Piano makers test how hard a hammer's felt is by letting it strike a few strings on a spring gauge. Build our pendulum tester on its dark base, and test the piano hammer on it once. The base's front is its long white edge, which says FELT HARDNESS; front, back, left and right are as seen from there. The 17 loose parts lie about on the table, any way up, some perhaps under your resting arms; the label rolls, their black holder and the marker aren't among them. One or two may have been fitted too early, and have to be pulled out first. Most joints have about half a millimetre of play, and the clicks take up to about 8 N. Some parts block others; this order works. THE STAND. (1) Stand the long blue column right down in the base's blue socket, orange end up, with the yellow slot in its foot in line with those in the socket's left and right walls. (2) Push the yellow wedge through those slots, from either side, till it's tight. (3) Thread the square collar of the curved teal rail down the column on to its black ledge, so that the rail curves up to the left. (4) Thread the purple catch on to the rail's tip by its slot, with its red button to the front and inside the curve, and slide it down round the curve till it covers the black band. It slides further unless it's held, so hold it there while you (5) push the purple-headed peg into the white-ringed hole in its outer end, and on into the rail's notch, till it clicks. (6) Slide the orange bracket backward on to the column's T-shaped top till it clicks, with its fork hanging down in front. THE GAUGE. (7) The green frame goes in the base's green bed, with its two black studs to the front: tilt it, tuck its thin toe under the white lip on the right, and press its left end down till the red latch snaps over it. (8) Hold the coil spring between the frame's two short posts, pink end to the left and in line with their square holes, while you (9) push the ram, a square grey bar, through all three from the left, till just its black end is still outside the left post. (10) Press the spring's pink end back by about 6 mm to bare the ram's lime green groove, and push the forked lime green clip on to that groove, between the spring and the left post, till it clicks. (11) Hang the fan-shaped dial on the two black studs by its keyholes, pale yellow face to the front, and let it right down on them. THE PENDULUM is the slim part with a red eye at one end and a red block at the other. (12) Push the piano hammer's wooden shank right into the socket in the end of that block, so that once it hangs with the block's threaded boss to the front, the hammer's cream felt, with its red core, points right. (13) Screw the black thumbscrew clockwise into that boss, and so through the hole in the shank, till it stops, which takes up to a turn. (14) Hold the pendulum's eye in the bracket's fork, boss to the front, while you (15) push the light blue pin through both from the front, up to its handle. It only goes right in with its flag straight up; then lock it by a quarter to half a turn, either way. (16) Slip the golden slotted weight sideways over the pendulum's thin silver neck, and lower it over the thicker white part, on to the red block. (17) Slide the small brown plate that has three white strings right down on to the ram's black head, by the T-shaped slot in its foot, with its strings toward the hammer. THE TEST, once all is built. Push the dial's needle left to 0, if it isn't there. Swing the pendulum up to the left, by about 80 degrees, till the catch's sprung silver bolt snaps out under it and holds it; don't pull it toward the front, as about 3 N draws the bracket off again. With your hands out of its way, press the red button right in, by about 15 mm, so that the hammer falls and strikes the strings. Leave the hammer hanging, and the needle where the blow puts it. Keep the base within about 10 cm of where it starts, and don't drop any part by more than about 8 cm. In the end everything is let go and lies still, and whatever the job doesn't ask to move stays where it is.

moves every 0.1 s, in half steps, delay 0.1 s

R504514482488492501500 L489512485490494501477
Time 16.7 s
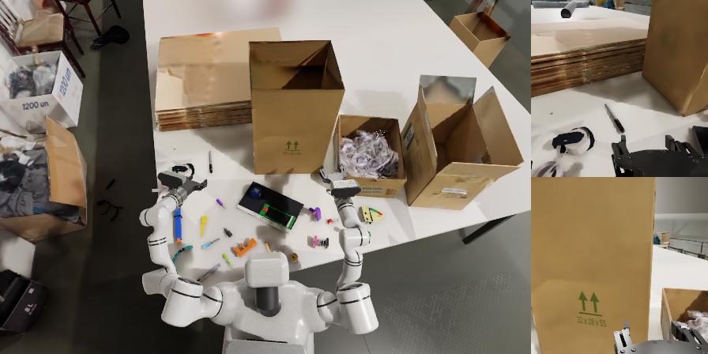C559 R556760417492525597600500509062e564780303 L421790423526557578595500468062e405770314

R511528465478482500500 L477524468480488502478
R520530456474478498500e610460501 L470530456474486504486
R522534454470476497500e606452497 L466534451470484505500
R526536452470478497500 L463536449470484505500
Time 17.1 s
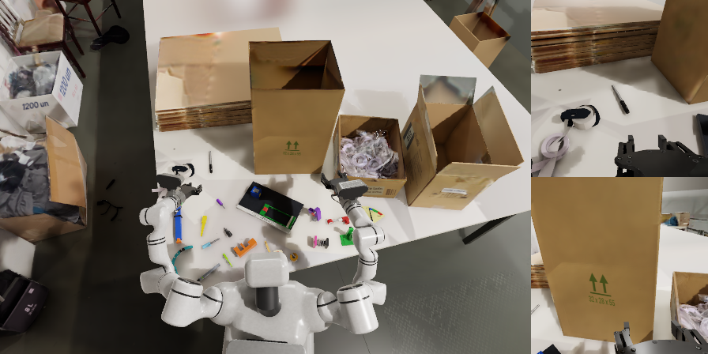C559 R557766409477542588597504524062e577774303 L415796415518570569598495479040e403768315

R522534452470478497500 L463534449470484505500
R518536452470476499500 L461534449468482505500
R520534454470476499500 L461534449468482505500
R518534452470476499500 L461534449468482505500
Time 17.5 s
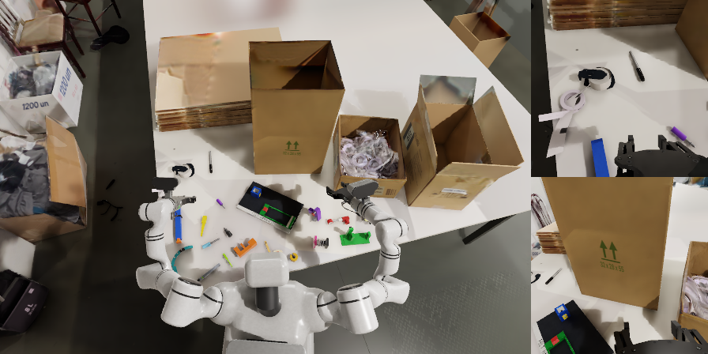C559 R561774399463559572592510539062e590765304 L408804404508584553600494493040e401765318

R518532452470476499500 L463536449468482505500
R518530452470478501500 L463534449468482505500
R516528454472478500500 L464534451470484503500
R510518473482486500500 L477520470482490502500
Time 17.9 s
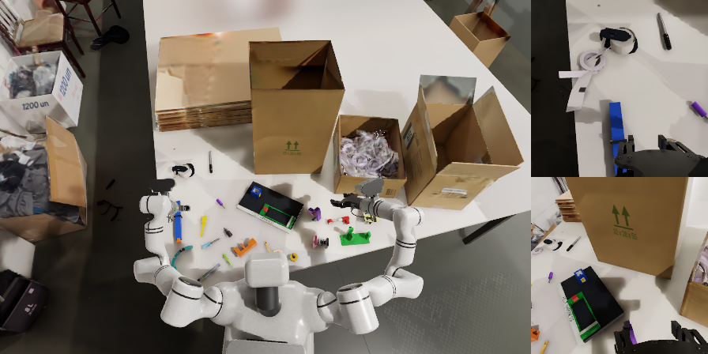C559 R564781389453573551584519551062e597756307 L400811394501594534600497507040e400761321

R508514477484490499500 L480516474484490501500
R508518471484486499500 L481518471482490502500
R510518473484486501500 L477520470482490504500
R507512483488492501500 L486512481488494503500
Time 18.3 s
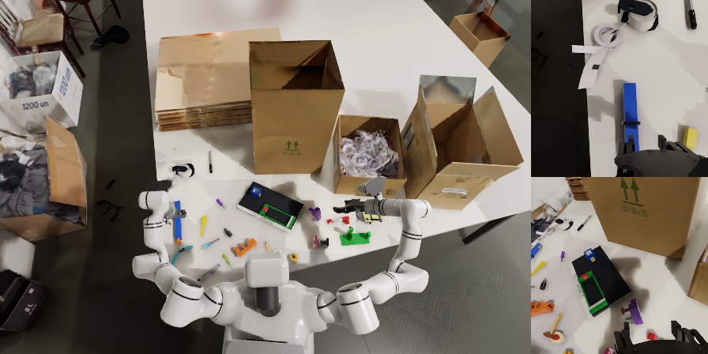C559 R566785384449577538579525555062e599751310 L396815389498597523599499514040e399759323

R505508486490492501500 L493504491
R503510484490492499500
R503510486490494499500
R503508488492492501500
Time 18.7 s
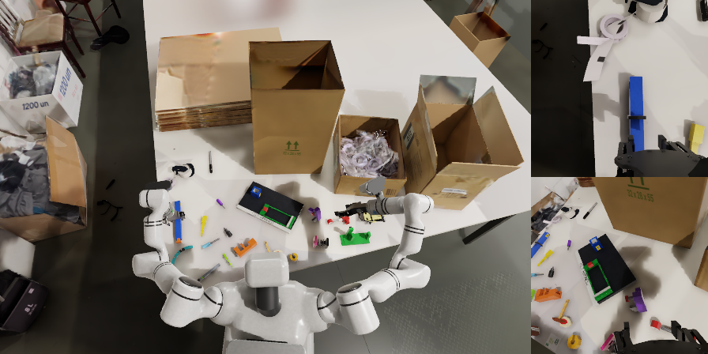C559 R567787380448580529576529558062e599748312 L396815388497598521599500515040e399758324

R505506488492494501500 Le490494495
R503506488492494501500 Le490494495
R503506488492494501500
R501504492494496501500
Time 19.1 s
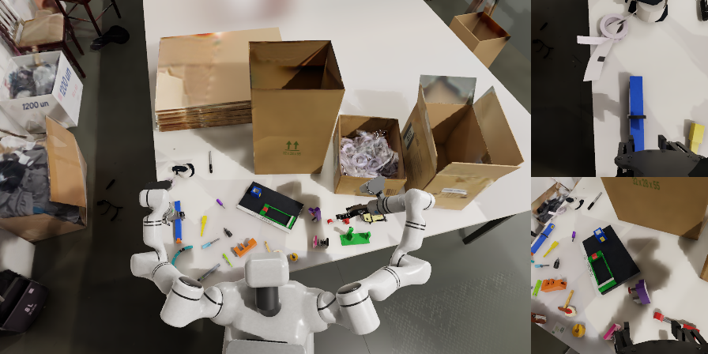C559 R568789378446581523574533559062e600745314 L395815387497598521599500515040e398758324

Re508490495
Re507492493
hold
hold
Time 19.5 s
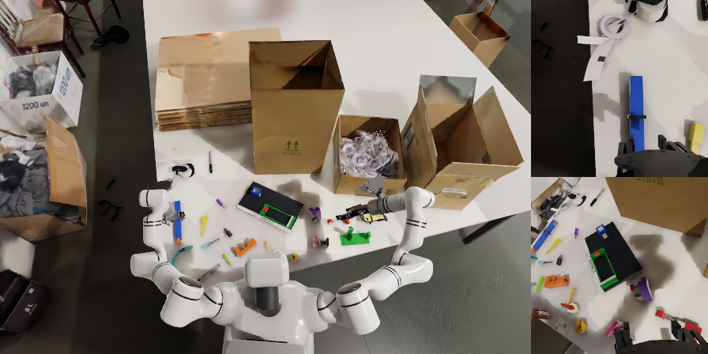C559 R568789378446581522573533560062e600744314 L396815387497598521599500515040e398758323

hold
hold
L497520506500502498500
L495538508
L495542506500502498500
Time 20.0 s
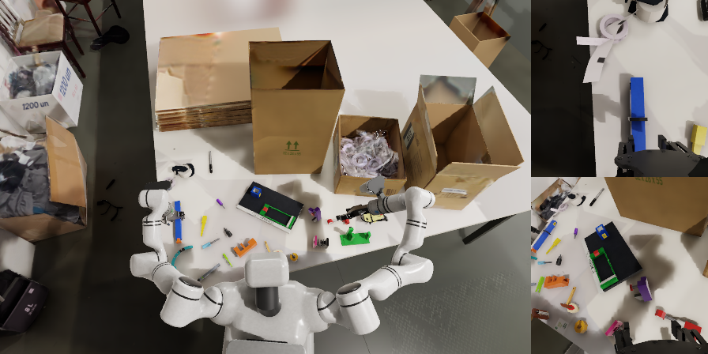C559 R568789378446581522573533559062e600744314 L395820389498598521599499514040e398758323

L500526502
L500520502
L500522504
L502522504
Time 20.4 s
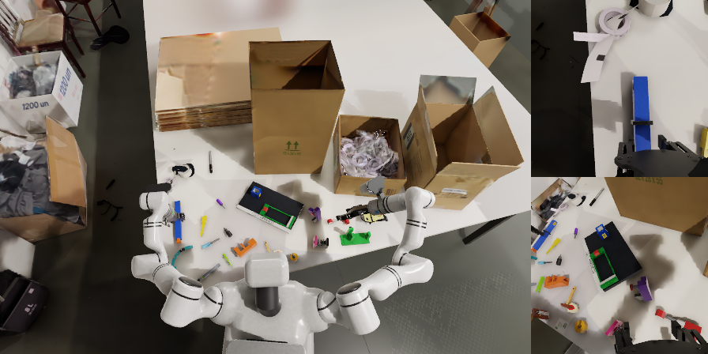C559 R568789378446581522573533559062e600744314 L394823390498598521599499514040e399759322

L502518502
L502512502
L502512502
L502516502
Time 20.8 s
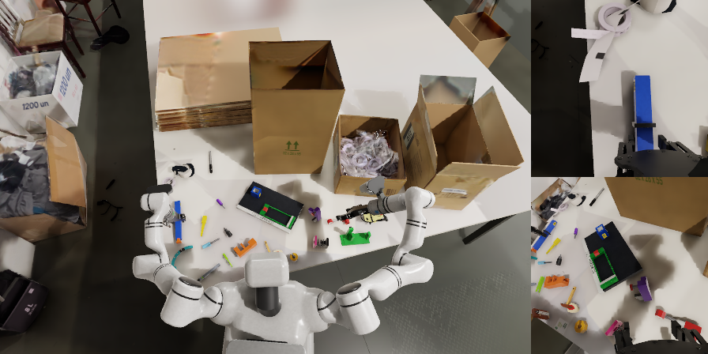C559 R568789378446581522573533559062e600744314 L394826390498598521599499514040e400760322

L504516502
L502512500
L502506500
hold
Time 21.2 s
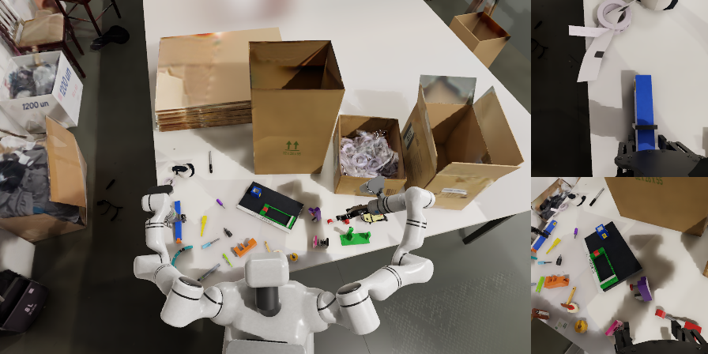C559 R568789378446581522573533559062e600744314 L394828390498598521599499514040e400761322

hold
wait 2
L502500500500502500460
L500500500500502500460
L500500500500500500473
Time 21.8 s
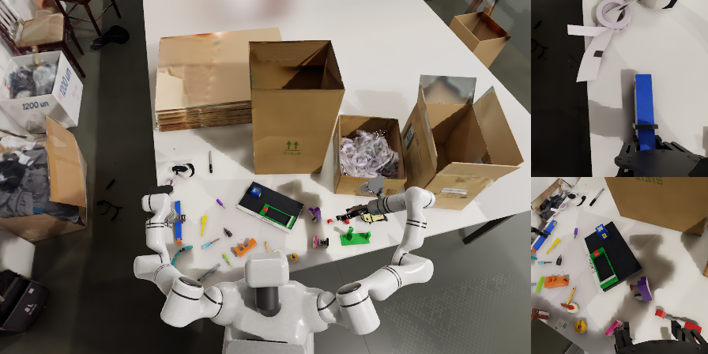C559 R568789378446581522573533559062e600744314 L394828390498598521599499513024e400761322

L500500500500500500477
L500500500500500500477
L500500500500500500477
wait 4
L500478500
L500456500
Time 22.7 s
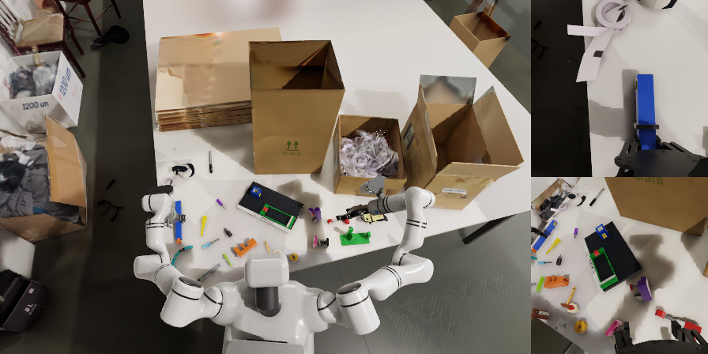C559 R568789378446581522573533559062e600744314 L395828389499598520599499513024e400760323

L499424506
L497408506
L497402508
L497404506
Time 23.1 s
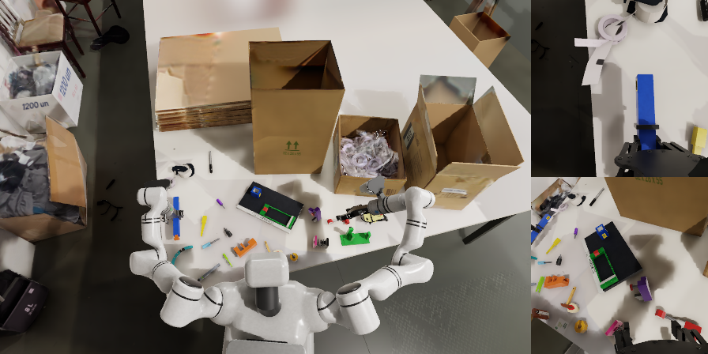C559 R568789378446581522573533559062e600744314 L395812390499598520599498513024e398755326

L497438506503454492490
L496474504502408482490
L502498498500396478490
L508502501502398478490
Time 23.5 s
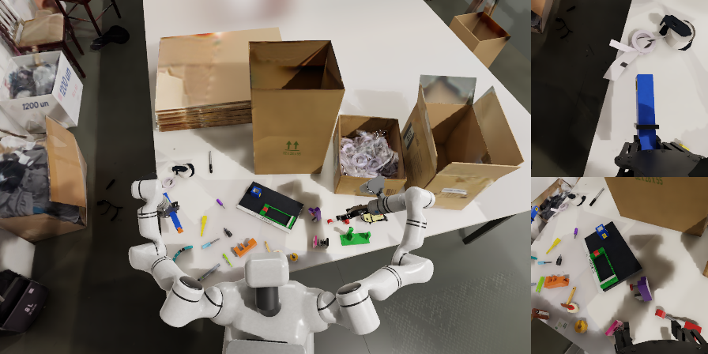C559 R568789378446581522573533559062e600744314 L393804390498598521577488563024e399752330

L508500501502398478490e517508509
L508500501502396476490e515506507
L502498502502398478490
L502498502502396478490
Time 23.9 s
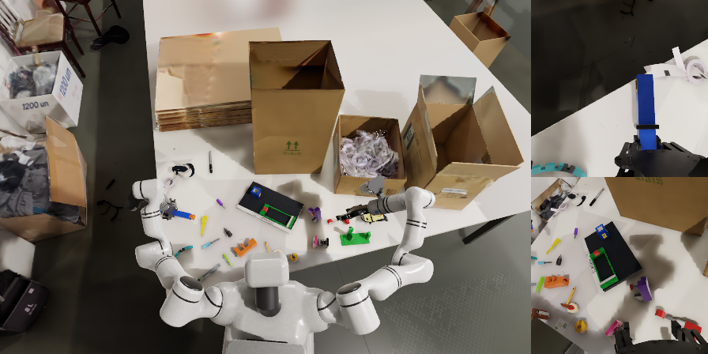C559 R568789378446581522573533559062e600744314 L393805390498598521507479598024e404754332

L508500501502396476490
L508500501502396476490
L537494511506442473490e502504498
L564486523514488473490e489508487
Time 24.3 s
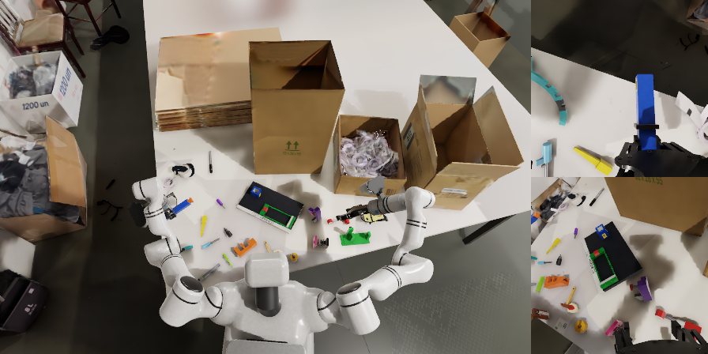C559 R568789378446581522573533559062e600744314 L397804391502597522442483580024e408755334

L537486515513500483490
L535486515513498483490
L556484521516498475490
L550488518512500479490
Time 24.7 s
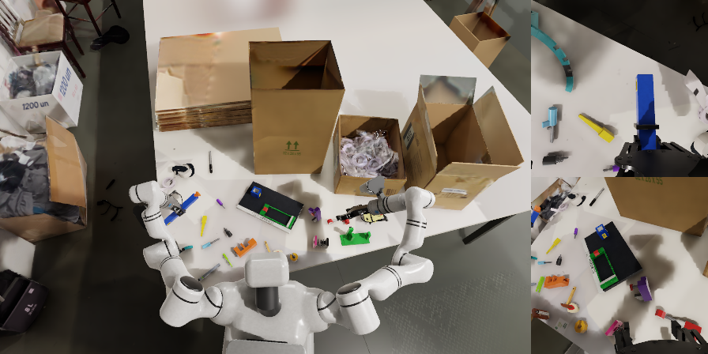C559 R568789378446581522573533559062e600744314 L407801395517593532439484578024e408757332

L550488518512498479490
L560482525518498474490e505522484
L550486518514500479490e498518482
L546488516512498479490
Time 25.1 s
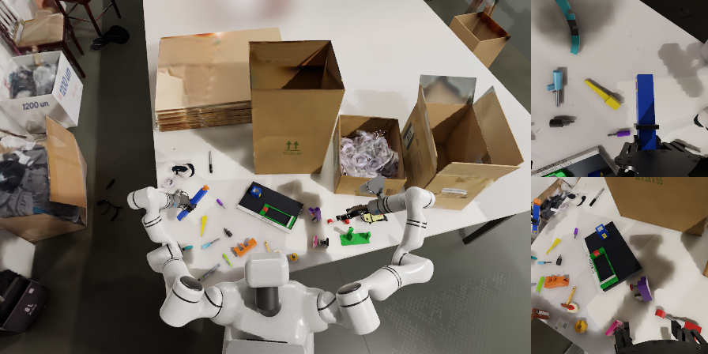C559 R568789378446581522573533559062e600744314 L418798399532585542436487576024e411761330

L558484523516496475490
L550486518512500479490
L550488516512500479490
L558482523518498474490e520528478
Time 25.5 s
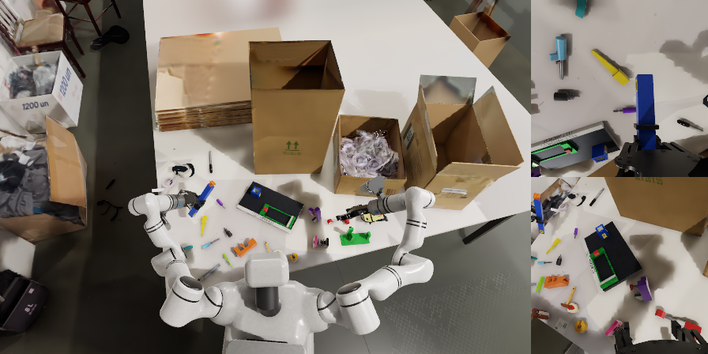C559 R568789378446581522573533559062e600744314 L429795403544574550434490574024e414766327

L552488518514498479490e516526479
L550492518512496481490
L560488523514494479490
L562488521514494479490
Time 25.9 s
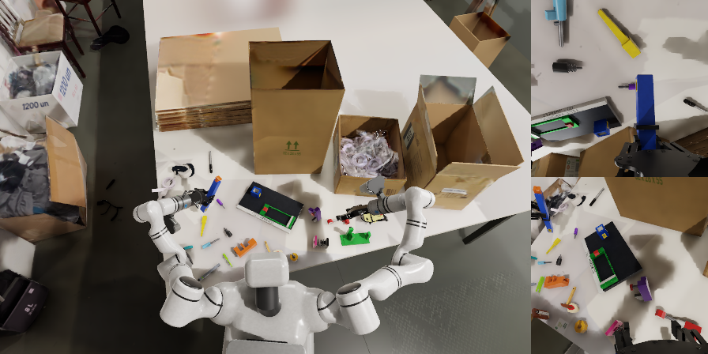C559 R568789378446581522573533559062e600744314 L439793407552564557431492572024e419770324

L562492521514492481490
L566494524516490481490
L574496524516488481490
L545500512509492489490e527522466
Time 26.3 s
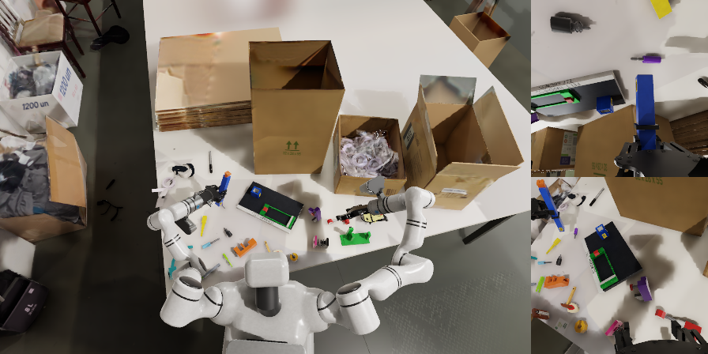C559 R568789378446581522573533559062e600744314 L451791412554550567425493566024e429776319

L547498512509494489490e521520462
L546496522513488487490
L568496524515486483490
L541498515509492487490
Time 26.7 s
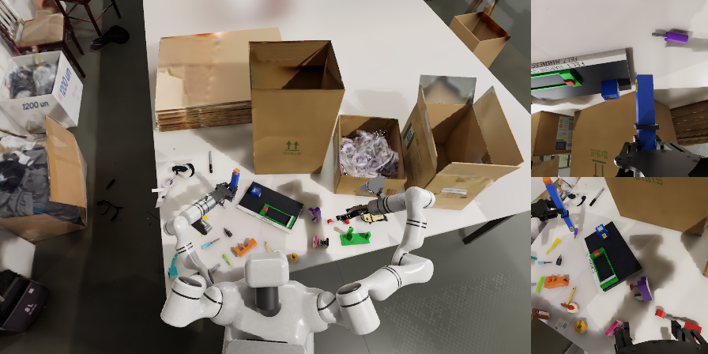C559 R568789378446581522573533559062e600744314 L465790416555538574421495561024e433781309

L527500516509488489490
L540498523513486489490e480510456
L550496518513490487490
L524500520511488491490
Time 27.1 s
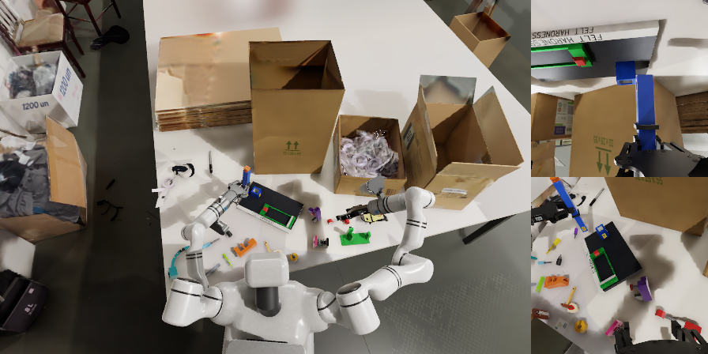C559 R568789378446581522573533559062e600744314 L474790420552528581416497555024e432783301

L523498516509490491490
L523498512507494493490
L515500511505494494490
L515498509504496496490
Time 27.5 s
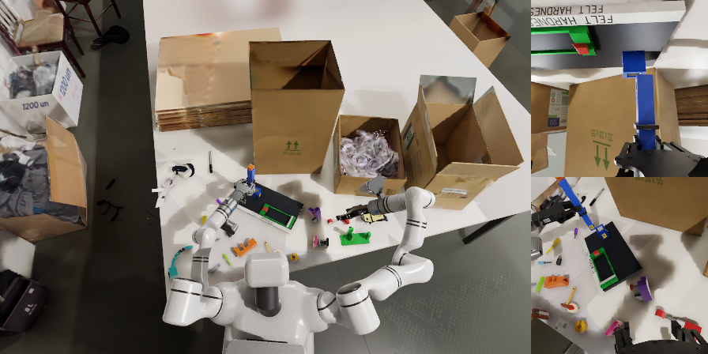C559 R568789378446581522573533559062e600744314 L479790422550522584414498552024e431783299

L513498507504496496490
L513496507504496498490e486498501
L513498507504498496490e484498503
L505498508506498499490
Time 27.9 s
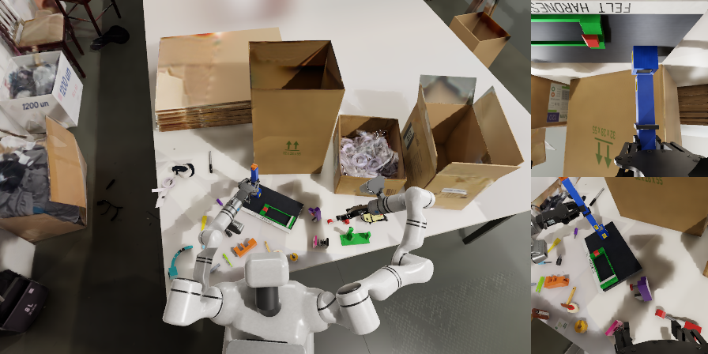C559 R568789378446581522573533559062e600744314 L482790423549519585413500550024e431783299

L505498508
L506496503
L502496502e488498503
L500496502e488498503
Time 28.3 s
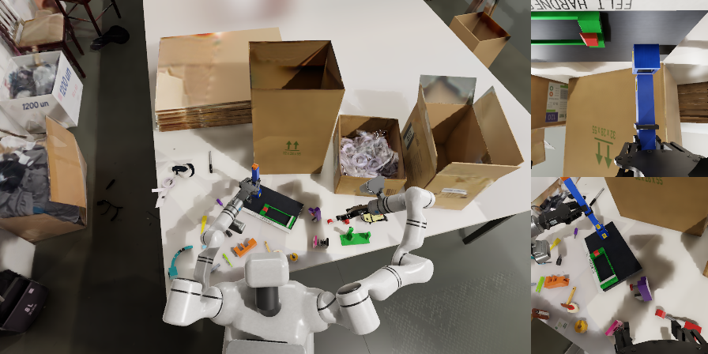C559 R568789378446581522573533559062e600744314 L483790423549518585413501549024e430783299

L496496502
L496496502
L498496502
L500496502
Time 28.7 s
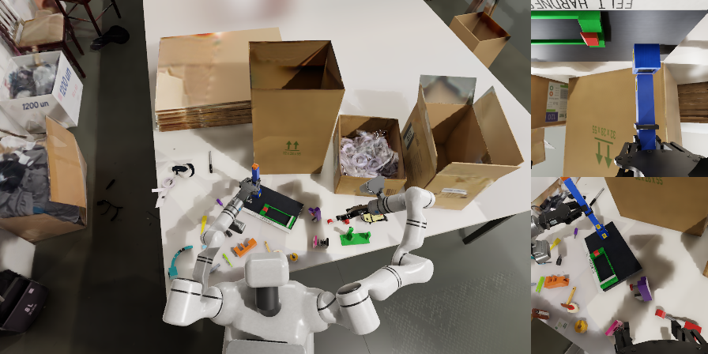C559 R568789378446581522573533559062e600744314 L483790423549517586413500550024e429783300

hold
hold
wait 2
L496502500
L492504501500498500490
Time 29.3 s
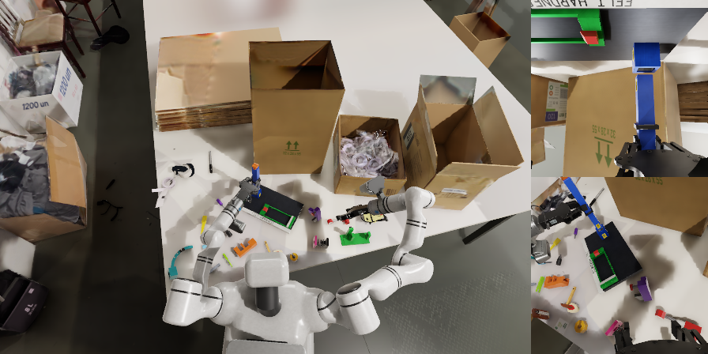C559 R568789378446581522573533559062e600744314 L483789424549517586413500549024e429783300

L494510501
L500512498e472494504
L502510498e466494507
L494508501
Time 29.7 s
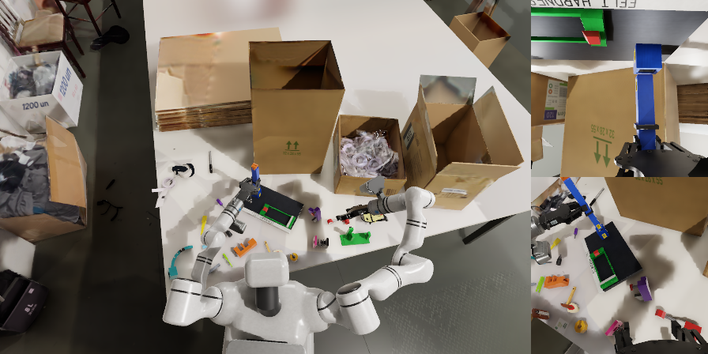C559 R568789378446581522573533559062e600744314 L482791424548517586413500549024e426783300

L496506502
L504508498
L502508498e480494504
L500508498e478494506
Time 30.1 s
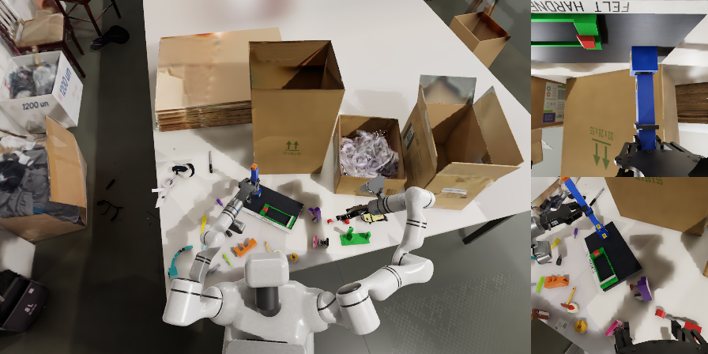C559 R568789378446581522573533559062e600744314 L482791424548517586413501548024e424782301

L496508500
L498506500
L502510498
L502512498
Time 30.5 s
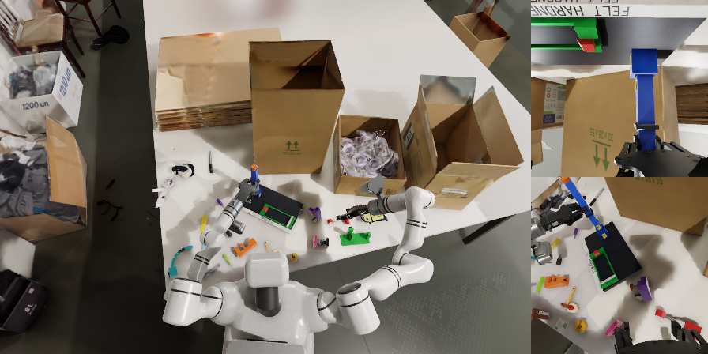C559 R568789378446581522573533559062e600744314 L482792424548517586413500549024e422781301

L500510500
L500506500e490496503
hold
hold
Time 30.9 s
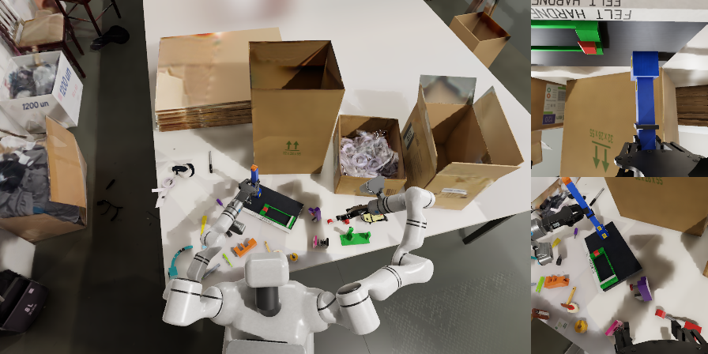C559 R568789378446581522573533559062e600744314 L482793424548517586413500549024e421781301

hold
hold
L500514498
L500524498
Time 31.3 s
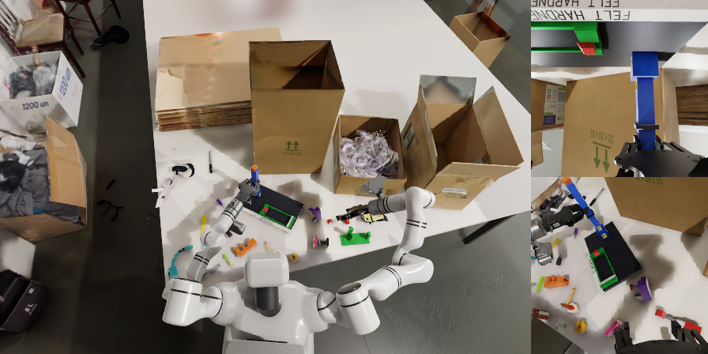C559 R568789378446581522574533559062e600744314 L482794424548517586413499549024e420781302

L498520500
L500518500
L500518500
L500518500
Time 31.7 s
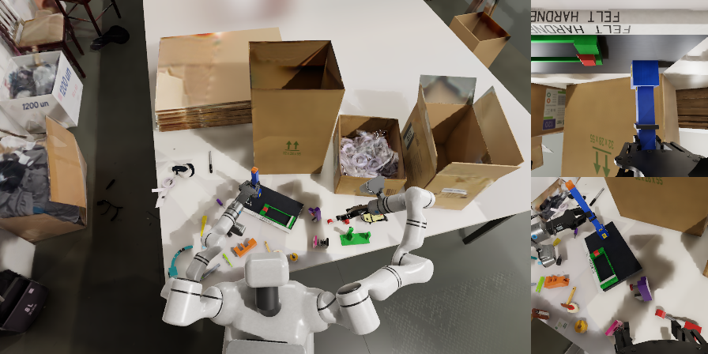C559 R568789378446581522574533559062e600744314 L482798424548517586413500549024e419780302

L500514500
L500514500
L500516500
L500516500
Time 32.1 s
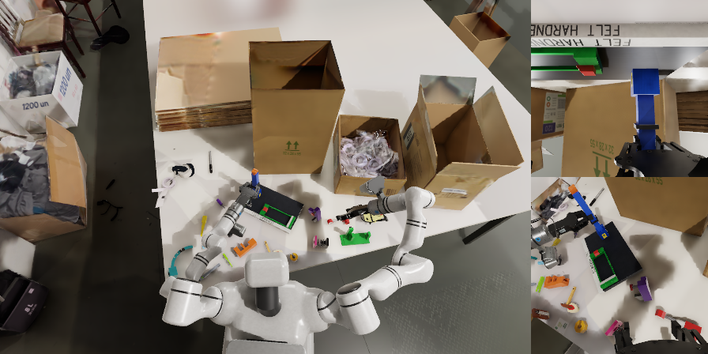C559 R568789378446581522574533559062e600744314 L482801424548517586413499549024e418780303

L500508500
hold
hold
hold
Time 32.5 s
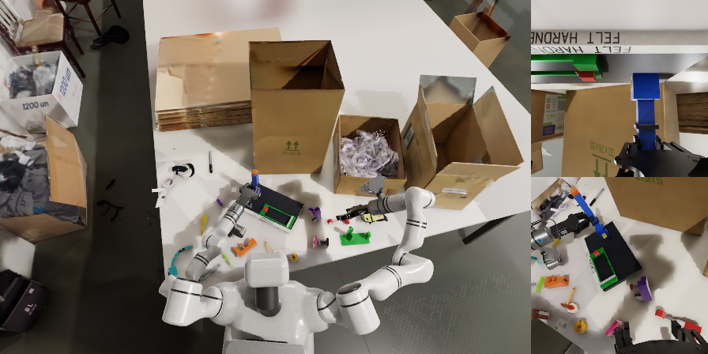C559 R568789378446581522574533559062e600744314 L482801424548517586413499549024e417780303

L500502500500500500514
L500502500500500500513
L500502498500500500511
hold
hold
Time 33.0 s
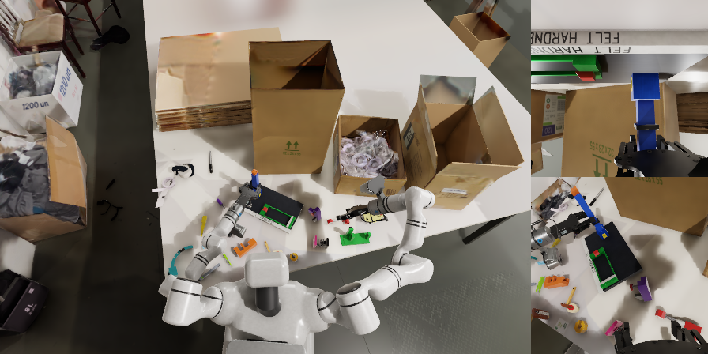C559 R568789378446581522574533559062e600744314 L482802424548517586413499549035e417780303

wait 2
L493498487
L486496475
L482498473
L489500485
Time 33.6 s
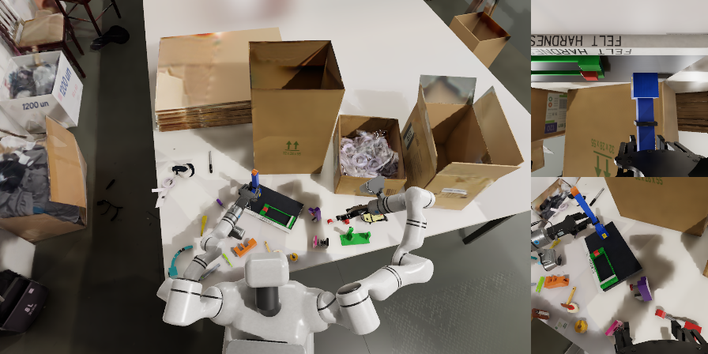C559 R568789378446581522574533559062e600744314 L480801420548517586413500549035e416780300

L491500487
L493500487
L491502485
L493500487
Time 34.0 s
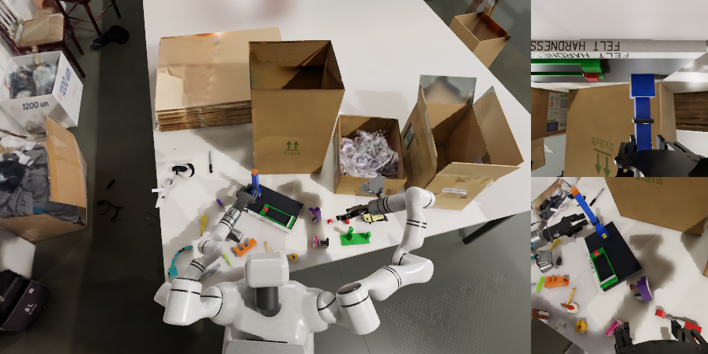C559 R568789378446581522574533559062e600744314 L478800417548517586413500549035e414780297

L493500487
L493500487
L493502491
L496502496
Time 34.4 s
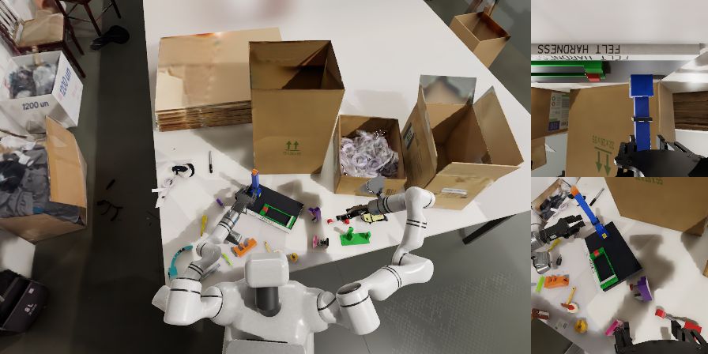C559 R568789378446581522574533559062e600744314 L477800415548517586413500549035e413780295

hold
hold
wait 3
L500480498500502500489
L500460500500500500489
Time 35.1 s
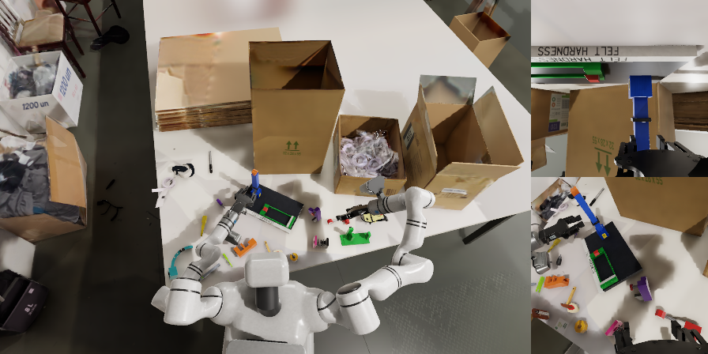C559 R568789378446581522574533559062e600744314 L477799415549518586413499549032e414780294

L496436502502500500493
L504430498
L504454500523508538500
L504484500545514576500
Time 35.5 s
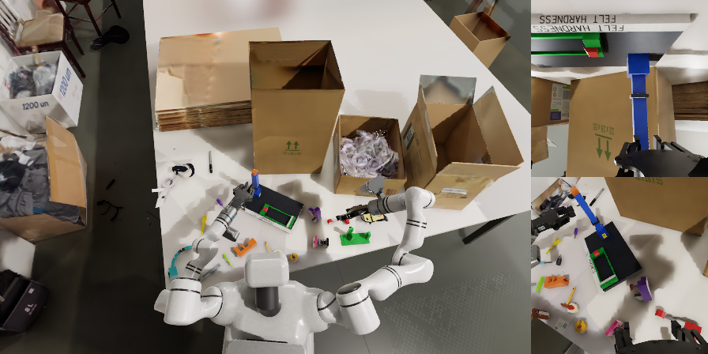C559 R568789378446581522574533559062e600744314 L477788415548517586417477551025e414780294

L500500500550518590500
L498496502552518592500
L498496502554518594500
L500496502552520592500
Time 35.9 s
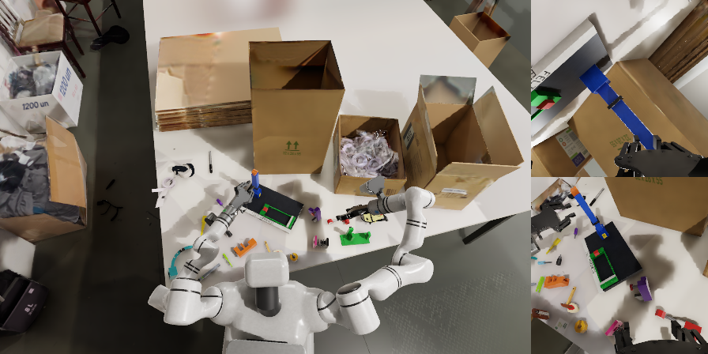C559 R568789378446581522574533559062e600744314 L477788415548517586454421541025e410778296

L498498502552518592500
L498496502552518592500e492496505
L502498502552520590500e496498504
L500498502550518586500
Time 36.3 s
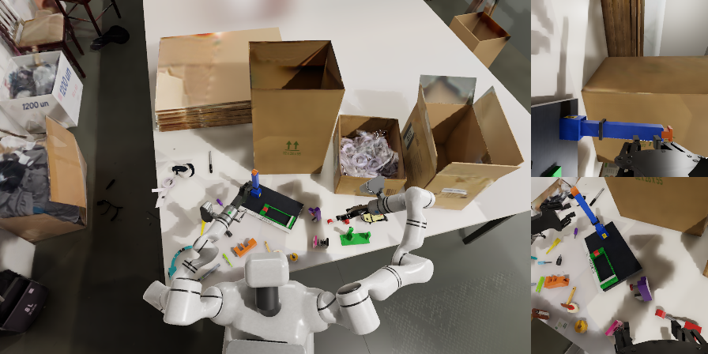C559 R568789378446581522574533559062e600744314 L477787415549517586523403507025e406776298

L500498502550518588500
L502498500552518590500
L500496502552518590500
L500498500550518588500
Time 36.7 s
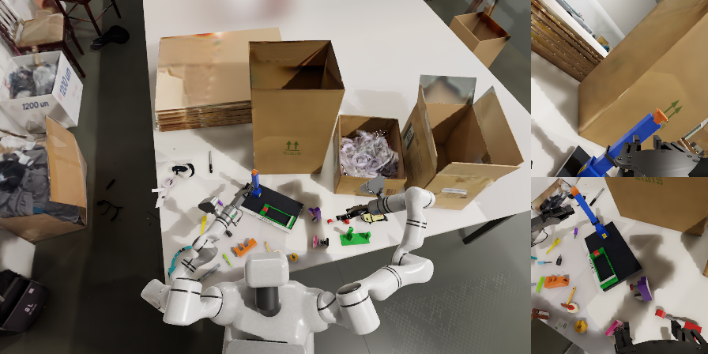C559 R568789378446581522574533559062e600744314 L477787415548517586576443468025e405775299

L500500500550518588500
L502500500550518588500
L502498502550518588500
L502498502550518588500
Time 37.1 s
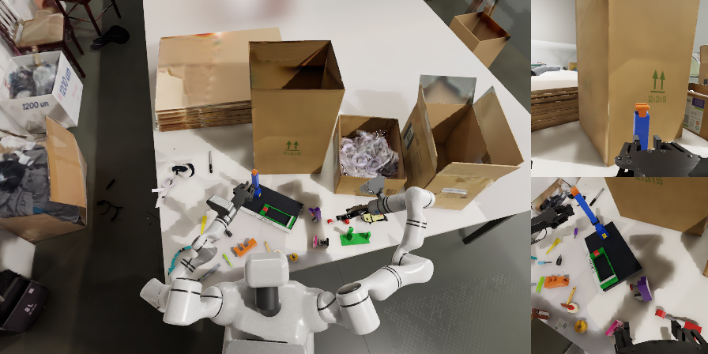C559 R568789378446581522574533559062e600744314 L477787415548517586584518449025e404775299

L502498500550518588500
L502498500550518588500
L502498500550518588500
L502498502550518588500
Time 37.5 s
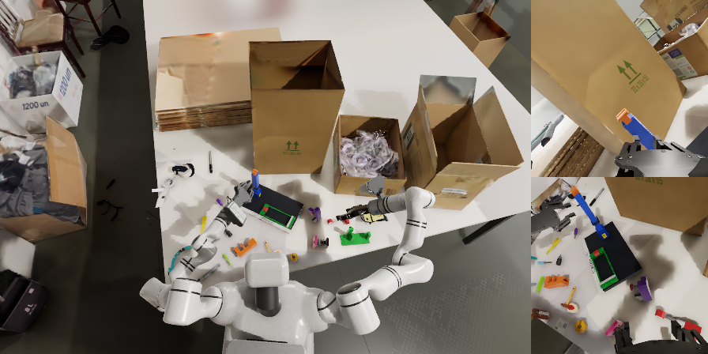C559 R568789378446581522574533559062e600744314 L477788415548518586534586463025e404774299

L500498502550518588500
L500498502552518588500
L500498502552518588500
L500498502550516586500
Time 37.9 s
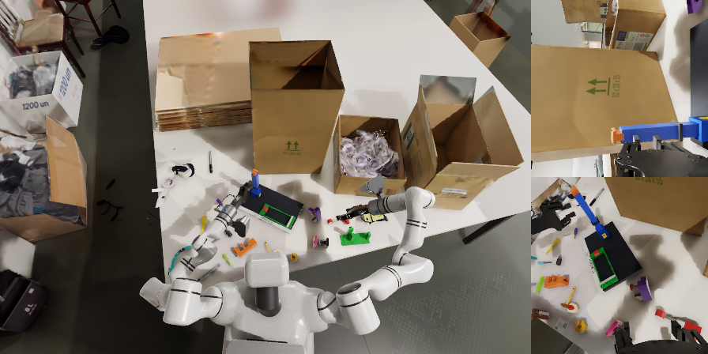C559 R568789378446581522574533559062e600744314 L477788415549517586474596495025e404775299

L500498502550516588500
L500498500550516588500
L475510488517512559500
L452524474486504529500
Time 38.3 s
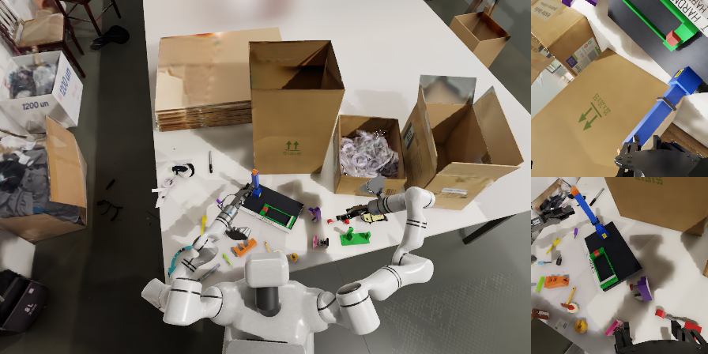C559 R568789378446581522574533559062e600744314 L475790413548524585427564523025e401772300

L458516482488502519500
L456520482488504519500
L452526474482504522500e455456508
L452520482486502521500e470468503
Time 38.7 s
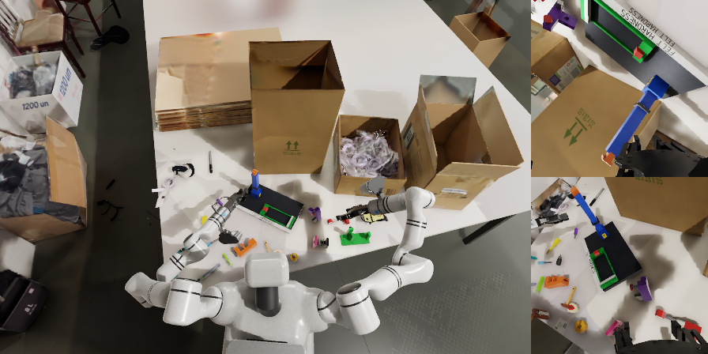C559 R568789378446581522574533559062e600744314 L466794409545538581419555520025e392764302

L456520478483502517500
L445526473480502524500
L452518480484502521500
L454518480484502521500
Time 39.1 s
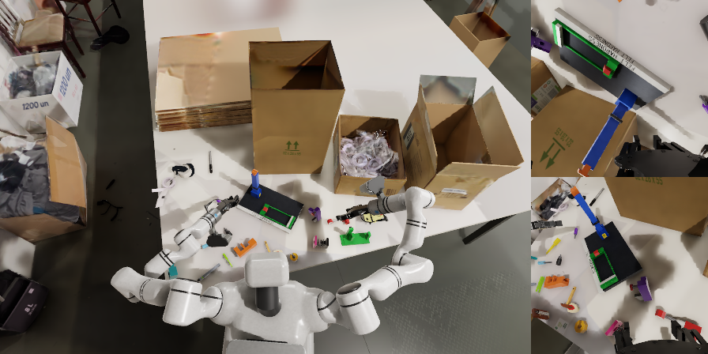C559 R568789378446581522574533559062e600744314 L457799404540553574413546514025e385754304

L448524474482504524500
L454518482486502519500
L452518482486502519500
L447524472480504524500
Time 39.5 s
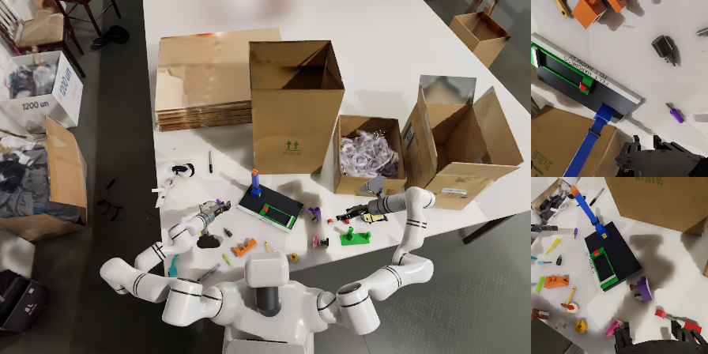C559 R568789378446581522574533559062e600744314 L449804398534567566407536511025e380743308

L452520480486502521500
L452516484486502521500
L448526474480504524500
L453516486486502519500
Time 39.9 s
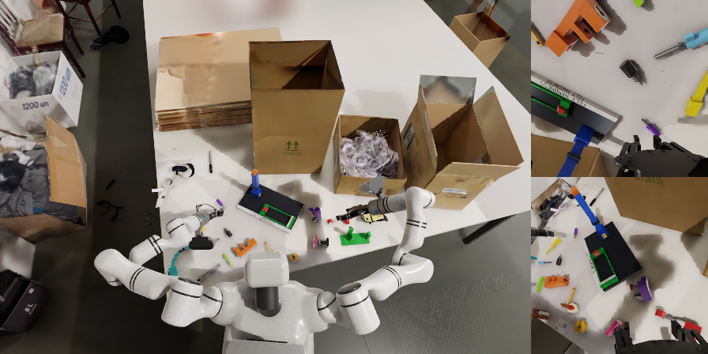C559 R568789378446581522574533559062e600744314 L438810392523580555403522509025e379734312

L457514488487500517500
L456518480486502519500
L456518482486502519500
L473508492491500511500
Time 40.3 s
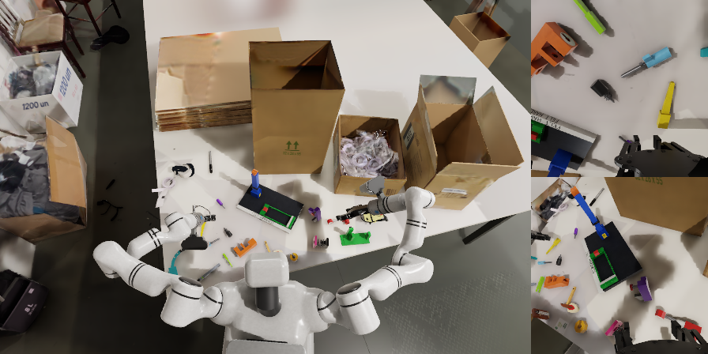C559 R568789378446581522574533559062e600744314 L430814388513588546401510509025e379729316

L482506496493500509500
L479508494493502509500
L479508492493502509500
L484506495495500506500
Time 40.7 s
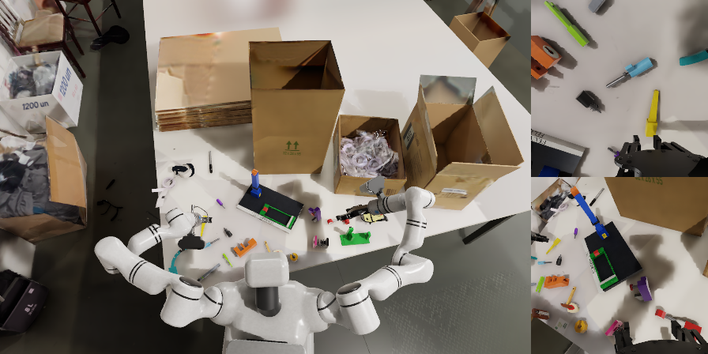C559 R568789378446581522574533559062e600744314 L425816386507591541400504509025e380727318

L488506497497500506500
L488504497497500506500
L490506495496500504500
L492506495496500504500
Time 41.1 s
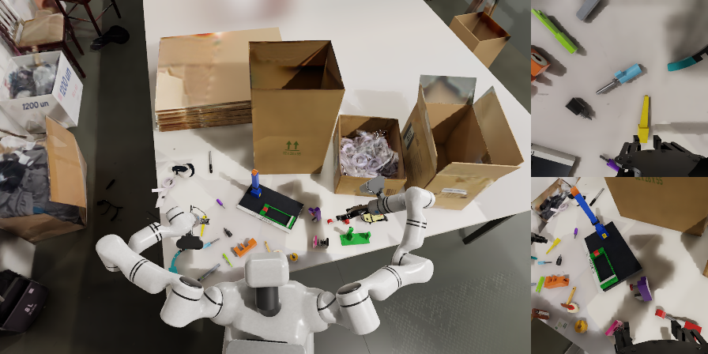C559 R568789378446581522574533559062e600744314 L423817385504592538400501509025e381726319

L494504497
hold
hold
hold
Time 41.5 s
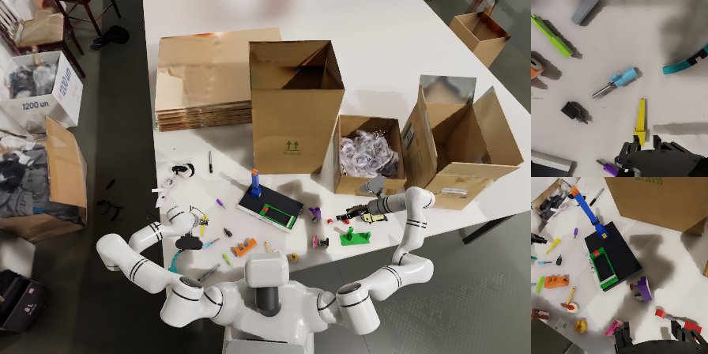C559 R568789378446581522574533559062e600744314 L422817384503593537400499509025e381727320

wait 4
L501518508
L499534514
L501536514500502500500
L503522508
L503518506
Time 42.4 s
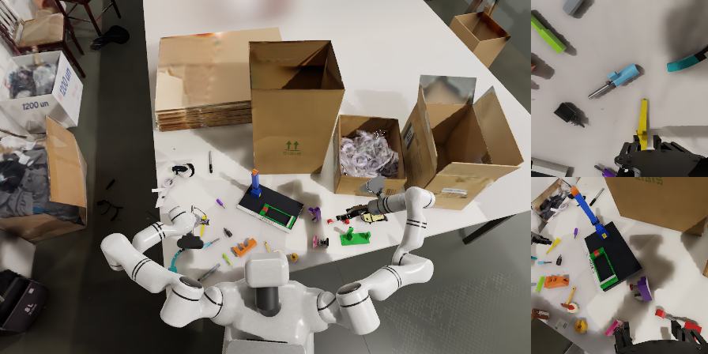C559 R568789378446581522574533559062e600744314 L422823387503593537400499510025e382730321

L501518508
L501518506
L503516506
L502512504
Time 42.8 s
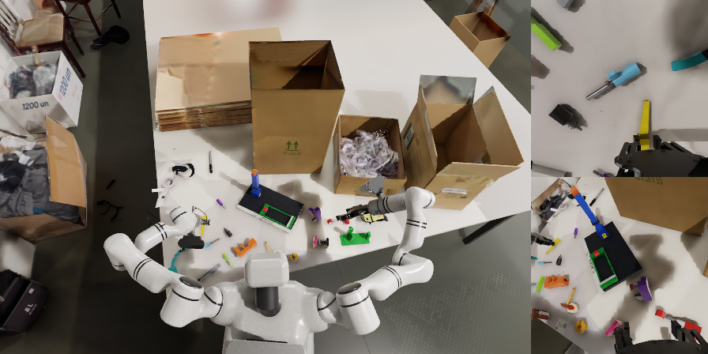C559 R568789378446581522574533559062e600744314 L422827388503593537400499509025e383733322

L502510504
L501512506
L501514506
L502508504
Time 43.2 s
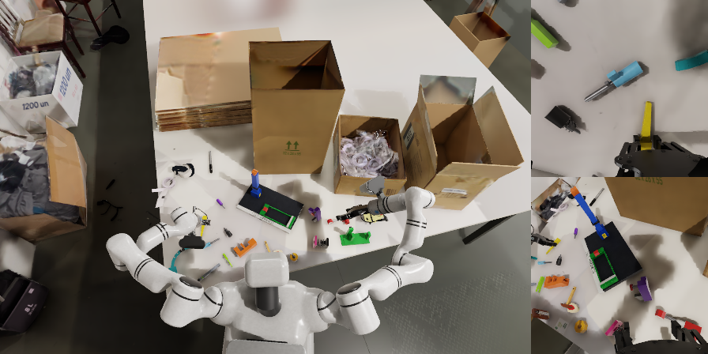C559 R568789378446581522574533559062e600744314 L422829389503593537400499509025e384734322

hold
hold
hold
hold
L500500502500500500475
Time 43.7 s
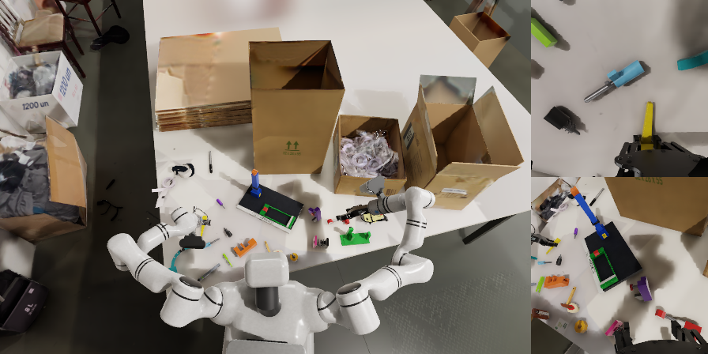C559 R568789378446581522574533559062e600744314 L422829389503593537400499510025e384735322

L500500500500500500475
L500500500500500500483
L500500500500500500483
L500500500500500500483
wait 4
R478498500500500500466 L500478500
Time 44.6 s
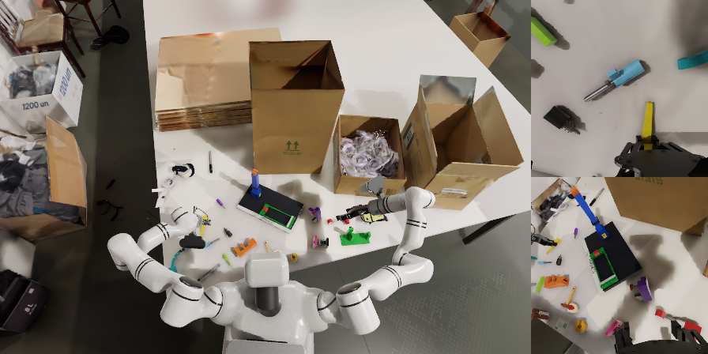C559 R568789378446581522574533559062e600745314 L422829389503593537400499510018e384734322

R458496502500500502466 L502456500
R438496501500498504477 L510438503507506493490
R428494500499498506494 L520434500511510489490
R440494501 L514452495509506489490
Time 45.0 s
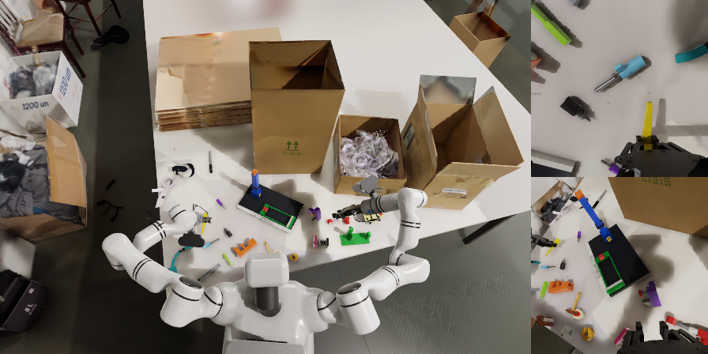C559 R557788378445580521573535558028e598747315 L426819389509591540401504514018e382730320

R440494503500498504500 L518466496511508489490
R432494502498500504500 L524472494513510485490
R428492502 L527474492513510485490
R428492502500498504500 L525476492513510485490
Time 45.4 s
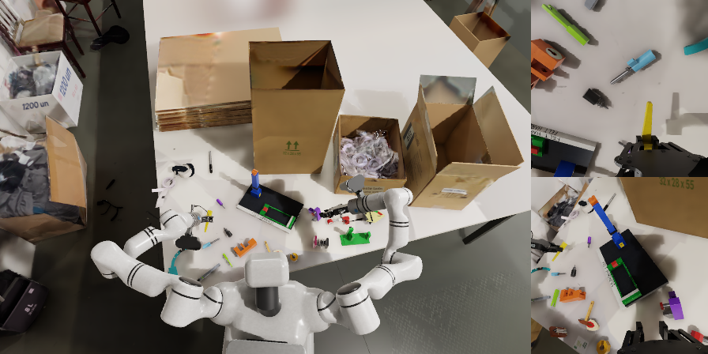C559 R545786378443579520572538558028e594750318 L431813388521586547403512521018e378727312

R426492502500498504500 L530478493515512483490
R430494502498498504500 L526480494513510483490
R428492502498498504500 L527480492513510483490
R426492502500498504500 L530476493515512483490
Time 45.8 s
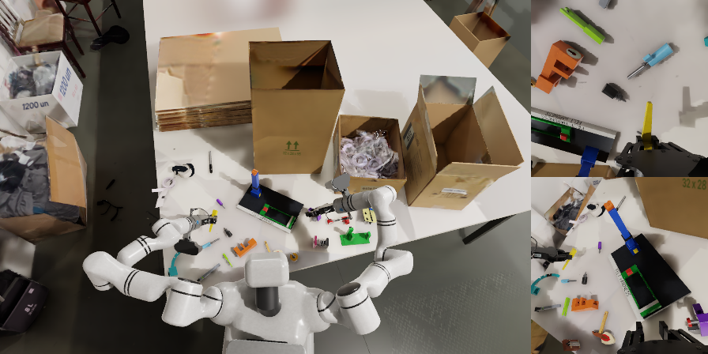C559 R531785378440578519571541557028e589753322 L438808387535578552408521532018e375727305

R428492502500496504500 L528478494513510483490
R430492502499498506500 L528478494513508483490
R426492502 L530480493515508483490
R428492502500498504500 L529482491515508485490
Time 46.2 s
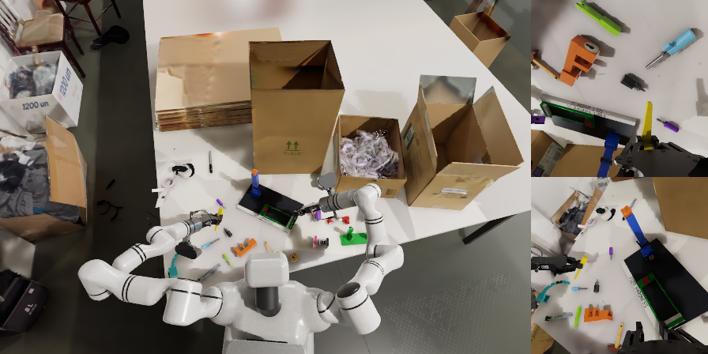C559 R517784379438576518570544557028e583754326 L445803385549567556414527543017e374728299

R428490502500498504500 L535482491515508485490
R426492502498498504500 L542482492517508483490
R428492500500498504500 L542482492517504483490
R428492500499498506500 L542484492517500483490
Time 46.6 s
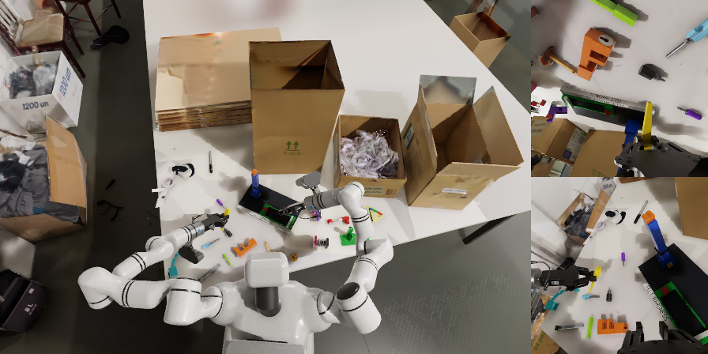C559 R501782379435574517568546557028e575755330 L454800384559553561420529552017e375734293

R426490500 L551482490521502486490
R430492502498500504500 L549484490519502486490
R436492502 L551484490521502486490e539594442
R444494501500498504500 L549486492521500484490e558610429
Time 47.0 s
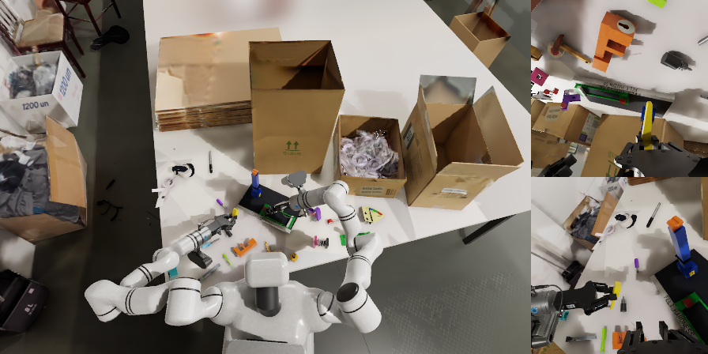C559 R489781380434573517567548556028e569755333 L462796383564540566423524559017e378745286

R452494500 L547492488515500483490
R472498500 L530492493507498487490
R488498499 L522492498507498489490
L522494496509500493490
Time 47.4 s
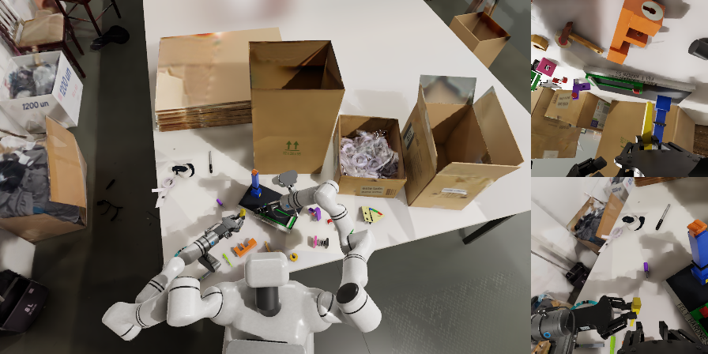C559 R483780380432572516566549557028e565754335 L469795381567529569425524562017e388760276

L522494496505500492490
L518494496505500494490
L512494499508500495490
L512496497506500496490
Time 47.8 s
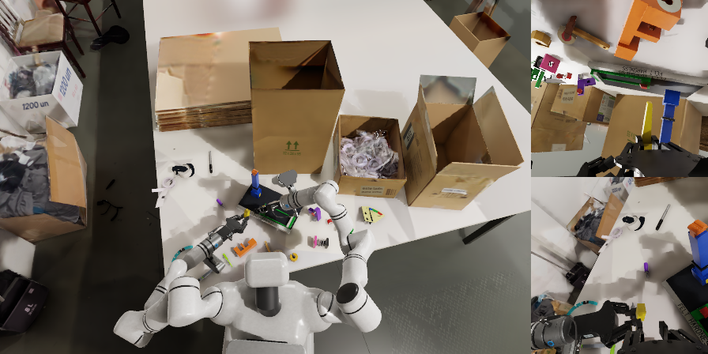C559 R483780380432572516566549557028e565754335 L473794380568522570427523564017e395767272

L514496499504498496490
L514496499506500496490
L508498497e525516488
hold
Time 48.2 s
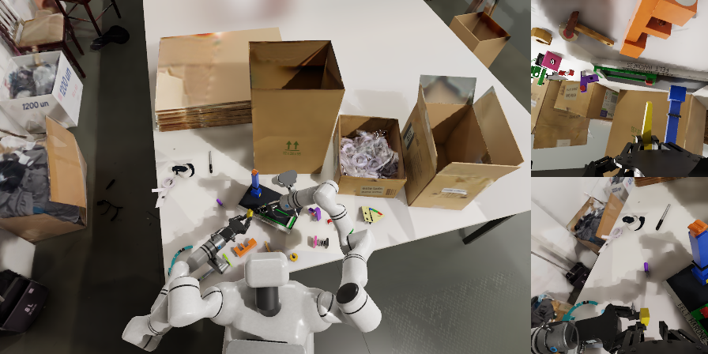C559 R483780380432572516566549557028e565754335 L476793379569518570427523565017e399769270

hold
hold
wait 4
R488514503
R480526504
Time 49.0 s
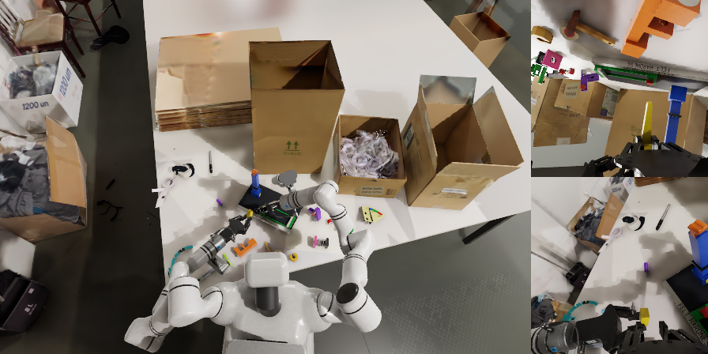C559 R482781380432572516566549557028e564755335 L475793379569518570427523565017e401770269

R478528502500502500500
R488516503
R490512503
R490512503
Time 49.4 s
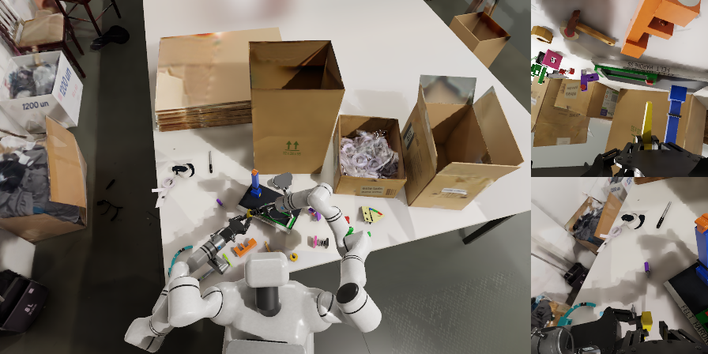C559 R479785381433572517566549557028e562757334 L475793379569518570427523565017e401770269

R490514501
R490512503
R492512505
R490512503
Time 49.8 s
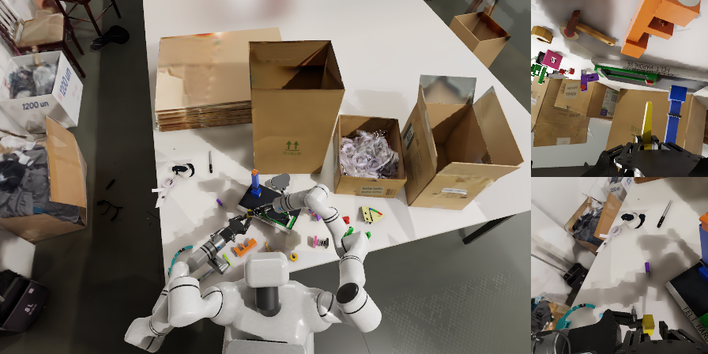C559 R477787381433572517566549557028e561758334 L475793379569518570427523565017e401770269

R490510503
R494504501
hold
hold
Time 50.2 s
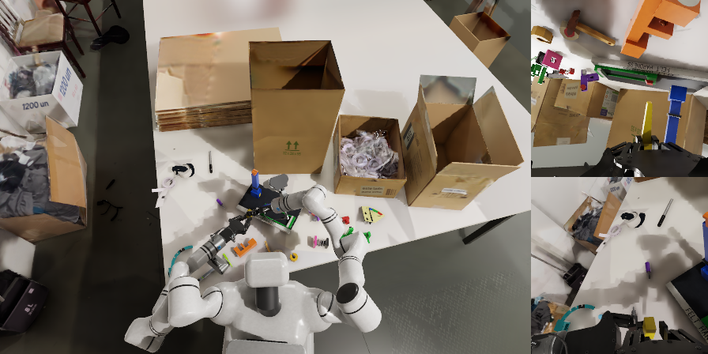C559 R476788381433572517566549556028e560758333 L475793379569518570427523565017e401770269

hold
R500500500500500500472
R500500500500500500472
R500500500500500500484
R502500502500500500487
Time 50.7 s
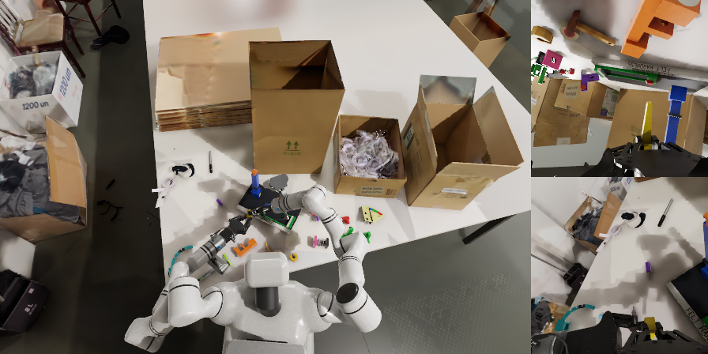C559 R476788381433572517566549556014e560758333 L475793379569518570427523565017e401770269

R502500502500500500487
R500500500500500500487
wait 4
L500500502500500500514
L500500502500500500513
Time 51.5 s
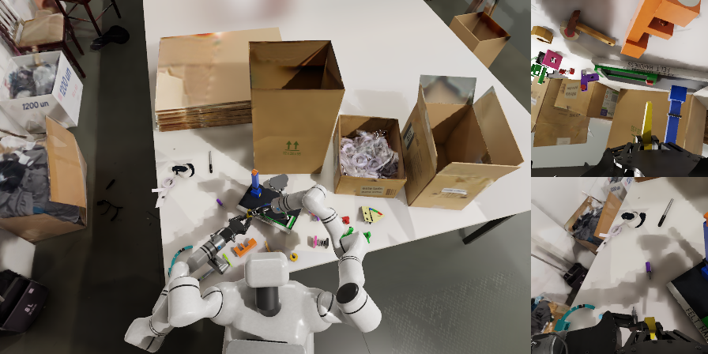C559 R476788381433572517566549557014e560758333 L475793379569518570427523565018e401770269

L500500500500500500511
hold
hold
hold
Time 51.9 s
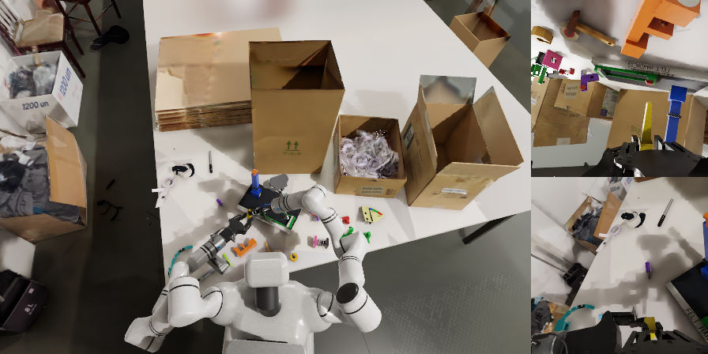C559 R476788381433572517566549557014e560758333 L475793379569518570427523565029e401770268

hold
L489496489
L480492480
L478496474
L482498477
L484498481
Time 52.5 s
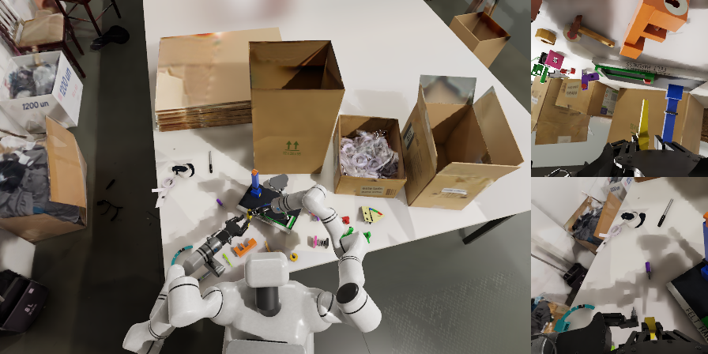C559 R476788381433572517566549557014e560758333 L471792376568518571427523565029e401768265

L491498489
L493500489
L493498489
L491500487
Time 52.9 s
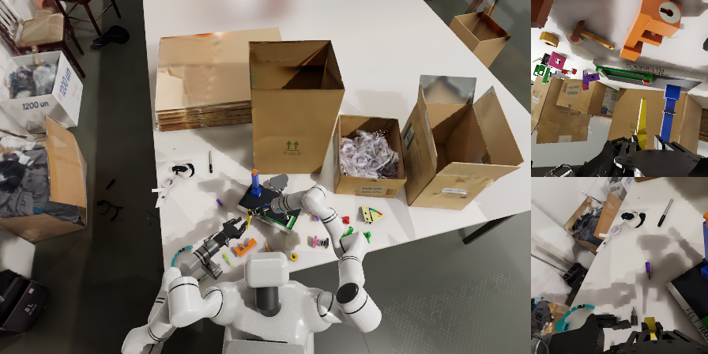C559 R476788381433572517566549557013e560758333 L469791374568518571427523565029e401767262

L491498487
L491498487
L495500492
L498502496
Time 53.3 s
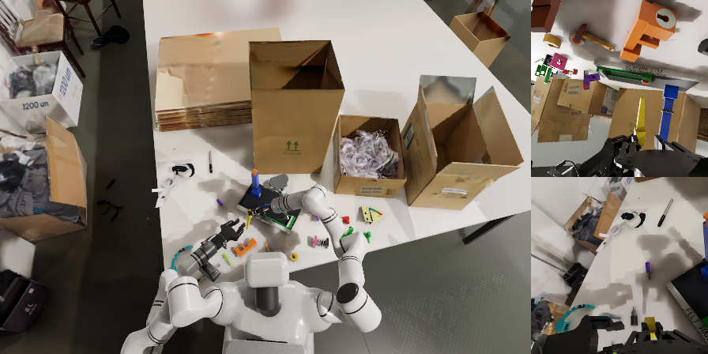C559 R476788381433572517566549557013e560758333 L468791372568518571427523565029e402766260

hold
hold
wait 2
R500500500528470494490 L500502498474492474500
R500500500557438487490 L500500498449486448500
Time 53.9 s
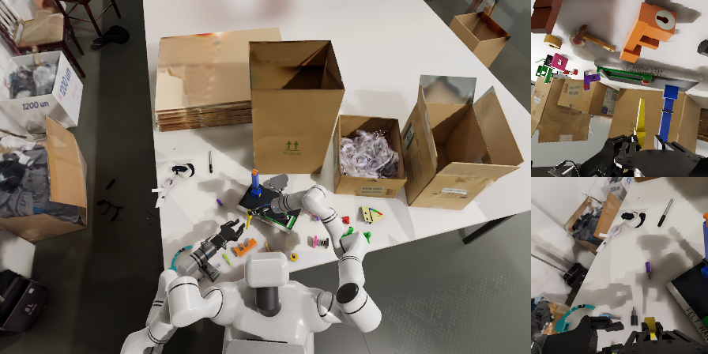C559 R475788381432572516557537574013e561758334 L468791372568518571429542557029e400765260

R502500502565432484490 L502500498443486443500
R504502506565432484490 L502500500443486443500
R504502504565432484490 L502500500445486443500e483490510
R504502504565434484490 L502500500445486443500e487492507
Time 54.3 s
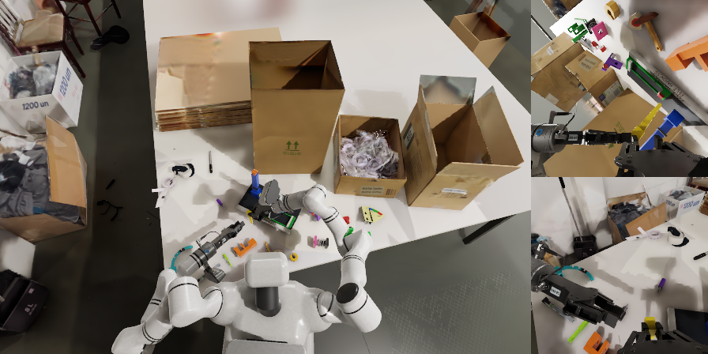C559 R475788381432572516517494598013e564756334 L468791372568518571450582527029e395762262

R502500502565432484490 L502500500443486441500
R502500504565432484490 L500500500443486441500
R502500504565432484490 L473494510455488472500
R502500504565434484490 L445488519468494501500
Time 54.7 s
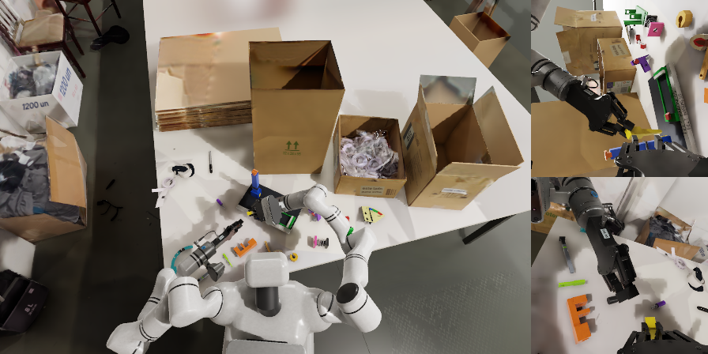C559 R476789381432572516465449578013e566754335 L466790372568521571485598486029e390756265

R502498504537462491490 L459488514485500509500
R502498502535464491490 L457488514483500510500
R500498502551446488490 L447484519473498508500
R500500502539458491490 L451486518481500512500
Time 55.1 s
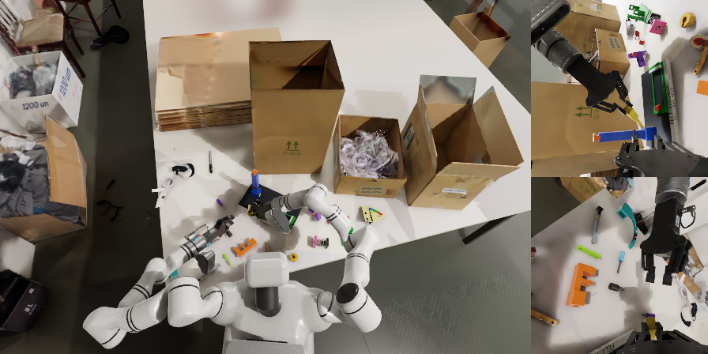C559 R476789381432572516437432539013e568752336 L456787376565535567482593469029e378740274

R500500504543456490490 L453490516479500516500e474402548
R500500502559438485490 L447494517469498515500
R500500502565432482490 L446494521472502522500
R500498504567432484490 L449500518470502521500
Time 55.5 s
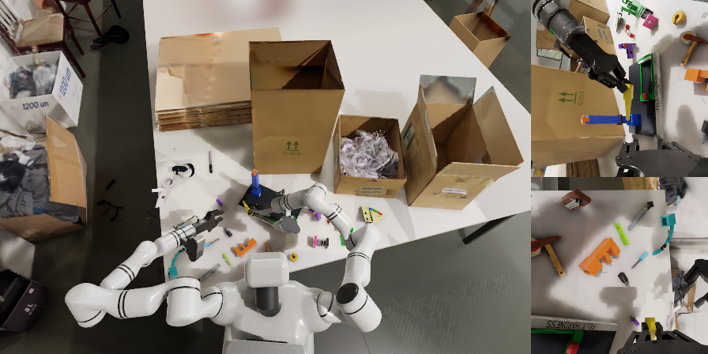C559 R476789381432572516426435482013e569750336 L446786379560553560475583451029e374718286

R500500504567430484490 L455502516470502521500
R500500502565430484490 L458500520470502523500
R523516514545458484490 L462498519470504523500
R544532526527484488490 L464492523474506522500
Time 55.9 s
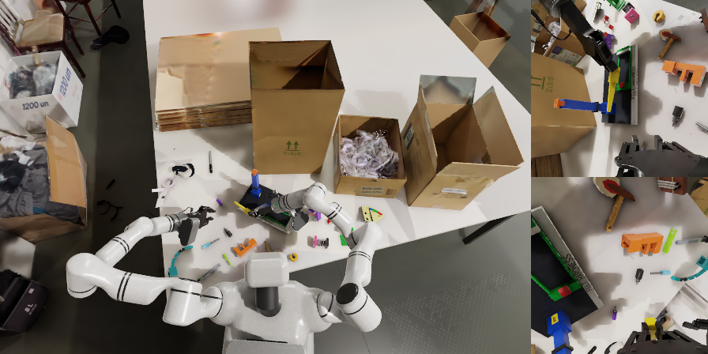C559 R477789382433572517442463427013e571749336 L437789381552574543466564432029e377702300

R557544531523490486490 L470494521475504518500
R557546531521490486490 L473496518475504516500
R544536526515492489490 L485498513481504512500
R547538528515494489490 L487500513481502512500
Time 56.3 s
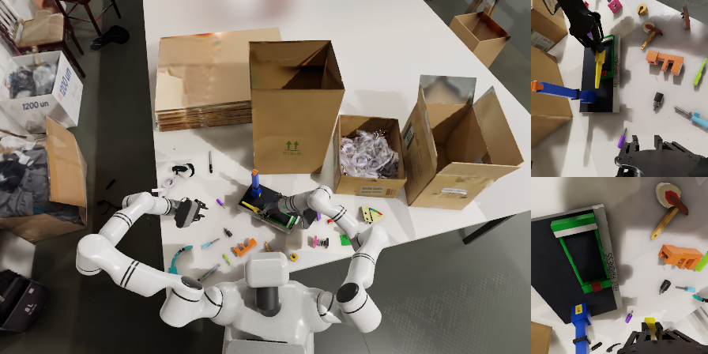C559 R487797387438575523445480419013e575750334 L430788384543586529458547422029e381699312

R551540530519492488490 L481504508477502512500
R550538526517494488490 L483502512481502510500
R545540530513496491490 L497500508490502505500
R541546537511494493490 L504502502
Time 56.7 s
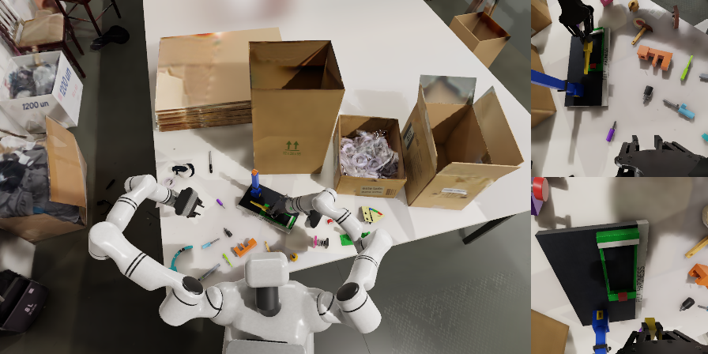C559 R495804393442576528450494414013e577752331 L426789385537591518455534417029e384700319

R541548535509496493490 L504502498
R533548533 L500504498
R525546536
R521540532
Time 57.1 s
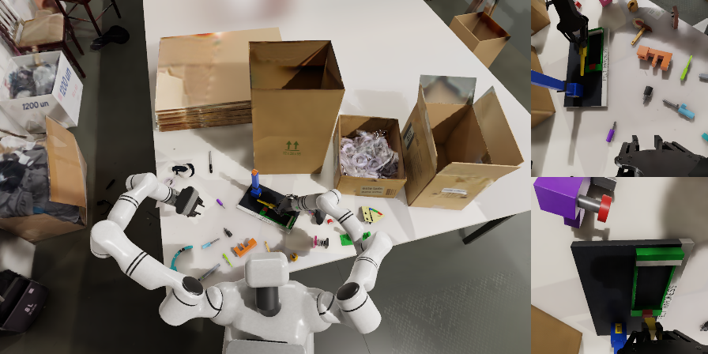C559 R503815400444577530452500412013e577754330 L427789385537591517455534417029e385701320

R510528525
R508522521
R506518518
R505514516
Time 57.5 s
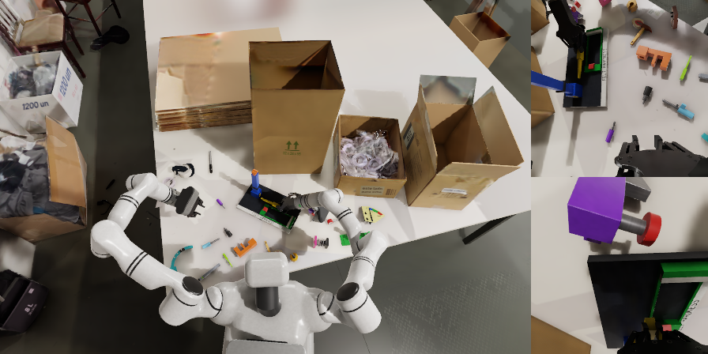C559 R505819405444577531452500412013e574754331 L427789385537591517455534417029e385701321

R505512512
R503510512
R503510510
R503510510
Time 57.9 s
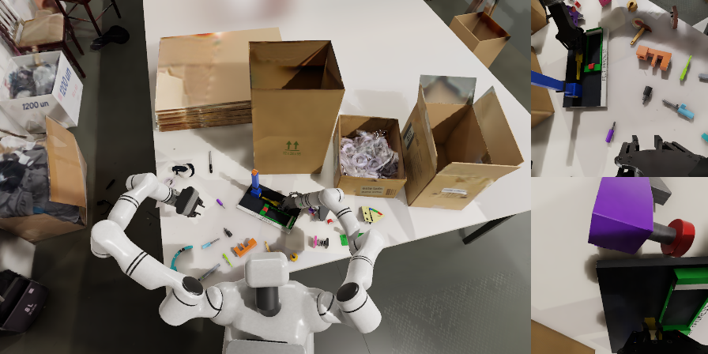C559 R506822407444577530452499413013e572754332 L427789385537591517455534417029e385701321

R503510510
R501506508
hold
hold
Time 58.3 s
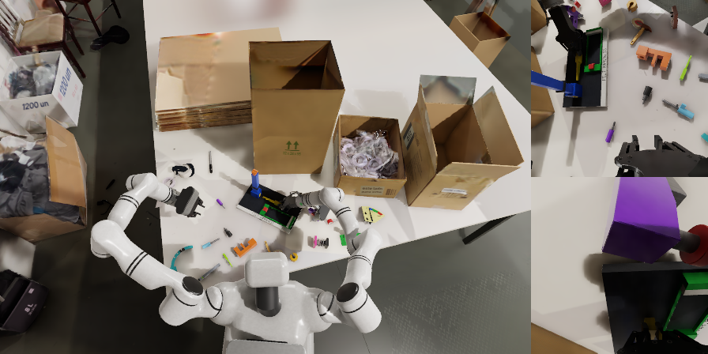C559 R507823408444577530451499413013e571754333 L427789385537591517455534417029e385701321

hold
hold
R496496502502500502490
R493494507504500504490
R496496504
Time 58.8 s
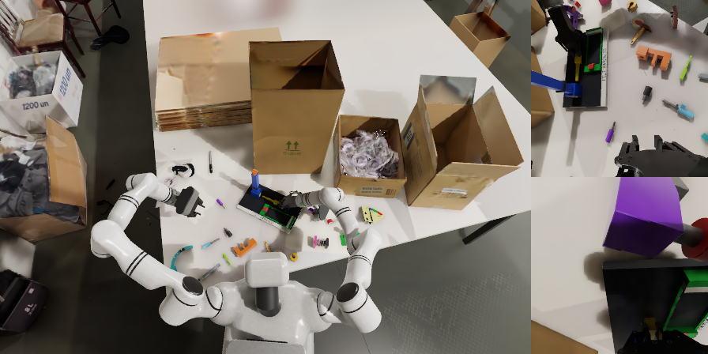C559 R506822409443576532452500412013e571754333 L427789385537591517455534417029e385701321

hold
hold
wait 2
R496500502
R491498507
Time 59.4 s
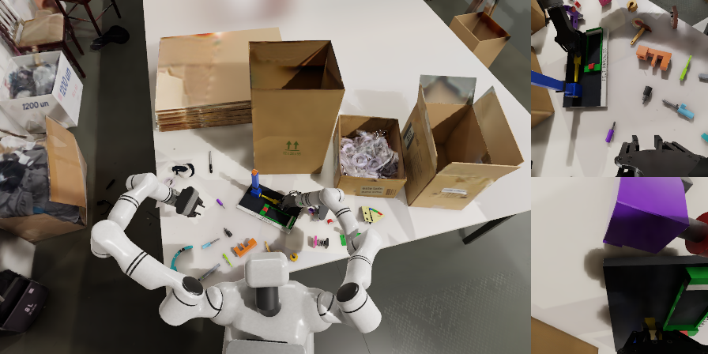C559 R506822409443575532451500413013e570754333 L427789385537591517455534417029e385701321

R489498507
R490498505
R494500503
R494500504
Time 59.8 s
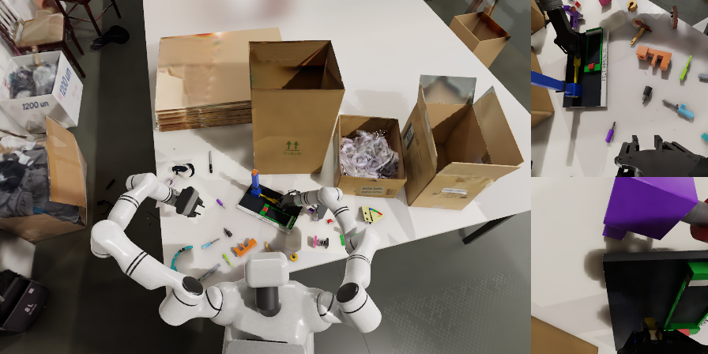C559 R504822410443576532451500413013e569754334 L427789385537591517455534417029e385701321

R494498504
R494498503
R496498502
hold
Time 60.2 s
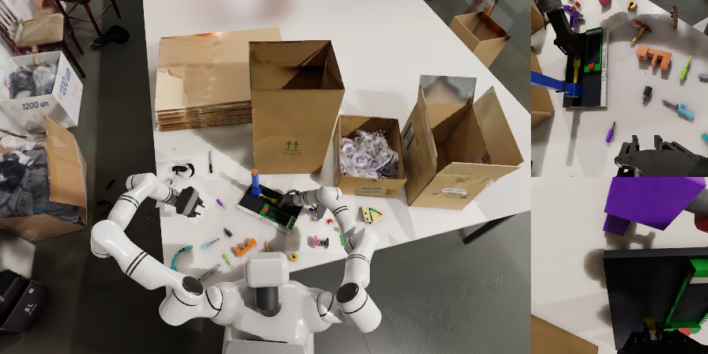C559 R504822410443575532451500413014e568754334 L427789385537591517455534417029e385701321

R496498500
R496498500
R496500498
R496500498
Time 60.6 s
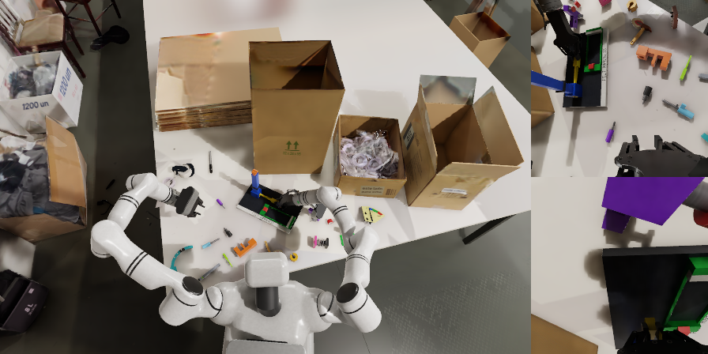C559 R503822410443575532451500413014e568754334 L427789385537591517455534417029e385701321

R496500496
R498500496
R496500496
R496500496
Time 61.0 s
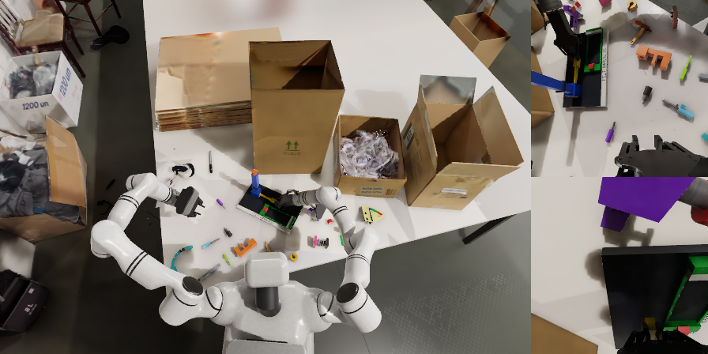C559 R503822410443575532451501413014e568754334 L427789385537591517455534417029e385701321

R496500494
R494500495
R494500501
R495500506
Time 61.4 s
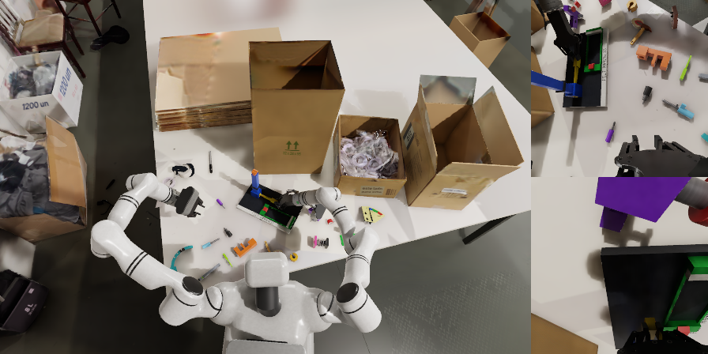C559 R503822411443576532451501413014e568754334 L427789385537591517455534417029e385701321

R494498504
R496498502
hold
hold
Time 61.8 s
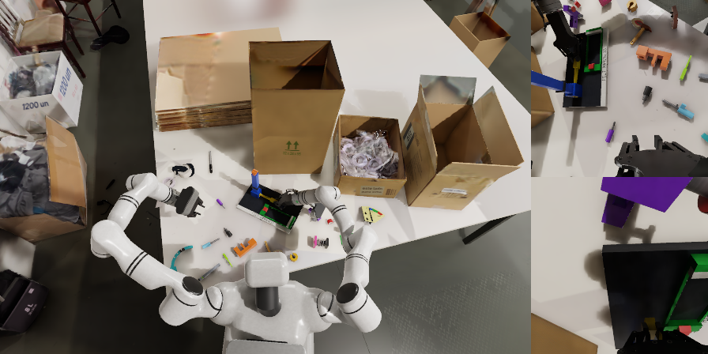C559 R502822411443576532451500413014e567753335 L427789385537591517455534417029e385701321

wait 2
R490500505
R481502508502500502490
R473502512
R471500515
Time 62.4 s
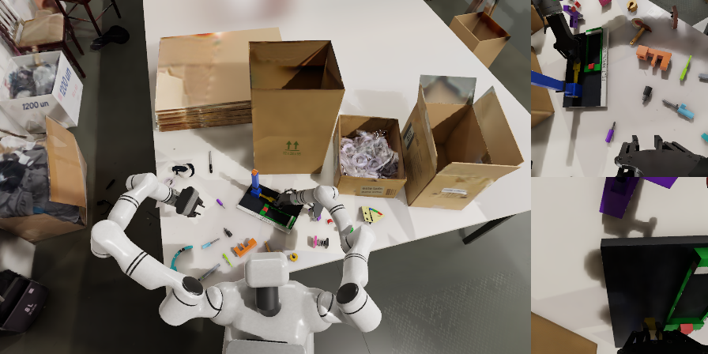C559 R500822413442575533451501413014e564753336 L427789385537591517455534417029e385701321

R471498515
R475500512
R479500510
R488498505
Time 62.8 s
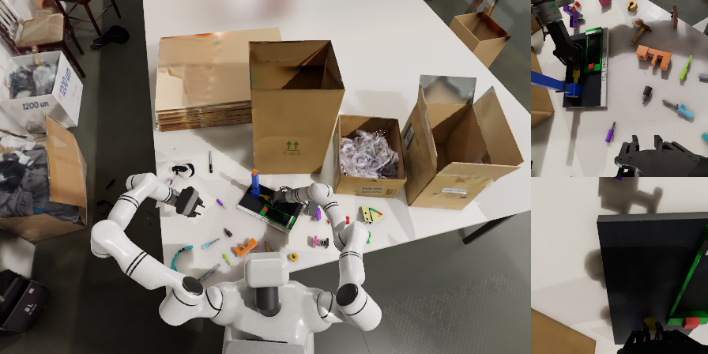C559 R495822415442575533451501413014e559751338 L427789385537591517455534417029e385701321

R490498505
R487498507
R483498508
R483498508
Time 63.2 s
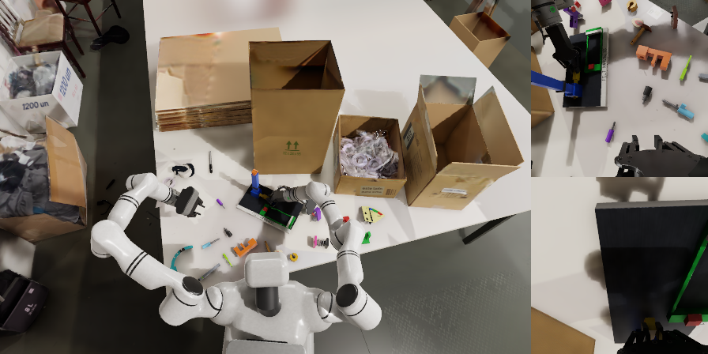C559 R494823416443575532452500413014e556750339 L427789385537591517455534417029e385701321

R485498507
R486494505
R488494505
R488494505
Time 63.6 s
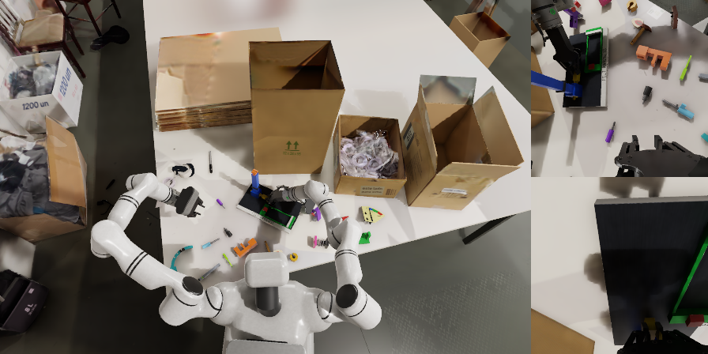C559 R493823416443576532452500412014e554749340 L427789385537591517455534417029e385701321

R488494505
R488492503
R488492503
R490494503
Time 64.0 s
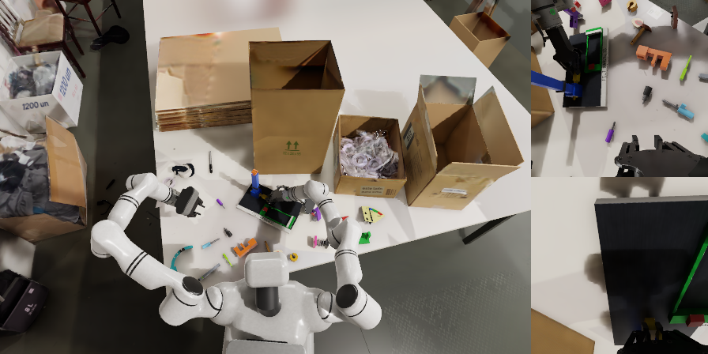C559 R493823416443576532452501413013e554749340 L427789385537591517455534417029e385701321

R490492505
R488492505
R488492503
R490492503
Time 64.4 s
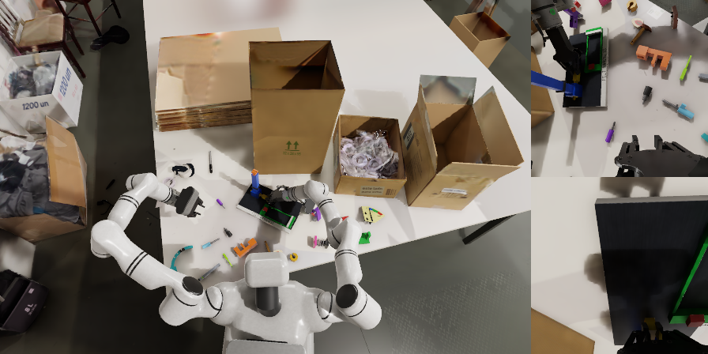C559 R493823416443576532452501413013e554749340 L427789385537591517455534417029e385701321

R490494503
R490494505
R490492505
R490492503
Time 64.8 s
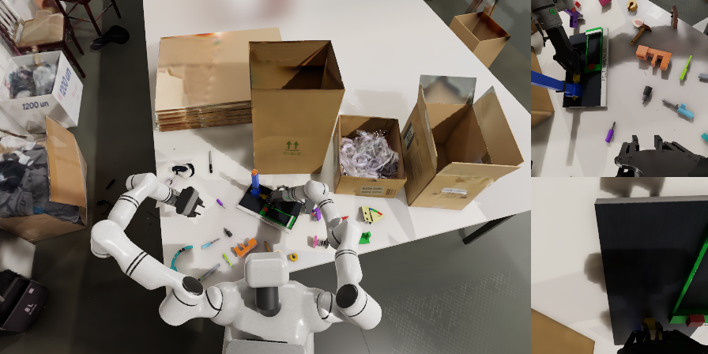C559 R493823416443576532452500412013e554749340 L427789385537591517455534417029e385701321

R490492503
R490494503
R490494505
R490492505
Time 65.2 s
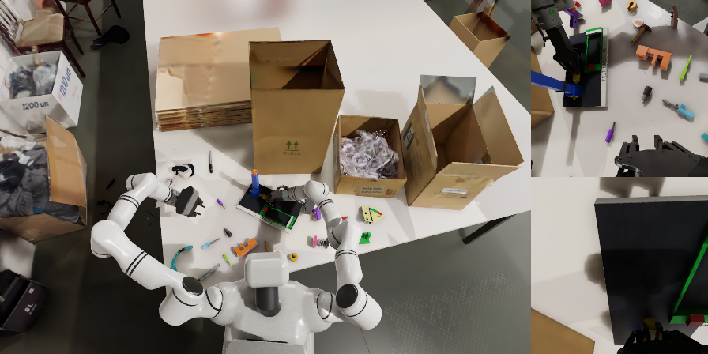C559 R493823416443576532452501412013e554749340 L427789385537591517455534417029e385701321

R490492503
R490492503
R490494503
R490494505
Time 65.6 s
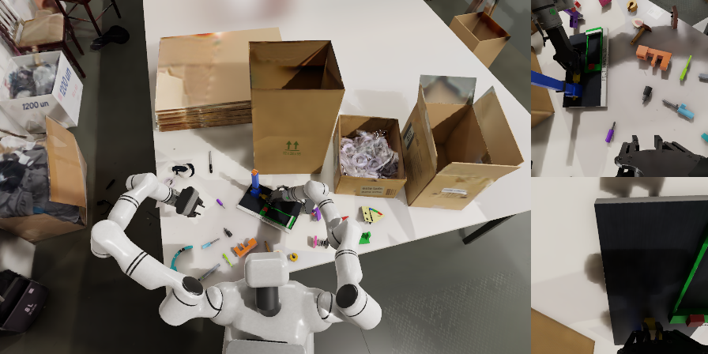C559 R493823416443576532452501412013e554749340 L427789385537591517455534417029e385701321

R494496503
R498500500500500500490
R500500500
hold
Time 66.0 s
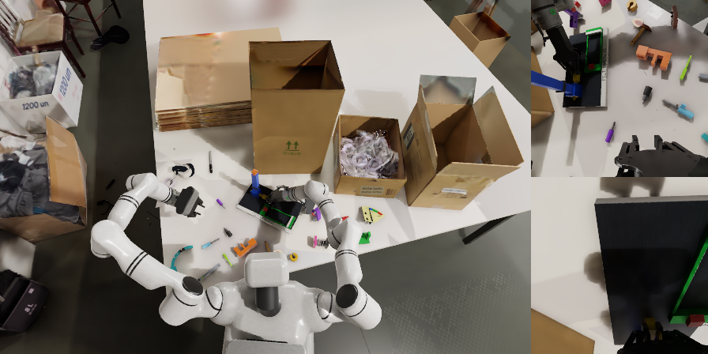C559 R493823416443576532452500412014e554749340 L427789385537591517455534417029e385701321

hold
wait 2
R500500500500500500514
R500500500500500500513
R500500500500500500511
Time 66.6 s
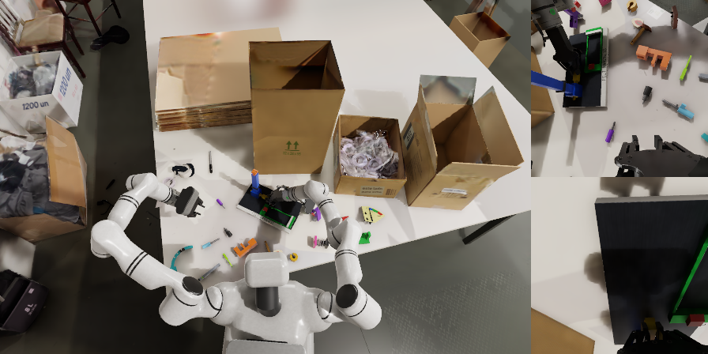C559 R493823417443575532452501413025e554749340 L427789385537591517455534417029e385701321

hold
hold
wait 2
R511486493
R523470486
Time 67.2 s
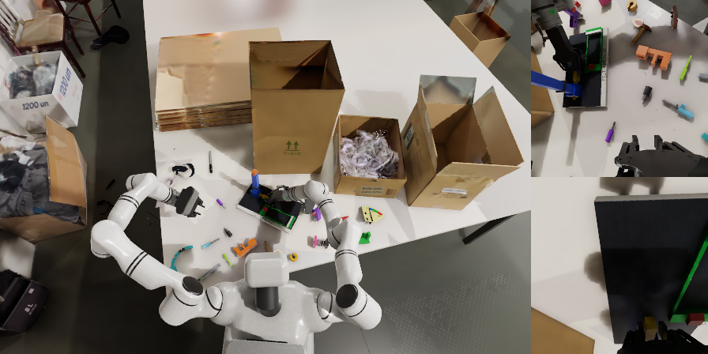C559 R492822415443576531452500412025e556749339 L427789385537591517455534417029e385701321

R535464487
R539466489
R526480494
R514494499
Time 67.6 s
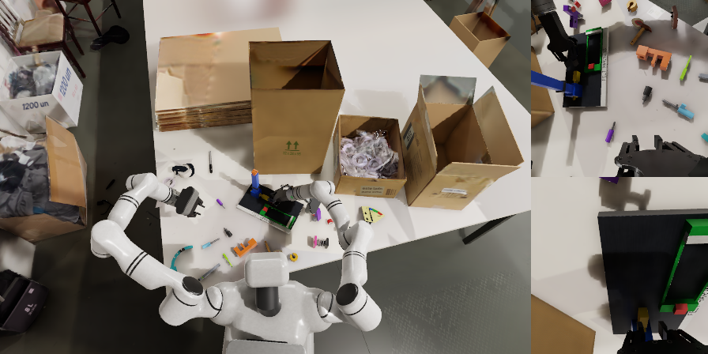C559 R498815413443576532452501412025e564750338 L427789385537591517455534417029e385701321

R504500500
hold
hold
hold
R521494492494508504500 L490508481497490510523
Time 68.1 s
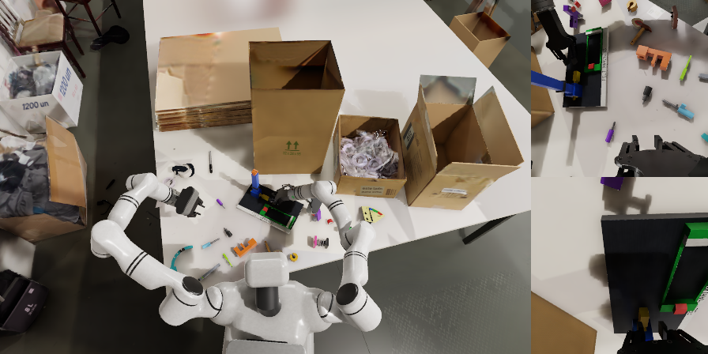C559 R499815413443576532451499413025e567750336 L426790384535592517456533416033e385699319

R540486480487514509500 L481516462494480521523
R558480475483518512500 L478516456496480526514
R562476473481520514500 L476514460498480526500
R546482480487514509500 L486506473500488518500
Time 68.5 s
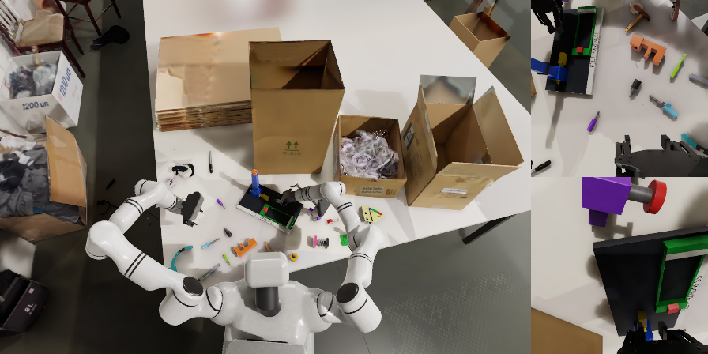C559 R507812408441575530442486420025e573751334 L422794376519597517466523409051e386694318

R548484480487514509500 L486506473498490518500
R552476473483518513500 L481512467496482522500
R548484478485516509500 L487510469496488518500
R548482478485516509500 L489510471498490518500
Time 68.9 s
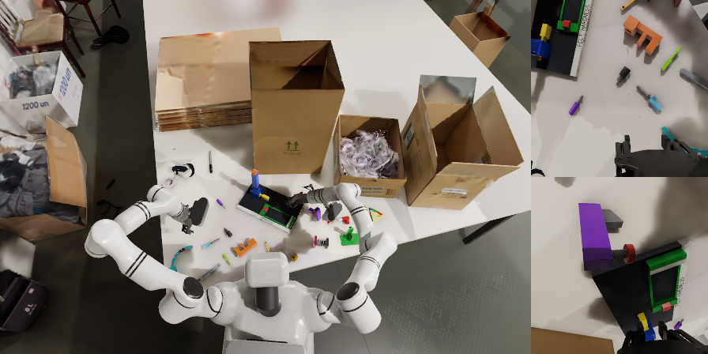C559 R518808403439574528434472430025e582751328 L418796370502599516475516404051e389690318

R554476473483518513500 L481514464496484522500
R548482480487514509500 L489512467495490516500
R548484478485514509500 L489512469495490516500
R552476471483518513500 L483516461494482523500e511520533
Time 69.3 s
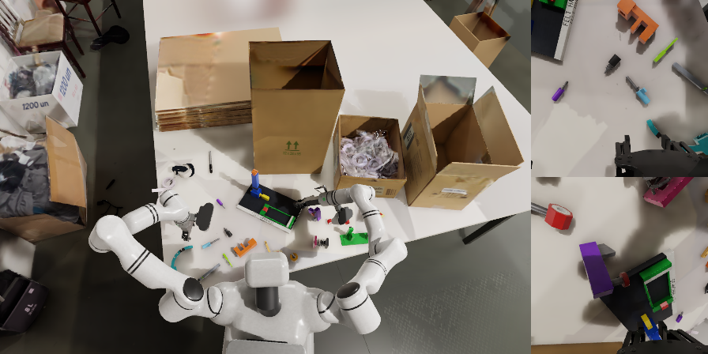C559 R526804399436572527431461439025e588750324 L415798364489599513484511402051e391690321

R548482478487516509500 L489514467494488519500e507524530
R546482478485516509500 L491518467493490517500
R552476473481518514500 L482520457494482521500
R548484478487514509500 L489514465493488517500
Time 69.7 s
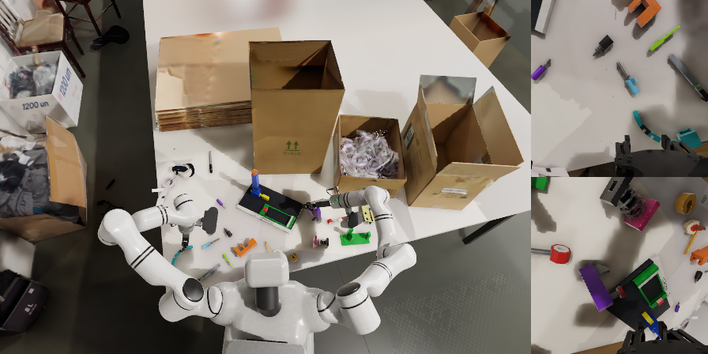C559 R536800393434570527428449454025e593749320 L411802357474596506497506400051e394694328

R548484478487516509500 L489512469493490517500
R554476473481520514500 L483516463494482523500e522542542
R548482478485516509500 L487514467494488519500e515544535
R548482478487514509500 L489518463491488517500
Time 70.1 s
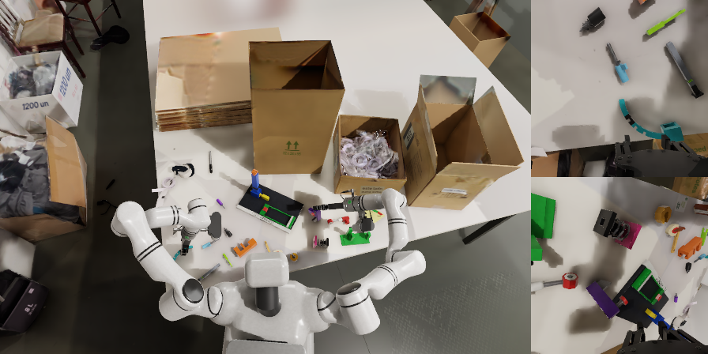C559 R546797389432569527427440468025e598747315 L409804350461592499506502400051e398699335

R554476473483518513500 L482518459494482521500
R548482478485516509500 L489514467495488516500
R542484480487514509500 L489514471495488516500e516548525
R542480480487516511500 L485514471495486516500e514556523
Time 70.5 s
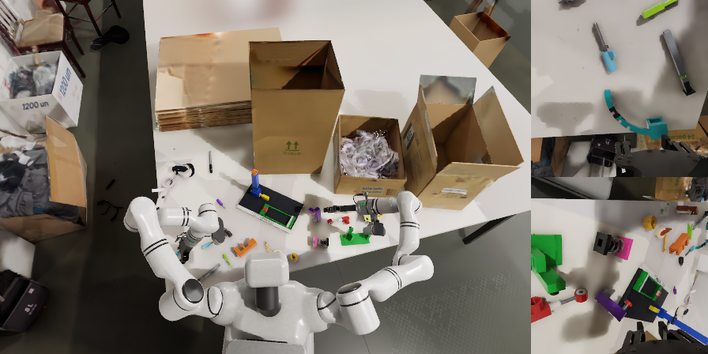C559 R555793384430566527429432482025e601745312 L405806344450586492518502402051e403706340

R544482480487516509500 L487516465491486515500
R529488485490510505500 L494510476495492510500
R521490490492506505500 L494508480497492510500
R519490490495506506500 L492508483497492508500e504536506
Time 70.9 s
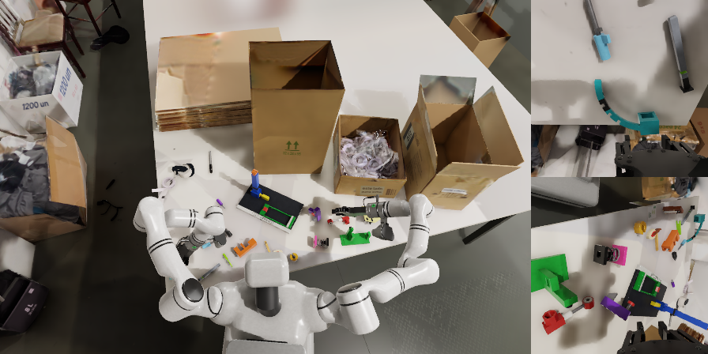C559 R562791380429565527432427495025e603742309 L403809338443581484527500404051e405715344

R519488492496506504500 L493506485497494508500e500538504
R516490495496506504500 L494506482497494506500
R514492495496506504500 L497506486497494506500
R512494495496506504500 L497506488499494506500
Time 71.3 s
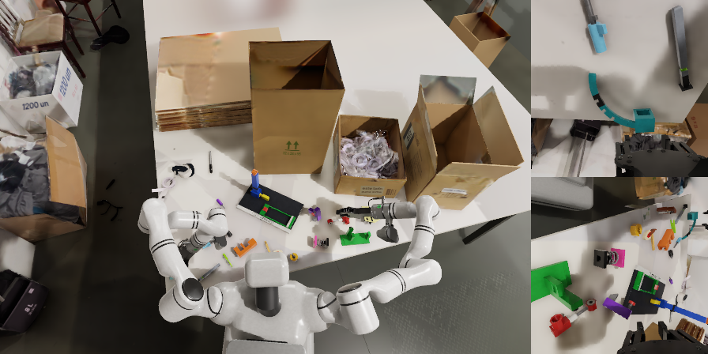C559 R565789379428564528433425499025e604741309 L402810336440578481531500405051e406719344

R514494495496504502500 L495506486499494506500
R514492495496504502500 L495504488498496504500e498528498
R508492497 L495502490498496504500e496526496
R502494500 L497504492
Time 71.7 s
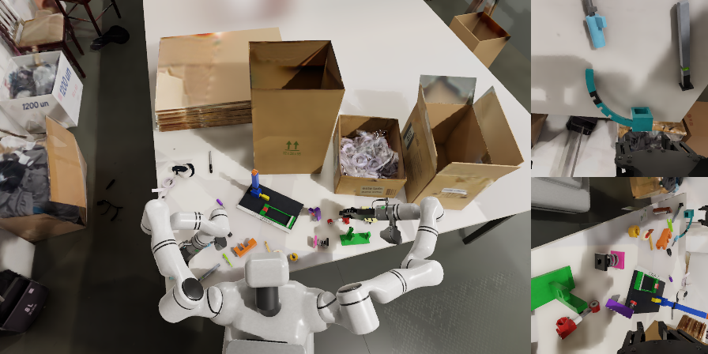C559 R567788378428564528434425503025e605741308 L401810334438576478534501406051e407722345

hold
hold
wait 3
L488514495
L477526492
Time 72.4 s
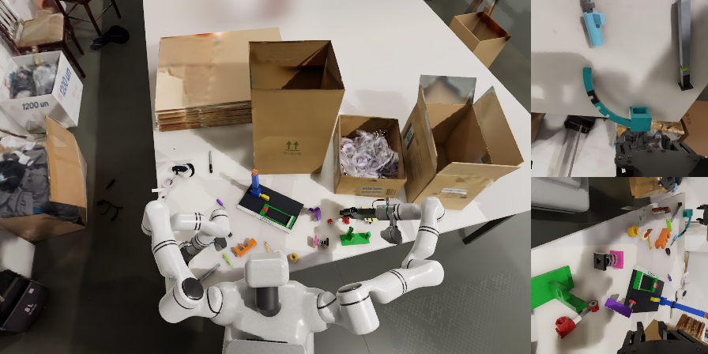C559 R567788378428563528434424503025e605740308 L399812334438575478534501406051e405724344

L477530488498498500500
L487518493
L490514495e485522489
L490516495e483524485
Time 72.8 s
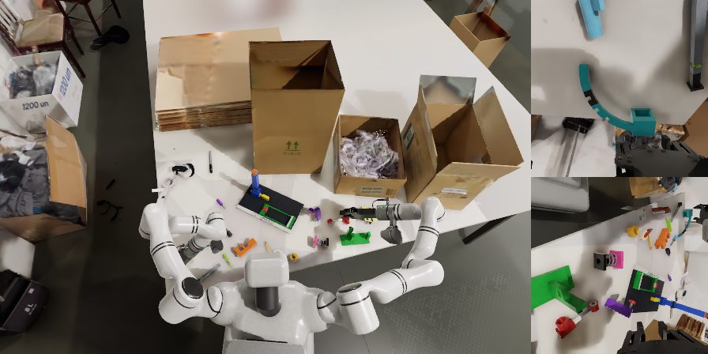C559 R567788378428563528435424503025e605740308 L396816333438575478535501406051e403727342

L487516491
L492512495
L494508497
L494510497
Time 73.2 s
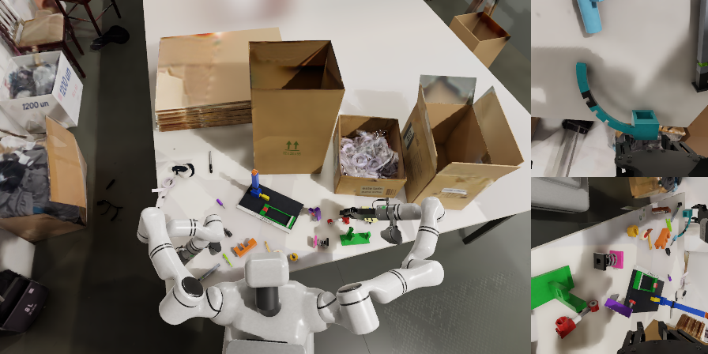C559 R567788378428563528435424503025e605740308 L395818332438575477535500406051e401730341

L492512497
L490512495e487518487
L494508497e489518489
L497502494
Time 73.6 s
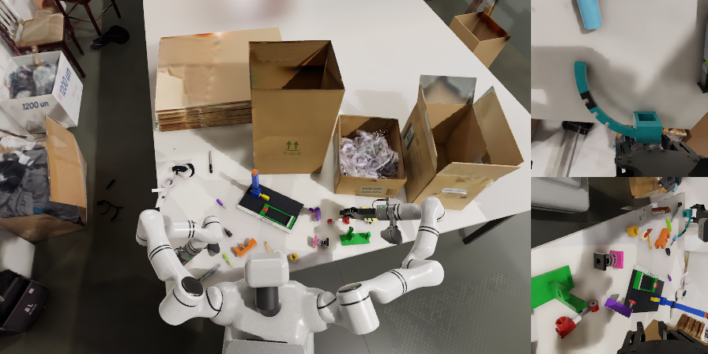C559 R567788378428563528435424503025e605740308 L393820331438575477535500406051e400731340

hold
hold
hold
L502500500500500500460
L502500500500500500460
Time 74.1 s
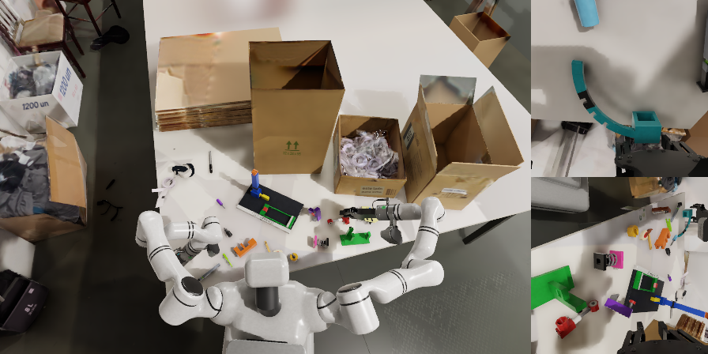C559 R567788378428563528435424503025e605740308 L393820331438575477535500406038e400732339

L502500500500500498461
L500500502500500498465
L500500500500500500465
L500500500500500500465
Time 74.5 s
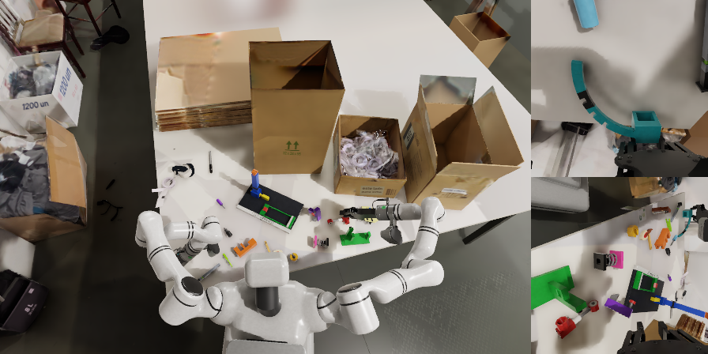C559 R567788378428563528435424503025e605740308 L393820331438575477535500406036e399732339

hold
hold
hold
hold
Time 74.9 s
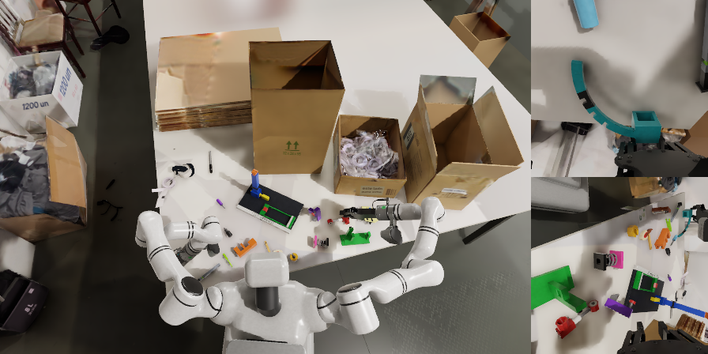C559 R567788378428563528435424503025e605740308 L393820331438575477535500406036e399731339

L500476502
L502452502
L512428519508498495490
L523418530513496489490
L536422549520492480490
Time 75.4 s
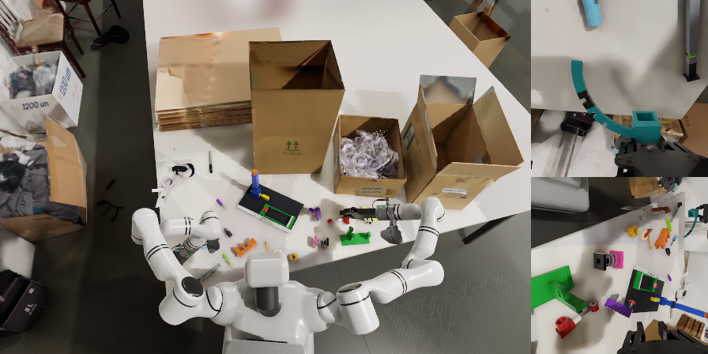C559 R567788378428563528435424503025e605740308 L397808333443579479536501407036e397723338

L545430558524490476490
L547448560524492476490
L543462555522492478490
L533474539517494483490
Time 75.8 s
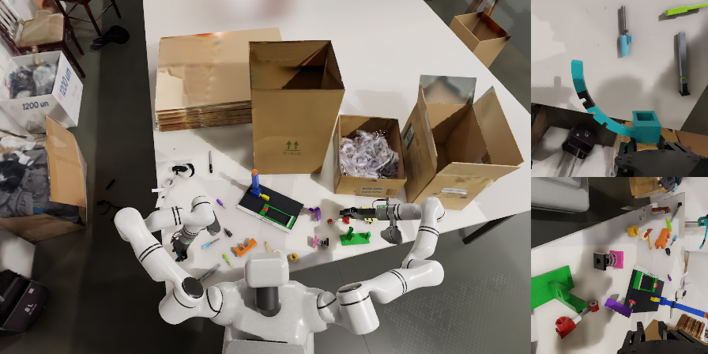C559 R567788378428563528435424503025e605740308 L407798344459590489542508410036e393711335

L534478541519494482490
L542480547520492478490
L533484537517492483490
L533484537515492483490
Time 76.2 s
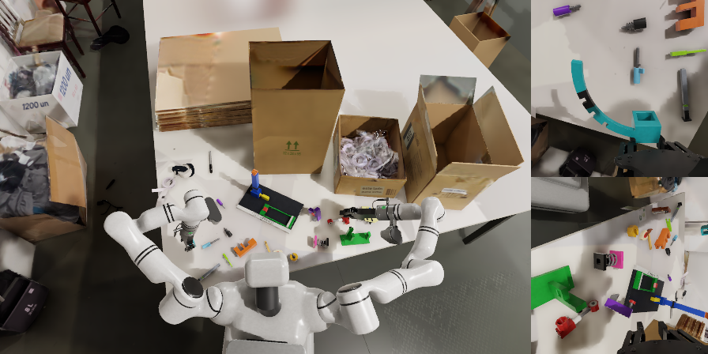C559 R567788378428563528435424503025e605740308 L414794353471596499548513413036e391707331

L542482545518492478490
L533484539517494483490
L531484537515494483490
L544482544518492478490
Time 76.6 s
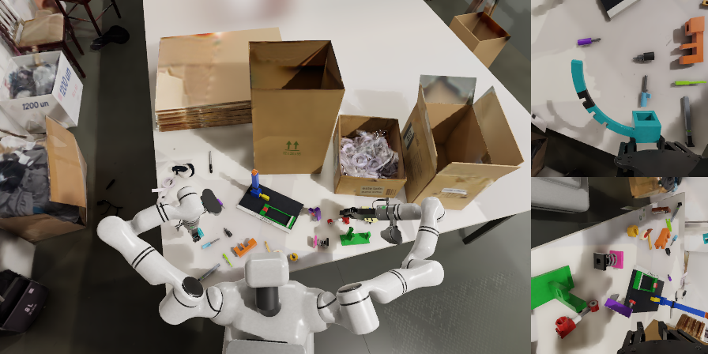C559 R567788378428563528435424503025e605740308 L422790360484598509553516417036e389705328

L535484539517492483490
L533486535517494483490
L542482545518492478490
L533484537515494483490
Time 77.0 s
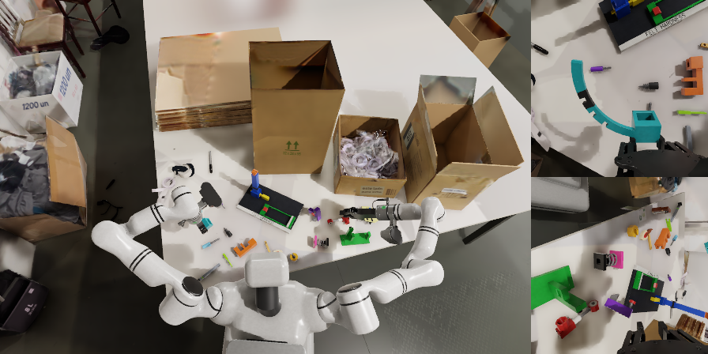C559 R567788378428563528435424503025e605740308 L431787369498598521560518422036e387705325

L533484539517494483490
L542482547520492478490
L533484537515494483490
L533486535515494483490
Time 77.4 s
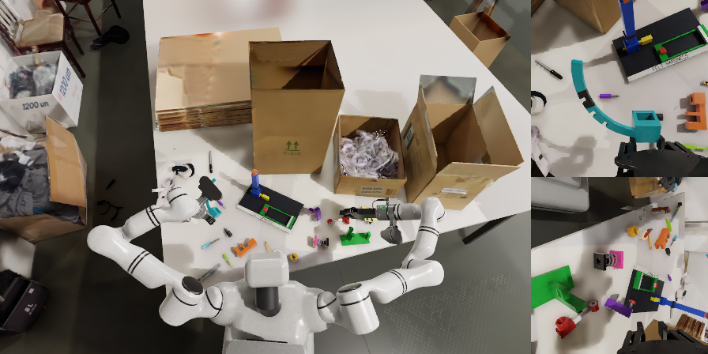C559 R567788378428563528435424503025e605740308 L439783377509594532565518427036e385706323

L542480547520492478490
L537486537515496483490
L537488535515496483490
L546482546518492476490
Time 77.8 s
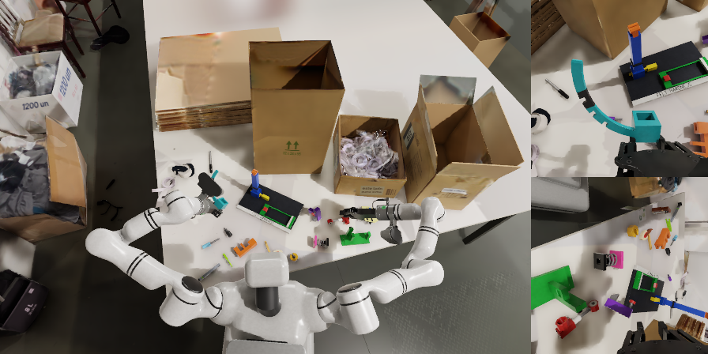C559 R567788378428563528435424503025e605740308 L446780386519588544571518432036e383709322

L539484535514496481490
L539486533515496483490
L546482544520494478490e499546508
L541486535517496483490e501544508
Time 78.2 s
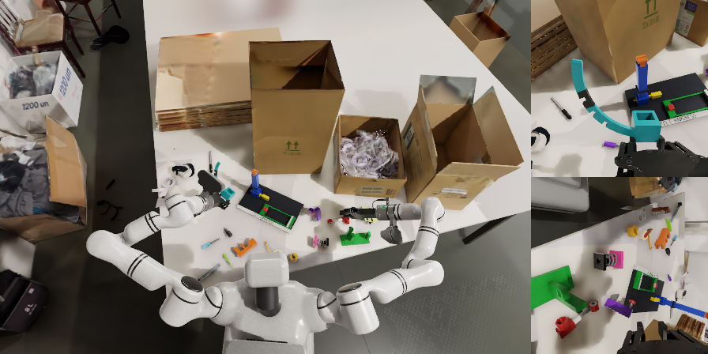C559 R567788378428563528435424503025e605740308 L454775395529577556577516438036e383714322

L541490533512496481490
L548482542518494476490
L541486535514496481490
L543492530514496481490
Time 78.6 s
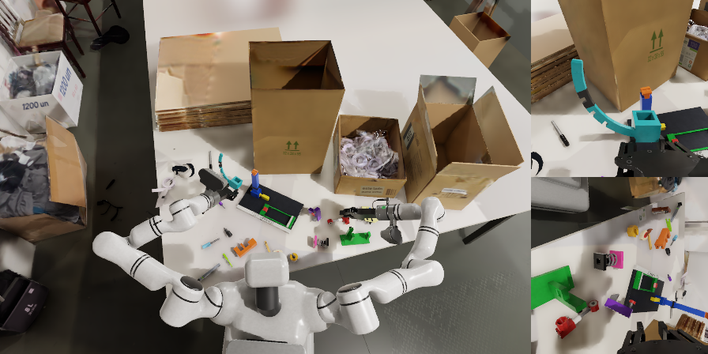C559 R567788378428563528435424503025e605740308 L462772402536567565581512442036e384723324

L548488544518492476490
L543496530513496483490
L543506528513498483490
L539510535514496481490
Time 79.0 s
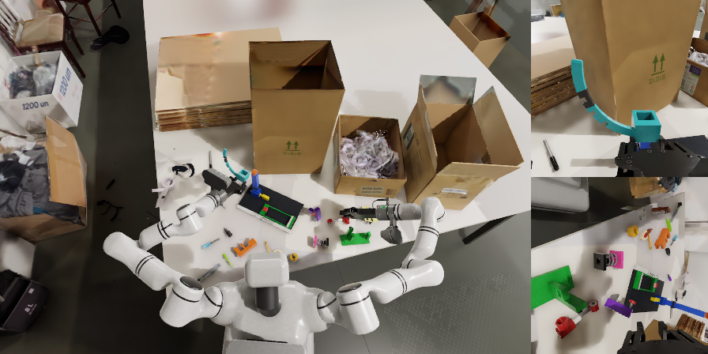C559 R567788378428563528435424503025e605740308 L470770412542551575585508448036e387737325

L539516529512496481490
L528512518507498487490e526562494
L521512514505498490490
L519508516507496489490
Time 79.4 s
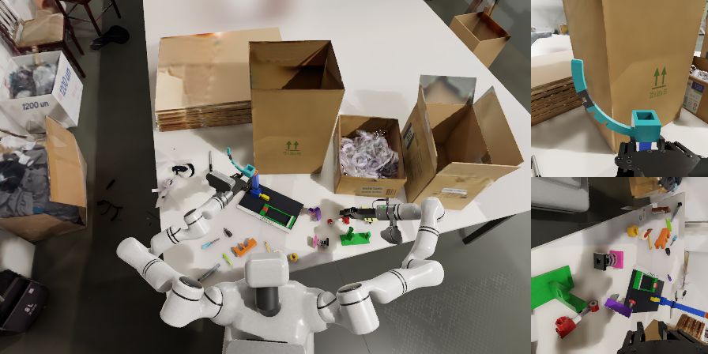C559 R567788378428563528435424503025e605740308 L475772415544544578586505449036e391747324

L517510515505496490490
L517512509503498492490
L513508509503498494490
L513508509503498494490
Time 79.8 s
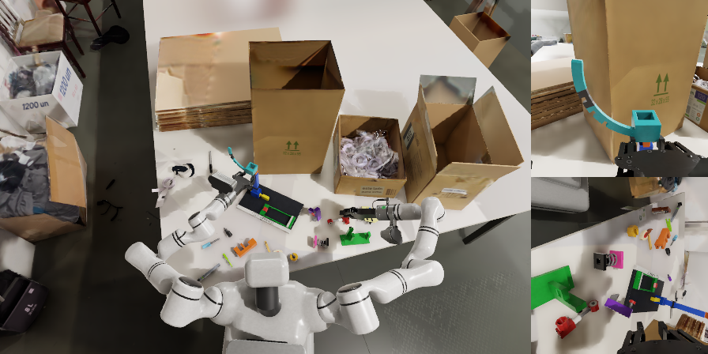C559 R567788378428563528435424503025e605740308 L477773418544538581587502451036e395755323

L513508509503498494490
L513510507503500494490
L508506505
L502504504
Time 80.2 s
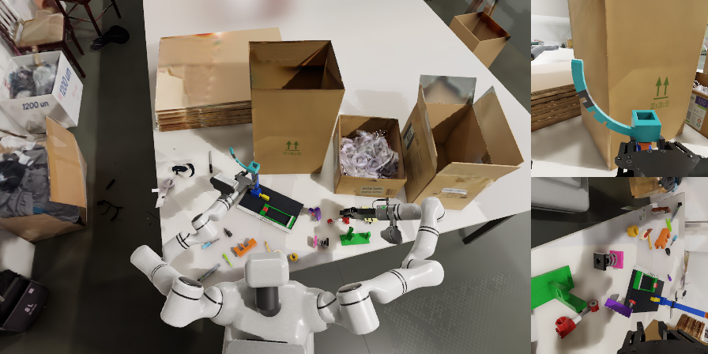C559 R567788378428563528435424503025e605740308 L479774420545535582588500452036e397759322

Le512514495
Le512514495
hold
hold
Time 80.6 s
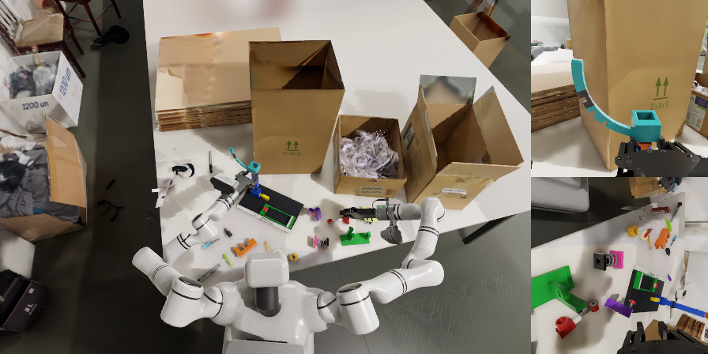C559 R567788378428563528435424503025e605740308 L480774420546535582587500451036e399761321

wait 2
Le521526488
Le538548479
L506506496e550554476
L504504496e556552475
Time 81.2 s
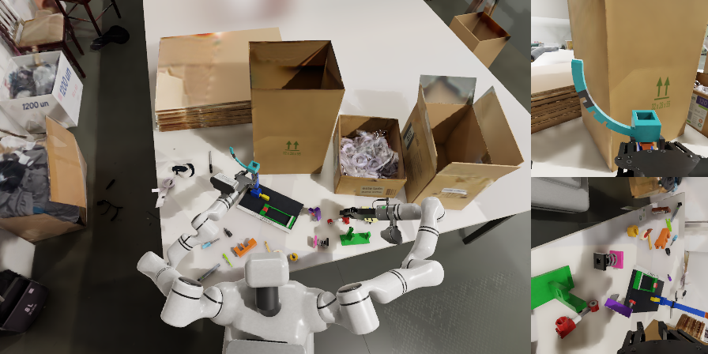C559 R567788378428563528435424503025e605740308 L479775420545535582587502451036e403766318

Le556548477
hold
hold
L496500500
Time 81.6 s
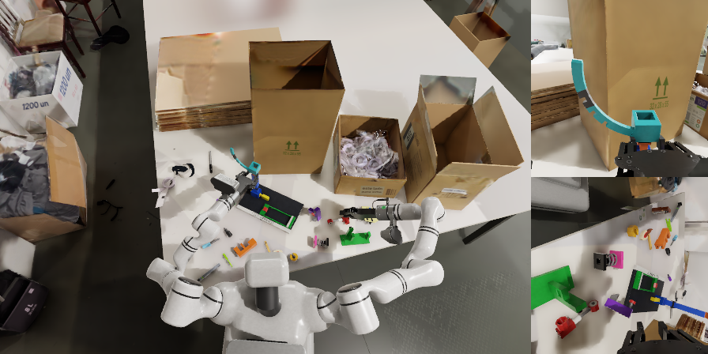C559 R567788378428563528435424503025e605740308 L480775420545535582588500452036e409771316

hold
hold
hold
hold
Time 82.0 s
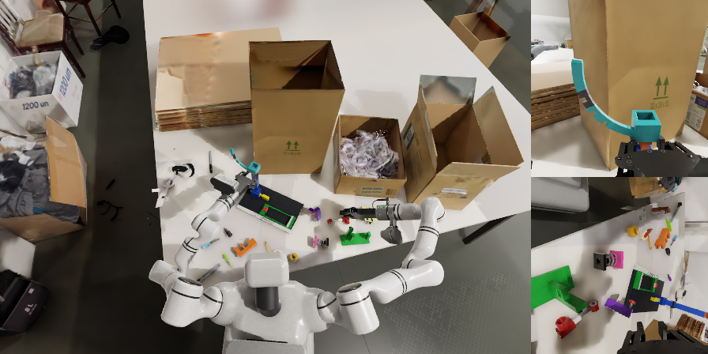C559 R567788378428563528435424503025e605740308 L480775420545535582588500452036e410772315

hold
hold
hold
L500502498
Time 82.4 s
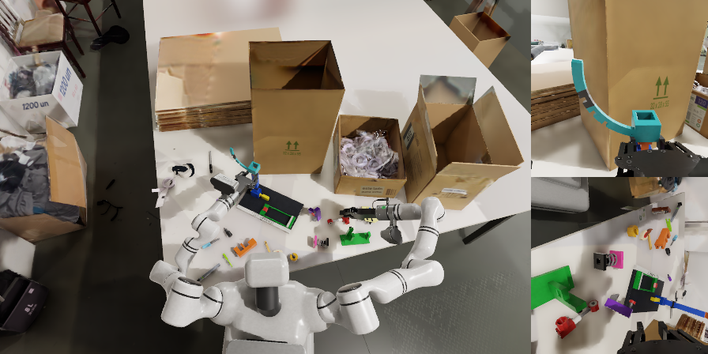C559 R567788378428563528435424503025e605740308 L479775420545535582588500452036e411773315

L500506496
L500506498
L502506498
L502506500
L500508500
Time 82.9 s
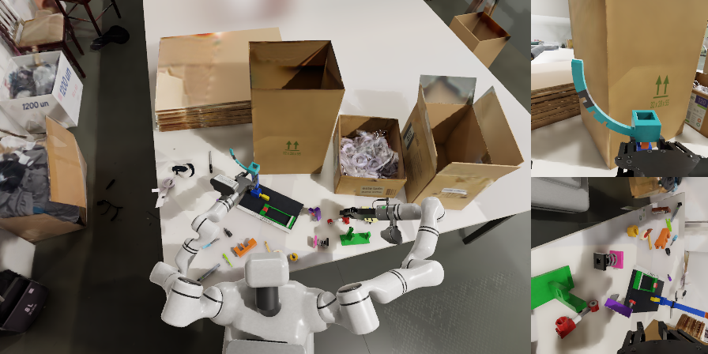C559 R567788378428563528435424503025e605740308 L479776419545535582588500452036e411773314

L500506500
L502506500
L502506500
L502508500
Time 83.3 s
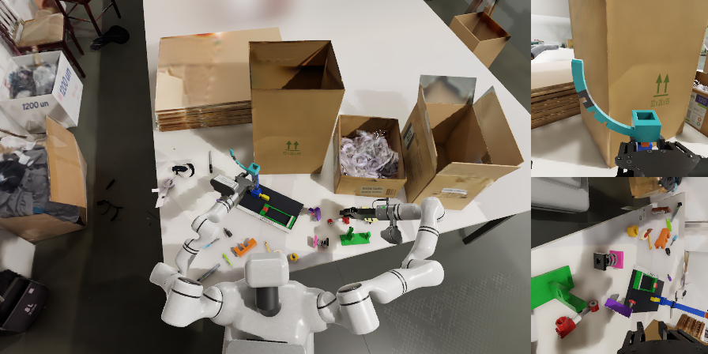C559 R567788378428563528435424503025e605740308 L479777419545535582588500452036e411773314

L500506498
L500506498
L502510500
L502516500
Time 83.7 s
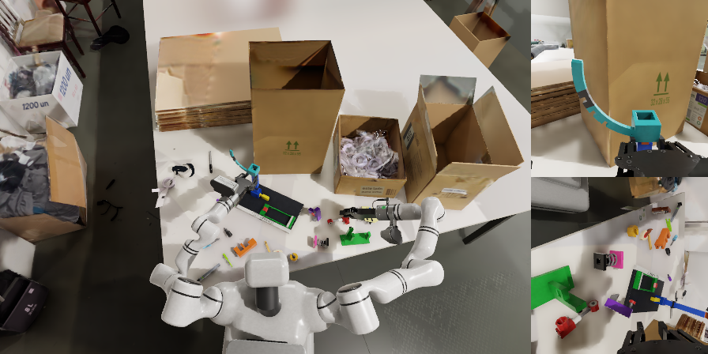C559 R567788378428563528435424503025e605740308 L479778419545534582588500452036e411774313

L502516500
L500510500
L502506500
L500508500
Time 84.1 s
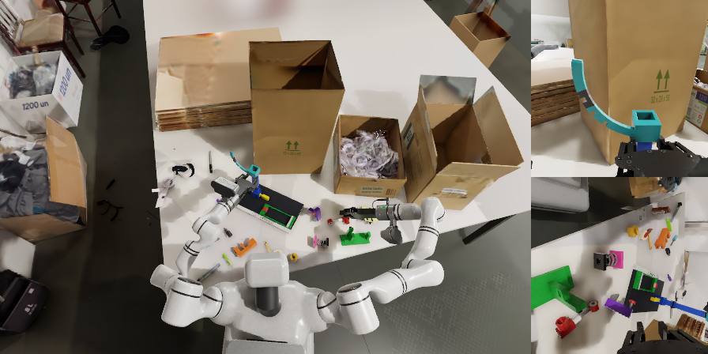C559 R567788378428563528435424503025e605740308 L479780419545534582588500452036e411774312

L500508500
L502506500
L502506500
L500508500
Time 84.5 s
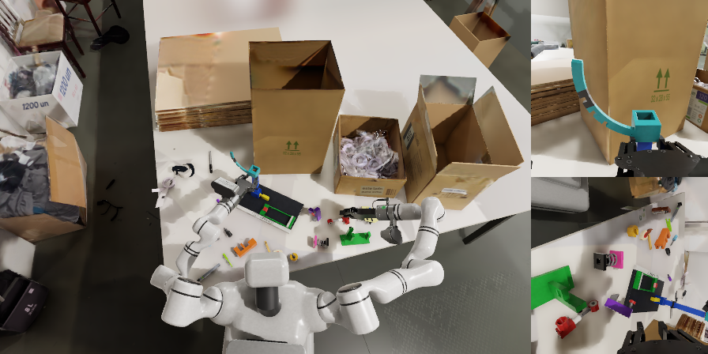C559 R567788378428563528435424503025e605740308 L479781419545535582588500452036e411774311

L500508500
L500510500
L500512500
L500512498
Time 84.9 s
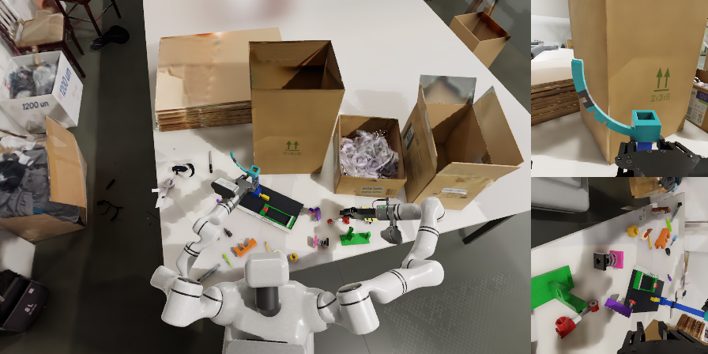C559 R567788378428563528435424503025e605740308 L479781420546534582587500452036e411775311

L500510498
L500510498
L500506500
L500504500
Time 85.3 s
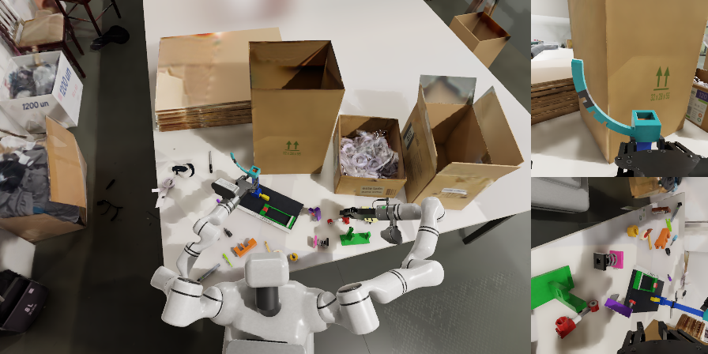C559 R567788378428563528435424503025e605740308 L480782419546534582588500452036e411775311

L498504500
hold
hold
hold
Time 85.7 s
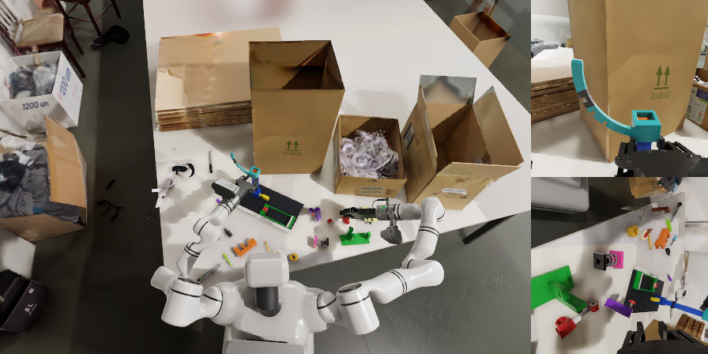C559 R567788378428563528435424503025e605740308 L479782419545535582588500452036e411775310

hold
L498510500498500500507
L498520500
L498526500
L498528500
L498530500
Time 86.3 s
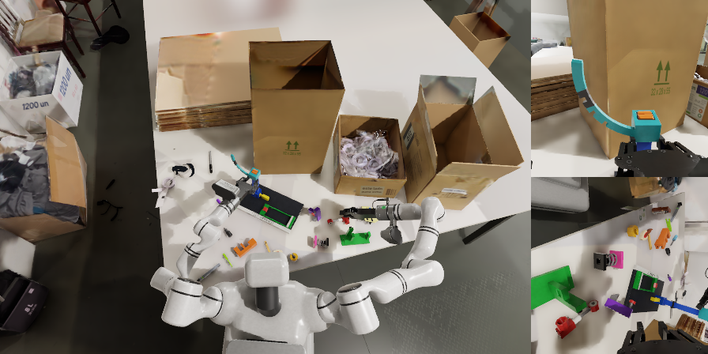C559 R567788378428563528435424503025e605740308 L479787419546535582587500451036e411775309

L498530498
L498530498
L498528500
L498528500
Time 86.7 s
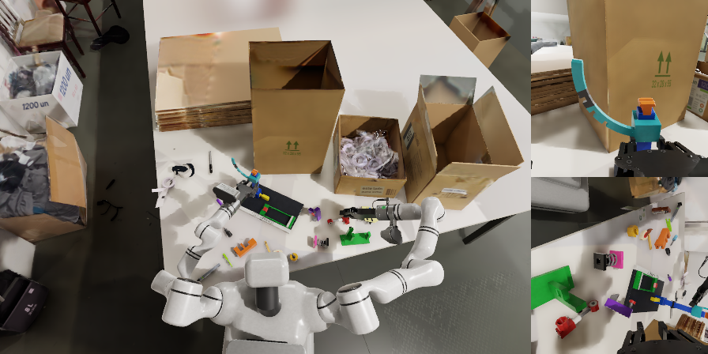C559 R567788378428563528435424503025e605740308 L479793419546535582587500451036e412777307

L498528500
L498530500
L498528500
L498528500
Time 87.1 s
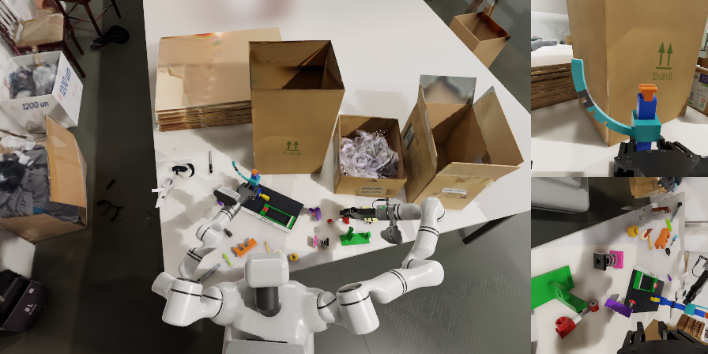C559 R567788378428563528435424503025e605740308 L479799419546535582587500451036e412777305

L498528500
L498520500
L498516500
L498518500
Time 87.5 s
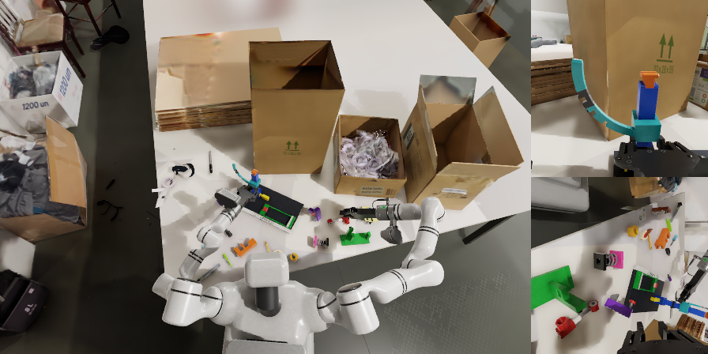C559 R567788378428563528435424503025e605740308 L479802419546535582587500451036e413778304

L498518498
L498516500
L498516500e494498501
L498518500
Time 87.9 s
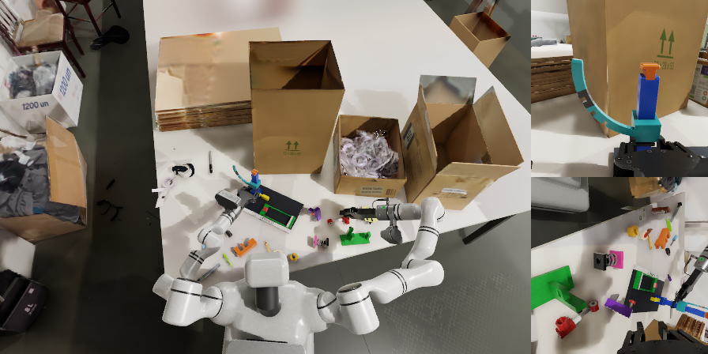C559 R567788378428563528435424503025e605740308 L480805419546535582588499452036e413778304

L498516500
L498510500
L498504500
hold
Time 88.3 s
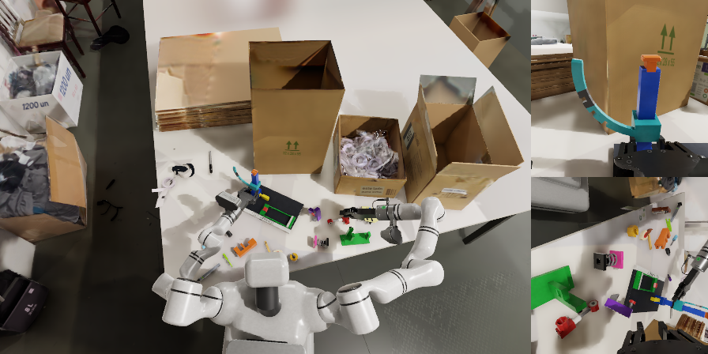C559 R567788378428563528435424503025e605740308 L479807419546535582587500451036e412778304

hold
L498502500500500500514
L500502500500500500513
L500500500500500500509
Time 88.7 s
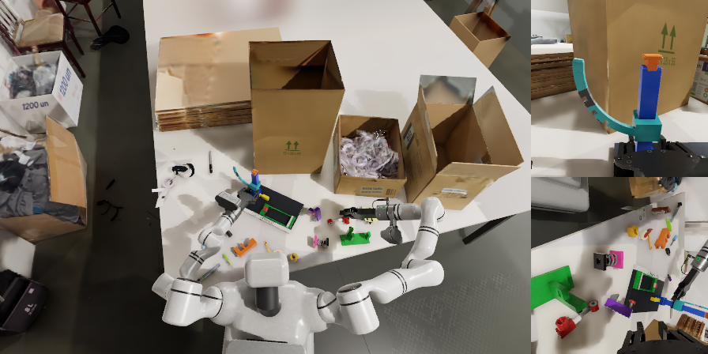C559 R567788378428563528435424503025e605740308 L479808419545536582588500452047e412778304

hold
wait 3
L495492486
L488488475
L484492473
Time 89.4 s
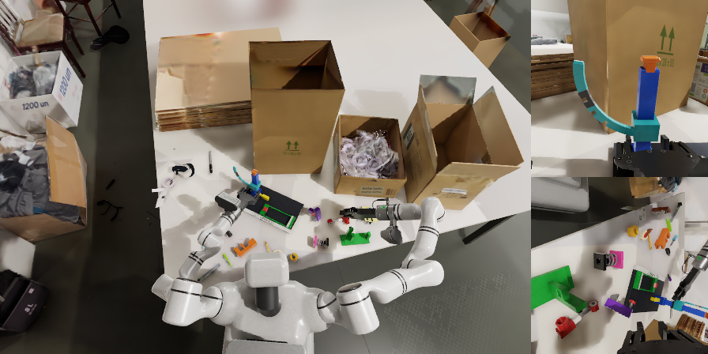C559 R567788378428563528435424503025e605740308 L479805417546535582587499451048e411778303

L487500485
L491500489
L491498487
L491496487
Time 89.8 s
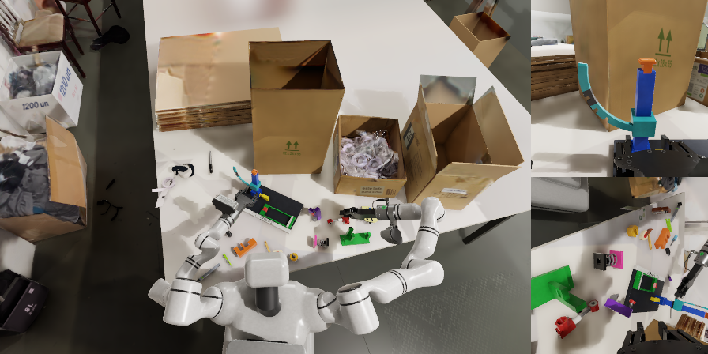C559 R567788378428563528435424503025e605740308 L476804414546535582587500451048e409777299

L491498487
L491498487
L491498487
L493500491
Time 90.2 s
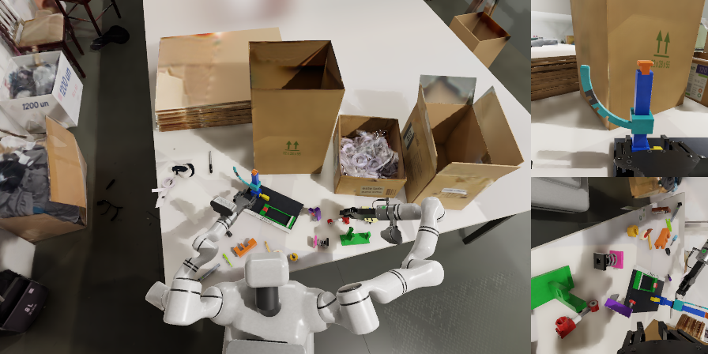C559 R567788378428563528435424503025e605740308 L475803412545535582587500452048e408777297

L497502494
L498502498
hold
hold
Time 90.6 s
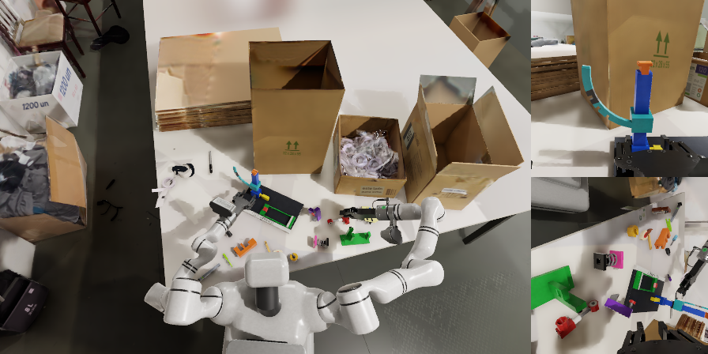C559 R567788378428563528433426496027e605741308 L474804410546536581587499451048e404775297

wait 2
R500500500531472487507 L481492490494504504500
R500500500564442474507 L462480479489506509500
R498500502566442474500 L444470475485508515500
R498500502556450479500 L437466473484510519500
R498502500549458482500 L438468475486510519500
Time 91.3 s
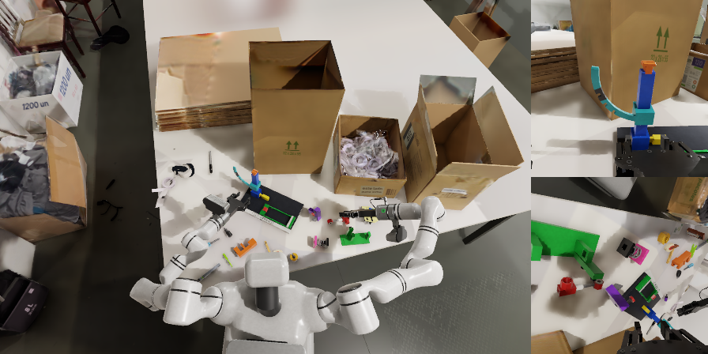C559 R568788378428563528434450444032e604741309 L466799405547548574585500447048e394766300

R498502500545460482500 L438468477487510517500
R498502498549458482500 L435470473485510517500
R500500498549456482500 L430466474485512517500
R500502498529474487500 L453476486491508513500
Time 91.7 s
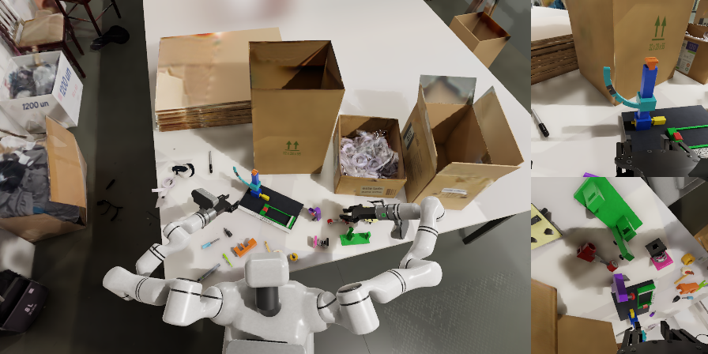C559 R567788378428563528452484414032e604742309 L456794398548560564579501439048e381747303

R500500500531474487500 L447482489492510505500
R498500500547460482500 L444486475490518501500
R500502500548458480500 L422484479488514499500
R500502500552454479500 L426488474486518497500
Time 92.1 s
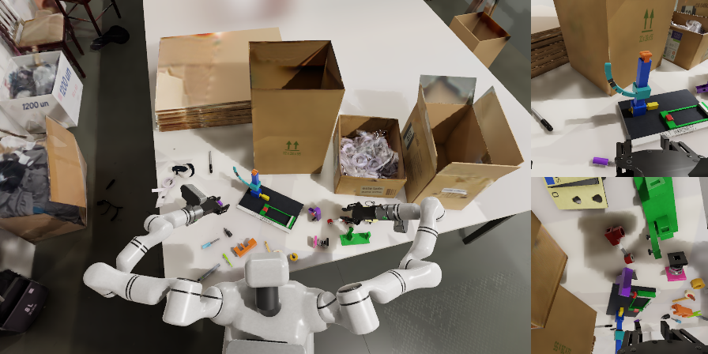C559 R567788378428563529476516404032e604742308 L445790394553565554571500430048e376734302

R500502500556450477500 L429492470485522493500
R500502498545458482500 L444494475487518493500
R500502498550454480500 L448494474487518491500
R500502500564444474500 L443490471489524491500
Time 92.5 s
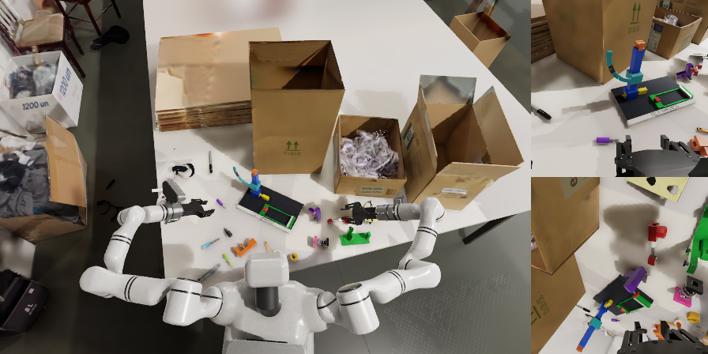C559 R567788378428563528515554417032e604744308 L433789387563567538558491419048e375733302

R498500500545462484500 L458492482491514493500
R482518504523494488500 L488494497496504494500
R466534507519510484500 L502496502
R458542504521514482500
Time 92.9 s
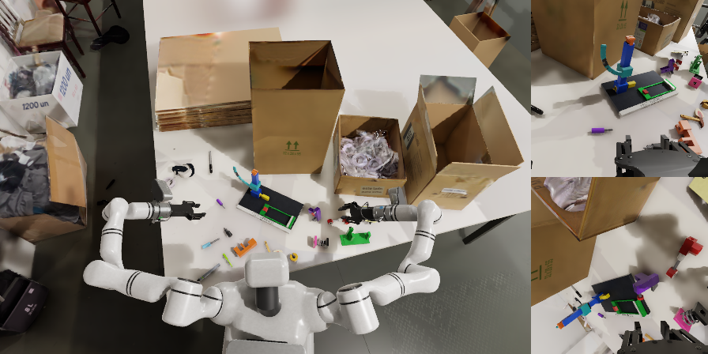C559 R563792380434565537533570436032e602751301 L427788385568566532553486416048e376733306

R458542506523514482500
R458542506523514484500e462572437
R456542504521514484500e453570442
R472524502513508491500
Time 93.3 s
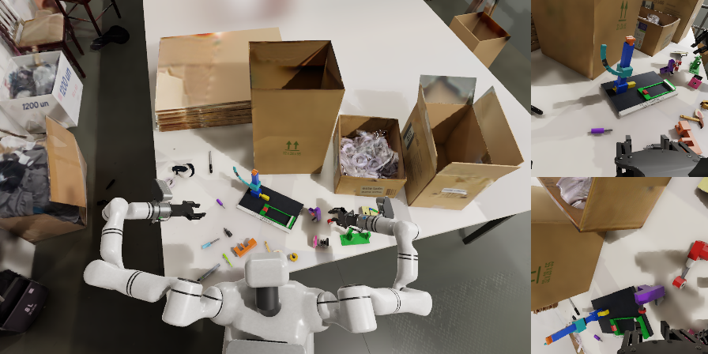C559 R556799381446566552536574443032e598762290 L428788385568566532553486416048e377733306

R474520502511506493500
R479524508513510489500
R470524503513510491500
R484512503510506495500
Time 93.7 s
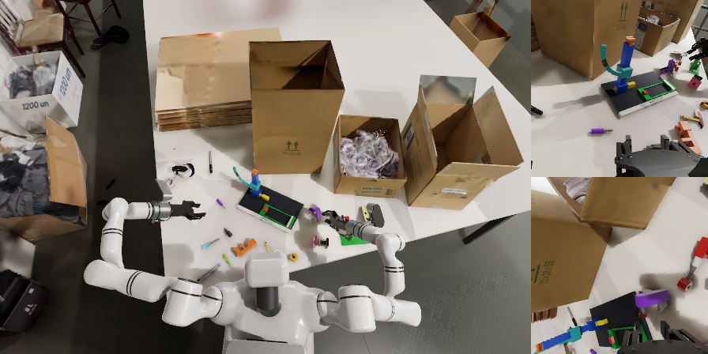C559 R551803382454565560538576447032e592769284 L428788385568566532553486416048e377733306

R486510501508504495500
R488512503507504493500
R484512501506504496500
R488510503506506497500
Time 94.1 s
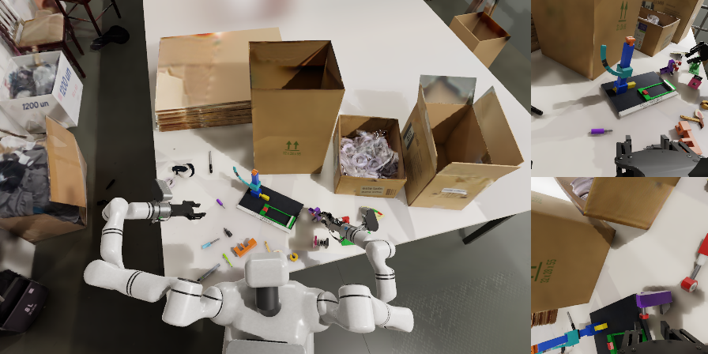C559 R549805383458563565540577450032e586773279 L428788385568566532552486416048e377733306

R488508503506504497500
R488510501506504496500
R490508501506504496500
R492504501
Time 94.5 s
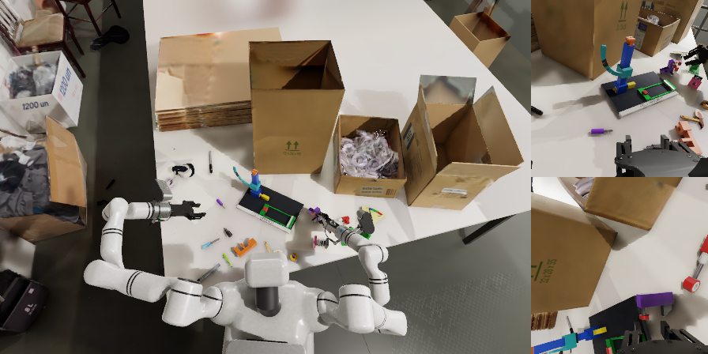C559 R547807383461562568541578452032e583775278 L428788385568566532552486416048e377733306

hold
hold
hold
R491512513
R484524523
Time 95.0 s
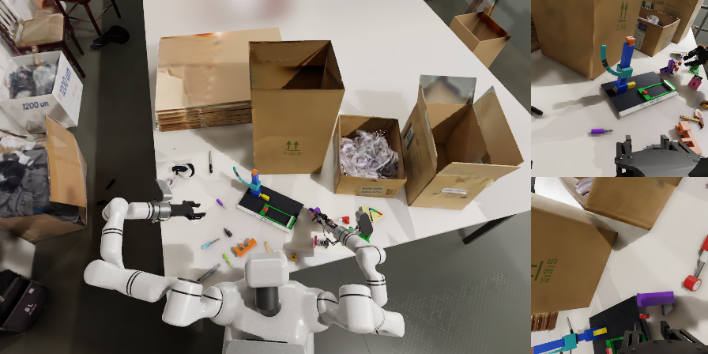C559 R546808384462562569540578452032e581776278 L428788385568566532552486416048e377733306

R482524526
R487512517
R491510515
R491510515
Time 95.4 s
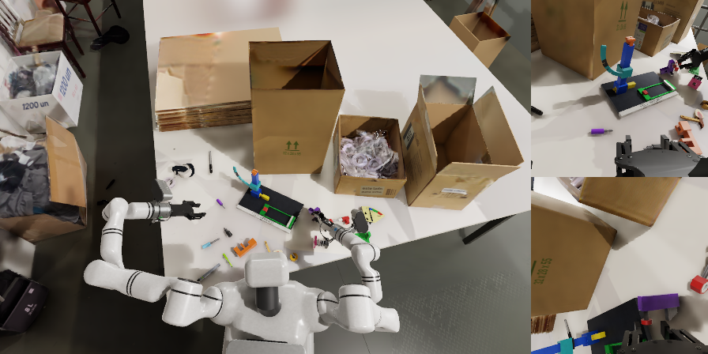C559 R543812388462562569540578452032e578778280 L428788385568566532552486416048e377733306

R491510513
R491508513
R495506508e508496505
R495506508e510494505
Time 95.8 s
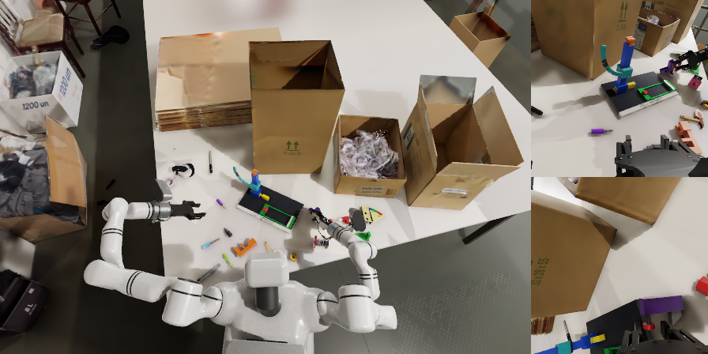C559 R542814390462562569540578452032e578778282 L428788385568566532552486416048e377733306

R497508510
R495508510
R497504506
R498502504
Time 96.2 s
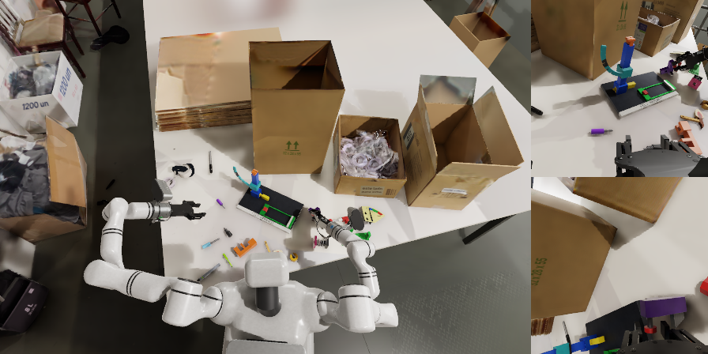C559 R542815391462562569540578452032e578778283 L428788385568566532552486416048e377733306

R498500502
hold
hold
R498500500500500498467
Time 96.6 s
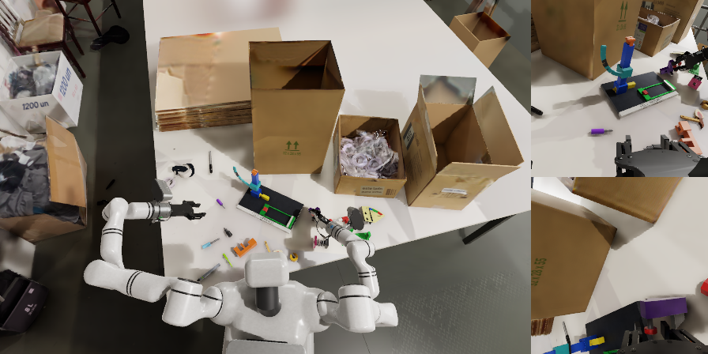C559 R542815391462562569540578452026e578778283 L428788385568566532552486416048e377733307

R498500500500500498467
R498500500500500500480
R500500500500500500484
R500500500500500500484
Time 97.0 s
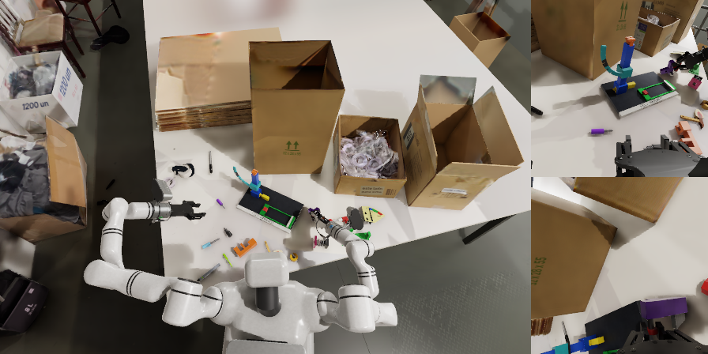C559 R541815391462562569541578452017e578778284 L428788385568566532552486416048e377733307

R500500500500500500484
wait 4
R500490500
R500482500
R502468502
R502464502
R500460502
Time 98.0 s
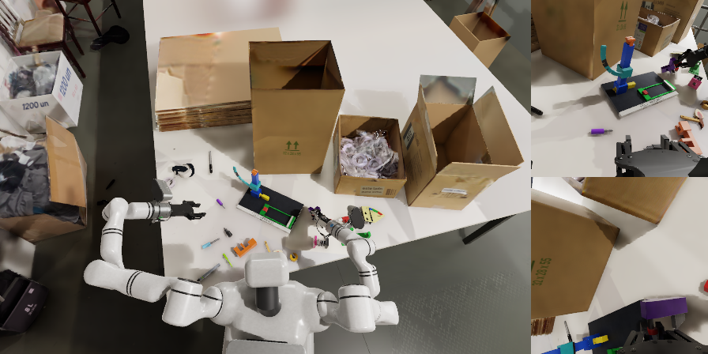C559 R541810391462562569540578452017e580777285 L428788385568566532552486416048e377733307

R498460500
R500474500
R500490500e512492501
hold
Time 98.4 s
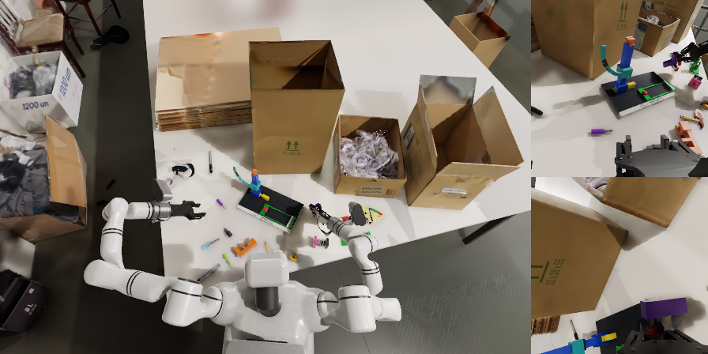C559 R541805391462562569540578452017e582776287 L428788385568566532552486416048e377733307

hold
hold
hold
hold
R512486495500490496490 L505508510494484503481
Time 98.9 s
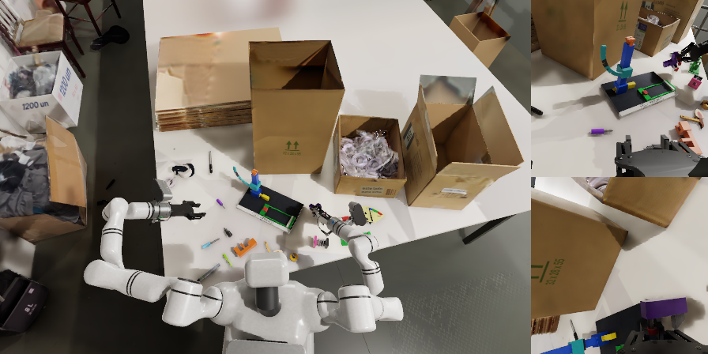C559 R541805391461562568541578452017e586773288 L428788386567566533555485418045e376733305

R523470490497480492490 L508518519490470505481
R539466487497474488490 L508526519491466509488
R541472482497470488490 L506528520489466509500
R545478482495468488490 L508524519491466509500
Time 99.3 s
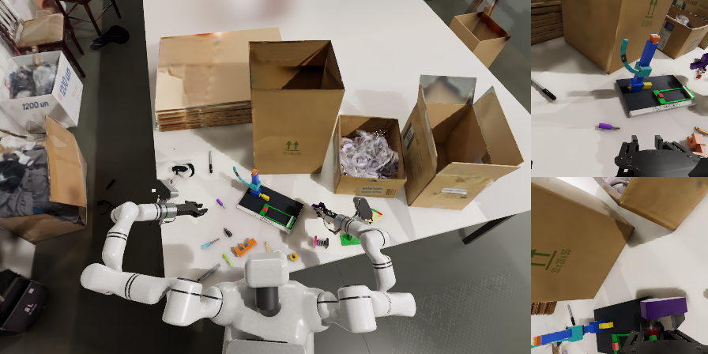C559 R546799388454566560553574460017e593766291 L430793390557571541572481433030e375731303

R545478484493468489490 L508522521491466509500
R543476484495470486490 L510522521491468509500
R541476484495470486490 L510518525493468509500
R541478482495470488490 L512516525495468508500
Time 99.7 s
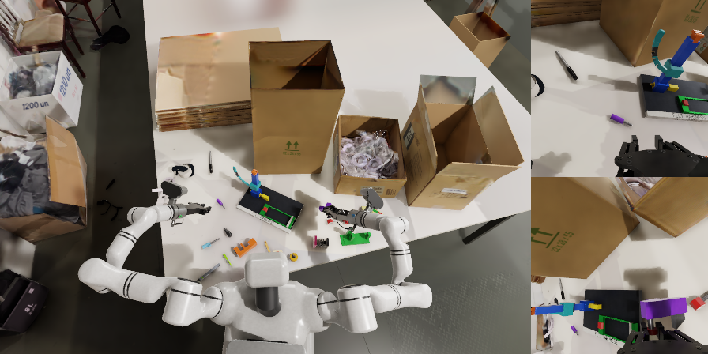C559 R554796384448572545568567471017e601755297 L431798394541578547588479458030e375726306

R543478484495470488490 L512516525493470509500
R541478482495470488490 L514514527493470509500
R541476484495468488490 L514514527493470509500
R541476482495468488490 L520518522491470507500
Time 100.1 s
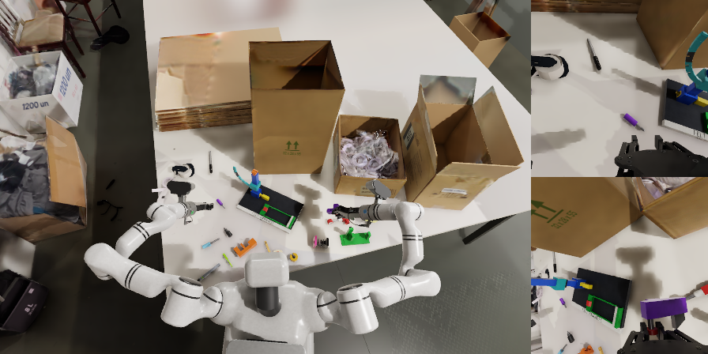C559 R564791379445579528580559489017e604744305 L432803400522584550597482487030e380724317

R539474485495470488490 L520520522489470507500
R521484492497484494490 L520522522491470507500
R506492499 L518522523491468507500
L520524520489468507500
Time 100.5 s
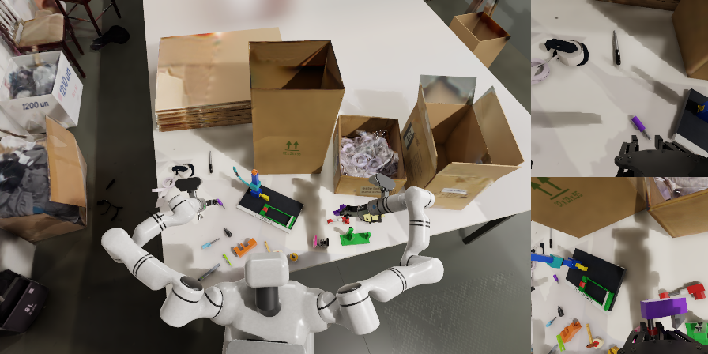C559 R567789378446581522583556496017e604738310 L434807403508588548598485511030e387727328

L520522522488466505500
L520522522488466505500
L518524523489466507500
L515514513492482505500
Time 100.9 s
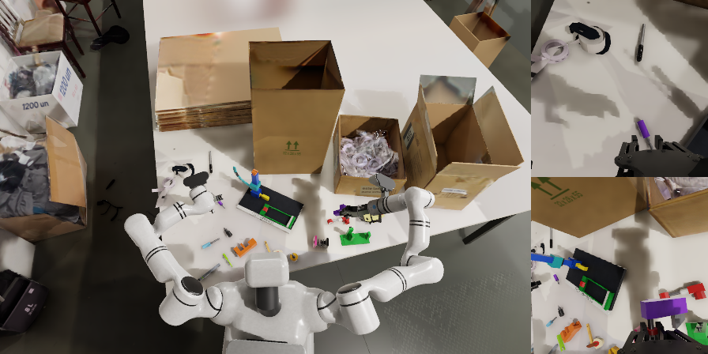C559 R567789378446581522583556496017e604738310 L436812408493591540592491537030e399730339

L515512511492486503500
L507516511492478503500
L511516511492478505500
L508510505496490502500
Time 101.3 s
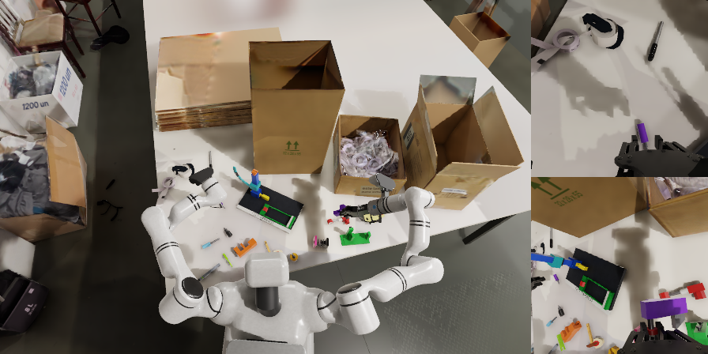C559 R567789378446581522582556496017e604738310 L438814410486593534587495549030e409731345

L506508505496490502500
L503510508496486502500
L509510507494484503500
L507512507494484503500
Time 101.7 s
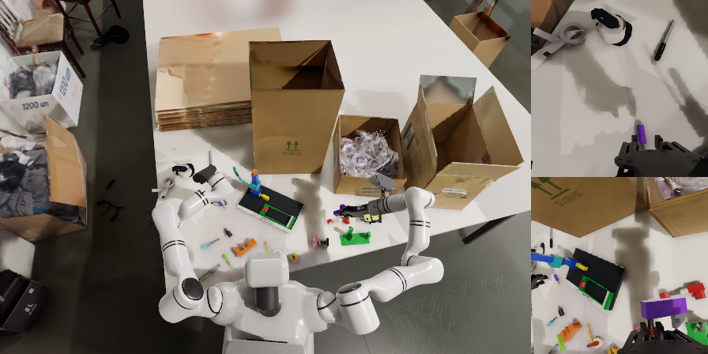C559 R567789378446581522582556496017e604738310 L438816412482594530582497557030e416732348

L507510507496488502500
L504506502498494502500
hold
hold
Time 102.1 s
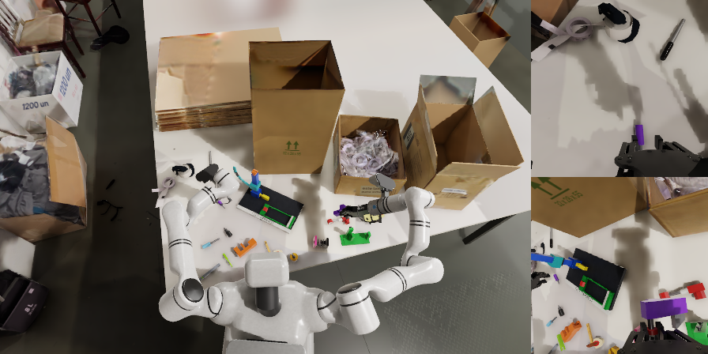C559 R567789378446581522582556496017e604738310 L439817413479594527579499562030e422733349

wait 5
L495520506
L491534511500498500500
L493538509
L496524502
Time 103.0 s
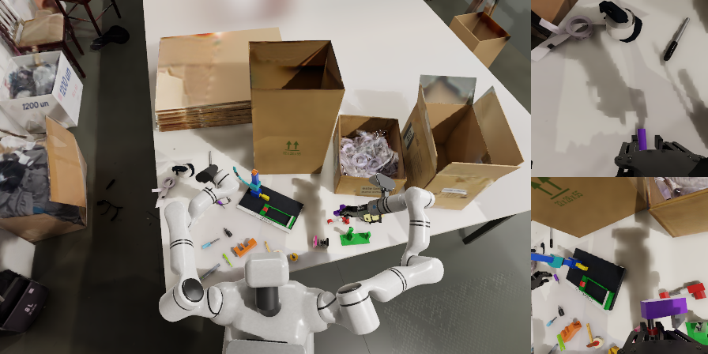C559 R567789378446581522582556496017e604738310 L438822414479594527578500562030e423735349

L496520502
L496520504
L496522504
L498518504
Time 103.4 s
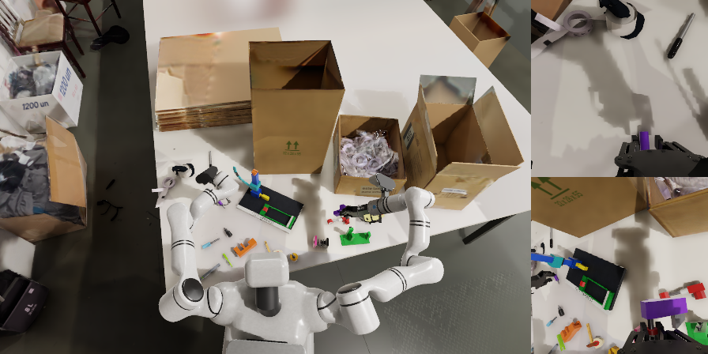C559 R567789378446581522582556496017e604738310 L437826415479594527578500562030e425737349

L498512502
L498512502
L496514504
L496516504
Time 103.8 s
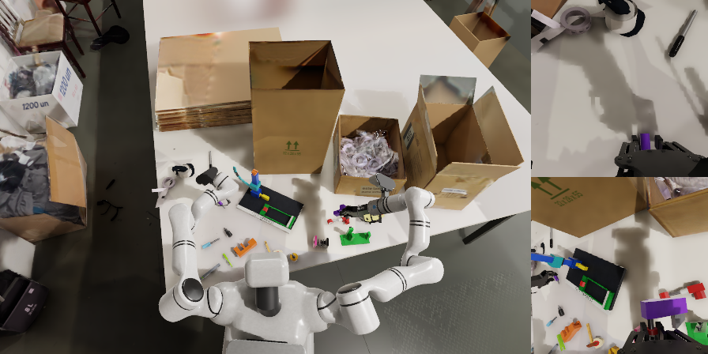C559 R567789378446581522582556496017e604738310 L437828416479594527578500562030e426738349

L498512502
L500506500
hold
hold
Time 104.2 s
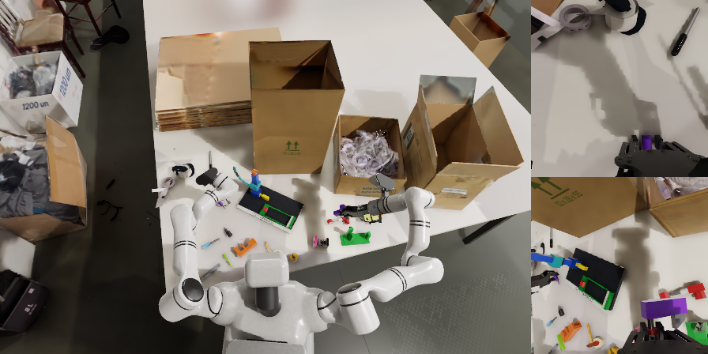C559 R567789378446581522582556496017e604738310 L436829416479594527578500563030e426739349

hold
L500500500500500500470
L500500500500500500470
L500500500500500500482
L500500500500500500488
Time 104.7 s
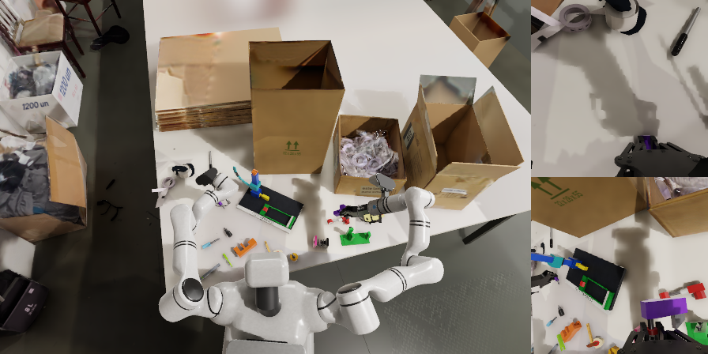C559 R567789378446581522582556496017e604739310 L436829416479594527578500563013e426738349

L500500500500500500488
L500500500500500500488
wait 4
R478494506500502504490 L500478500
R457490512501504508490 L500454498
R437486517503506514490 L495436492501508494490
R431486520505508516490 L493432485501514488490
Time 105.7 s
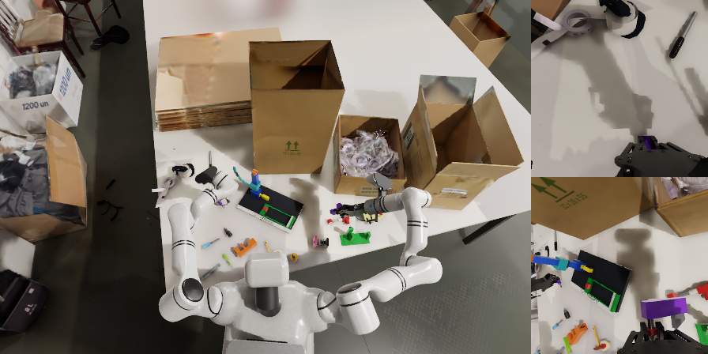C559 R560787380442578524579560493017e603741310 L438822415481594528580498560013e421736348

R441490517505506512490 L480444482501510492490
R441490515503506512490 L478456480503512490490
R435486520503508514490 L488464473503518486490
R431486520505508516490 L479466472503518486490
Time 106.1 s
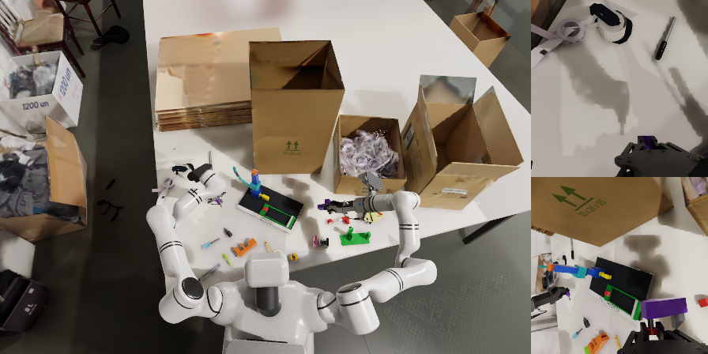C559 R548784383437572529573568491017e601746310 L436813410493595530586491550013e408732344

R431486518505508516490 L480468474503518486490
R429486518505508516490 L479468472503516486490
R431486520505508514490 L481470471503516486490
R431488518503508514490 L483470471503518486490
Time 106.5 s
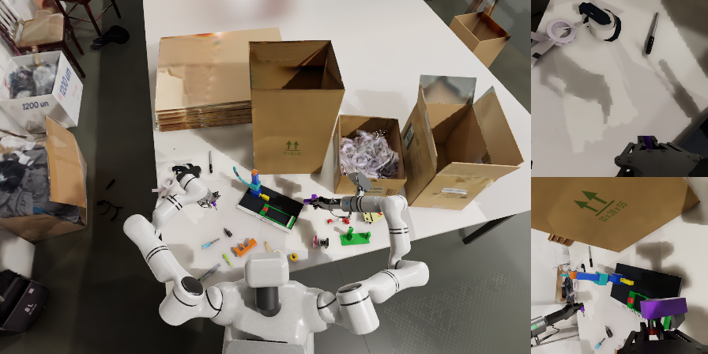C559 R534781387432564536564576489017e598752311 L434807404507595531591481537013e395730336

R429486518505508514490 L481470471503518484490
R429486518505508514490 L481472471503516484490
R429484520505508516490e463538509 L479472472503514486490
R427484520505508516490e459538510 L483472469503516486490
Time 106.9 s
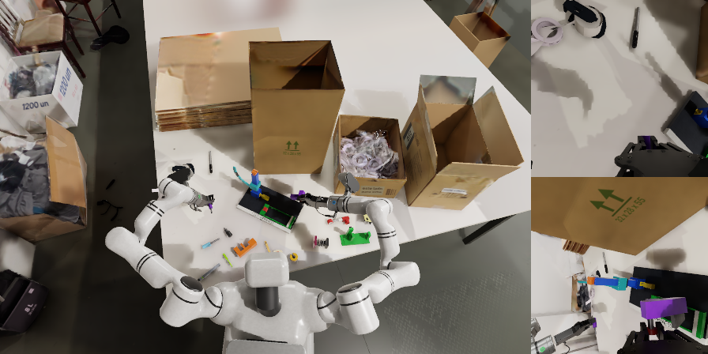C559 R521778391429556542556582487017e592758312 L432801398522592531593470523013e386728326

R425482518505506516490 L483472471503516486490
R425482518505506516490 L483472469501516486490
R427482520505508516490 L483472467501516484490
R427482518505508514490 L483472469501516486490
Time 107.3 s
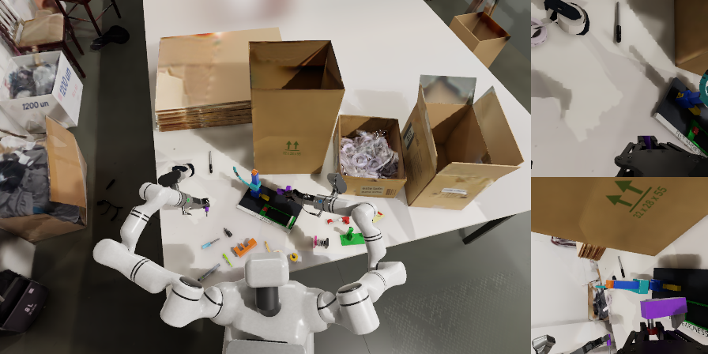C559 R507775395426546548546588486017e585764313 L431795392537588529591459508013e381728319

R427482518505508514490 L481474469501516486490
R425480518505508516490 L485472469501518484490
R427482516505508516490 L483474469499516484490
R425480516505506516490 L490484483499508492490
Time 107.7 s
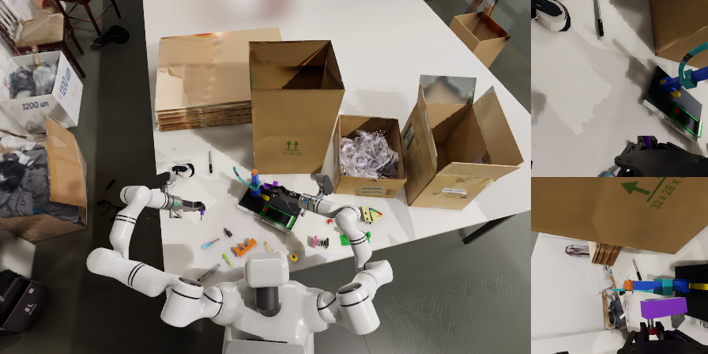C559 R494772399425538555536592486016e576770314 L428790386550584523587450495013e379728314

R425480518505508516490 L496494494
R427480518505508516490
R425480516505506516490e464508507 L498496502
R425480518503508516490e471502511 L500496502
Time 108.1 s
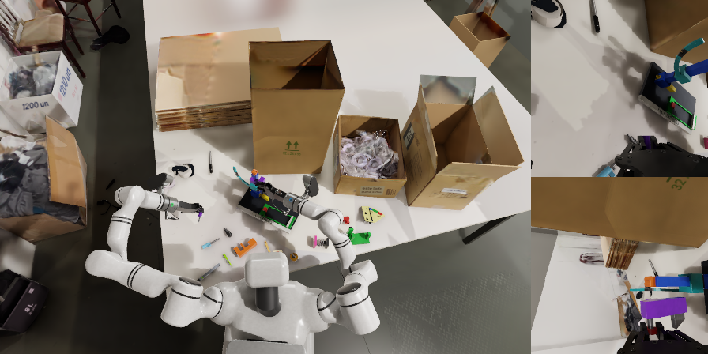C559 R478769404425527561524596487016e564774315 L427790385550583523586450495013e378728313

R431482520505508514490 L500496502
R438484531505506512490 L500496502
R445488537503504510490e476484530
R455488536503504508490e493476537
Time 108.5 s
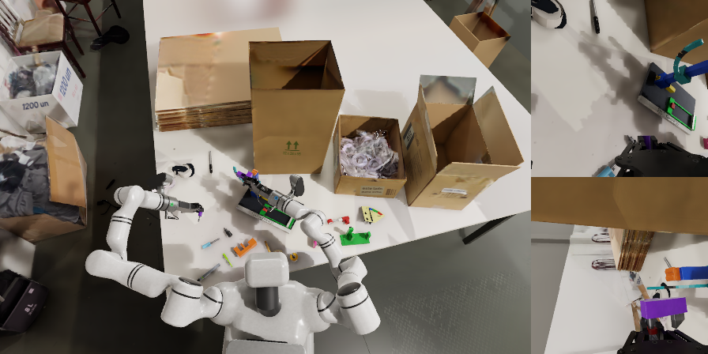C559 R468767409426520564516598487016e559773318 L427789385550583523586450495013e378728313

R468488529506502503490
R480492528
R484496523
R490496521e513472531
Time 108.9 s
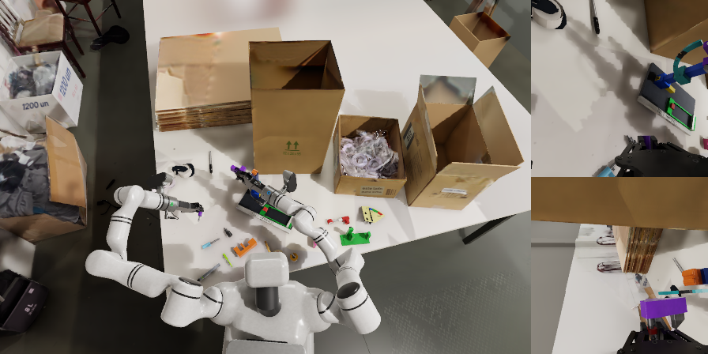C559 R463766415426518565514598489016e558770323 L427789385550583523586449495013e378728313

R492496519e519470529
R498496518
R495494516
R491496513
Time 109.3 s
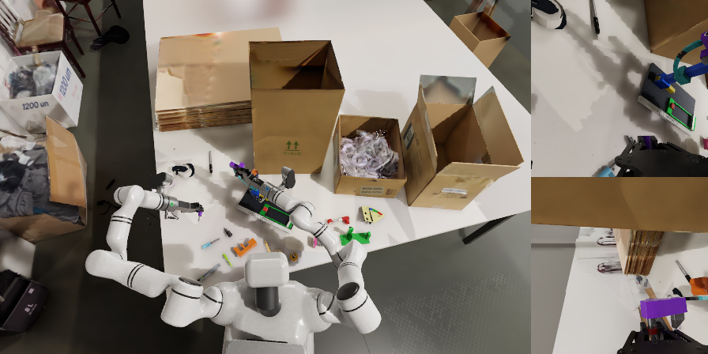C559 R462766419427518565514598489016e560766327 L427789385550583523586449495013e378728314

R491496513
R495498508e507482515
R496498502e509486511
R500496502
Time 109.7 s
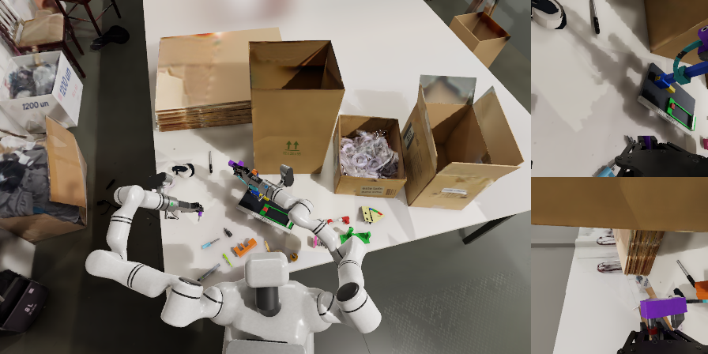C559 R462766420426518565514598489016e560764329 L427789385550583523586449495013e378728314

R498496500
R496496500
R496496500
R498498500
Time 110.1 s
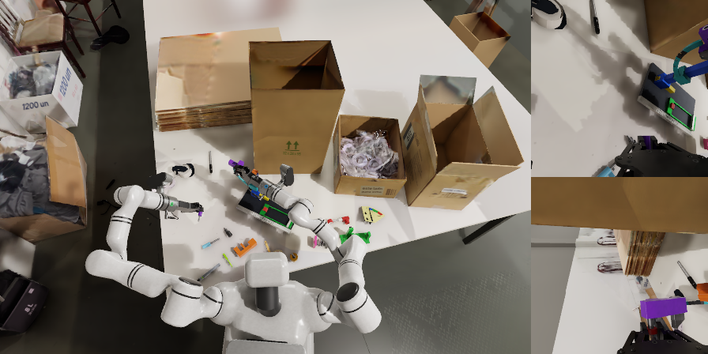C559 R461765420426517565514598489016e560763330 L427789385550583523586449495013e378728314

hold
hold
R502500498500498498490
R502500496500496498490
R502502498
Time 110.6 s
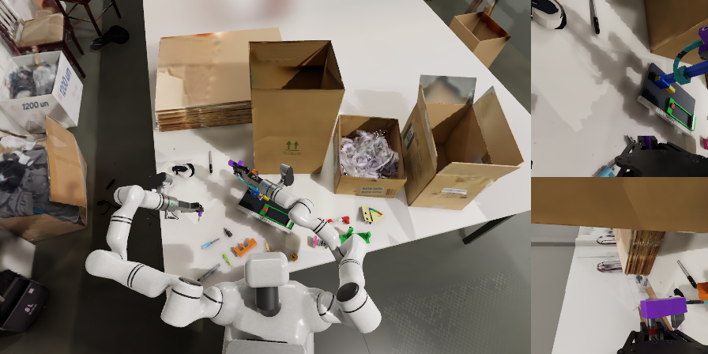C559 R461765420426518564515598489016e561762330 L427789385550583523586449495013e378728314

R500504500
R500506500
R498506500
R498506500
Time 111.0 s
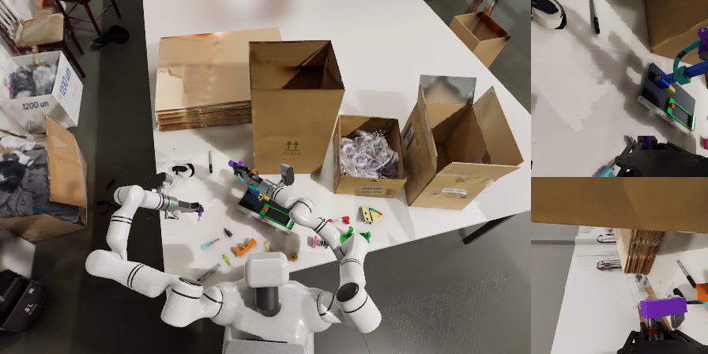C559 R462766420426518564515598490016e562761331 L427789385550583523586449495013e378728314

R498506498e506492505
R498504498e508492505
R502502502
R502502500
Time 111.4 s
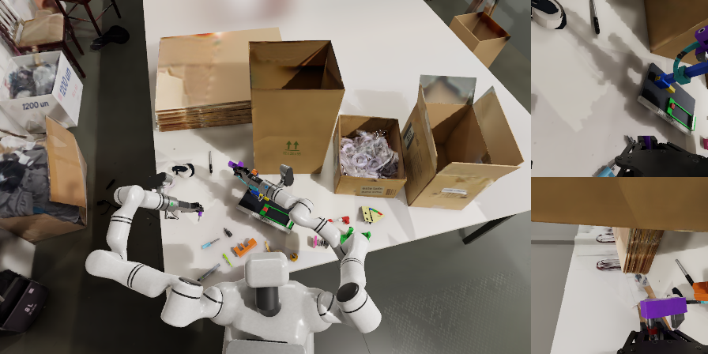C559 R461767420425518564515598490016e562761331 L427789385550583523586449495013e378728314

R500506498
R500508498
R500510500
R500508500
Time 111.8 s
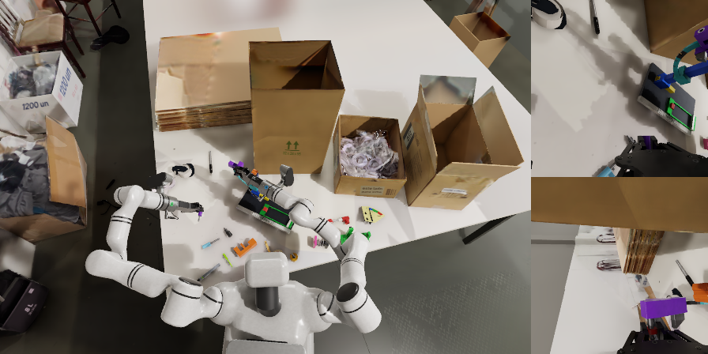C559 R461768420425518564515598490016e563761331 L427789385550583523586449495013e378728314

R500504500
hold
hold
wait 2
R500510498
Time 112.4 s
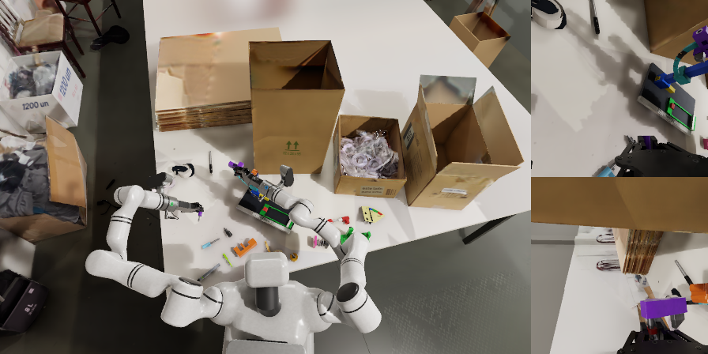C559 R461768420425518564515598490016e562761331 L427789385550583523586449495013e378728314

R500518500
R498524502498500496490
R498520502495500490490
R494514501493500487490
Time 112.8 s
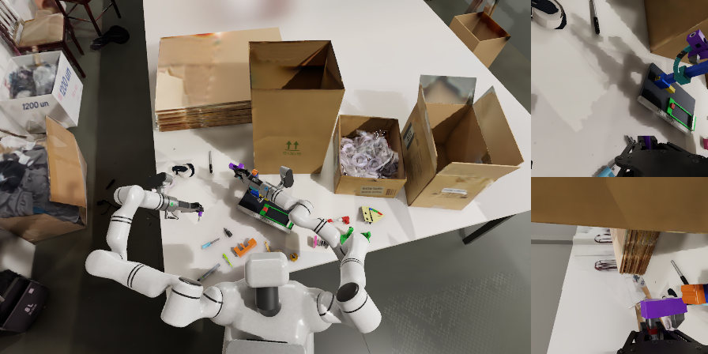C559 R461772420426522564518598488016e562760332 L427789385550583523586449495013e378728314

R494508503491500485490
R492508501490500483490
R496506502492500483490
R496508504492500483490
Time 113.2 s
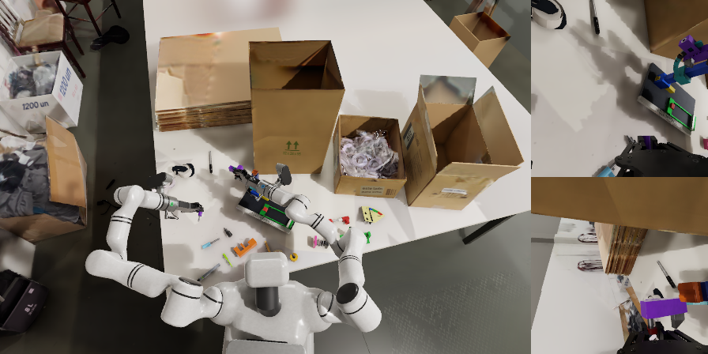C559 R460775420429534562529594481016e559756335 L427789385550583523586449495013e378728314

R496508504493500485490e490458527
R496506502493500485490e488456527
R498506504492500483490
R498508504490500483490
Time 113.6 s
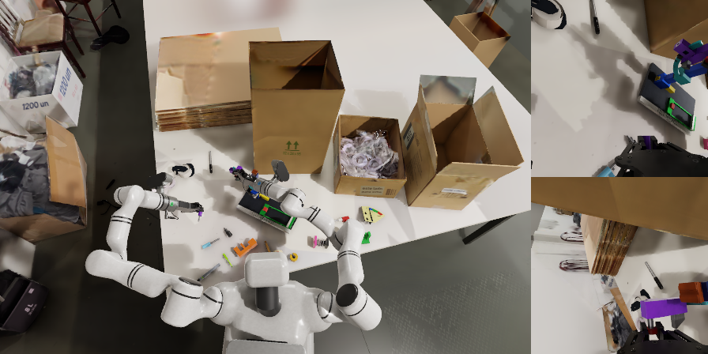C559 R459778421435547559541588475016e555748340 L427789385550583523586449495013e378728314

R496508502490500483490
R498508502490500483490
R498508500490500483490
R498502500495500490490
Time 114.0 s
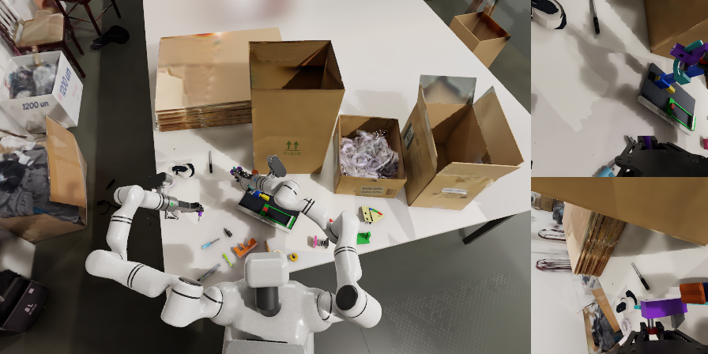C559 R459780421441558556550581469016e551742343 L427789385550583523586449495013e378728314

hold
hold
hold
L508504521497486494490
L514506543495472490490
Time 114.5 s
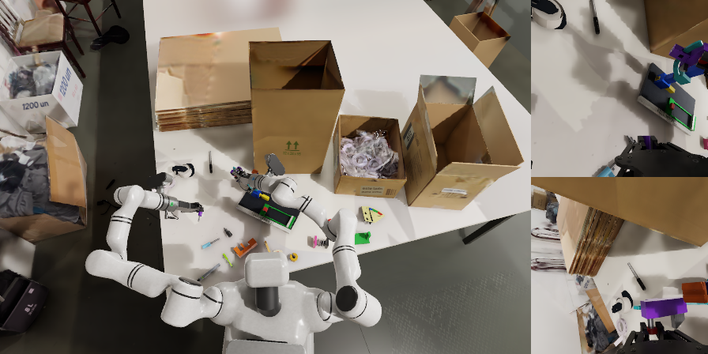C559 R459779421441559555551580469016e550740344 L428789388550582526585447502013e379729314

L521510556497466488490
L523512558497466488490
L523512558497466488490
L523510558497466488490
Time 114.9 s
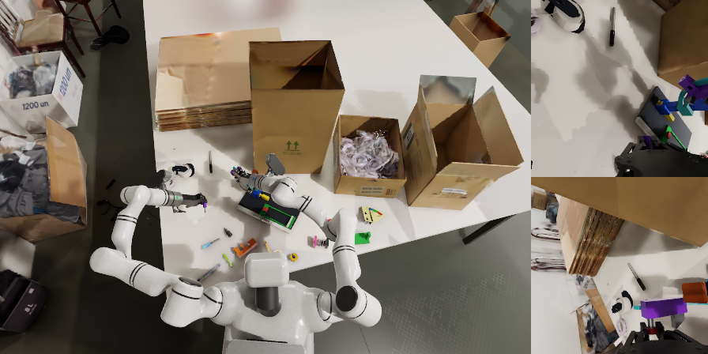C559 R459779421441559555551580469016e550740344 L430791399549580535578442523013e380732317

L523510558497466488490
L525512558495466488490
L525510558497466488490
L525508560497466488490
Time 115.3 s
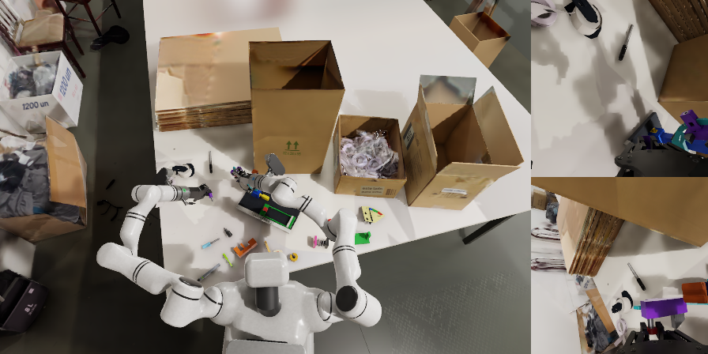C559 R459779421441559555551580469016e550740344 L434793411545577545564437544013e383734321

L525510558497466490490
L527510560497466490490
L527508560497468488490
L527508560497468488490
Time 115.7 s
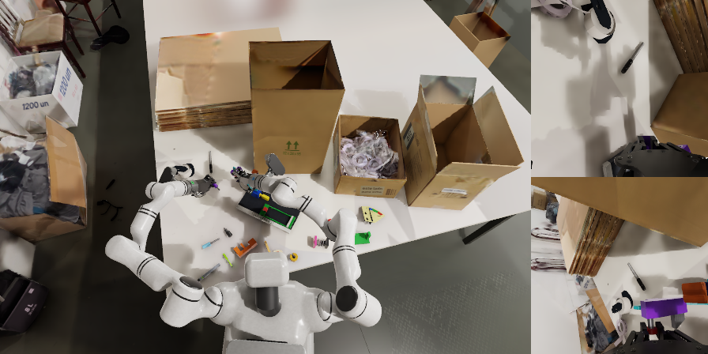C559 R459779421441559555551580469016e550740344 L437795423538575554544434561013e387736326

L519506534499482494490
L521504528499486494490
L513508535497478492490
L517508537497480494490
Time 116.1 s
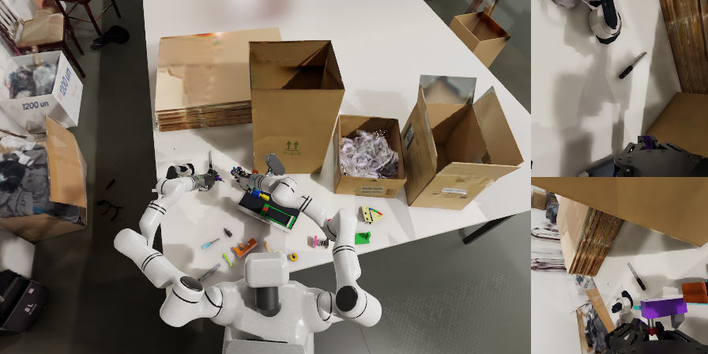C559 R459779421441559555551580469016e550740344 L440796431533574558529433569013e392737331

L516504521500490496490
L513502517500492496490
L508506517498490496490
L510504517500490498490
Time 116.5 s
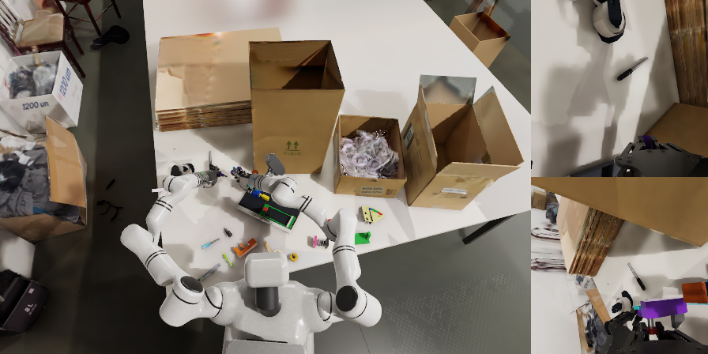C559 R459779421441559555551580469016e550740344 L441796435530574560522433571013e395737334

L511504515500490498490
L511504513500494498490
L511504513500494496490
L507506513498492496490
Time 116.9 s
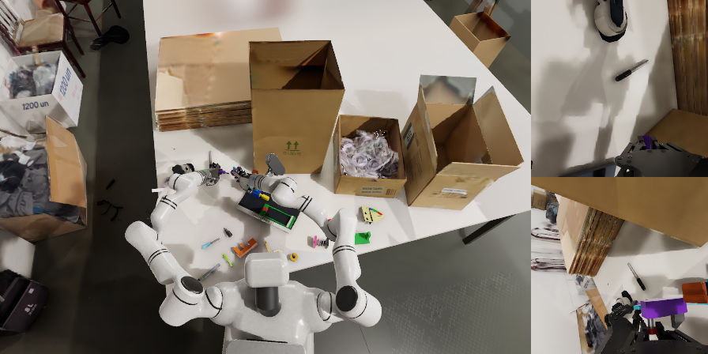C559 R459779421441559555551580469016e550740344 L442797438527574562515433573013e398738336

L507504509498494498490
L506502503
L504504500
L502506498
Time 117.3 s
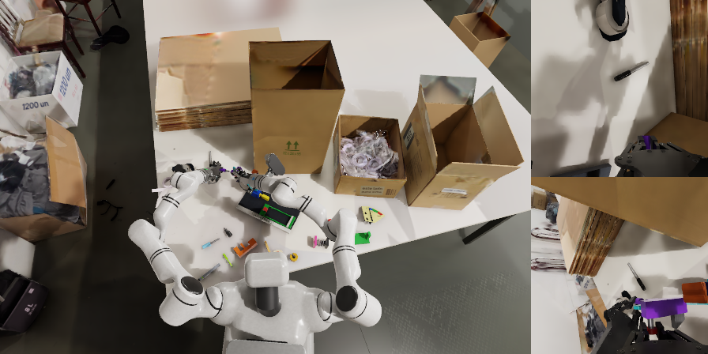C559 R459779421441559555551580469016e550740344 L443797439526574562513434574013e399738338

L502504498
L502504498
L502504498
hold
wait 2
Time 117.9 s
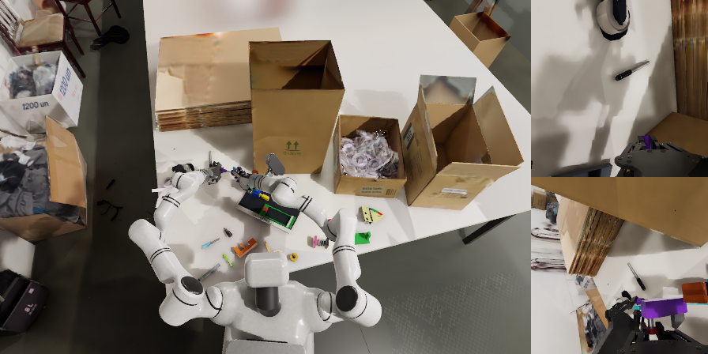C559 R459779421441559555551580469016e550740344 L443797439526574562513434574013e400738338

hold
L504500500
L508498497
L508498497
L506496497
L504498498
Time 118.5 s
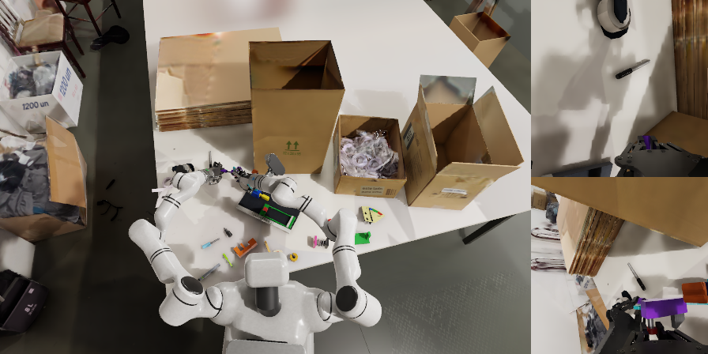C559 R459779421441559555551580469016e550740344 L444797438526574562513434574013e400738338

L506496497
L504496498
L504496498
L502496500
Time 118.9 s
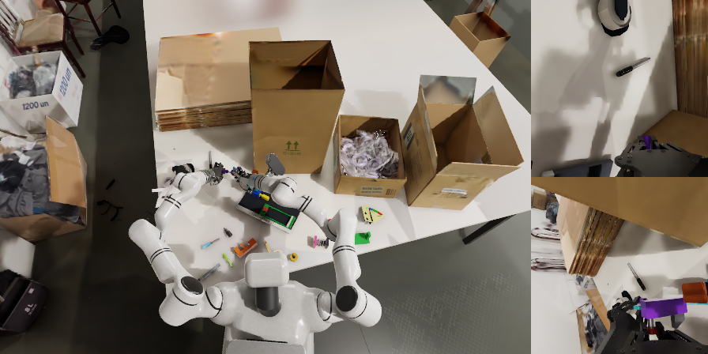C559 R459779421441559555551580469016e550740344 L446797438526574562513434574013e400738338

hold
L502496500
L504494500
L506494499
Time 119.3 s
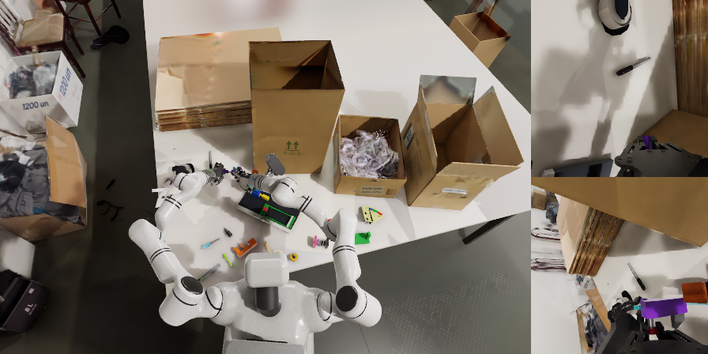C559 R459780421441559555551580469016e550740344 L446797438526574562513434574013e400738338

L506494497
L506494497
L502496500
hold
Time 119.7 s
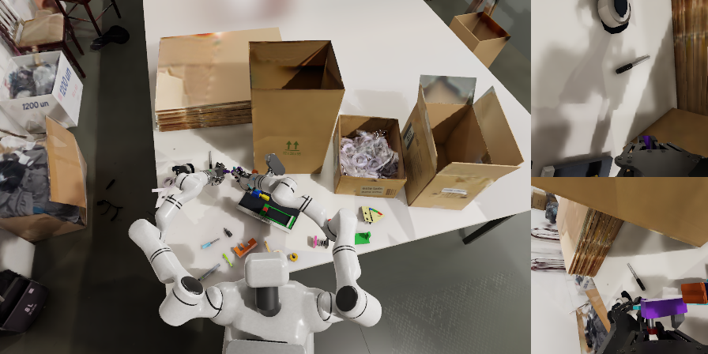C559 R459780421441559555551580469016e550740344 L447796437526574562513434574013e400738338

hold
L506496497
L512494495
R500498500 L513492493
L511492493
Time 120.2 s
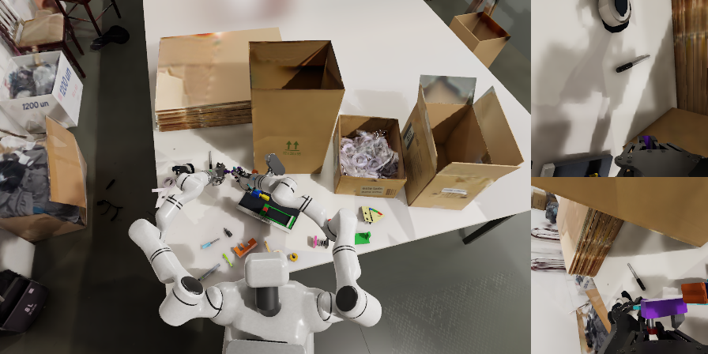C559 R459780421441559555551580469016e550740344 L448796436526574562513434574013e400737338

L510494495
L512494497
L514496497
R500502500 L514496497
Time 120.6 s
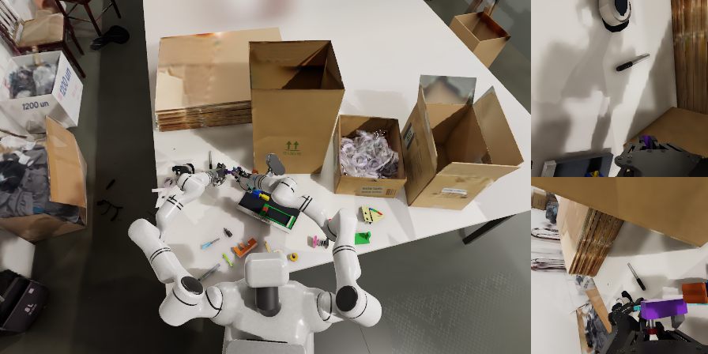C559 R459779421441559555551580469016e550740344 L449795436525574562513434574013e399737338

L512500497
R500504500 L512500497
R502504500 L512502497
R502506500 L514502495
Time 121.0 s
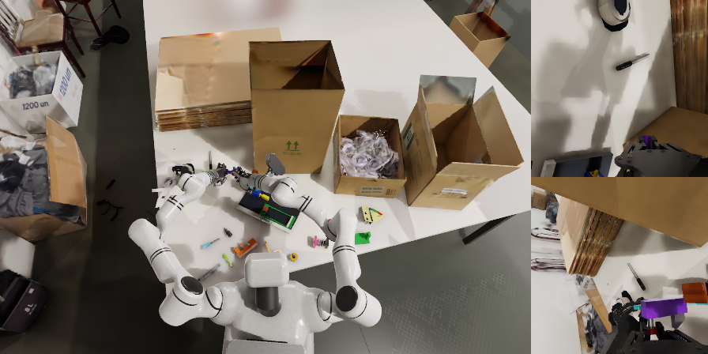C559 R459780421441559555551580469016e550740344 L449795436525574562513434574013e400737338

R500502500 L514498495
R500498500 L514496497
R498500500 L518492496
L524490496
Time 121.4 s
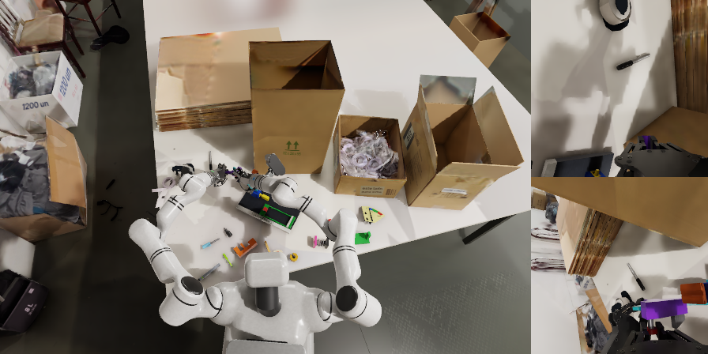C559 R459780421441559555551580469016e550740344 L449795435524575562513434574013e400737338

L524490496
L524492496
L524492496
L524492496
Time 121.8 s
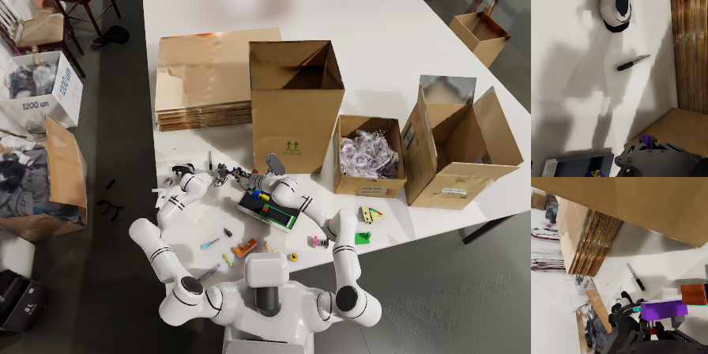C559 R459780421441559556551580469016e550740344 L449795435523575562513434574013e400737338

L524492498
L522494498
L520494498
L520494498
L520494498
L520494498
L520494498
L520494498
L520494498
L520494498
L520494498
L520494498
R496496500 L506496501498504496490
R496492500 L494498504496504496490
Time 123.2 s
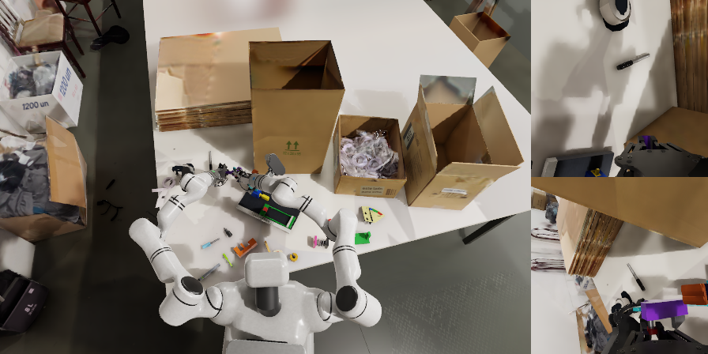C559 R459780421441559555551580469016e550740344 L450795435526575561514435575013e400737338

R496492500 L492498503496502496490
R498494502 L496496500
R500496502 L500496500
R500500502 L502498500
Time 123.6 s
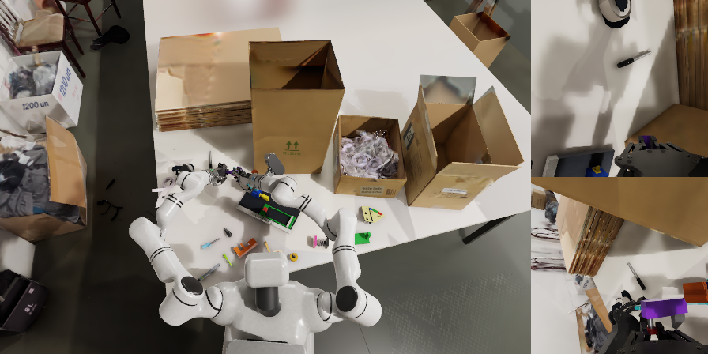C559 R459779421441559555551580469016e550739344 L450795435527576559514436576013e400736339

L502500500
R500504500 L504502498
R502506500 L506504496
R502506500 L506506496
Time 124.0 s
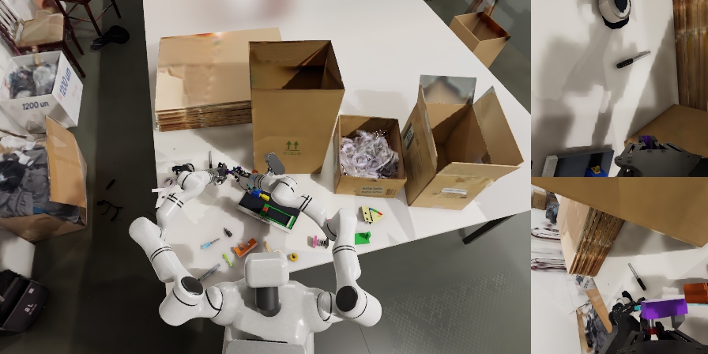C559 R459779421441559555551580469016e550740344 L450794435526576560514436575013e400736339

R502506500 L506506496
R500506498 L506506496
R502508498 L506506496
R500504500 L506502497
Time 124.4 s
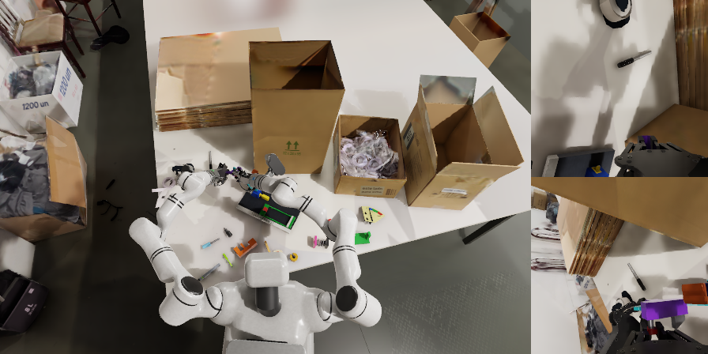C559 R459780421441558556551581469016e550740344 L450795435526576560514436575013e400737339

R500498502 L506498497
L512496495
L514494495
L512496497
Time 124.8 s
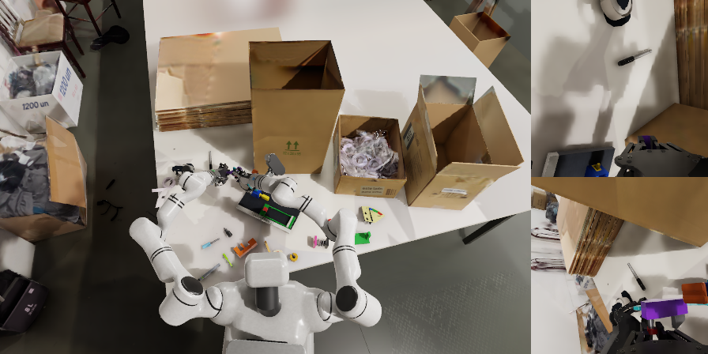C559 R459779421441559556551580469016e550740344 L451794434526576560513436576013e401736339

L512496497
L512496497
L512496499
L512498499
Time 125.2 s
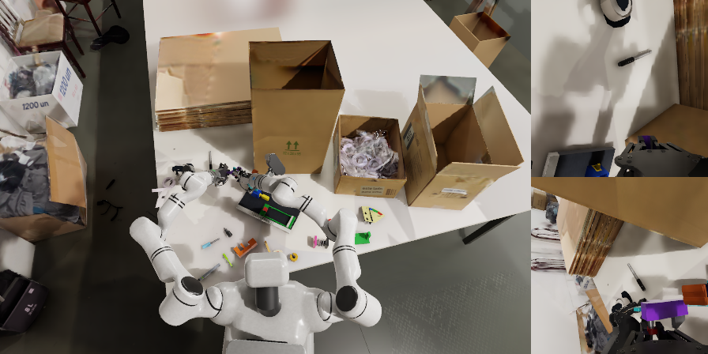C559 R459779422441559556551580469016e550740344 L451794434525576560514436576013e401736339

L512498499
L512498497
L512498497
L512498497
L512498497
L512498497
L512498497
L512498497
L512498497
L506500499
L500502500500500500490
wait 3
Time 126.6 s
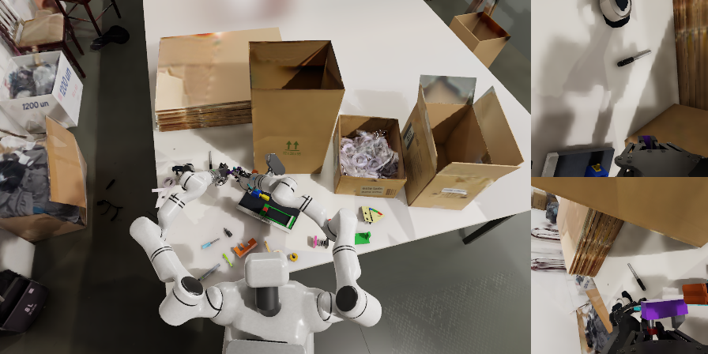C559 R459779422441559556551580469016e550740344 L451794434525576560514436575013e401736339

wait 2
L500502500500500500514
L500500500500500500513
L500500500500500500510
L492500503
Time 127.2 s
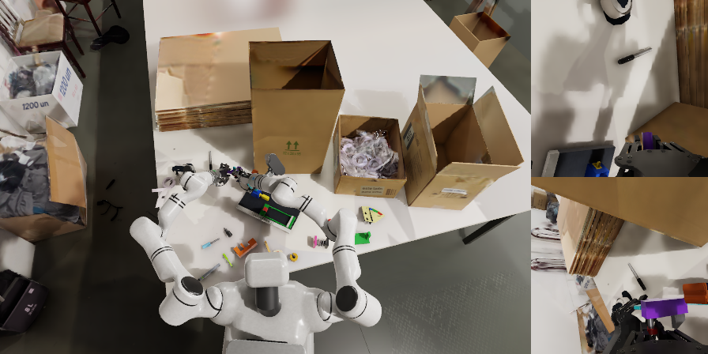C559 R459779421441558555550581469016e550740344 L452794434526576560514436575024e401736339

L492500503
L494500503
L494500503
L491484489
L488468477
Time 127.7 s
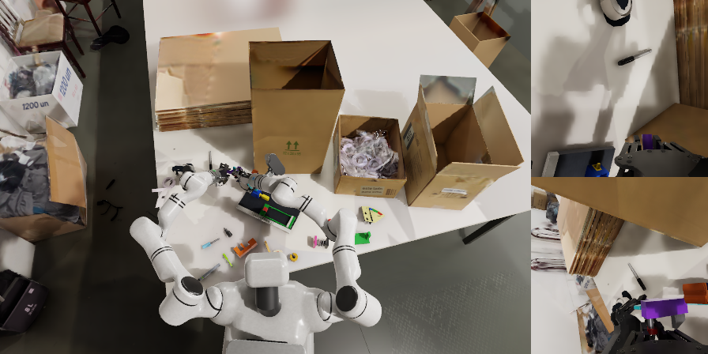C559 R459779421441558555550581469016e550740344 L451794433526576560514436576024e400736338

L485460471
L485460471
L488476483
L494490495
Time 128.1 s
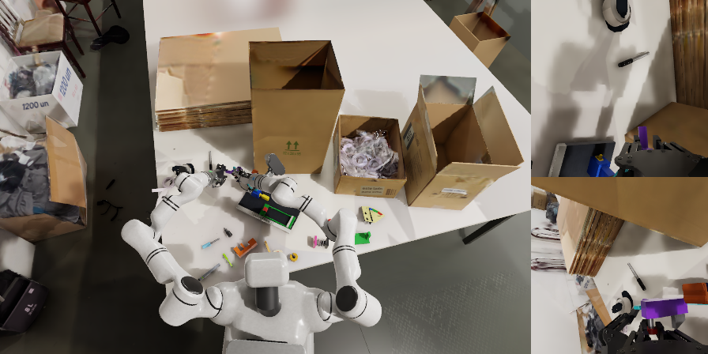C559 R459779421441559555551580469016e550740344 L449787429526576560514436575024e396733336

hold
hold
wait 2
R500500500500500500514
R500500500500500500513
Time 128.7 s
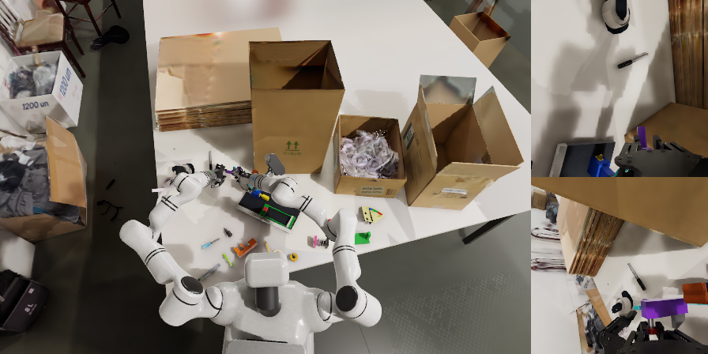C559 R459779421441559555551580469017e550740344 L448787428526576560514436575024e395733336

R500500500500500500511
hold
hold
hold
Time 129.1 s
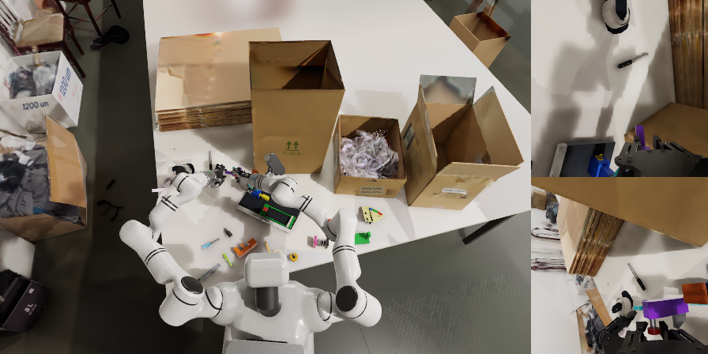C559 R459779421441559555551580469028e551740344 L448787428526576560514436575024e395733336

hold
R511488489
R524476478
R532472475
R534474477
R521484486
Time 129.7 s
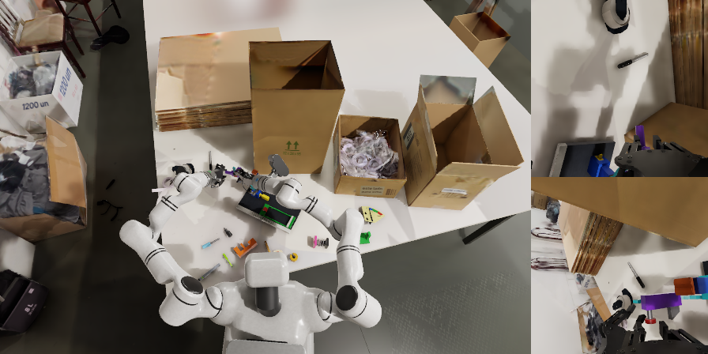C559 R463774416441559555551581469028e556739344 L448787428526576560514436575024e395733336

R512496497
hold
hold
hold
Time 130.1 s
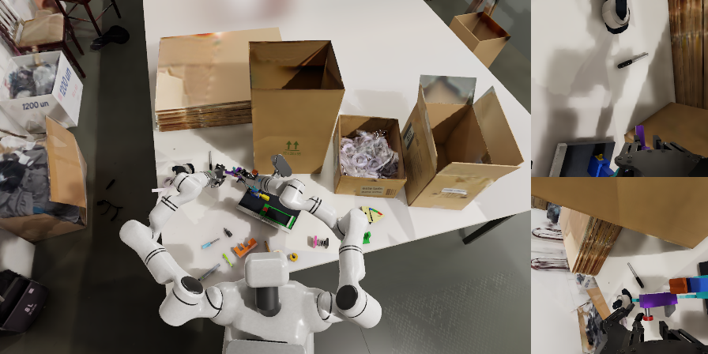C559 R465773416441559555551580469028e559739343 L448787428526576560514436575024e394733335

hold
R522504494500498498500 L502506482508512505534
R541506486500494498500 L505512461517526509534
R563510481498494496500 L500516454517528509522
R570512478498494496500 L496516458517522509505
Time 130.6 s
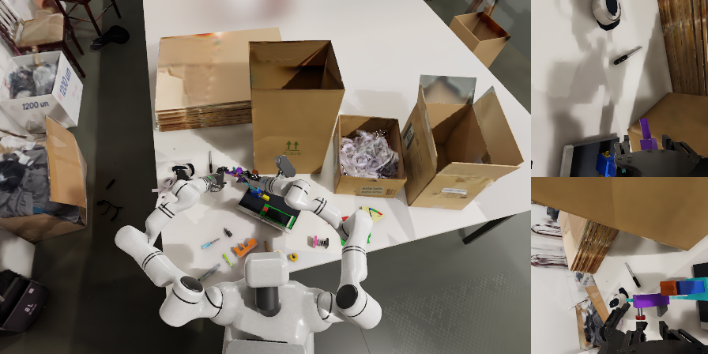C559 R473775412440560553554579471028e566740341 L450789421531571563529430565057e389736328

R561510481500494498500 L497510468515518507500
R561510481500494498500 L501512468513518507500
R564510476498494496500 L499512468513520507500
R570510478498494496500 L501512466513520507500
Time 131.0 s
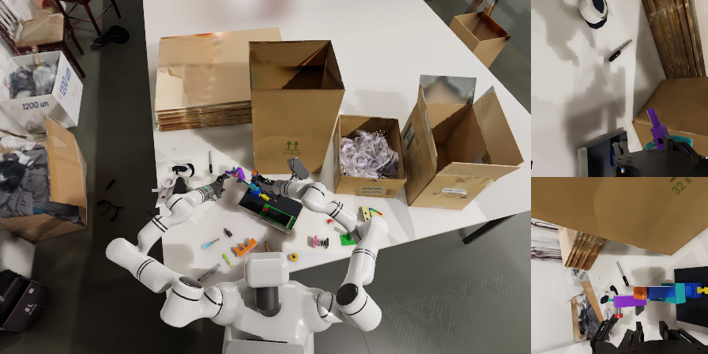C559 R484776408439561550557578474028e576741337 L450790416536567565540426554058e384738321

R570510478500492496500 L499514466513518507500
R572512478498494496500 L501514464513520507500
R570512476498494496500 L501514464513520507500
R570510476498494498500 L499514466513520507500
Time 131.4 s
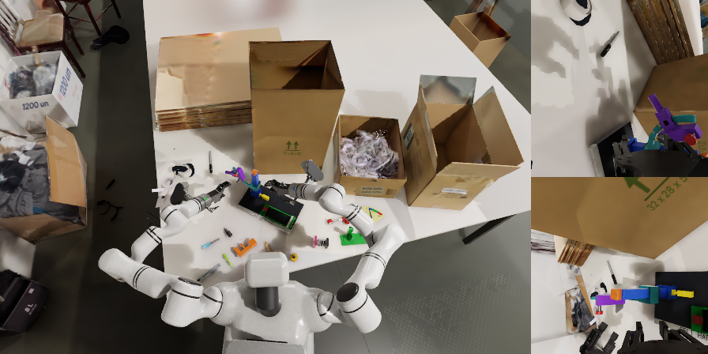C559 R497778404438563546561576477028e586741331 L451792409542563566551424539058e380739312

R570512476498494498500 L501514464513520507500
R570512476498494496500 L499512466512518505500
R570512474498492496500 L501512466512518505500
R570512474498492496500 L499512466513518507500
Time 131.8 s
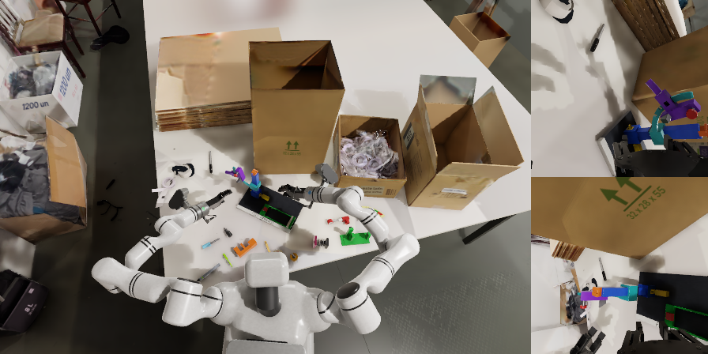C559 R511780398436565542564575481028e594741323 L451794402549558565560424523058e377738305

R570514476498494496500 L499512466513520507500
R568512476498494498500 L499512466512520505500
R570512476498494498500 L495512470512516505500e493498470
R570512476498496496500 L495514470510514505500
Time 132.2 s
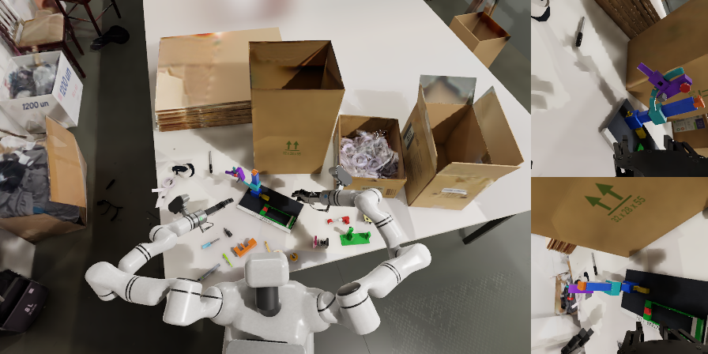C559 R526782393436567537567573485028e601741315 L452796394556554562568427503058e376737298

R568510476498494496500 L499514466511516507500
R570510474498492496500 L501518464513516507500
R568512476498494498500 L503518464512516505500
R568512476498494498500 L505522461510514505500
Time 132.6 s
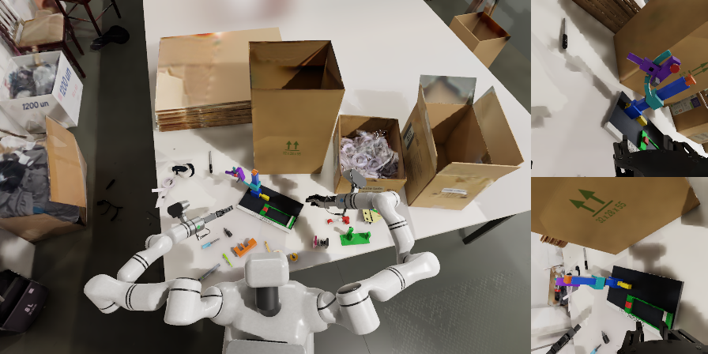C559 R538784389436569534570571489028e604740310 L452799388560552560572432487058e376742291

R568510474498494498500 L503522462513514507500
R566508476498494496500 L505520461513514509500
R568510474498494496500 L505522461513512509500
R568510476498494498500e503502492 L505522461517514511500
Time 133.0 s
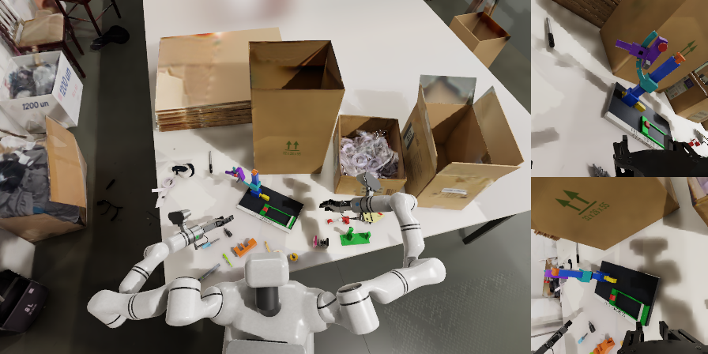C559 R552786383436571530572569493028e606739307 L452803381563551559575440472058e379748282

R566510476498494498500e502502496 L505522461515514509500
R564512474498494498500 L504526457517514511500
R566510474498494496500 L504530451521516514500
R543504486 L503520466511510507500
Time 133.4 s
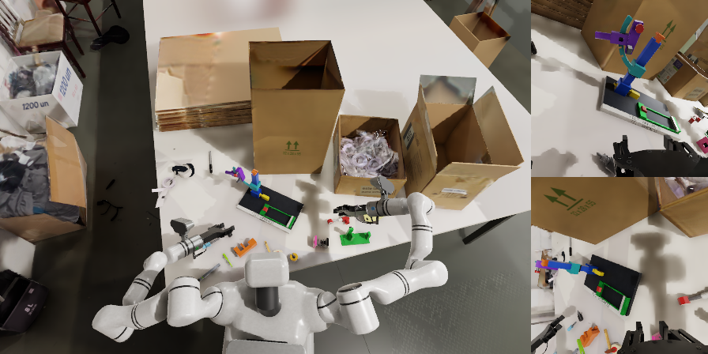C559 R567789378436573525574567495028e606738306 L453808371565549558576454453058e385754272

R514498497 L503520466513510507500
L502524456523518516500
L505536441521518516500
L503532446521518516500
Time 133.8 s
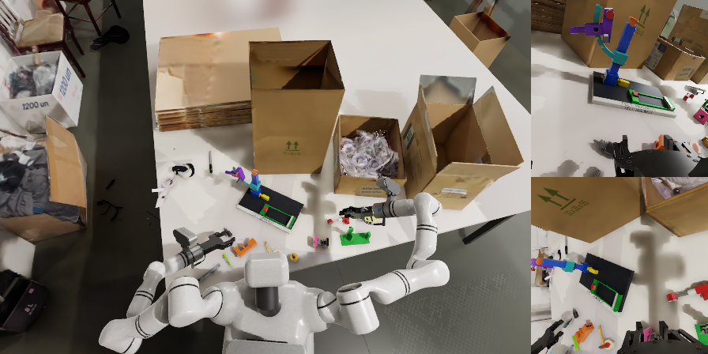C559 R568789378437573525575566495028e607737306 L454813361567548557572473437058e391757264

L503520468511508507500
L502516474510508505500e530516475
L501518470517512511500
L505522465513510509500
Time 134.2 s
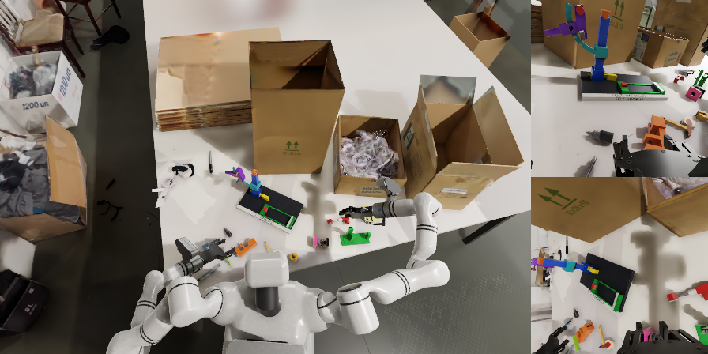C559 R568789378436573525574567496028e607737306 L454816356569547556569484429058e395759259

L502512482506506503500
L501510486506504503500
L501510484508506505500
L502510482506506503500
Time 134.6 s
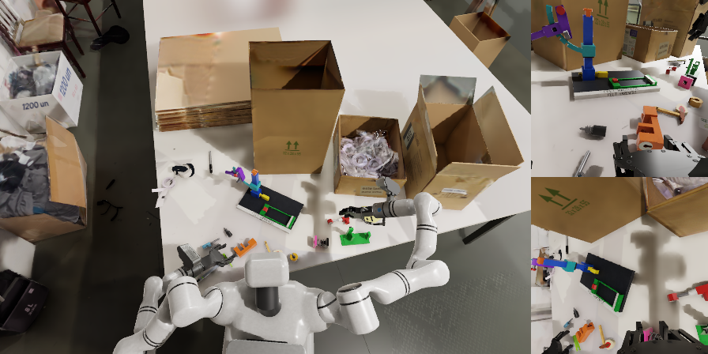C559 R568789378436573525574567496028e607737306 L455819351570546555565492424058e399761256

L501508488504504504500
L501508488504504504500
L503510488506504503500
L501510488506504503500
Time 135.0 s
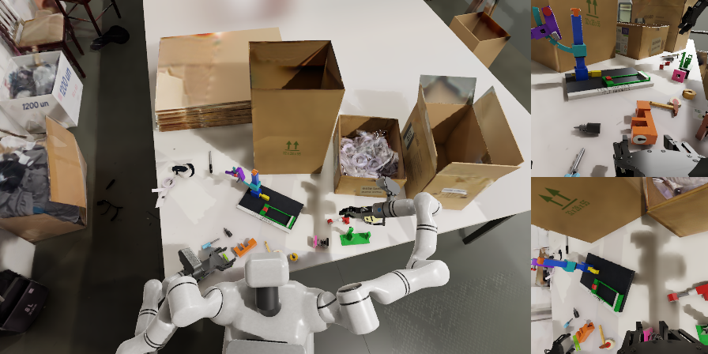C559 R568789378436573525574567496028e607737306 L455820349570546554562497422058e400761254

L501506492
L500502496
hold
hold
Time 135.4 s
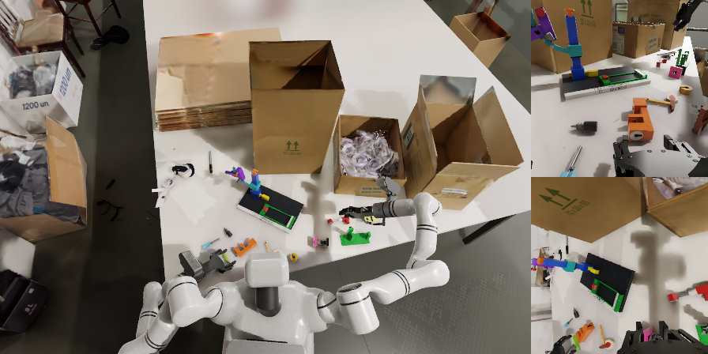C559 R568789378436573525574567496028e607737306 L455821347570546554562499421058e401761254

hold
L515508513
L526516522
L530514524
L519508514
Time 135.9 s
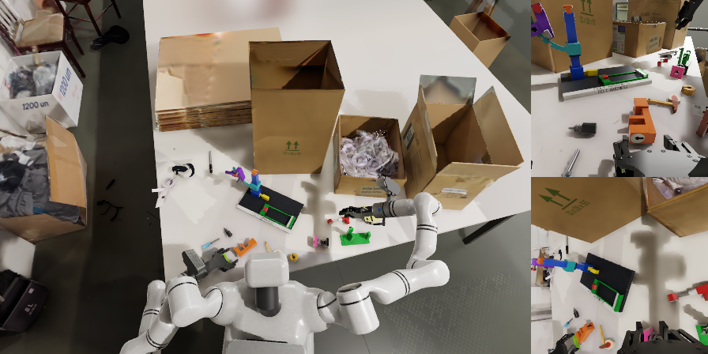C559 R568789378436573525574567496028e607737306 L459823351570546554562499422058e402764256

L515508513
L515510513
L517508513
L515506509
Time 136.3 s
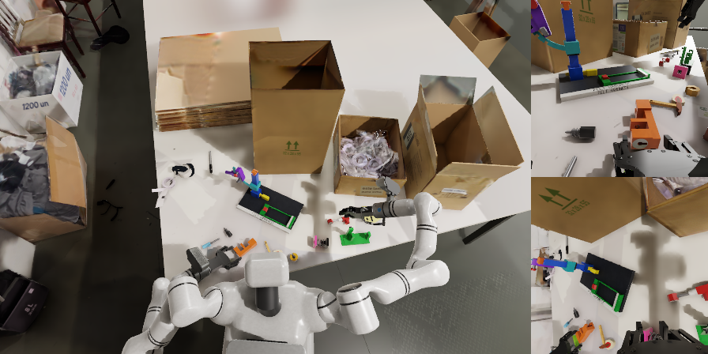C559 R568789378436573525574567496028e607737306 L461825353570546555562499422058e403765258

L509504507
L509506507
L511508507
L515508509
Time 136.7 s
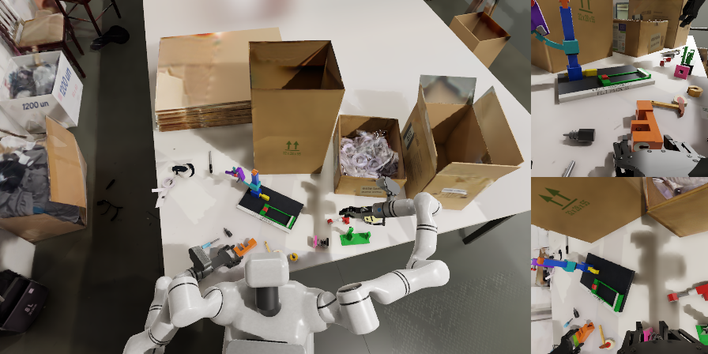C559 R568789378436573525574567496028e607737306 L463826354570546555562499421058e403766259

L509504507
L504502504
hold
hold
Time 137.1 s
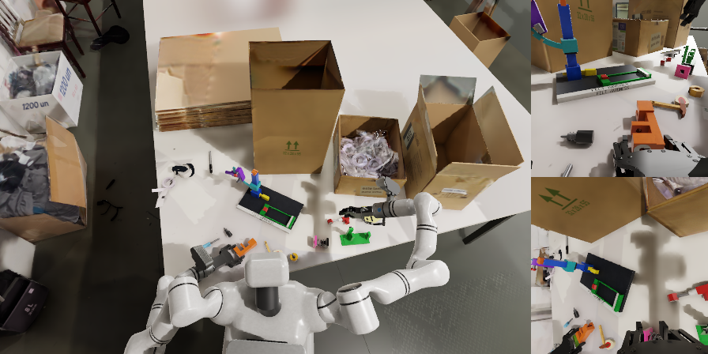C559 R568789378436573525574567496028e607737306 L463826354570546554562498422058e404767260

hold
L502500500502500500460
L502500500502500500460
L502500500500500500460
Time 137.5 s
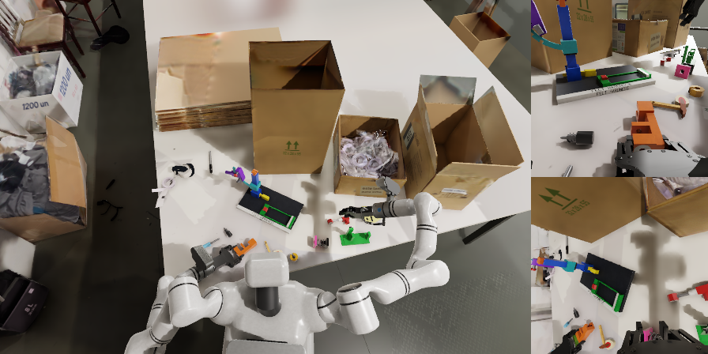C559 R568789378436573525574567496028e607737306 L464826355570545555562499421043e404767260

L500500498500500500460
L500500498500500502460
L500500498500500500460
hold
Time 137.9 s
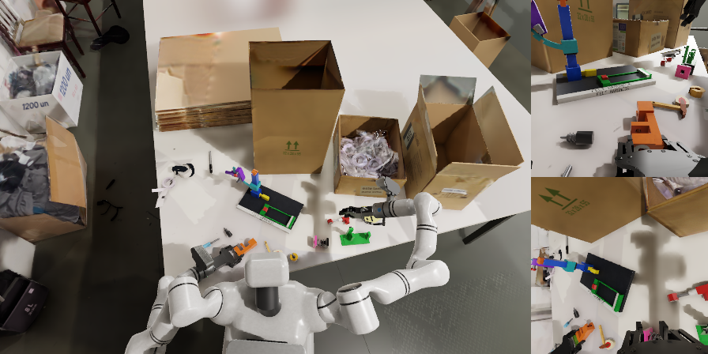C559 R568789378436573525574567496028e607737306 L464826355570546555562499422043e404767259

hold
hold
hold
L500478502
L500454504498500500490
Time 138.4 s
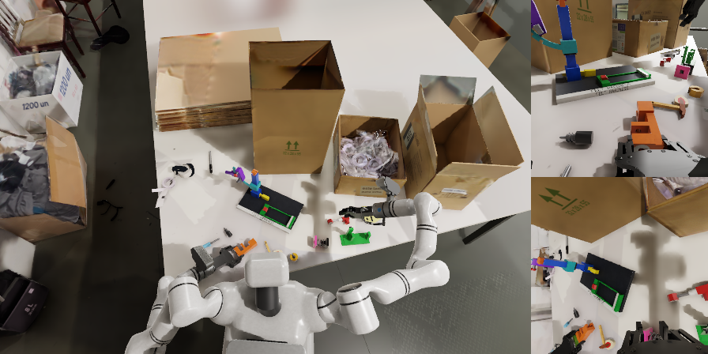C559 R568789378436573525574567496028e607737306 L464825354570546555562498422043e402766260

L501436516493498491490
L500430524487496485490
L503440534482496479490
L505452538480498476490
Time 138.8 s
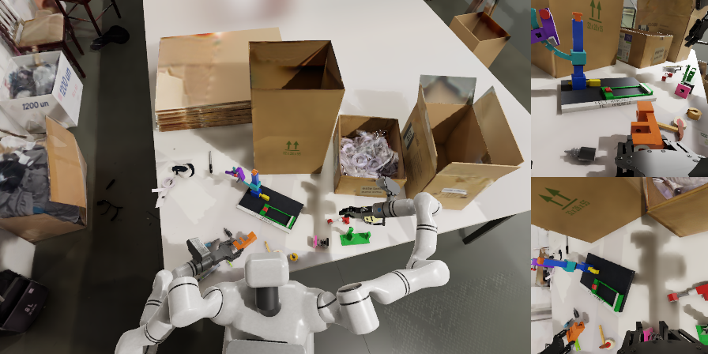C559 R568789378436573525574567496028e607737306 L464812359573543553564483425043e397764263

L505464538478496474490
L507468540478496474490
L507468540478496474490
L506468542478494474490
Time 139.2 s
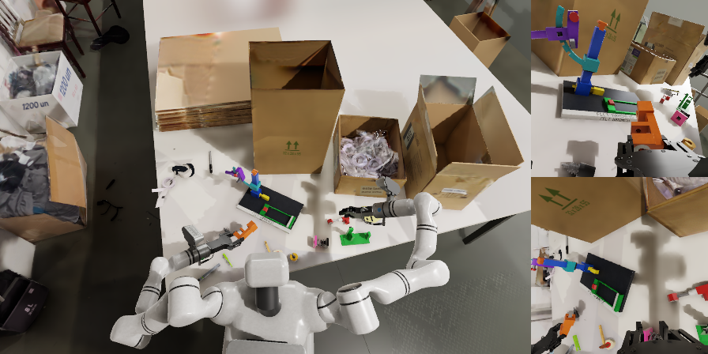C559 R568789378436573525574567496028e607737306 L465806366579537549561458433043e392764273

L505468540478494474490
L505468540478496474490
L505466540478494474490
L508466542478494474490e506510542
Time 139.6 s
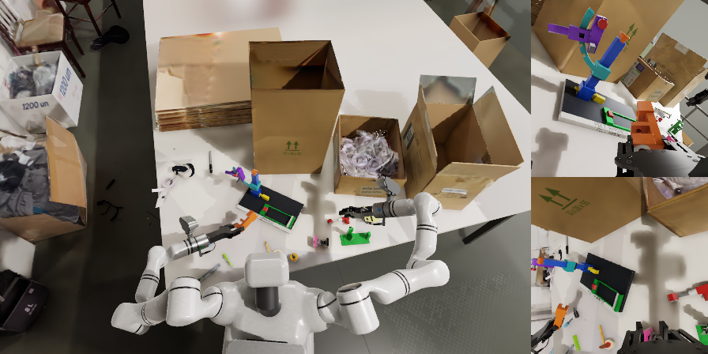C559 R568789378436573525574567496028e607737306 L466800374583530547554436445043e391765283

L507466540478494474490e508510542
L510466541479494472490
L509466539478494472490
L508466542478494472490
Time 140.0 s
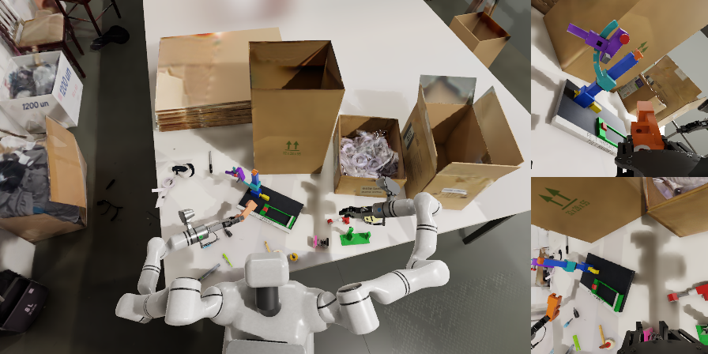C559 R568789378436573525574567496028e607737306 L467793383586521547540416463043e392766291

L509464539478496472490
L507466540478494472490
L507466540478494472490
L508466542478494472490
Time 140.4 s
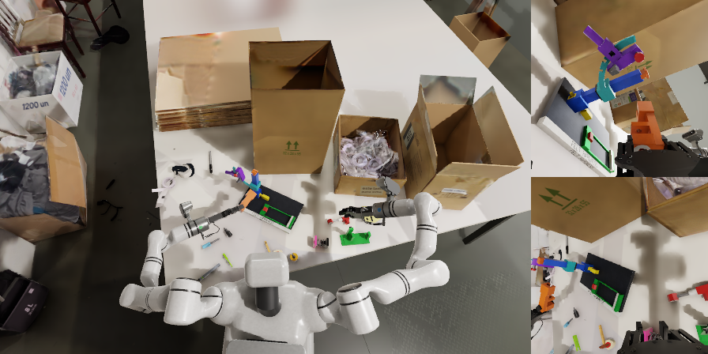C559 R568789378436573525574567496028e607737306 L468788390587513548526406478043e393766297

L510464541478494472490
L509464539478494472490
L508466542478494472490
L506466542478492474490
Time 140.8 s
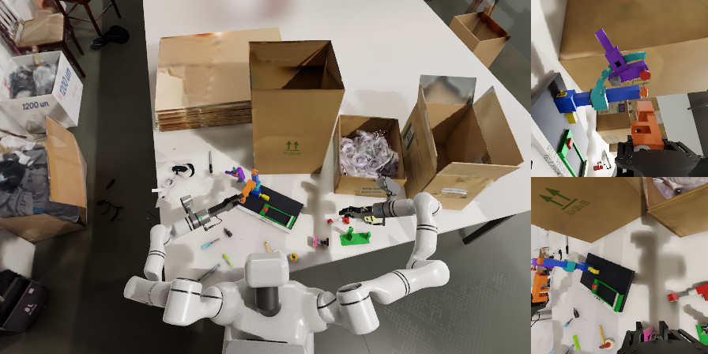C559 R568789378436573525574567496028e607737306 L469781398586504550507400496043e395767303

L504478526489496485490
L505490508
L502496502
L502496502
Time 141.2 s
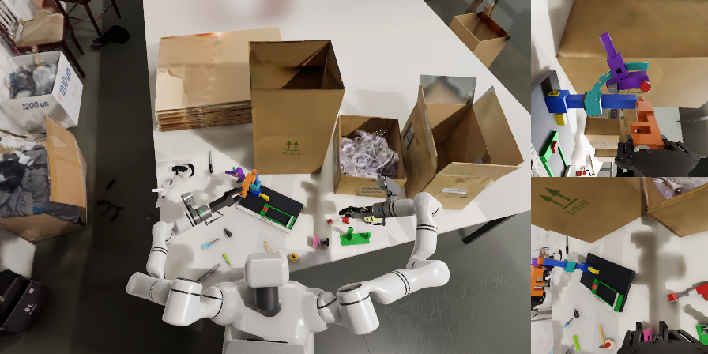C559 R568789378436573525574567496028e607737306 L469779401586502552501400501043e396767305

L502496502
L502496500
L502496500
hold
hold
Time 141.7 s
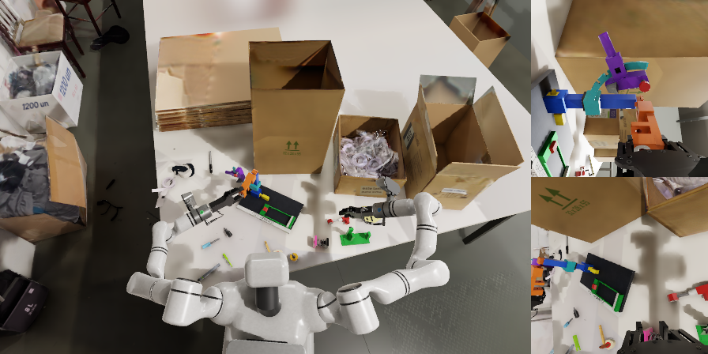C559 R568789378436573525574567496028e607737306 L470779401586501552501400501043e396767305

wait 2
L501500506
L501500510
L503500510
L504500506
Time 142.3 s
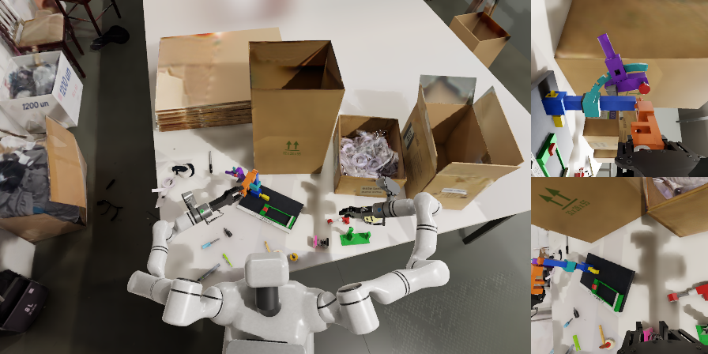C559 R568789378436573525574567496028e607737306 L470779403586501552501400501043e396767306

L502500504
L502502504
L502502504
L502500504
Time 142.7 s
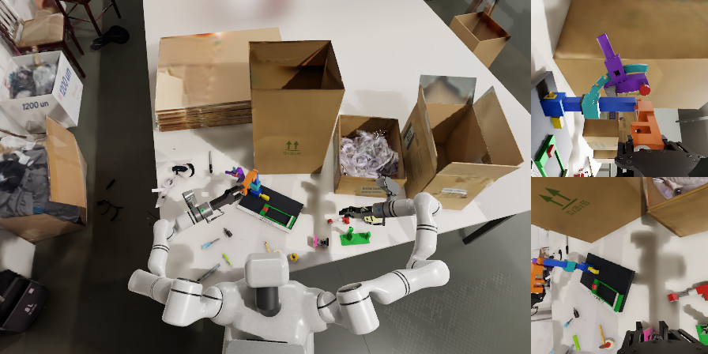C559 R568789378436573525574567496028e607737306 L470779403586501552500400501043e397767307

L502502504
L501502506
L501502506
L501500506
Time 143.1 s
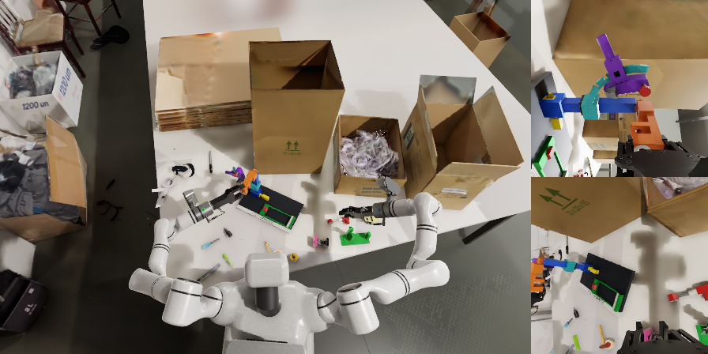C559 R568789378436573525574567496028e607737306 L471779404586501551500400501043e397767308

L501500506
L501500508
L501500506
L500500504
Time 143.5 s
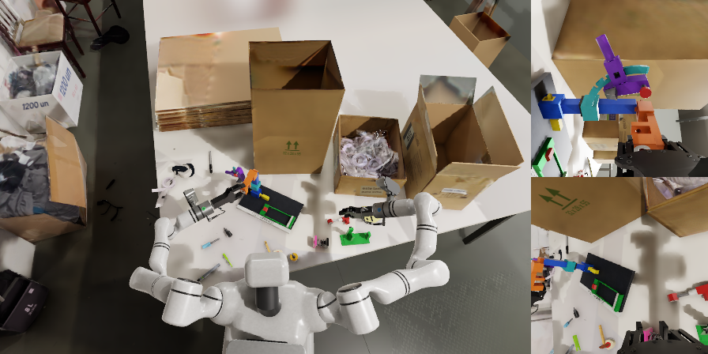C559 R568789378436573525574567496028e607737306 L471779405586501551501400501043e397767309

hold
hold
L503500510
L505500516
L507500515
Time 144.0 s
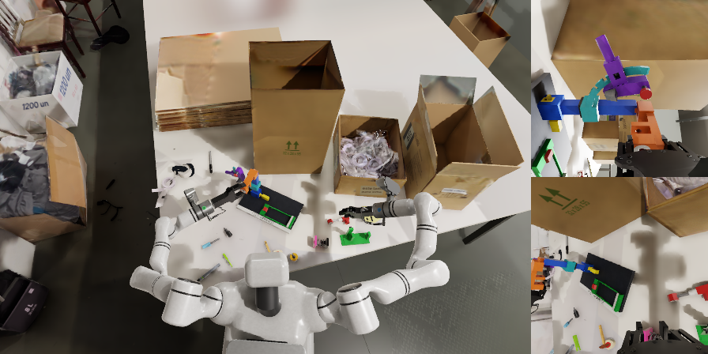C559 R568789378436573525574567496028e607737306 L472779406586501551501400501043e398767310

L505500510
L505500510
L505500514
L507500515
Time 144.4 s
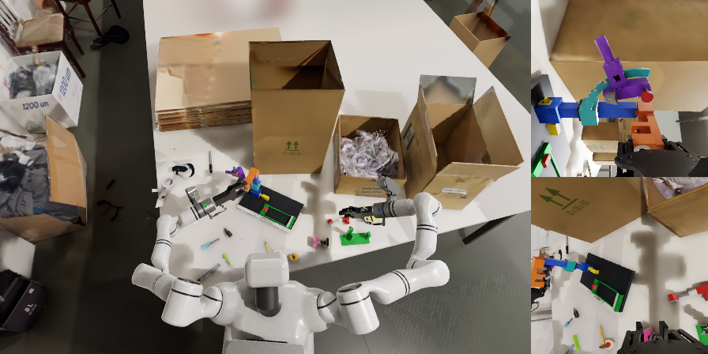C559 R568789378436573525574567496028e607737306 L473778408586501551500400501043e399766312

L505502512
L501502506
hold
hold
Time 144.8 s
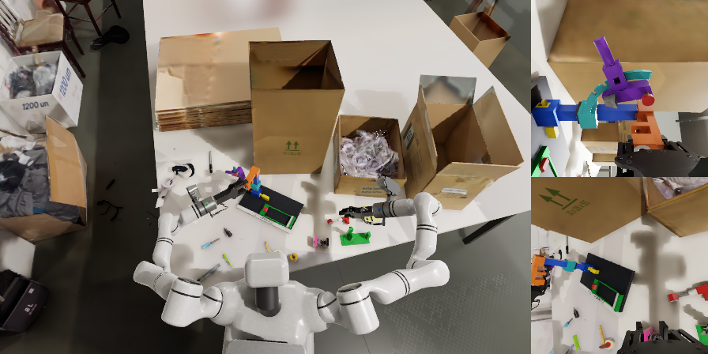C559 R568789378436573525574567496028e607737306 L474778409586501551500400501043e400766314

hold
L500500502500500500514
L500500500500500500513
L487500491500500500511
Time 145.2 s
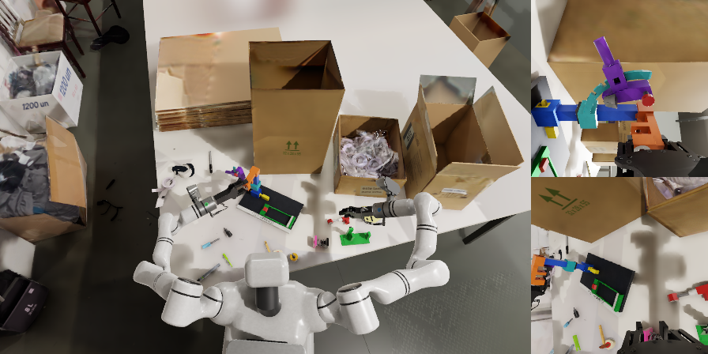C559 R568789378436573525574567496028e607737306 L474778409586501551500400501053e399766313

L477502484
L470504482
L481504490
L485504489
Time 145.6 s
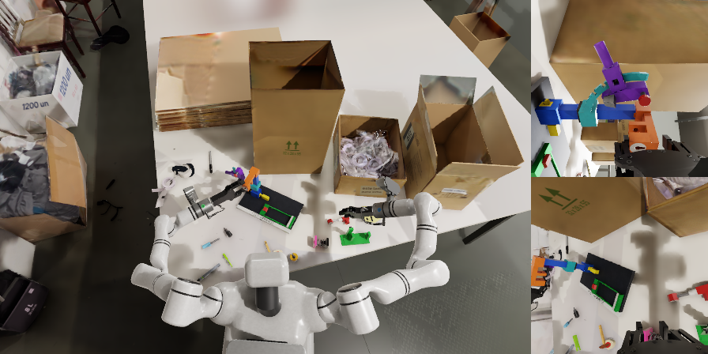C559 R568789378436573525574567496028e607737306 L470778407586500551500400501054e398766312

L485502489
L481502490
L483502489
L485502489
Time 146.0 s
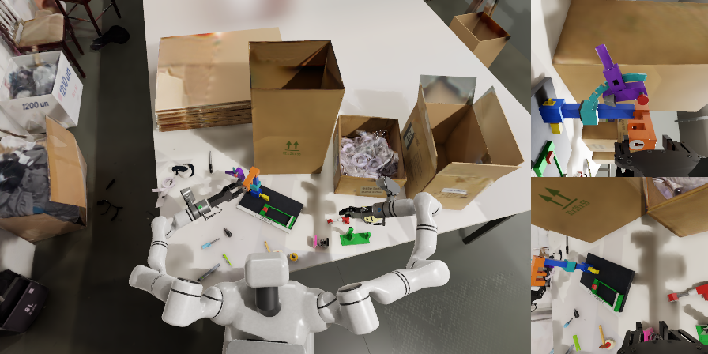C559 R568789378436573525574567496028e607737306 L467778405586500551500400501054e397766310

L485502489
L489502491
L494504495
L498502496
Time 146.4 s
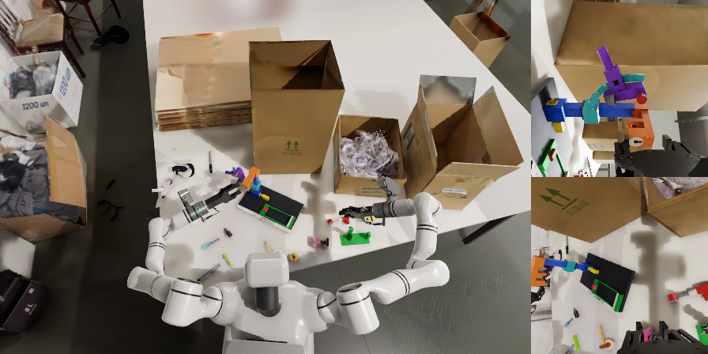C559 R568789378436573525574567496028e607737306 L466778404586500551500400501054e396765309

L498502498
L496502498
L496502498
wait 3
R506504497499486492506 L479508488499504514500
R511506493498474482506 L458512478498506526500
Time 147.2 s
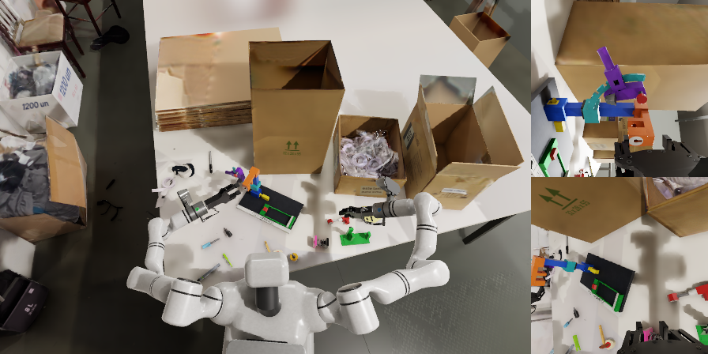C559 R568789377437574523576565499030e606735309 L464779403586503550503400501054e394763309

R514502497498470478500 L441514473499508534500
R514502497498468478500 L437518469499512538500
R514504497496468476500 L435518467499512540500
R512502497498470476500 L435516467497512540500
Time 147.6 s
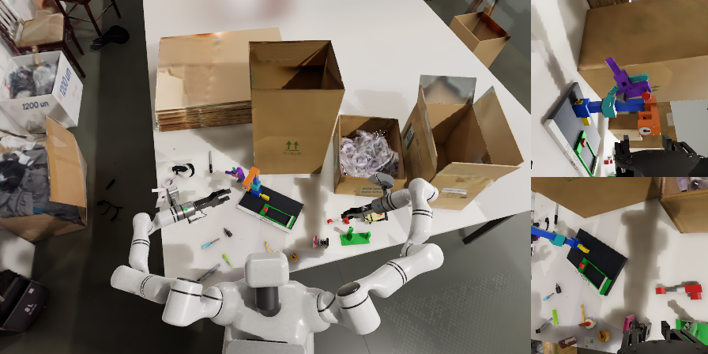C559 R572791375446584507584552516034e602729318 L452782398586525544527404501054e385753307

R512500497498470478500 L435518465497512540500
R514504495498468478500 L433518468499512540500
R512504495498468478500 L435516469499512540500
R512504495496468478500 L435516469497510540500
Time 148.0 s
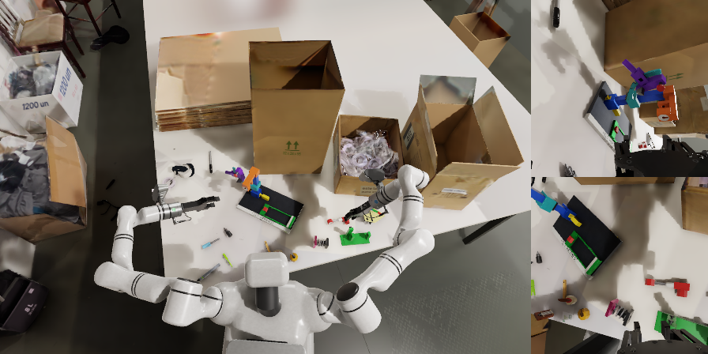C559 R575792374462592494585537537034e595723327 L437786390578551536555417499054e378739306

R514506495496470478500 L437514469497510538500
R510504497498470478500 L437514467499512538500
R512506495498468478500 L462510479500508524500
R513506493498468478500 L487502493499502508500e500498500
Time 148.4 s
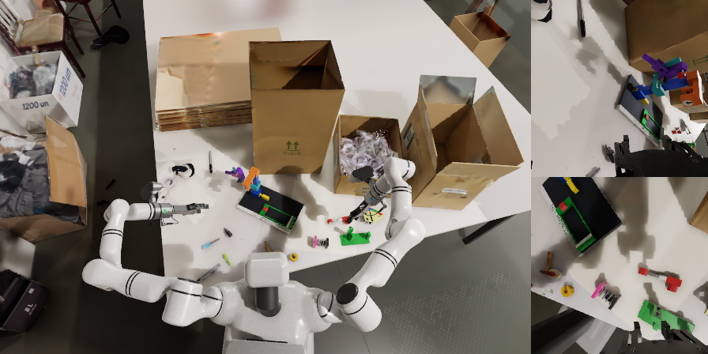C559 R578793373477597487581526552034e590721332 L428788386568566532571429496054e376731306

R513510493496468478500 Le502510502
R514512495496468478500
R512514495498468476500
R514518495498466476500
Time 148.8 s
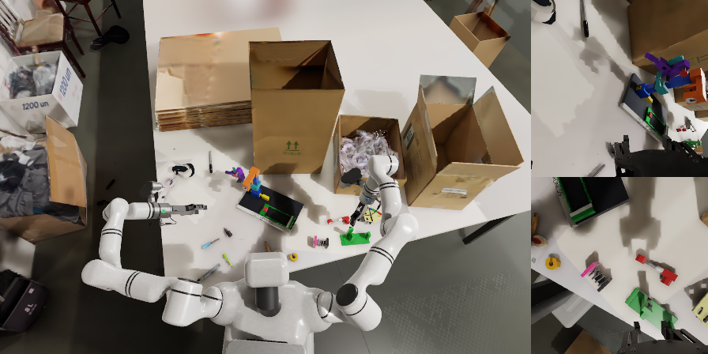C559 R582796371500598482569514571034e587721334 L428788385568566532571430496054e376731306

R513522493498468478500
R516524495498468478500
R515524493496468478500
R515526493496468478500
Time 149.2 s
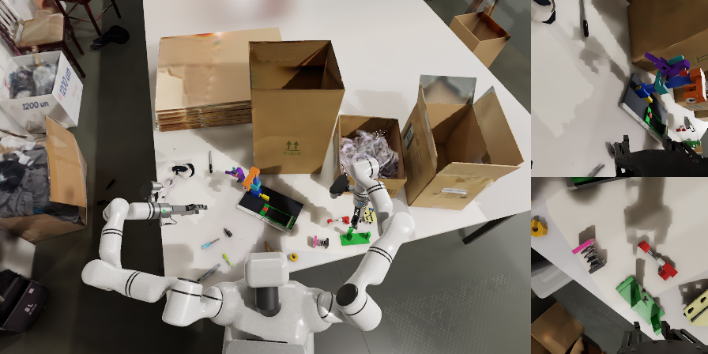C559 R585800370517597482555506583034e586723335 L428788385568566532571429496054e376731306

R514526495498468478500
R516526495498468478500
R515526493496468478500
R513528493496468478500
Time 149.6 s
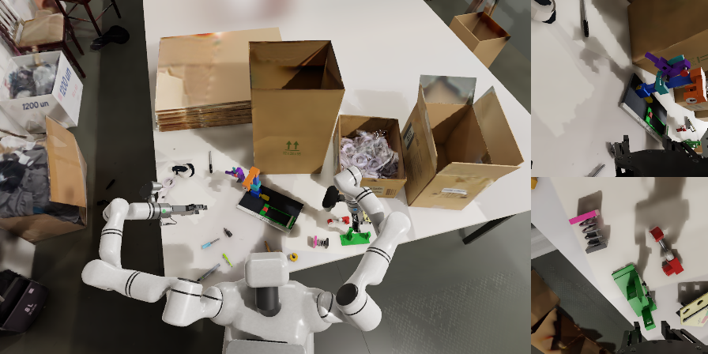C559 R588804369536592486535501594034e585727335 L428788385568566532571429496054e376731306

R514528495498468478500
R514526495498468478500
R511524493496472480500
R508522495497476484500
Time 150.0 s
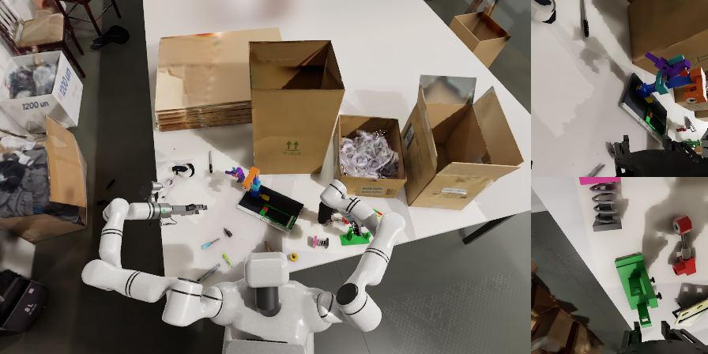C559 R592809368552585494514499599034e584730335 L428788385568566532571429496054e376731306

R506518497499480486500
R504510498499488492500
R504510496499490494500e498498502
R508512497499486490500e498500502
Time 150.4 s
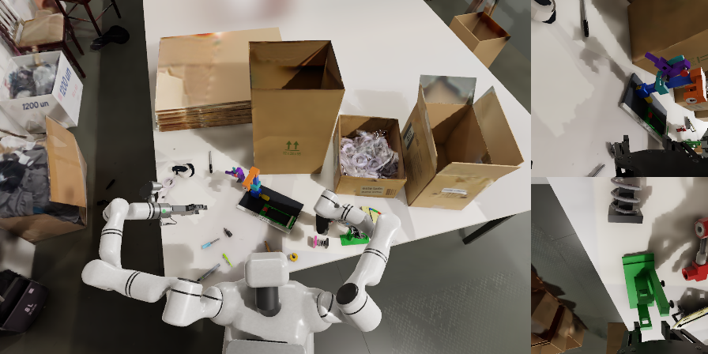C559 R593812367559581499503499600034e583732335 L428788385568566532571429496054e376731306

R504512500499484490500
R502512502499484490500
R502508500499490494500
R500504498
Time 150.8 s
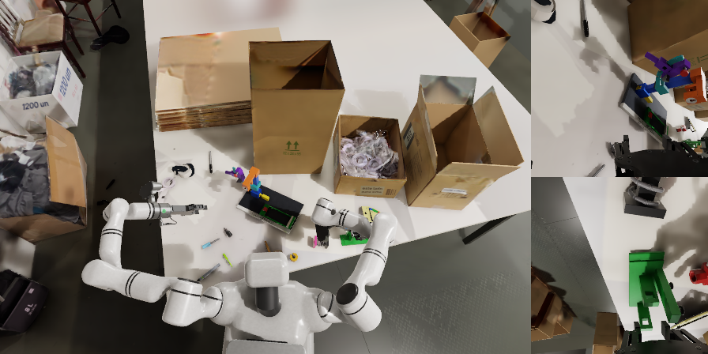C559 R594814367564577505493500600034e583733336 L428788385568566532571429496054e376731306

hold
hold
hold
R514516499
R524528500
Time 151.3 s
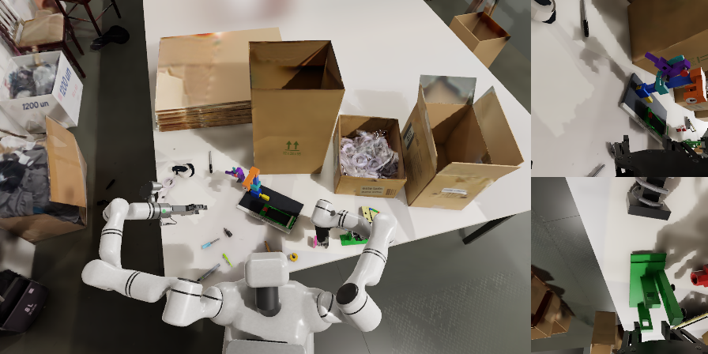C559 R595815367564577505493499600034e583734335 L428788385568566532571429496054e376731306

R526530500
R514518501
R510516499
R510516501
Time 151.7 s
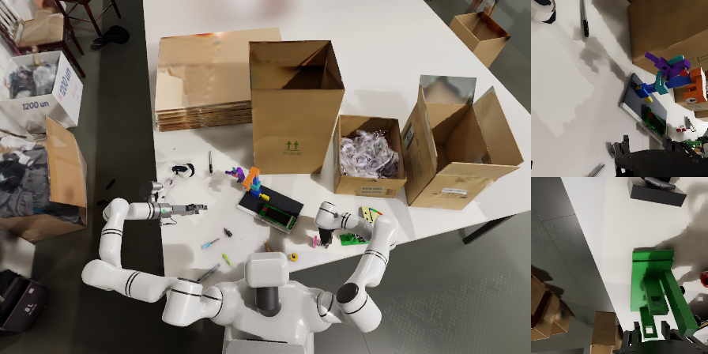C559 R598819367564577505493499600034e585736334 L428788385568566532571429496054e376731306

R512516499
R510514501
R508510499
R506510499
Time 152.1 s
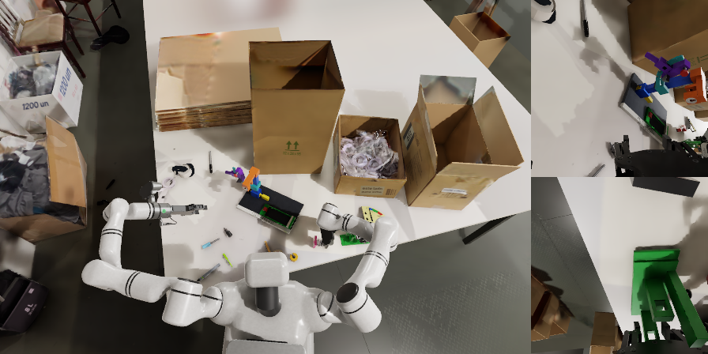C559 R601822367564577505493499600034e585737333 L428788385568566532571429496054e376731306

R508512499
R510512501
R506508499
hold
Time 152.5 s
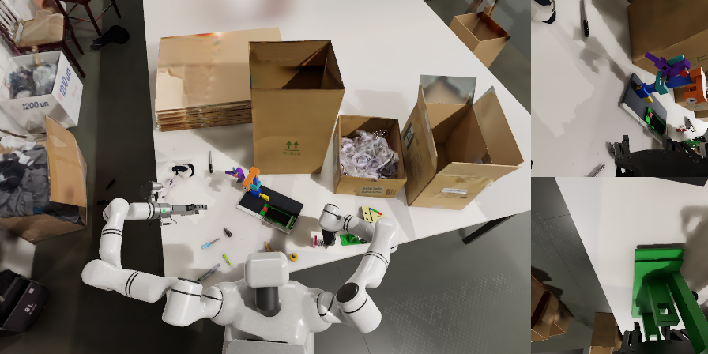C559 R602823367564577505493499600034e586737333 L428788385568566532571429496054e376731306

hold
hold
hold
R498500500500500500466
R500500500500500500466
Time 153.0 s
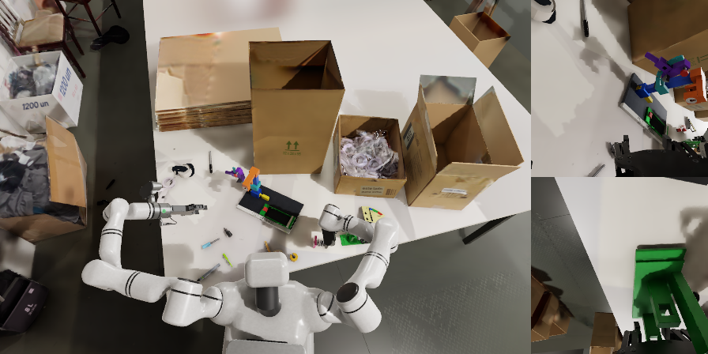C559 R602824367564577505493499600020e586738332 L428788385568566532571429496054e376731306

R500500500500500500478
R500500500500500500482
R500500500500500500482
R500500500500500500481
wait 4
R498476500
R498454500
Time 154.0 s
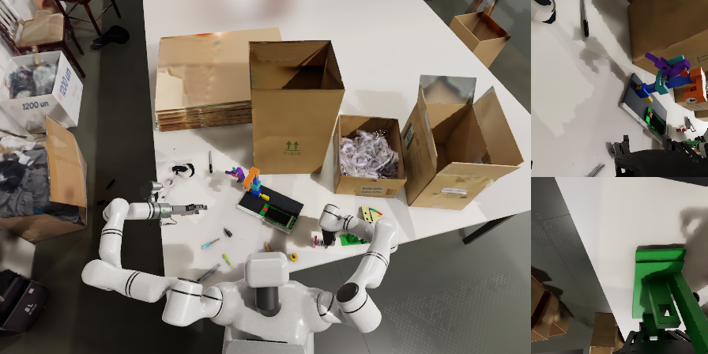C559 R602823367564577504493500600019e586736333 L428788385568566532571429496054e376731306

R477434508
R455428510
R435446512
R431466510
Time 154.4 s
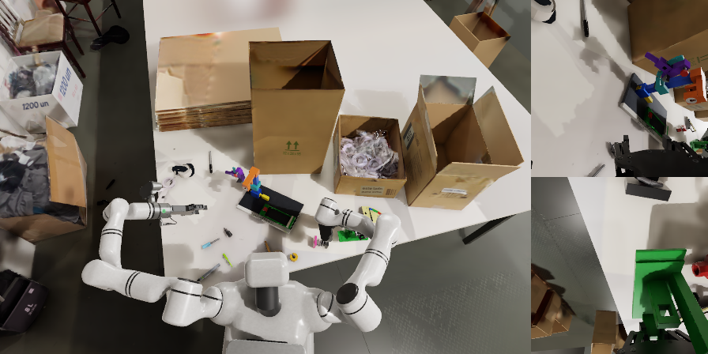C559 R595810368564576504494499600019e583732336 L428788385568566532571429496054e376731306

R426478508
R427478510
R427476510e438480529
R427478510e436474528
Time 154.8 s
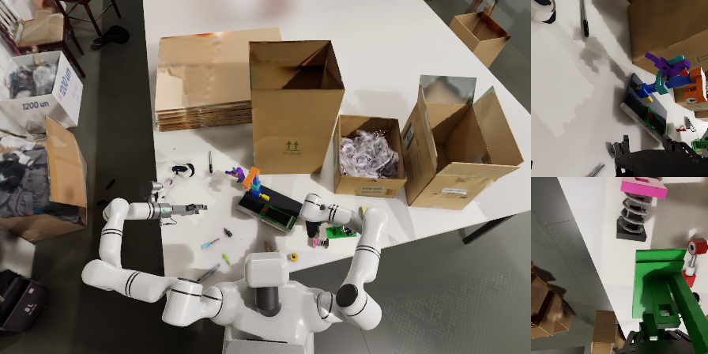C559 R581806369564577504494500600019e572730341 L428788385568566532571429496054e376731306

R427476512
R425476511
R438482505
R468492503526532502490
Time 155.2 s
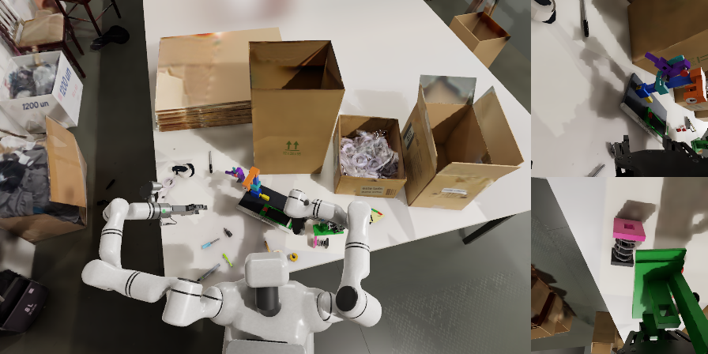C559 R567802371564577505493499600019e562727345 L428788385568566532571429496054e376731306

R492496501554564503490e488488503
R498498502563574505490e496488502
R496496502561572505490
R498498502563574505490
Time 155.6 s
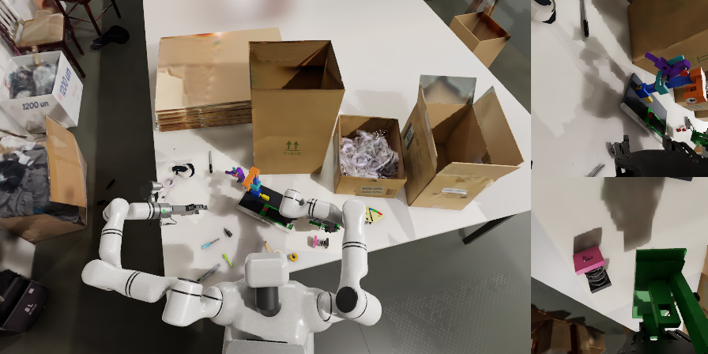C559 R566802371564577505544459580019e559726345 L428788385568566532571429496054e376731306

R500500498561574505490
R502500498560572503490e498496500
R500500498560574503490e496492502
R498498502563574505490
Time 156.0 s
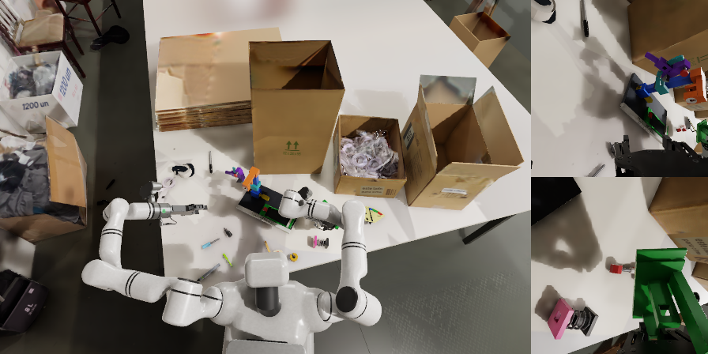C559 R566802371564577504575436519019e559728345 L428788385568566532571429496054e376731306

R498498502563574505490
R500500498561572505490
R500500498561574505490e498494500
R502500498561574505490e496490502
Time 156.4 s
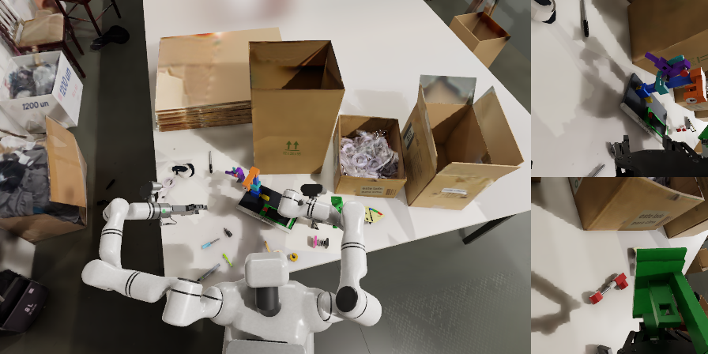C559 R566802371564577504567447447019e559729345 L428788385568566532571429496054e376731306

R498496502563572505490
R500496502562572503490
R500500498560574503490
R500502498561574505490e498496500
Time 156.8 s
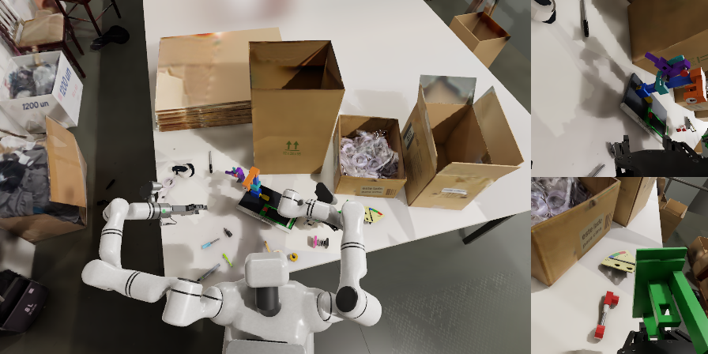C559 R566801371564576505524486404019e559729345 L428788385568566532571429496054e376731306

R500502498561574505490e500488502
R479498510536544519490
R459498518513512531490
R454498522509504535490
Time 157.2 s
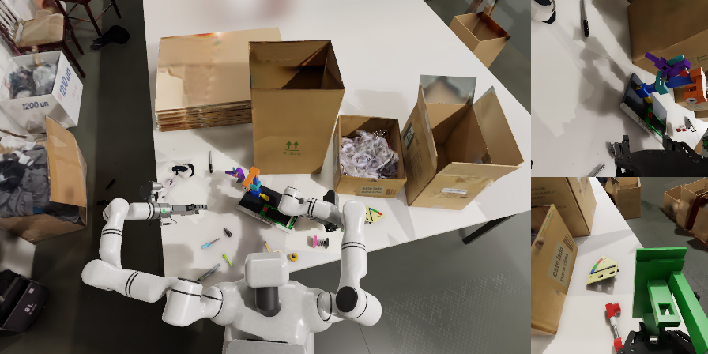C559 R562802373556583506490514401019e561727345 L428788385568566532571429496054e376731306

R454500520509504535490
R454500520509504535490e543478490
R455500518509504535490e545482488
R456498520509504535490
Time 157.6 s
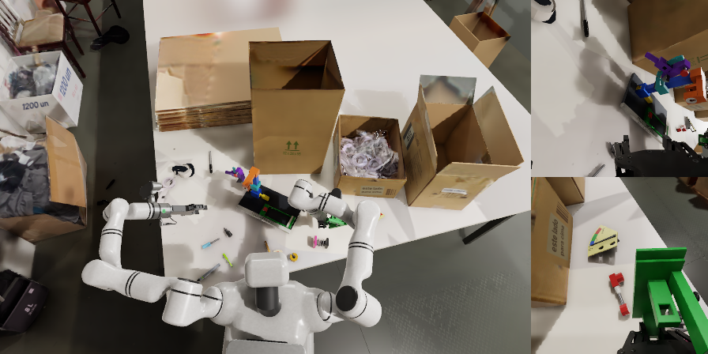C559 R551802377533594511484517403019e569725343 L428788385568566532571429496054e376731306

R456498520507504536490
R454500520507502538490
R454500520509504537490
R455500518507504536490
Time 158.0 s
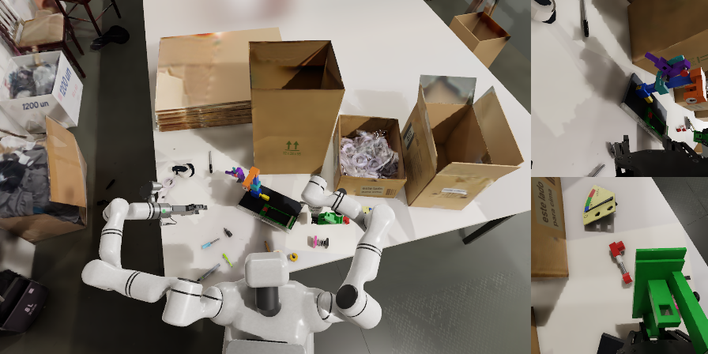C559 R540802382505599517477517404019e578726339 L428788385568566532571429496054e376731306

R453500518507504536490
R449502518507504536490
R447504519507504536490
R442508521507504538490
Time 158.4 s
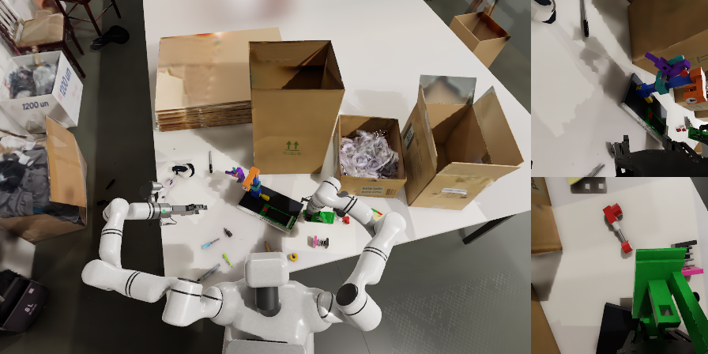C559 R531802386483596522471516406019e584731335 L428788385568566532571429496054e376731306

R436510522507506538490
R434514522505508536490
R432518524505506532490
R449514518504504522490
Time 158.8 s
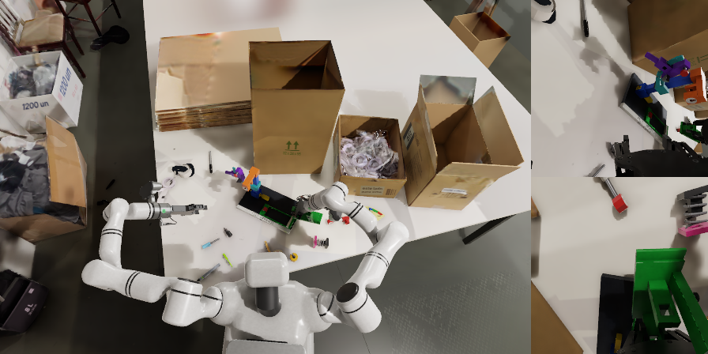C559 R518805391462588527463513408019e586739332 L428788385568566532571429496054e376731306

R447514519504506524490
R438514525504508528490
R447514519502506524490
R449512518502504522490
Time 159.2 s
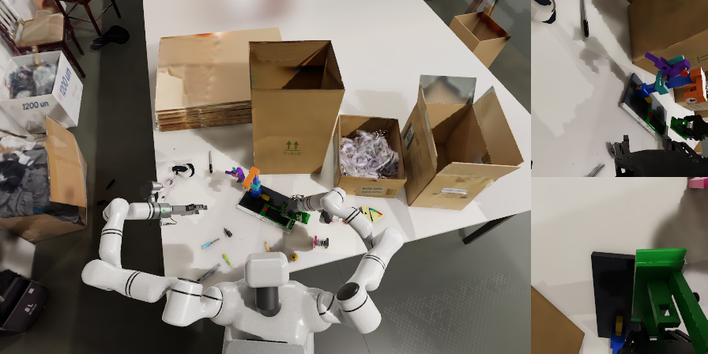C559 R507808395449580531458509410019e583748330 L428788385568566532571429496054e376731306

R450512520504506524490
R449512514502506522490e477546486
R467508511501504514490
R471506509501502512490
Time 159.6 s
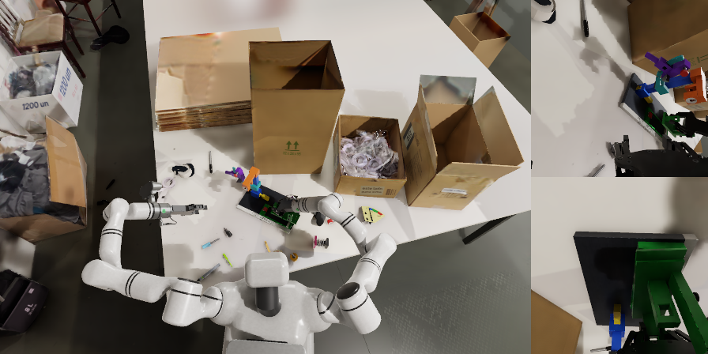C559 R499810399440572535454505411019e580754328 L428788385568566532571429496054e376731306

R475504510501502512490
R477504508501502512490
R481502508501502510490
R482502506501502508490
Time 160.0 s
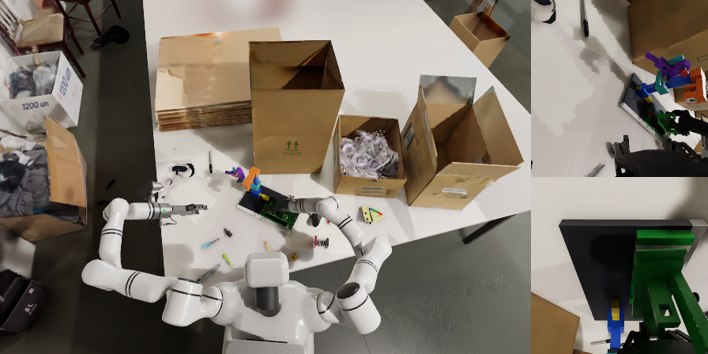C559 R495811400436568536453503412019e577758327 L428788385568566532571429496054e376731306

R482500506501502508490
R482500506501502508490
R484500505501502508490
R488500503
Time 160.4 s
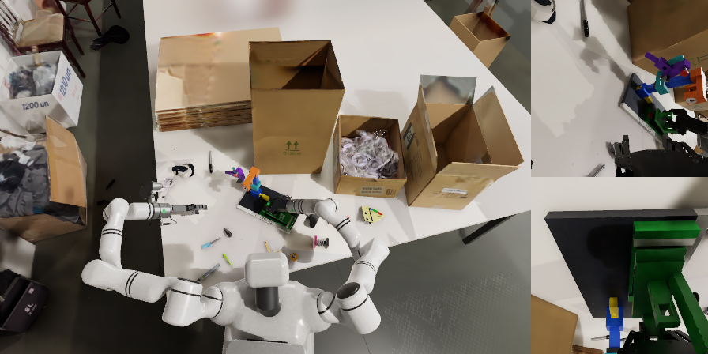C559 R491812401433564537452501412019e576760326 L428788385568566532571429496054e376731306

R494498503
R498496502
R498496502
R498496500
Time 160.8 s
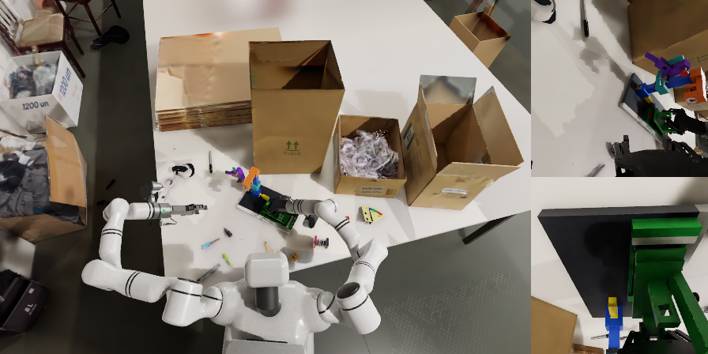C559 R491812402433564537452500412019e575760326 L428788385568566532571429496054e376731306

R498496502
R498496500
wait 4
R502510498
R504516496
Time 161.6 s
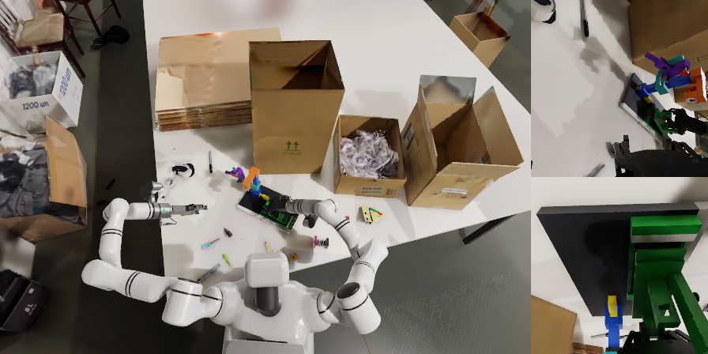C559 R491811402433563538452501412019e575761326 L428788385568566532571429496054e376731306

R504516496
R504510498
R502508498
R502508496
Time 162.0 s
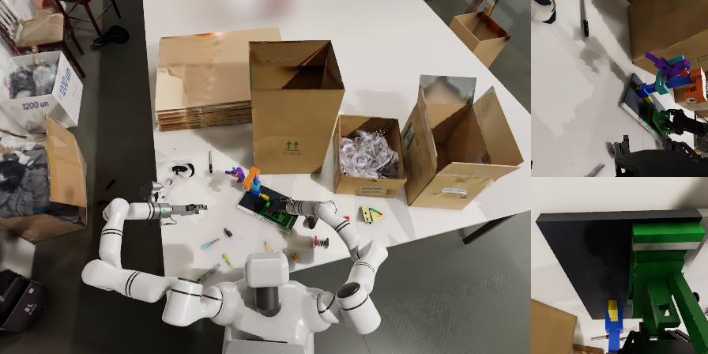C559 R492814401433564538452501413019e575761325 L428788385568566532571429496054e376731306

R502506496
R504504496
R506504496
R506504496
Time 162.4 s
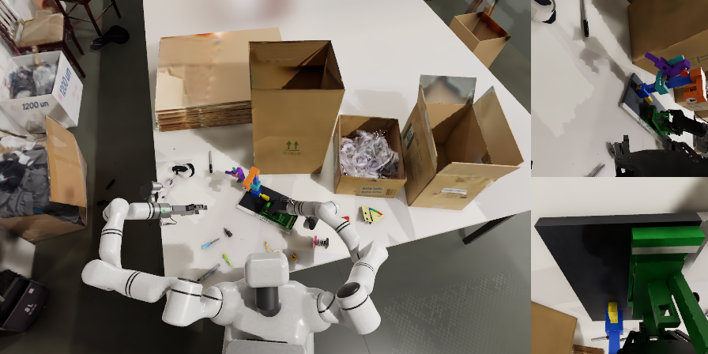C559 R492814401433564538451501413019e576762324 L428788385568566532571429496054e376731306

R506504496
R504504496
R504504496
R507506493498500496490
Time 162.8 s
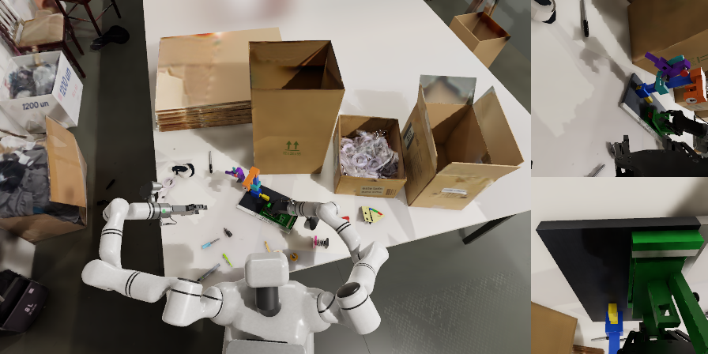C559 R493814401433563538452501413019e576762324 L428788385568566532571429496054e376731306

R511508493495500492490
R509508493497500494490
R502504498
R500502498
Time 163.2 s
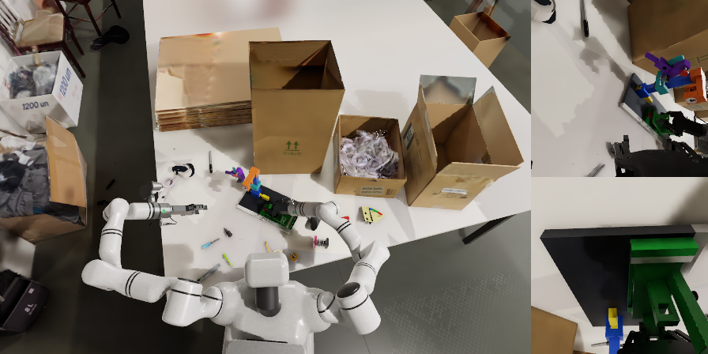C559 R494815400435566537451501413019e577761324 L428788385568566532571429496054e376731306

hold
hold
R500504500498500496490
R500506500496500494490
R498508500495500492490
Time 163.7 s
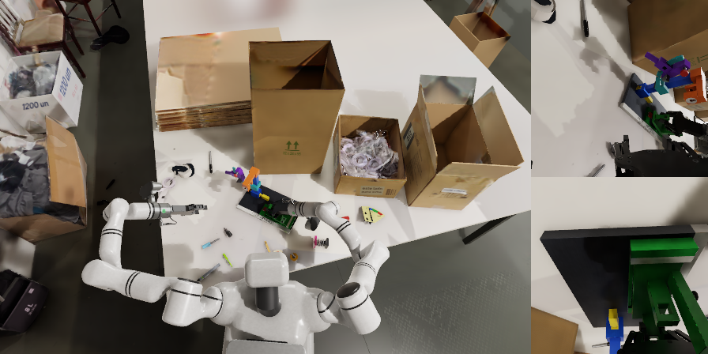C559 R494816400436568536451500413019e576760326 L428788385568566532571429496054e376731306

R498510500493500491490
R498512500493498489490
R496514500493500489490
R498514500495500488490
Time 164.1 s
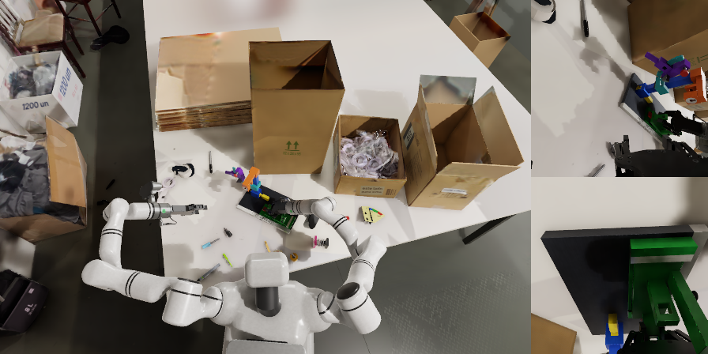C559 R493817400440572534450500413019e574758329 L428788385568566532571429496054e376731306

R500518500495498488490
R502520498493498489490
R502522498493500489490
R500500500500500500490
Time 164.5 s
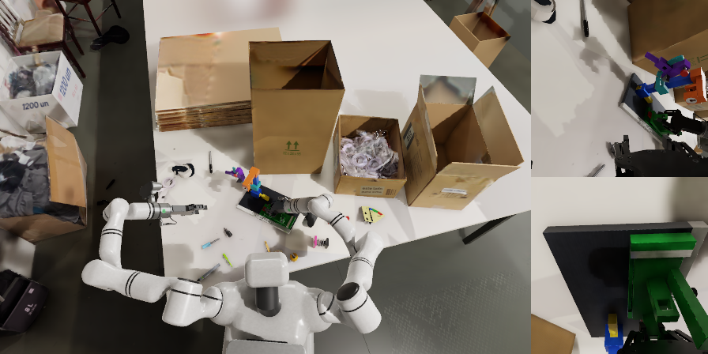C559 R492818401443575532451500413019e572756331 L428788385568566532571429496054e376731306

R500500500500500500490
R506494499
R502494500
R500494500
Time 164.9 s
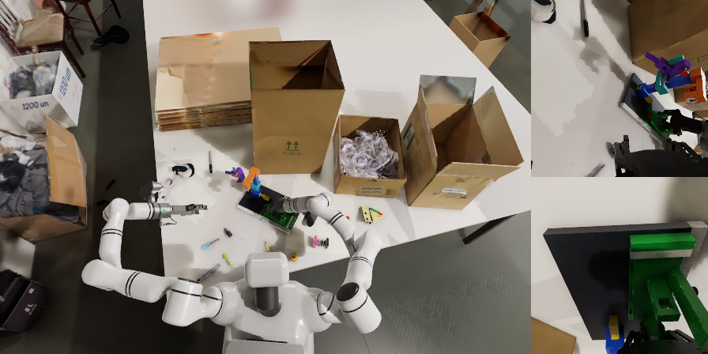C559 R493817401443576532450499413019e572756331 L428788385568566532571429496054e376731306

hold
hold
R498498500
R498500500
R498502500
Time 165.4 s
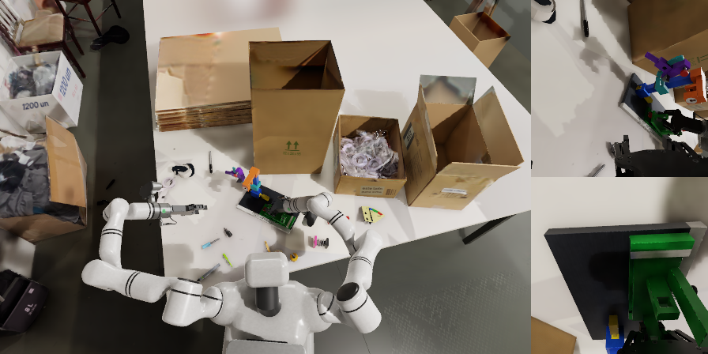C559 R493817401443576532450499413019e572756331 L428788385568566532571429496054e376731306

R498504502
R498504500
hold
hold
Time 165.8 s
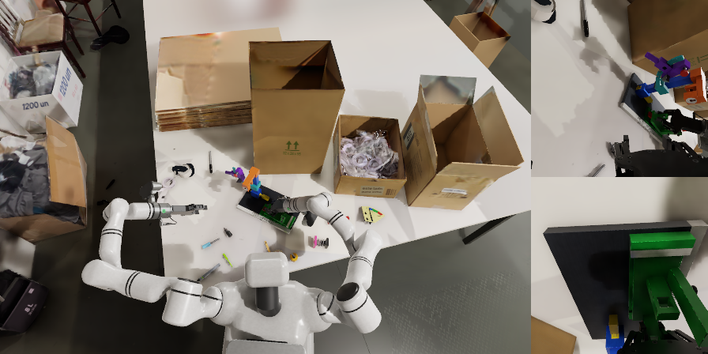C559 R493817401443575532450500413019e572756332 L428788385568566532571429496054e376731306

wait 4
R498504500
R498506502
R498508500
R498508500
R500508500
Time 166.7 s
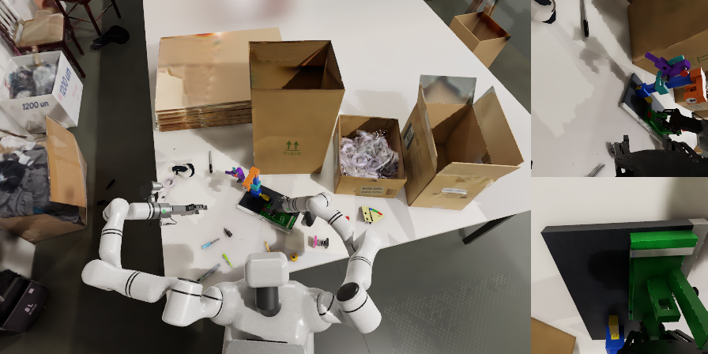C559 R492818401443575532450499413019e571756332 L428788385568566532571429496054e376731306

R500506500
R500506500
R500506500
R500506500
R500506500
R500506500
R500506500
R500506500
R500506500
R500506500
R500506500
R500506500
R500506500
R500506500
R502504498
R502500498502500500490
R504498498
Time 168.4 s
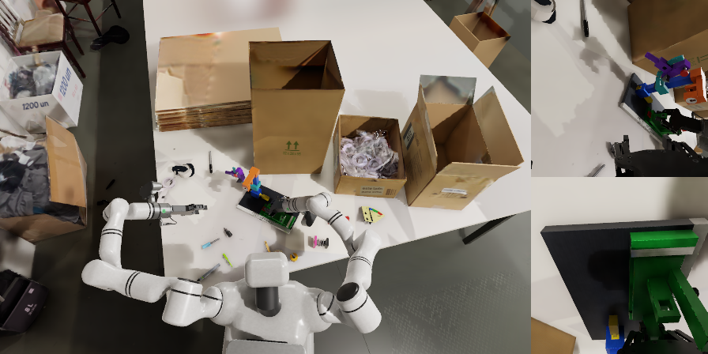C559 R492818401443575533450500413019e571756331 L428788385568566532571429496054e376731306

R504496496502500502490
R504492498500498504490
R502490498
R502490498500500504490
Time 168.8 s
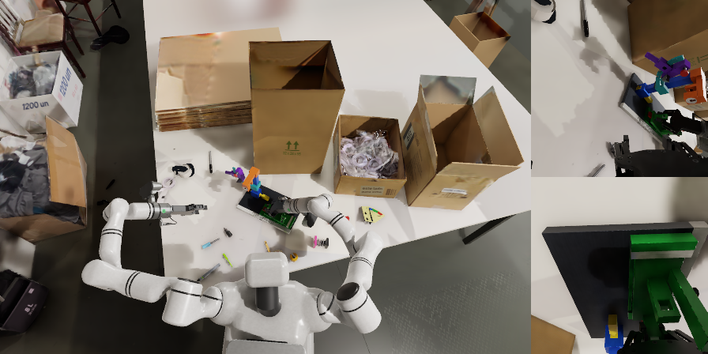C559 R493817400441574533451500413019e573757330 L428788385568566532571429496054e376731306

R502488500
R504492498
R506496497
R506498497
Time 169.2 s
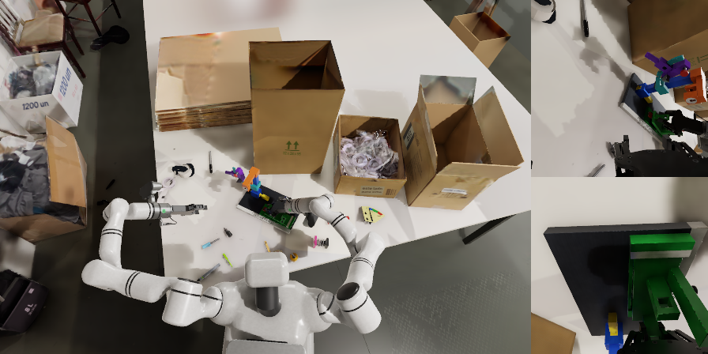C559 R493816400441573533451500413019e573757330 L428788385568566532571429496054e376731306

R504498498
hold
hold
hold
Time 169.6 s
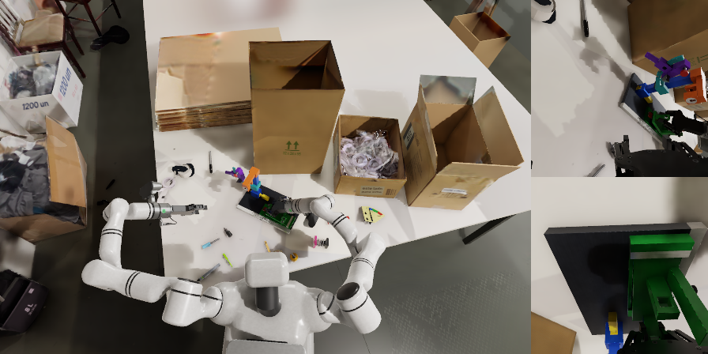C559 R494816400440573533451500413019e574757330 L428788385568566532571429496054e376731306

hold
R504502498498500496490
R504504498497500494490
R504504498495500492490
R504506498495500490490
R504508498495500492490
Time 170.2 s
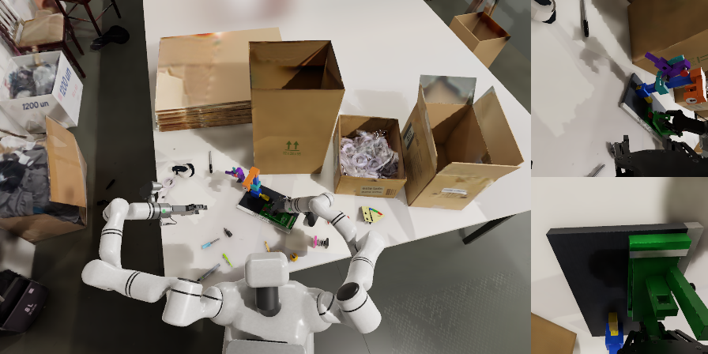C559 R494816400443576532451500413019e573755331 L428788385568566532571429496054e376731306

R504510498495498492490
R502512498495500492490
R502512498497500492490
R502512498497500492490
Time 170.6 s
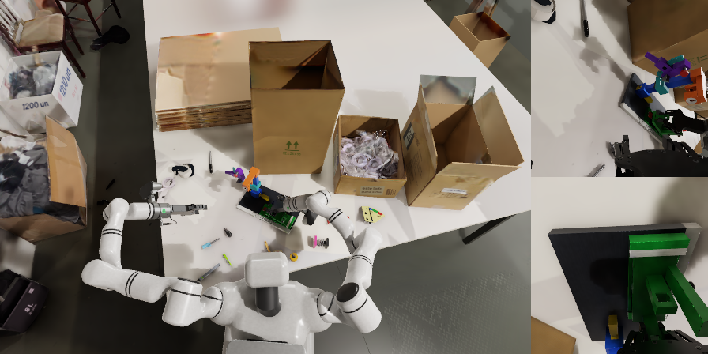C559 R494817400446578530451500413019e571753333 L428788385568566532571429496054e376731306

R502514498495500492490
R502514498495498490490
R502514498495498490490
R502514500495500492490
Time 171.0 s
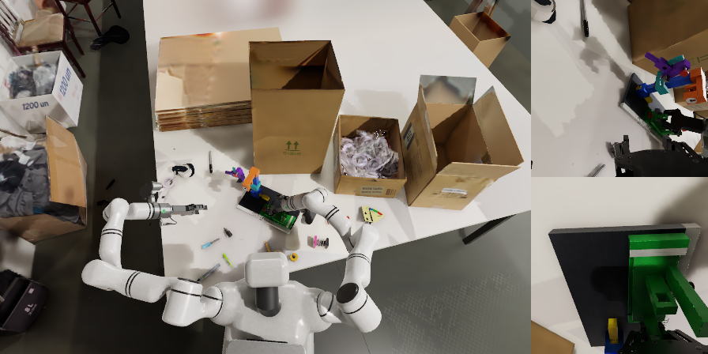C559 R493818400449581528451500413019e568752335 L428788385568566532571429496054e376731306

R502514500495500492490
R502516498497500492490
R500514498497500492490
R502510500497500494490
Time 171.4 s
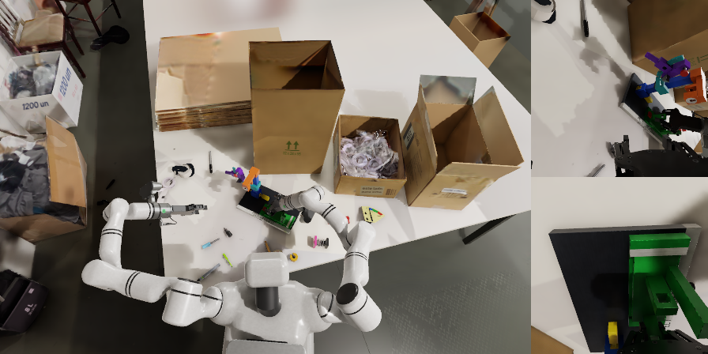C559 R493820401452584527451500413019e566750337 L428788385568566532571429496054e376731306

R502506498
R502504498
R502504498
R502504498
R502504498
R502504498
R502504500
hold
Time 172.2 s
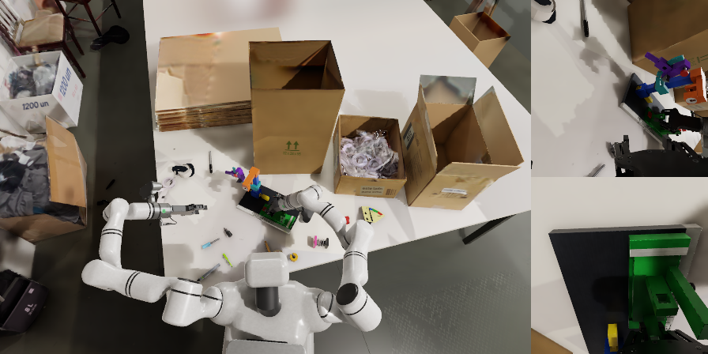C559 R493820401453584526451500413019e565750338 L428788385568566532571429496054e376731306

hold
hold
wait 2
R502504498498500498490
R502506500
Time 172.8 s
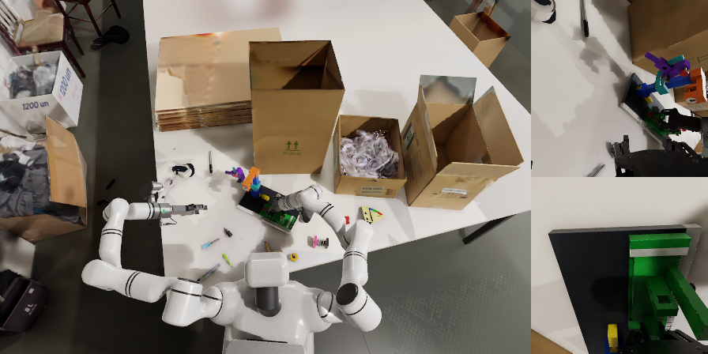C559 R493821401454585526451500413019e564750338 L428788385568566532571429496054e376731306

R502506500498500496490
R502506498
R502504498
R502504500
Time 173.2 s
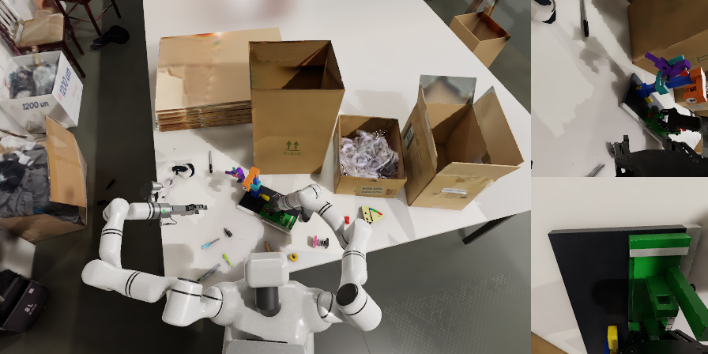C559 R493821401454585525451500413019e563749338 L428788385568566532571429496054e376731306

R502504500
R502504498
R502504498
R502504500
R502504500
R502504498
R502504498
R502504500
R502504500
R502504498
R502504498
R502504500
R502498500
R500494500
R500494500
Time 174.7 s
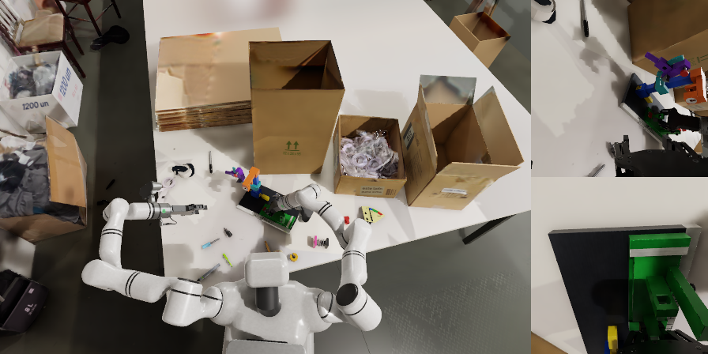C559 R493821401455586525451500413019e563749338 L428788385568566532571429496054e376731306

R500496500
R500496500
R500496500
R500496500
R500496500
R500496500
R500496500
R500496500
R500496500
R500496500
R500496500
R500496500
R500496500500500500514
R500496500500500500513
R500496500500500500511
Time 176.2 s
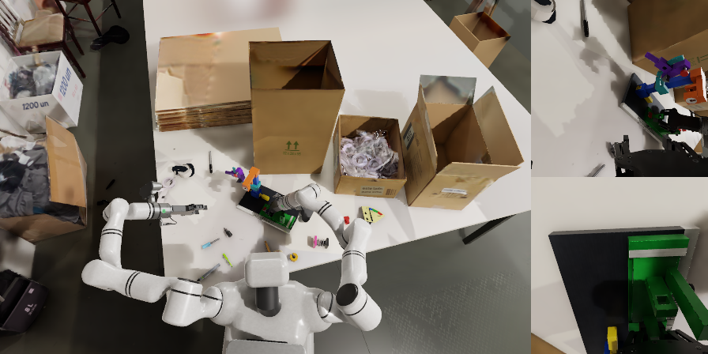C559 R494822400456587524451499413029e563749338 L428788385568566532571429496054e376731306

R493492507
R495494506
R496494504
hold
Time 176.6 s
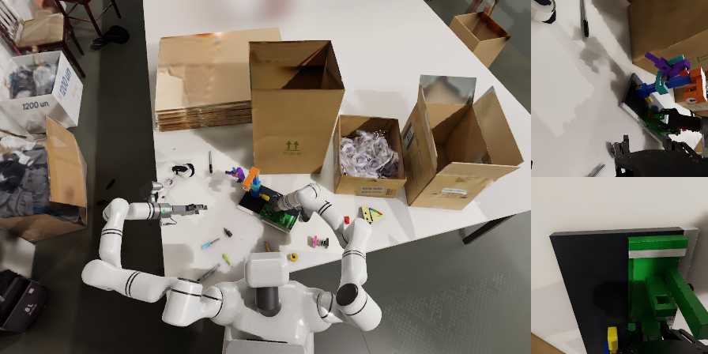C559 R493821400456586525451499413031e563748339 L428788385568566532571429496054e376731306

R506480496
R511462491
R521454492
R523456492
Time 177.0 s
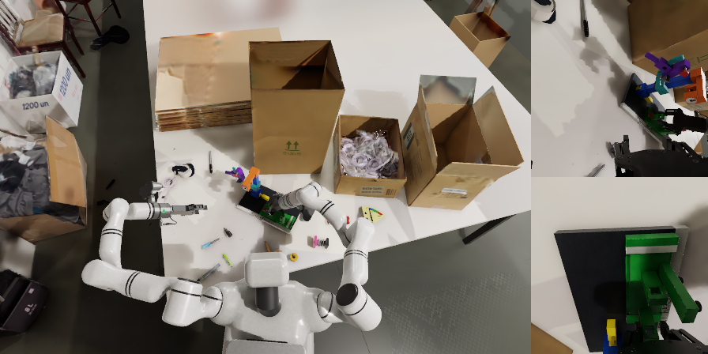C559 R495814399455586525451499413031e566747339 L428788385568566532571429496054e376731306

R516474497
R508492499
R504502498
hold
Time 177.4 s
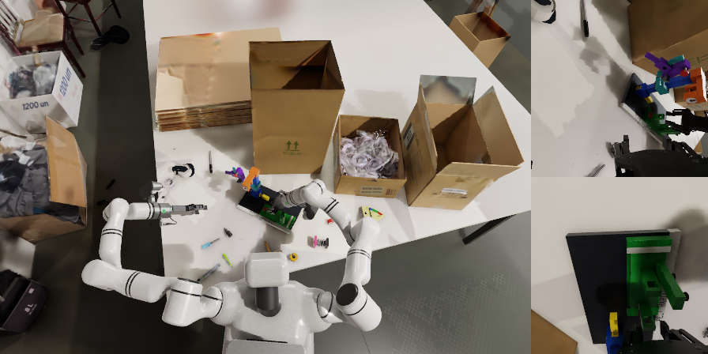C559 R496811398455586525451500413031e568745339 L428788385568566532571429496054e376731306

hold
hold
R516482495496504502500 L498510480499510510471
R529462489495508506500 L499520460498520518471
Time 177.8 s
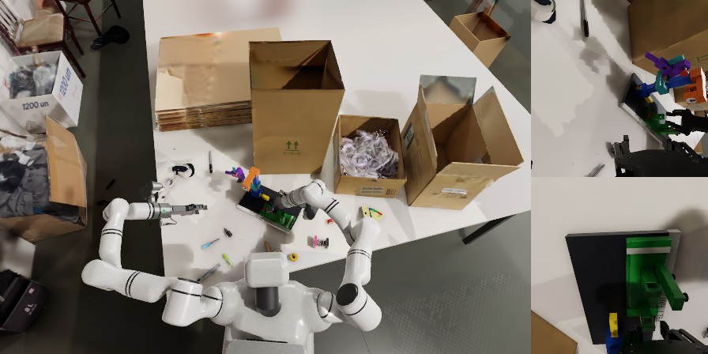C559 R497810398455586524450498413031e570744338 L428789384567568530572431495044e376731306

R545452490493514509500 L498522454496524522482
R553454487489516511500 L496520456496522522500
R547462490489514509500 L497514466498518518500
R555472487487518511500 L497518462496518518500
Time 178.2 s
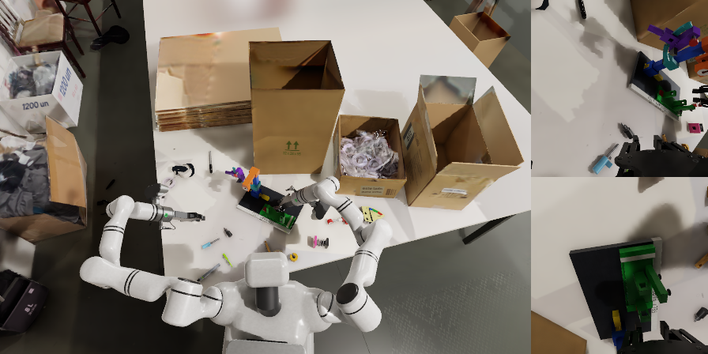C559 R506801395451584523442488419031e578743335 L428793376560578519580442485027e376727307

R563478483483522515500 L496522456494522523500
R555490487487518511500 L499514466495516516500
R553494487487518511500 L499512468497516516500
R559490483483522515500 L494522456496522520500
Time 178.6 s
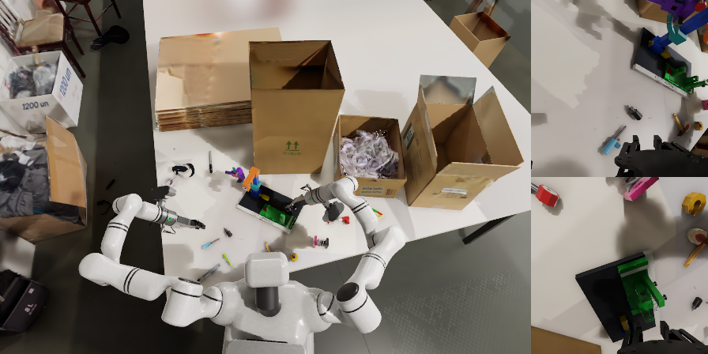C559 R516797392446581521434475429031e586743330 L427797368551585509584451477027e376724308

R551496488487518511500 L497516466497518516500
R551496488487518511500 L497514468497516516500
R559492483483522515500 L496520458496520522500
R553498487487518511500 L497514468497516516500
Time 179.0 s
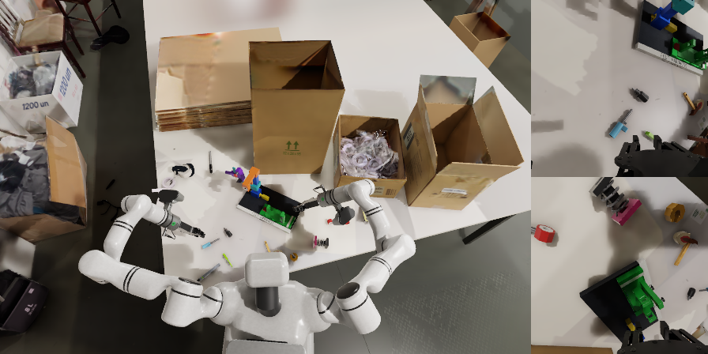C559 R527795389441578521428461442031e592743324 L427801360540592500587462467027e376721309

R551496486487518511500 L497512468497518516500
R559490483483522515500 L494520458496522520500
R551498488487518511500 L499514466497518514500
R551496488487518511500e514510475 L497514468497516516500
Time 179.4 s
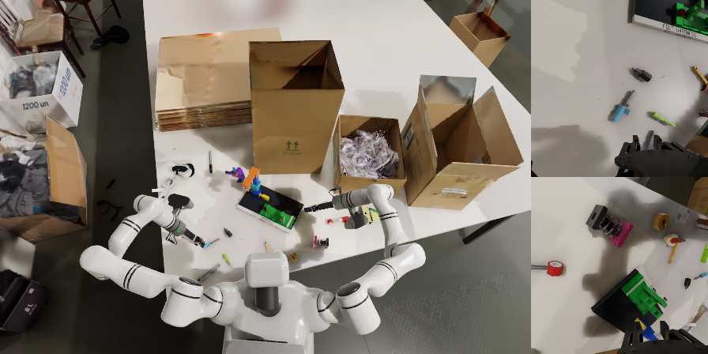C559 R537794387437575522425450456031e597744319 L426804353530595494585470457027e377720311

R559490483483522515500 L495520460496520522500
R549500486487518511500 L499514468497518516500
R549496486487518511500 L501514470497520514500
R559490483483522515500 L496520458496522520500e512514525
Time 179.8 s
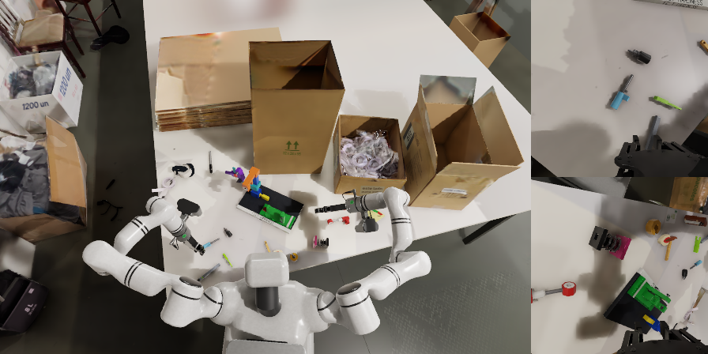C559 R547792384433571523426439471031e600744314 L425808346516598489583481448027e378719315

R549496488487518511500 L501514466497518514500
R549494488487518511500 L503516466497518514500
R557488483485522515500 L499520460496520520500
R551494486487518511500 L503514468495520514500
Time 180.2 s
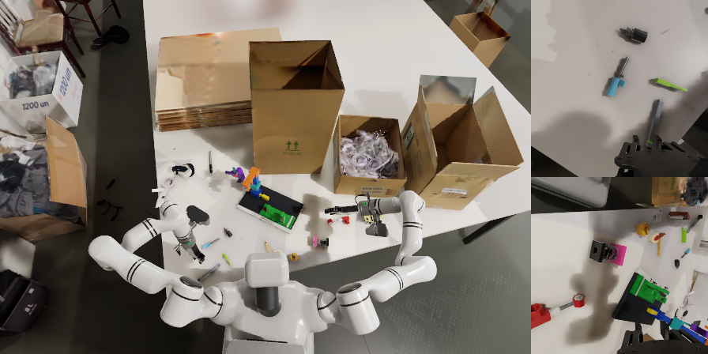C559 R559791380430566526430430490031e603743310 L424812337500599484577490437027e381722320

R541494488489516511500 L504512476497518512500
R539488491491514511500 L500514472497516514500
R541490490489514509500 L503514470497518512500
R530492493493510507500 L502510480499514510500
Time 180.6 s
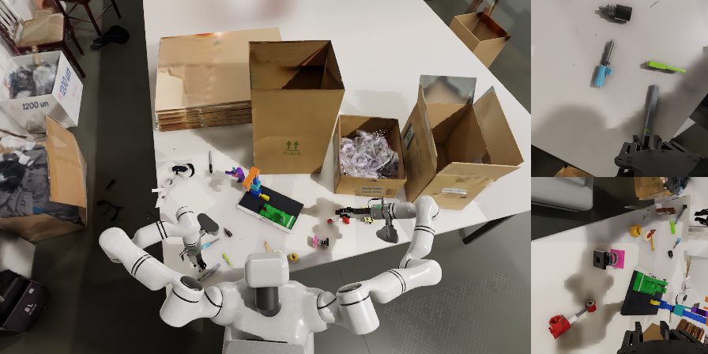C559 R566789378428564528434425501031e604741309 L424815332490598483572495431027e384724325

R512494499498504504500 L500508482499512508500
L500508482499510508500
L500508482497508508500
L503506486499510506500
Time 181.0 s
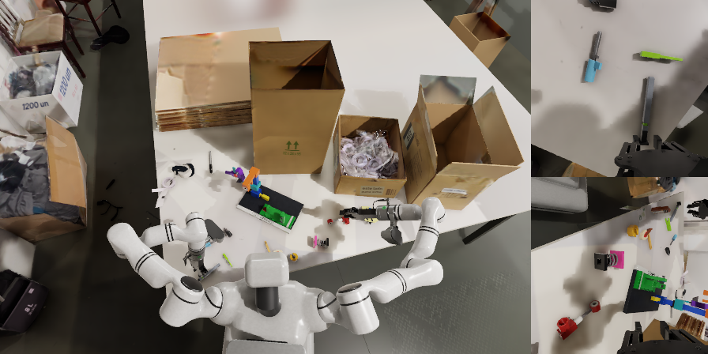C559 R568789378428563528435424504031e604740309 L424816329483597482568499427027e387726329

L501506488499508506500
L499506486499508506500
L501506488499508506500
L501504492498506504500
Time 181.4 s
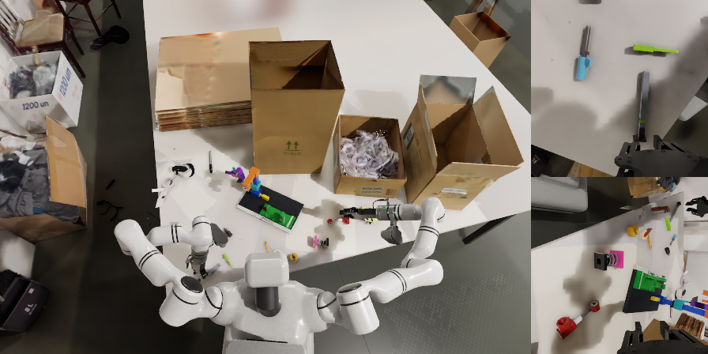C559 R568789378428563529435424503031e604740309 L424818326478596482564501423027e390728332

hold
hold
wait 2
L496518496505500494500
L492534495509500489500
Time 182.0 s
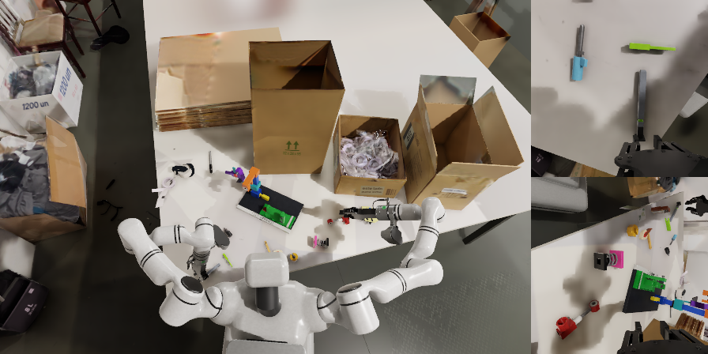C559 R568789378427563528435424503031e604740309 L424819327479597485563502422027e390729331

L487536487509498489500
L493520493505498494500
L493516493504500496500
L496518496505500494500
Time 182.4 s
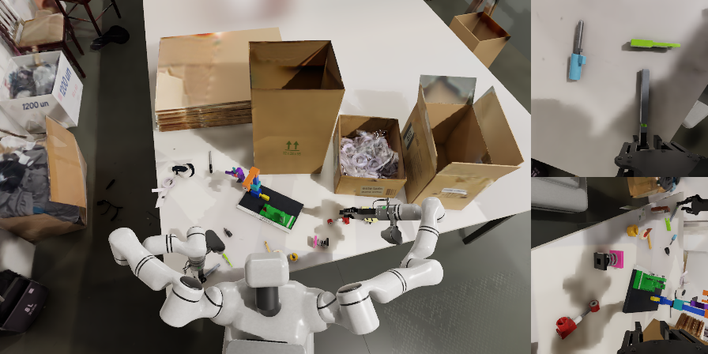C559 R568789378427563528435424503031e604740309 L423824326484598490563502422027e385731324

L495518492503500494500
L493514493504498496500
L496510496
L496510494502500498500
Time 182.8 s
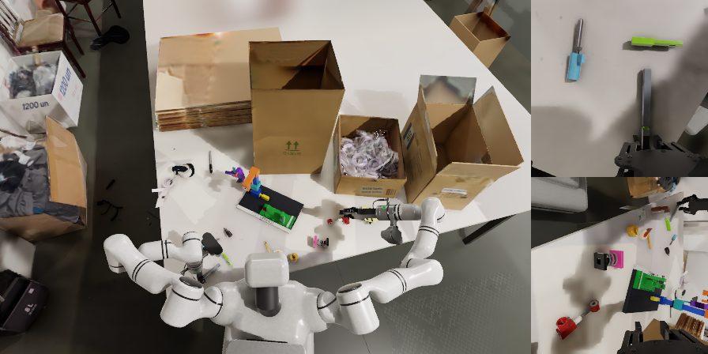C559 R568789378427563528435424503031e604740309 L422827324487599492563502423027e382732319

L498512498504500496500
L496514494502500496500
L496508494
L498502496
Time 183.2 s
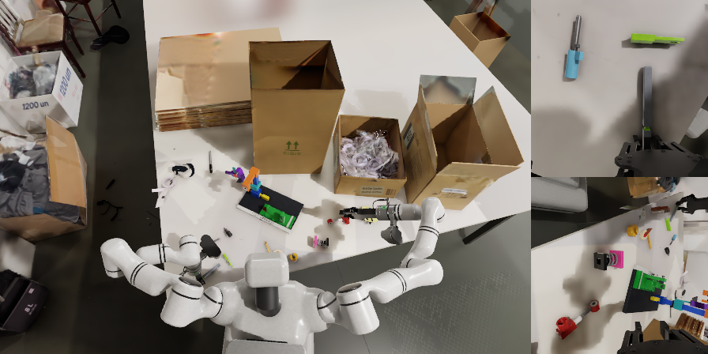C559 R568789378427563528435424503031e604740309 L421829324489599494563502422027e380732317

hold
hold
L500500500502500500473
L500500500502500500473
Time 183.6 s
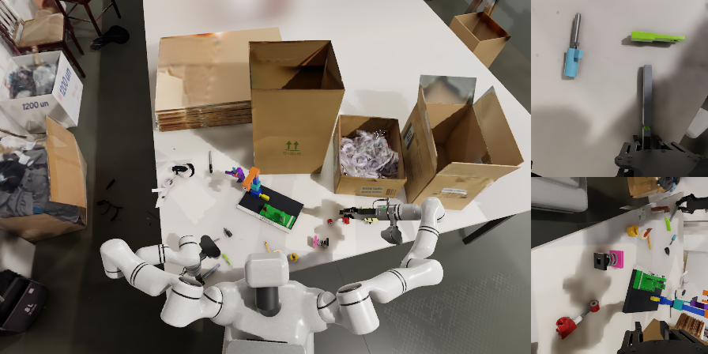C559 R568789378427563528435424503031e604740309 L421829324489599494563502422012e380732316

L500500498500500498485
L500500500500500500491
L498500502500498500491
L500500502500500500491
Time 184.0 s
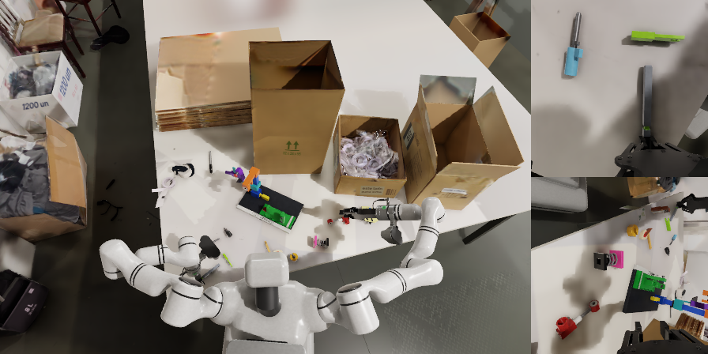C559 R568789378427563528435424503031e604740309 L421829324489599494563502422009e380732316

hold
hold
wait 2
R500500500533472485527 L499484510
R500500500566444472527 L498466520
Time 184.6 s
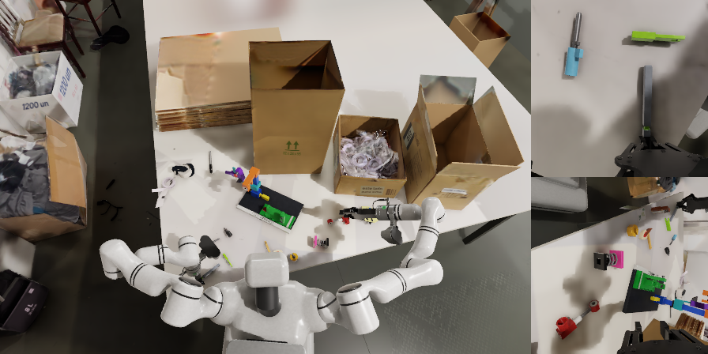C559 R567788378427563529433427489040e604741309 L422828324490599493563501423009e380730316

R502502498574436470517 L493450535
R504504498572436470500 L489440541
R502504498543462482500 L491460531
R500502500537468485500 L493462533
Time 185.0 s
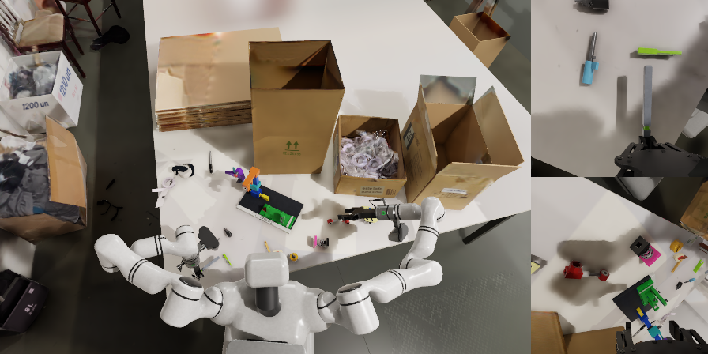C559 R567788378428563529440463429057e604741309 L421818331490599494563501422009e381722319

R500502498552454479500 L497452538
R502502498547460482500 L496454547
R488526483521474484500 L496458543
R473550470504480482500 L498456542
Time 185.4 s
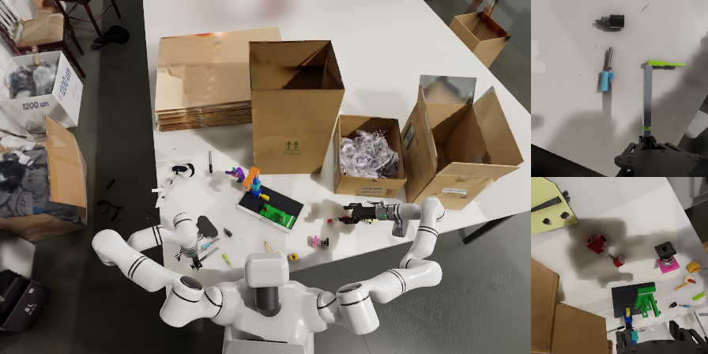C559 R565791377429565526458490410057e604743308 L421809339490599493563501422009e382717321

R480540476501486486500 L499470534
R480540476501486488500 L497488514
R473550470500482482500e489530491
R471550468501484484500
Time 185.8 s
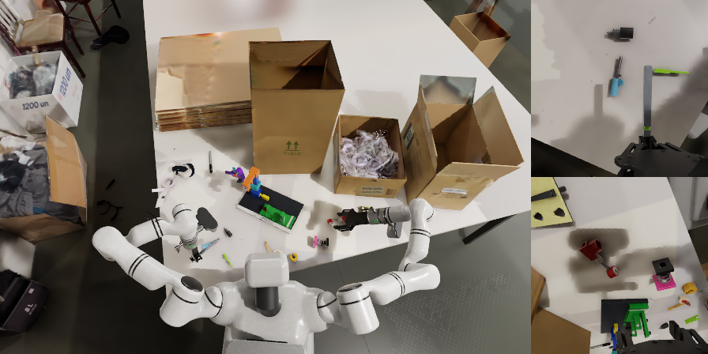C559 R561799372433572520467495406057e603746306 L421807342490599494563502423009e383715323

R469548471501484484500
R473550470501484484500
R476542474501484486500
R484530481501490490500
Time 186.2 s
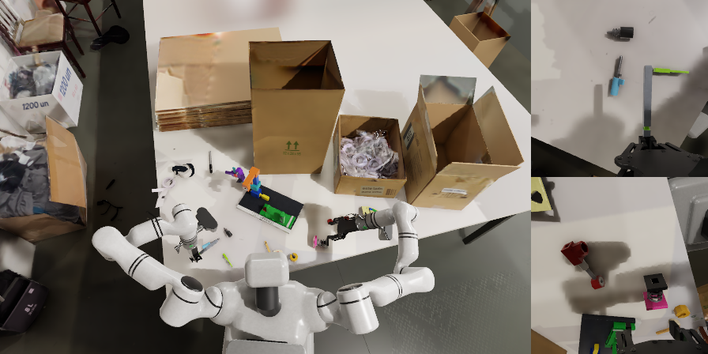C559 R555807366439578513478499403057e601751305 L421807341490599494563502423009e383715323

R487524487501492492500
R489524487499494492500
R491522487499494494500
R493516491501494494500
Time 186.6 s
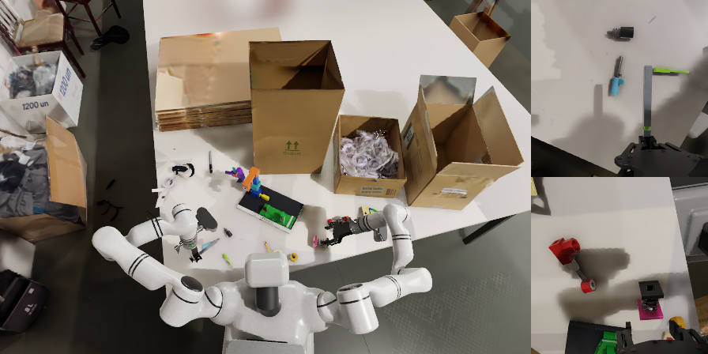C559 R552811364442581510483500401057e600753304 L421807342490599494563502423010e383715323

R495514492501496494500
R493514493500496496500
R495516490500496496500
R495514492500496496500
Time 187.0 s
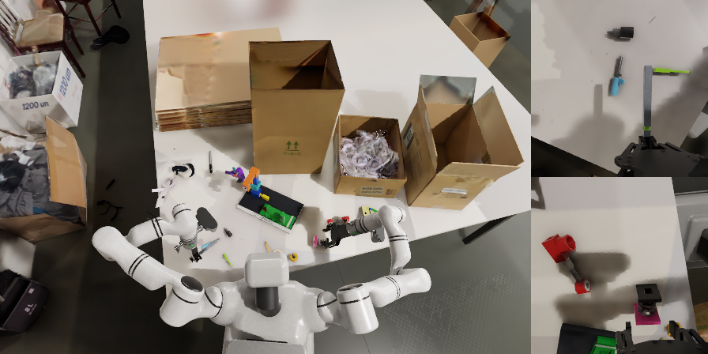C559 R551814362444583509486501401057e600754304 L421807342490599494563502423010e383715323

R497510494
R500506498
hold
hold
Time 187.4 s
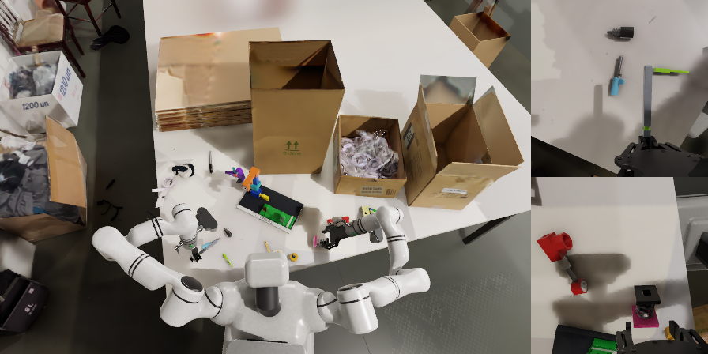C559 R550815362445583508487501401057e599755304 L421807342490599494563502423010e383715323

hold
R490520501
R482532502500500498500
R478532500
R488518501498502498500
R490516501
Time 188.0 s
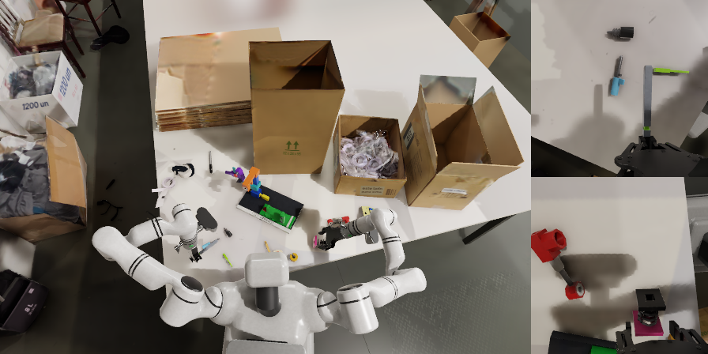C559 R547820362446584508487500401057e597757304 L421807342490599494563502423010e383715323

R490516503
R488514501
R490512501
R494508501
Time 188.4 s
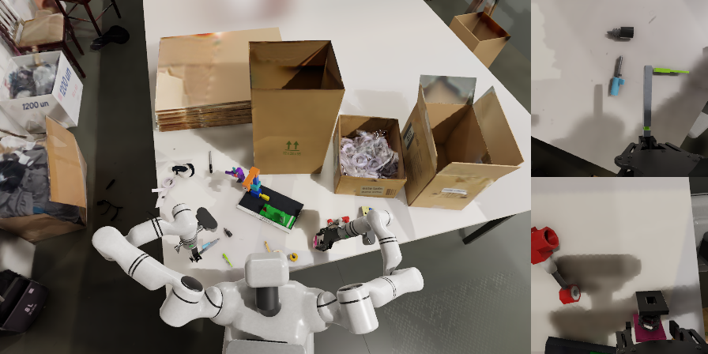C559 R545823362446584508487500401057e596759305 L421807342490599494563502423010e383715323

R494510501
R494512503
R492514501
R494508501
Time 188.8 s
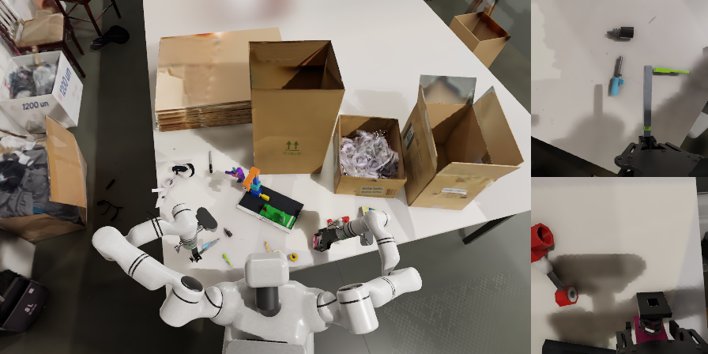C559 R544825362446584508486500401057e595760305 L421807342490599494563502423010e383715323

hold
hold
hold
R502500500500500500460
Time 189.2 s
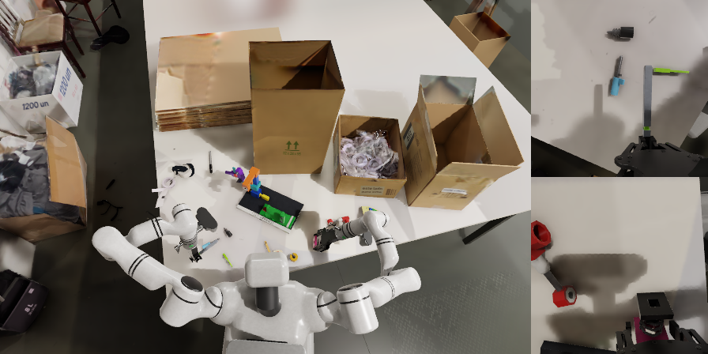C559 R544826363446584508487500401057e595760305 L421807342490599494563502423010e383715323

R500500500500500500460
R500500500500500500460
R500500500500500500460
R500500500500500500460
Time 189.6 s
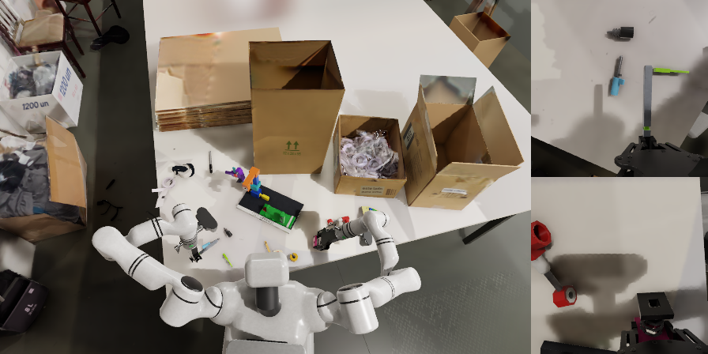C559 R544826363446584508487500401042e595760305 L421807342490599494563502423010e383715323

R500500500500500500460
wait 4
L504502500e500502500
L512506501500504496491e500502500
L522510500499508490491e498506498
L536516501499510486491e498510498
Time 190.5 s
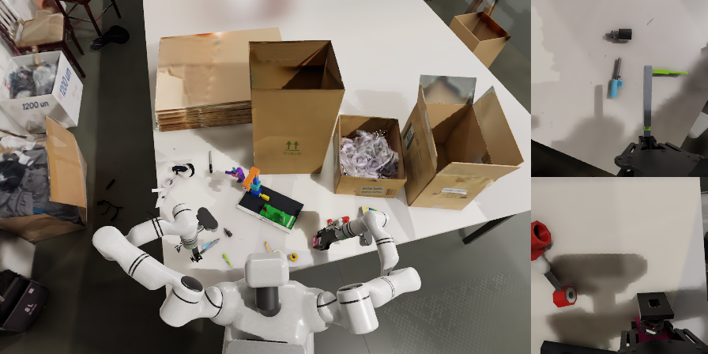C559 R544826363446584508487500401042e595760305 L424808342493600494560500420010e383716323

L546520500498512482491e498512500
L558522501498518478491e498516500
L566524500500518474491e498518500
L575524504502520472491e498520498
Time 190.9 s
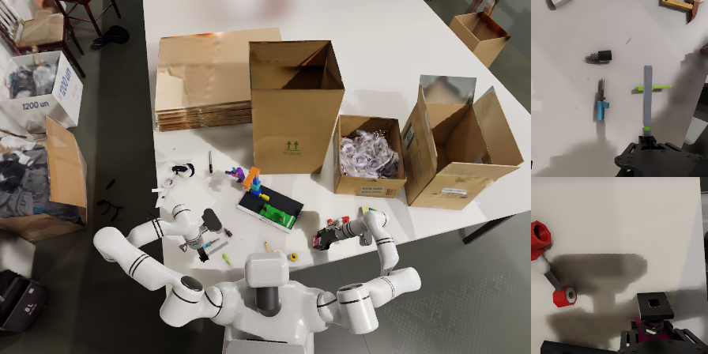C559 R544826363446584508487500401042e595760305 L434811343506600495550492414009e382718322

L581522505503522470491e498522498
L587520511505522465491e500524498
L592516514509522465491e498526496
L592512520513522465491e500528496
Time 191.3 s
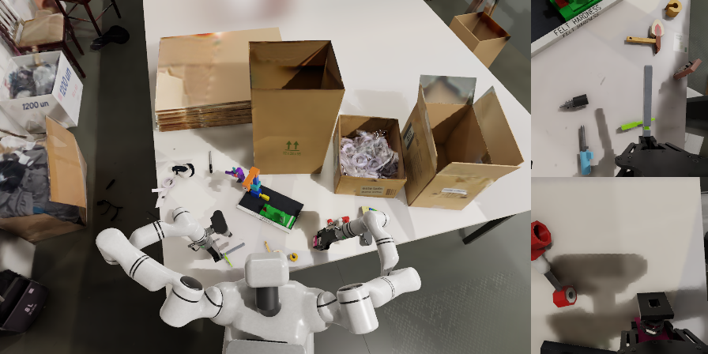C559 R544826363446584508487500401042e595760305 L450815346527596497531488406009e382722322

L594506524517524462491e499528494
L591502530521520462491e497530492
L587498537525518464491e499530492
L582494543529516465491e499532492
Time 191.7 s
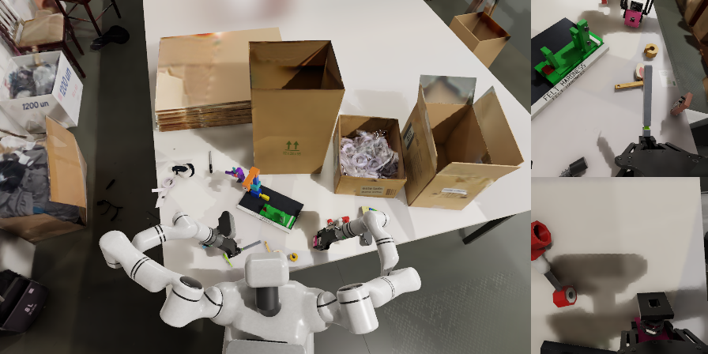C559 R544826363446584508487500401042e595760305 L468815352551586504512498401009e382727321

L575488550533512467491e499534492
L565484555536510471491e501534490
L555482559540508474491e501534490
L544480566542504476491e503534490
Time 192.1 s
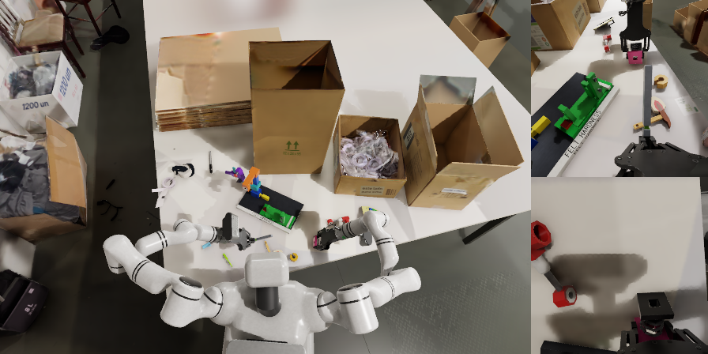C559 R544826363446584508487500401042e595760305 L482812364568570520503525403009e382733319

L532482568542500480491e503534488
L518482571545496486491e503534488
L508482568545494490491e503532486
L498482566546492494491e505532486
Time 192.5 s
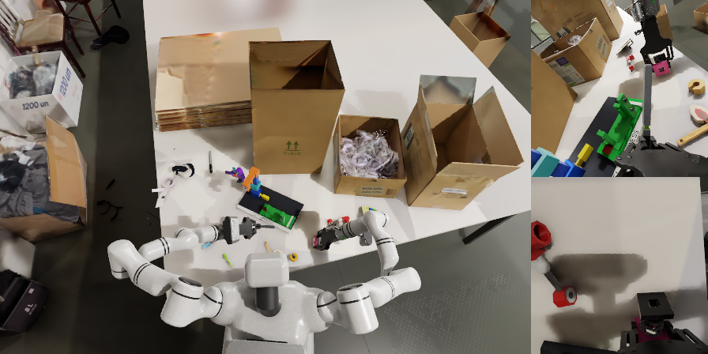C559 R544826363446584508487500401042e595760305 L486807379574553541506556417009e383739317

L486484565544490498491e505530488
L475486562545488504491e505528486
L469488557543486508491e505528486
L460492552537482509491e507528485
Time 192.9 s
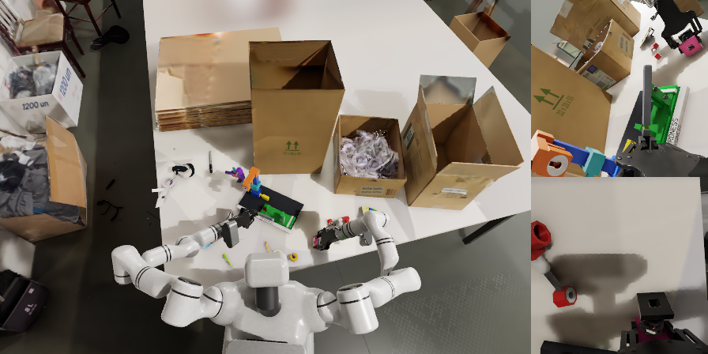C559 R544826363446584508487500401042e595760305 L481804392569538562508580441010e383745314

L456490548535482509491e507528483
L453494540533482513491e507526483
L453498532529482516491e507524485
L452498528525482516491e505522486
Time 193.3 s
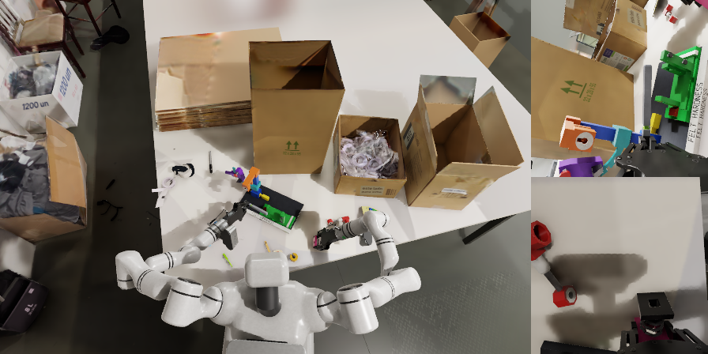C559 R544826363446584508487500401042e595760305 L471802401557527577505593464009e384749312

L452500522523484516491e505518486
L455500516519486514491e505516488
L461500511515486515491e503514490
L467500509513488511491e503512492
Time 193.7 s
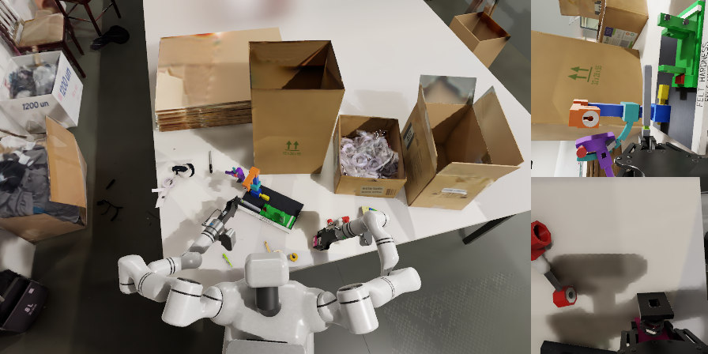C559 R544826363446584508487500401042e595760305 L462802405546521587495598479009e385752310

L474500504511490507491e503510494
L480502502507494507491e501508494
L490502501502496504491e502504496
L496500500e502502498
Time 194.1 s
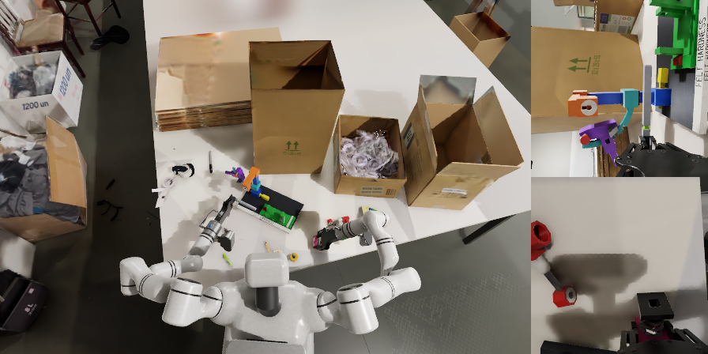C559 R544826363446584508487500401042e595760305 L457802406540519589490598484010e386754309

hold
hold
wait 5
R500478502
R500454504
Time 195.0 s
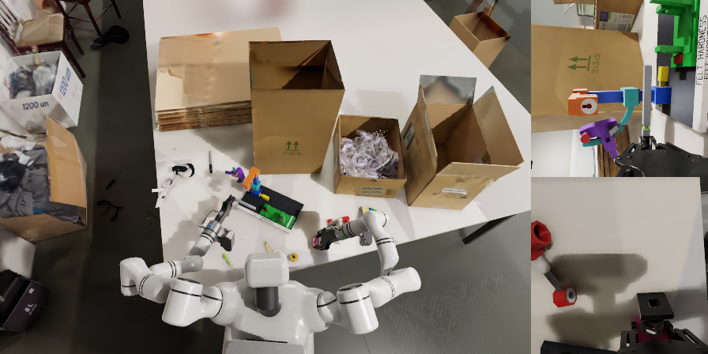C559 R544823362446584507486500401042e595759306 L457802406540518590491598484010e386754308

R490438529506500501490
R482436552510500501490
R475454564510500501490
R476472568510502499490
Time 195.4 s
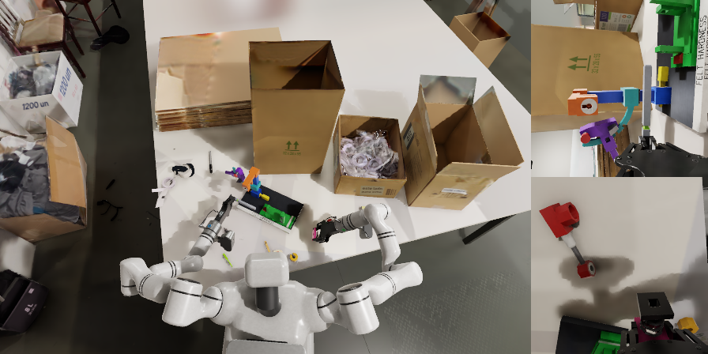C559 R540813372446583512485505401042e594755312 L457802406540519590491598484010e386754308

R476484570510504499490
R474486570512502501490
R472486569512502501490
R472486567510502501490
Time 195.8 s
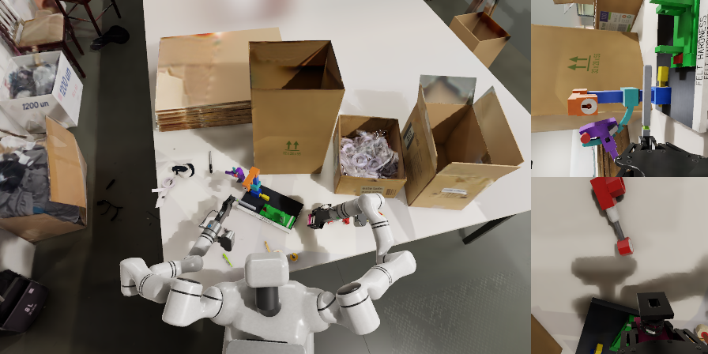C559 R536811385446582519483512402042e591753319 L457802406540519590491598484009e386754308

R472486569510502501490
R474486570510504499490
R472486569510504499490
R465486565508504501490
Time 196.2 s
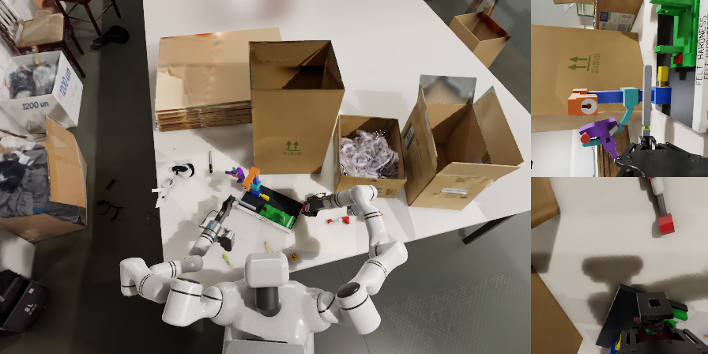C559 R532808399447581526480519404041e585751326 L457802406540519590491598484009e386754308

R459486562508506503490
R459486558506506503490
R446490523498510504490
R431492494491516507490
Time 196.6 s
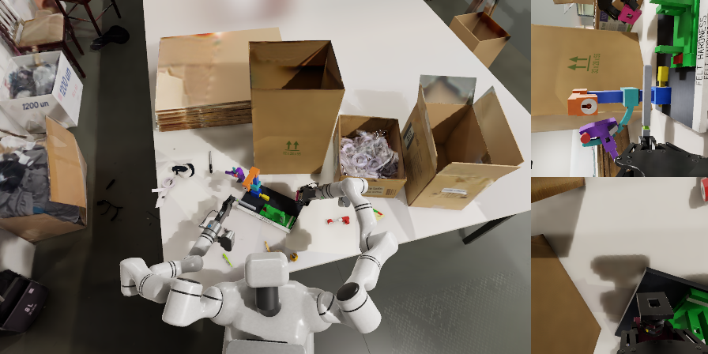C559 R524806409447579532473520406041e579750331 L457802406540519590491598484009e386754308

R426494478489514509490
R432494476491514509490
R435494473491514509490
R446498475491512507490
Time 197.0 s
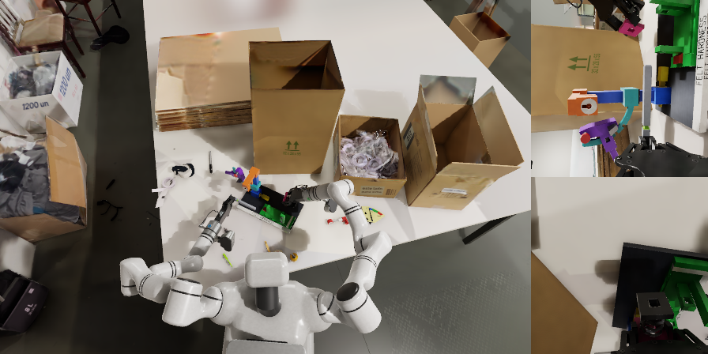C559 R509804404446578532461510409041e575753331 L457802406540519590491598484009e386754308

R458500480492510505490
R466500483494508504490
R471498486494506504490
R479500490496504502490
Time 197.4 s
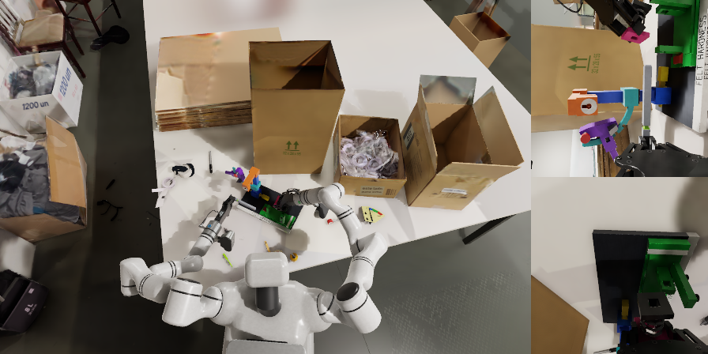C559 R502804401445577532454504411041e573755331 L457802406540519590491598484009e386754308

R481500492496504500490
R483498491
R483498493498502502490
R485498493498504502490e488512497
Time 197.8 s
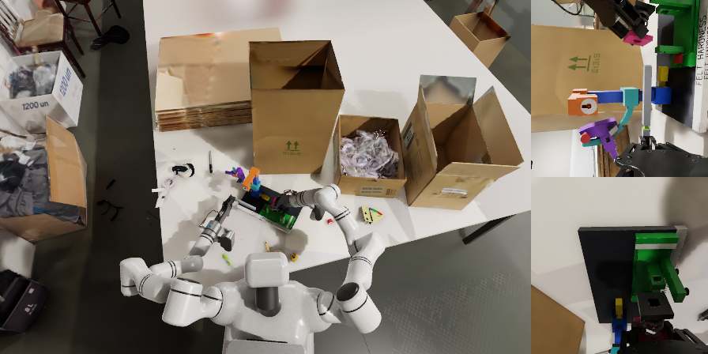C559 R499804399445578531452501413041e571756331 L457802406540519590491598484009e386754308

R485500493498504502490
R487500493
R496500496
hold
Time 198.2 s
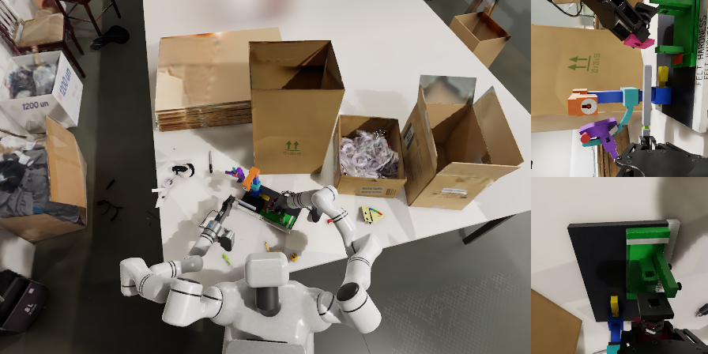C559 R497804398445577532451500413041e570758331 L457802406540519590491598484009e386754308

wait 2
R502508500
R500514500498502502490
R500518500
R502518498
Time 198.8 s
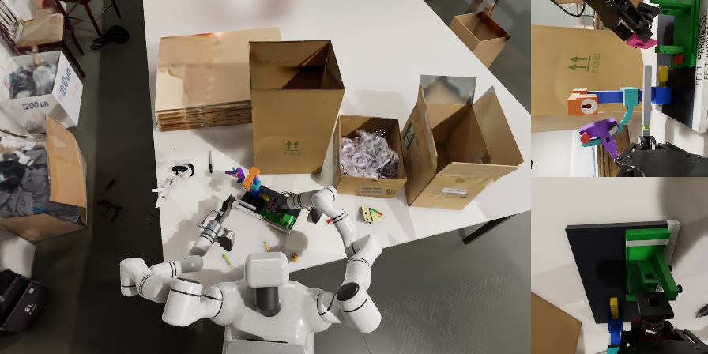C559 R497806398445577532450499413042e570758330 L457802406540519590491598484009e386754308

R506514497500500498490
R510510495497500494490
R506510497495500488490
R502514500493500485490
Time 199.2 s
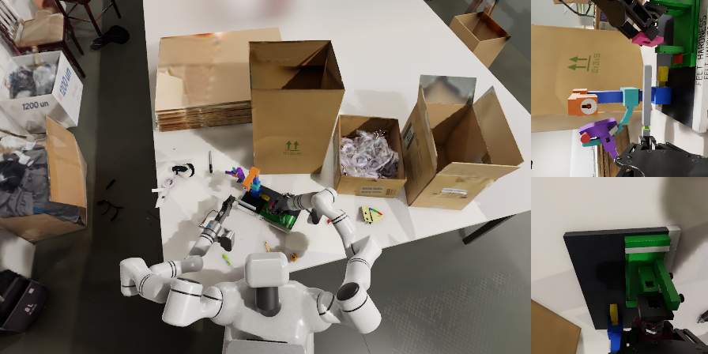C559 R498808397448580530450500414042e569758331 L457802406540519590491598484009e386754308

R498514502491498485490
R498516502490498483490
R498514500493500487490
R498516500497500492490
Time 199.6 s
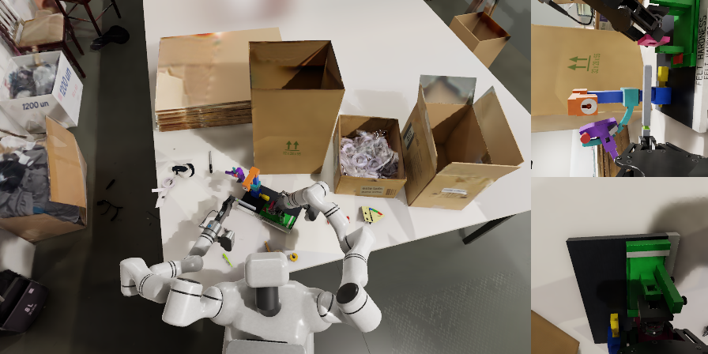C559 R497811398456586525450500414042e565754335 L457802406540519590491598484009e386754308

R502518498
R500516500
R502512500
R504514498
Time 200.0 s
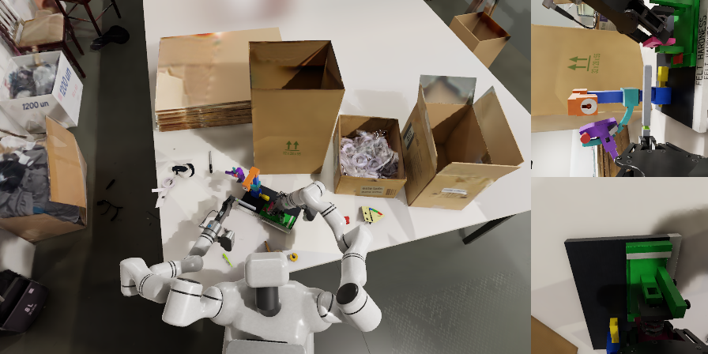C559 R497813398457587525450500413042e563754336 L457802406540519590491598484009e386754308

R504516498
R502514500
R502510500
R502504500
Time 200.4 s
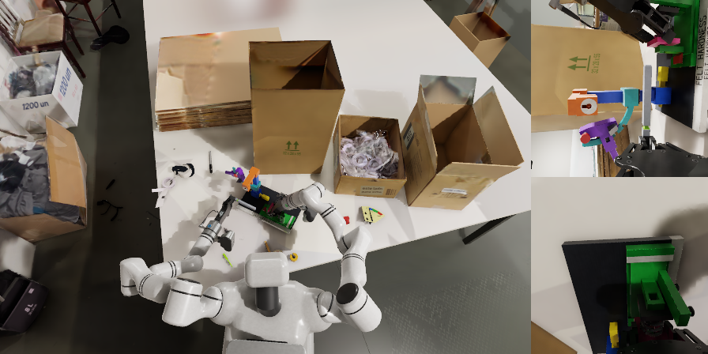C559 R497815398457587525450500414042e563754335 L457802406540519590491598484009e386754308

hold
R504502500
R504502500
R502502500
L509514509504500498491
L520526518508500495491
L532536525510502495491
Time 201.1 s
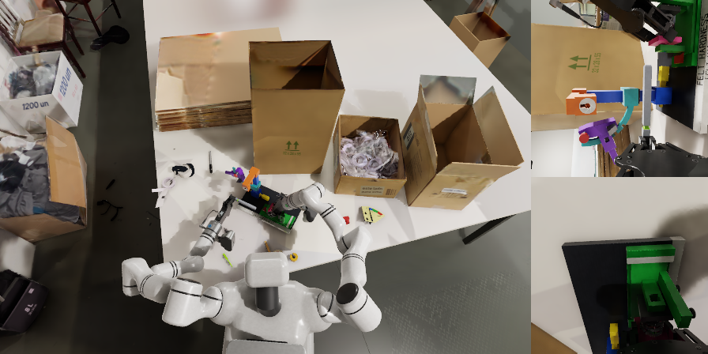C559 R497816398457587525450500414042e563754335 L459804408540516590493599486009e389757310

L534534525512502495491
L530530522510502497491
L521520514506500497491
L517512515506500497491
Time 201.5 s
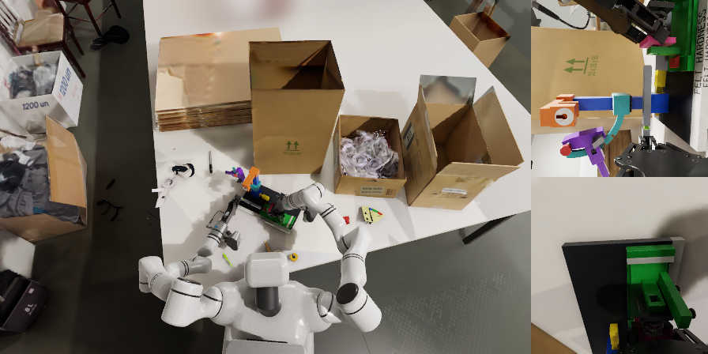C559 R498816398457587525450500413042e563754335 L464811412541509591496600492010e398765313

L517512513506500497491
L515512511
L513510509504502500491
L511510509e524518496
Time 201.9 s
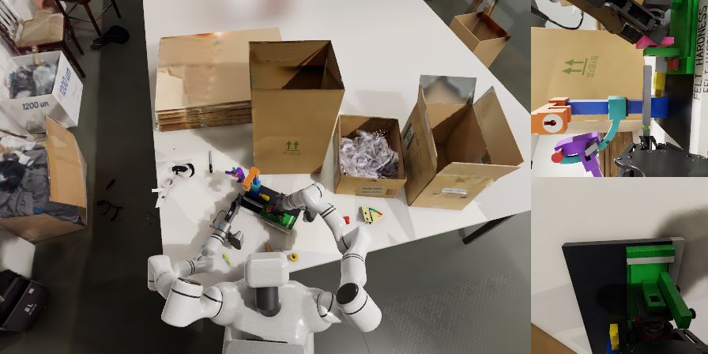C559 R498816398457587525450500413042e563754335 L466813414541506591498600494010e403768314

L511510507504500500491e524520494
L508514505
L508510505502500498491
L506502505
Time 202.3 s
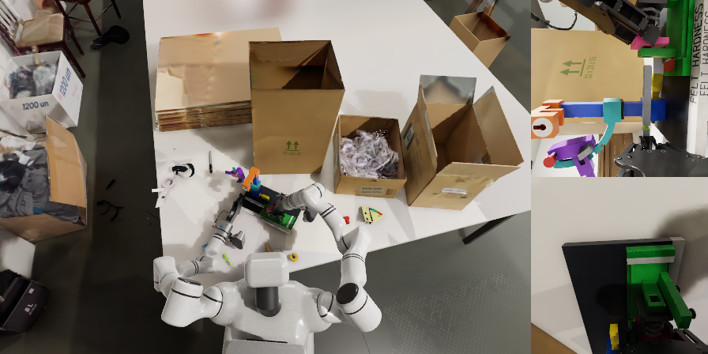C559 R498816398457587525450500413042e563754335 L467815415541504591499600496010e406770314

L504500502
hold
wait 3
L506498499
L510498497
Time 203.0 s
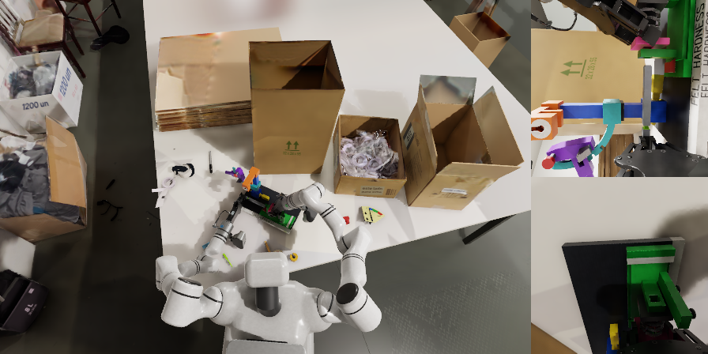C559 R498816398457587525450500413042e563754335 L468815415541504591498600497010e407771315

L508498497
L504500498
L502502498
L502504498
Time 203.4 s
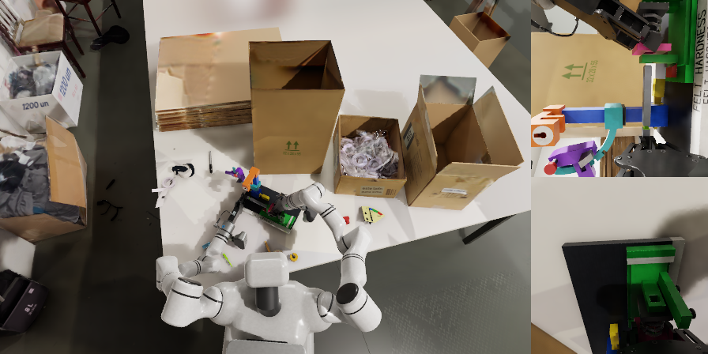C559 R498816398457587525450500413042e563754335 L470814415542503591498600497010e408771315

L502502498
hold
L502502498
hold
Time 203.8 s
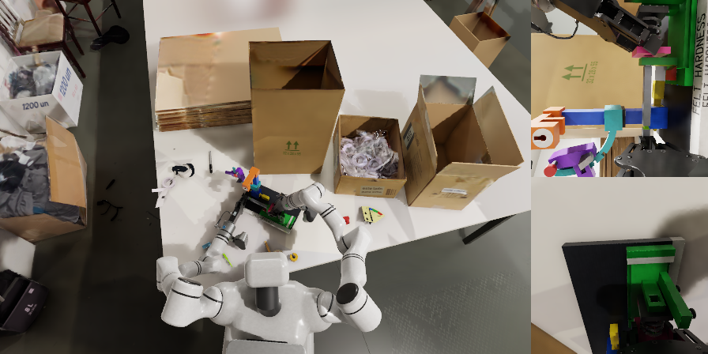C559 R498816398457587525450500413042e563754335 L470814414542503591498600497009e408771314

L504502498
L504502498
L508502495
L510502495e503508488
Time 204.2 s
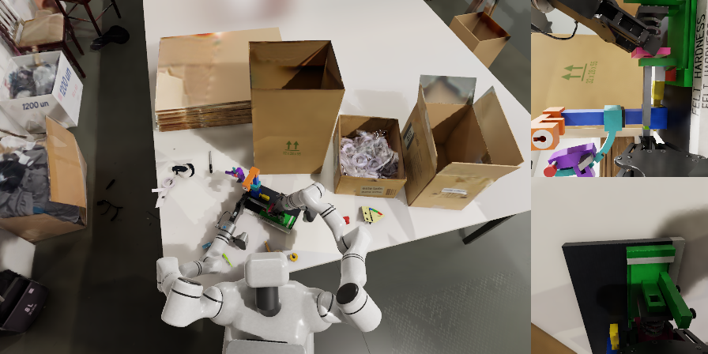C559 R498816398457587525450500413042e563754335 L471814414541503591498600497009e408772314

L508502495
L506502496
L506500497
L506500497
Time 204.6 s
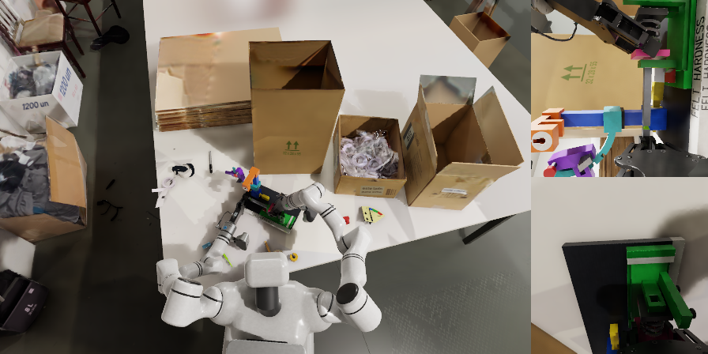C559 R498816398457587525450500413042e563754335 L472815414541504591498600497009e408773313

L506500497
L506500497
L504500498
L504500498
L504500498
L504500498
L494500503
L494500503
L494500503
L496500500
L500500498
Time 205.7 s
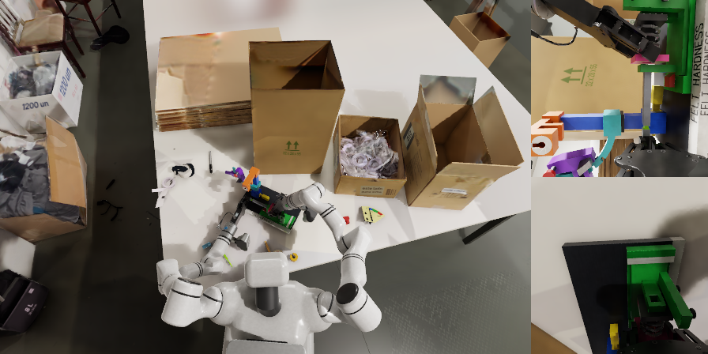C559 R498816398457587525450500413042e563754335 L472815413542504591499600497009e409773313

L502500498
L504500498
L506500497
L506500497
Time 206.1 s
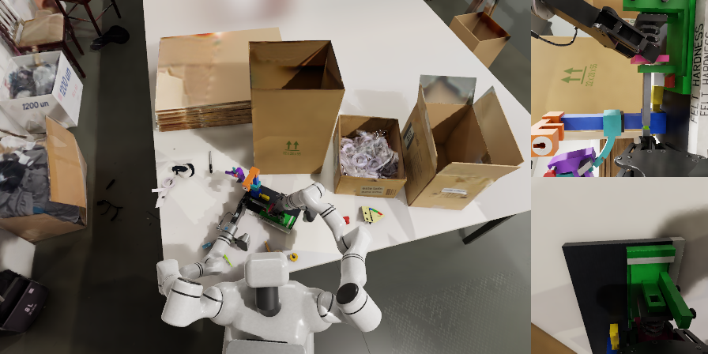C559 R498816398457587525450500413042e563754335 L473815413541504591498600497009e409773312

L506500497
L506500497
L506500496
L506500496
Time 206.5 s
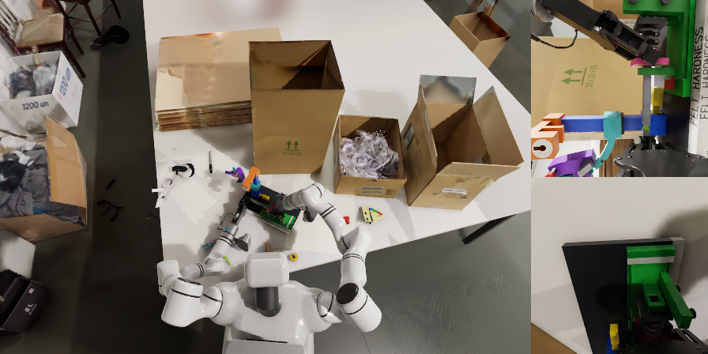C559 R498816398457587525450500413042e563754335 L473815412541504591498600497009e409773312

L517500490
L527500488
L535500483
L533500483
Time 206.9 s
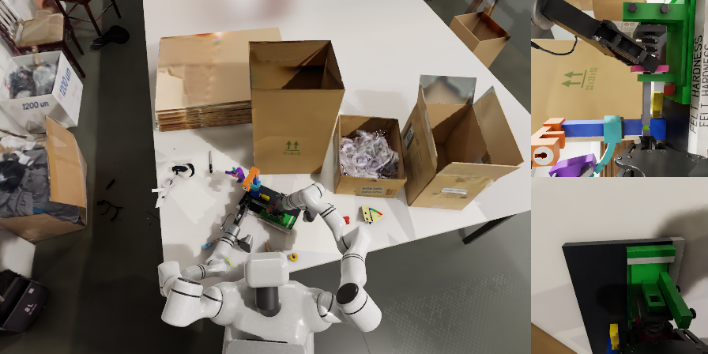C559 R498816398457587525450500413042e563754335 L476815411541503591498600497009e410774311

L533500483
L533500483
L540500478
L548500476
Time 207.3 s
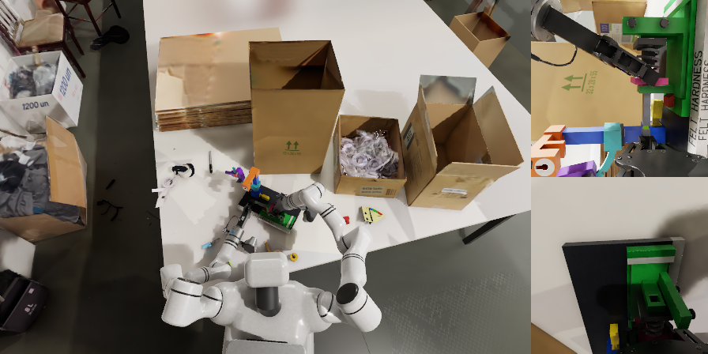C559 R498816398457587525450500413042e563754335 L478815409538503592498600497009e412776309

L548500478498508500491
L550500478498510500491
L550502478498512500491
L552502477498512498491
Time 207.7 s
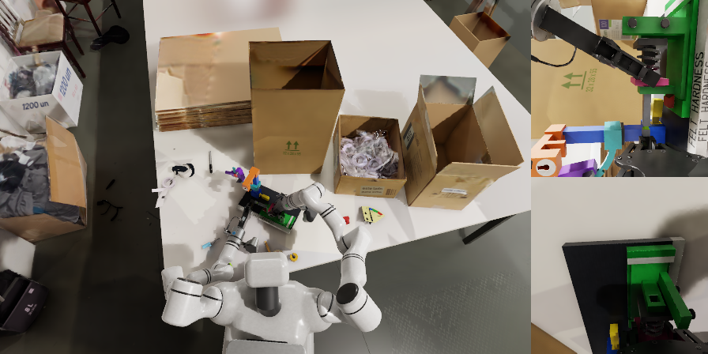C559 R498816398457587525450500413042e563754335 L478815409536503593498600497009e413777308

L554502477498512498491
L554500475500514500491
L556500475500514500491
L558500475500514500491
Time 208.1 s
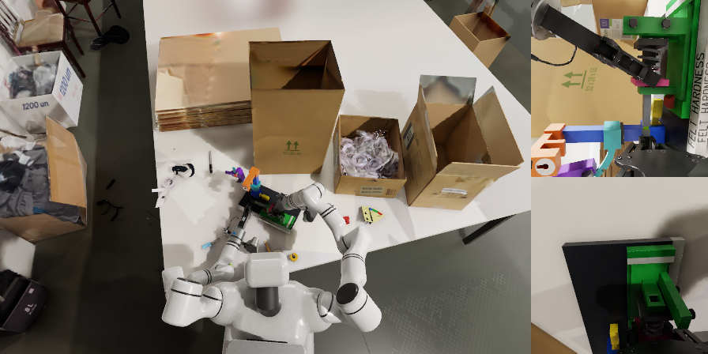C559 R498816398457587525450500413042e563754335 L478815409535503593499600497009e414777307

L568500468500514500491
L573500466500514500491
L579500463498516500491e514504505
L583500463498516500491e515504507
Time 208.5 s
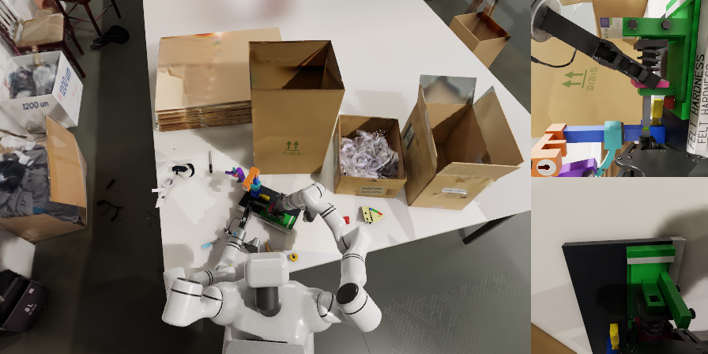C559 R498816398457587525450500413042e563754335 L479815408533503594498600497009e415778307

L585500461498518500491
L589500458498520500491
L591502458498520500491
L587502460498520498491
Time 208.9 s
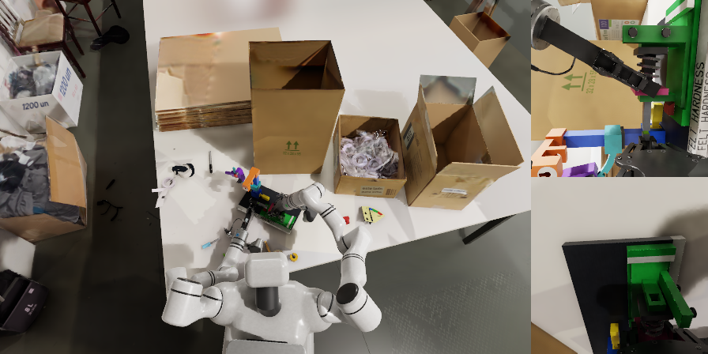C559 R497816398457587525450500413042e563754335 L488815404539504592498600497010e417778307

L542500480500510498491
L517500492
L515500493
L515500493
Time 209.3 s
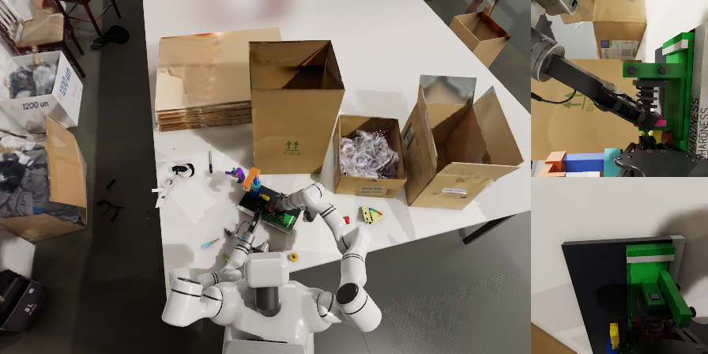C559 R497816398457587525450500413042e563754335 L490815403540503592499600497009e418779307

L515500493
L513500493
L513500493
L510500495
hold
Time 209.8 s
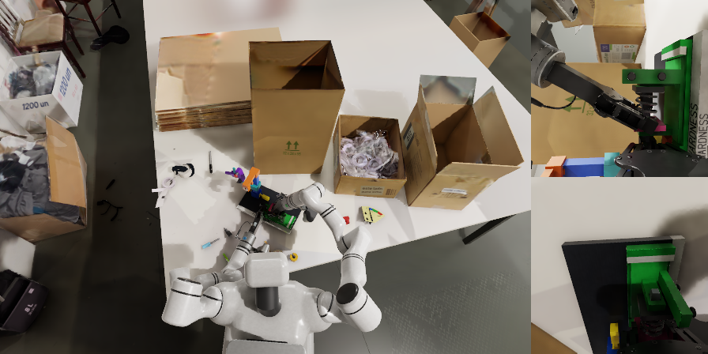C559 R498816398457587525450500413042e563754335 L492815402542503591498600497010e418779307

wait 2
L504500498
L507500493504498500491
L511500491
L513500491
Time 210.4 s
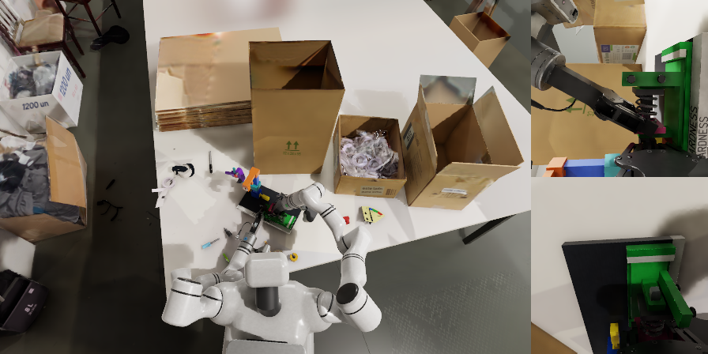C559 R498816398457587525450500413042e563754335 L492815401540502592499600499010e420779307

L515500491
L515500493
L515500493
L515500493
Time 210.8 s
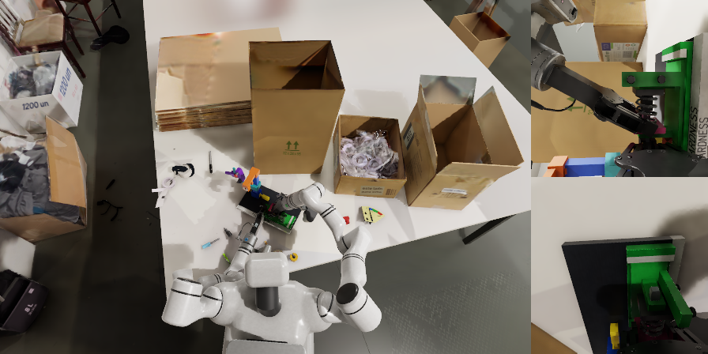C559 R498816398457587525450500413042e563754335 L492815401539502592499600499009e420780306

L515500493
L515500493
L515500493
L515500493
L515500493
L515500493
L515500493
L515500493
L515500493
L515500493
L510500495
L504500498498502500491
L504500498
L509500493
L513500491
L517500490
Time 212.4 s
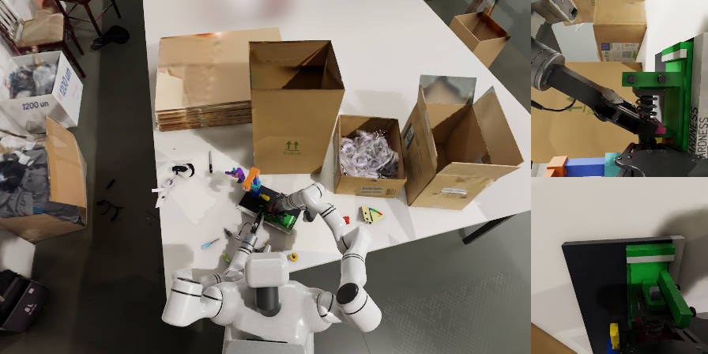C559 R497816398457587525450500413042e563754335 L492815401539502592498600498010e420780306

L517500490
L515500491
L515500491
L517500490
L517500490
L515500491
L515500491
L517500490
L517500490
L515500491
L515500491
L517500490
L517500490
L511500493
L508500495500502500491
L502500500
L498500502
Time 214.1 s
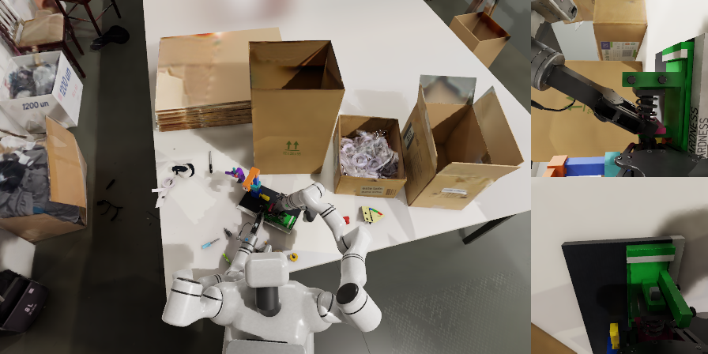C559 R497816398457587525450500413042e563754335 L492815401539502592499600498009e421780306

L494500504
L489500507
L488498505
L490498505
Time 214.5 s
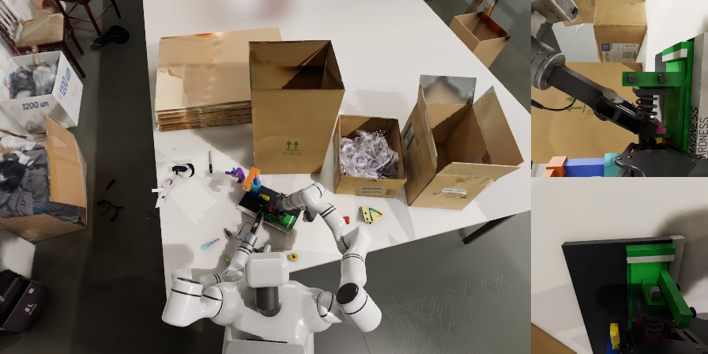C559 R498816398457587525450500413042e563754335 L493815402540503591499600498010e420780306

L490498505
L490498505
L490498505
L490498505
L490500503
L490500503
L490500503
L492500503
L492500503
L494500503
L494500503
L494500503
L496500502
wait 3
L496500502
L494500503
L498500502
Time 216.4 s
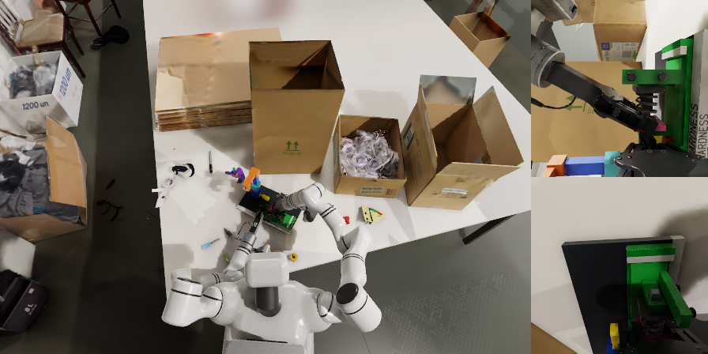C559 R497816398457587525450500413042e563754335 L491815402540502592498600498010e419779306

L504500500
L510500495
L512500495
L512500495
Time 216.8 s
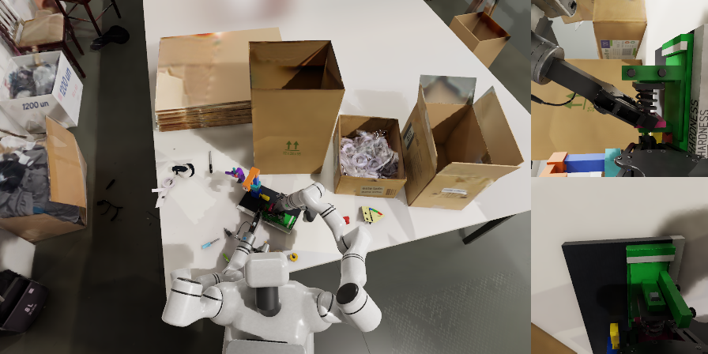C559 R498816398457587525450500413042e563754335 L491815402539502592498600498009e419779306

L514500495
L514500495
L516500495
L516500495
L516498495
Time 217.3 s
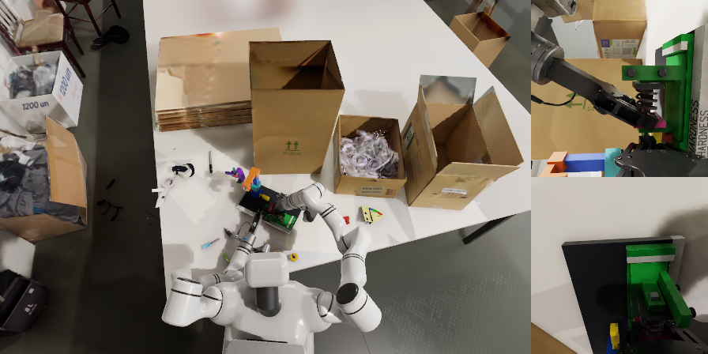C559 R498816398457587525450500413042e563754335 L491815403538502592498600498009e420780306

L515498493
L515498493
L513500491
L513500491
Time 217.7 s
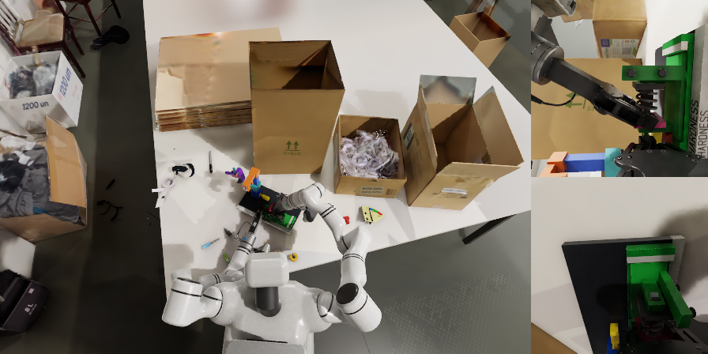C559 R497816398457587525450500413042e563754335 L491815402538502592498600498010e420780306

L514502495
L514502495
L514500497
L514498497
L512496495
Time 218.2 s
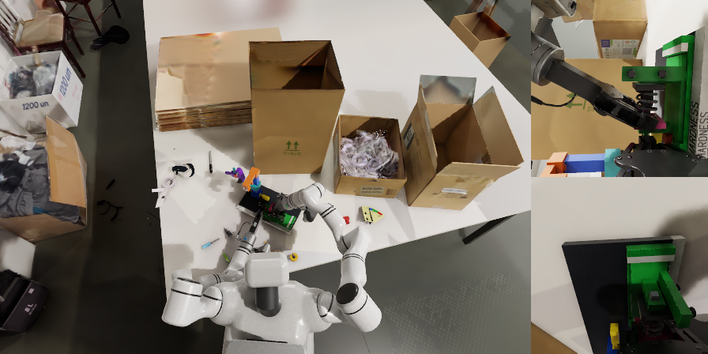C559 R498816398457587525450500413042e563754335 L491815402538502592498600498010e420780306

L509496493
L509498491
L509502491
L515500491
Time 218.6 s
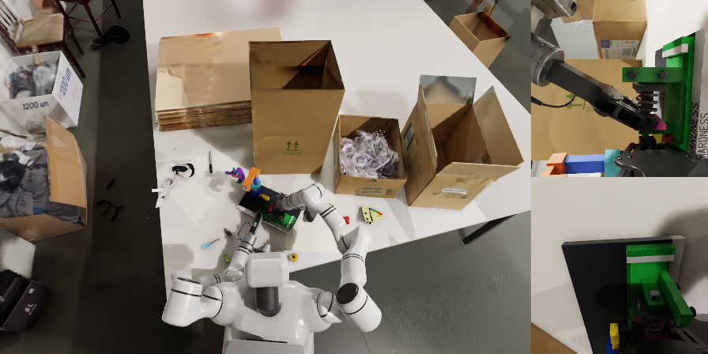C559 R497816398457587525450500413042e563754335 L491815402538503592499600498009e420780306

L521500490
L521500490
L521500490
L519500490
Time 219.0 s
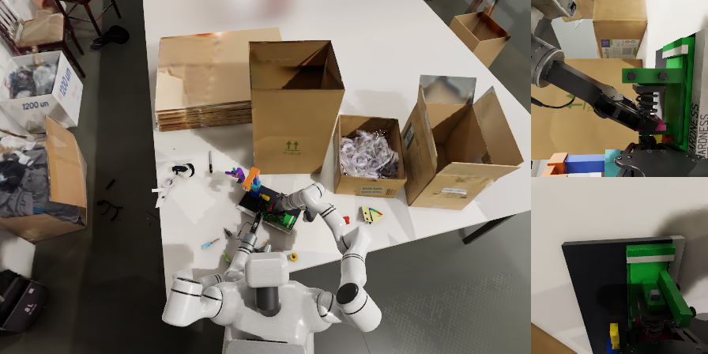C559 R498816398457587525450500413042e563754335 L492815402538502592498600498010e421780306

L513500493
L511500493
L511500493
L512500495
L512500495
L512500495
L510500495
L510500495
L510500495
L510500495
L510500495
L510500495
L510500495
L511500493502500500491
L513500493502498500491
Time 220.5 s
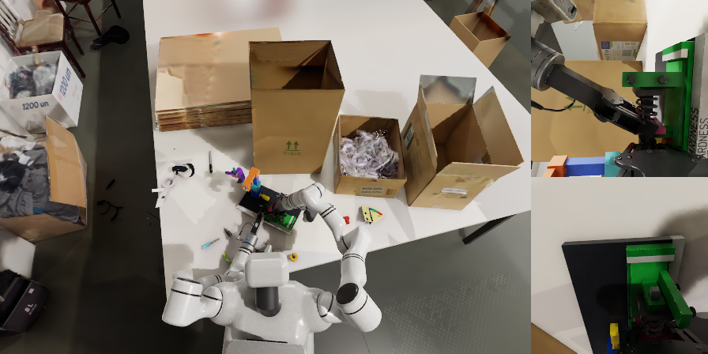C559 R498816398457587525450500413042e563754335 L492815402538502593498600499010e421780305

L515500493
L517500492498504498491
L519500490498506498491
L521500490498508498491
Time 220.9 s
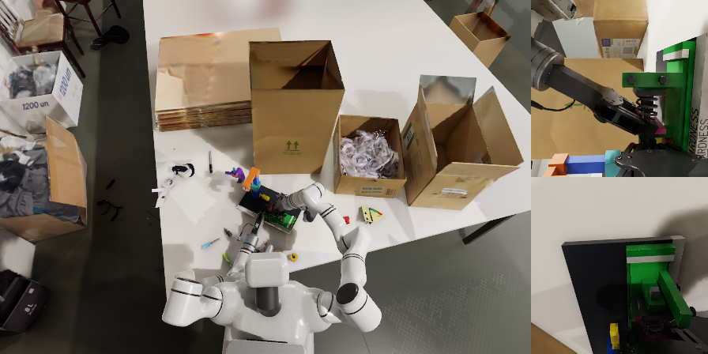C559 R498816398457587525450500413042e563754335 L492815401536502593499600498009e423781305

L523500490500508500491
L525498490500508502491
L525498488502508504491
L523498488502506504491
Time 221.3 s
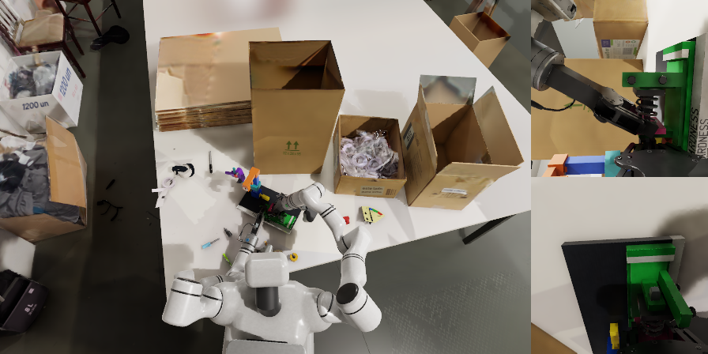C559 R498816398457587525450500413042e563754335 L492815401537502593498600498009e422781305

L523498488
L523498488500504502491
L523500488
L525500488498506496491
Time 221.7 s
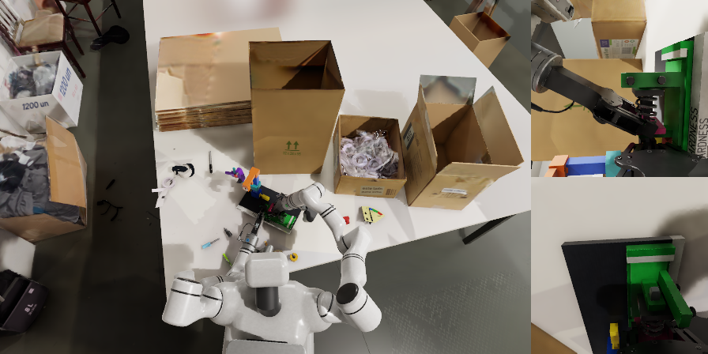C559 R497816398457587525450500413042e563754335 L492815401536502593497600499009e422781305

L525500488500506498491
L525500488500506500491
L525500488500508500491
L525500488500508500491
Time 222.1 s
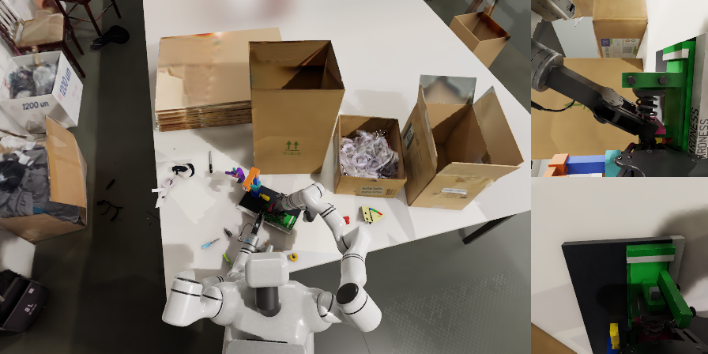C559 R497816398457587525450500413042e563754335 L492815401536502593498600499009e423781305

L525500488500508500491
L525500488500508500491
L525500488500508502491
L525500488500506502491
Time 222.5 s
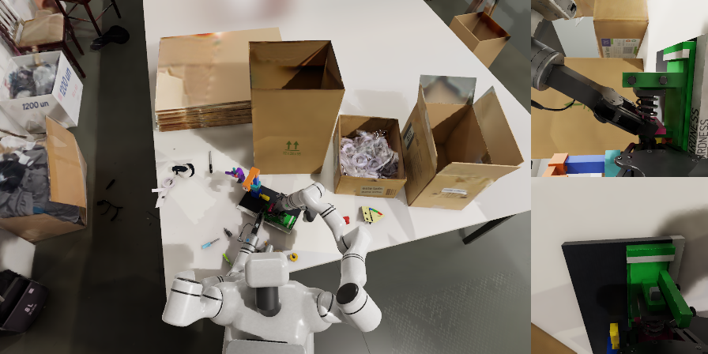C559 R497816398457587525450500413042e563754335 L492815401536502593499600499009e423781305

L525500488500506500491
L525500488500506500491e501498508
L525500488500508500491
L525500490500508500491
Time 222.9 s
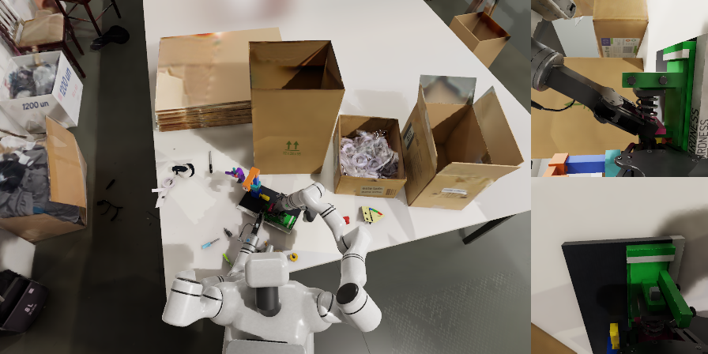C559 R497816398457587525450500413042e563754335 L492815401535502594499600499009e423781305

L525500488500508502491
L525500488500508502491
L525500488500508500491
L525500488500504500491
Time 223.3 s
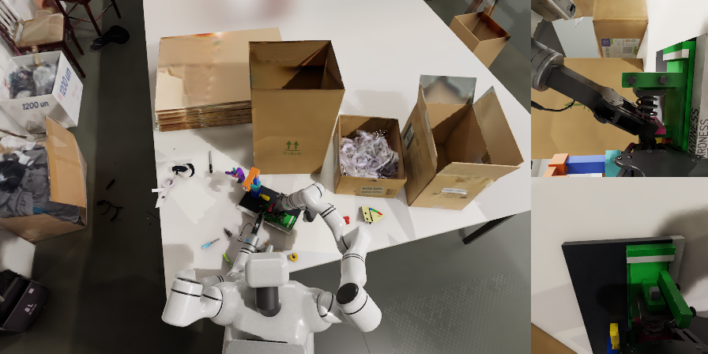C559 R497816398457587525450500413042e563754335 L492815401536502593499600499009e423781306

L527498486500500500491
L529500485
L531500483500506496491
L533500483500510498491
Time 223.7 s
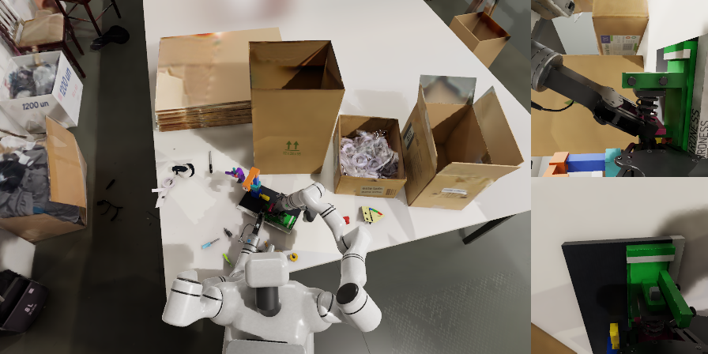C559 R497816398457587525450500413042e563754335 L492815401533501595499600499009e424781305

L535500483500512500491
L537498483500512502491
L539498483500512504491
L539498483500510502491
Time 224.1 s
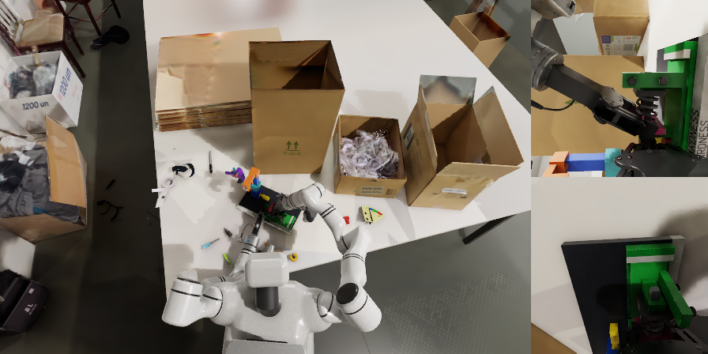C559 R497816398457587525450500413042e563754335 L492815401533502594499600499010e424781305

L538498481502510504491
L536498481502508502491
L536498481500506502491
L538498481500508500491
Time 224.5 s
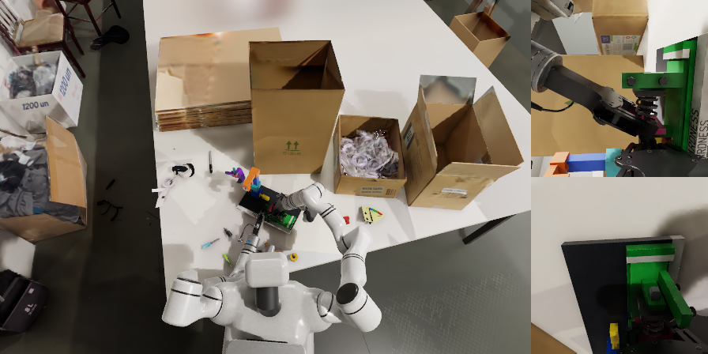C559 R497816398457587525450500413042e563754335 L492815401532501595497600499009e425781305

L539500483498512498491
L537500483500512498491
L537498483500512500491
L537498483500510502491
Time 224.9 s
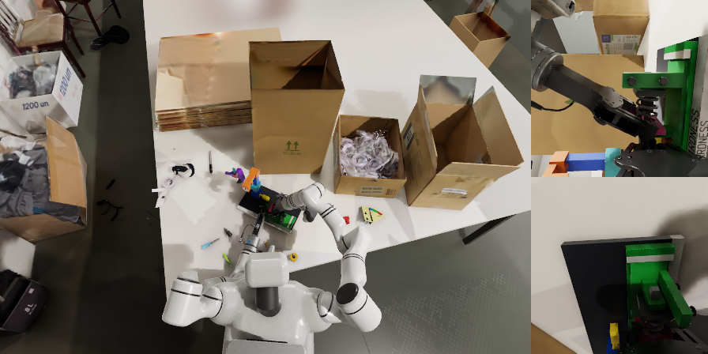C559 R497816398457587525450500413042e563754335 L492815401532501595499600499009e425781305

L537500483500510500491
L537500483500510500491
L537498483500510500491
L537498483500510500491
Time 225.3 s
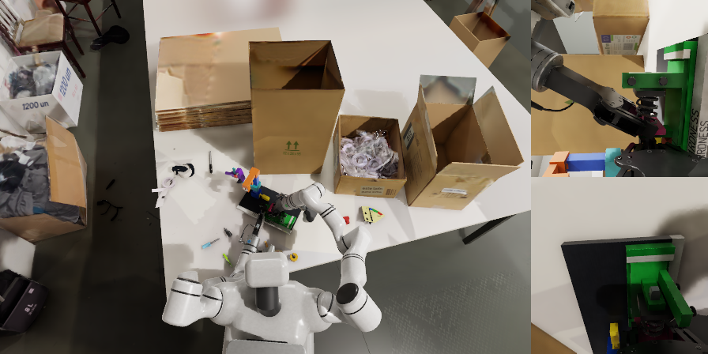C559 R497816398457587525450500413042e563754335 L492815401532501595499600499009e425781305

L537500483500510500491
L537500483500510500491
L537498483500510500491
L537498483500510500491
L537500483500510500491
L537500483500510500491
L500500500500500500491
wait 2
L504500498
L502500500500504502491
L502500504500506502491
L497500506
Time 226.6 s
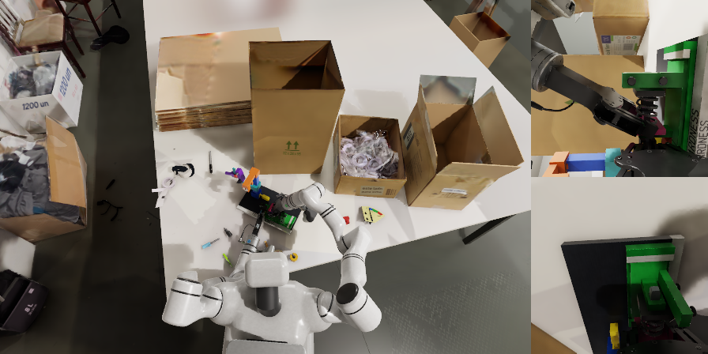C559 R497816398457587525450500413042e563754335 L492815401534501594499600499009e424781305

L491500507
L490500505
L492500505
L492500505
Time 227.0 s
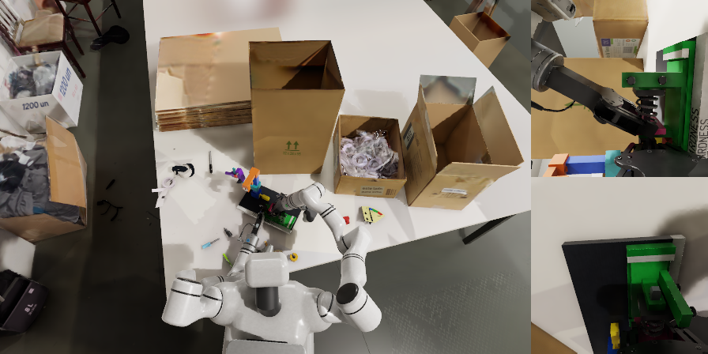C559 R498816398457587525450500413042e563754335 L492815401535501594498600499009e423781306

L492500505
L492500505
L492500505
L492500505
L492500505
L492500503
L492500503
L492500503
L494500503
L494500503
L494500503
L494500503
L494500503
L494500503
L494500503
L496500502
L496500502
L494500503
L500500500500500500518
L504500500500502500518
L506500497500502500515
L517506492
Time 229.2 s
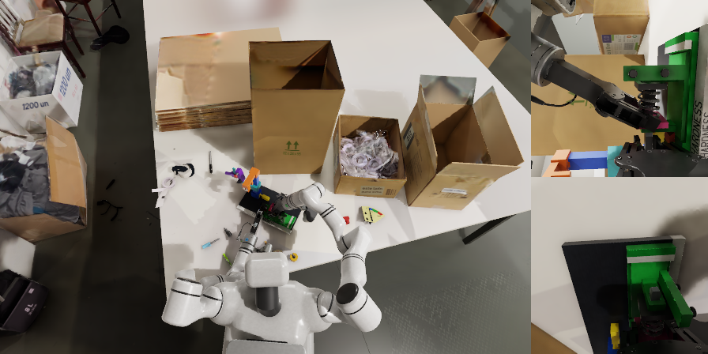C559 R498816398457587525450500413042e563754335 L490814403534500594498600500026e422780306

L508506497494506501500
L500506504492510501500
L491504507490510501500
L489506509490510503500
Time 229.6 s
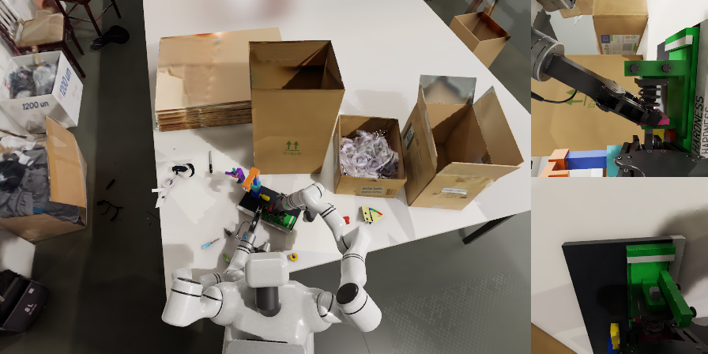C559 R498816398457587525450500413042e563754335 L488814404537504593497600497026e418779307

L493506507492512503500
L496506504492510503500
L498506502492508503500
L508504495496506500500
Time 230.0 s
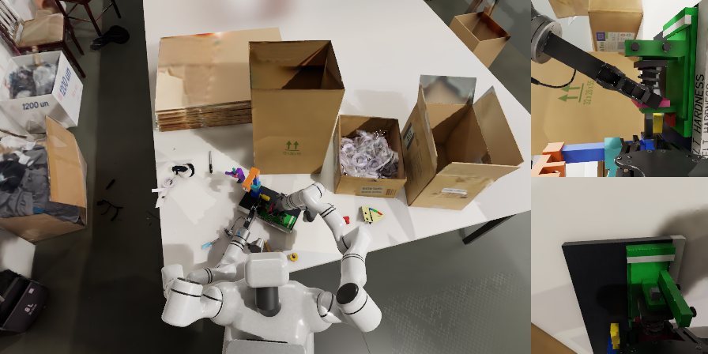C559 R498816398457587525450500413042e563754335 L484814407540509591495600493026e412776309

L506506496496506500500
L506506497494508501500
L502508500492508501500
L504506500494508501500
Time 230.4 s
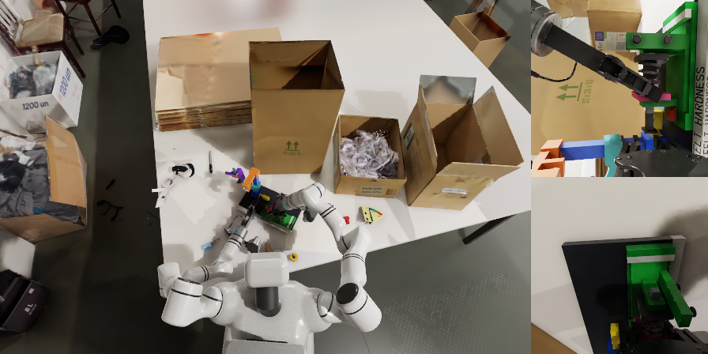C559 R498816398457587525450500413042e563754335 L482814408542511590494599491026e409774310

L510506495496506500500
L513506491
L517508488
L515510489
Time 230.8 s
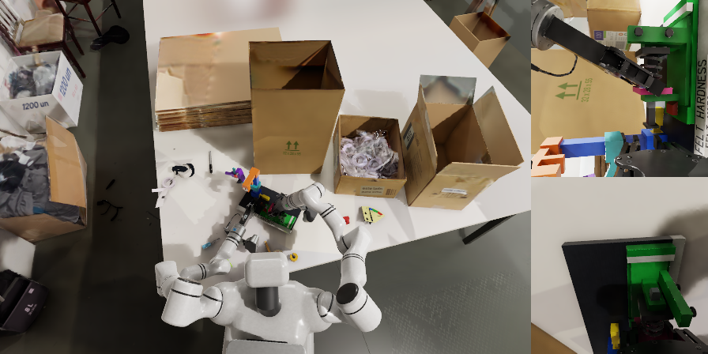C559 R498816398457587525450500413042e563754335 L482814409542511590494599491026e408773311

L515510489
L511508491
L508504495
L504502498
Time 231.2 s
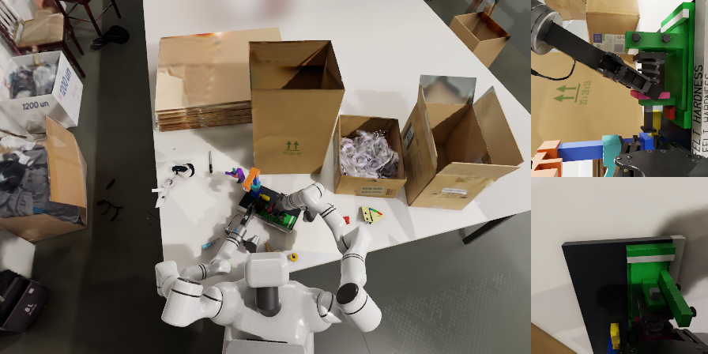C559 R498816398457587525450500413042e563754335 L483815408544512589494599490026e408773311

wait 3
R500500500500500500514
R500500500500500500513
R500500500500500500511
hold
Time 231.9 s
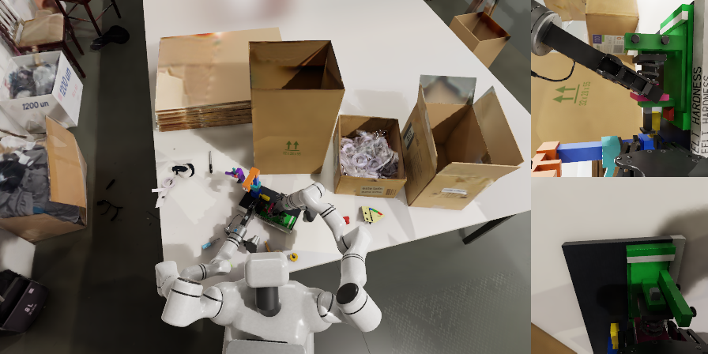C559 R498816398457587525450500413053e563754335 L483815408544512589494599489026e408773311

hold
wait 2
R508482495
R515462491
R519452492
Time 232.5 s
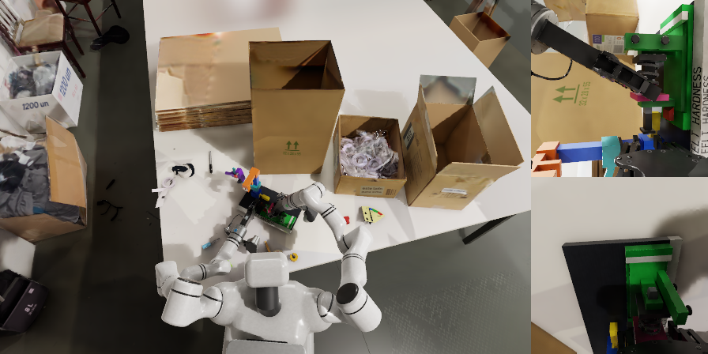C559 R499811397457587525450500413053e564753336 L483815408544512589494599489026e408773311

R519452492
R512472497
R504490500
hold
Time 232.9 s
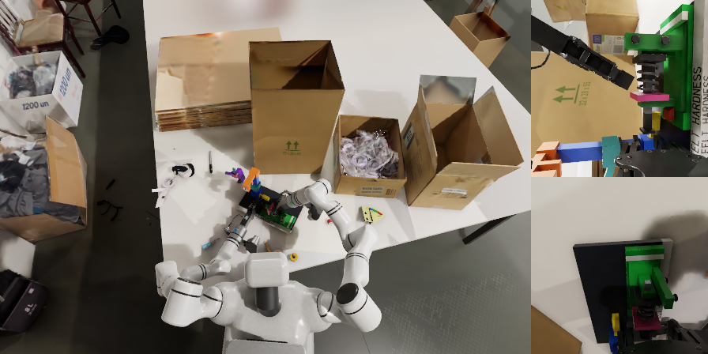C559 R501807396457587525450500414053e567752336 L483815408544512589494599489026e408773311

hold
hold
L500500500500500500473
L500500500500500500473
L500500500500500500485
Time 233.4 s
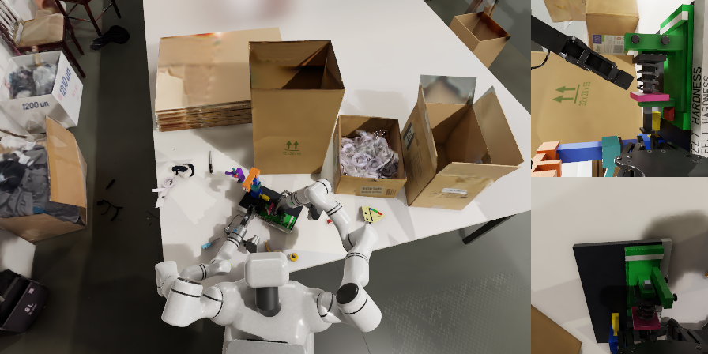C559 R501807396457587525450500413053e567752336 L483815408544512589494599489000e408773311

hold
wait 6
L506502496
L511502493500502498500
L511502493
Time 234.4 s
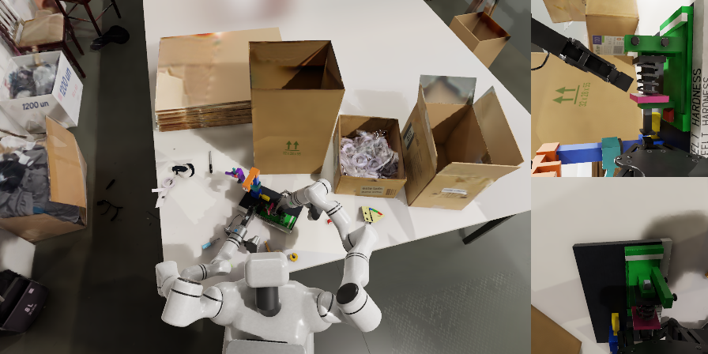C559 R501806396457587525450500413053e567751336 L485815406545512588495599489000e408773311

L506500496
L508500495
L508500495
L508500495
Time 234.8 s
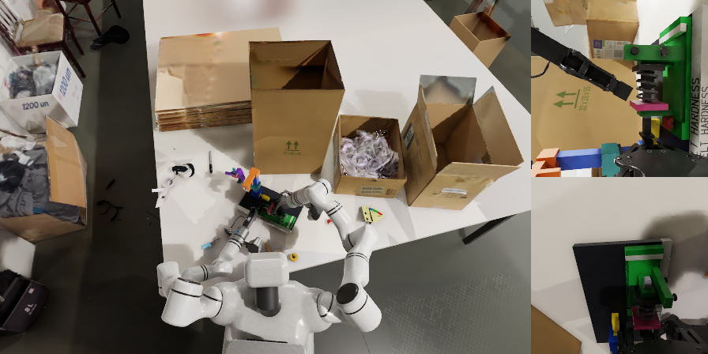C559 R501806396457587525450500413053e567751336 L487815406545512588494599489000e409774311

L508500495
L504500498
hold
hold
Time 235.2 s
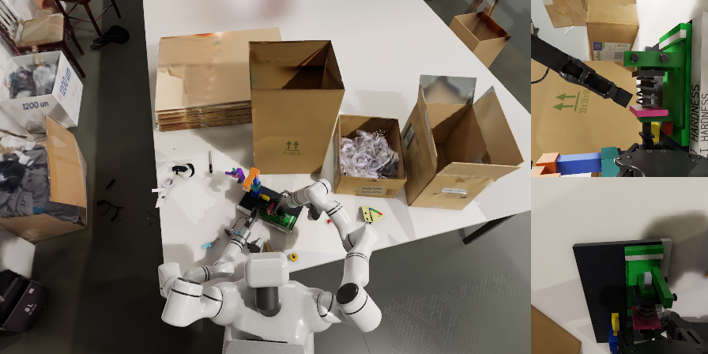C559 R501806396457587525450500413053e567751336 L488815405545512588495599489000e410774310

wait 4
L500500500500500500528
L500500500500500500528
L500500500500500500521
L500500500500500500505
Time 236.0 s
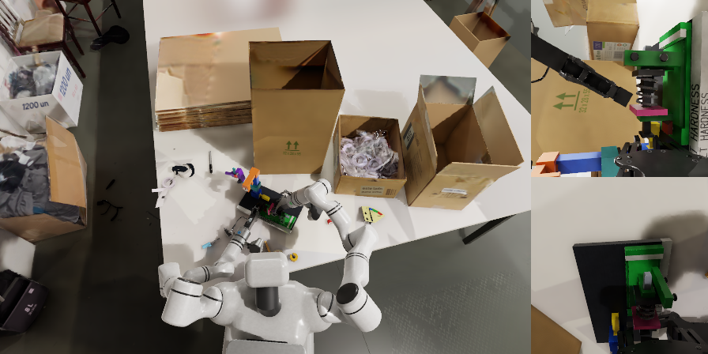C559 R501806396457587525450500413053e567751336 L488815405545512588495599489027e410774310

hold
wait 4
L504500498504500498500
L508500495506500497500
L512502495508500497500
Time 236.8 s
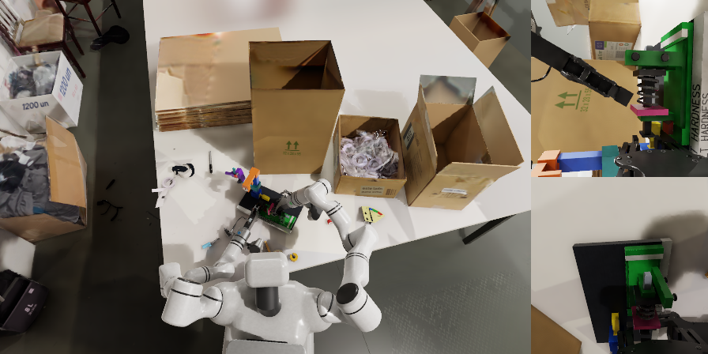C559 R501806396457587525450500413053e567751336 L488815405545510589496600491027e411775310

L512498495508500495500
L508498497
L504498500
hold
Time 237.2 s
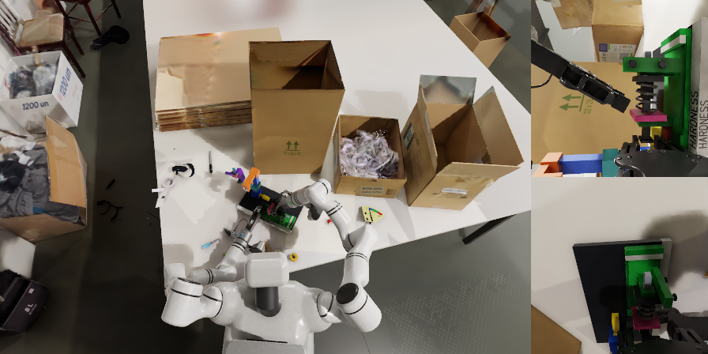C559 R501806396457587525450500413053e567751336 L489815404545506589498600494027e414776310

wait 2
L502500500500500500495
L502500500500500500495
L500500500500500500490
L500500500500500502491
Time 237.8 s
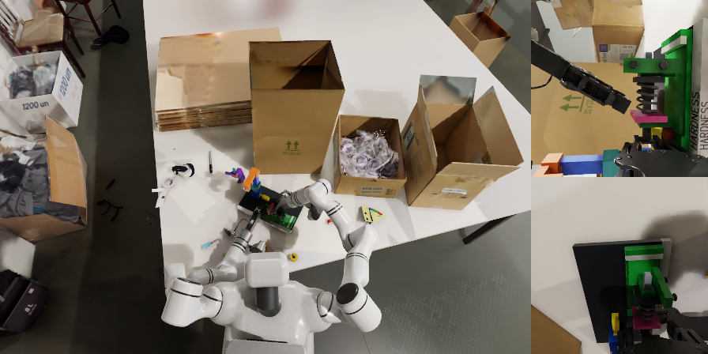C559 R501806396457587525450500413053e567751336 L490815404545506589498600494021e414776310

L500500500500500502494
hold
hold
hold
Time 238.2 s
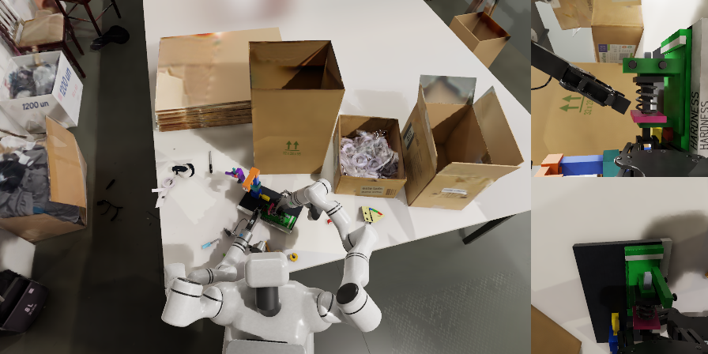C559 R501806396457587525450500413053e567751336 L490815404545506589497600494018e414776310

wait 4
L498500502
L496500502
L494500503
L494500504
L494500503
L496500502
L496500502
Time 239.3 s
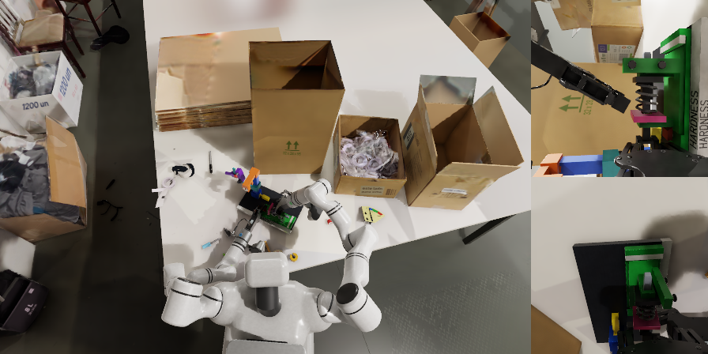C559 R501806396457587525450500413053e567751336 L489815404545506589497600494018e413776310

L496500502
L494500503
L496500502
L496500502
L496500502
L496500502
L496500502
L496500502
hold
hold
L496500502
L496500502
L494500503
L494500503
L494500503
L494500503
L494500503
L494500503
L496500502
L496500502
L496500502
L496500502
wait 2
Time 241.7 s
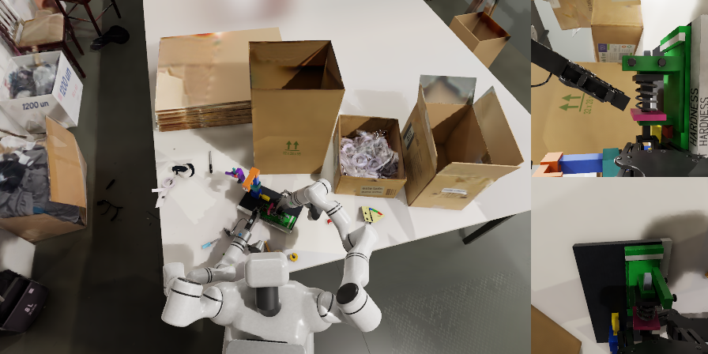C559 R501806396457587525450500413053e567751336 L489815404545506589498600495018e413776311

hold
L498500500504500498500
L498500500506500496500
L500500500506500497500
L514500495506502497507
L525498488504506498500
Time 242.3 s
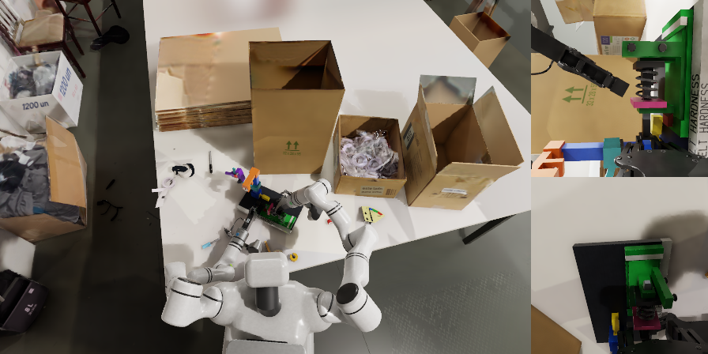C559 R501806396457587525450500413053e567751336 L485815406543502590499600499018e414776311

L525500488500506498500
L523500488500506498500
L523500488500506498500
L517500492
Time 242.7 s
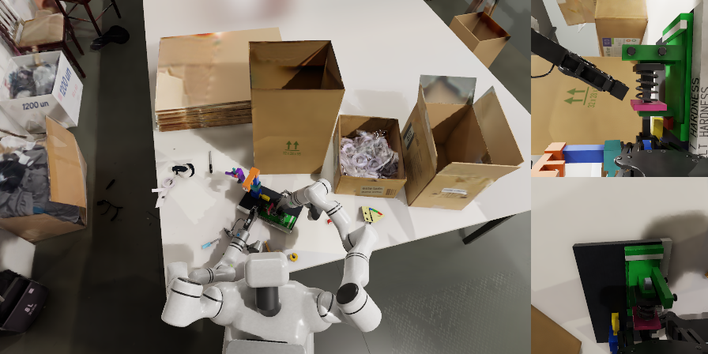C559 R501806396457587525450500413053e567751336 L487815405544501590500600499018e415776311

L510500495
L506500496
L506500496
hold
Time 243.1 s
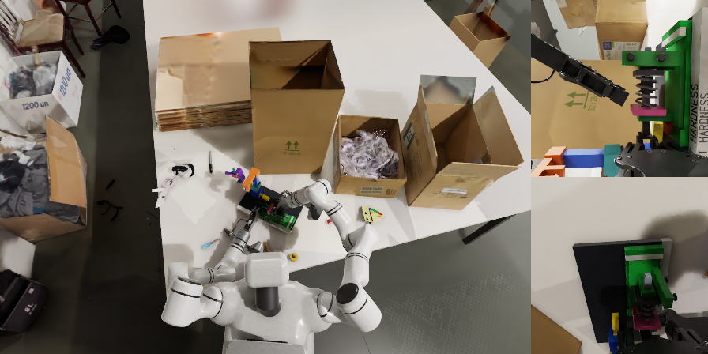C559 R501806396457587525450500413053e567752336 L488815405545501589500600499016e416776311

hold
hold
R492516505500498500500 L502500500500500500514
R485530509 L502500500500500500511
R485528507498498500500 L498500500500500500506
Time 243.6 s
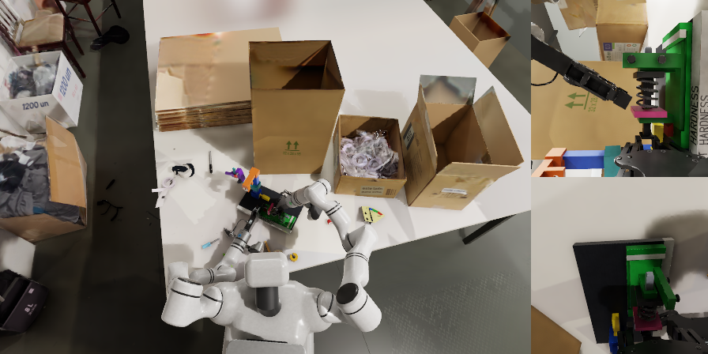C559 R500809397457587525450500413053e566752336 L488815405545501589500600499027e416776311

R486522505 L496502502
R486520505 L496502502
R488520503 L496500502
R492512503
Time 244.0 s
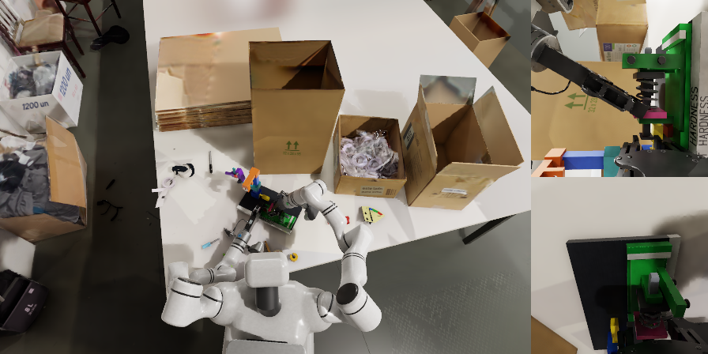C559 R498813398457587524451499413053e563753336 L488815405545501589500600499027e416777311

R494512503 L500500500
R492512505 L504500498e501506488
R494514503 L506500497e501506486
R496508502 L508502495498500500500
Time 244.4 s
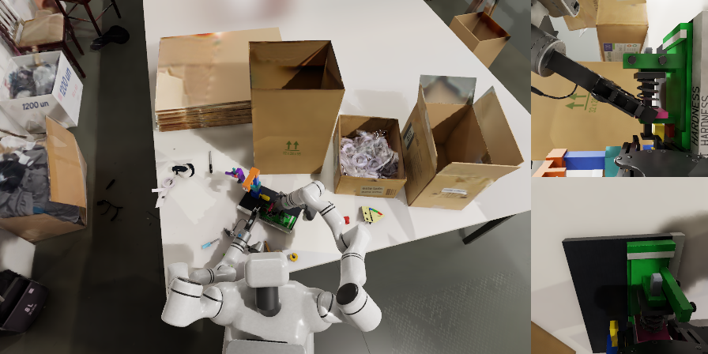C559 R496816398456587524451499413053e562753336 L489815404545501589499600499027e416777310

L510500495
L506500497
hold
hold
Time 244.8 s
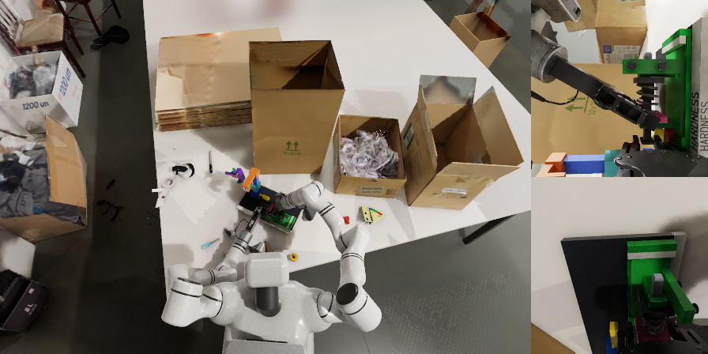C559 R496816399457587524451499413053e561753336 L490815404546501589499600499027e416777310

hold
R500500500502498500460 L500500500498500500473
R500500500502498500460 L500500500498500500473
R500500498500500500460 L500500500500500500483
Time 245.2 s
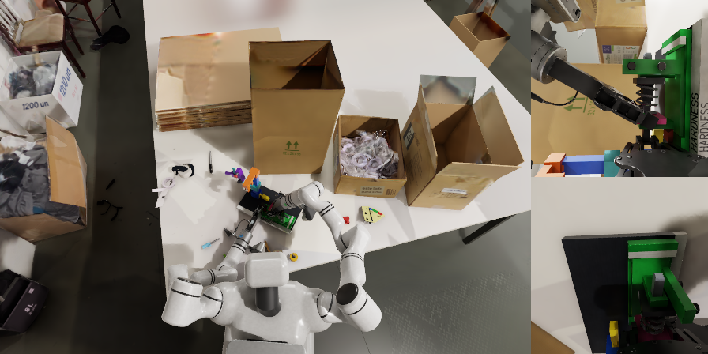C559 R496816399456587524452500412042e561754336 L490815404546502589500600498017e416777309

R500500500500500500460 L500500500500500500483
R500500500500500500460 L500500500500500500483
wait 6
L498500500
R500498500 L498500502
L496500502
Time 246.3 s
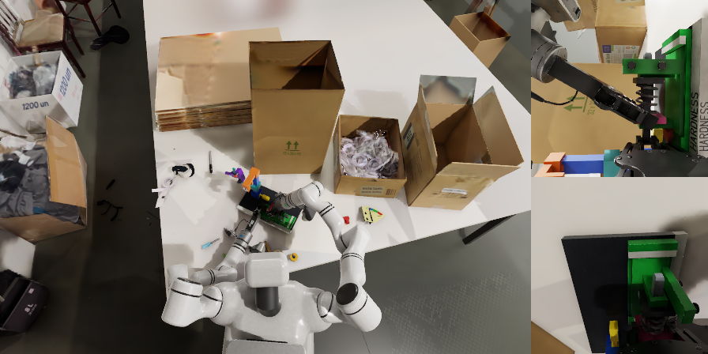C559 R496816399456587524452500412042e561754336 L490815404545502589500600498017e416777309

L496500502
L496500502
hold
hold
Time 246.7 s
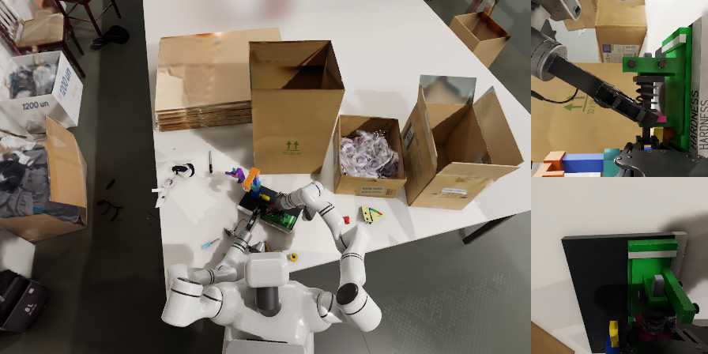C559 R496816399457587524452500412042e561754336 L489815404545502589500600498017e416777310

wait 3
R500500500500500500514 L500500500500500500514
R500500500500500500513 L502500500500500500512
R500500500500500500511 L502500500500500500510
hold
R506490497 L492500503496500502500
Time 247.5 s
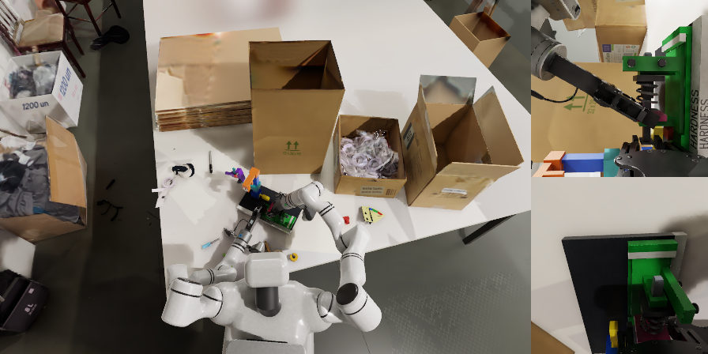C559 R496816398457587524452500412053e562753336 L489815404545502589500600498028e415777310

R510480495 L484500505492500505500
R514478495 L474500506488498505500
R516480495 L472502506489498507500
R515478493 L473492494485500507500
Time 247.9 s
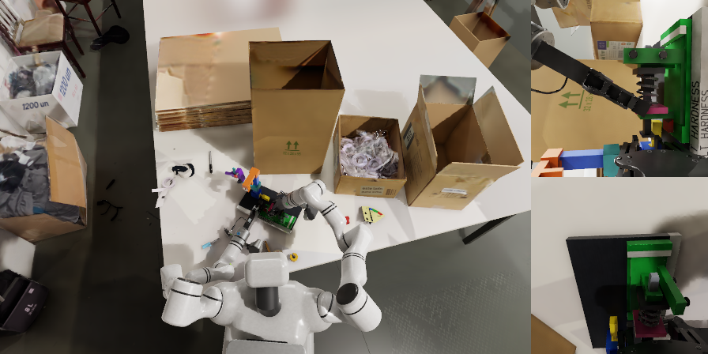C559 R498811397456587524452500412053e564752336 L486815406545509589495600492028e410775308

R515478493 L473484484479500510500
R516478495 L474476478477500508500
R518478494 L476476476476500506500
R512488497 L485486485486500501500
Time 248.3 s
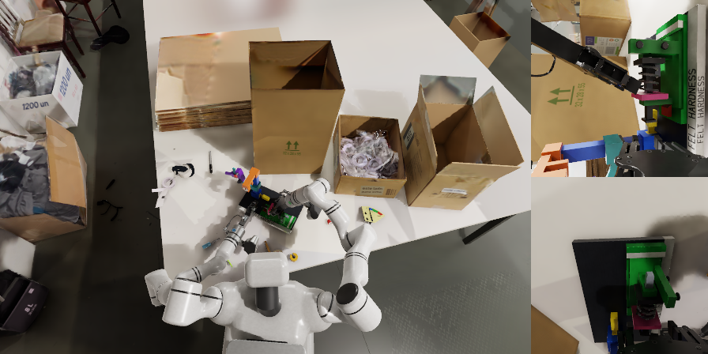C559 R501806396456587524452500412053e566751337 L480811402543527586487596477028e401772304

R506498499 L494492497
R502504498
R502504498
hold
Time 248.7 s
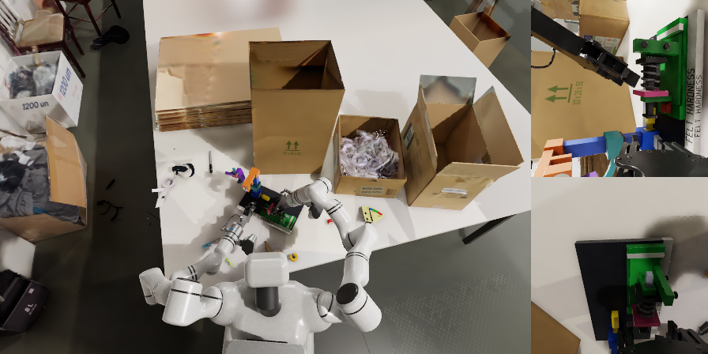C559 R501806396456587524452500412053e567751337 L480810402543527586487596476028e399770304

hold
hold
R519492492494508504500 L488500483493496513487
R539482487489516511500 L475498468486490525487
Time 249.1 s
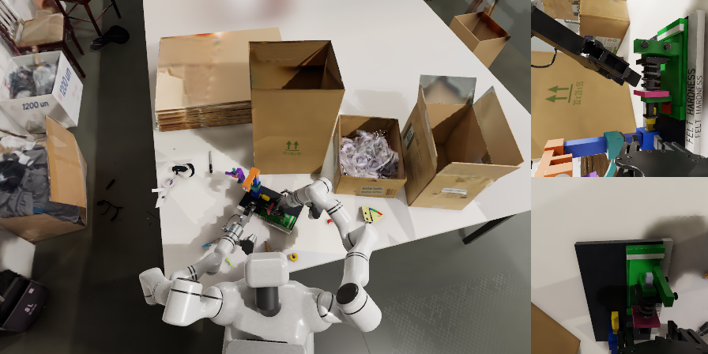C559 R502805395456587523450498413053e569751336 L479811401541531586483595474024e399769306

R559474483485522515500 L475492462482488528491
R564472478481526518500 L473490464482488528500
R543484486489516509500 L486492477489492515500
R543484486489514509500 L488492477489492517500
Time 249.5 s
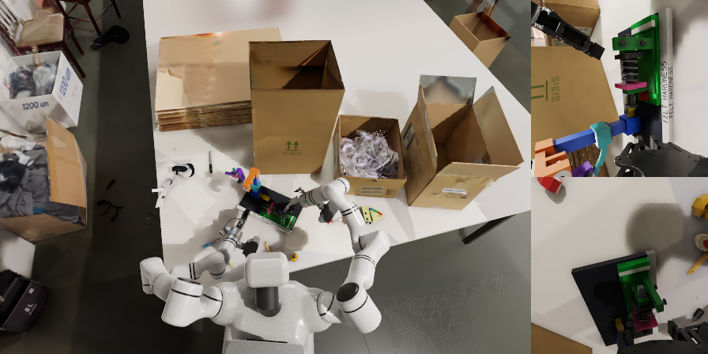C559 R513801392451584521439484423053e576752332 L473810394527546585469587462015e399766313

R551474482485520515500 L479498466486490525500
R545482488489516511500 L494492474491494515500
R545482486489516511500 L492494477489492515500
R553474481485522515500 L479496468484490523500
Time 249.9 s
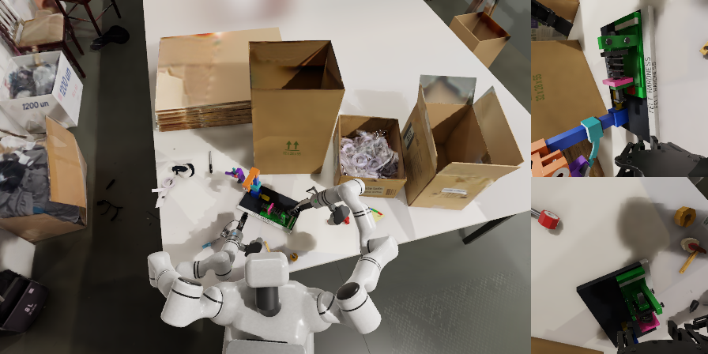C559 R522796388444581520431469434053e583752328 L467810388511558581457576451015e406767319

R545484488489516509500 L494492474489494515500
R543486486489516511500 L494494474487496515500
R553478481485522515500 L479498466482492524500
R545488488489516509500 L492496475487494513500
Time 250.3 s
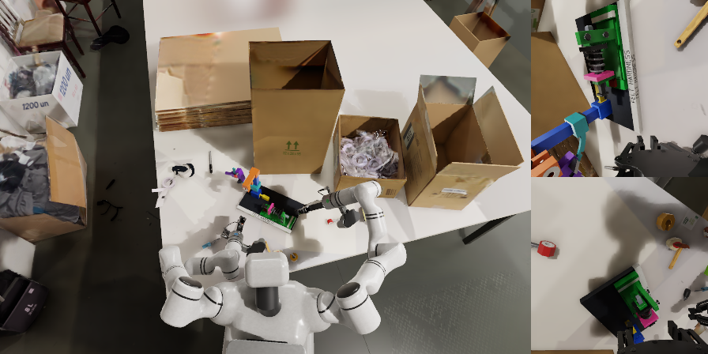C559 R530792385441578520427458446053e587752324 L463810382499566575450565442015e413768324

R545490490489516511500 L496498472483502508500
R557486487483522517500 L481502464473504512500
R575492486479528518500 L477504462467508509500
R573494488479528518500 L483504465466512501500
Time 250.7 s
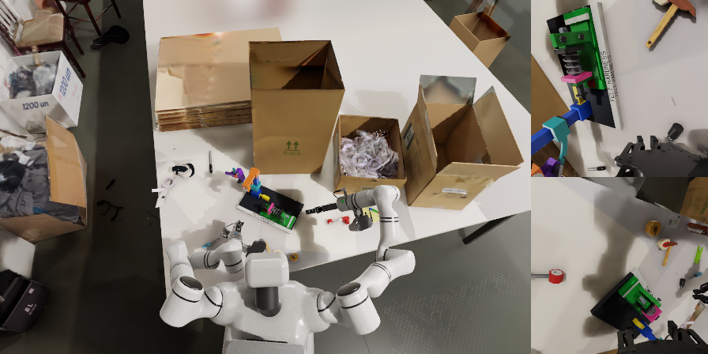C559 R543790382435573521425444464053e593751318 L460811374497581559444548432015e415766327

R571496488481528518500 L479506472468514497500
R571496488481528518500 L478508474468514497500
R573496486479526518500 L476510474465514495500e445456513
R573494488479526518500 L478508474465514495500e443450513
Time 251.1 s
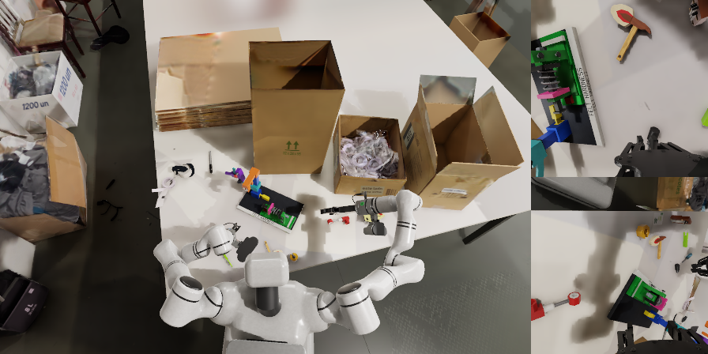C559 R555789380431568524428432484053e597749314 L458813368505592540438534429015e410762329

R571492490481526518500 L472504480470512497500
R569494490483526517500 L476506480470512497500
R542496492491516511500 L485506487480506498500
R516496497498506504500 L485504487480506496500e478472506
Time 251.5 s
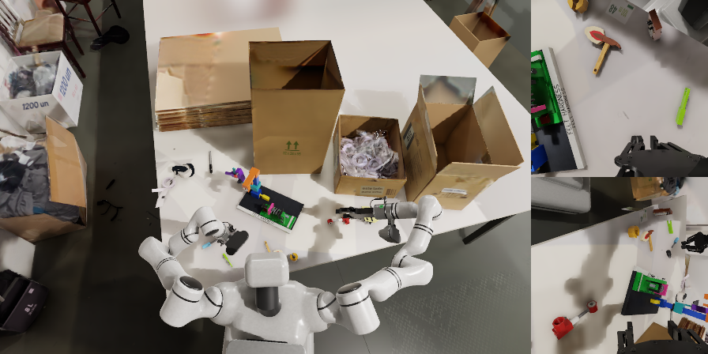C559 R568789378428563528435424503053e600745312 L454814363511598518431520430015e402755330

R500496502 L486506479471512494500e479466508
L476506482467510495500
L480506480467512495500
L482504479469510495500
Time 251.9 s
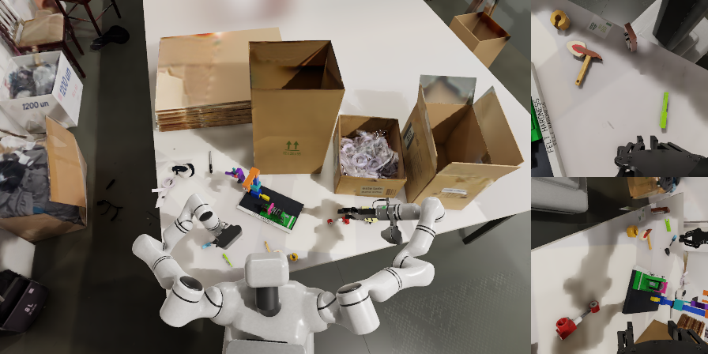C559 R568789378428563528435424503053e601745312 L451816358515599497425509434015e400751331

L484504481474508496500
L489504485478506498500
L493502493488504499500
L495502492490504499500e499484510
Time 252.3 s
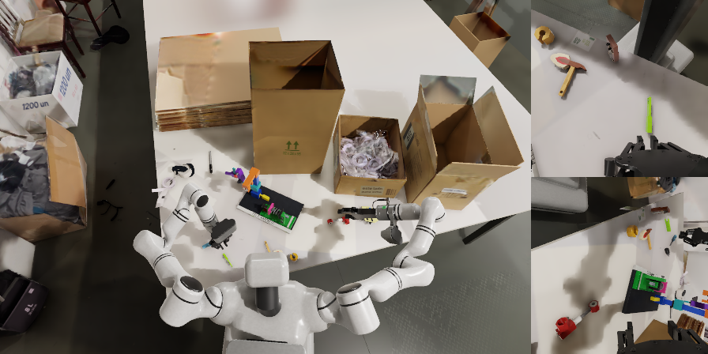C559 R568788378427563528435424503053e601745312 L448816355517597480422501438015e401748334

L495502486486506497500e501482512
L491502493486506497500
L491502491486506497500
L493502489488504499500
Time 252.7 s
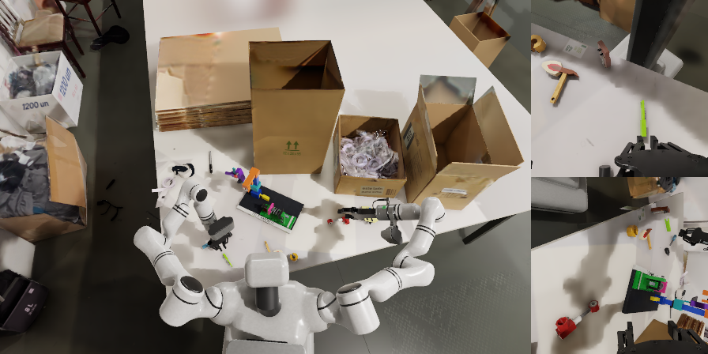C559 R568788378427563528435424503053e601745312 L446817353518594472419497441015e402746336

L499502494492502501500
hold
hold
hold
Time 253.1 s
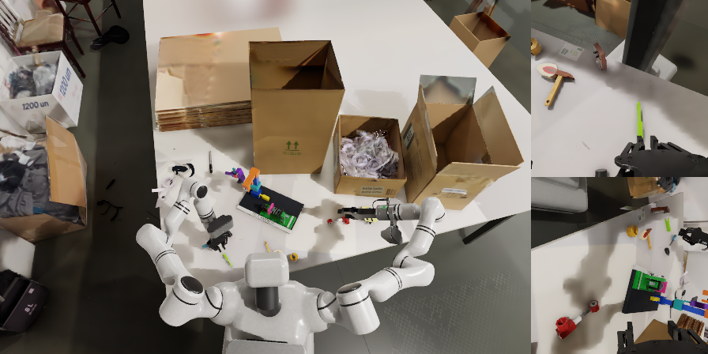C559 R568788378427563528435424503053e601745312 L446817353517593468419495442015e404746337

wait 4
L503518494
L507534489
L509538487
L505524494
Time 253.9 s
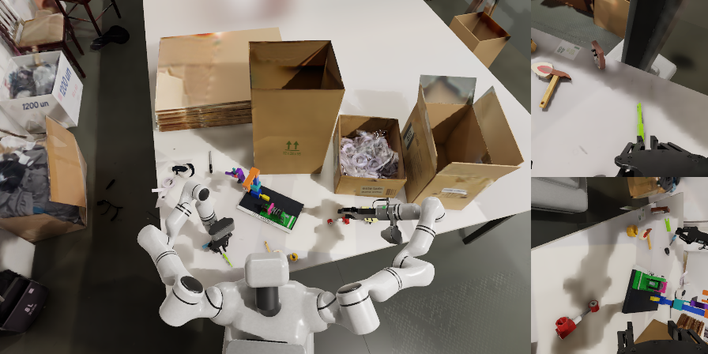C559 R568788378427563528435424503053e601745312 L447822351517593468418495442015e404748336

L505518494
L505518494
L503520494
L504516496
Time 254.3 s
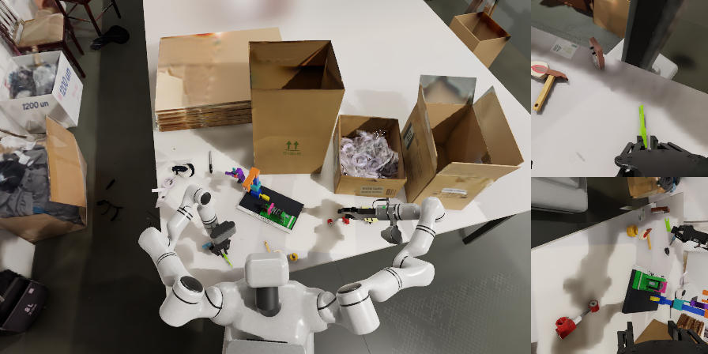C559 R568788378427563528435424503053e601745312 L448825350517593468418495443015e404750335

L504510498
L504512498
L502514496
L501516494
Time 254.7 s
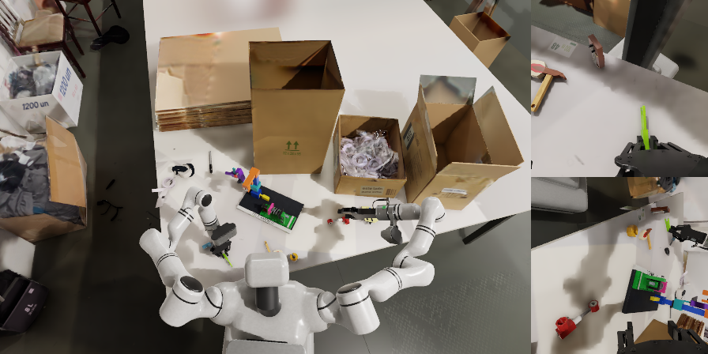C559 R568788378427563528435424503053e601745312 L448828349517593468418495442015e404752334

L502510498
L502504500
hold
hold
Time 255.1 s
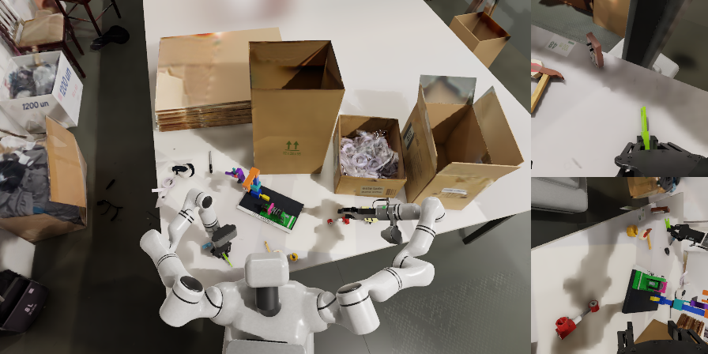C559 R568788378427563528435424503053e601745312 L448829348517593468418495442015e404752334

hold
L502500502500498500484
L502500500500498500484
L500500500500500500493
L500500500500500500493
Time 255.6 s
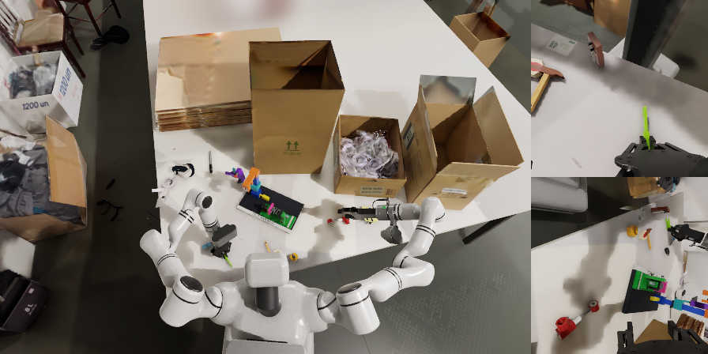C559 R568788378427563528435424503053e601745312 L448829348517593468419495442008e404752334

L500500500500500500493
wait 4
L502478502
L502454504
L512436517512508499493
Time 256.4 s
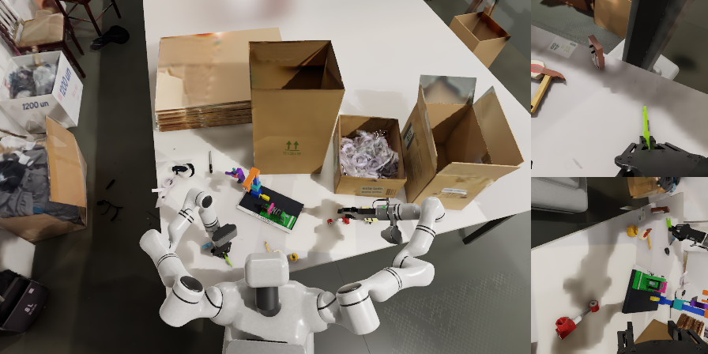C559 R568788378427563528435424503053e601745312 L450823349517593469419496442007e404750335

L516430527524514500493
L525444532530518501493
L527460536534520503493
L531468539536520501493
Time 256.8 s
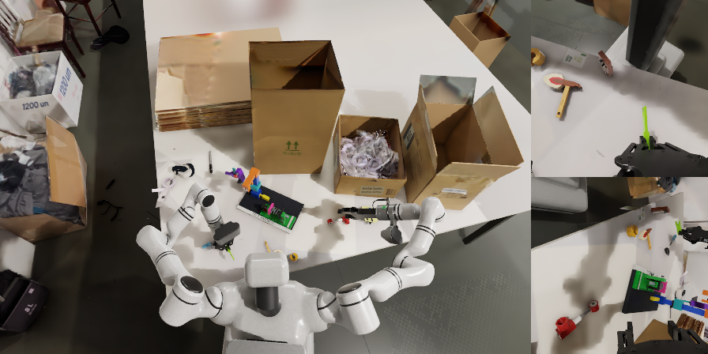C559 R568788378427563528435424503053e601745312 L455814355514598487412506452007e404746337

L533470539534520501493
L531470539534518501493
L533472539534520501493e505480512
L533472537534520501493e505480512
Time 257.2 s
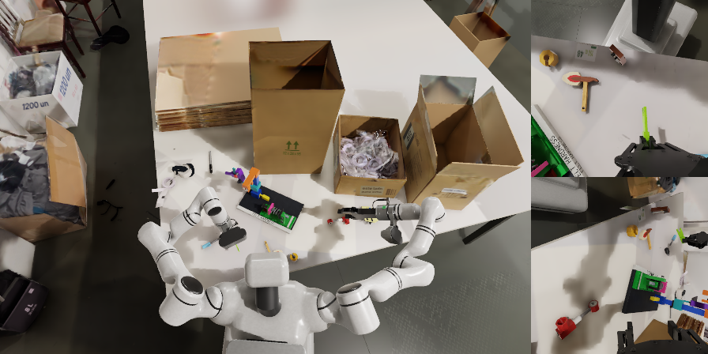C559 R568788378427563528435424503053e601745312 L461809362513599506408514464007e405744339

L533470539536520501493
L533472537536520501493
L533474537534520501493
L535476535534520501493
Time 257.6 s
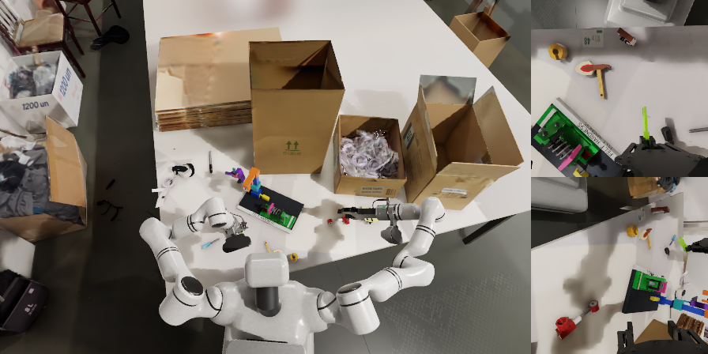C559 R568788378427563528435424503053e601745312 L468803371515594531404521483007e407742341

L537476535534518501493
L539480533534520501493
L539484535534520501493
L537488533532520501493
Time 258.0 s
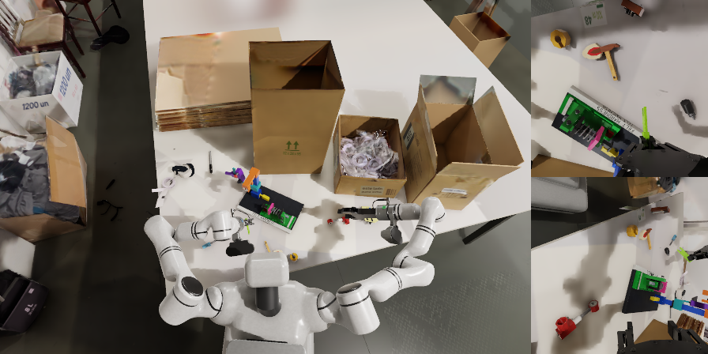C559 R568788378427563528435424503053e601745312 L475799379519584551402521501007e409744341

L537490533532520499493
L537494531532518499493
L535496531532518501493
L537494531532520501493
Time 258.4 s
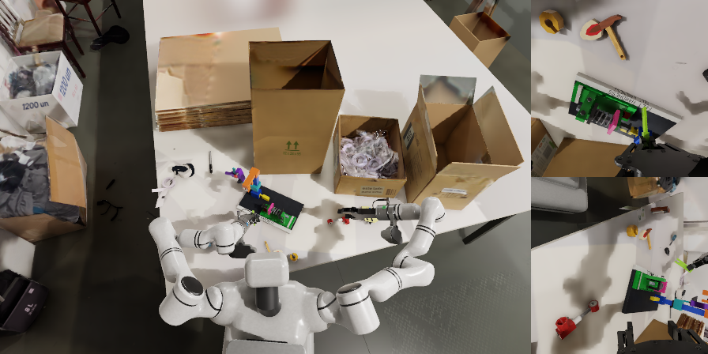C559 R568788378427563528435424503053e601745312 L481798385525572565403519517007e409747340

L537494531532518499493
L535496531532518499493
L533498531532518501493e491516485
L529498532530516501493e491512487
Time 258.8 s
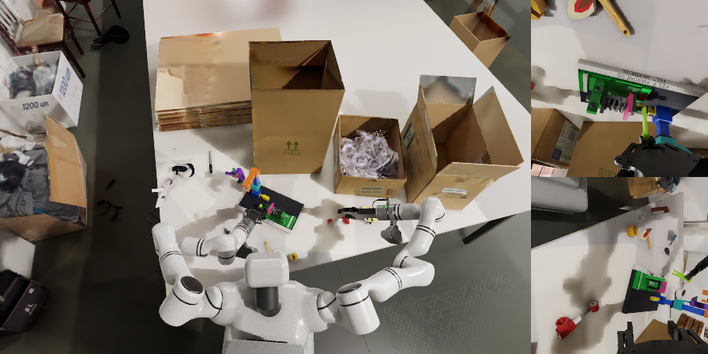C559 R568788378427563528435424503053e601745312 L489797392535555576407512534007e408751337

L524496528524512500493
L518498521520510500493
L509500509510506501493
L507502509508504501493
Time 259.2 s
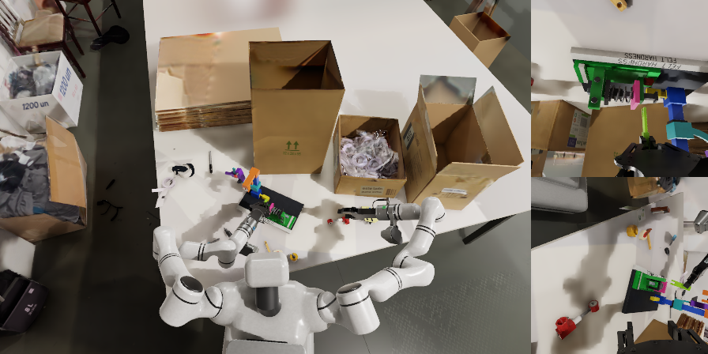C559 R568788378427563528435424503053e601745312 L493796396541544580410507542007e407753334

L511498511510506501493
L509502511510506501493
L509500509510504499493
L509500511510504499493
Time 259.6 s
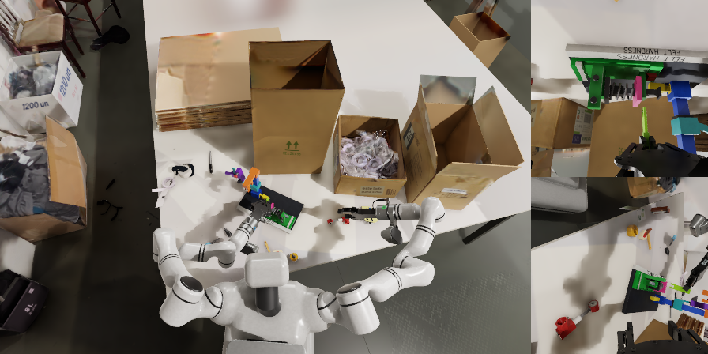C559 R568788378427563528435424503053e601745312 L495795399544537582411503546007e406754333

L511502509510506501493
L505502508506504501493
hold
hold
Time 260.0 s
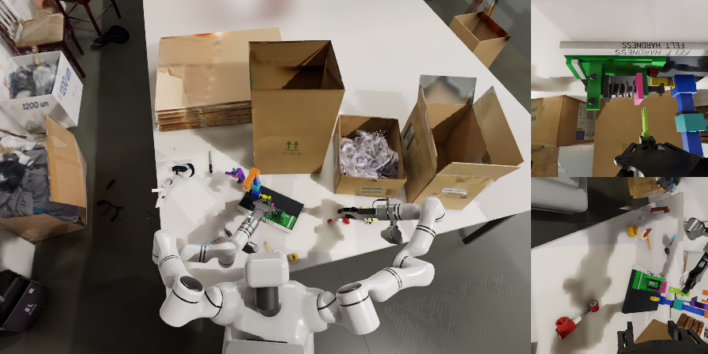C559 R568788378427563528435424503053e601745312 L497795400546534582413501549007e406755333

hold
hold
L498502500
L496504498502498500493
L498508496
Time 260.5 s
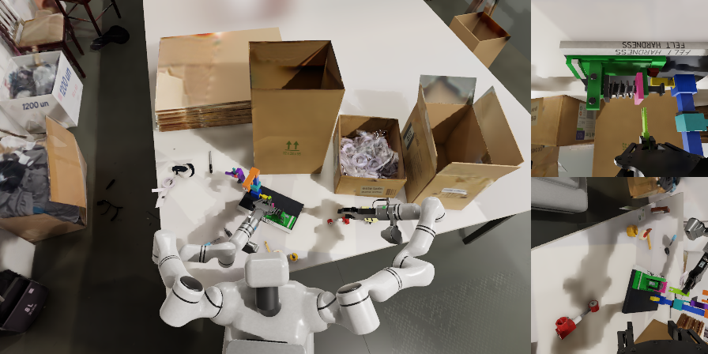C559 R568788378427563528435424503053e601745312 L496795400546533583412501548007e406756332

L500514496
L500514498
L502514498
L506510497e501518484
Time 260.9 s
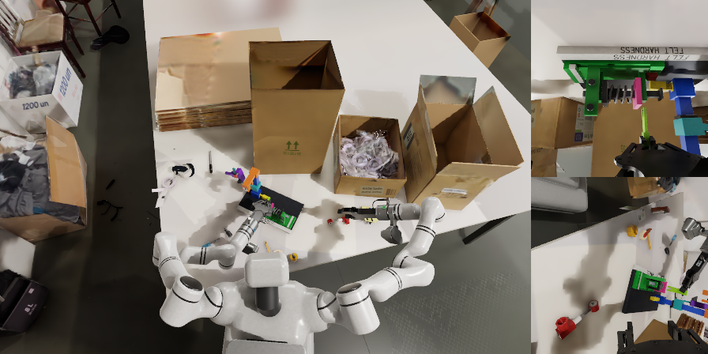C559 R568788378427563528435424503053e601745312 L496798400545533583412500548007e407758330

L508508495e503520484
L511506493
L513502493
L510500495
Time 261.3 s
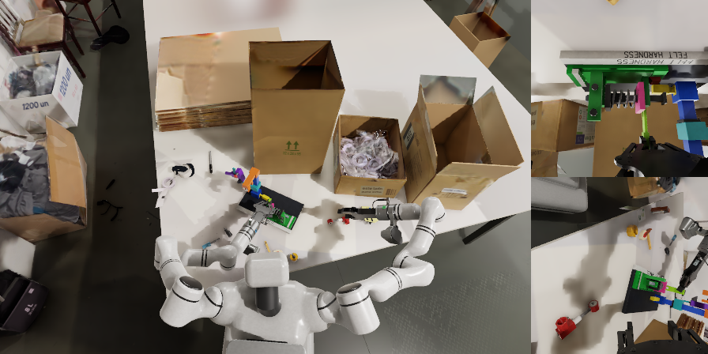C559 R568788378427563528435424503053e601745312 L497799399545533583412500547007e407760329

L510500495
L510504495
L508508495
L504510496
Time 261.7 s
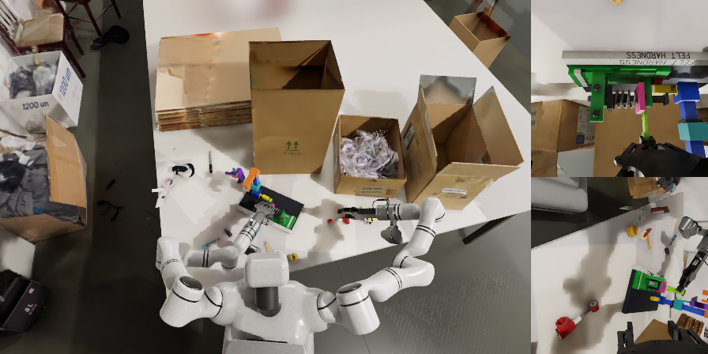C559 R568788378427563528435424503053e601745312 L498799399545533583412500547007e408761328

L504508496e497510486
L506506496e499510488
L504504496
L506500497
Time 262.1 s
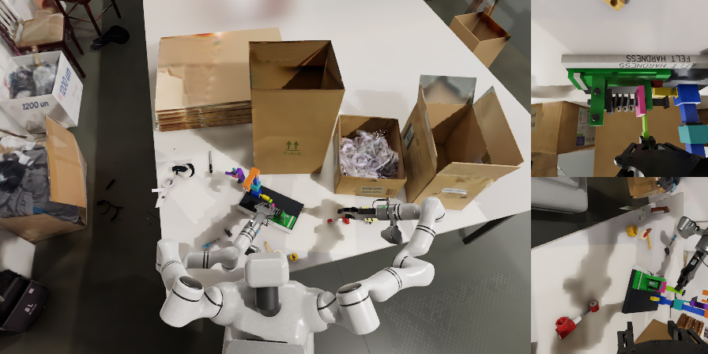C559 R568788378427563528435424503053e601745312 L497801399545533583412500547007e408763327

L506500497
L506500497
L504500498
hold
hold
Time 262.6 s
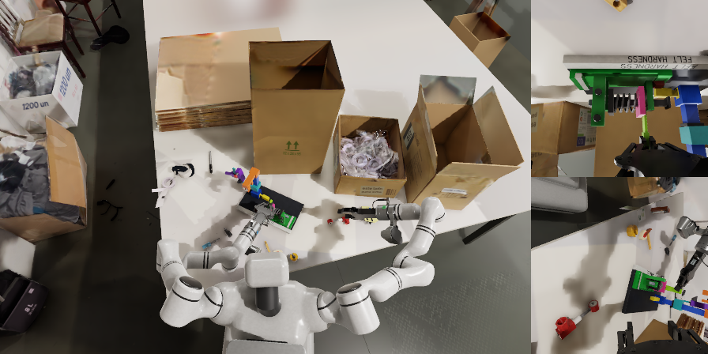C559 R568788378427563528435424503053e601745312 L498801399545533583412501548007e408763327

hold
L500502498502500498493
L500506496
L500510496
L500506498
L500506498
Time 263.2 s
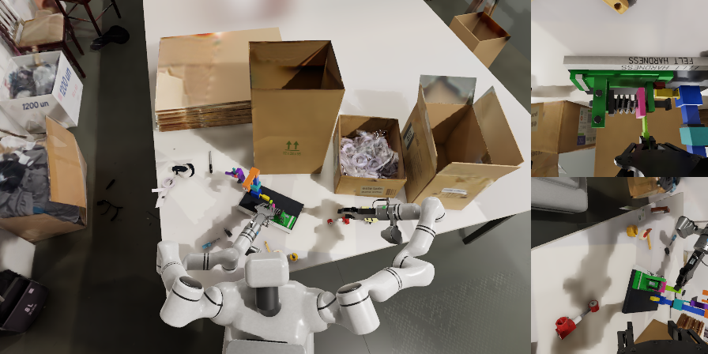C559 R568788378427563528435424503053e601745312 L498801399545532583412501548007e408764326

L500506498e497510486
L500508498e499512484
L500510498
L500510498
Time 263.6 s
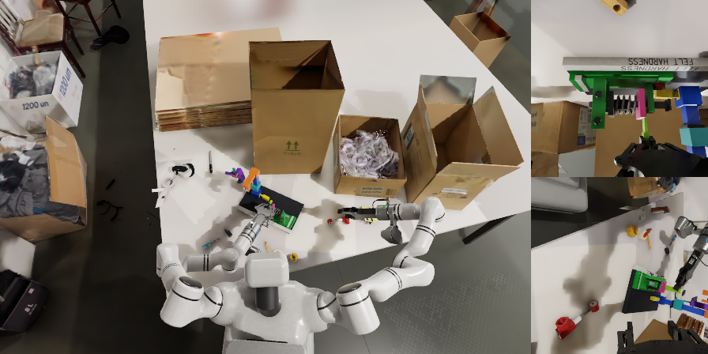C559 R568788378427563528435424503053e601745312 L498802399545532583412501548007e408765324

L500506498
hold
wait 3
L500506498
L500510498502500500493
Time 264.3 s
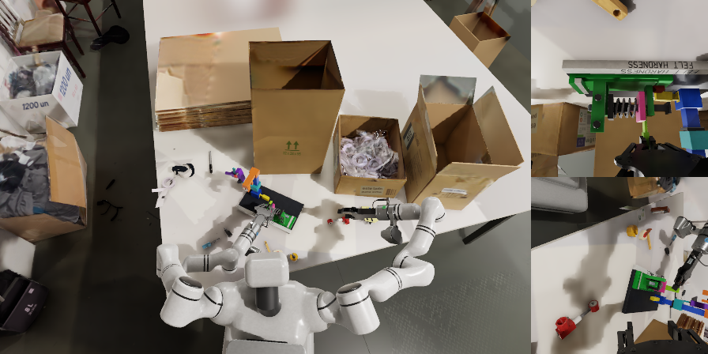C559 R568788378427563528435424503053e601745312 L498803399545532583412501548007e408766323

L500514498
L500520498
L500524498
L500526496
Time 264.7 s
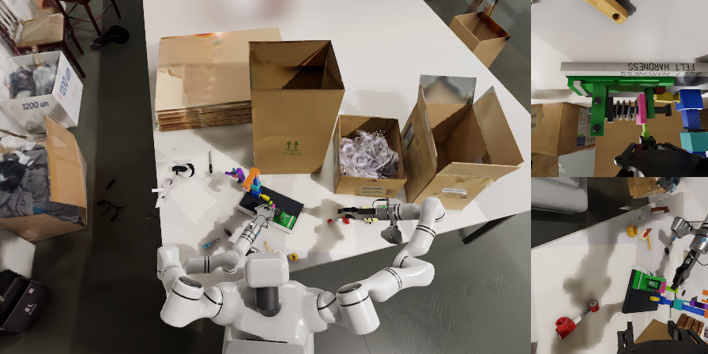C559 R568788378427563528435424503053e601745312 L498805399545531584412500548008e408767322

L500512498
L498512498
L498512496
L498512496
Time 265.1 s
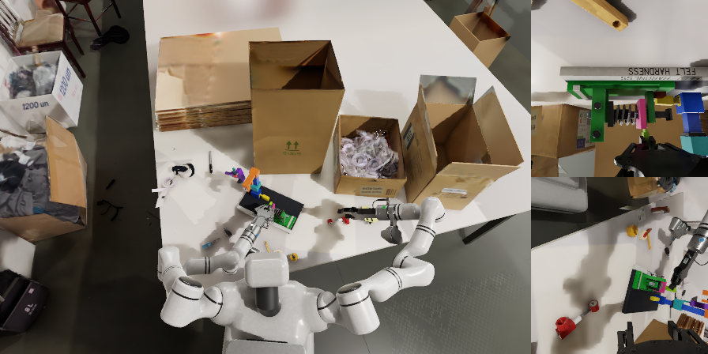C559 R568788378427563528435424503053e601745312 L498805399546530584412500548007e409767322

L498512496
L498512496
L498512496
L498512496
L498512496
L498512496
L498512496
L498512496
L498512496
L498512496
L500506498
L502500500500500500493
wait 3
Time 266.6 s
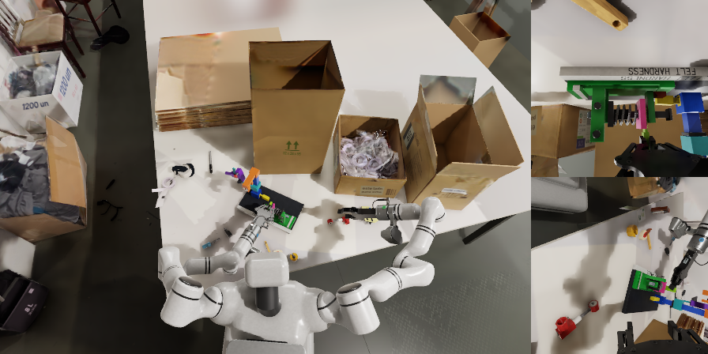C559 R568788378427563528435424503053e601745312 L498805399545530584412500547007e409767322

hold
L500502500500500500514
L500502500500500500513
L500502500500500500510
L496498502
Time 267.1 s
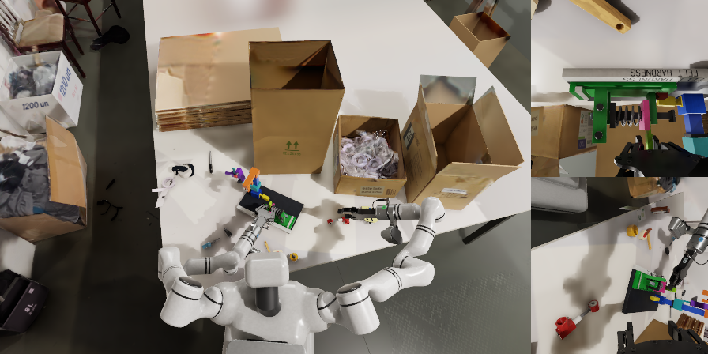C559 R568788378427563528435424503053e601745312 L499806398546530584412501548019e409768321

L496498502
L496498502
L496498502
L489488489
L484478475
L481476467
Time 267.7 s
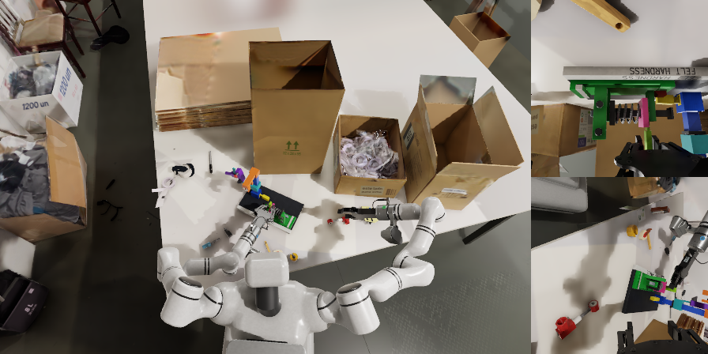C559 R568788378427563528435424503053e601745312 L497803396546530584412500548019e407767321

L479478468
L484488481
L492496495
L496500500
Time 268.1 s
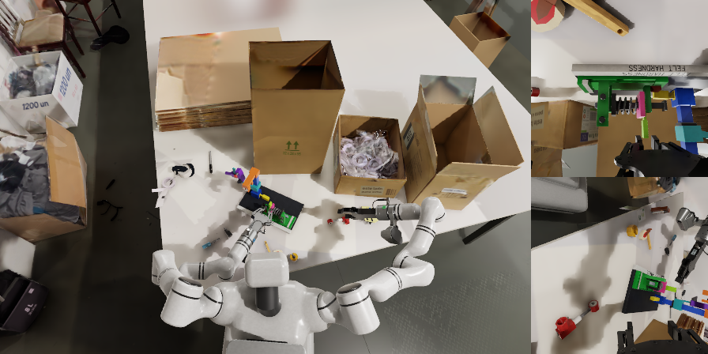C559 R568788378427563528435424503053e601745312 L495801392546530584412501548019e404767319

hold
hold
R516510499492514501466 L484496501486492495500
R532518499484528503466 L470492505473484488500
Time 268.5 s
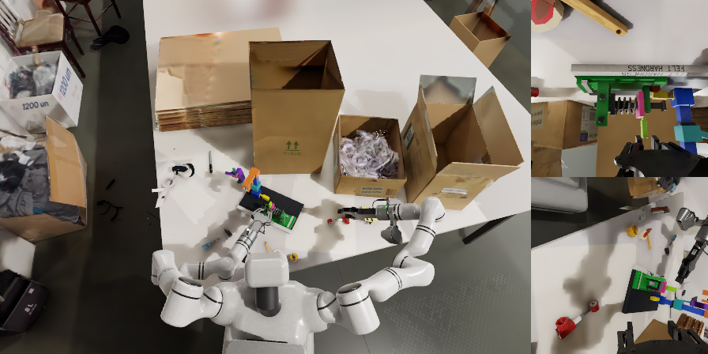C559 R569789378428563530436424507042e601746311 L493801392544533583411504546019e404766320

R540526499480532504478 L466482507471482484500
R540526499480532504495 L466486505469482487500
R538524499482534504500 L466484505469482487500
R538526497484534503500 L468482505471484484500
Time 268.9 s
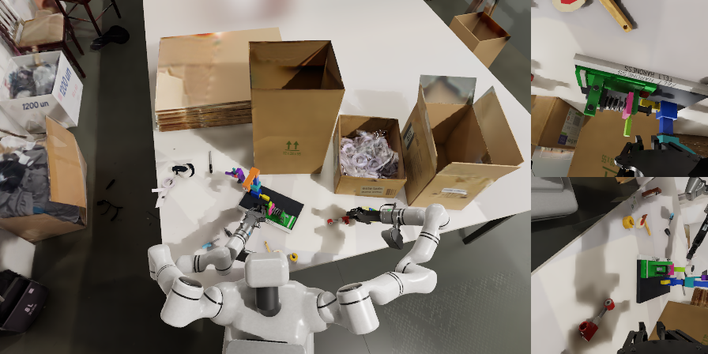C559 R577794378435566538444425536020e603749304 L485799393537550579407525528019e402761324

R538528497486534505500 L464484503471482484500
R538528497488536505500 L460486503471482486500
R534530497495536506500 L458486500471482486500
R530530497499536506500 L450486498471480488500
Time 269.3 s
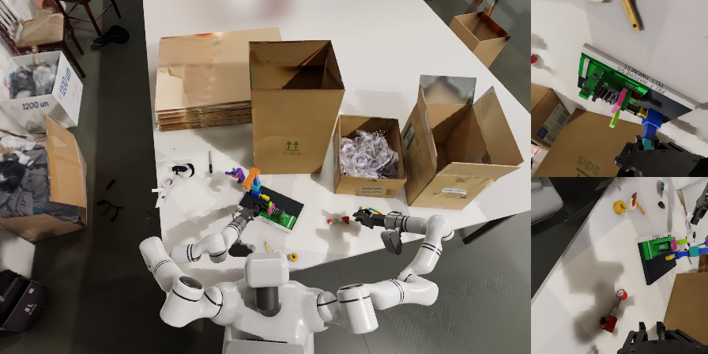C559 R584798379443566548457425551020e602754297 L478797392533561572408538511019e399754327

R528532496503538508500 L444488497471478488500
R524528498509536507500 L442488497471478486500
R522530496511536507500 L440490497473478486500e459440493
R520530496513536507500 L436490498473478488500e459440489
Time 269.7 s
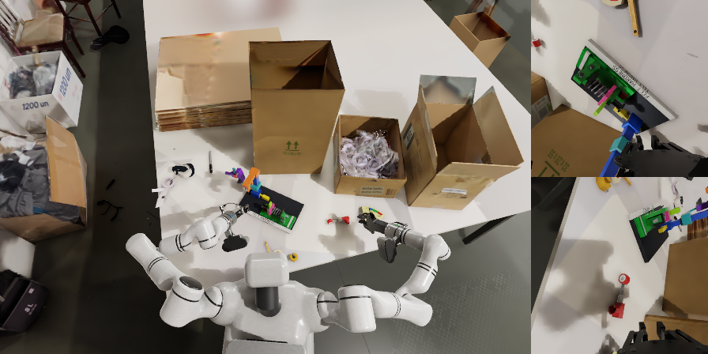C559 R589803379454561565475421556020e596764284 L468795390530573562413547487019e393745327

R520530496513536507500 L434488498471478488500
R520530496511538507500 L436488498471476486500
R520528496513538507500 L435490496471476486500
R520526496513536509500 L435490496471476486500
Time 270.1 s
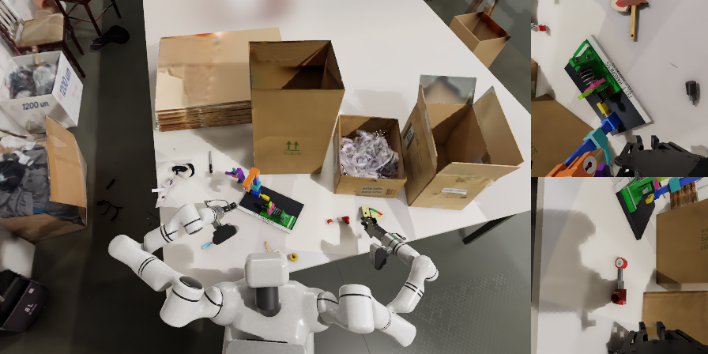C559 R594808379471552580492415553020e584773274 L456793389529582549421549464019e386736324

R520528496513536509500 L436490498471476486500
R520526498513536507500 L435490496471476486500
R518528498513536507500 L435490494471474486500
R520526498513538509500 L435490494471474486500
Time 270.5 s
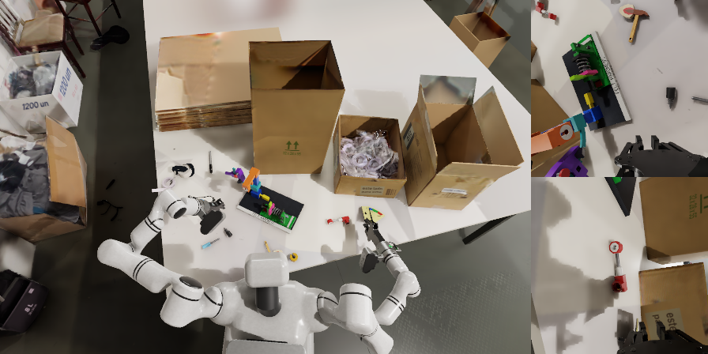C559 R599813379493542590511410543020e567780268 L442791387531589534435546440019e382730321

R518526496511534509500 L441490495473478486500
R514520497511528507500e448504480 L451492496477480488500
R512516497508524505500e468498477 L464492497481484492500
R512512495504514504500 L482492502492492495500
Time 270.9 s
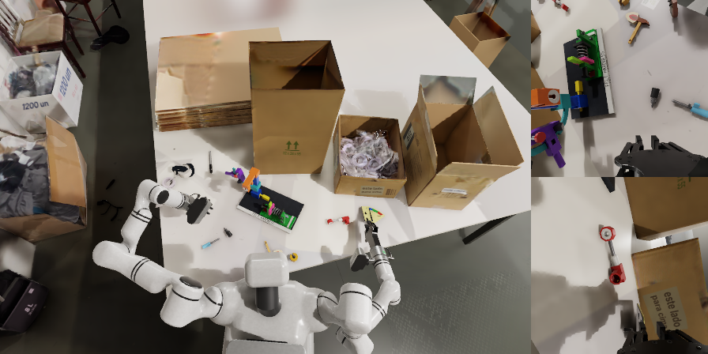C559 R601816379507536593521408534020e557782267 L434791385534591524445540426019e382728320

R506506496 L486492503494494495500
L484494499492494495500
Re520490476 L482494500492492497500
Re528488472 L486494501492494497500
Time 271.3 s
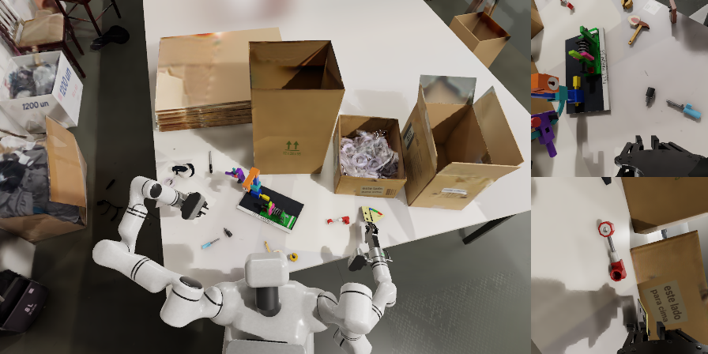C559 R601817380508535593522408533020e556782265 L430790385535591521450537422019e382727321

R509502493 L488494501492494495500
L488494499494494495500
R492502503 L488496499494494497500
R496500502e530484473 L490496501496496498500
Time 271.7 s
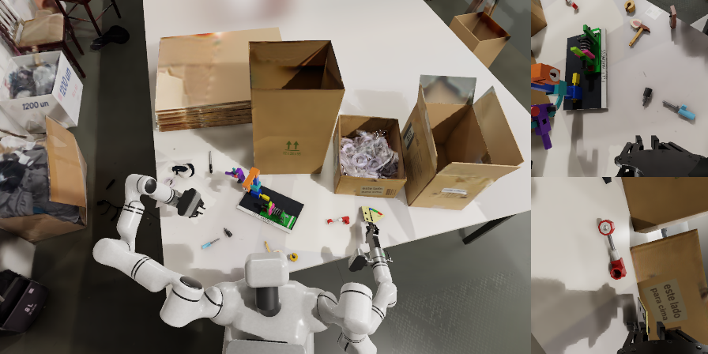C559 R602817379509536593522408533020e559781262 L427789384537591517454534418019e382726322

Re530484473 L498496502
R509500493
hold
R492502503
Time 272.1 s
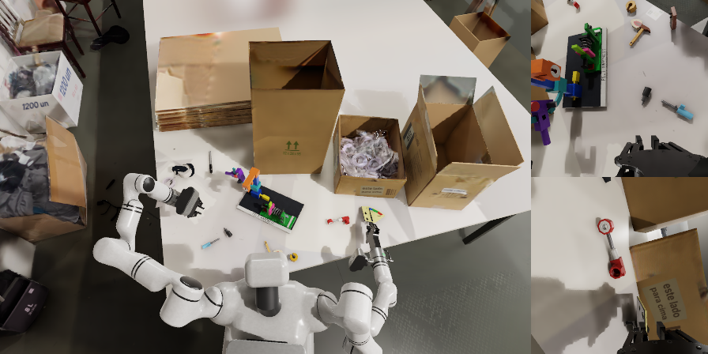C559 R603817379509536593522408533020e562780260 L427789385537591517454534418019e383726322

R496502500
hold
hold
hold
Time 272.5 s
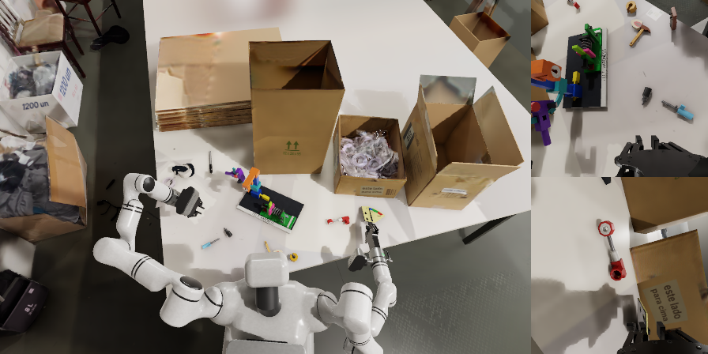C559 R602817379509536593522408533020e562779260 L427789385537591517454534418019e383726322

hold
hold
R502508520
R503514534
R501514538
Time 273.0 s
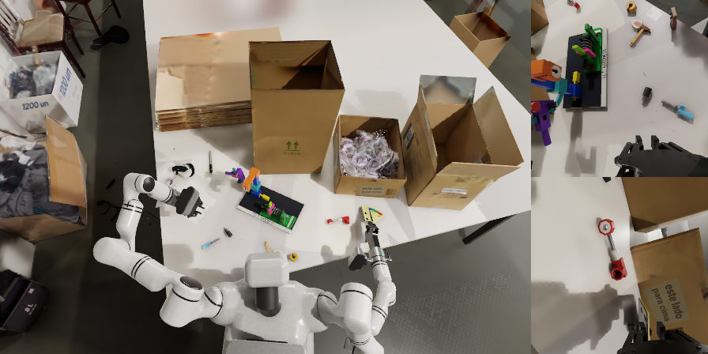C559 R602819382509536593523408533020e564779261 L427789385537591517455534418019e383726322

R502508524e529494506
R500506520e532492501
R505506516
R506506518
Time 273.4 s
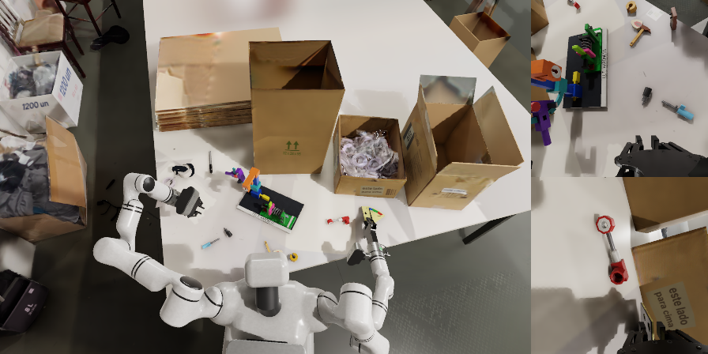C559 R603821386509536593522408533020e568779264 L427789385537591517455534418019e383726322

R500504518
R501502512
R501502512e520494502
R501504514e522492504
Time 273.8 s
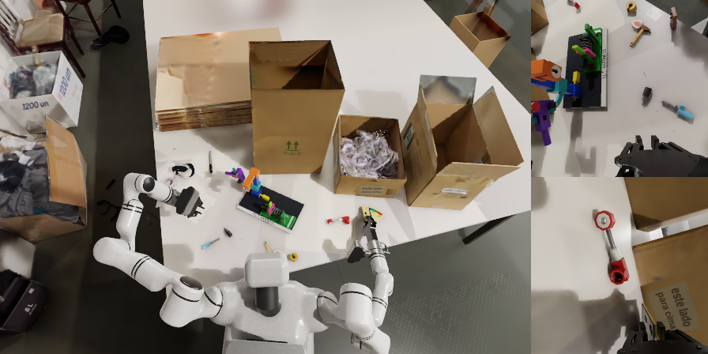C559 R603821389509536593523408533020e570779266 L427789385537591517455534418019e383726322

R503504514
R503502510
R499500506
hold
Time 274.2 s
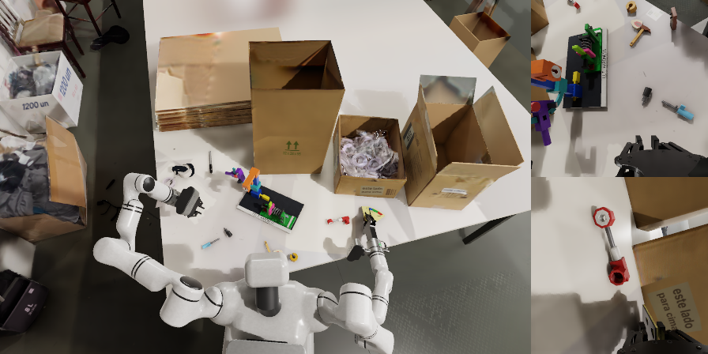C559 R603822390509536593522408533020e572779267 L427789385537591517455534418019e383726322

hold
hold
R500498502498500500480
R500500500498500500480
R500498500500500498490
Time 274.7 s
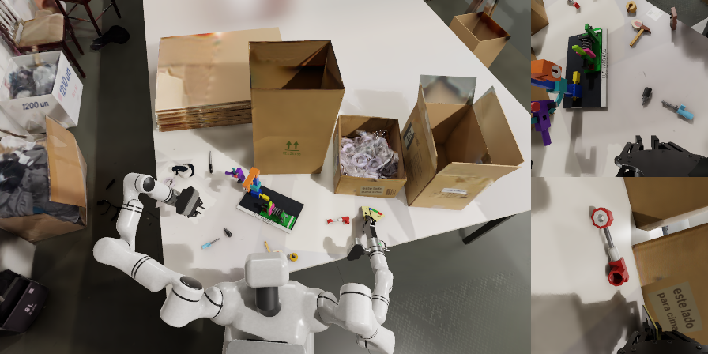C559 R603822391509536593522408534004e572779267 L427789385537591517455534418019e383726322

hold
hold
hold
hold
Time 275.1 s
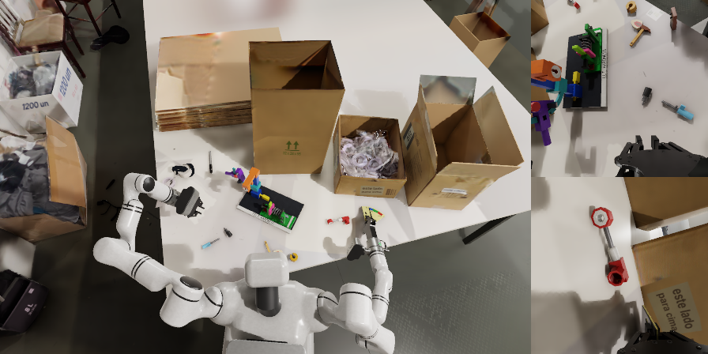C559 R603822391509536593523409533004e572778267 L427789385537591517455534418019e383726322

hold
hold
hold
R498478500 L522498496500496498500
R498456498 L542494494498492496500
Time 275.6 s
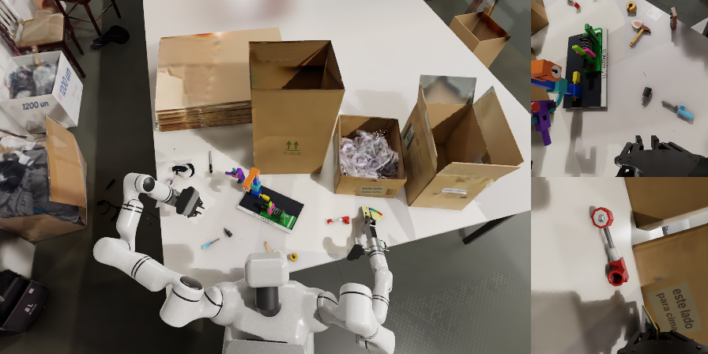C559 R602821391509537593525409534004e574777265 L428789384537591517456533416019e383726323

R483444489498492498496 L562492493497492494500
R466448479496488502496 L574490492499490492500
R466464479496488502496 L561494491499494494500
R458482476496486504496 L557494491499494494500
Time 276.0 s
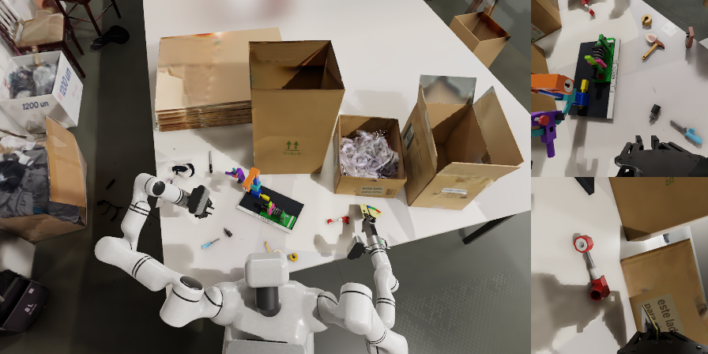C559 R597810388502538593525410536004e579773260 L440787382540590518464533413019e384727324

R443492471495484508496 L566492492499490494500
R435494467493482513496 L574490492499492492500
R437492467493482513496 L574492492499494492500
R435492467493482513496 L574492492499492494500
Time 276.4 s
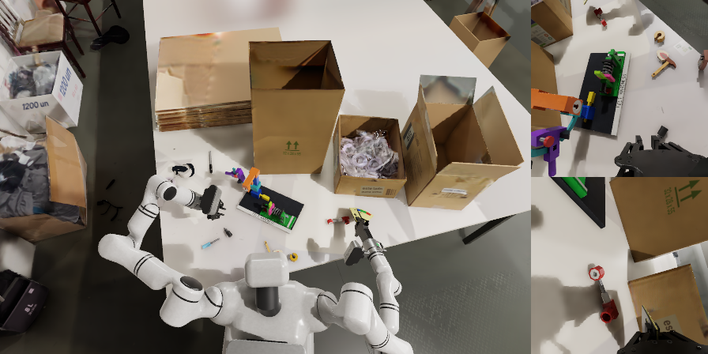C559 R585809382488541590526414543004e581769255 L453786381542589520474533409019e386728327

R435494467495482510496 L573490490499492494500
R433490472493482513496 L565490490499494494500
R431486474493482515496 L557492491499494494500
R434484478493482513496 L554492493499494494500
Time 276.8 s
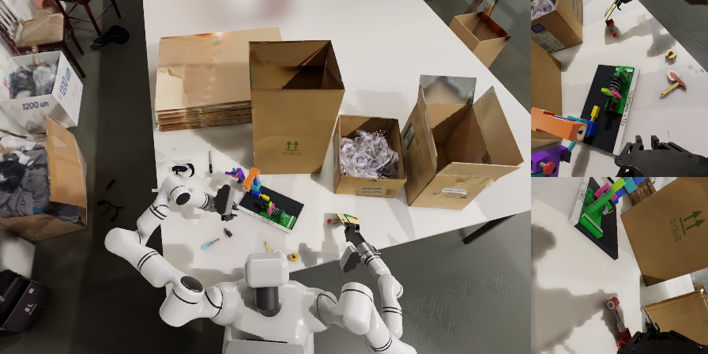C559 R571807376473543586528418550004e583766253 L465784379544587521482532407019e389728330

R433482486491484515496 L536494495
R431472494491482515496e521494516 L516498499
R432468498493482513496
R434468500493482513496
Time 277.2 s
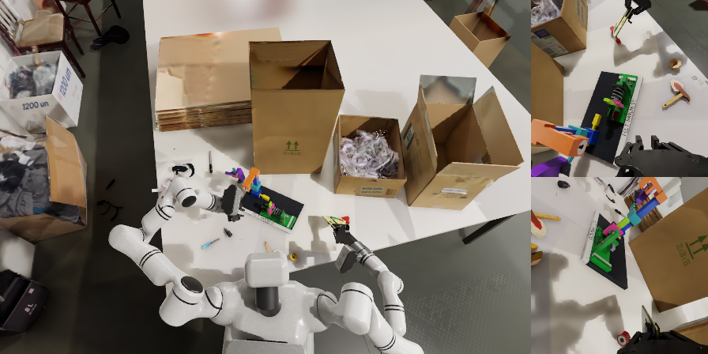C559 R556801374457545578531426560004e588764256 L469783378545587522484532407019e391728332

R430470500491482513496
R430468502491482515496
R430468502493480513496
R430466502493482515496
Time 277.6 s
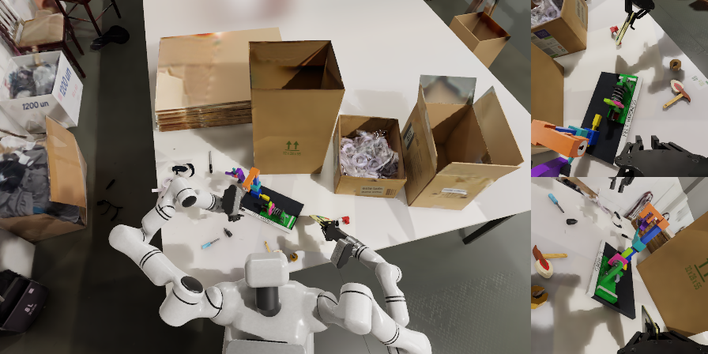C559 R542796374444545569531434568004e593763263 L470783379545587522484532407019e391728332

R430466500491482515496
R430466500491482515496
R430466500493482515496
R432468500491482515496
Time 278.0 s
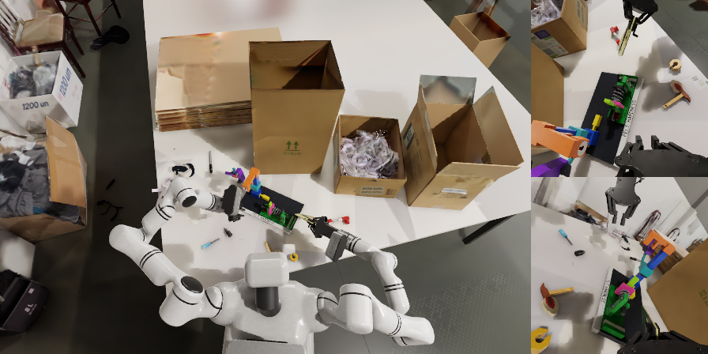C559 R530790373433543560530441575004e596763271 L470783379545587522484532407019e391728332

R432468500491482515496
R430466502491482515496e495514559
R430466500491484515496e489516559
R428468502493484515496
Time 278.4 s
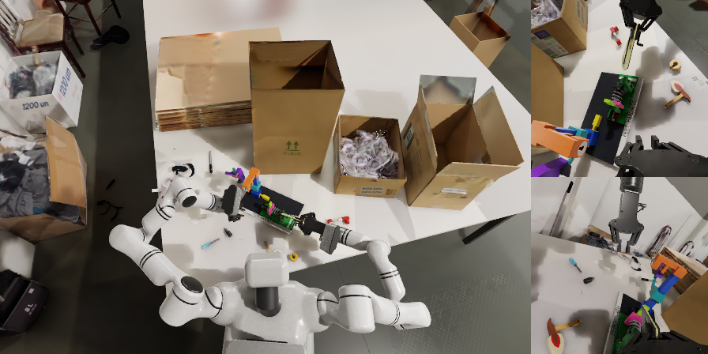C559 R516784373422539549527450582004e596764283 L470783379545587522483532407019e391728332

R426474502491484515496
R426476504491484515496
R426490508493488509496
R427506510492492505496
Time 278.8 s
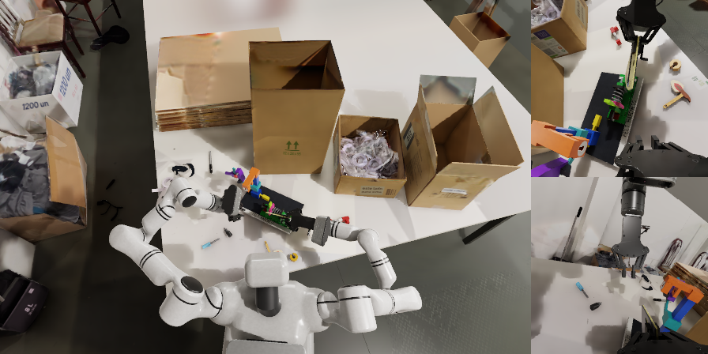C559 R502781374415535539523458588004e593766294 L470783378545587522483532407019e391728332

R429512512492492503496
R429514514492494503496
R433514516494496501496
R441514511496496500496
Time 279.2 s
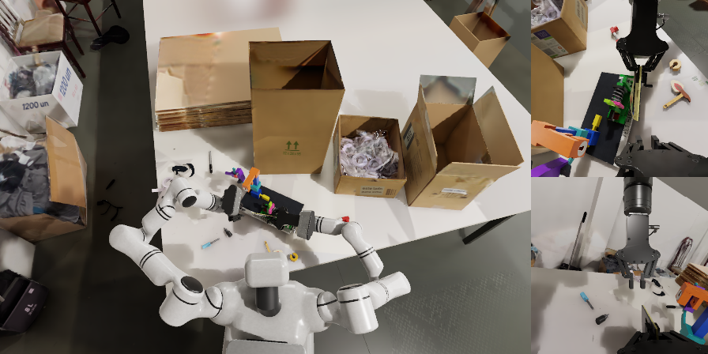C559 R489785376413537534520464591004e588768303 L470783378545587522483532407019e391728332

R455510510496496500496
R462508507
R471506509498498500496e473508518
R474506504
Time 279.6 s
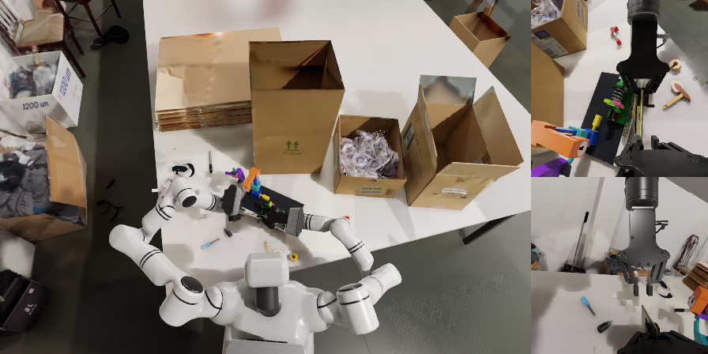C559 R482787378413538531518466592004e583769308 L470783378545587522483532407019e391728332

R478504504498498502496
R480502502
R482502504498498500496
R482502504
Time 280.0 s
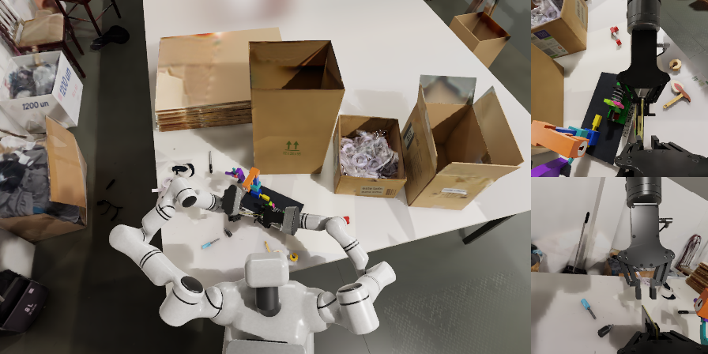C559 R478788379412538530517467593004e580770310 L470783378545587522483532407019e391728332

R484504503498498500496
R488502501
R492500501
R494498499
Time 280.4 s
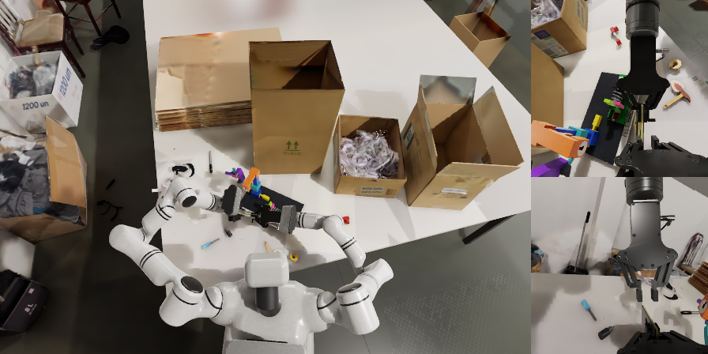C559 R476789379412538529517468593004e579770312 L470783378545587522483532407019e391729332

R496498498
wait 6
L506516503
L513528507
L514530505
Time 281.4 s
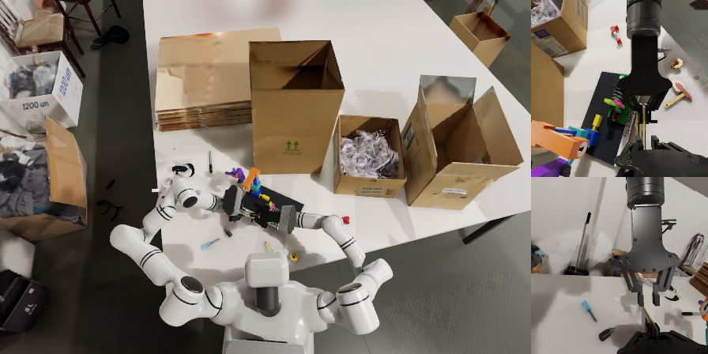C559 R476789379412538529517468593004e579770312 L471787379545587522483533407019e391730333

L510518503
L508514503
L506516505
L506516503
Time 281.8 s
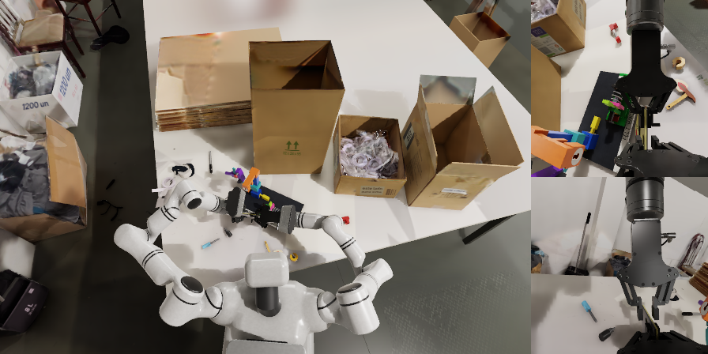C559 R476789379412538529517468593004e579770312 L473790380545587522483532407019e393732333

L508512503
L504508502
L504508504
L504510504
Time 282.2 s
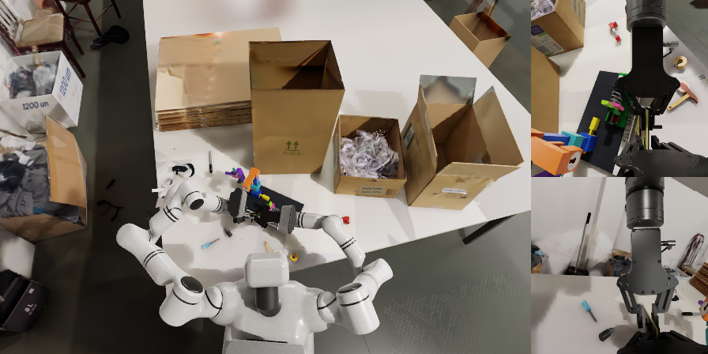C559 R476789379412538529517468593004e579770312 L474792380545586522483532407019e394734334

L506512503
L504506502
hold
hold
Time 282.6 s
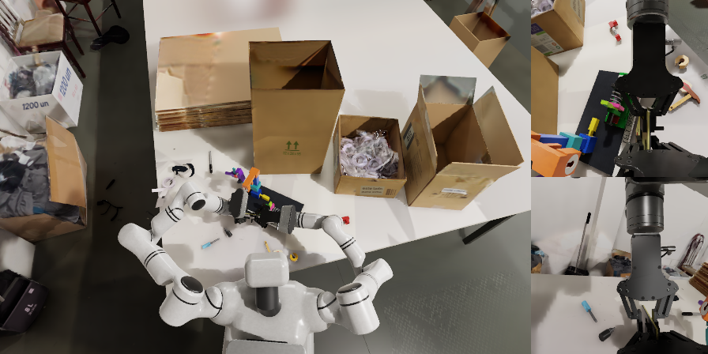C559 R476789379412538529517468593004e579770312 L474793381545587522483532407019e394735334

hold
L500500502500500498481
L500500502500500498481
L500500500500500500491
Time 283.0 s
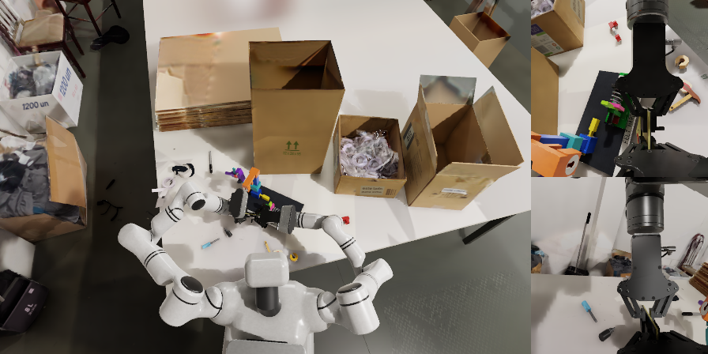C559 R476789379412538529517468593004e579770312 L474794381545586522483532407004e394735334

hold
hold
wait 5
R500500500500500500514
R500500500500500500513
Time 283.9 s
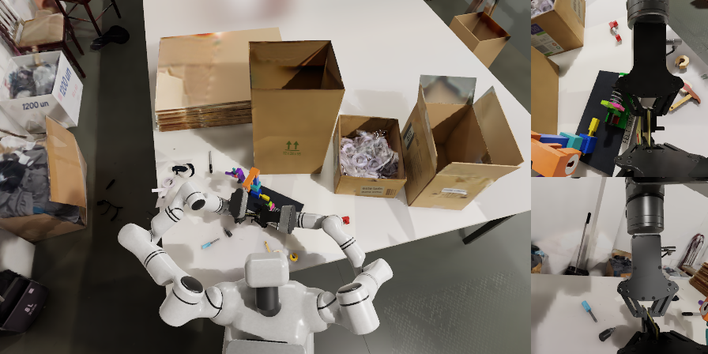C559 R476789379412538529517468593005e579770312 L474793381545586522483532407004e394735334

R500500500500500500510
hold
hold
hold
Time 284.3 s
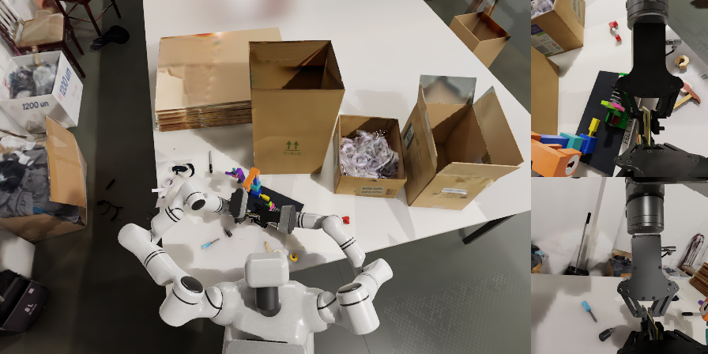C559 R476788379412538529517468593016e580769311 L475793381545586522483533407004e394735334

hold
R514494495
R527488492
R533490491
R530492493
R524494494
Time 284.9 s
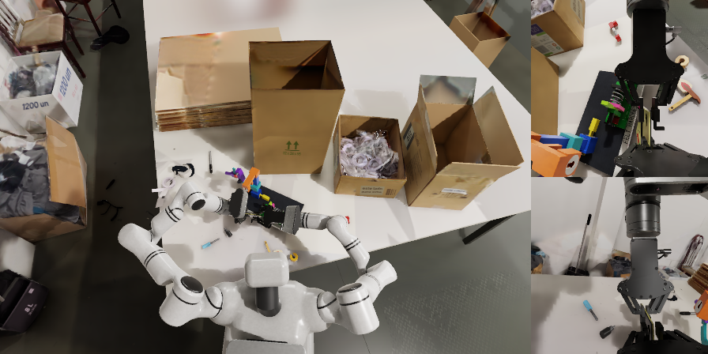C559 R481786378412538529517468593016e582769310 L475793381545586522483533407004e394735334

R514498497
R512498495
R514496495
R516496497
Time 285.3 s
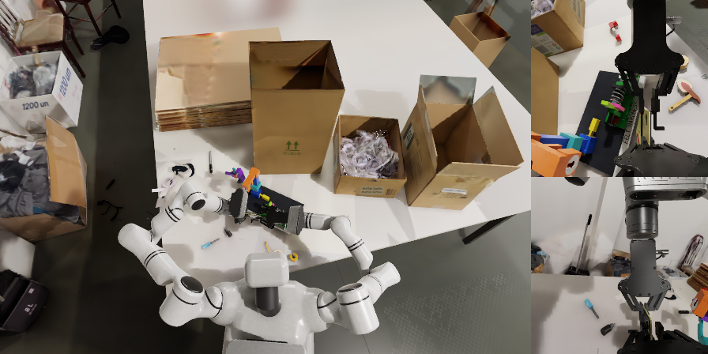C559 R483785377412538529517468593016e584768309 L475793381545586522483533407004e394735334

R516498497
R516496495
R512498497
R506500499
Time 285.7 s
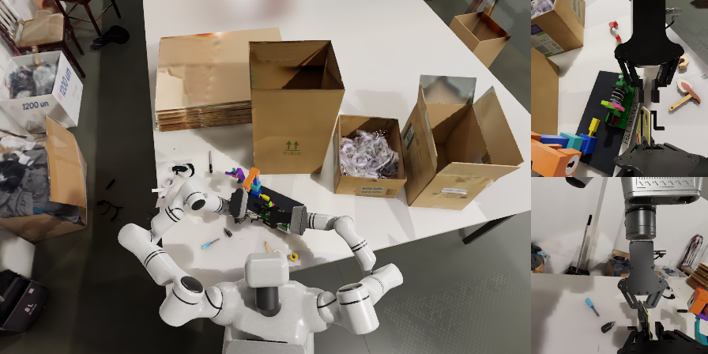C559 R485784376412538529517468593016e585768308 L475793381545586522483533407004e394735334

hold
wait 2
R507500493487504511500 L487484507
R511496489476508522500 L471468517
R511498489472508526500 L458454526
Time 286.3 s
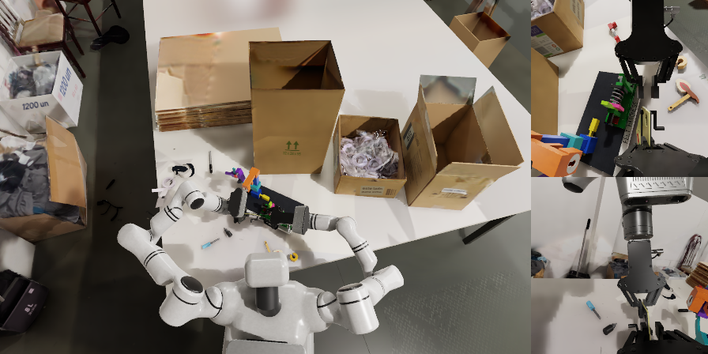C559 R487784375410533528521477595016e585769305 L472790382546586522482533407004e393733334

R509498489474508526500 L452450526
R507498493481506518500 L466464519
R507498491481506518500 L483484510477456490496
R509494489476506524500 L496498500456418480496
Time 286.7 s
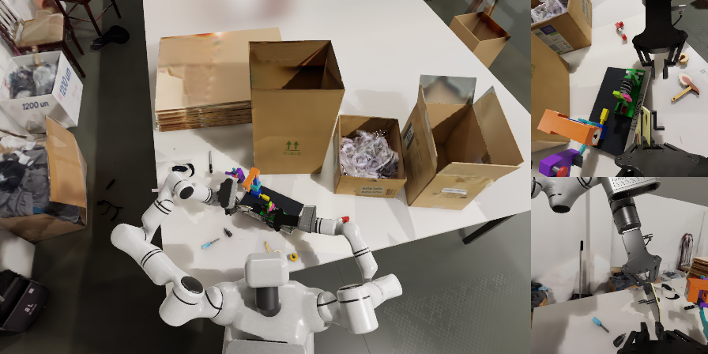C559 R489783373407522528528498596016e583773299 L466784385545586522506521402004e391729333

R511498487470508527500 L498498502452408478496
R511496489470508527500 L500500500452408476497
R511496489470508529500 L500500500452408476496
R513496489470510529500 L498502500452408478496
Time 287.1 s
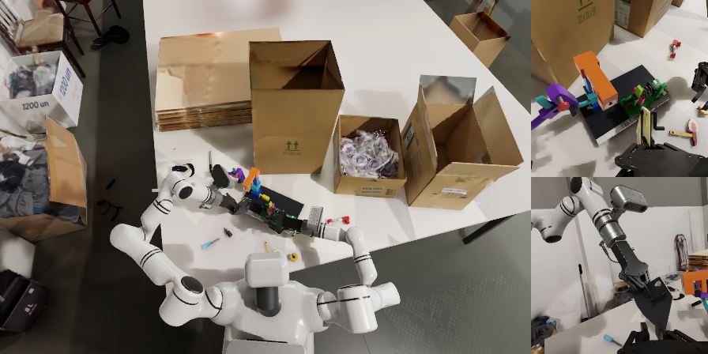C559 R491782371405510530531523592016e581776293 L466783386546586522569481430004e391728333

R511496487470510529500 L498502500452408478497
R511496489470508527500 L500500500452408478496
R509496489470508527500 L506480499474448472497
R507494489470508527500 L512462499495486466496
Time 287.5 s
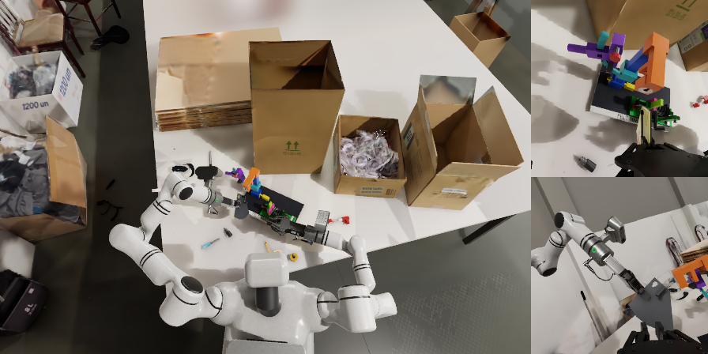C559 R493781369406500534531544584016e578778287 L467782386549585522587456477004e389729331

R501494492468508525500 L508458499501492464496
R498492496468506525500 L506462497499492464496
R492490501468506523500 L512462497499494464497
R488490505466504521500 L512462497499492462497
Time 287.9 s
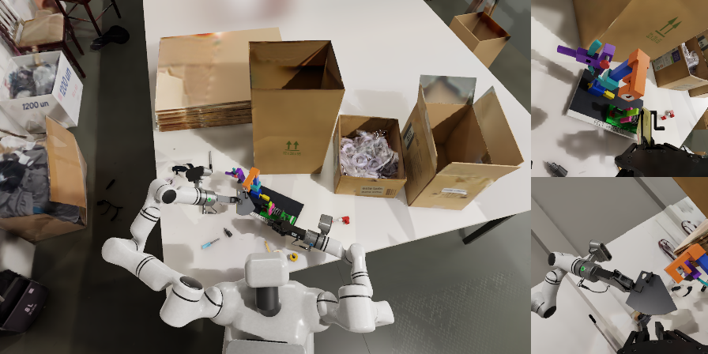C559 R493779368408492539524568569016e575779282 L469772385568569525574436479004e385736323

R484486505467504519500 L512466497499492462497e494560458
R481486508467504517500 L512470497499492462497
R478486506465502517500e514494497 L514480497499494462497
R481488508465502515500e516492503 L512486499499492462497
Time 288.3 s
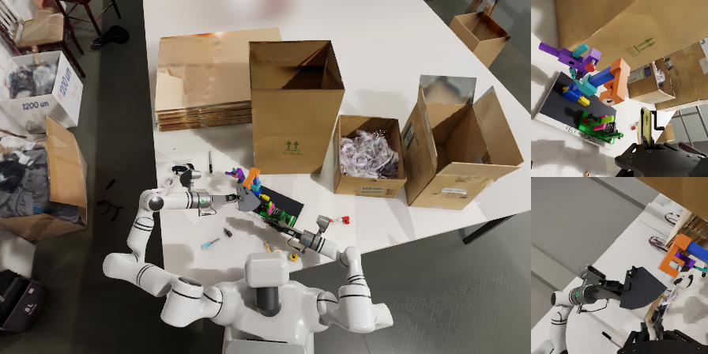C559 R489776369410491544515586549016e575780281 L472765385582549529555419481004e385747315

R483488510467502515500 L512498499499492462497
R479486508467502515500 L514504497499492460497
R476486506467502517500 L514512497499492460497
R479486508469502515500 L512514499499492460497
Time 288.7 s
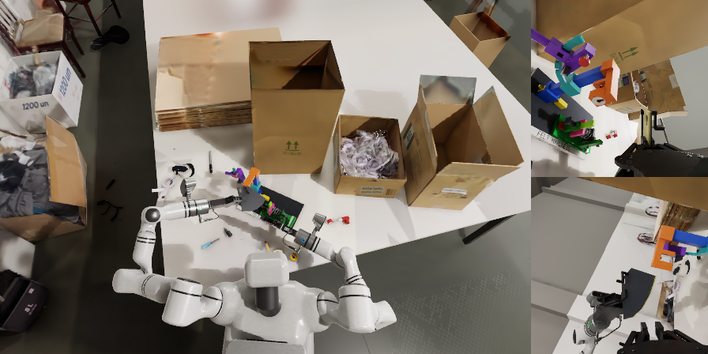C559 R485774371413492548502598522016e577778281 L475766385591523534531407481004e391761307

R486492505481502508500 L508510501496494474496
R494496501 L508510499496496478496
L508510497500498476496
L508514497498496474496
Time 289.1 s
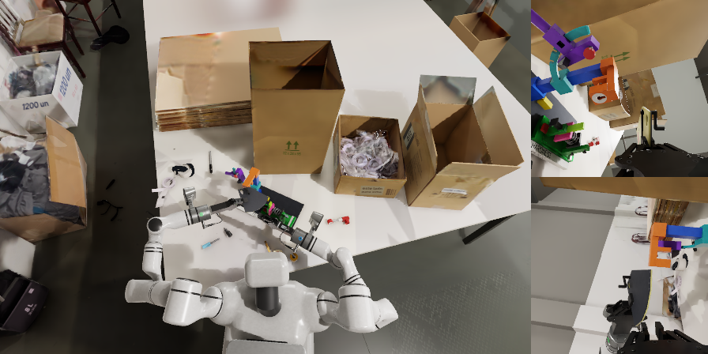C559 R484773372413492549501599517016e578778282 L476768385593510536518403482004e397769302

L508510499498496476496
L508510499498496476496
L508512499498496476496
L506508497498496482496
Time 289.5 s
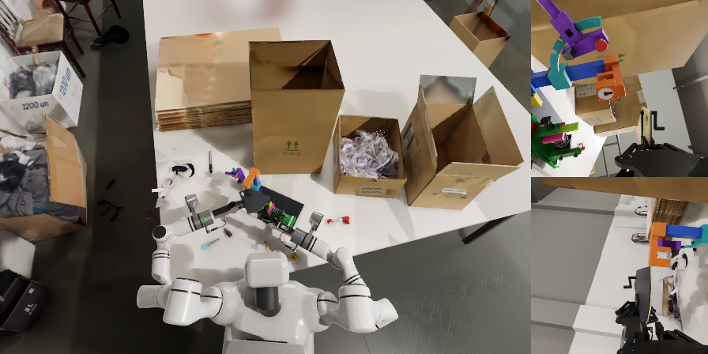C559 R484773372413493549501599517016e578778282 L477770385592496538503402482004e403774299

L502502500499498490496
hold
hold
hold
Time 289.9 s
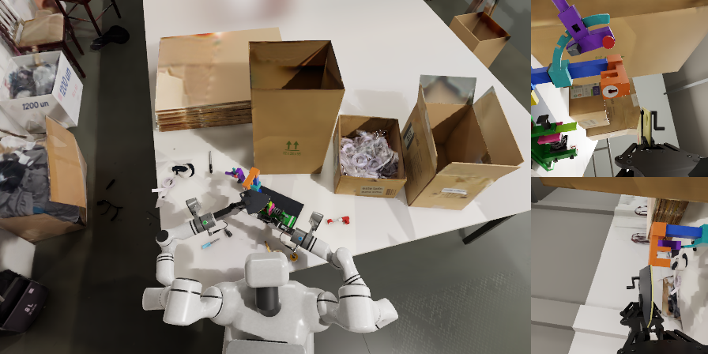C559 R484773372413493549501599517016e578778283 L478771385592492539499402482004e406776299

hold
R487500509502496500500
R473500516502494500500
R471498519502494500500
R483498512
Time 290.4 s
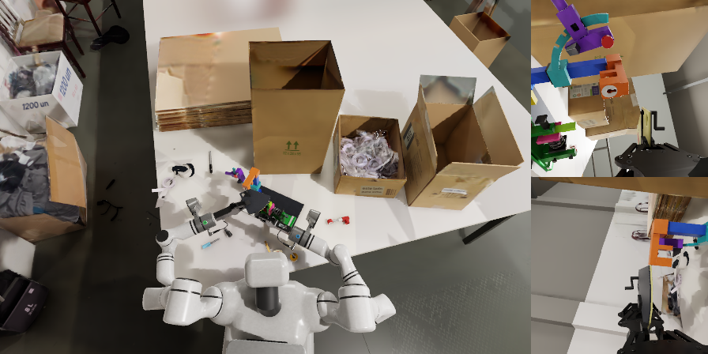C559 R480773374411493546501598518016e577778286 L478771385592492539499402482004e406776299

R487498509
R485498509
R485498507
R487498507
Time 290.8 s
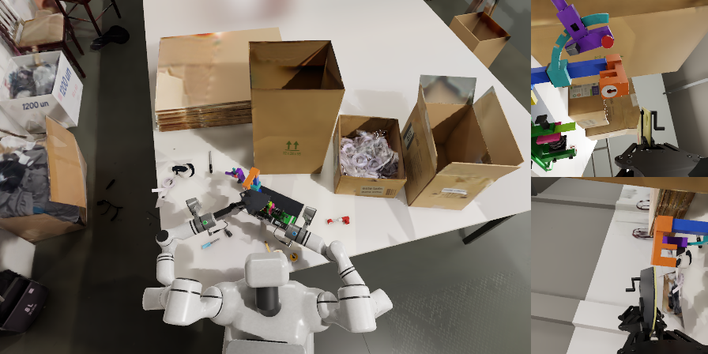C559 R477773375411492546501598518016e576779289 L478771385592492539499402482004e406776299

R487498507
R485500507
R487500507e503496516
R492500505e507496511
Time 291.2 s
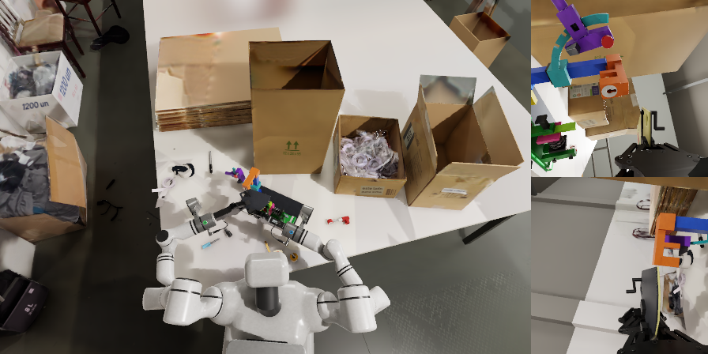C559 R474773377411492546501598518016e575779291 L478771385592492539499402482004e406776299

hold
hold
hold
hold
R500500500500500500484
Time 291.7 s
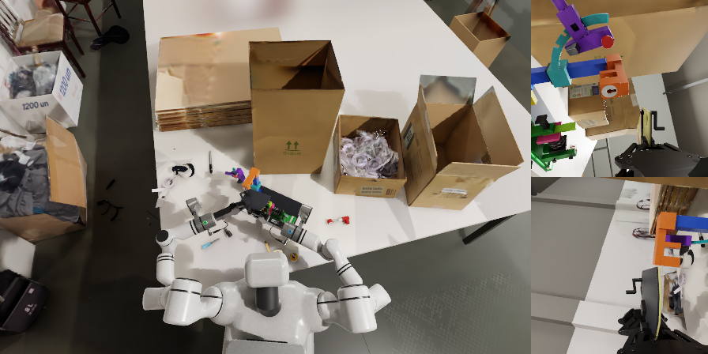C559 R474772377411492546501598518011e576778293 L478771385592492539499402482004e406776299

R500500500500500500484
R500500500500500500493
hold
hold
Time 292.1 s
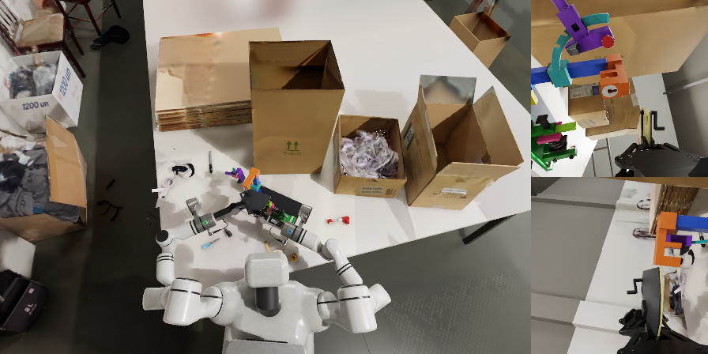C559 R474772377411492546500598518004e576778293 L478771385592492539499402482004e406776299

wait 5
L500500500500500500514
L500500500500500500513
L502500500500500500510
L502504500
L500504500
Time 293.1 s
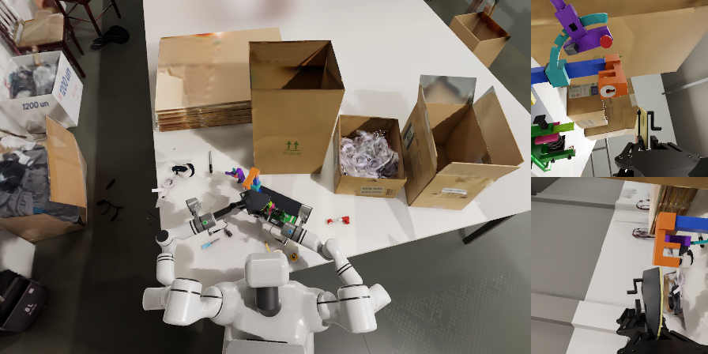C559 R474773377411493546501598518004e576778293 L478770384592492539499402482015e406776299

hold
hold
L485504493
L473504488
L477504492
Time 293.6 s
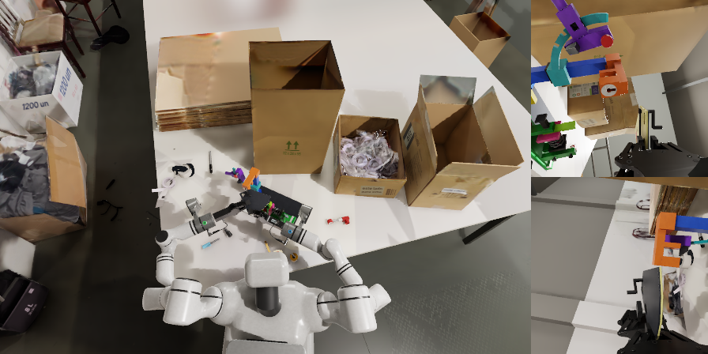C559 R474773377411492546501598518004e576778293 L476771383592492539499402482015e406776298

L479504492
L477502490
L475502490
L485502493
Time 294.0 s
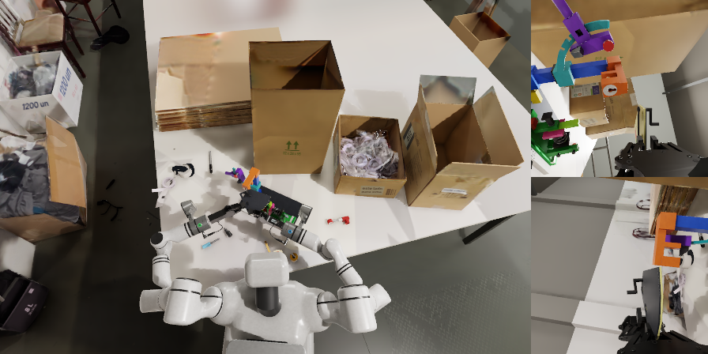C559 R474773377411492546501598518004e576778293 L472771382592492539499402482015e404775297

L488502495
L486500495
L483500493
L483502493
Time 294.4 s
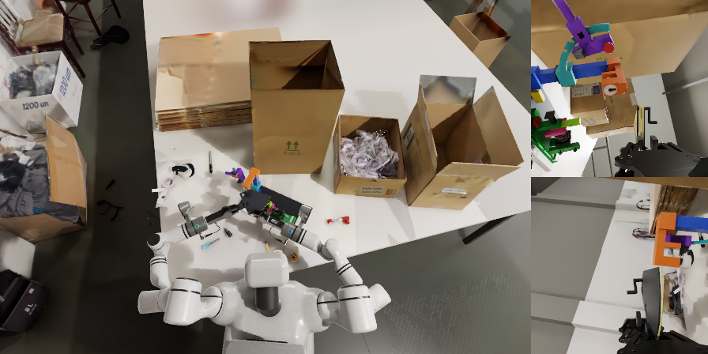C559 R474773377411492546501598518004e576778293 L470771381592492539499402482015e403775296

L483502493
L488500495
L494500499
hold
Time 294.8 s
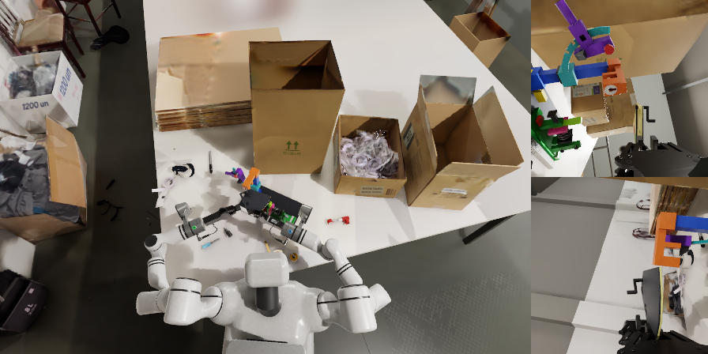C559 R474773377411492546501598518004e576778293 L468772380592492539499402483015e402774296

hold
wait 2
R508506499484506501497 L476508502497502512500
R516510499470512503497 L454518506494502527500
R522514500468514501497 L437526509493500537500
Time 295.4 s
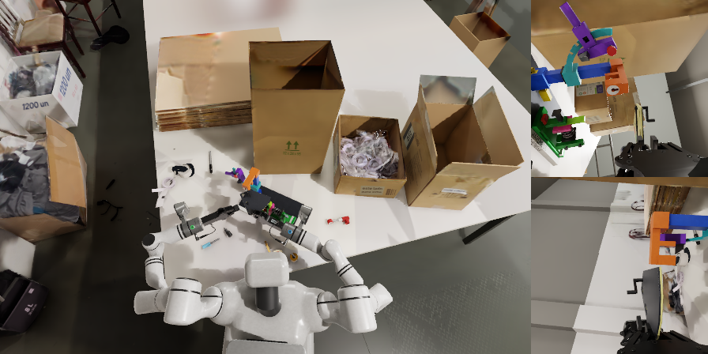C559 R475773376413496549499600506004e580775294 L463773381592500538506401485015e398771297

R524516502470516501497 L435528510493502541500
R524514500470514499497 L431528510493502541500
R524512500470514499497 L431526510493502541500
R524510504472514498497 L429526510493502541500
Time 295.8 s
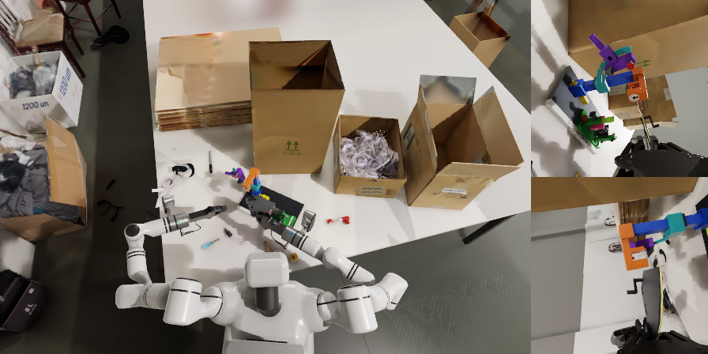C559 R479777376419508558496598481004e591765300 L450779382589527537533406490015e388760300

R522510504470514501497 L431526510493502541500
R522510502468514501497 L430528508491502541500
R520510500468514501497 L430528508491504541500
R518510500468514501497 L431526510491504541500
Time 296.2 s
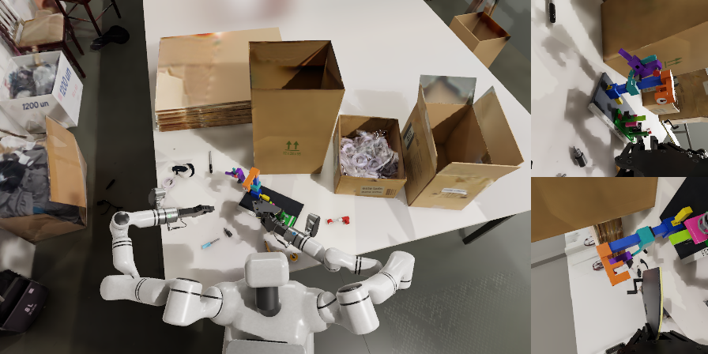C559 R483780376425522562492590458004e597752312 L436785384578553533557418494015e382749304

R518510500466514503497 L431526510493502539500
R518510498466514503497 L458514506496500522500
R518510498468512501497 L486504501499500508500
R518510498468512501497
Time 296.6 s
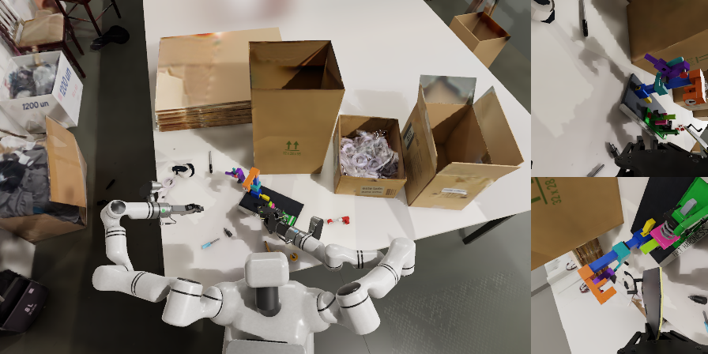C559 R487783375431538561484575435004e597741320 L428788386568566531570429496015e379742308

R520508502468514503497
R518508500468514503497
R518508500468514503497
R518508500468514503497
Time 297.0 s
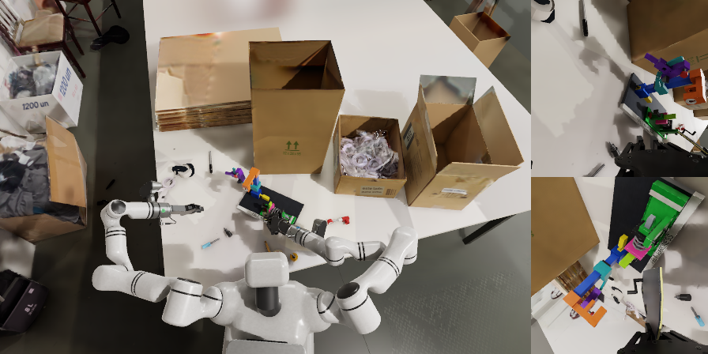C559 R491785374435550558475558423004e596731324 L428788385568566531570429496015e379742308

R518508500468514501497e492428519
R518508502468514501497e489424517
R518506504468512503497
R520508504468514503497
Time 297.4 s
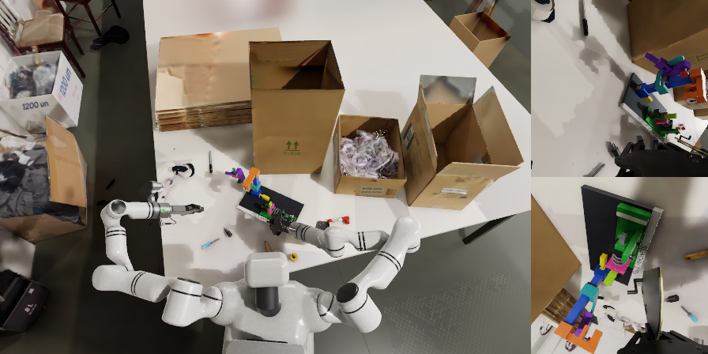C559 R494788373439562549467536413004e594718328 L428788385568566531571429496015e379742308

R521506506468514503497
R518508504468514503497
R521506508468514503497
R524518518472514502497
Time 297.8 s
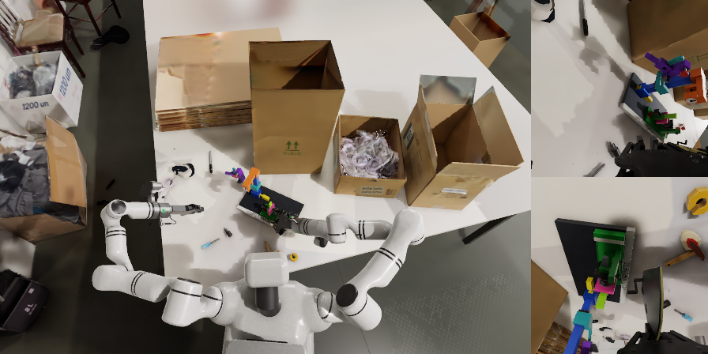C559 R499793371443573537458513410004e591706328 L428788385568566531571429496015e379742308

R521518532478514504497
R516518527482508504497
R506508528492506505497e516538503
R508518519492508503497e526556500
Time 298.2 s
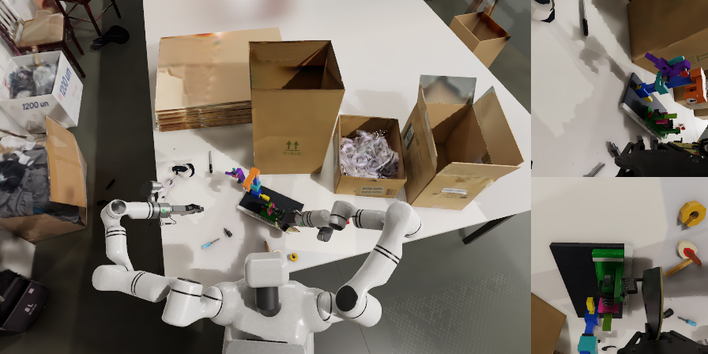C559 R502796377443576532453502412004e588702330 L428788385568566531571429496015e379742308

R517528513
R511520511
R505514510
R505510510e510528499
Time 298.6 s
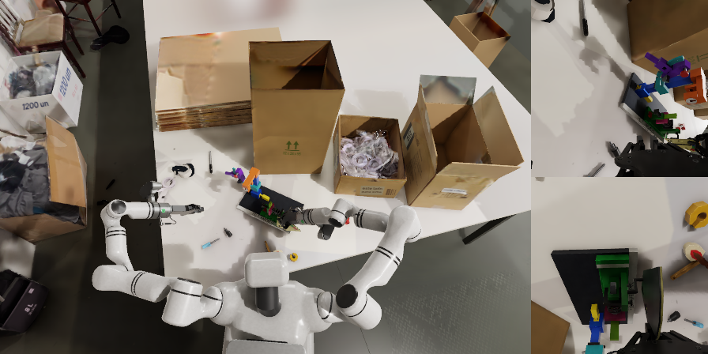C559 R504800379444577532452501412004e590708330 L428788385568566531571429496015e379742308

R505510510e512530497
R509516509
R507512507
R501504506
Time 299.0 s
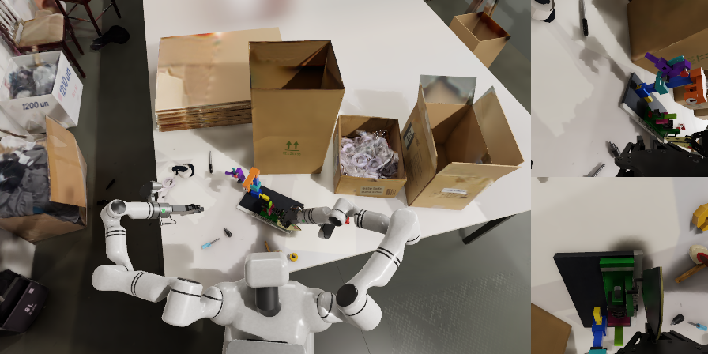C559 R505802381444577532452501412004e591712330 L428788385568566531571429496015e379742308

hold
hold
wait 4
R502498504
R504498506
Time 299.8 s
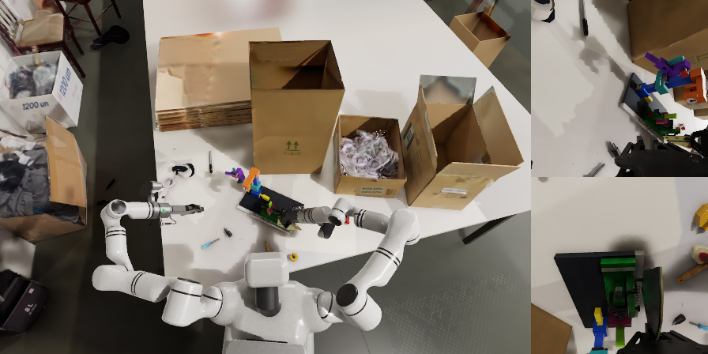C559 R505801381444577532452501412004e592713330 L428788385568566531571429496015e379742308

R504500506
R504500504
R502500504
R503500506
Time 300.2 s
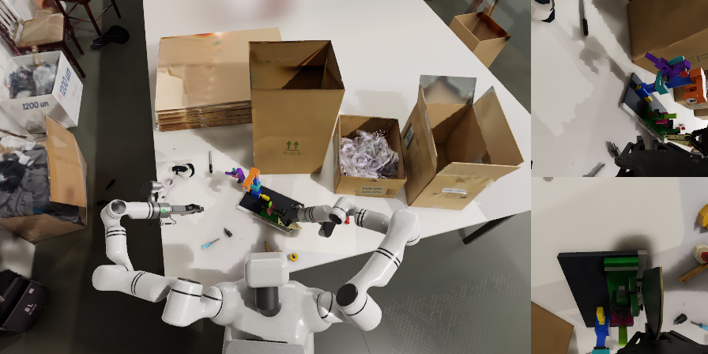C559 R506801382444577532452501412004e592713330 L428788385568566531571429496015e379742308

R502502504
R502500502
R502500502
R502500504
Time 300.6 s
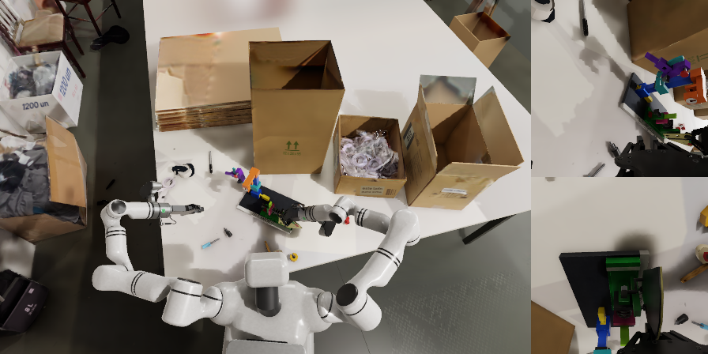C559 R506801383444577532452501412004e592714330 L428788385568566531571429496015e379742308

R502502504
R502502502
hold
R504502498
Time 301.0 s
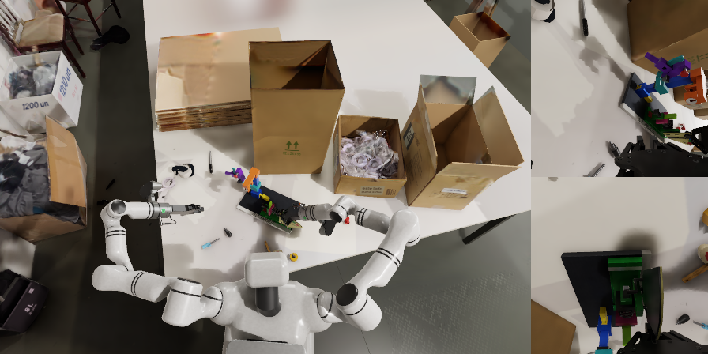C559 R506801384444577532452501412004e592714330 L428788385568566531571429496015e379742308

R500500500
R498500500
R500500500
R504498500
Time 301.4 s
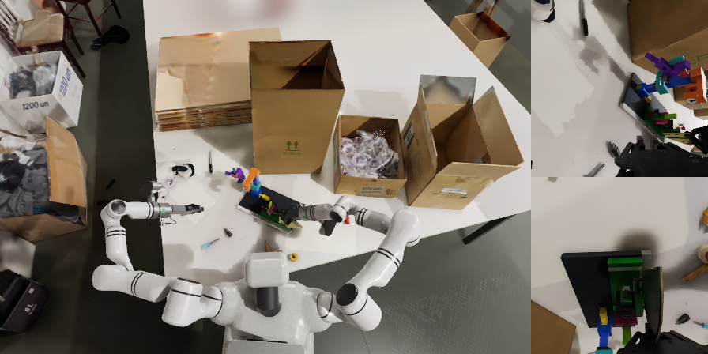C559 R506801384444577532452501412004e592714330 L428788385568566531571429496015e379742308

R502498502
R498498502
R500498502
hold
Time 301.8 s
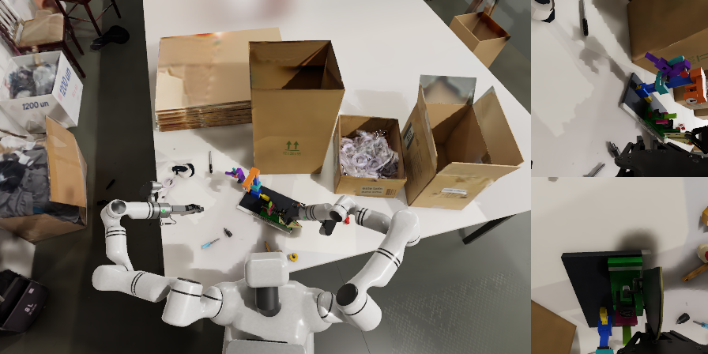C559 R507801384444577532452501412004e592714330 L428788385568566531571429496015e379742308

R502500502
R502502502
R502502504
R503500506
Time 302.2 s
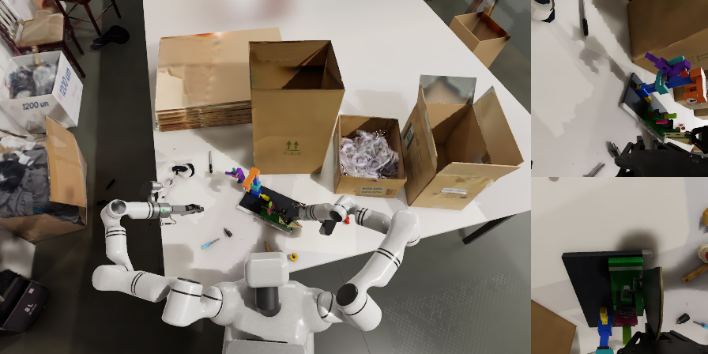C559 R507801384444577532452501412004e592714330 L428788385568566531571429496015e379742308

R503500506
R504502504
R504502502
hold
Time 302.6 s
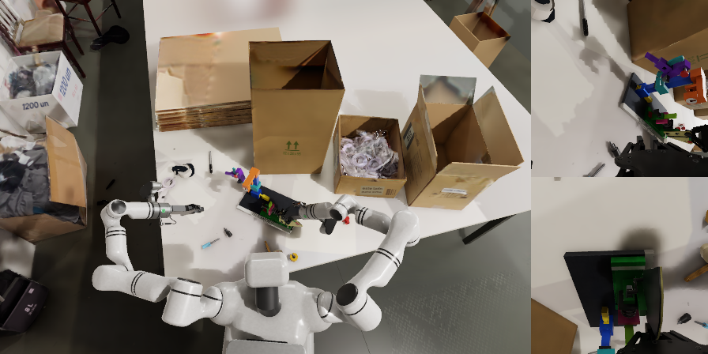C559 R507801385444577532452501412004e592715330 L428788385568566531571429496015e379742308

hold
hold
R502502502498500500497
hold
R502506500
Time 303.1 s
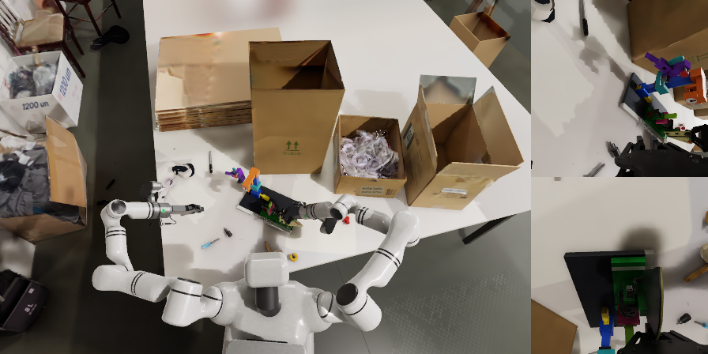C559 R507801385444577531452500412004e592715330 L428788385568566531571429496015e379742308

R500506500
R500508500
R500508500
R500508500
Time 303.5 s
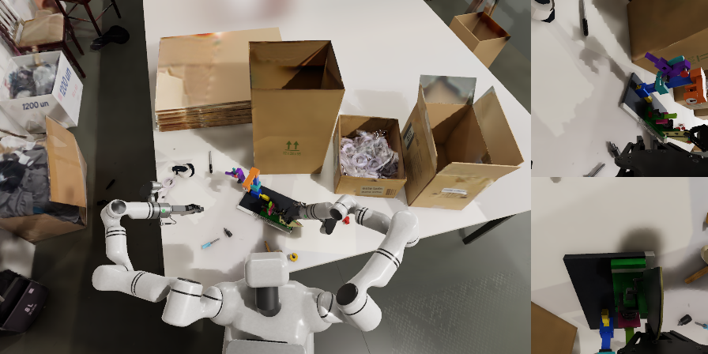C559 R507803385444577531452500412004e592716330 L428788385568566531571429496015e379742308

R498508500
R498504500
R500502500
hold
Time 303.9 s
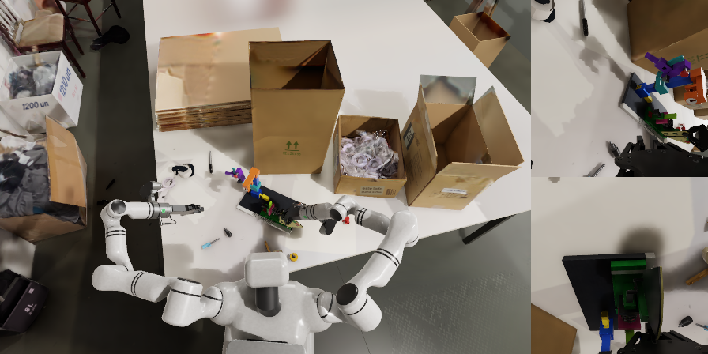C559 R507804385444577531452501412005e592717330 L428788385568566531571429496015e379742308

hold
R500500498500498502514
R500500498500498502513
R500502498498500500510
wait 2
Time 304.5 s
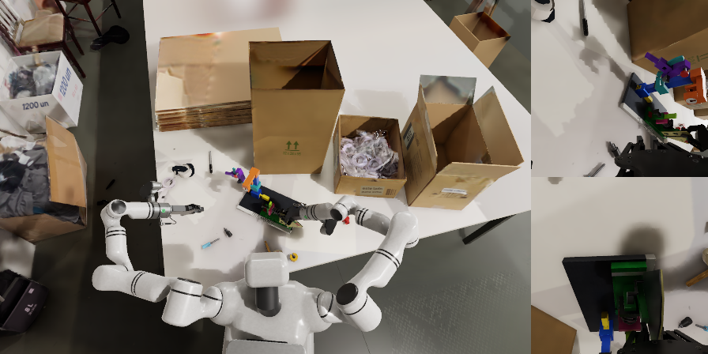C559 R507804385444577531452500412016e593717330 L428788385568566531571429496015e379742308

hold
hold
R512484495
R523470488
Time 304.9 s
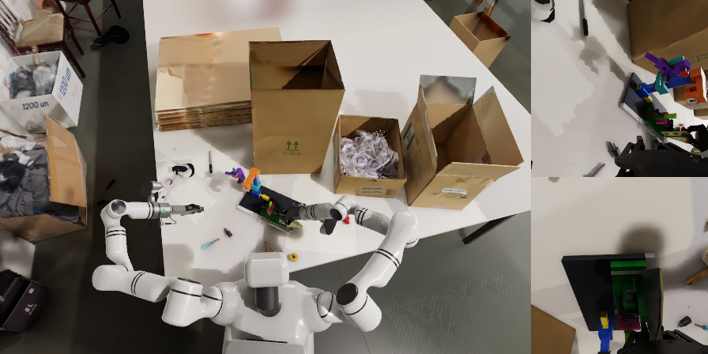C559 R508803384443577530453500412016e593716329 L428788385568566531571429496015e379742308

R531462487
R533464485
R521478492
R512494497
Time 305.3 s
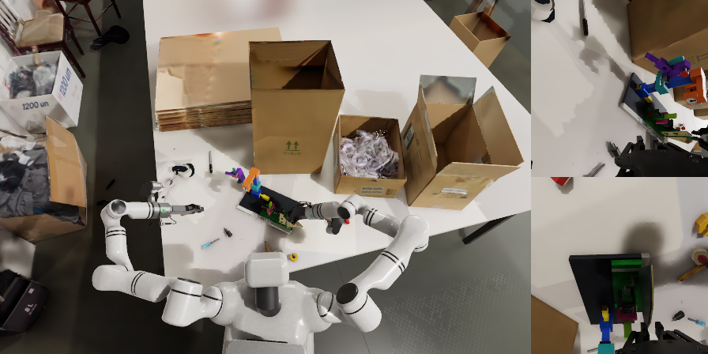C559 R513796382443577530453500412016e597712325 L428788385568566531571429496015e379742308

hold
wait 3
R518490496500512500507
R536478493498522502507
R542482498500528500505
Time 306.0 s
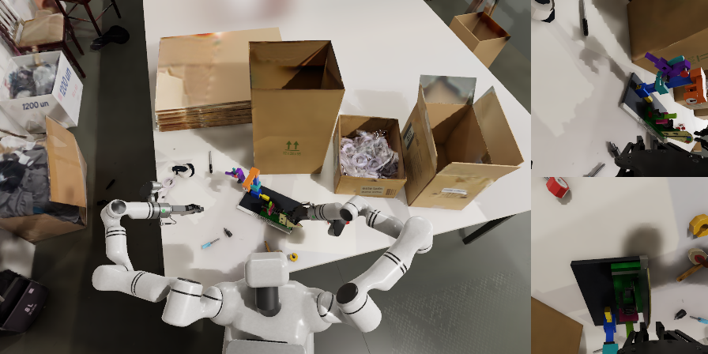C559 R516794381445577534446498416022e598708322 L428788385568566531571429496015e379742308

R541492505498536498500
R531494505500534498500
R523490512504530500500e499484492
R523496508502528498500e511516493
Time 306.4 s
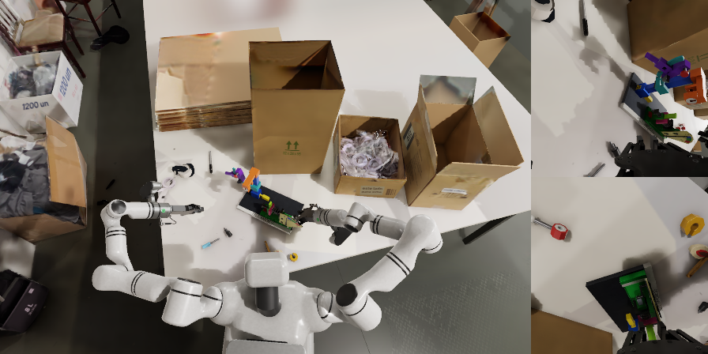C559 R523793382456577545424495435022e598701319 L428788385568566531571429496015e379742308

R530508503498534498500
R532510501496536498500
R528508502498534498500
R528508504498534498500
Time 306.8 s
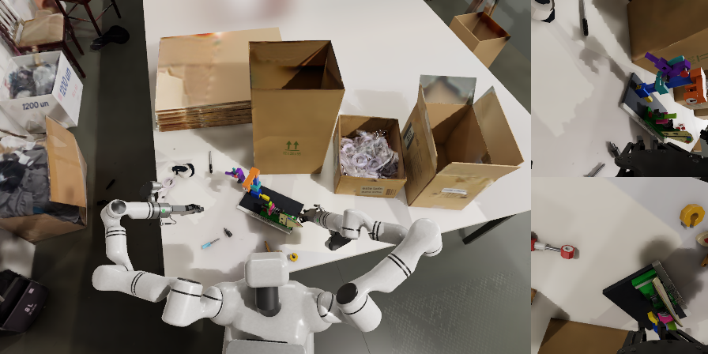C559 R530794383469579554410494458022e599705319 L428788385568566531571429496015e379742308

R526508502496534500500
R526508504496536500500
R524506504496536500500
R520504504496534500500
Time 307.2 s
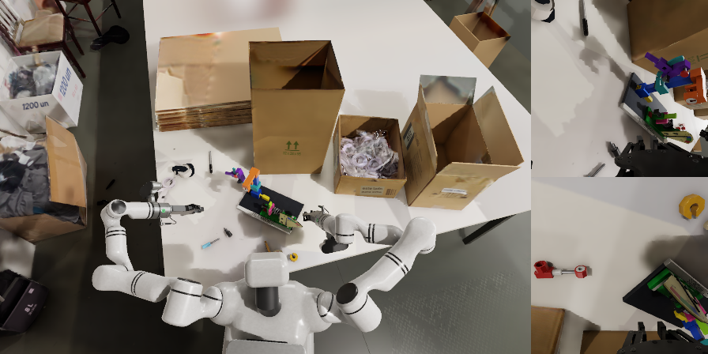C559 R537796384487581558401492488022e597710324 L428788385568566531571429496015e379742308

R522506504498534500500
R522508504498536500500
R523508506496536500500
R521510506496536500500
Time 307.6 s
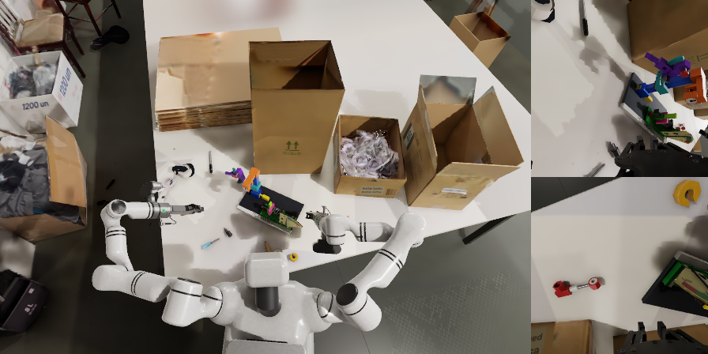C559 R542798384500582557401492512022e592713329 L428788385568566531571429496015e379742308

R523514506496536500500
R522518504496534500500
R524520504496536500500
R524522502496536500500
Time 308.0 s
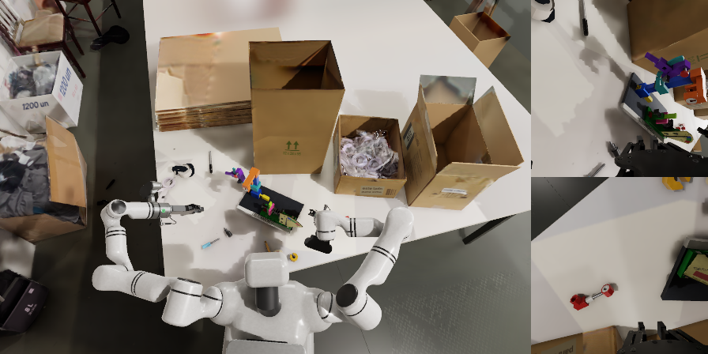C559 R549801385516584552409492542022e586717335 L428788385568566531571429496015e379742308

R524522502496536500500e475534518
R524524502496536500500e477534516
R524526502494538503500
R526524502494538503500
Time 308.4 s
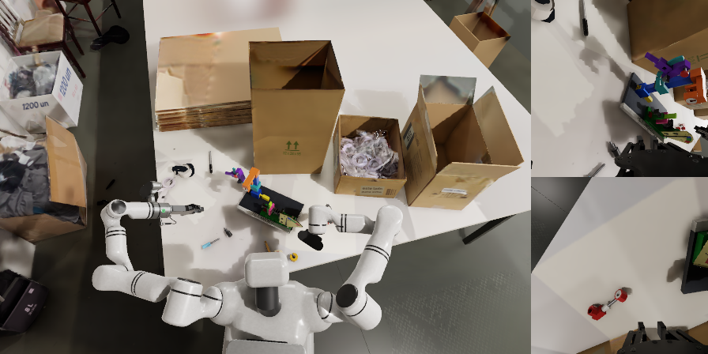C559 R554805386528585545422493562022e582722338 L428788385568566531571429496015e379742308

R524522504496538502500
R524522502496538500500
R524522504496538500500
R522522504496538502500
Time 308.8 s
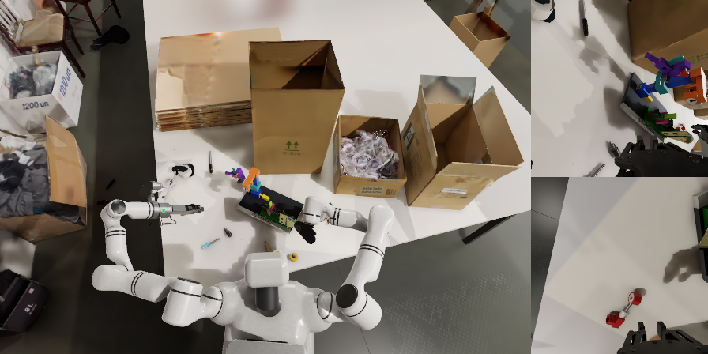C559 R561810386539587531445494583022e577726340 L428788385568566531571429496015e379742308

R524522504496538502500
R512514501498522500500
R510512501498518500500e484520503
R512514503496522500500
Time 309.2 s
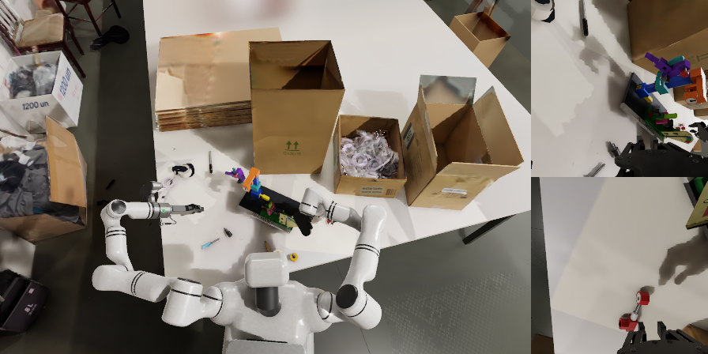C559 R564813387542588523459495591022e573729341 L428788385568566531571429496015e379742308

R518514502498524500500
R506508499498512500500
R504506502498510500500
R506508501498514500500
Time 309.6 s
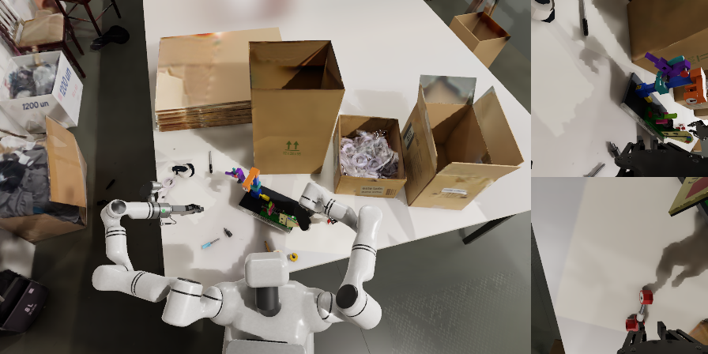C559 R567815387545588516471497596022e571731342 L428788385568566531571429496015e379742308

R508508503500516500500
R508508501500516502500
R508508503498514502500
R502504504500508500500
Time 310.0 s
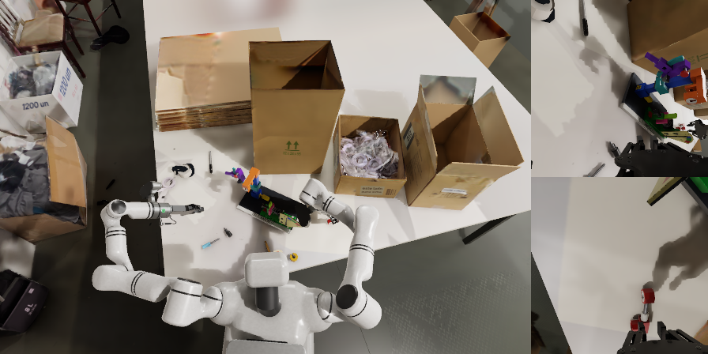C559 R569817387546588510482498598022e569732343 L428788385568566531571429496016e379742308

R496502502
hold
hold
hold
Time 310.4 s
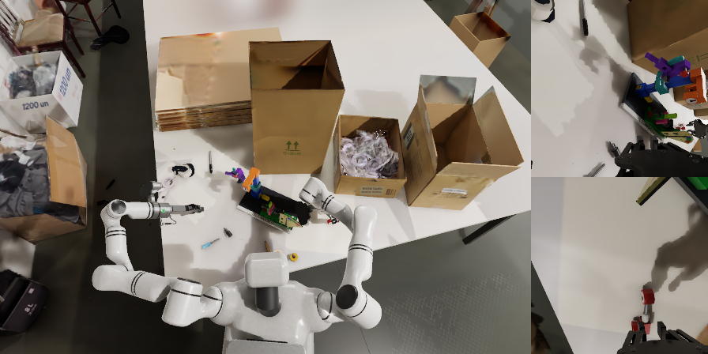C559 R569817387546588510483498598022e568733343 L428788385568566531571429496016e379742308

R508516505
R515530507
R518536502
R510522501
R508518499
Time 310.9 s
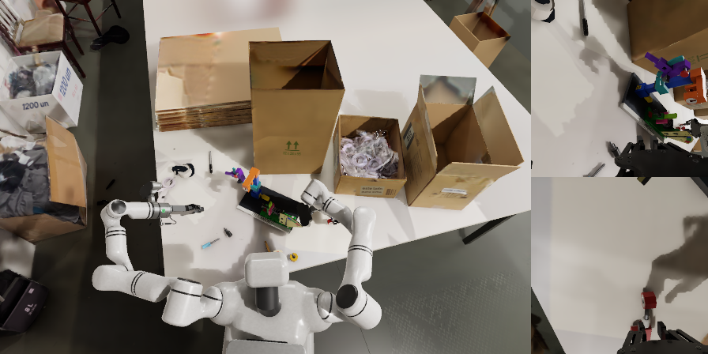C559 R571822388546588510483498598022e568735342 L428788385568566531571429496016e379742308

R510518501
R512518501
R510516501
R506510499
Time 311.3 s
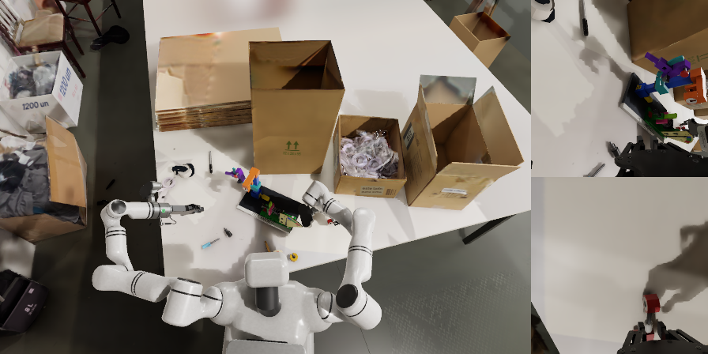C559 R573826388546588510483497598022e568737342 L428788385568566531571429496016e379742308

R506510499
R506512501
R508516501
R506510499
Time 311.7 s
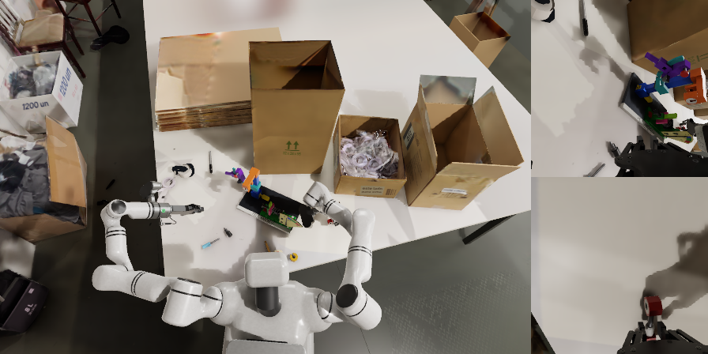C559 R574828389546588510483497598022e568738341 L428788385568566531571429496016e379742308

R504504500
hold
hold
R502500500498500500477
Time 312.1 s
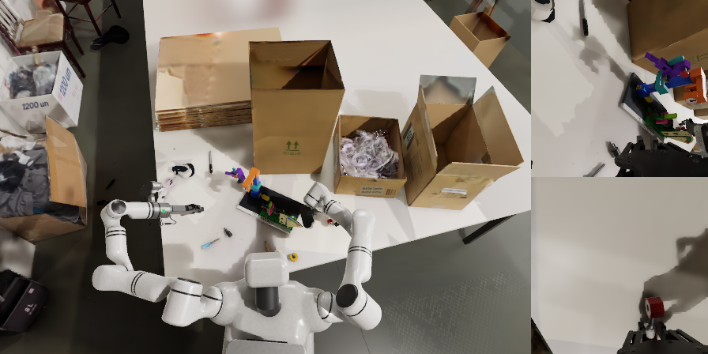C559 R575828389546588510483498598017e568738341 L428788385568566531571429496016e379742308

R502500500498500500477
R498500500500500500488
R496500500500500500489
R498500500500500500489
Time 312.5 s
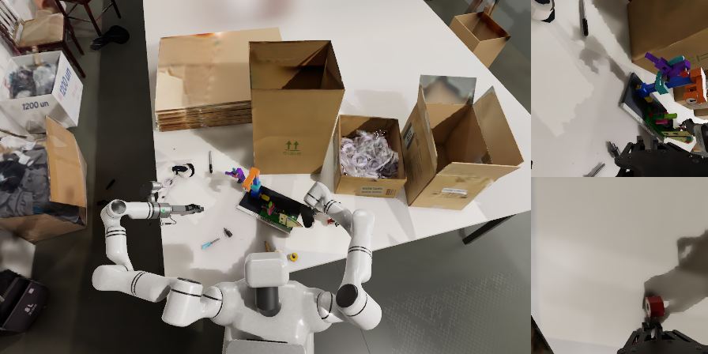C559 R575828389546588510483498598012e568738341 L428788385568566531571429496016e379742308

hold
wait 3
L519508490497498506500
L539518483495494512500
L554524473495496516500
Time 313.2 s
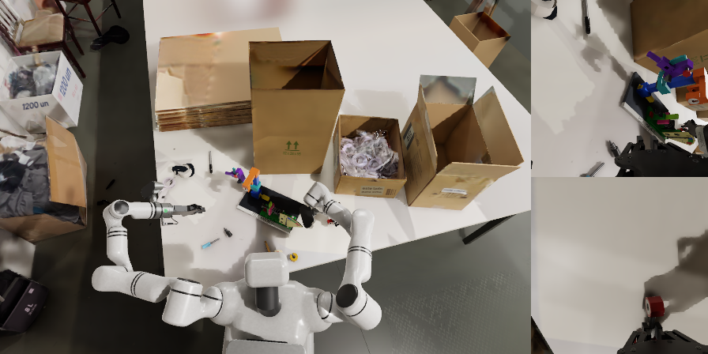C559 R575828389546588510483498598012e568738341 L432790384565570531573432500016e379742306

L558528469496494518500
L554522473496496518500
L554522473496496518500
L558522475496496518500
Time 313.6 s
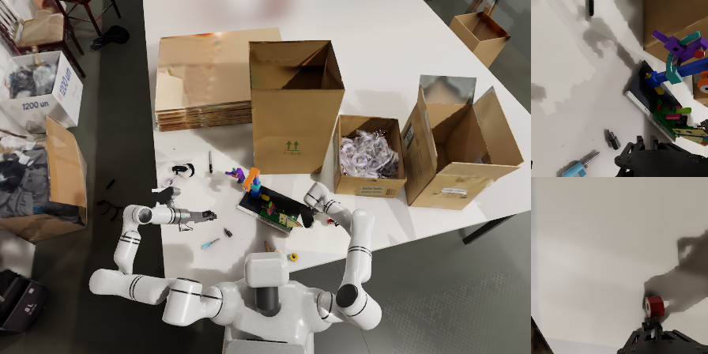C559 R575828389546588510483498598012e568738341 L442795378553579530581442509016e378741305

L566522472498498518500
L541510486501500512500
L543510484501500512500
L550520480495494516500
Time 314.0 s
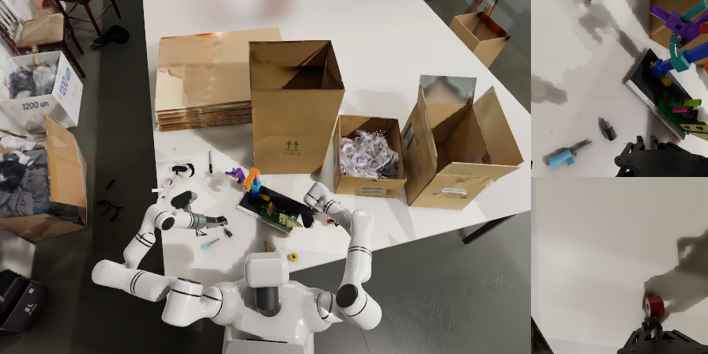C559 R575828389546588510483498598012e568738341 L451800374543585530586451515016e380740311

L570522470494500519500
L547508486499502512500
L549508484499502510500
L552520477495494516500
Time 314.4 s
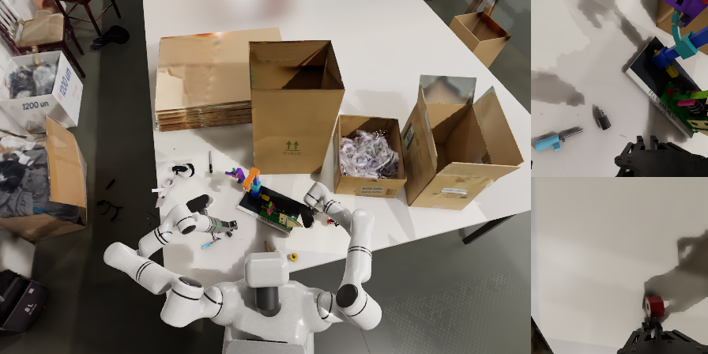C559 R575828389546588510483498598012e568738341 L462804369531591527590463521016e389740326

L571522468496498518500
L551508484499504510500
L551510482497502510500
L552522477493494517500
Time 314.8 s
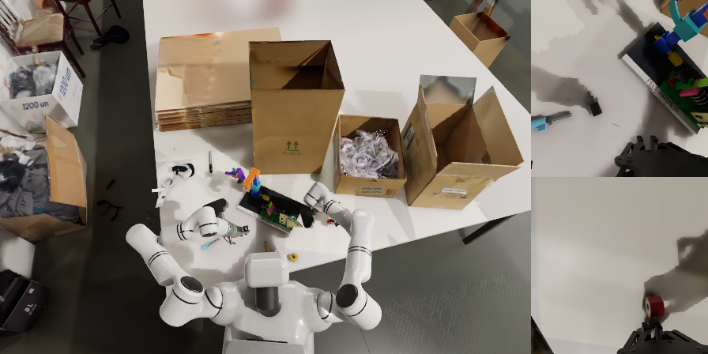C559 R575828389546588510483498598012e568738341 L469807366522594526592471525016e401741337

L573524468493498517500
L548512480497500510500
L548514478497500510500
L548520478495494514500
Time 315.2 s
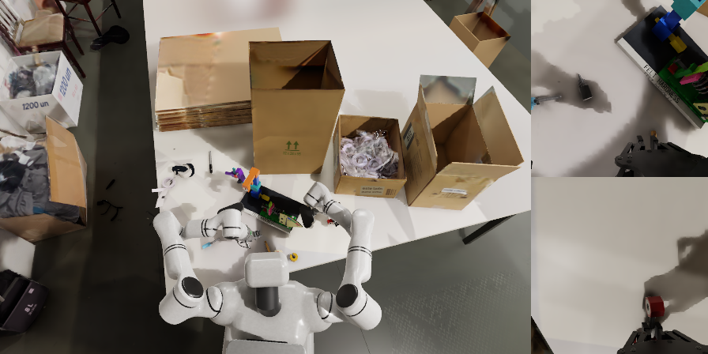C559 R575828389546588510483498598012e568738341 L479811362512597523594481530016e419742346

L558520473493498515500
L546516478495498512500
L536514481495498510500
L529512483497500508500
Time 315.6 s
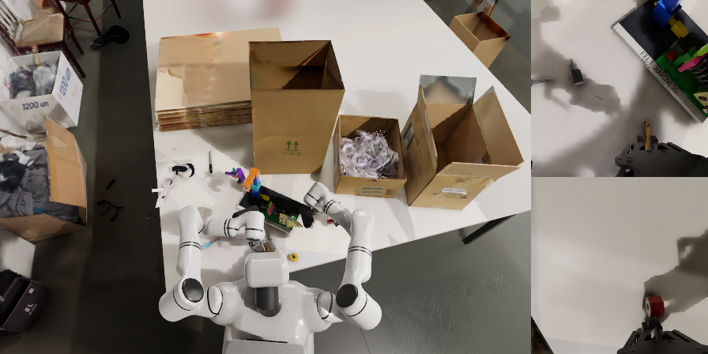C559 R575828389546588510483498598012e568738341 L489815357502598519594491533016e435742348

L523510486497500506500
L519508488499500506500
L515506491499498506500
L513506491
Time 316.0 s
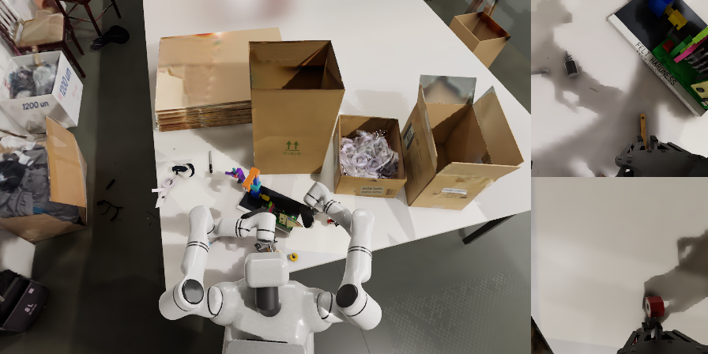C559 R575828389546588510483498598012e568738341 L492816356499598518594495534016e442742348

L513506491498498504500
L513506491
L511506493498500504500
L504504496
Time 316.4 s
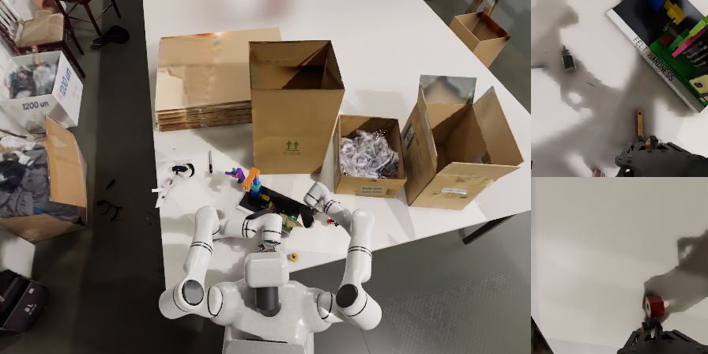C559 R575828389546588510483498598012e568738341 L495817354497598517594497535016e446742348

hold
hold
hold
L498520500
L496536504
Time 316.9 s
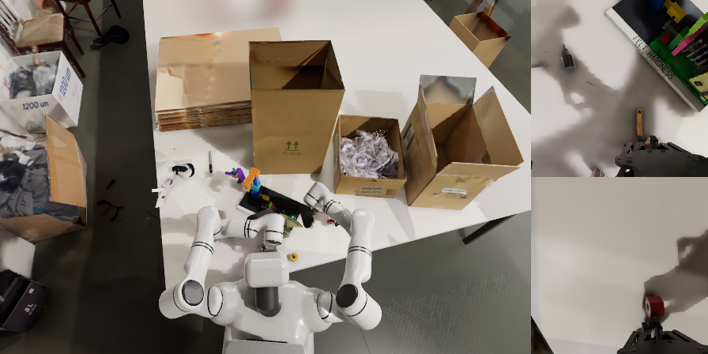C559 R575828389546588510483498598012e568738341 L494819355496598517594498534016e447743347

L498540504
L500524502
L500518500
L500520502
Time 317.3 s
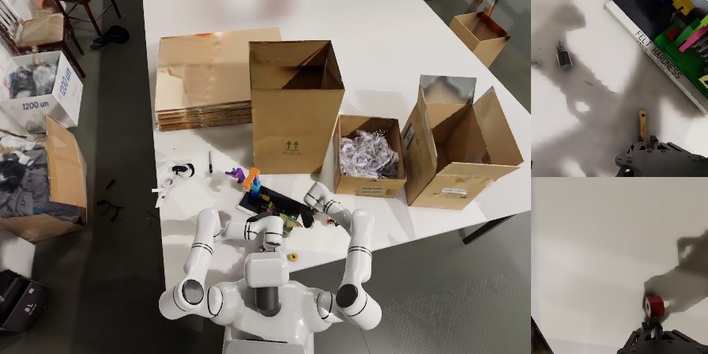C559 R575828389546588510483498598012e568738341 L494824355496598517594498534016e446745347

L500520502
L502516502e498496502
L502512500e498490504
L500508504
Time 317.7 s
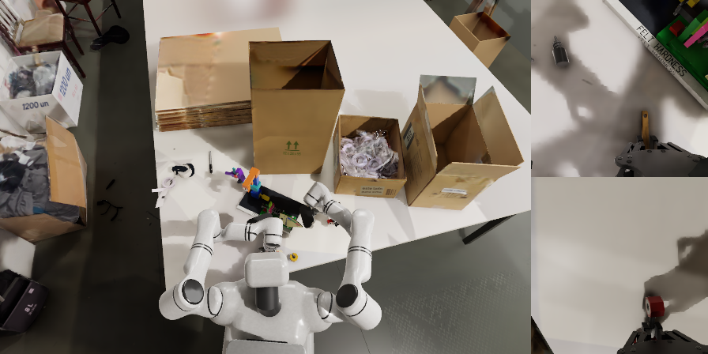C559 R575828389546588510483498598012e568738341 L494827355496598517594498534016e445746347

L499510506
L499514506
L500510504
L502504500
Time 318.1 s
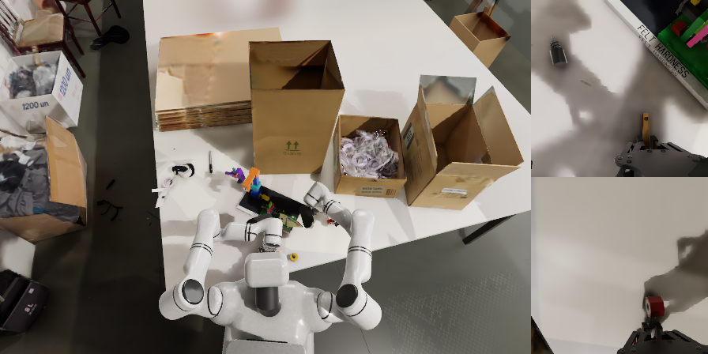C559 R575828389546588510483498598012e568738341 L494829356496598517594498535016e445745347

hold
hold
L500502500500502500484
L500502500500502500484
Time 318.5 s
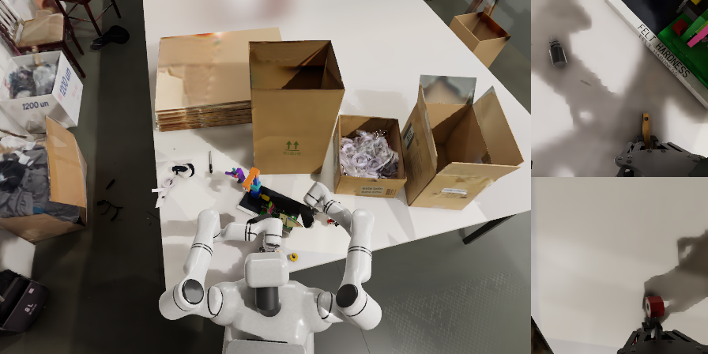C559 R575828389546588510483498598012e568738341 L494829356496598517594498534009e445746347

L500500500500500500492
L500500500500500500492
L500500500500500500492
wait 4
R500482500 L500478498
R500464500 L500454498500502498492
R502442504 L500432496501510490492
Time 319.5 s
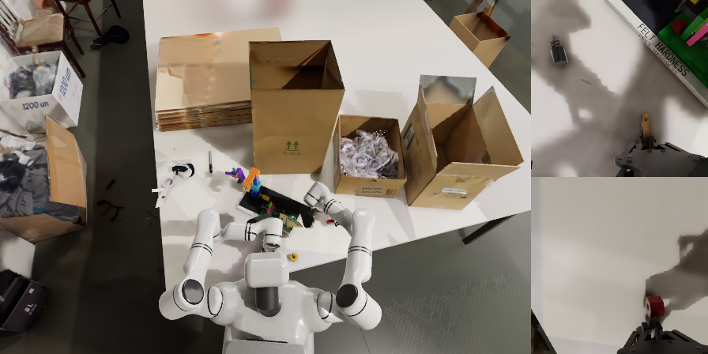C559 R574824388546588509483499598012e569735342 L495824355498599516595497532009e442743348

R502434504 L495422492503516484492
R503456506480458496490 L489432489502522478492
R503482506459418491490 L487446487504524474492
R502496502453408488490e500502500 L487456483504522472492
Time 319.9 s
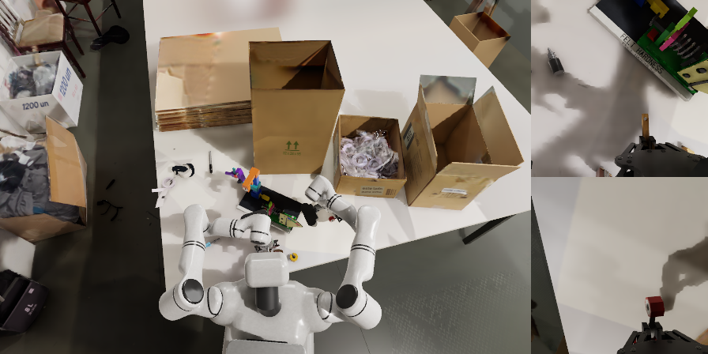C559 R574817388546589509454515587012e570731342 L494812352514598517597483518009e432741348

R502496504453408488490e498506500 L488458483502524474492
R502500500453408488490 L488462483502524474492
R504500500453408490490 L489464485502522472492
R500498504453408490490 L487470485498522474492
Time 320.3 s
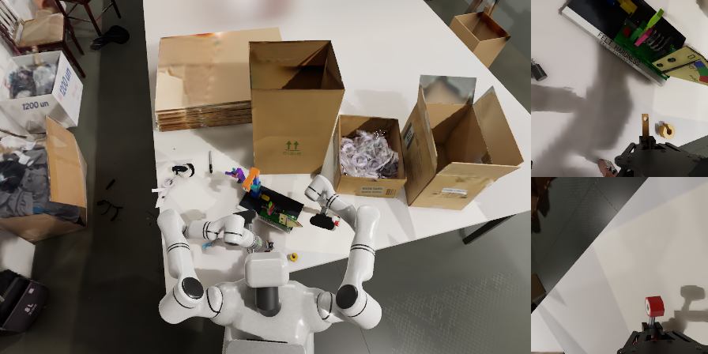C559 R574818388546588509413542526012e570731342 L493804347536592513593464499009e413742343

R502496504453408488490 L487474487496522474492
R500496504453408488490 L489486491494520474492
R500496504453408490490e500504500 L489496493492520475492
R500496504453408490490e502506498 L492504497490520477492
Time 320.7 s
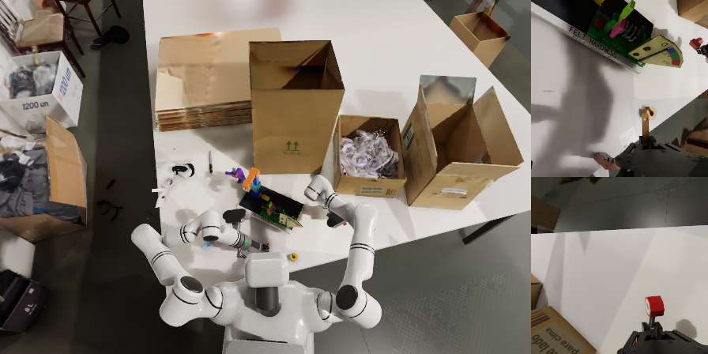C559 R574817389546588510431542441012e569729343 L492801343556583499581445480009e397746332

R504500500453408488490 L492510501488520477492
R504500500453408488490 L496512500486522477492
R500498504453408490490 L498514500484520477492
R500496504453406490490 L500514498484522477492
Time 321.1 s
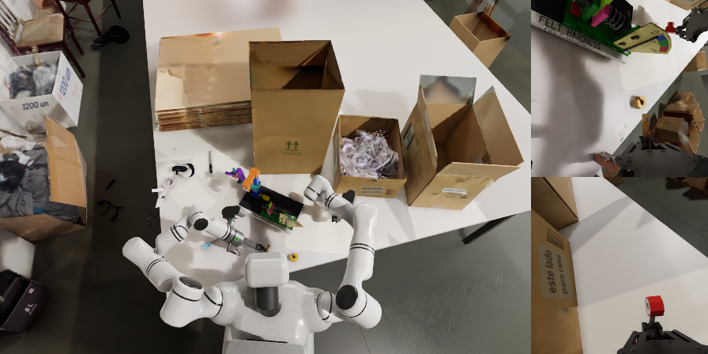C559 R574818388546588509484519403012e569729343 L492803343565574484568433471009e394750326

R500496504453406490490 L500516498484524479492
R500496504453408488490e502506498 L502508500491512487492
R500496504453408488490e502508498 L504500500496502496492
R479488488473442508490 L504496498
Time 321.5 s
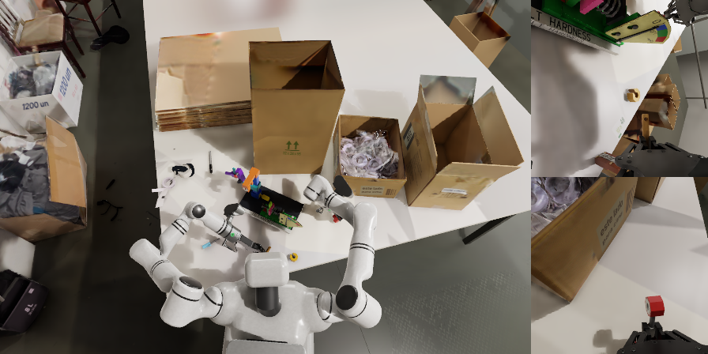C559 R574817389546588510552482417012e571727342 L491806342570566472559425470009e397754326

R454474476490478527490 L502496500
R450464474495486535490
R449464472495486535490
R475478484498492520490
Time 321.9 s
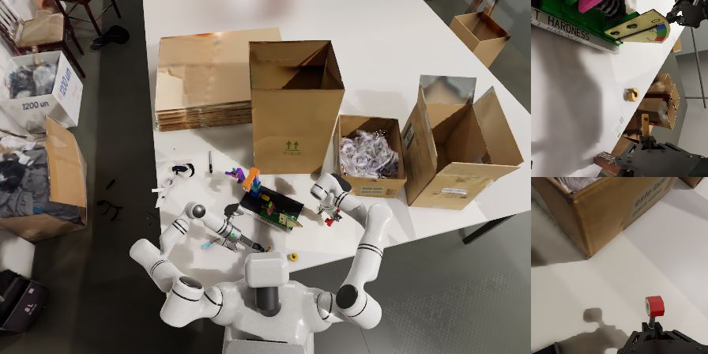C559 R562811383523597509567491426012e578723339 L491805342570566472559425470009e397754326

R473478484498492518490
R454472476494488529490
R469478485498492520490
R472480482498494520490
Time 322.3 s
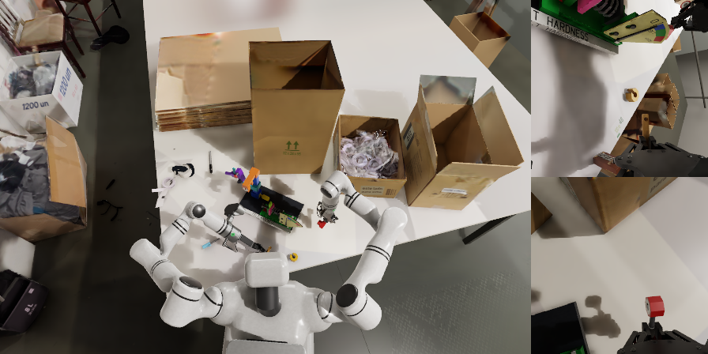C559 R554806379505600507573501431012e586721335 L492805342570566472559425469009e397754326

R452474476495488531490
R469480485498492520490e521510484
R470484482498494520490e519516484
R451482472494488529490
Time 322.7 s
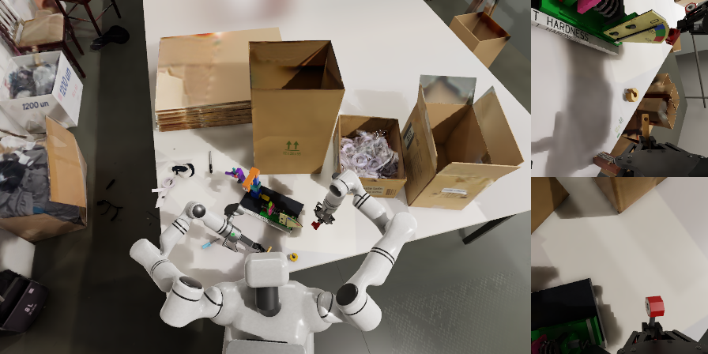C559 R544802375486599505577514437012e590723332 L492805342570566472559425469009e397754326

R443482469493486535490
R443486471493486535490
R443492469493488537490
R441496469493486537490
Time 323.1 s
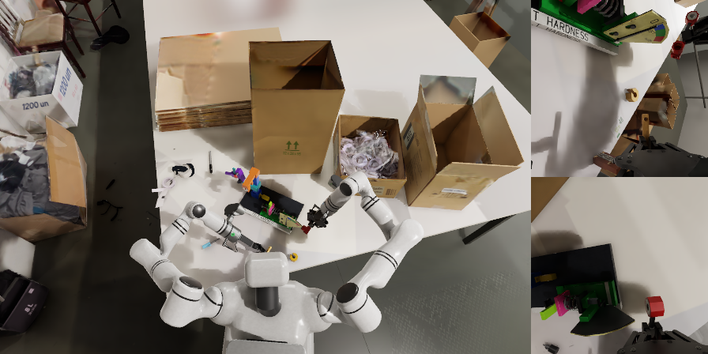C559 R533799370464593498578529444012e593727329 L492805342570566472559425469009e397754326

R441498469491486535490
R439498469491488537490
R437498467491486537490
R437500467491486537490
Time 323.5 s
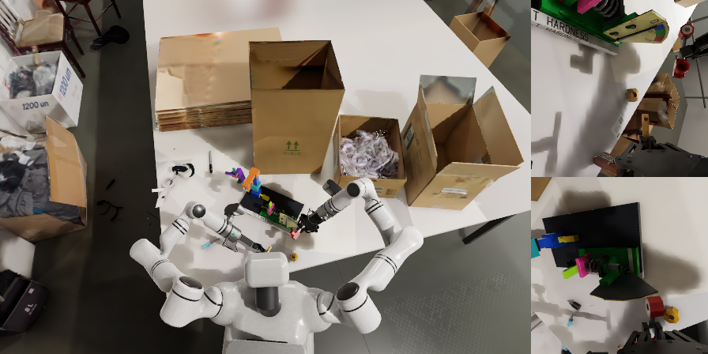C559 R521798364442581489574546451012e593735327 L492805342570566472559425469009e397754326

R434508478493488531490e472562500
R439518487494492525490e466558505
R447522489496492518490
R467514493495496512490
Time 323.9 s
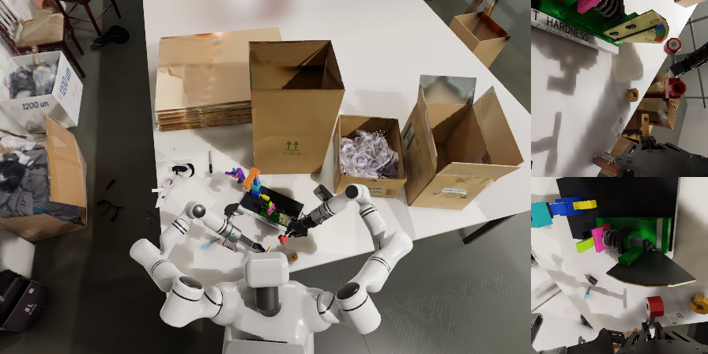C559 R509800361429567481567558454012e588745327 L492805342570566472559425469009e397754326

R476514500497498506490
R480518506
R481518508
R485516507
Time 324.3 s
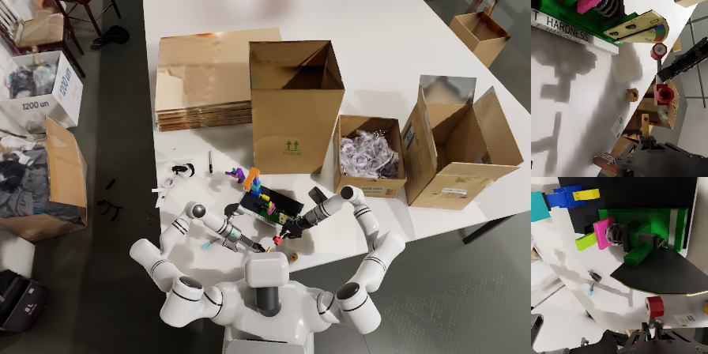C559 R505803361427566480566559453012e585748329 L492805342570566472559425469009e397754326

R488512505
R490512503
R490512505
R488512505
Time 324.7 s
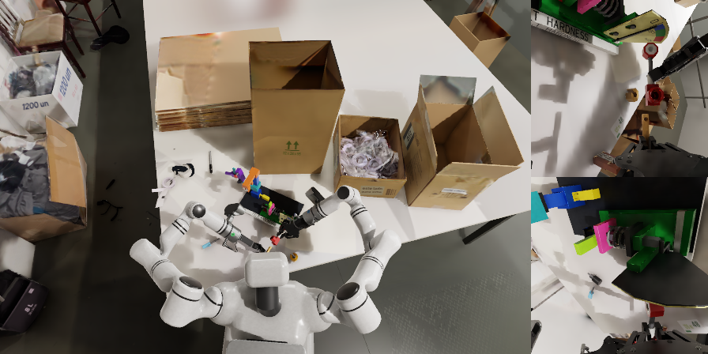C559 R503805362427566480566559454012e583749330 L492805342570566472559425469009e397754326

R490510503
R494506501
hold
hold
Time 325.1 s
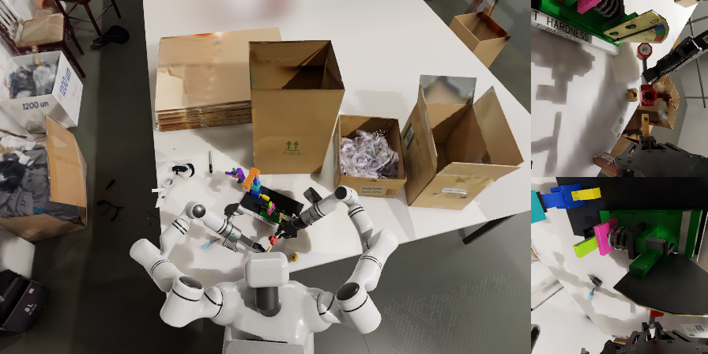C559 R502806363427566480566559454012e581749330 L492805342570566472559425469009e397754327

hold
L502496504
L503492510498500498492
L503494510
L503500506
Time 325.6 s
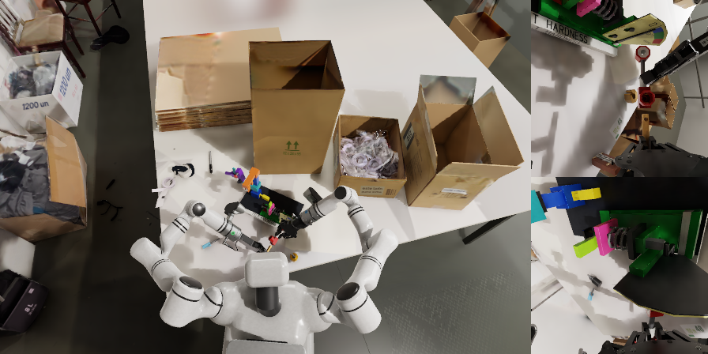C559 R502806363427566480566559454012e581749330 L492804344570566472559425470009e398753327

L504500502
L504500502
L504500502
L504502504
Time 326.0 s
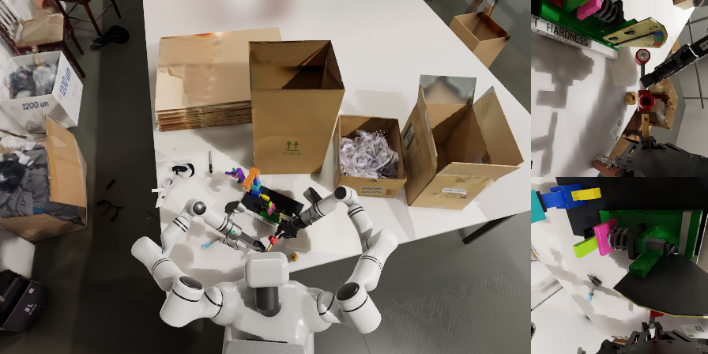C559 R502806363427566480566559454012e581749330 L492804345570565472558424470009e399753328

L504502504
L504502504
hold
L502502498
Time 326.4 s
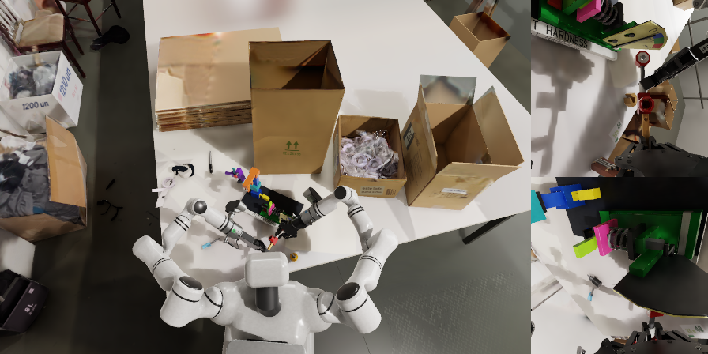C559 R502806363428566480566559454012e581749330 L493804345570565471558424470009e399753329

L500502500
hold
L498500502
L498498502
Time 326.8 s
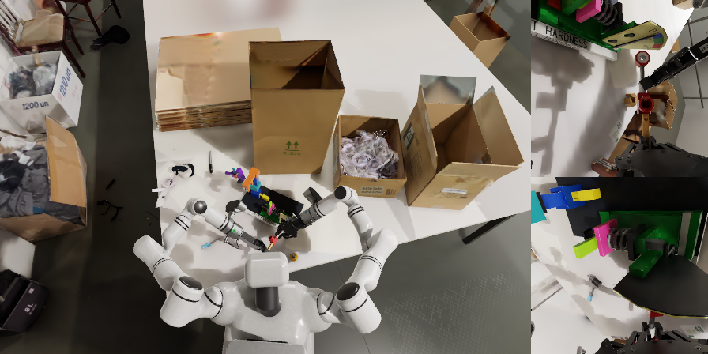C559 R502806363428566480566559454012e581749330 L493804345570565471558424470009e399753329

L500498500
L504496500
L504500500
L502504502
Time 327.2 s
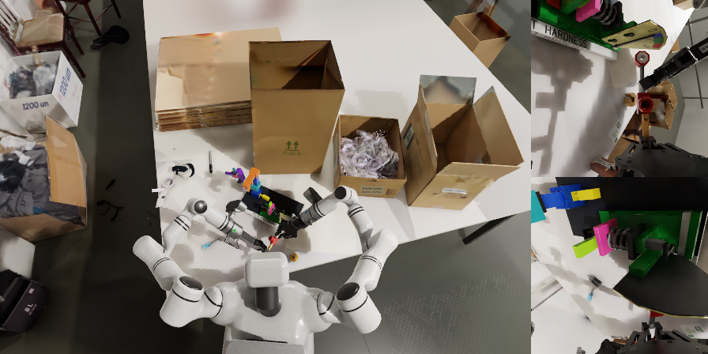C559 R502806363428566480566559454012e581749330 L493804345570565471558424470009e399753329

L500504502
L496504504
L497500506
L497496506
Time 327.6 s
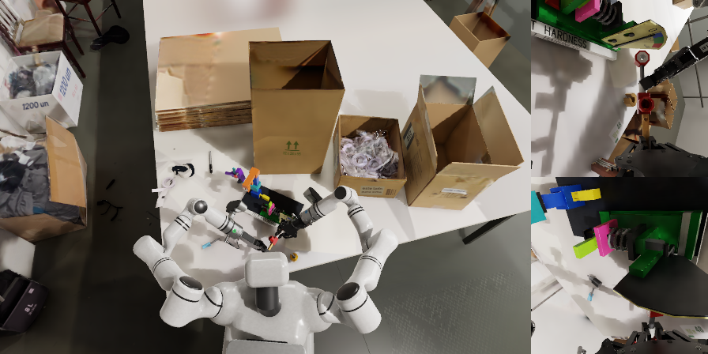C559 R502806363427566480566559454012e581749330 L493804345570565471558424470009e400753329

L502494502
L506494499
L504498504
L503502510
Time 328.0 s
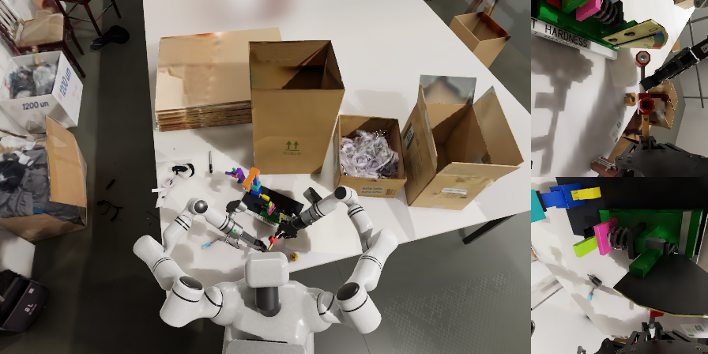C559 R502806363427566480566559454012e581749330 L493804345570566471559425470009e400753329

L503500508
L503498506
L503498506
L503498506
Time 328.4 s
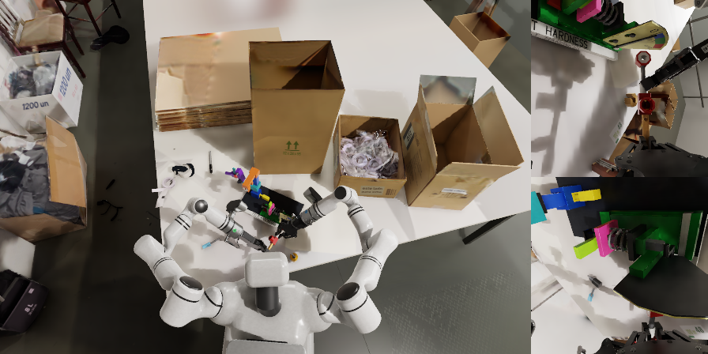C559 R502806363428566480566559454012e581749330 L493804346570566471558425470009e400753329

L502498504
L502498504
L502498504
L503498506
L502498504
L502498504
L502498504
L502498504
L502498504
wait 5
L498498498
L495498492
L496498494
L493500491
L491500487
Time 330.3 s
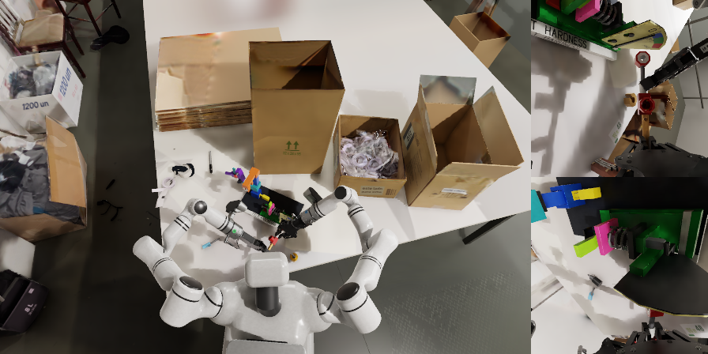C559 R502806363427566480566559454012e581749330 L493804345570565472558424470009e399754328

R502504502 L491502487
R502504504 L493502489
R502502504 L493504491
L493504491
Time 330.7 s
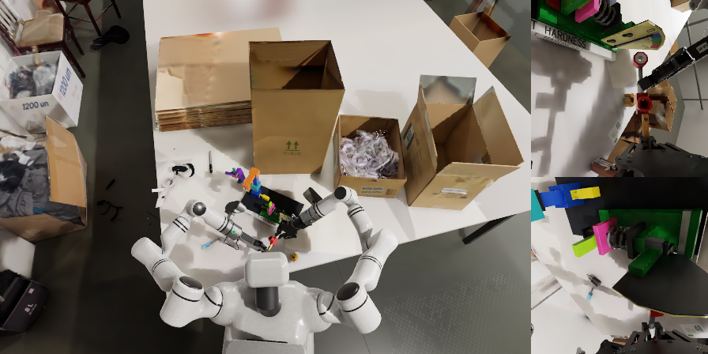C559 R502807363428566480567559454012e581749330 L493804345571565473558424470009e398754327

L493504489
L493504489
L493504491
L496504494
L498502496
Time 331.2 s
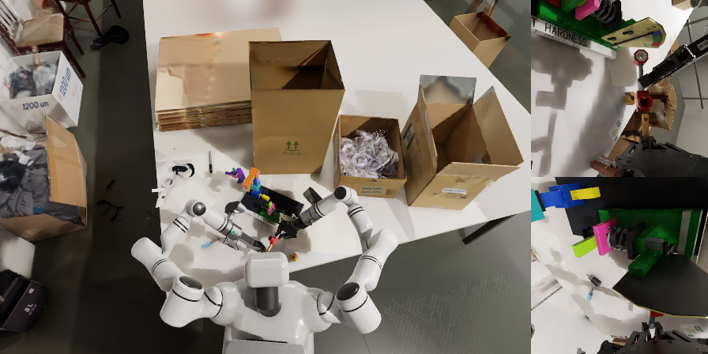C559 R502807363428566480566559454012e581749330 L492804344570565472558424470009e398754327

L498502496
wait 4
L502502498500498500492
L502506498
L502504502
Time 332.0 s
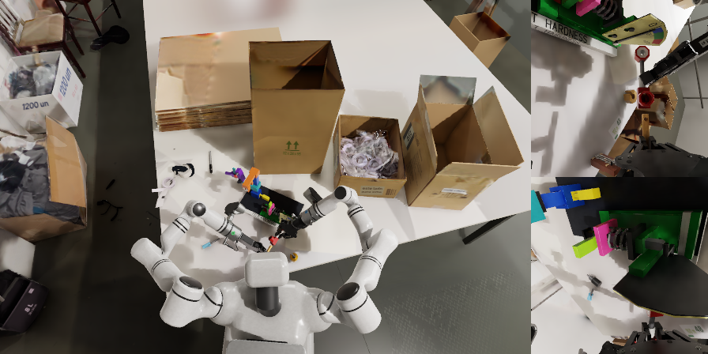C559 R502807363428566480566559454012e581749330 L492805343570565472559424471009e398754327

L504502504
L504500506
L504500506
L506500505
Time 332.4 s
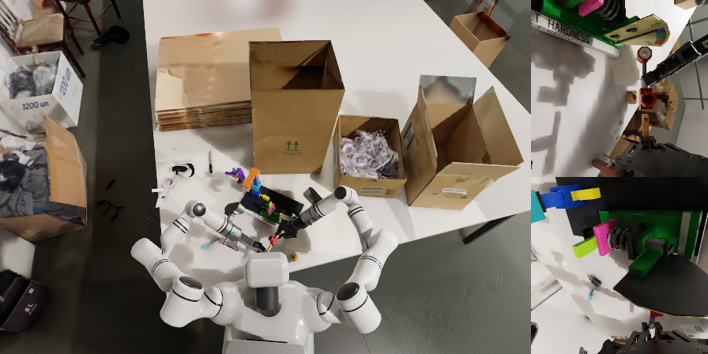C559 R502807363428566480566559454012e581749330 L492805344570565472559425471009e398754327

L506500505
L506500505
L504500506
L504500504
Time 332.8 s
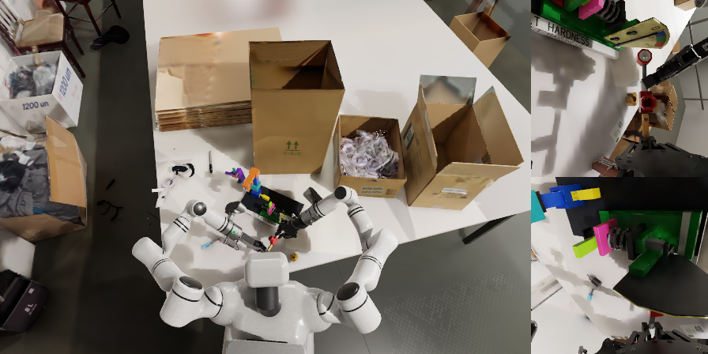C559 R502807363428566480566559454012e581749330 L493805345570565472559424471009e399754328

L504500500
L504500500
L502502502
L500500504
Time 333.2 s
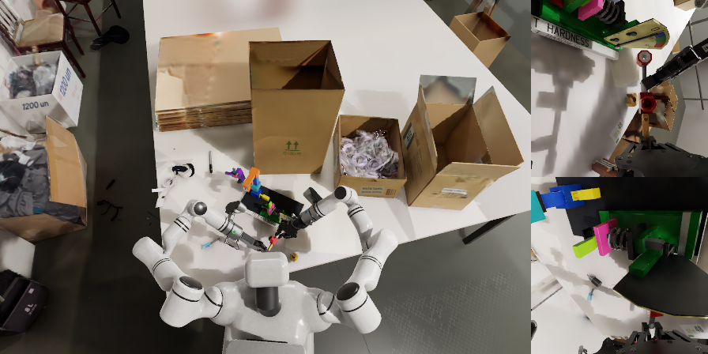C559 R502807363428566480566559454012e581749330 L493805345570565472559424471009e399754328

L498496502
L502496500
L504496500
L504498502
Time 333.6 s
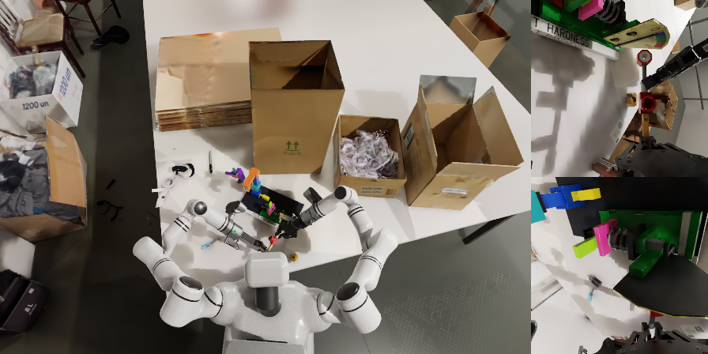C559 R502807363428566480566559454012e581749330 L493805345570565472559424471009e399754328

L504502502
L502504504
L498504504
L496498504
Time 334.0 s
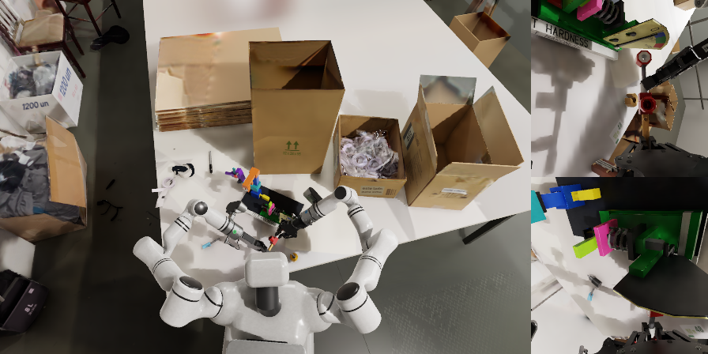C559 R502807363428566480566559454012e581749330 L493805345570565472558424470009e400754328

L496494504
L500492502
L506494501
L506498503
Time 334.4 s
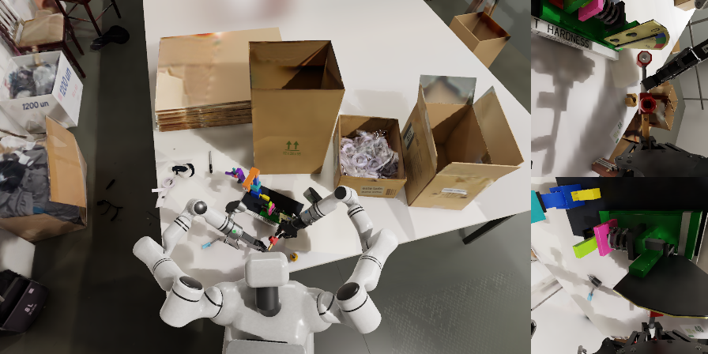C559 R502807363428566480566559454012e581749330 L493804345570565472559424471009e400754328

L503504508
L503502506
L502500504
hold
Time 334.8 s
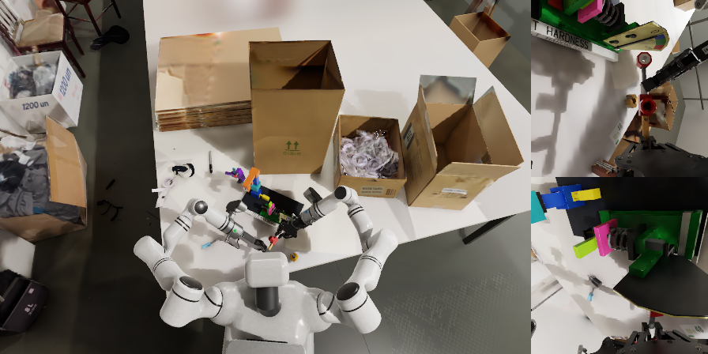C559 R502806363427566480566559454012e581749330 L494805346570565472559424471009e400754329

hold
L505500510502498498492
L509500513
L510500517502500496492
L507498511
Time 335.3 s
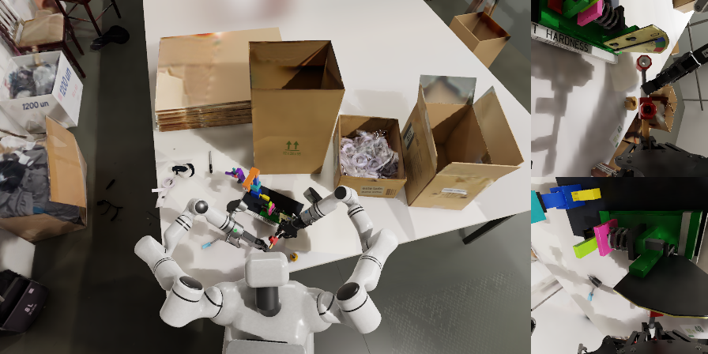C559 R502806363427566480566559454012e581749330 L495805348571565472557424470009e401754329

L507498509
L507498513
L509500515
L507498511
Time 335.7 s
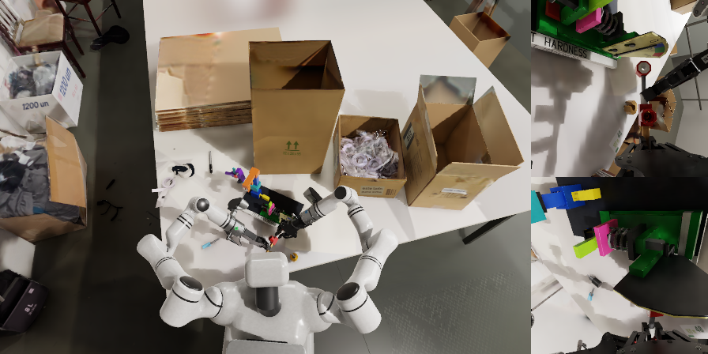C559 R502806363427566480566559454012e581749330 L496805350571564472557424470009e403754331

L504498506
L502498504
L502498504
L502498504
L502498504
L502498504
L502498504
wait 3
L500498500500500500514
L500500500500500500513
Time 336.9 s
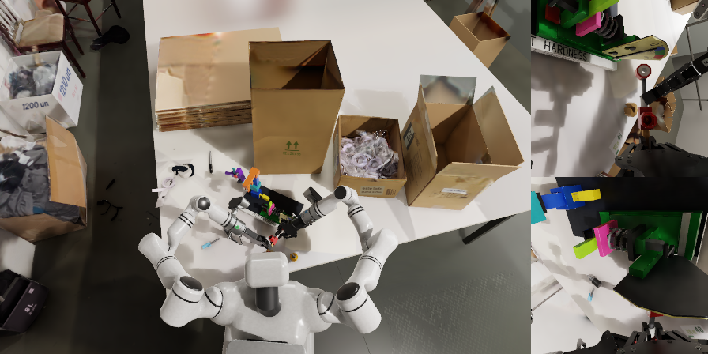C559 R502807363428566480566559454012e581749330 L496805350571564472557424470010e403754331

L486488503500500500510
L468480503
L457472512
L455474512
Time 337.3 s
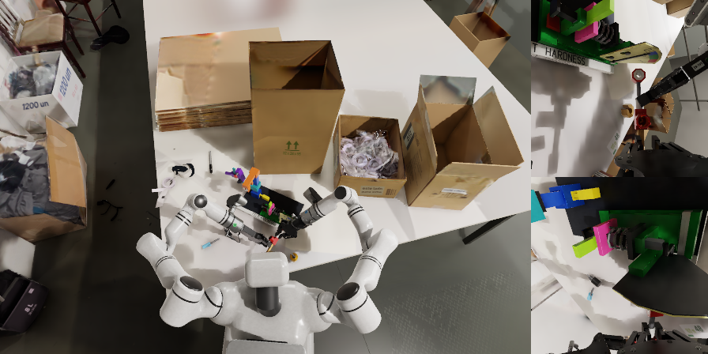C559 R502806363428566480566559454012e581749330 L493800352572563473556423470020e402752331

L472486504
L486498499
L494504495
L494504495
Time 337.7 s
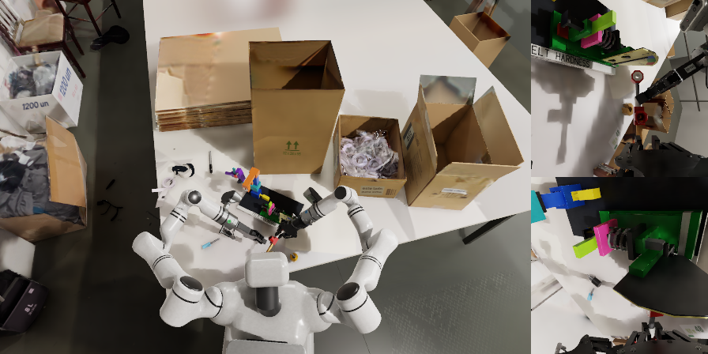C559 R502806363427566480566559454012e581749330 L490798353572564473557423470020e400750332

L494504495
L496504494
L496504496
L498502496
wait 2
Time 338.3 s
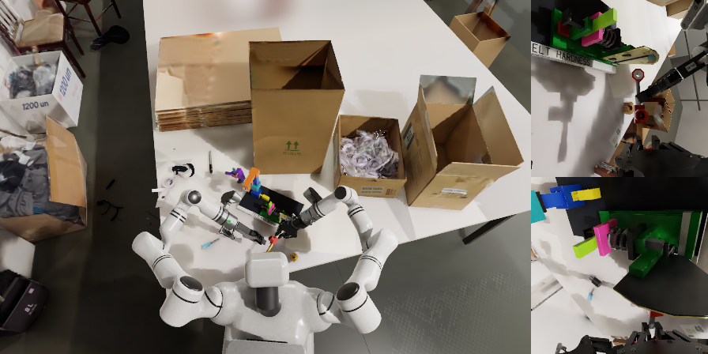C559 R502806363427566480566559454012e581749330 L489799353572564473557423470020e399750331

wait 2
L487508507501488510506
L475514514504476520506
L467516519508472523500
L467516519508472523500
L469516519506472524500
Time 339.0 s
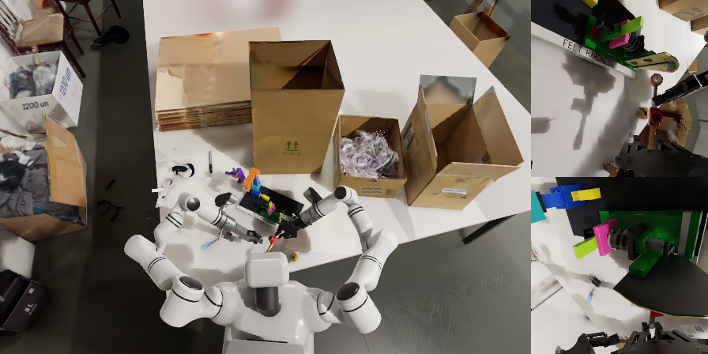C559 R502806363427566480566559454012e581749330 L484802356564576487573434482025e394747328

L469514519506472522500
L469514519508472521500
L469514517508472523500
L471512517508474523500
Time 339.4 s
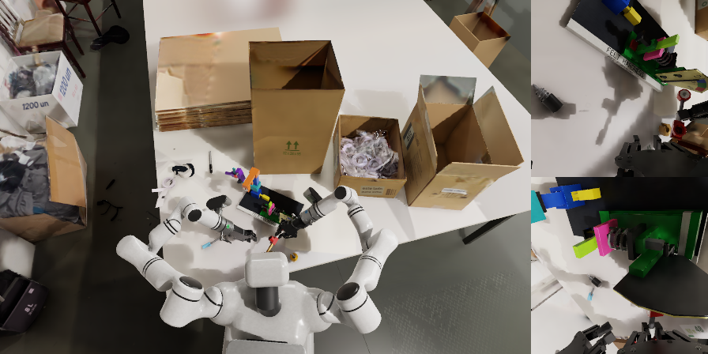C559 R502806363427566480566559454012e581749330 L476806360550587504587450501025e391742327

L473512518508476523500
L473512518506474524500
L473512516506474524500
L473510516508476523500
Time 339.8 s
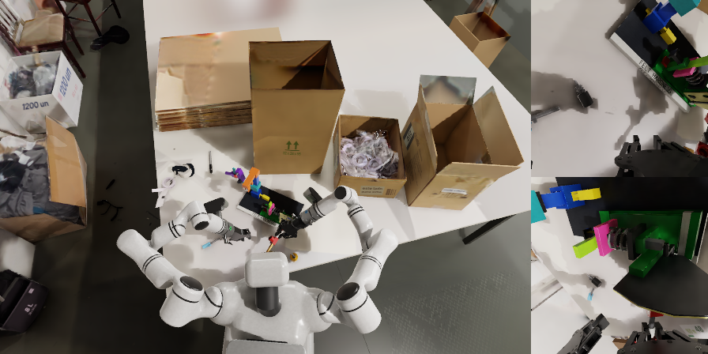C559 R502806363427566480566559454012e581749330 L469810363531594516592466519025e394739332

L477512514506476524500
L477512516506476524500
L479512516506476522500
L479512514506476522500
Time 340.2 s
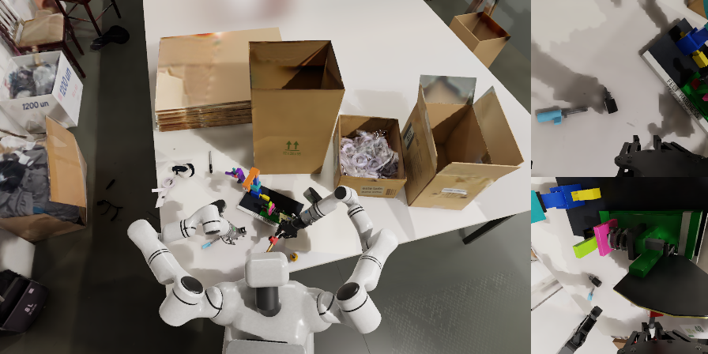C559 R502806363427566480566559454012e581749330 L463812366514596523591479535025e400738338

L479512514504474524500
L481510514504476522500
L487510513504482518500
L489510509501486514500
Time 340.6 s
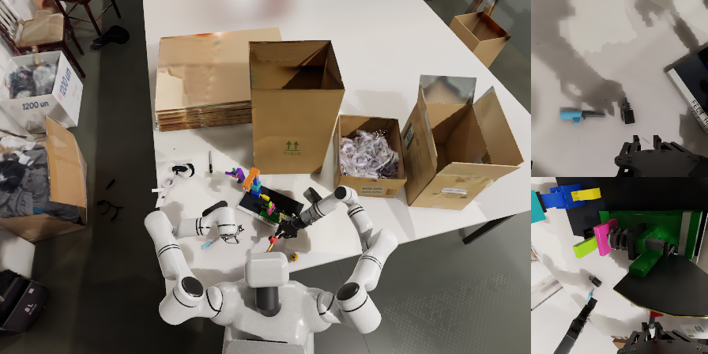C559 R502806363427566480566559454012e581749330 L457815369494596527585491551025e410738344

L498504504501492508500
L498502502503492506500
L494504504503490508500
L492506505501490510500
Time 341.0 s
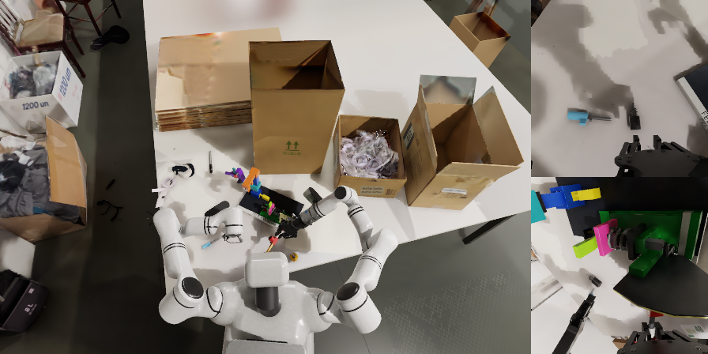C559 R502806363427566480566559454012e581749330 L455816370486595527581496558025e415739346

L495506506501490508500
L493506507501490508500
L496504502501494506500
hold
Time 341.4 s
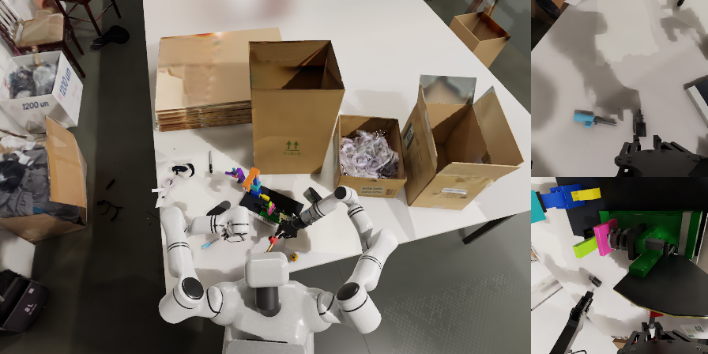C559 R502806363427566480566559454012e581749330 L453817371479594526578500563025e419739347

L504500500
hold
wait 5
L499520506500502498500
L495534510
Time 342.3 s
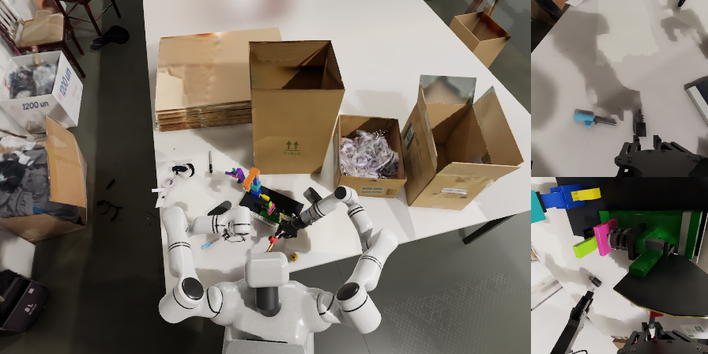C559 R502806363427566480566559454012e581749330 L454818372479594527578499562025e419740347

L493538507500502500500
L496524504
L498520502
L496520504
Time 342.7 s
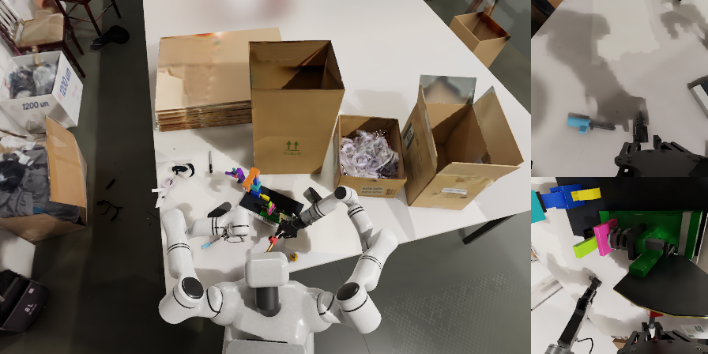C559 R502806363427566480566559454012e581749330 L453823374479594528579499561025e418742346

L496520502
L496516502
L498512502
L498512502
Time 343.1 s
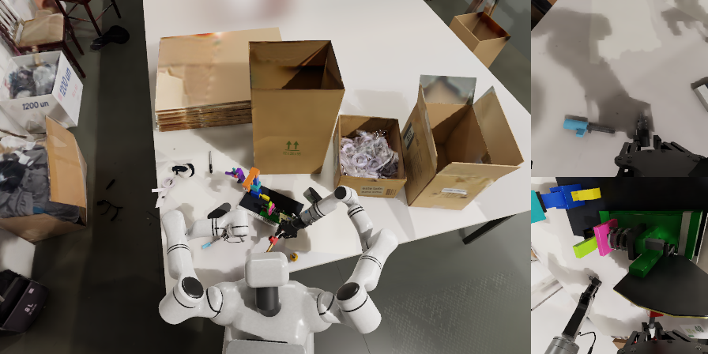C559 R502806363427566480566559454012e581749330 L452827374479594528579499561025e417744345

L498514502
L496516502
L496510500
L498504498
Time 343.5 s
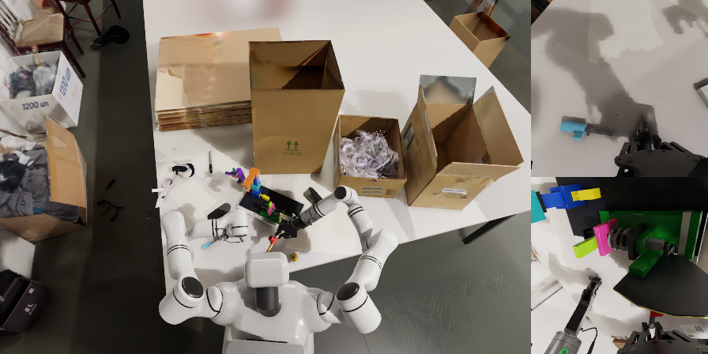C559 R502806363427566480566559454012e581749330 L452829375479594527579499561025e417744344

hold
hold
hold
L500502500502500500474
L500502500502500500474
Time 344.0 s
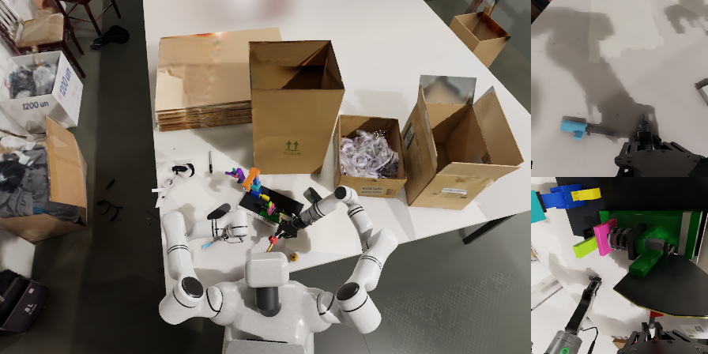C559 R502806363427566480566559454012e581749330 L451829375479594528579499561018e417745344

L502500498500500500482
L502500498500500500482
L502500498500500500482
L500500500
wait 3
R497494492509504511490 L502476500498498498490
R495488486516508525490 L502452498
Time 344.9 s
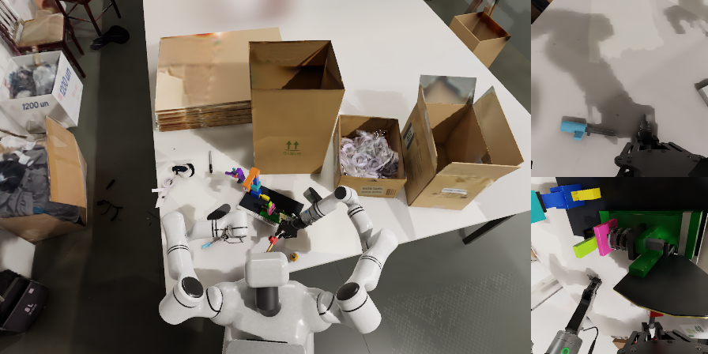C559 R501806363425564482564562456012e583751327 L452828374480594526579499562018e416743345

R500490480517512529490 L508432501495492488490
R498490482517514529490 L516430497490486479490
R494486480517512529490 L518444496488482475490
R494488480515512529490 L519460492486482473490
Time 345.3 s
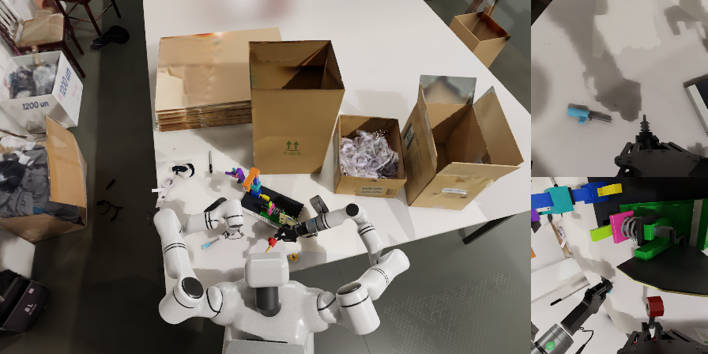C559 R500803359413549496547579461012e589760312 L456815372491598519573494568018e413739345

R494486480517512529490 L521470490483480471490
R494486480517512529490 L521474490483480469490
R494484480515512531490 L523476490483480469490
R494486480515512531490e464548427 L521476488483478471490
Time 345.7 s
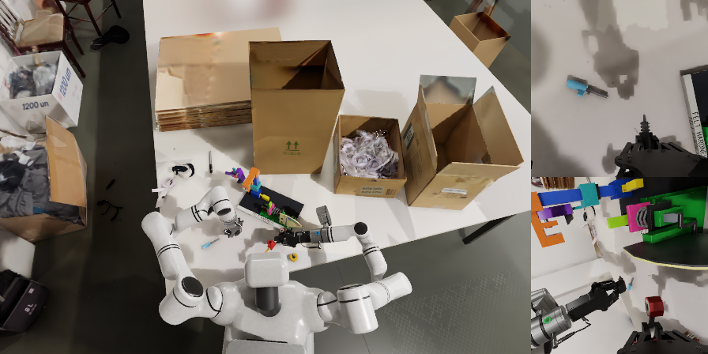C559 R499800356405531508527592471012e589769298 L463810369511599506562488577018e407738342

R497492488508508519490e472532454 L523474488483478471490
R497500494499504506490 L523474490481480471490
L523476490481480469490
L525476490483480469490
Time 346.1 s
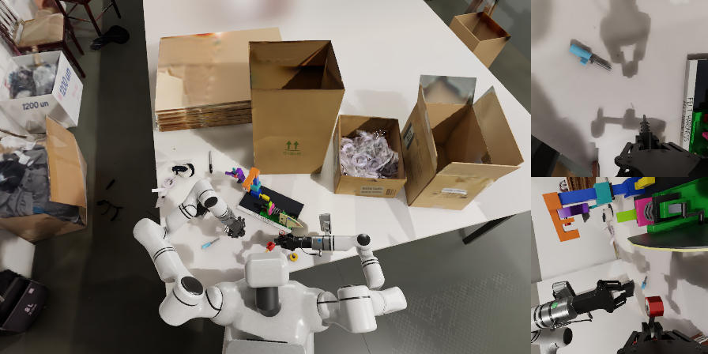C559 R499799354403522512519594473012e585773292 L469804365532595496548487586018e402740338

L523476488483480471490
L523476490483480471490
L525476488481478469490
L527476488481480469490
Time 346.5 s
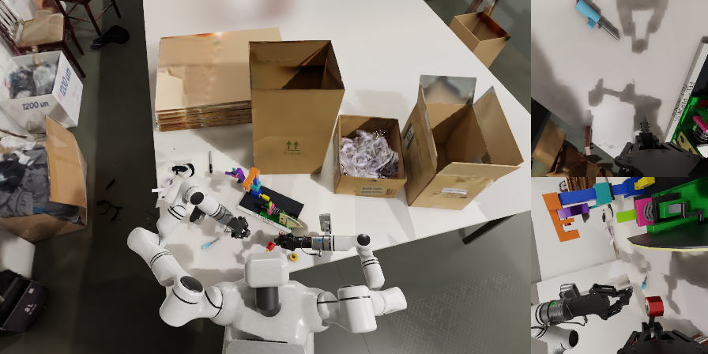C559 R499799354403523512519594473012e585773292 L475799362553585491534489594018e398745333

L527476488481480469490
L527476488481480469490
L527476486481480469490
L527476488481480469490
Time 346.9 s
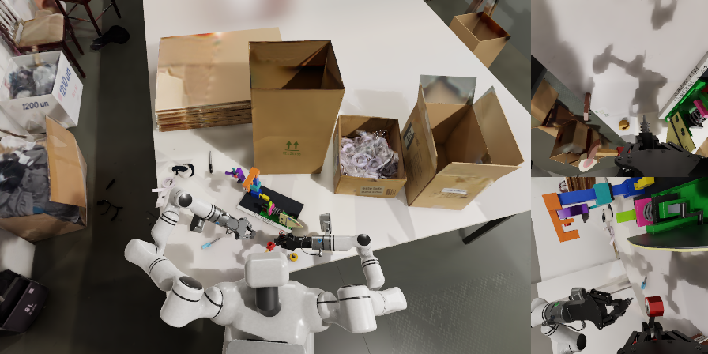C559 R499799354403523512519594473012e585773292 L481794359571570489519496598018e395752326

L529476487481480469490
L529476487481480469490
L529474487483480469490
L527474488483480469490
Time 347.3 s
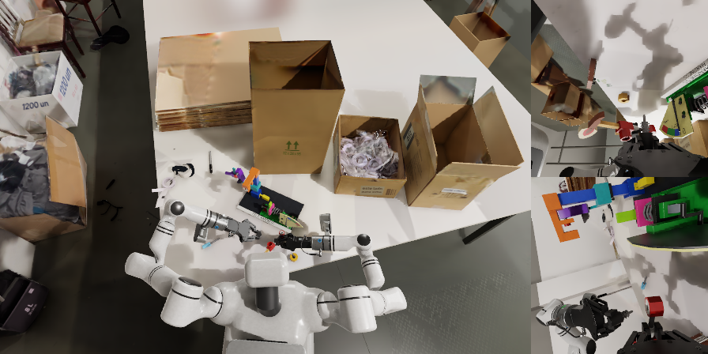C559 R499799354403523512519594473012e585773292 L487788357585551492506506600019e395760317

L525476488483482471490
L521480490486484475490
L517484492488486479490
L510492497493492489490
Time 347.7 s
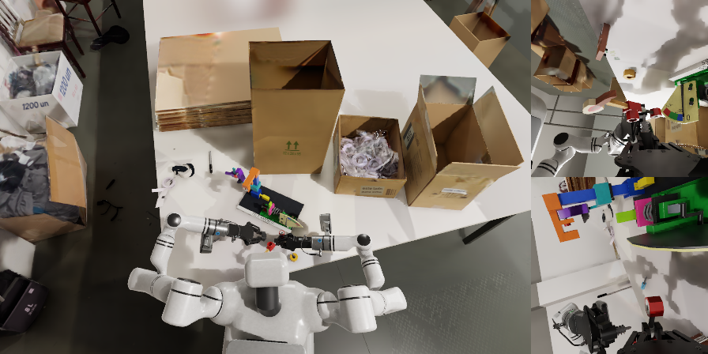C559 R499799354403523512519594473012e585773292 L492784354594535497498516599019e397766308

L506492499495494492490
L508490499495494490490
L510490497493492489490e516520475
L510490497493492489490
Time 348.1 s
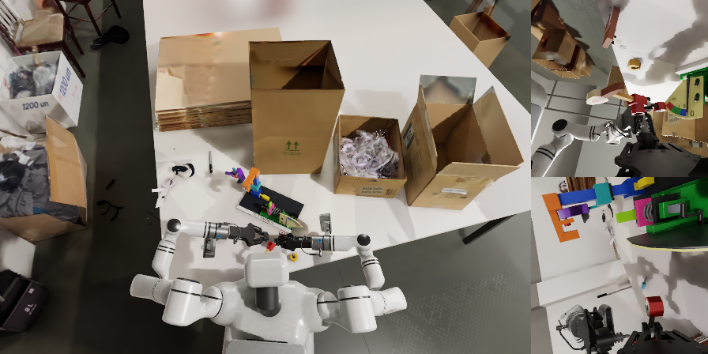C559 R499799354403523512519594473012e585773292 L494782353596527500495521598019e399770303

L510492495493492489490
L506494497495494490490
hold
hold
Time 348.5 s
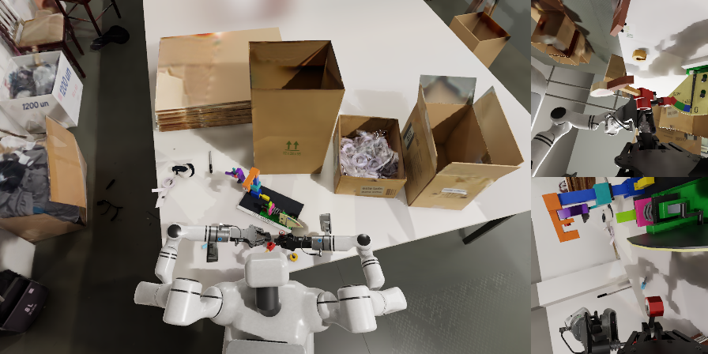C559 R499799354403523512519594473012e585773292 L495781352597522502493523597019e401772300

hold
L498502502
hold
L500508500
L500514498500498502490
L501518494
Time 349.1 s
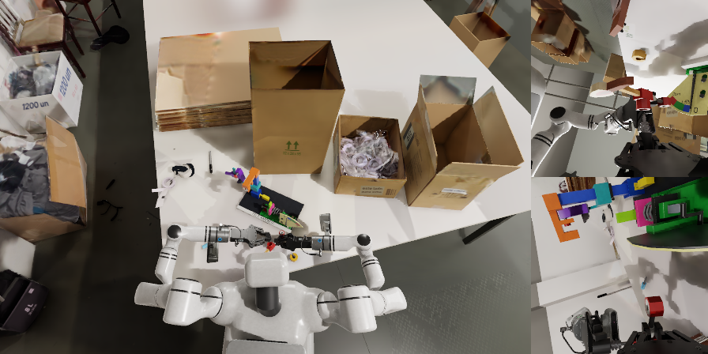C559 R499799354403523512519594473012e585773292 L495782352597523502492523597019e401773300

L501516494
L502510496
L502508498
L502506498
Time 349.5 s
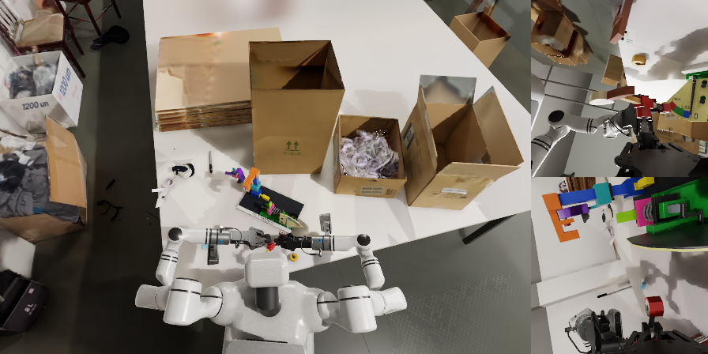C559 R499799354403523512519594473012e585773292 L495784352597523503492523597019e402773298

L502506498
L502504498
L500504498
L500506498
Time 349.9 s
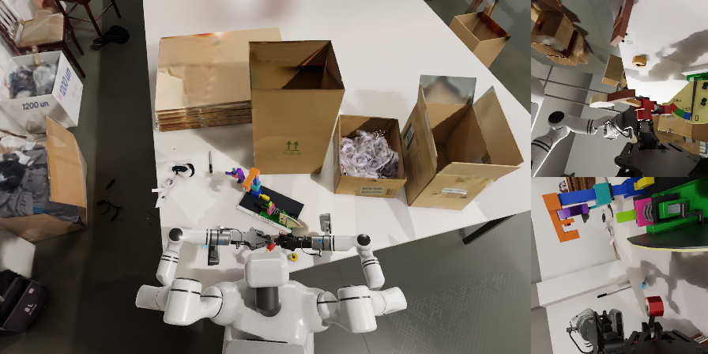C559 R499799354403523512519594473012e585773292 L495785351597523503492523597019e402774298

L502506498
L502504498
L502502500
L502502498
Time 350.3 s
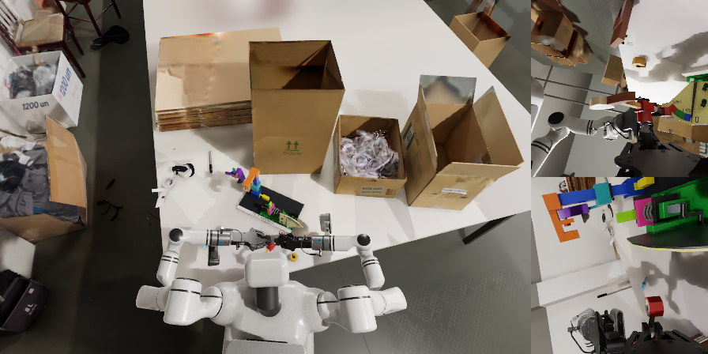C559 R499799354403523512519594473012e585773292 L496786351597523503492524597019e402774297

L502500496
L498500496
L496502498
L496502500
L498502502
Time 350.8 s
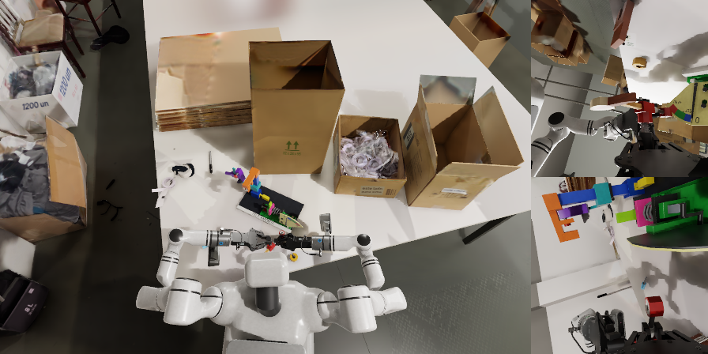C559 R499799354403523512519594473012e585773292 L495786351597523503492524597019e402774297

L502502502
L504500502
L504498498
L501498494
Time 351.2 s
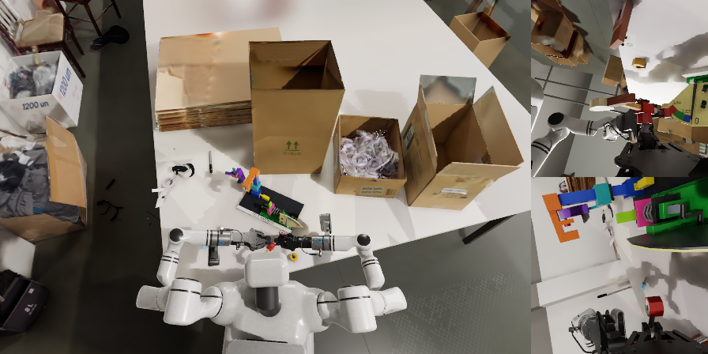C559 R499799354403523512519594473012e585773292 L496786351597523503492523597019e403774297

L497500494
L494502497
L496504500
L497504506
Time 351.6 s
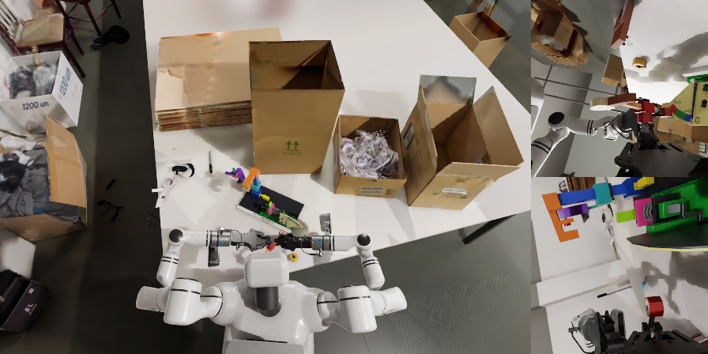C559 R499799354403523512519594473012e585773292 L495786351597523503491524597019e403774297

L500504502
L504504496
L504508496
L504510496
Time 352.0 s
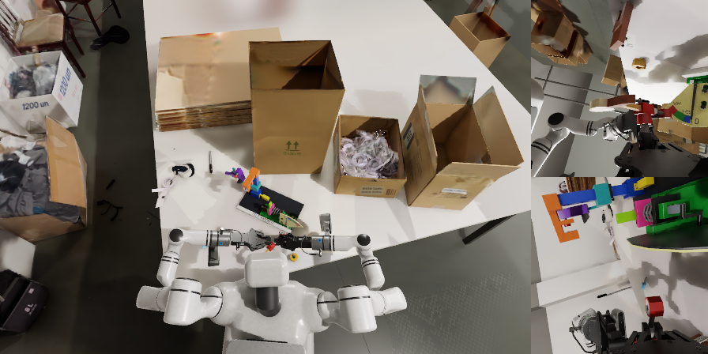C559 R499799354403523512519594473012e585773292 L496787351597523503492523597019e403774297

L502506498
hold
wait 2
L500500500498498500514
L500500500498498500513
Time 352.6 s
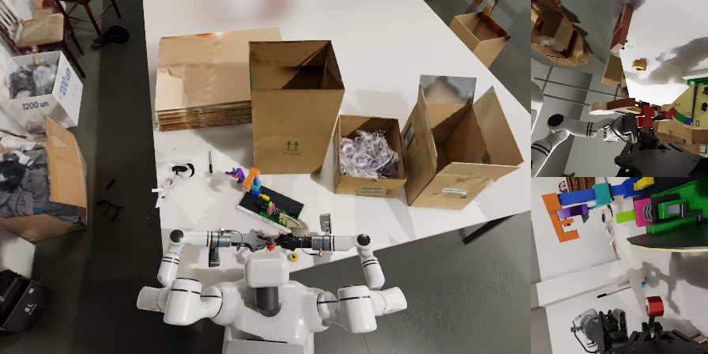C559 R499799354403523512519594473012e585773292 L496788351597523503491524597024e403774297

L500500498500500500511
hold
hold
hold
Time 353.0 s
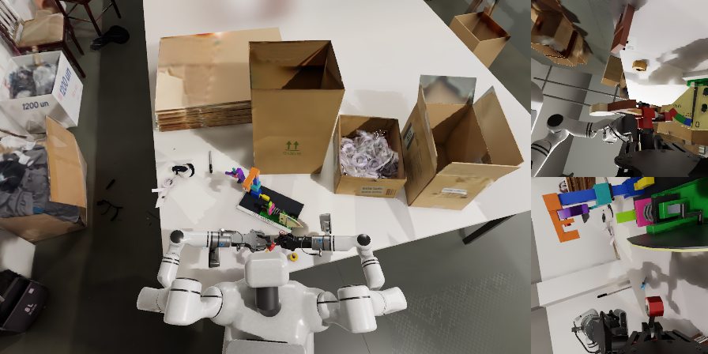C559 R499799354403523512519594473012e585773292 L496788351597523503491524597030e403774296

hold
L488496501
L480494500
L476498502
L484500501
L486500501
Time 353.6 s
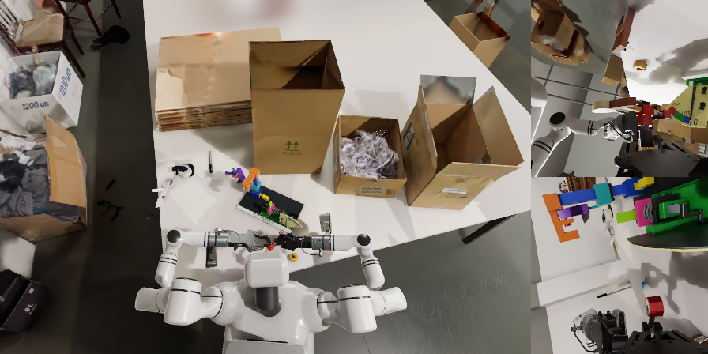C559 R499799354403523512519594473012e585773292 L493787350597523503491524597030e401773296

L484498501
L482498502
L482498502
L482500500
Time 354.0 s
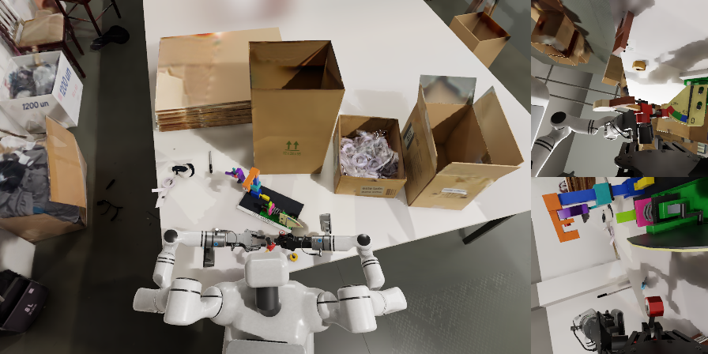C559 R499799354403523512519594473012e585773292 L490786350597522503492524597030e401773296

L488500501
L494502503
L496500502
hold
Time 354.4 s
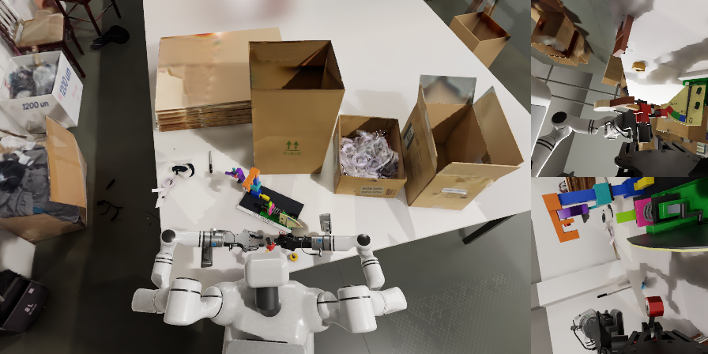C559 R499799354403523512519594473012e586772293 L489786350597523503491524597030e399772296

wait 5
R498494502495488492490 L486484501495498506500
R498490502491476485490 L474468500489496511500
R499484506492472481490 L480464502486492519500
R498484504490472481490 L492468503480490526500
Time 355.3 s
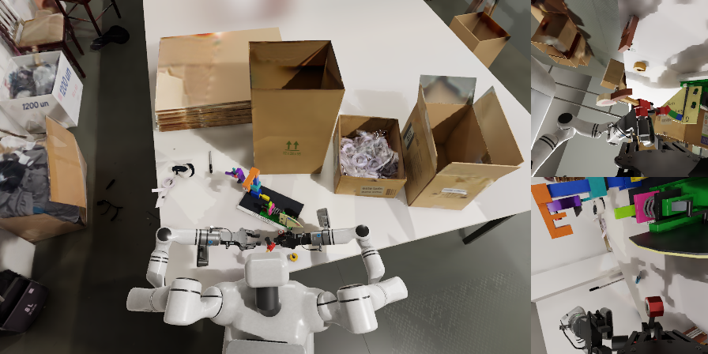C559 R499797354406533496532590470012e587766306 L485780350595532504484535592030e394766299

R498484504490470481490 L500476504480492528500
R499484506490470481490 L503486506480492526500
R499486506495482490490 L504496506480492526500
R498492504500494498490 L504500504480492528500
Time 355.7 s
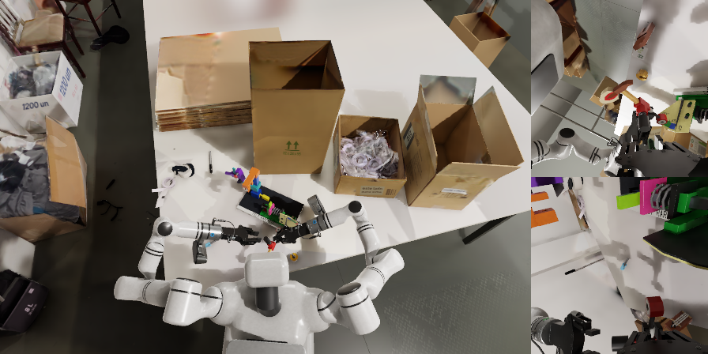C559 R498795355411541480545584471012e585760319 L486778351588547504472546584030e388758306

L504502504480492528500
L506502503480492526500
L506502505480492526500
L506502505480492526500
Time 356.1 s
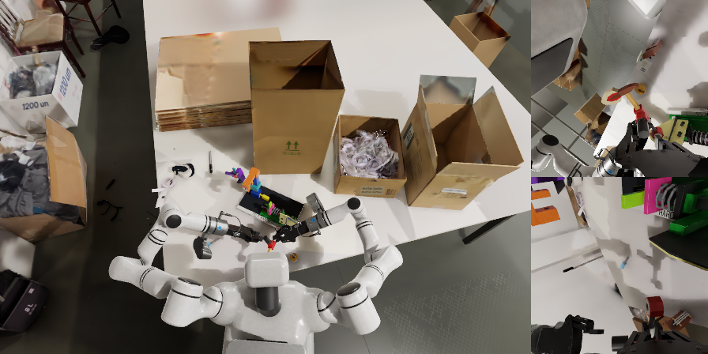C559 R498795355411541480545584471012e585758320 L487778351578563500456553572030e387747319

L504502506480492526500
L504502506478492526500
L504500506478492526500
L506500505478492526500
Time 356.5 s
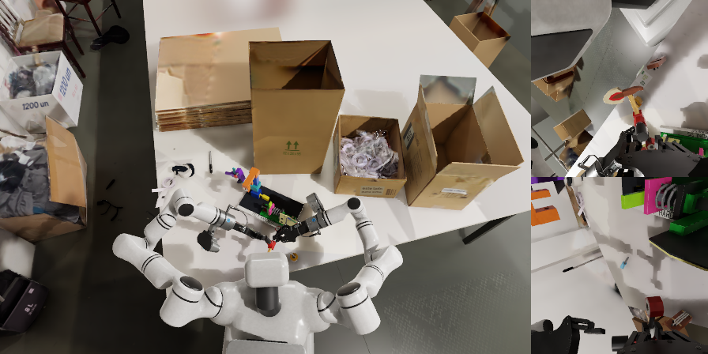C559 R498795355411541480545584471012e585758320 L488779352565576494441556559030e393736332

L506500503478492526500
L508498503476492524500
L508496503476490524500
L510496503476490524500
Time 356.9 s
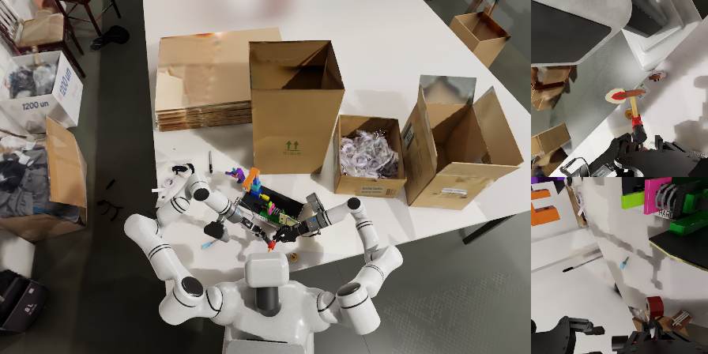C559 R498795355411541480545584471012e585758320 L488779353552584484427553544030e403727342

L510496501476492524500
L510496501474492524500
L508496499485496513500
L508498497
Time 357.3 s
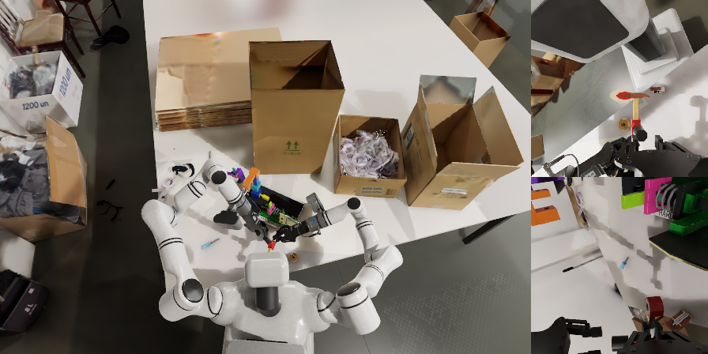C559 R498795355411541480545584471012e585758320 L490778353540588474418547532030e414721348

hold
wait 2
L506512496
L509520493
L511522493500500502500
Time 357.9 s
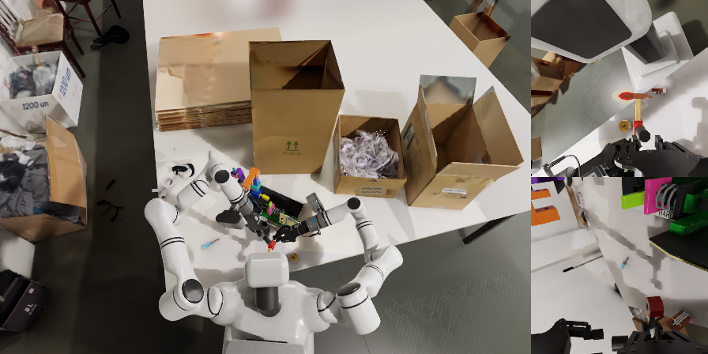C559 R498795355411541480545584471012e585758320 L491780353540588473418547532030e416722349

L509518493
L510514495
L508514495
L504510498
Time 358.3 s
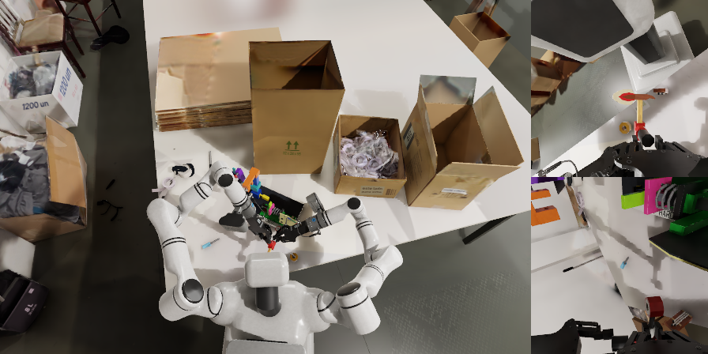C559 R498795355411541480545584471012e585758321 L492783351539588473417546532030e417723349

L504512498
L506514497
L504510498
L502504500
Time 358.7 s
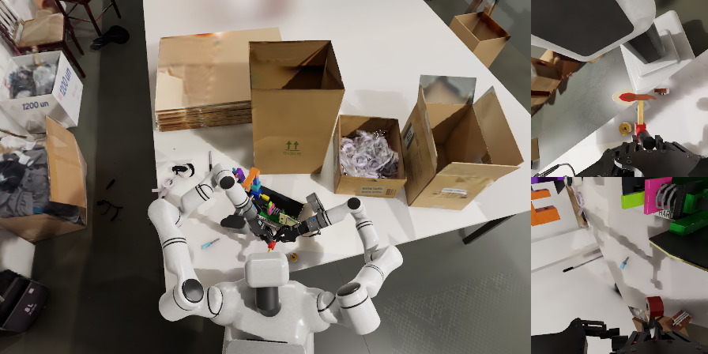C559 R498795355411541480545584471012e585758321 L493785351539588473417546532030e417724349

hold
hold
hold
L500502500500500500469
L500502500500500500469
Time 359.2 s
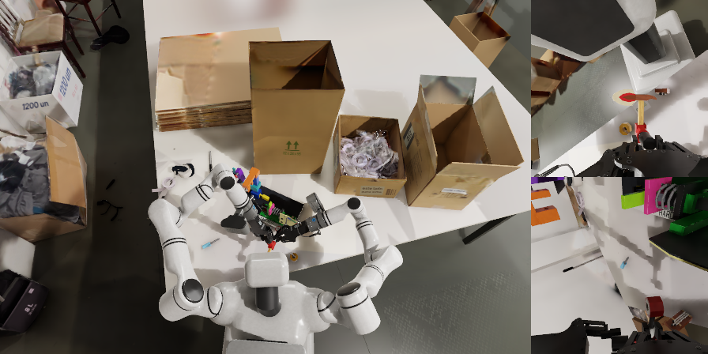C559 R498795355411541480545584471012e585758321 L493785351539588473417546532019e417725349

L500500500500500500482
L500500500500500500482
L500500500500500500482
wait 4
L500500500519542486506
L500500500536582475500
L500502498542592472500
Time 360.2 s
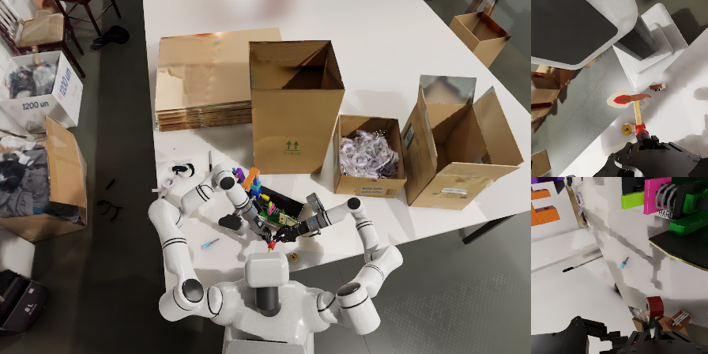C559 R498795355411541480545584471012e585758321 L493785351539588473444546569019e417726349

L502502498542594472500
L502502498542594470500
L500500498540594470500
L500500498540594472500
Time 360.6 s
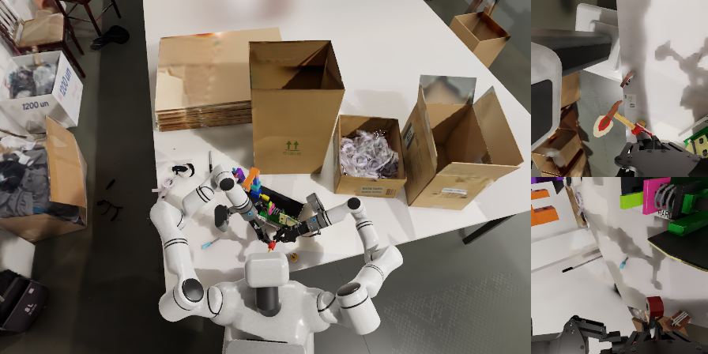C559 R499795355411541480545584471012e585758321 L493785351539588473506527596019e418729349

L502502498542594472500
L502502498542594470500
L502500498542594470500
L500500498542592470500
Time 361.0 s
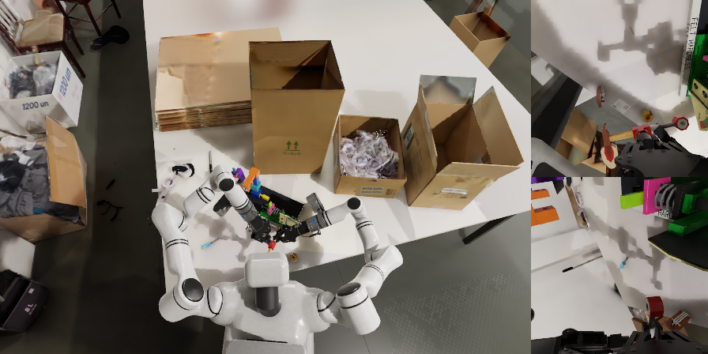C559 R499795355411541480545584471012e585758321 L493786351539588473577485563019e419732349

L500500498542594470500
L500502498540594472500
L502502498540592472500
L502500498542594472500
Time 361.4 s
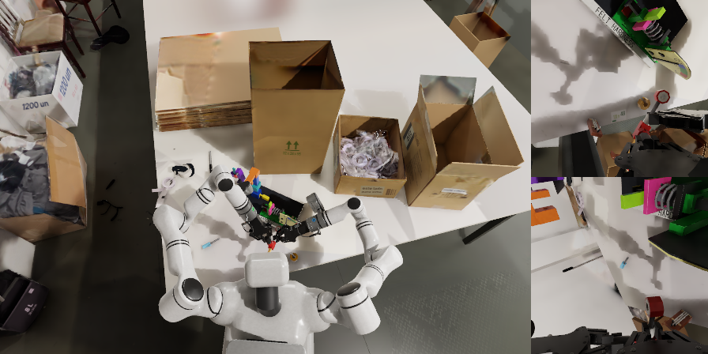C559 R499795355411541480545584471012e585758321 L494786351539588473590457489019e419734349

L500500498542594470500
L500500498542594470500
L500500498540592472500
L500500498540592472500
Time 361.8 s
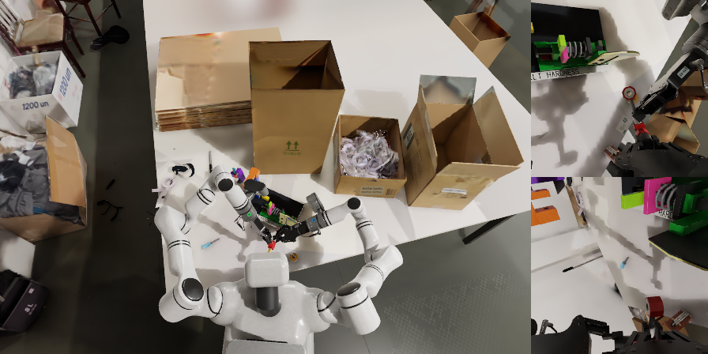C559 R498795355411541480545584471012e585758321 L494786351539588473554454429019e420735348

L502500500542594472500
L502500500542594470500
L500500498542594470500
L500500498523552484500
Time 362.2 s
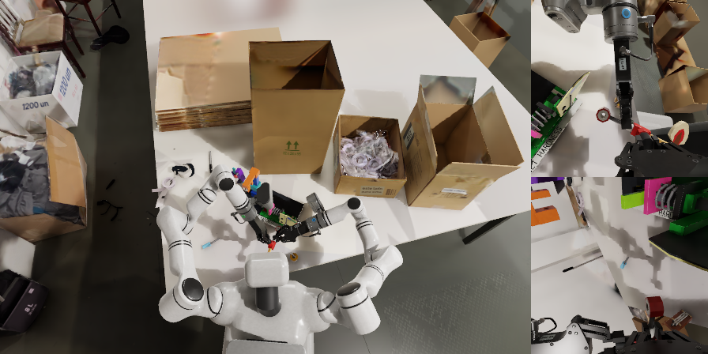C559 R498795355411541480545584471012e585758321 L494786351539588473480480404019e421736349

L500500500504510498500
hold
hold
hold
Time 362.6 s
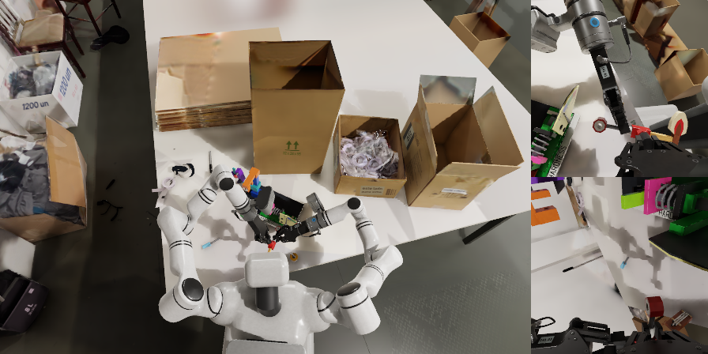C559 R498795355411541480545584471012e585758321 L494786351539588473478480404019e422736349

hold
L500500500517540488490
L500500498534578477490
L500500498540586472490
L500500498540588472490
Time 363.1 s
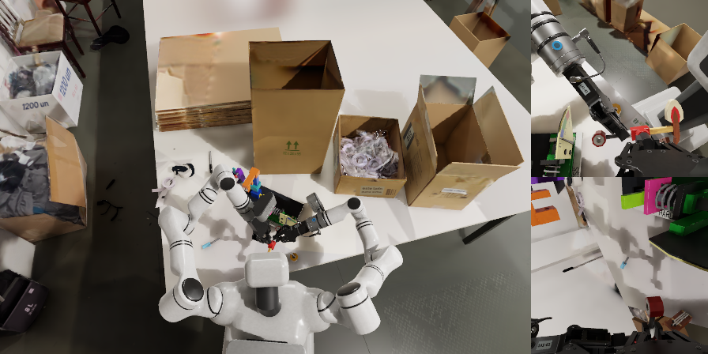C559 R498795355411541480545584471012e585758321 L494786350539588473436505423019e422736349

L500500500538588473490
L500500500538588473490
L500500500521548486490
L500498500506510497490
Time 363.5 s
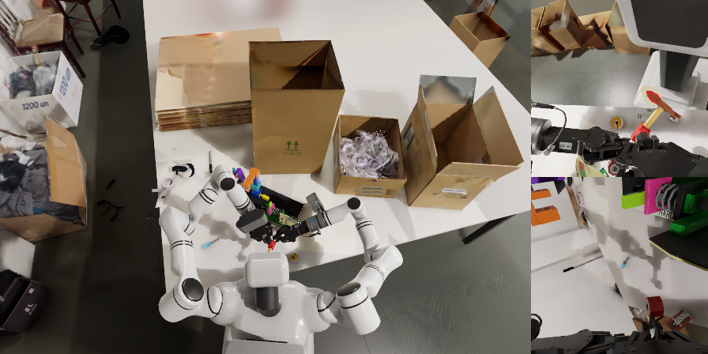C559 R498795355411541480545584471012e585758321 L494786350539588473409532472019e423737349

hold
hold
hold
hold
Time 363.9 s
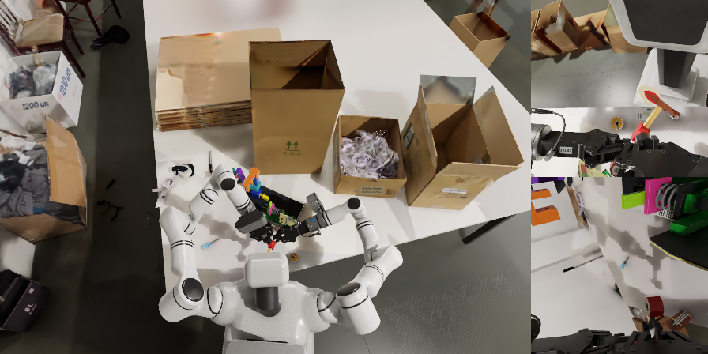C559 R498795355411541480545584471012e585758321 L494786350539588473409532473019e423737349

L500500500515534489490
L500500500530570477490
L500500500536580475490
L500500500536578477490
L502500498519546486490
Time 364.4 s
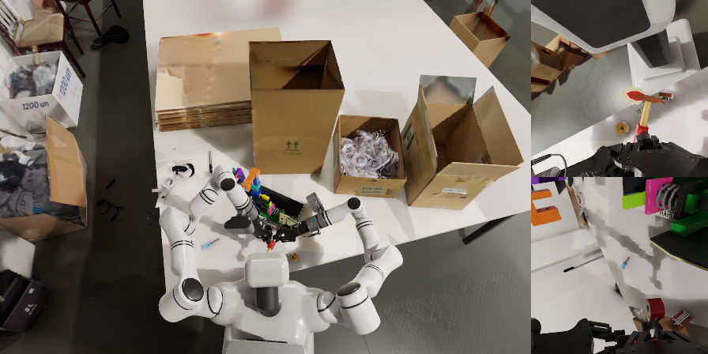C559 R498795355411540480545585471012e585758321 L492787351538589474417545533019e423737349

L508496497503512494490
L510496497
L508494497
L508494497
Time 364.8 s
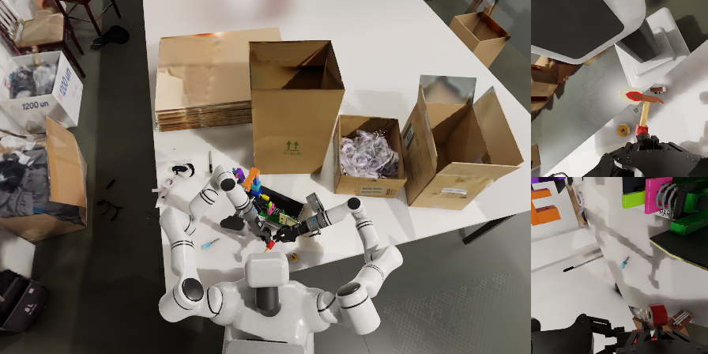C559 R499795355411540479545584471012e585758321 L493787351538589473420546538019e423737349

L508496497
L508496497
L508496497
L508496497
L508496497
L506496497
L506496499
L506496499
L506496499
L506496499
L506496499
L506496499
L506496499
L506496499
L502498500500500500514
L500500500500500500513
L496482502500500500509
L489466507
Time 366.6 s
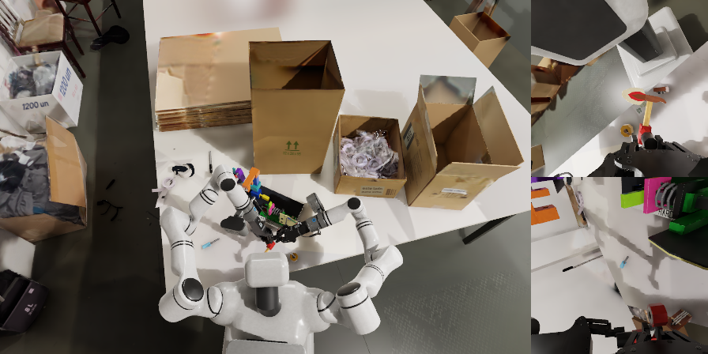C559 R498795355411541479545584471012e585758321 L493784350539588473421547539031e424735349

L487454509
L487456511
R500494496 L479482510501498508500e492464505
R500494496 L481500508501498508500e490476501
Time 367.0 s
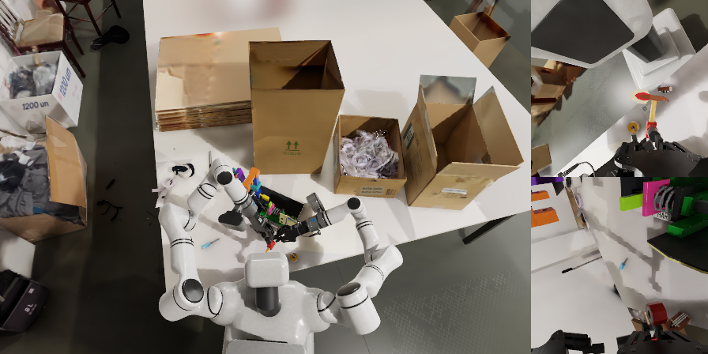C559 R499795355411541480546584471012e585758321 L494776350541587472422549539031e424731350

R500496498 L483508512503496508500
L483510510503496508500
L483510508503498506500
L483510508501498506500
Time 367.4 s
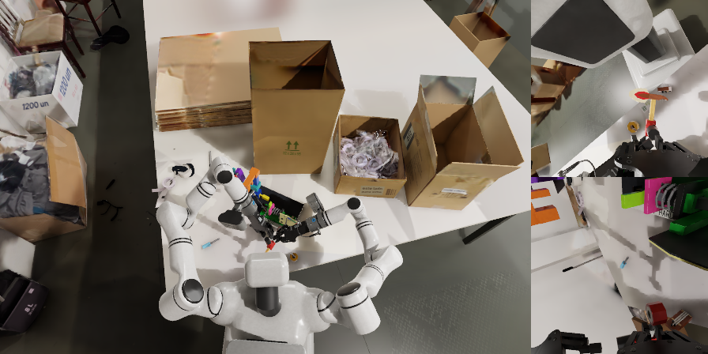C559 R498795355411541480545584471012e585758320 L493776351540588473421548539031e423729350

L488508503
L492506503
L496502500
hold
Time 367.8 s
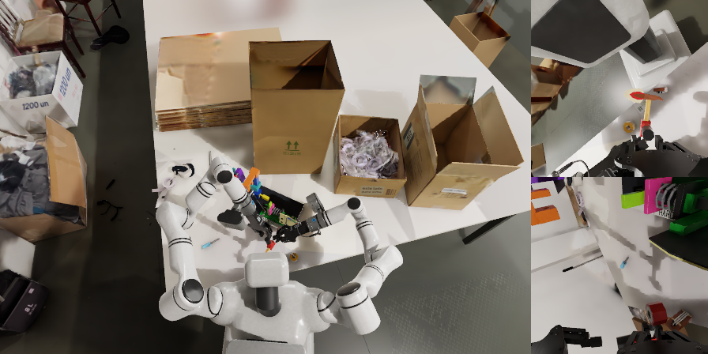C559 R498795355411541480545584471012e585758320 L492777351539588473420547539031e423729350

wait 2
L498502500483462513500
L500500500466422525500
L502498502462412525500
L504498502464412525500
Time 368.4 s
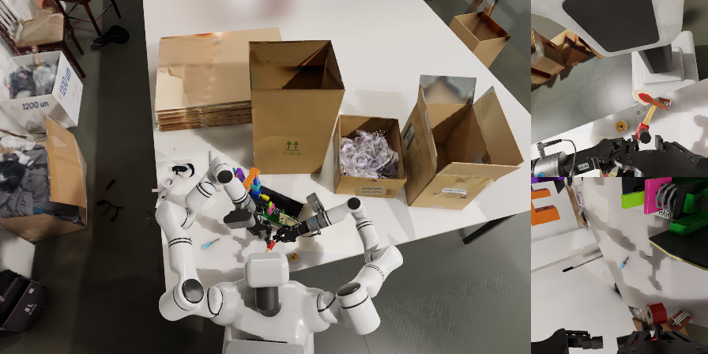C559 R498795355411541480545584471012e585758320 L491777351538588473407536489031e422728350

L502498502462412527500
L502498500462412525500
L504498502462412525500
L502498500462412525500
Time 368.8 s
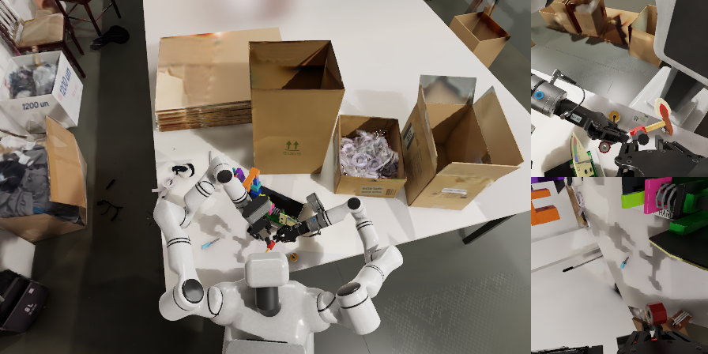C559 R498795355411541480545584471012e585758320 L491777351538588473433506426031e419728349

L476512504479438514500
L450528506498466504500
L452526506502480502500
L454524506502480500500
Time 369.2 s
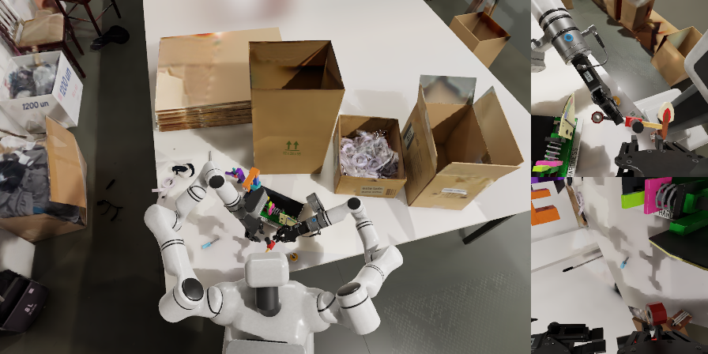C559 R498795355411541480545584471012e585758320 L484782352539589478460494408031e411730346

L449528508502474500500
L440534507500474502500
L440534507502474502500
L439534509502472500500
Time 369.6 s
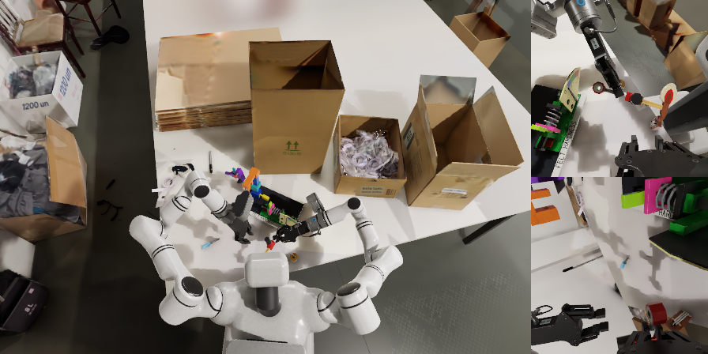C559 R498795355411541480545584471012e585758320 L472789353542590487479495402031e398735337

L440534507502472500500
L440534507500472502500
L438534505502472502500
L442532507502472502500
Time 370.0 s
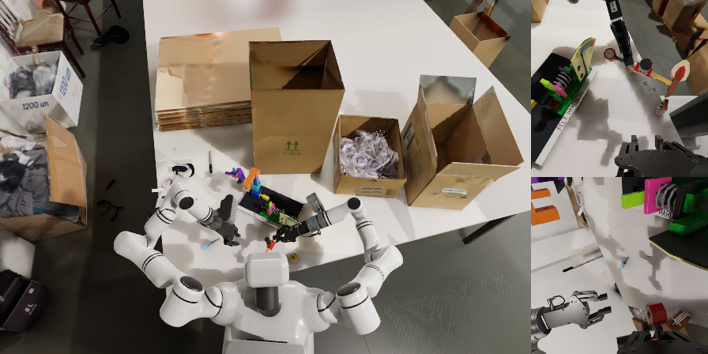C559 R498795355411541480545584471012e585758320 L460796355542590496499496400031e388739326

L440534505500472502500
L438534507502472500500
L440534507502472502500
L440534505500472502500
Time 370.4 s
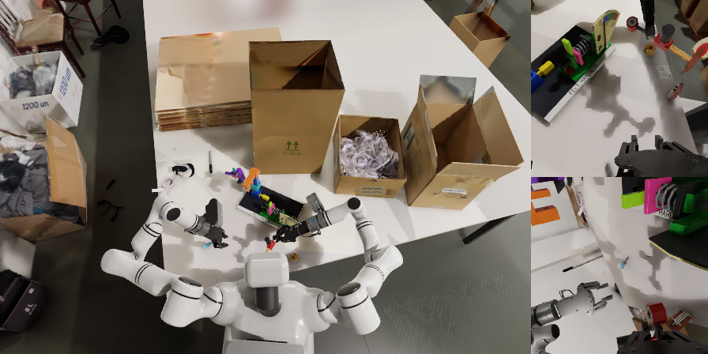C559 R498795355411541480545584471012e585758320 L449802356541591504515497401031e382741315

L438534507502472502500
L440534505502472502500
L442534503502472500500
L444532505500474500500
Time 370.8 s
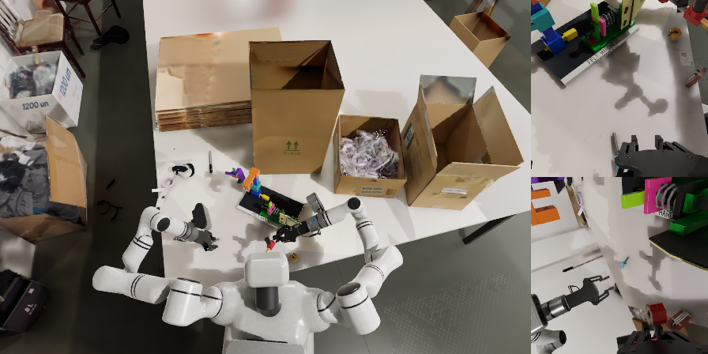C559 R498795355411541480545584471012e585758320 L437808357538591513534499406031e379744303

L450528504500476500500
L466518507502484500500
L474516504502486500500
L478514506502488500500
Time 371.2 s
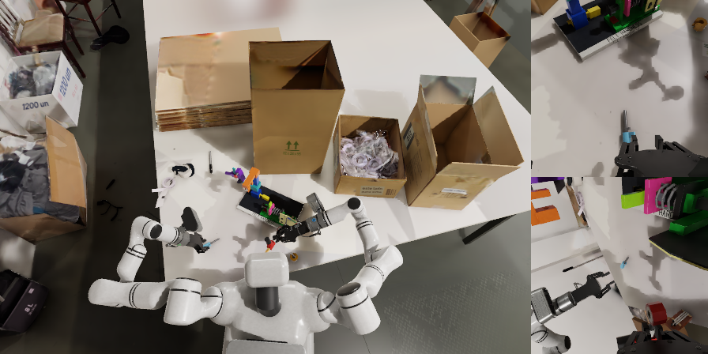C559 R498795355411541480545584471012e585758320 L429813357536592518546499411031e378745295

L480512504500490500500
L484508505502490500500
L487506507502492500500
L488506505502494498500
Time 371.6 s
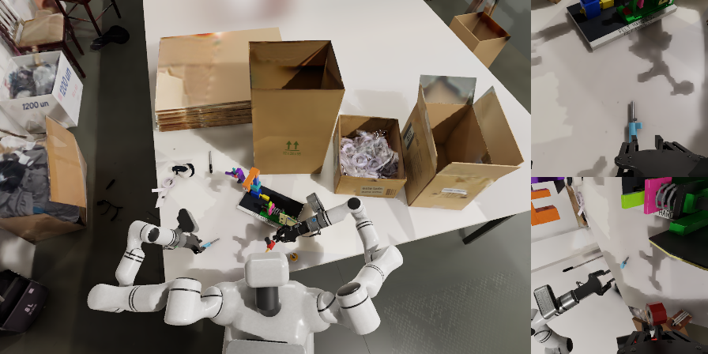C559 R498795355411541480545584471012e585758320 L425816358534592520551500414031e378746292

L488506505502494498500
L488508503500492500500
L490506505500494500500
L496502504
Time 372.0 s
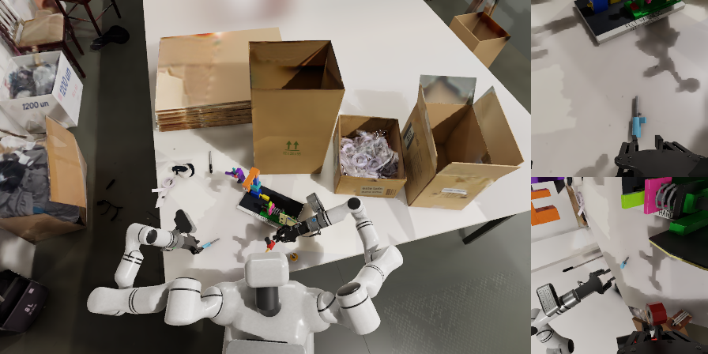C559 R498795355411541480545584471012e585758320 L423817358533592521554500416031e378746291

hold
L502498504
L502498504
L502498504
L502498504
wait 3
L508518505
L513532511
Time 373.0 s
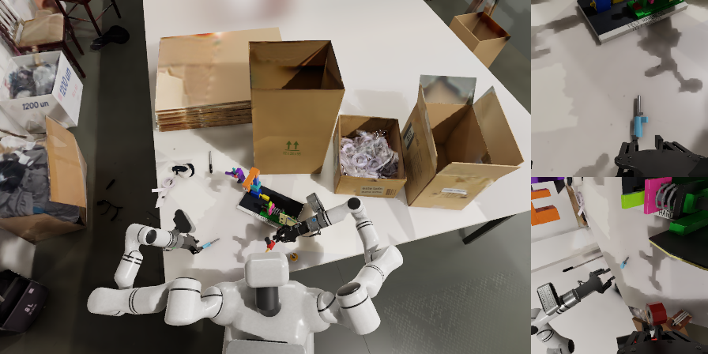C559 R498795355411541480545584471012e585758320 L423818359533592522555500417031e379747291

L515536509
L510520505
L508518503
L506520503
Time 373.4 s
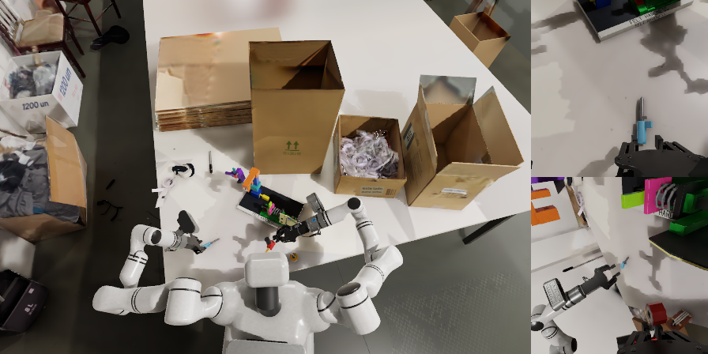C559 R498795355411541480545584471012e585758320 L425824360533592522555500416031e380751292

L508518503
L508516501
L504510502
L504512500
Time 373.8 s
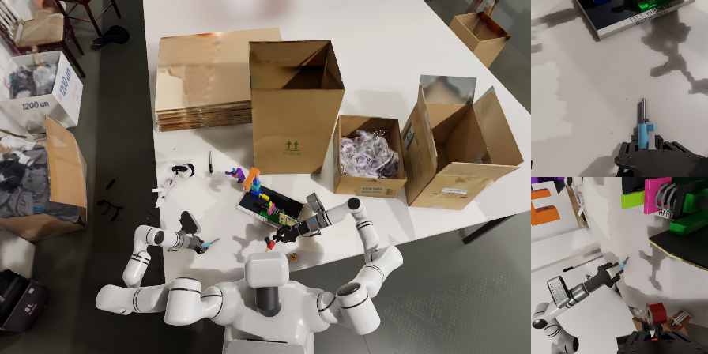C559 R498795355411541480545584471012e585758320 L426826361533592522555500416031e381753293

L504514502
L506516501
L504508502
L502504500
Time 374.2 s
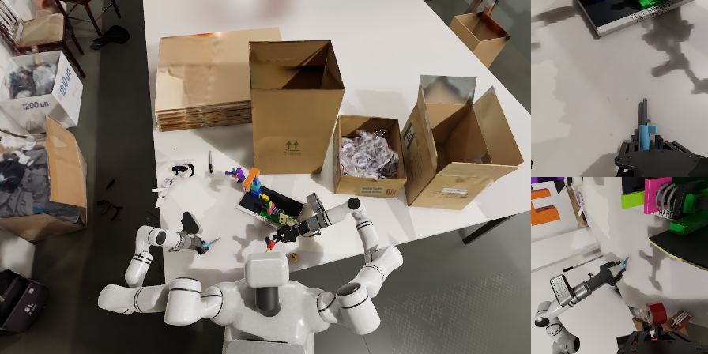C559 R498795355411541480545584471012e585758320 L427828362533592522555500416031e382754293

hold
hold
L500502498500500500469
L500502498500500500469
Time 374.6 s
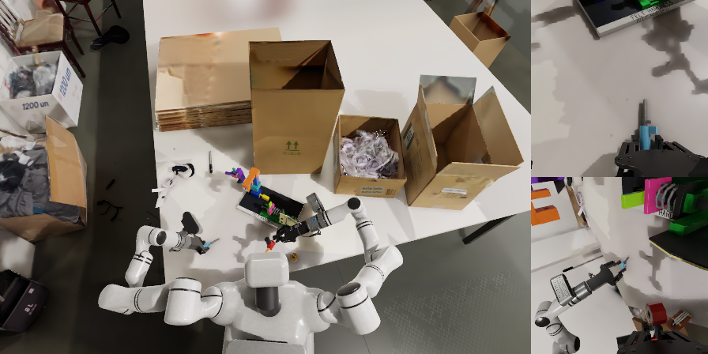C559 R498795355411541480545584471012e585758320 L427828362533592522555500416018e382754293

L500502498500500500482
L500500498500500500486
L500500498500500500486
L500500498500500500486
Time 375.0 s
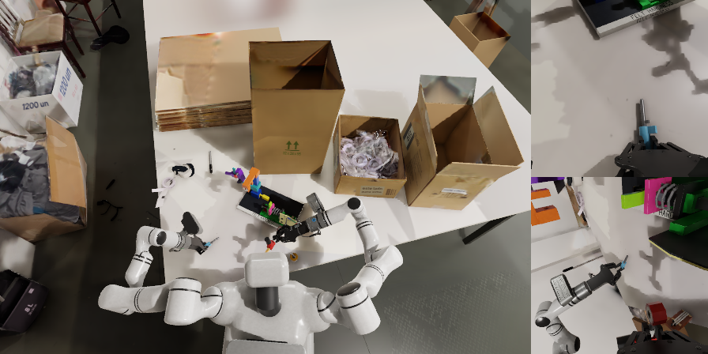C559 R499795355411541480545584471012e585759320 L427828361533592522555500416014e382753293

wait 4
R500500500533484507490 L500476500
R500500500565470514490 L498452502
R498500498565470514490 L497434516
R498502496557472513490 L498430524500504500490
R498502498549476512490 L498436526
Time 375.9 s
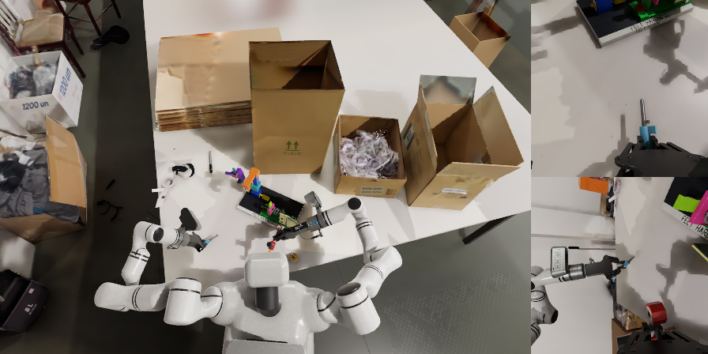C559 R499795355411541479536590522012e584760320 L428817363534591521555499416014e380749297

R500502500545480510490e486516497 L495442537500504502490
R498500500547478510490e486516497 L498442544500506500490
R498502496549476512490 L499436554
R498502498529486508490 L499460534
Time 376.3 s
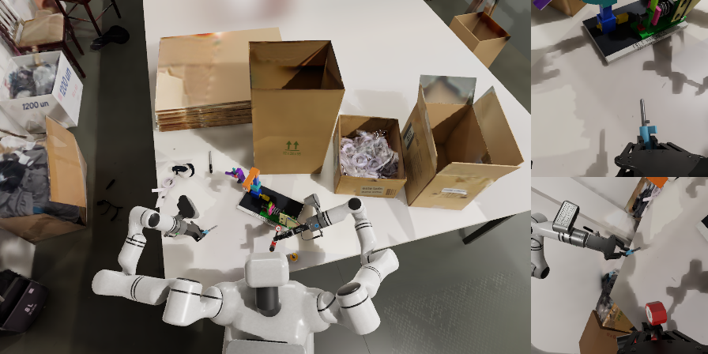C559 R499795355411541480522577559012e582762320 L427805371535591520552498415014e380742307

R498502498529486506490 L499460536500504500490
R500502498545480510490 L499452540
R498500498549476512490 L501438554500504498490
R500502498529486506490 L501460534
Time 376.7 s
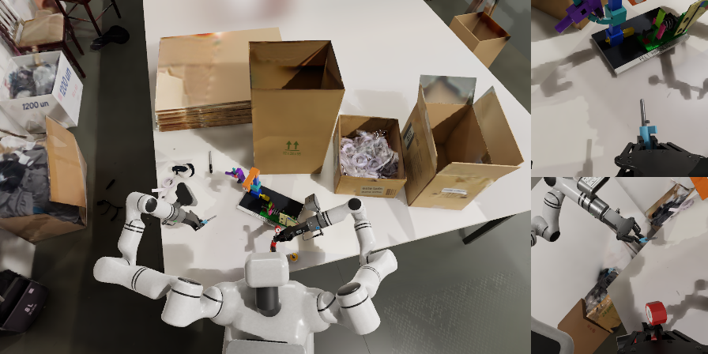C559 R499795355411541479509559580012e581762320 L427798378536591518550497413014e381737315

R482498526518502498490 L501460534500504500490
R464496551524510496490 L501452538
R470496543518508498490 L503454538
R467496541518506496490 L504478518
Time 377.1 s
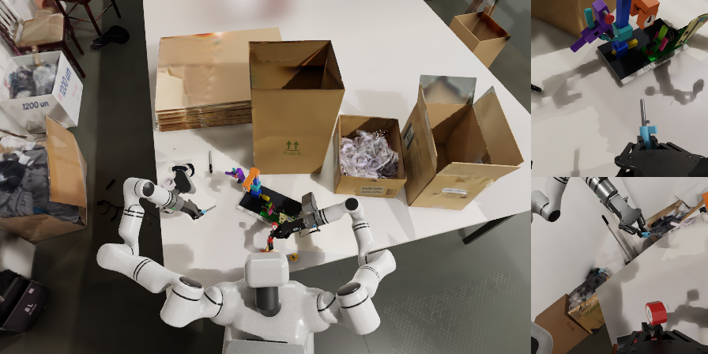C559 R494795361411544488512549587012e579763320 L427790385537591517549497413014e383732322

R462498553524510494490 L500494502
R458494554524510496490e472514506
R460496554524510496490e468514507
R455494558526510496490
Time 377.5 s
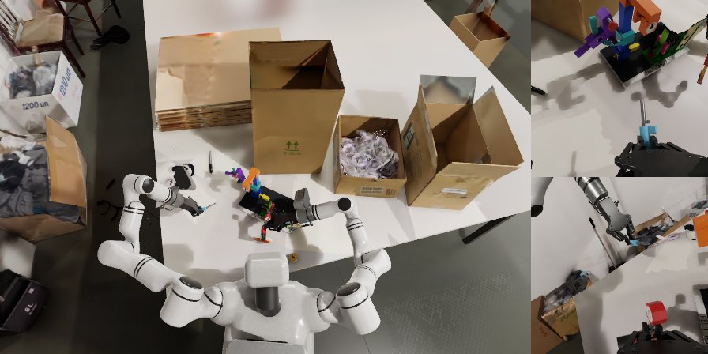C559 R488795373413548502521534592012e576765321 L427789385537591517549497413014e384731323

R456492554524508496490
R458494554524508496490
R457494558526510496490
R458494554524510496490
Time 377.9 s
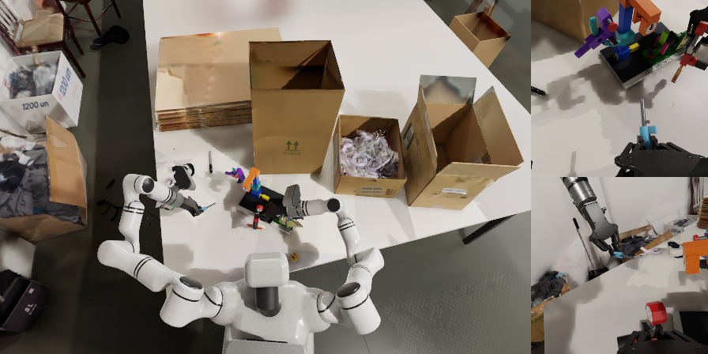C559 R479794386415550519530515594012e570765323 L427789385537591517548497413014e384731323

R471492559520508496490
R481494562518508496490
R489494559516506497490
R490496543512504499490
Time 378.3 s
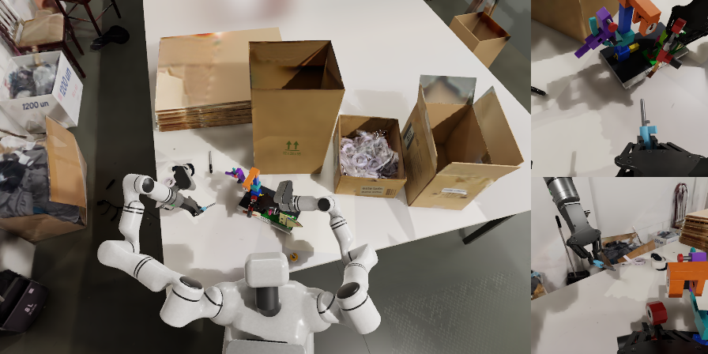C559 R476793396417549528534504594012e567765326 L427789385537591517548497413014e384731323

R499496536506502499490
R506498528
R508496523
R508498519
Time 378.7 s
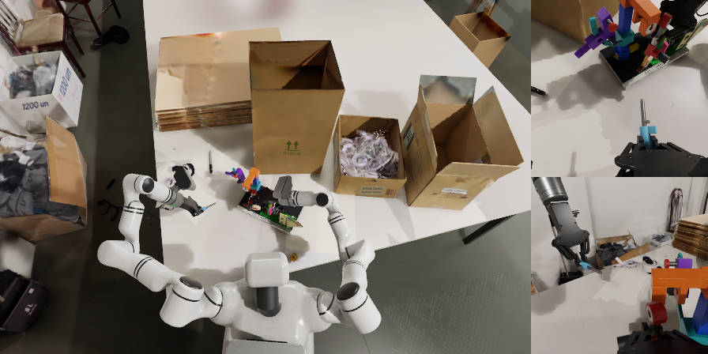C559 R477793402418549530535502594012e565763329 L427789385537591517548497413014e384731323

R505498516
R505496516
R505496514
R505496514
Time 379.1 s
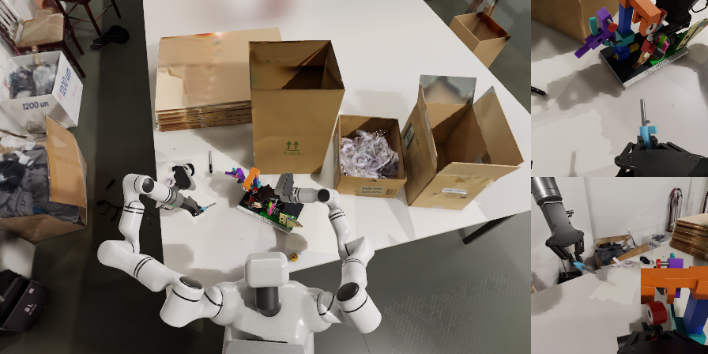C559 R478793405418549530535502594012e564761331 L427789385537591517548497413014e384731323

R503498512
R501496508
R498496502
hold
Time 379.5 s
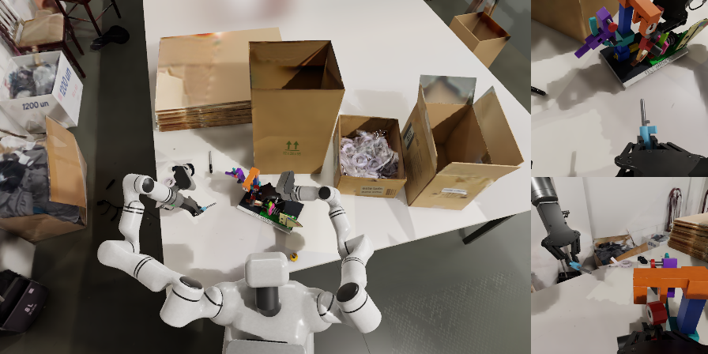C559 R479793407418549530535502594012e564760332 L427789385537591517548497413014e384731323

hold
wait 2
R496500502502502498490
R493500507501502494490
R491502507501500490490
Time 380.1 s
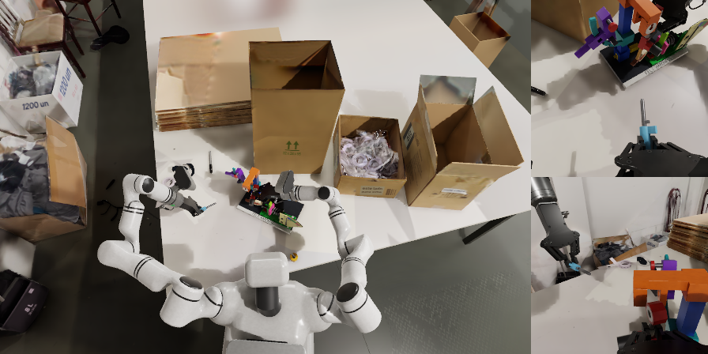C559 R478793407419550530536501593012e563759332 L427789385537591517548497413014e384731323

R491500509499500488490
R497500512499500492490
R503500512
R505500508500508500490
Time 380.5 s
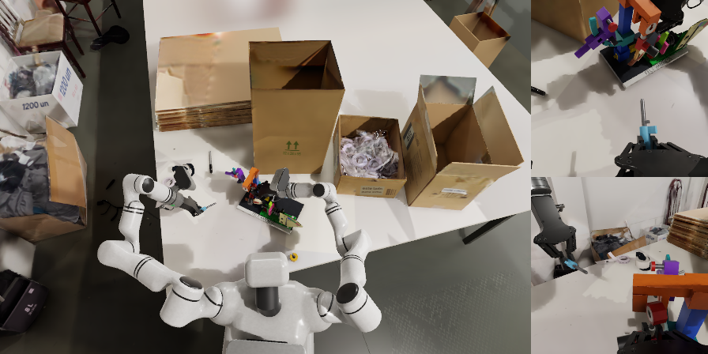C559 R477793409422554531537500593012e563757333 L427789385537591517548497413014e384731323

R500498504500518500490
R500502504502522498490
R500502504504522498490
R500500504504520500490
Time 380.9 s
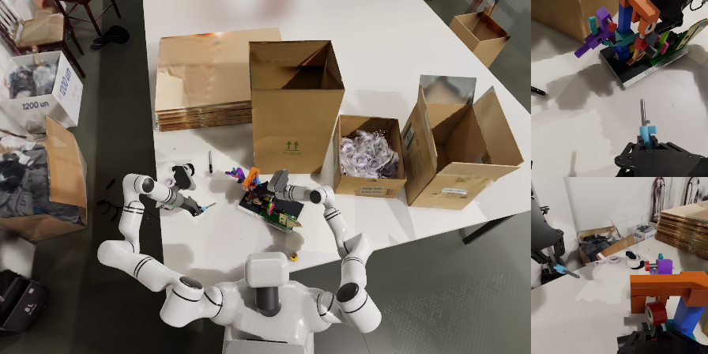C559 R477793409427555540549500587012e564760331 L427789385537591517548497413014e384731323

R500500502504520500490
R502502502502522500490
R500502502502522500490
R496502502499512494490
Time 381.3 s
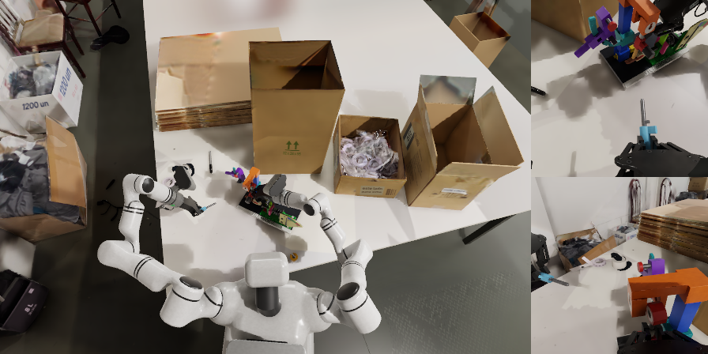C559 R477793410435555552562500578012e563764328 L427789385537591517548497413014e384731323

R492502503497502490490e496480520
R494498503499500494490e502480518
R500496504
hold
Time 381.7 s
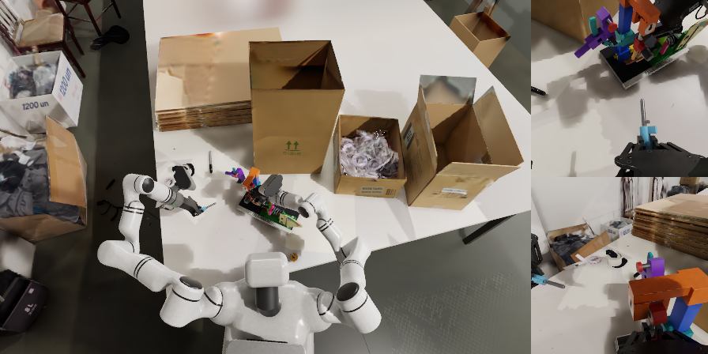C559 R476793410437558552563499578012e562763329 L427789385537591517548497413014e384731323

hold
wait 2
R496502504497500494490
R490502505495502490490
R489498507495502488490
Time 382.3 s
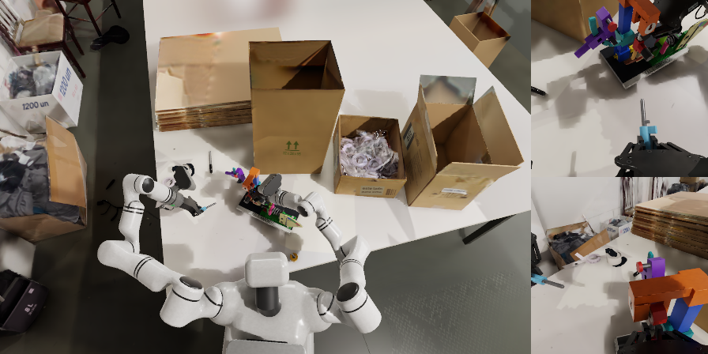C559 R475793410439561551563499577012e561761331 L427789385537591517548497413014e384731323

R487498507495502488490
R492498505497500492490
R496498500
hold
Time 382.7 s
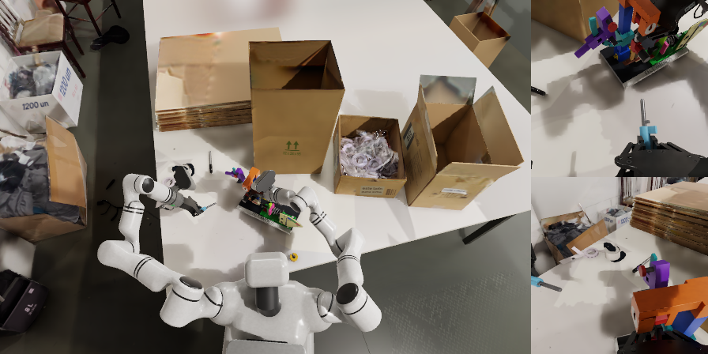C559 R474793411442565550564497577012e558758334 L427789385537591517548497413014e384731324

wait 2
L520496500493492491490
L538494503487484483490
L552492504484480479490
L554492503484480479490
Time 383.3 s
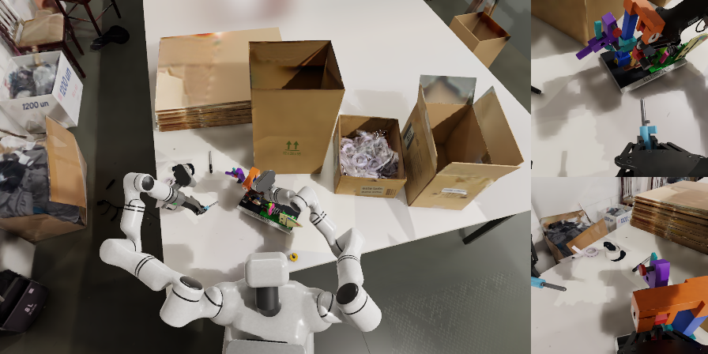C559 R474793411443565550564497577012e558757334 L433788386543589515557486419014e386732325

L554492503484480479490
L555490505484478479490
L555490505484480477490
L555490505484480477490
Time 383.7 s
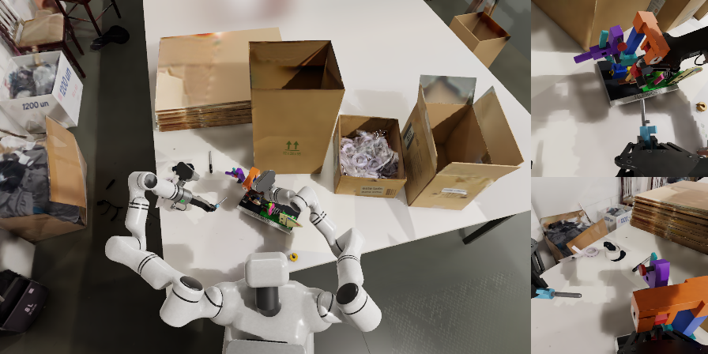C559 R474793411443565550564497577012e558757334 L443786386554583512565468431014e388734328

L555492505484478479490
L557490505484478479490
L551492504486482479490
L542494502488484483490
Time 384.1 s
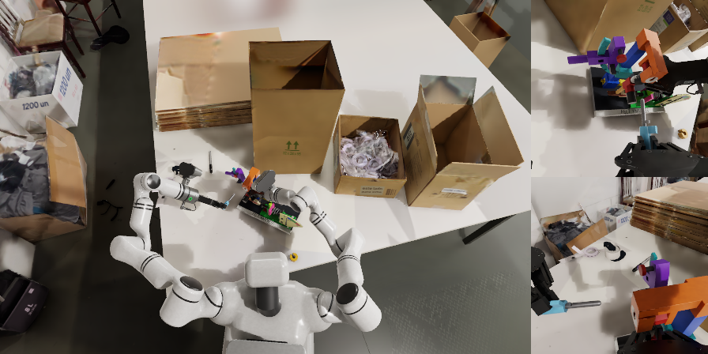C559 R474793411443565550564497577012e558757334 L453784387564576512569451446014e390738329

L534496503489486487490
L520496502495494492490
L516498503497494494490
L518496502495492492490
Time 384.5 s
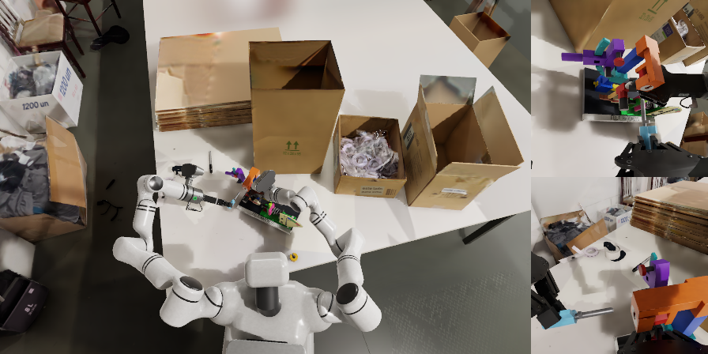C559 R474793411443565550564497577012e558757334 L458783388567573513569444454014e391740328

L520498500495494492490
L518498500495494492490
L518496500495492492490
L516498501495492492490
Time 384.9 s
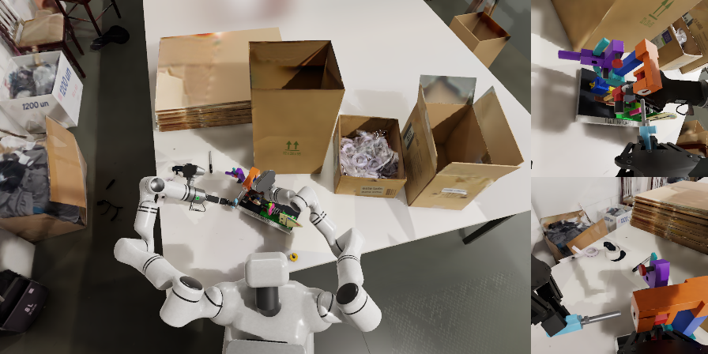C559 R474793411443565550564497577012e558757334 L461782388570570514568439460014e391742328

L512498501497496494490
L506500501
L504498502
hold
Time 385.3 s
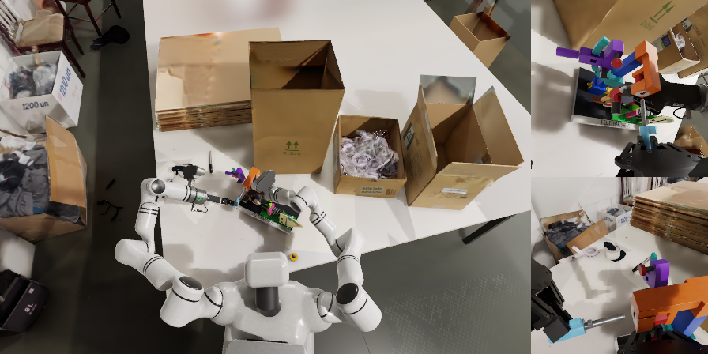C559 R474793411443565550564497577012e558757334 L463782388572568514568437462014e391743328

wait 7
L500500500496502498490
L498500500494502495490
L498500498492504495490
L498500498492504495490
L500498498494504495490
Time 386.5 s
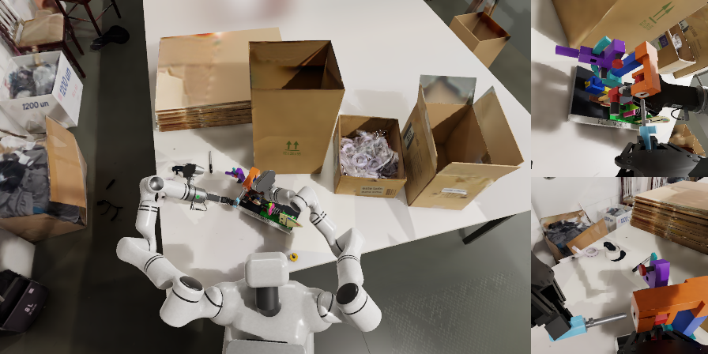C559 R474793411443565550564497577012e558757334 L463781388574566510564433463014e393742330

L498500498492504495490
L498502498494504497490
hold
L502502496
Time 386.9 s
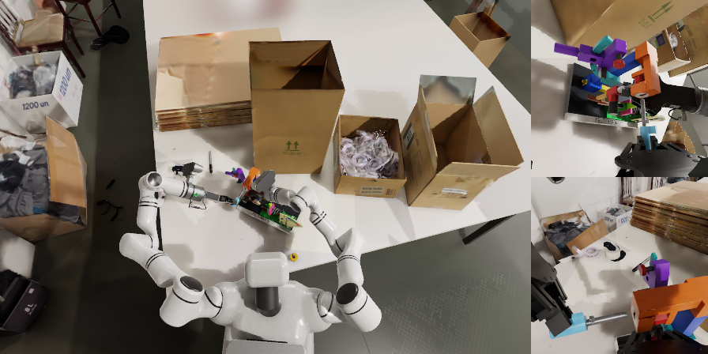C559 R474793411443565550564497577012e558757334 L462781388576564507562430464014e394741332

L500502496
hold
hold
hold
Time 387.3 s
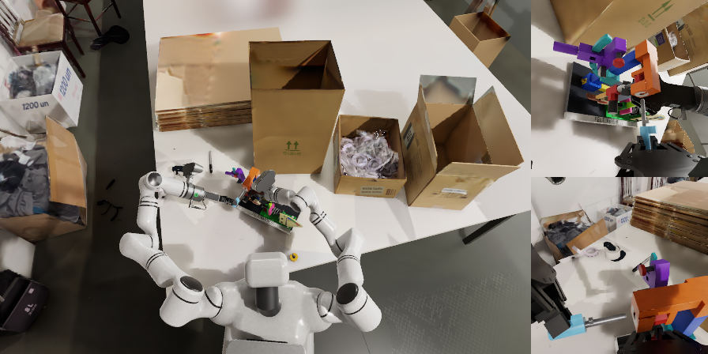C559 R474793411443565550564497577012e558757334 L462781388576564506562430464014e395741332

hold
L502500504
L505500508498502500490
L505500508
L503500506
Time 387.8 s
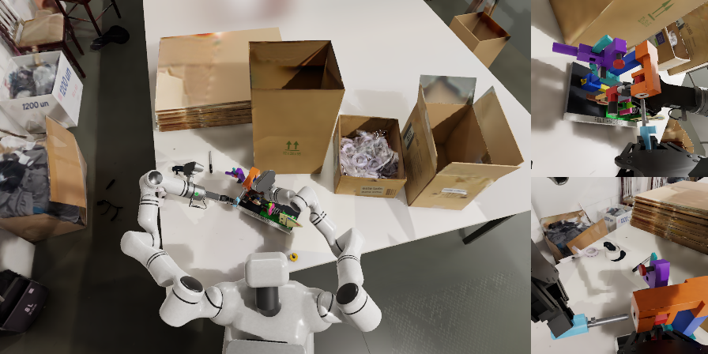C559 R474793411443565550564497577012e558757334 L463781389576564505561430464014e396740333

L502500504
L502502504
L502502504
L502502504
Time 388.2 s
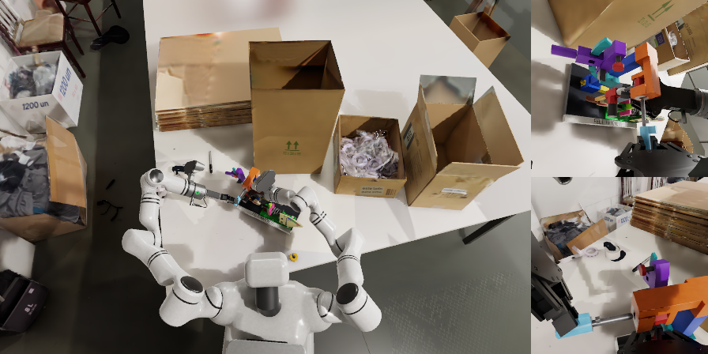C559 R474793411443565550564497577012e558757334 L463781390576564504561430464014e397739335

L502500504
L502500504
L501500506
L501500506
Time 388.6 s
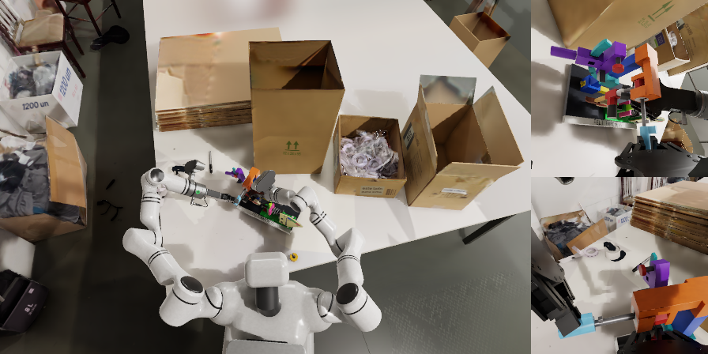C559 R474793411443565550564497577012e558757334 L464781390576564504561430464014e397739335

L503500508
L505500510
L503498506
hold
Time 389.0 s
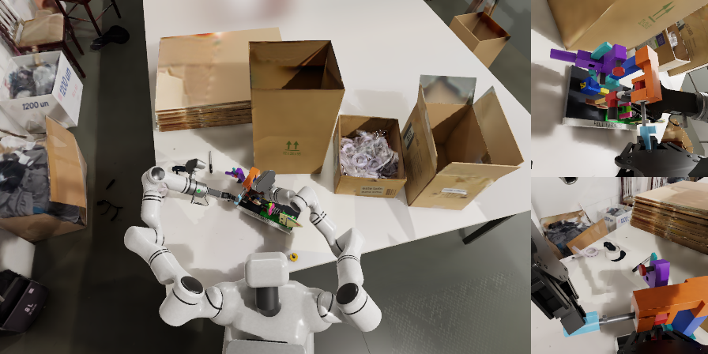C559 R474793411443565550564497577012e558757334 L464781391576565504561430464014e398738336

hold
hold
L505500510
L509500515
L509498513
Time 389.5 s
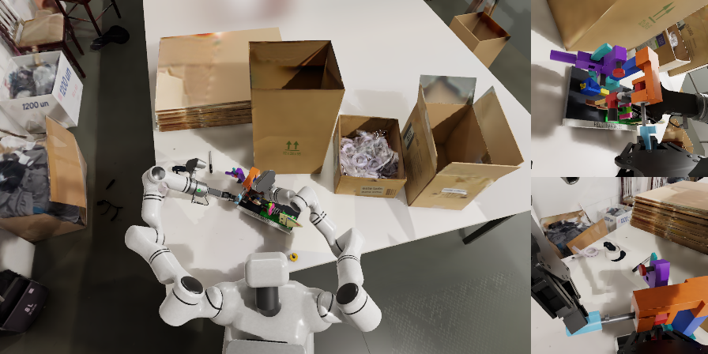C559 R474793411443565550564497577012e558757334 L465781393576565504562430464014e399738337

L505498510
L503500506
L503500506
L503500506
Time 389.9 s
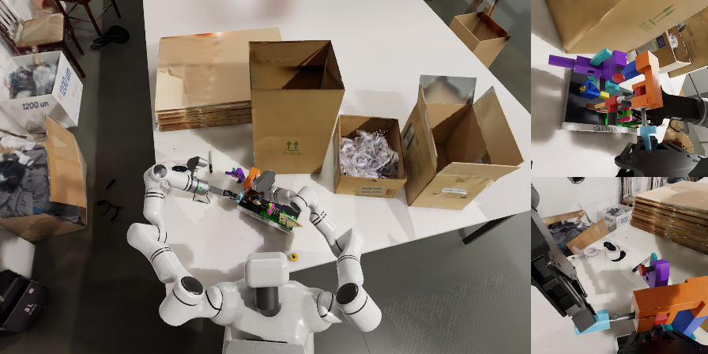C559 R474793411443565550564497577012e558757334 L466781394576565504561430464014e400737338

L503500506
L503500506
L503500506
L507498511
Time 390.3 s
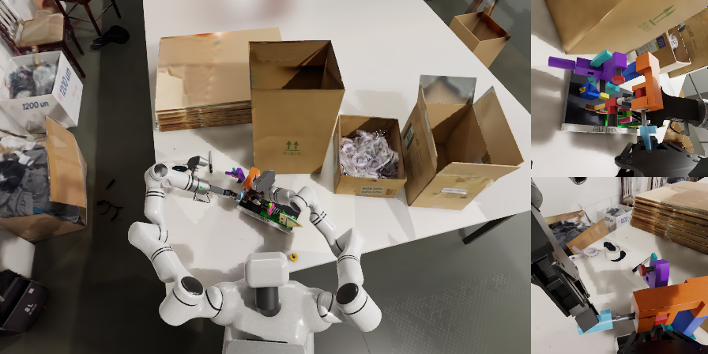C559 R474793411443565550564497577012e558757334 L466781394576565504561430464014e402737339

L510498519
L507498515
L505498510
L503500508
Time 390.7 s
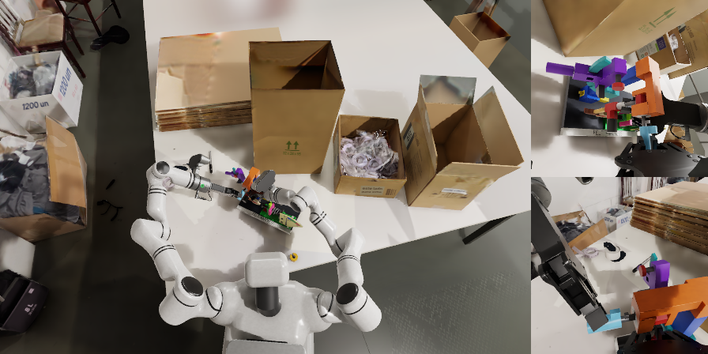C559 R473793411442565550564497577012e558757334 L467781396576565504561430464014e403736341

L503500508
L503500508
L503498508
L503498508
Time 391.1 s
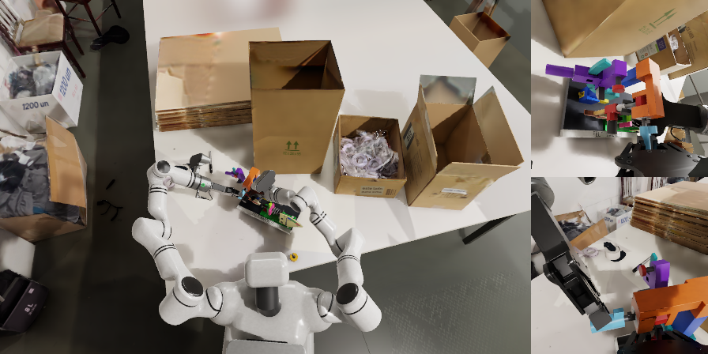C559 R474793411442565550564497577012e558757334 L468781397576565504561430464014e404735342

L503500508
L503500508
L505498510
L507498513
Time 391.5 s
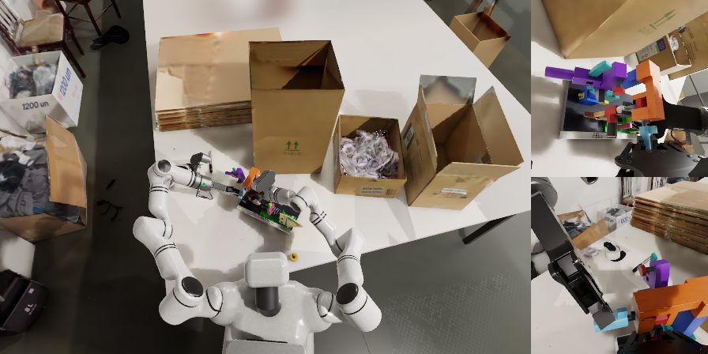C559 R474793411443565550564497577012e558757334 L468781398576565504561430464014e406734343

L508498517
L507498515
L503498508
L501500506
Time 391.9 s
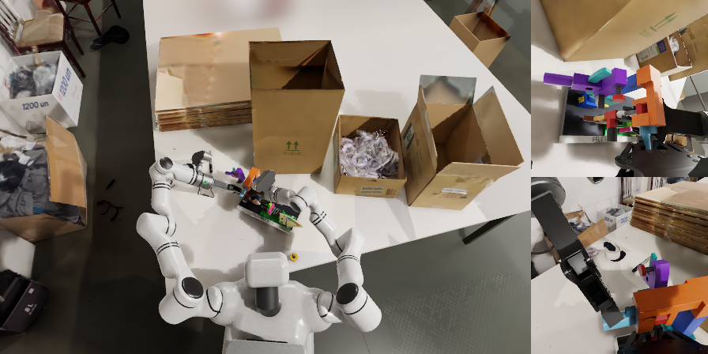C559 R474793411443565550564497577012e558757334 L469781400576565504561430464014e408733344

L500500504
L500498504
L501498506
L501498506
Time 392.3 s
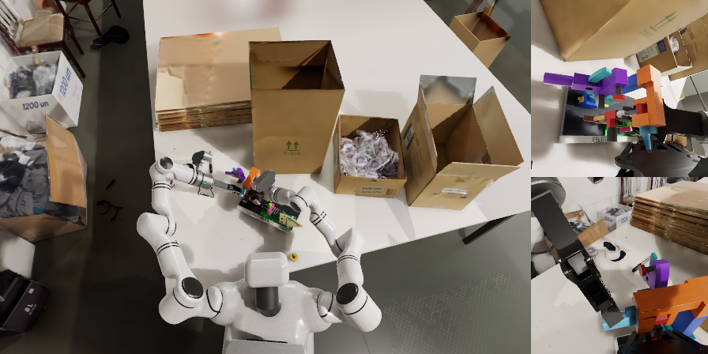C559 R474793411443565550564497577012e558757334 L469781400576565504561430464014e408733344

L500498504
L500500504
L500500504
hold
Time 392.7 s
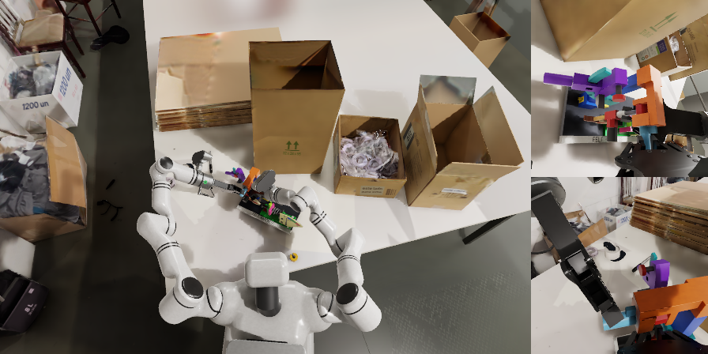C559 R474793411443565550564497577013e558757334 L469781400576565504561430464014e408733344

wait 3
R500500500500500500514
R500500500500500500513
R500500500500500500510
hold
hold
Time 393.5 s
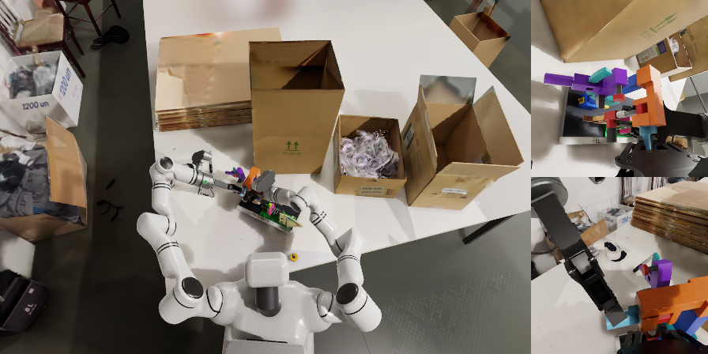C559 R473793411442565550563497577024e558757334 L469781400576565504561430464014e408733344

hold
hold
R511490493
R521478484
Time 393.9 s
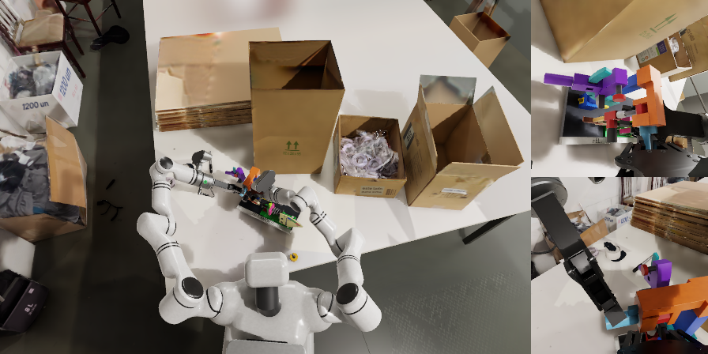C559 R474792410442565550563497577024e559757334 L469781400576564504561430464014e408733344

R527472484
R527474484
R527474482
R528474479
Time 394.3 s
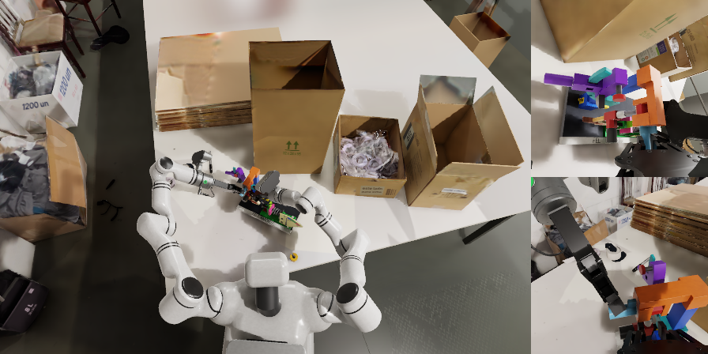C559 R478787406442565550563497577024e562757334 L469781400576564504561430464014e408733344

R519484488
R508496497
hold
hold
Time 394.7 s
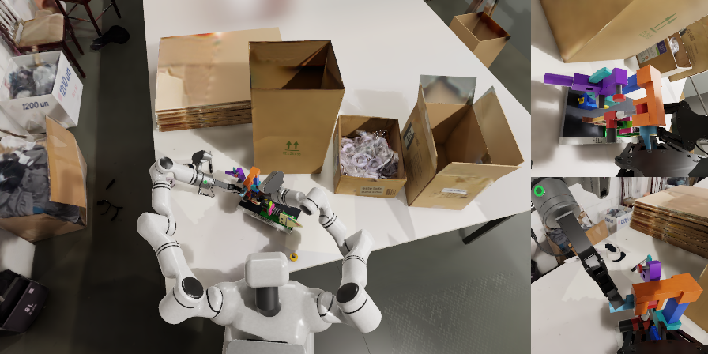C559 R481785405443565550563497577024e565757333 L469781401576564504562430464015e408733344

hold
L500500500500500500514
L500500500500500500513
L500500498500500500510
L501500494
L499500494
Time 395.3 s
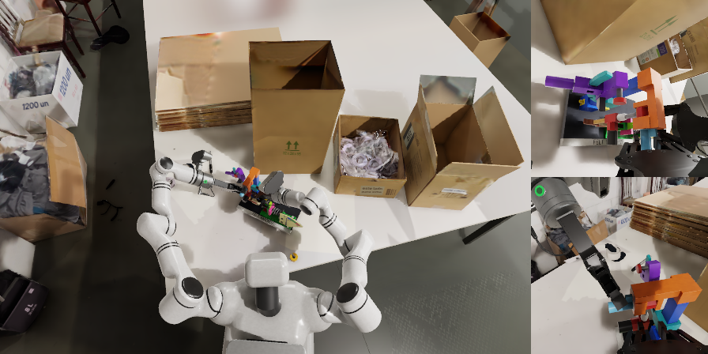C559 R481785405443565550563497577024e565757333 L469781401576564505562430464025e408733344

L500500496
L500500496
L488484495
L476468496
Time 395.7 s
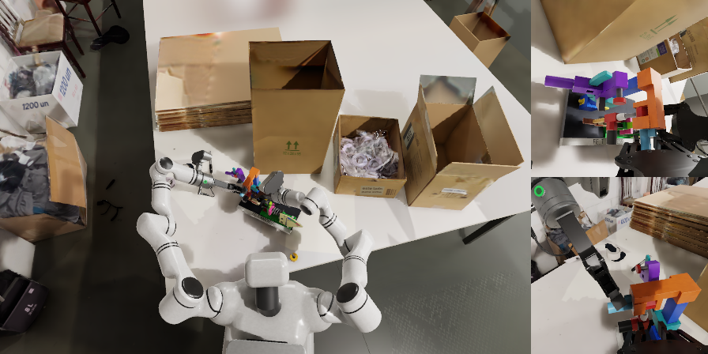C559 R481785405443565550563497577024e565757333 L468779400576564504561430464025e408731344

L468460501
L470460501
L482474500
L492488501
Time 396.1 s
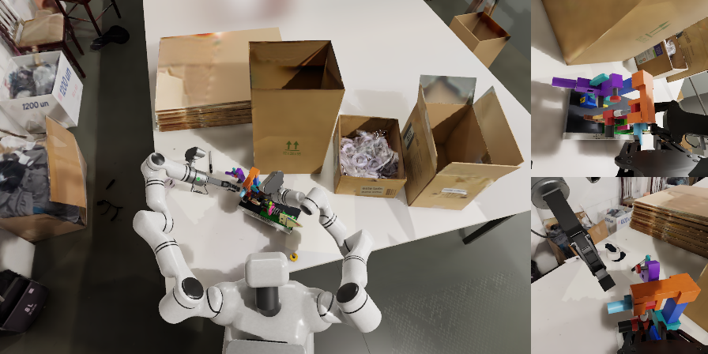C559 R481785405443565550563497577024e565757333 L464774400576564505562430464025e407727345

hold
hold
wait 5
R521496492 L502506496509488493505
R543492482496500500500 L503510490519478486505
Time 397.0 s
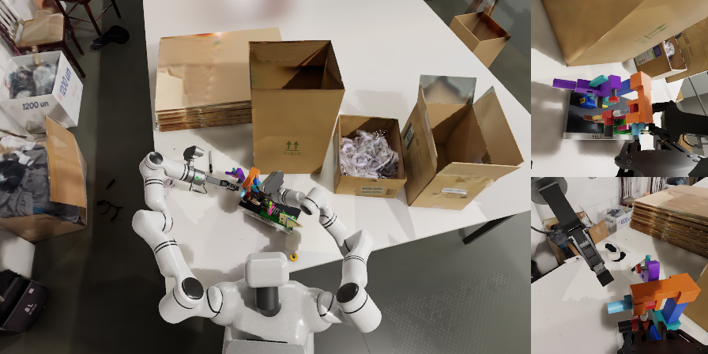C559 R482784404442565550563497577024e567757333 L464772401577563508561429465027e403731341

R565496480494498497500 L496520480521476486500
R571500480494498497500 L496522478519476486500
R565504484496500496500 L499516484515480489500
R565506482494498497500 L499514488513482489500
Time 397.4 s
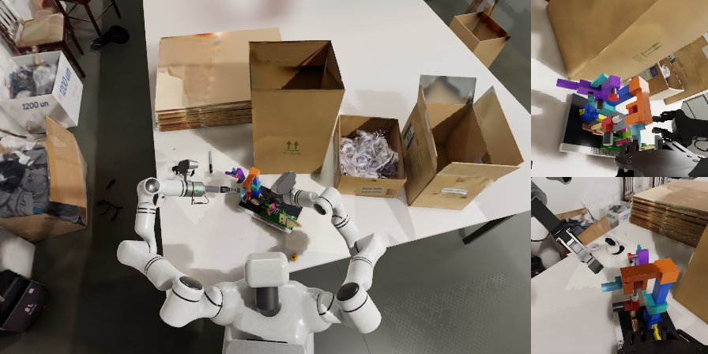C559 R494784400443567546563499578024e575756330 L464775398579554528561429465030e392747324

R569506480494496497500 L501512490515482489500
R577506481494498497500 L501514488513480487500
R575508480492500497500 L501512488513480487500
R575508480492500497500 L501510490515480487500
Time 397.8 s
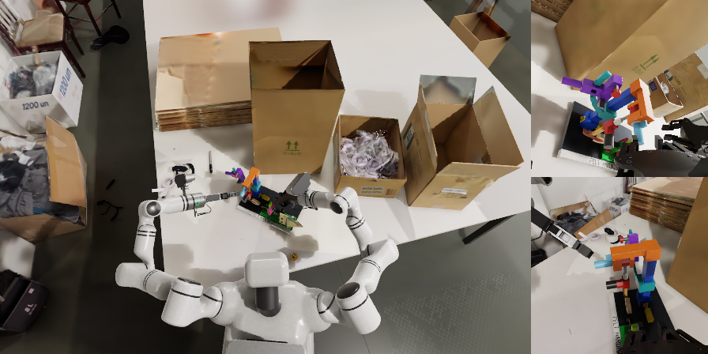C559 R509785395443571541560503580024e584754325 L464777396578543546560428465030e391760308

R575508480492498497500 L501508490515480487500
R577508481492498497500 L501508490513480487500
R575506482492498497500 L501508490513480487500
R575506480492498497500 L503508490515480487500
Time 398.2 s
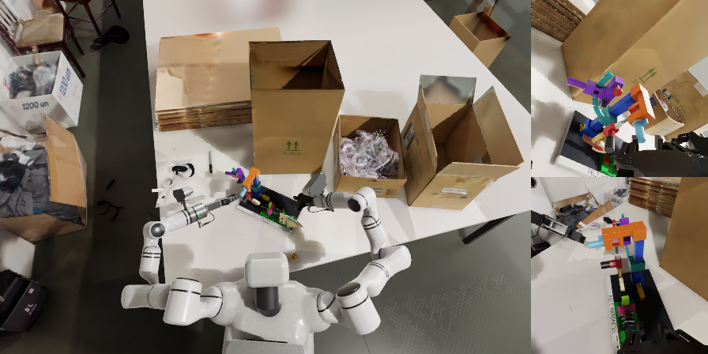C559 R522785391443574537559505581024e590752321 L464778395574533558559427465030e396769295

R575506480494498497500 L503510488513480487500
R575508480492500497500 L503508490513480485500
R574508478492500499500 L501506490513480485500
R574506478492498499500 L501506490513478485500
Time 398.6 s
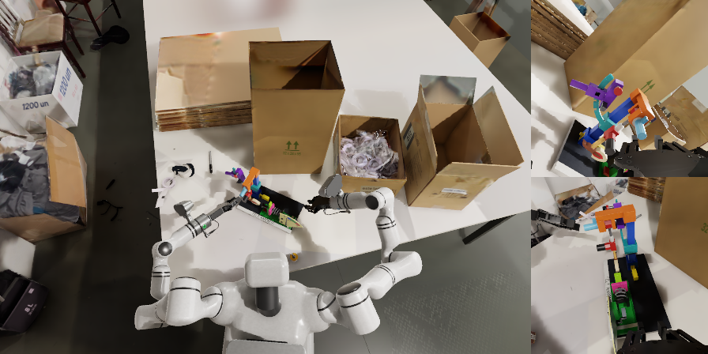C559 R538786386444576531557509582024e597748316 L464780393567519572558427464030e409777280

R574508478492498497500 L499506492513478485500
R573506480492498497500 L499506492513480485500
R573506480492500497500 L498504496507486487500e527500464
R569504482494500497500 L498502500499494492500e486490481
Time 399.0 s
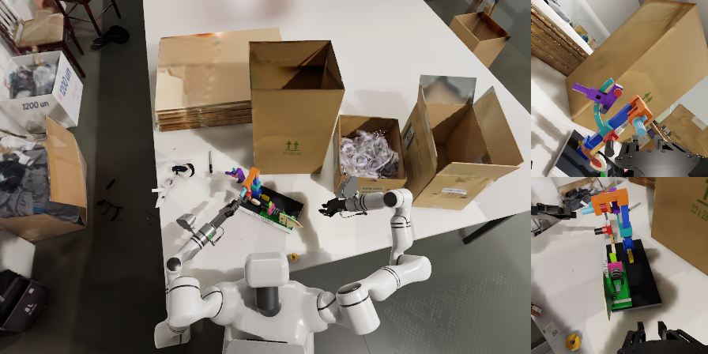C559 R551788383445579527556511582024e600745313 L465781391561508579556425464030e418780272

R559504483494498499500 L492504501
R547502486 L496502500
R537502489496500498500
R529502491 Le474490496
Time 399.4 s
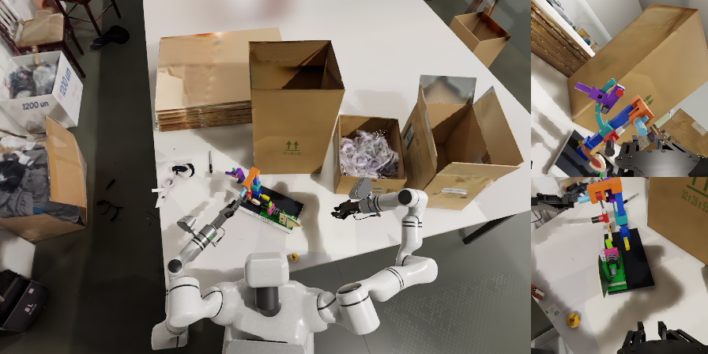C559 R561788380445580524555513582024e602742312 L464782391560509579556425465030e416779271

R524502494496500498500 Le470488497
R518502494 L494502501
R516500495
R514500495
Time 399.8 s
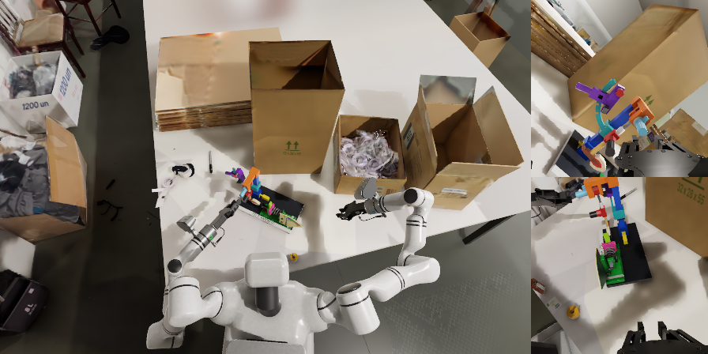C559 R565788379446581522555514582024e603740311 L464782391560509579557425466030e414778271

R516502495498498500500
R516502497 Le478490498
R510500499 Le476490498
hold
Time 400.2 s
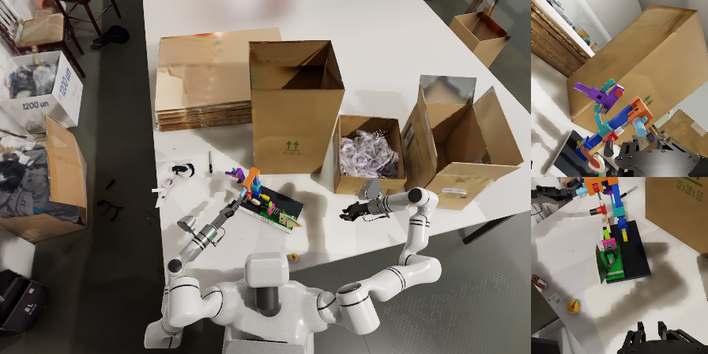C559 R568789378446581521555515582024e603739311 L464781391560509579556425465030e412777271

hold
hold
hold
L513502515
L522502528
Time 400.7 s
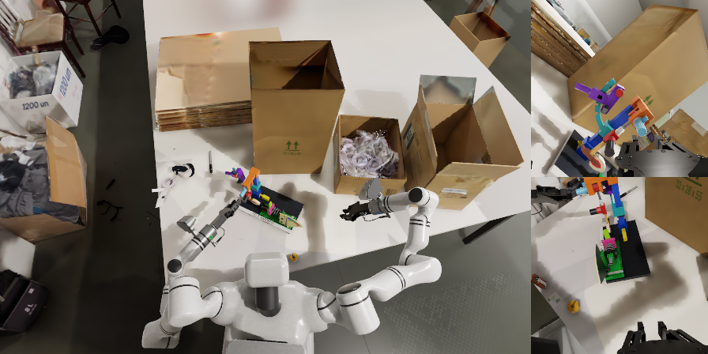C559 R568789378445581521555515582024e603739311 L465782393560509579556425466030e411777273

L525502532
L514500521
L511500515
L511502515
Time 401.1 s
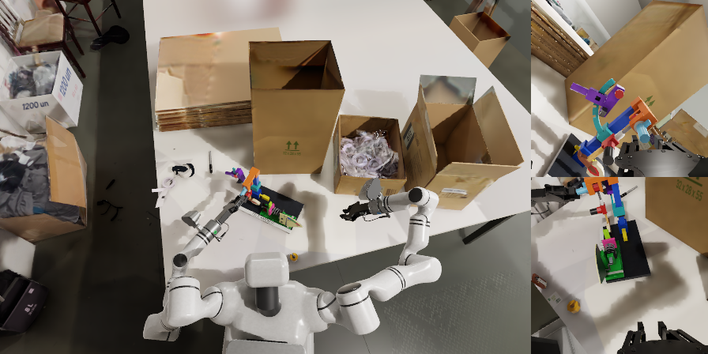C559 R568789378445581521554515583024e603739312 L468782397560509579557425465030e411778277

L513502515
L511502513e487496517
L507502509e485494513
L503504510
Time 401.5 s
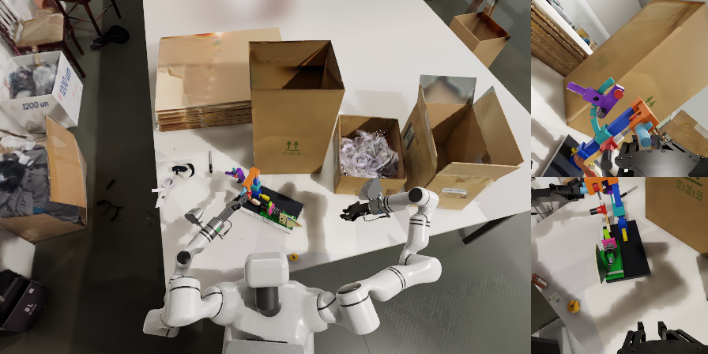C559 R568789378445581521554515583024e603739312 L470782399560508579556425465030e410778280

L505504512
L509504511
L505502508
L502502504
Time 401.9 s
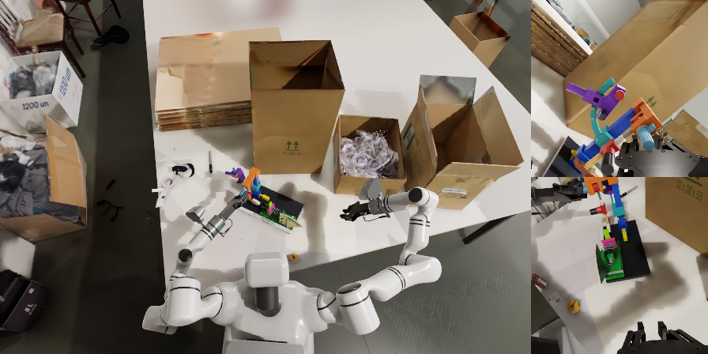C559 R568789378445581521554515583024e603739312 L471782401560509579556425465030e409778281

hold
hold
hold
L500502500500500500470
L500500500500500500470
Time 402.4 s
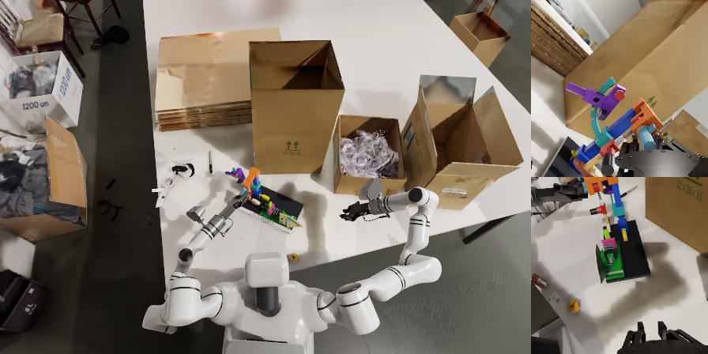C559 R568789378445581521554515583024e603739312 L471782401560509579557425465018e409778282

L500500500500500500482
L500500500500500500486
L500500500500500500486
L500500500500500500486
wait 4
L500500502507498513490
L500502504514498525490
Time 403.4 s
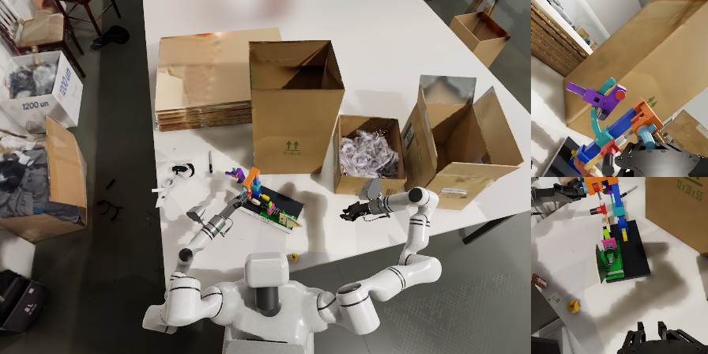C559 R568789378445581521554515583024e603739312 L472783402559509580561430463014e409778282

L498502504519498531490
L498502502519498531490
L498502500517498531490
L498502500517498533490e488494501
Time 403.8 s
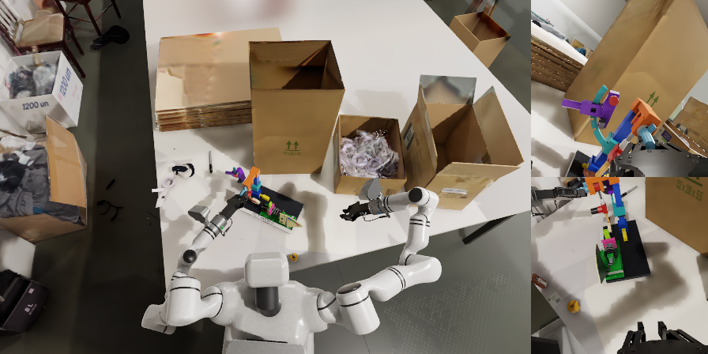C559 R568789378445581521554515583024e603739312 L472783402556511582573447457014e408777282

L496502500517500533490
L496502500517500533490
L496502502519498531490
L498502502519498531490
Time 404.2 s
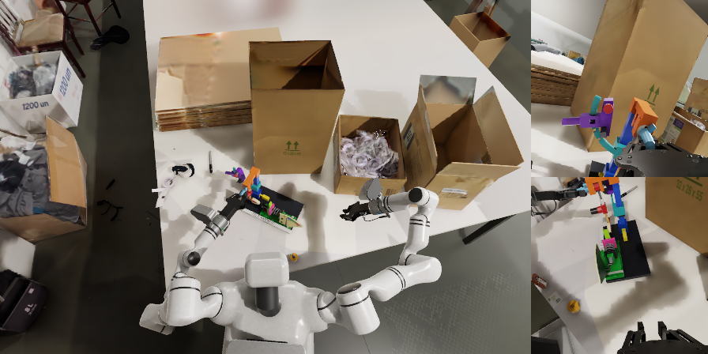C559 R568789378445581521554515583024e603739312 L471783402553513584583472452014e408777281

L496502500517498529490
L496502500517498531490
L498502502517498531490
L498502502517498529490
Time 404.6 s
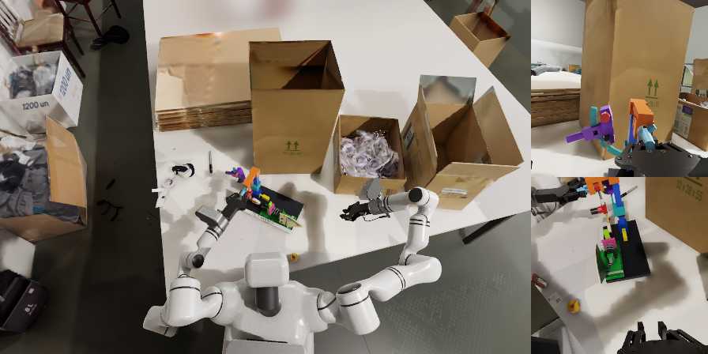C559 R568789378445581521554515583024e603739312 L471783403549514586587498451014e410778280

L498502500517498529490e504500496
L496502500517498529490
L496502500517500533490
L496502500515498531490
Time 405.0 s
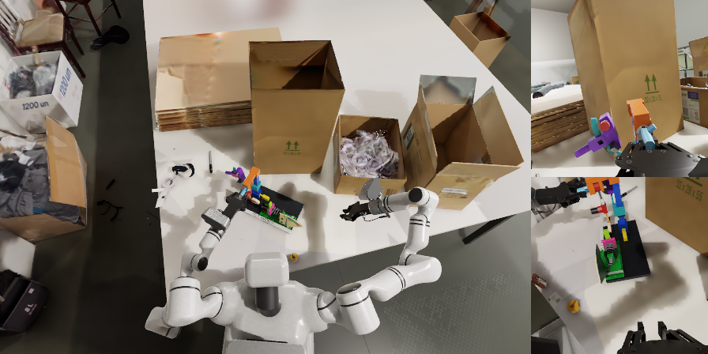C559 R568789378445581521554515583024e603739312 L470783403545513588585523453015e412779279

L498502500515498529490
L498500500517498529490
L496500502517498531490
L496502502517498529490
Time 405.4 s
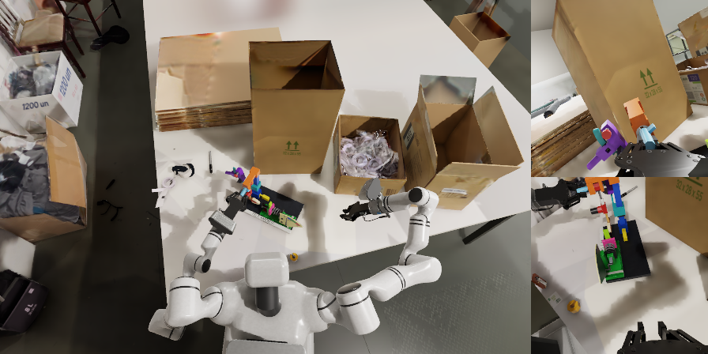C559 R568789378445581521554515583024e603739312 L470783403542512590578547458015e415780277

L498500500517498529490
L496500500517498531490
L496500500517498529490e504500496
L498500500517498529490
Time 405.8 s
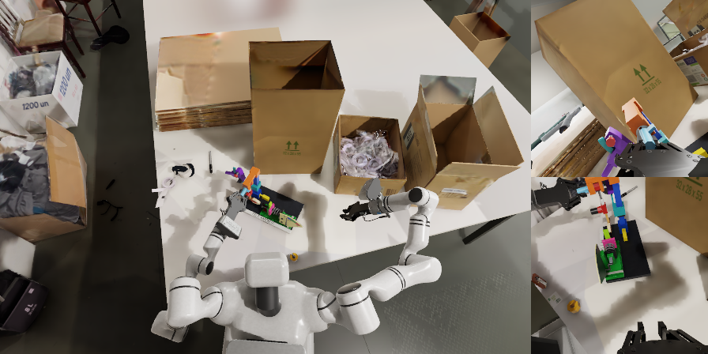C559 R568789378445581521554515583024e603739312 L470782403539509592566567466015e417780276

L496500500517498531490
L496500502517498531490
L498500502517498531490
L498500500517498529490
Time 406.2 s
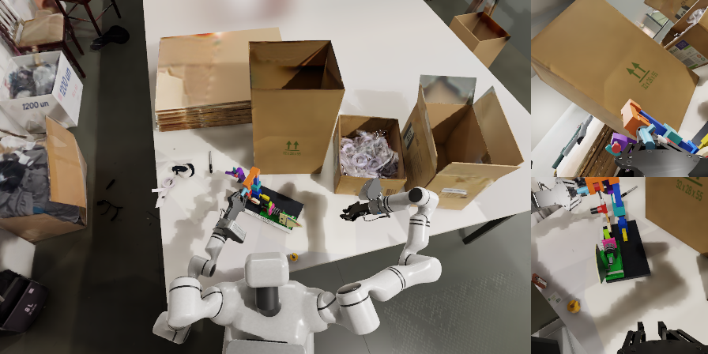C559 R568789378445581521554515583024e603739312 L469782403536505593545586477015e418780275

L496500500517498529490
L496500500517498529490
L498500500510498517490
hold
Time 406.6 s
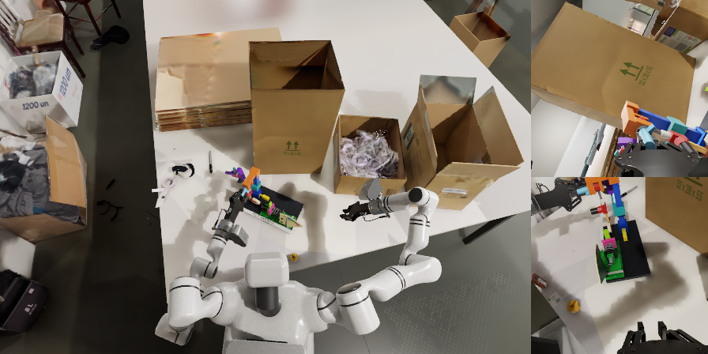C559 R568789378445581521554515583024e603739312 L469782403535502594531594486015e420781274

hold
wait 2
L498500500500500500514
L498500500500500500513
L498502500500500500511
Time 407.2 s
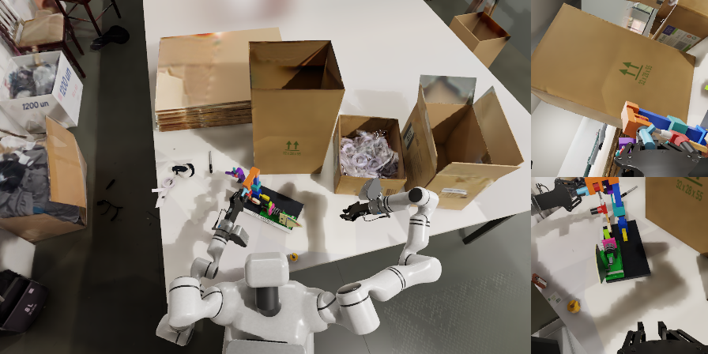C559 R568789378445581521554515583024e603739312 L469782403535502594531594486025e420781274

hold
hold
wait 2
L495498486
L490498475
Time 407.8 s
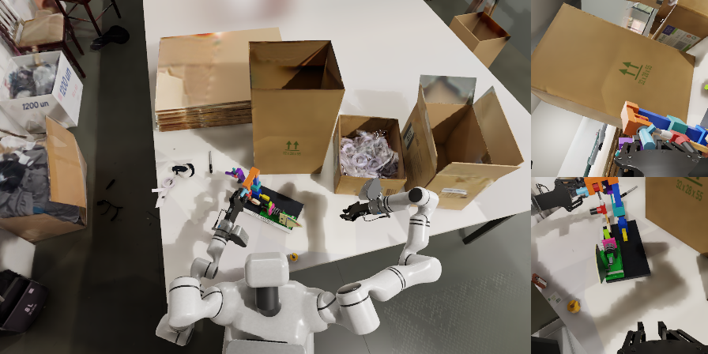C559 R568789378445581521554515583024e603739312 L468782402535502594531594486027e419780272

L489500471
L492502483
L495500484
L497500484
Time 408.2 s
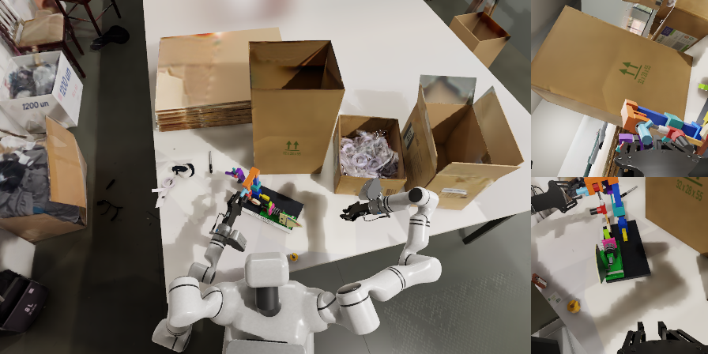C559 R568789378445581521554515583024e603739312 L467782398534502594531594486027e418779269

L496500482
L497500484
L497498484
L497500484
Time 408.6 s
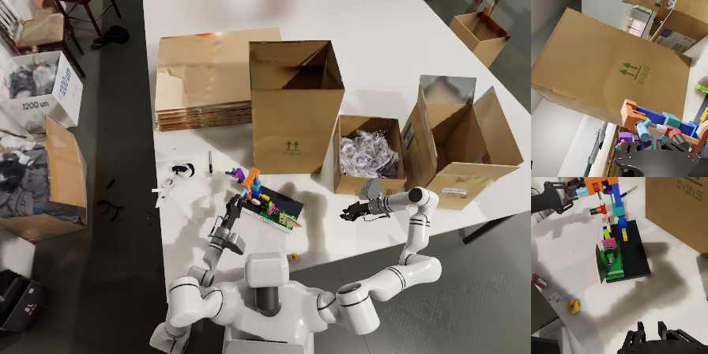C559 R568789378445581521554515583024e603739312 L466782395534502594532594486027e417777266

L497500488
L499500494
hold
hold
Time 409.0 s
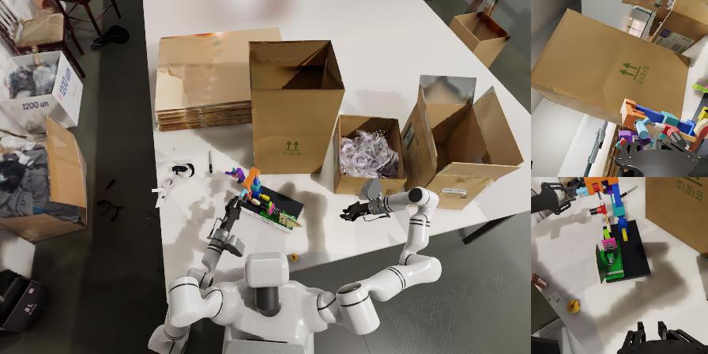C559 R568789378445581521554515583024e603739312 L465782394534502594531594486027e415776265

hold
R500500500475538508524 L486498495486506505500
R500500500449576518525 L469498493475512510500
R502500500444584521516 L461494491471514517500
R502502500444584521500 L465498491469516519500
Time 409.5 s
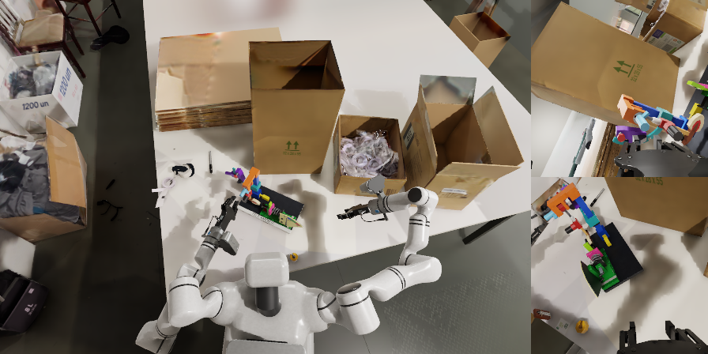C559 R568788378446581521580542543048e603739311 L460782393539518590527591470027e402769270

R502502500444586521500 L465496491471516519500
R500500500444584521500 L463496491471518519500
R502500500444584523500e491510509 L457500490469518519500e390334578
R500500500444584523500e491512511 L453498492472518521500
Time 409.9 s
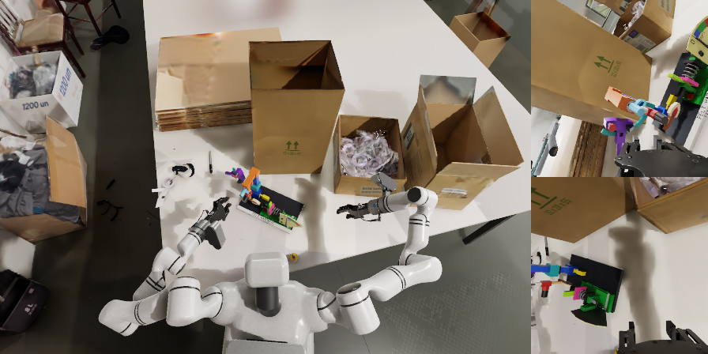C559 R568788378446581521574558467048e603739312 L454781390547541579516584447027e382746284

R496502500444584523500 L445502495473520518500
R498500500444584521500 L441504495475520514500
R481514484461554517500 L422498507479520510500
R461530469479524514500 L406476524485524509500e583314597
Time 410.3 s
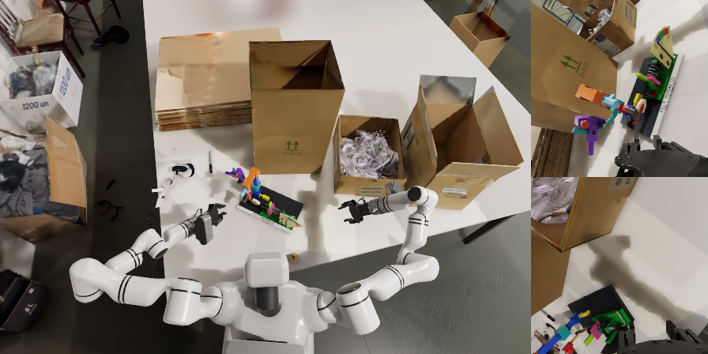C559 R567789377445581521532544416048e602742311 L448788385553558562505570429027e376709300

R450540458483518515500 L413470516487536507500e560398565
R448538458483518515500 L421488493480542506500e534460547
R459530467487514511500 L440506481483534508500e513500533
R459530467489514511500e484548473 L457512492488526503500
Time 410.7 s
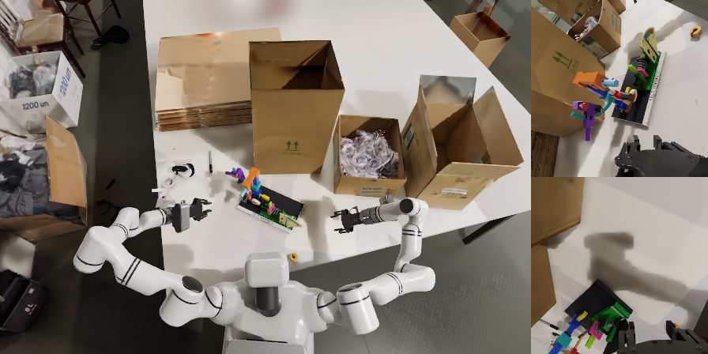C559 R558796369440578519518536408048e601751306 L432786387562565545490563423027e383695312

R455534462487516513500e479554466 L469514491484524495500
R461534465487512513500 L468516497488520497500
R461532467487514513500 L492508499496510498500
R455534464485518513500 L504504498e490520495
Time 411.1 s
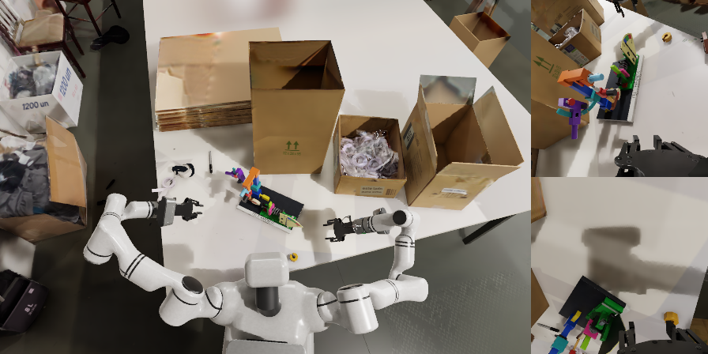C559 R550802363436574519505528404048e598759299 L428788385568566532482557420027e383701317

R461530465487514511500 L502502498e487518487
R461530467487514511500 L494506499
R455536466485518513500 L496508498
R461532467487514511500
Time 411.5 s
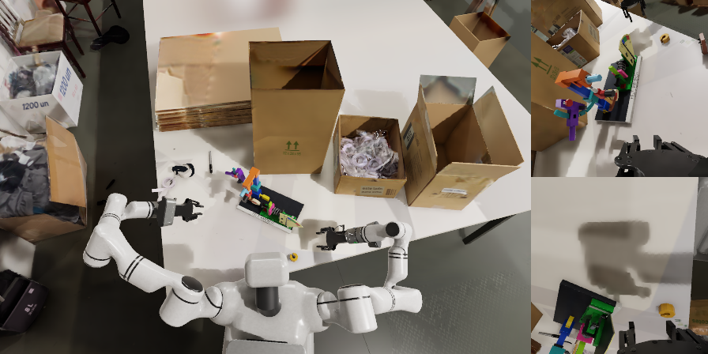C559 R540809355431570518491517402048e593767291 L428788385568566531482557420027e382703316

R463528469489514511500
R463526471489514511500 Le489520489
R465526471487512511500 Le487522487
R476518482491510507500 L494508495
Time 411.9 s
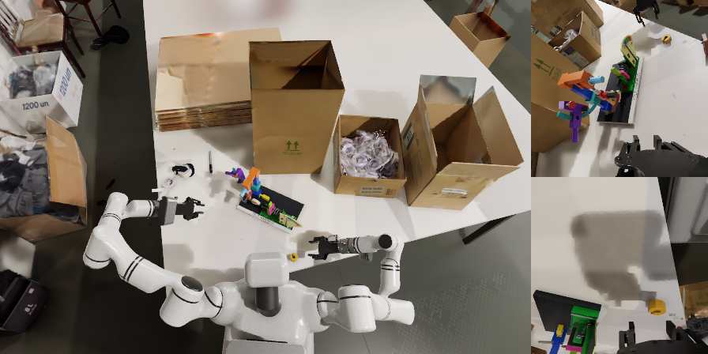C559 R534814350428567519482509402048e588772285 L428788385568566531481557420027e381704316

R481514486495508506500
R481512488495506506500 L502494504
R485512487494506504500
R487510491496506502500
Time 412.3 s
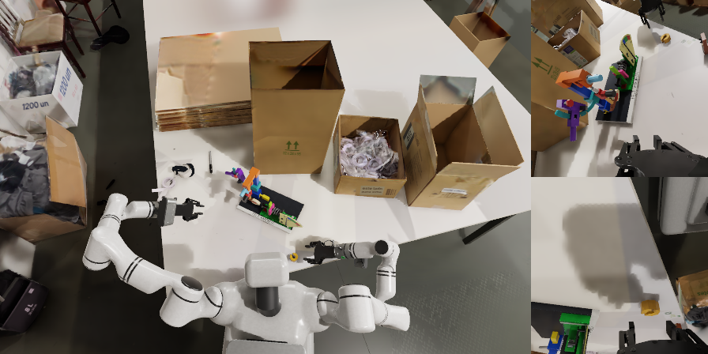C559 R530816347427565519478504403048e585774281 L428788385568566531481557420027e380705315

R489510491496506502500
R489508491496504504500 Le496512496
R489508491496504504500 Le496512496
R489508493496504502500 L498504498
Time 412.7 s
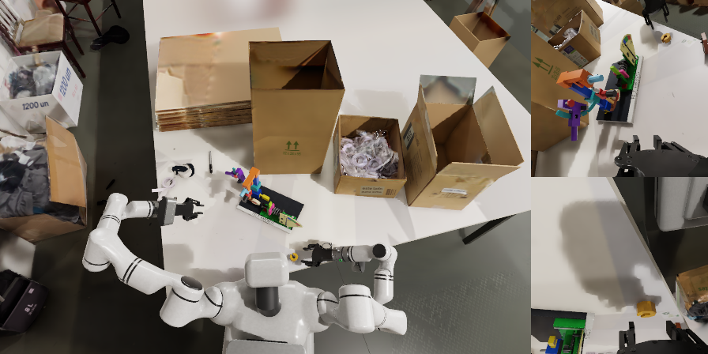C559 R528818346426564520475501403048e583775279 L428788385568566532481557420027e380706314

R494504497
R498502498
R500502500
hold
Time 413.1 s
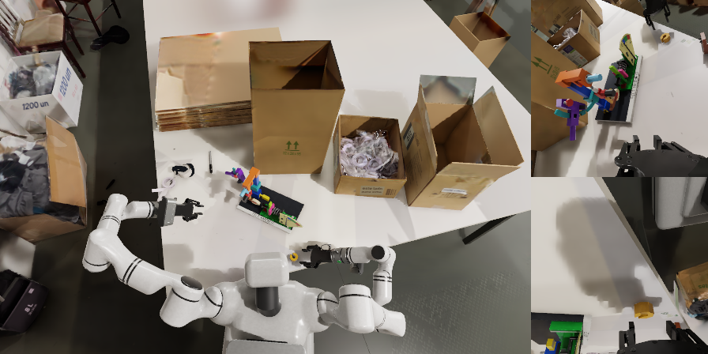C559 R528819345426564520474500403048e582776278 L428788385568566531481557420027e380706314

hold
hold
R486512505
R475524508
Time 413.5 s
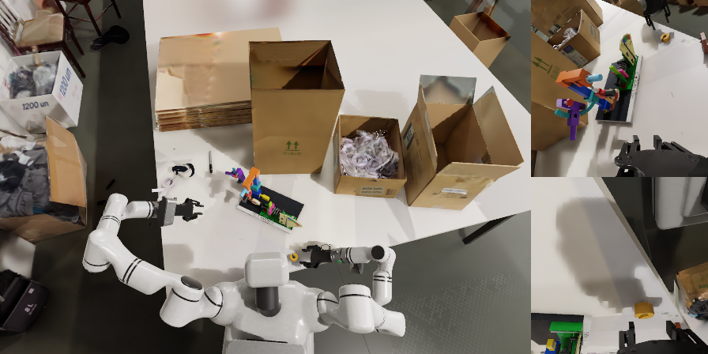C559 R527820345426565520474500404048e582776278 L428788385568566531481557420027e380707314

R471524509
R482512506
R486508505
R486512505
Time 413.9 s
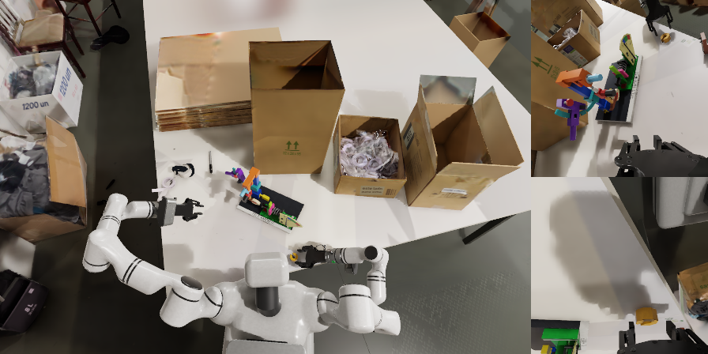C559 R523823346426564520474500404048e579778279 L428788385568566531481557420027e380707314

R484512505
R486510505
R490506505
R490506503
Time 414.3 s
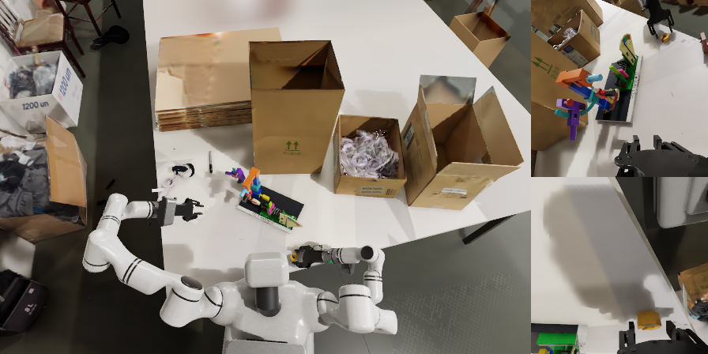C559 R520825347426564520474500404048e577778279 L428788385568566532481557420027e380707314

R490506503e506498497
R488508505e506496497
R496504504
hold
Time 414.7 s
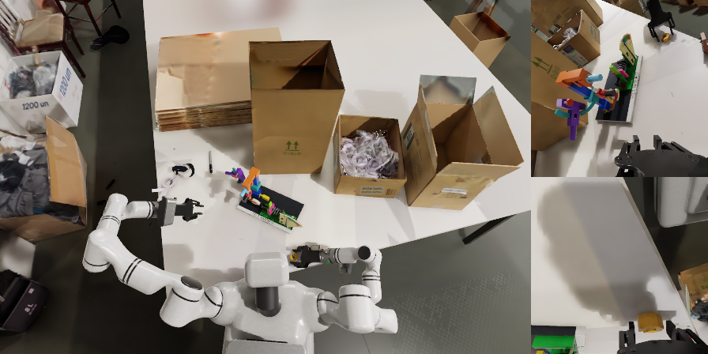C559 R518827348426564520474500403048e578778279 L428788385568566531481557420027e380707314

hold
hold
R500500500500502500460
R500500500500502500460
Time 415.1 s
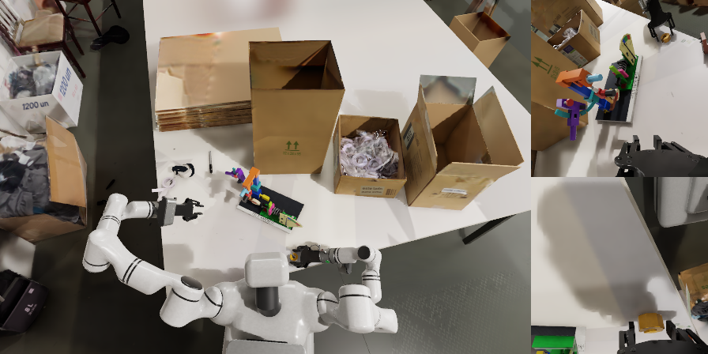C559 R518826348426564520473500404036e578778279 L428788385568566532481557420027e380707314

R500502500500500500464
R500502500500500500468
R500500500500500500468
R500500500500500500468
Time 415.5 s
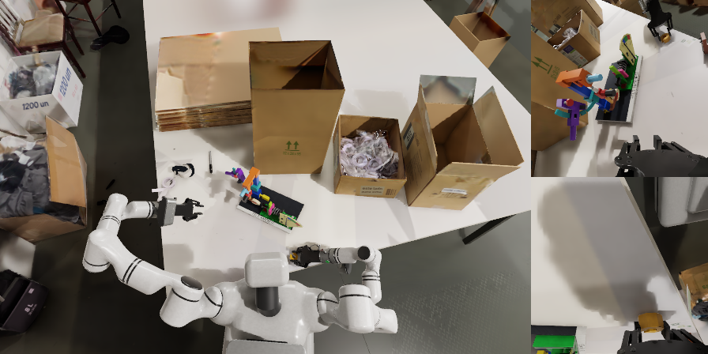C559 R518826348426564521473500404033e578778279 L428788385568566532481557420027e380707314

R500502500
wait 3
R502482498
R502464498
R500442502
R496432502
R496454502534470493490
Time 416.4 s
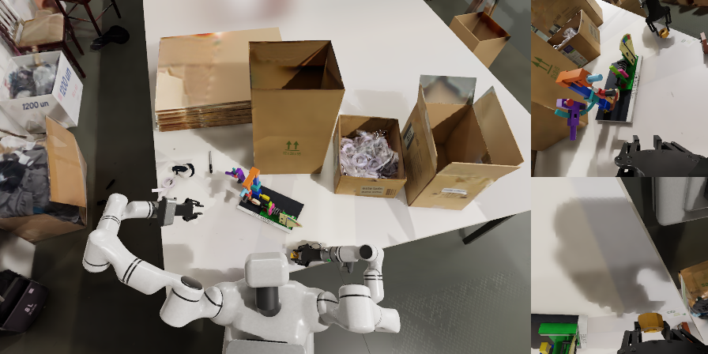C559 R519818348426565521472499404033e580777280 L428788385568566532481557420027e380707314

R498482500565444482490
R498496502573438480490
R498496500573438482490
R498496500573438482490
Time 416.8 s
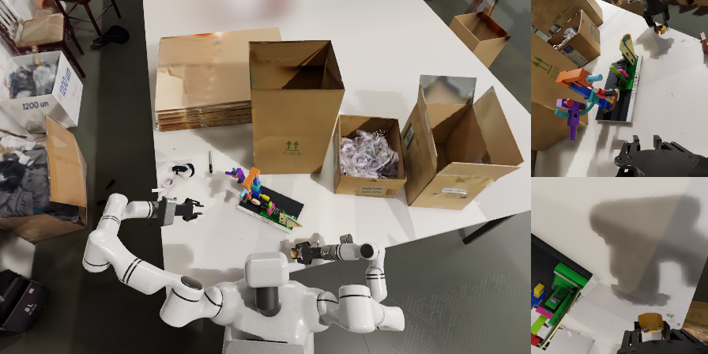C559 R519816348426565520519549415033e583776280 L428788385568566532481557420027e380707314

R498496500571438482490
R498494500573436482490
R498494500573436482490
R498494500571438482490
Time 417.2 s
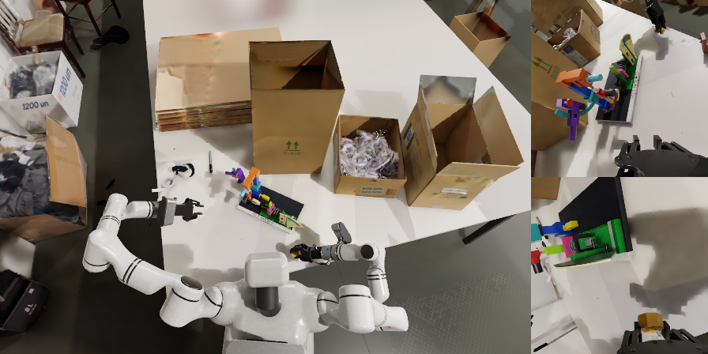C559 R518816348426565520558576471033e585774279 L428788385568566532481557420027e380707314

R498496500571438482490
R498496500573438482490
R498496500571438482490
R473496510547458486490
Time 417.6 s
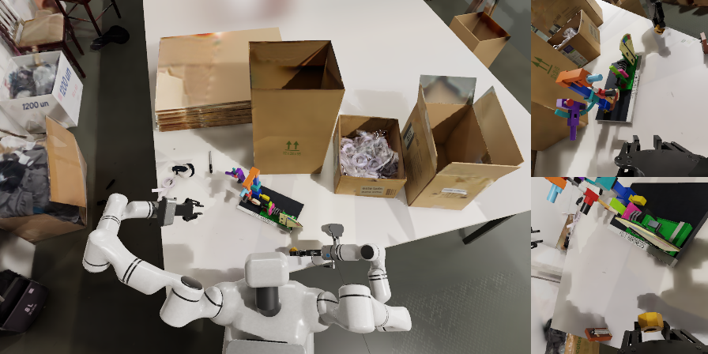C559 R519816347427565520566562541033e585774280 L428788385568566532481557420027e380707314

R446498523523478490490
R426496530521482490490
R425496533521480488490
R440494525515484493490
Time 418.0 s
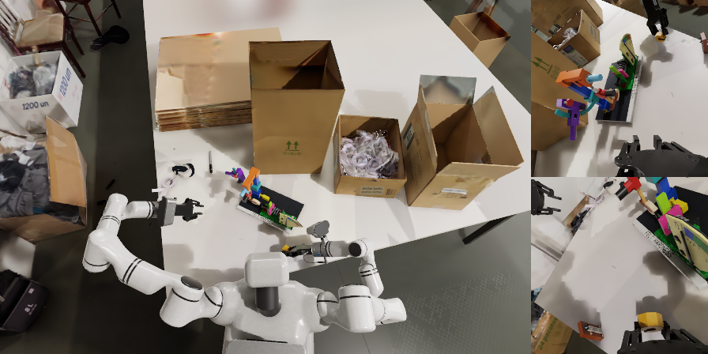C559 R507818352430569519564549559033e583775287 L428788385568566532481557420027e380707314

R440494527517484492490
R436498528519484490490
R440494523515486493490
R440494525515486493490
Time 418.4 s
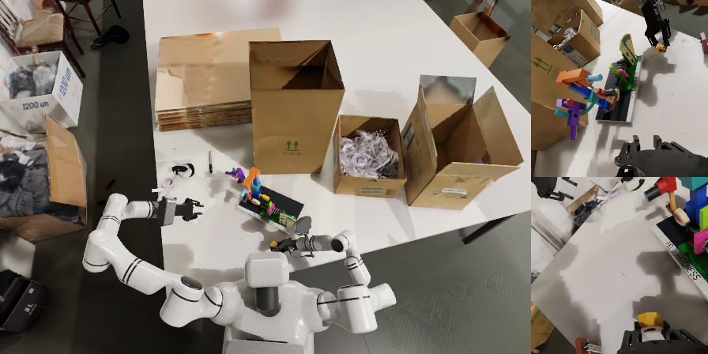C559 R496818357433571520561537570033e578776297 L428788385568566532481557420027e380707314

R434498528517482490490
R440494521515484493490e483488554
R440496523515484493490e483484556
R438500529519482490490
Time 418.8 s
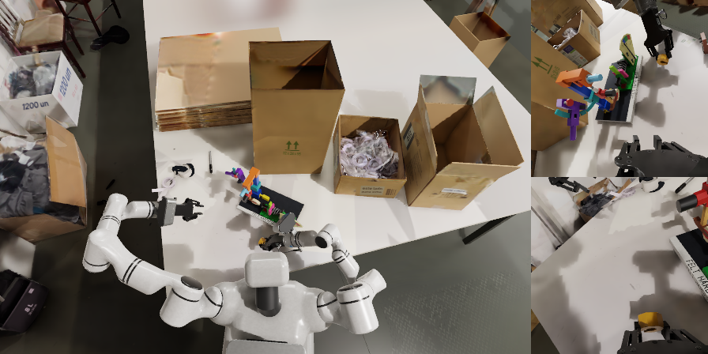C559 R486819362436574521555525580033e572775307 L428788385568566532481557420027e380707314

R442496525515486493490
R441494519513486493490
R444498521515486491490e475474554
R445496517513486493490e481470554
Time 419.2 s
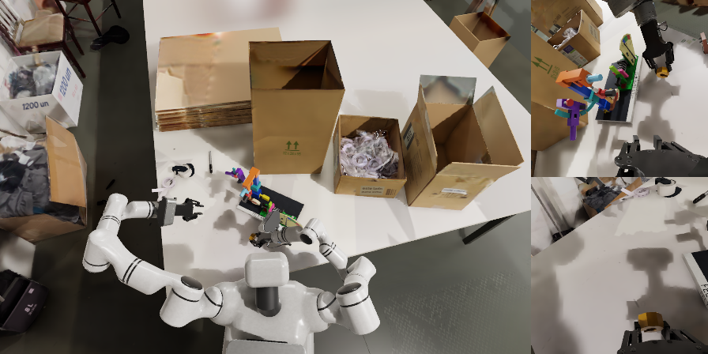C559 R473820367439576522547512587033e566772317 L428788385568566531481557420027e380707314

R463494517512490495490
R473496516508492497490
R473496508506492497490
R472496506506494497490e492478529
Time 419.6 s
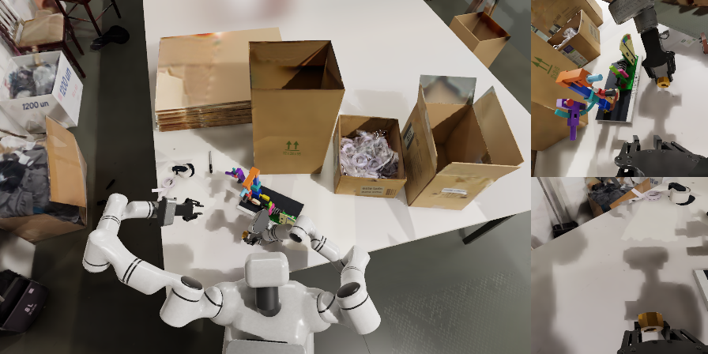C559 R468821369441577524543505590033e563768323 L428788385568566531481557420027e380707314

R476496504506496497490e496476528
R485494507506496497490
R485494509504496500490
R482496506504496500490
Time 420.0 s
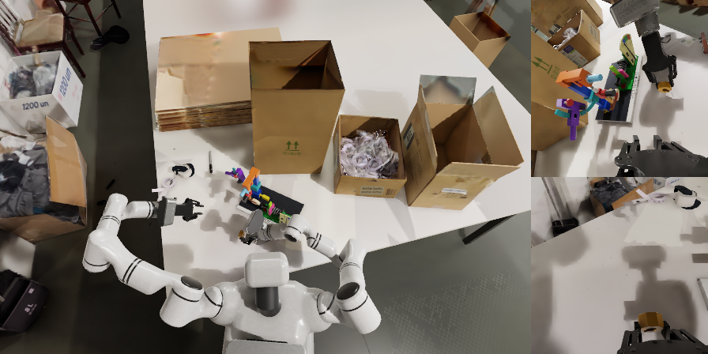C559 R466821371442578525541501591033e561766327 L428788385568566531481557420027e380707314

R480496504504496500490
R484496501e498482518
R492496499e503484516
R498494502
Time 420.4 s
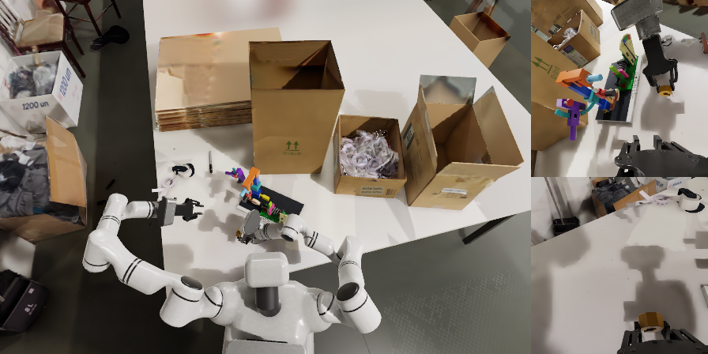C559 R464821371442578525539500592033e560764328 L428788385568566531481557420027e380707314

R498494500
R496494498
R496494498
R496496498
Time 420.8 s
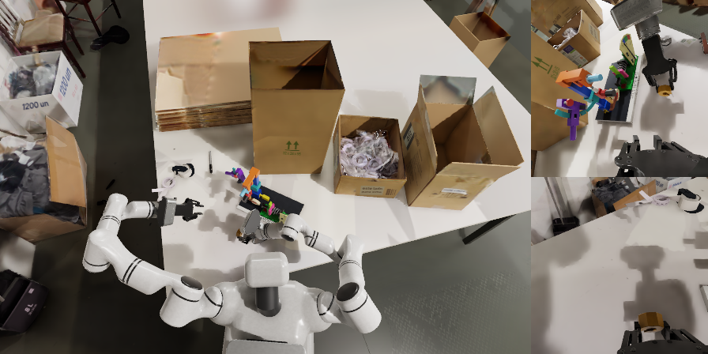C559 R464821371442578525539500592033e561764329 L428788385568566531481557420027e380707314

hold
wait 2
R500510500
R500520500
R502528498
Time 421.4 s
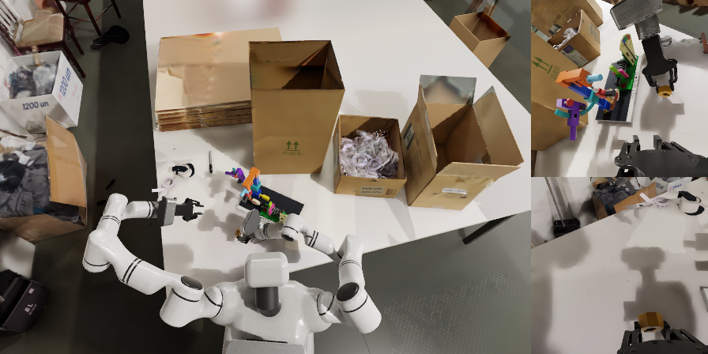C559 R463822371441577525539500592033e561764329 L428788385568566531481557420027e380707314

R502518500e504494506
R502514500e505490510
R504514504
R504516502
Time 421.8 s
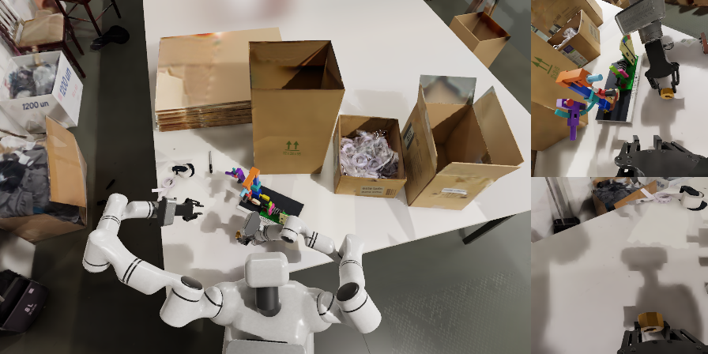C559 R463825371441577525539500592033e561764329 L428788385568566531481557420027e380707314

R502512500
R502512500
R502516500e503494506
R502514500e503492506
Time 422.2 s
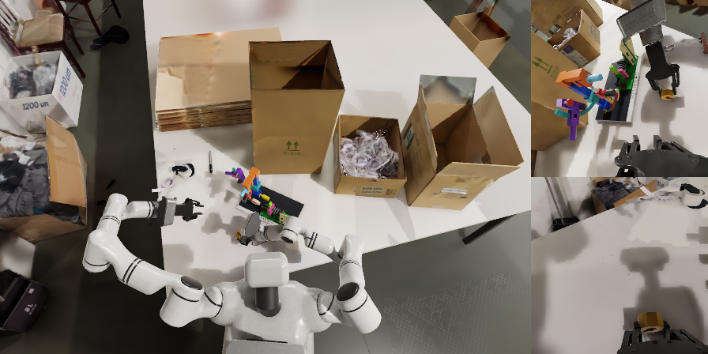C559 R463827371441577525539500592033e561764329 L428788385568566531481557420027e380707314

R502504502
hold
hold
hold
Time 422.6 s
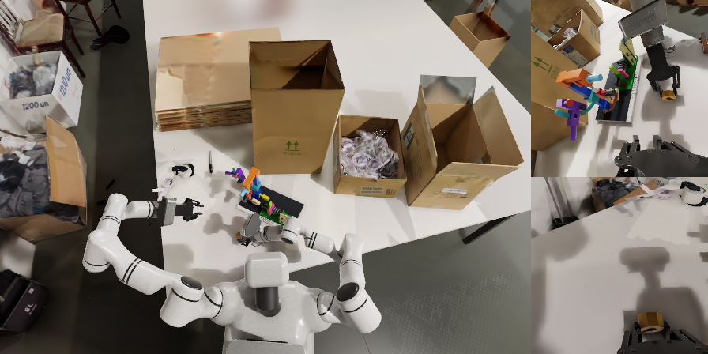C559 R463827371441577525539500592033e562763329 L428788385568566531481557420027e380707314

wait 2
R500500500500500500514
R500500500500500500513
R510486497500500500511
R519474492
R525468492
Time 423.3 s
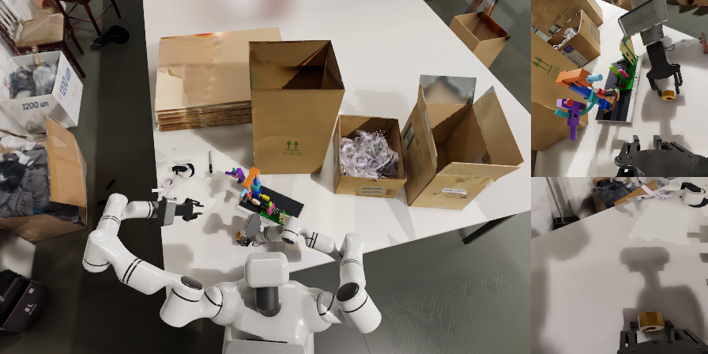C559 R464824370441577525539500592044e563762330 L428788385568566531481557420027e380707314

R527472490e531480505
R527470492e531480505
R527470492
R516482497
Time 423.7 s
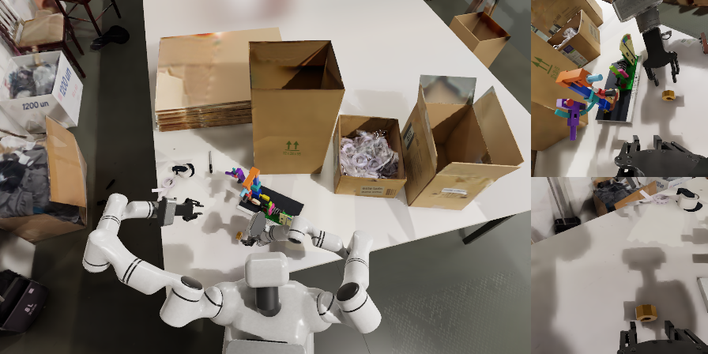C559 R470818368441577525539499592044e568759330 L428788385568566531481557420027e380707314

R508496497
hold
hold
hold
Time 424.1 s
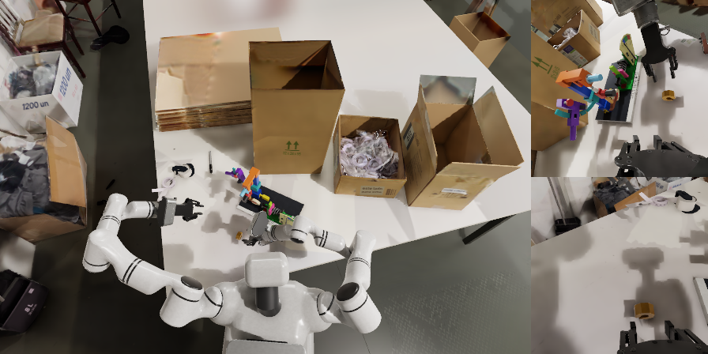C559 R470817368441577525539499592044e570758330 L428788385568566531481557420027e380705314

hold
R522490500500498498500 L510506495499496514522
R542478500 L517510492501490530522
R561470505502498498500 L522504494503490534514
R566468502502496496500 L516500497505492532500
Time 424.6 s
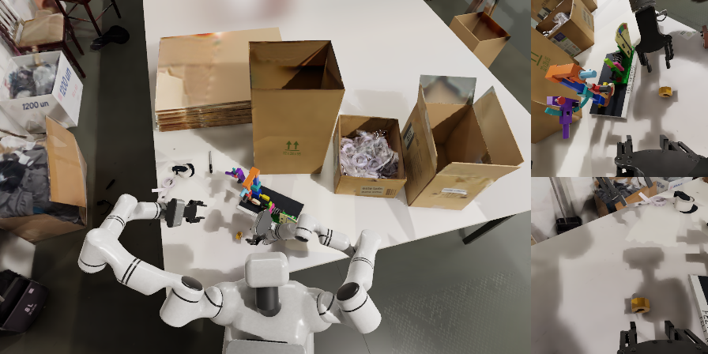C559 R477813368441577524537499593044e576755330 L431791384555576534478553418048e382698312

R562470503 L514498499504494526500
R562470503502496496500 L516496501504496524500
R566468502502496496500 L516498501504496526500e520468504
R571466504502498496500 L522496502506498526500e525470510
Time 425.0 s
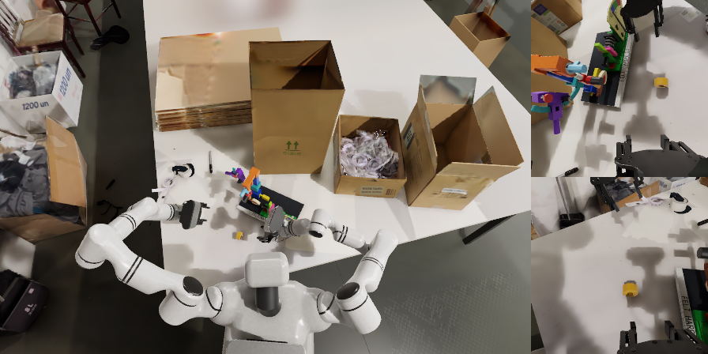C559 R489807368442579523534498594044e585748328 L432793383538585537476548415048e386689312

R544482502 L516496503505502516500
R544482502502498496500 L520494502505502516500
R554472499502496496500 L514502501504494522500
R569466504502498496500 L528500496504502526500
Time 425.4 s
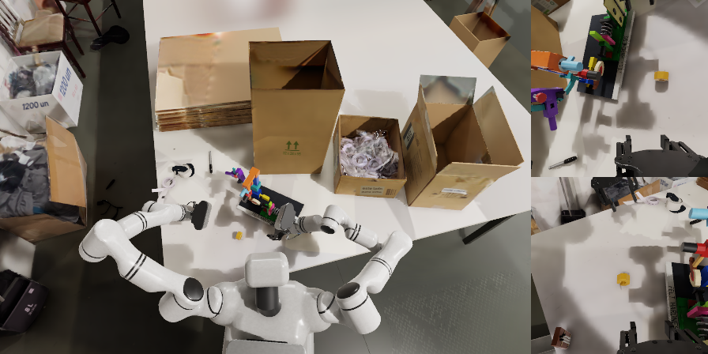C559 R501800368444580523532495595044e593742324 L435793382522589540474545415048e391685315

R544480500 L520500496503506516500
R546482502500498498500 L518504494502504518500
R556476499502496498500 L514506495500494522500
R573474508502500496500 L526506494500500526500e529518554
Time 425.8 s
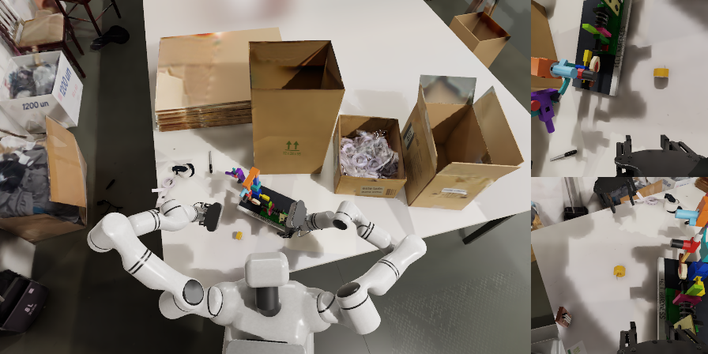C559 R511795368444580522529494596044e599737319 L438794382508591541470542414048e395685322

R546486502 L518504494501502516500e509524535
R549492506 L511512489499498516500
R561492507 L507514487498492522500
R577492513 L527510492498498524500
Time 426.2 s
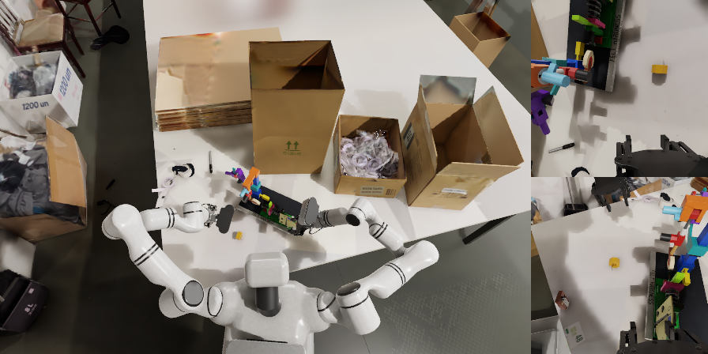C559 R522793370445581522528493596044e604734314 L439795380494591541469538413048e402689331

R547496508 L522506494499502516500e530532546
R547498508 L525512492495502514500e532544547
R559494509 L521528482487494517500
R578496515496502498500 L536532481486496519500
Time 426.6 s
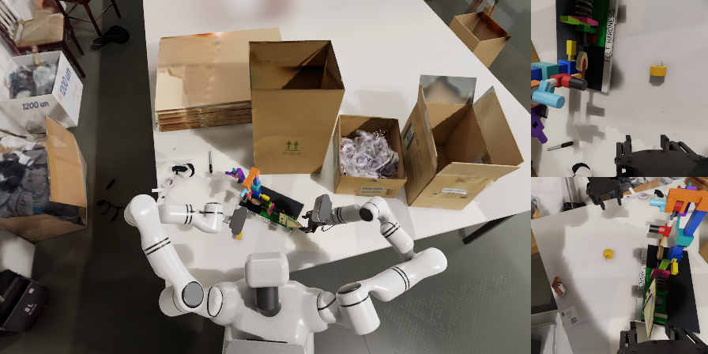C559 R531792371445581522528493596044e606732310 L443798379484591538467531411048e410693339

R547498508 L529518491493500511500
R545496508 L529522489488504501500e512538519
R559494509 L529530485479504494500e493546515
R578496515 L534542479475500490500
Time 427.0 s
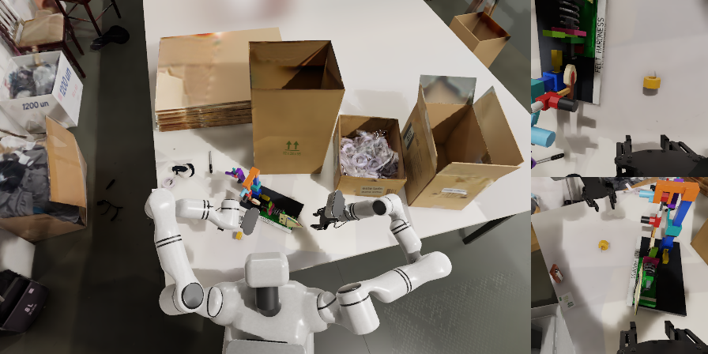C559 R545791374446581521528494596044e608731307 L450803377483595527464520409048e417700346

R547498508 L519526486485498493500
R545496508 L525522492487502491500
R553494509 L527526490481504490500
R559496513 L529528489481502488500
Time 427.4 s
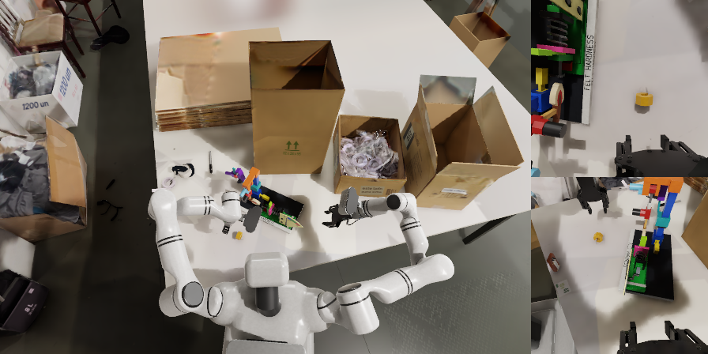C559 R554790375446581521528494596044e608730306 L455808375488598518463512408048e417705347

R545496508e497506506 L523524490485500489500
R535494507e497506508 L521520490487500491500
R527498506 L521518492489500493500
R523498506 L520516494489502493500
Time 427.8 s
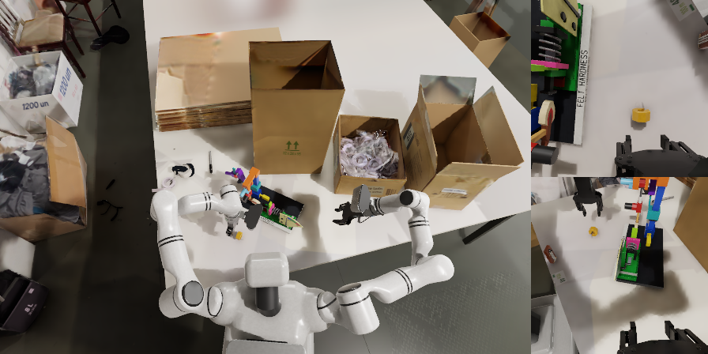C559 R563789377446581521529495596044e608730307 L459812373495600508462505408048e417709348

R519498506 L516514495492502495500
R516498505 L512510495494500497500
R514496505 L511510493494500497500
R512496505 L512510495494500495500
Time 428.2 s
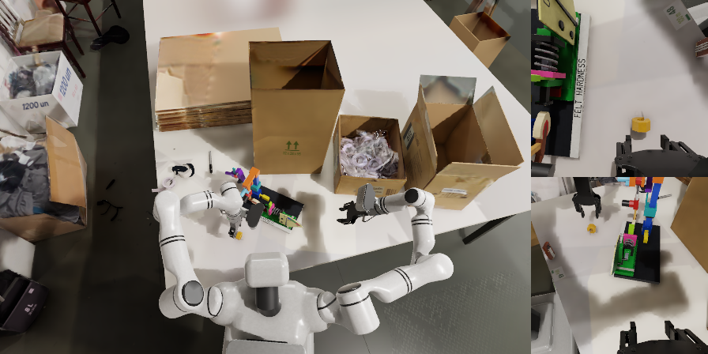C559 R566789377446581521529495596044e607730308 L461814372497600504461502408048e418712349

R512496505 L510510495494500497500
R510498503498500500500 L508508497494500497500
R504498502 L506504497
hold
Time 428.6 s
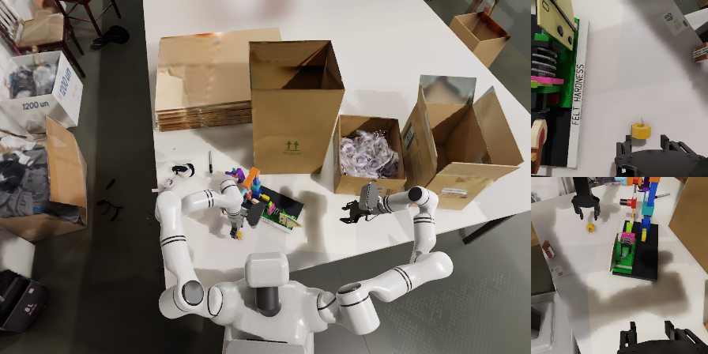C559 R568789378446581520529496596044e607729309 L463815372500600500461500408048e418714349

hold
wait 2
L500520498
L500536498
L498540498498500502500
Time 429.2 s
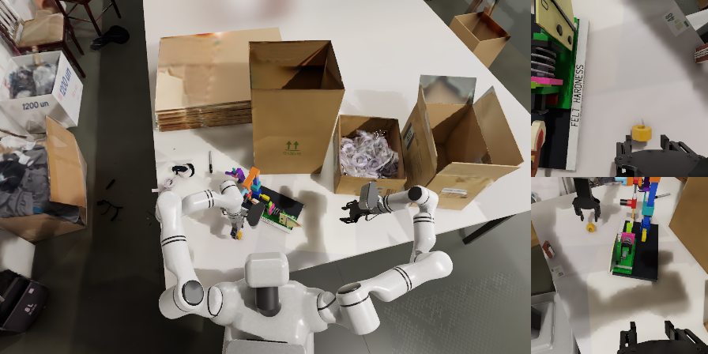C559 R568789378446581520529496596044e607729309 L463819371500600500461500408048e419715350

L500524500
L500520500
L500520500
L498522500
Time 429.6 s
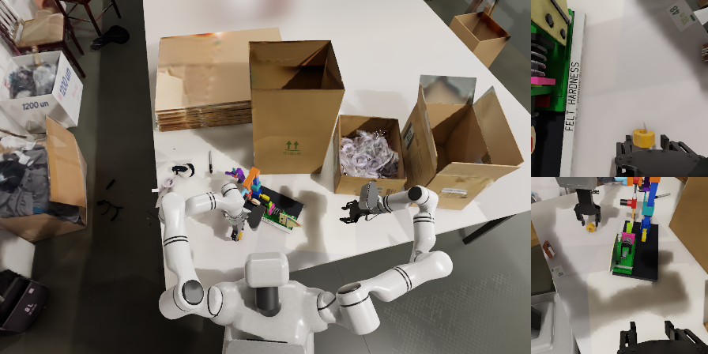C559 R568789378446581520529496596044e607729309 L463823371499600499461499408048e420719350

L500518500
L498512500
L500512500
L498514502
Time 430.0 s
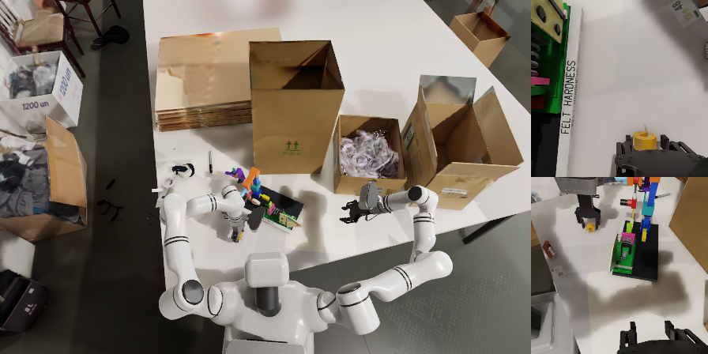C559 R568789378446581520529496596044e607729309 L463826371499600499461499408048e420721350

L498516500
L498510500
L500506500
hold
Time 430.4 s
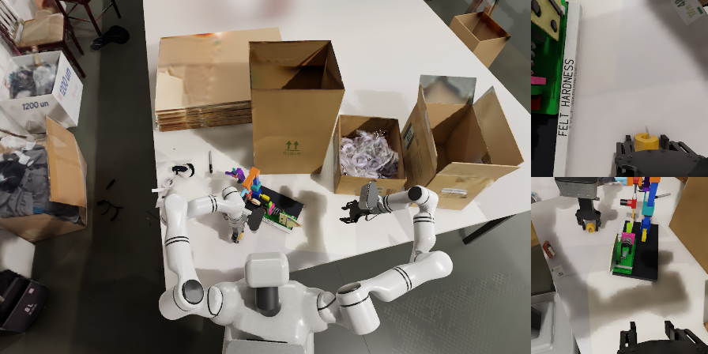C559 R568789378446581520529496596044e607729309 L463828371499600499461499408048e420722350

hold
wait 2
L498500500500500500460
L500500500500500500460
L500500500500500500464
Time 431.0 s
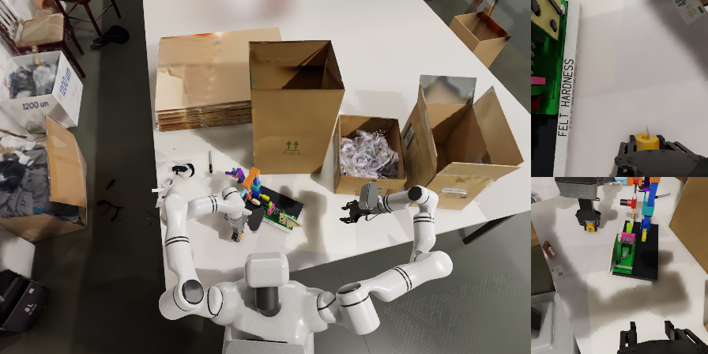C559 R568789378446581520529496596044e607729309 L463828371499600499461499408033e420722350

L500500500500500500468
L500500500500500500467
L500500500500500500467
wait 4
L500476502500498500490
L500452502500498498490
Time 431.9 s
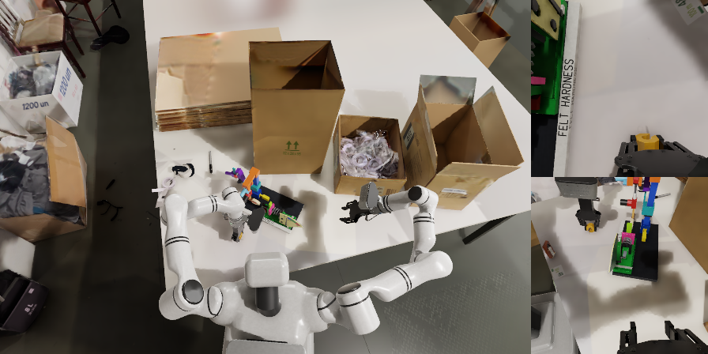C559 R568789378446582520529496596044e607729309 L462827371499600498462498408033e419720350

L503430510505490488490
L503426516508482479490
L498440520508476475490
L498454520508472473490
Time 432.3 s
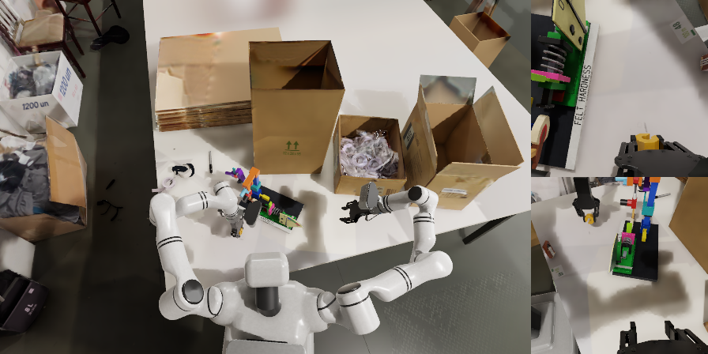C559 R568789378446581520529496596044e607729309 L464814373512599503472506404033e410714346

L498464518508472473490
L500466518510474473490
L500466518510472473490
L500466518510472471490
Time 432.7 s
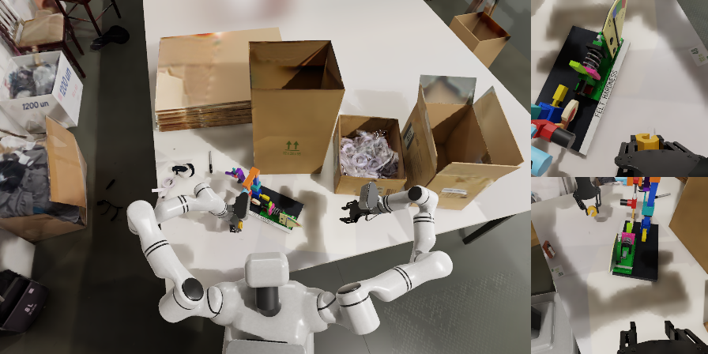C559 R568789378446582520529496596044e607729309 L465807376529595512493515401033e398712338

L500468518508474471490
L499470516508472471490
L500470518508472473490
L499468516510474473490
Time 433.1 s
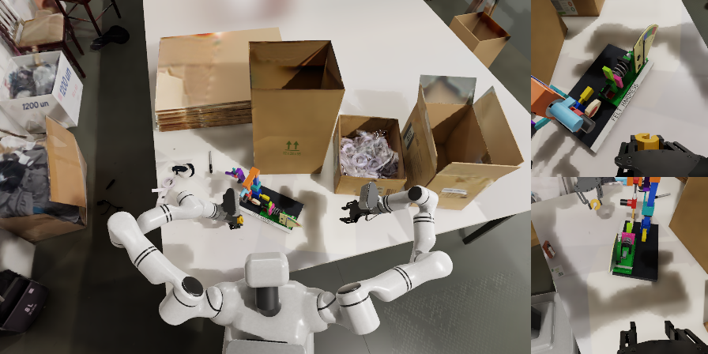C559 R568789378446582520529496596044e607729309 L466801379544586524515519403033e388711329

L500470520512474473490
L500472520512474473490
L502476522512476471490
L502476524514478471490
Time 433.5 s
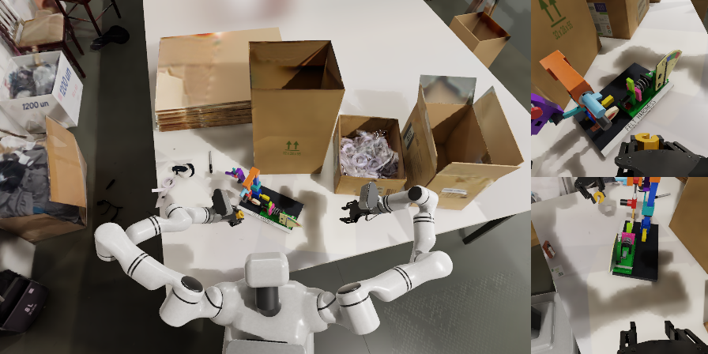C559 R568789378446582520529496596044e607729309 L467796384555574540537521409033e382713320

L500482528516476473490
L502486528518478472490
L508490525520482472490
L506496526516480471490
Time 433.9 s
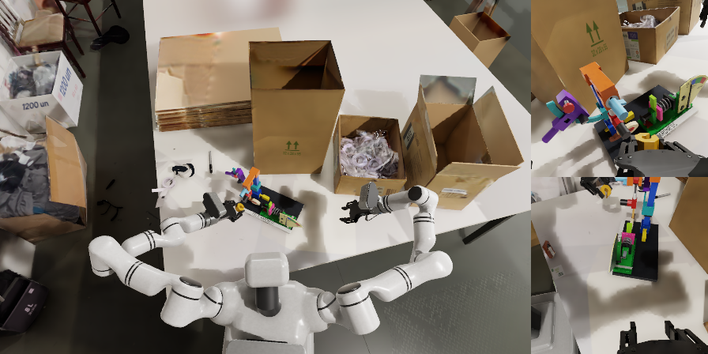C559 R568789378446582520529496596044e607729309 L467791392560554559557524421033e378729309

L504502524514478471490
L505498530516476471490
L507494530515476469490
L507494530515476469490
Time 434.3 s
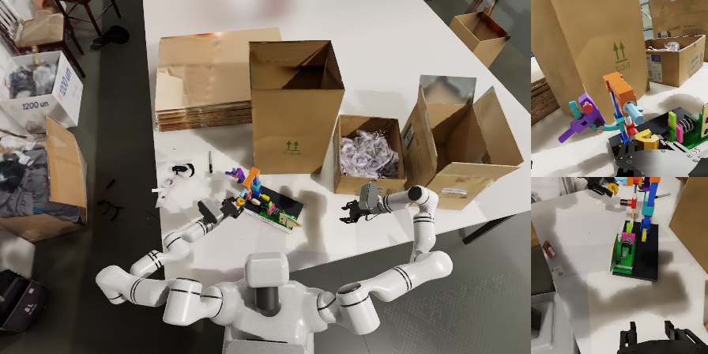C559 R568789378446582520529496596044e607729309 L467791397559537572570521432033e382750298

L505490534517476468490
L505488534517476468490
L502490522510486481490
L502490520511488483490
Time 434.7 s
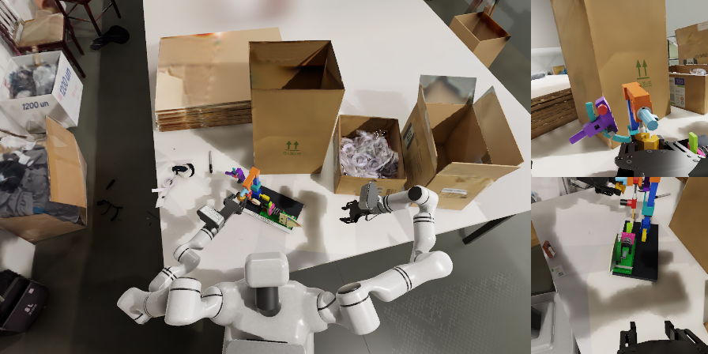C559 R568789378446582520529496596044e607729309 L468789403553518583582513445033e394768288

L500490522513486483490
L502494520510486481490
L501494512507492487490
L501494512507492489490
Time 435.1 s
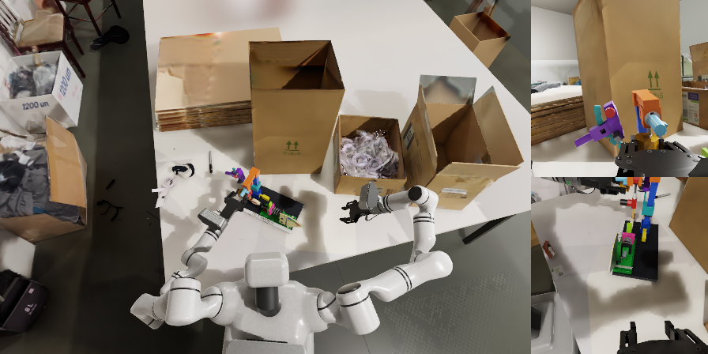C559 R568789378446582520529496596044e607729309 L468789406548508587587509451033e401774286

L499494514509490489490
L499494516509490487490
L499492516509490485490
L501494514507492489490
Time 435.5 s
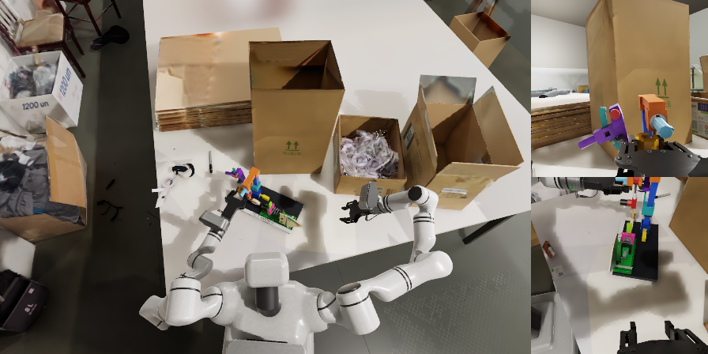C559 R568789378446582520529496596044e607729309 L468788409542499591591504458033e407777286

L504494506504496496490
L502494502
L498494502
L496496502
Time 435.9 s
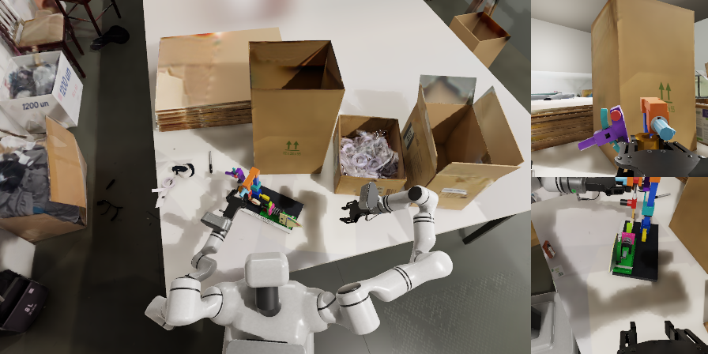C559 R568789378446582520529496596044e607729309 L469788409541498591591503459033e410778286

L496496502
hold
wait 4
L504498502498500498490
L508496503
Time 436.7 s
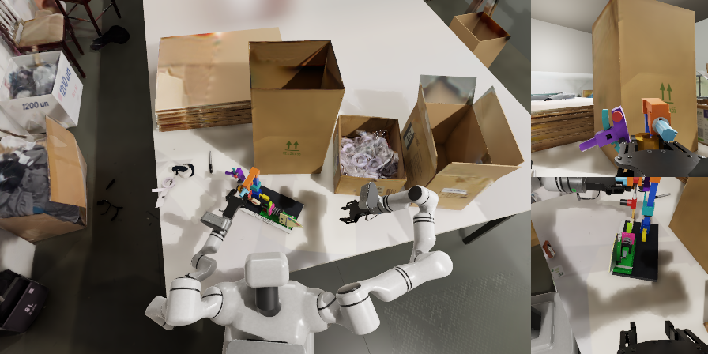C559 R568789378446582520529496596044e607729309 L469787409541498591591503459033e410779286

L508496503
L506500503
L506500503
L506500503
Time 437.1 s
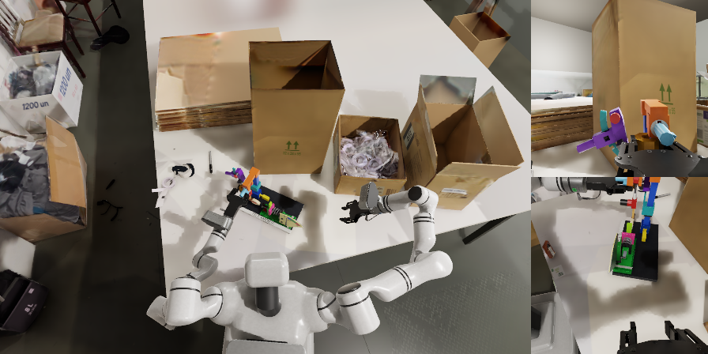C559 R568789378446582520529496596044e607729309 L470787410541498591591502459033e411779286

L506500501
L506500501
L504500502
L504500502
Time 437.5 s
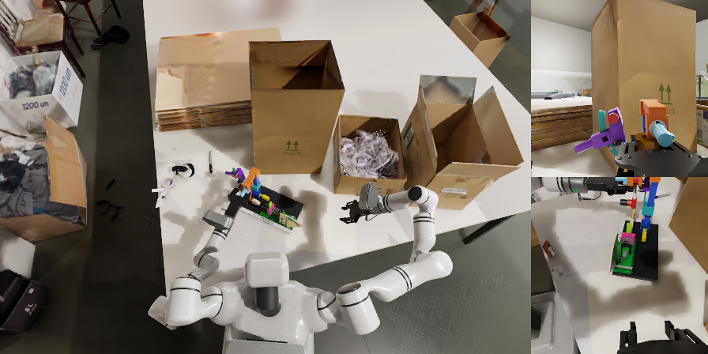C559 R568789378446582520529496596044e607729309 L471787410541498591591502459033e412780286

L504502502
L506502501
L508500501
L510500503
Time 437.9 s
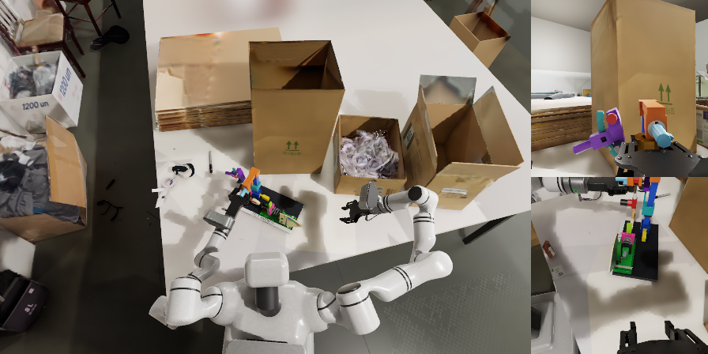C559 R568789378446582520529496596044e607729309 L472787410541498591591502459033e413780286

L506500501
hold
hold
hold
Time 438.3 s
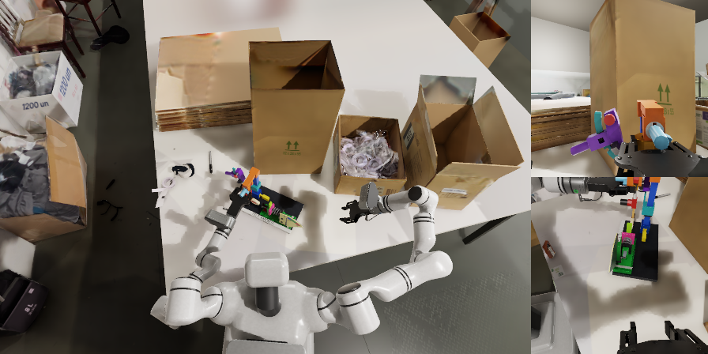C559 R568789378446582520529496596044e607729309 L472787411541498591591502459033e414780287

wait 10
L504500502502500498490
L508502501506500496490
L512502503
L514500505
L515496507
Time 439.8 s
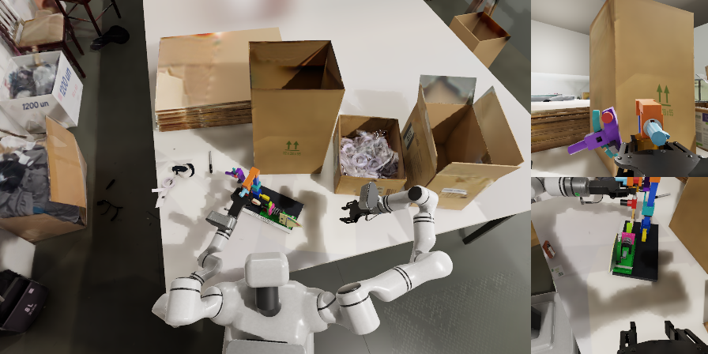C559 R568789378446582520529496596044e607729309 L474787411541495591591501459033e414781288

L508498505
hold
hold
hold
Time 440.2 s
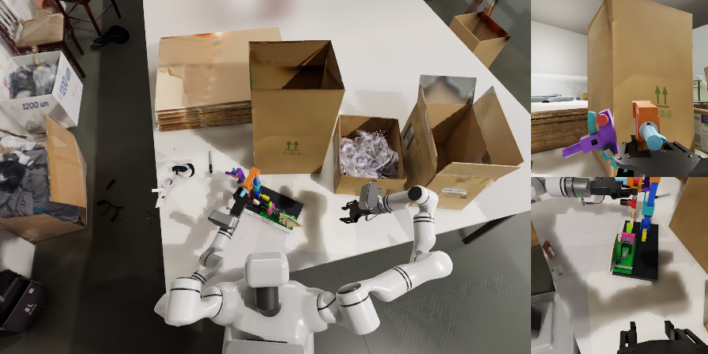C559 R568789378446582520529496596044e607729309 L476787412541495591591501459033e416781289

hold
hold
hold
hold
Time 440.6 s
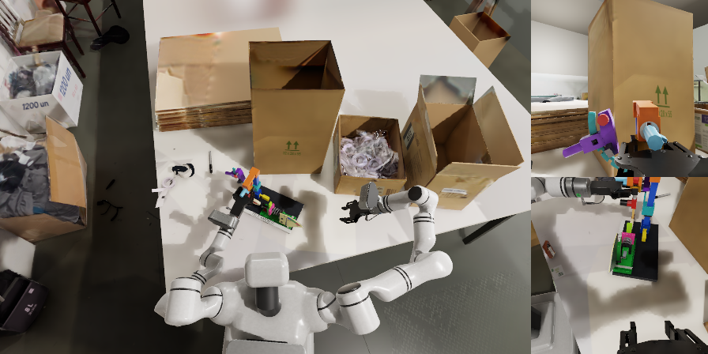C559 R568789378446582520529496596044e607729309 L476787412541495591591501459033e416781289

hold
hold
hold
hold
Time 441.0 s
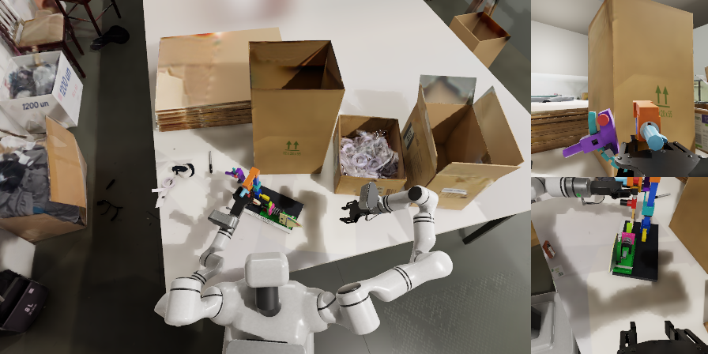C559 R568789378446582520529496596044e607729309 L475787412541495591591501459033e416781289

hold
hold
hold
hold
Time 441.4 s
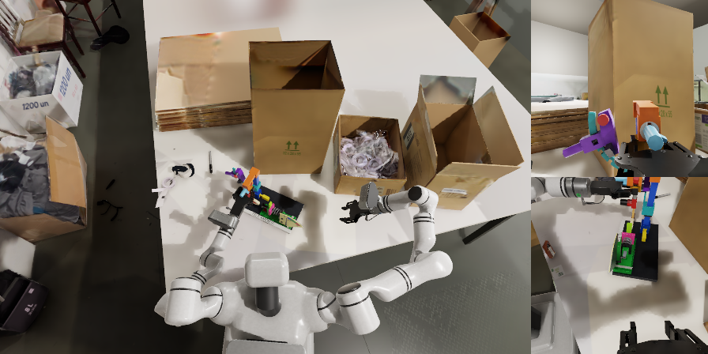C559 R568789378446582520529496596044e607729309 L475787412541495591591501459033e416781289

hold
hold
hold
hold
hold
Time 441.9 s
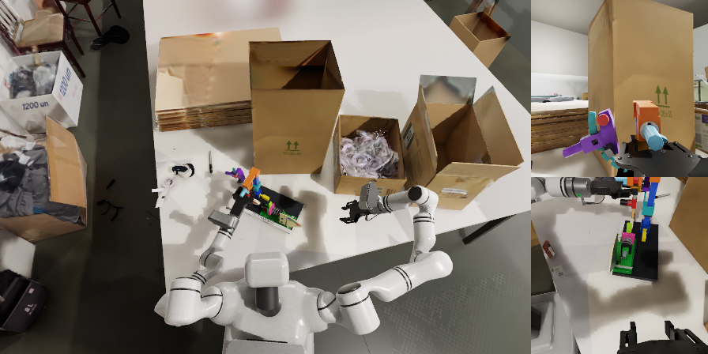C559 R568789378446582520529496596044e607729309 L475787412541495591591501459033e416781289

hold
hold
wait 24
L500500500498500500490
L500502500494498501490
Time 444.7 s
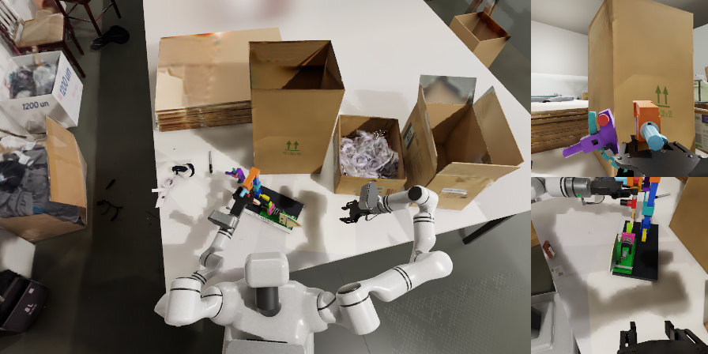C559 R568789378446582520529496596044e607729309 L476787412541496591591501459033e416781288

hold
hold
L498504498
L498504500
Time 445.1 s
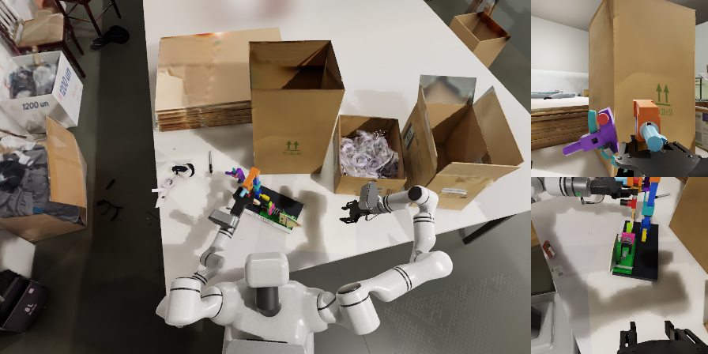C559 R568789378446582520529496596044e607729309 L475787412540497592592501460033e417781288

L500506500
L502506498
L502506498
L502506500e491496507
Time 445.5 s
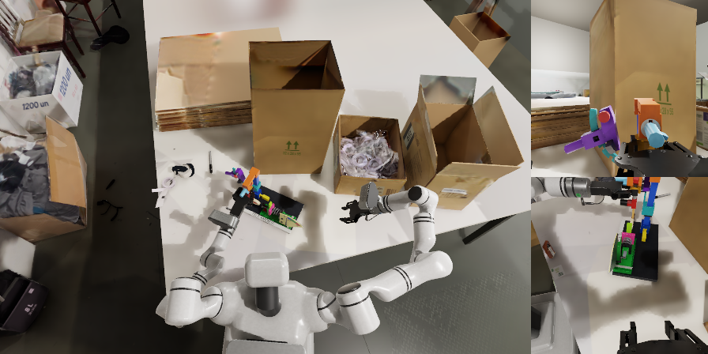C559 R568789378446582520529496596044e607729309 L475788412540497592592500460033e417781288

L502508500
L502506500
L502506500
L502502498
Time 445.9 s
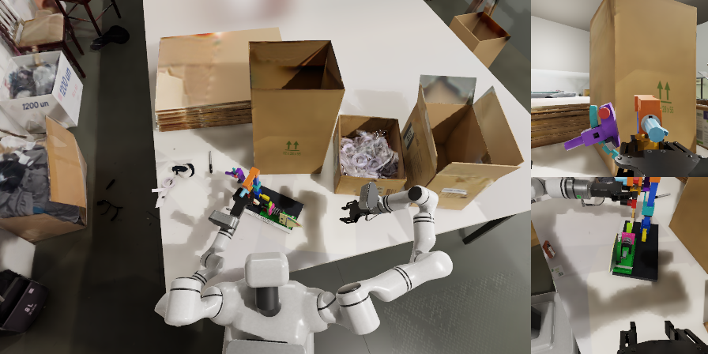C559 R568789378446582520529496596044e607729309 L475790412540497592592500460033e416781289

hold
hold
hold
hold
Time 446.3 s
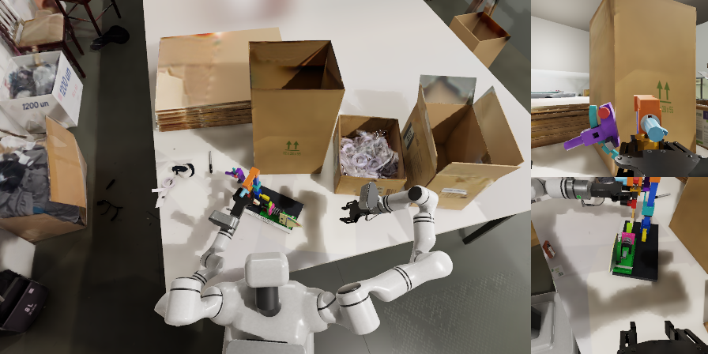C559 R568789378446582520529496596044e607729309 L475790412540497592592500460033e416781289

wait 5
L500506500
L500512500500500504490
L500514502
L500512502
L500510502
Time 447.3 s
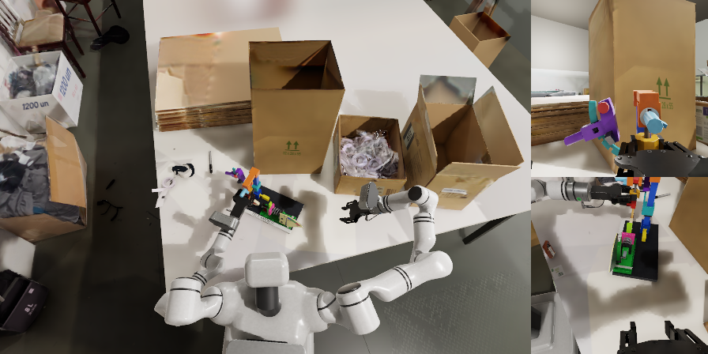C559 R568789378446582520529496596044e607729309 L475792412540498592592502460033e416781289

L500504502
hold
hold
hold
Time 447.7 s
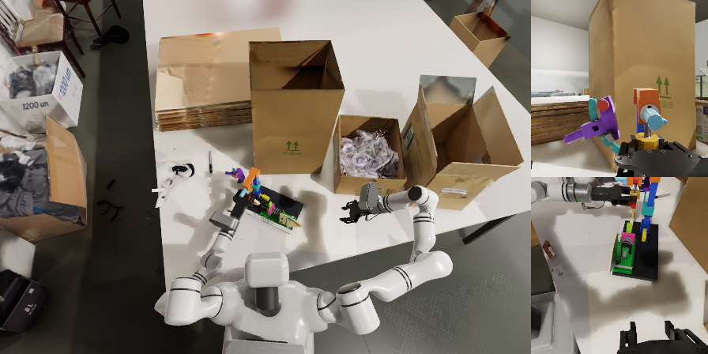C559 R568789378446582520529496596044e607729309 L475793412540498592592502460033e416781290

L500500500500500500514
L500500500500500500513
L500500500500500500511
hold
hold
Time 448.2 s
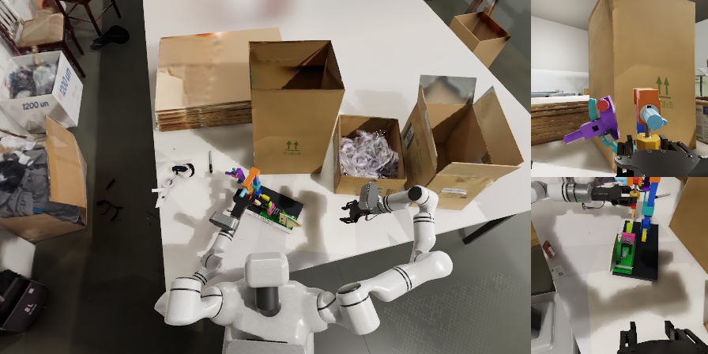C559 R568789378446582520529496596044e607729309 L475793412540498592592502460044e415781289

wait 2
L495502484
L490502473
L484502473
L489500485
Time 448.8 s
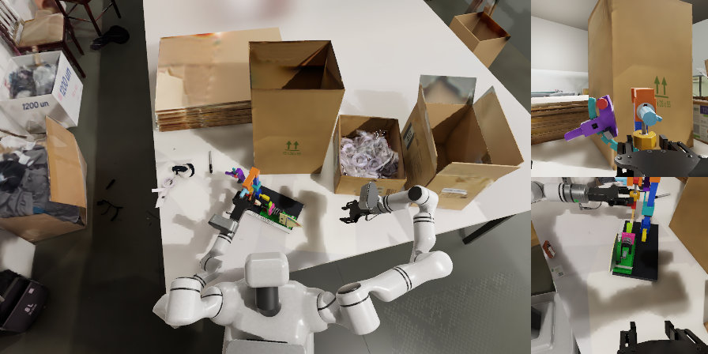C559 R568789378446582520529496596044e607729309 L474793408540498591592502460044e414780287

L493500487
L495500484
L491500485
L491500485
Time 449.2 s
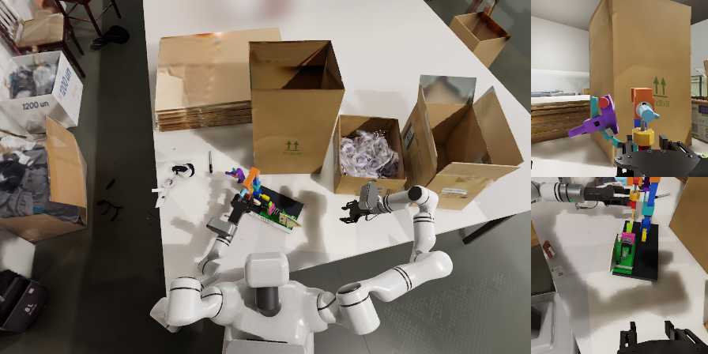C559 R568789378446582520529496596044e607729309 L473793405540498592592502460044e413780284

L493500485
L493500485
L495500490
L498500496e490496503
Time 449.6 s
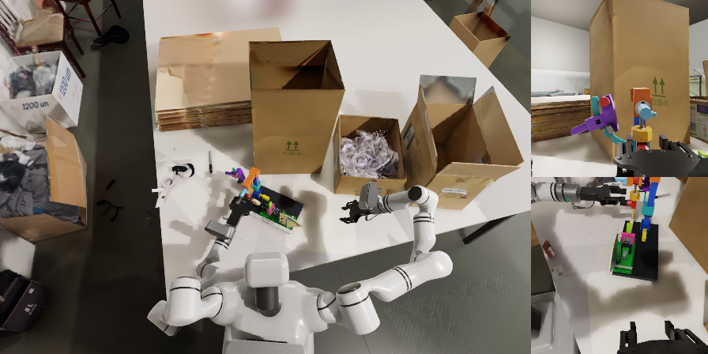C559 R568789378446582520529496596044e607729309 L471793403540498592592502460044e411779282

Le490496505
hold
hold
hold
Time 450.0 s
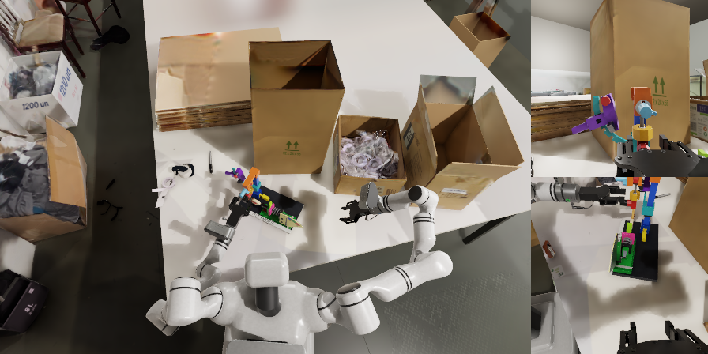C559 R568789378446582520529496596044e607729309 L471793403540498592592502460044e410779282

hold
hold
R479506490502490498500 L483494489490506505500
R458512480502480496500 L466490479479512512500
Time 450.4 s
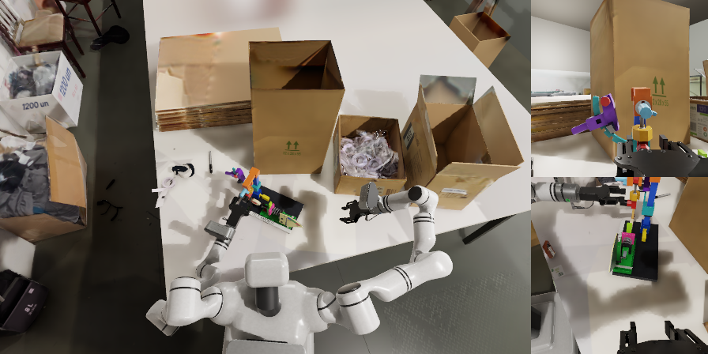C559 R566789377446582520527495596044e607730309 L472793402542500591591501458044e407777281

R443516471501472494500 L452488478477512516500
R437518469501468494500 L458494480475514516500
R448512476502474496500 L471496486481512514500
R450512474502474496500 L471492488483512515500
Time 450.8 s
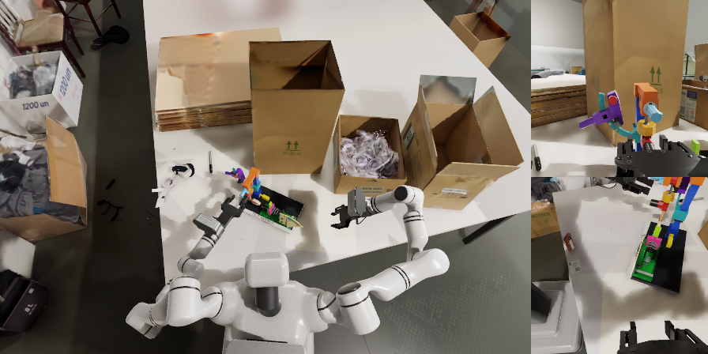C559 R555792371446584510508494599044e605731312 L463790399549518585587502450044e395768281

R443516471501470494500 L469494487479514514500
R448514474502474496500e484520521 L471490490483512513500
R448512476502474496500e480522524 L469492491483512515500
R441516471501470494500 L465490489479514516500
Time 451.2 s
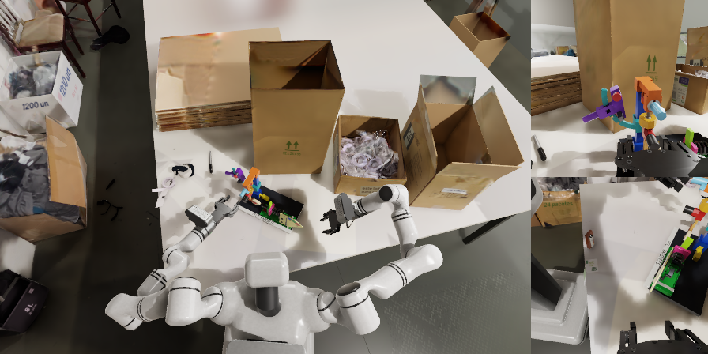C559 R544795365449586499486492599044e602734316 L458789396554535576581500442044e382751288

R446512475502474496500 L465490493485512515500
R448512474502476496500 L463492493485512515500e456358554
R441516471501472494500 L457494490481514516500e476400528
R448510474502474496500 L452486500485510513500
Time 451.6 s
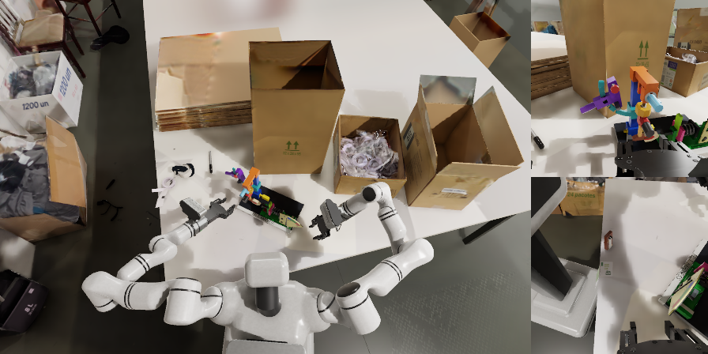C559 R533798360453588491468492595044e597736322 L451787394557549566575502434044e374734294

R448510476502474496500 L459494487480512506500
R441516473501470494500 L448508478476518506500
R446512475502474496500 L455502486482514504500
R448510474502474496500 L454504484484516501500
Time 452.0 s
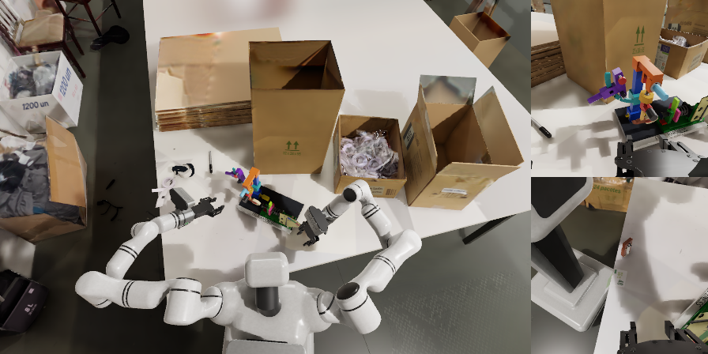C559 R524800355457589485453493588044e591737328 L443787391561558554568496427044e374731296

R443514471501470494500e447518537 L446504479484522503500
R446512475502474496500e451518532 L451500488486516501500
R444512475502474496500 L457498488486516501500
R441516471501470494500 L450500484486520501500
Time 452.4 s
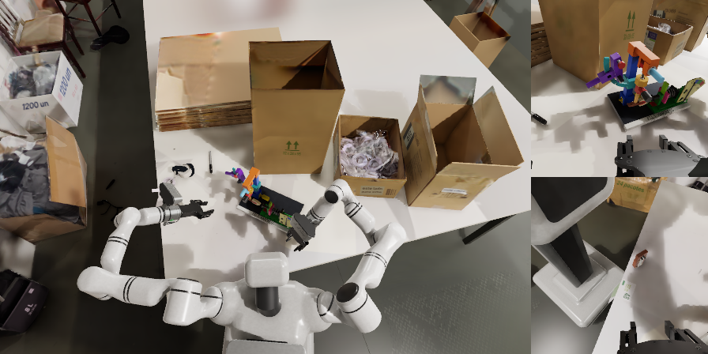C559 R513804350465591477436495576044e581739335 L432788386567565537556489418044e375730302

R448512474502474496500 L455500488488514501500
R448512474502474496500 L482498498494506499500
R441514473501470494500
R448510474502474496500
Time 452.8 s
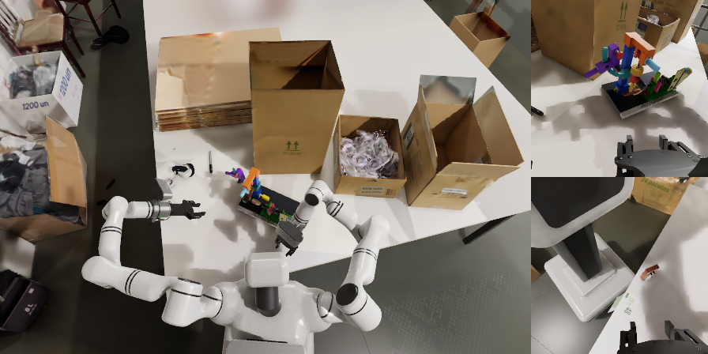C559 R502806344473592472422496563044e569740340 L428788386568566531552486416044e376730307

R450512474502474496500
R452514476502474496500
R452510474502476496500
R469506485502486496500
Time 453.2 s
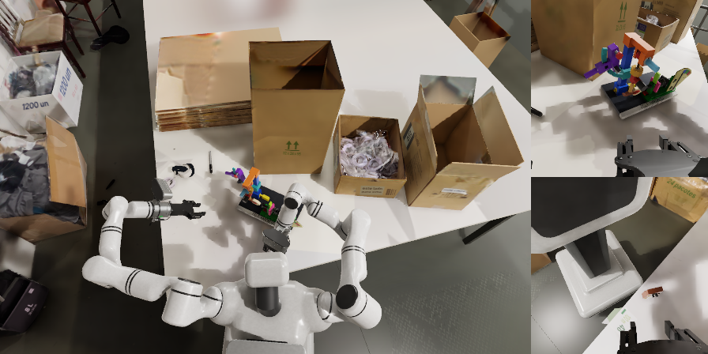C559 R494808340480593470414498551044e559739343 L428788386568566531552486416044e376730307

R475506488502488498500
R477508490502488498500
R477506488500488498500
R481504490500490498500
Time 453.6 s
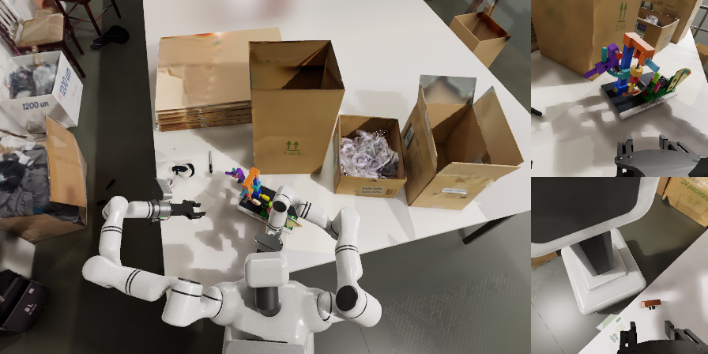C559 R489810338484594469410499543044e551739344 L428788386568566531552486416044e376730307

R485504491500492498500
R487504493500492498500e476508498
R487504493502494498500
R485504491500494498500
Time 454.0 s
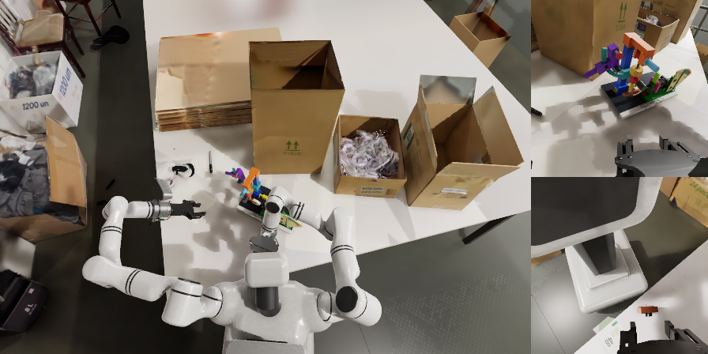C559 R487810337487594469408500540044e547739344 L428788386568566531552486416044e376730307

R489504493500494500500
R496502496
hold
hold
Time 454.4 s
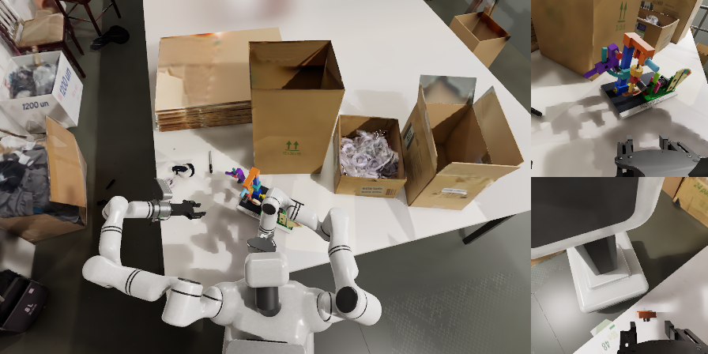C559 R486811336487594468407500537044e545740343 L428788386568566531552486416044e376730307

hold
R496520494
R493534489
R495536484
R497522490
R497518494
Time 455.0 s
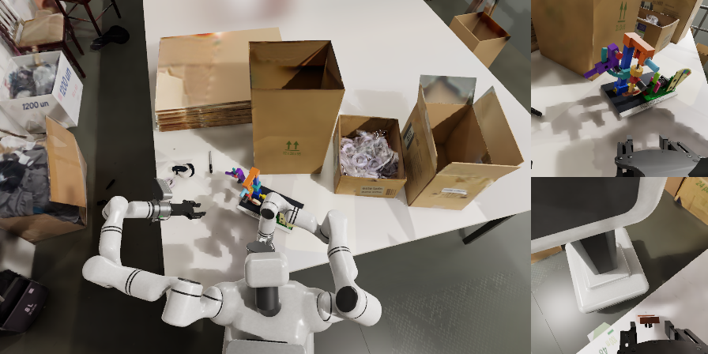C559 R485816334488594468407500537044e544743343 L428788386568566531552486416044e376730307

R497518494
R497518492
R497516494
R498512496
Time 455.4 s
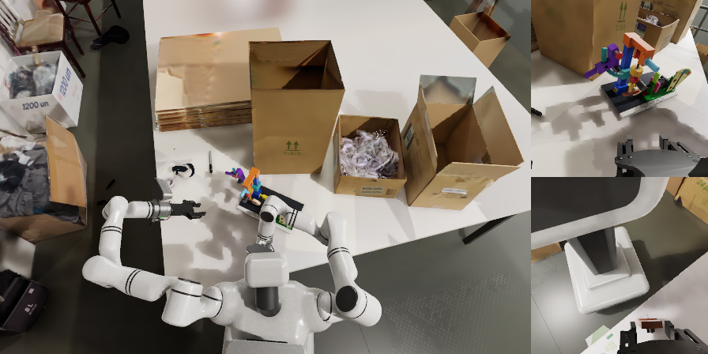C559 R484820333488594468407500537044e544744342 L428788386568566531552486416044e376730307

R500512496
R499512494
R499514494
R500510496
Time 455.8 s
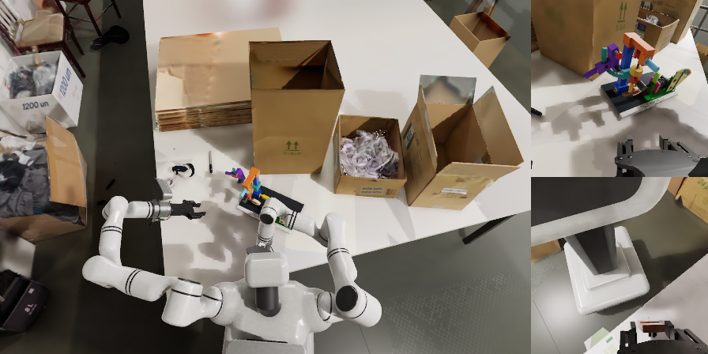C559 R484822332488594468407500537044e544745341 L428788386568566531552486416044e376730307

R500504498e502492504
Re500490504
hold
hold
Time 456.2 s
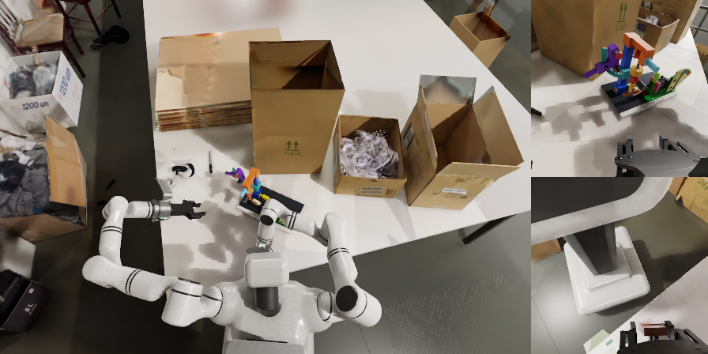C559 R484823332488594468407500537044e544745342 L428788386568566531552486416044e376730307

hold
R500500500500500500460
R500500500500500500460
R500500500500500500468
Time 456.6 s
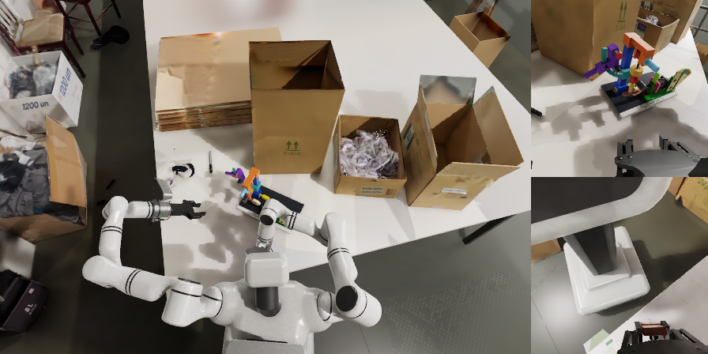C559 R484823332487594468407500537028e544745342 L428788386568566531552486416044e376730307

R500500500500500500473
R500500500500500500473
R500500500500500500473
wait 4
R500482500
R500462500
R500444500
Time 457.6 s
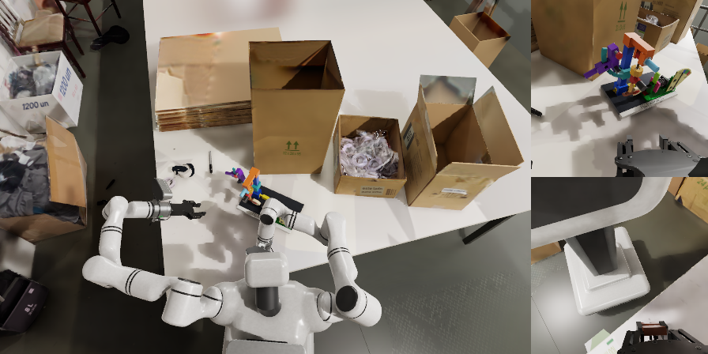C559 R484819332487594468407500537028e544743342 L428788386568566531552486416044e376730307

R500438502
R500462502505464512490
R500488502510428523490
R502500500510420527490
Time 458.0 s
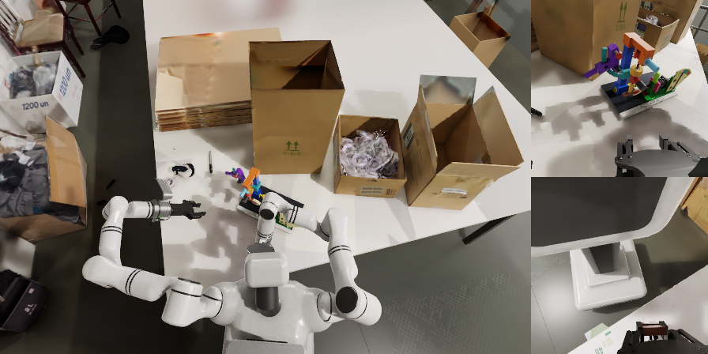C559 R484811332488594468401491511028e544739344 L428788386568566531552486416044e376730307

R500500498510420527490
R502500498510420527490
R502500498510418527490
R500500498510418527490e494512497
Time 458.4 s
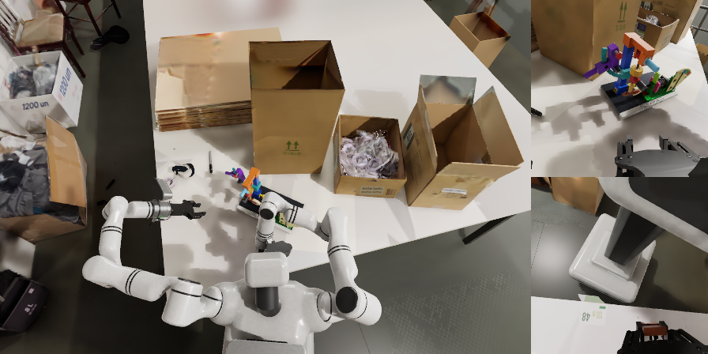C559 R484811332487594468422471444028e544739344 L428788386568566531552486416044e376730307

R500500500510420527490e492512495
R500502498510420525490
R502502500510420525490
R520504520510448505490
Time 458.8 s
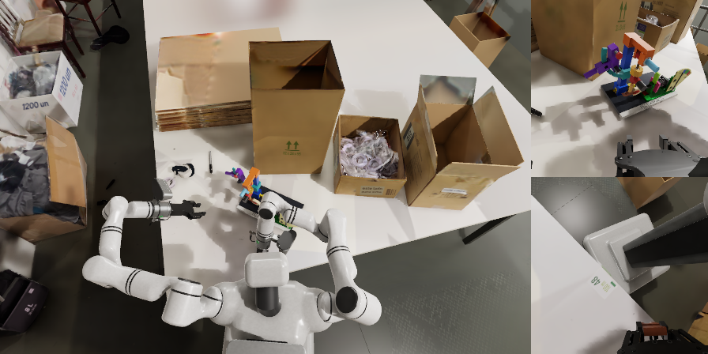C559 R483811332488594468468466412028e542739343 L428788386568566531552486416044e376730307

R542506541513476485490
R551506554516482479490
R553506558516482477490
R533504537511490485490
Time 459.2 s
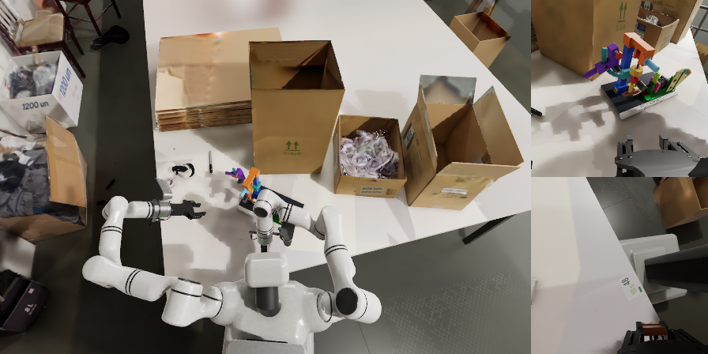C559 R493813342504597477479478405028e538735344 L428788386568566531552486416044e376730307

R531504535511490485490
R544506546514484479490
R533504537511488485490
R529504530509488487490
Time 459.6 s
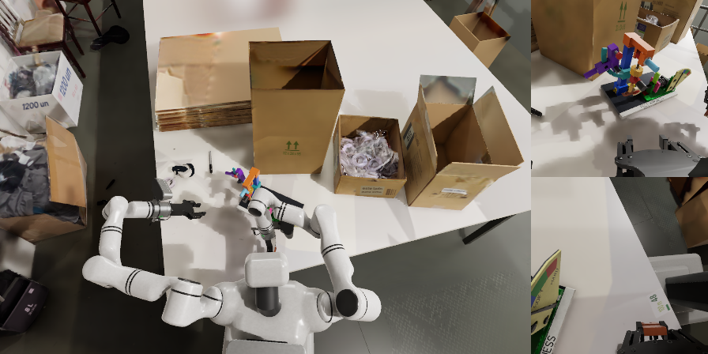C559 R500813349516598485485487402028e535732344 L428788386568566531552486416044e376730307

R535506533511488485490
R533504533511488485490
R520502520505492490490
R515502517505494492490
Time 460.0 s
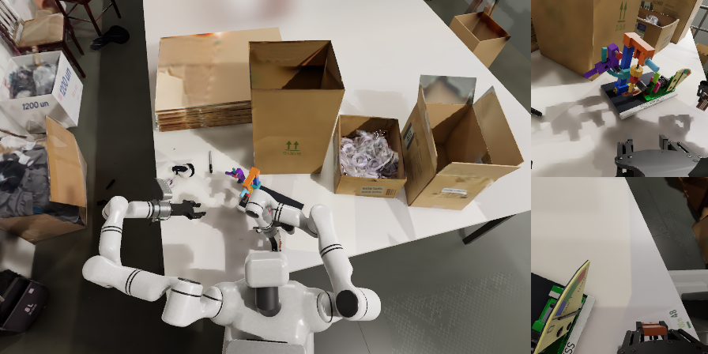C559 R506814355526596492491494401028e532731343 L428788386568566531552486416044e376730307

R515502517505494492490
R515502517503494494490
R513502513503496494490
R513502513504496496490
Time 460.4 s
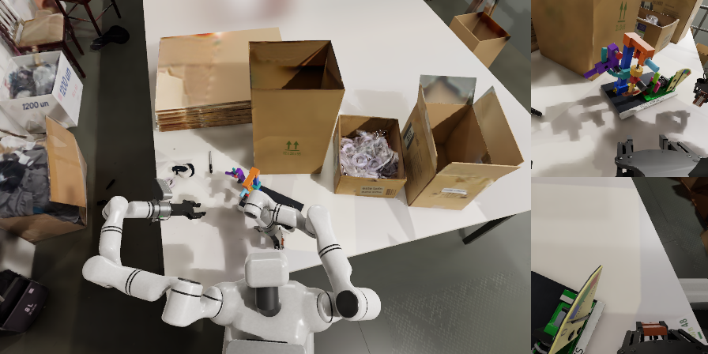C559 R509815358531595497495498400028e531731343 L428788386568566531552486416044e376730307

R511502511504494496490
R511502511504496496490
R511502511504496496490
R504502506
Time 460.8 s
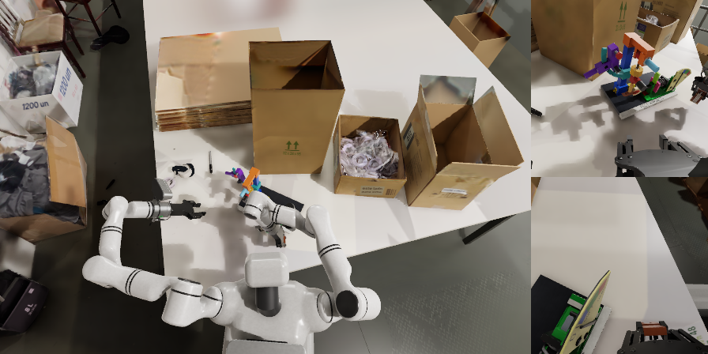C559 R511815360533594499497500400028e531731343 L428788386568566531552486416044e376730307

hold
hold
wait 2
R500512500
R500522500
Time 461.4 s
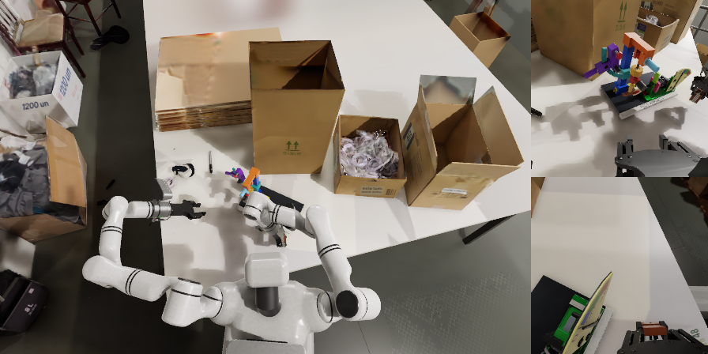C559 R511816361534594500498501400028e531731343 L428788386568566531552486416044e376730307

R502524498
R502514498
R502512498
R502514500
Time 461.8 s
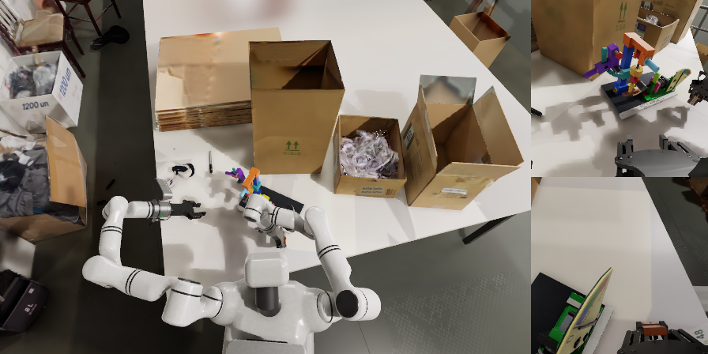C559 R511819361534594500498501400028e530733342 L428788386568566531552486416044e376730307

R502518500
R502512498
R502510498
R502512500
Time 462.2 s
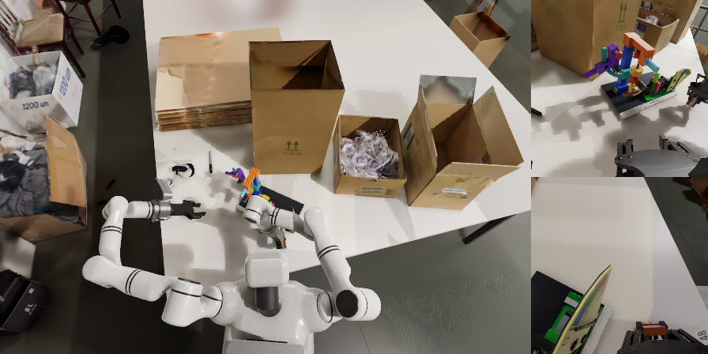C559 R511822361534594500498501400028e530734342 L428788386568566531552486416044e376730307

R502510500
R502506498
hold
hold
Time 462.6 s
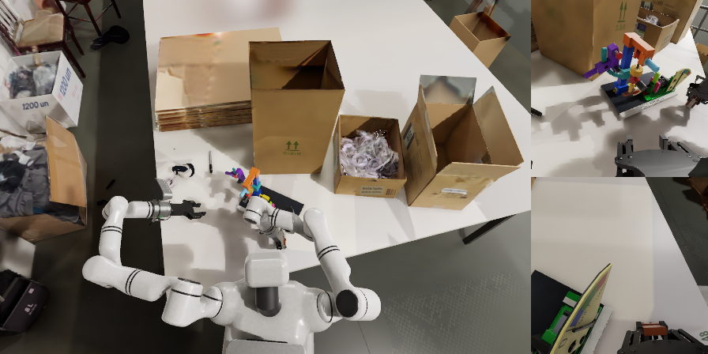C559 R511822361534594500498501400028e530735342 L428788386568566531552486416044e376730307

hold
R502500500498500500517
R502500500500500500517
R500500498500502500515
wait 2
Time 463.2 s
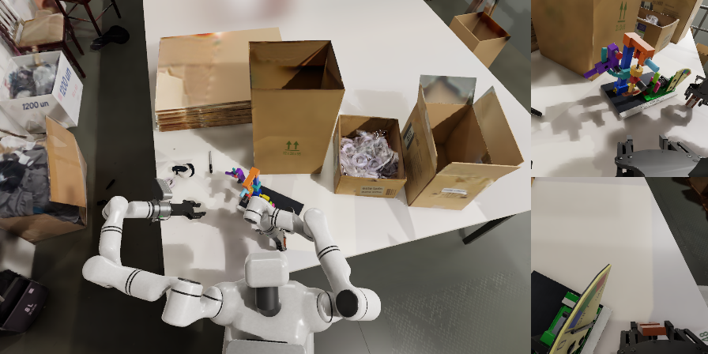C559 R511823361534594500498501400043e530735342 L428788386568566531552486416044e376730307

hold
hold
R496480500
R494460501
R494450503
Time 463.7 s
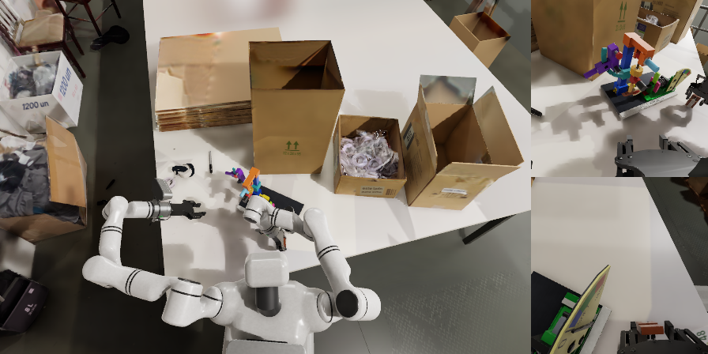C559 R510819360534594499498500400043e530733342 L428788386568566531552486416044e376730307

R494450503
R496470504
R498490504
hold
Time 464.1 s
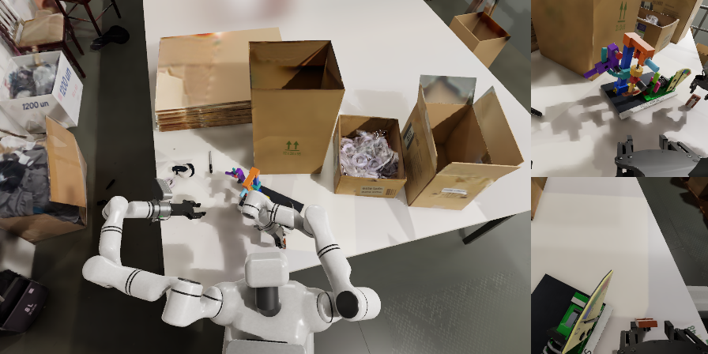C559 R510813360534594500498500400043e532730343 L428788386568566531552486416044e376730307

hold
R504498500501500514500
R506496501500500528500
R516494505499500534500
R516494505501502534500
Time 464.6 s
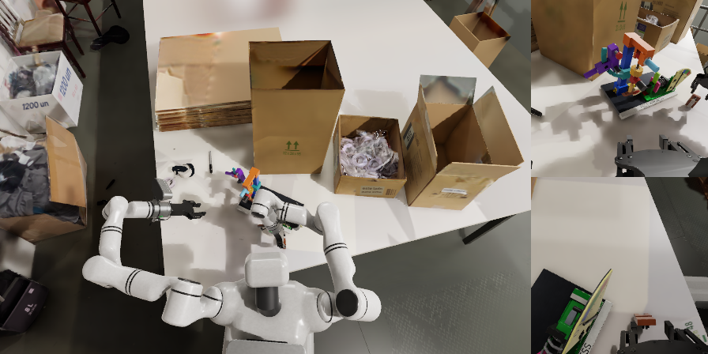C559 R510812360519598500500500400043e544731345 L428788386568566531552486416044e376730307

R516496503501502534500
R516496503501502536500
R516496503501502536500
R518498500501502534500
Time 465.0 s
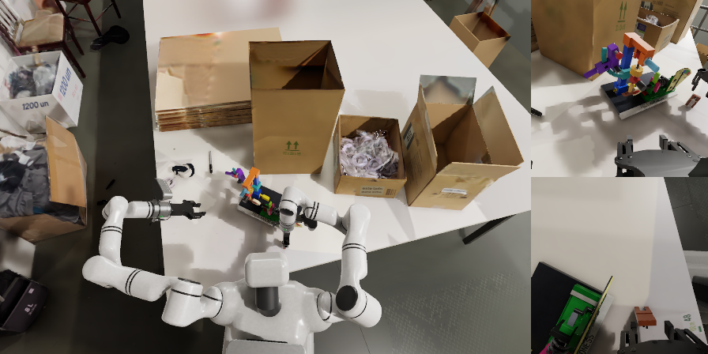C559 R511811361493600501500501400043e565734342 L428788386568566531552486416044e376730307

R516498501499502534500
R516498501499504534500
R516496501499504534500
R516498499499502534500
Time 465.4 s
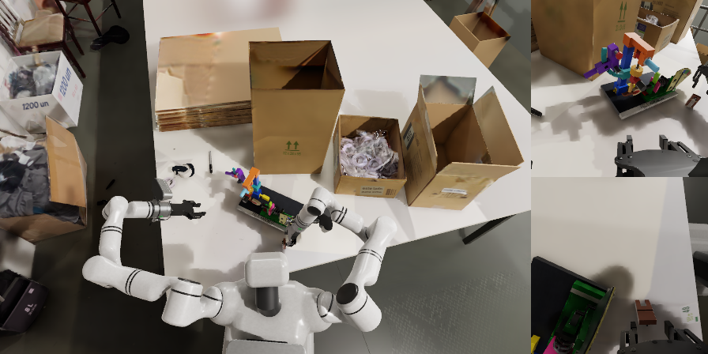C559 R513809361468595501501501400043e582740333 L428788386568566531552486416044e376730307

R516498499499504534500
R516498497499504532500
R512500497498504518500
R508504499497504506500e505516484
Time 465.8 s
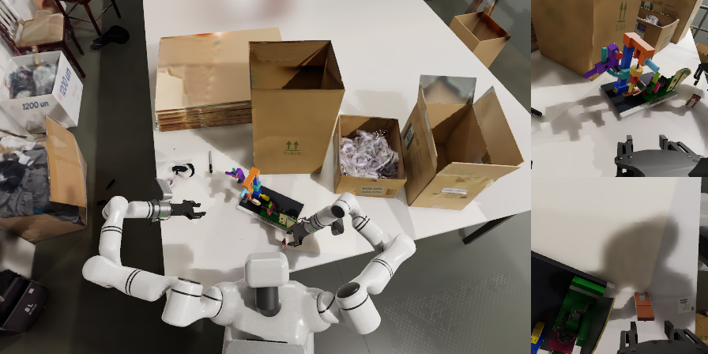C559 R515809360450587501499501400043e592745324 L428788386568566531552486416045e376730307

Re498512496
hold
hold
hold
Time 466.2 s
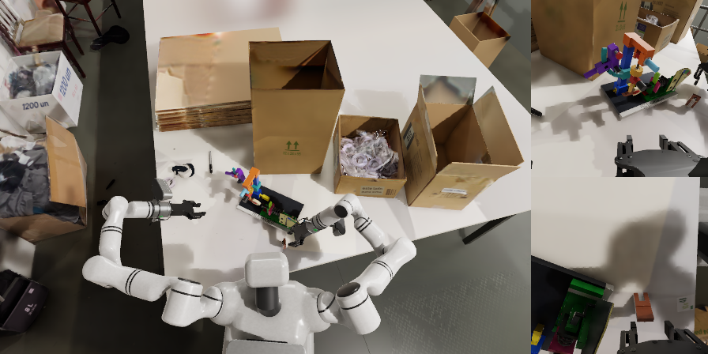C559 R515809361449586501499500400043e592747322 L428788386568566531552486416045e376730307

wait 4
R490516501
R482530500500502500500
R480534498
R488520497
R490514499
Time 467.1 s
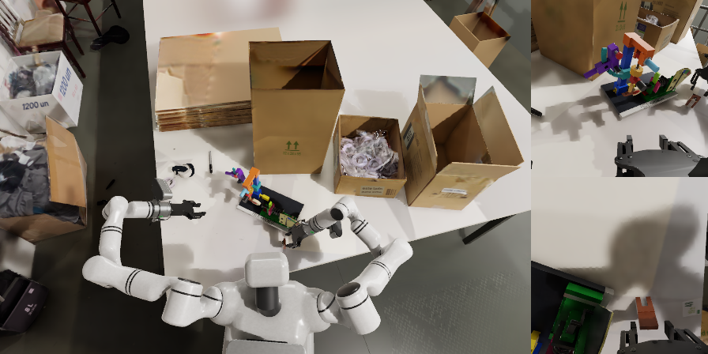C559 R513814361449586501498500400043e590750322 L428788386568566531552486416045e376730307

R490516499
R488516499
R490514499
R494508501
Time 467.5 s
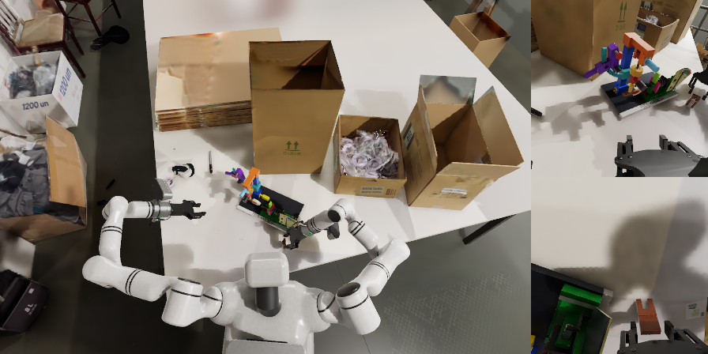C559 R511817361449586501498500400043e589752322 L428788386568566531552486416045e376730307

R494508499
R492512499
R490514499
R494508501
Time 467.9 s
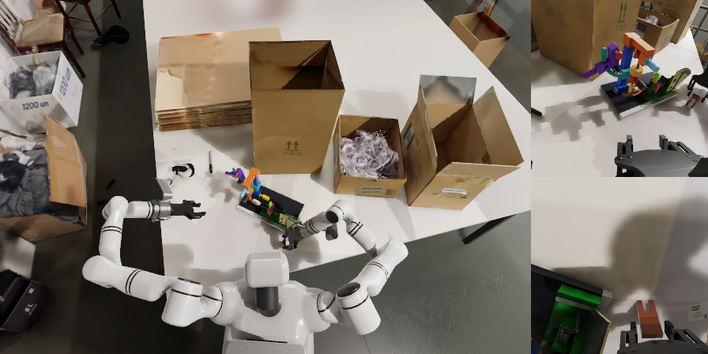C559 R509819361449586501498500400043e588753322 L428788386568566531552486416045e376730307

hold
hold
hold
R500500500500500498460
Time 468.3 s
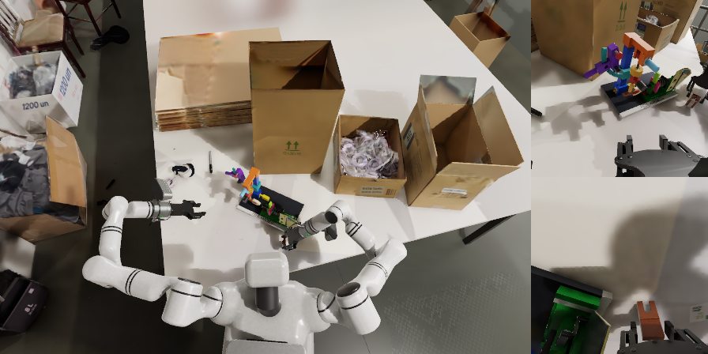C559 R509820361449586501498500400043e588753322 L428788386568566531552486416045e376730307

R500500500500500498460
R498498500500500500469
R500500498500500500473
R500500498500500500473
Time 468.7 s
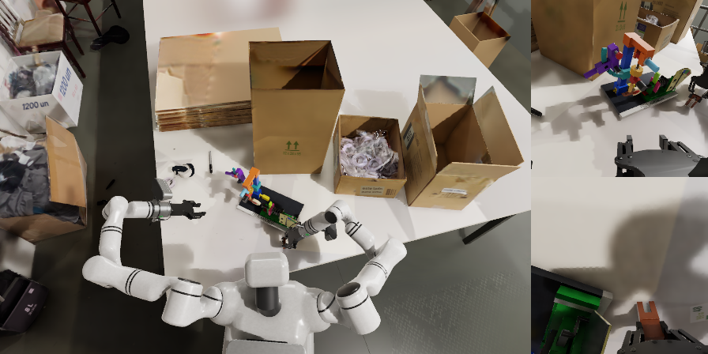C559 R509820361450586501498500400027e588753323 L428788386568566531552486416045e376730307

R500500500500500500473
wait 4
R500478500
R498456502
R483432515504504500490
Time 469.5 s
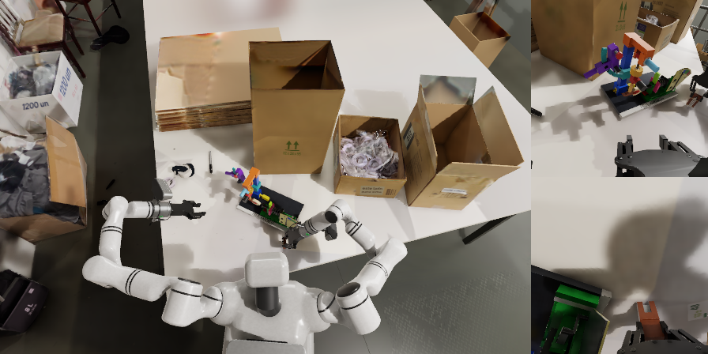C559 R509816361450586501498500400027e587751324 L428788386568566531552486416045e376730307

R472424526508508499490
R451428542514510501490
R439440555516514499490
R437450556514514499490
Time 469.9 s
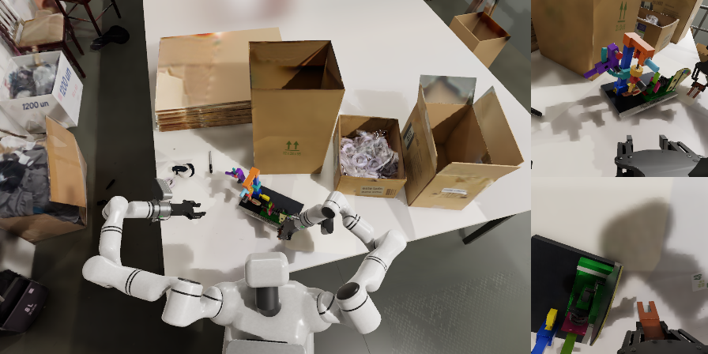C559 R501802369451586512487506401027e584745330 L428788386568566531552486416045e376730307

R442456547514512501490
R451466542512512499490
R456474550508512499490
R461482560502516500490
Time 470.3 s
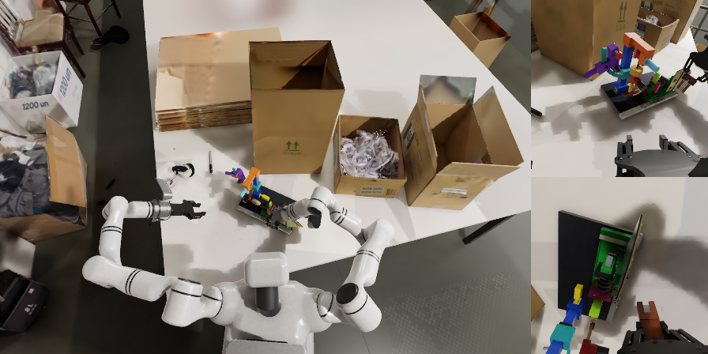C559 R491795379453585523477513404027e575741337 L428788386568566531552486416045e376730307

R467486557500516500490
R477500556496516502490
R489512557490518503490
R496516552490516501490
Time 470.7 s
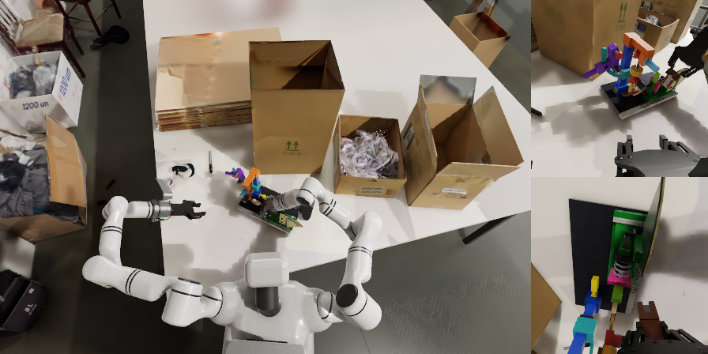C559 R488796393456586526463509408027e566738342 L428788386568566531552486416045e376730307

R493510539492510503490
R492508529494508503490
R496506524494508501490
R494504519496506500490
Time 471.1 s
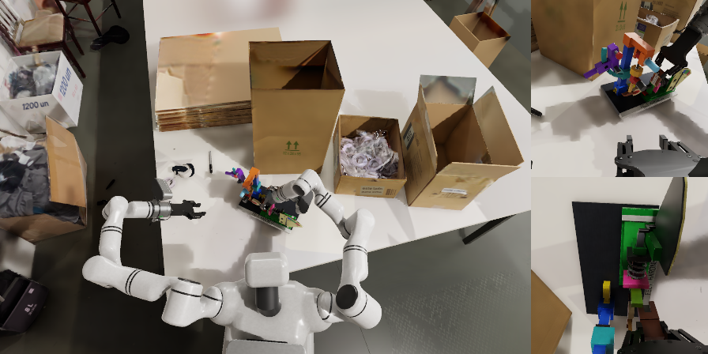C559 R488798398457587525457505410027e562737343 L428788386568566531552486416045e376730307

R495502516496504502490
R495502514496504502490
R495502514
R493502511498502502490
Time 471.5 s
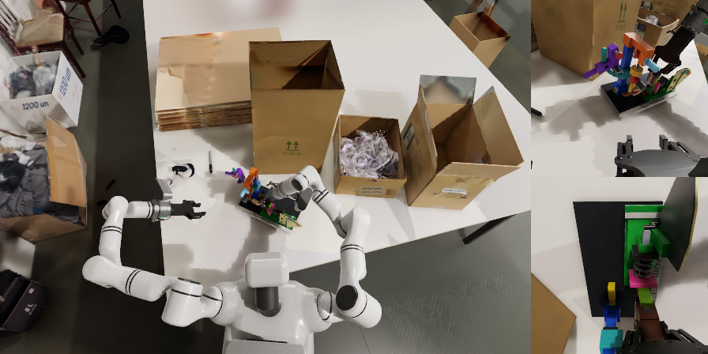C559 R488799402458587525454503411028e558736344 L428788386568566531552486416045e376730307

R495504512496504502490
R497502508
R494498503
R494496499
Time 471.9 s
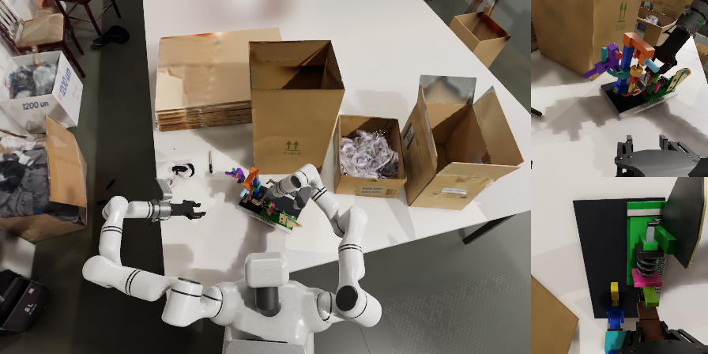C559 R488800403458587524452501412028e557736344 L428788386568566531552486416045e376730307

R496498498
R496498498
R496498498
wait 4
R500502500
R500506498500500502490
R502508498
R504510500
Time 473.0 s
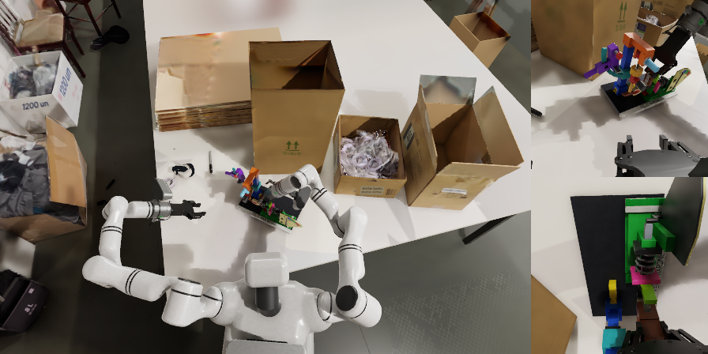C559 R487800403456587524453500412028e557736344 L428788386568566531552486416045e376730307

R504508500
R504508500
R504510502
R504510502
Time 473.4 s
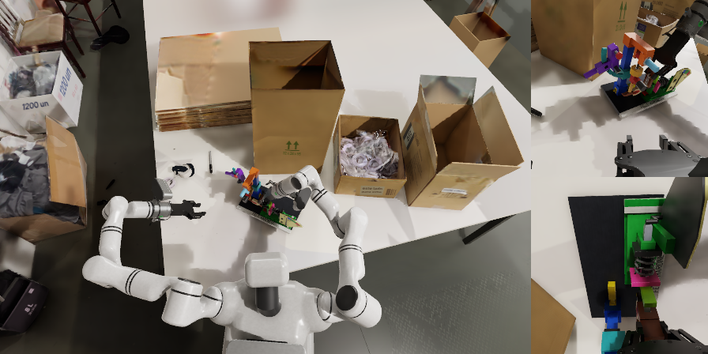C559 R486801403456586524453500412028e557737344 L428788386568566531552486416045e376730307

R506510501
R506508501
R504506502
R504506500
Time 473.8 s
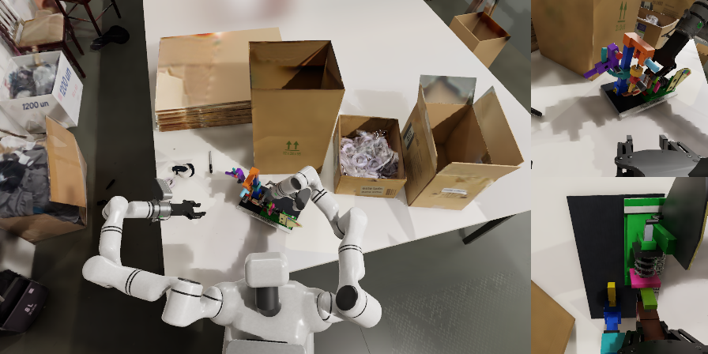C559 R486802403456587524453500412028e557737344 L428788386568566531552486416045e376730307

R506506501
R504504504
R504502502
R504502498
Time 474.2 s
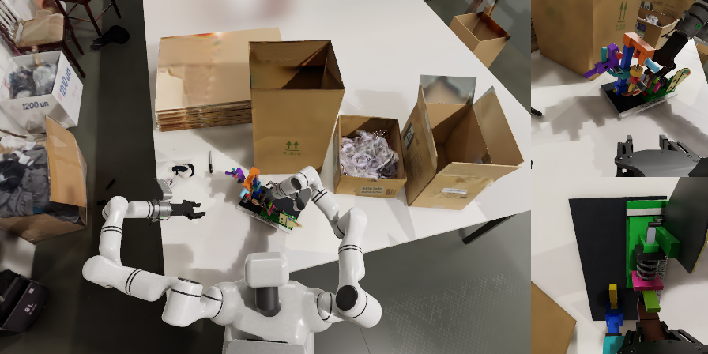C559 R487803403456587524453501412028e557738344 L428788386568566531552486416045e376730307

R502502496
R502502496
R500500498
R498500500
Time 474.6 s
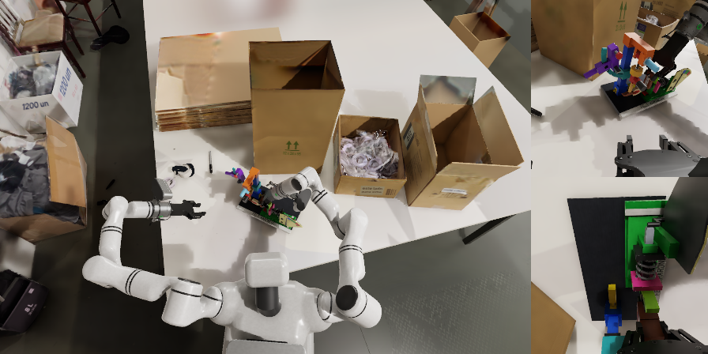C559 R487803403456587524453501412028e557738344 L428788386568566531552486416045e376730307

R500502504
R502502504
R504502500
R508500495
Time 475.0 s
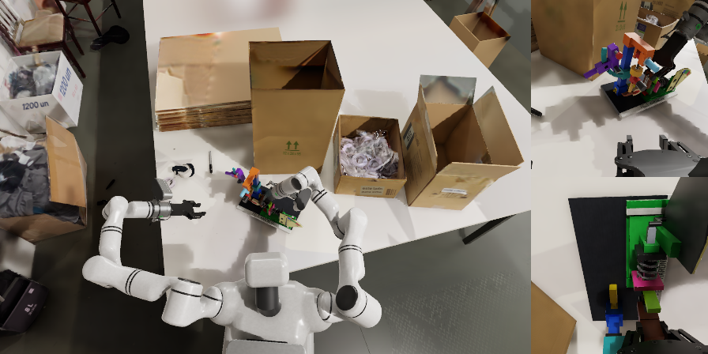C559 R487803403456587524453500412028e557738344 L428788386568566531552486416045e376730307

R503500494
R501502494
R500506498
R500510502
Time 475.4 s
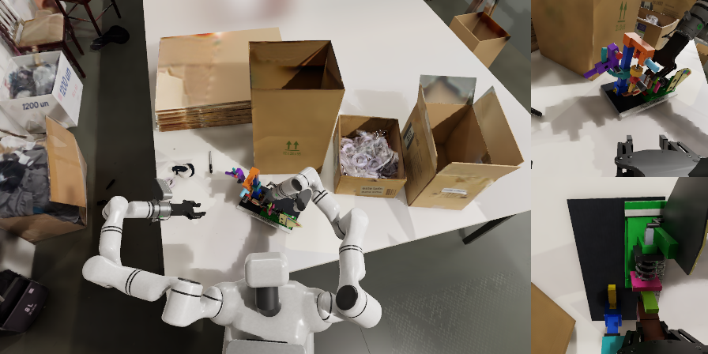C559 R487803403456587524453501412028e558738344 L428788386568566531552486416045e376730307

R500508502
R502506498
hold
hold
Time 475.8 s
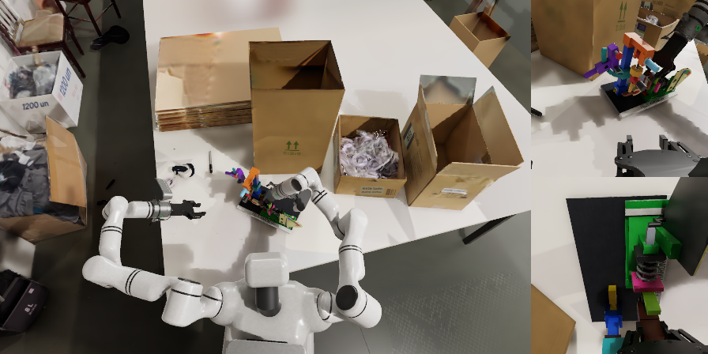C559 R487804403456586524453501412028e557739343 L428788386568566531552486416045e376730307

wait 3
R502510500502500500490
R502518502
R500514502
R500512500
R500514500
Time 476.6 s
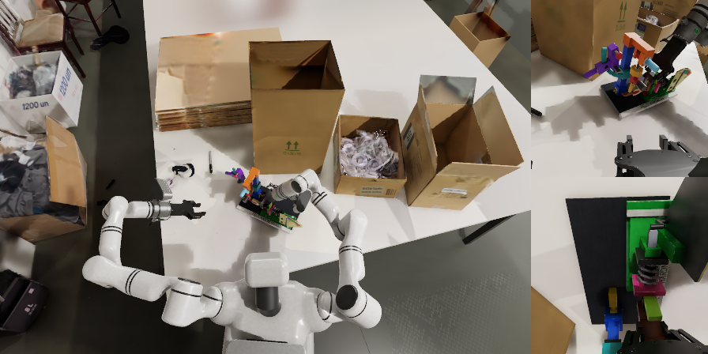C559 R487806403456586525453501412028e558740343 L428788386568566531552486416045e376730307

R502514500
R502514500
R502516502
R502512502
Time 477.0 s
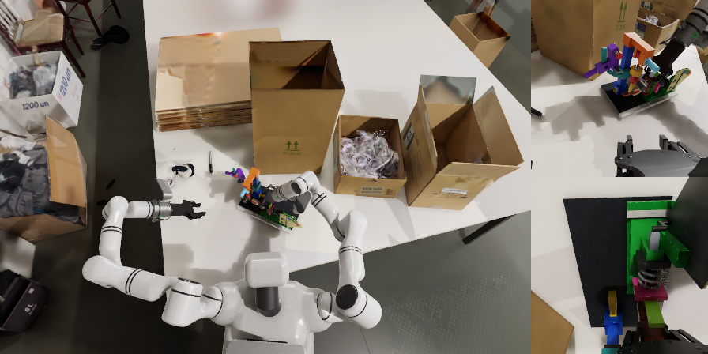C559 R487808403456586525453501412028e558741343 L428788386568566531552486416045e376730307

R500506500
hold
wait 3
R500502502500502502514
R500502500500502502513
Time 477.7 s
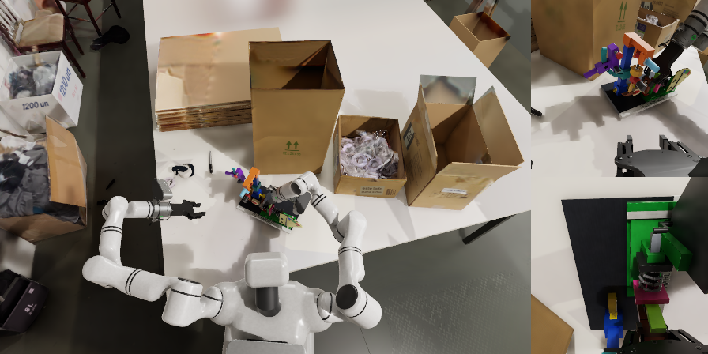C559 R487809403456586525452501412033e558742343 L428788386568566531552486416045e376730307

R502500500500500500511
R498496500
R496496502
hold
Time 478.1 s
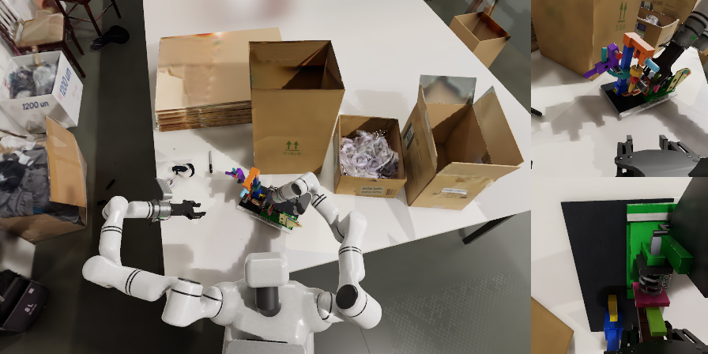C559 R488810403456586525452501412039e558742342 L428788386568566531552486416045e376730307

hold
R506480496
R513462491
R521454492
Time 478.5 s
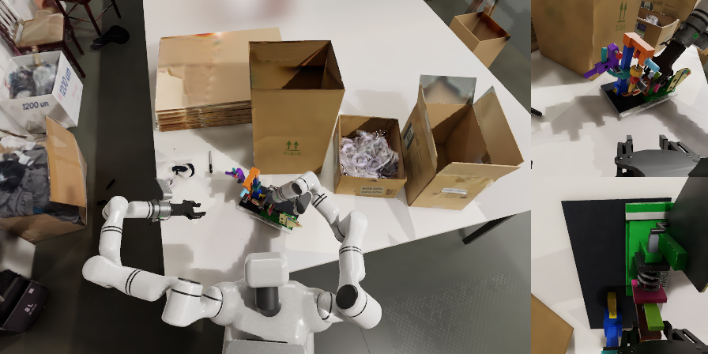C559 R488806402456586525453501412039e559741343 L428788386568566531552486416045e376730307

R524454494
R514472497
R506492499
hold
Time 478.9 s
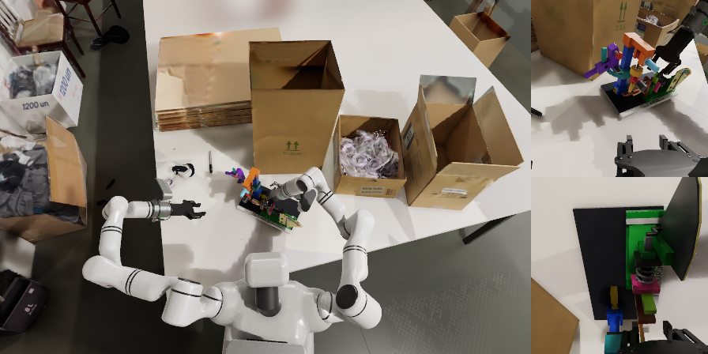C559 R491800401456586525452501412039e562738343 L428788386568566531552486416045e376730307

hold
hold
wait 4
R521494492494508504500 L519506492508488497460
R543486484489516511500 L537512487515478493460
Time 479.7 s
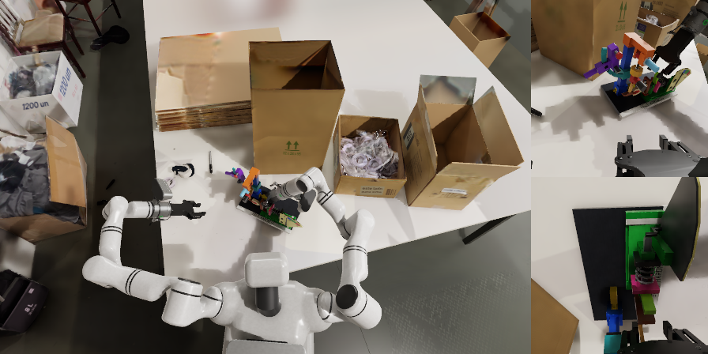C559 R493799400455586524449497414039e566739341 L431788386567564537556489418022e375732301

R563482481485520513500 L542520474517476490468
R568480478483522515500 L540520478515474491488
R551486486489518511500 L531514483511480493500
R553486485489518511500 L533512487513482493500
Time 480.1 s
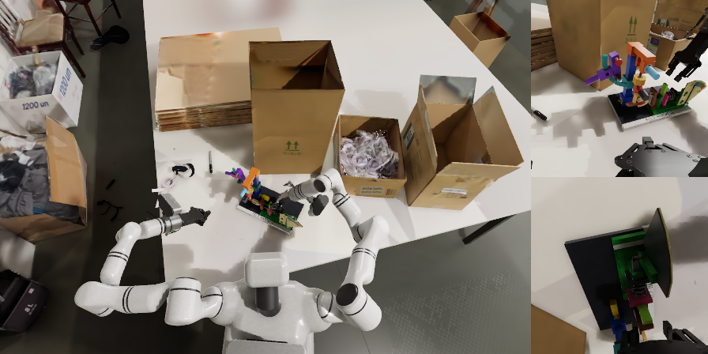C559 R503796396451584523440486422039e575740338 L438791383564556552566493426000e375736287

R556480477485520515500 L539514489515476491500
R555486483487516511500 L537514485511482491500
R553486483487516511500 L538512499511482489500
R556480479485520513500 L545516510513478487500
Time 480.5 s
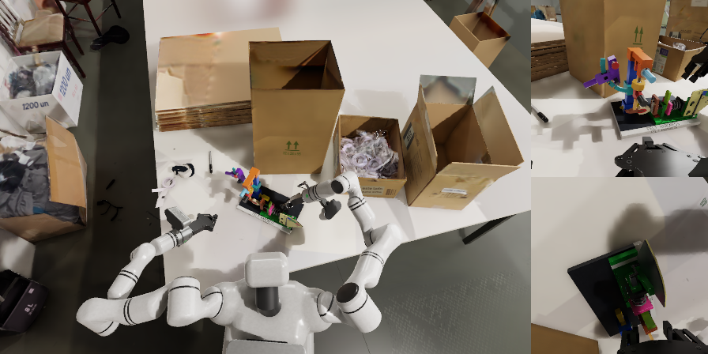C559 R513792392445581521433472431039e584741332 L444794382558548566576496435000e377741278

R553486483489518509500 L543510506511484489500
R549488484489516511500 L542508522511484487500
R553484481487518513500e529514467 L547516538513482483500
R555488483487518511500e525512470 L551514536513486485500
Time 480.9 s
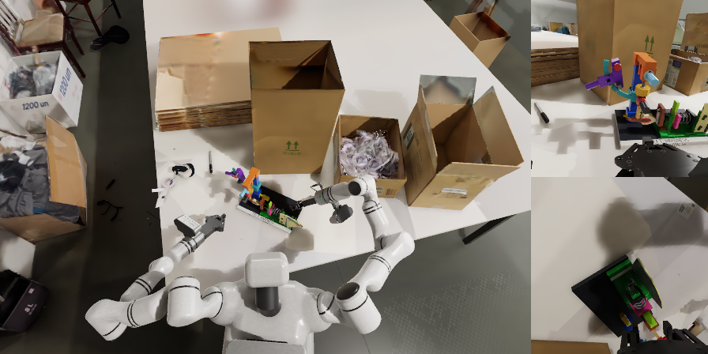C559 R525789388441578521427459445039e591742326 L455799386553536577584492446000e381751279

R553494485487518511500 L548514542511484483500e531562533
R555496485487520513500 L552516546511482483500
R555498487487518511500 L554516542510484481500
R555500487487518513500 L556516541510484479500e584588499
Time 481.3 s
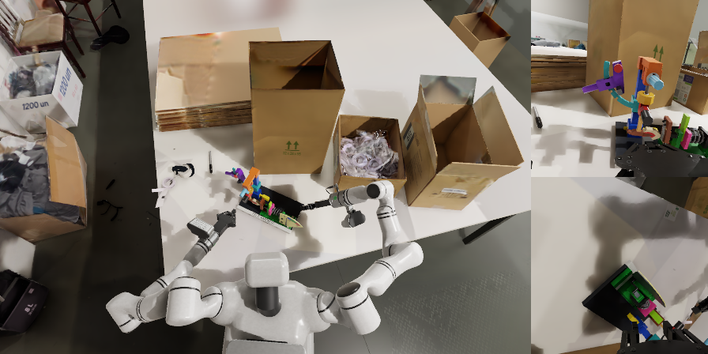C559 R534788385437575521425450457039e596744320 L463802393549526584587487453000e389762284

R559498489487520513500 L554522544510482479500
R557502489487518511500 L556520539509486483500
R561500489485520513500 L554514540511486485500
R567500486483522515500 L554516540511484483500
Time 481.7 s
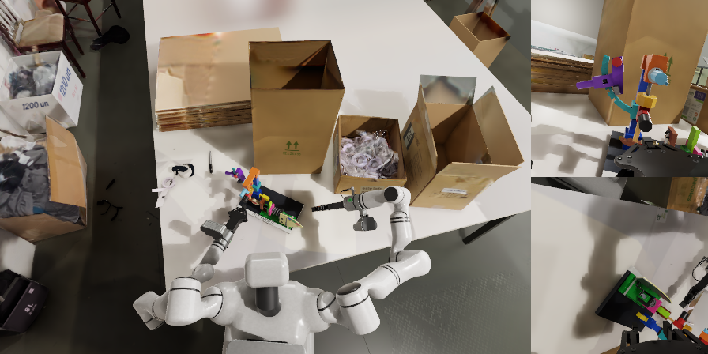C559 R545788383433571523426439472039e599744315 L472806401541515590590478463000e402774288

R553502489487516511500 L544512526507490487500
R549500490489516511500e505506488 L523502512503496494500
R549498490489518513500e505506488 L506498503
R549506488487516511500
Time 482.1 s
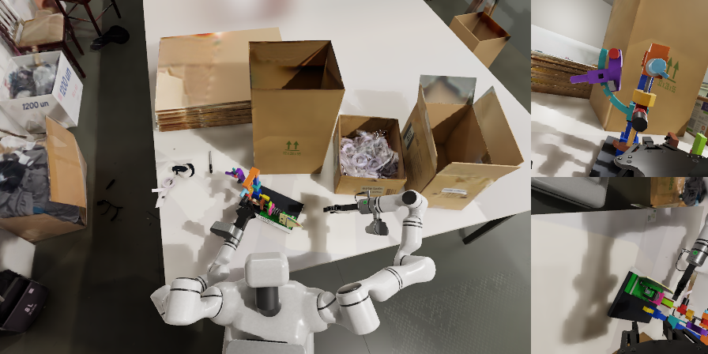C559 R556788381430567525429431488039e601744312 L477808405537510592591474466000e410779293

R530502493493510507500
R524498498495508506500
R524498496495508506500 Le493496511
R524498496496508504500 Le493496511
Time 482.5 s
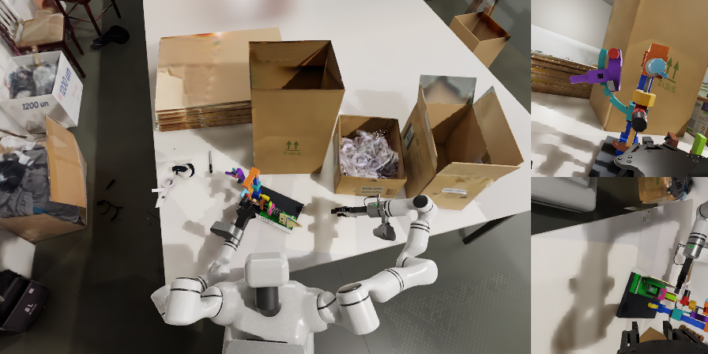C559 R562788379429565526432427497039e602743310 L478808404537510592590474466000e410779293

R518496498496506504500
R518500498496506504500
R514498499498504504500
R514498499498504502500
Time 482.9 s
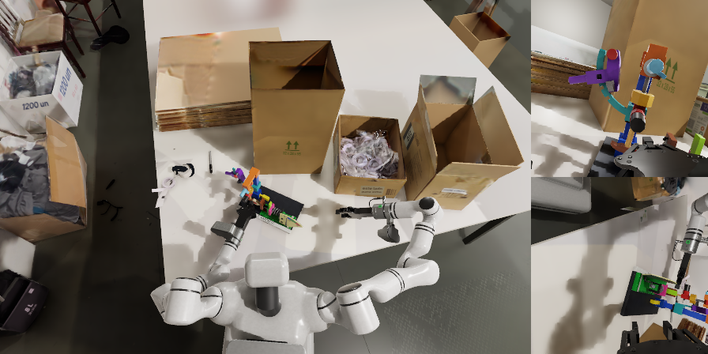C559 R565789378428564527434425501039e603742310 L478808404537509592591474466000e410778294

R516498499496506502500
R510498499
R504498500
hold
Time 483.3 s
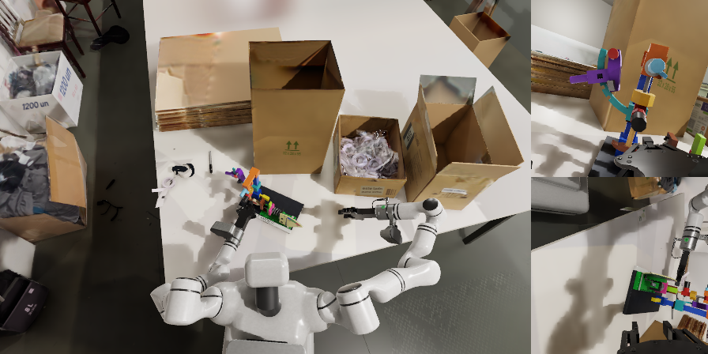C559 R567789378428564527435424504039e603742310 L477808404537509592591474466000e410778294

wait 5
L505502514
L510504527
L515500535
L519500534
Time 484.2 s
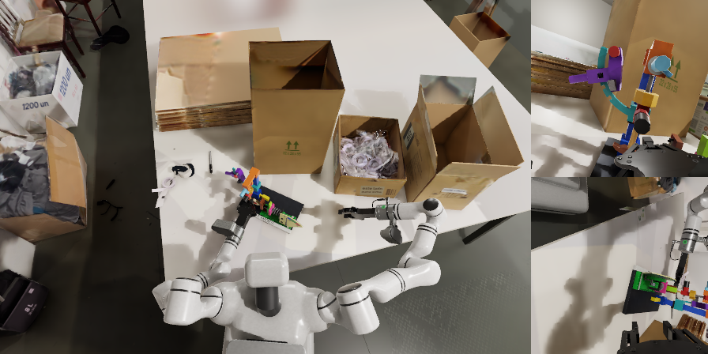C559 R567788378428564528435424504039e603742310 L479808410537510592591475466000e411779298

L518502519
L514504503e505498516
L496504504e490492519
L477502516
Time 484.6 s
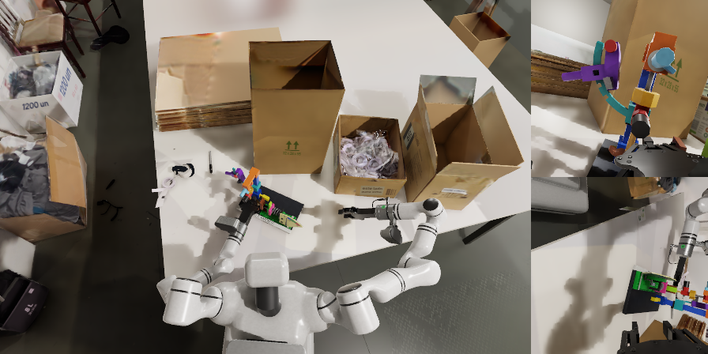C559 R567788378428564528435424504039e603742310 L480809411537510592590473466000e412778302

L462498523
L464496521
L464494519
L464492521502500504500
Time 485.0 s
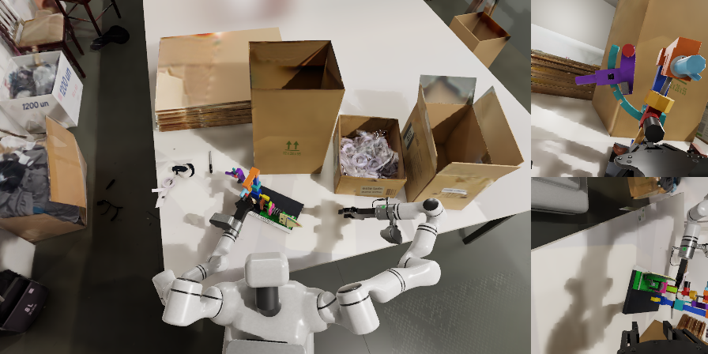C559 R567788378428564528435424504039e603742310 L473809415537509592590474466000e408775305

L462488521507500515500
L462486521514500527500
L464484519517500529500
L466482519516498527500
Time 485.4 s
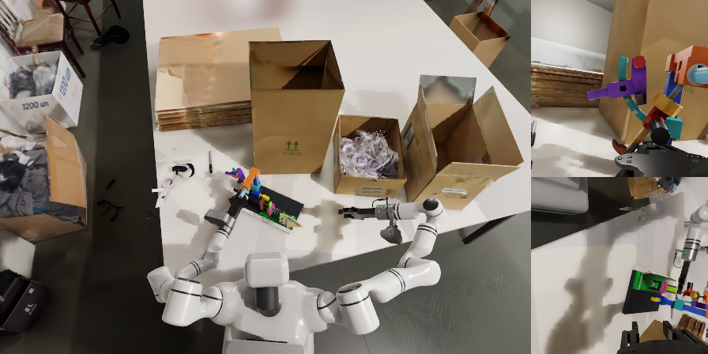C559 R567788378428564528435424504039e603742310 L467807419536508593593490464000e405773307

L466476519520496524500
L466474519524496524500
L471472517524498524500
L473472514524498522500
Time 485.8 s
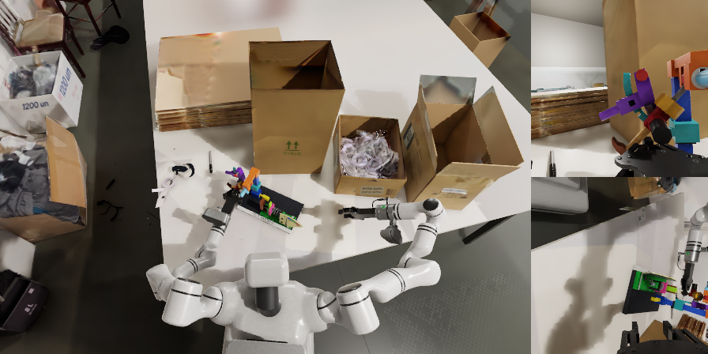C559 R567788378428564528435424504039e603742310 L461802422534500594593512466000e404772309

L477472512519498516500
L483476510515498513500
L489480507510500505500
L491480507508502499500
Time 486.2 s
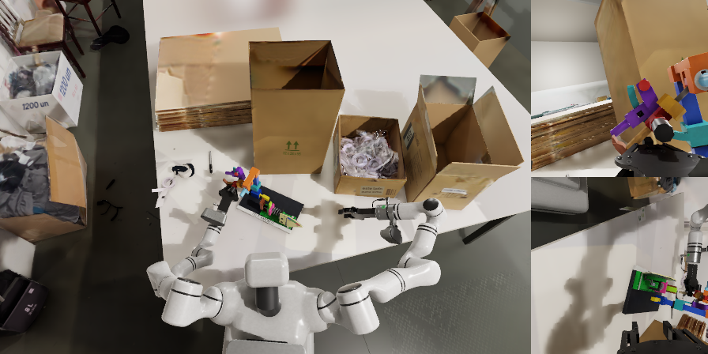C559 R567788378428564528435424504039e603742310 L458798424534492594592524469000e404771311

L491478507506504499500
L489476507506502499500
L490476505506502499500
L492478503506502497500
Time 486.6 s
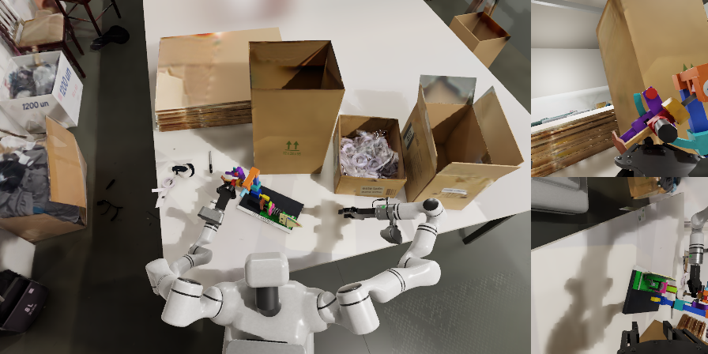C559 R567788378428564528435424504039e603742310 L456793425536488593592524468000e403769313

L492476503506504497500
L492476505506504497500
L494482503
L498492502
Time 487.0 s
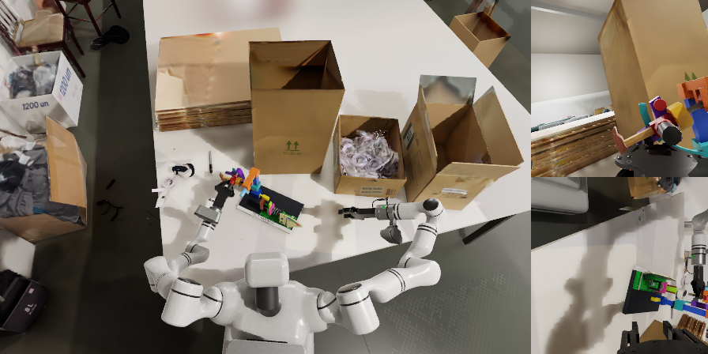C559 R567788378428564528435424504039e603742310 L455790425537485592591524467000e402768314

L502506500500498500500
L504514498498498502500
L508518495496496500500
L508520495494496501500
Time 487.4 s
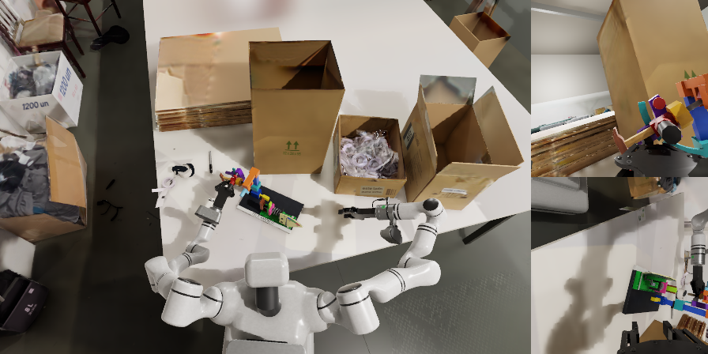C559 R567788378428564528435424504039e603742310 L455792425536487592591526468000e403769313

L508518495494498499500
L506514497496498498500
L504510498
L506512497496498500500
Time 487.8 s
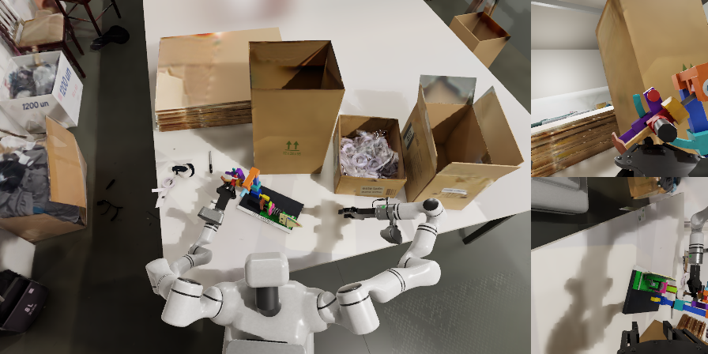C559 R567788378428564528435424504039e603742310 L457795424535489593592524468000e404770312

L506514497
L508514495496498500500
L506514496496496500500
L504508498
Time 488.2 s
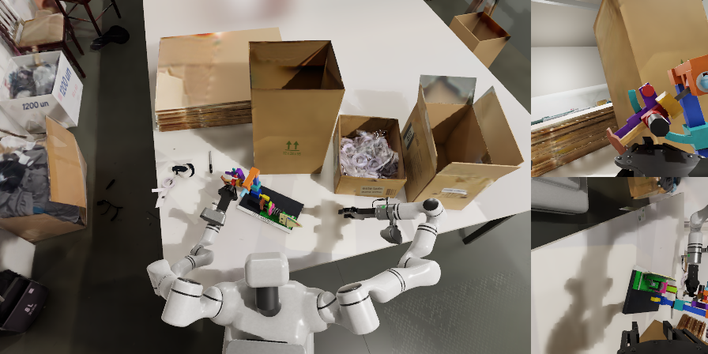C559 R567788378428564528435424504039e603742310 L458798424534492594592526469000e404771311

L502504500
hold
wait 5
L490500481498502498500
L479500464498502496500
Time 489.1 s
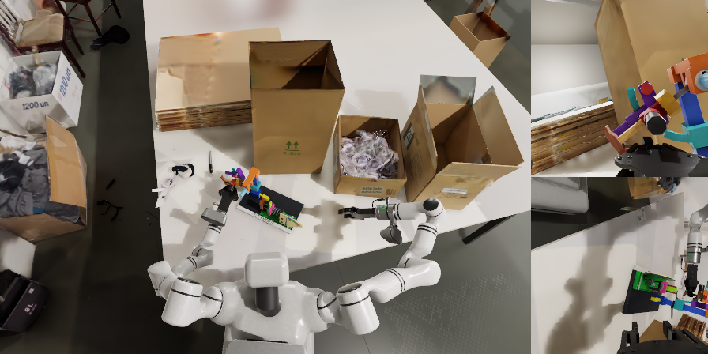C559 R567788378428564528435424504039e603742310 L458798423533492594592524469000e403771310

L453496466495506488500
L435488473494510480500
L449486490499504490500
L452486500497506490500
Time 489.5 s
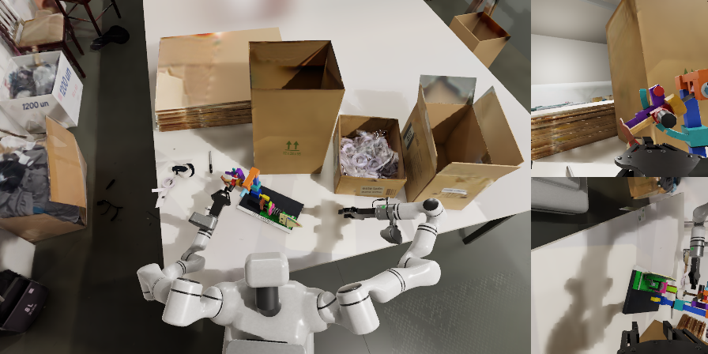C559 R567788378428564528435424504039e603742310 L448796417537492593593510464000e396765308

L446480505492512477500
L451480508497506488500
L464476507497508488500
L470474505490512477500
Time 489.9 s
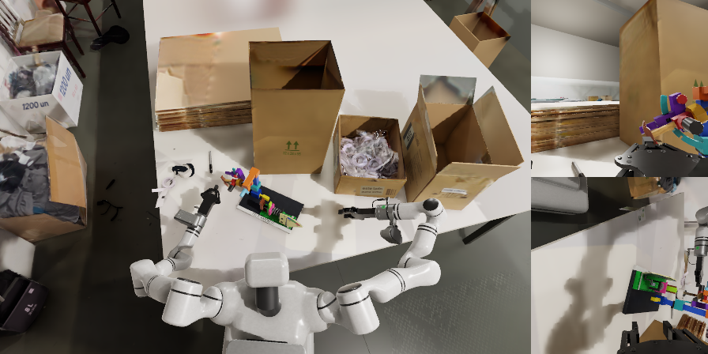C559 R567788378428564528435424504039e603742310 L441794418541492591591495458000e391760309

L498458504488508479500
L548450498486508479500
L572454492486508479500
L556468493489504487500
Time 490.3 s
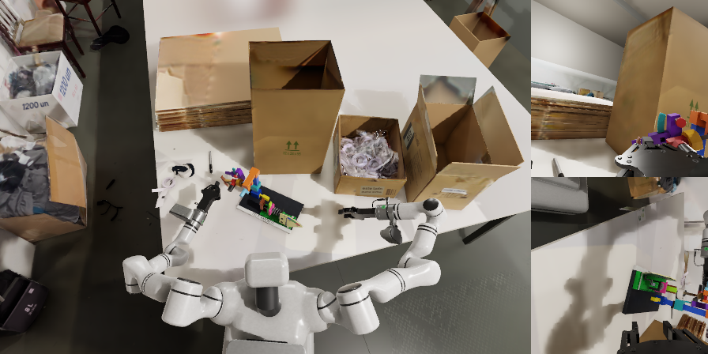C559 R567788378428564528435424504039e603742310 L446785418544493589587477455000e388756310

L546478494491502491500
L536482495491502493500
L530486495493502493500e498494504
L526488496496502494500
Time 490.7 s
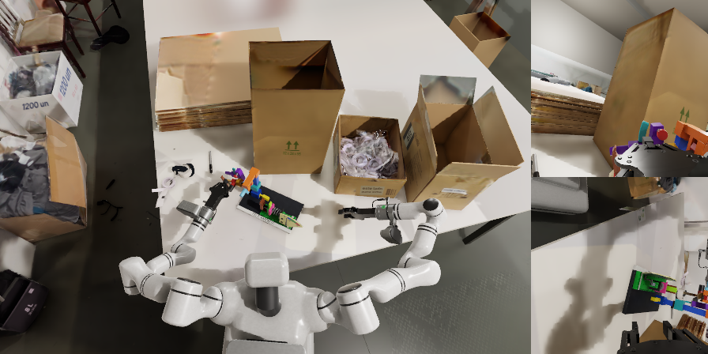C559 R567788378428564528435424504039e603742310 L453782418545496589585470456000e387755309

L522488498
L518488498498502496500
L516490499
L518492498498502496500
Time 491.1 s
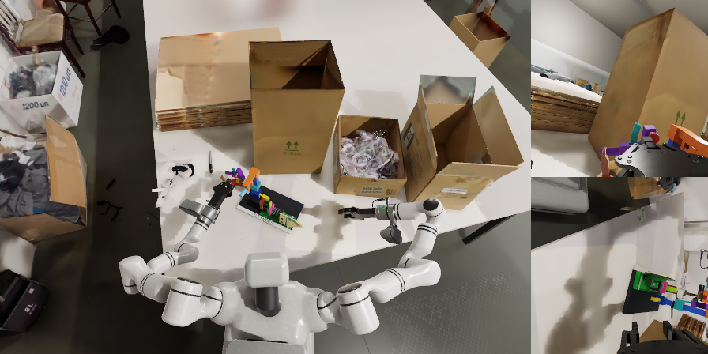C559 R567788378428564528435424504039e603742310 L457780417546496589584467456000e387755310

L516492499
L516492499498502498500
L512494497
L506496497
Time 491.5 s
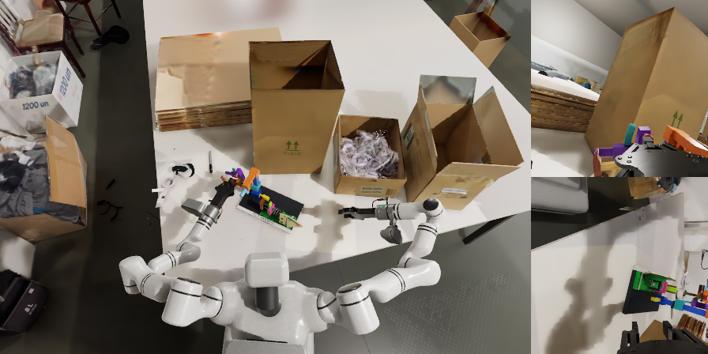C559 R567788378428564528435424504039e603742310 L459779417546497589583465456000e387755310

hold
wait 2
L505498508
L507498513
L509498515
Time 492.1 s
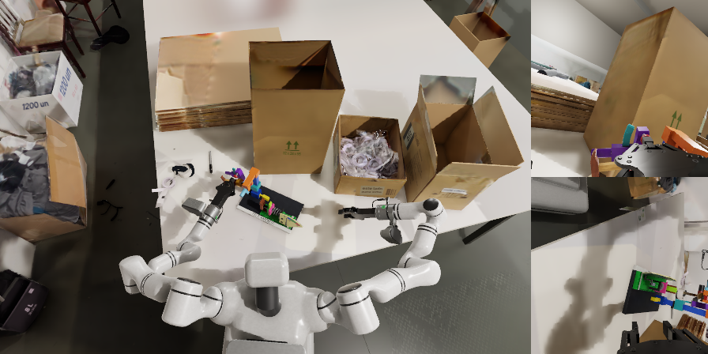C559 R567788378428564528435424504039e603742310 L460779418546497589583465456000e388755311

L511498513
L509498513
L509498511
L509498513
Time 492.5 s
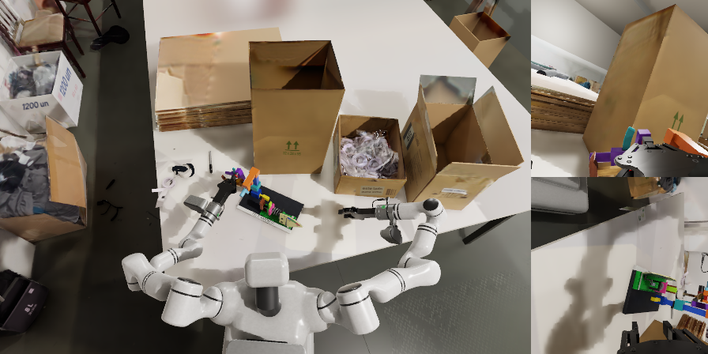C559 R567788378428564528435424504039e603742310 L461778421546497589583465456000e389755313

L509500513
L509500513
L509500511
L507498507
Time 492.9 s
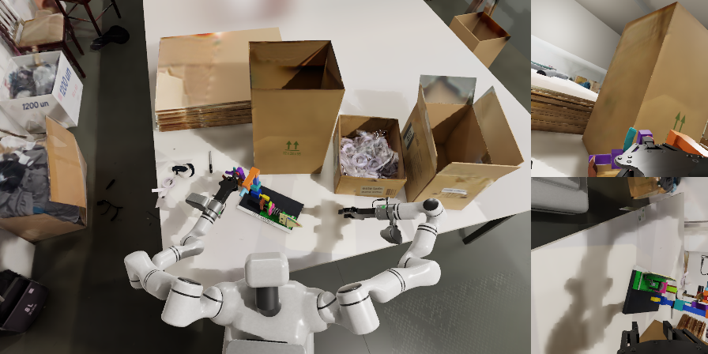C559 R567788378428564528435424504039e603742310 L462779423546497589583465456000e390756314

L504498504
L497498492
L492500483
L488500479
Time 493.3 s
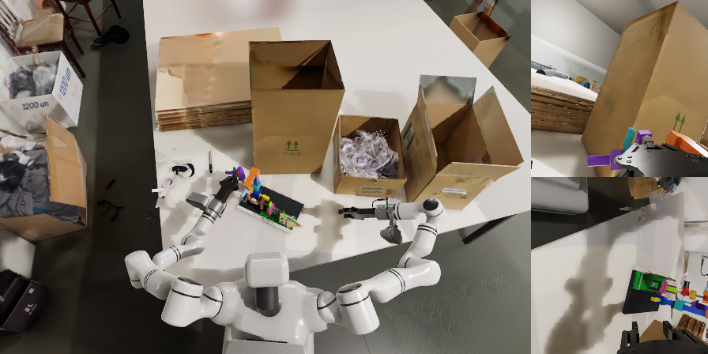C559 R567788378428564528435424504039e603742310 L462778422546497589582465456000e390756314

L490502483
L493502485
L493502485
L493500485
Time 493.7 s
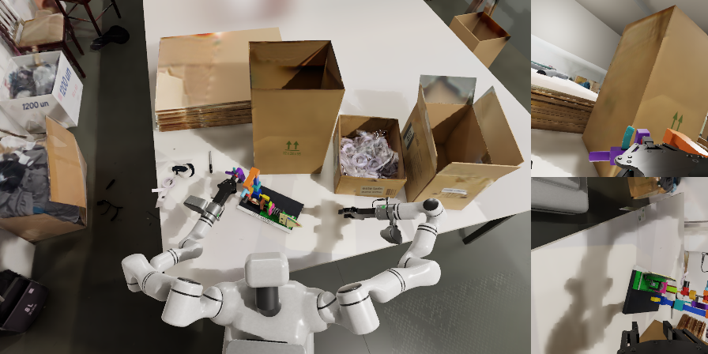C559 R567788378428564528435424504039e603742310 L460778419546497589582465456000e388755311

L493500487
L493502491
L496502494
hold
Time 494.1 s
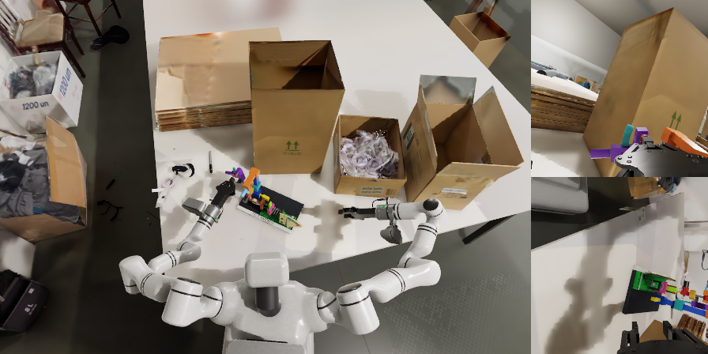C559 R567788378428564528435424504039e603742310 L459778417546497589582465456000e387755310

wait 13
L491512485493500493500
L481522469487502487500
L478534474478504482500
L481536484476504478500
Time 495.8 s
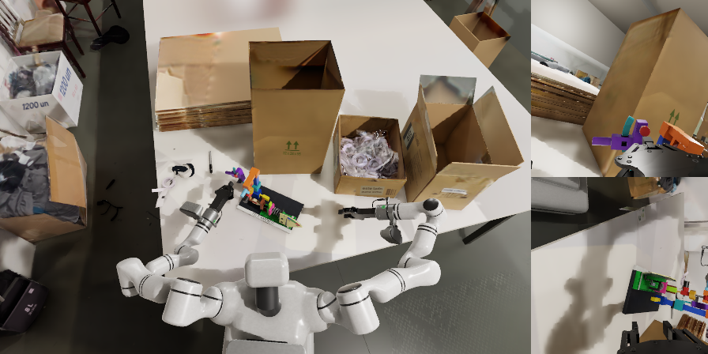C559 R567788378428564528435424504039e603742310 L457783412548501588577453458000e385753308

L485538491476506480500
L488538495476506480500
L490534501478506480500
L494534501478506478500
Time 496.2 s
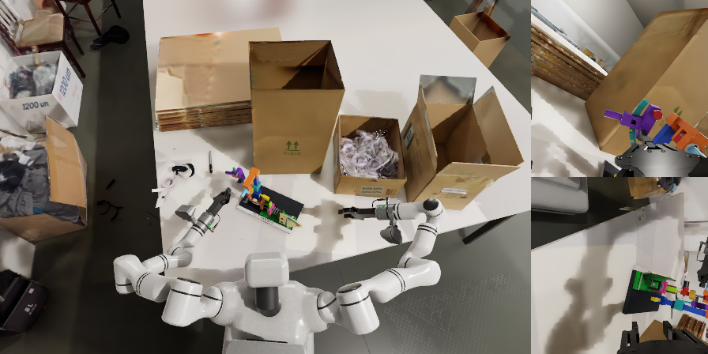C559 R567788378428564528435424504039e603742310 L455792410553509584564430467000e384749311

L500532502480506478500
L504528504480506476500
L515526507482506473500
L525522508484506473500
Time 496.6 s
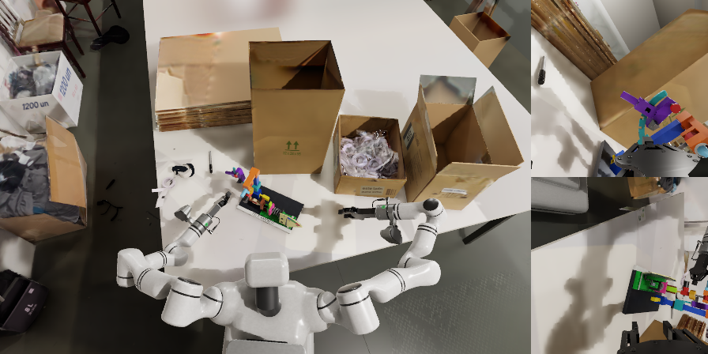C559 R567788378428564528435424504039e603742310 L455798411557511581550417476000e386749315

L533520509485508471500
L537520509487508469500
L541518511487506469500e539546513
L545518508487506469500e543548508
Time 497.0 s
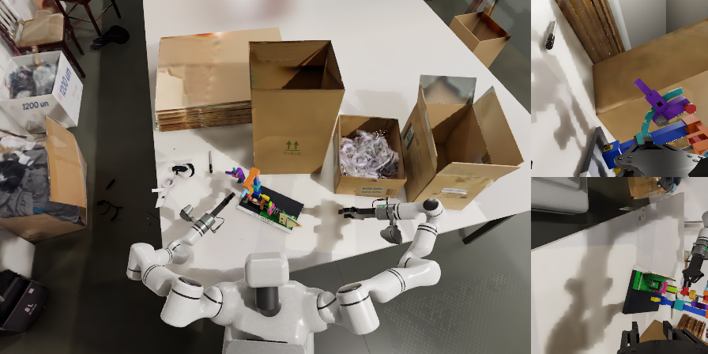C559 R567788378428564528435424504039e603742310 L462802412564506577526405485000e393754320

L539520509488506473500
L535518507490506477500
L531508507492504481500
L520506502495502488500e524526494
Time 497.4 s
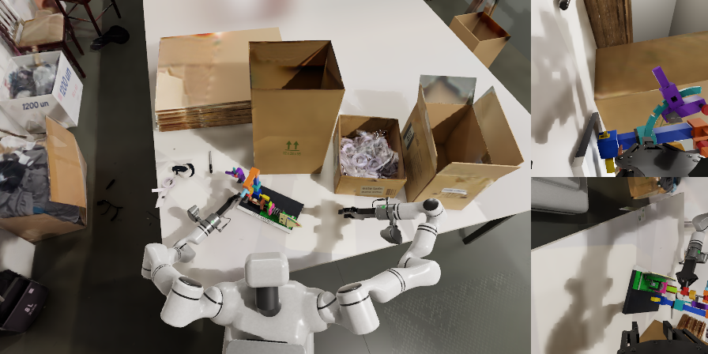C559 R567788378428564528435424504039e603742310 L467805414566502575512401492000e400760322

L516504503497502490500e521524492
L510512503495502490500
L514510503495502488500
L520506502495502488500
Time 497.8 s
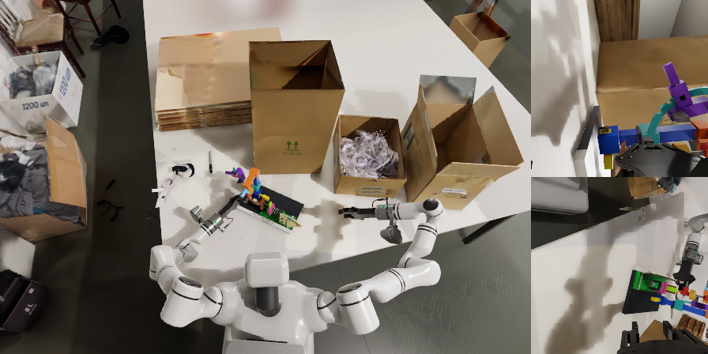C559 R567788378428564528435424504039e603742310 L469807414568499574504400495000e404764322

L520506502495502488500
L516504503497502490500
L512502503
L508502501
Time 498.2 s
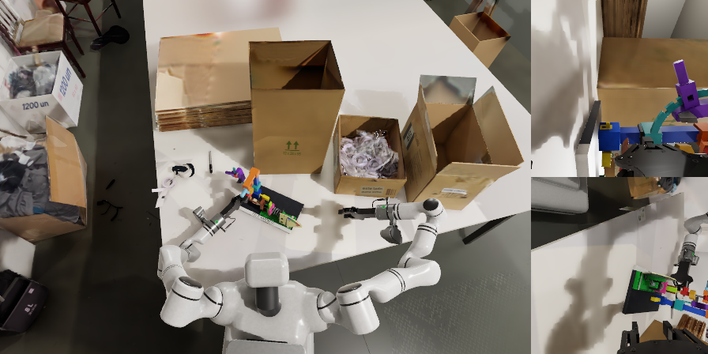C559 R567788378428564528435424504039e603742310 L471808414568497573498400497000e409767323

L504500500
hold
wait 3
L506500499
L510500499
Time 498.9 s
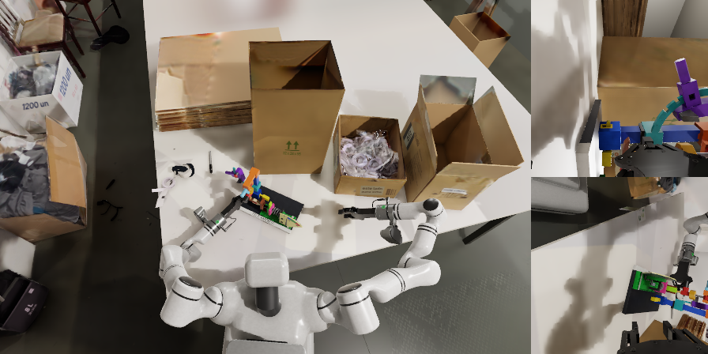C559 R567788378428564528435424504039e603742310 L472808414568497573498400497000e410767323

L510500499
L508500499
L506498501
L504498502
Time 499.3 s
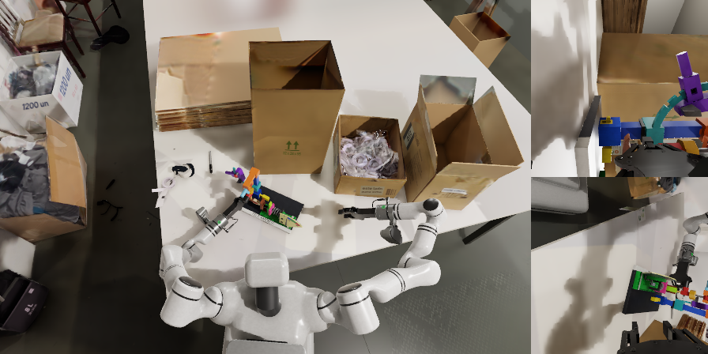C559 R567788378428564528435424504039e603742310 L474808414569497572498400497000e410767323

L504500500
L506500499
L508500497
L508500497
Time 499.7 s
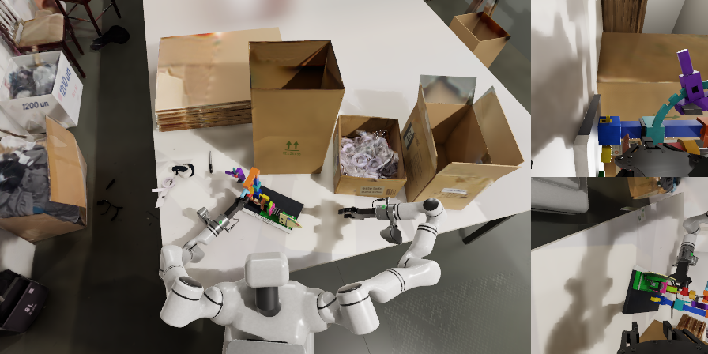C559 R567788378428564528435424504039e603742310 L475808414568497573498400497000e410767323

L508500497
hold
hold
hold
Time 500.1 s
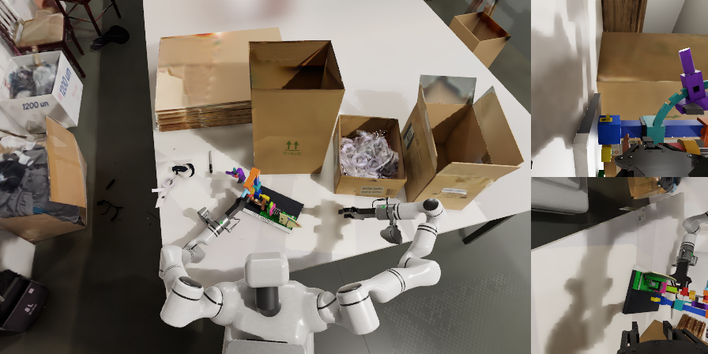C559 R567788378428564528435424504039e603742310 L475808414568497573498400497000e410767323

L500500500
L496500502
L492500505
L492500505
L492500505
L490500505
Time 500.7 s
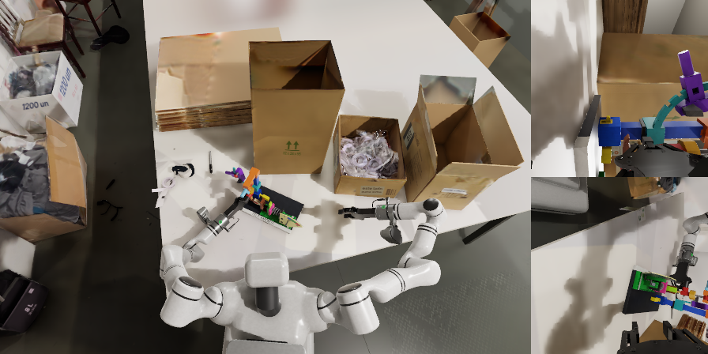C559 R567788378428564528435424504039e603742310 L474808414568497573498400497000e410767323

L490500505
L490500505
L492498505
L496498504
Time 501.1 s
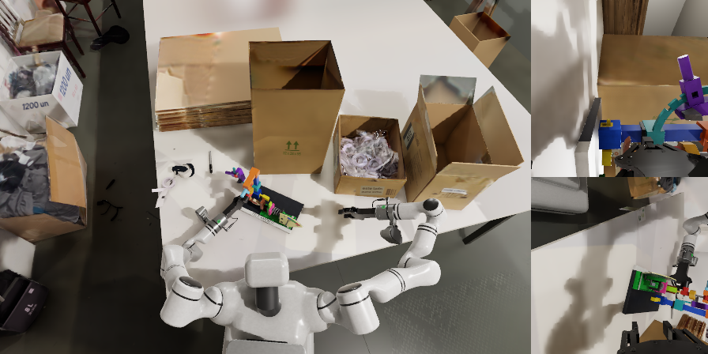C559 R567788378428564528435424504039e603742310 L473808415568497573498400497000e411768323

hold
L496500502
L496500502
hold
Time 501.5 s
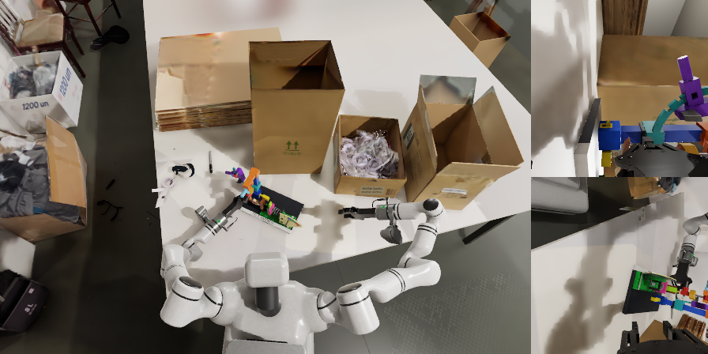C559 R567788378428564528435424504039e603742310 L473808415568497573498400497000e410767323

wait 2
L487502483498502500500
L477504464
L475510444494502503500
L484514433488504505500
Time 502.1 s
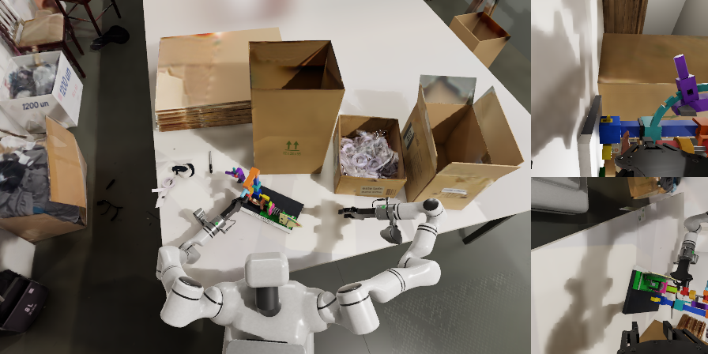C559 R567788378428564528435424504039e603742310 L471808409570498572498400499000e405766320

L490514449490504503500
L500512452490502505500e460492459
L521512440488504505500e460492455
L523510440488506503500
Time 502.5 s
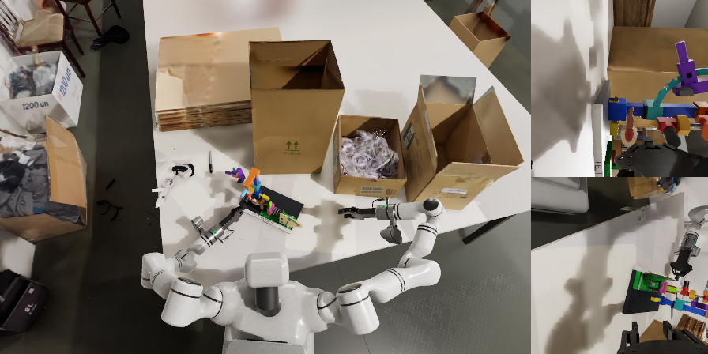C559 R567788378428564528435424504039e603742310 L473810397572505569501400506000e397763314

L532506457490506505500
L551502465493506507500
L556496469494504504500
L556496473494504504500
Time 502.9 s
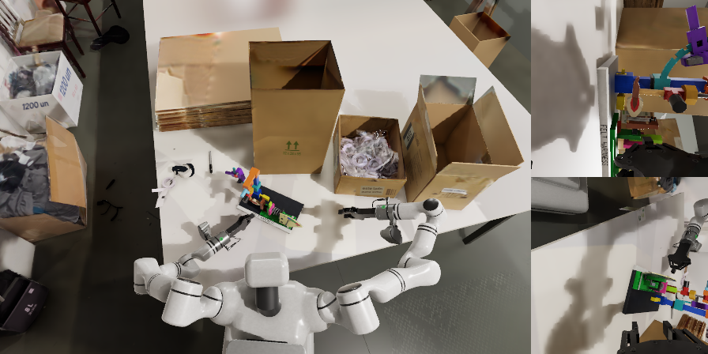C559 R567788378428564528435424504039e603742310 L482811389575511565506401511000e393762310

L562496473494506504500
L562494473494506503500
L562496475494504503500
L566496472494504503500
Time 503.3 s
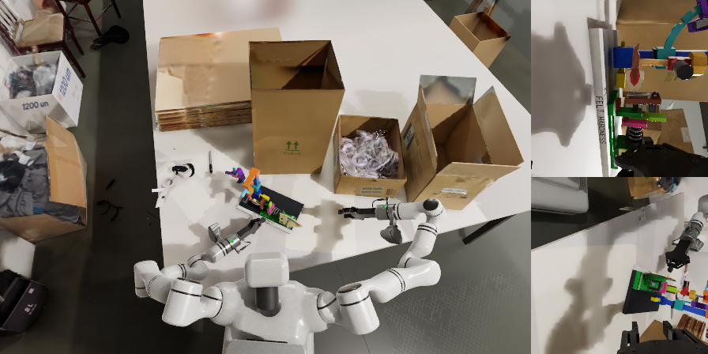C559 R567788378428564528435424504039e603742310 L494811384577516562510401513000e395765308

L564494472494506503500
L562494473494506503500
L556494477494504503500
L552496477494504501500
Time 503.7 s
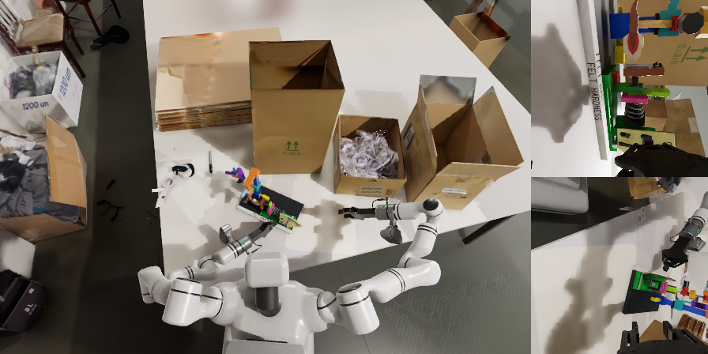C559 R567788378428564528435424504039e603742310 L507810379579521558514402515000e399770304

L541496482494502501500
L531498487
L525496488496502500500
L521498490
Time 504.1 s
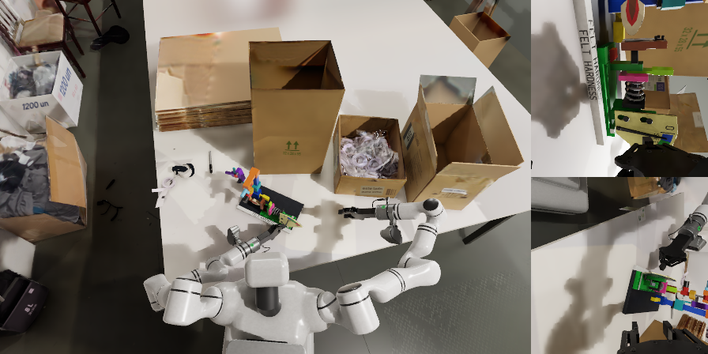C559 R567788378428564528435424504039e603742310 L514809376579523556516403518000e404775299

L518496494
L516500495
L514498497498500500500
L512498497
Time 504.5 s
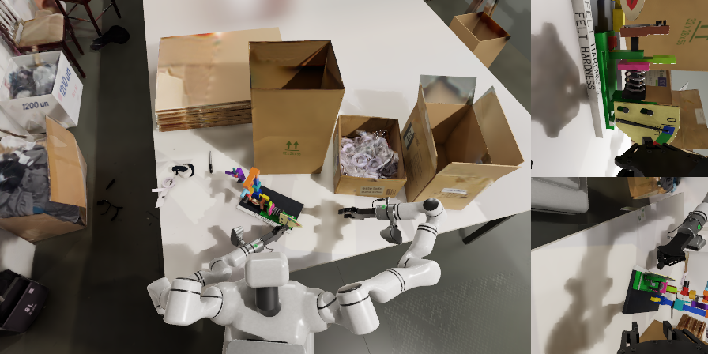C559 R567788378428564528435424504039e603742310 L517809374580524555516403519000e407777297

L512498495498502502500
L508498497
L502496500
hold
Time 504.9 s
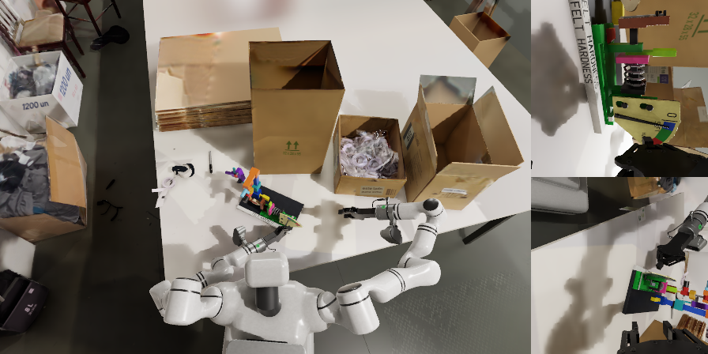C559 R567788378428564528435424504039e603742310 L519809374580525554517403519000e408777296

hold
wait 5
L503500506
L505500512
L507500515
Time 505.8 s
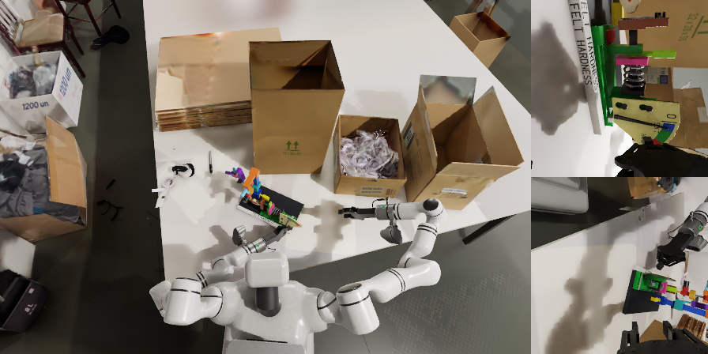C559 R567788378428564528435424504039e603742310 L518809375580525555518403519000e409778297

L509498515500500498500
L505498514
L503496514
L493498513
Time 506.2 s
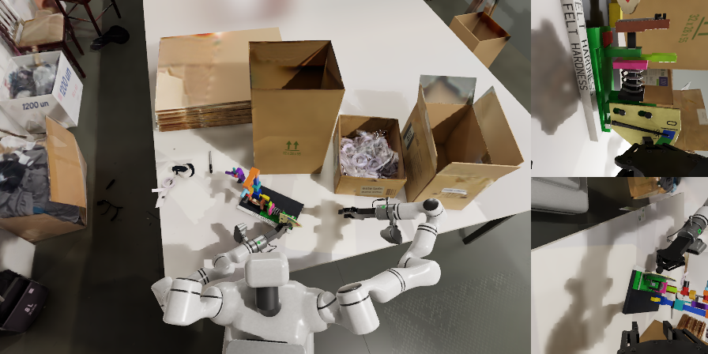C559 R567788378428564528435424504039e603742310 L520808377580525555517403519000e409777300

L483498513
L479500512
L481500510
L489500507
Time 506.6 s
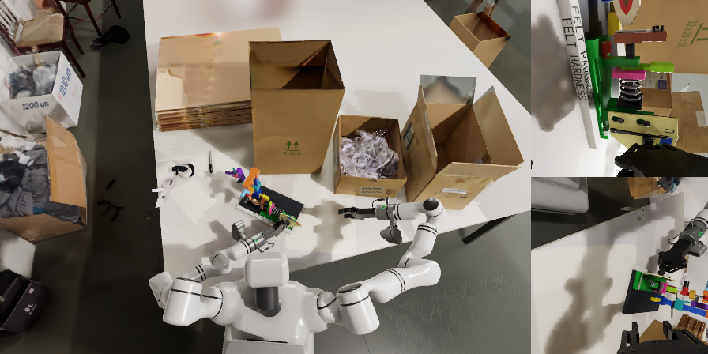C559 R567788378428564528435424504039e603742310 L516808379580525554517403519000e406775303

L493500507
L498500500
L503500494
L503500490
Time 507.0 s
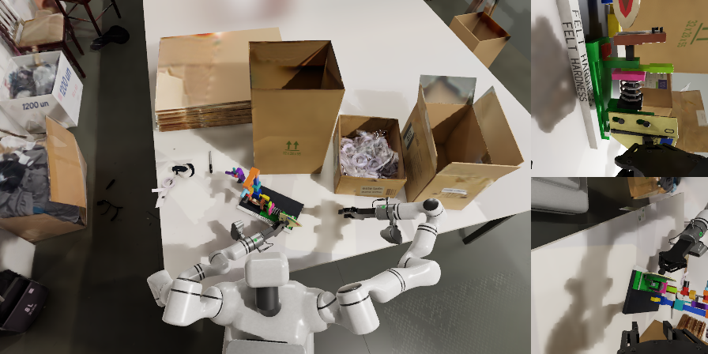C559 R567788378428564528435424504039e603742310 L516808379580525555517403519000e406775303

L503498484
L501500484
L501500484
L501500484
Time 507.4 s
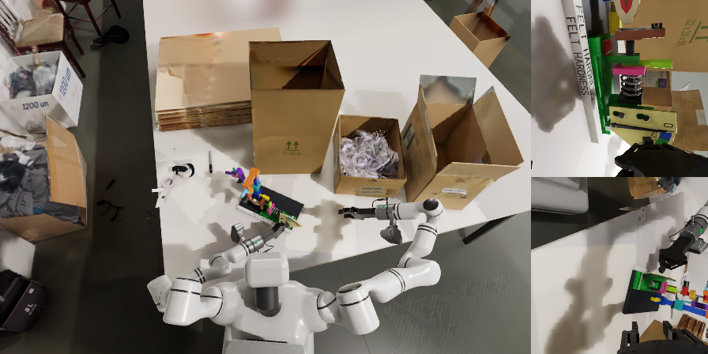C559 R567788378428564528435424504039e603742310 L516808377580525555517403519000e406776299

L503500486
L503502492
L504502496
hold
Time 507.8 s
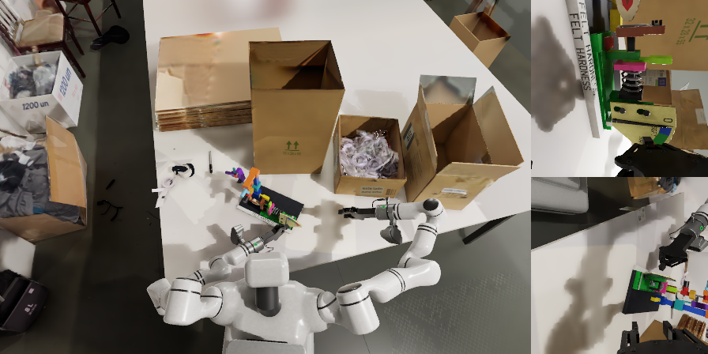C559 R567788378428564528435424504039e603742310 L516808375580525555517403519000e407777295

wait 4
L481494508511496509500
L461488513524492520500
L451486518526488522500
L453488516524488522500
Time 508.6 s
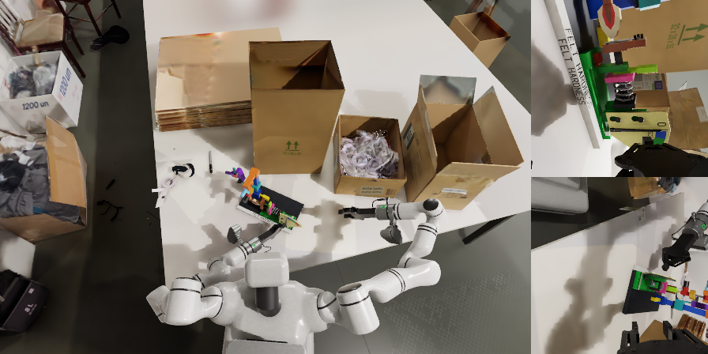C559 R567788378428564528435424504039e603742310 L511806377575525561528404506000e408778289

L451488518526488524500
L451488518526490524500
L454492522524490524500
L454496526524490526500
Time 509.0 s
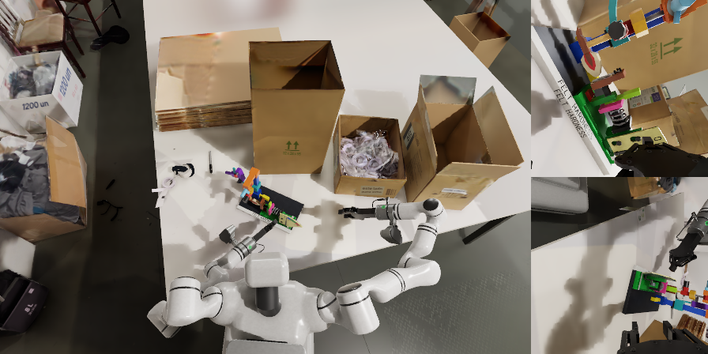C559 R567788378428564528435424504039e603742310 L501804381566525571544411490000e412779280

L458500530524490526500
L461504533524490526500
L463506535524490526500
L463508535522490528500
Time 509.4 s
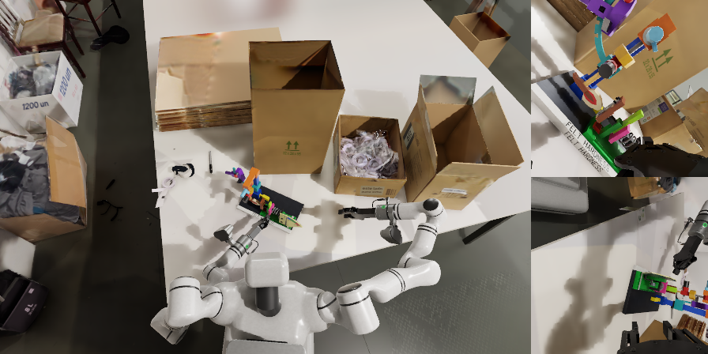C559 R567788378428564528435424504039e603742310 L494804387556523579562425478000e416780276

L463508535522490528500
L465506537524490526500
L465508537524490526500
L465508535522492528500
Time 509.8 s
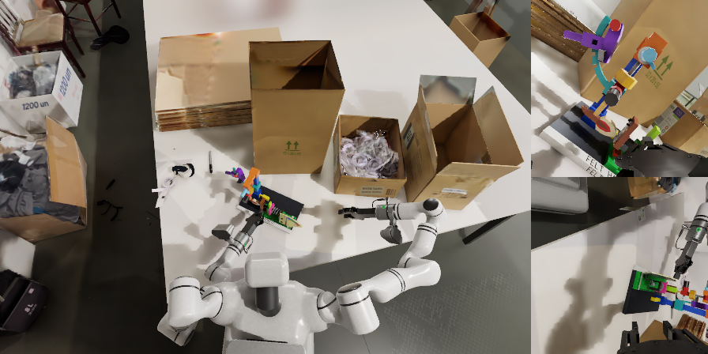C559 R567788378428564528435424504039e603742310 L487806394547519586577444471000e421781275

L480506520513494515500
L482504520511496513500
L480504522515494517500
L478504524515494517500
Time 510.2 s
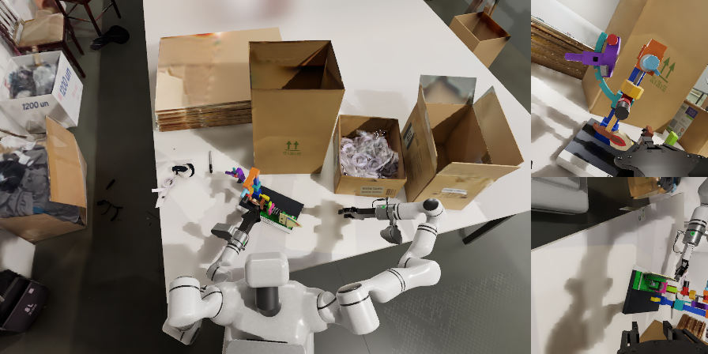C559 R567788378428564528435424504039e603742310 L482807399541515590585458468000e425782276

L489502513507496507500e495502512
L489502511507498507500e487500513
L491502511506498503500
L487506511507498509500
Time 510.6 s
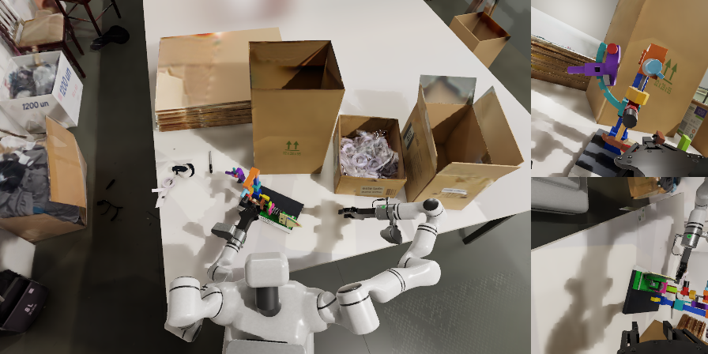C559 R567788378428564528435424504039e603742310 L480808402538512592589467468000e426783278

L485502511507496509500
L487500513507496509500
L489500513507498507500e493500515
L493500509506498505500e487500515
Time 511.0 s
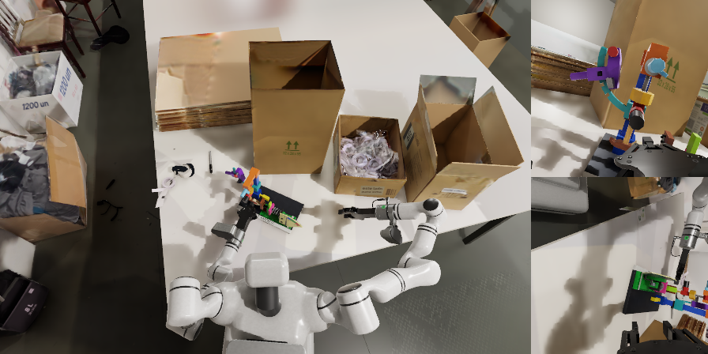C559 R567788378428564528435424504039e603742310 L478808404536510593591474468000e426783279

L496502502
hold
hold
hold
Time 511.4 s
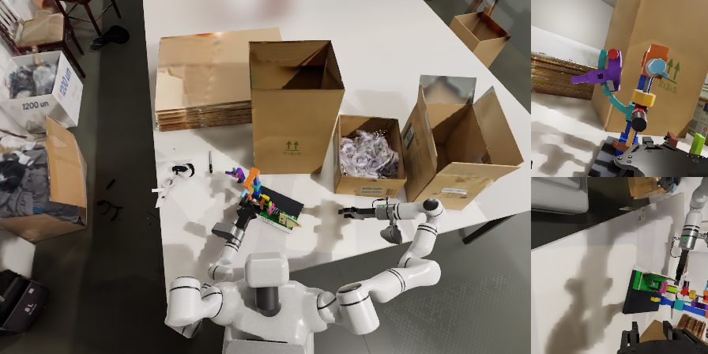C559 R567788378428564528435424504039e603742310 L478808405535509593591475468000e425783282

L503502516
L511504529
L515502537
L519502536
L516502521
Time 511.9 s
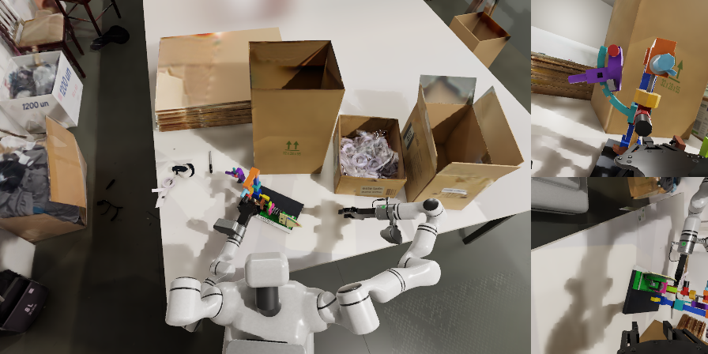C559 R567788378428564528435424504039e603742310 L479809410535509593591475468000e427784285

L514504503
L495504506e481498514
L477504514e466494523
L462498519
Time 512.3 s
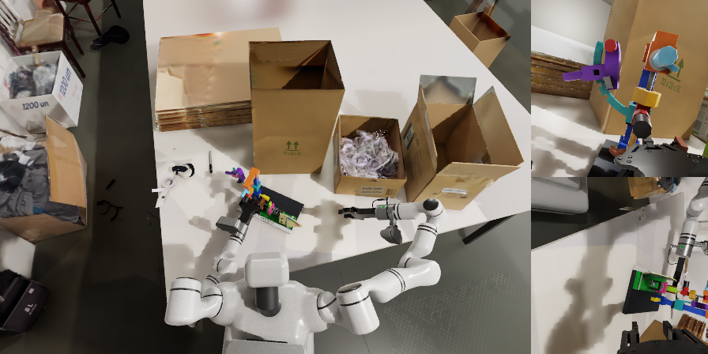C559 R567788378428564528435424504039e603742310 L479809412535509593591474468000e425783289

L464496519
L462492519
L460492520502500504500
L460488522511498513500
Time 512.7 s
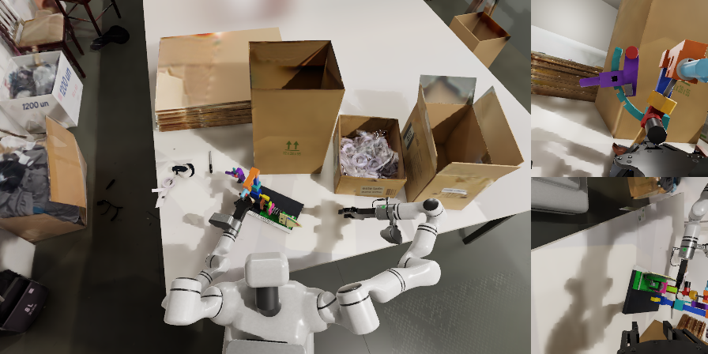C559 R567788378428564528435424504039e603742310 L472808416535509593591475468000e420782293

L460484522522494522500
L464482519524494524500
L465482517524494522500e490494527
L469478517520496524500e482490526
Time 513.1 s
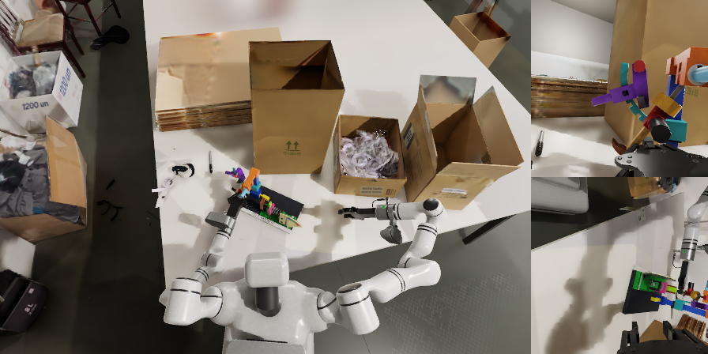C559 R567788378428564528435424504039e603742310 L465805419531499595595495469000e417781296

L469476517518498525500
L469470515516498527500
L471470515517498531500
L475472512514500521500
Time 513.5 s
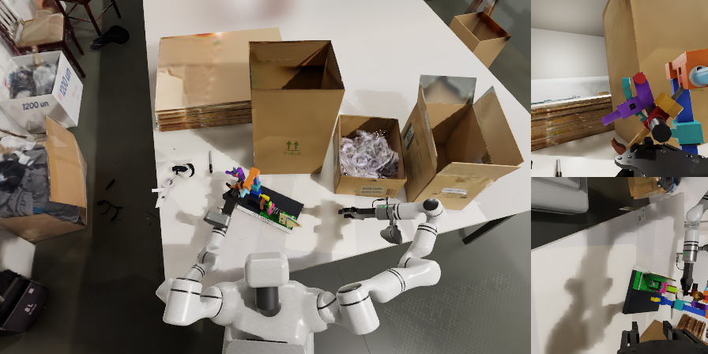C559 R567788378428564528435424504039e603742310 L460800422531494595594519471000e414779300

L479476510509500515500
L483478508507500507500
L487478507506502499500
L489478507506502497500
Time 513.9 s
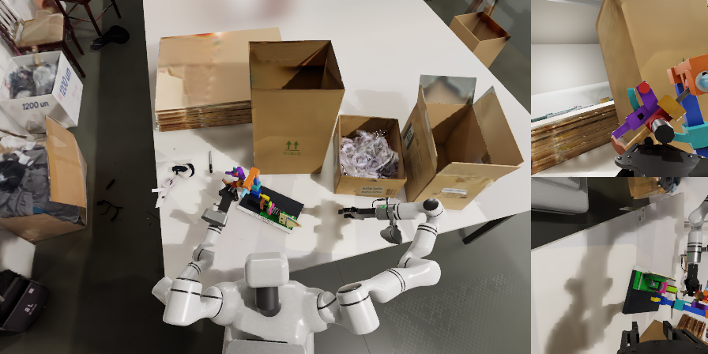C559 R567788378428564528435424504039e603742310 L457797423532491594593524471000e411778301

L488476505506502499500
L490476505506502499500
L490478505506502499500e483488515
L492476503506504497500e483488515
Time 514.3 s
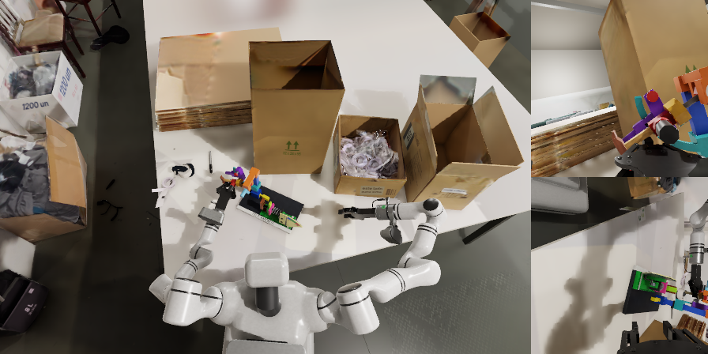C559 R567788378428564528435424504039e603742310 L456793424534488593592524470000e409776303

L490472503508504497500
L492480503
L496492502
L502506500498498500500
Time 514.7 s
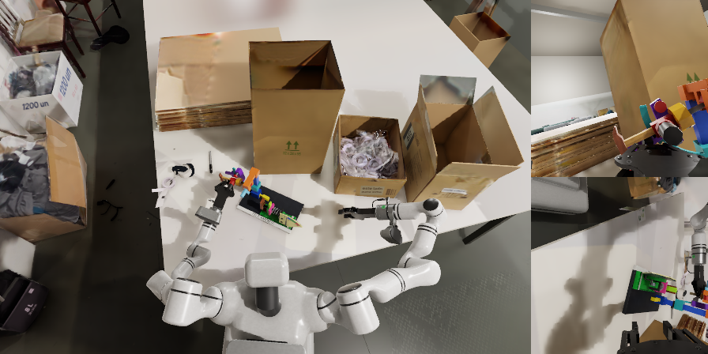C559 R567788378428564528435424504039e603742310 L455790425535485593592525469000e408775304

L504514498496498502500
L506518497494498501500
L506516497496496500500
L506516497496496500500
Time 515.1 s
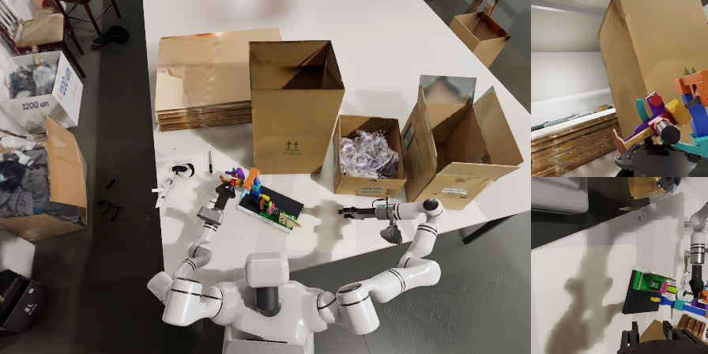C559 R567788378428564528435424504039e603742310 L456793424534488593592526470000e408776304

L506514497
L502508498498498498500
L502510498496496500500
L504512498
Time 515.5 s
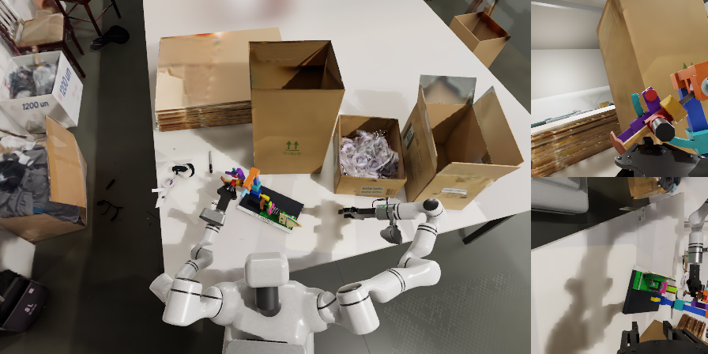C559 R567788378428564528435424504039e603742310 L457796424532490594592526471000e410777302

L506514496496498498500
L504514498
L504508498
hold
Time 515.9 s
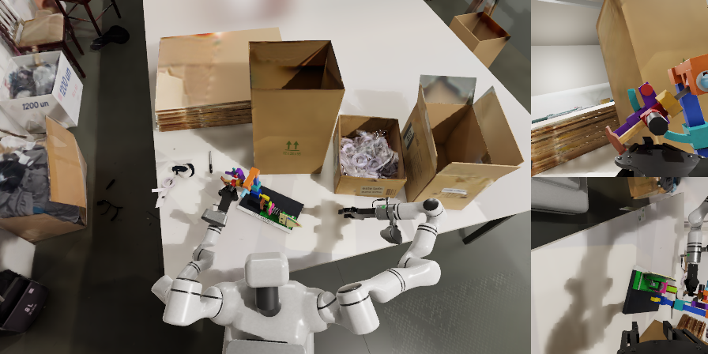C559 R567788378428564528435424504039e603742310 L458798423531492595592525471000e411778301

hold
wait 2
L488500483
L479500466498500498500
L453496466493506489500
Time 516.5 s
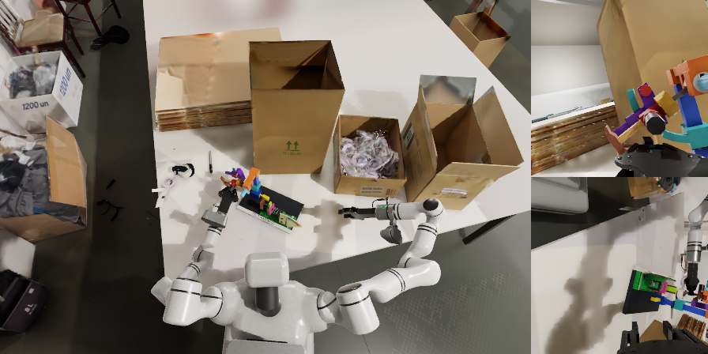C559 R567788378428564528435424504039e603742310 L456797420532492595593524471000e408777300

L434490476490510479500
L417480495492512477500
L422476505490514477500
L451482510495508490500
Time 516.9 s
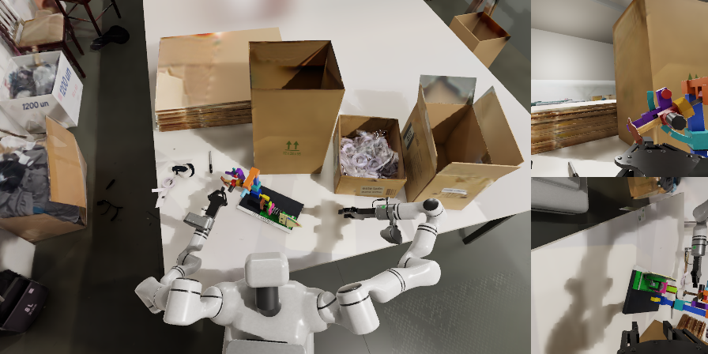C559 R567788378428564528435424504039e603742310 L444795417538493592592501462000e398770299

L465478509497508488500
L470476507490512477500
L497460506488510479500
L542452502484508479500
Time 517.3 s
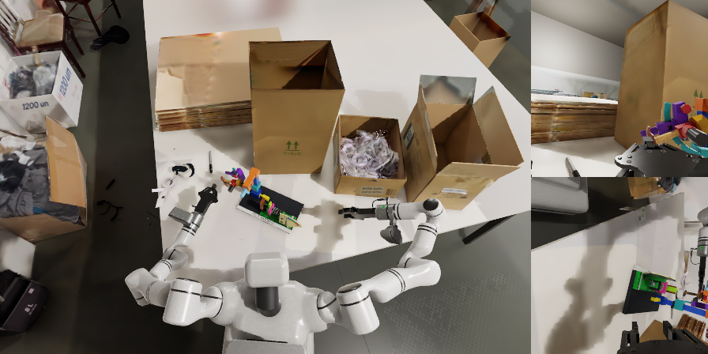C559 R567788378428564528435424504039e603742310 L439790419543493590589487457000e391764303

L568456496484508481500
L556468495487504487500e492490497
L544478496491502491500e496496498
L538482497491504491500
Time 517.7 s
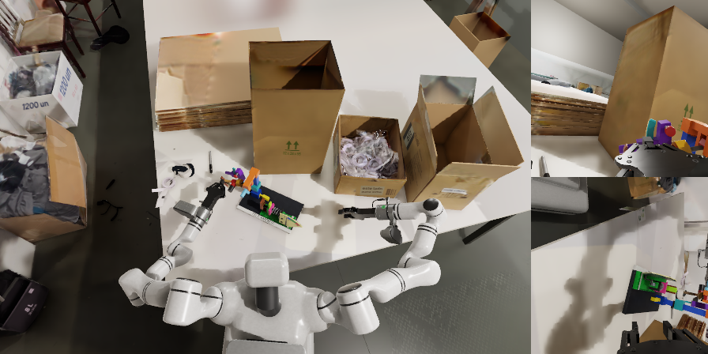C559 R567788378428564528435424504039e603742310 L451783418545496589585473455000e389761302

L530484497493502493500
L526486498496502494500
L520492498496502494500
L516492501
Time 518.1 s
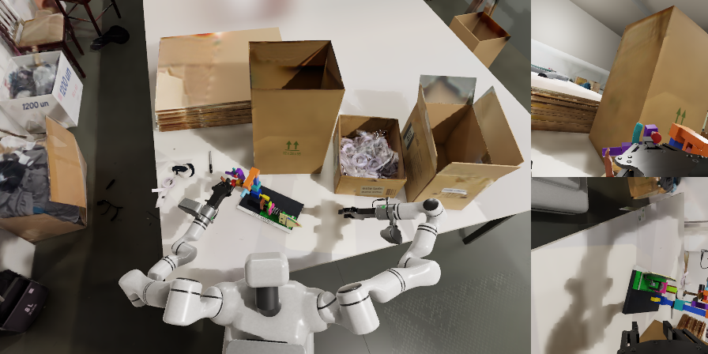C559 R567788378428564528435424504039e603742310 L456780418547498588583468455000e390762301

L514492499498500496500
L514494499496500496500
L514496499496500496500
L514494499
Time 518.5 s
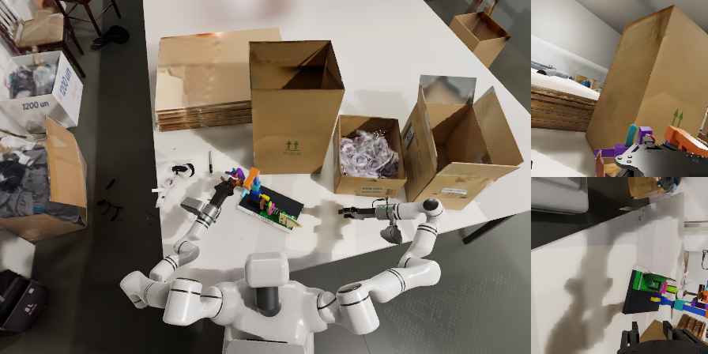C559 R567788378428564528435424504039e603742310 L459779418547499588583466456000e391763301

L508498499
hold
hold
hold
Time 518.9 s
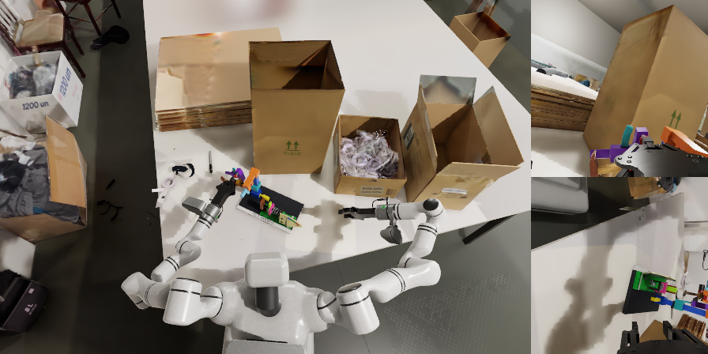C559 R567788378428564528435424504039e603742310 L460778418547499588583465456000e392765301

L505500510500500498500
L510502519502498498500
L517498529
L521496532
L514496523
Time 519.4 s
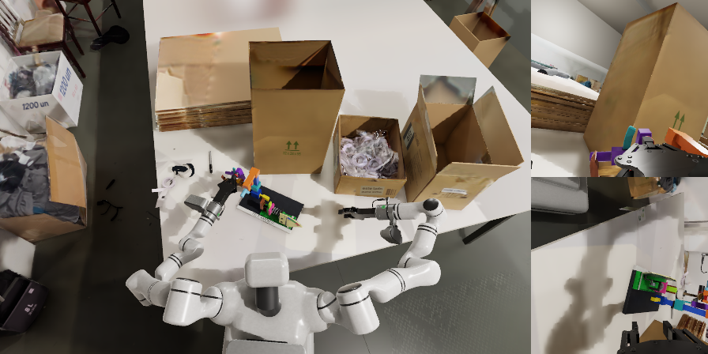C559 R567788378428564528435424504039e603742310 L462779422546498589583465456000e394766303

L507498509
hold
hold
hold
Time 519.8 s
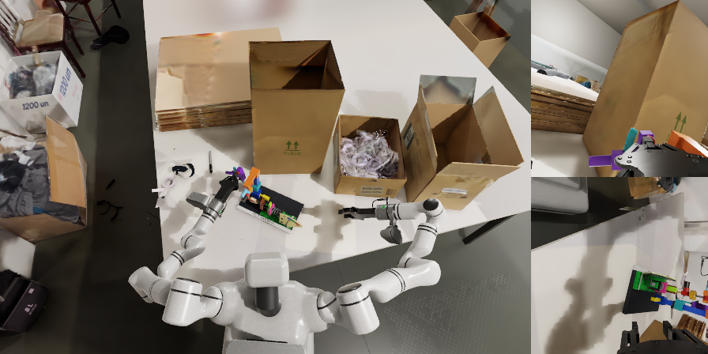C559 R567788378428564528435424504039e603742310 L463778423546498589583465456000e395766305

L497498490
L492500481
L488502479
L491504487
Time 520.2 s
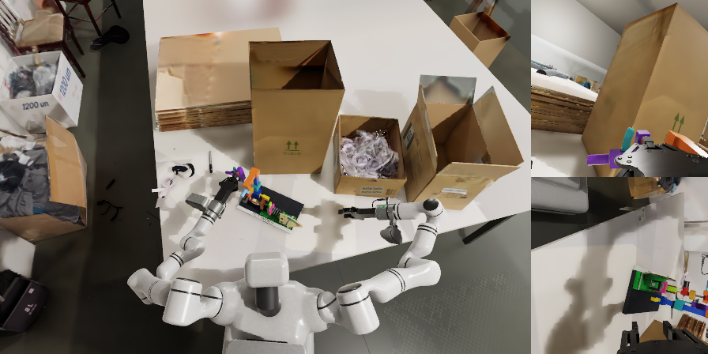C559 R567788378428564528435424504039e603742310 L462778421546497589582464456000e394766303

L493502489
L493502487
L491502487
L491502487
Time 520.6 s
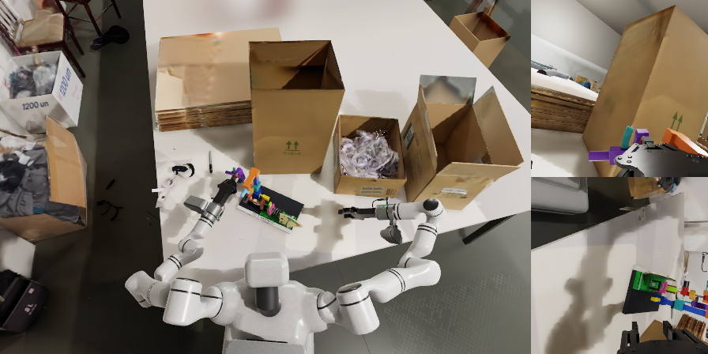C559 R567788378428564528435424504039e603742310 L461778419546497589582464456000e393766301

L493500487
L495502490
L498502496
hold
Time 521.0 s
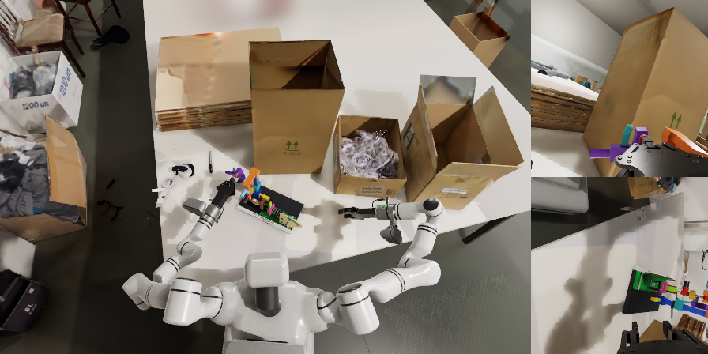C559 R567788378428564528435424504039e603742310 L460778417546497589582464456000e392765299

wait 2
L488500481500500500540
L481498464500500500540
L472494452500500500531
L474490454500500500511
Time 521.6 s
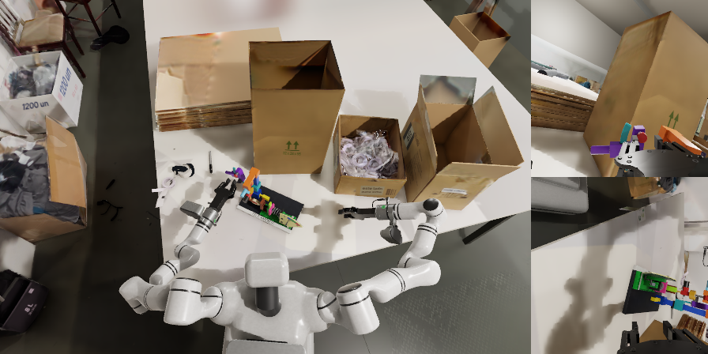C559 R567788378428564528435424504039e603742310 L457777411546497588582464456038e389763295

L474490460
L483494471
L486496477
L488496479
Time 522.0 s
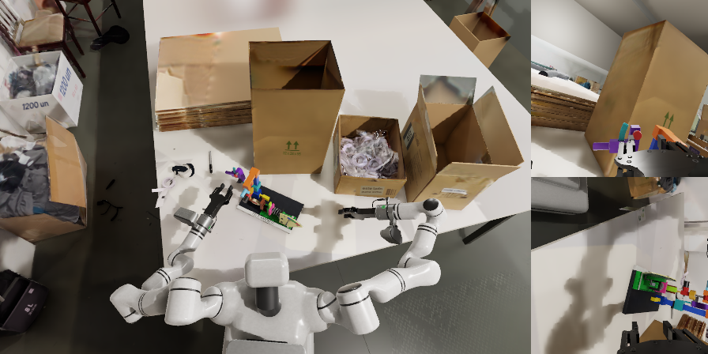C559 R567788378428564528435424504039e603742310 L454776405546497589582464456039e386760289

L488496481
L491496485
L493496487
L493496487
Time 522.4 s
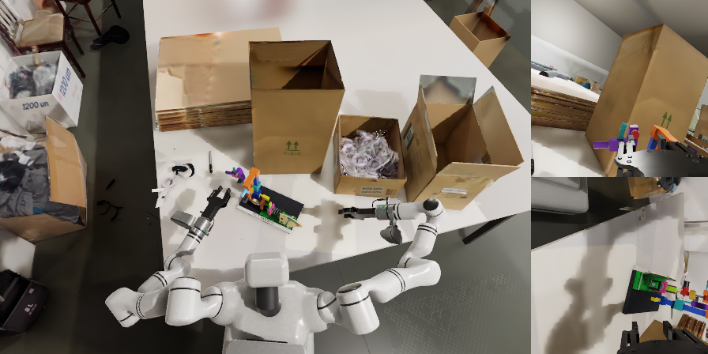C559 R567788378428564528435424504039e603742310 L452775402546497589582464456039e384757286

L493496487
L495496486
L497498492
hold
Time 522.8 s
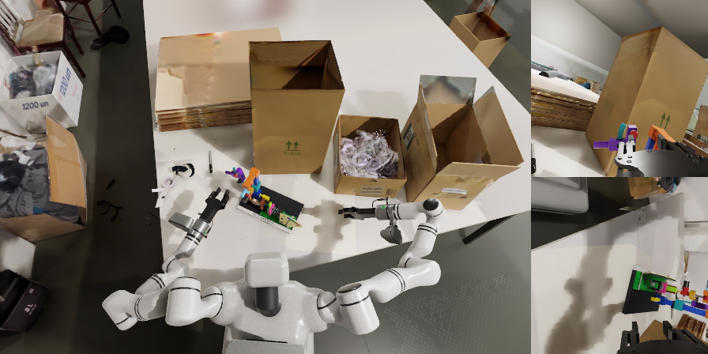C559 R567788378428564528435424504039e603742310 L451774400546497589582464456039e384756285

hold
hold
hold
hold
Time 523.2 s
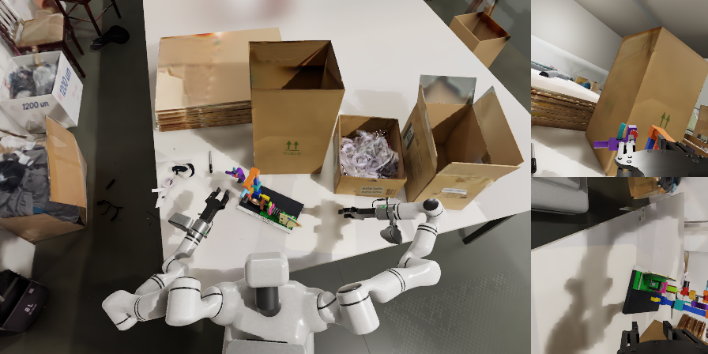C559 R567788378428564528435424504039e603742310 L451774400546497589582464456039e383756284

hold
hold
hold
hold
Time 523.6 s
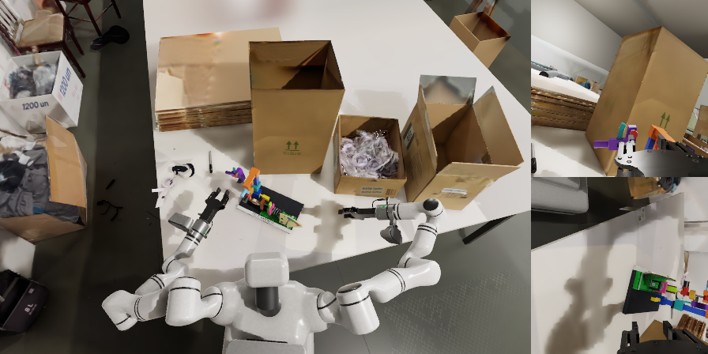C559 R567788378428564528435424504039e603742310 L451774400546497589582464456039e383756284

hold
hold
hold
hold
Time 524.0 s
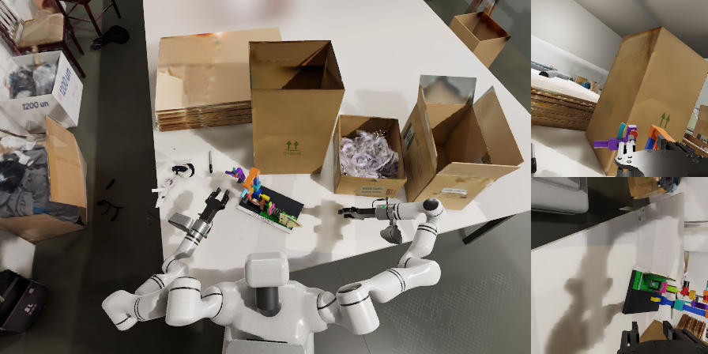C559 R567788378428564528435424504039e603742310 L451774400546497589582464456039e383756284

done
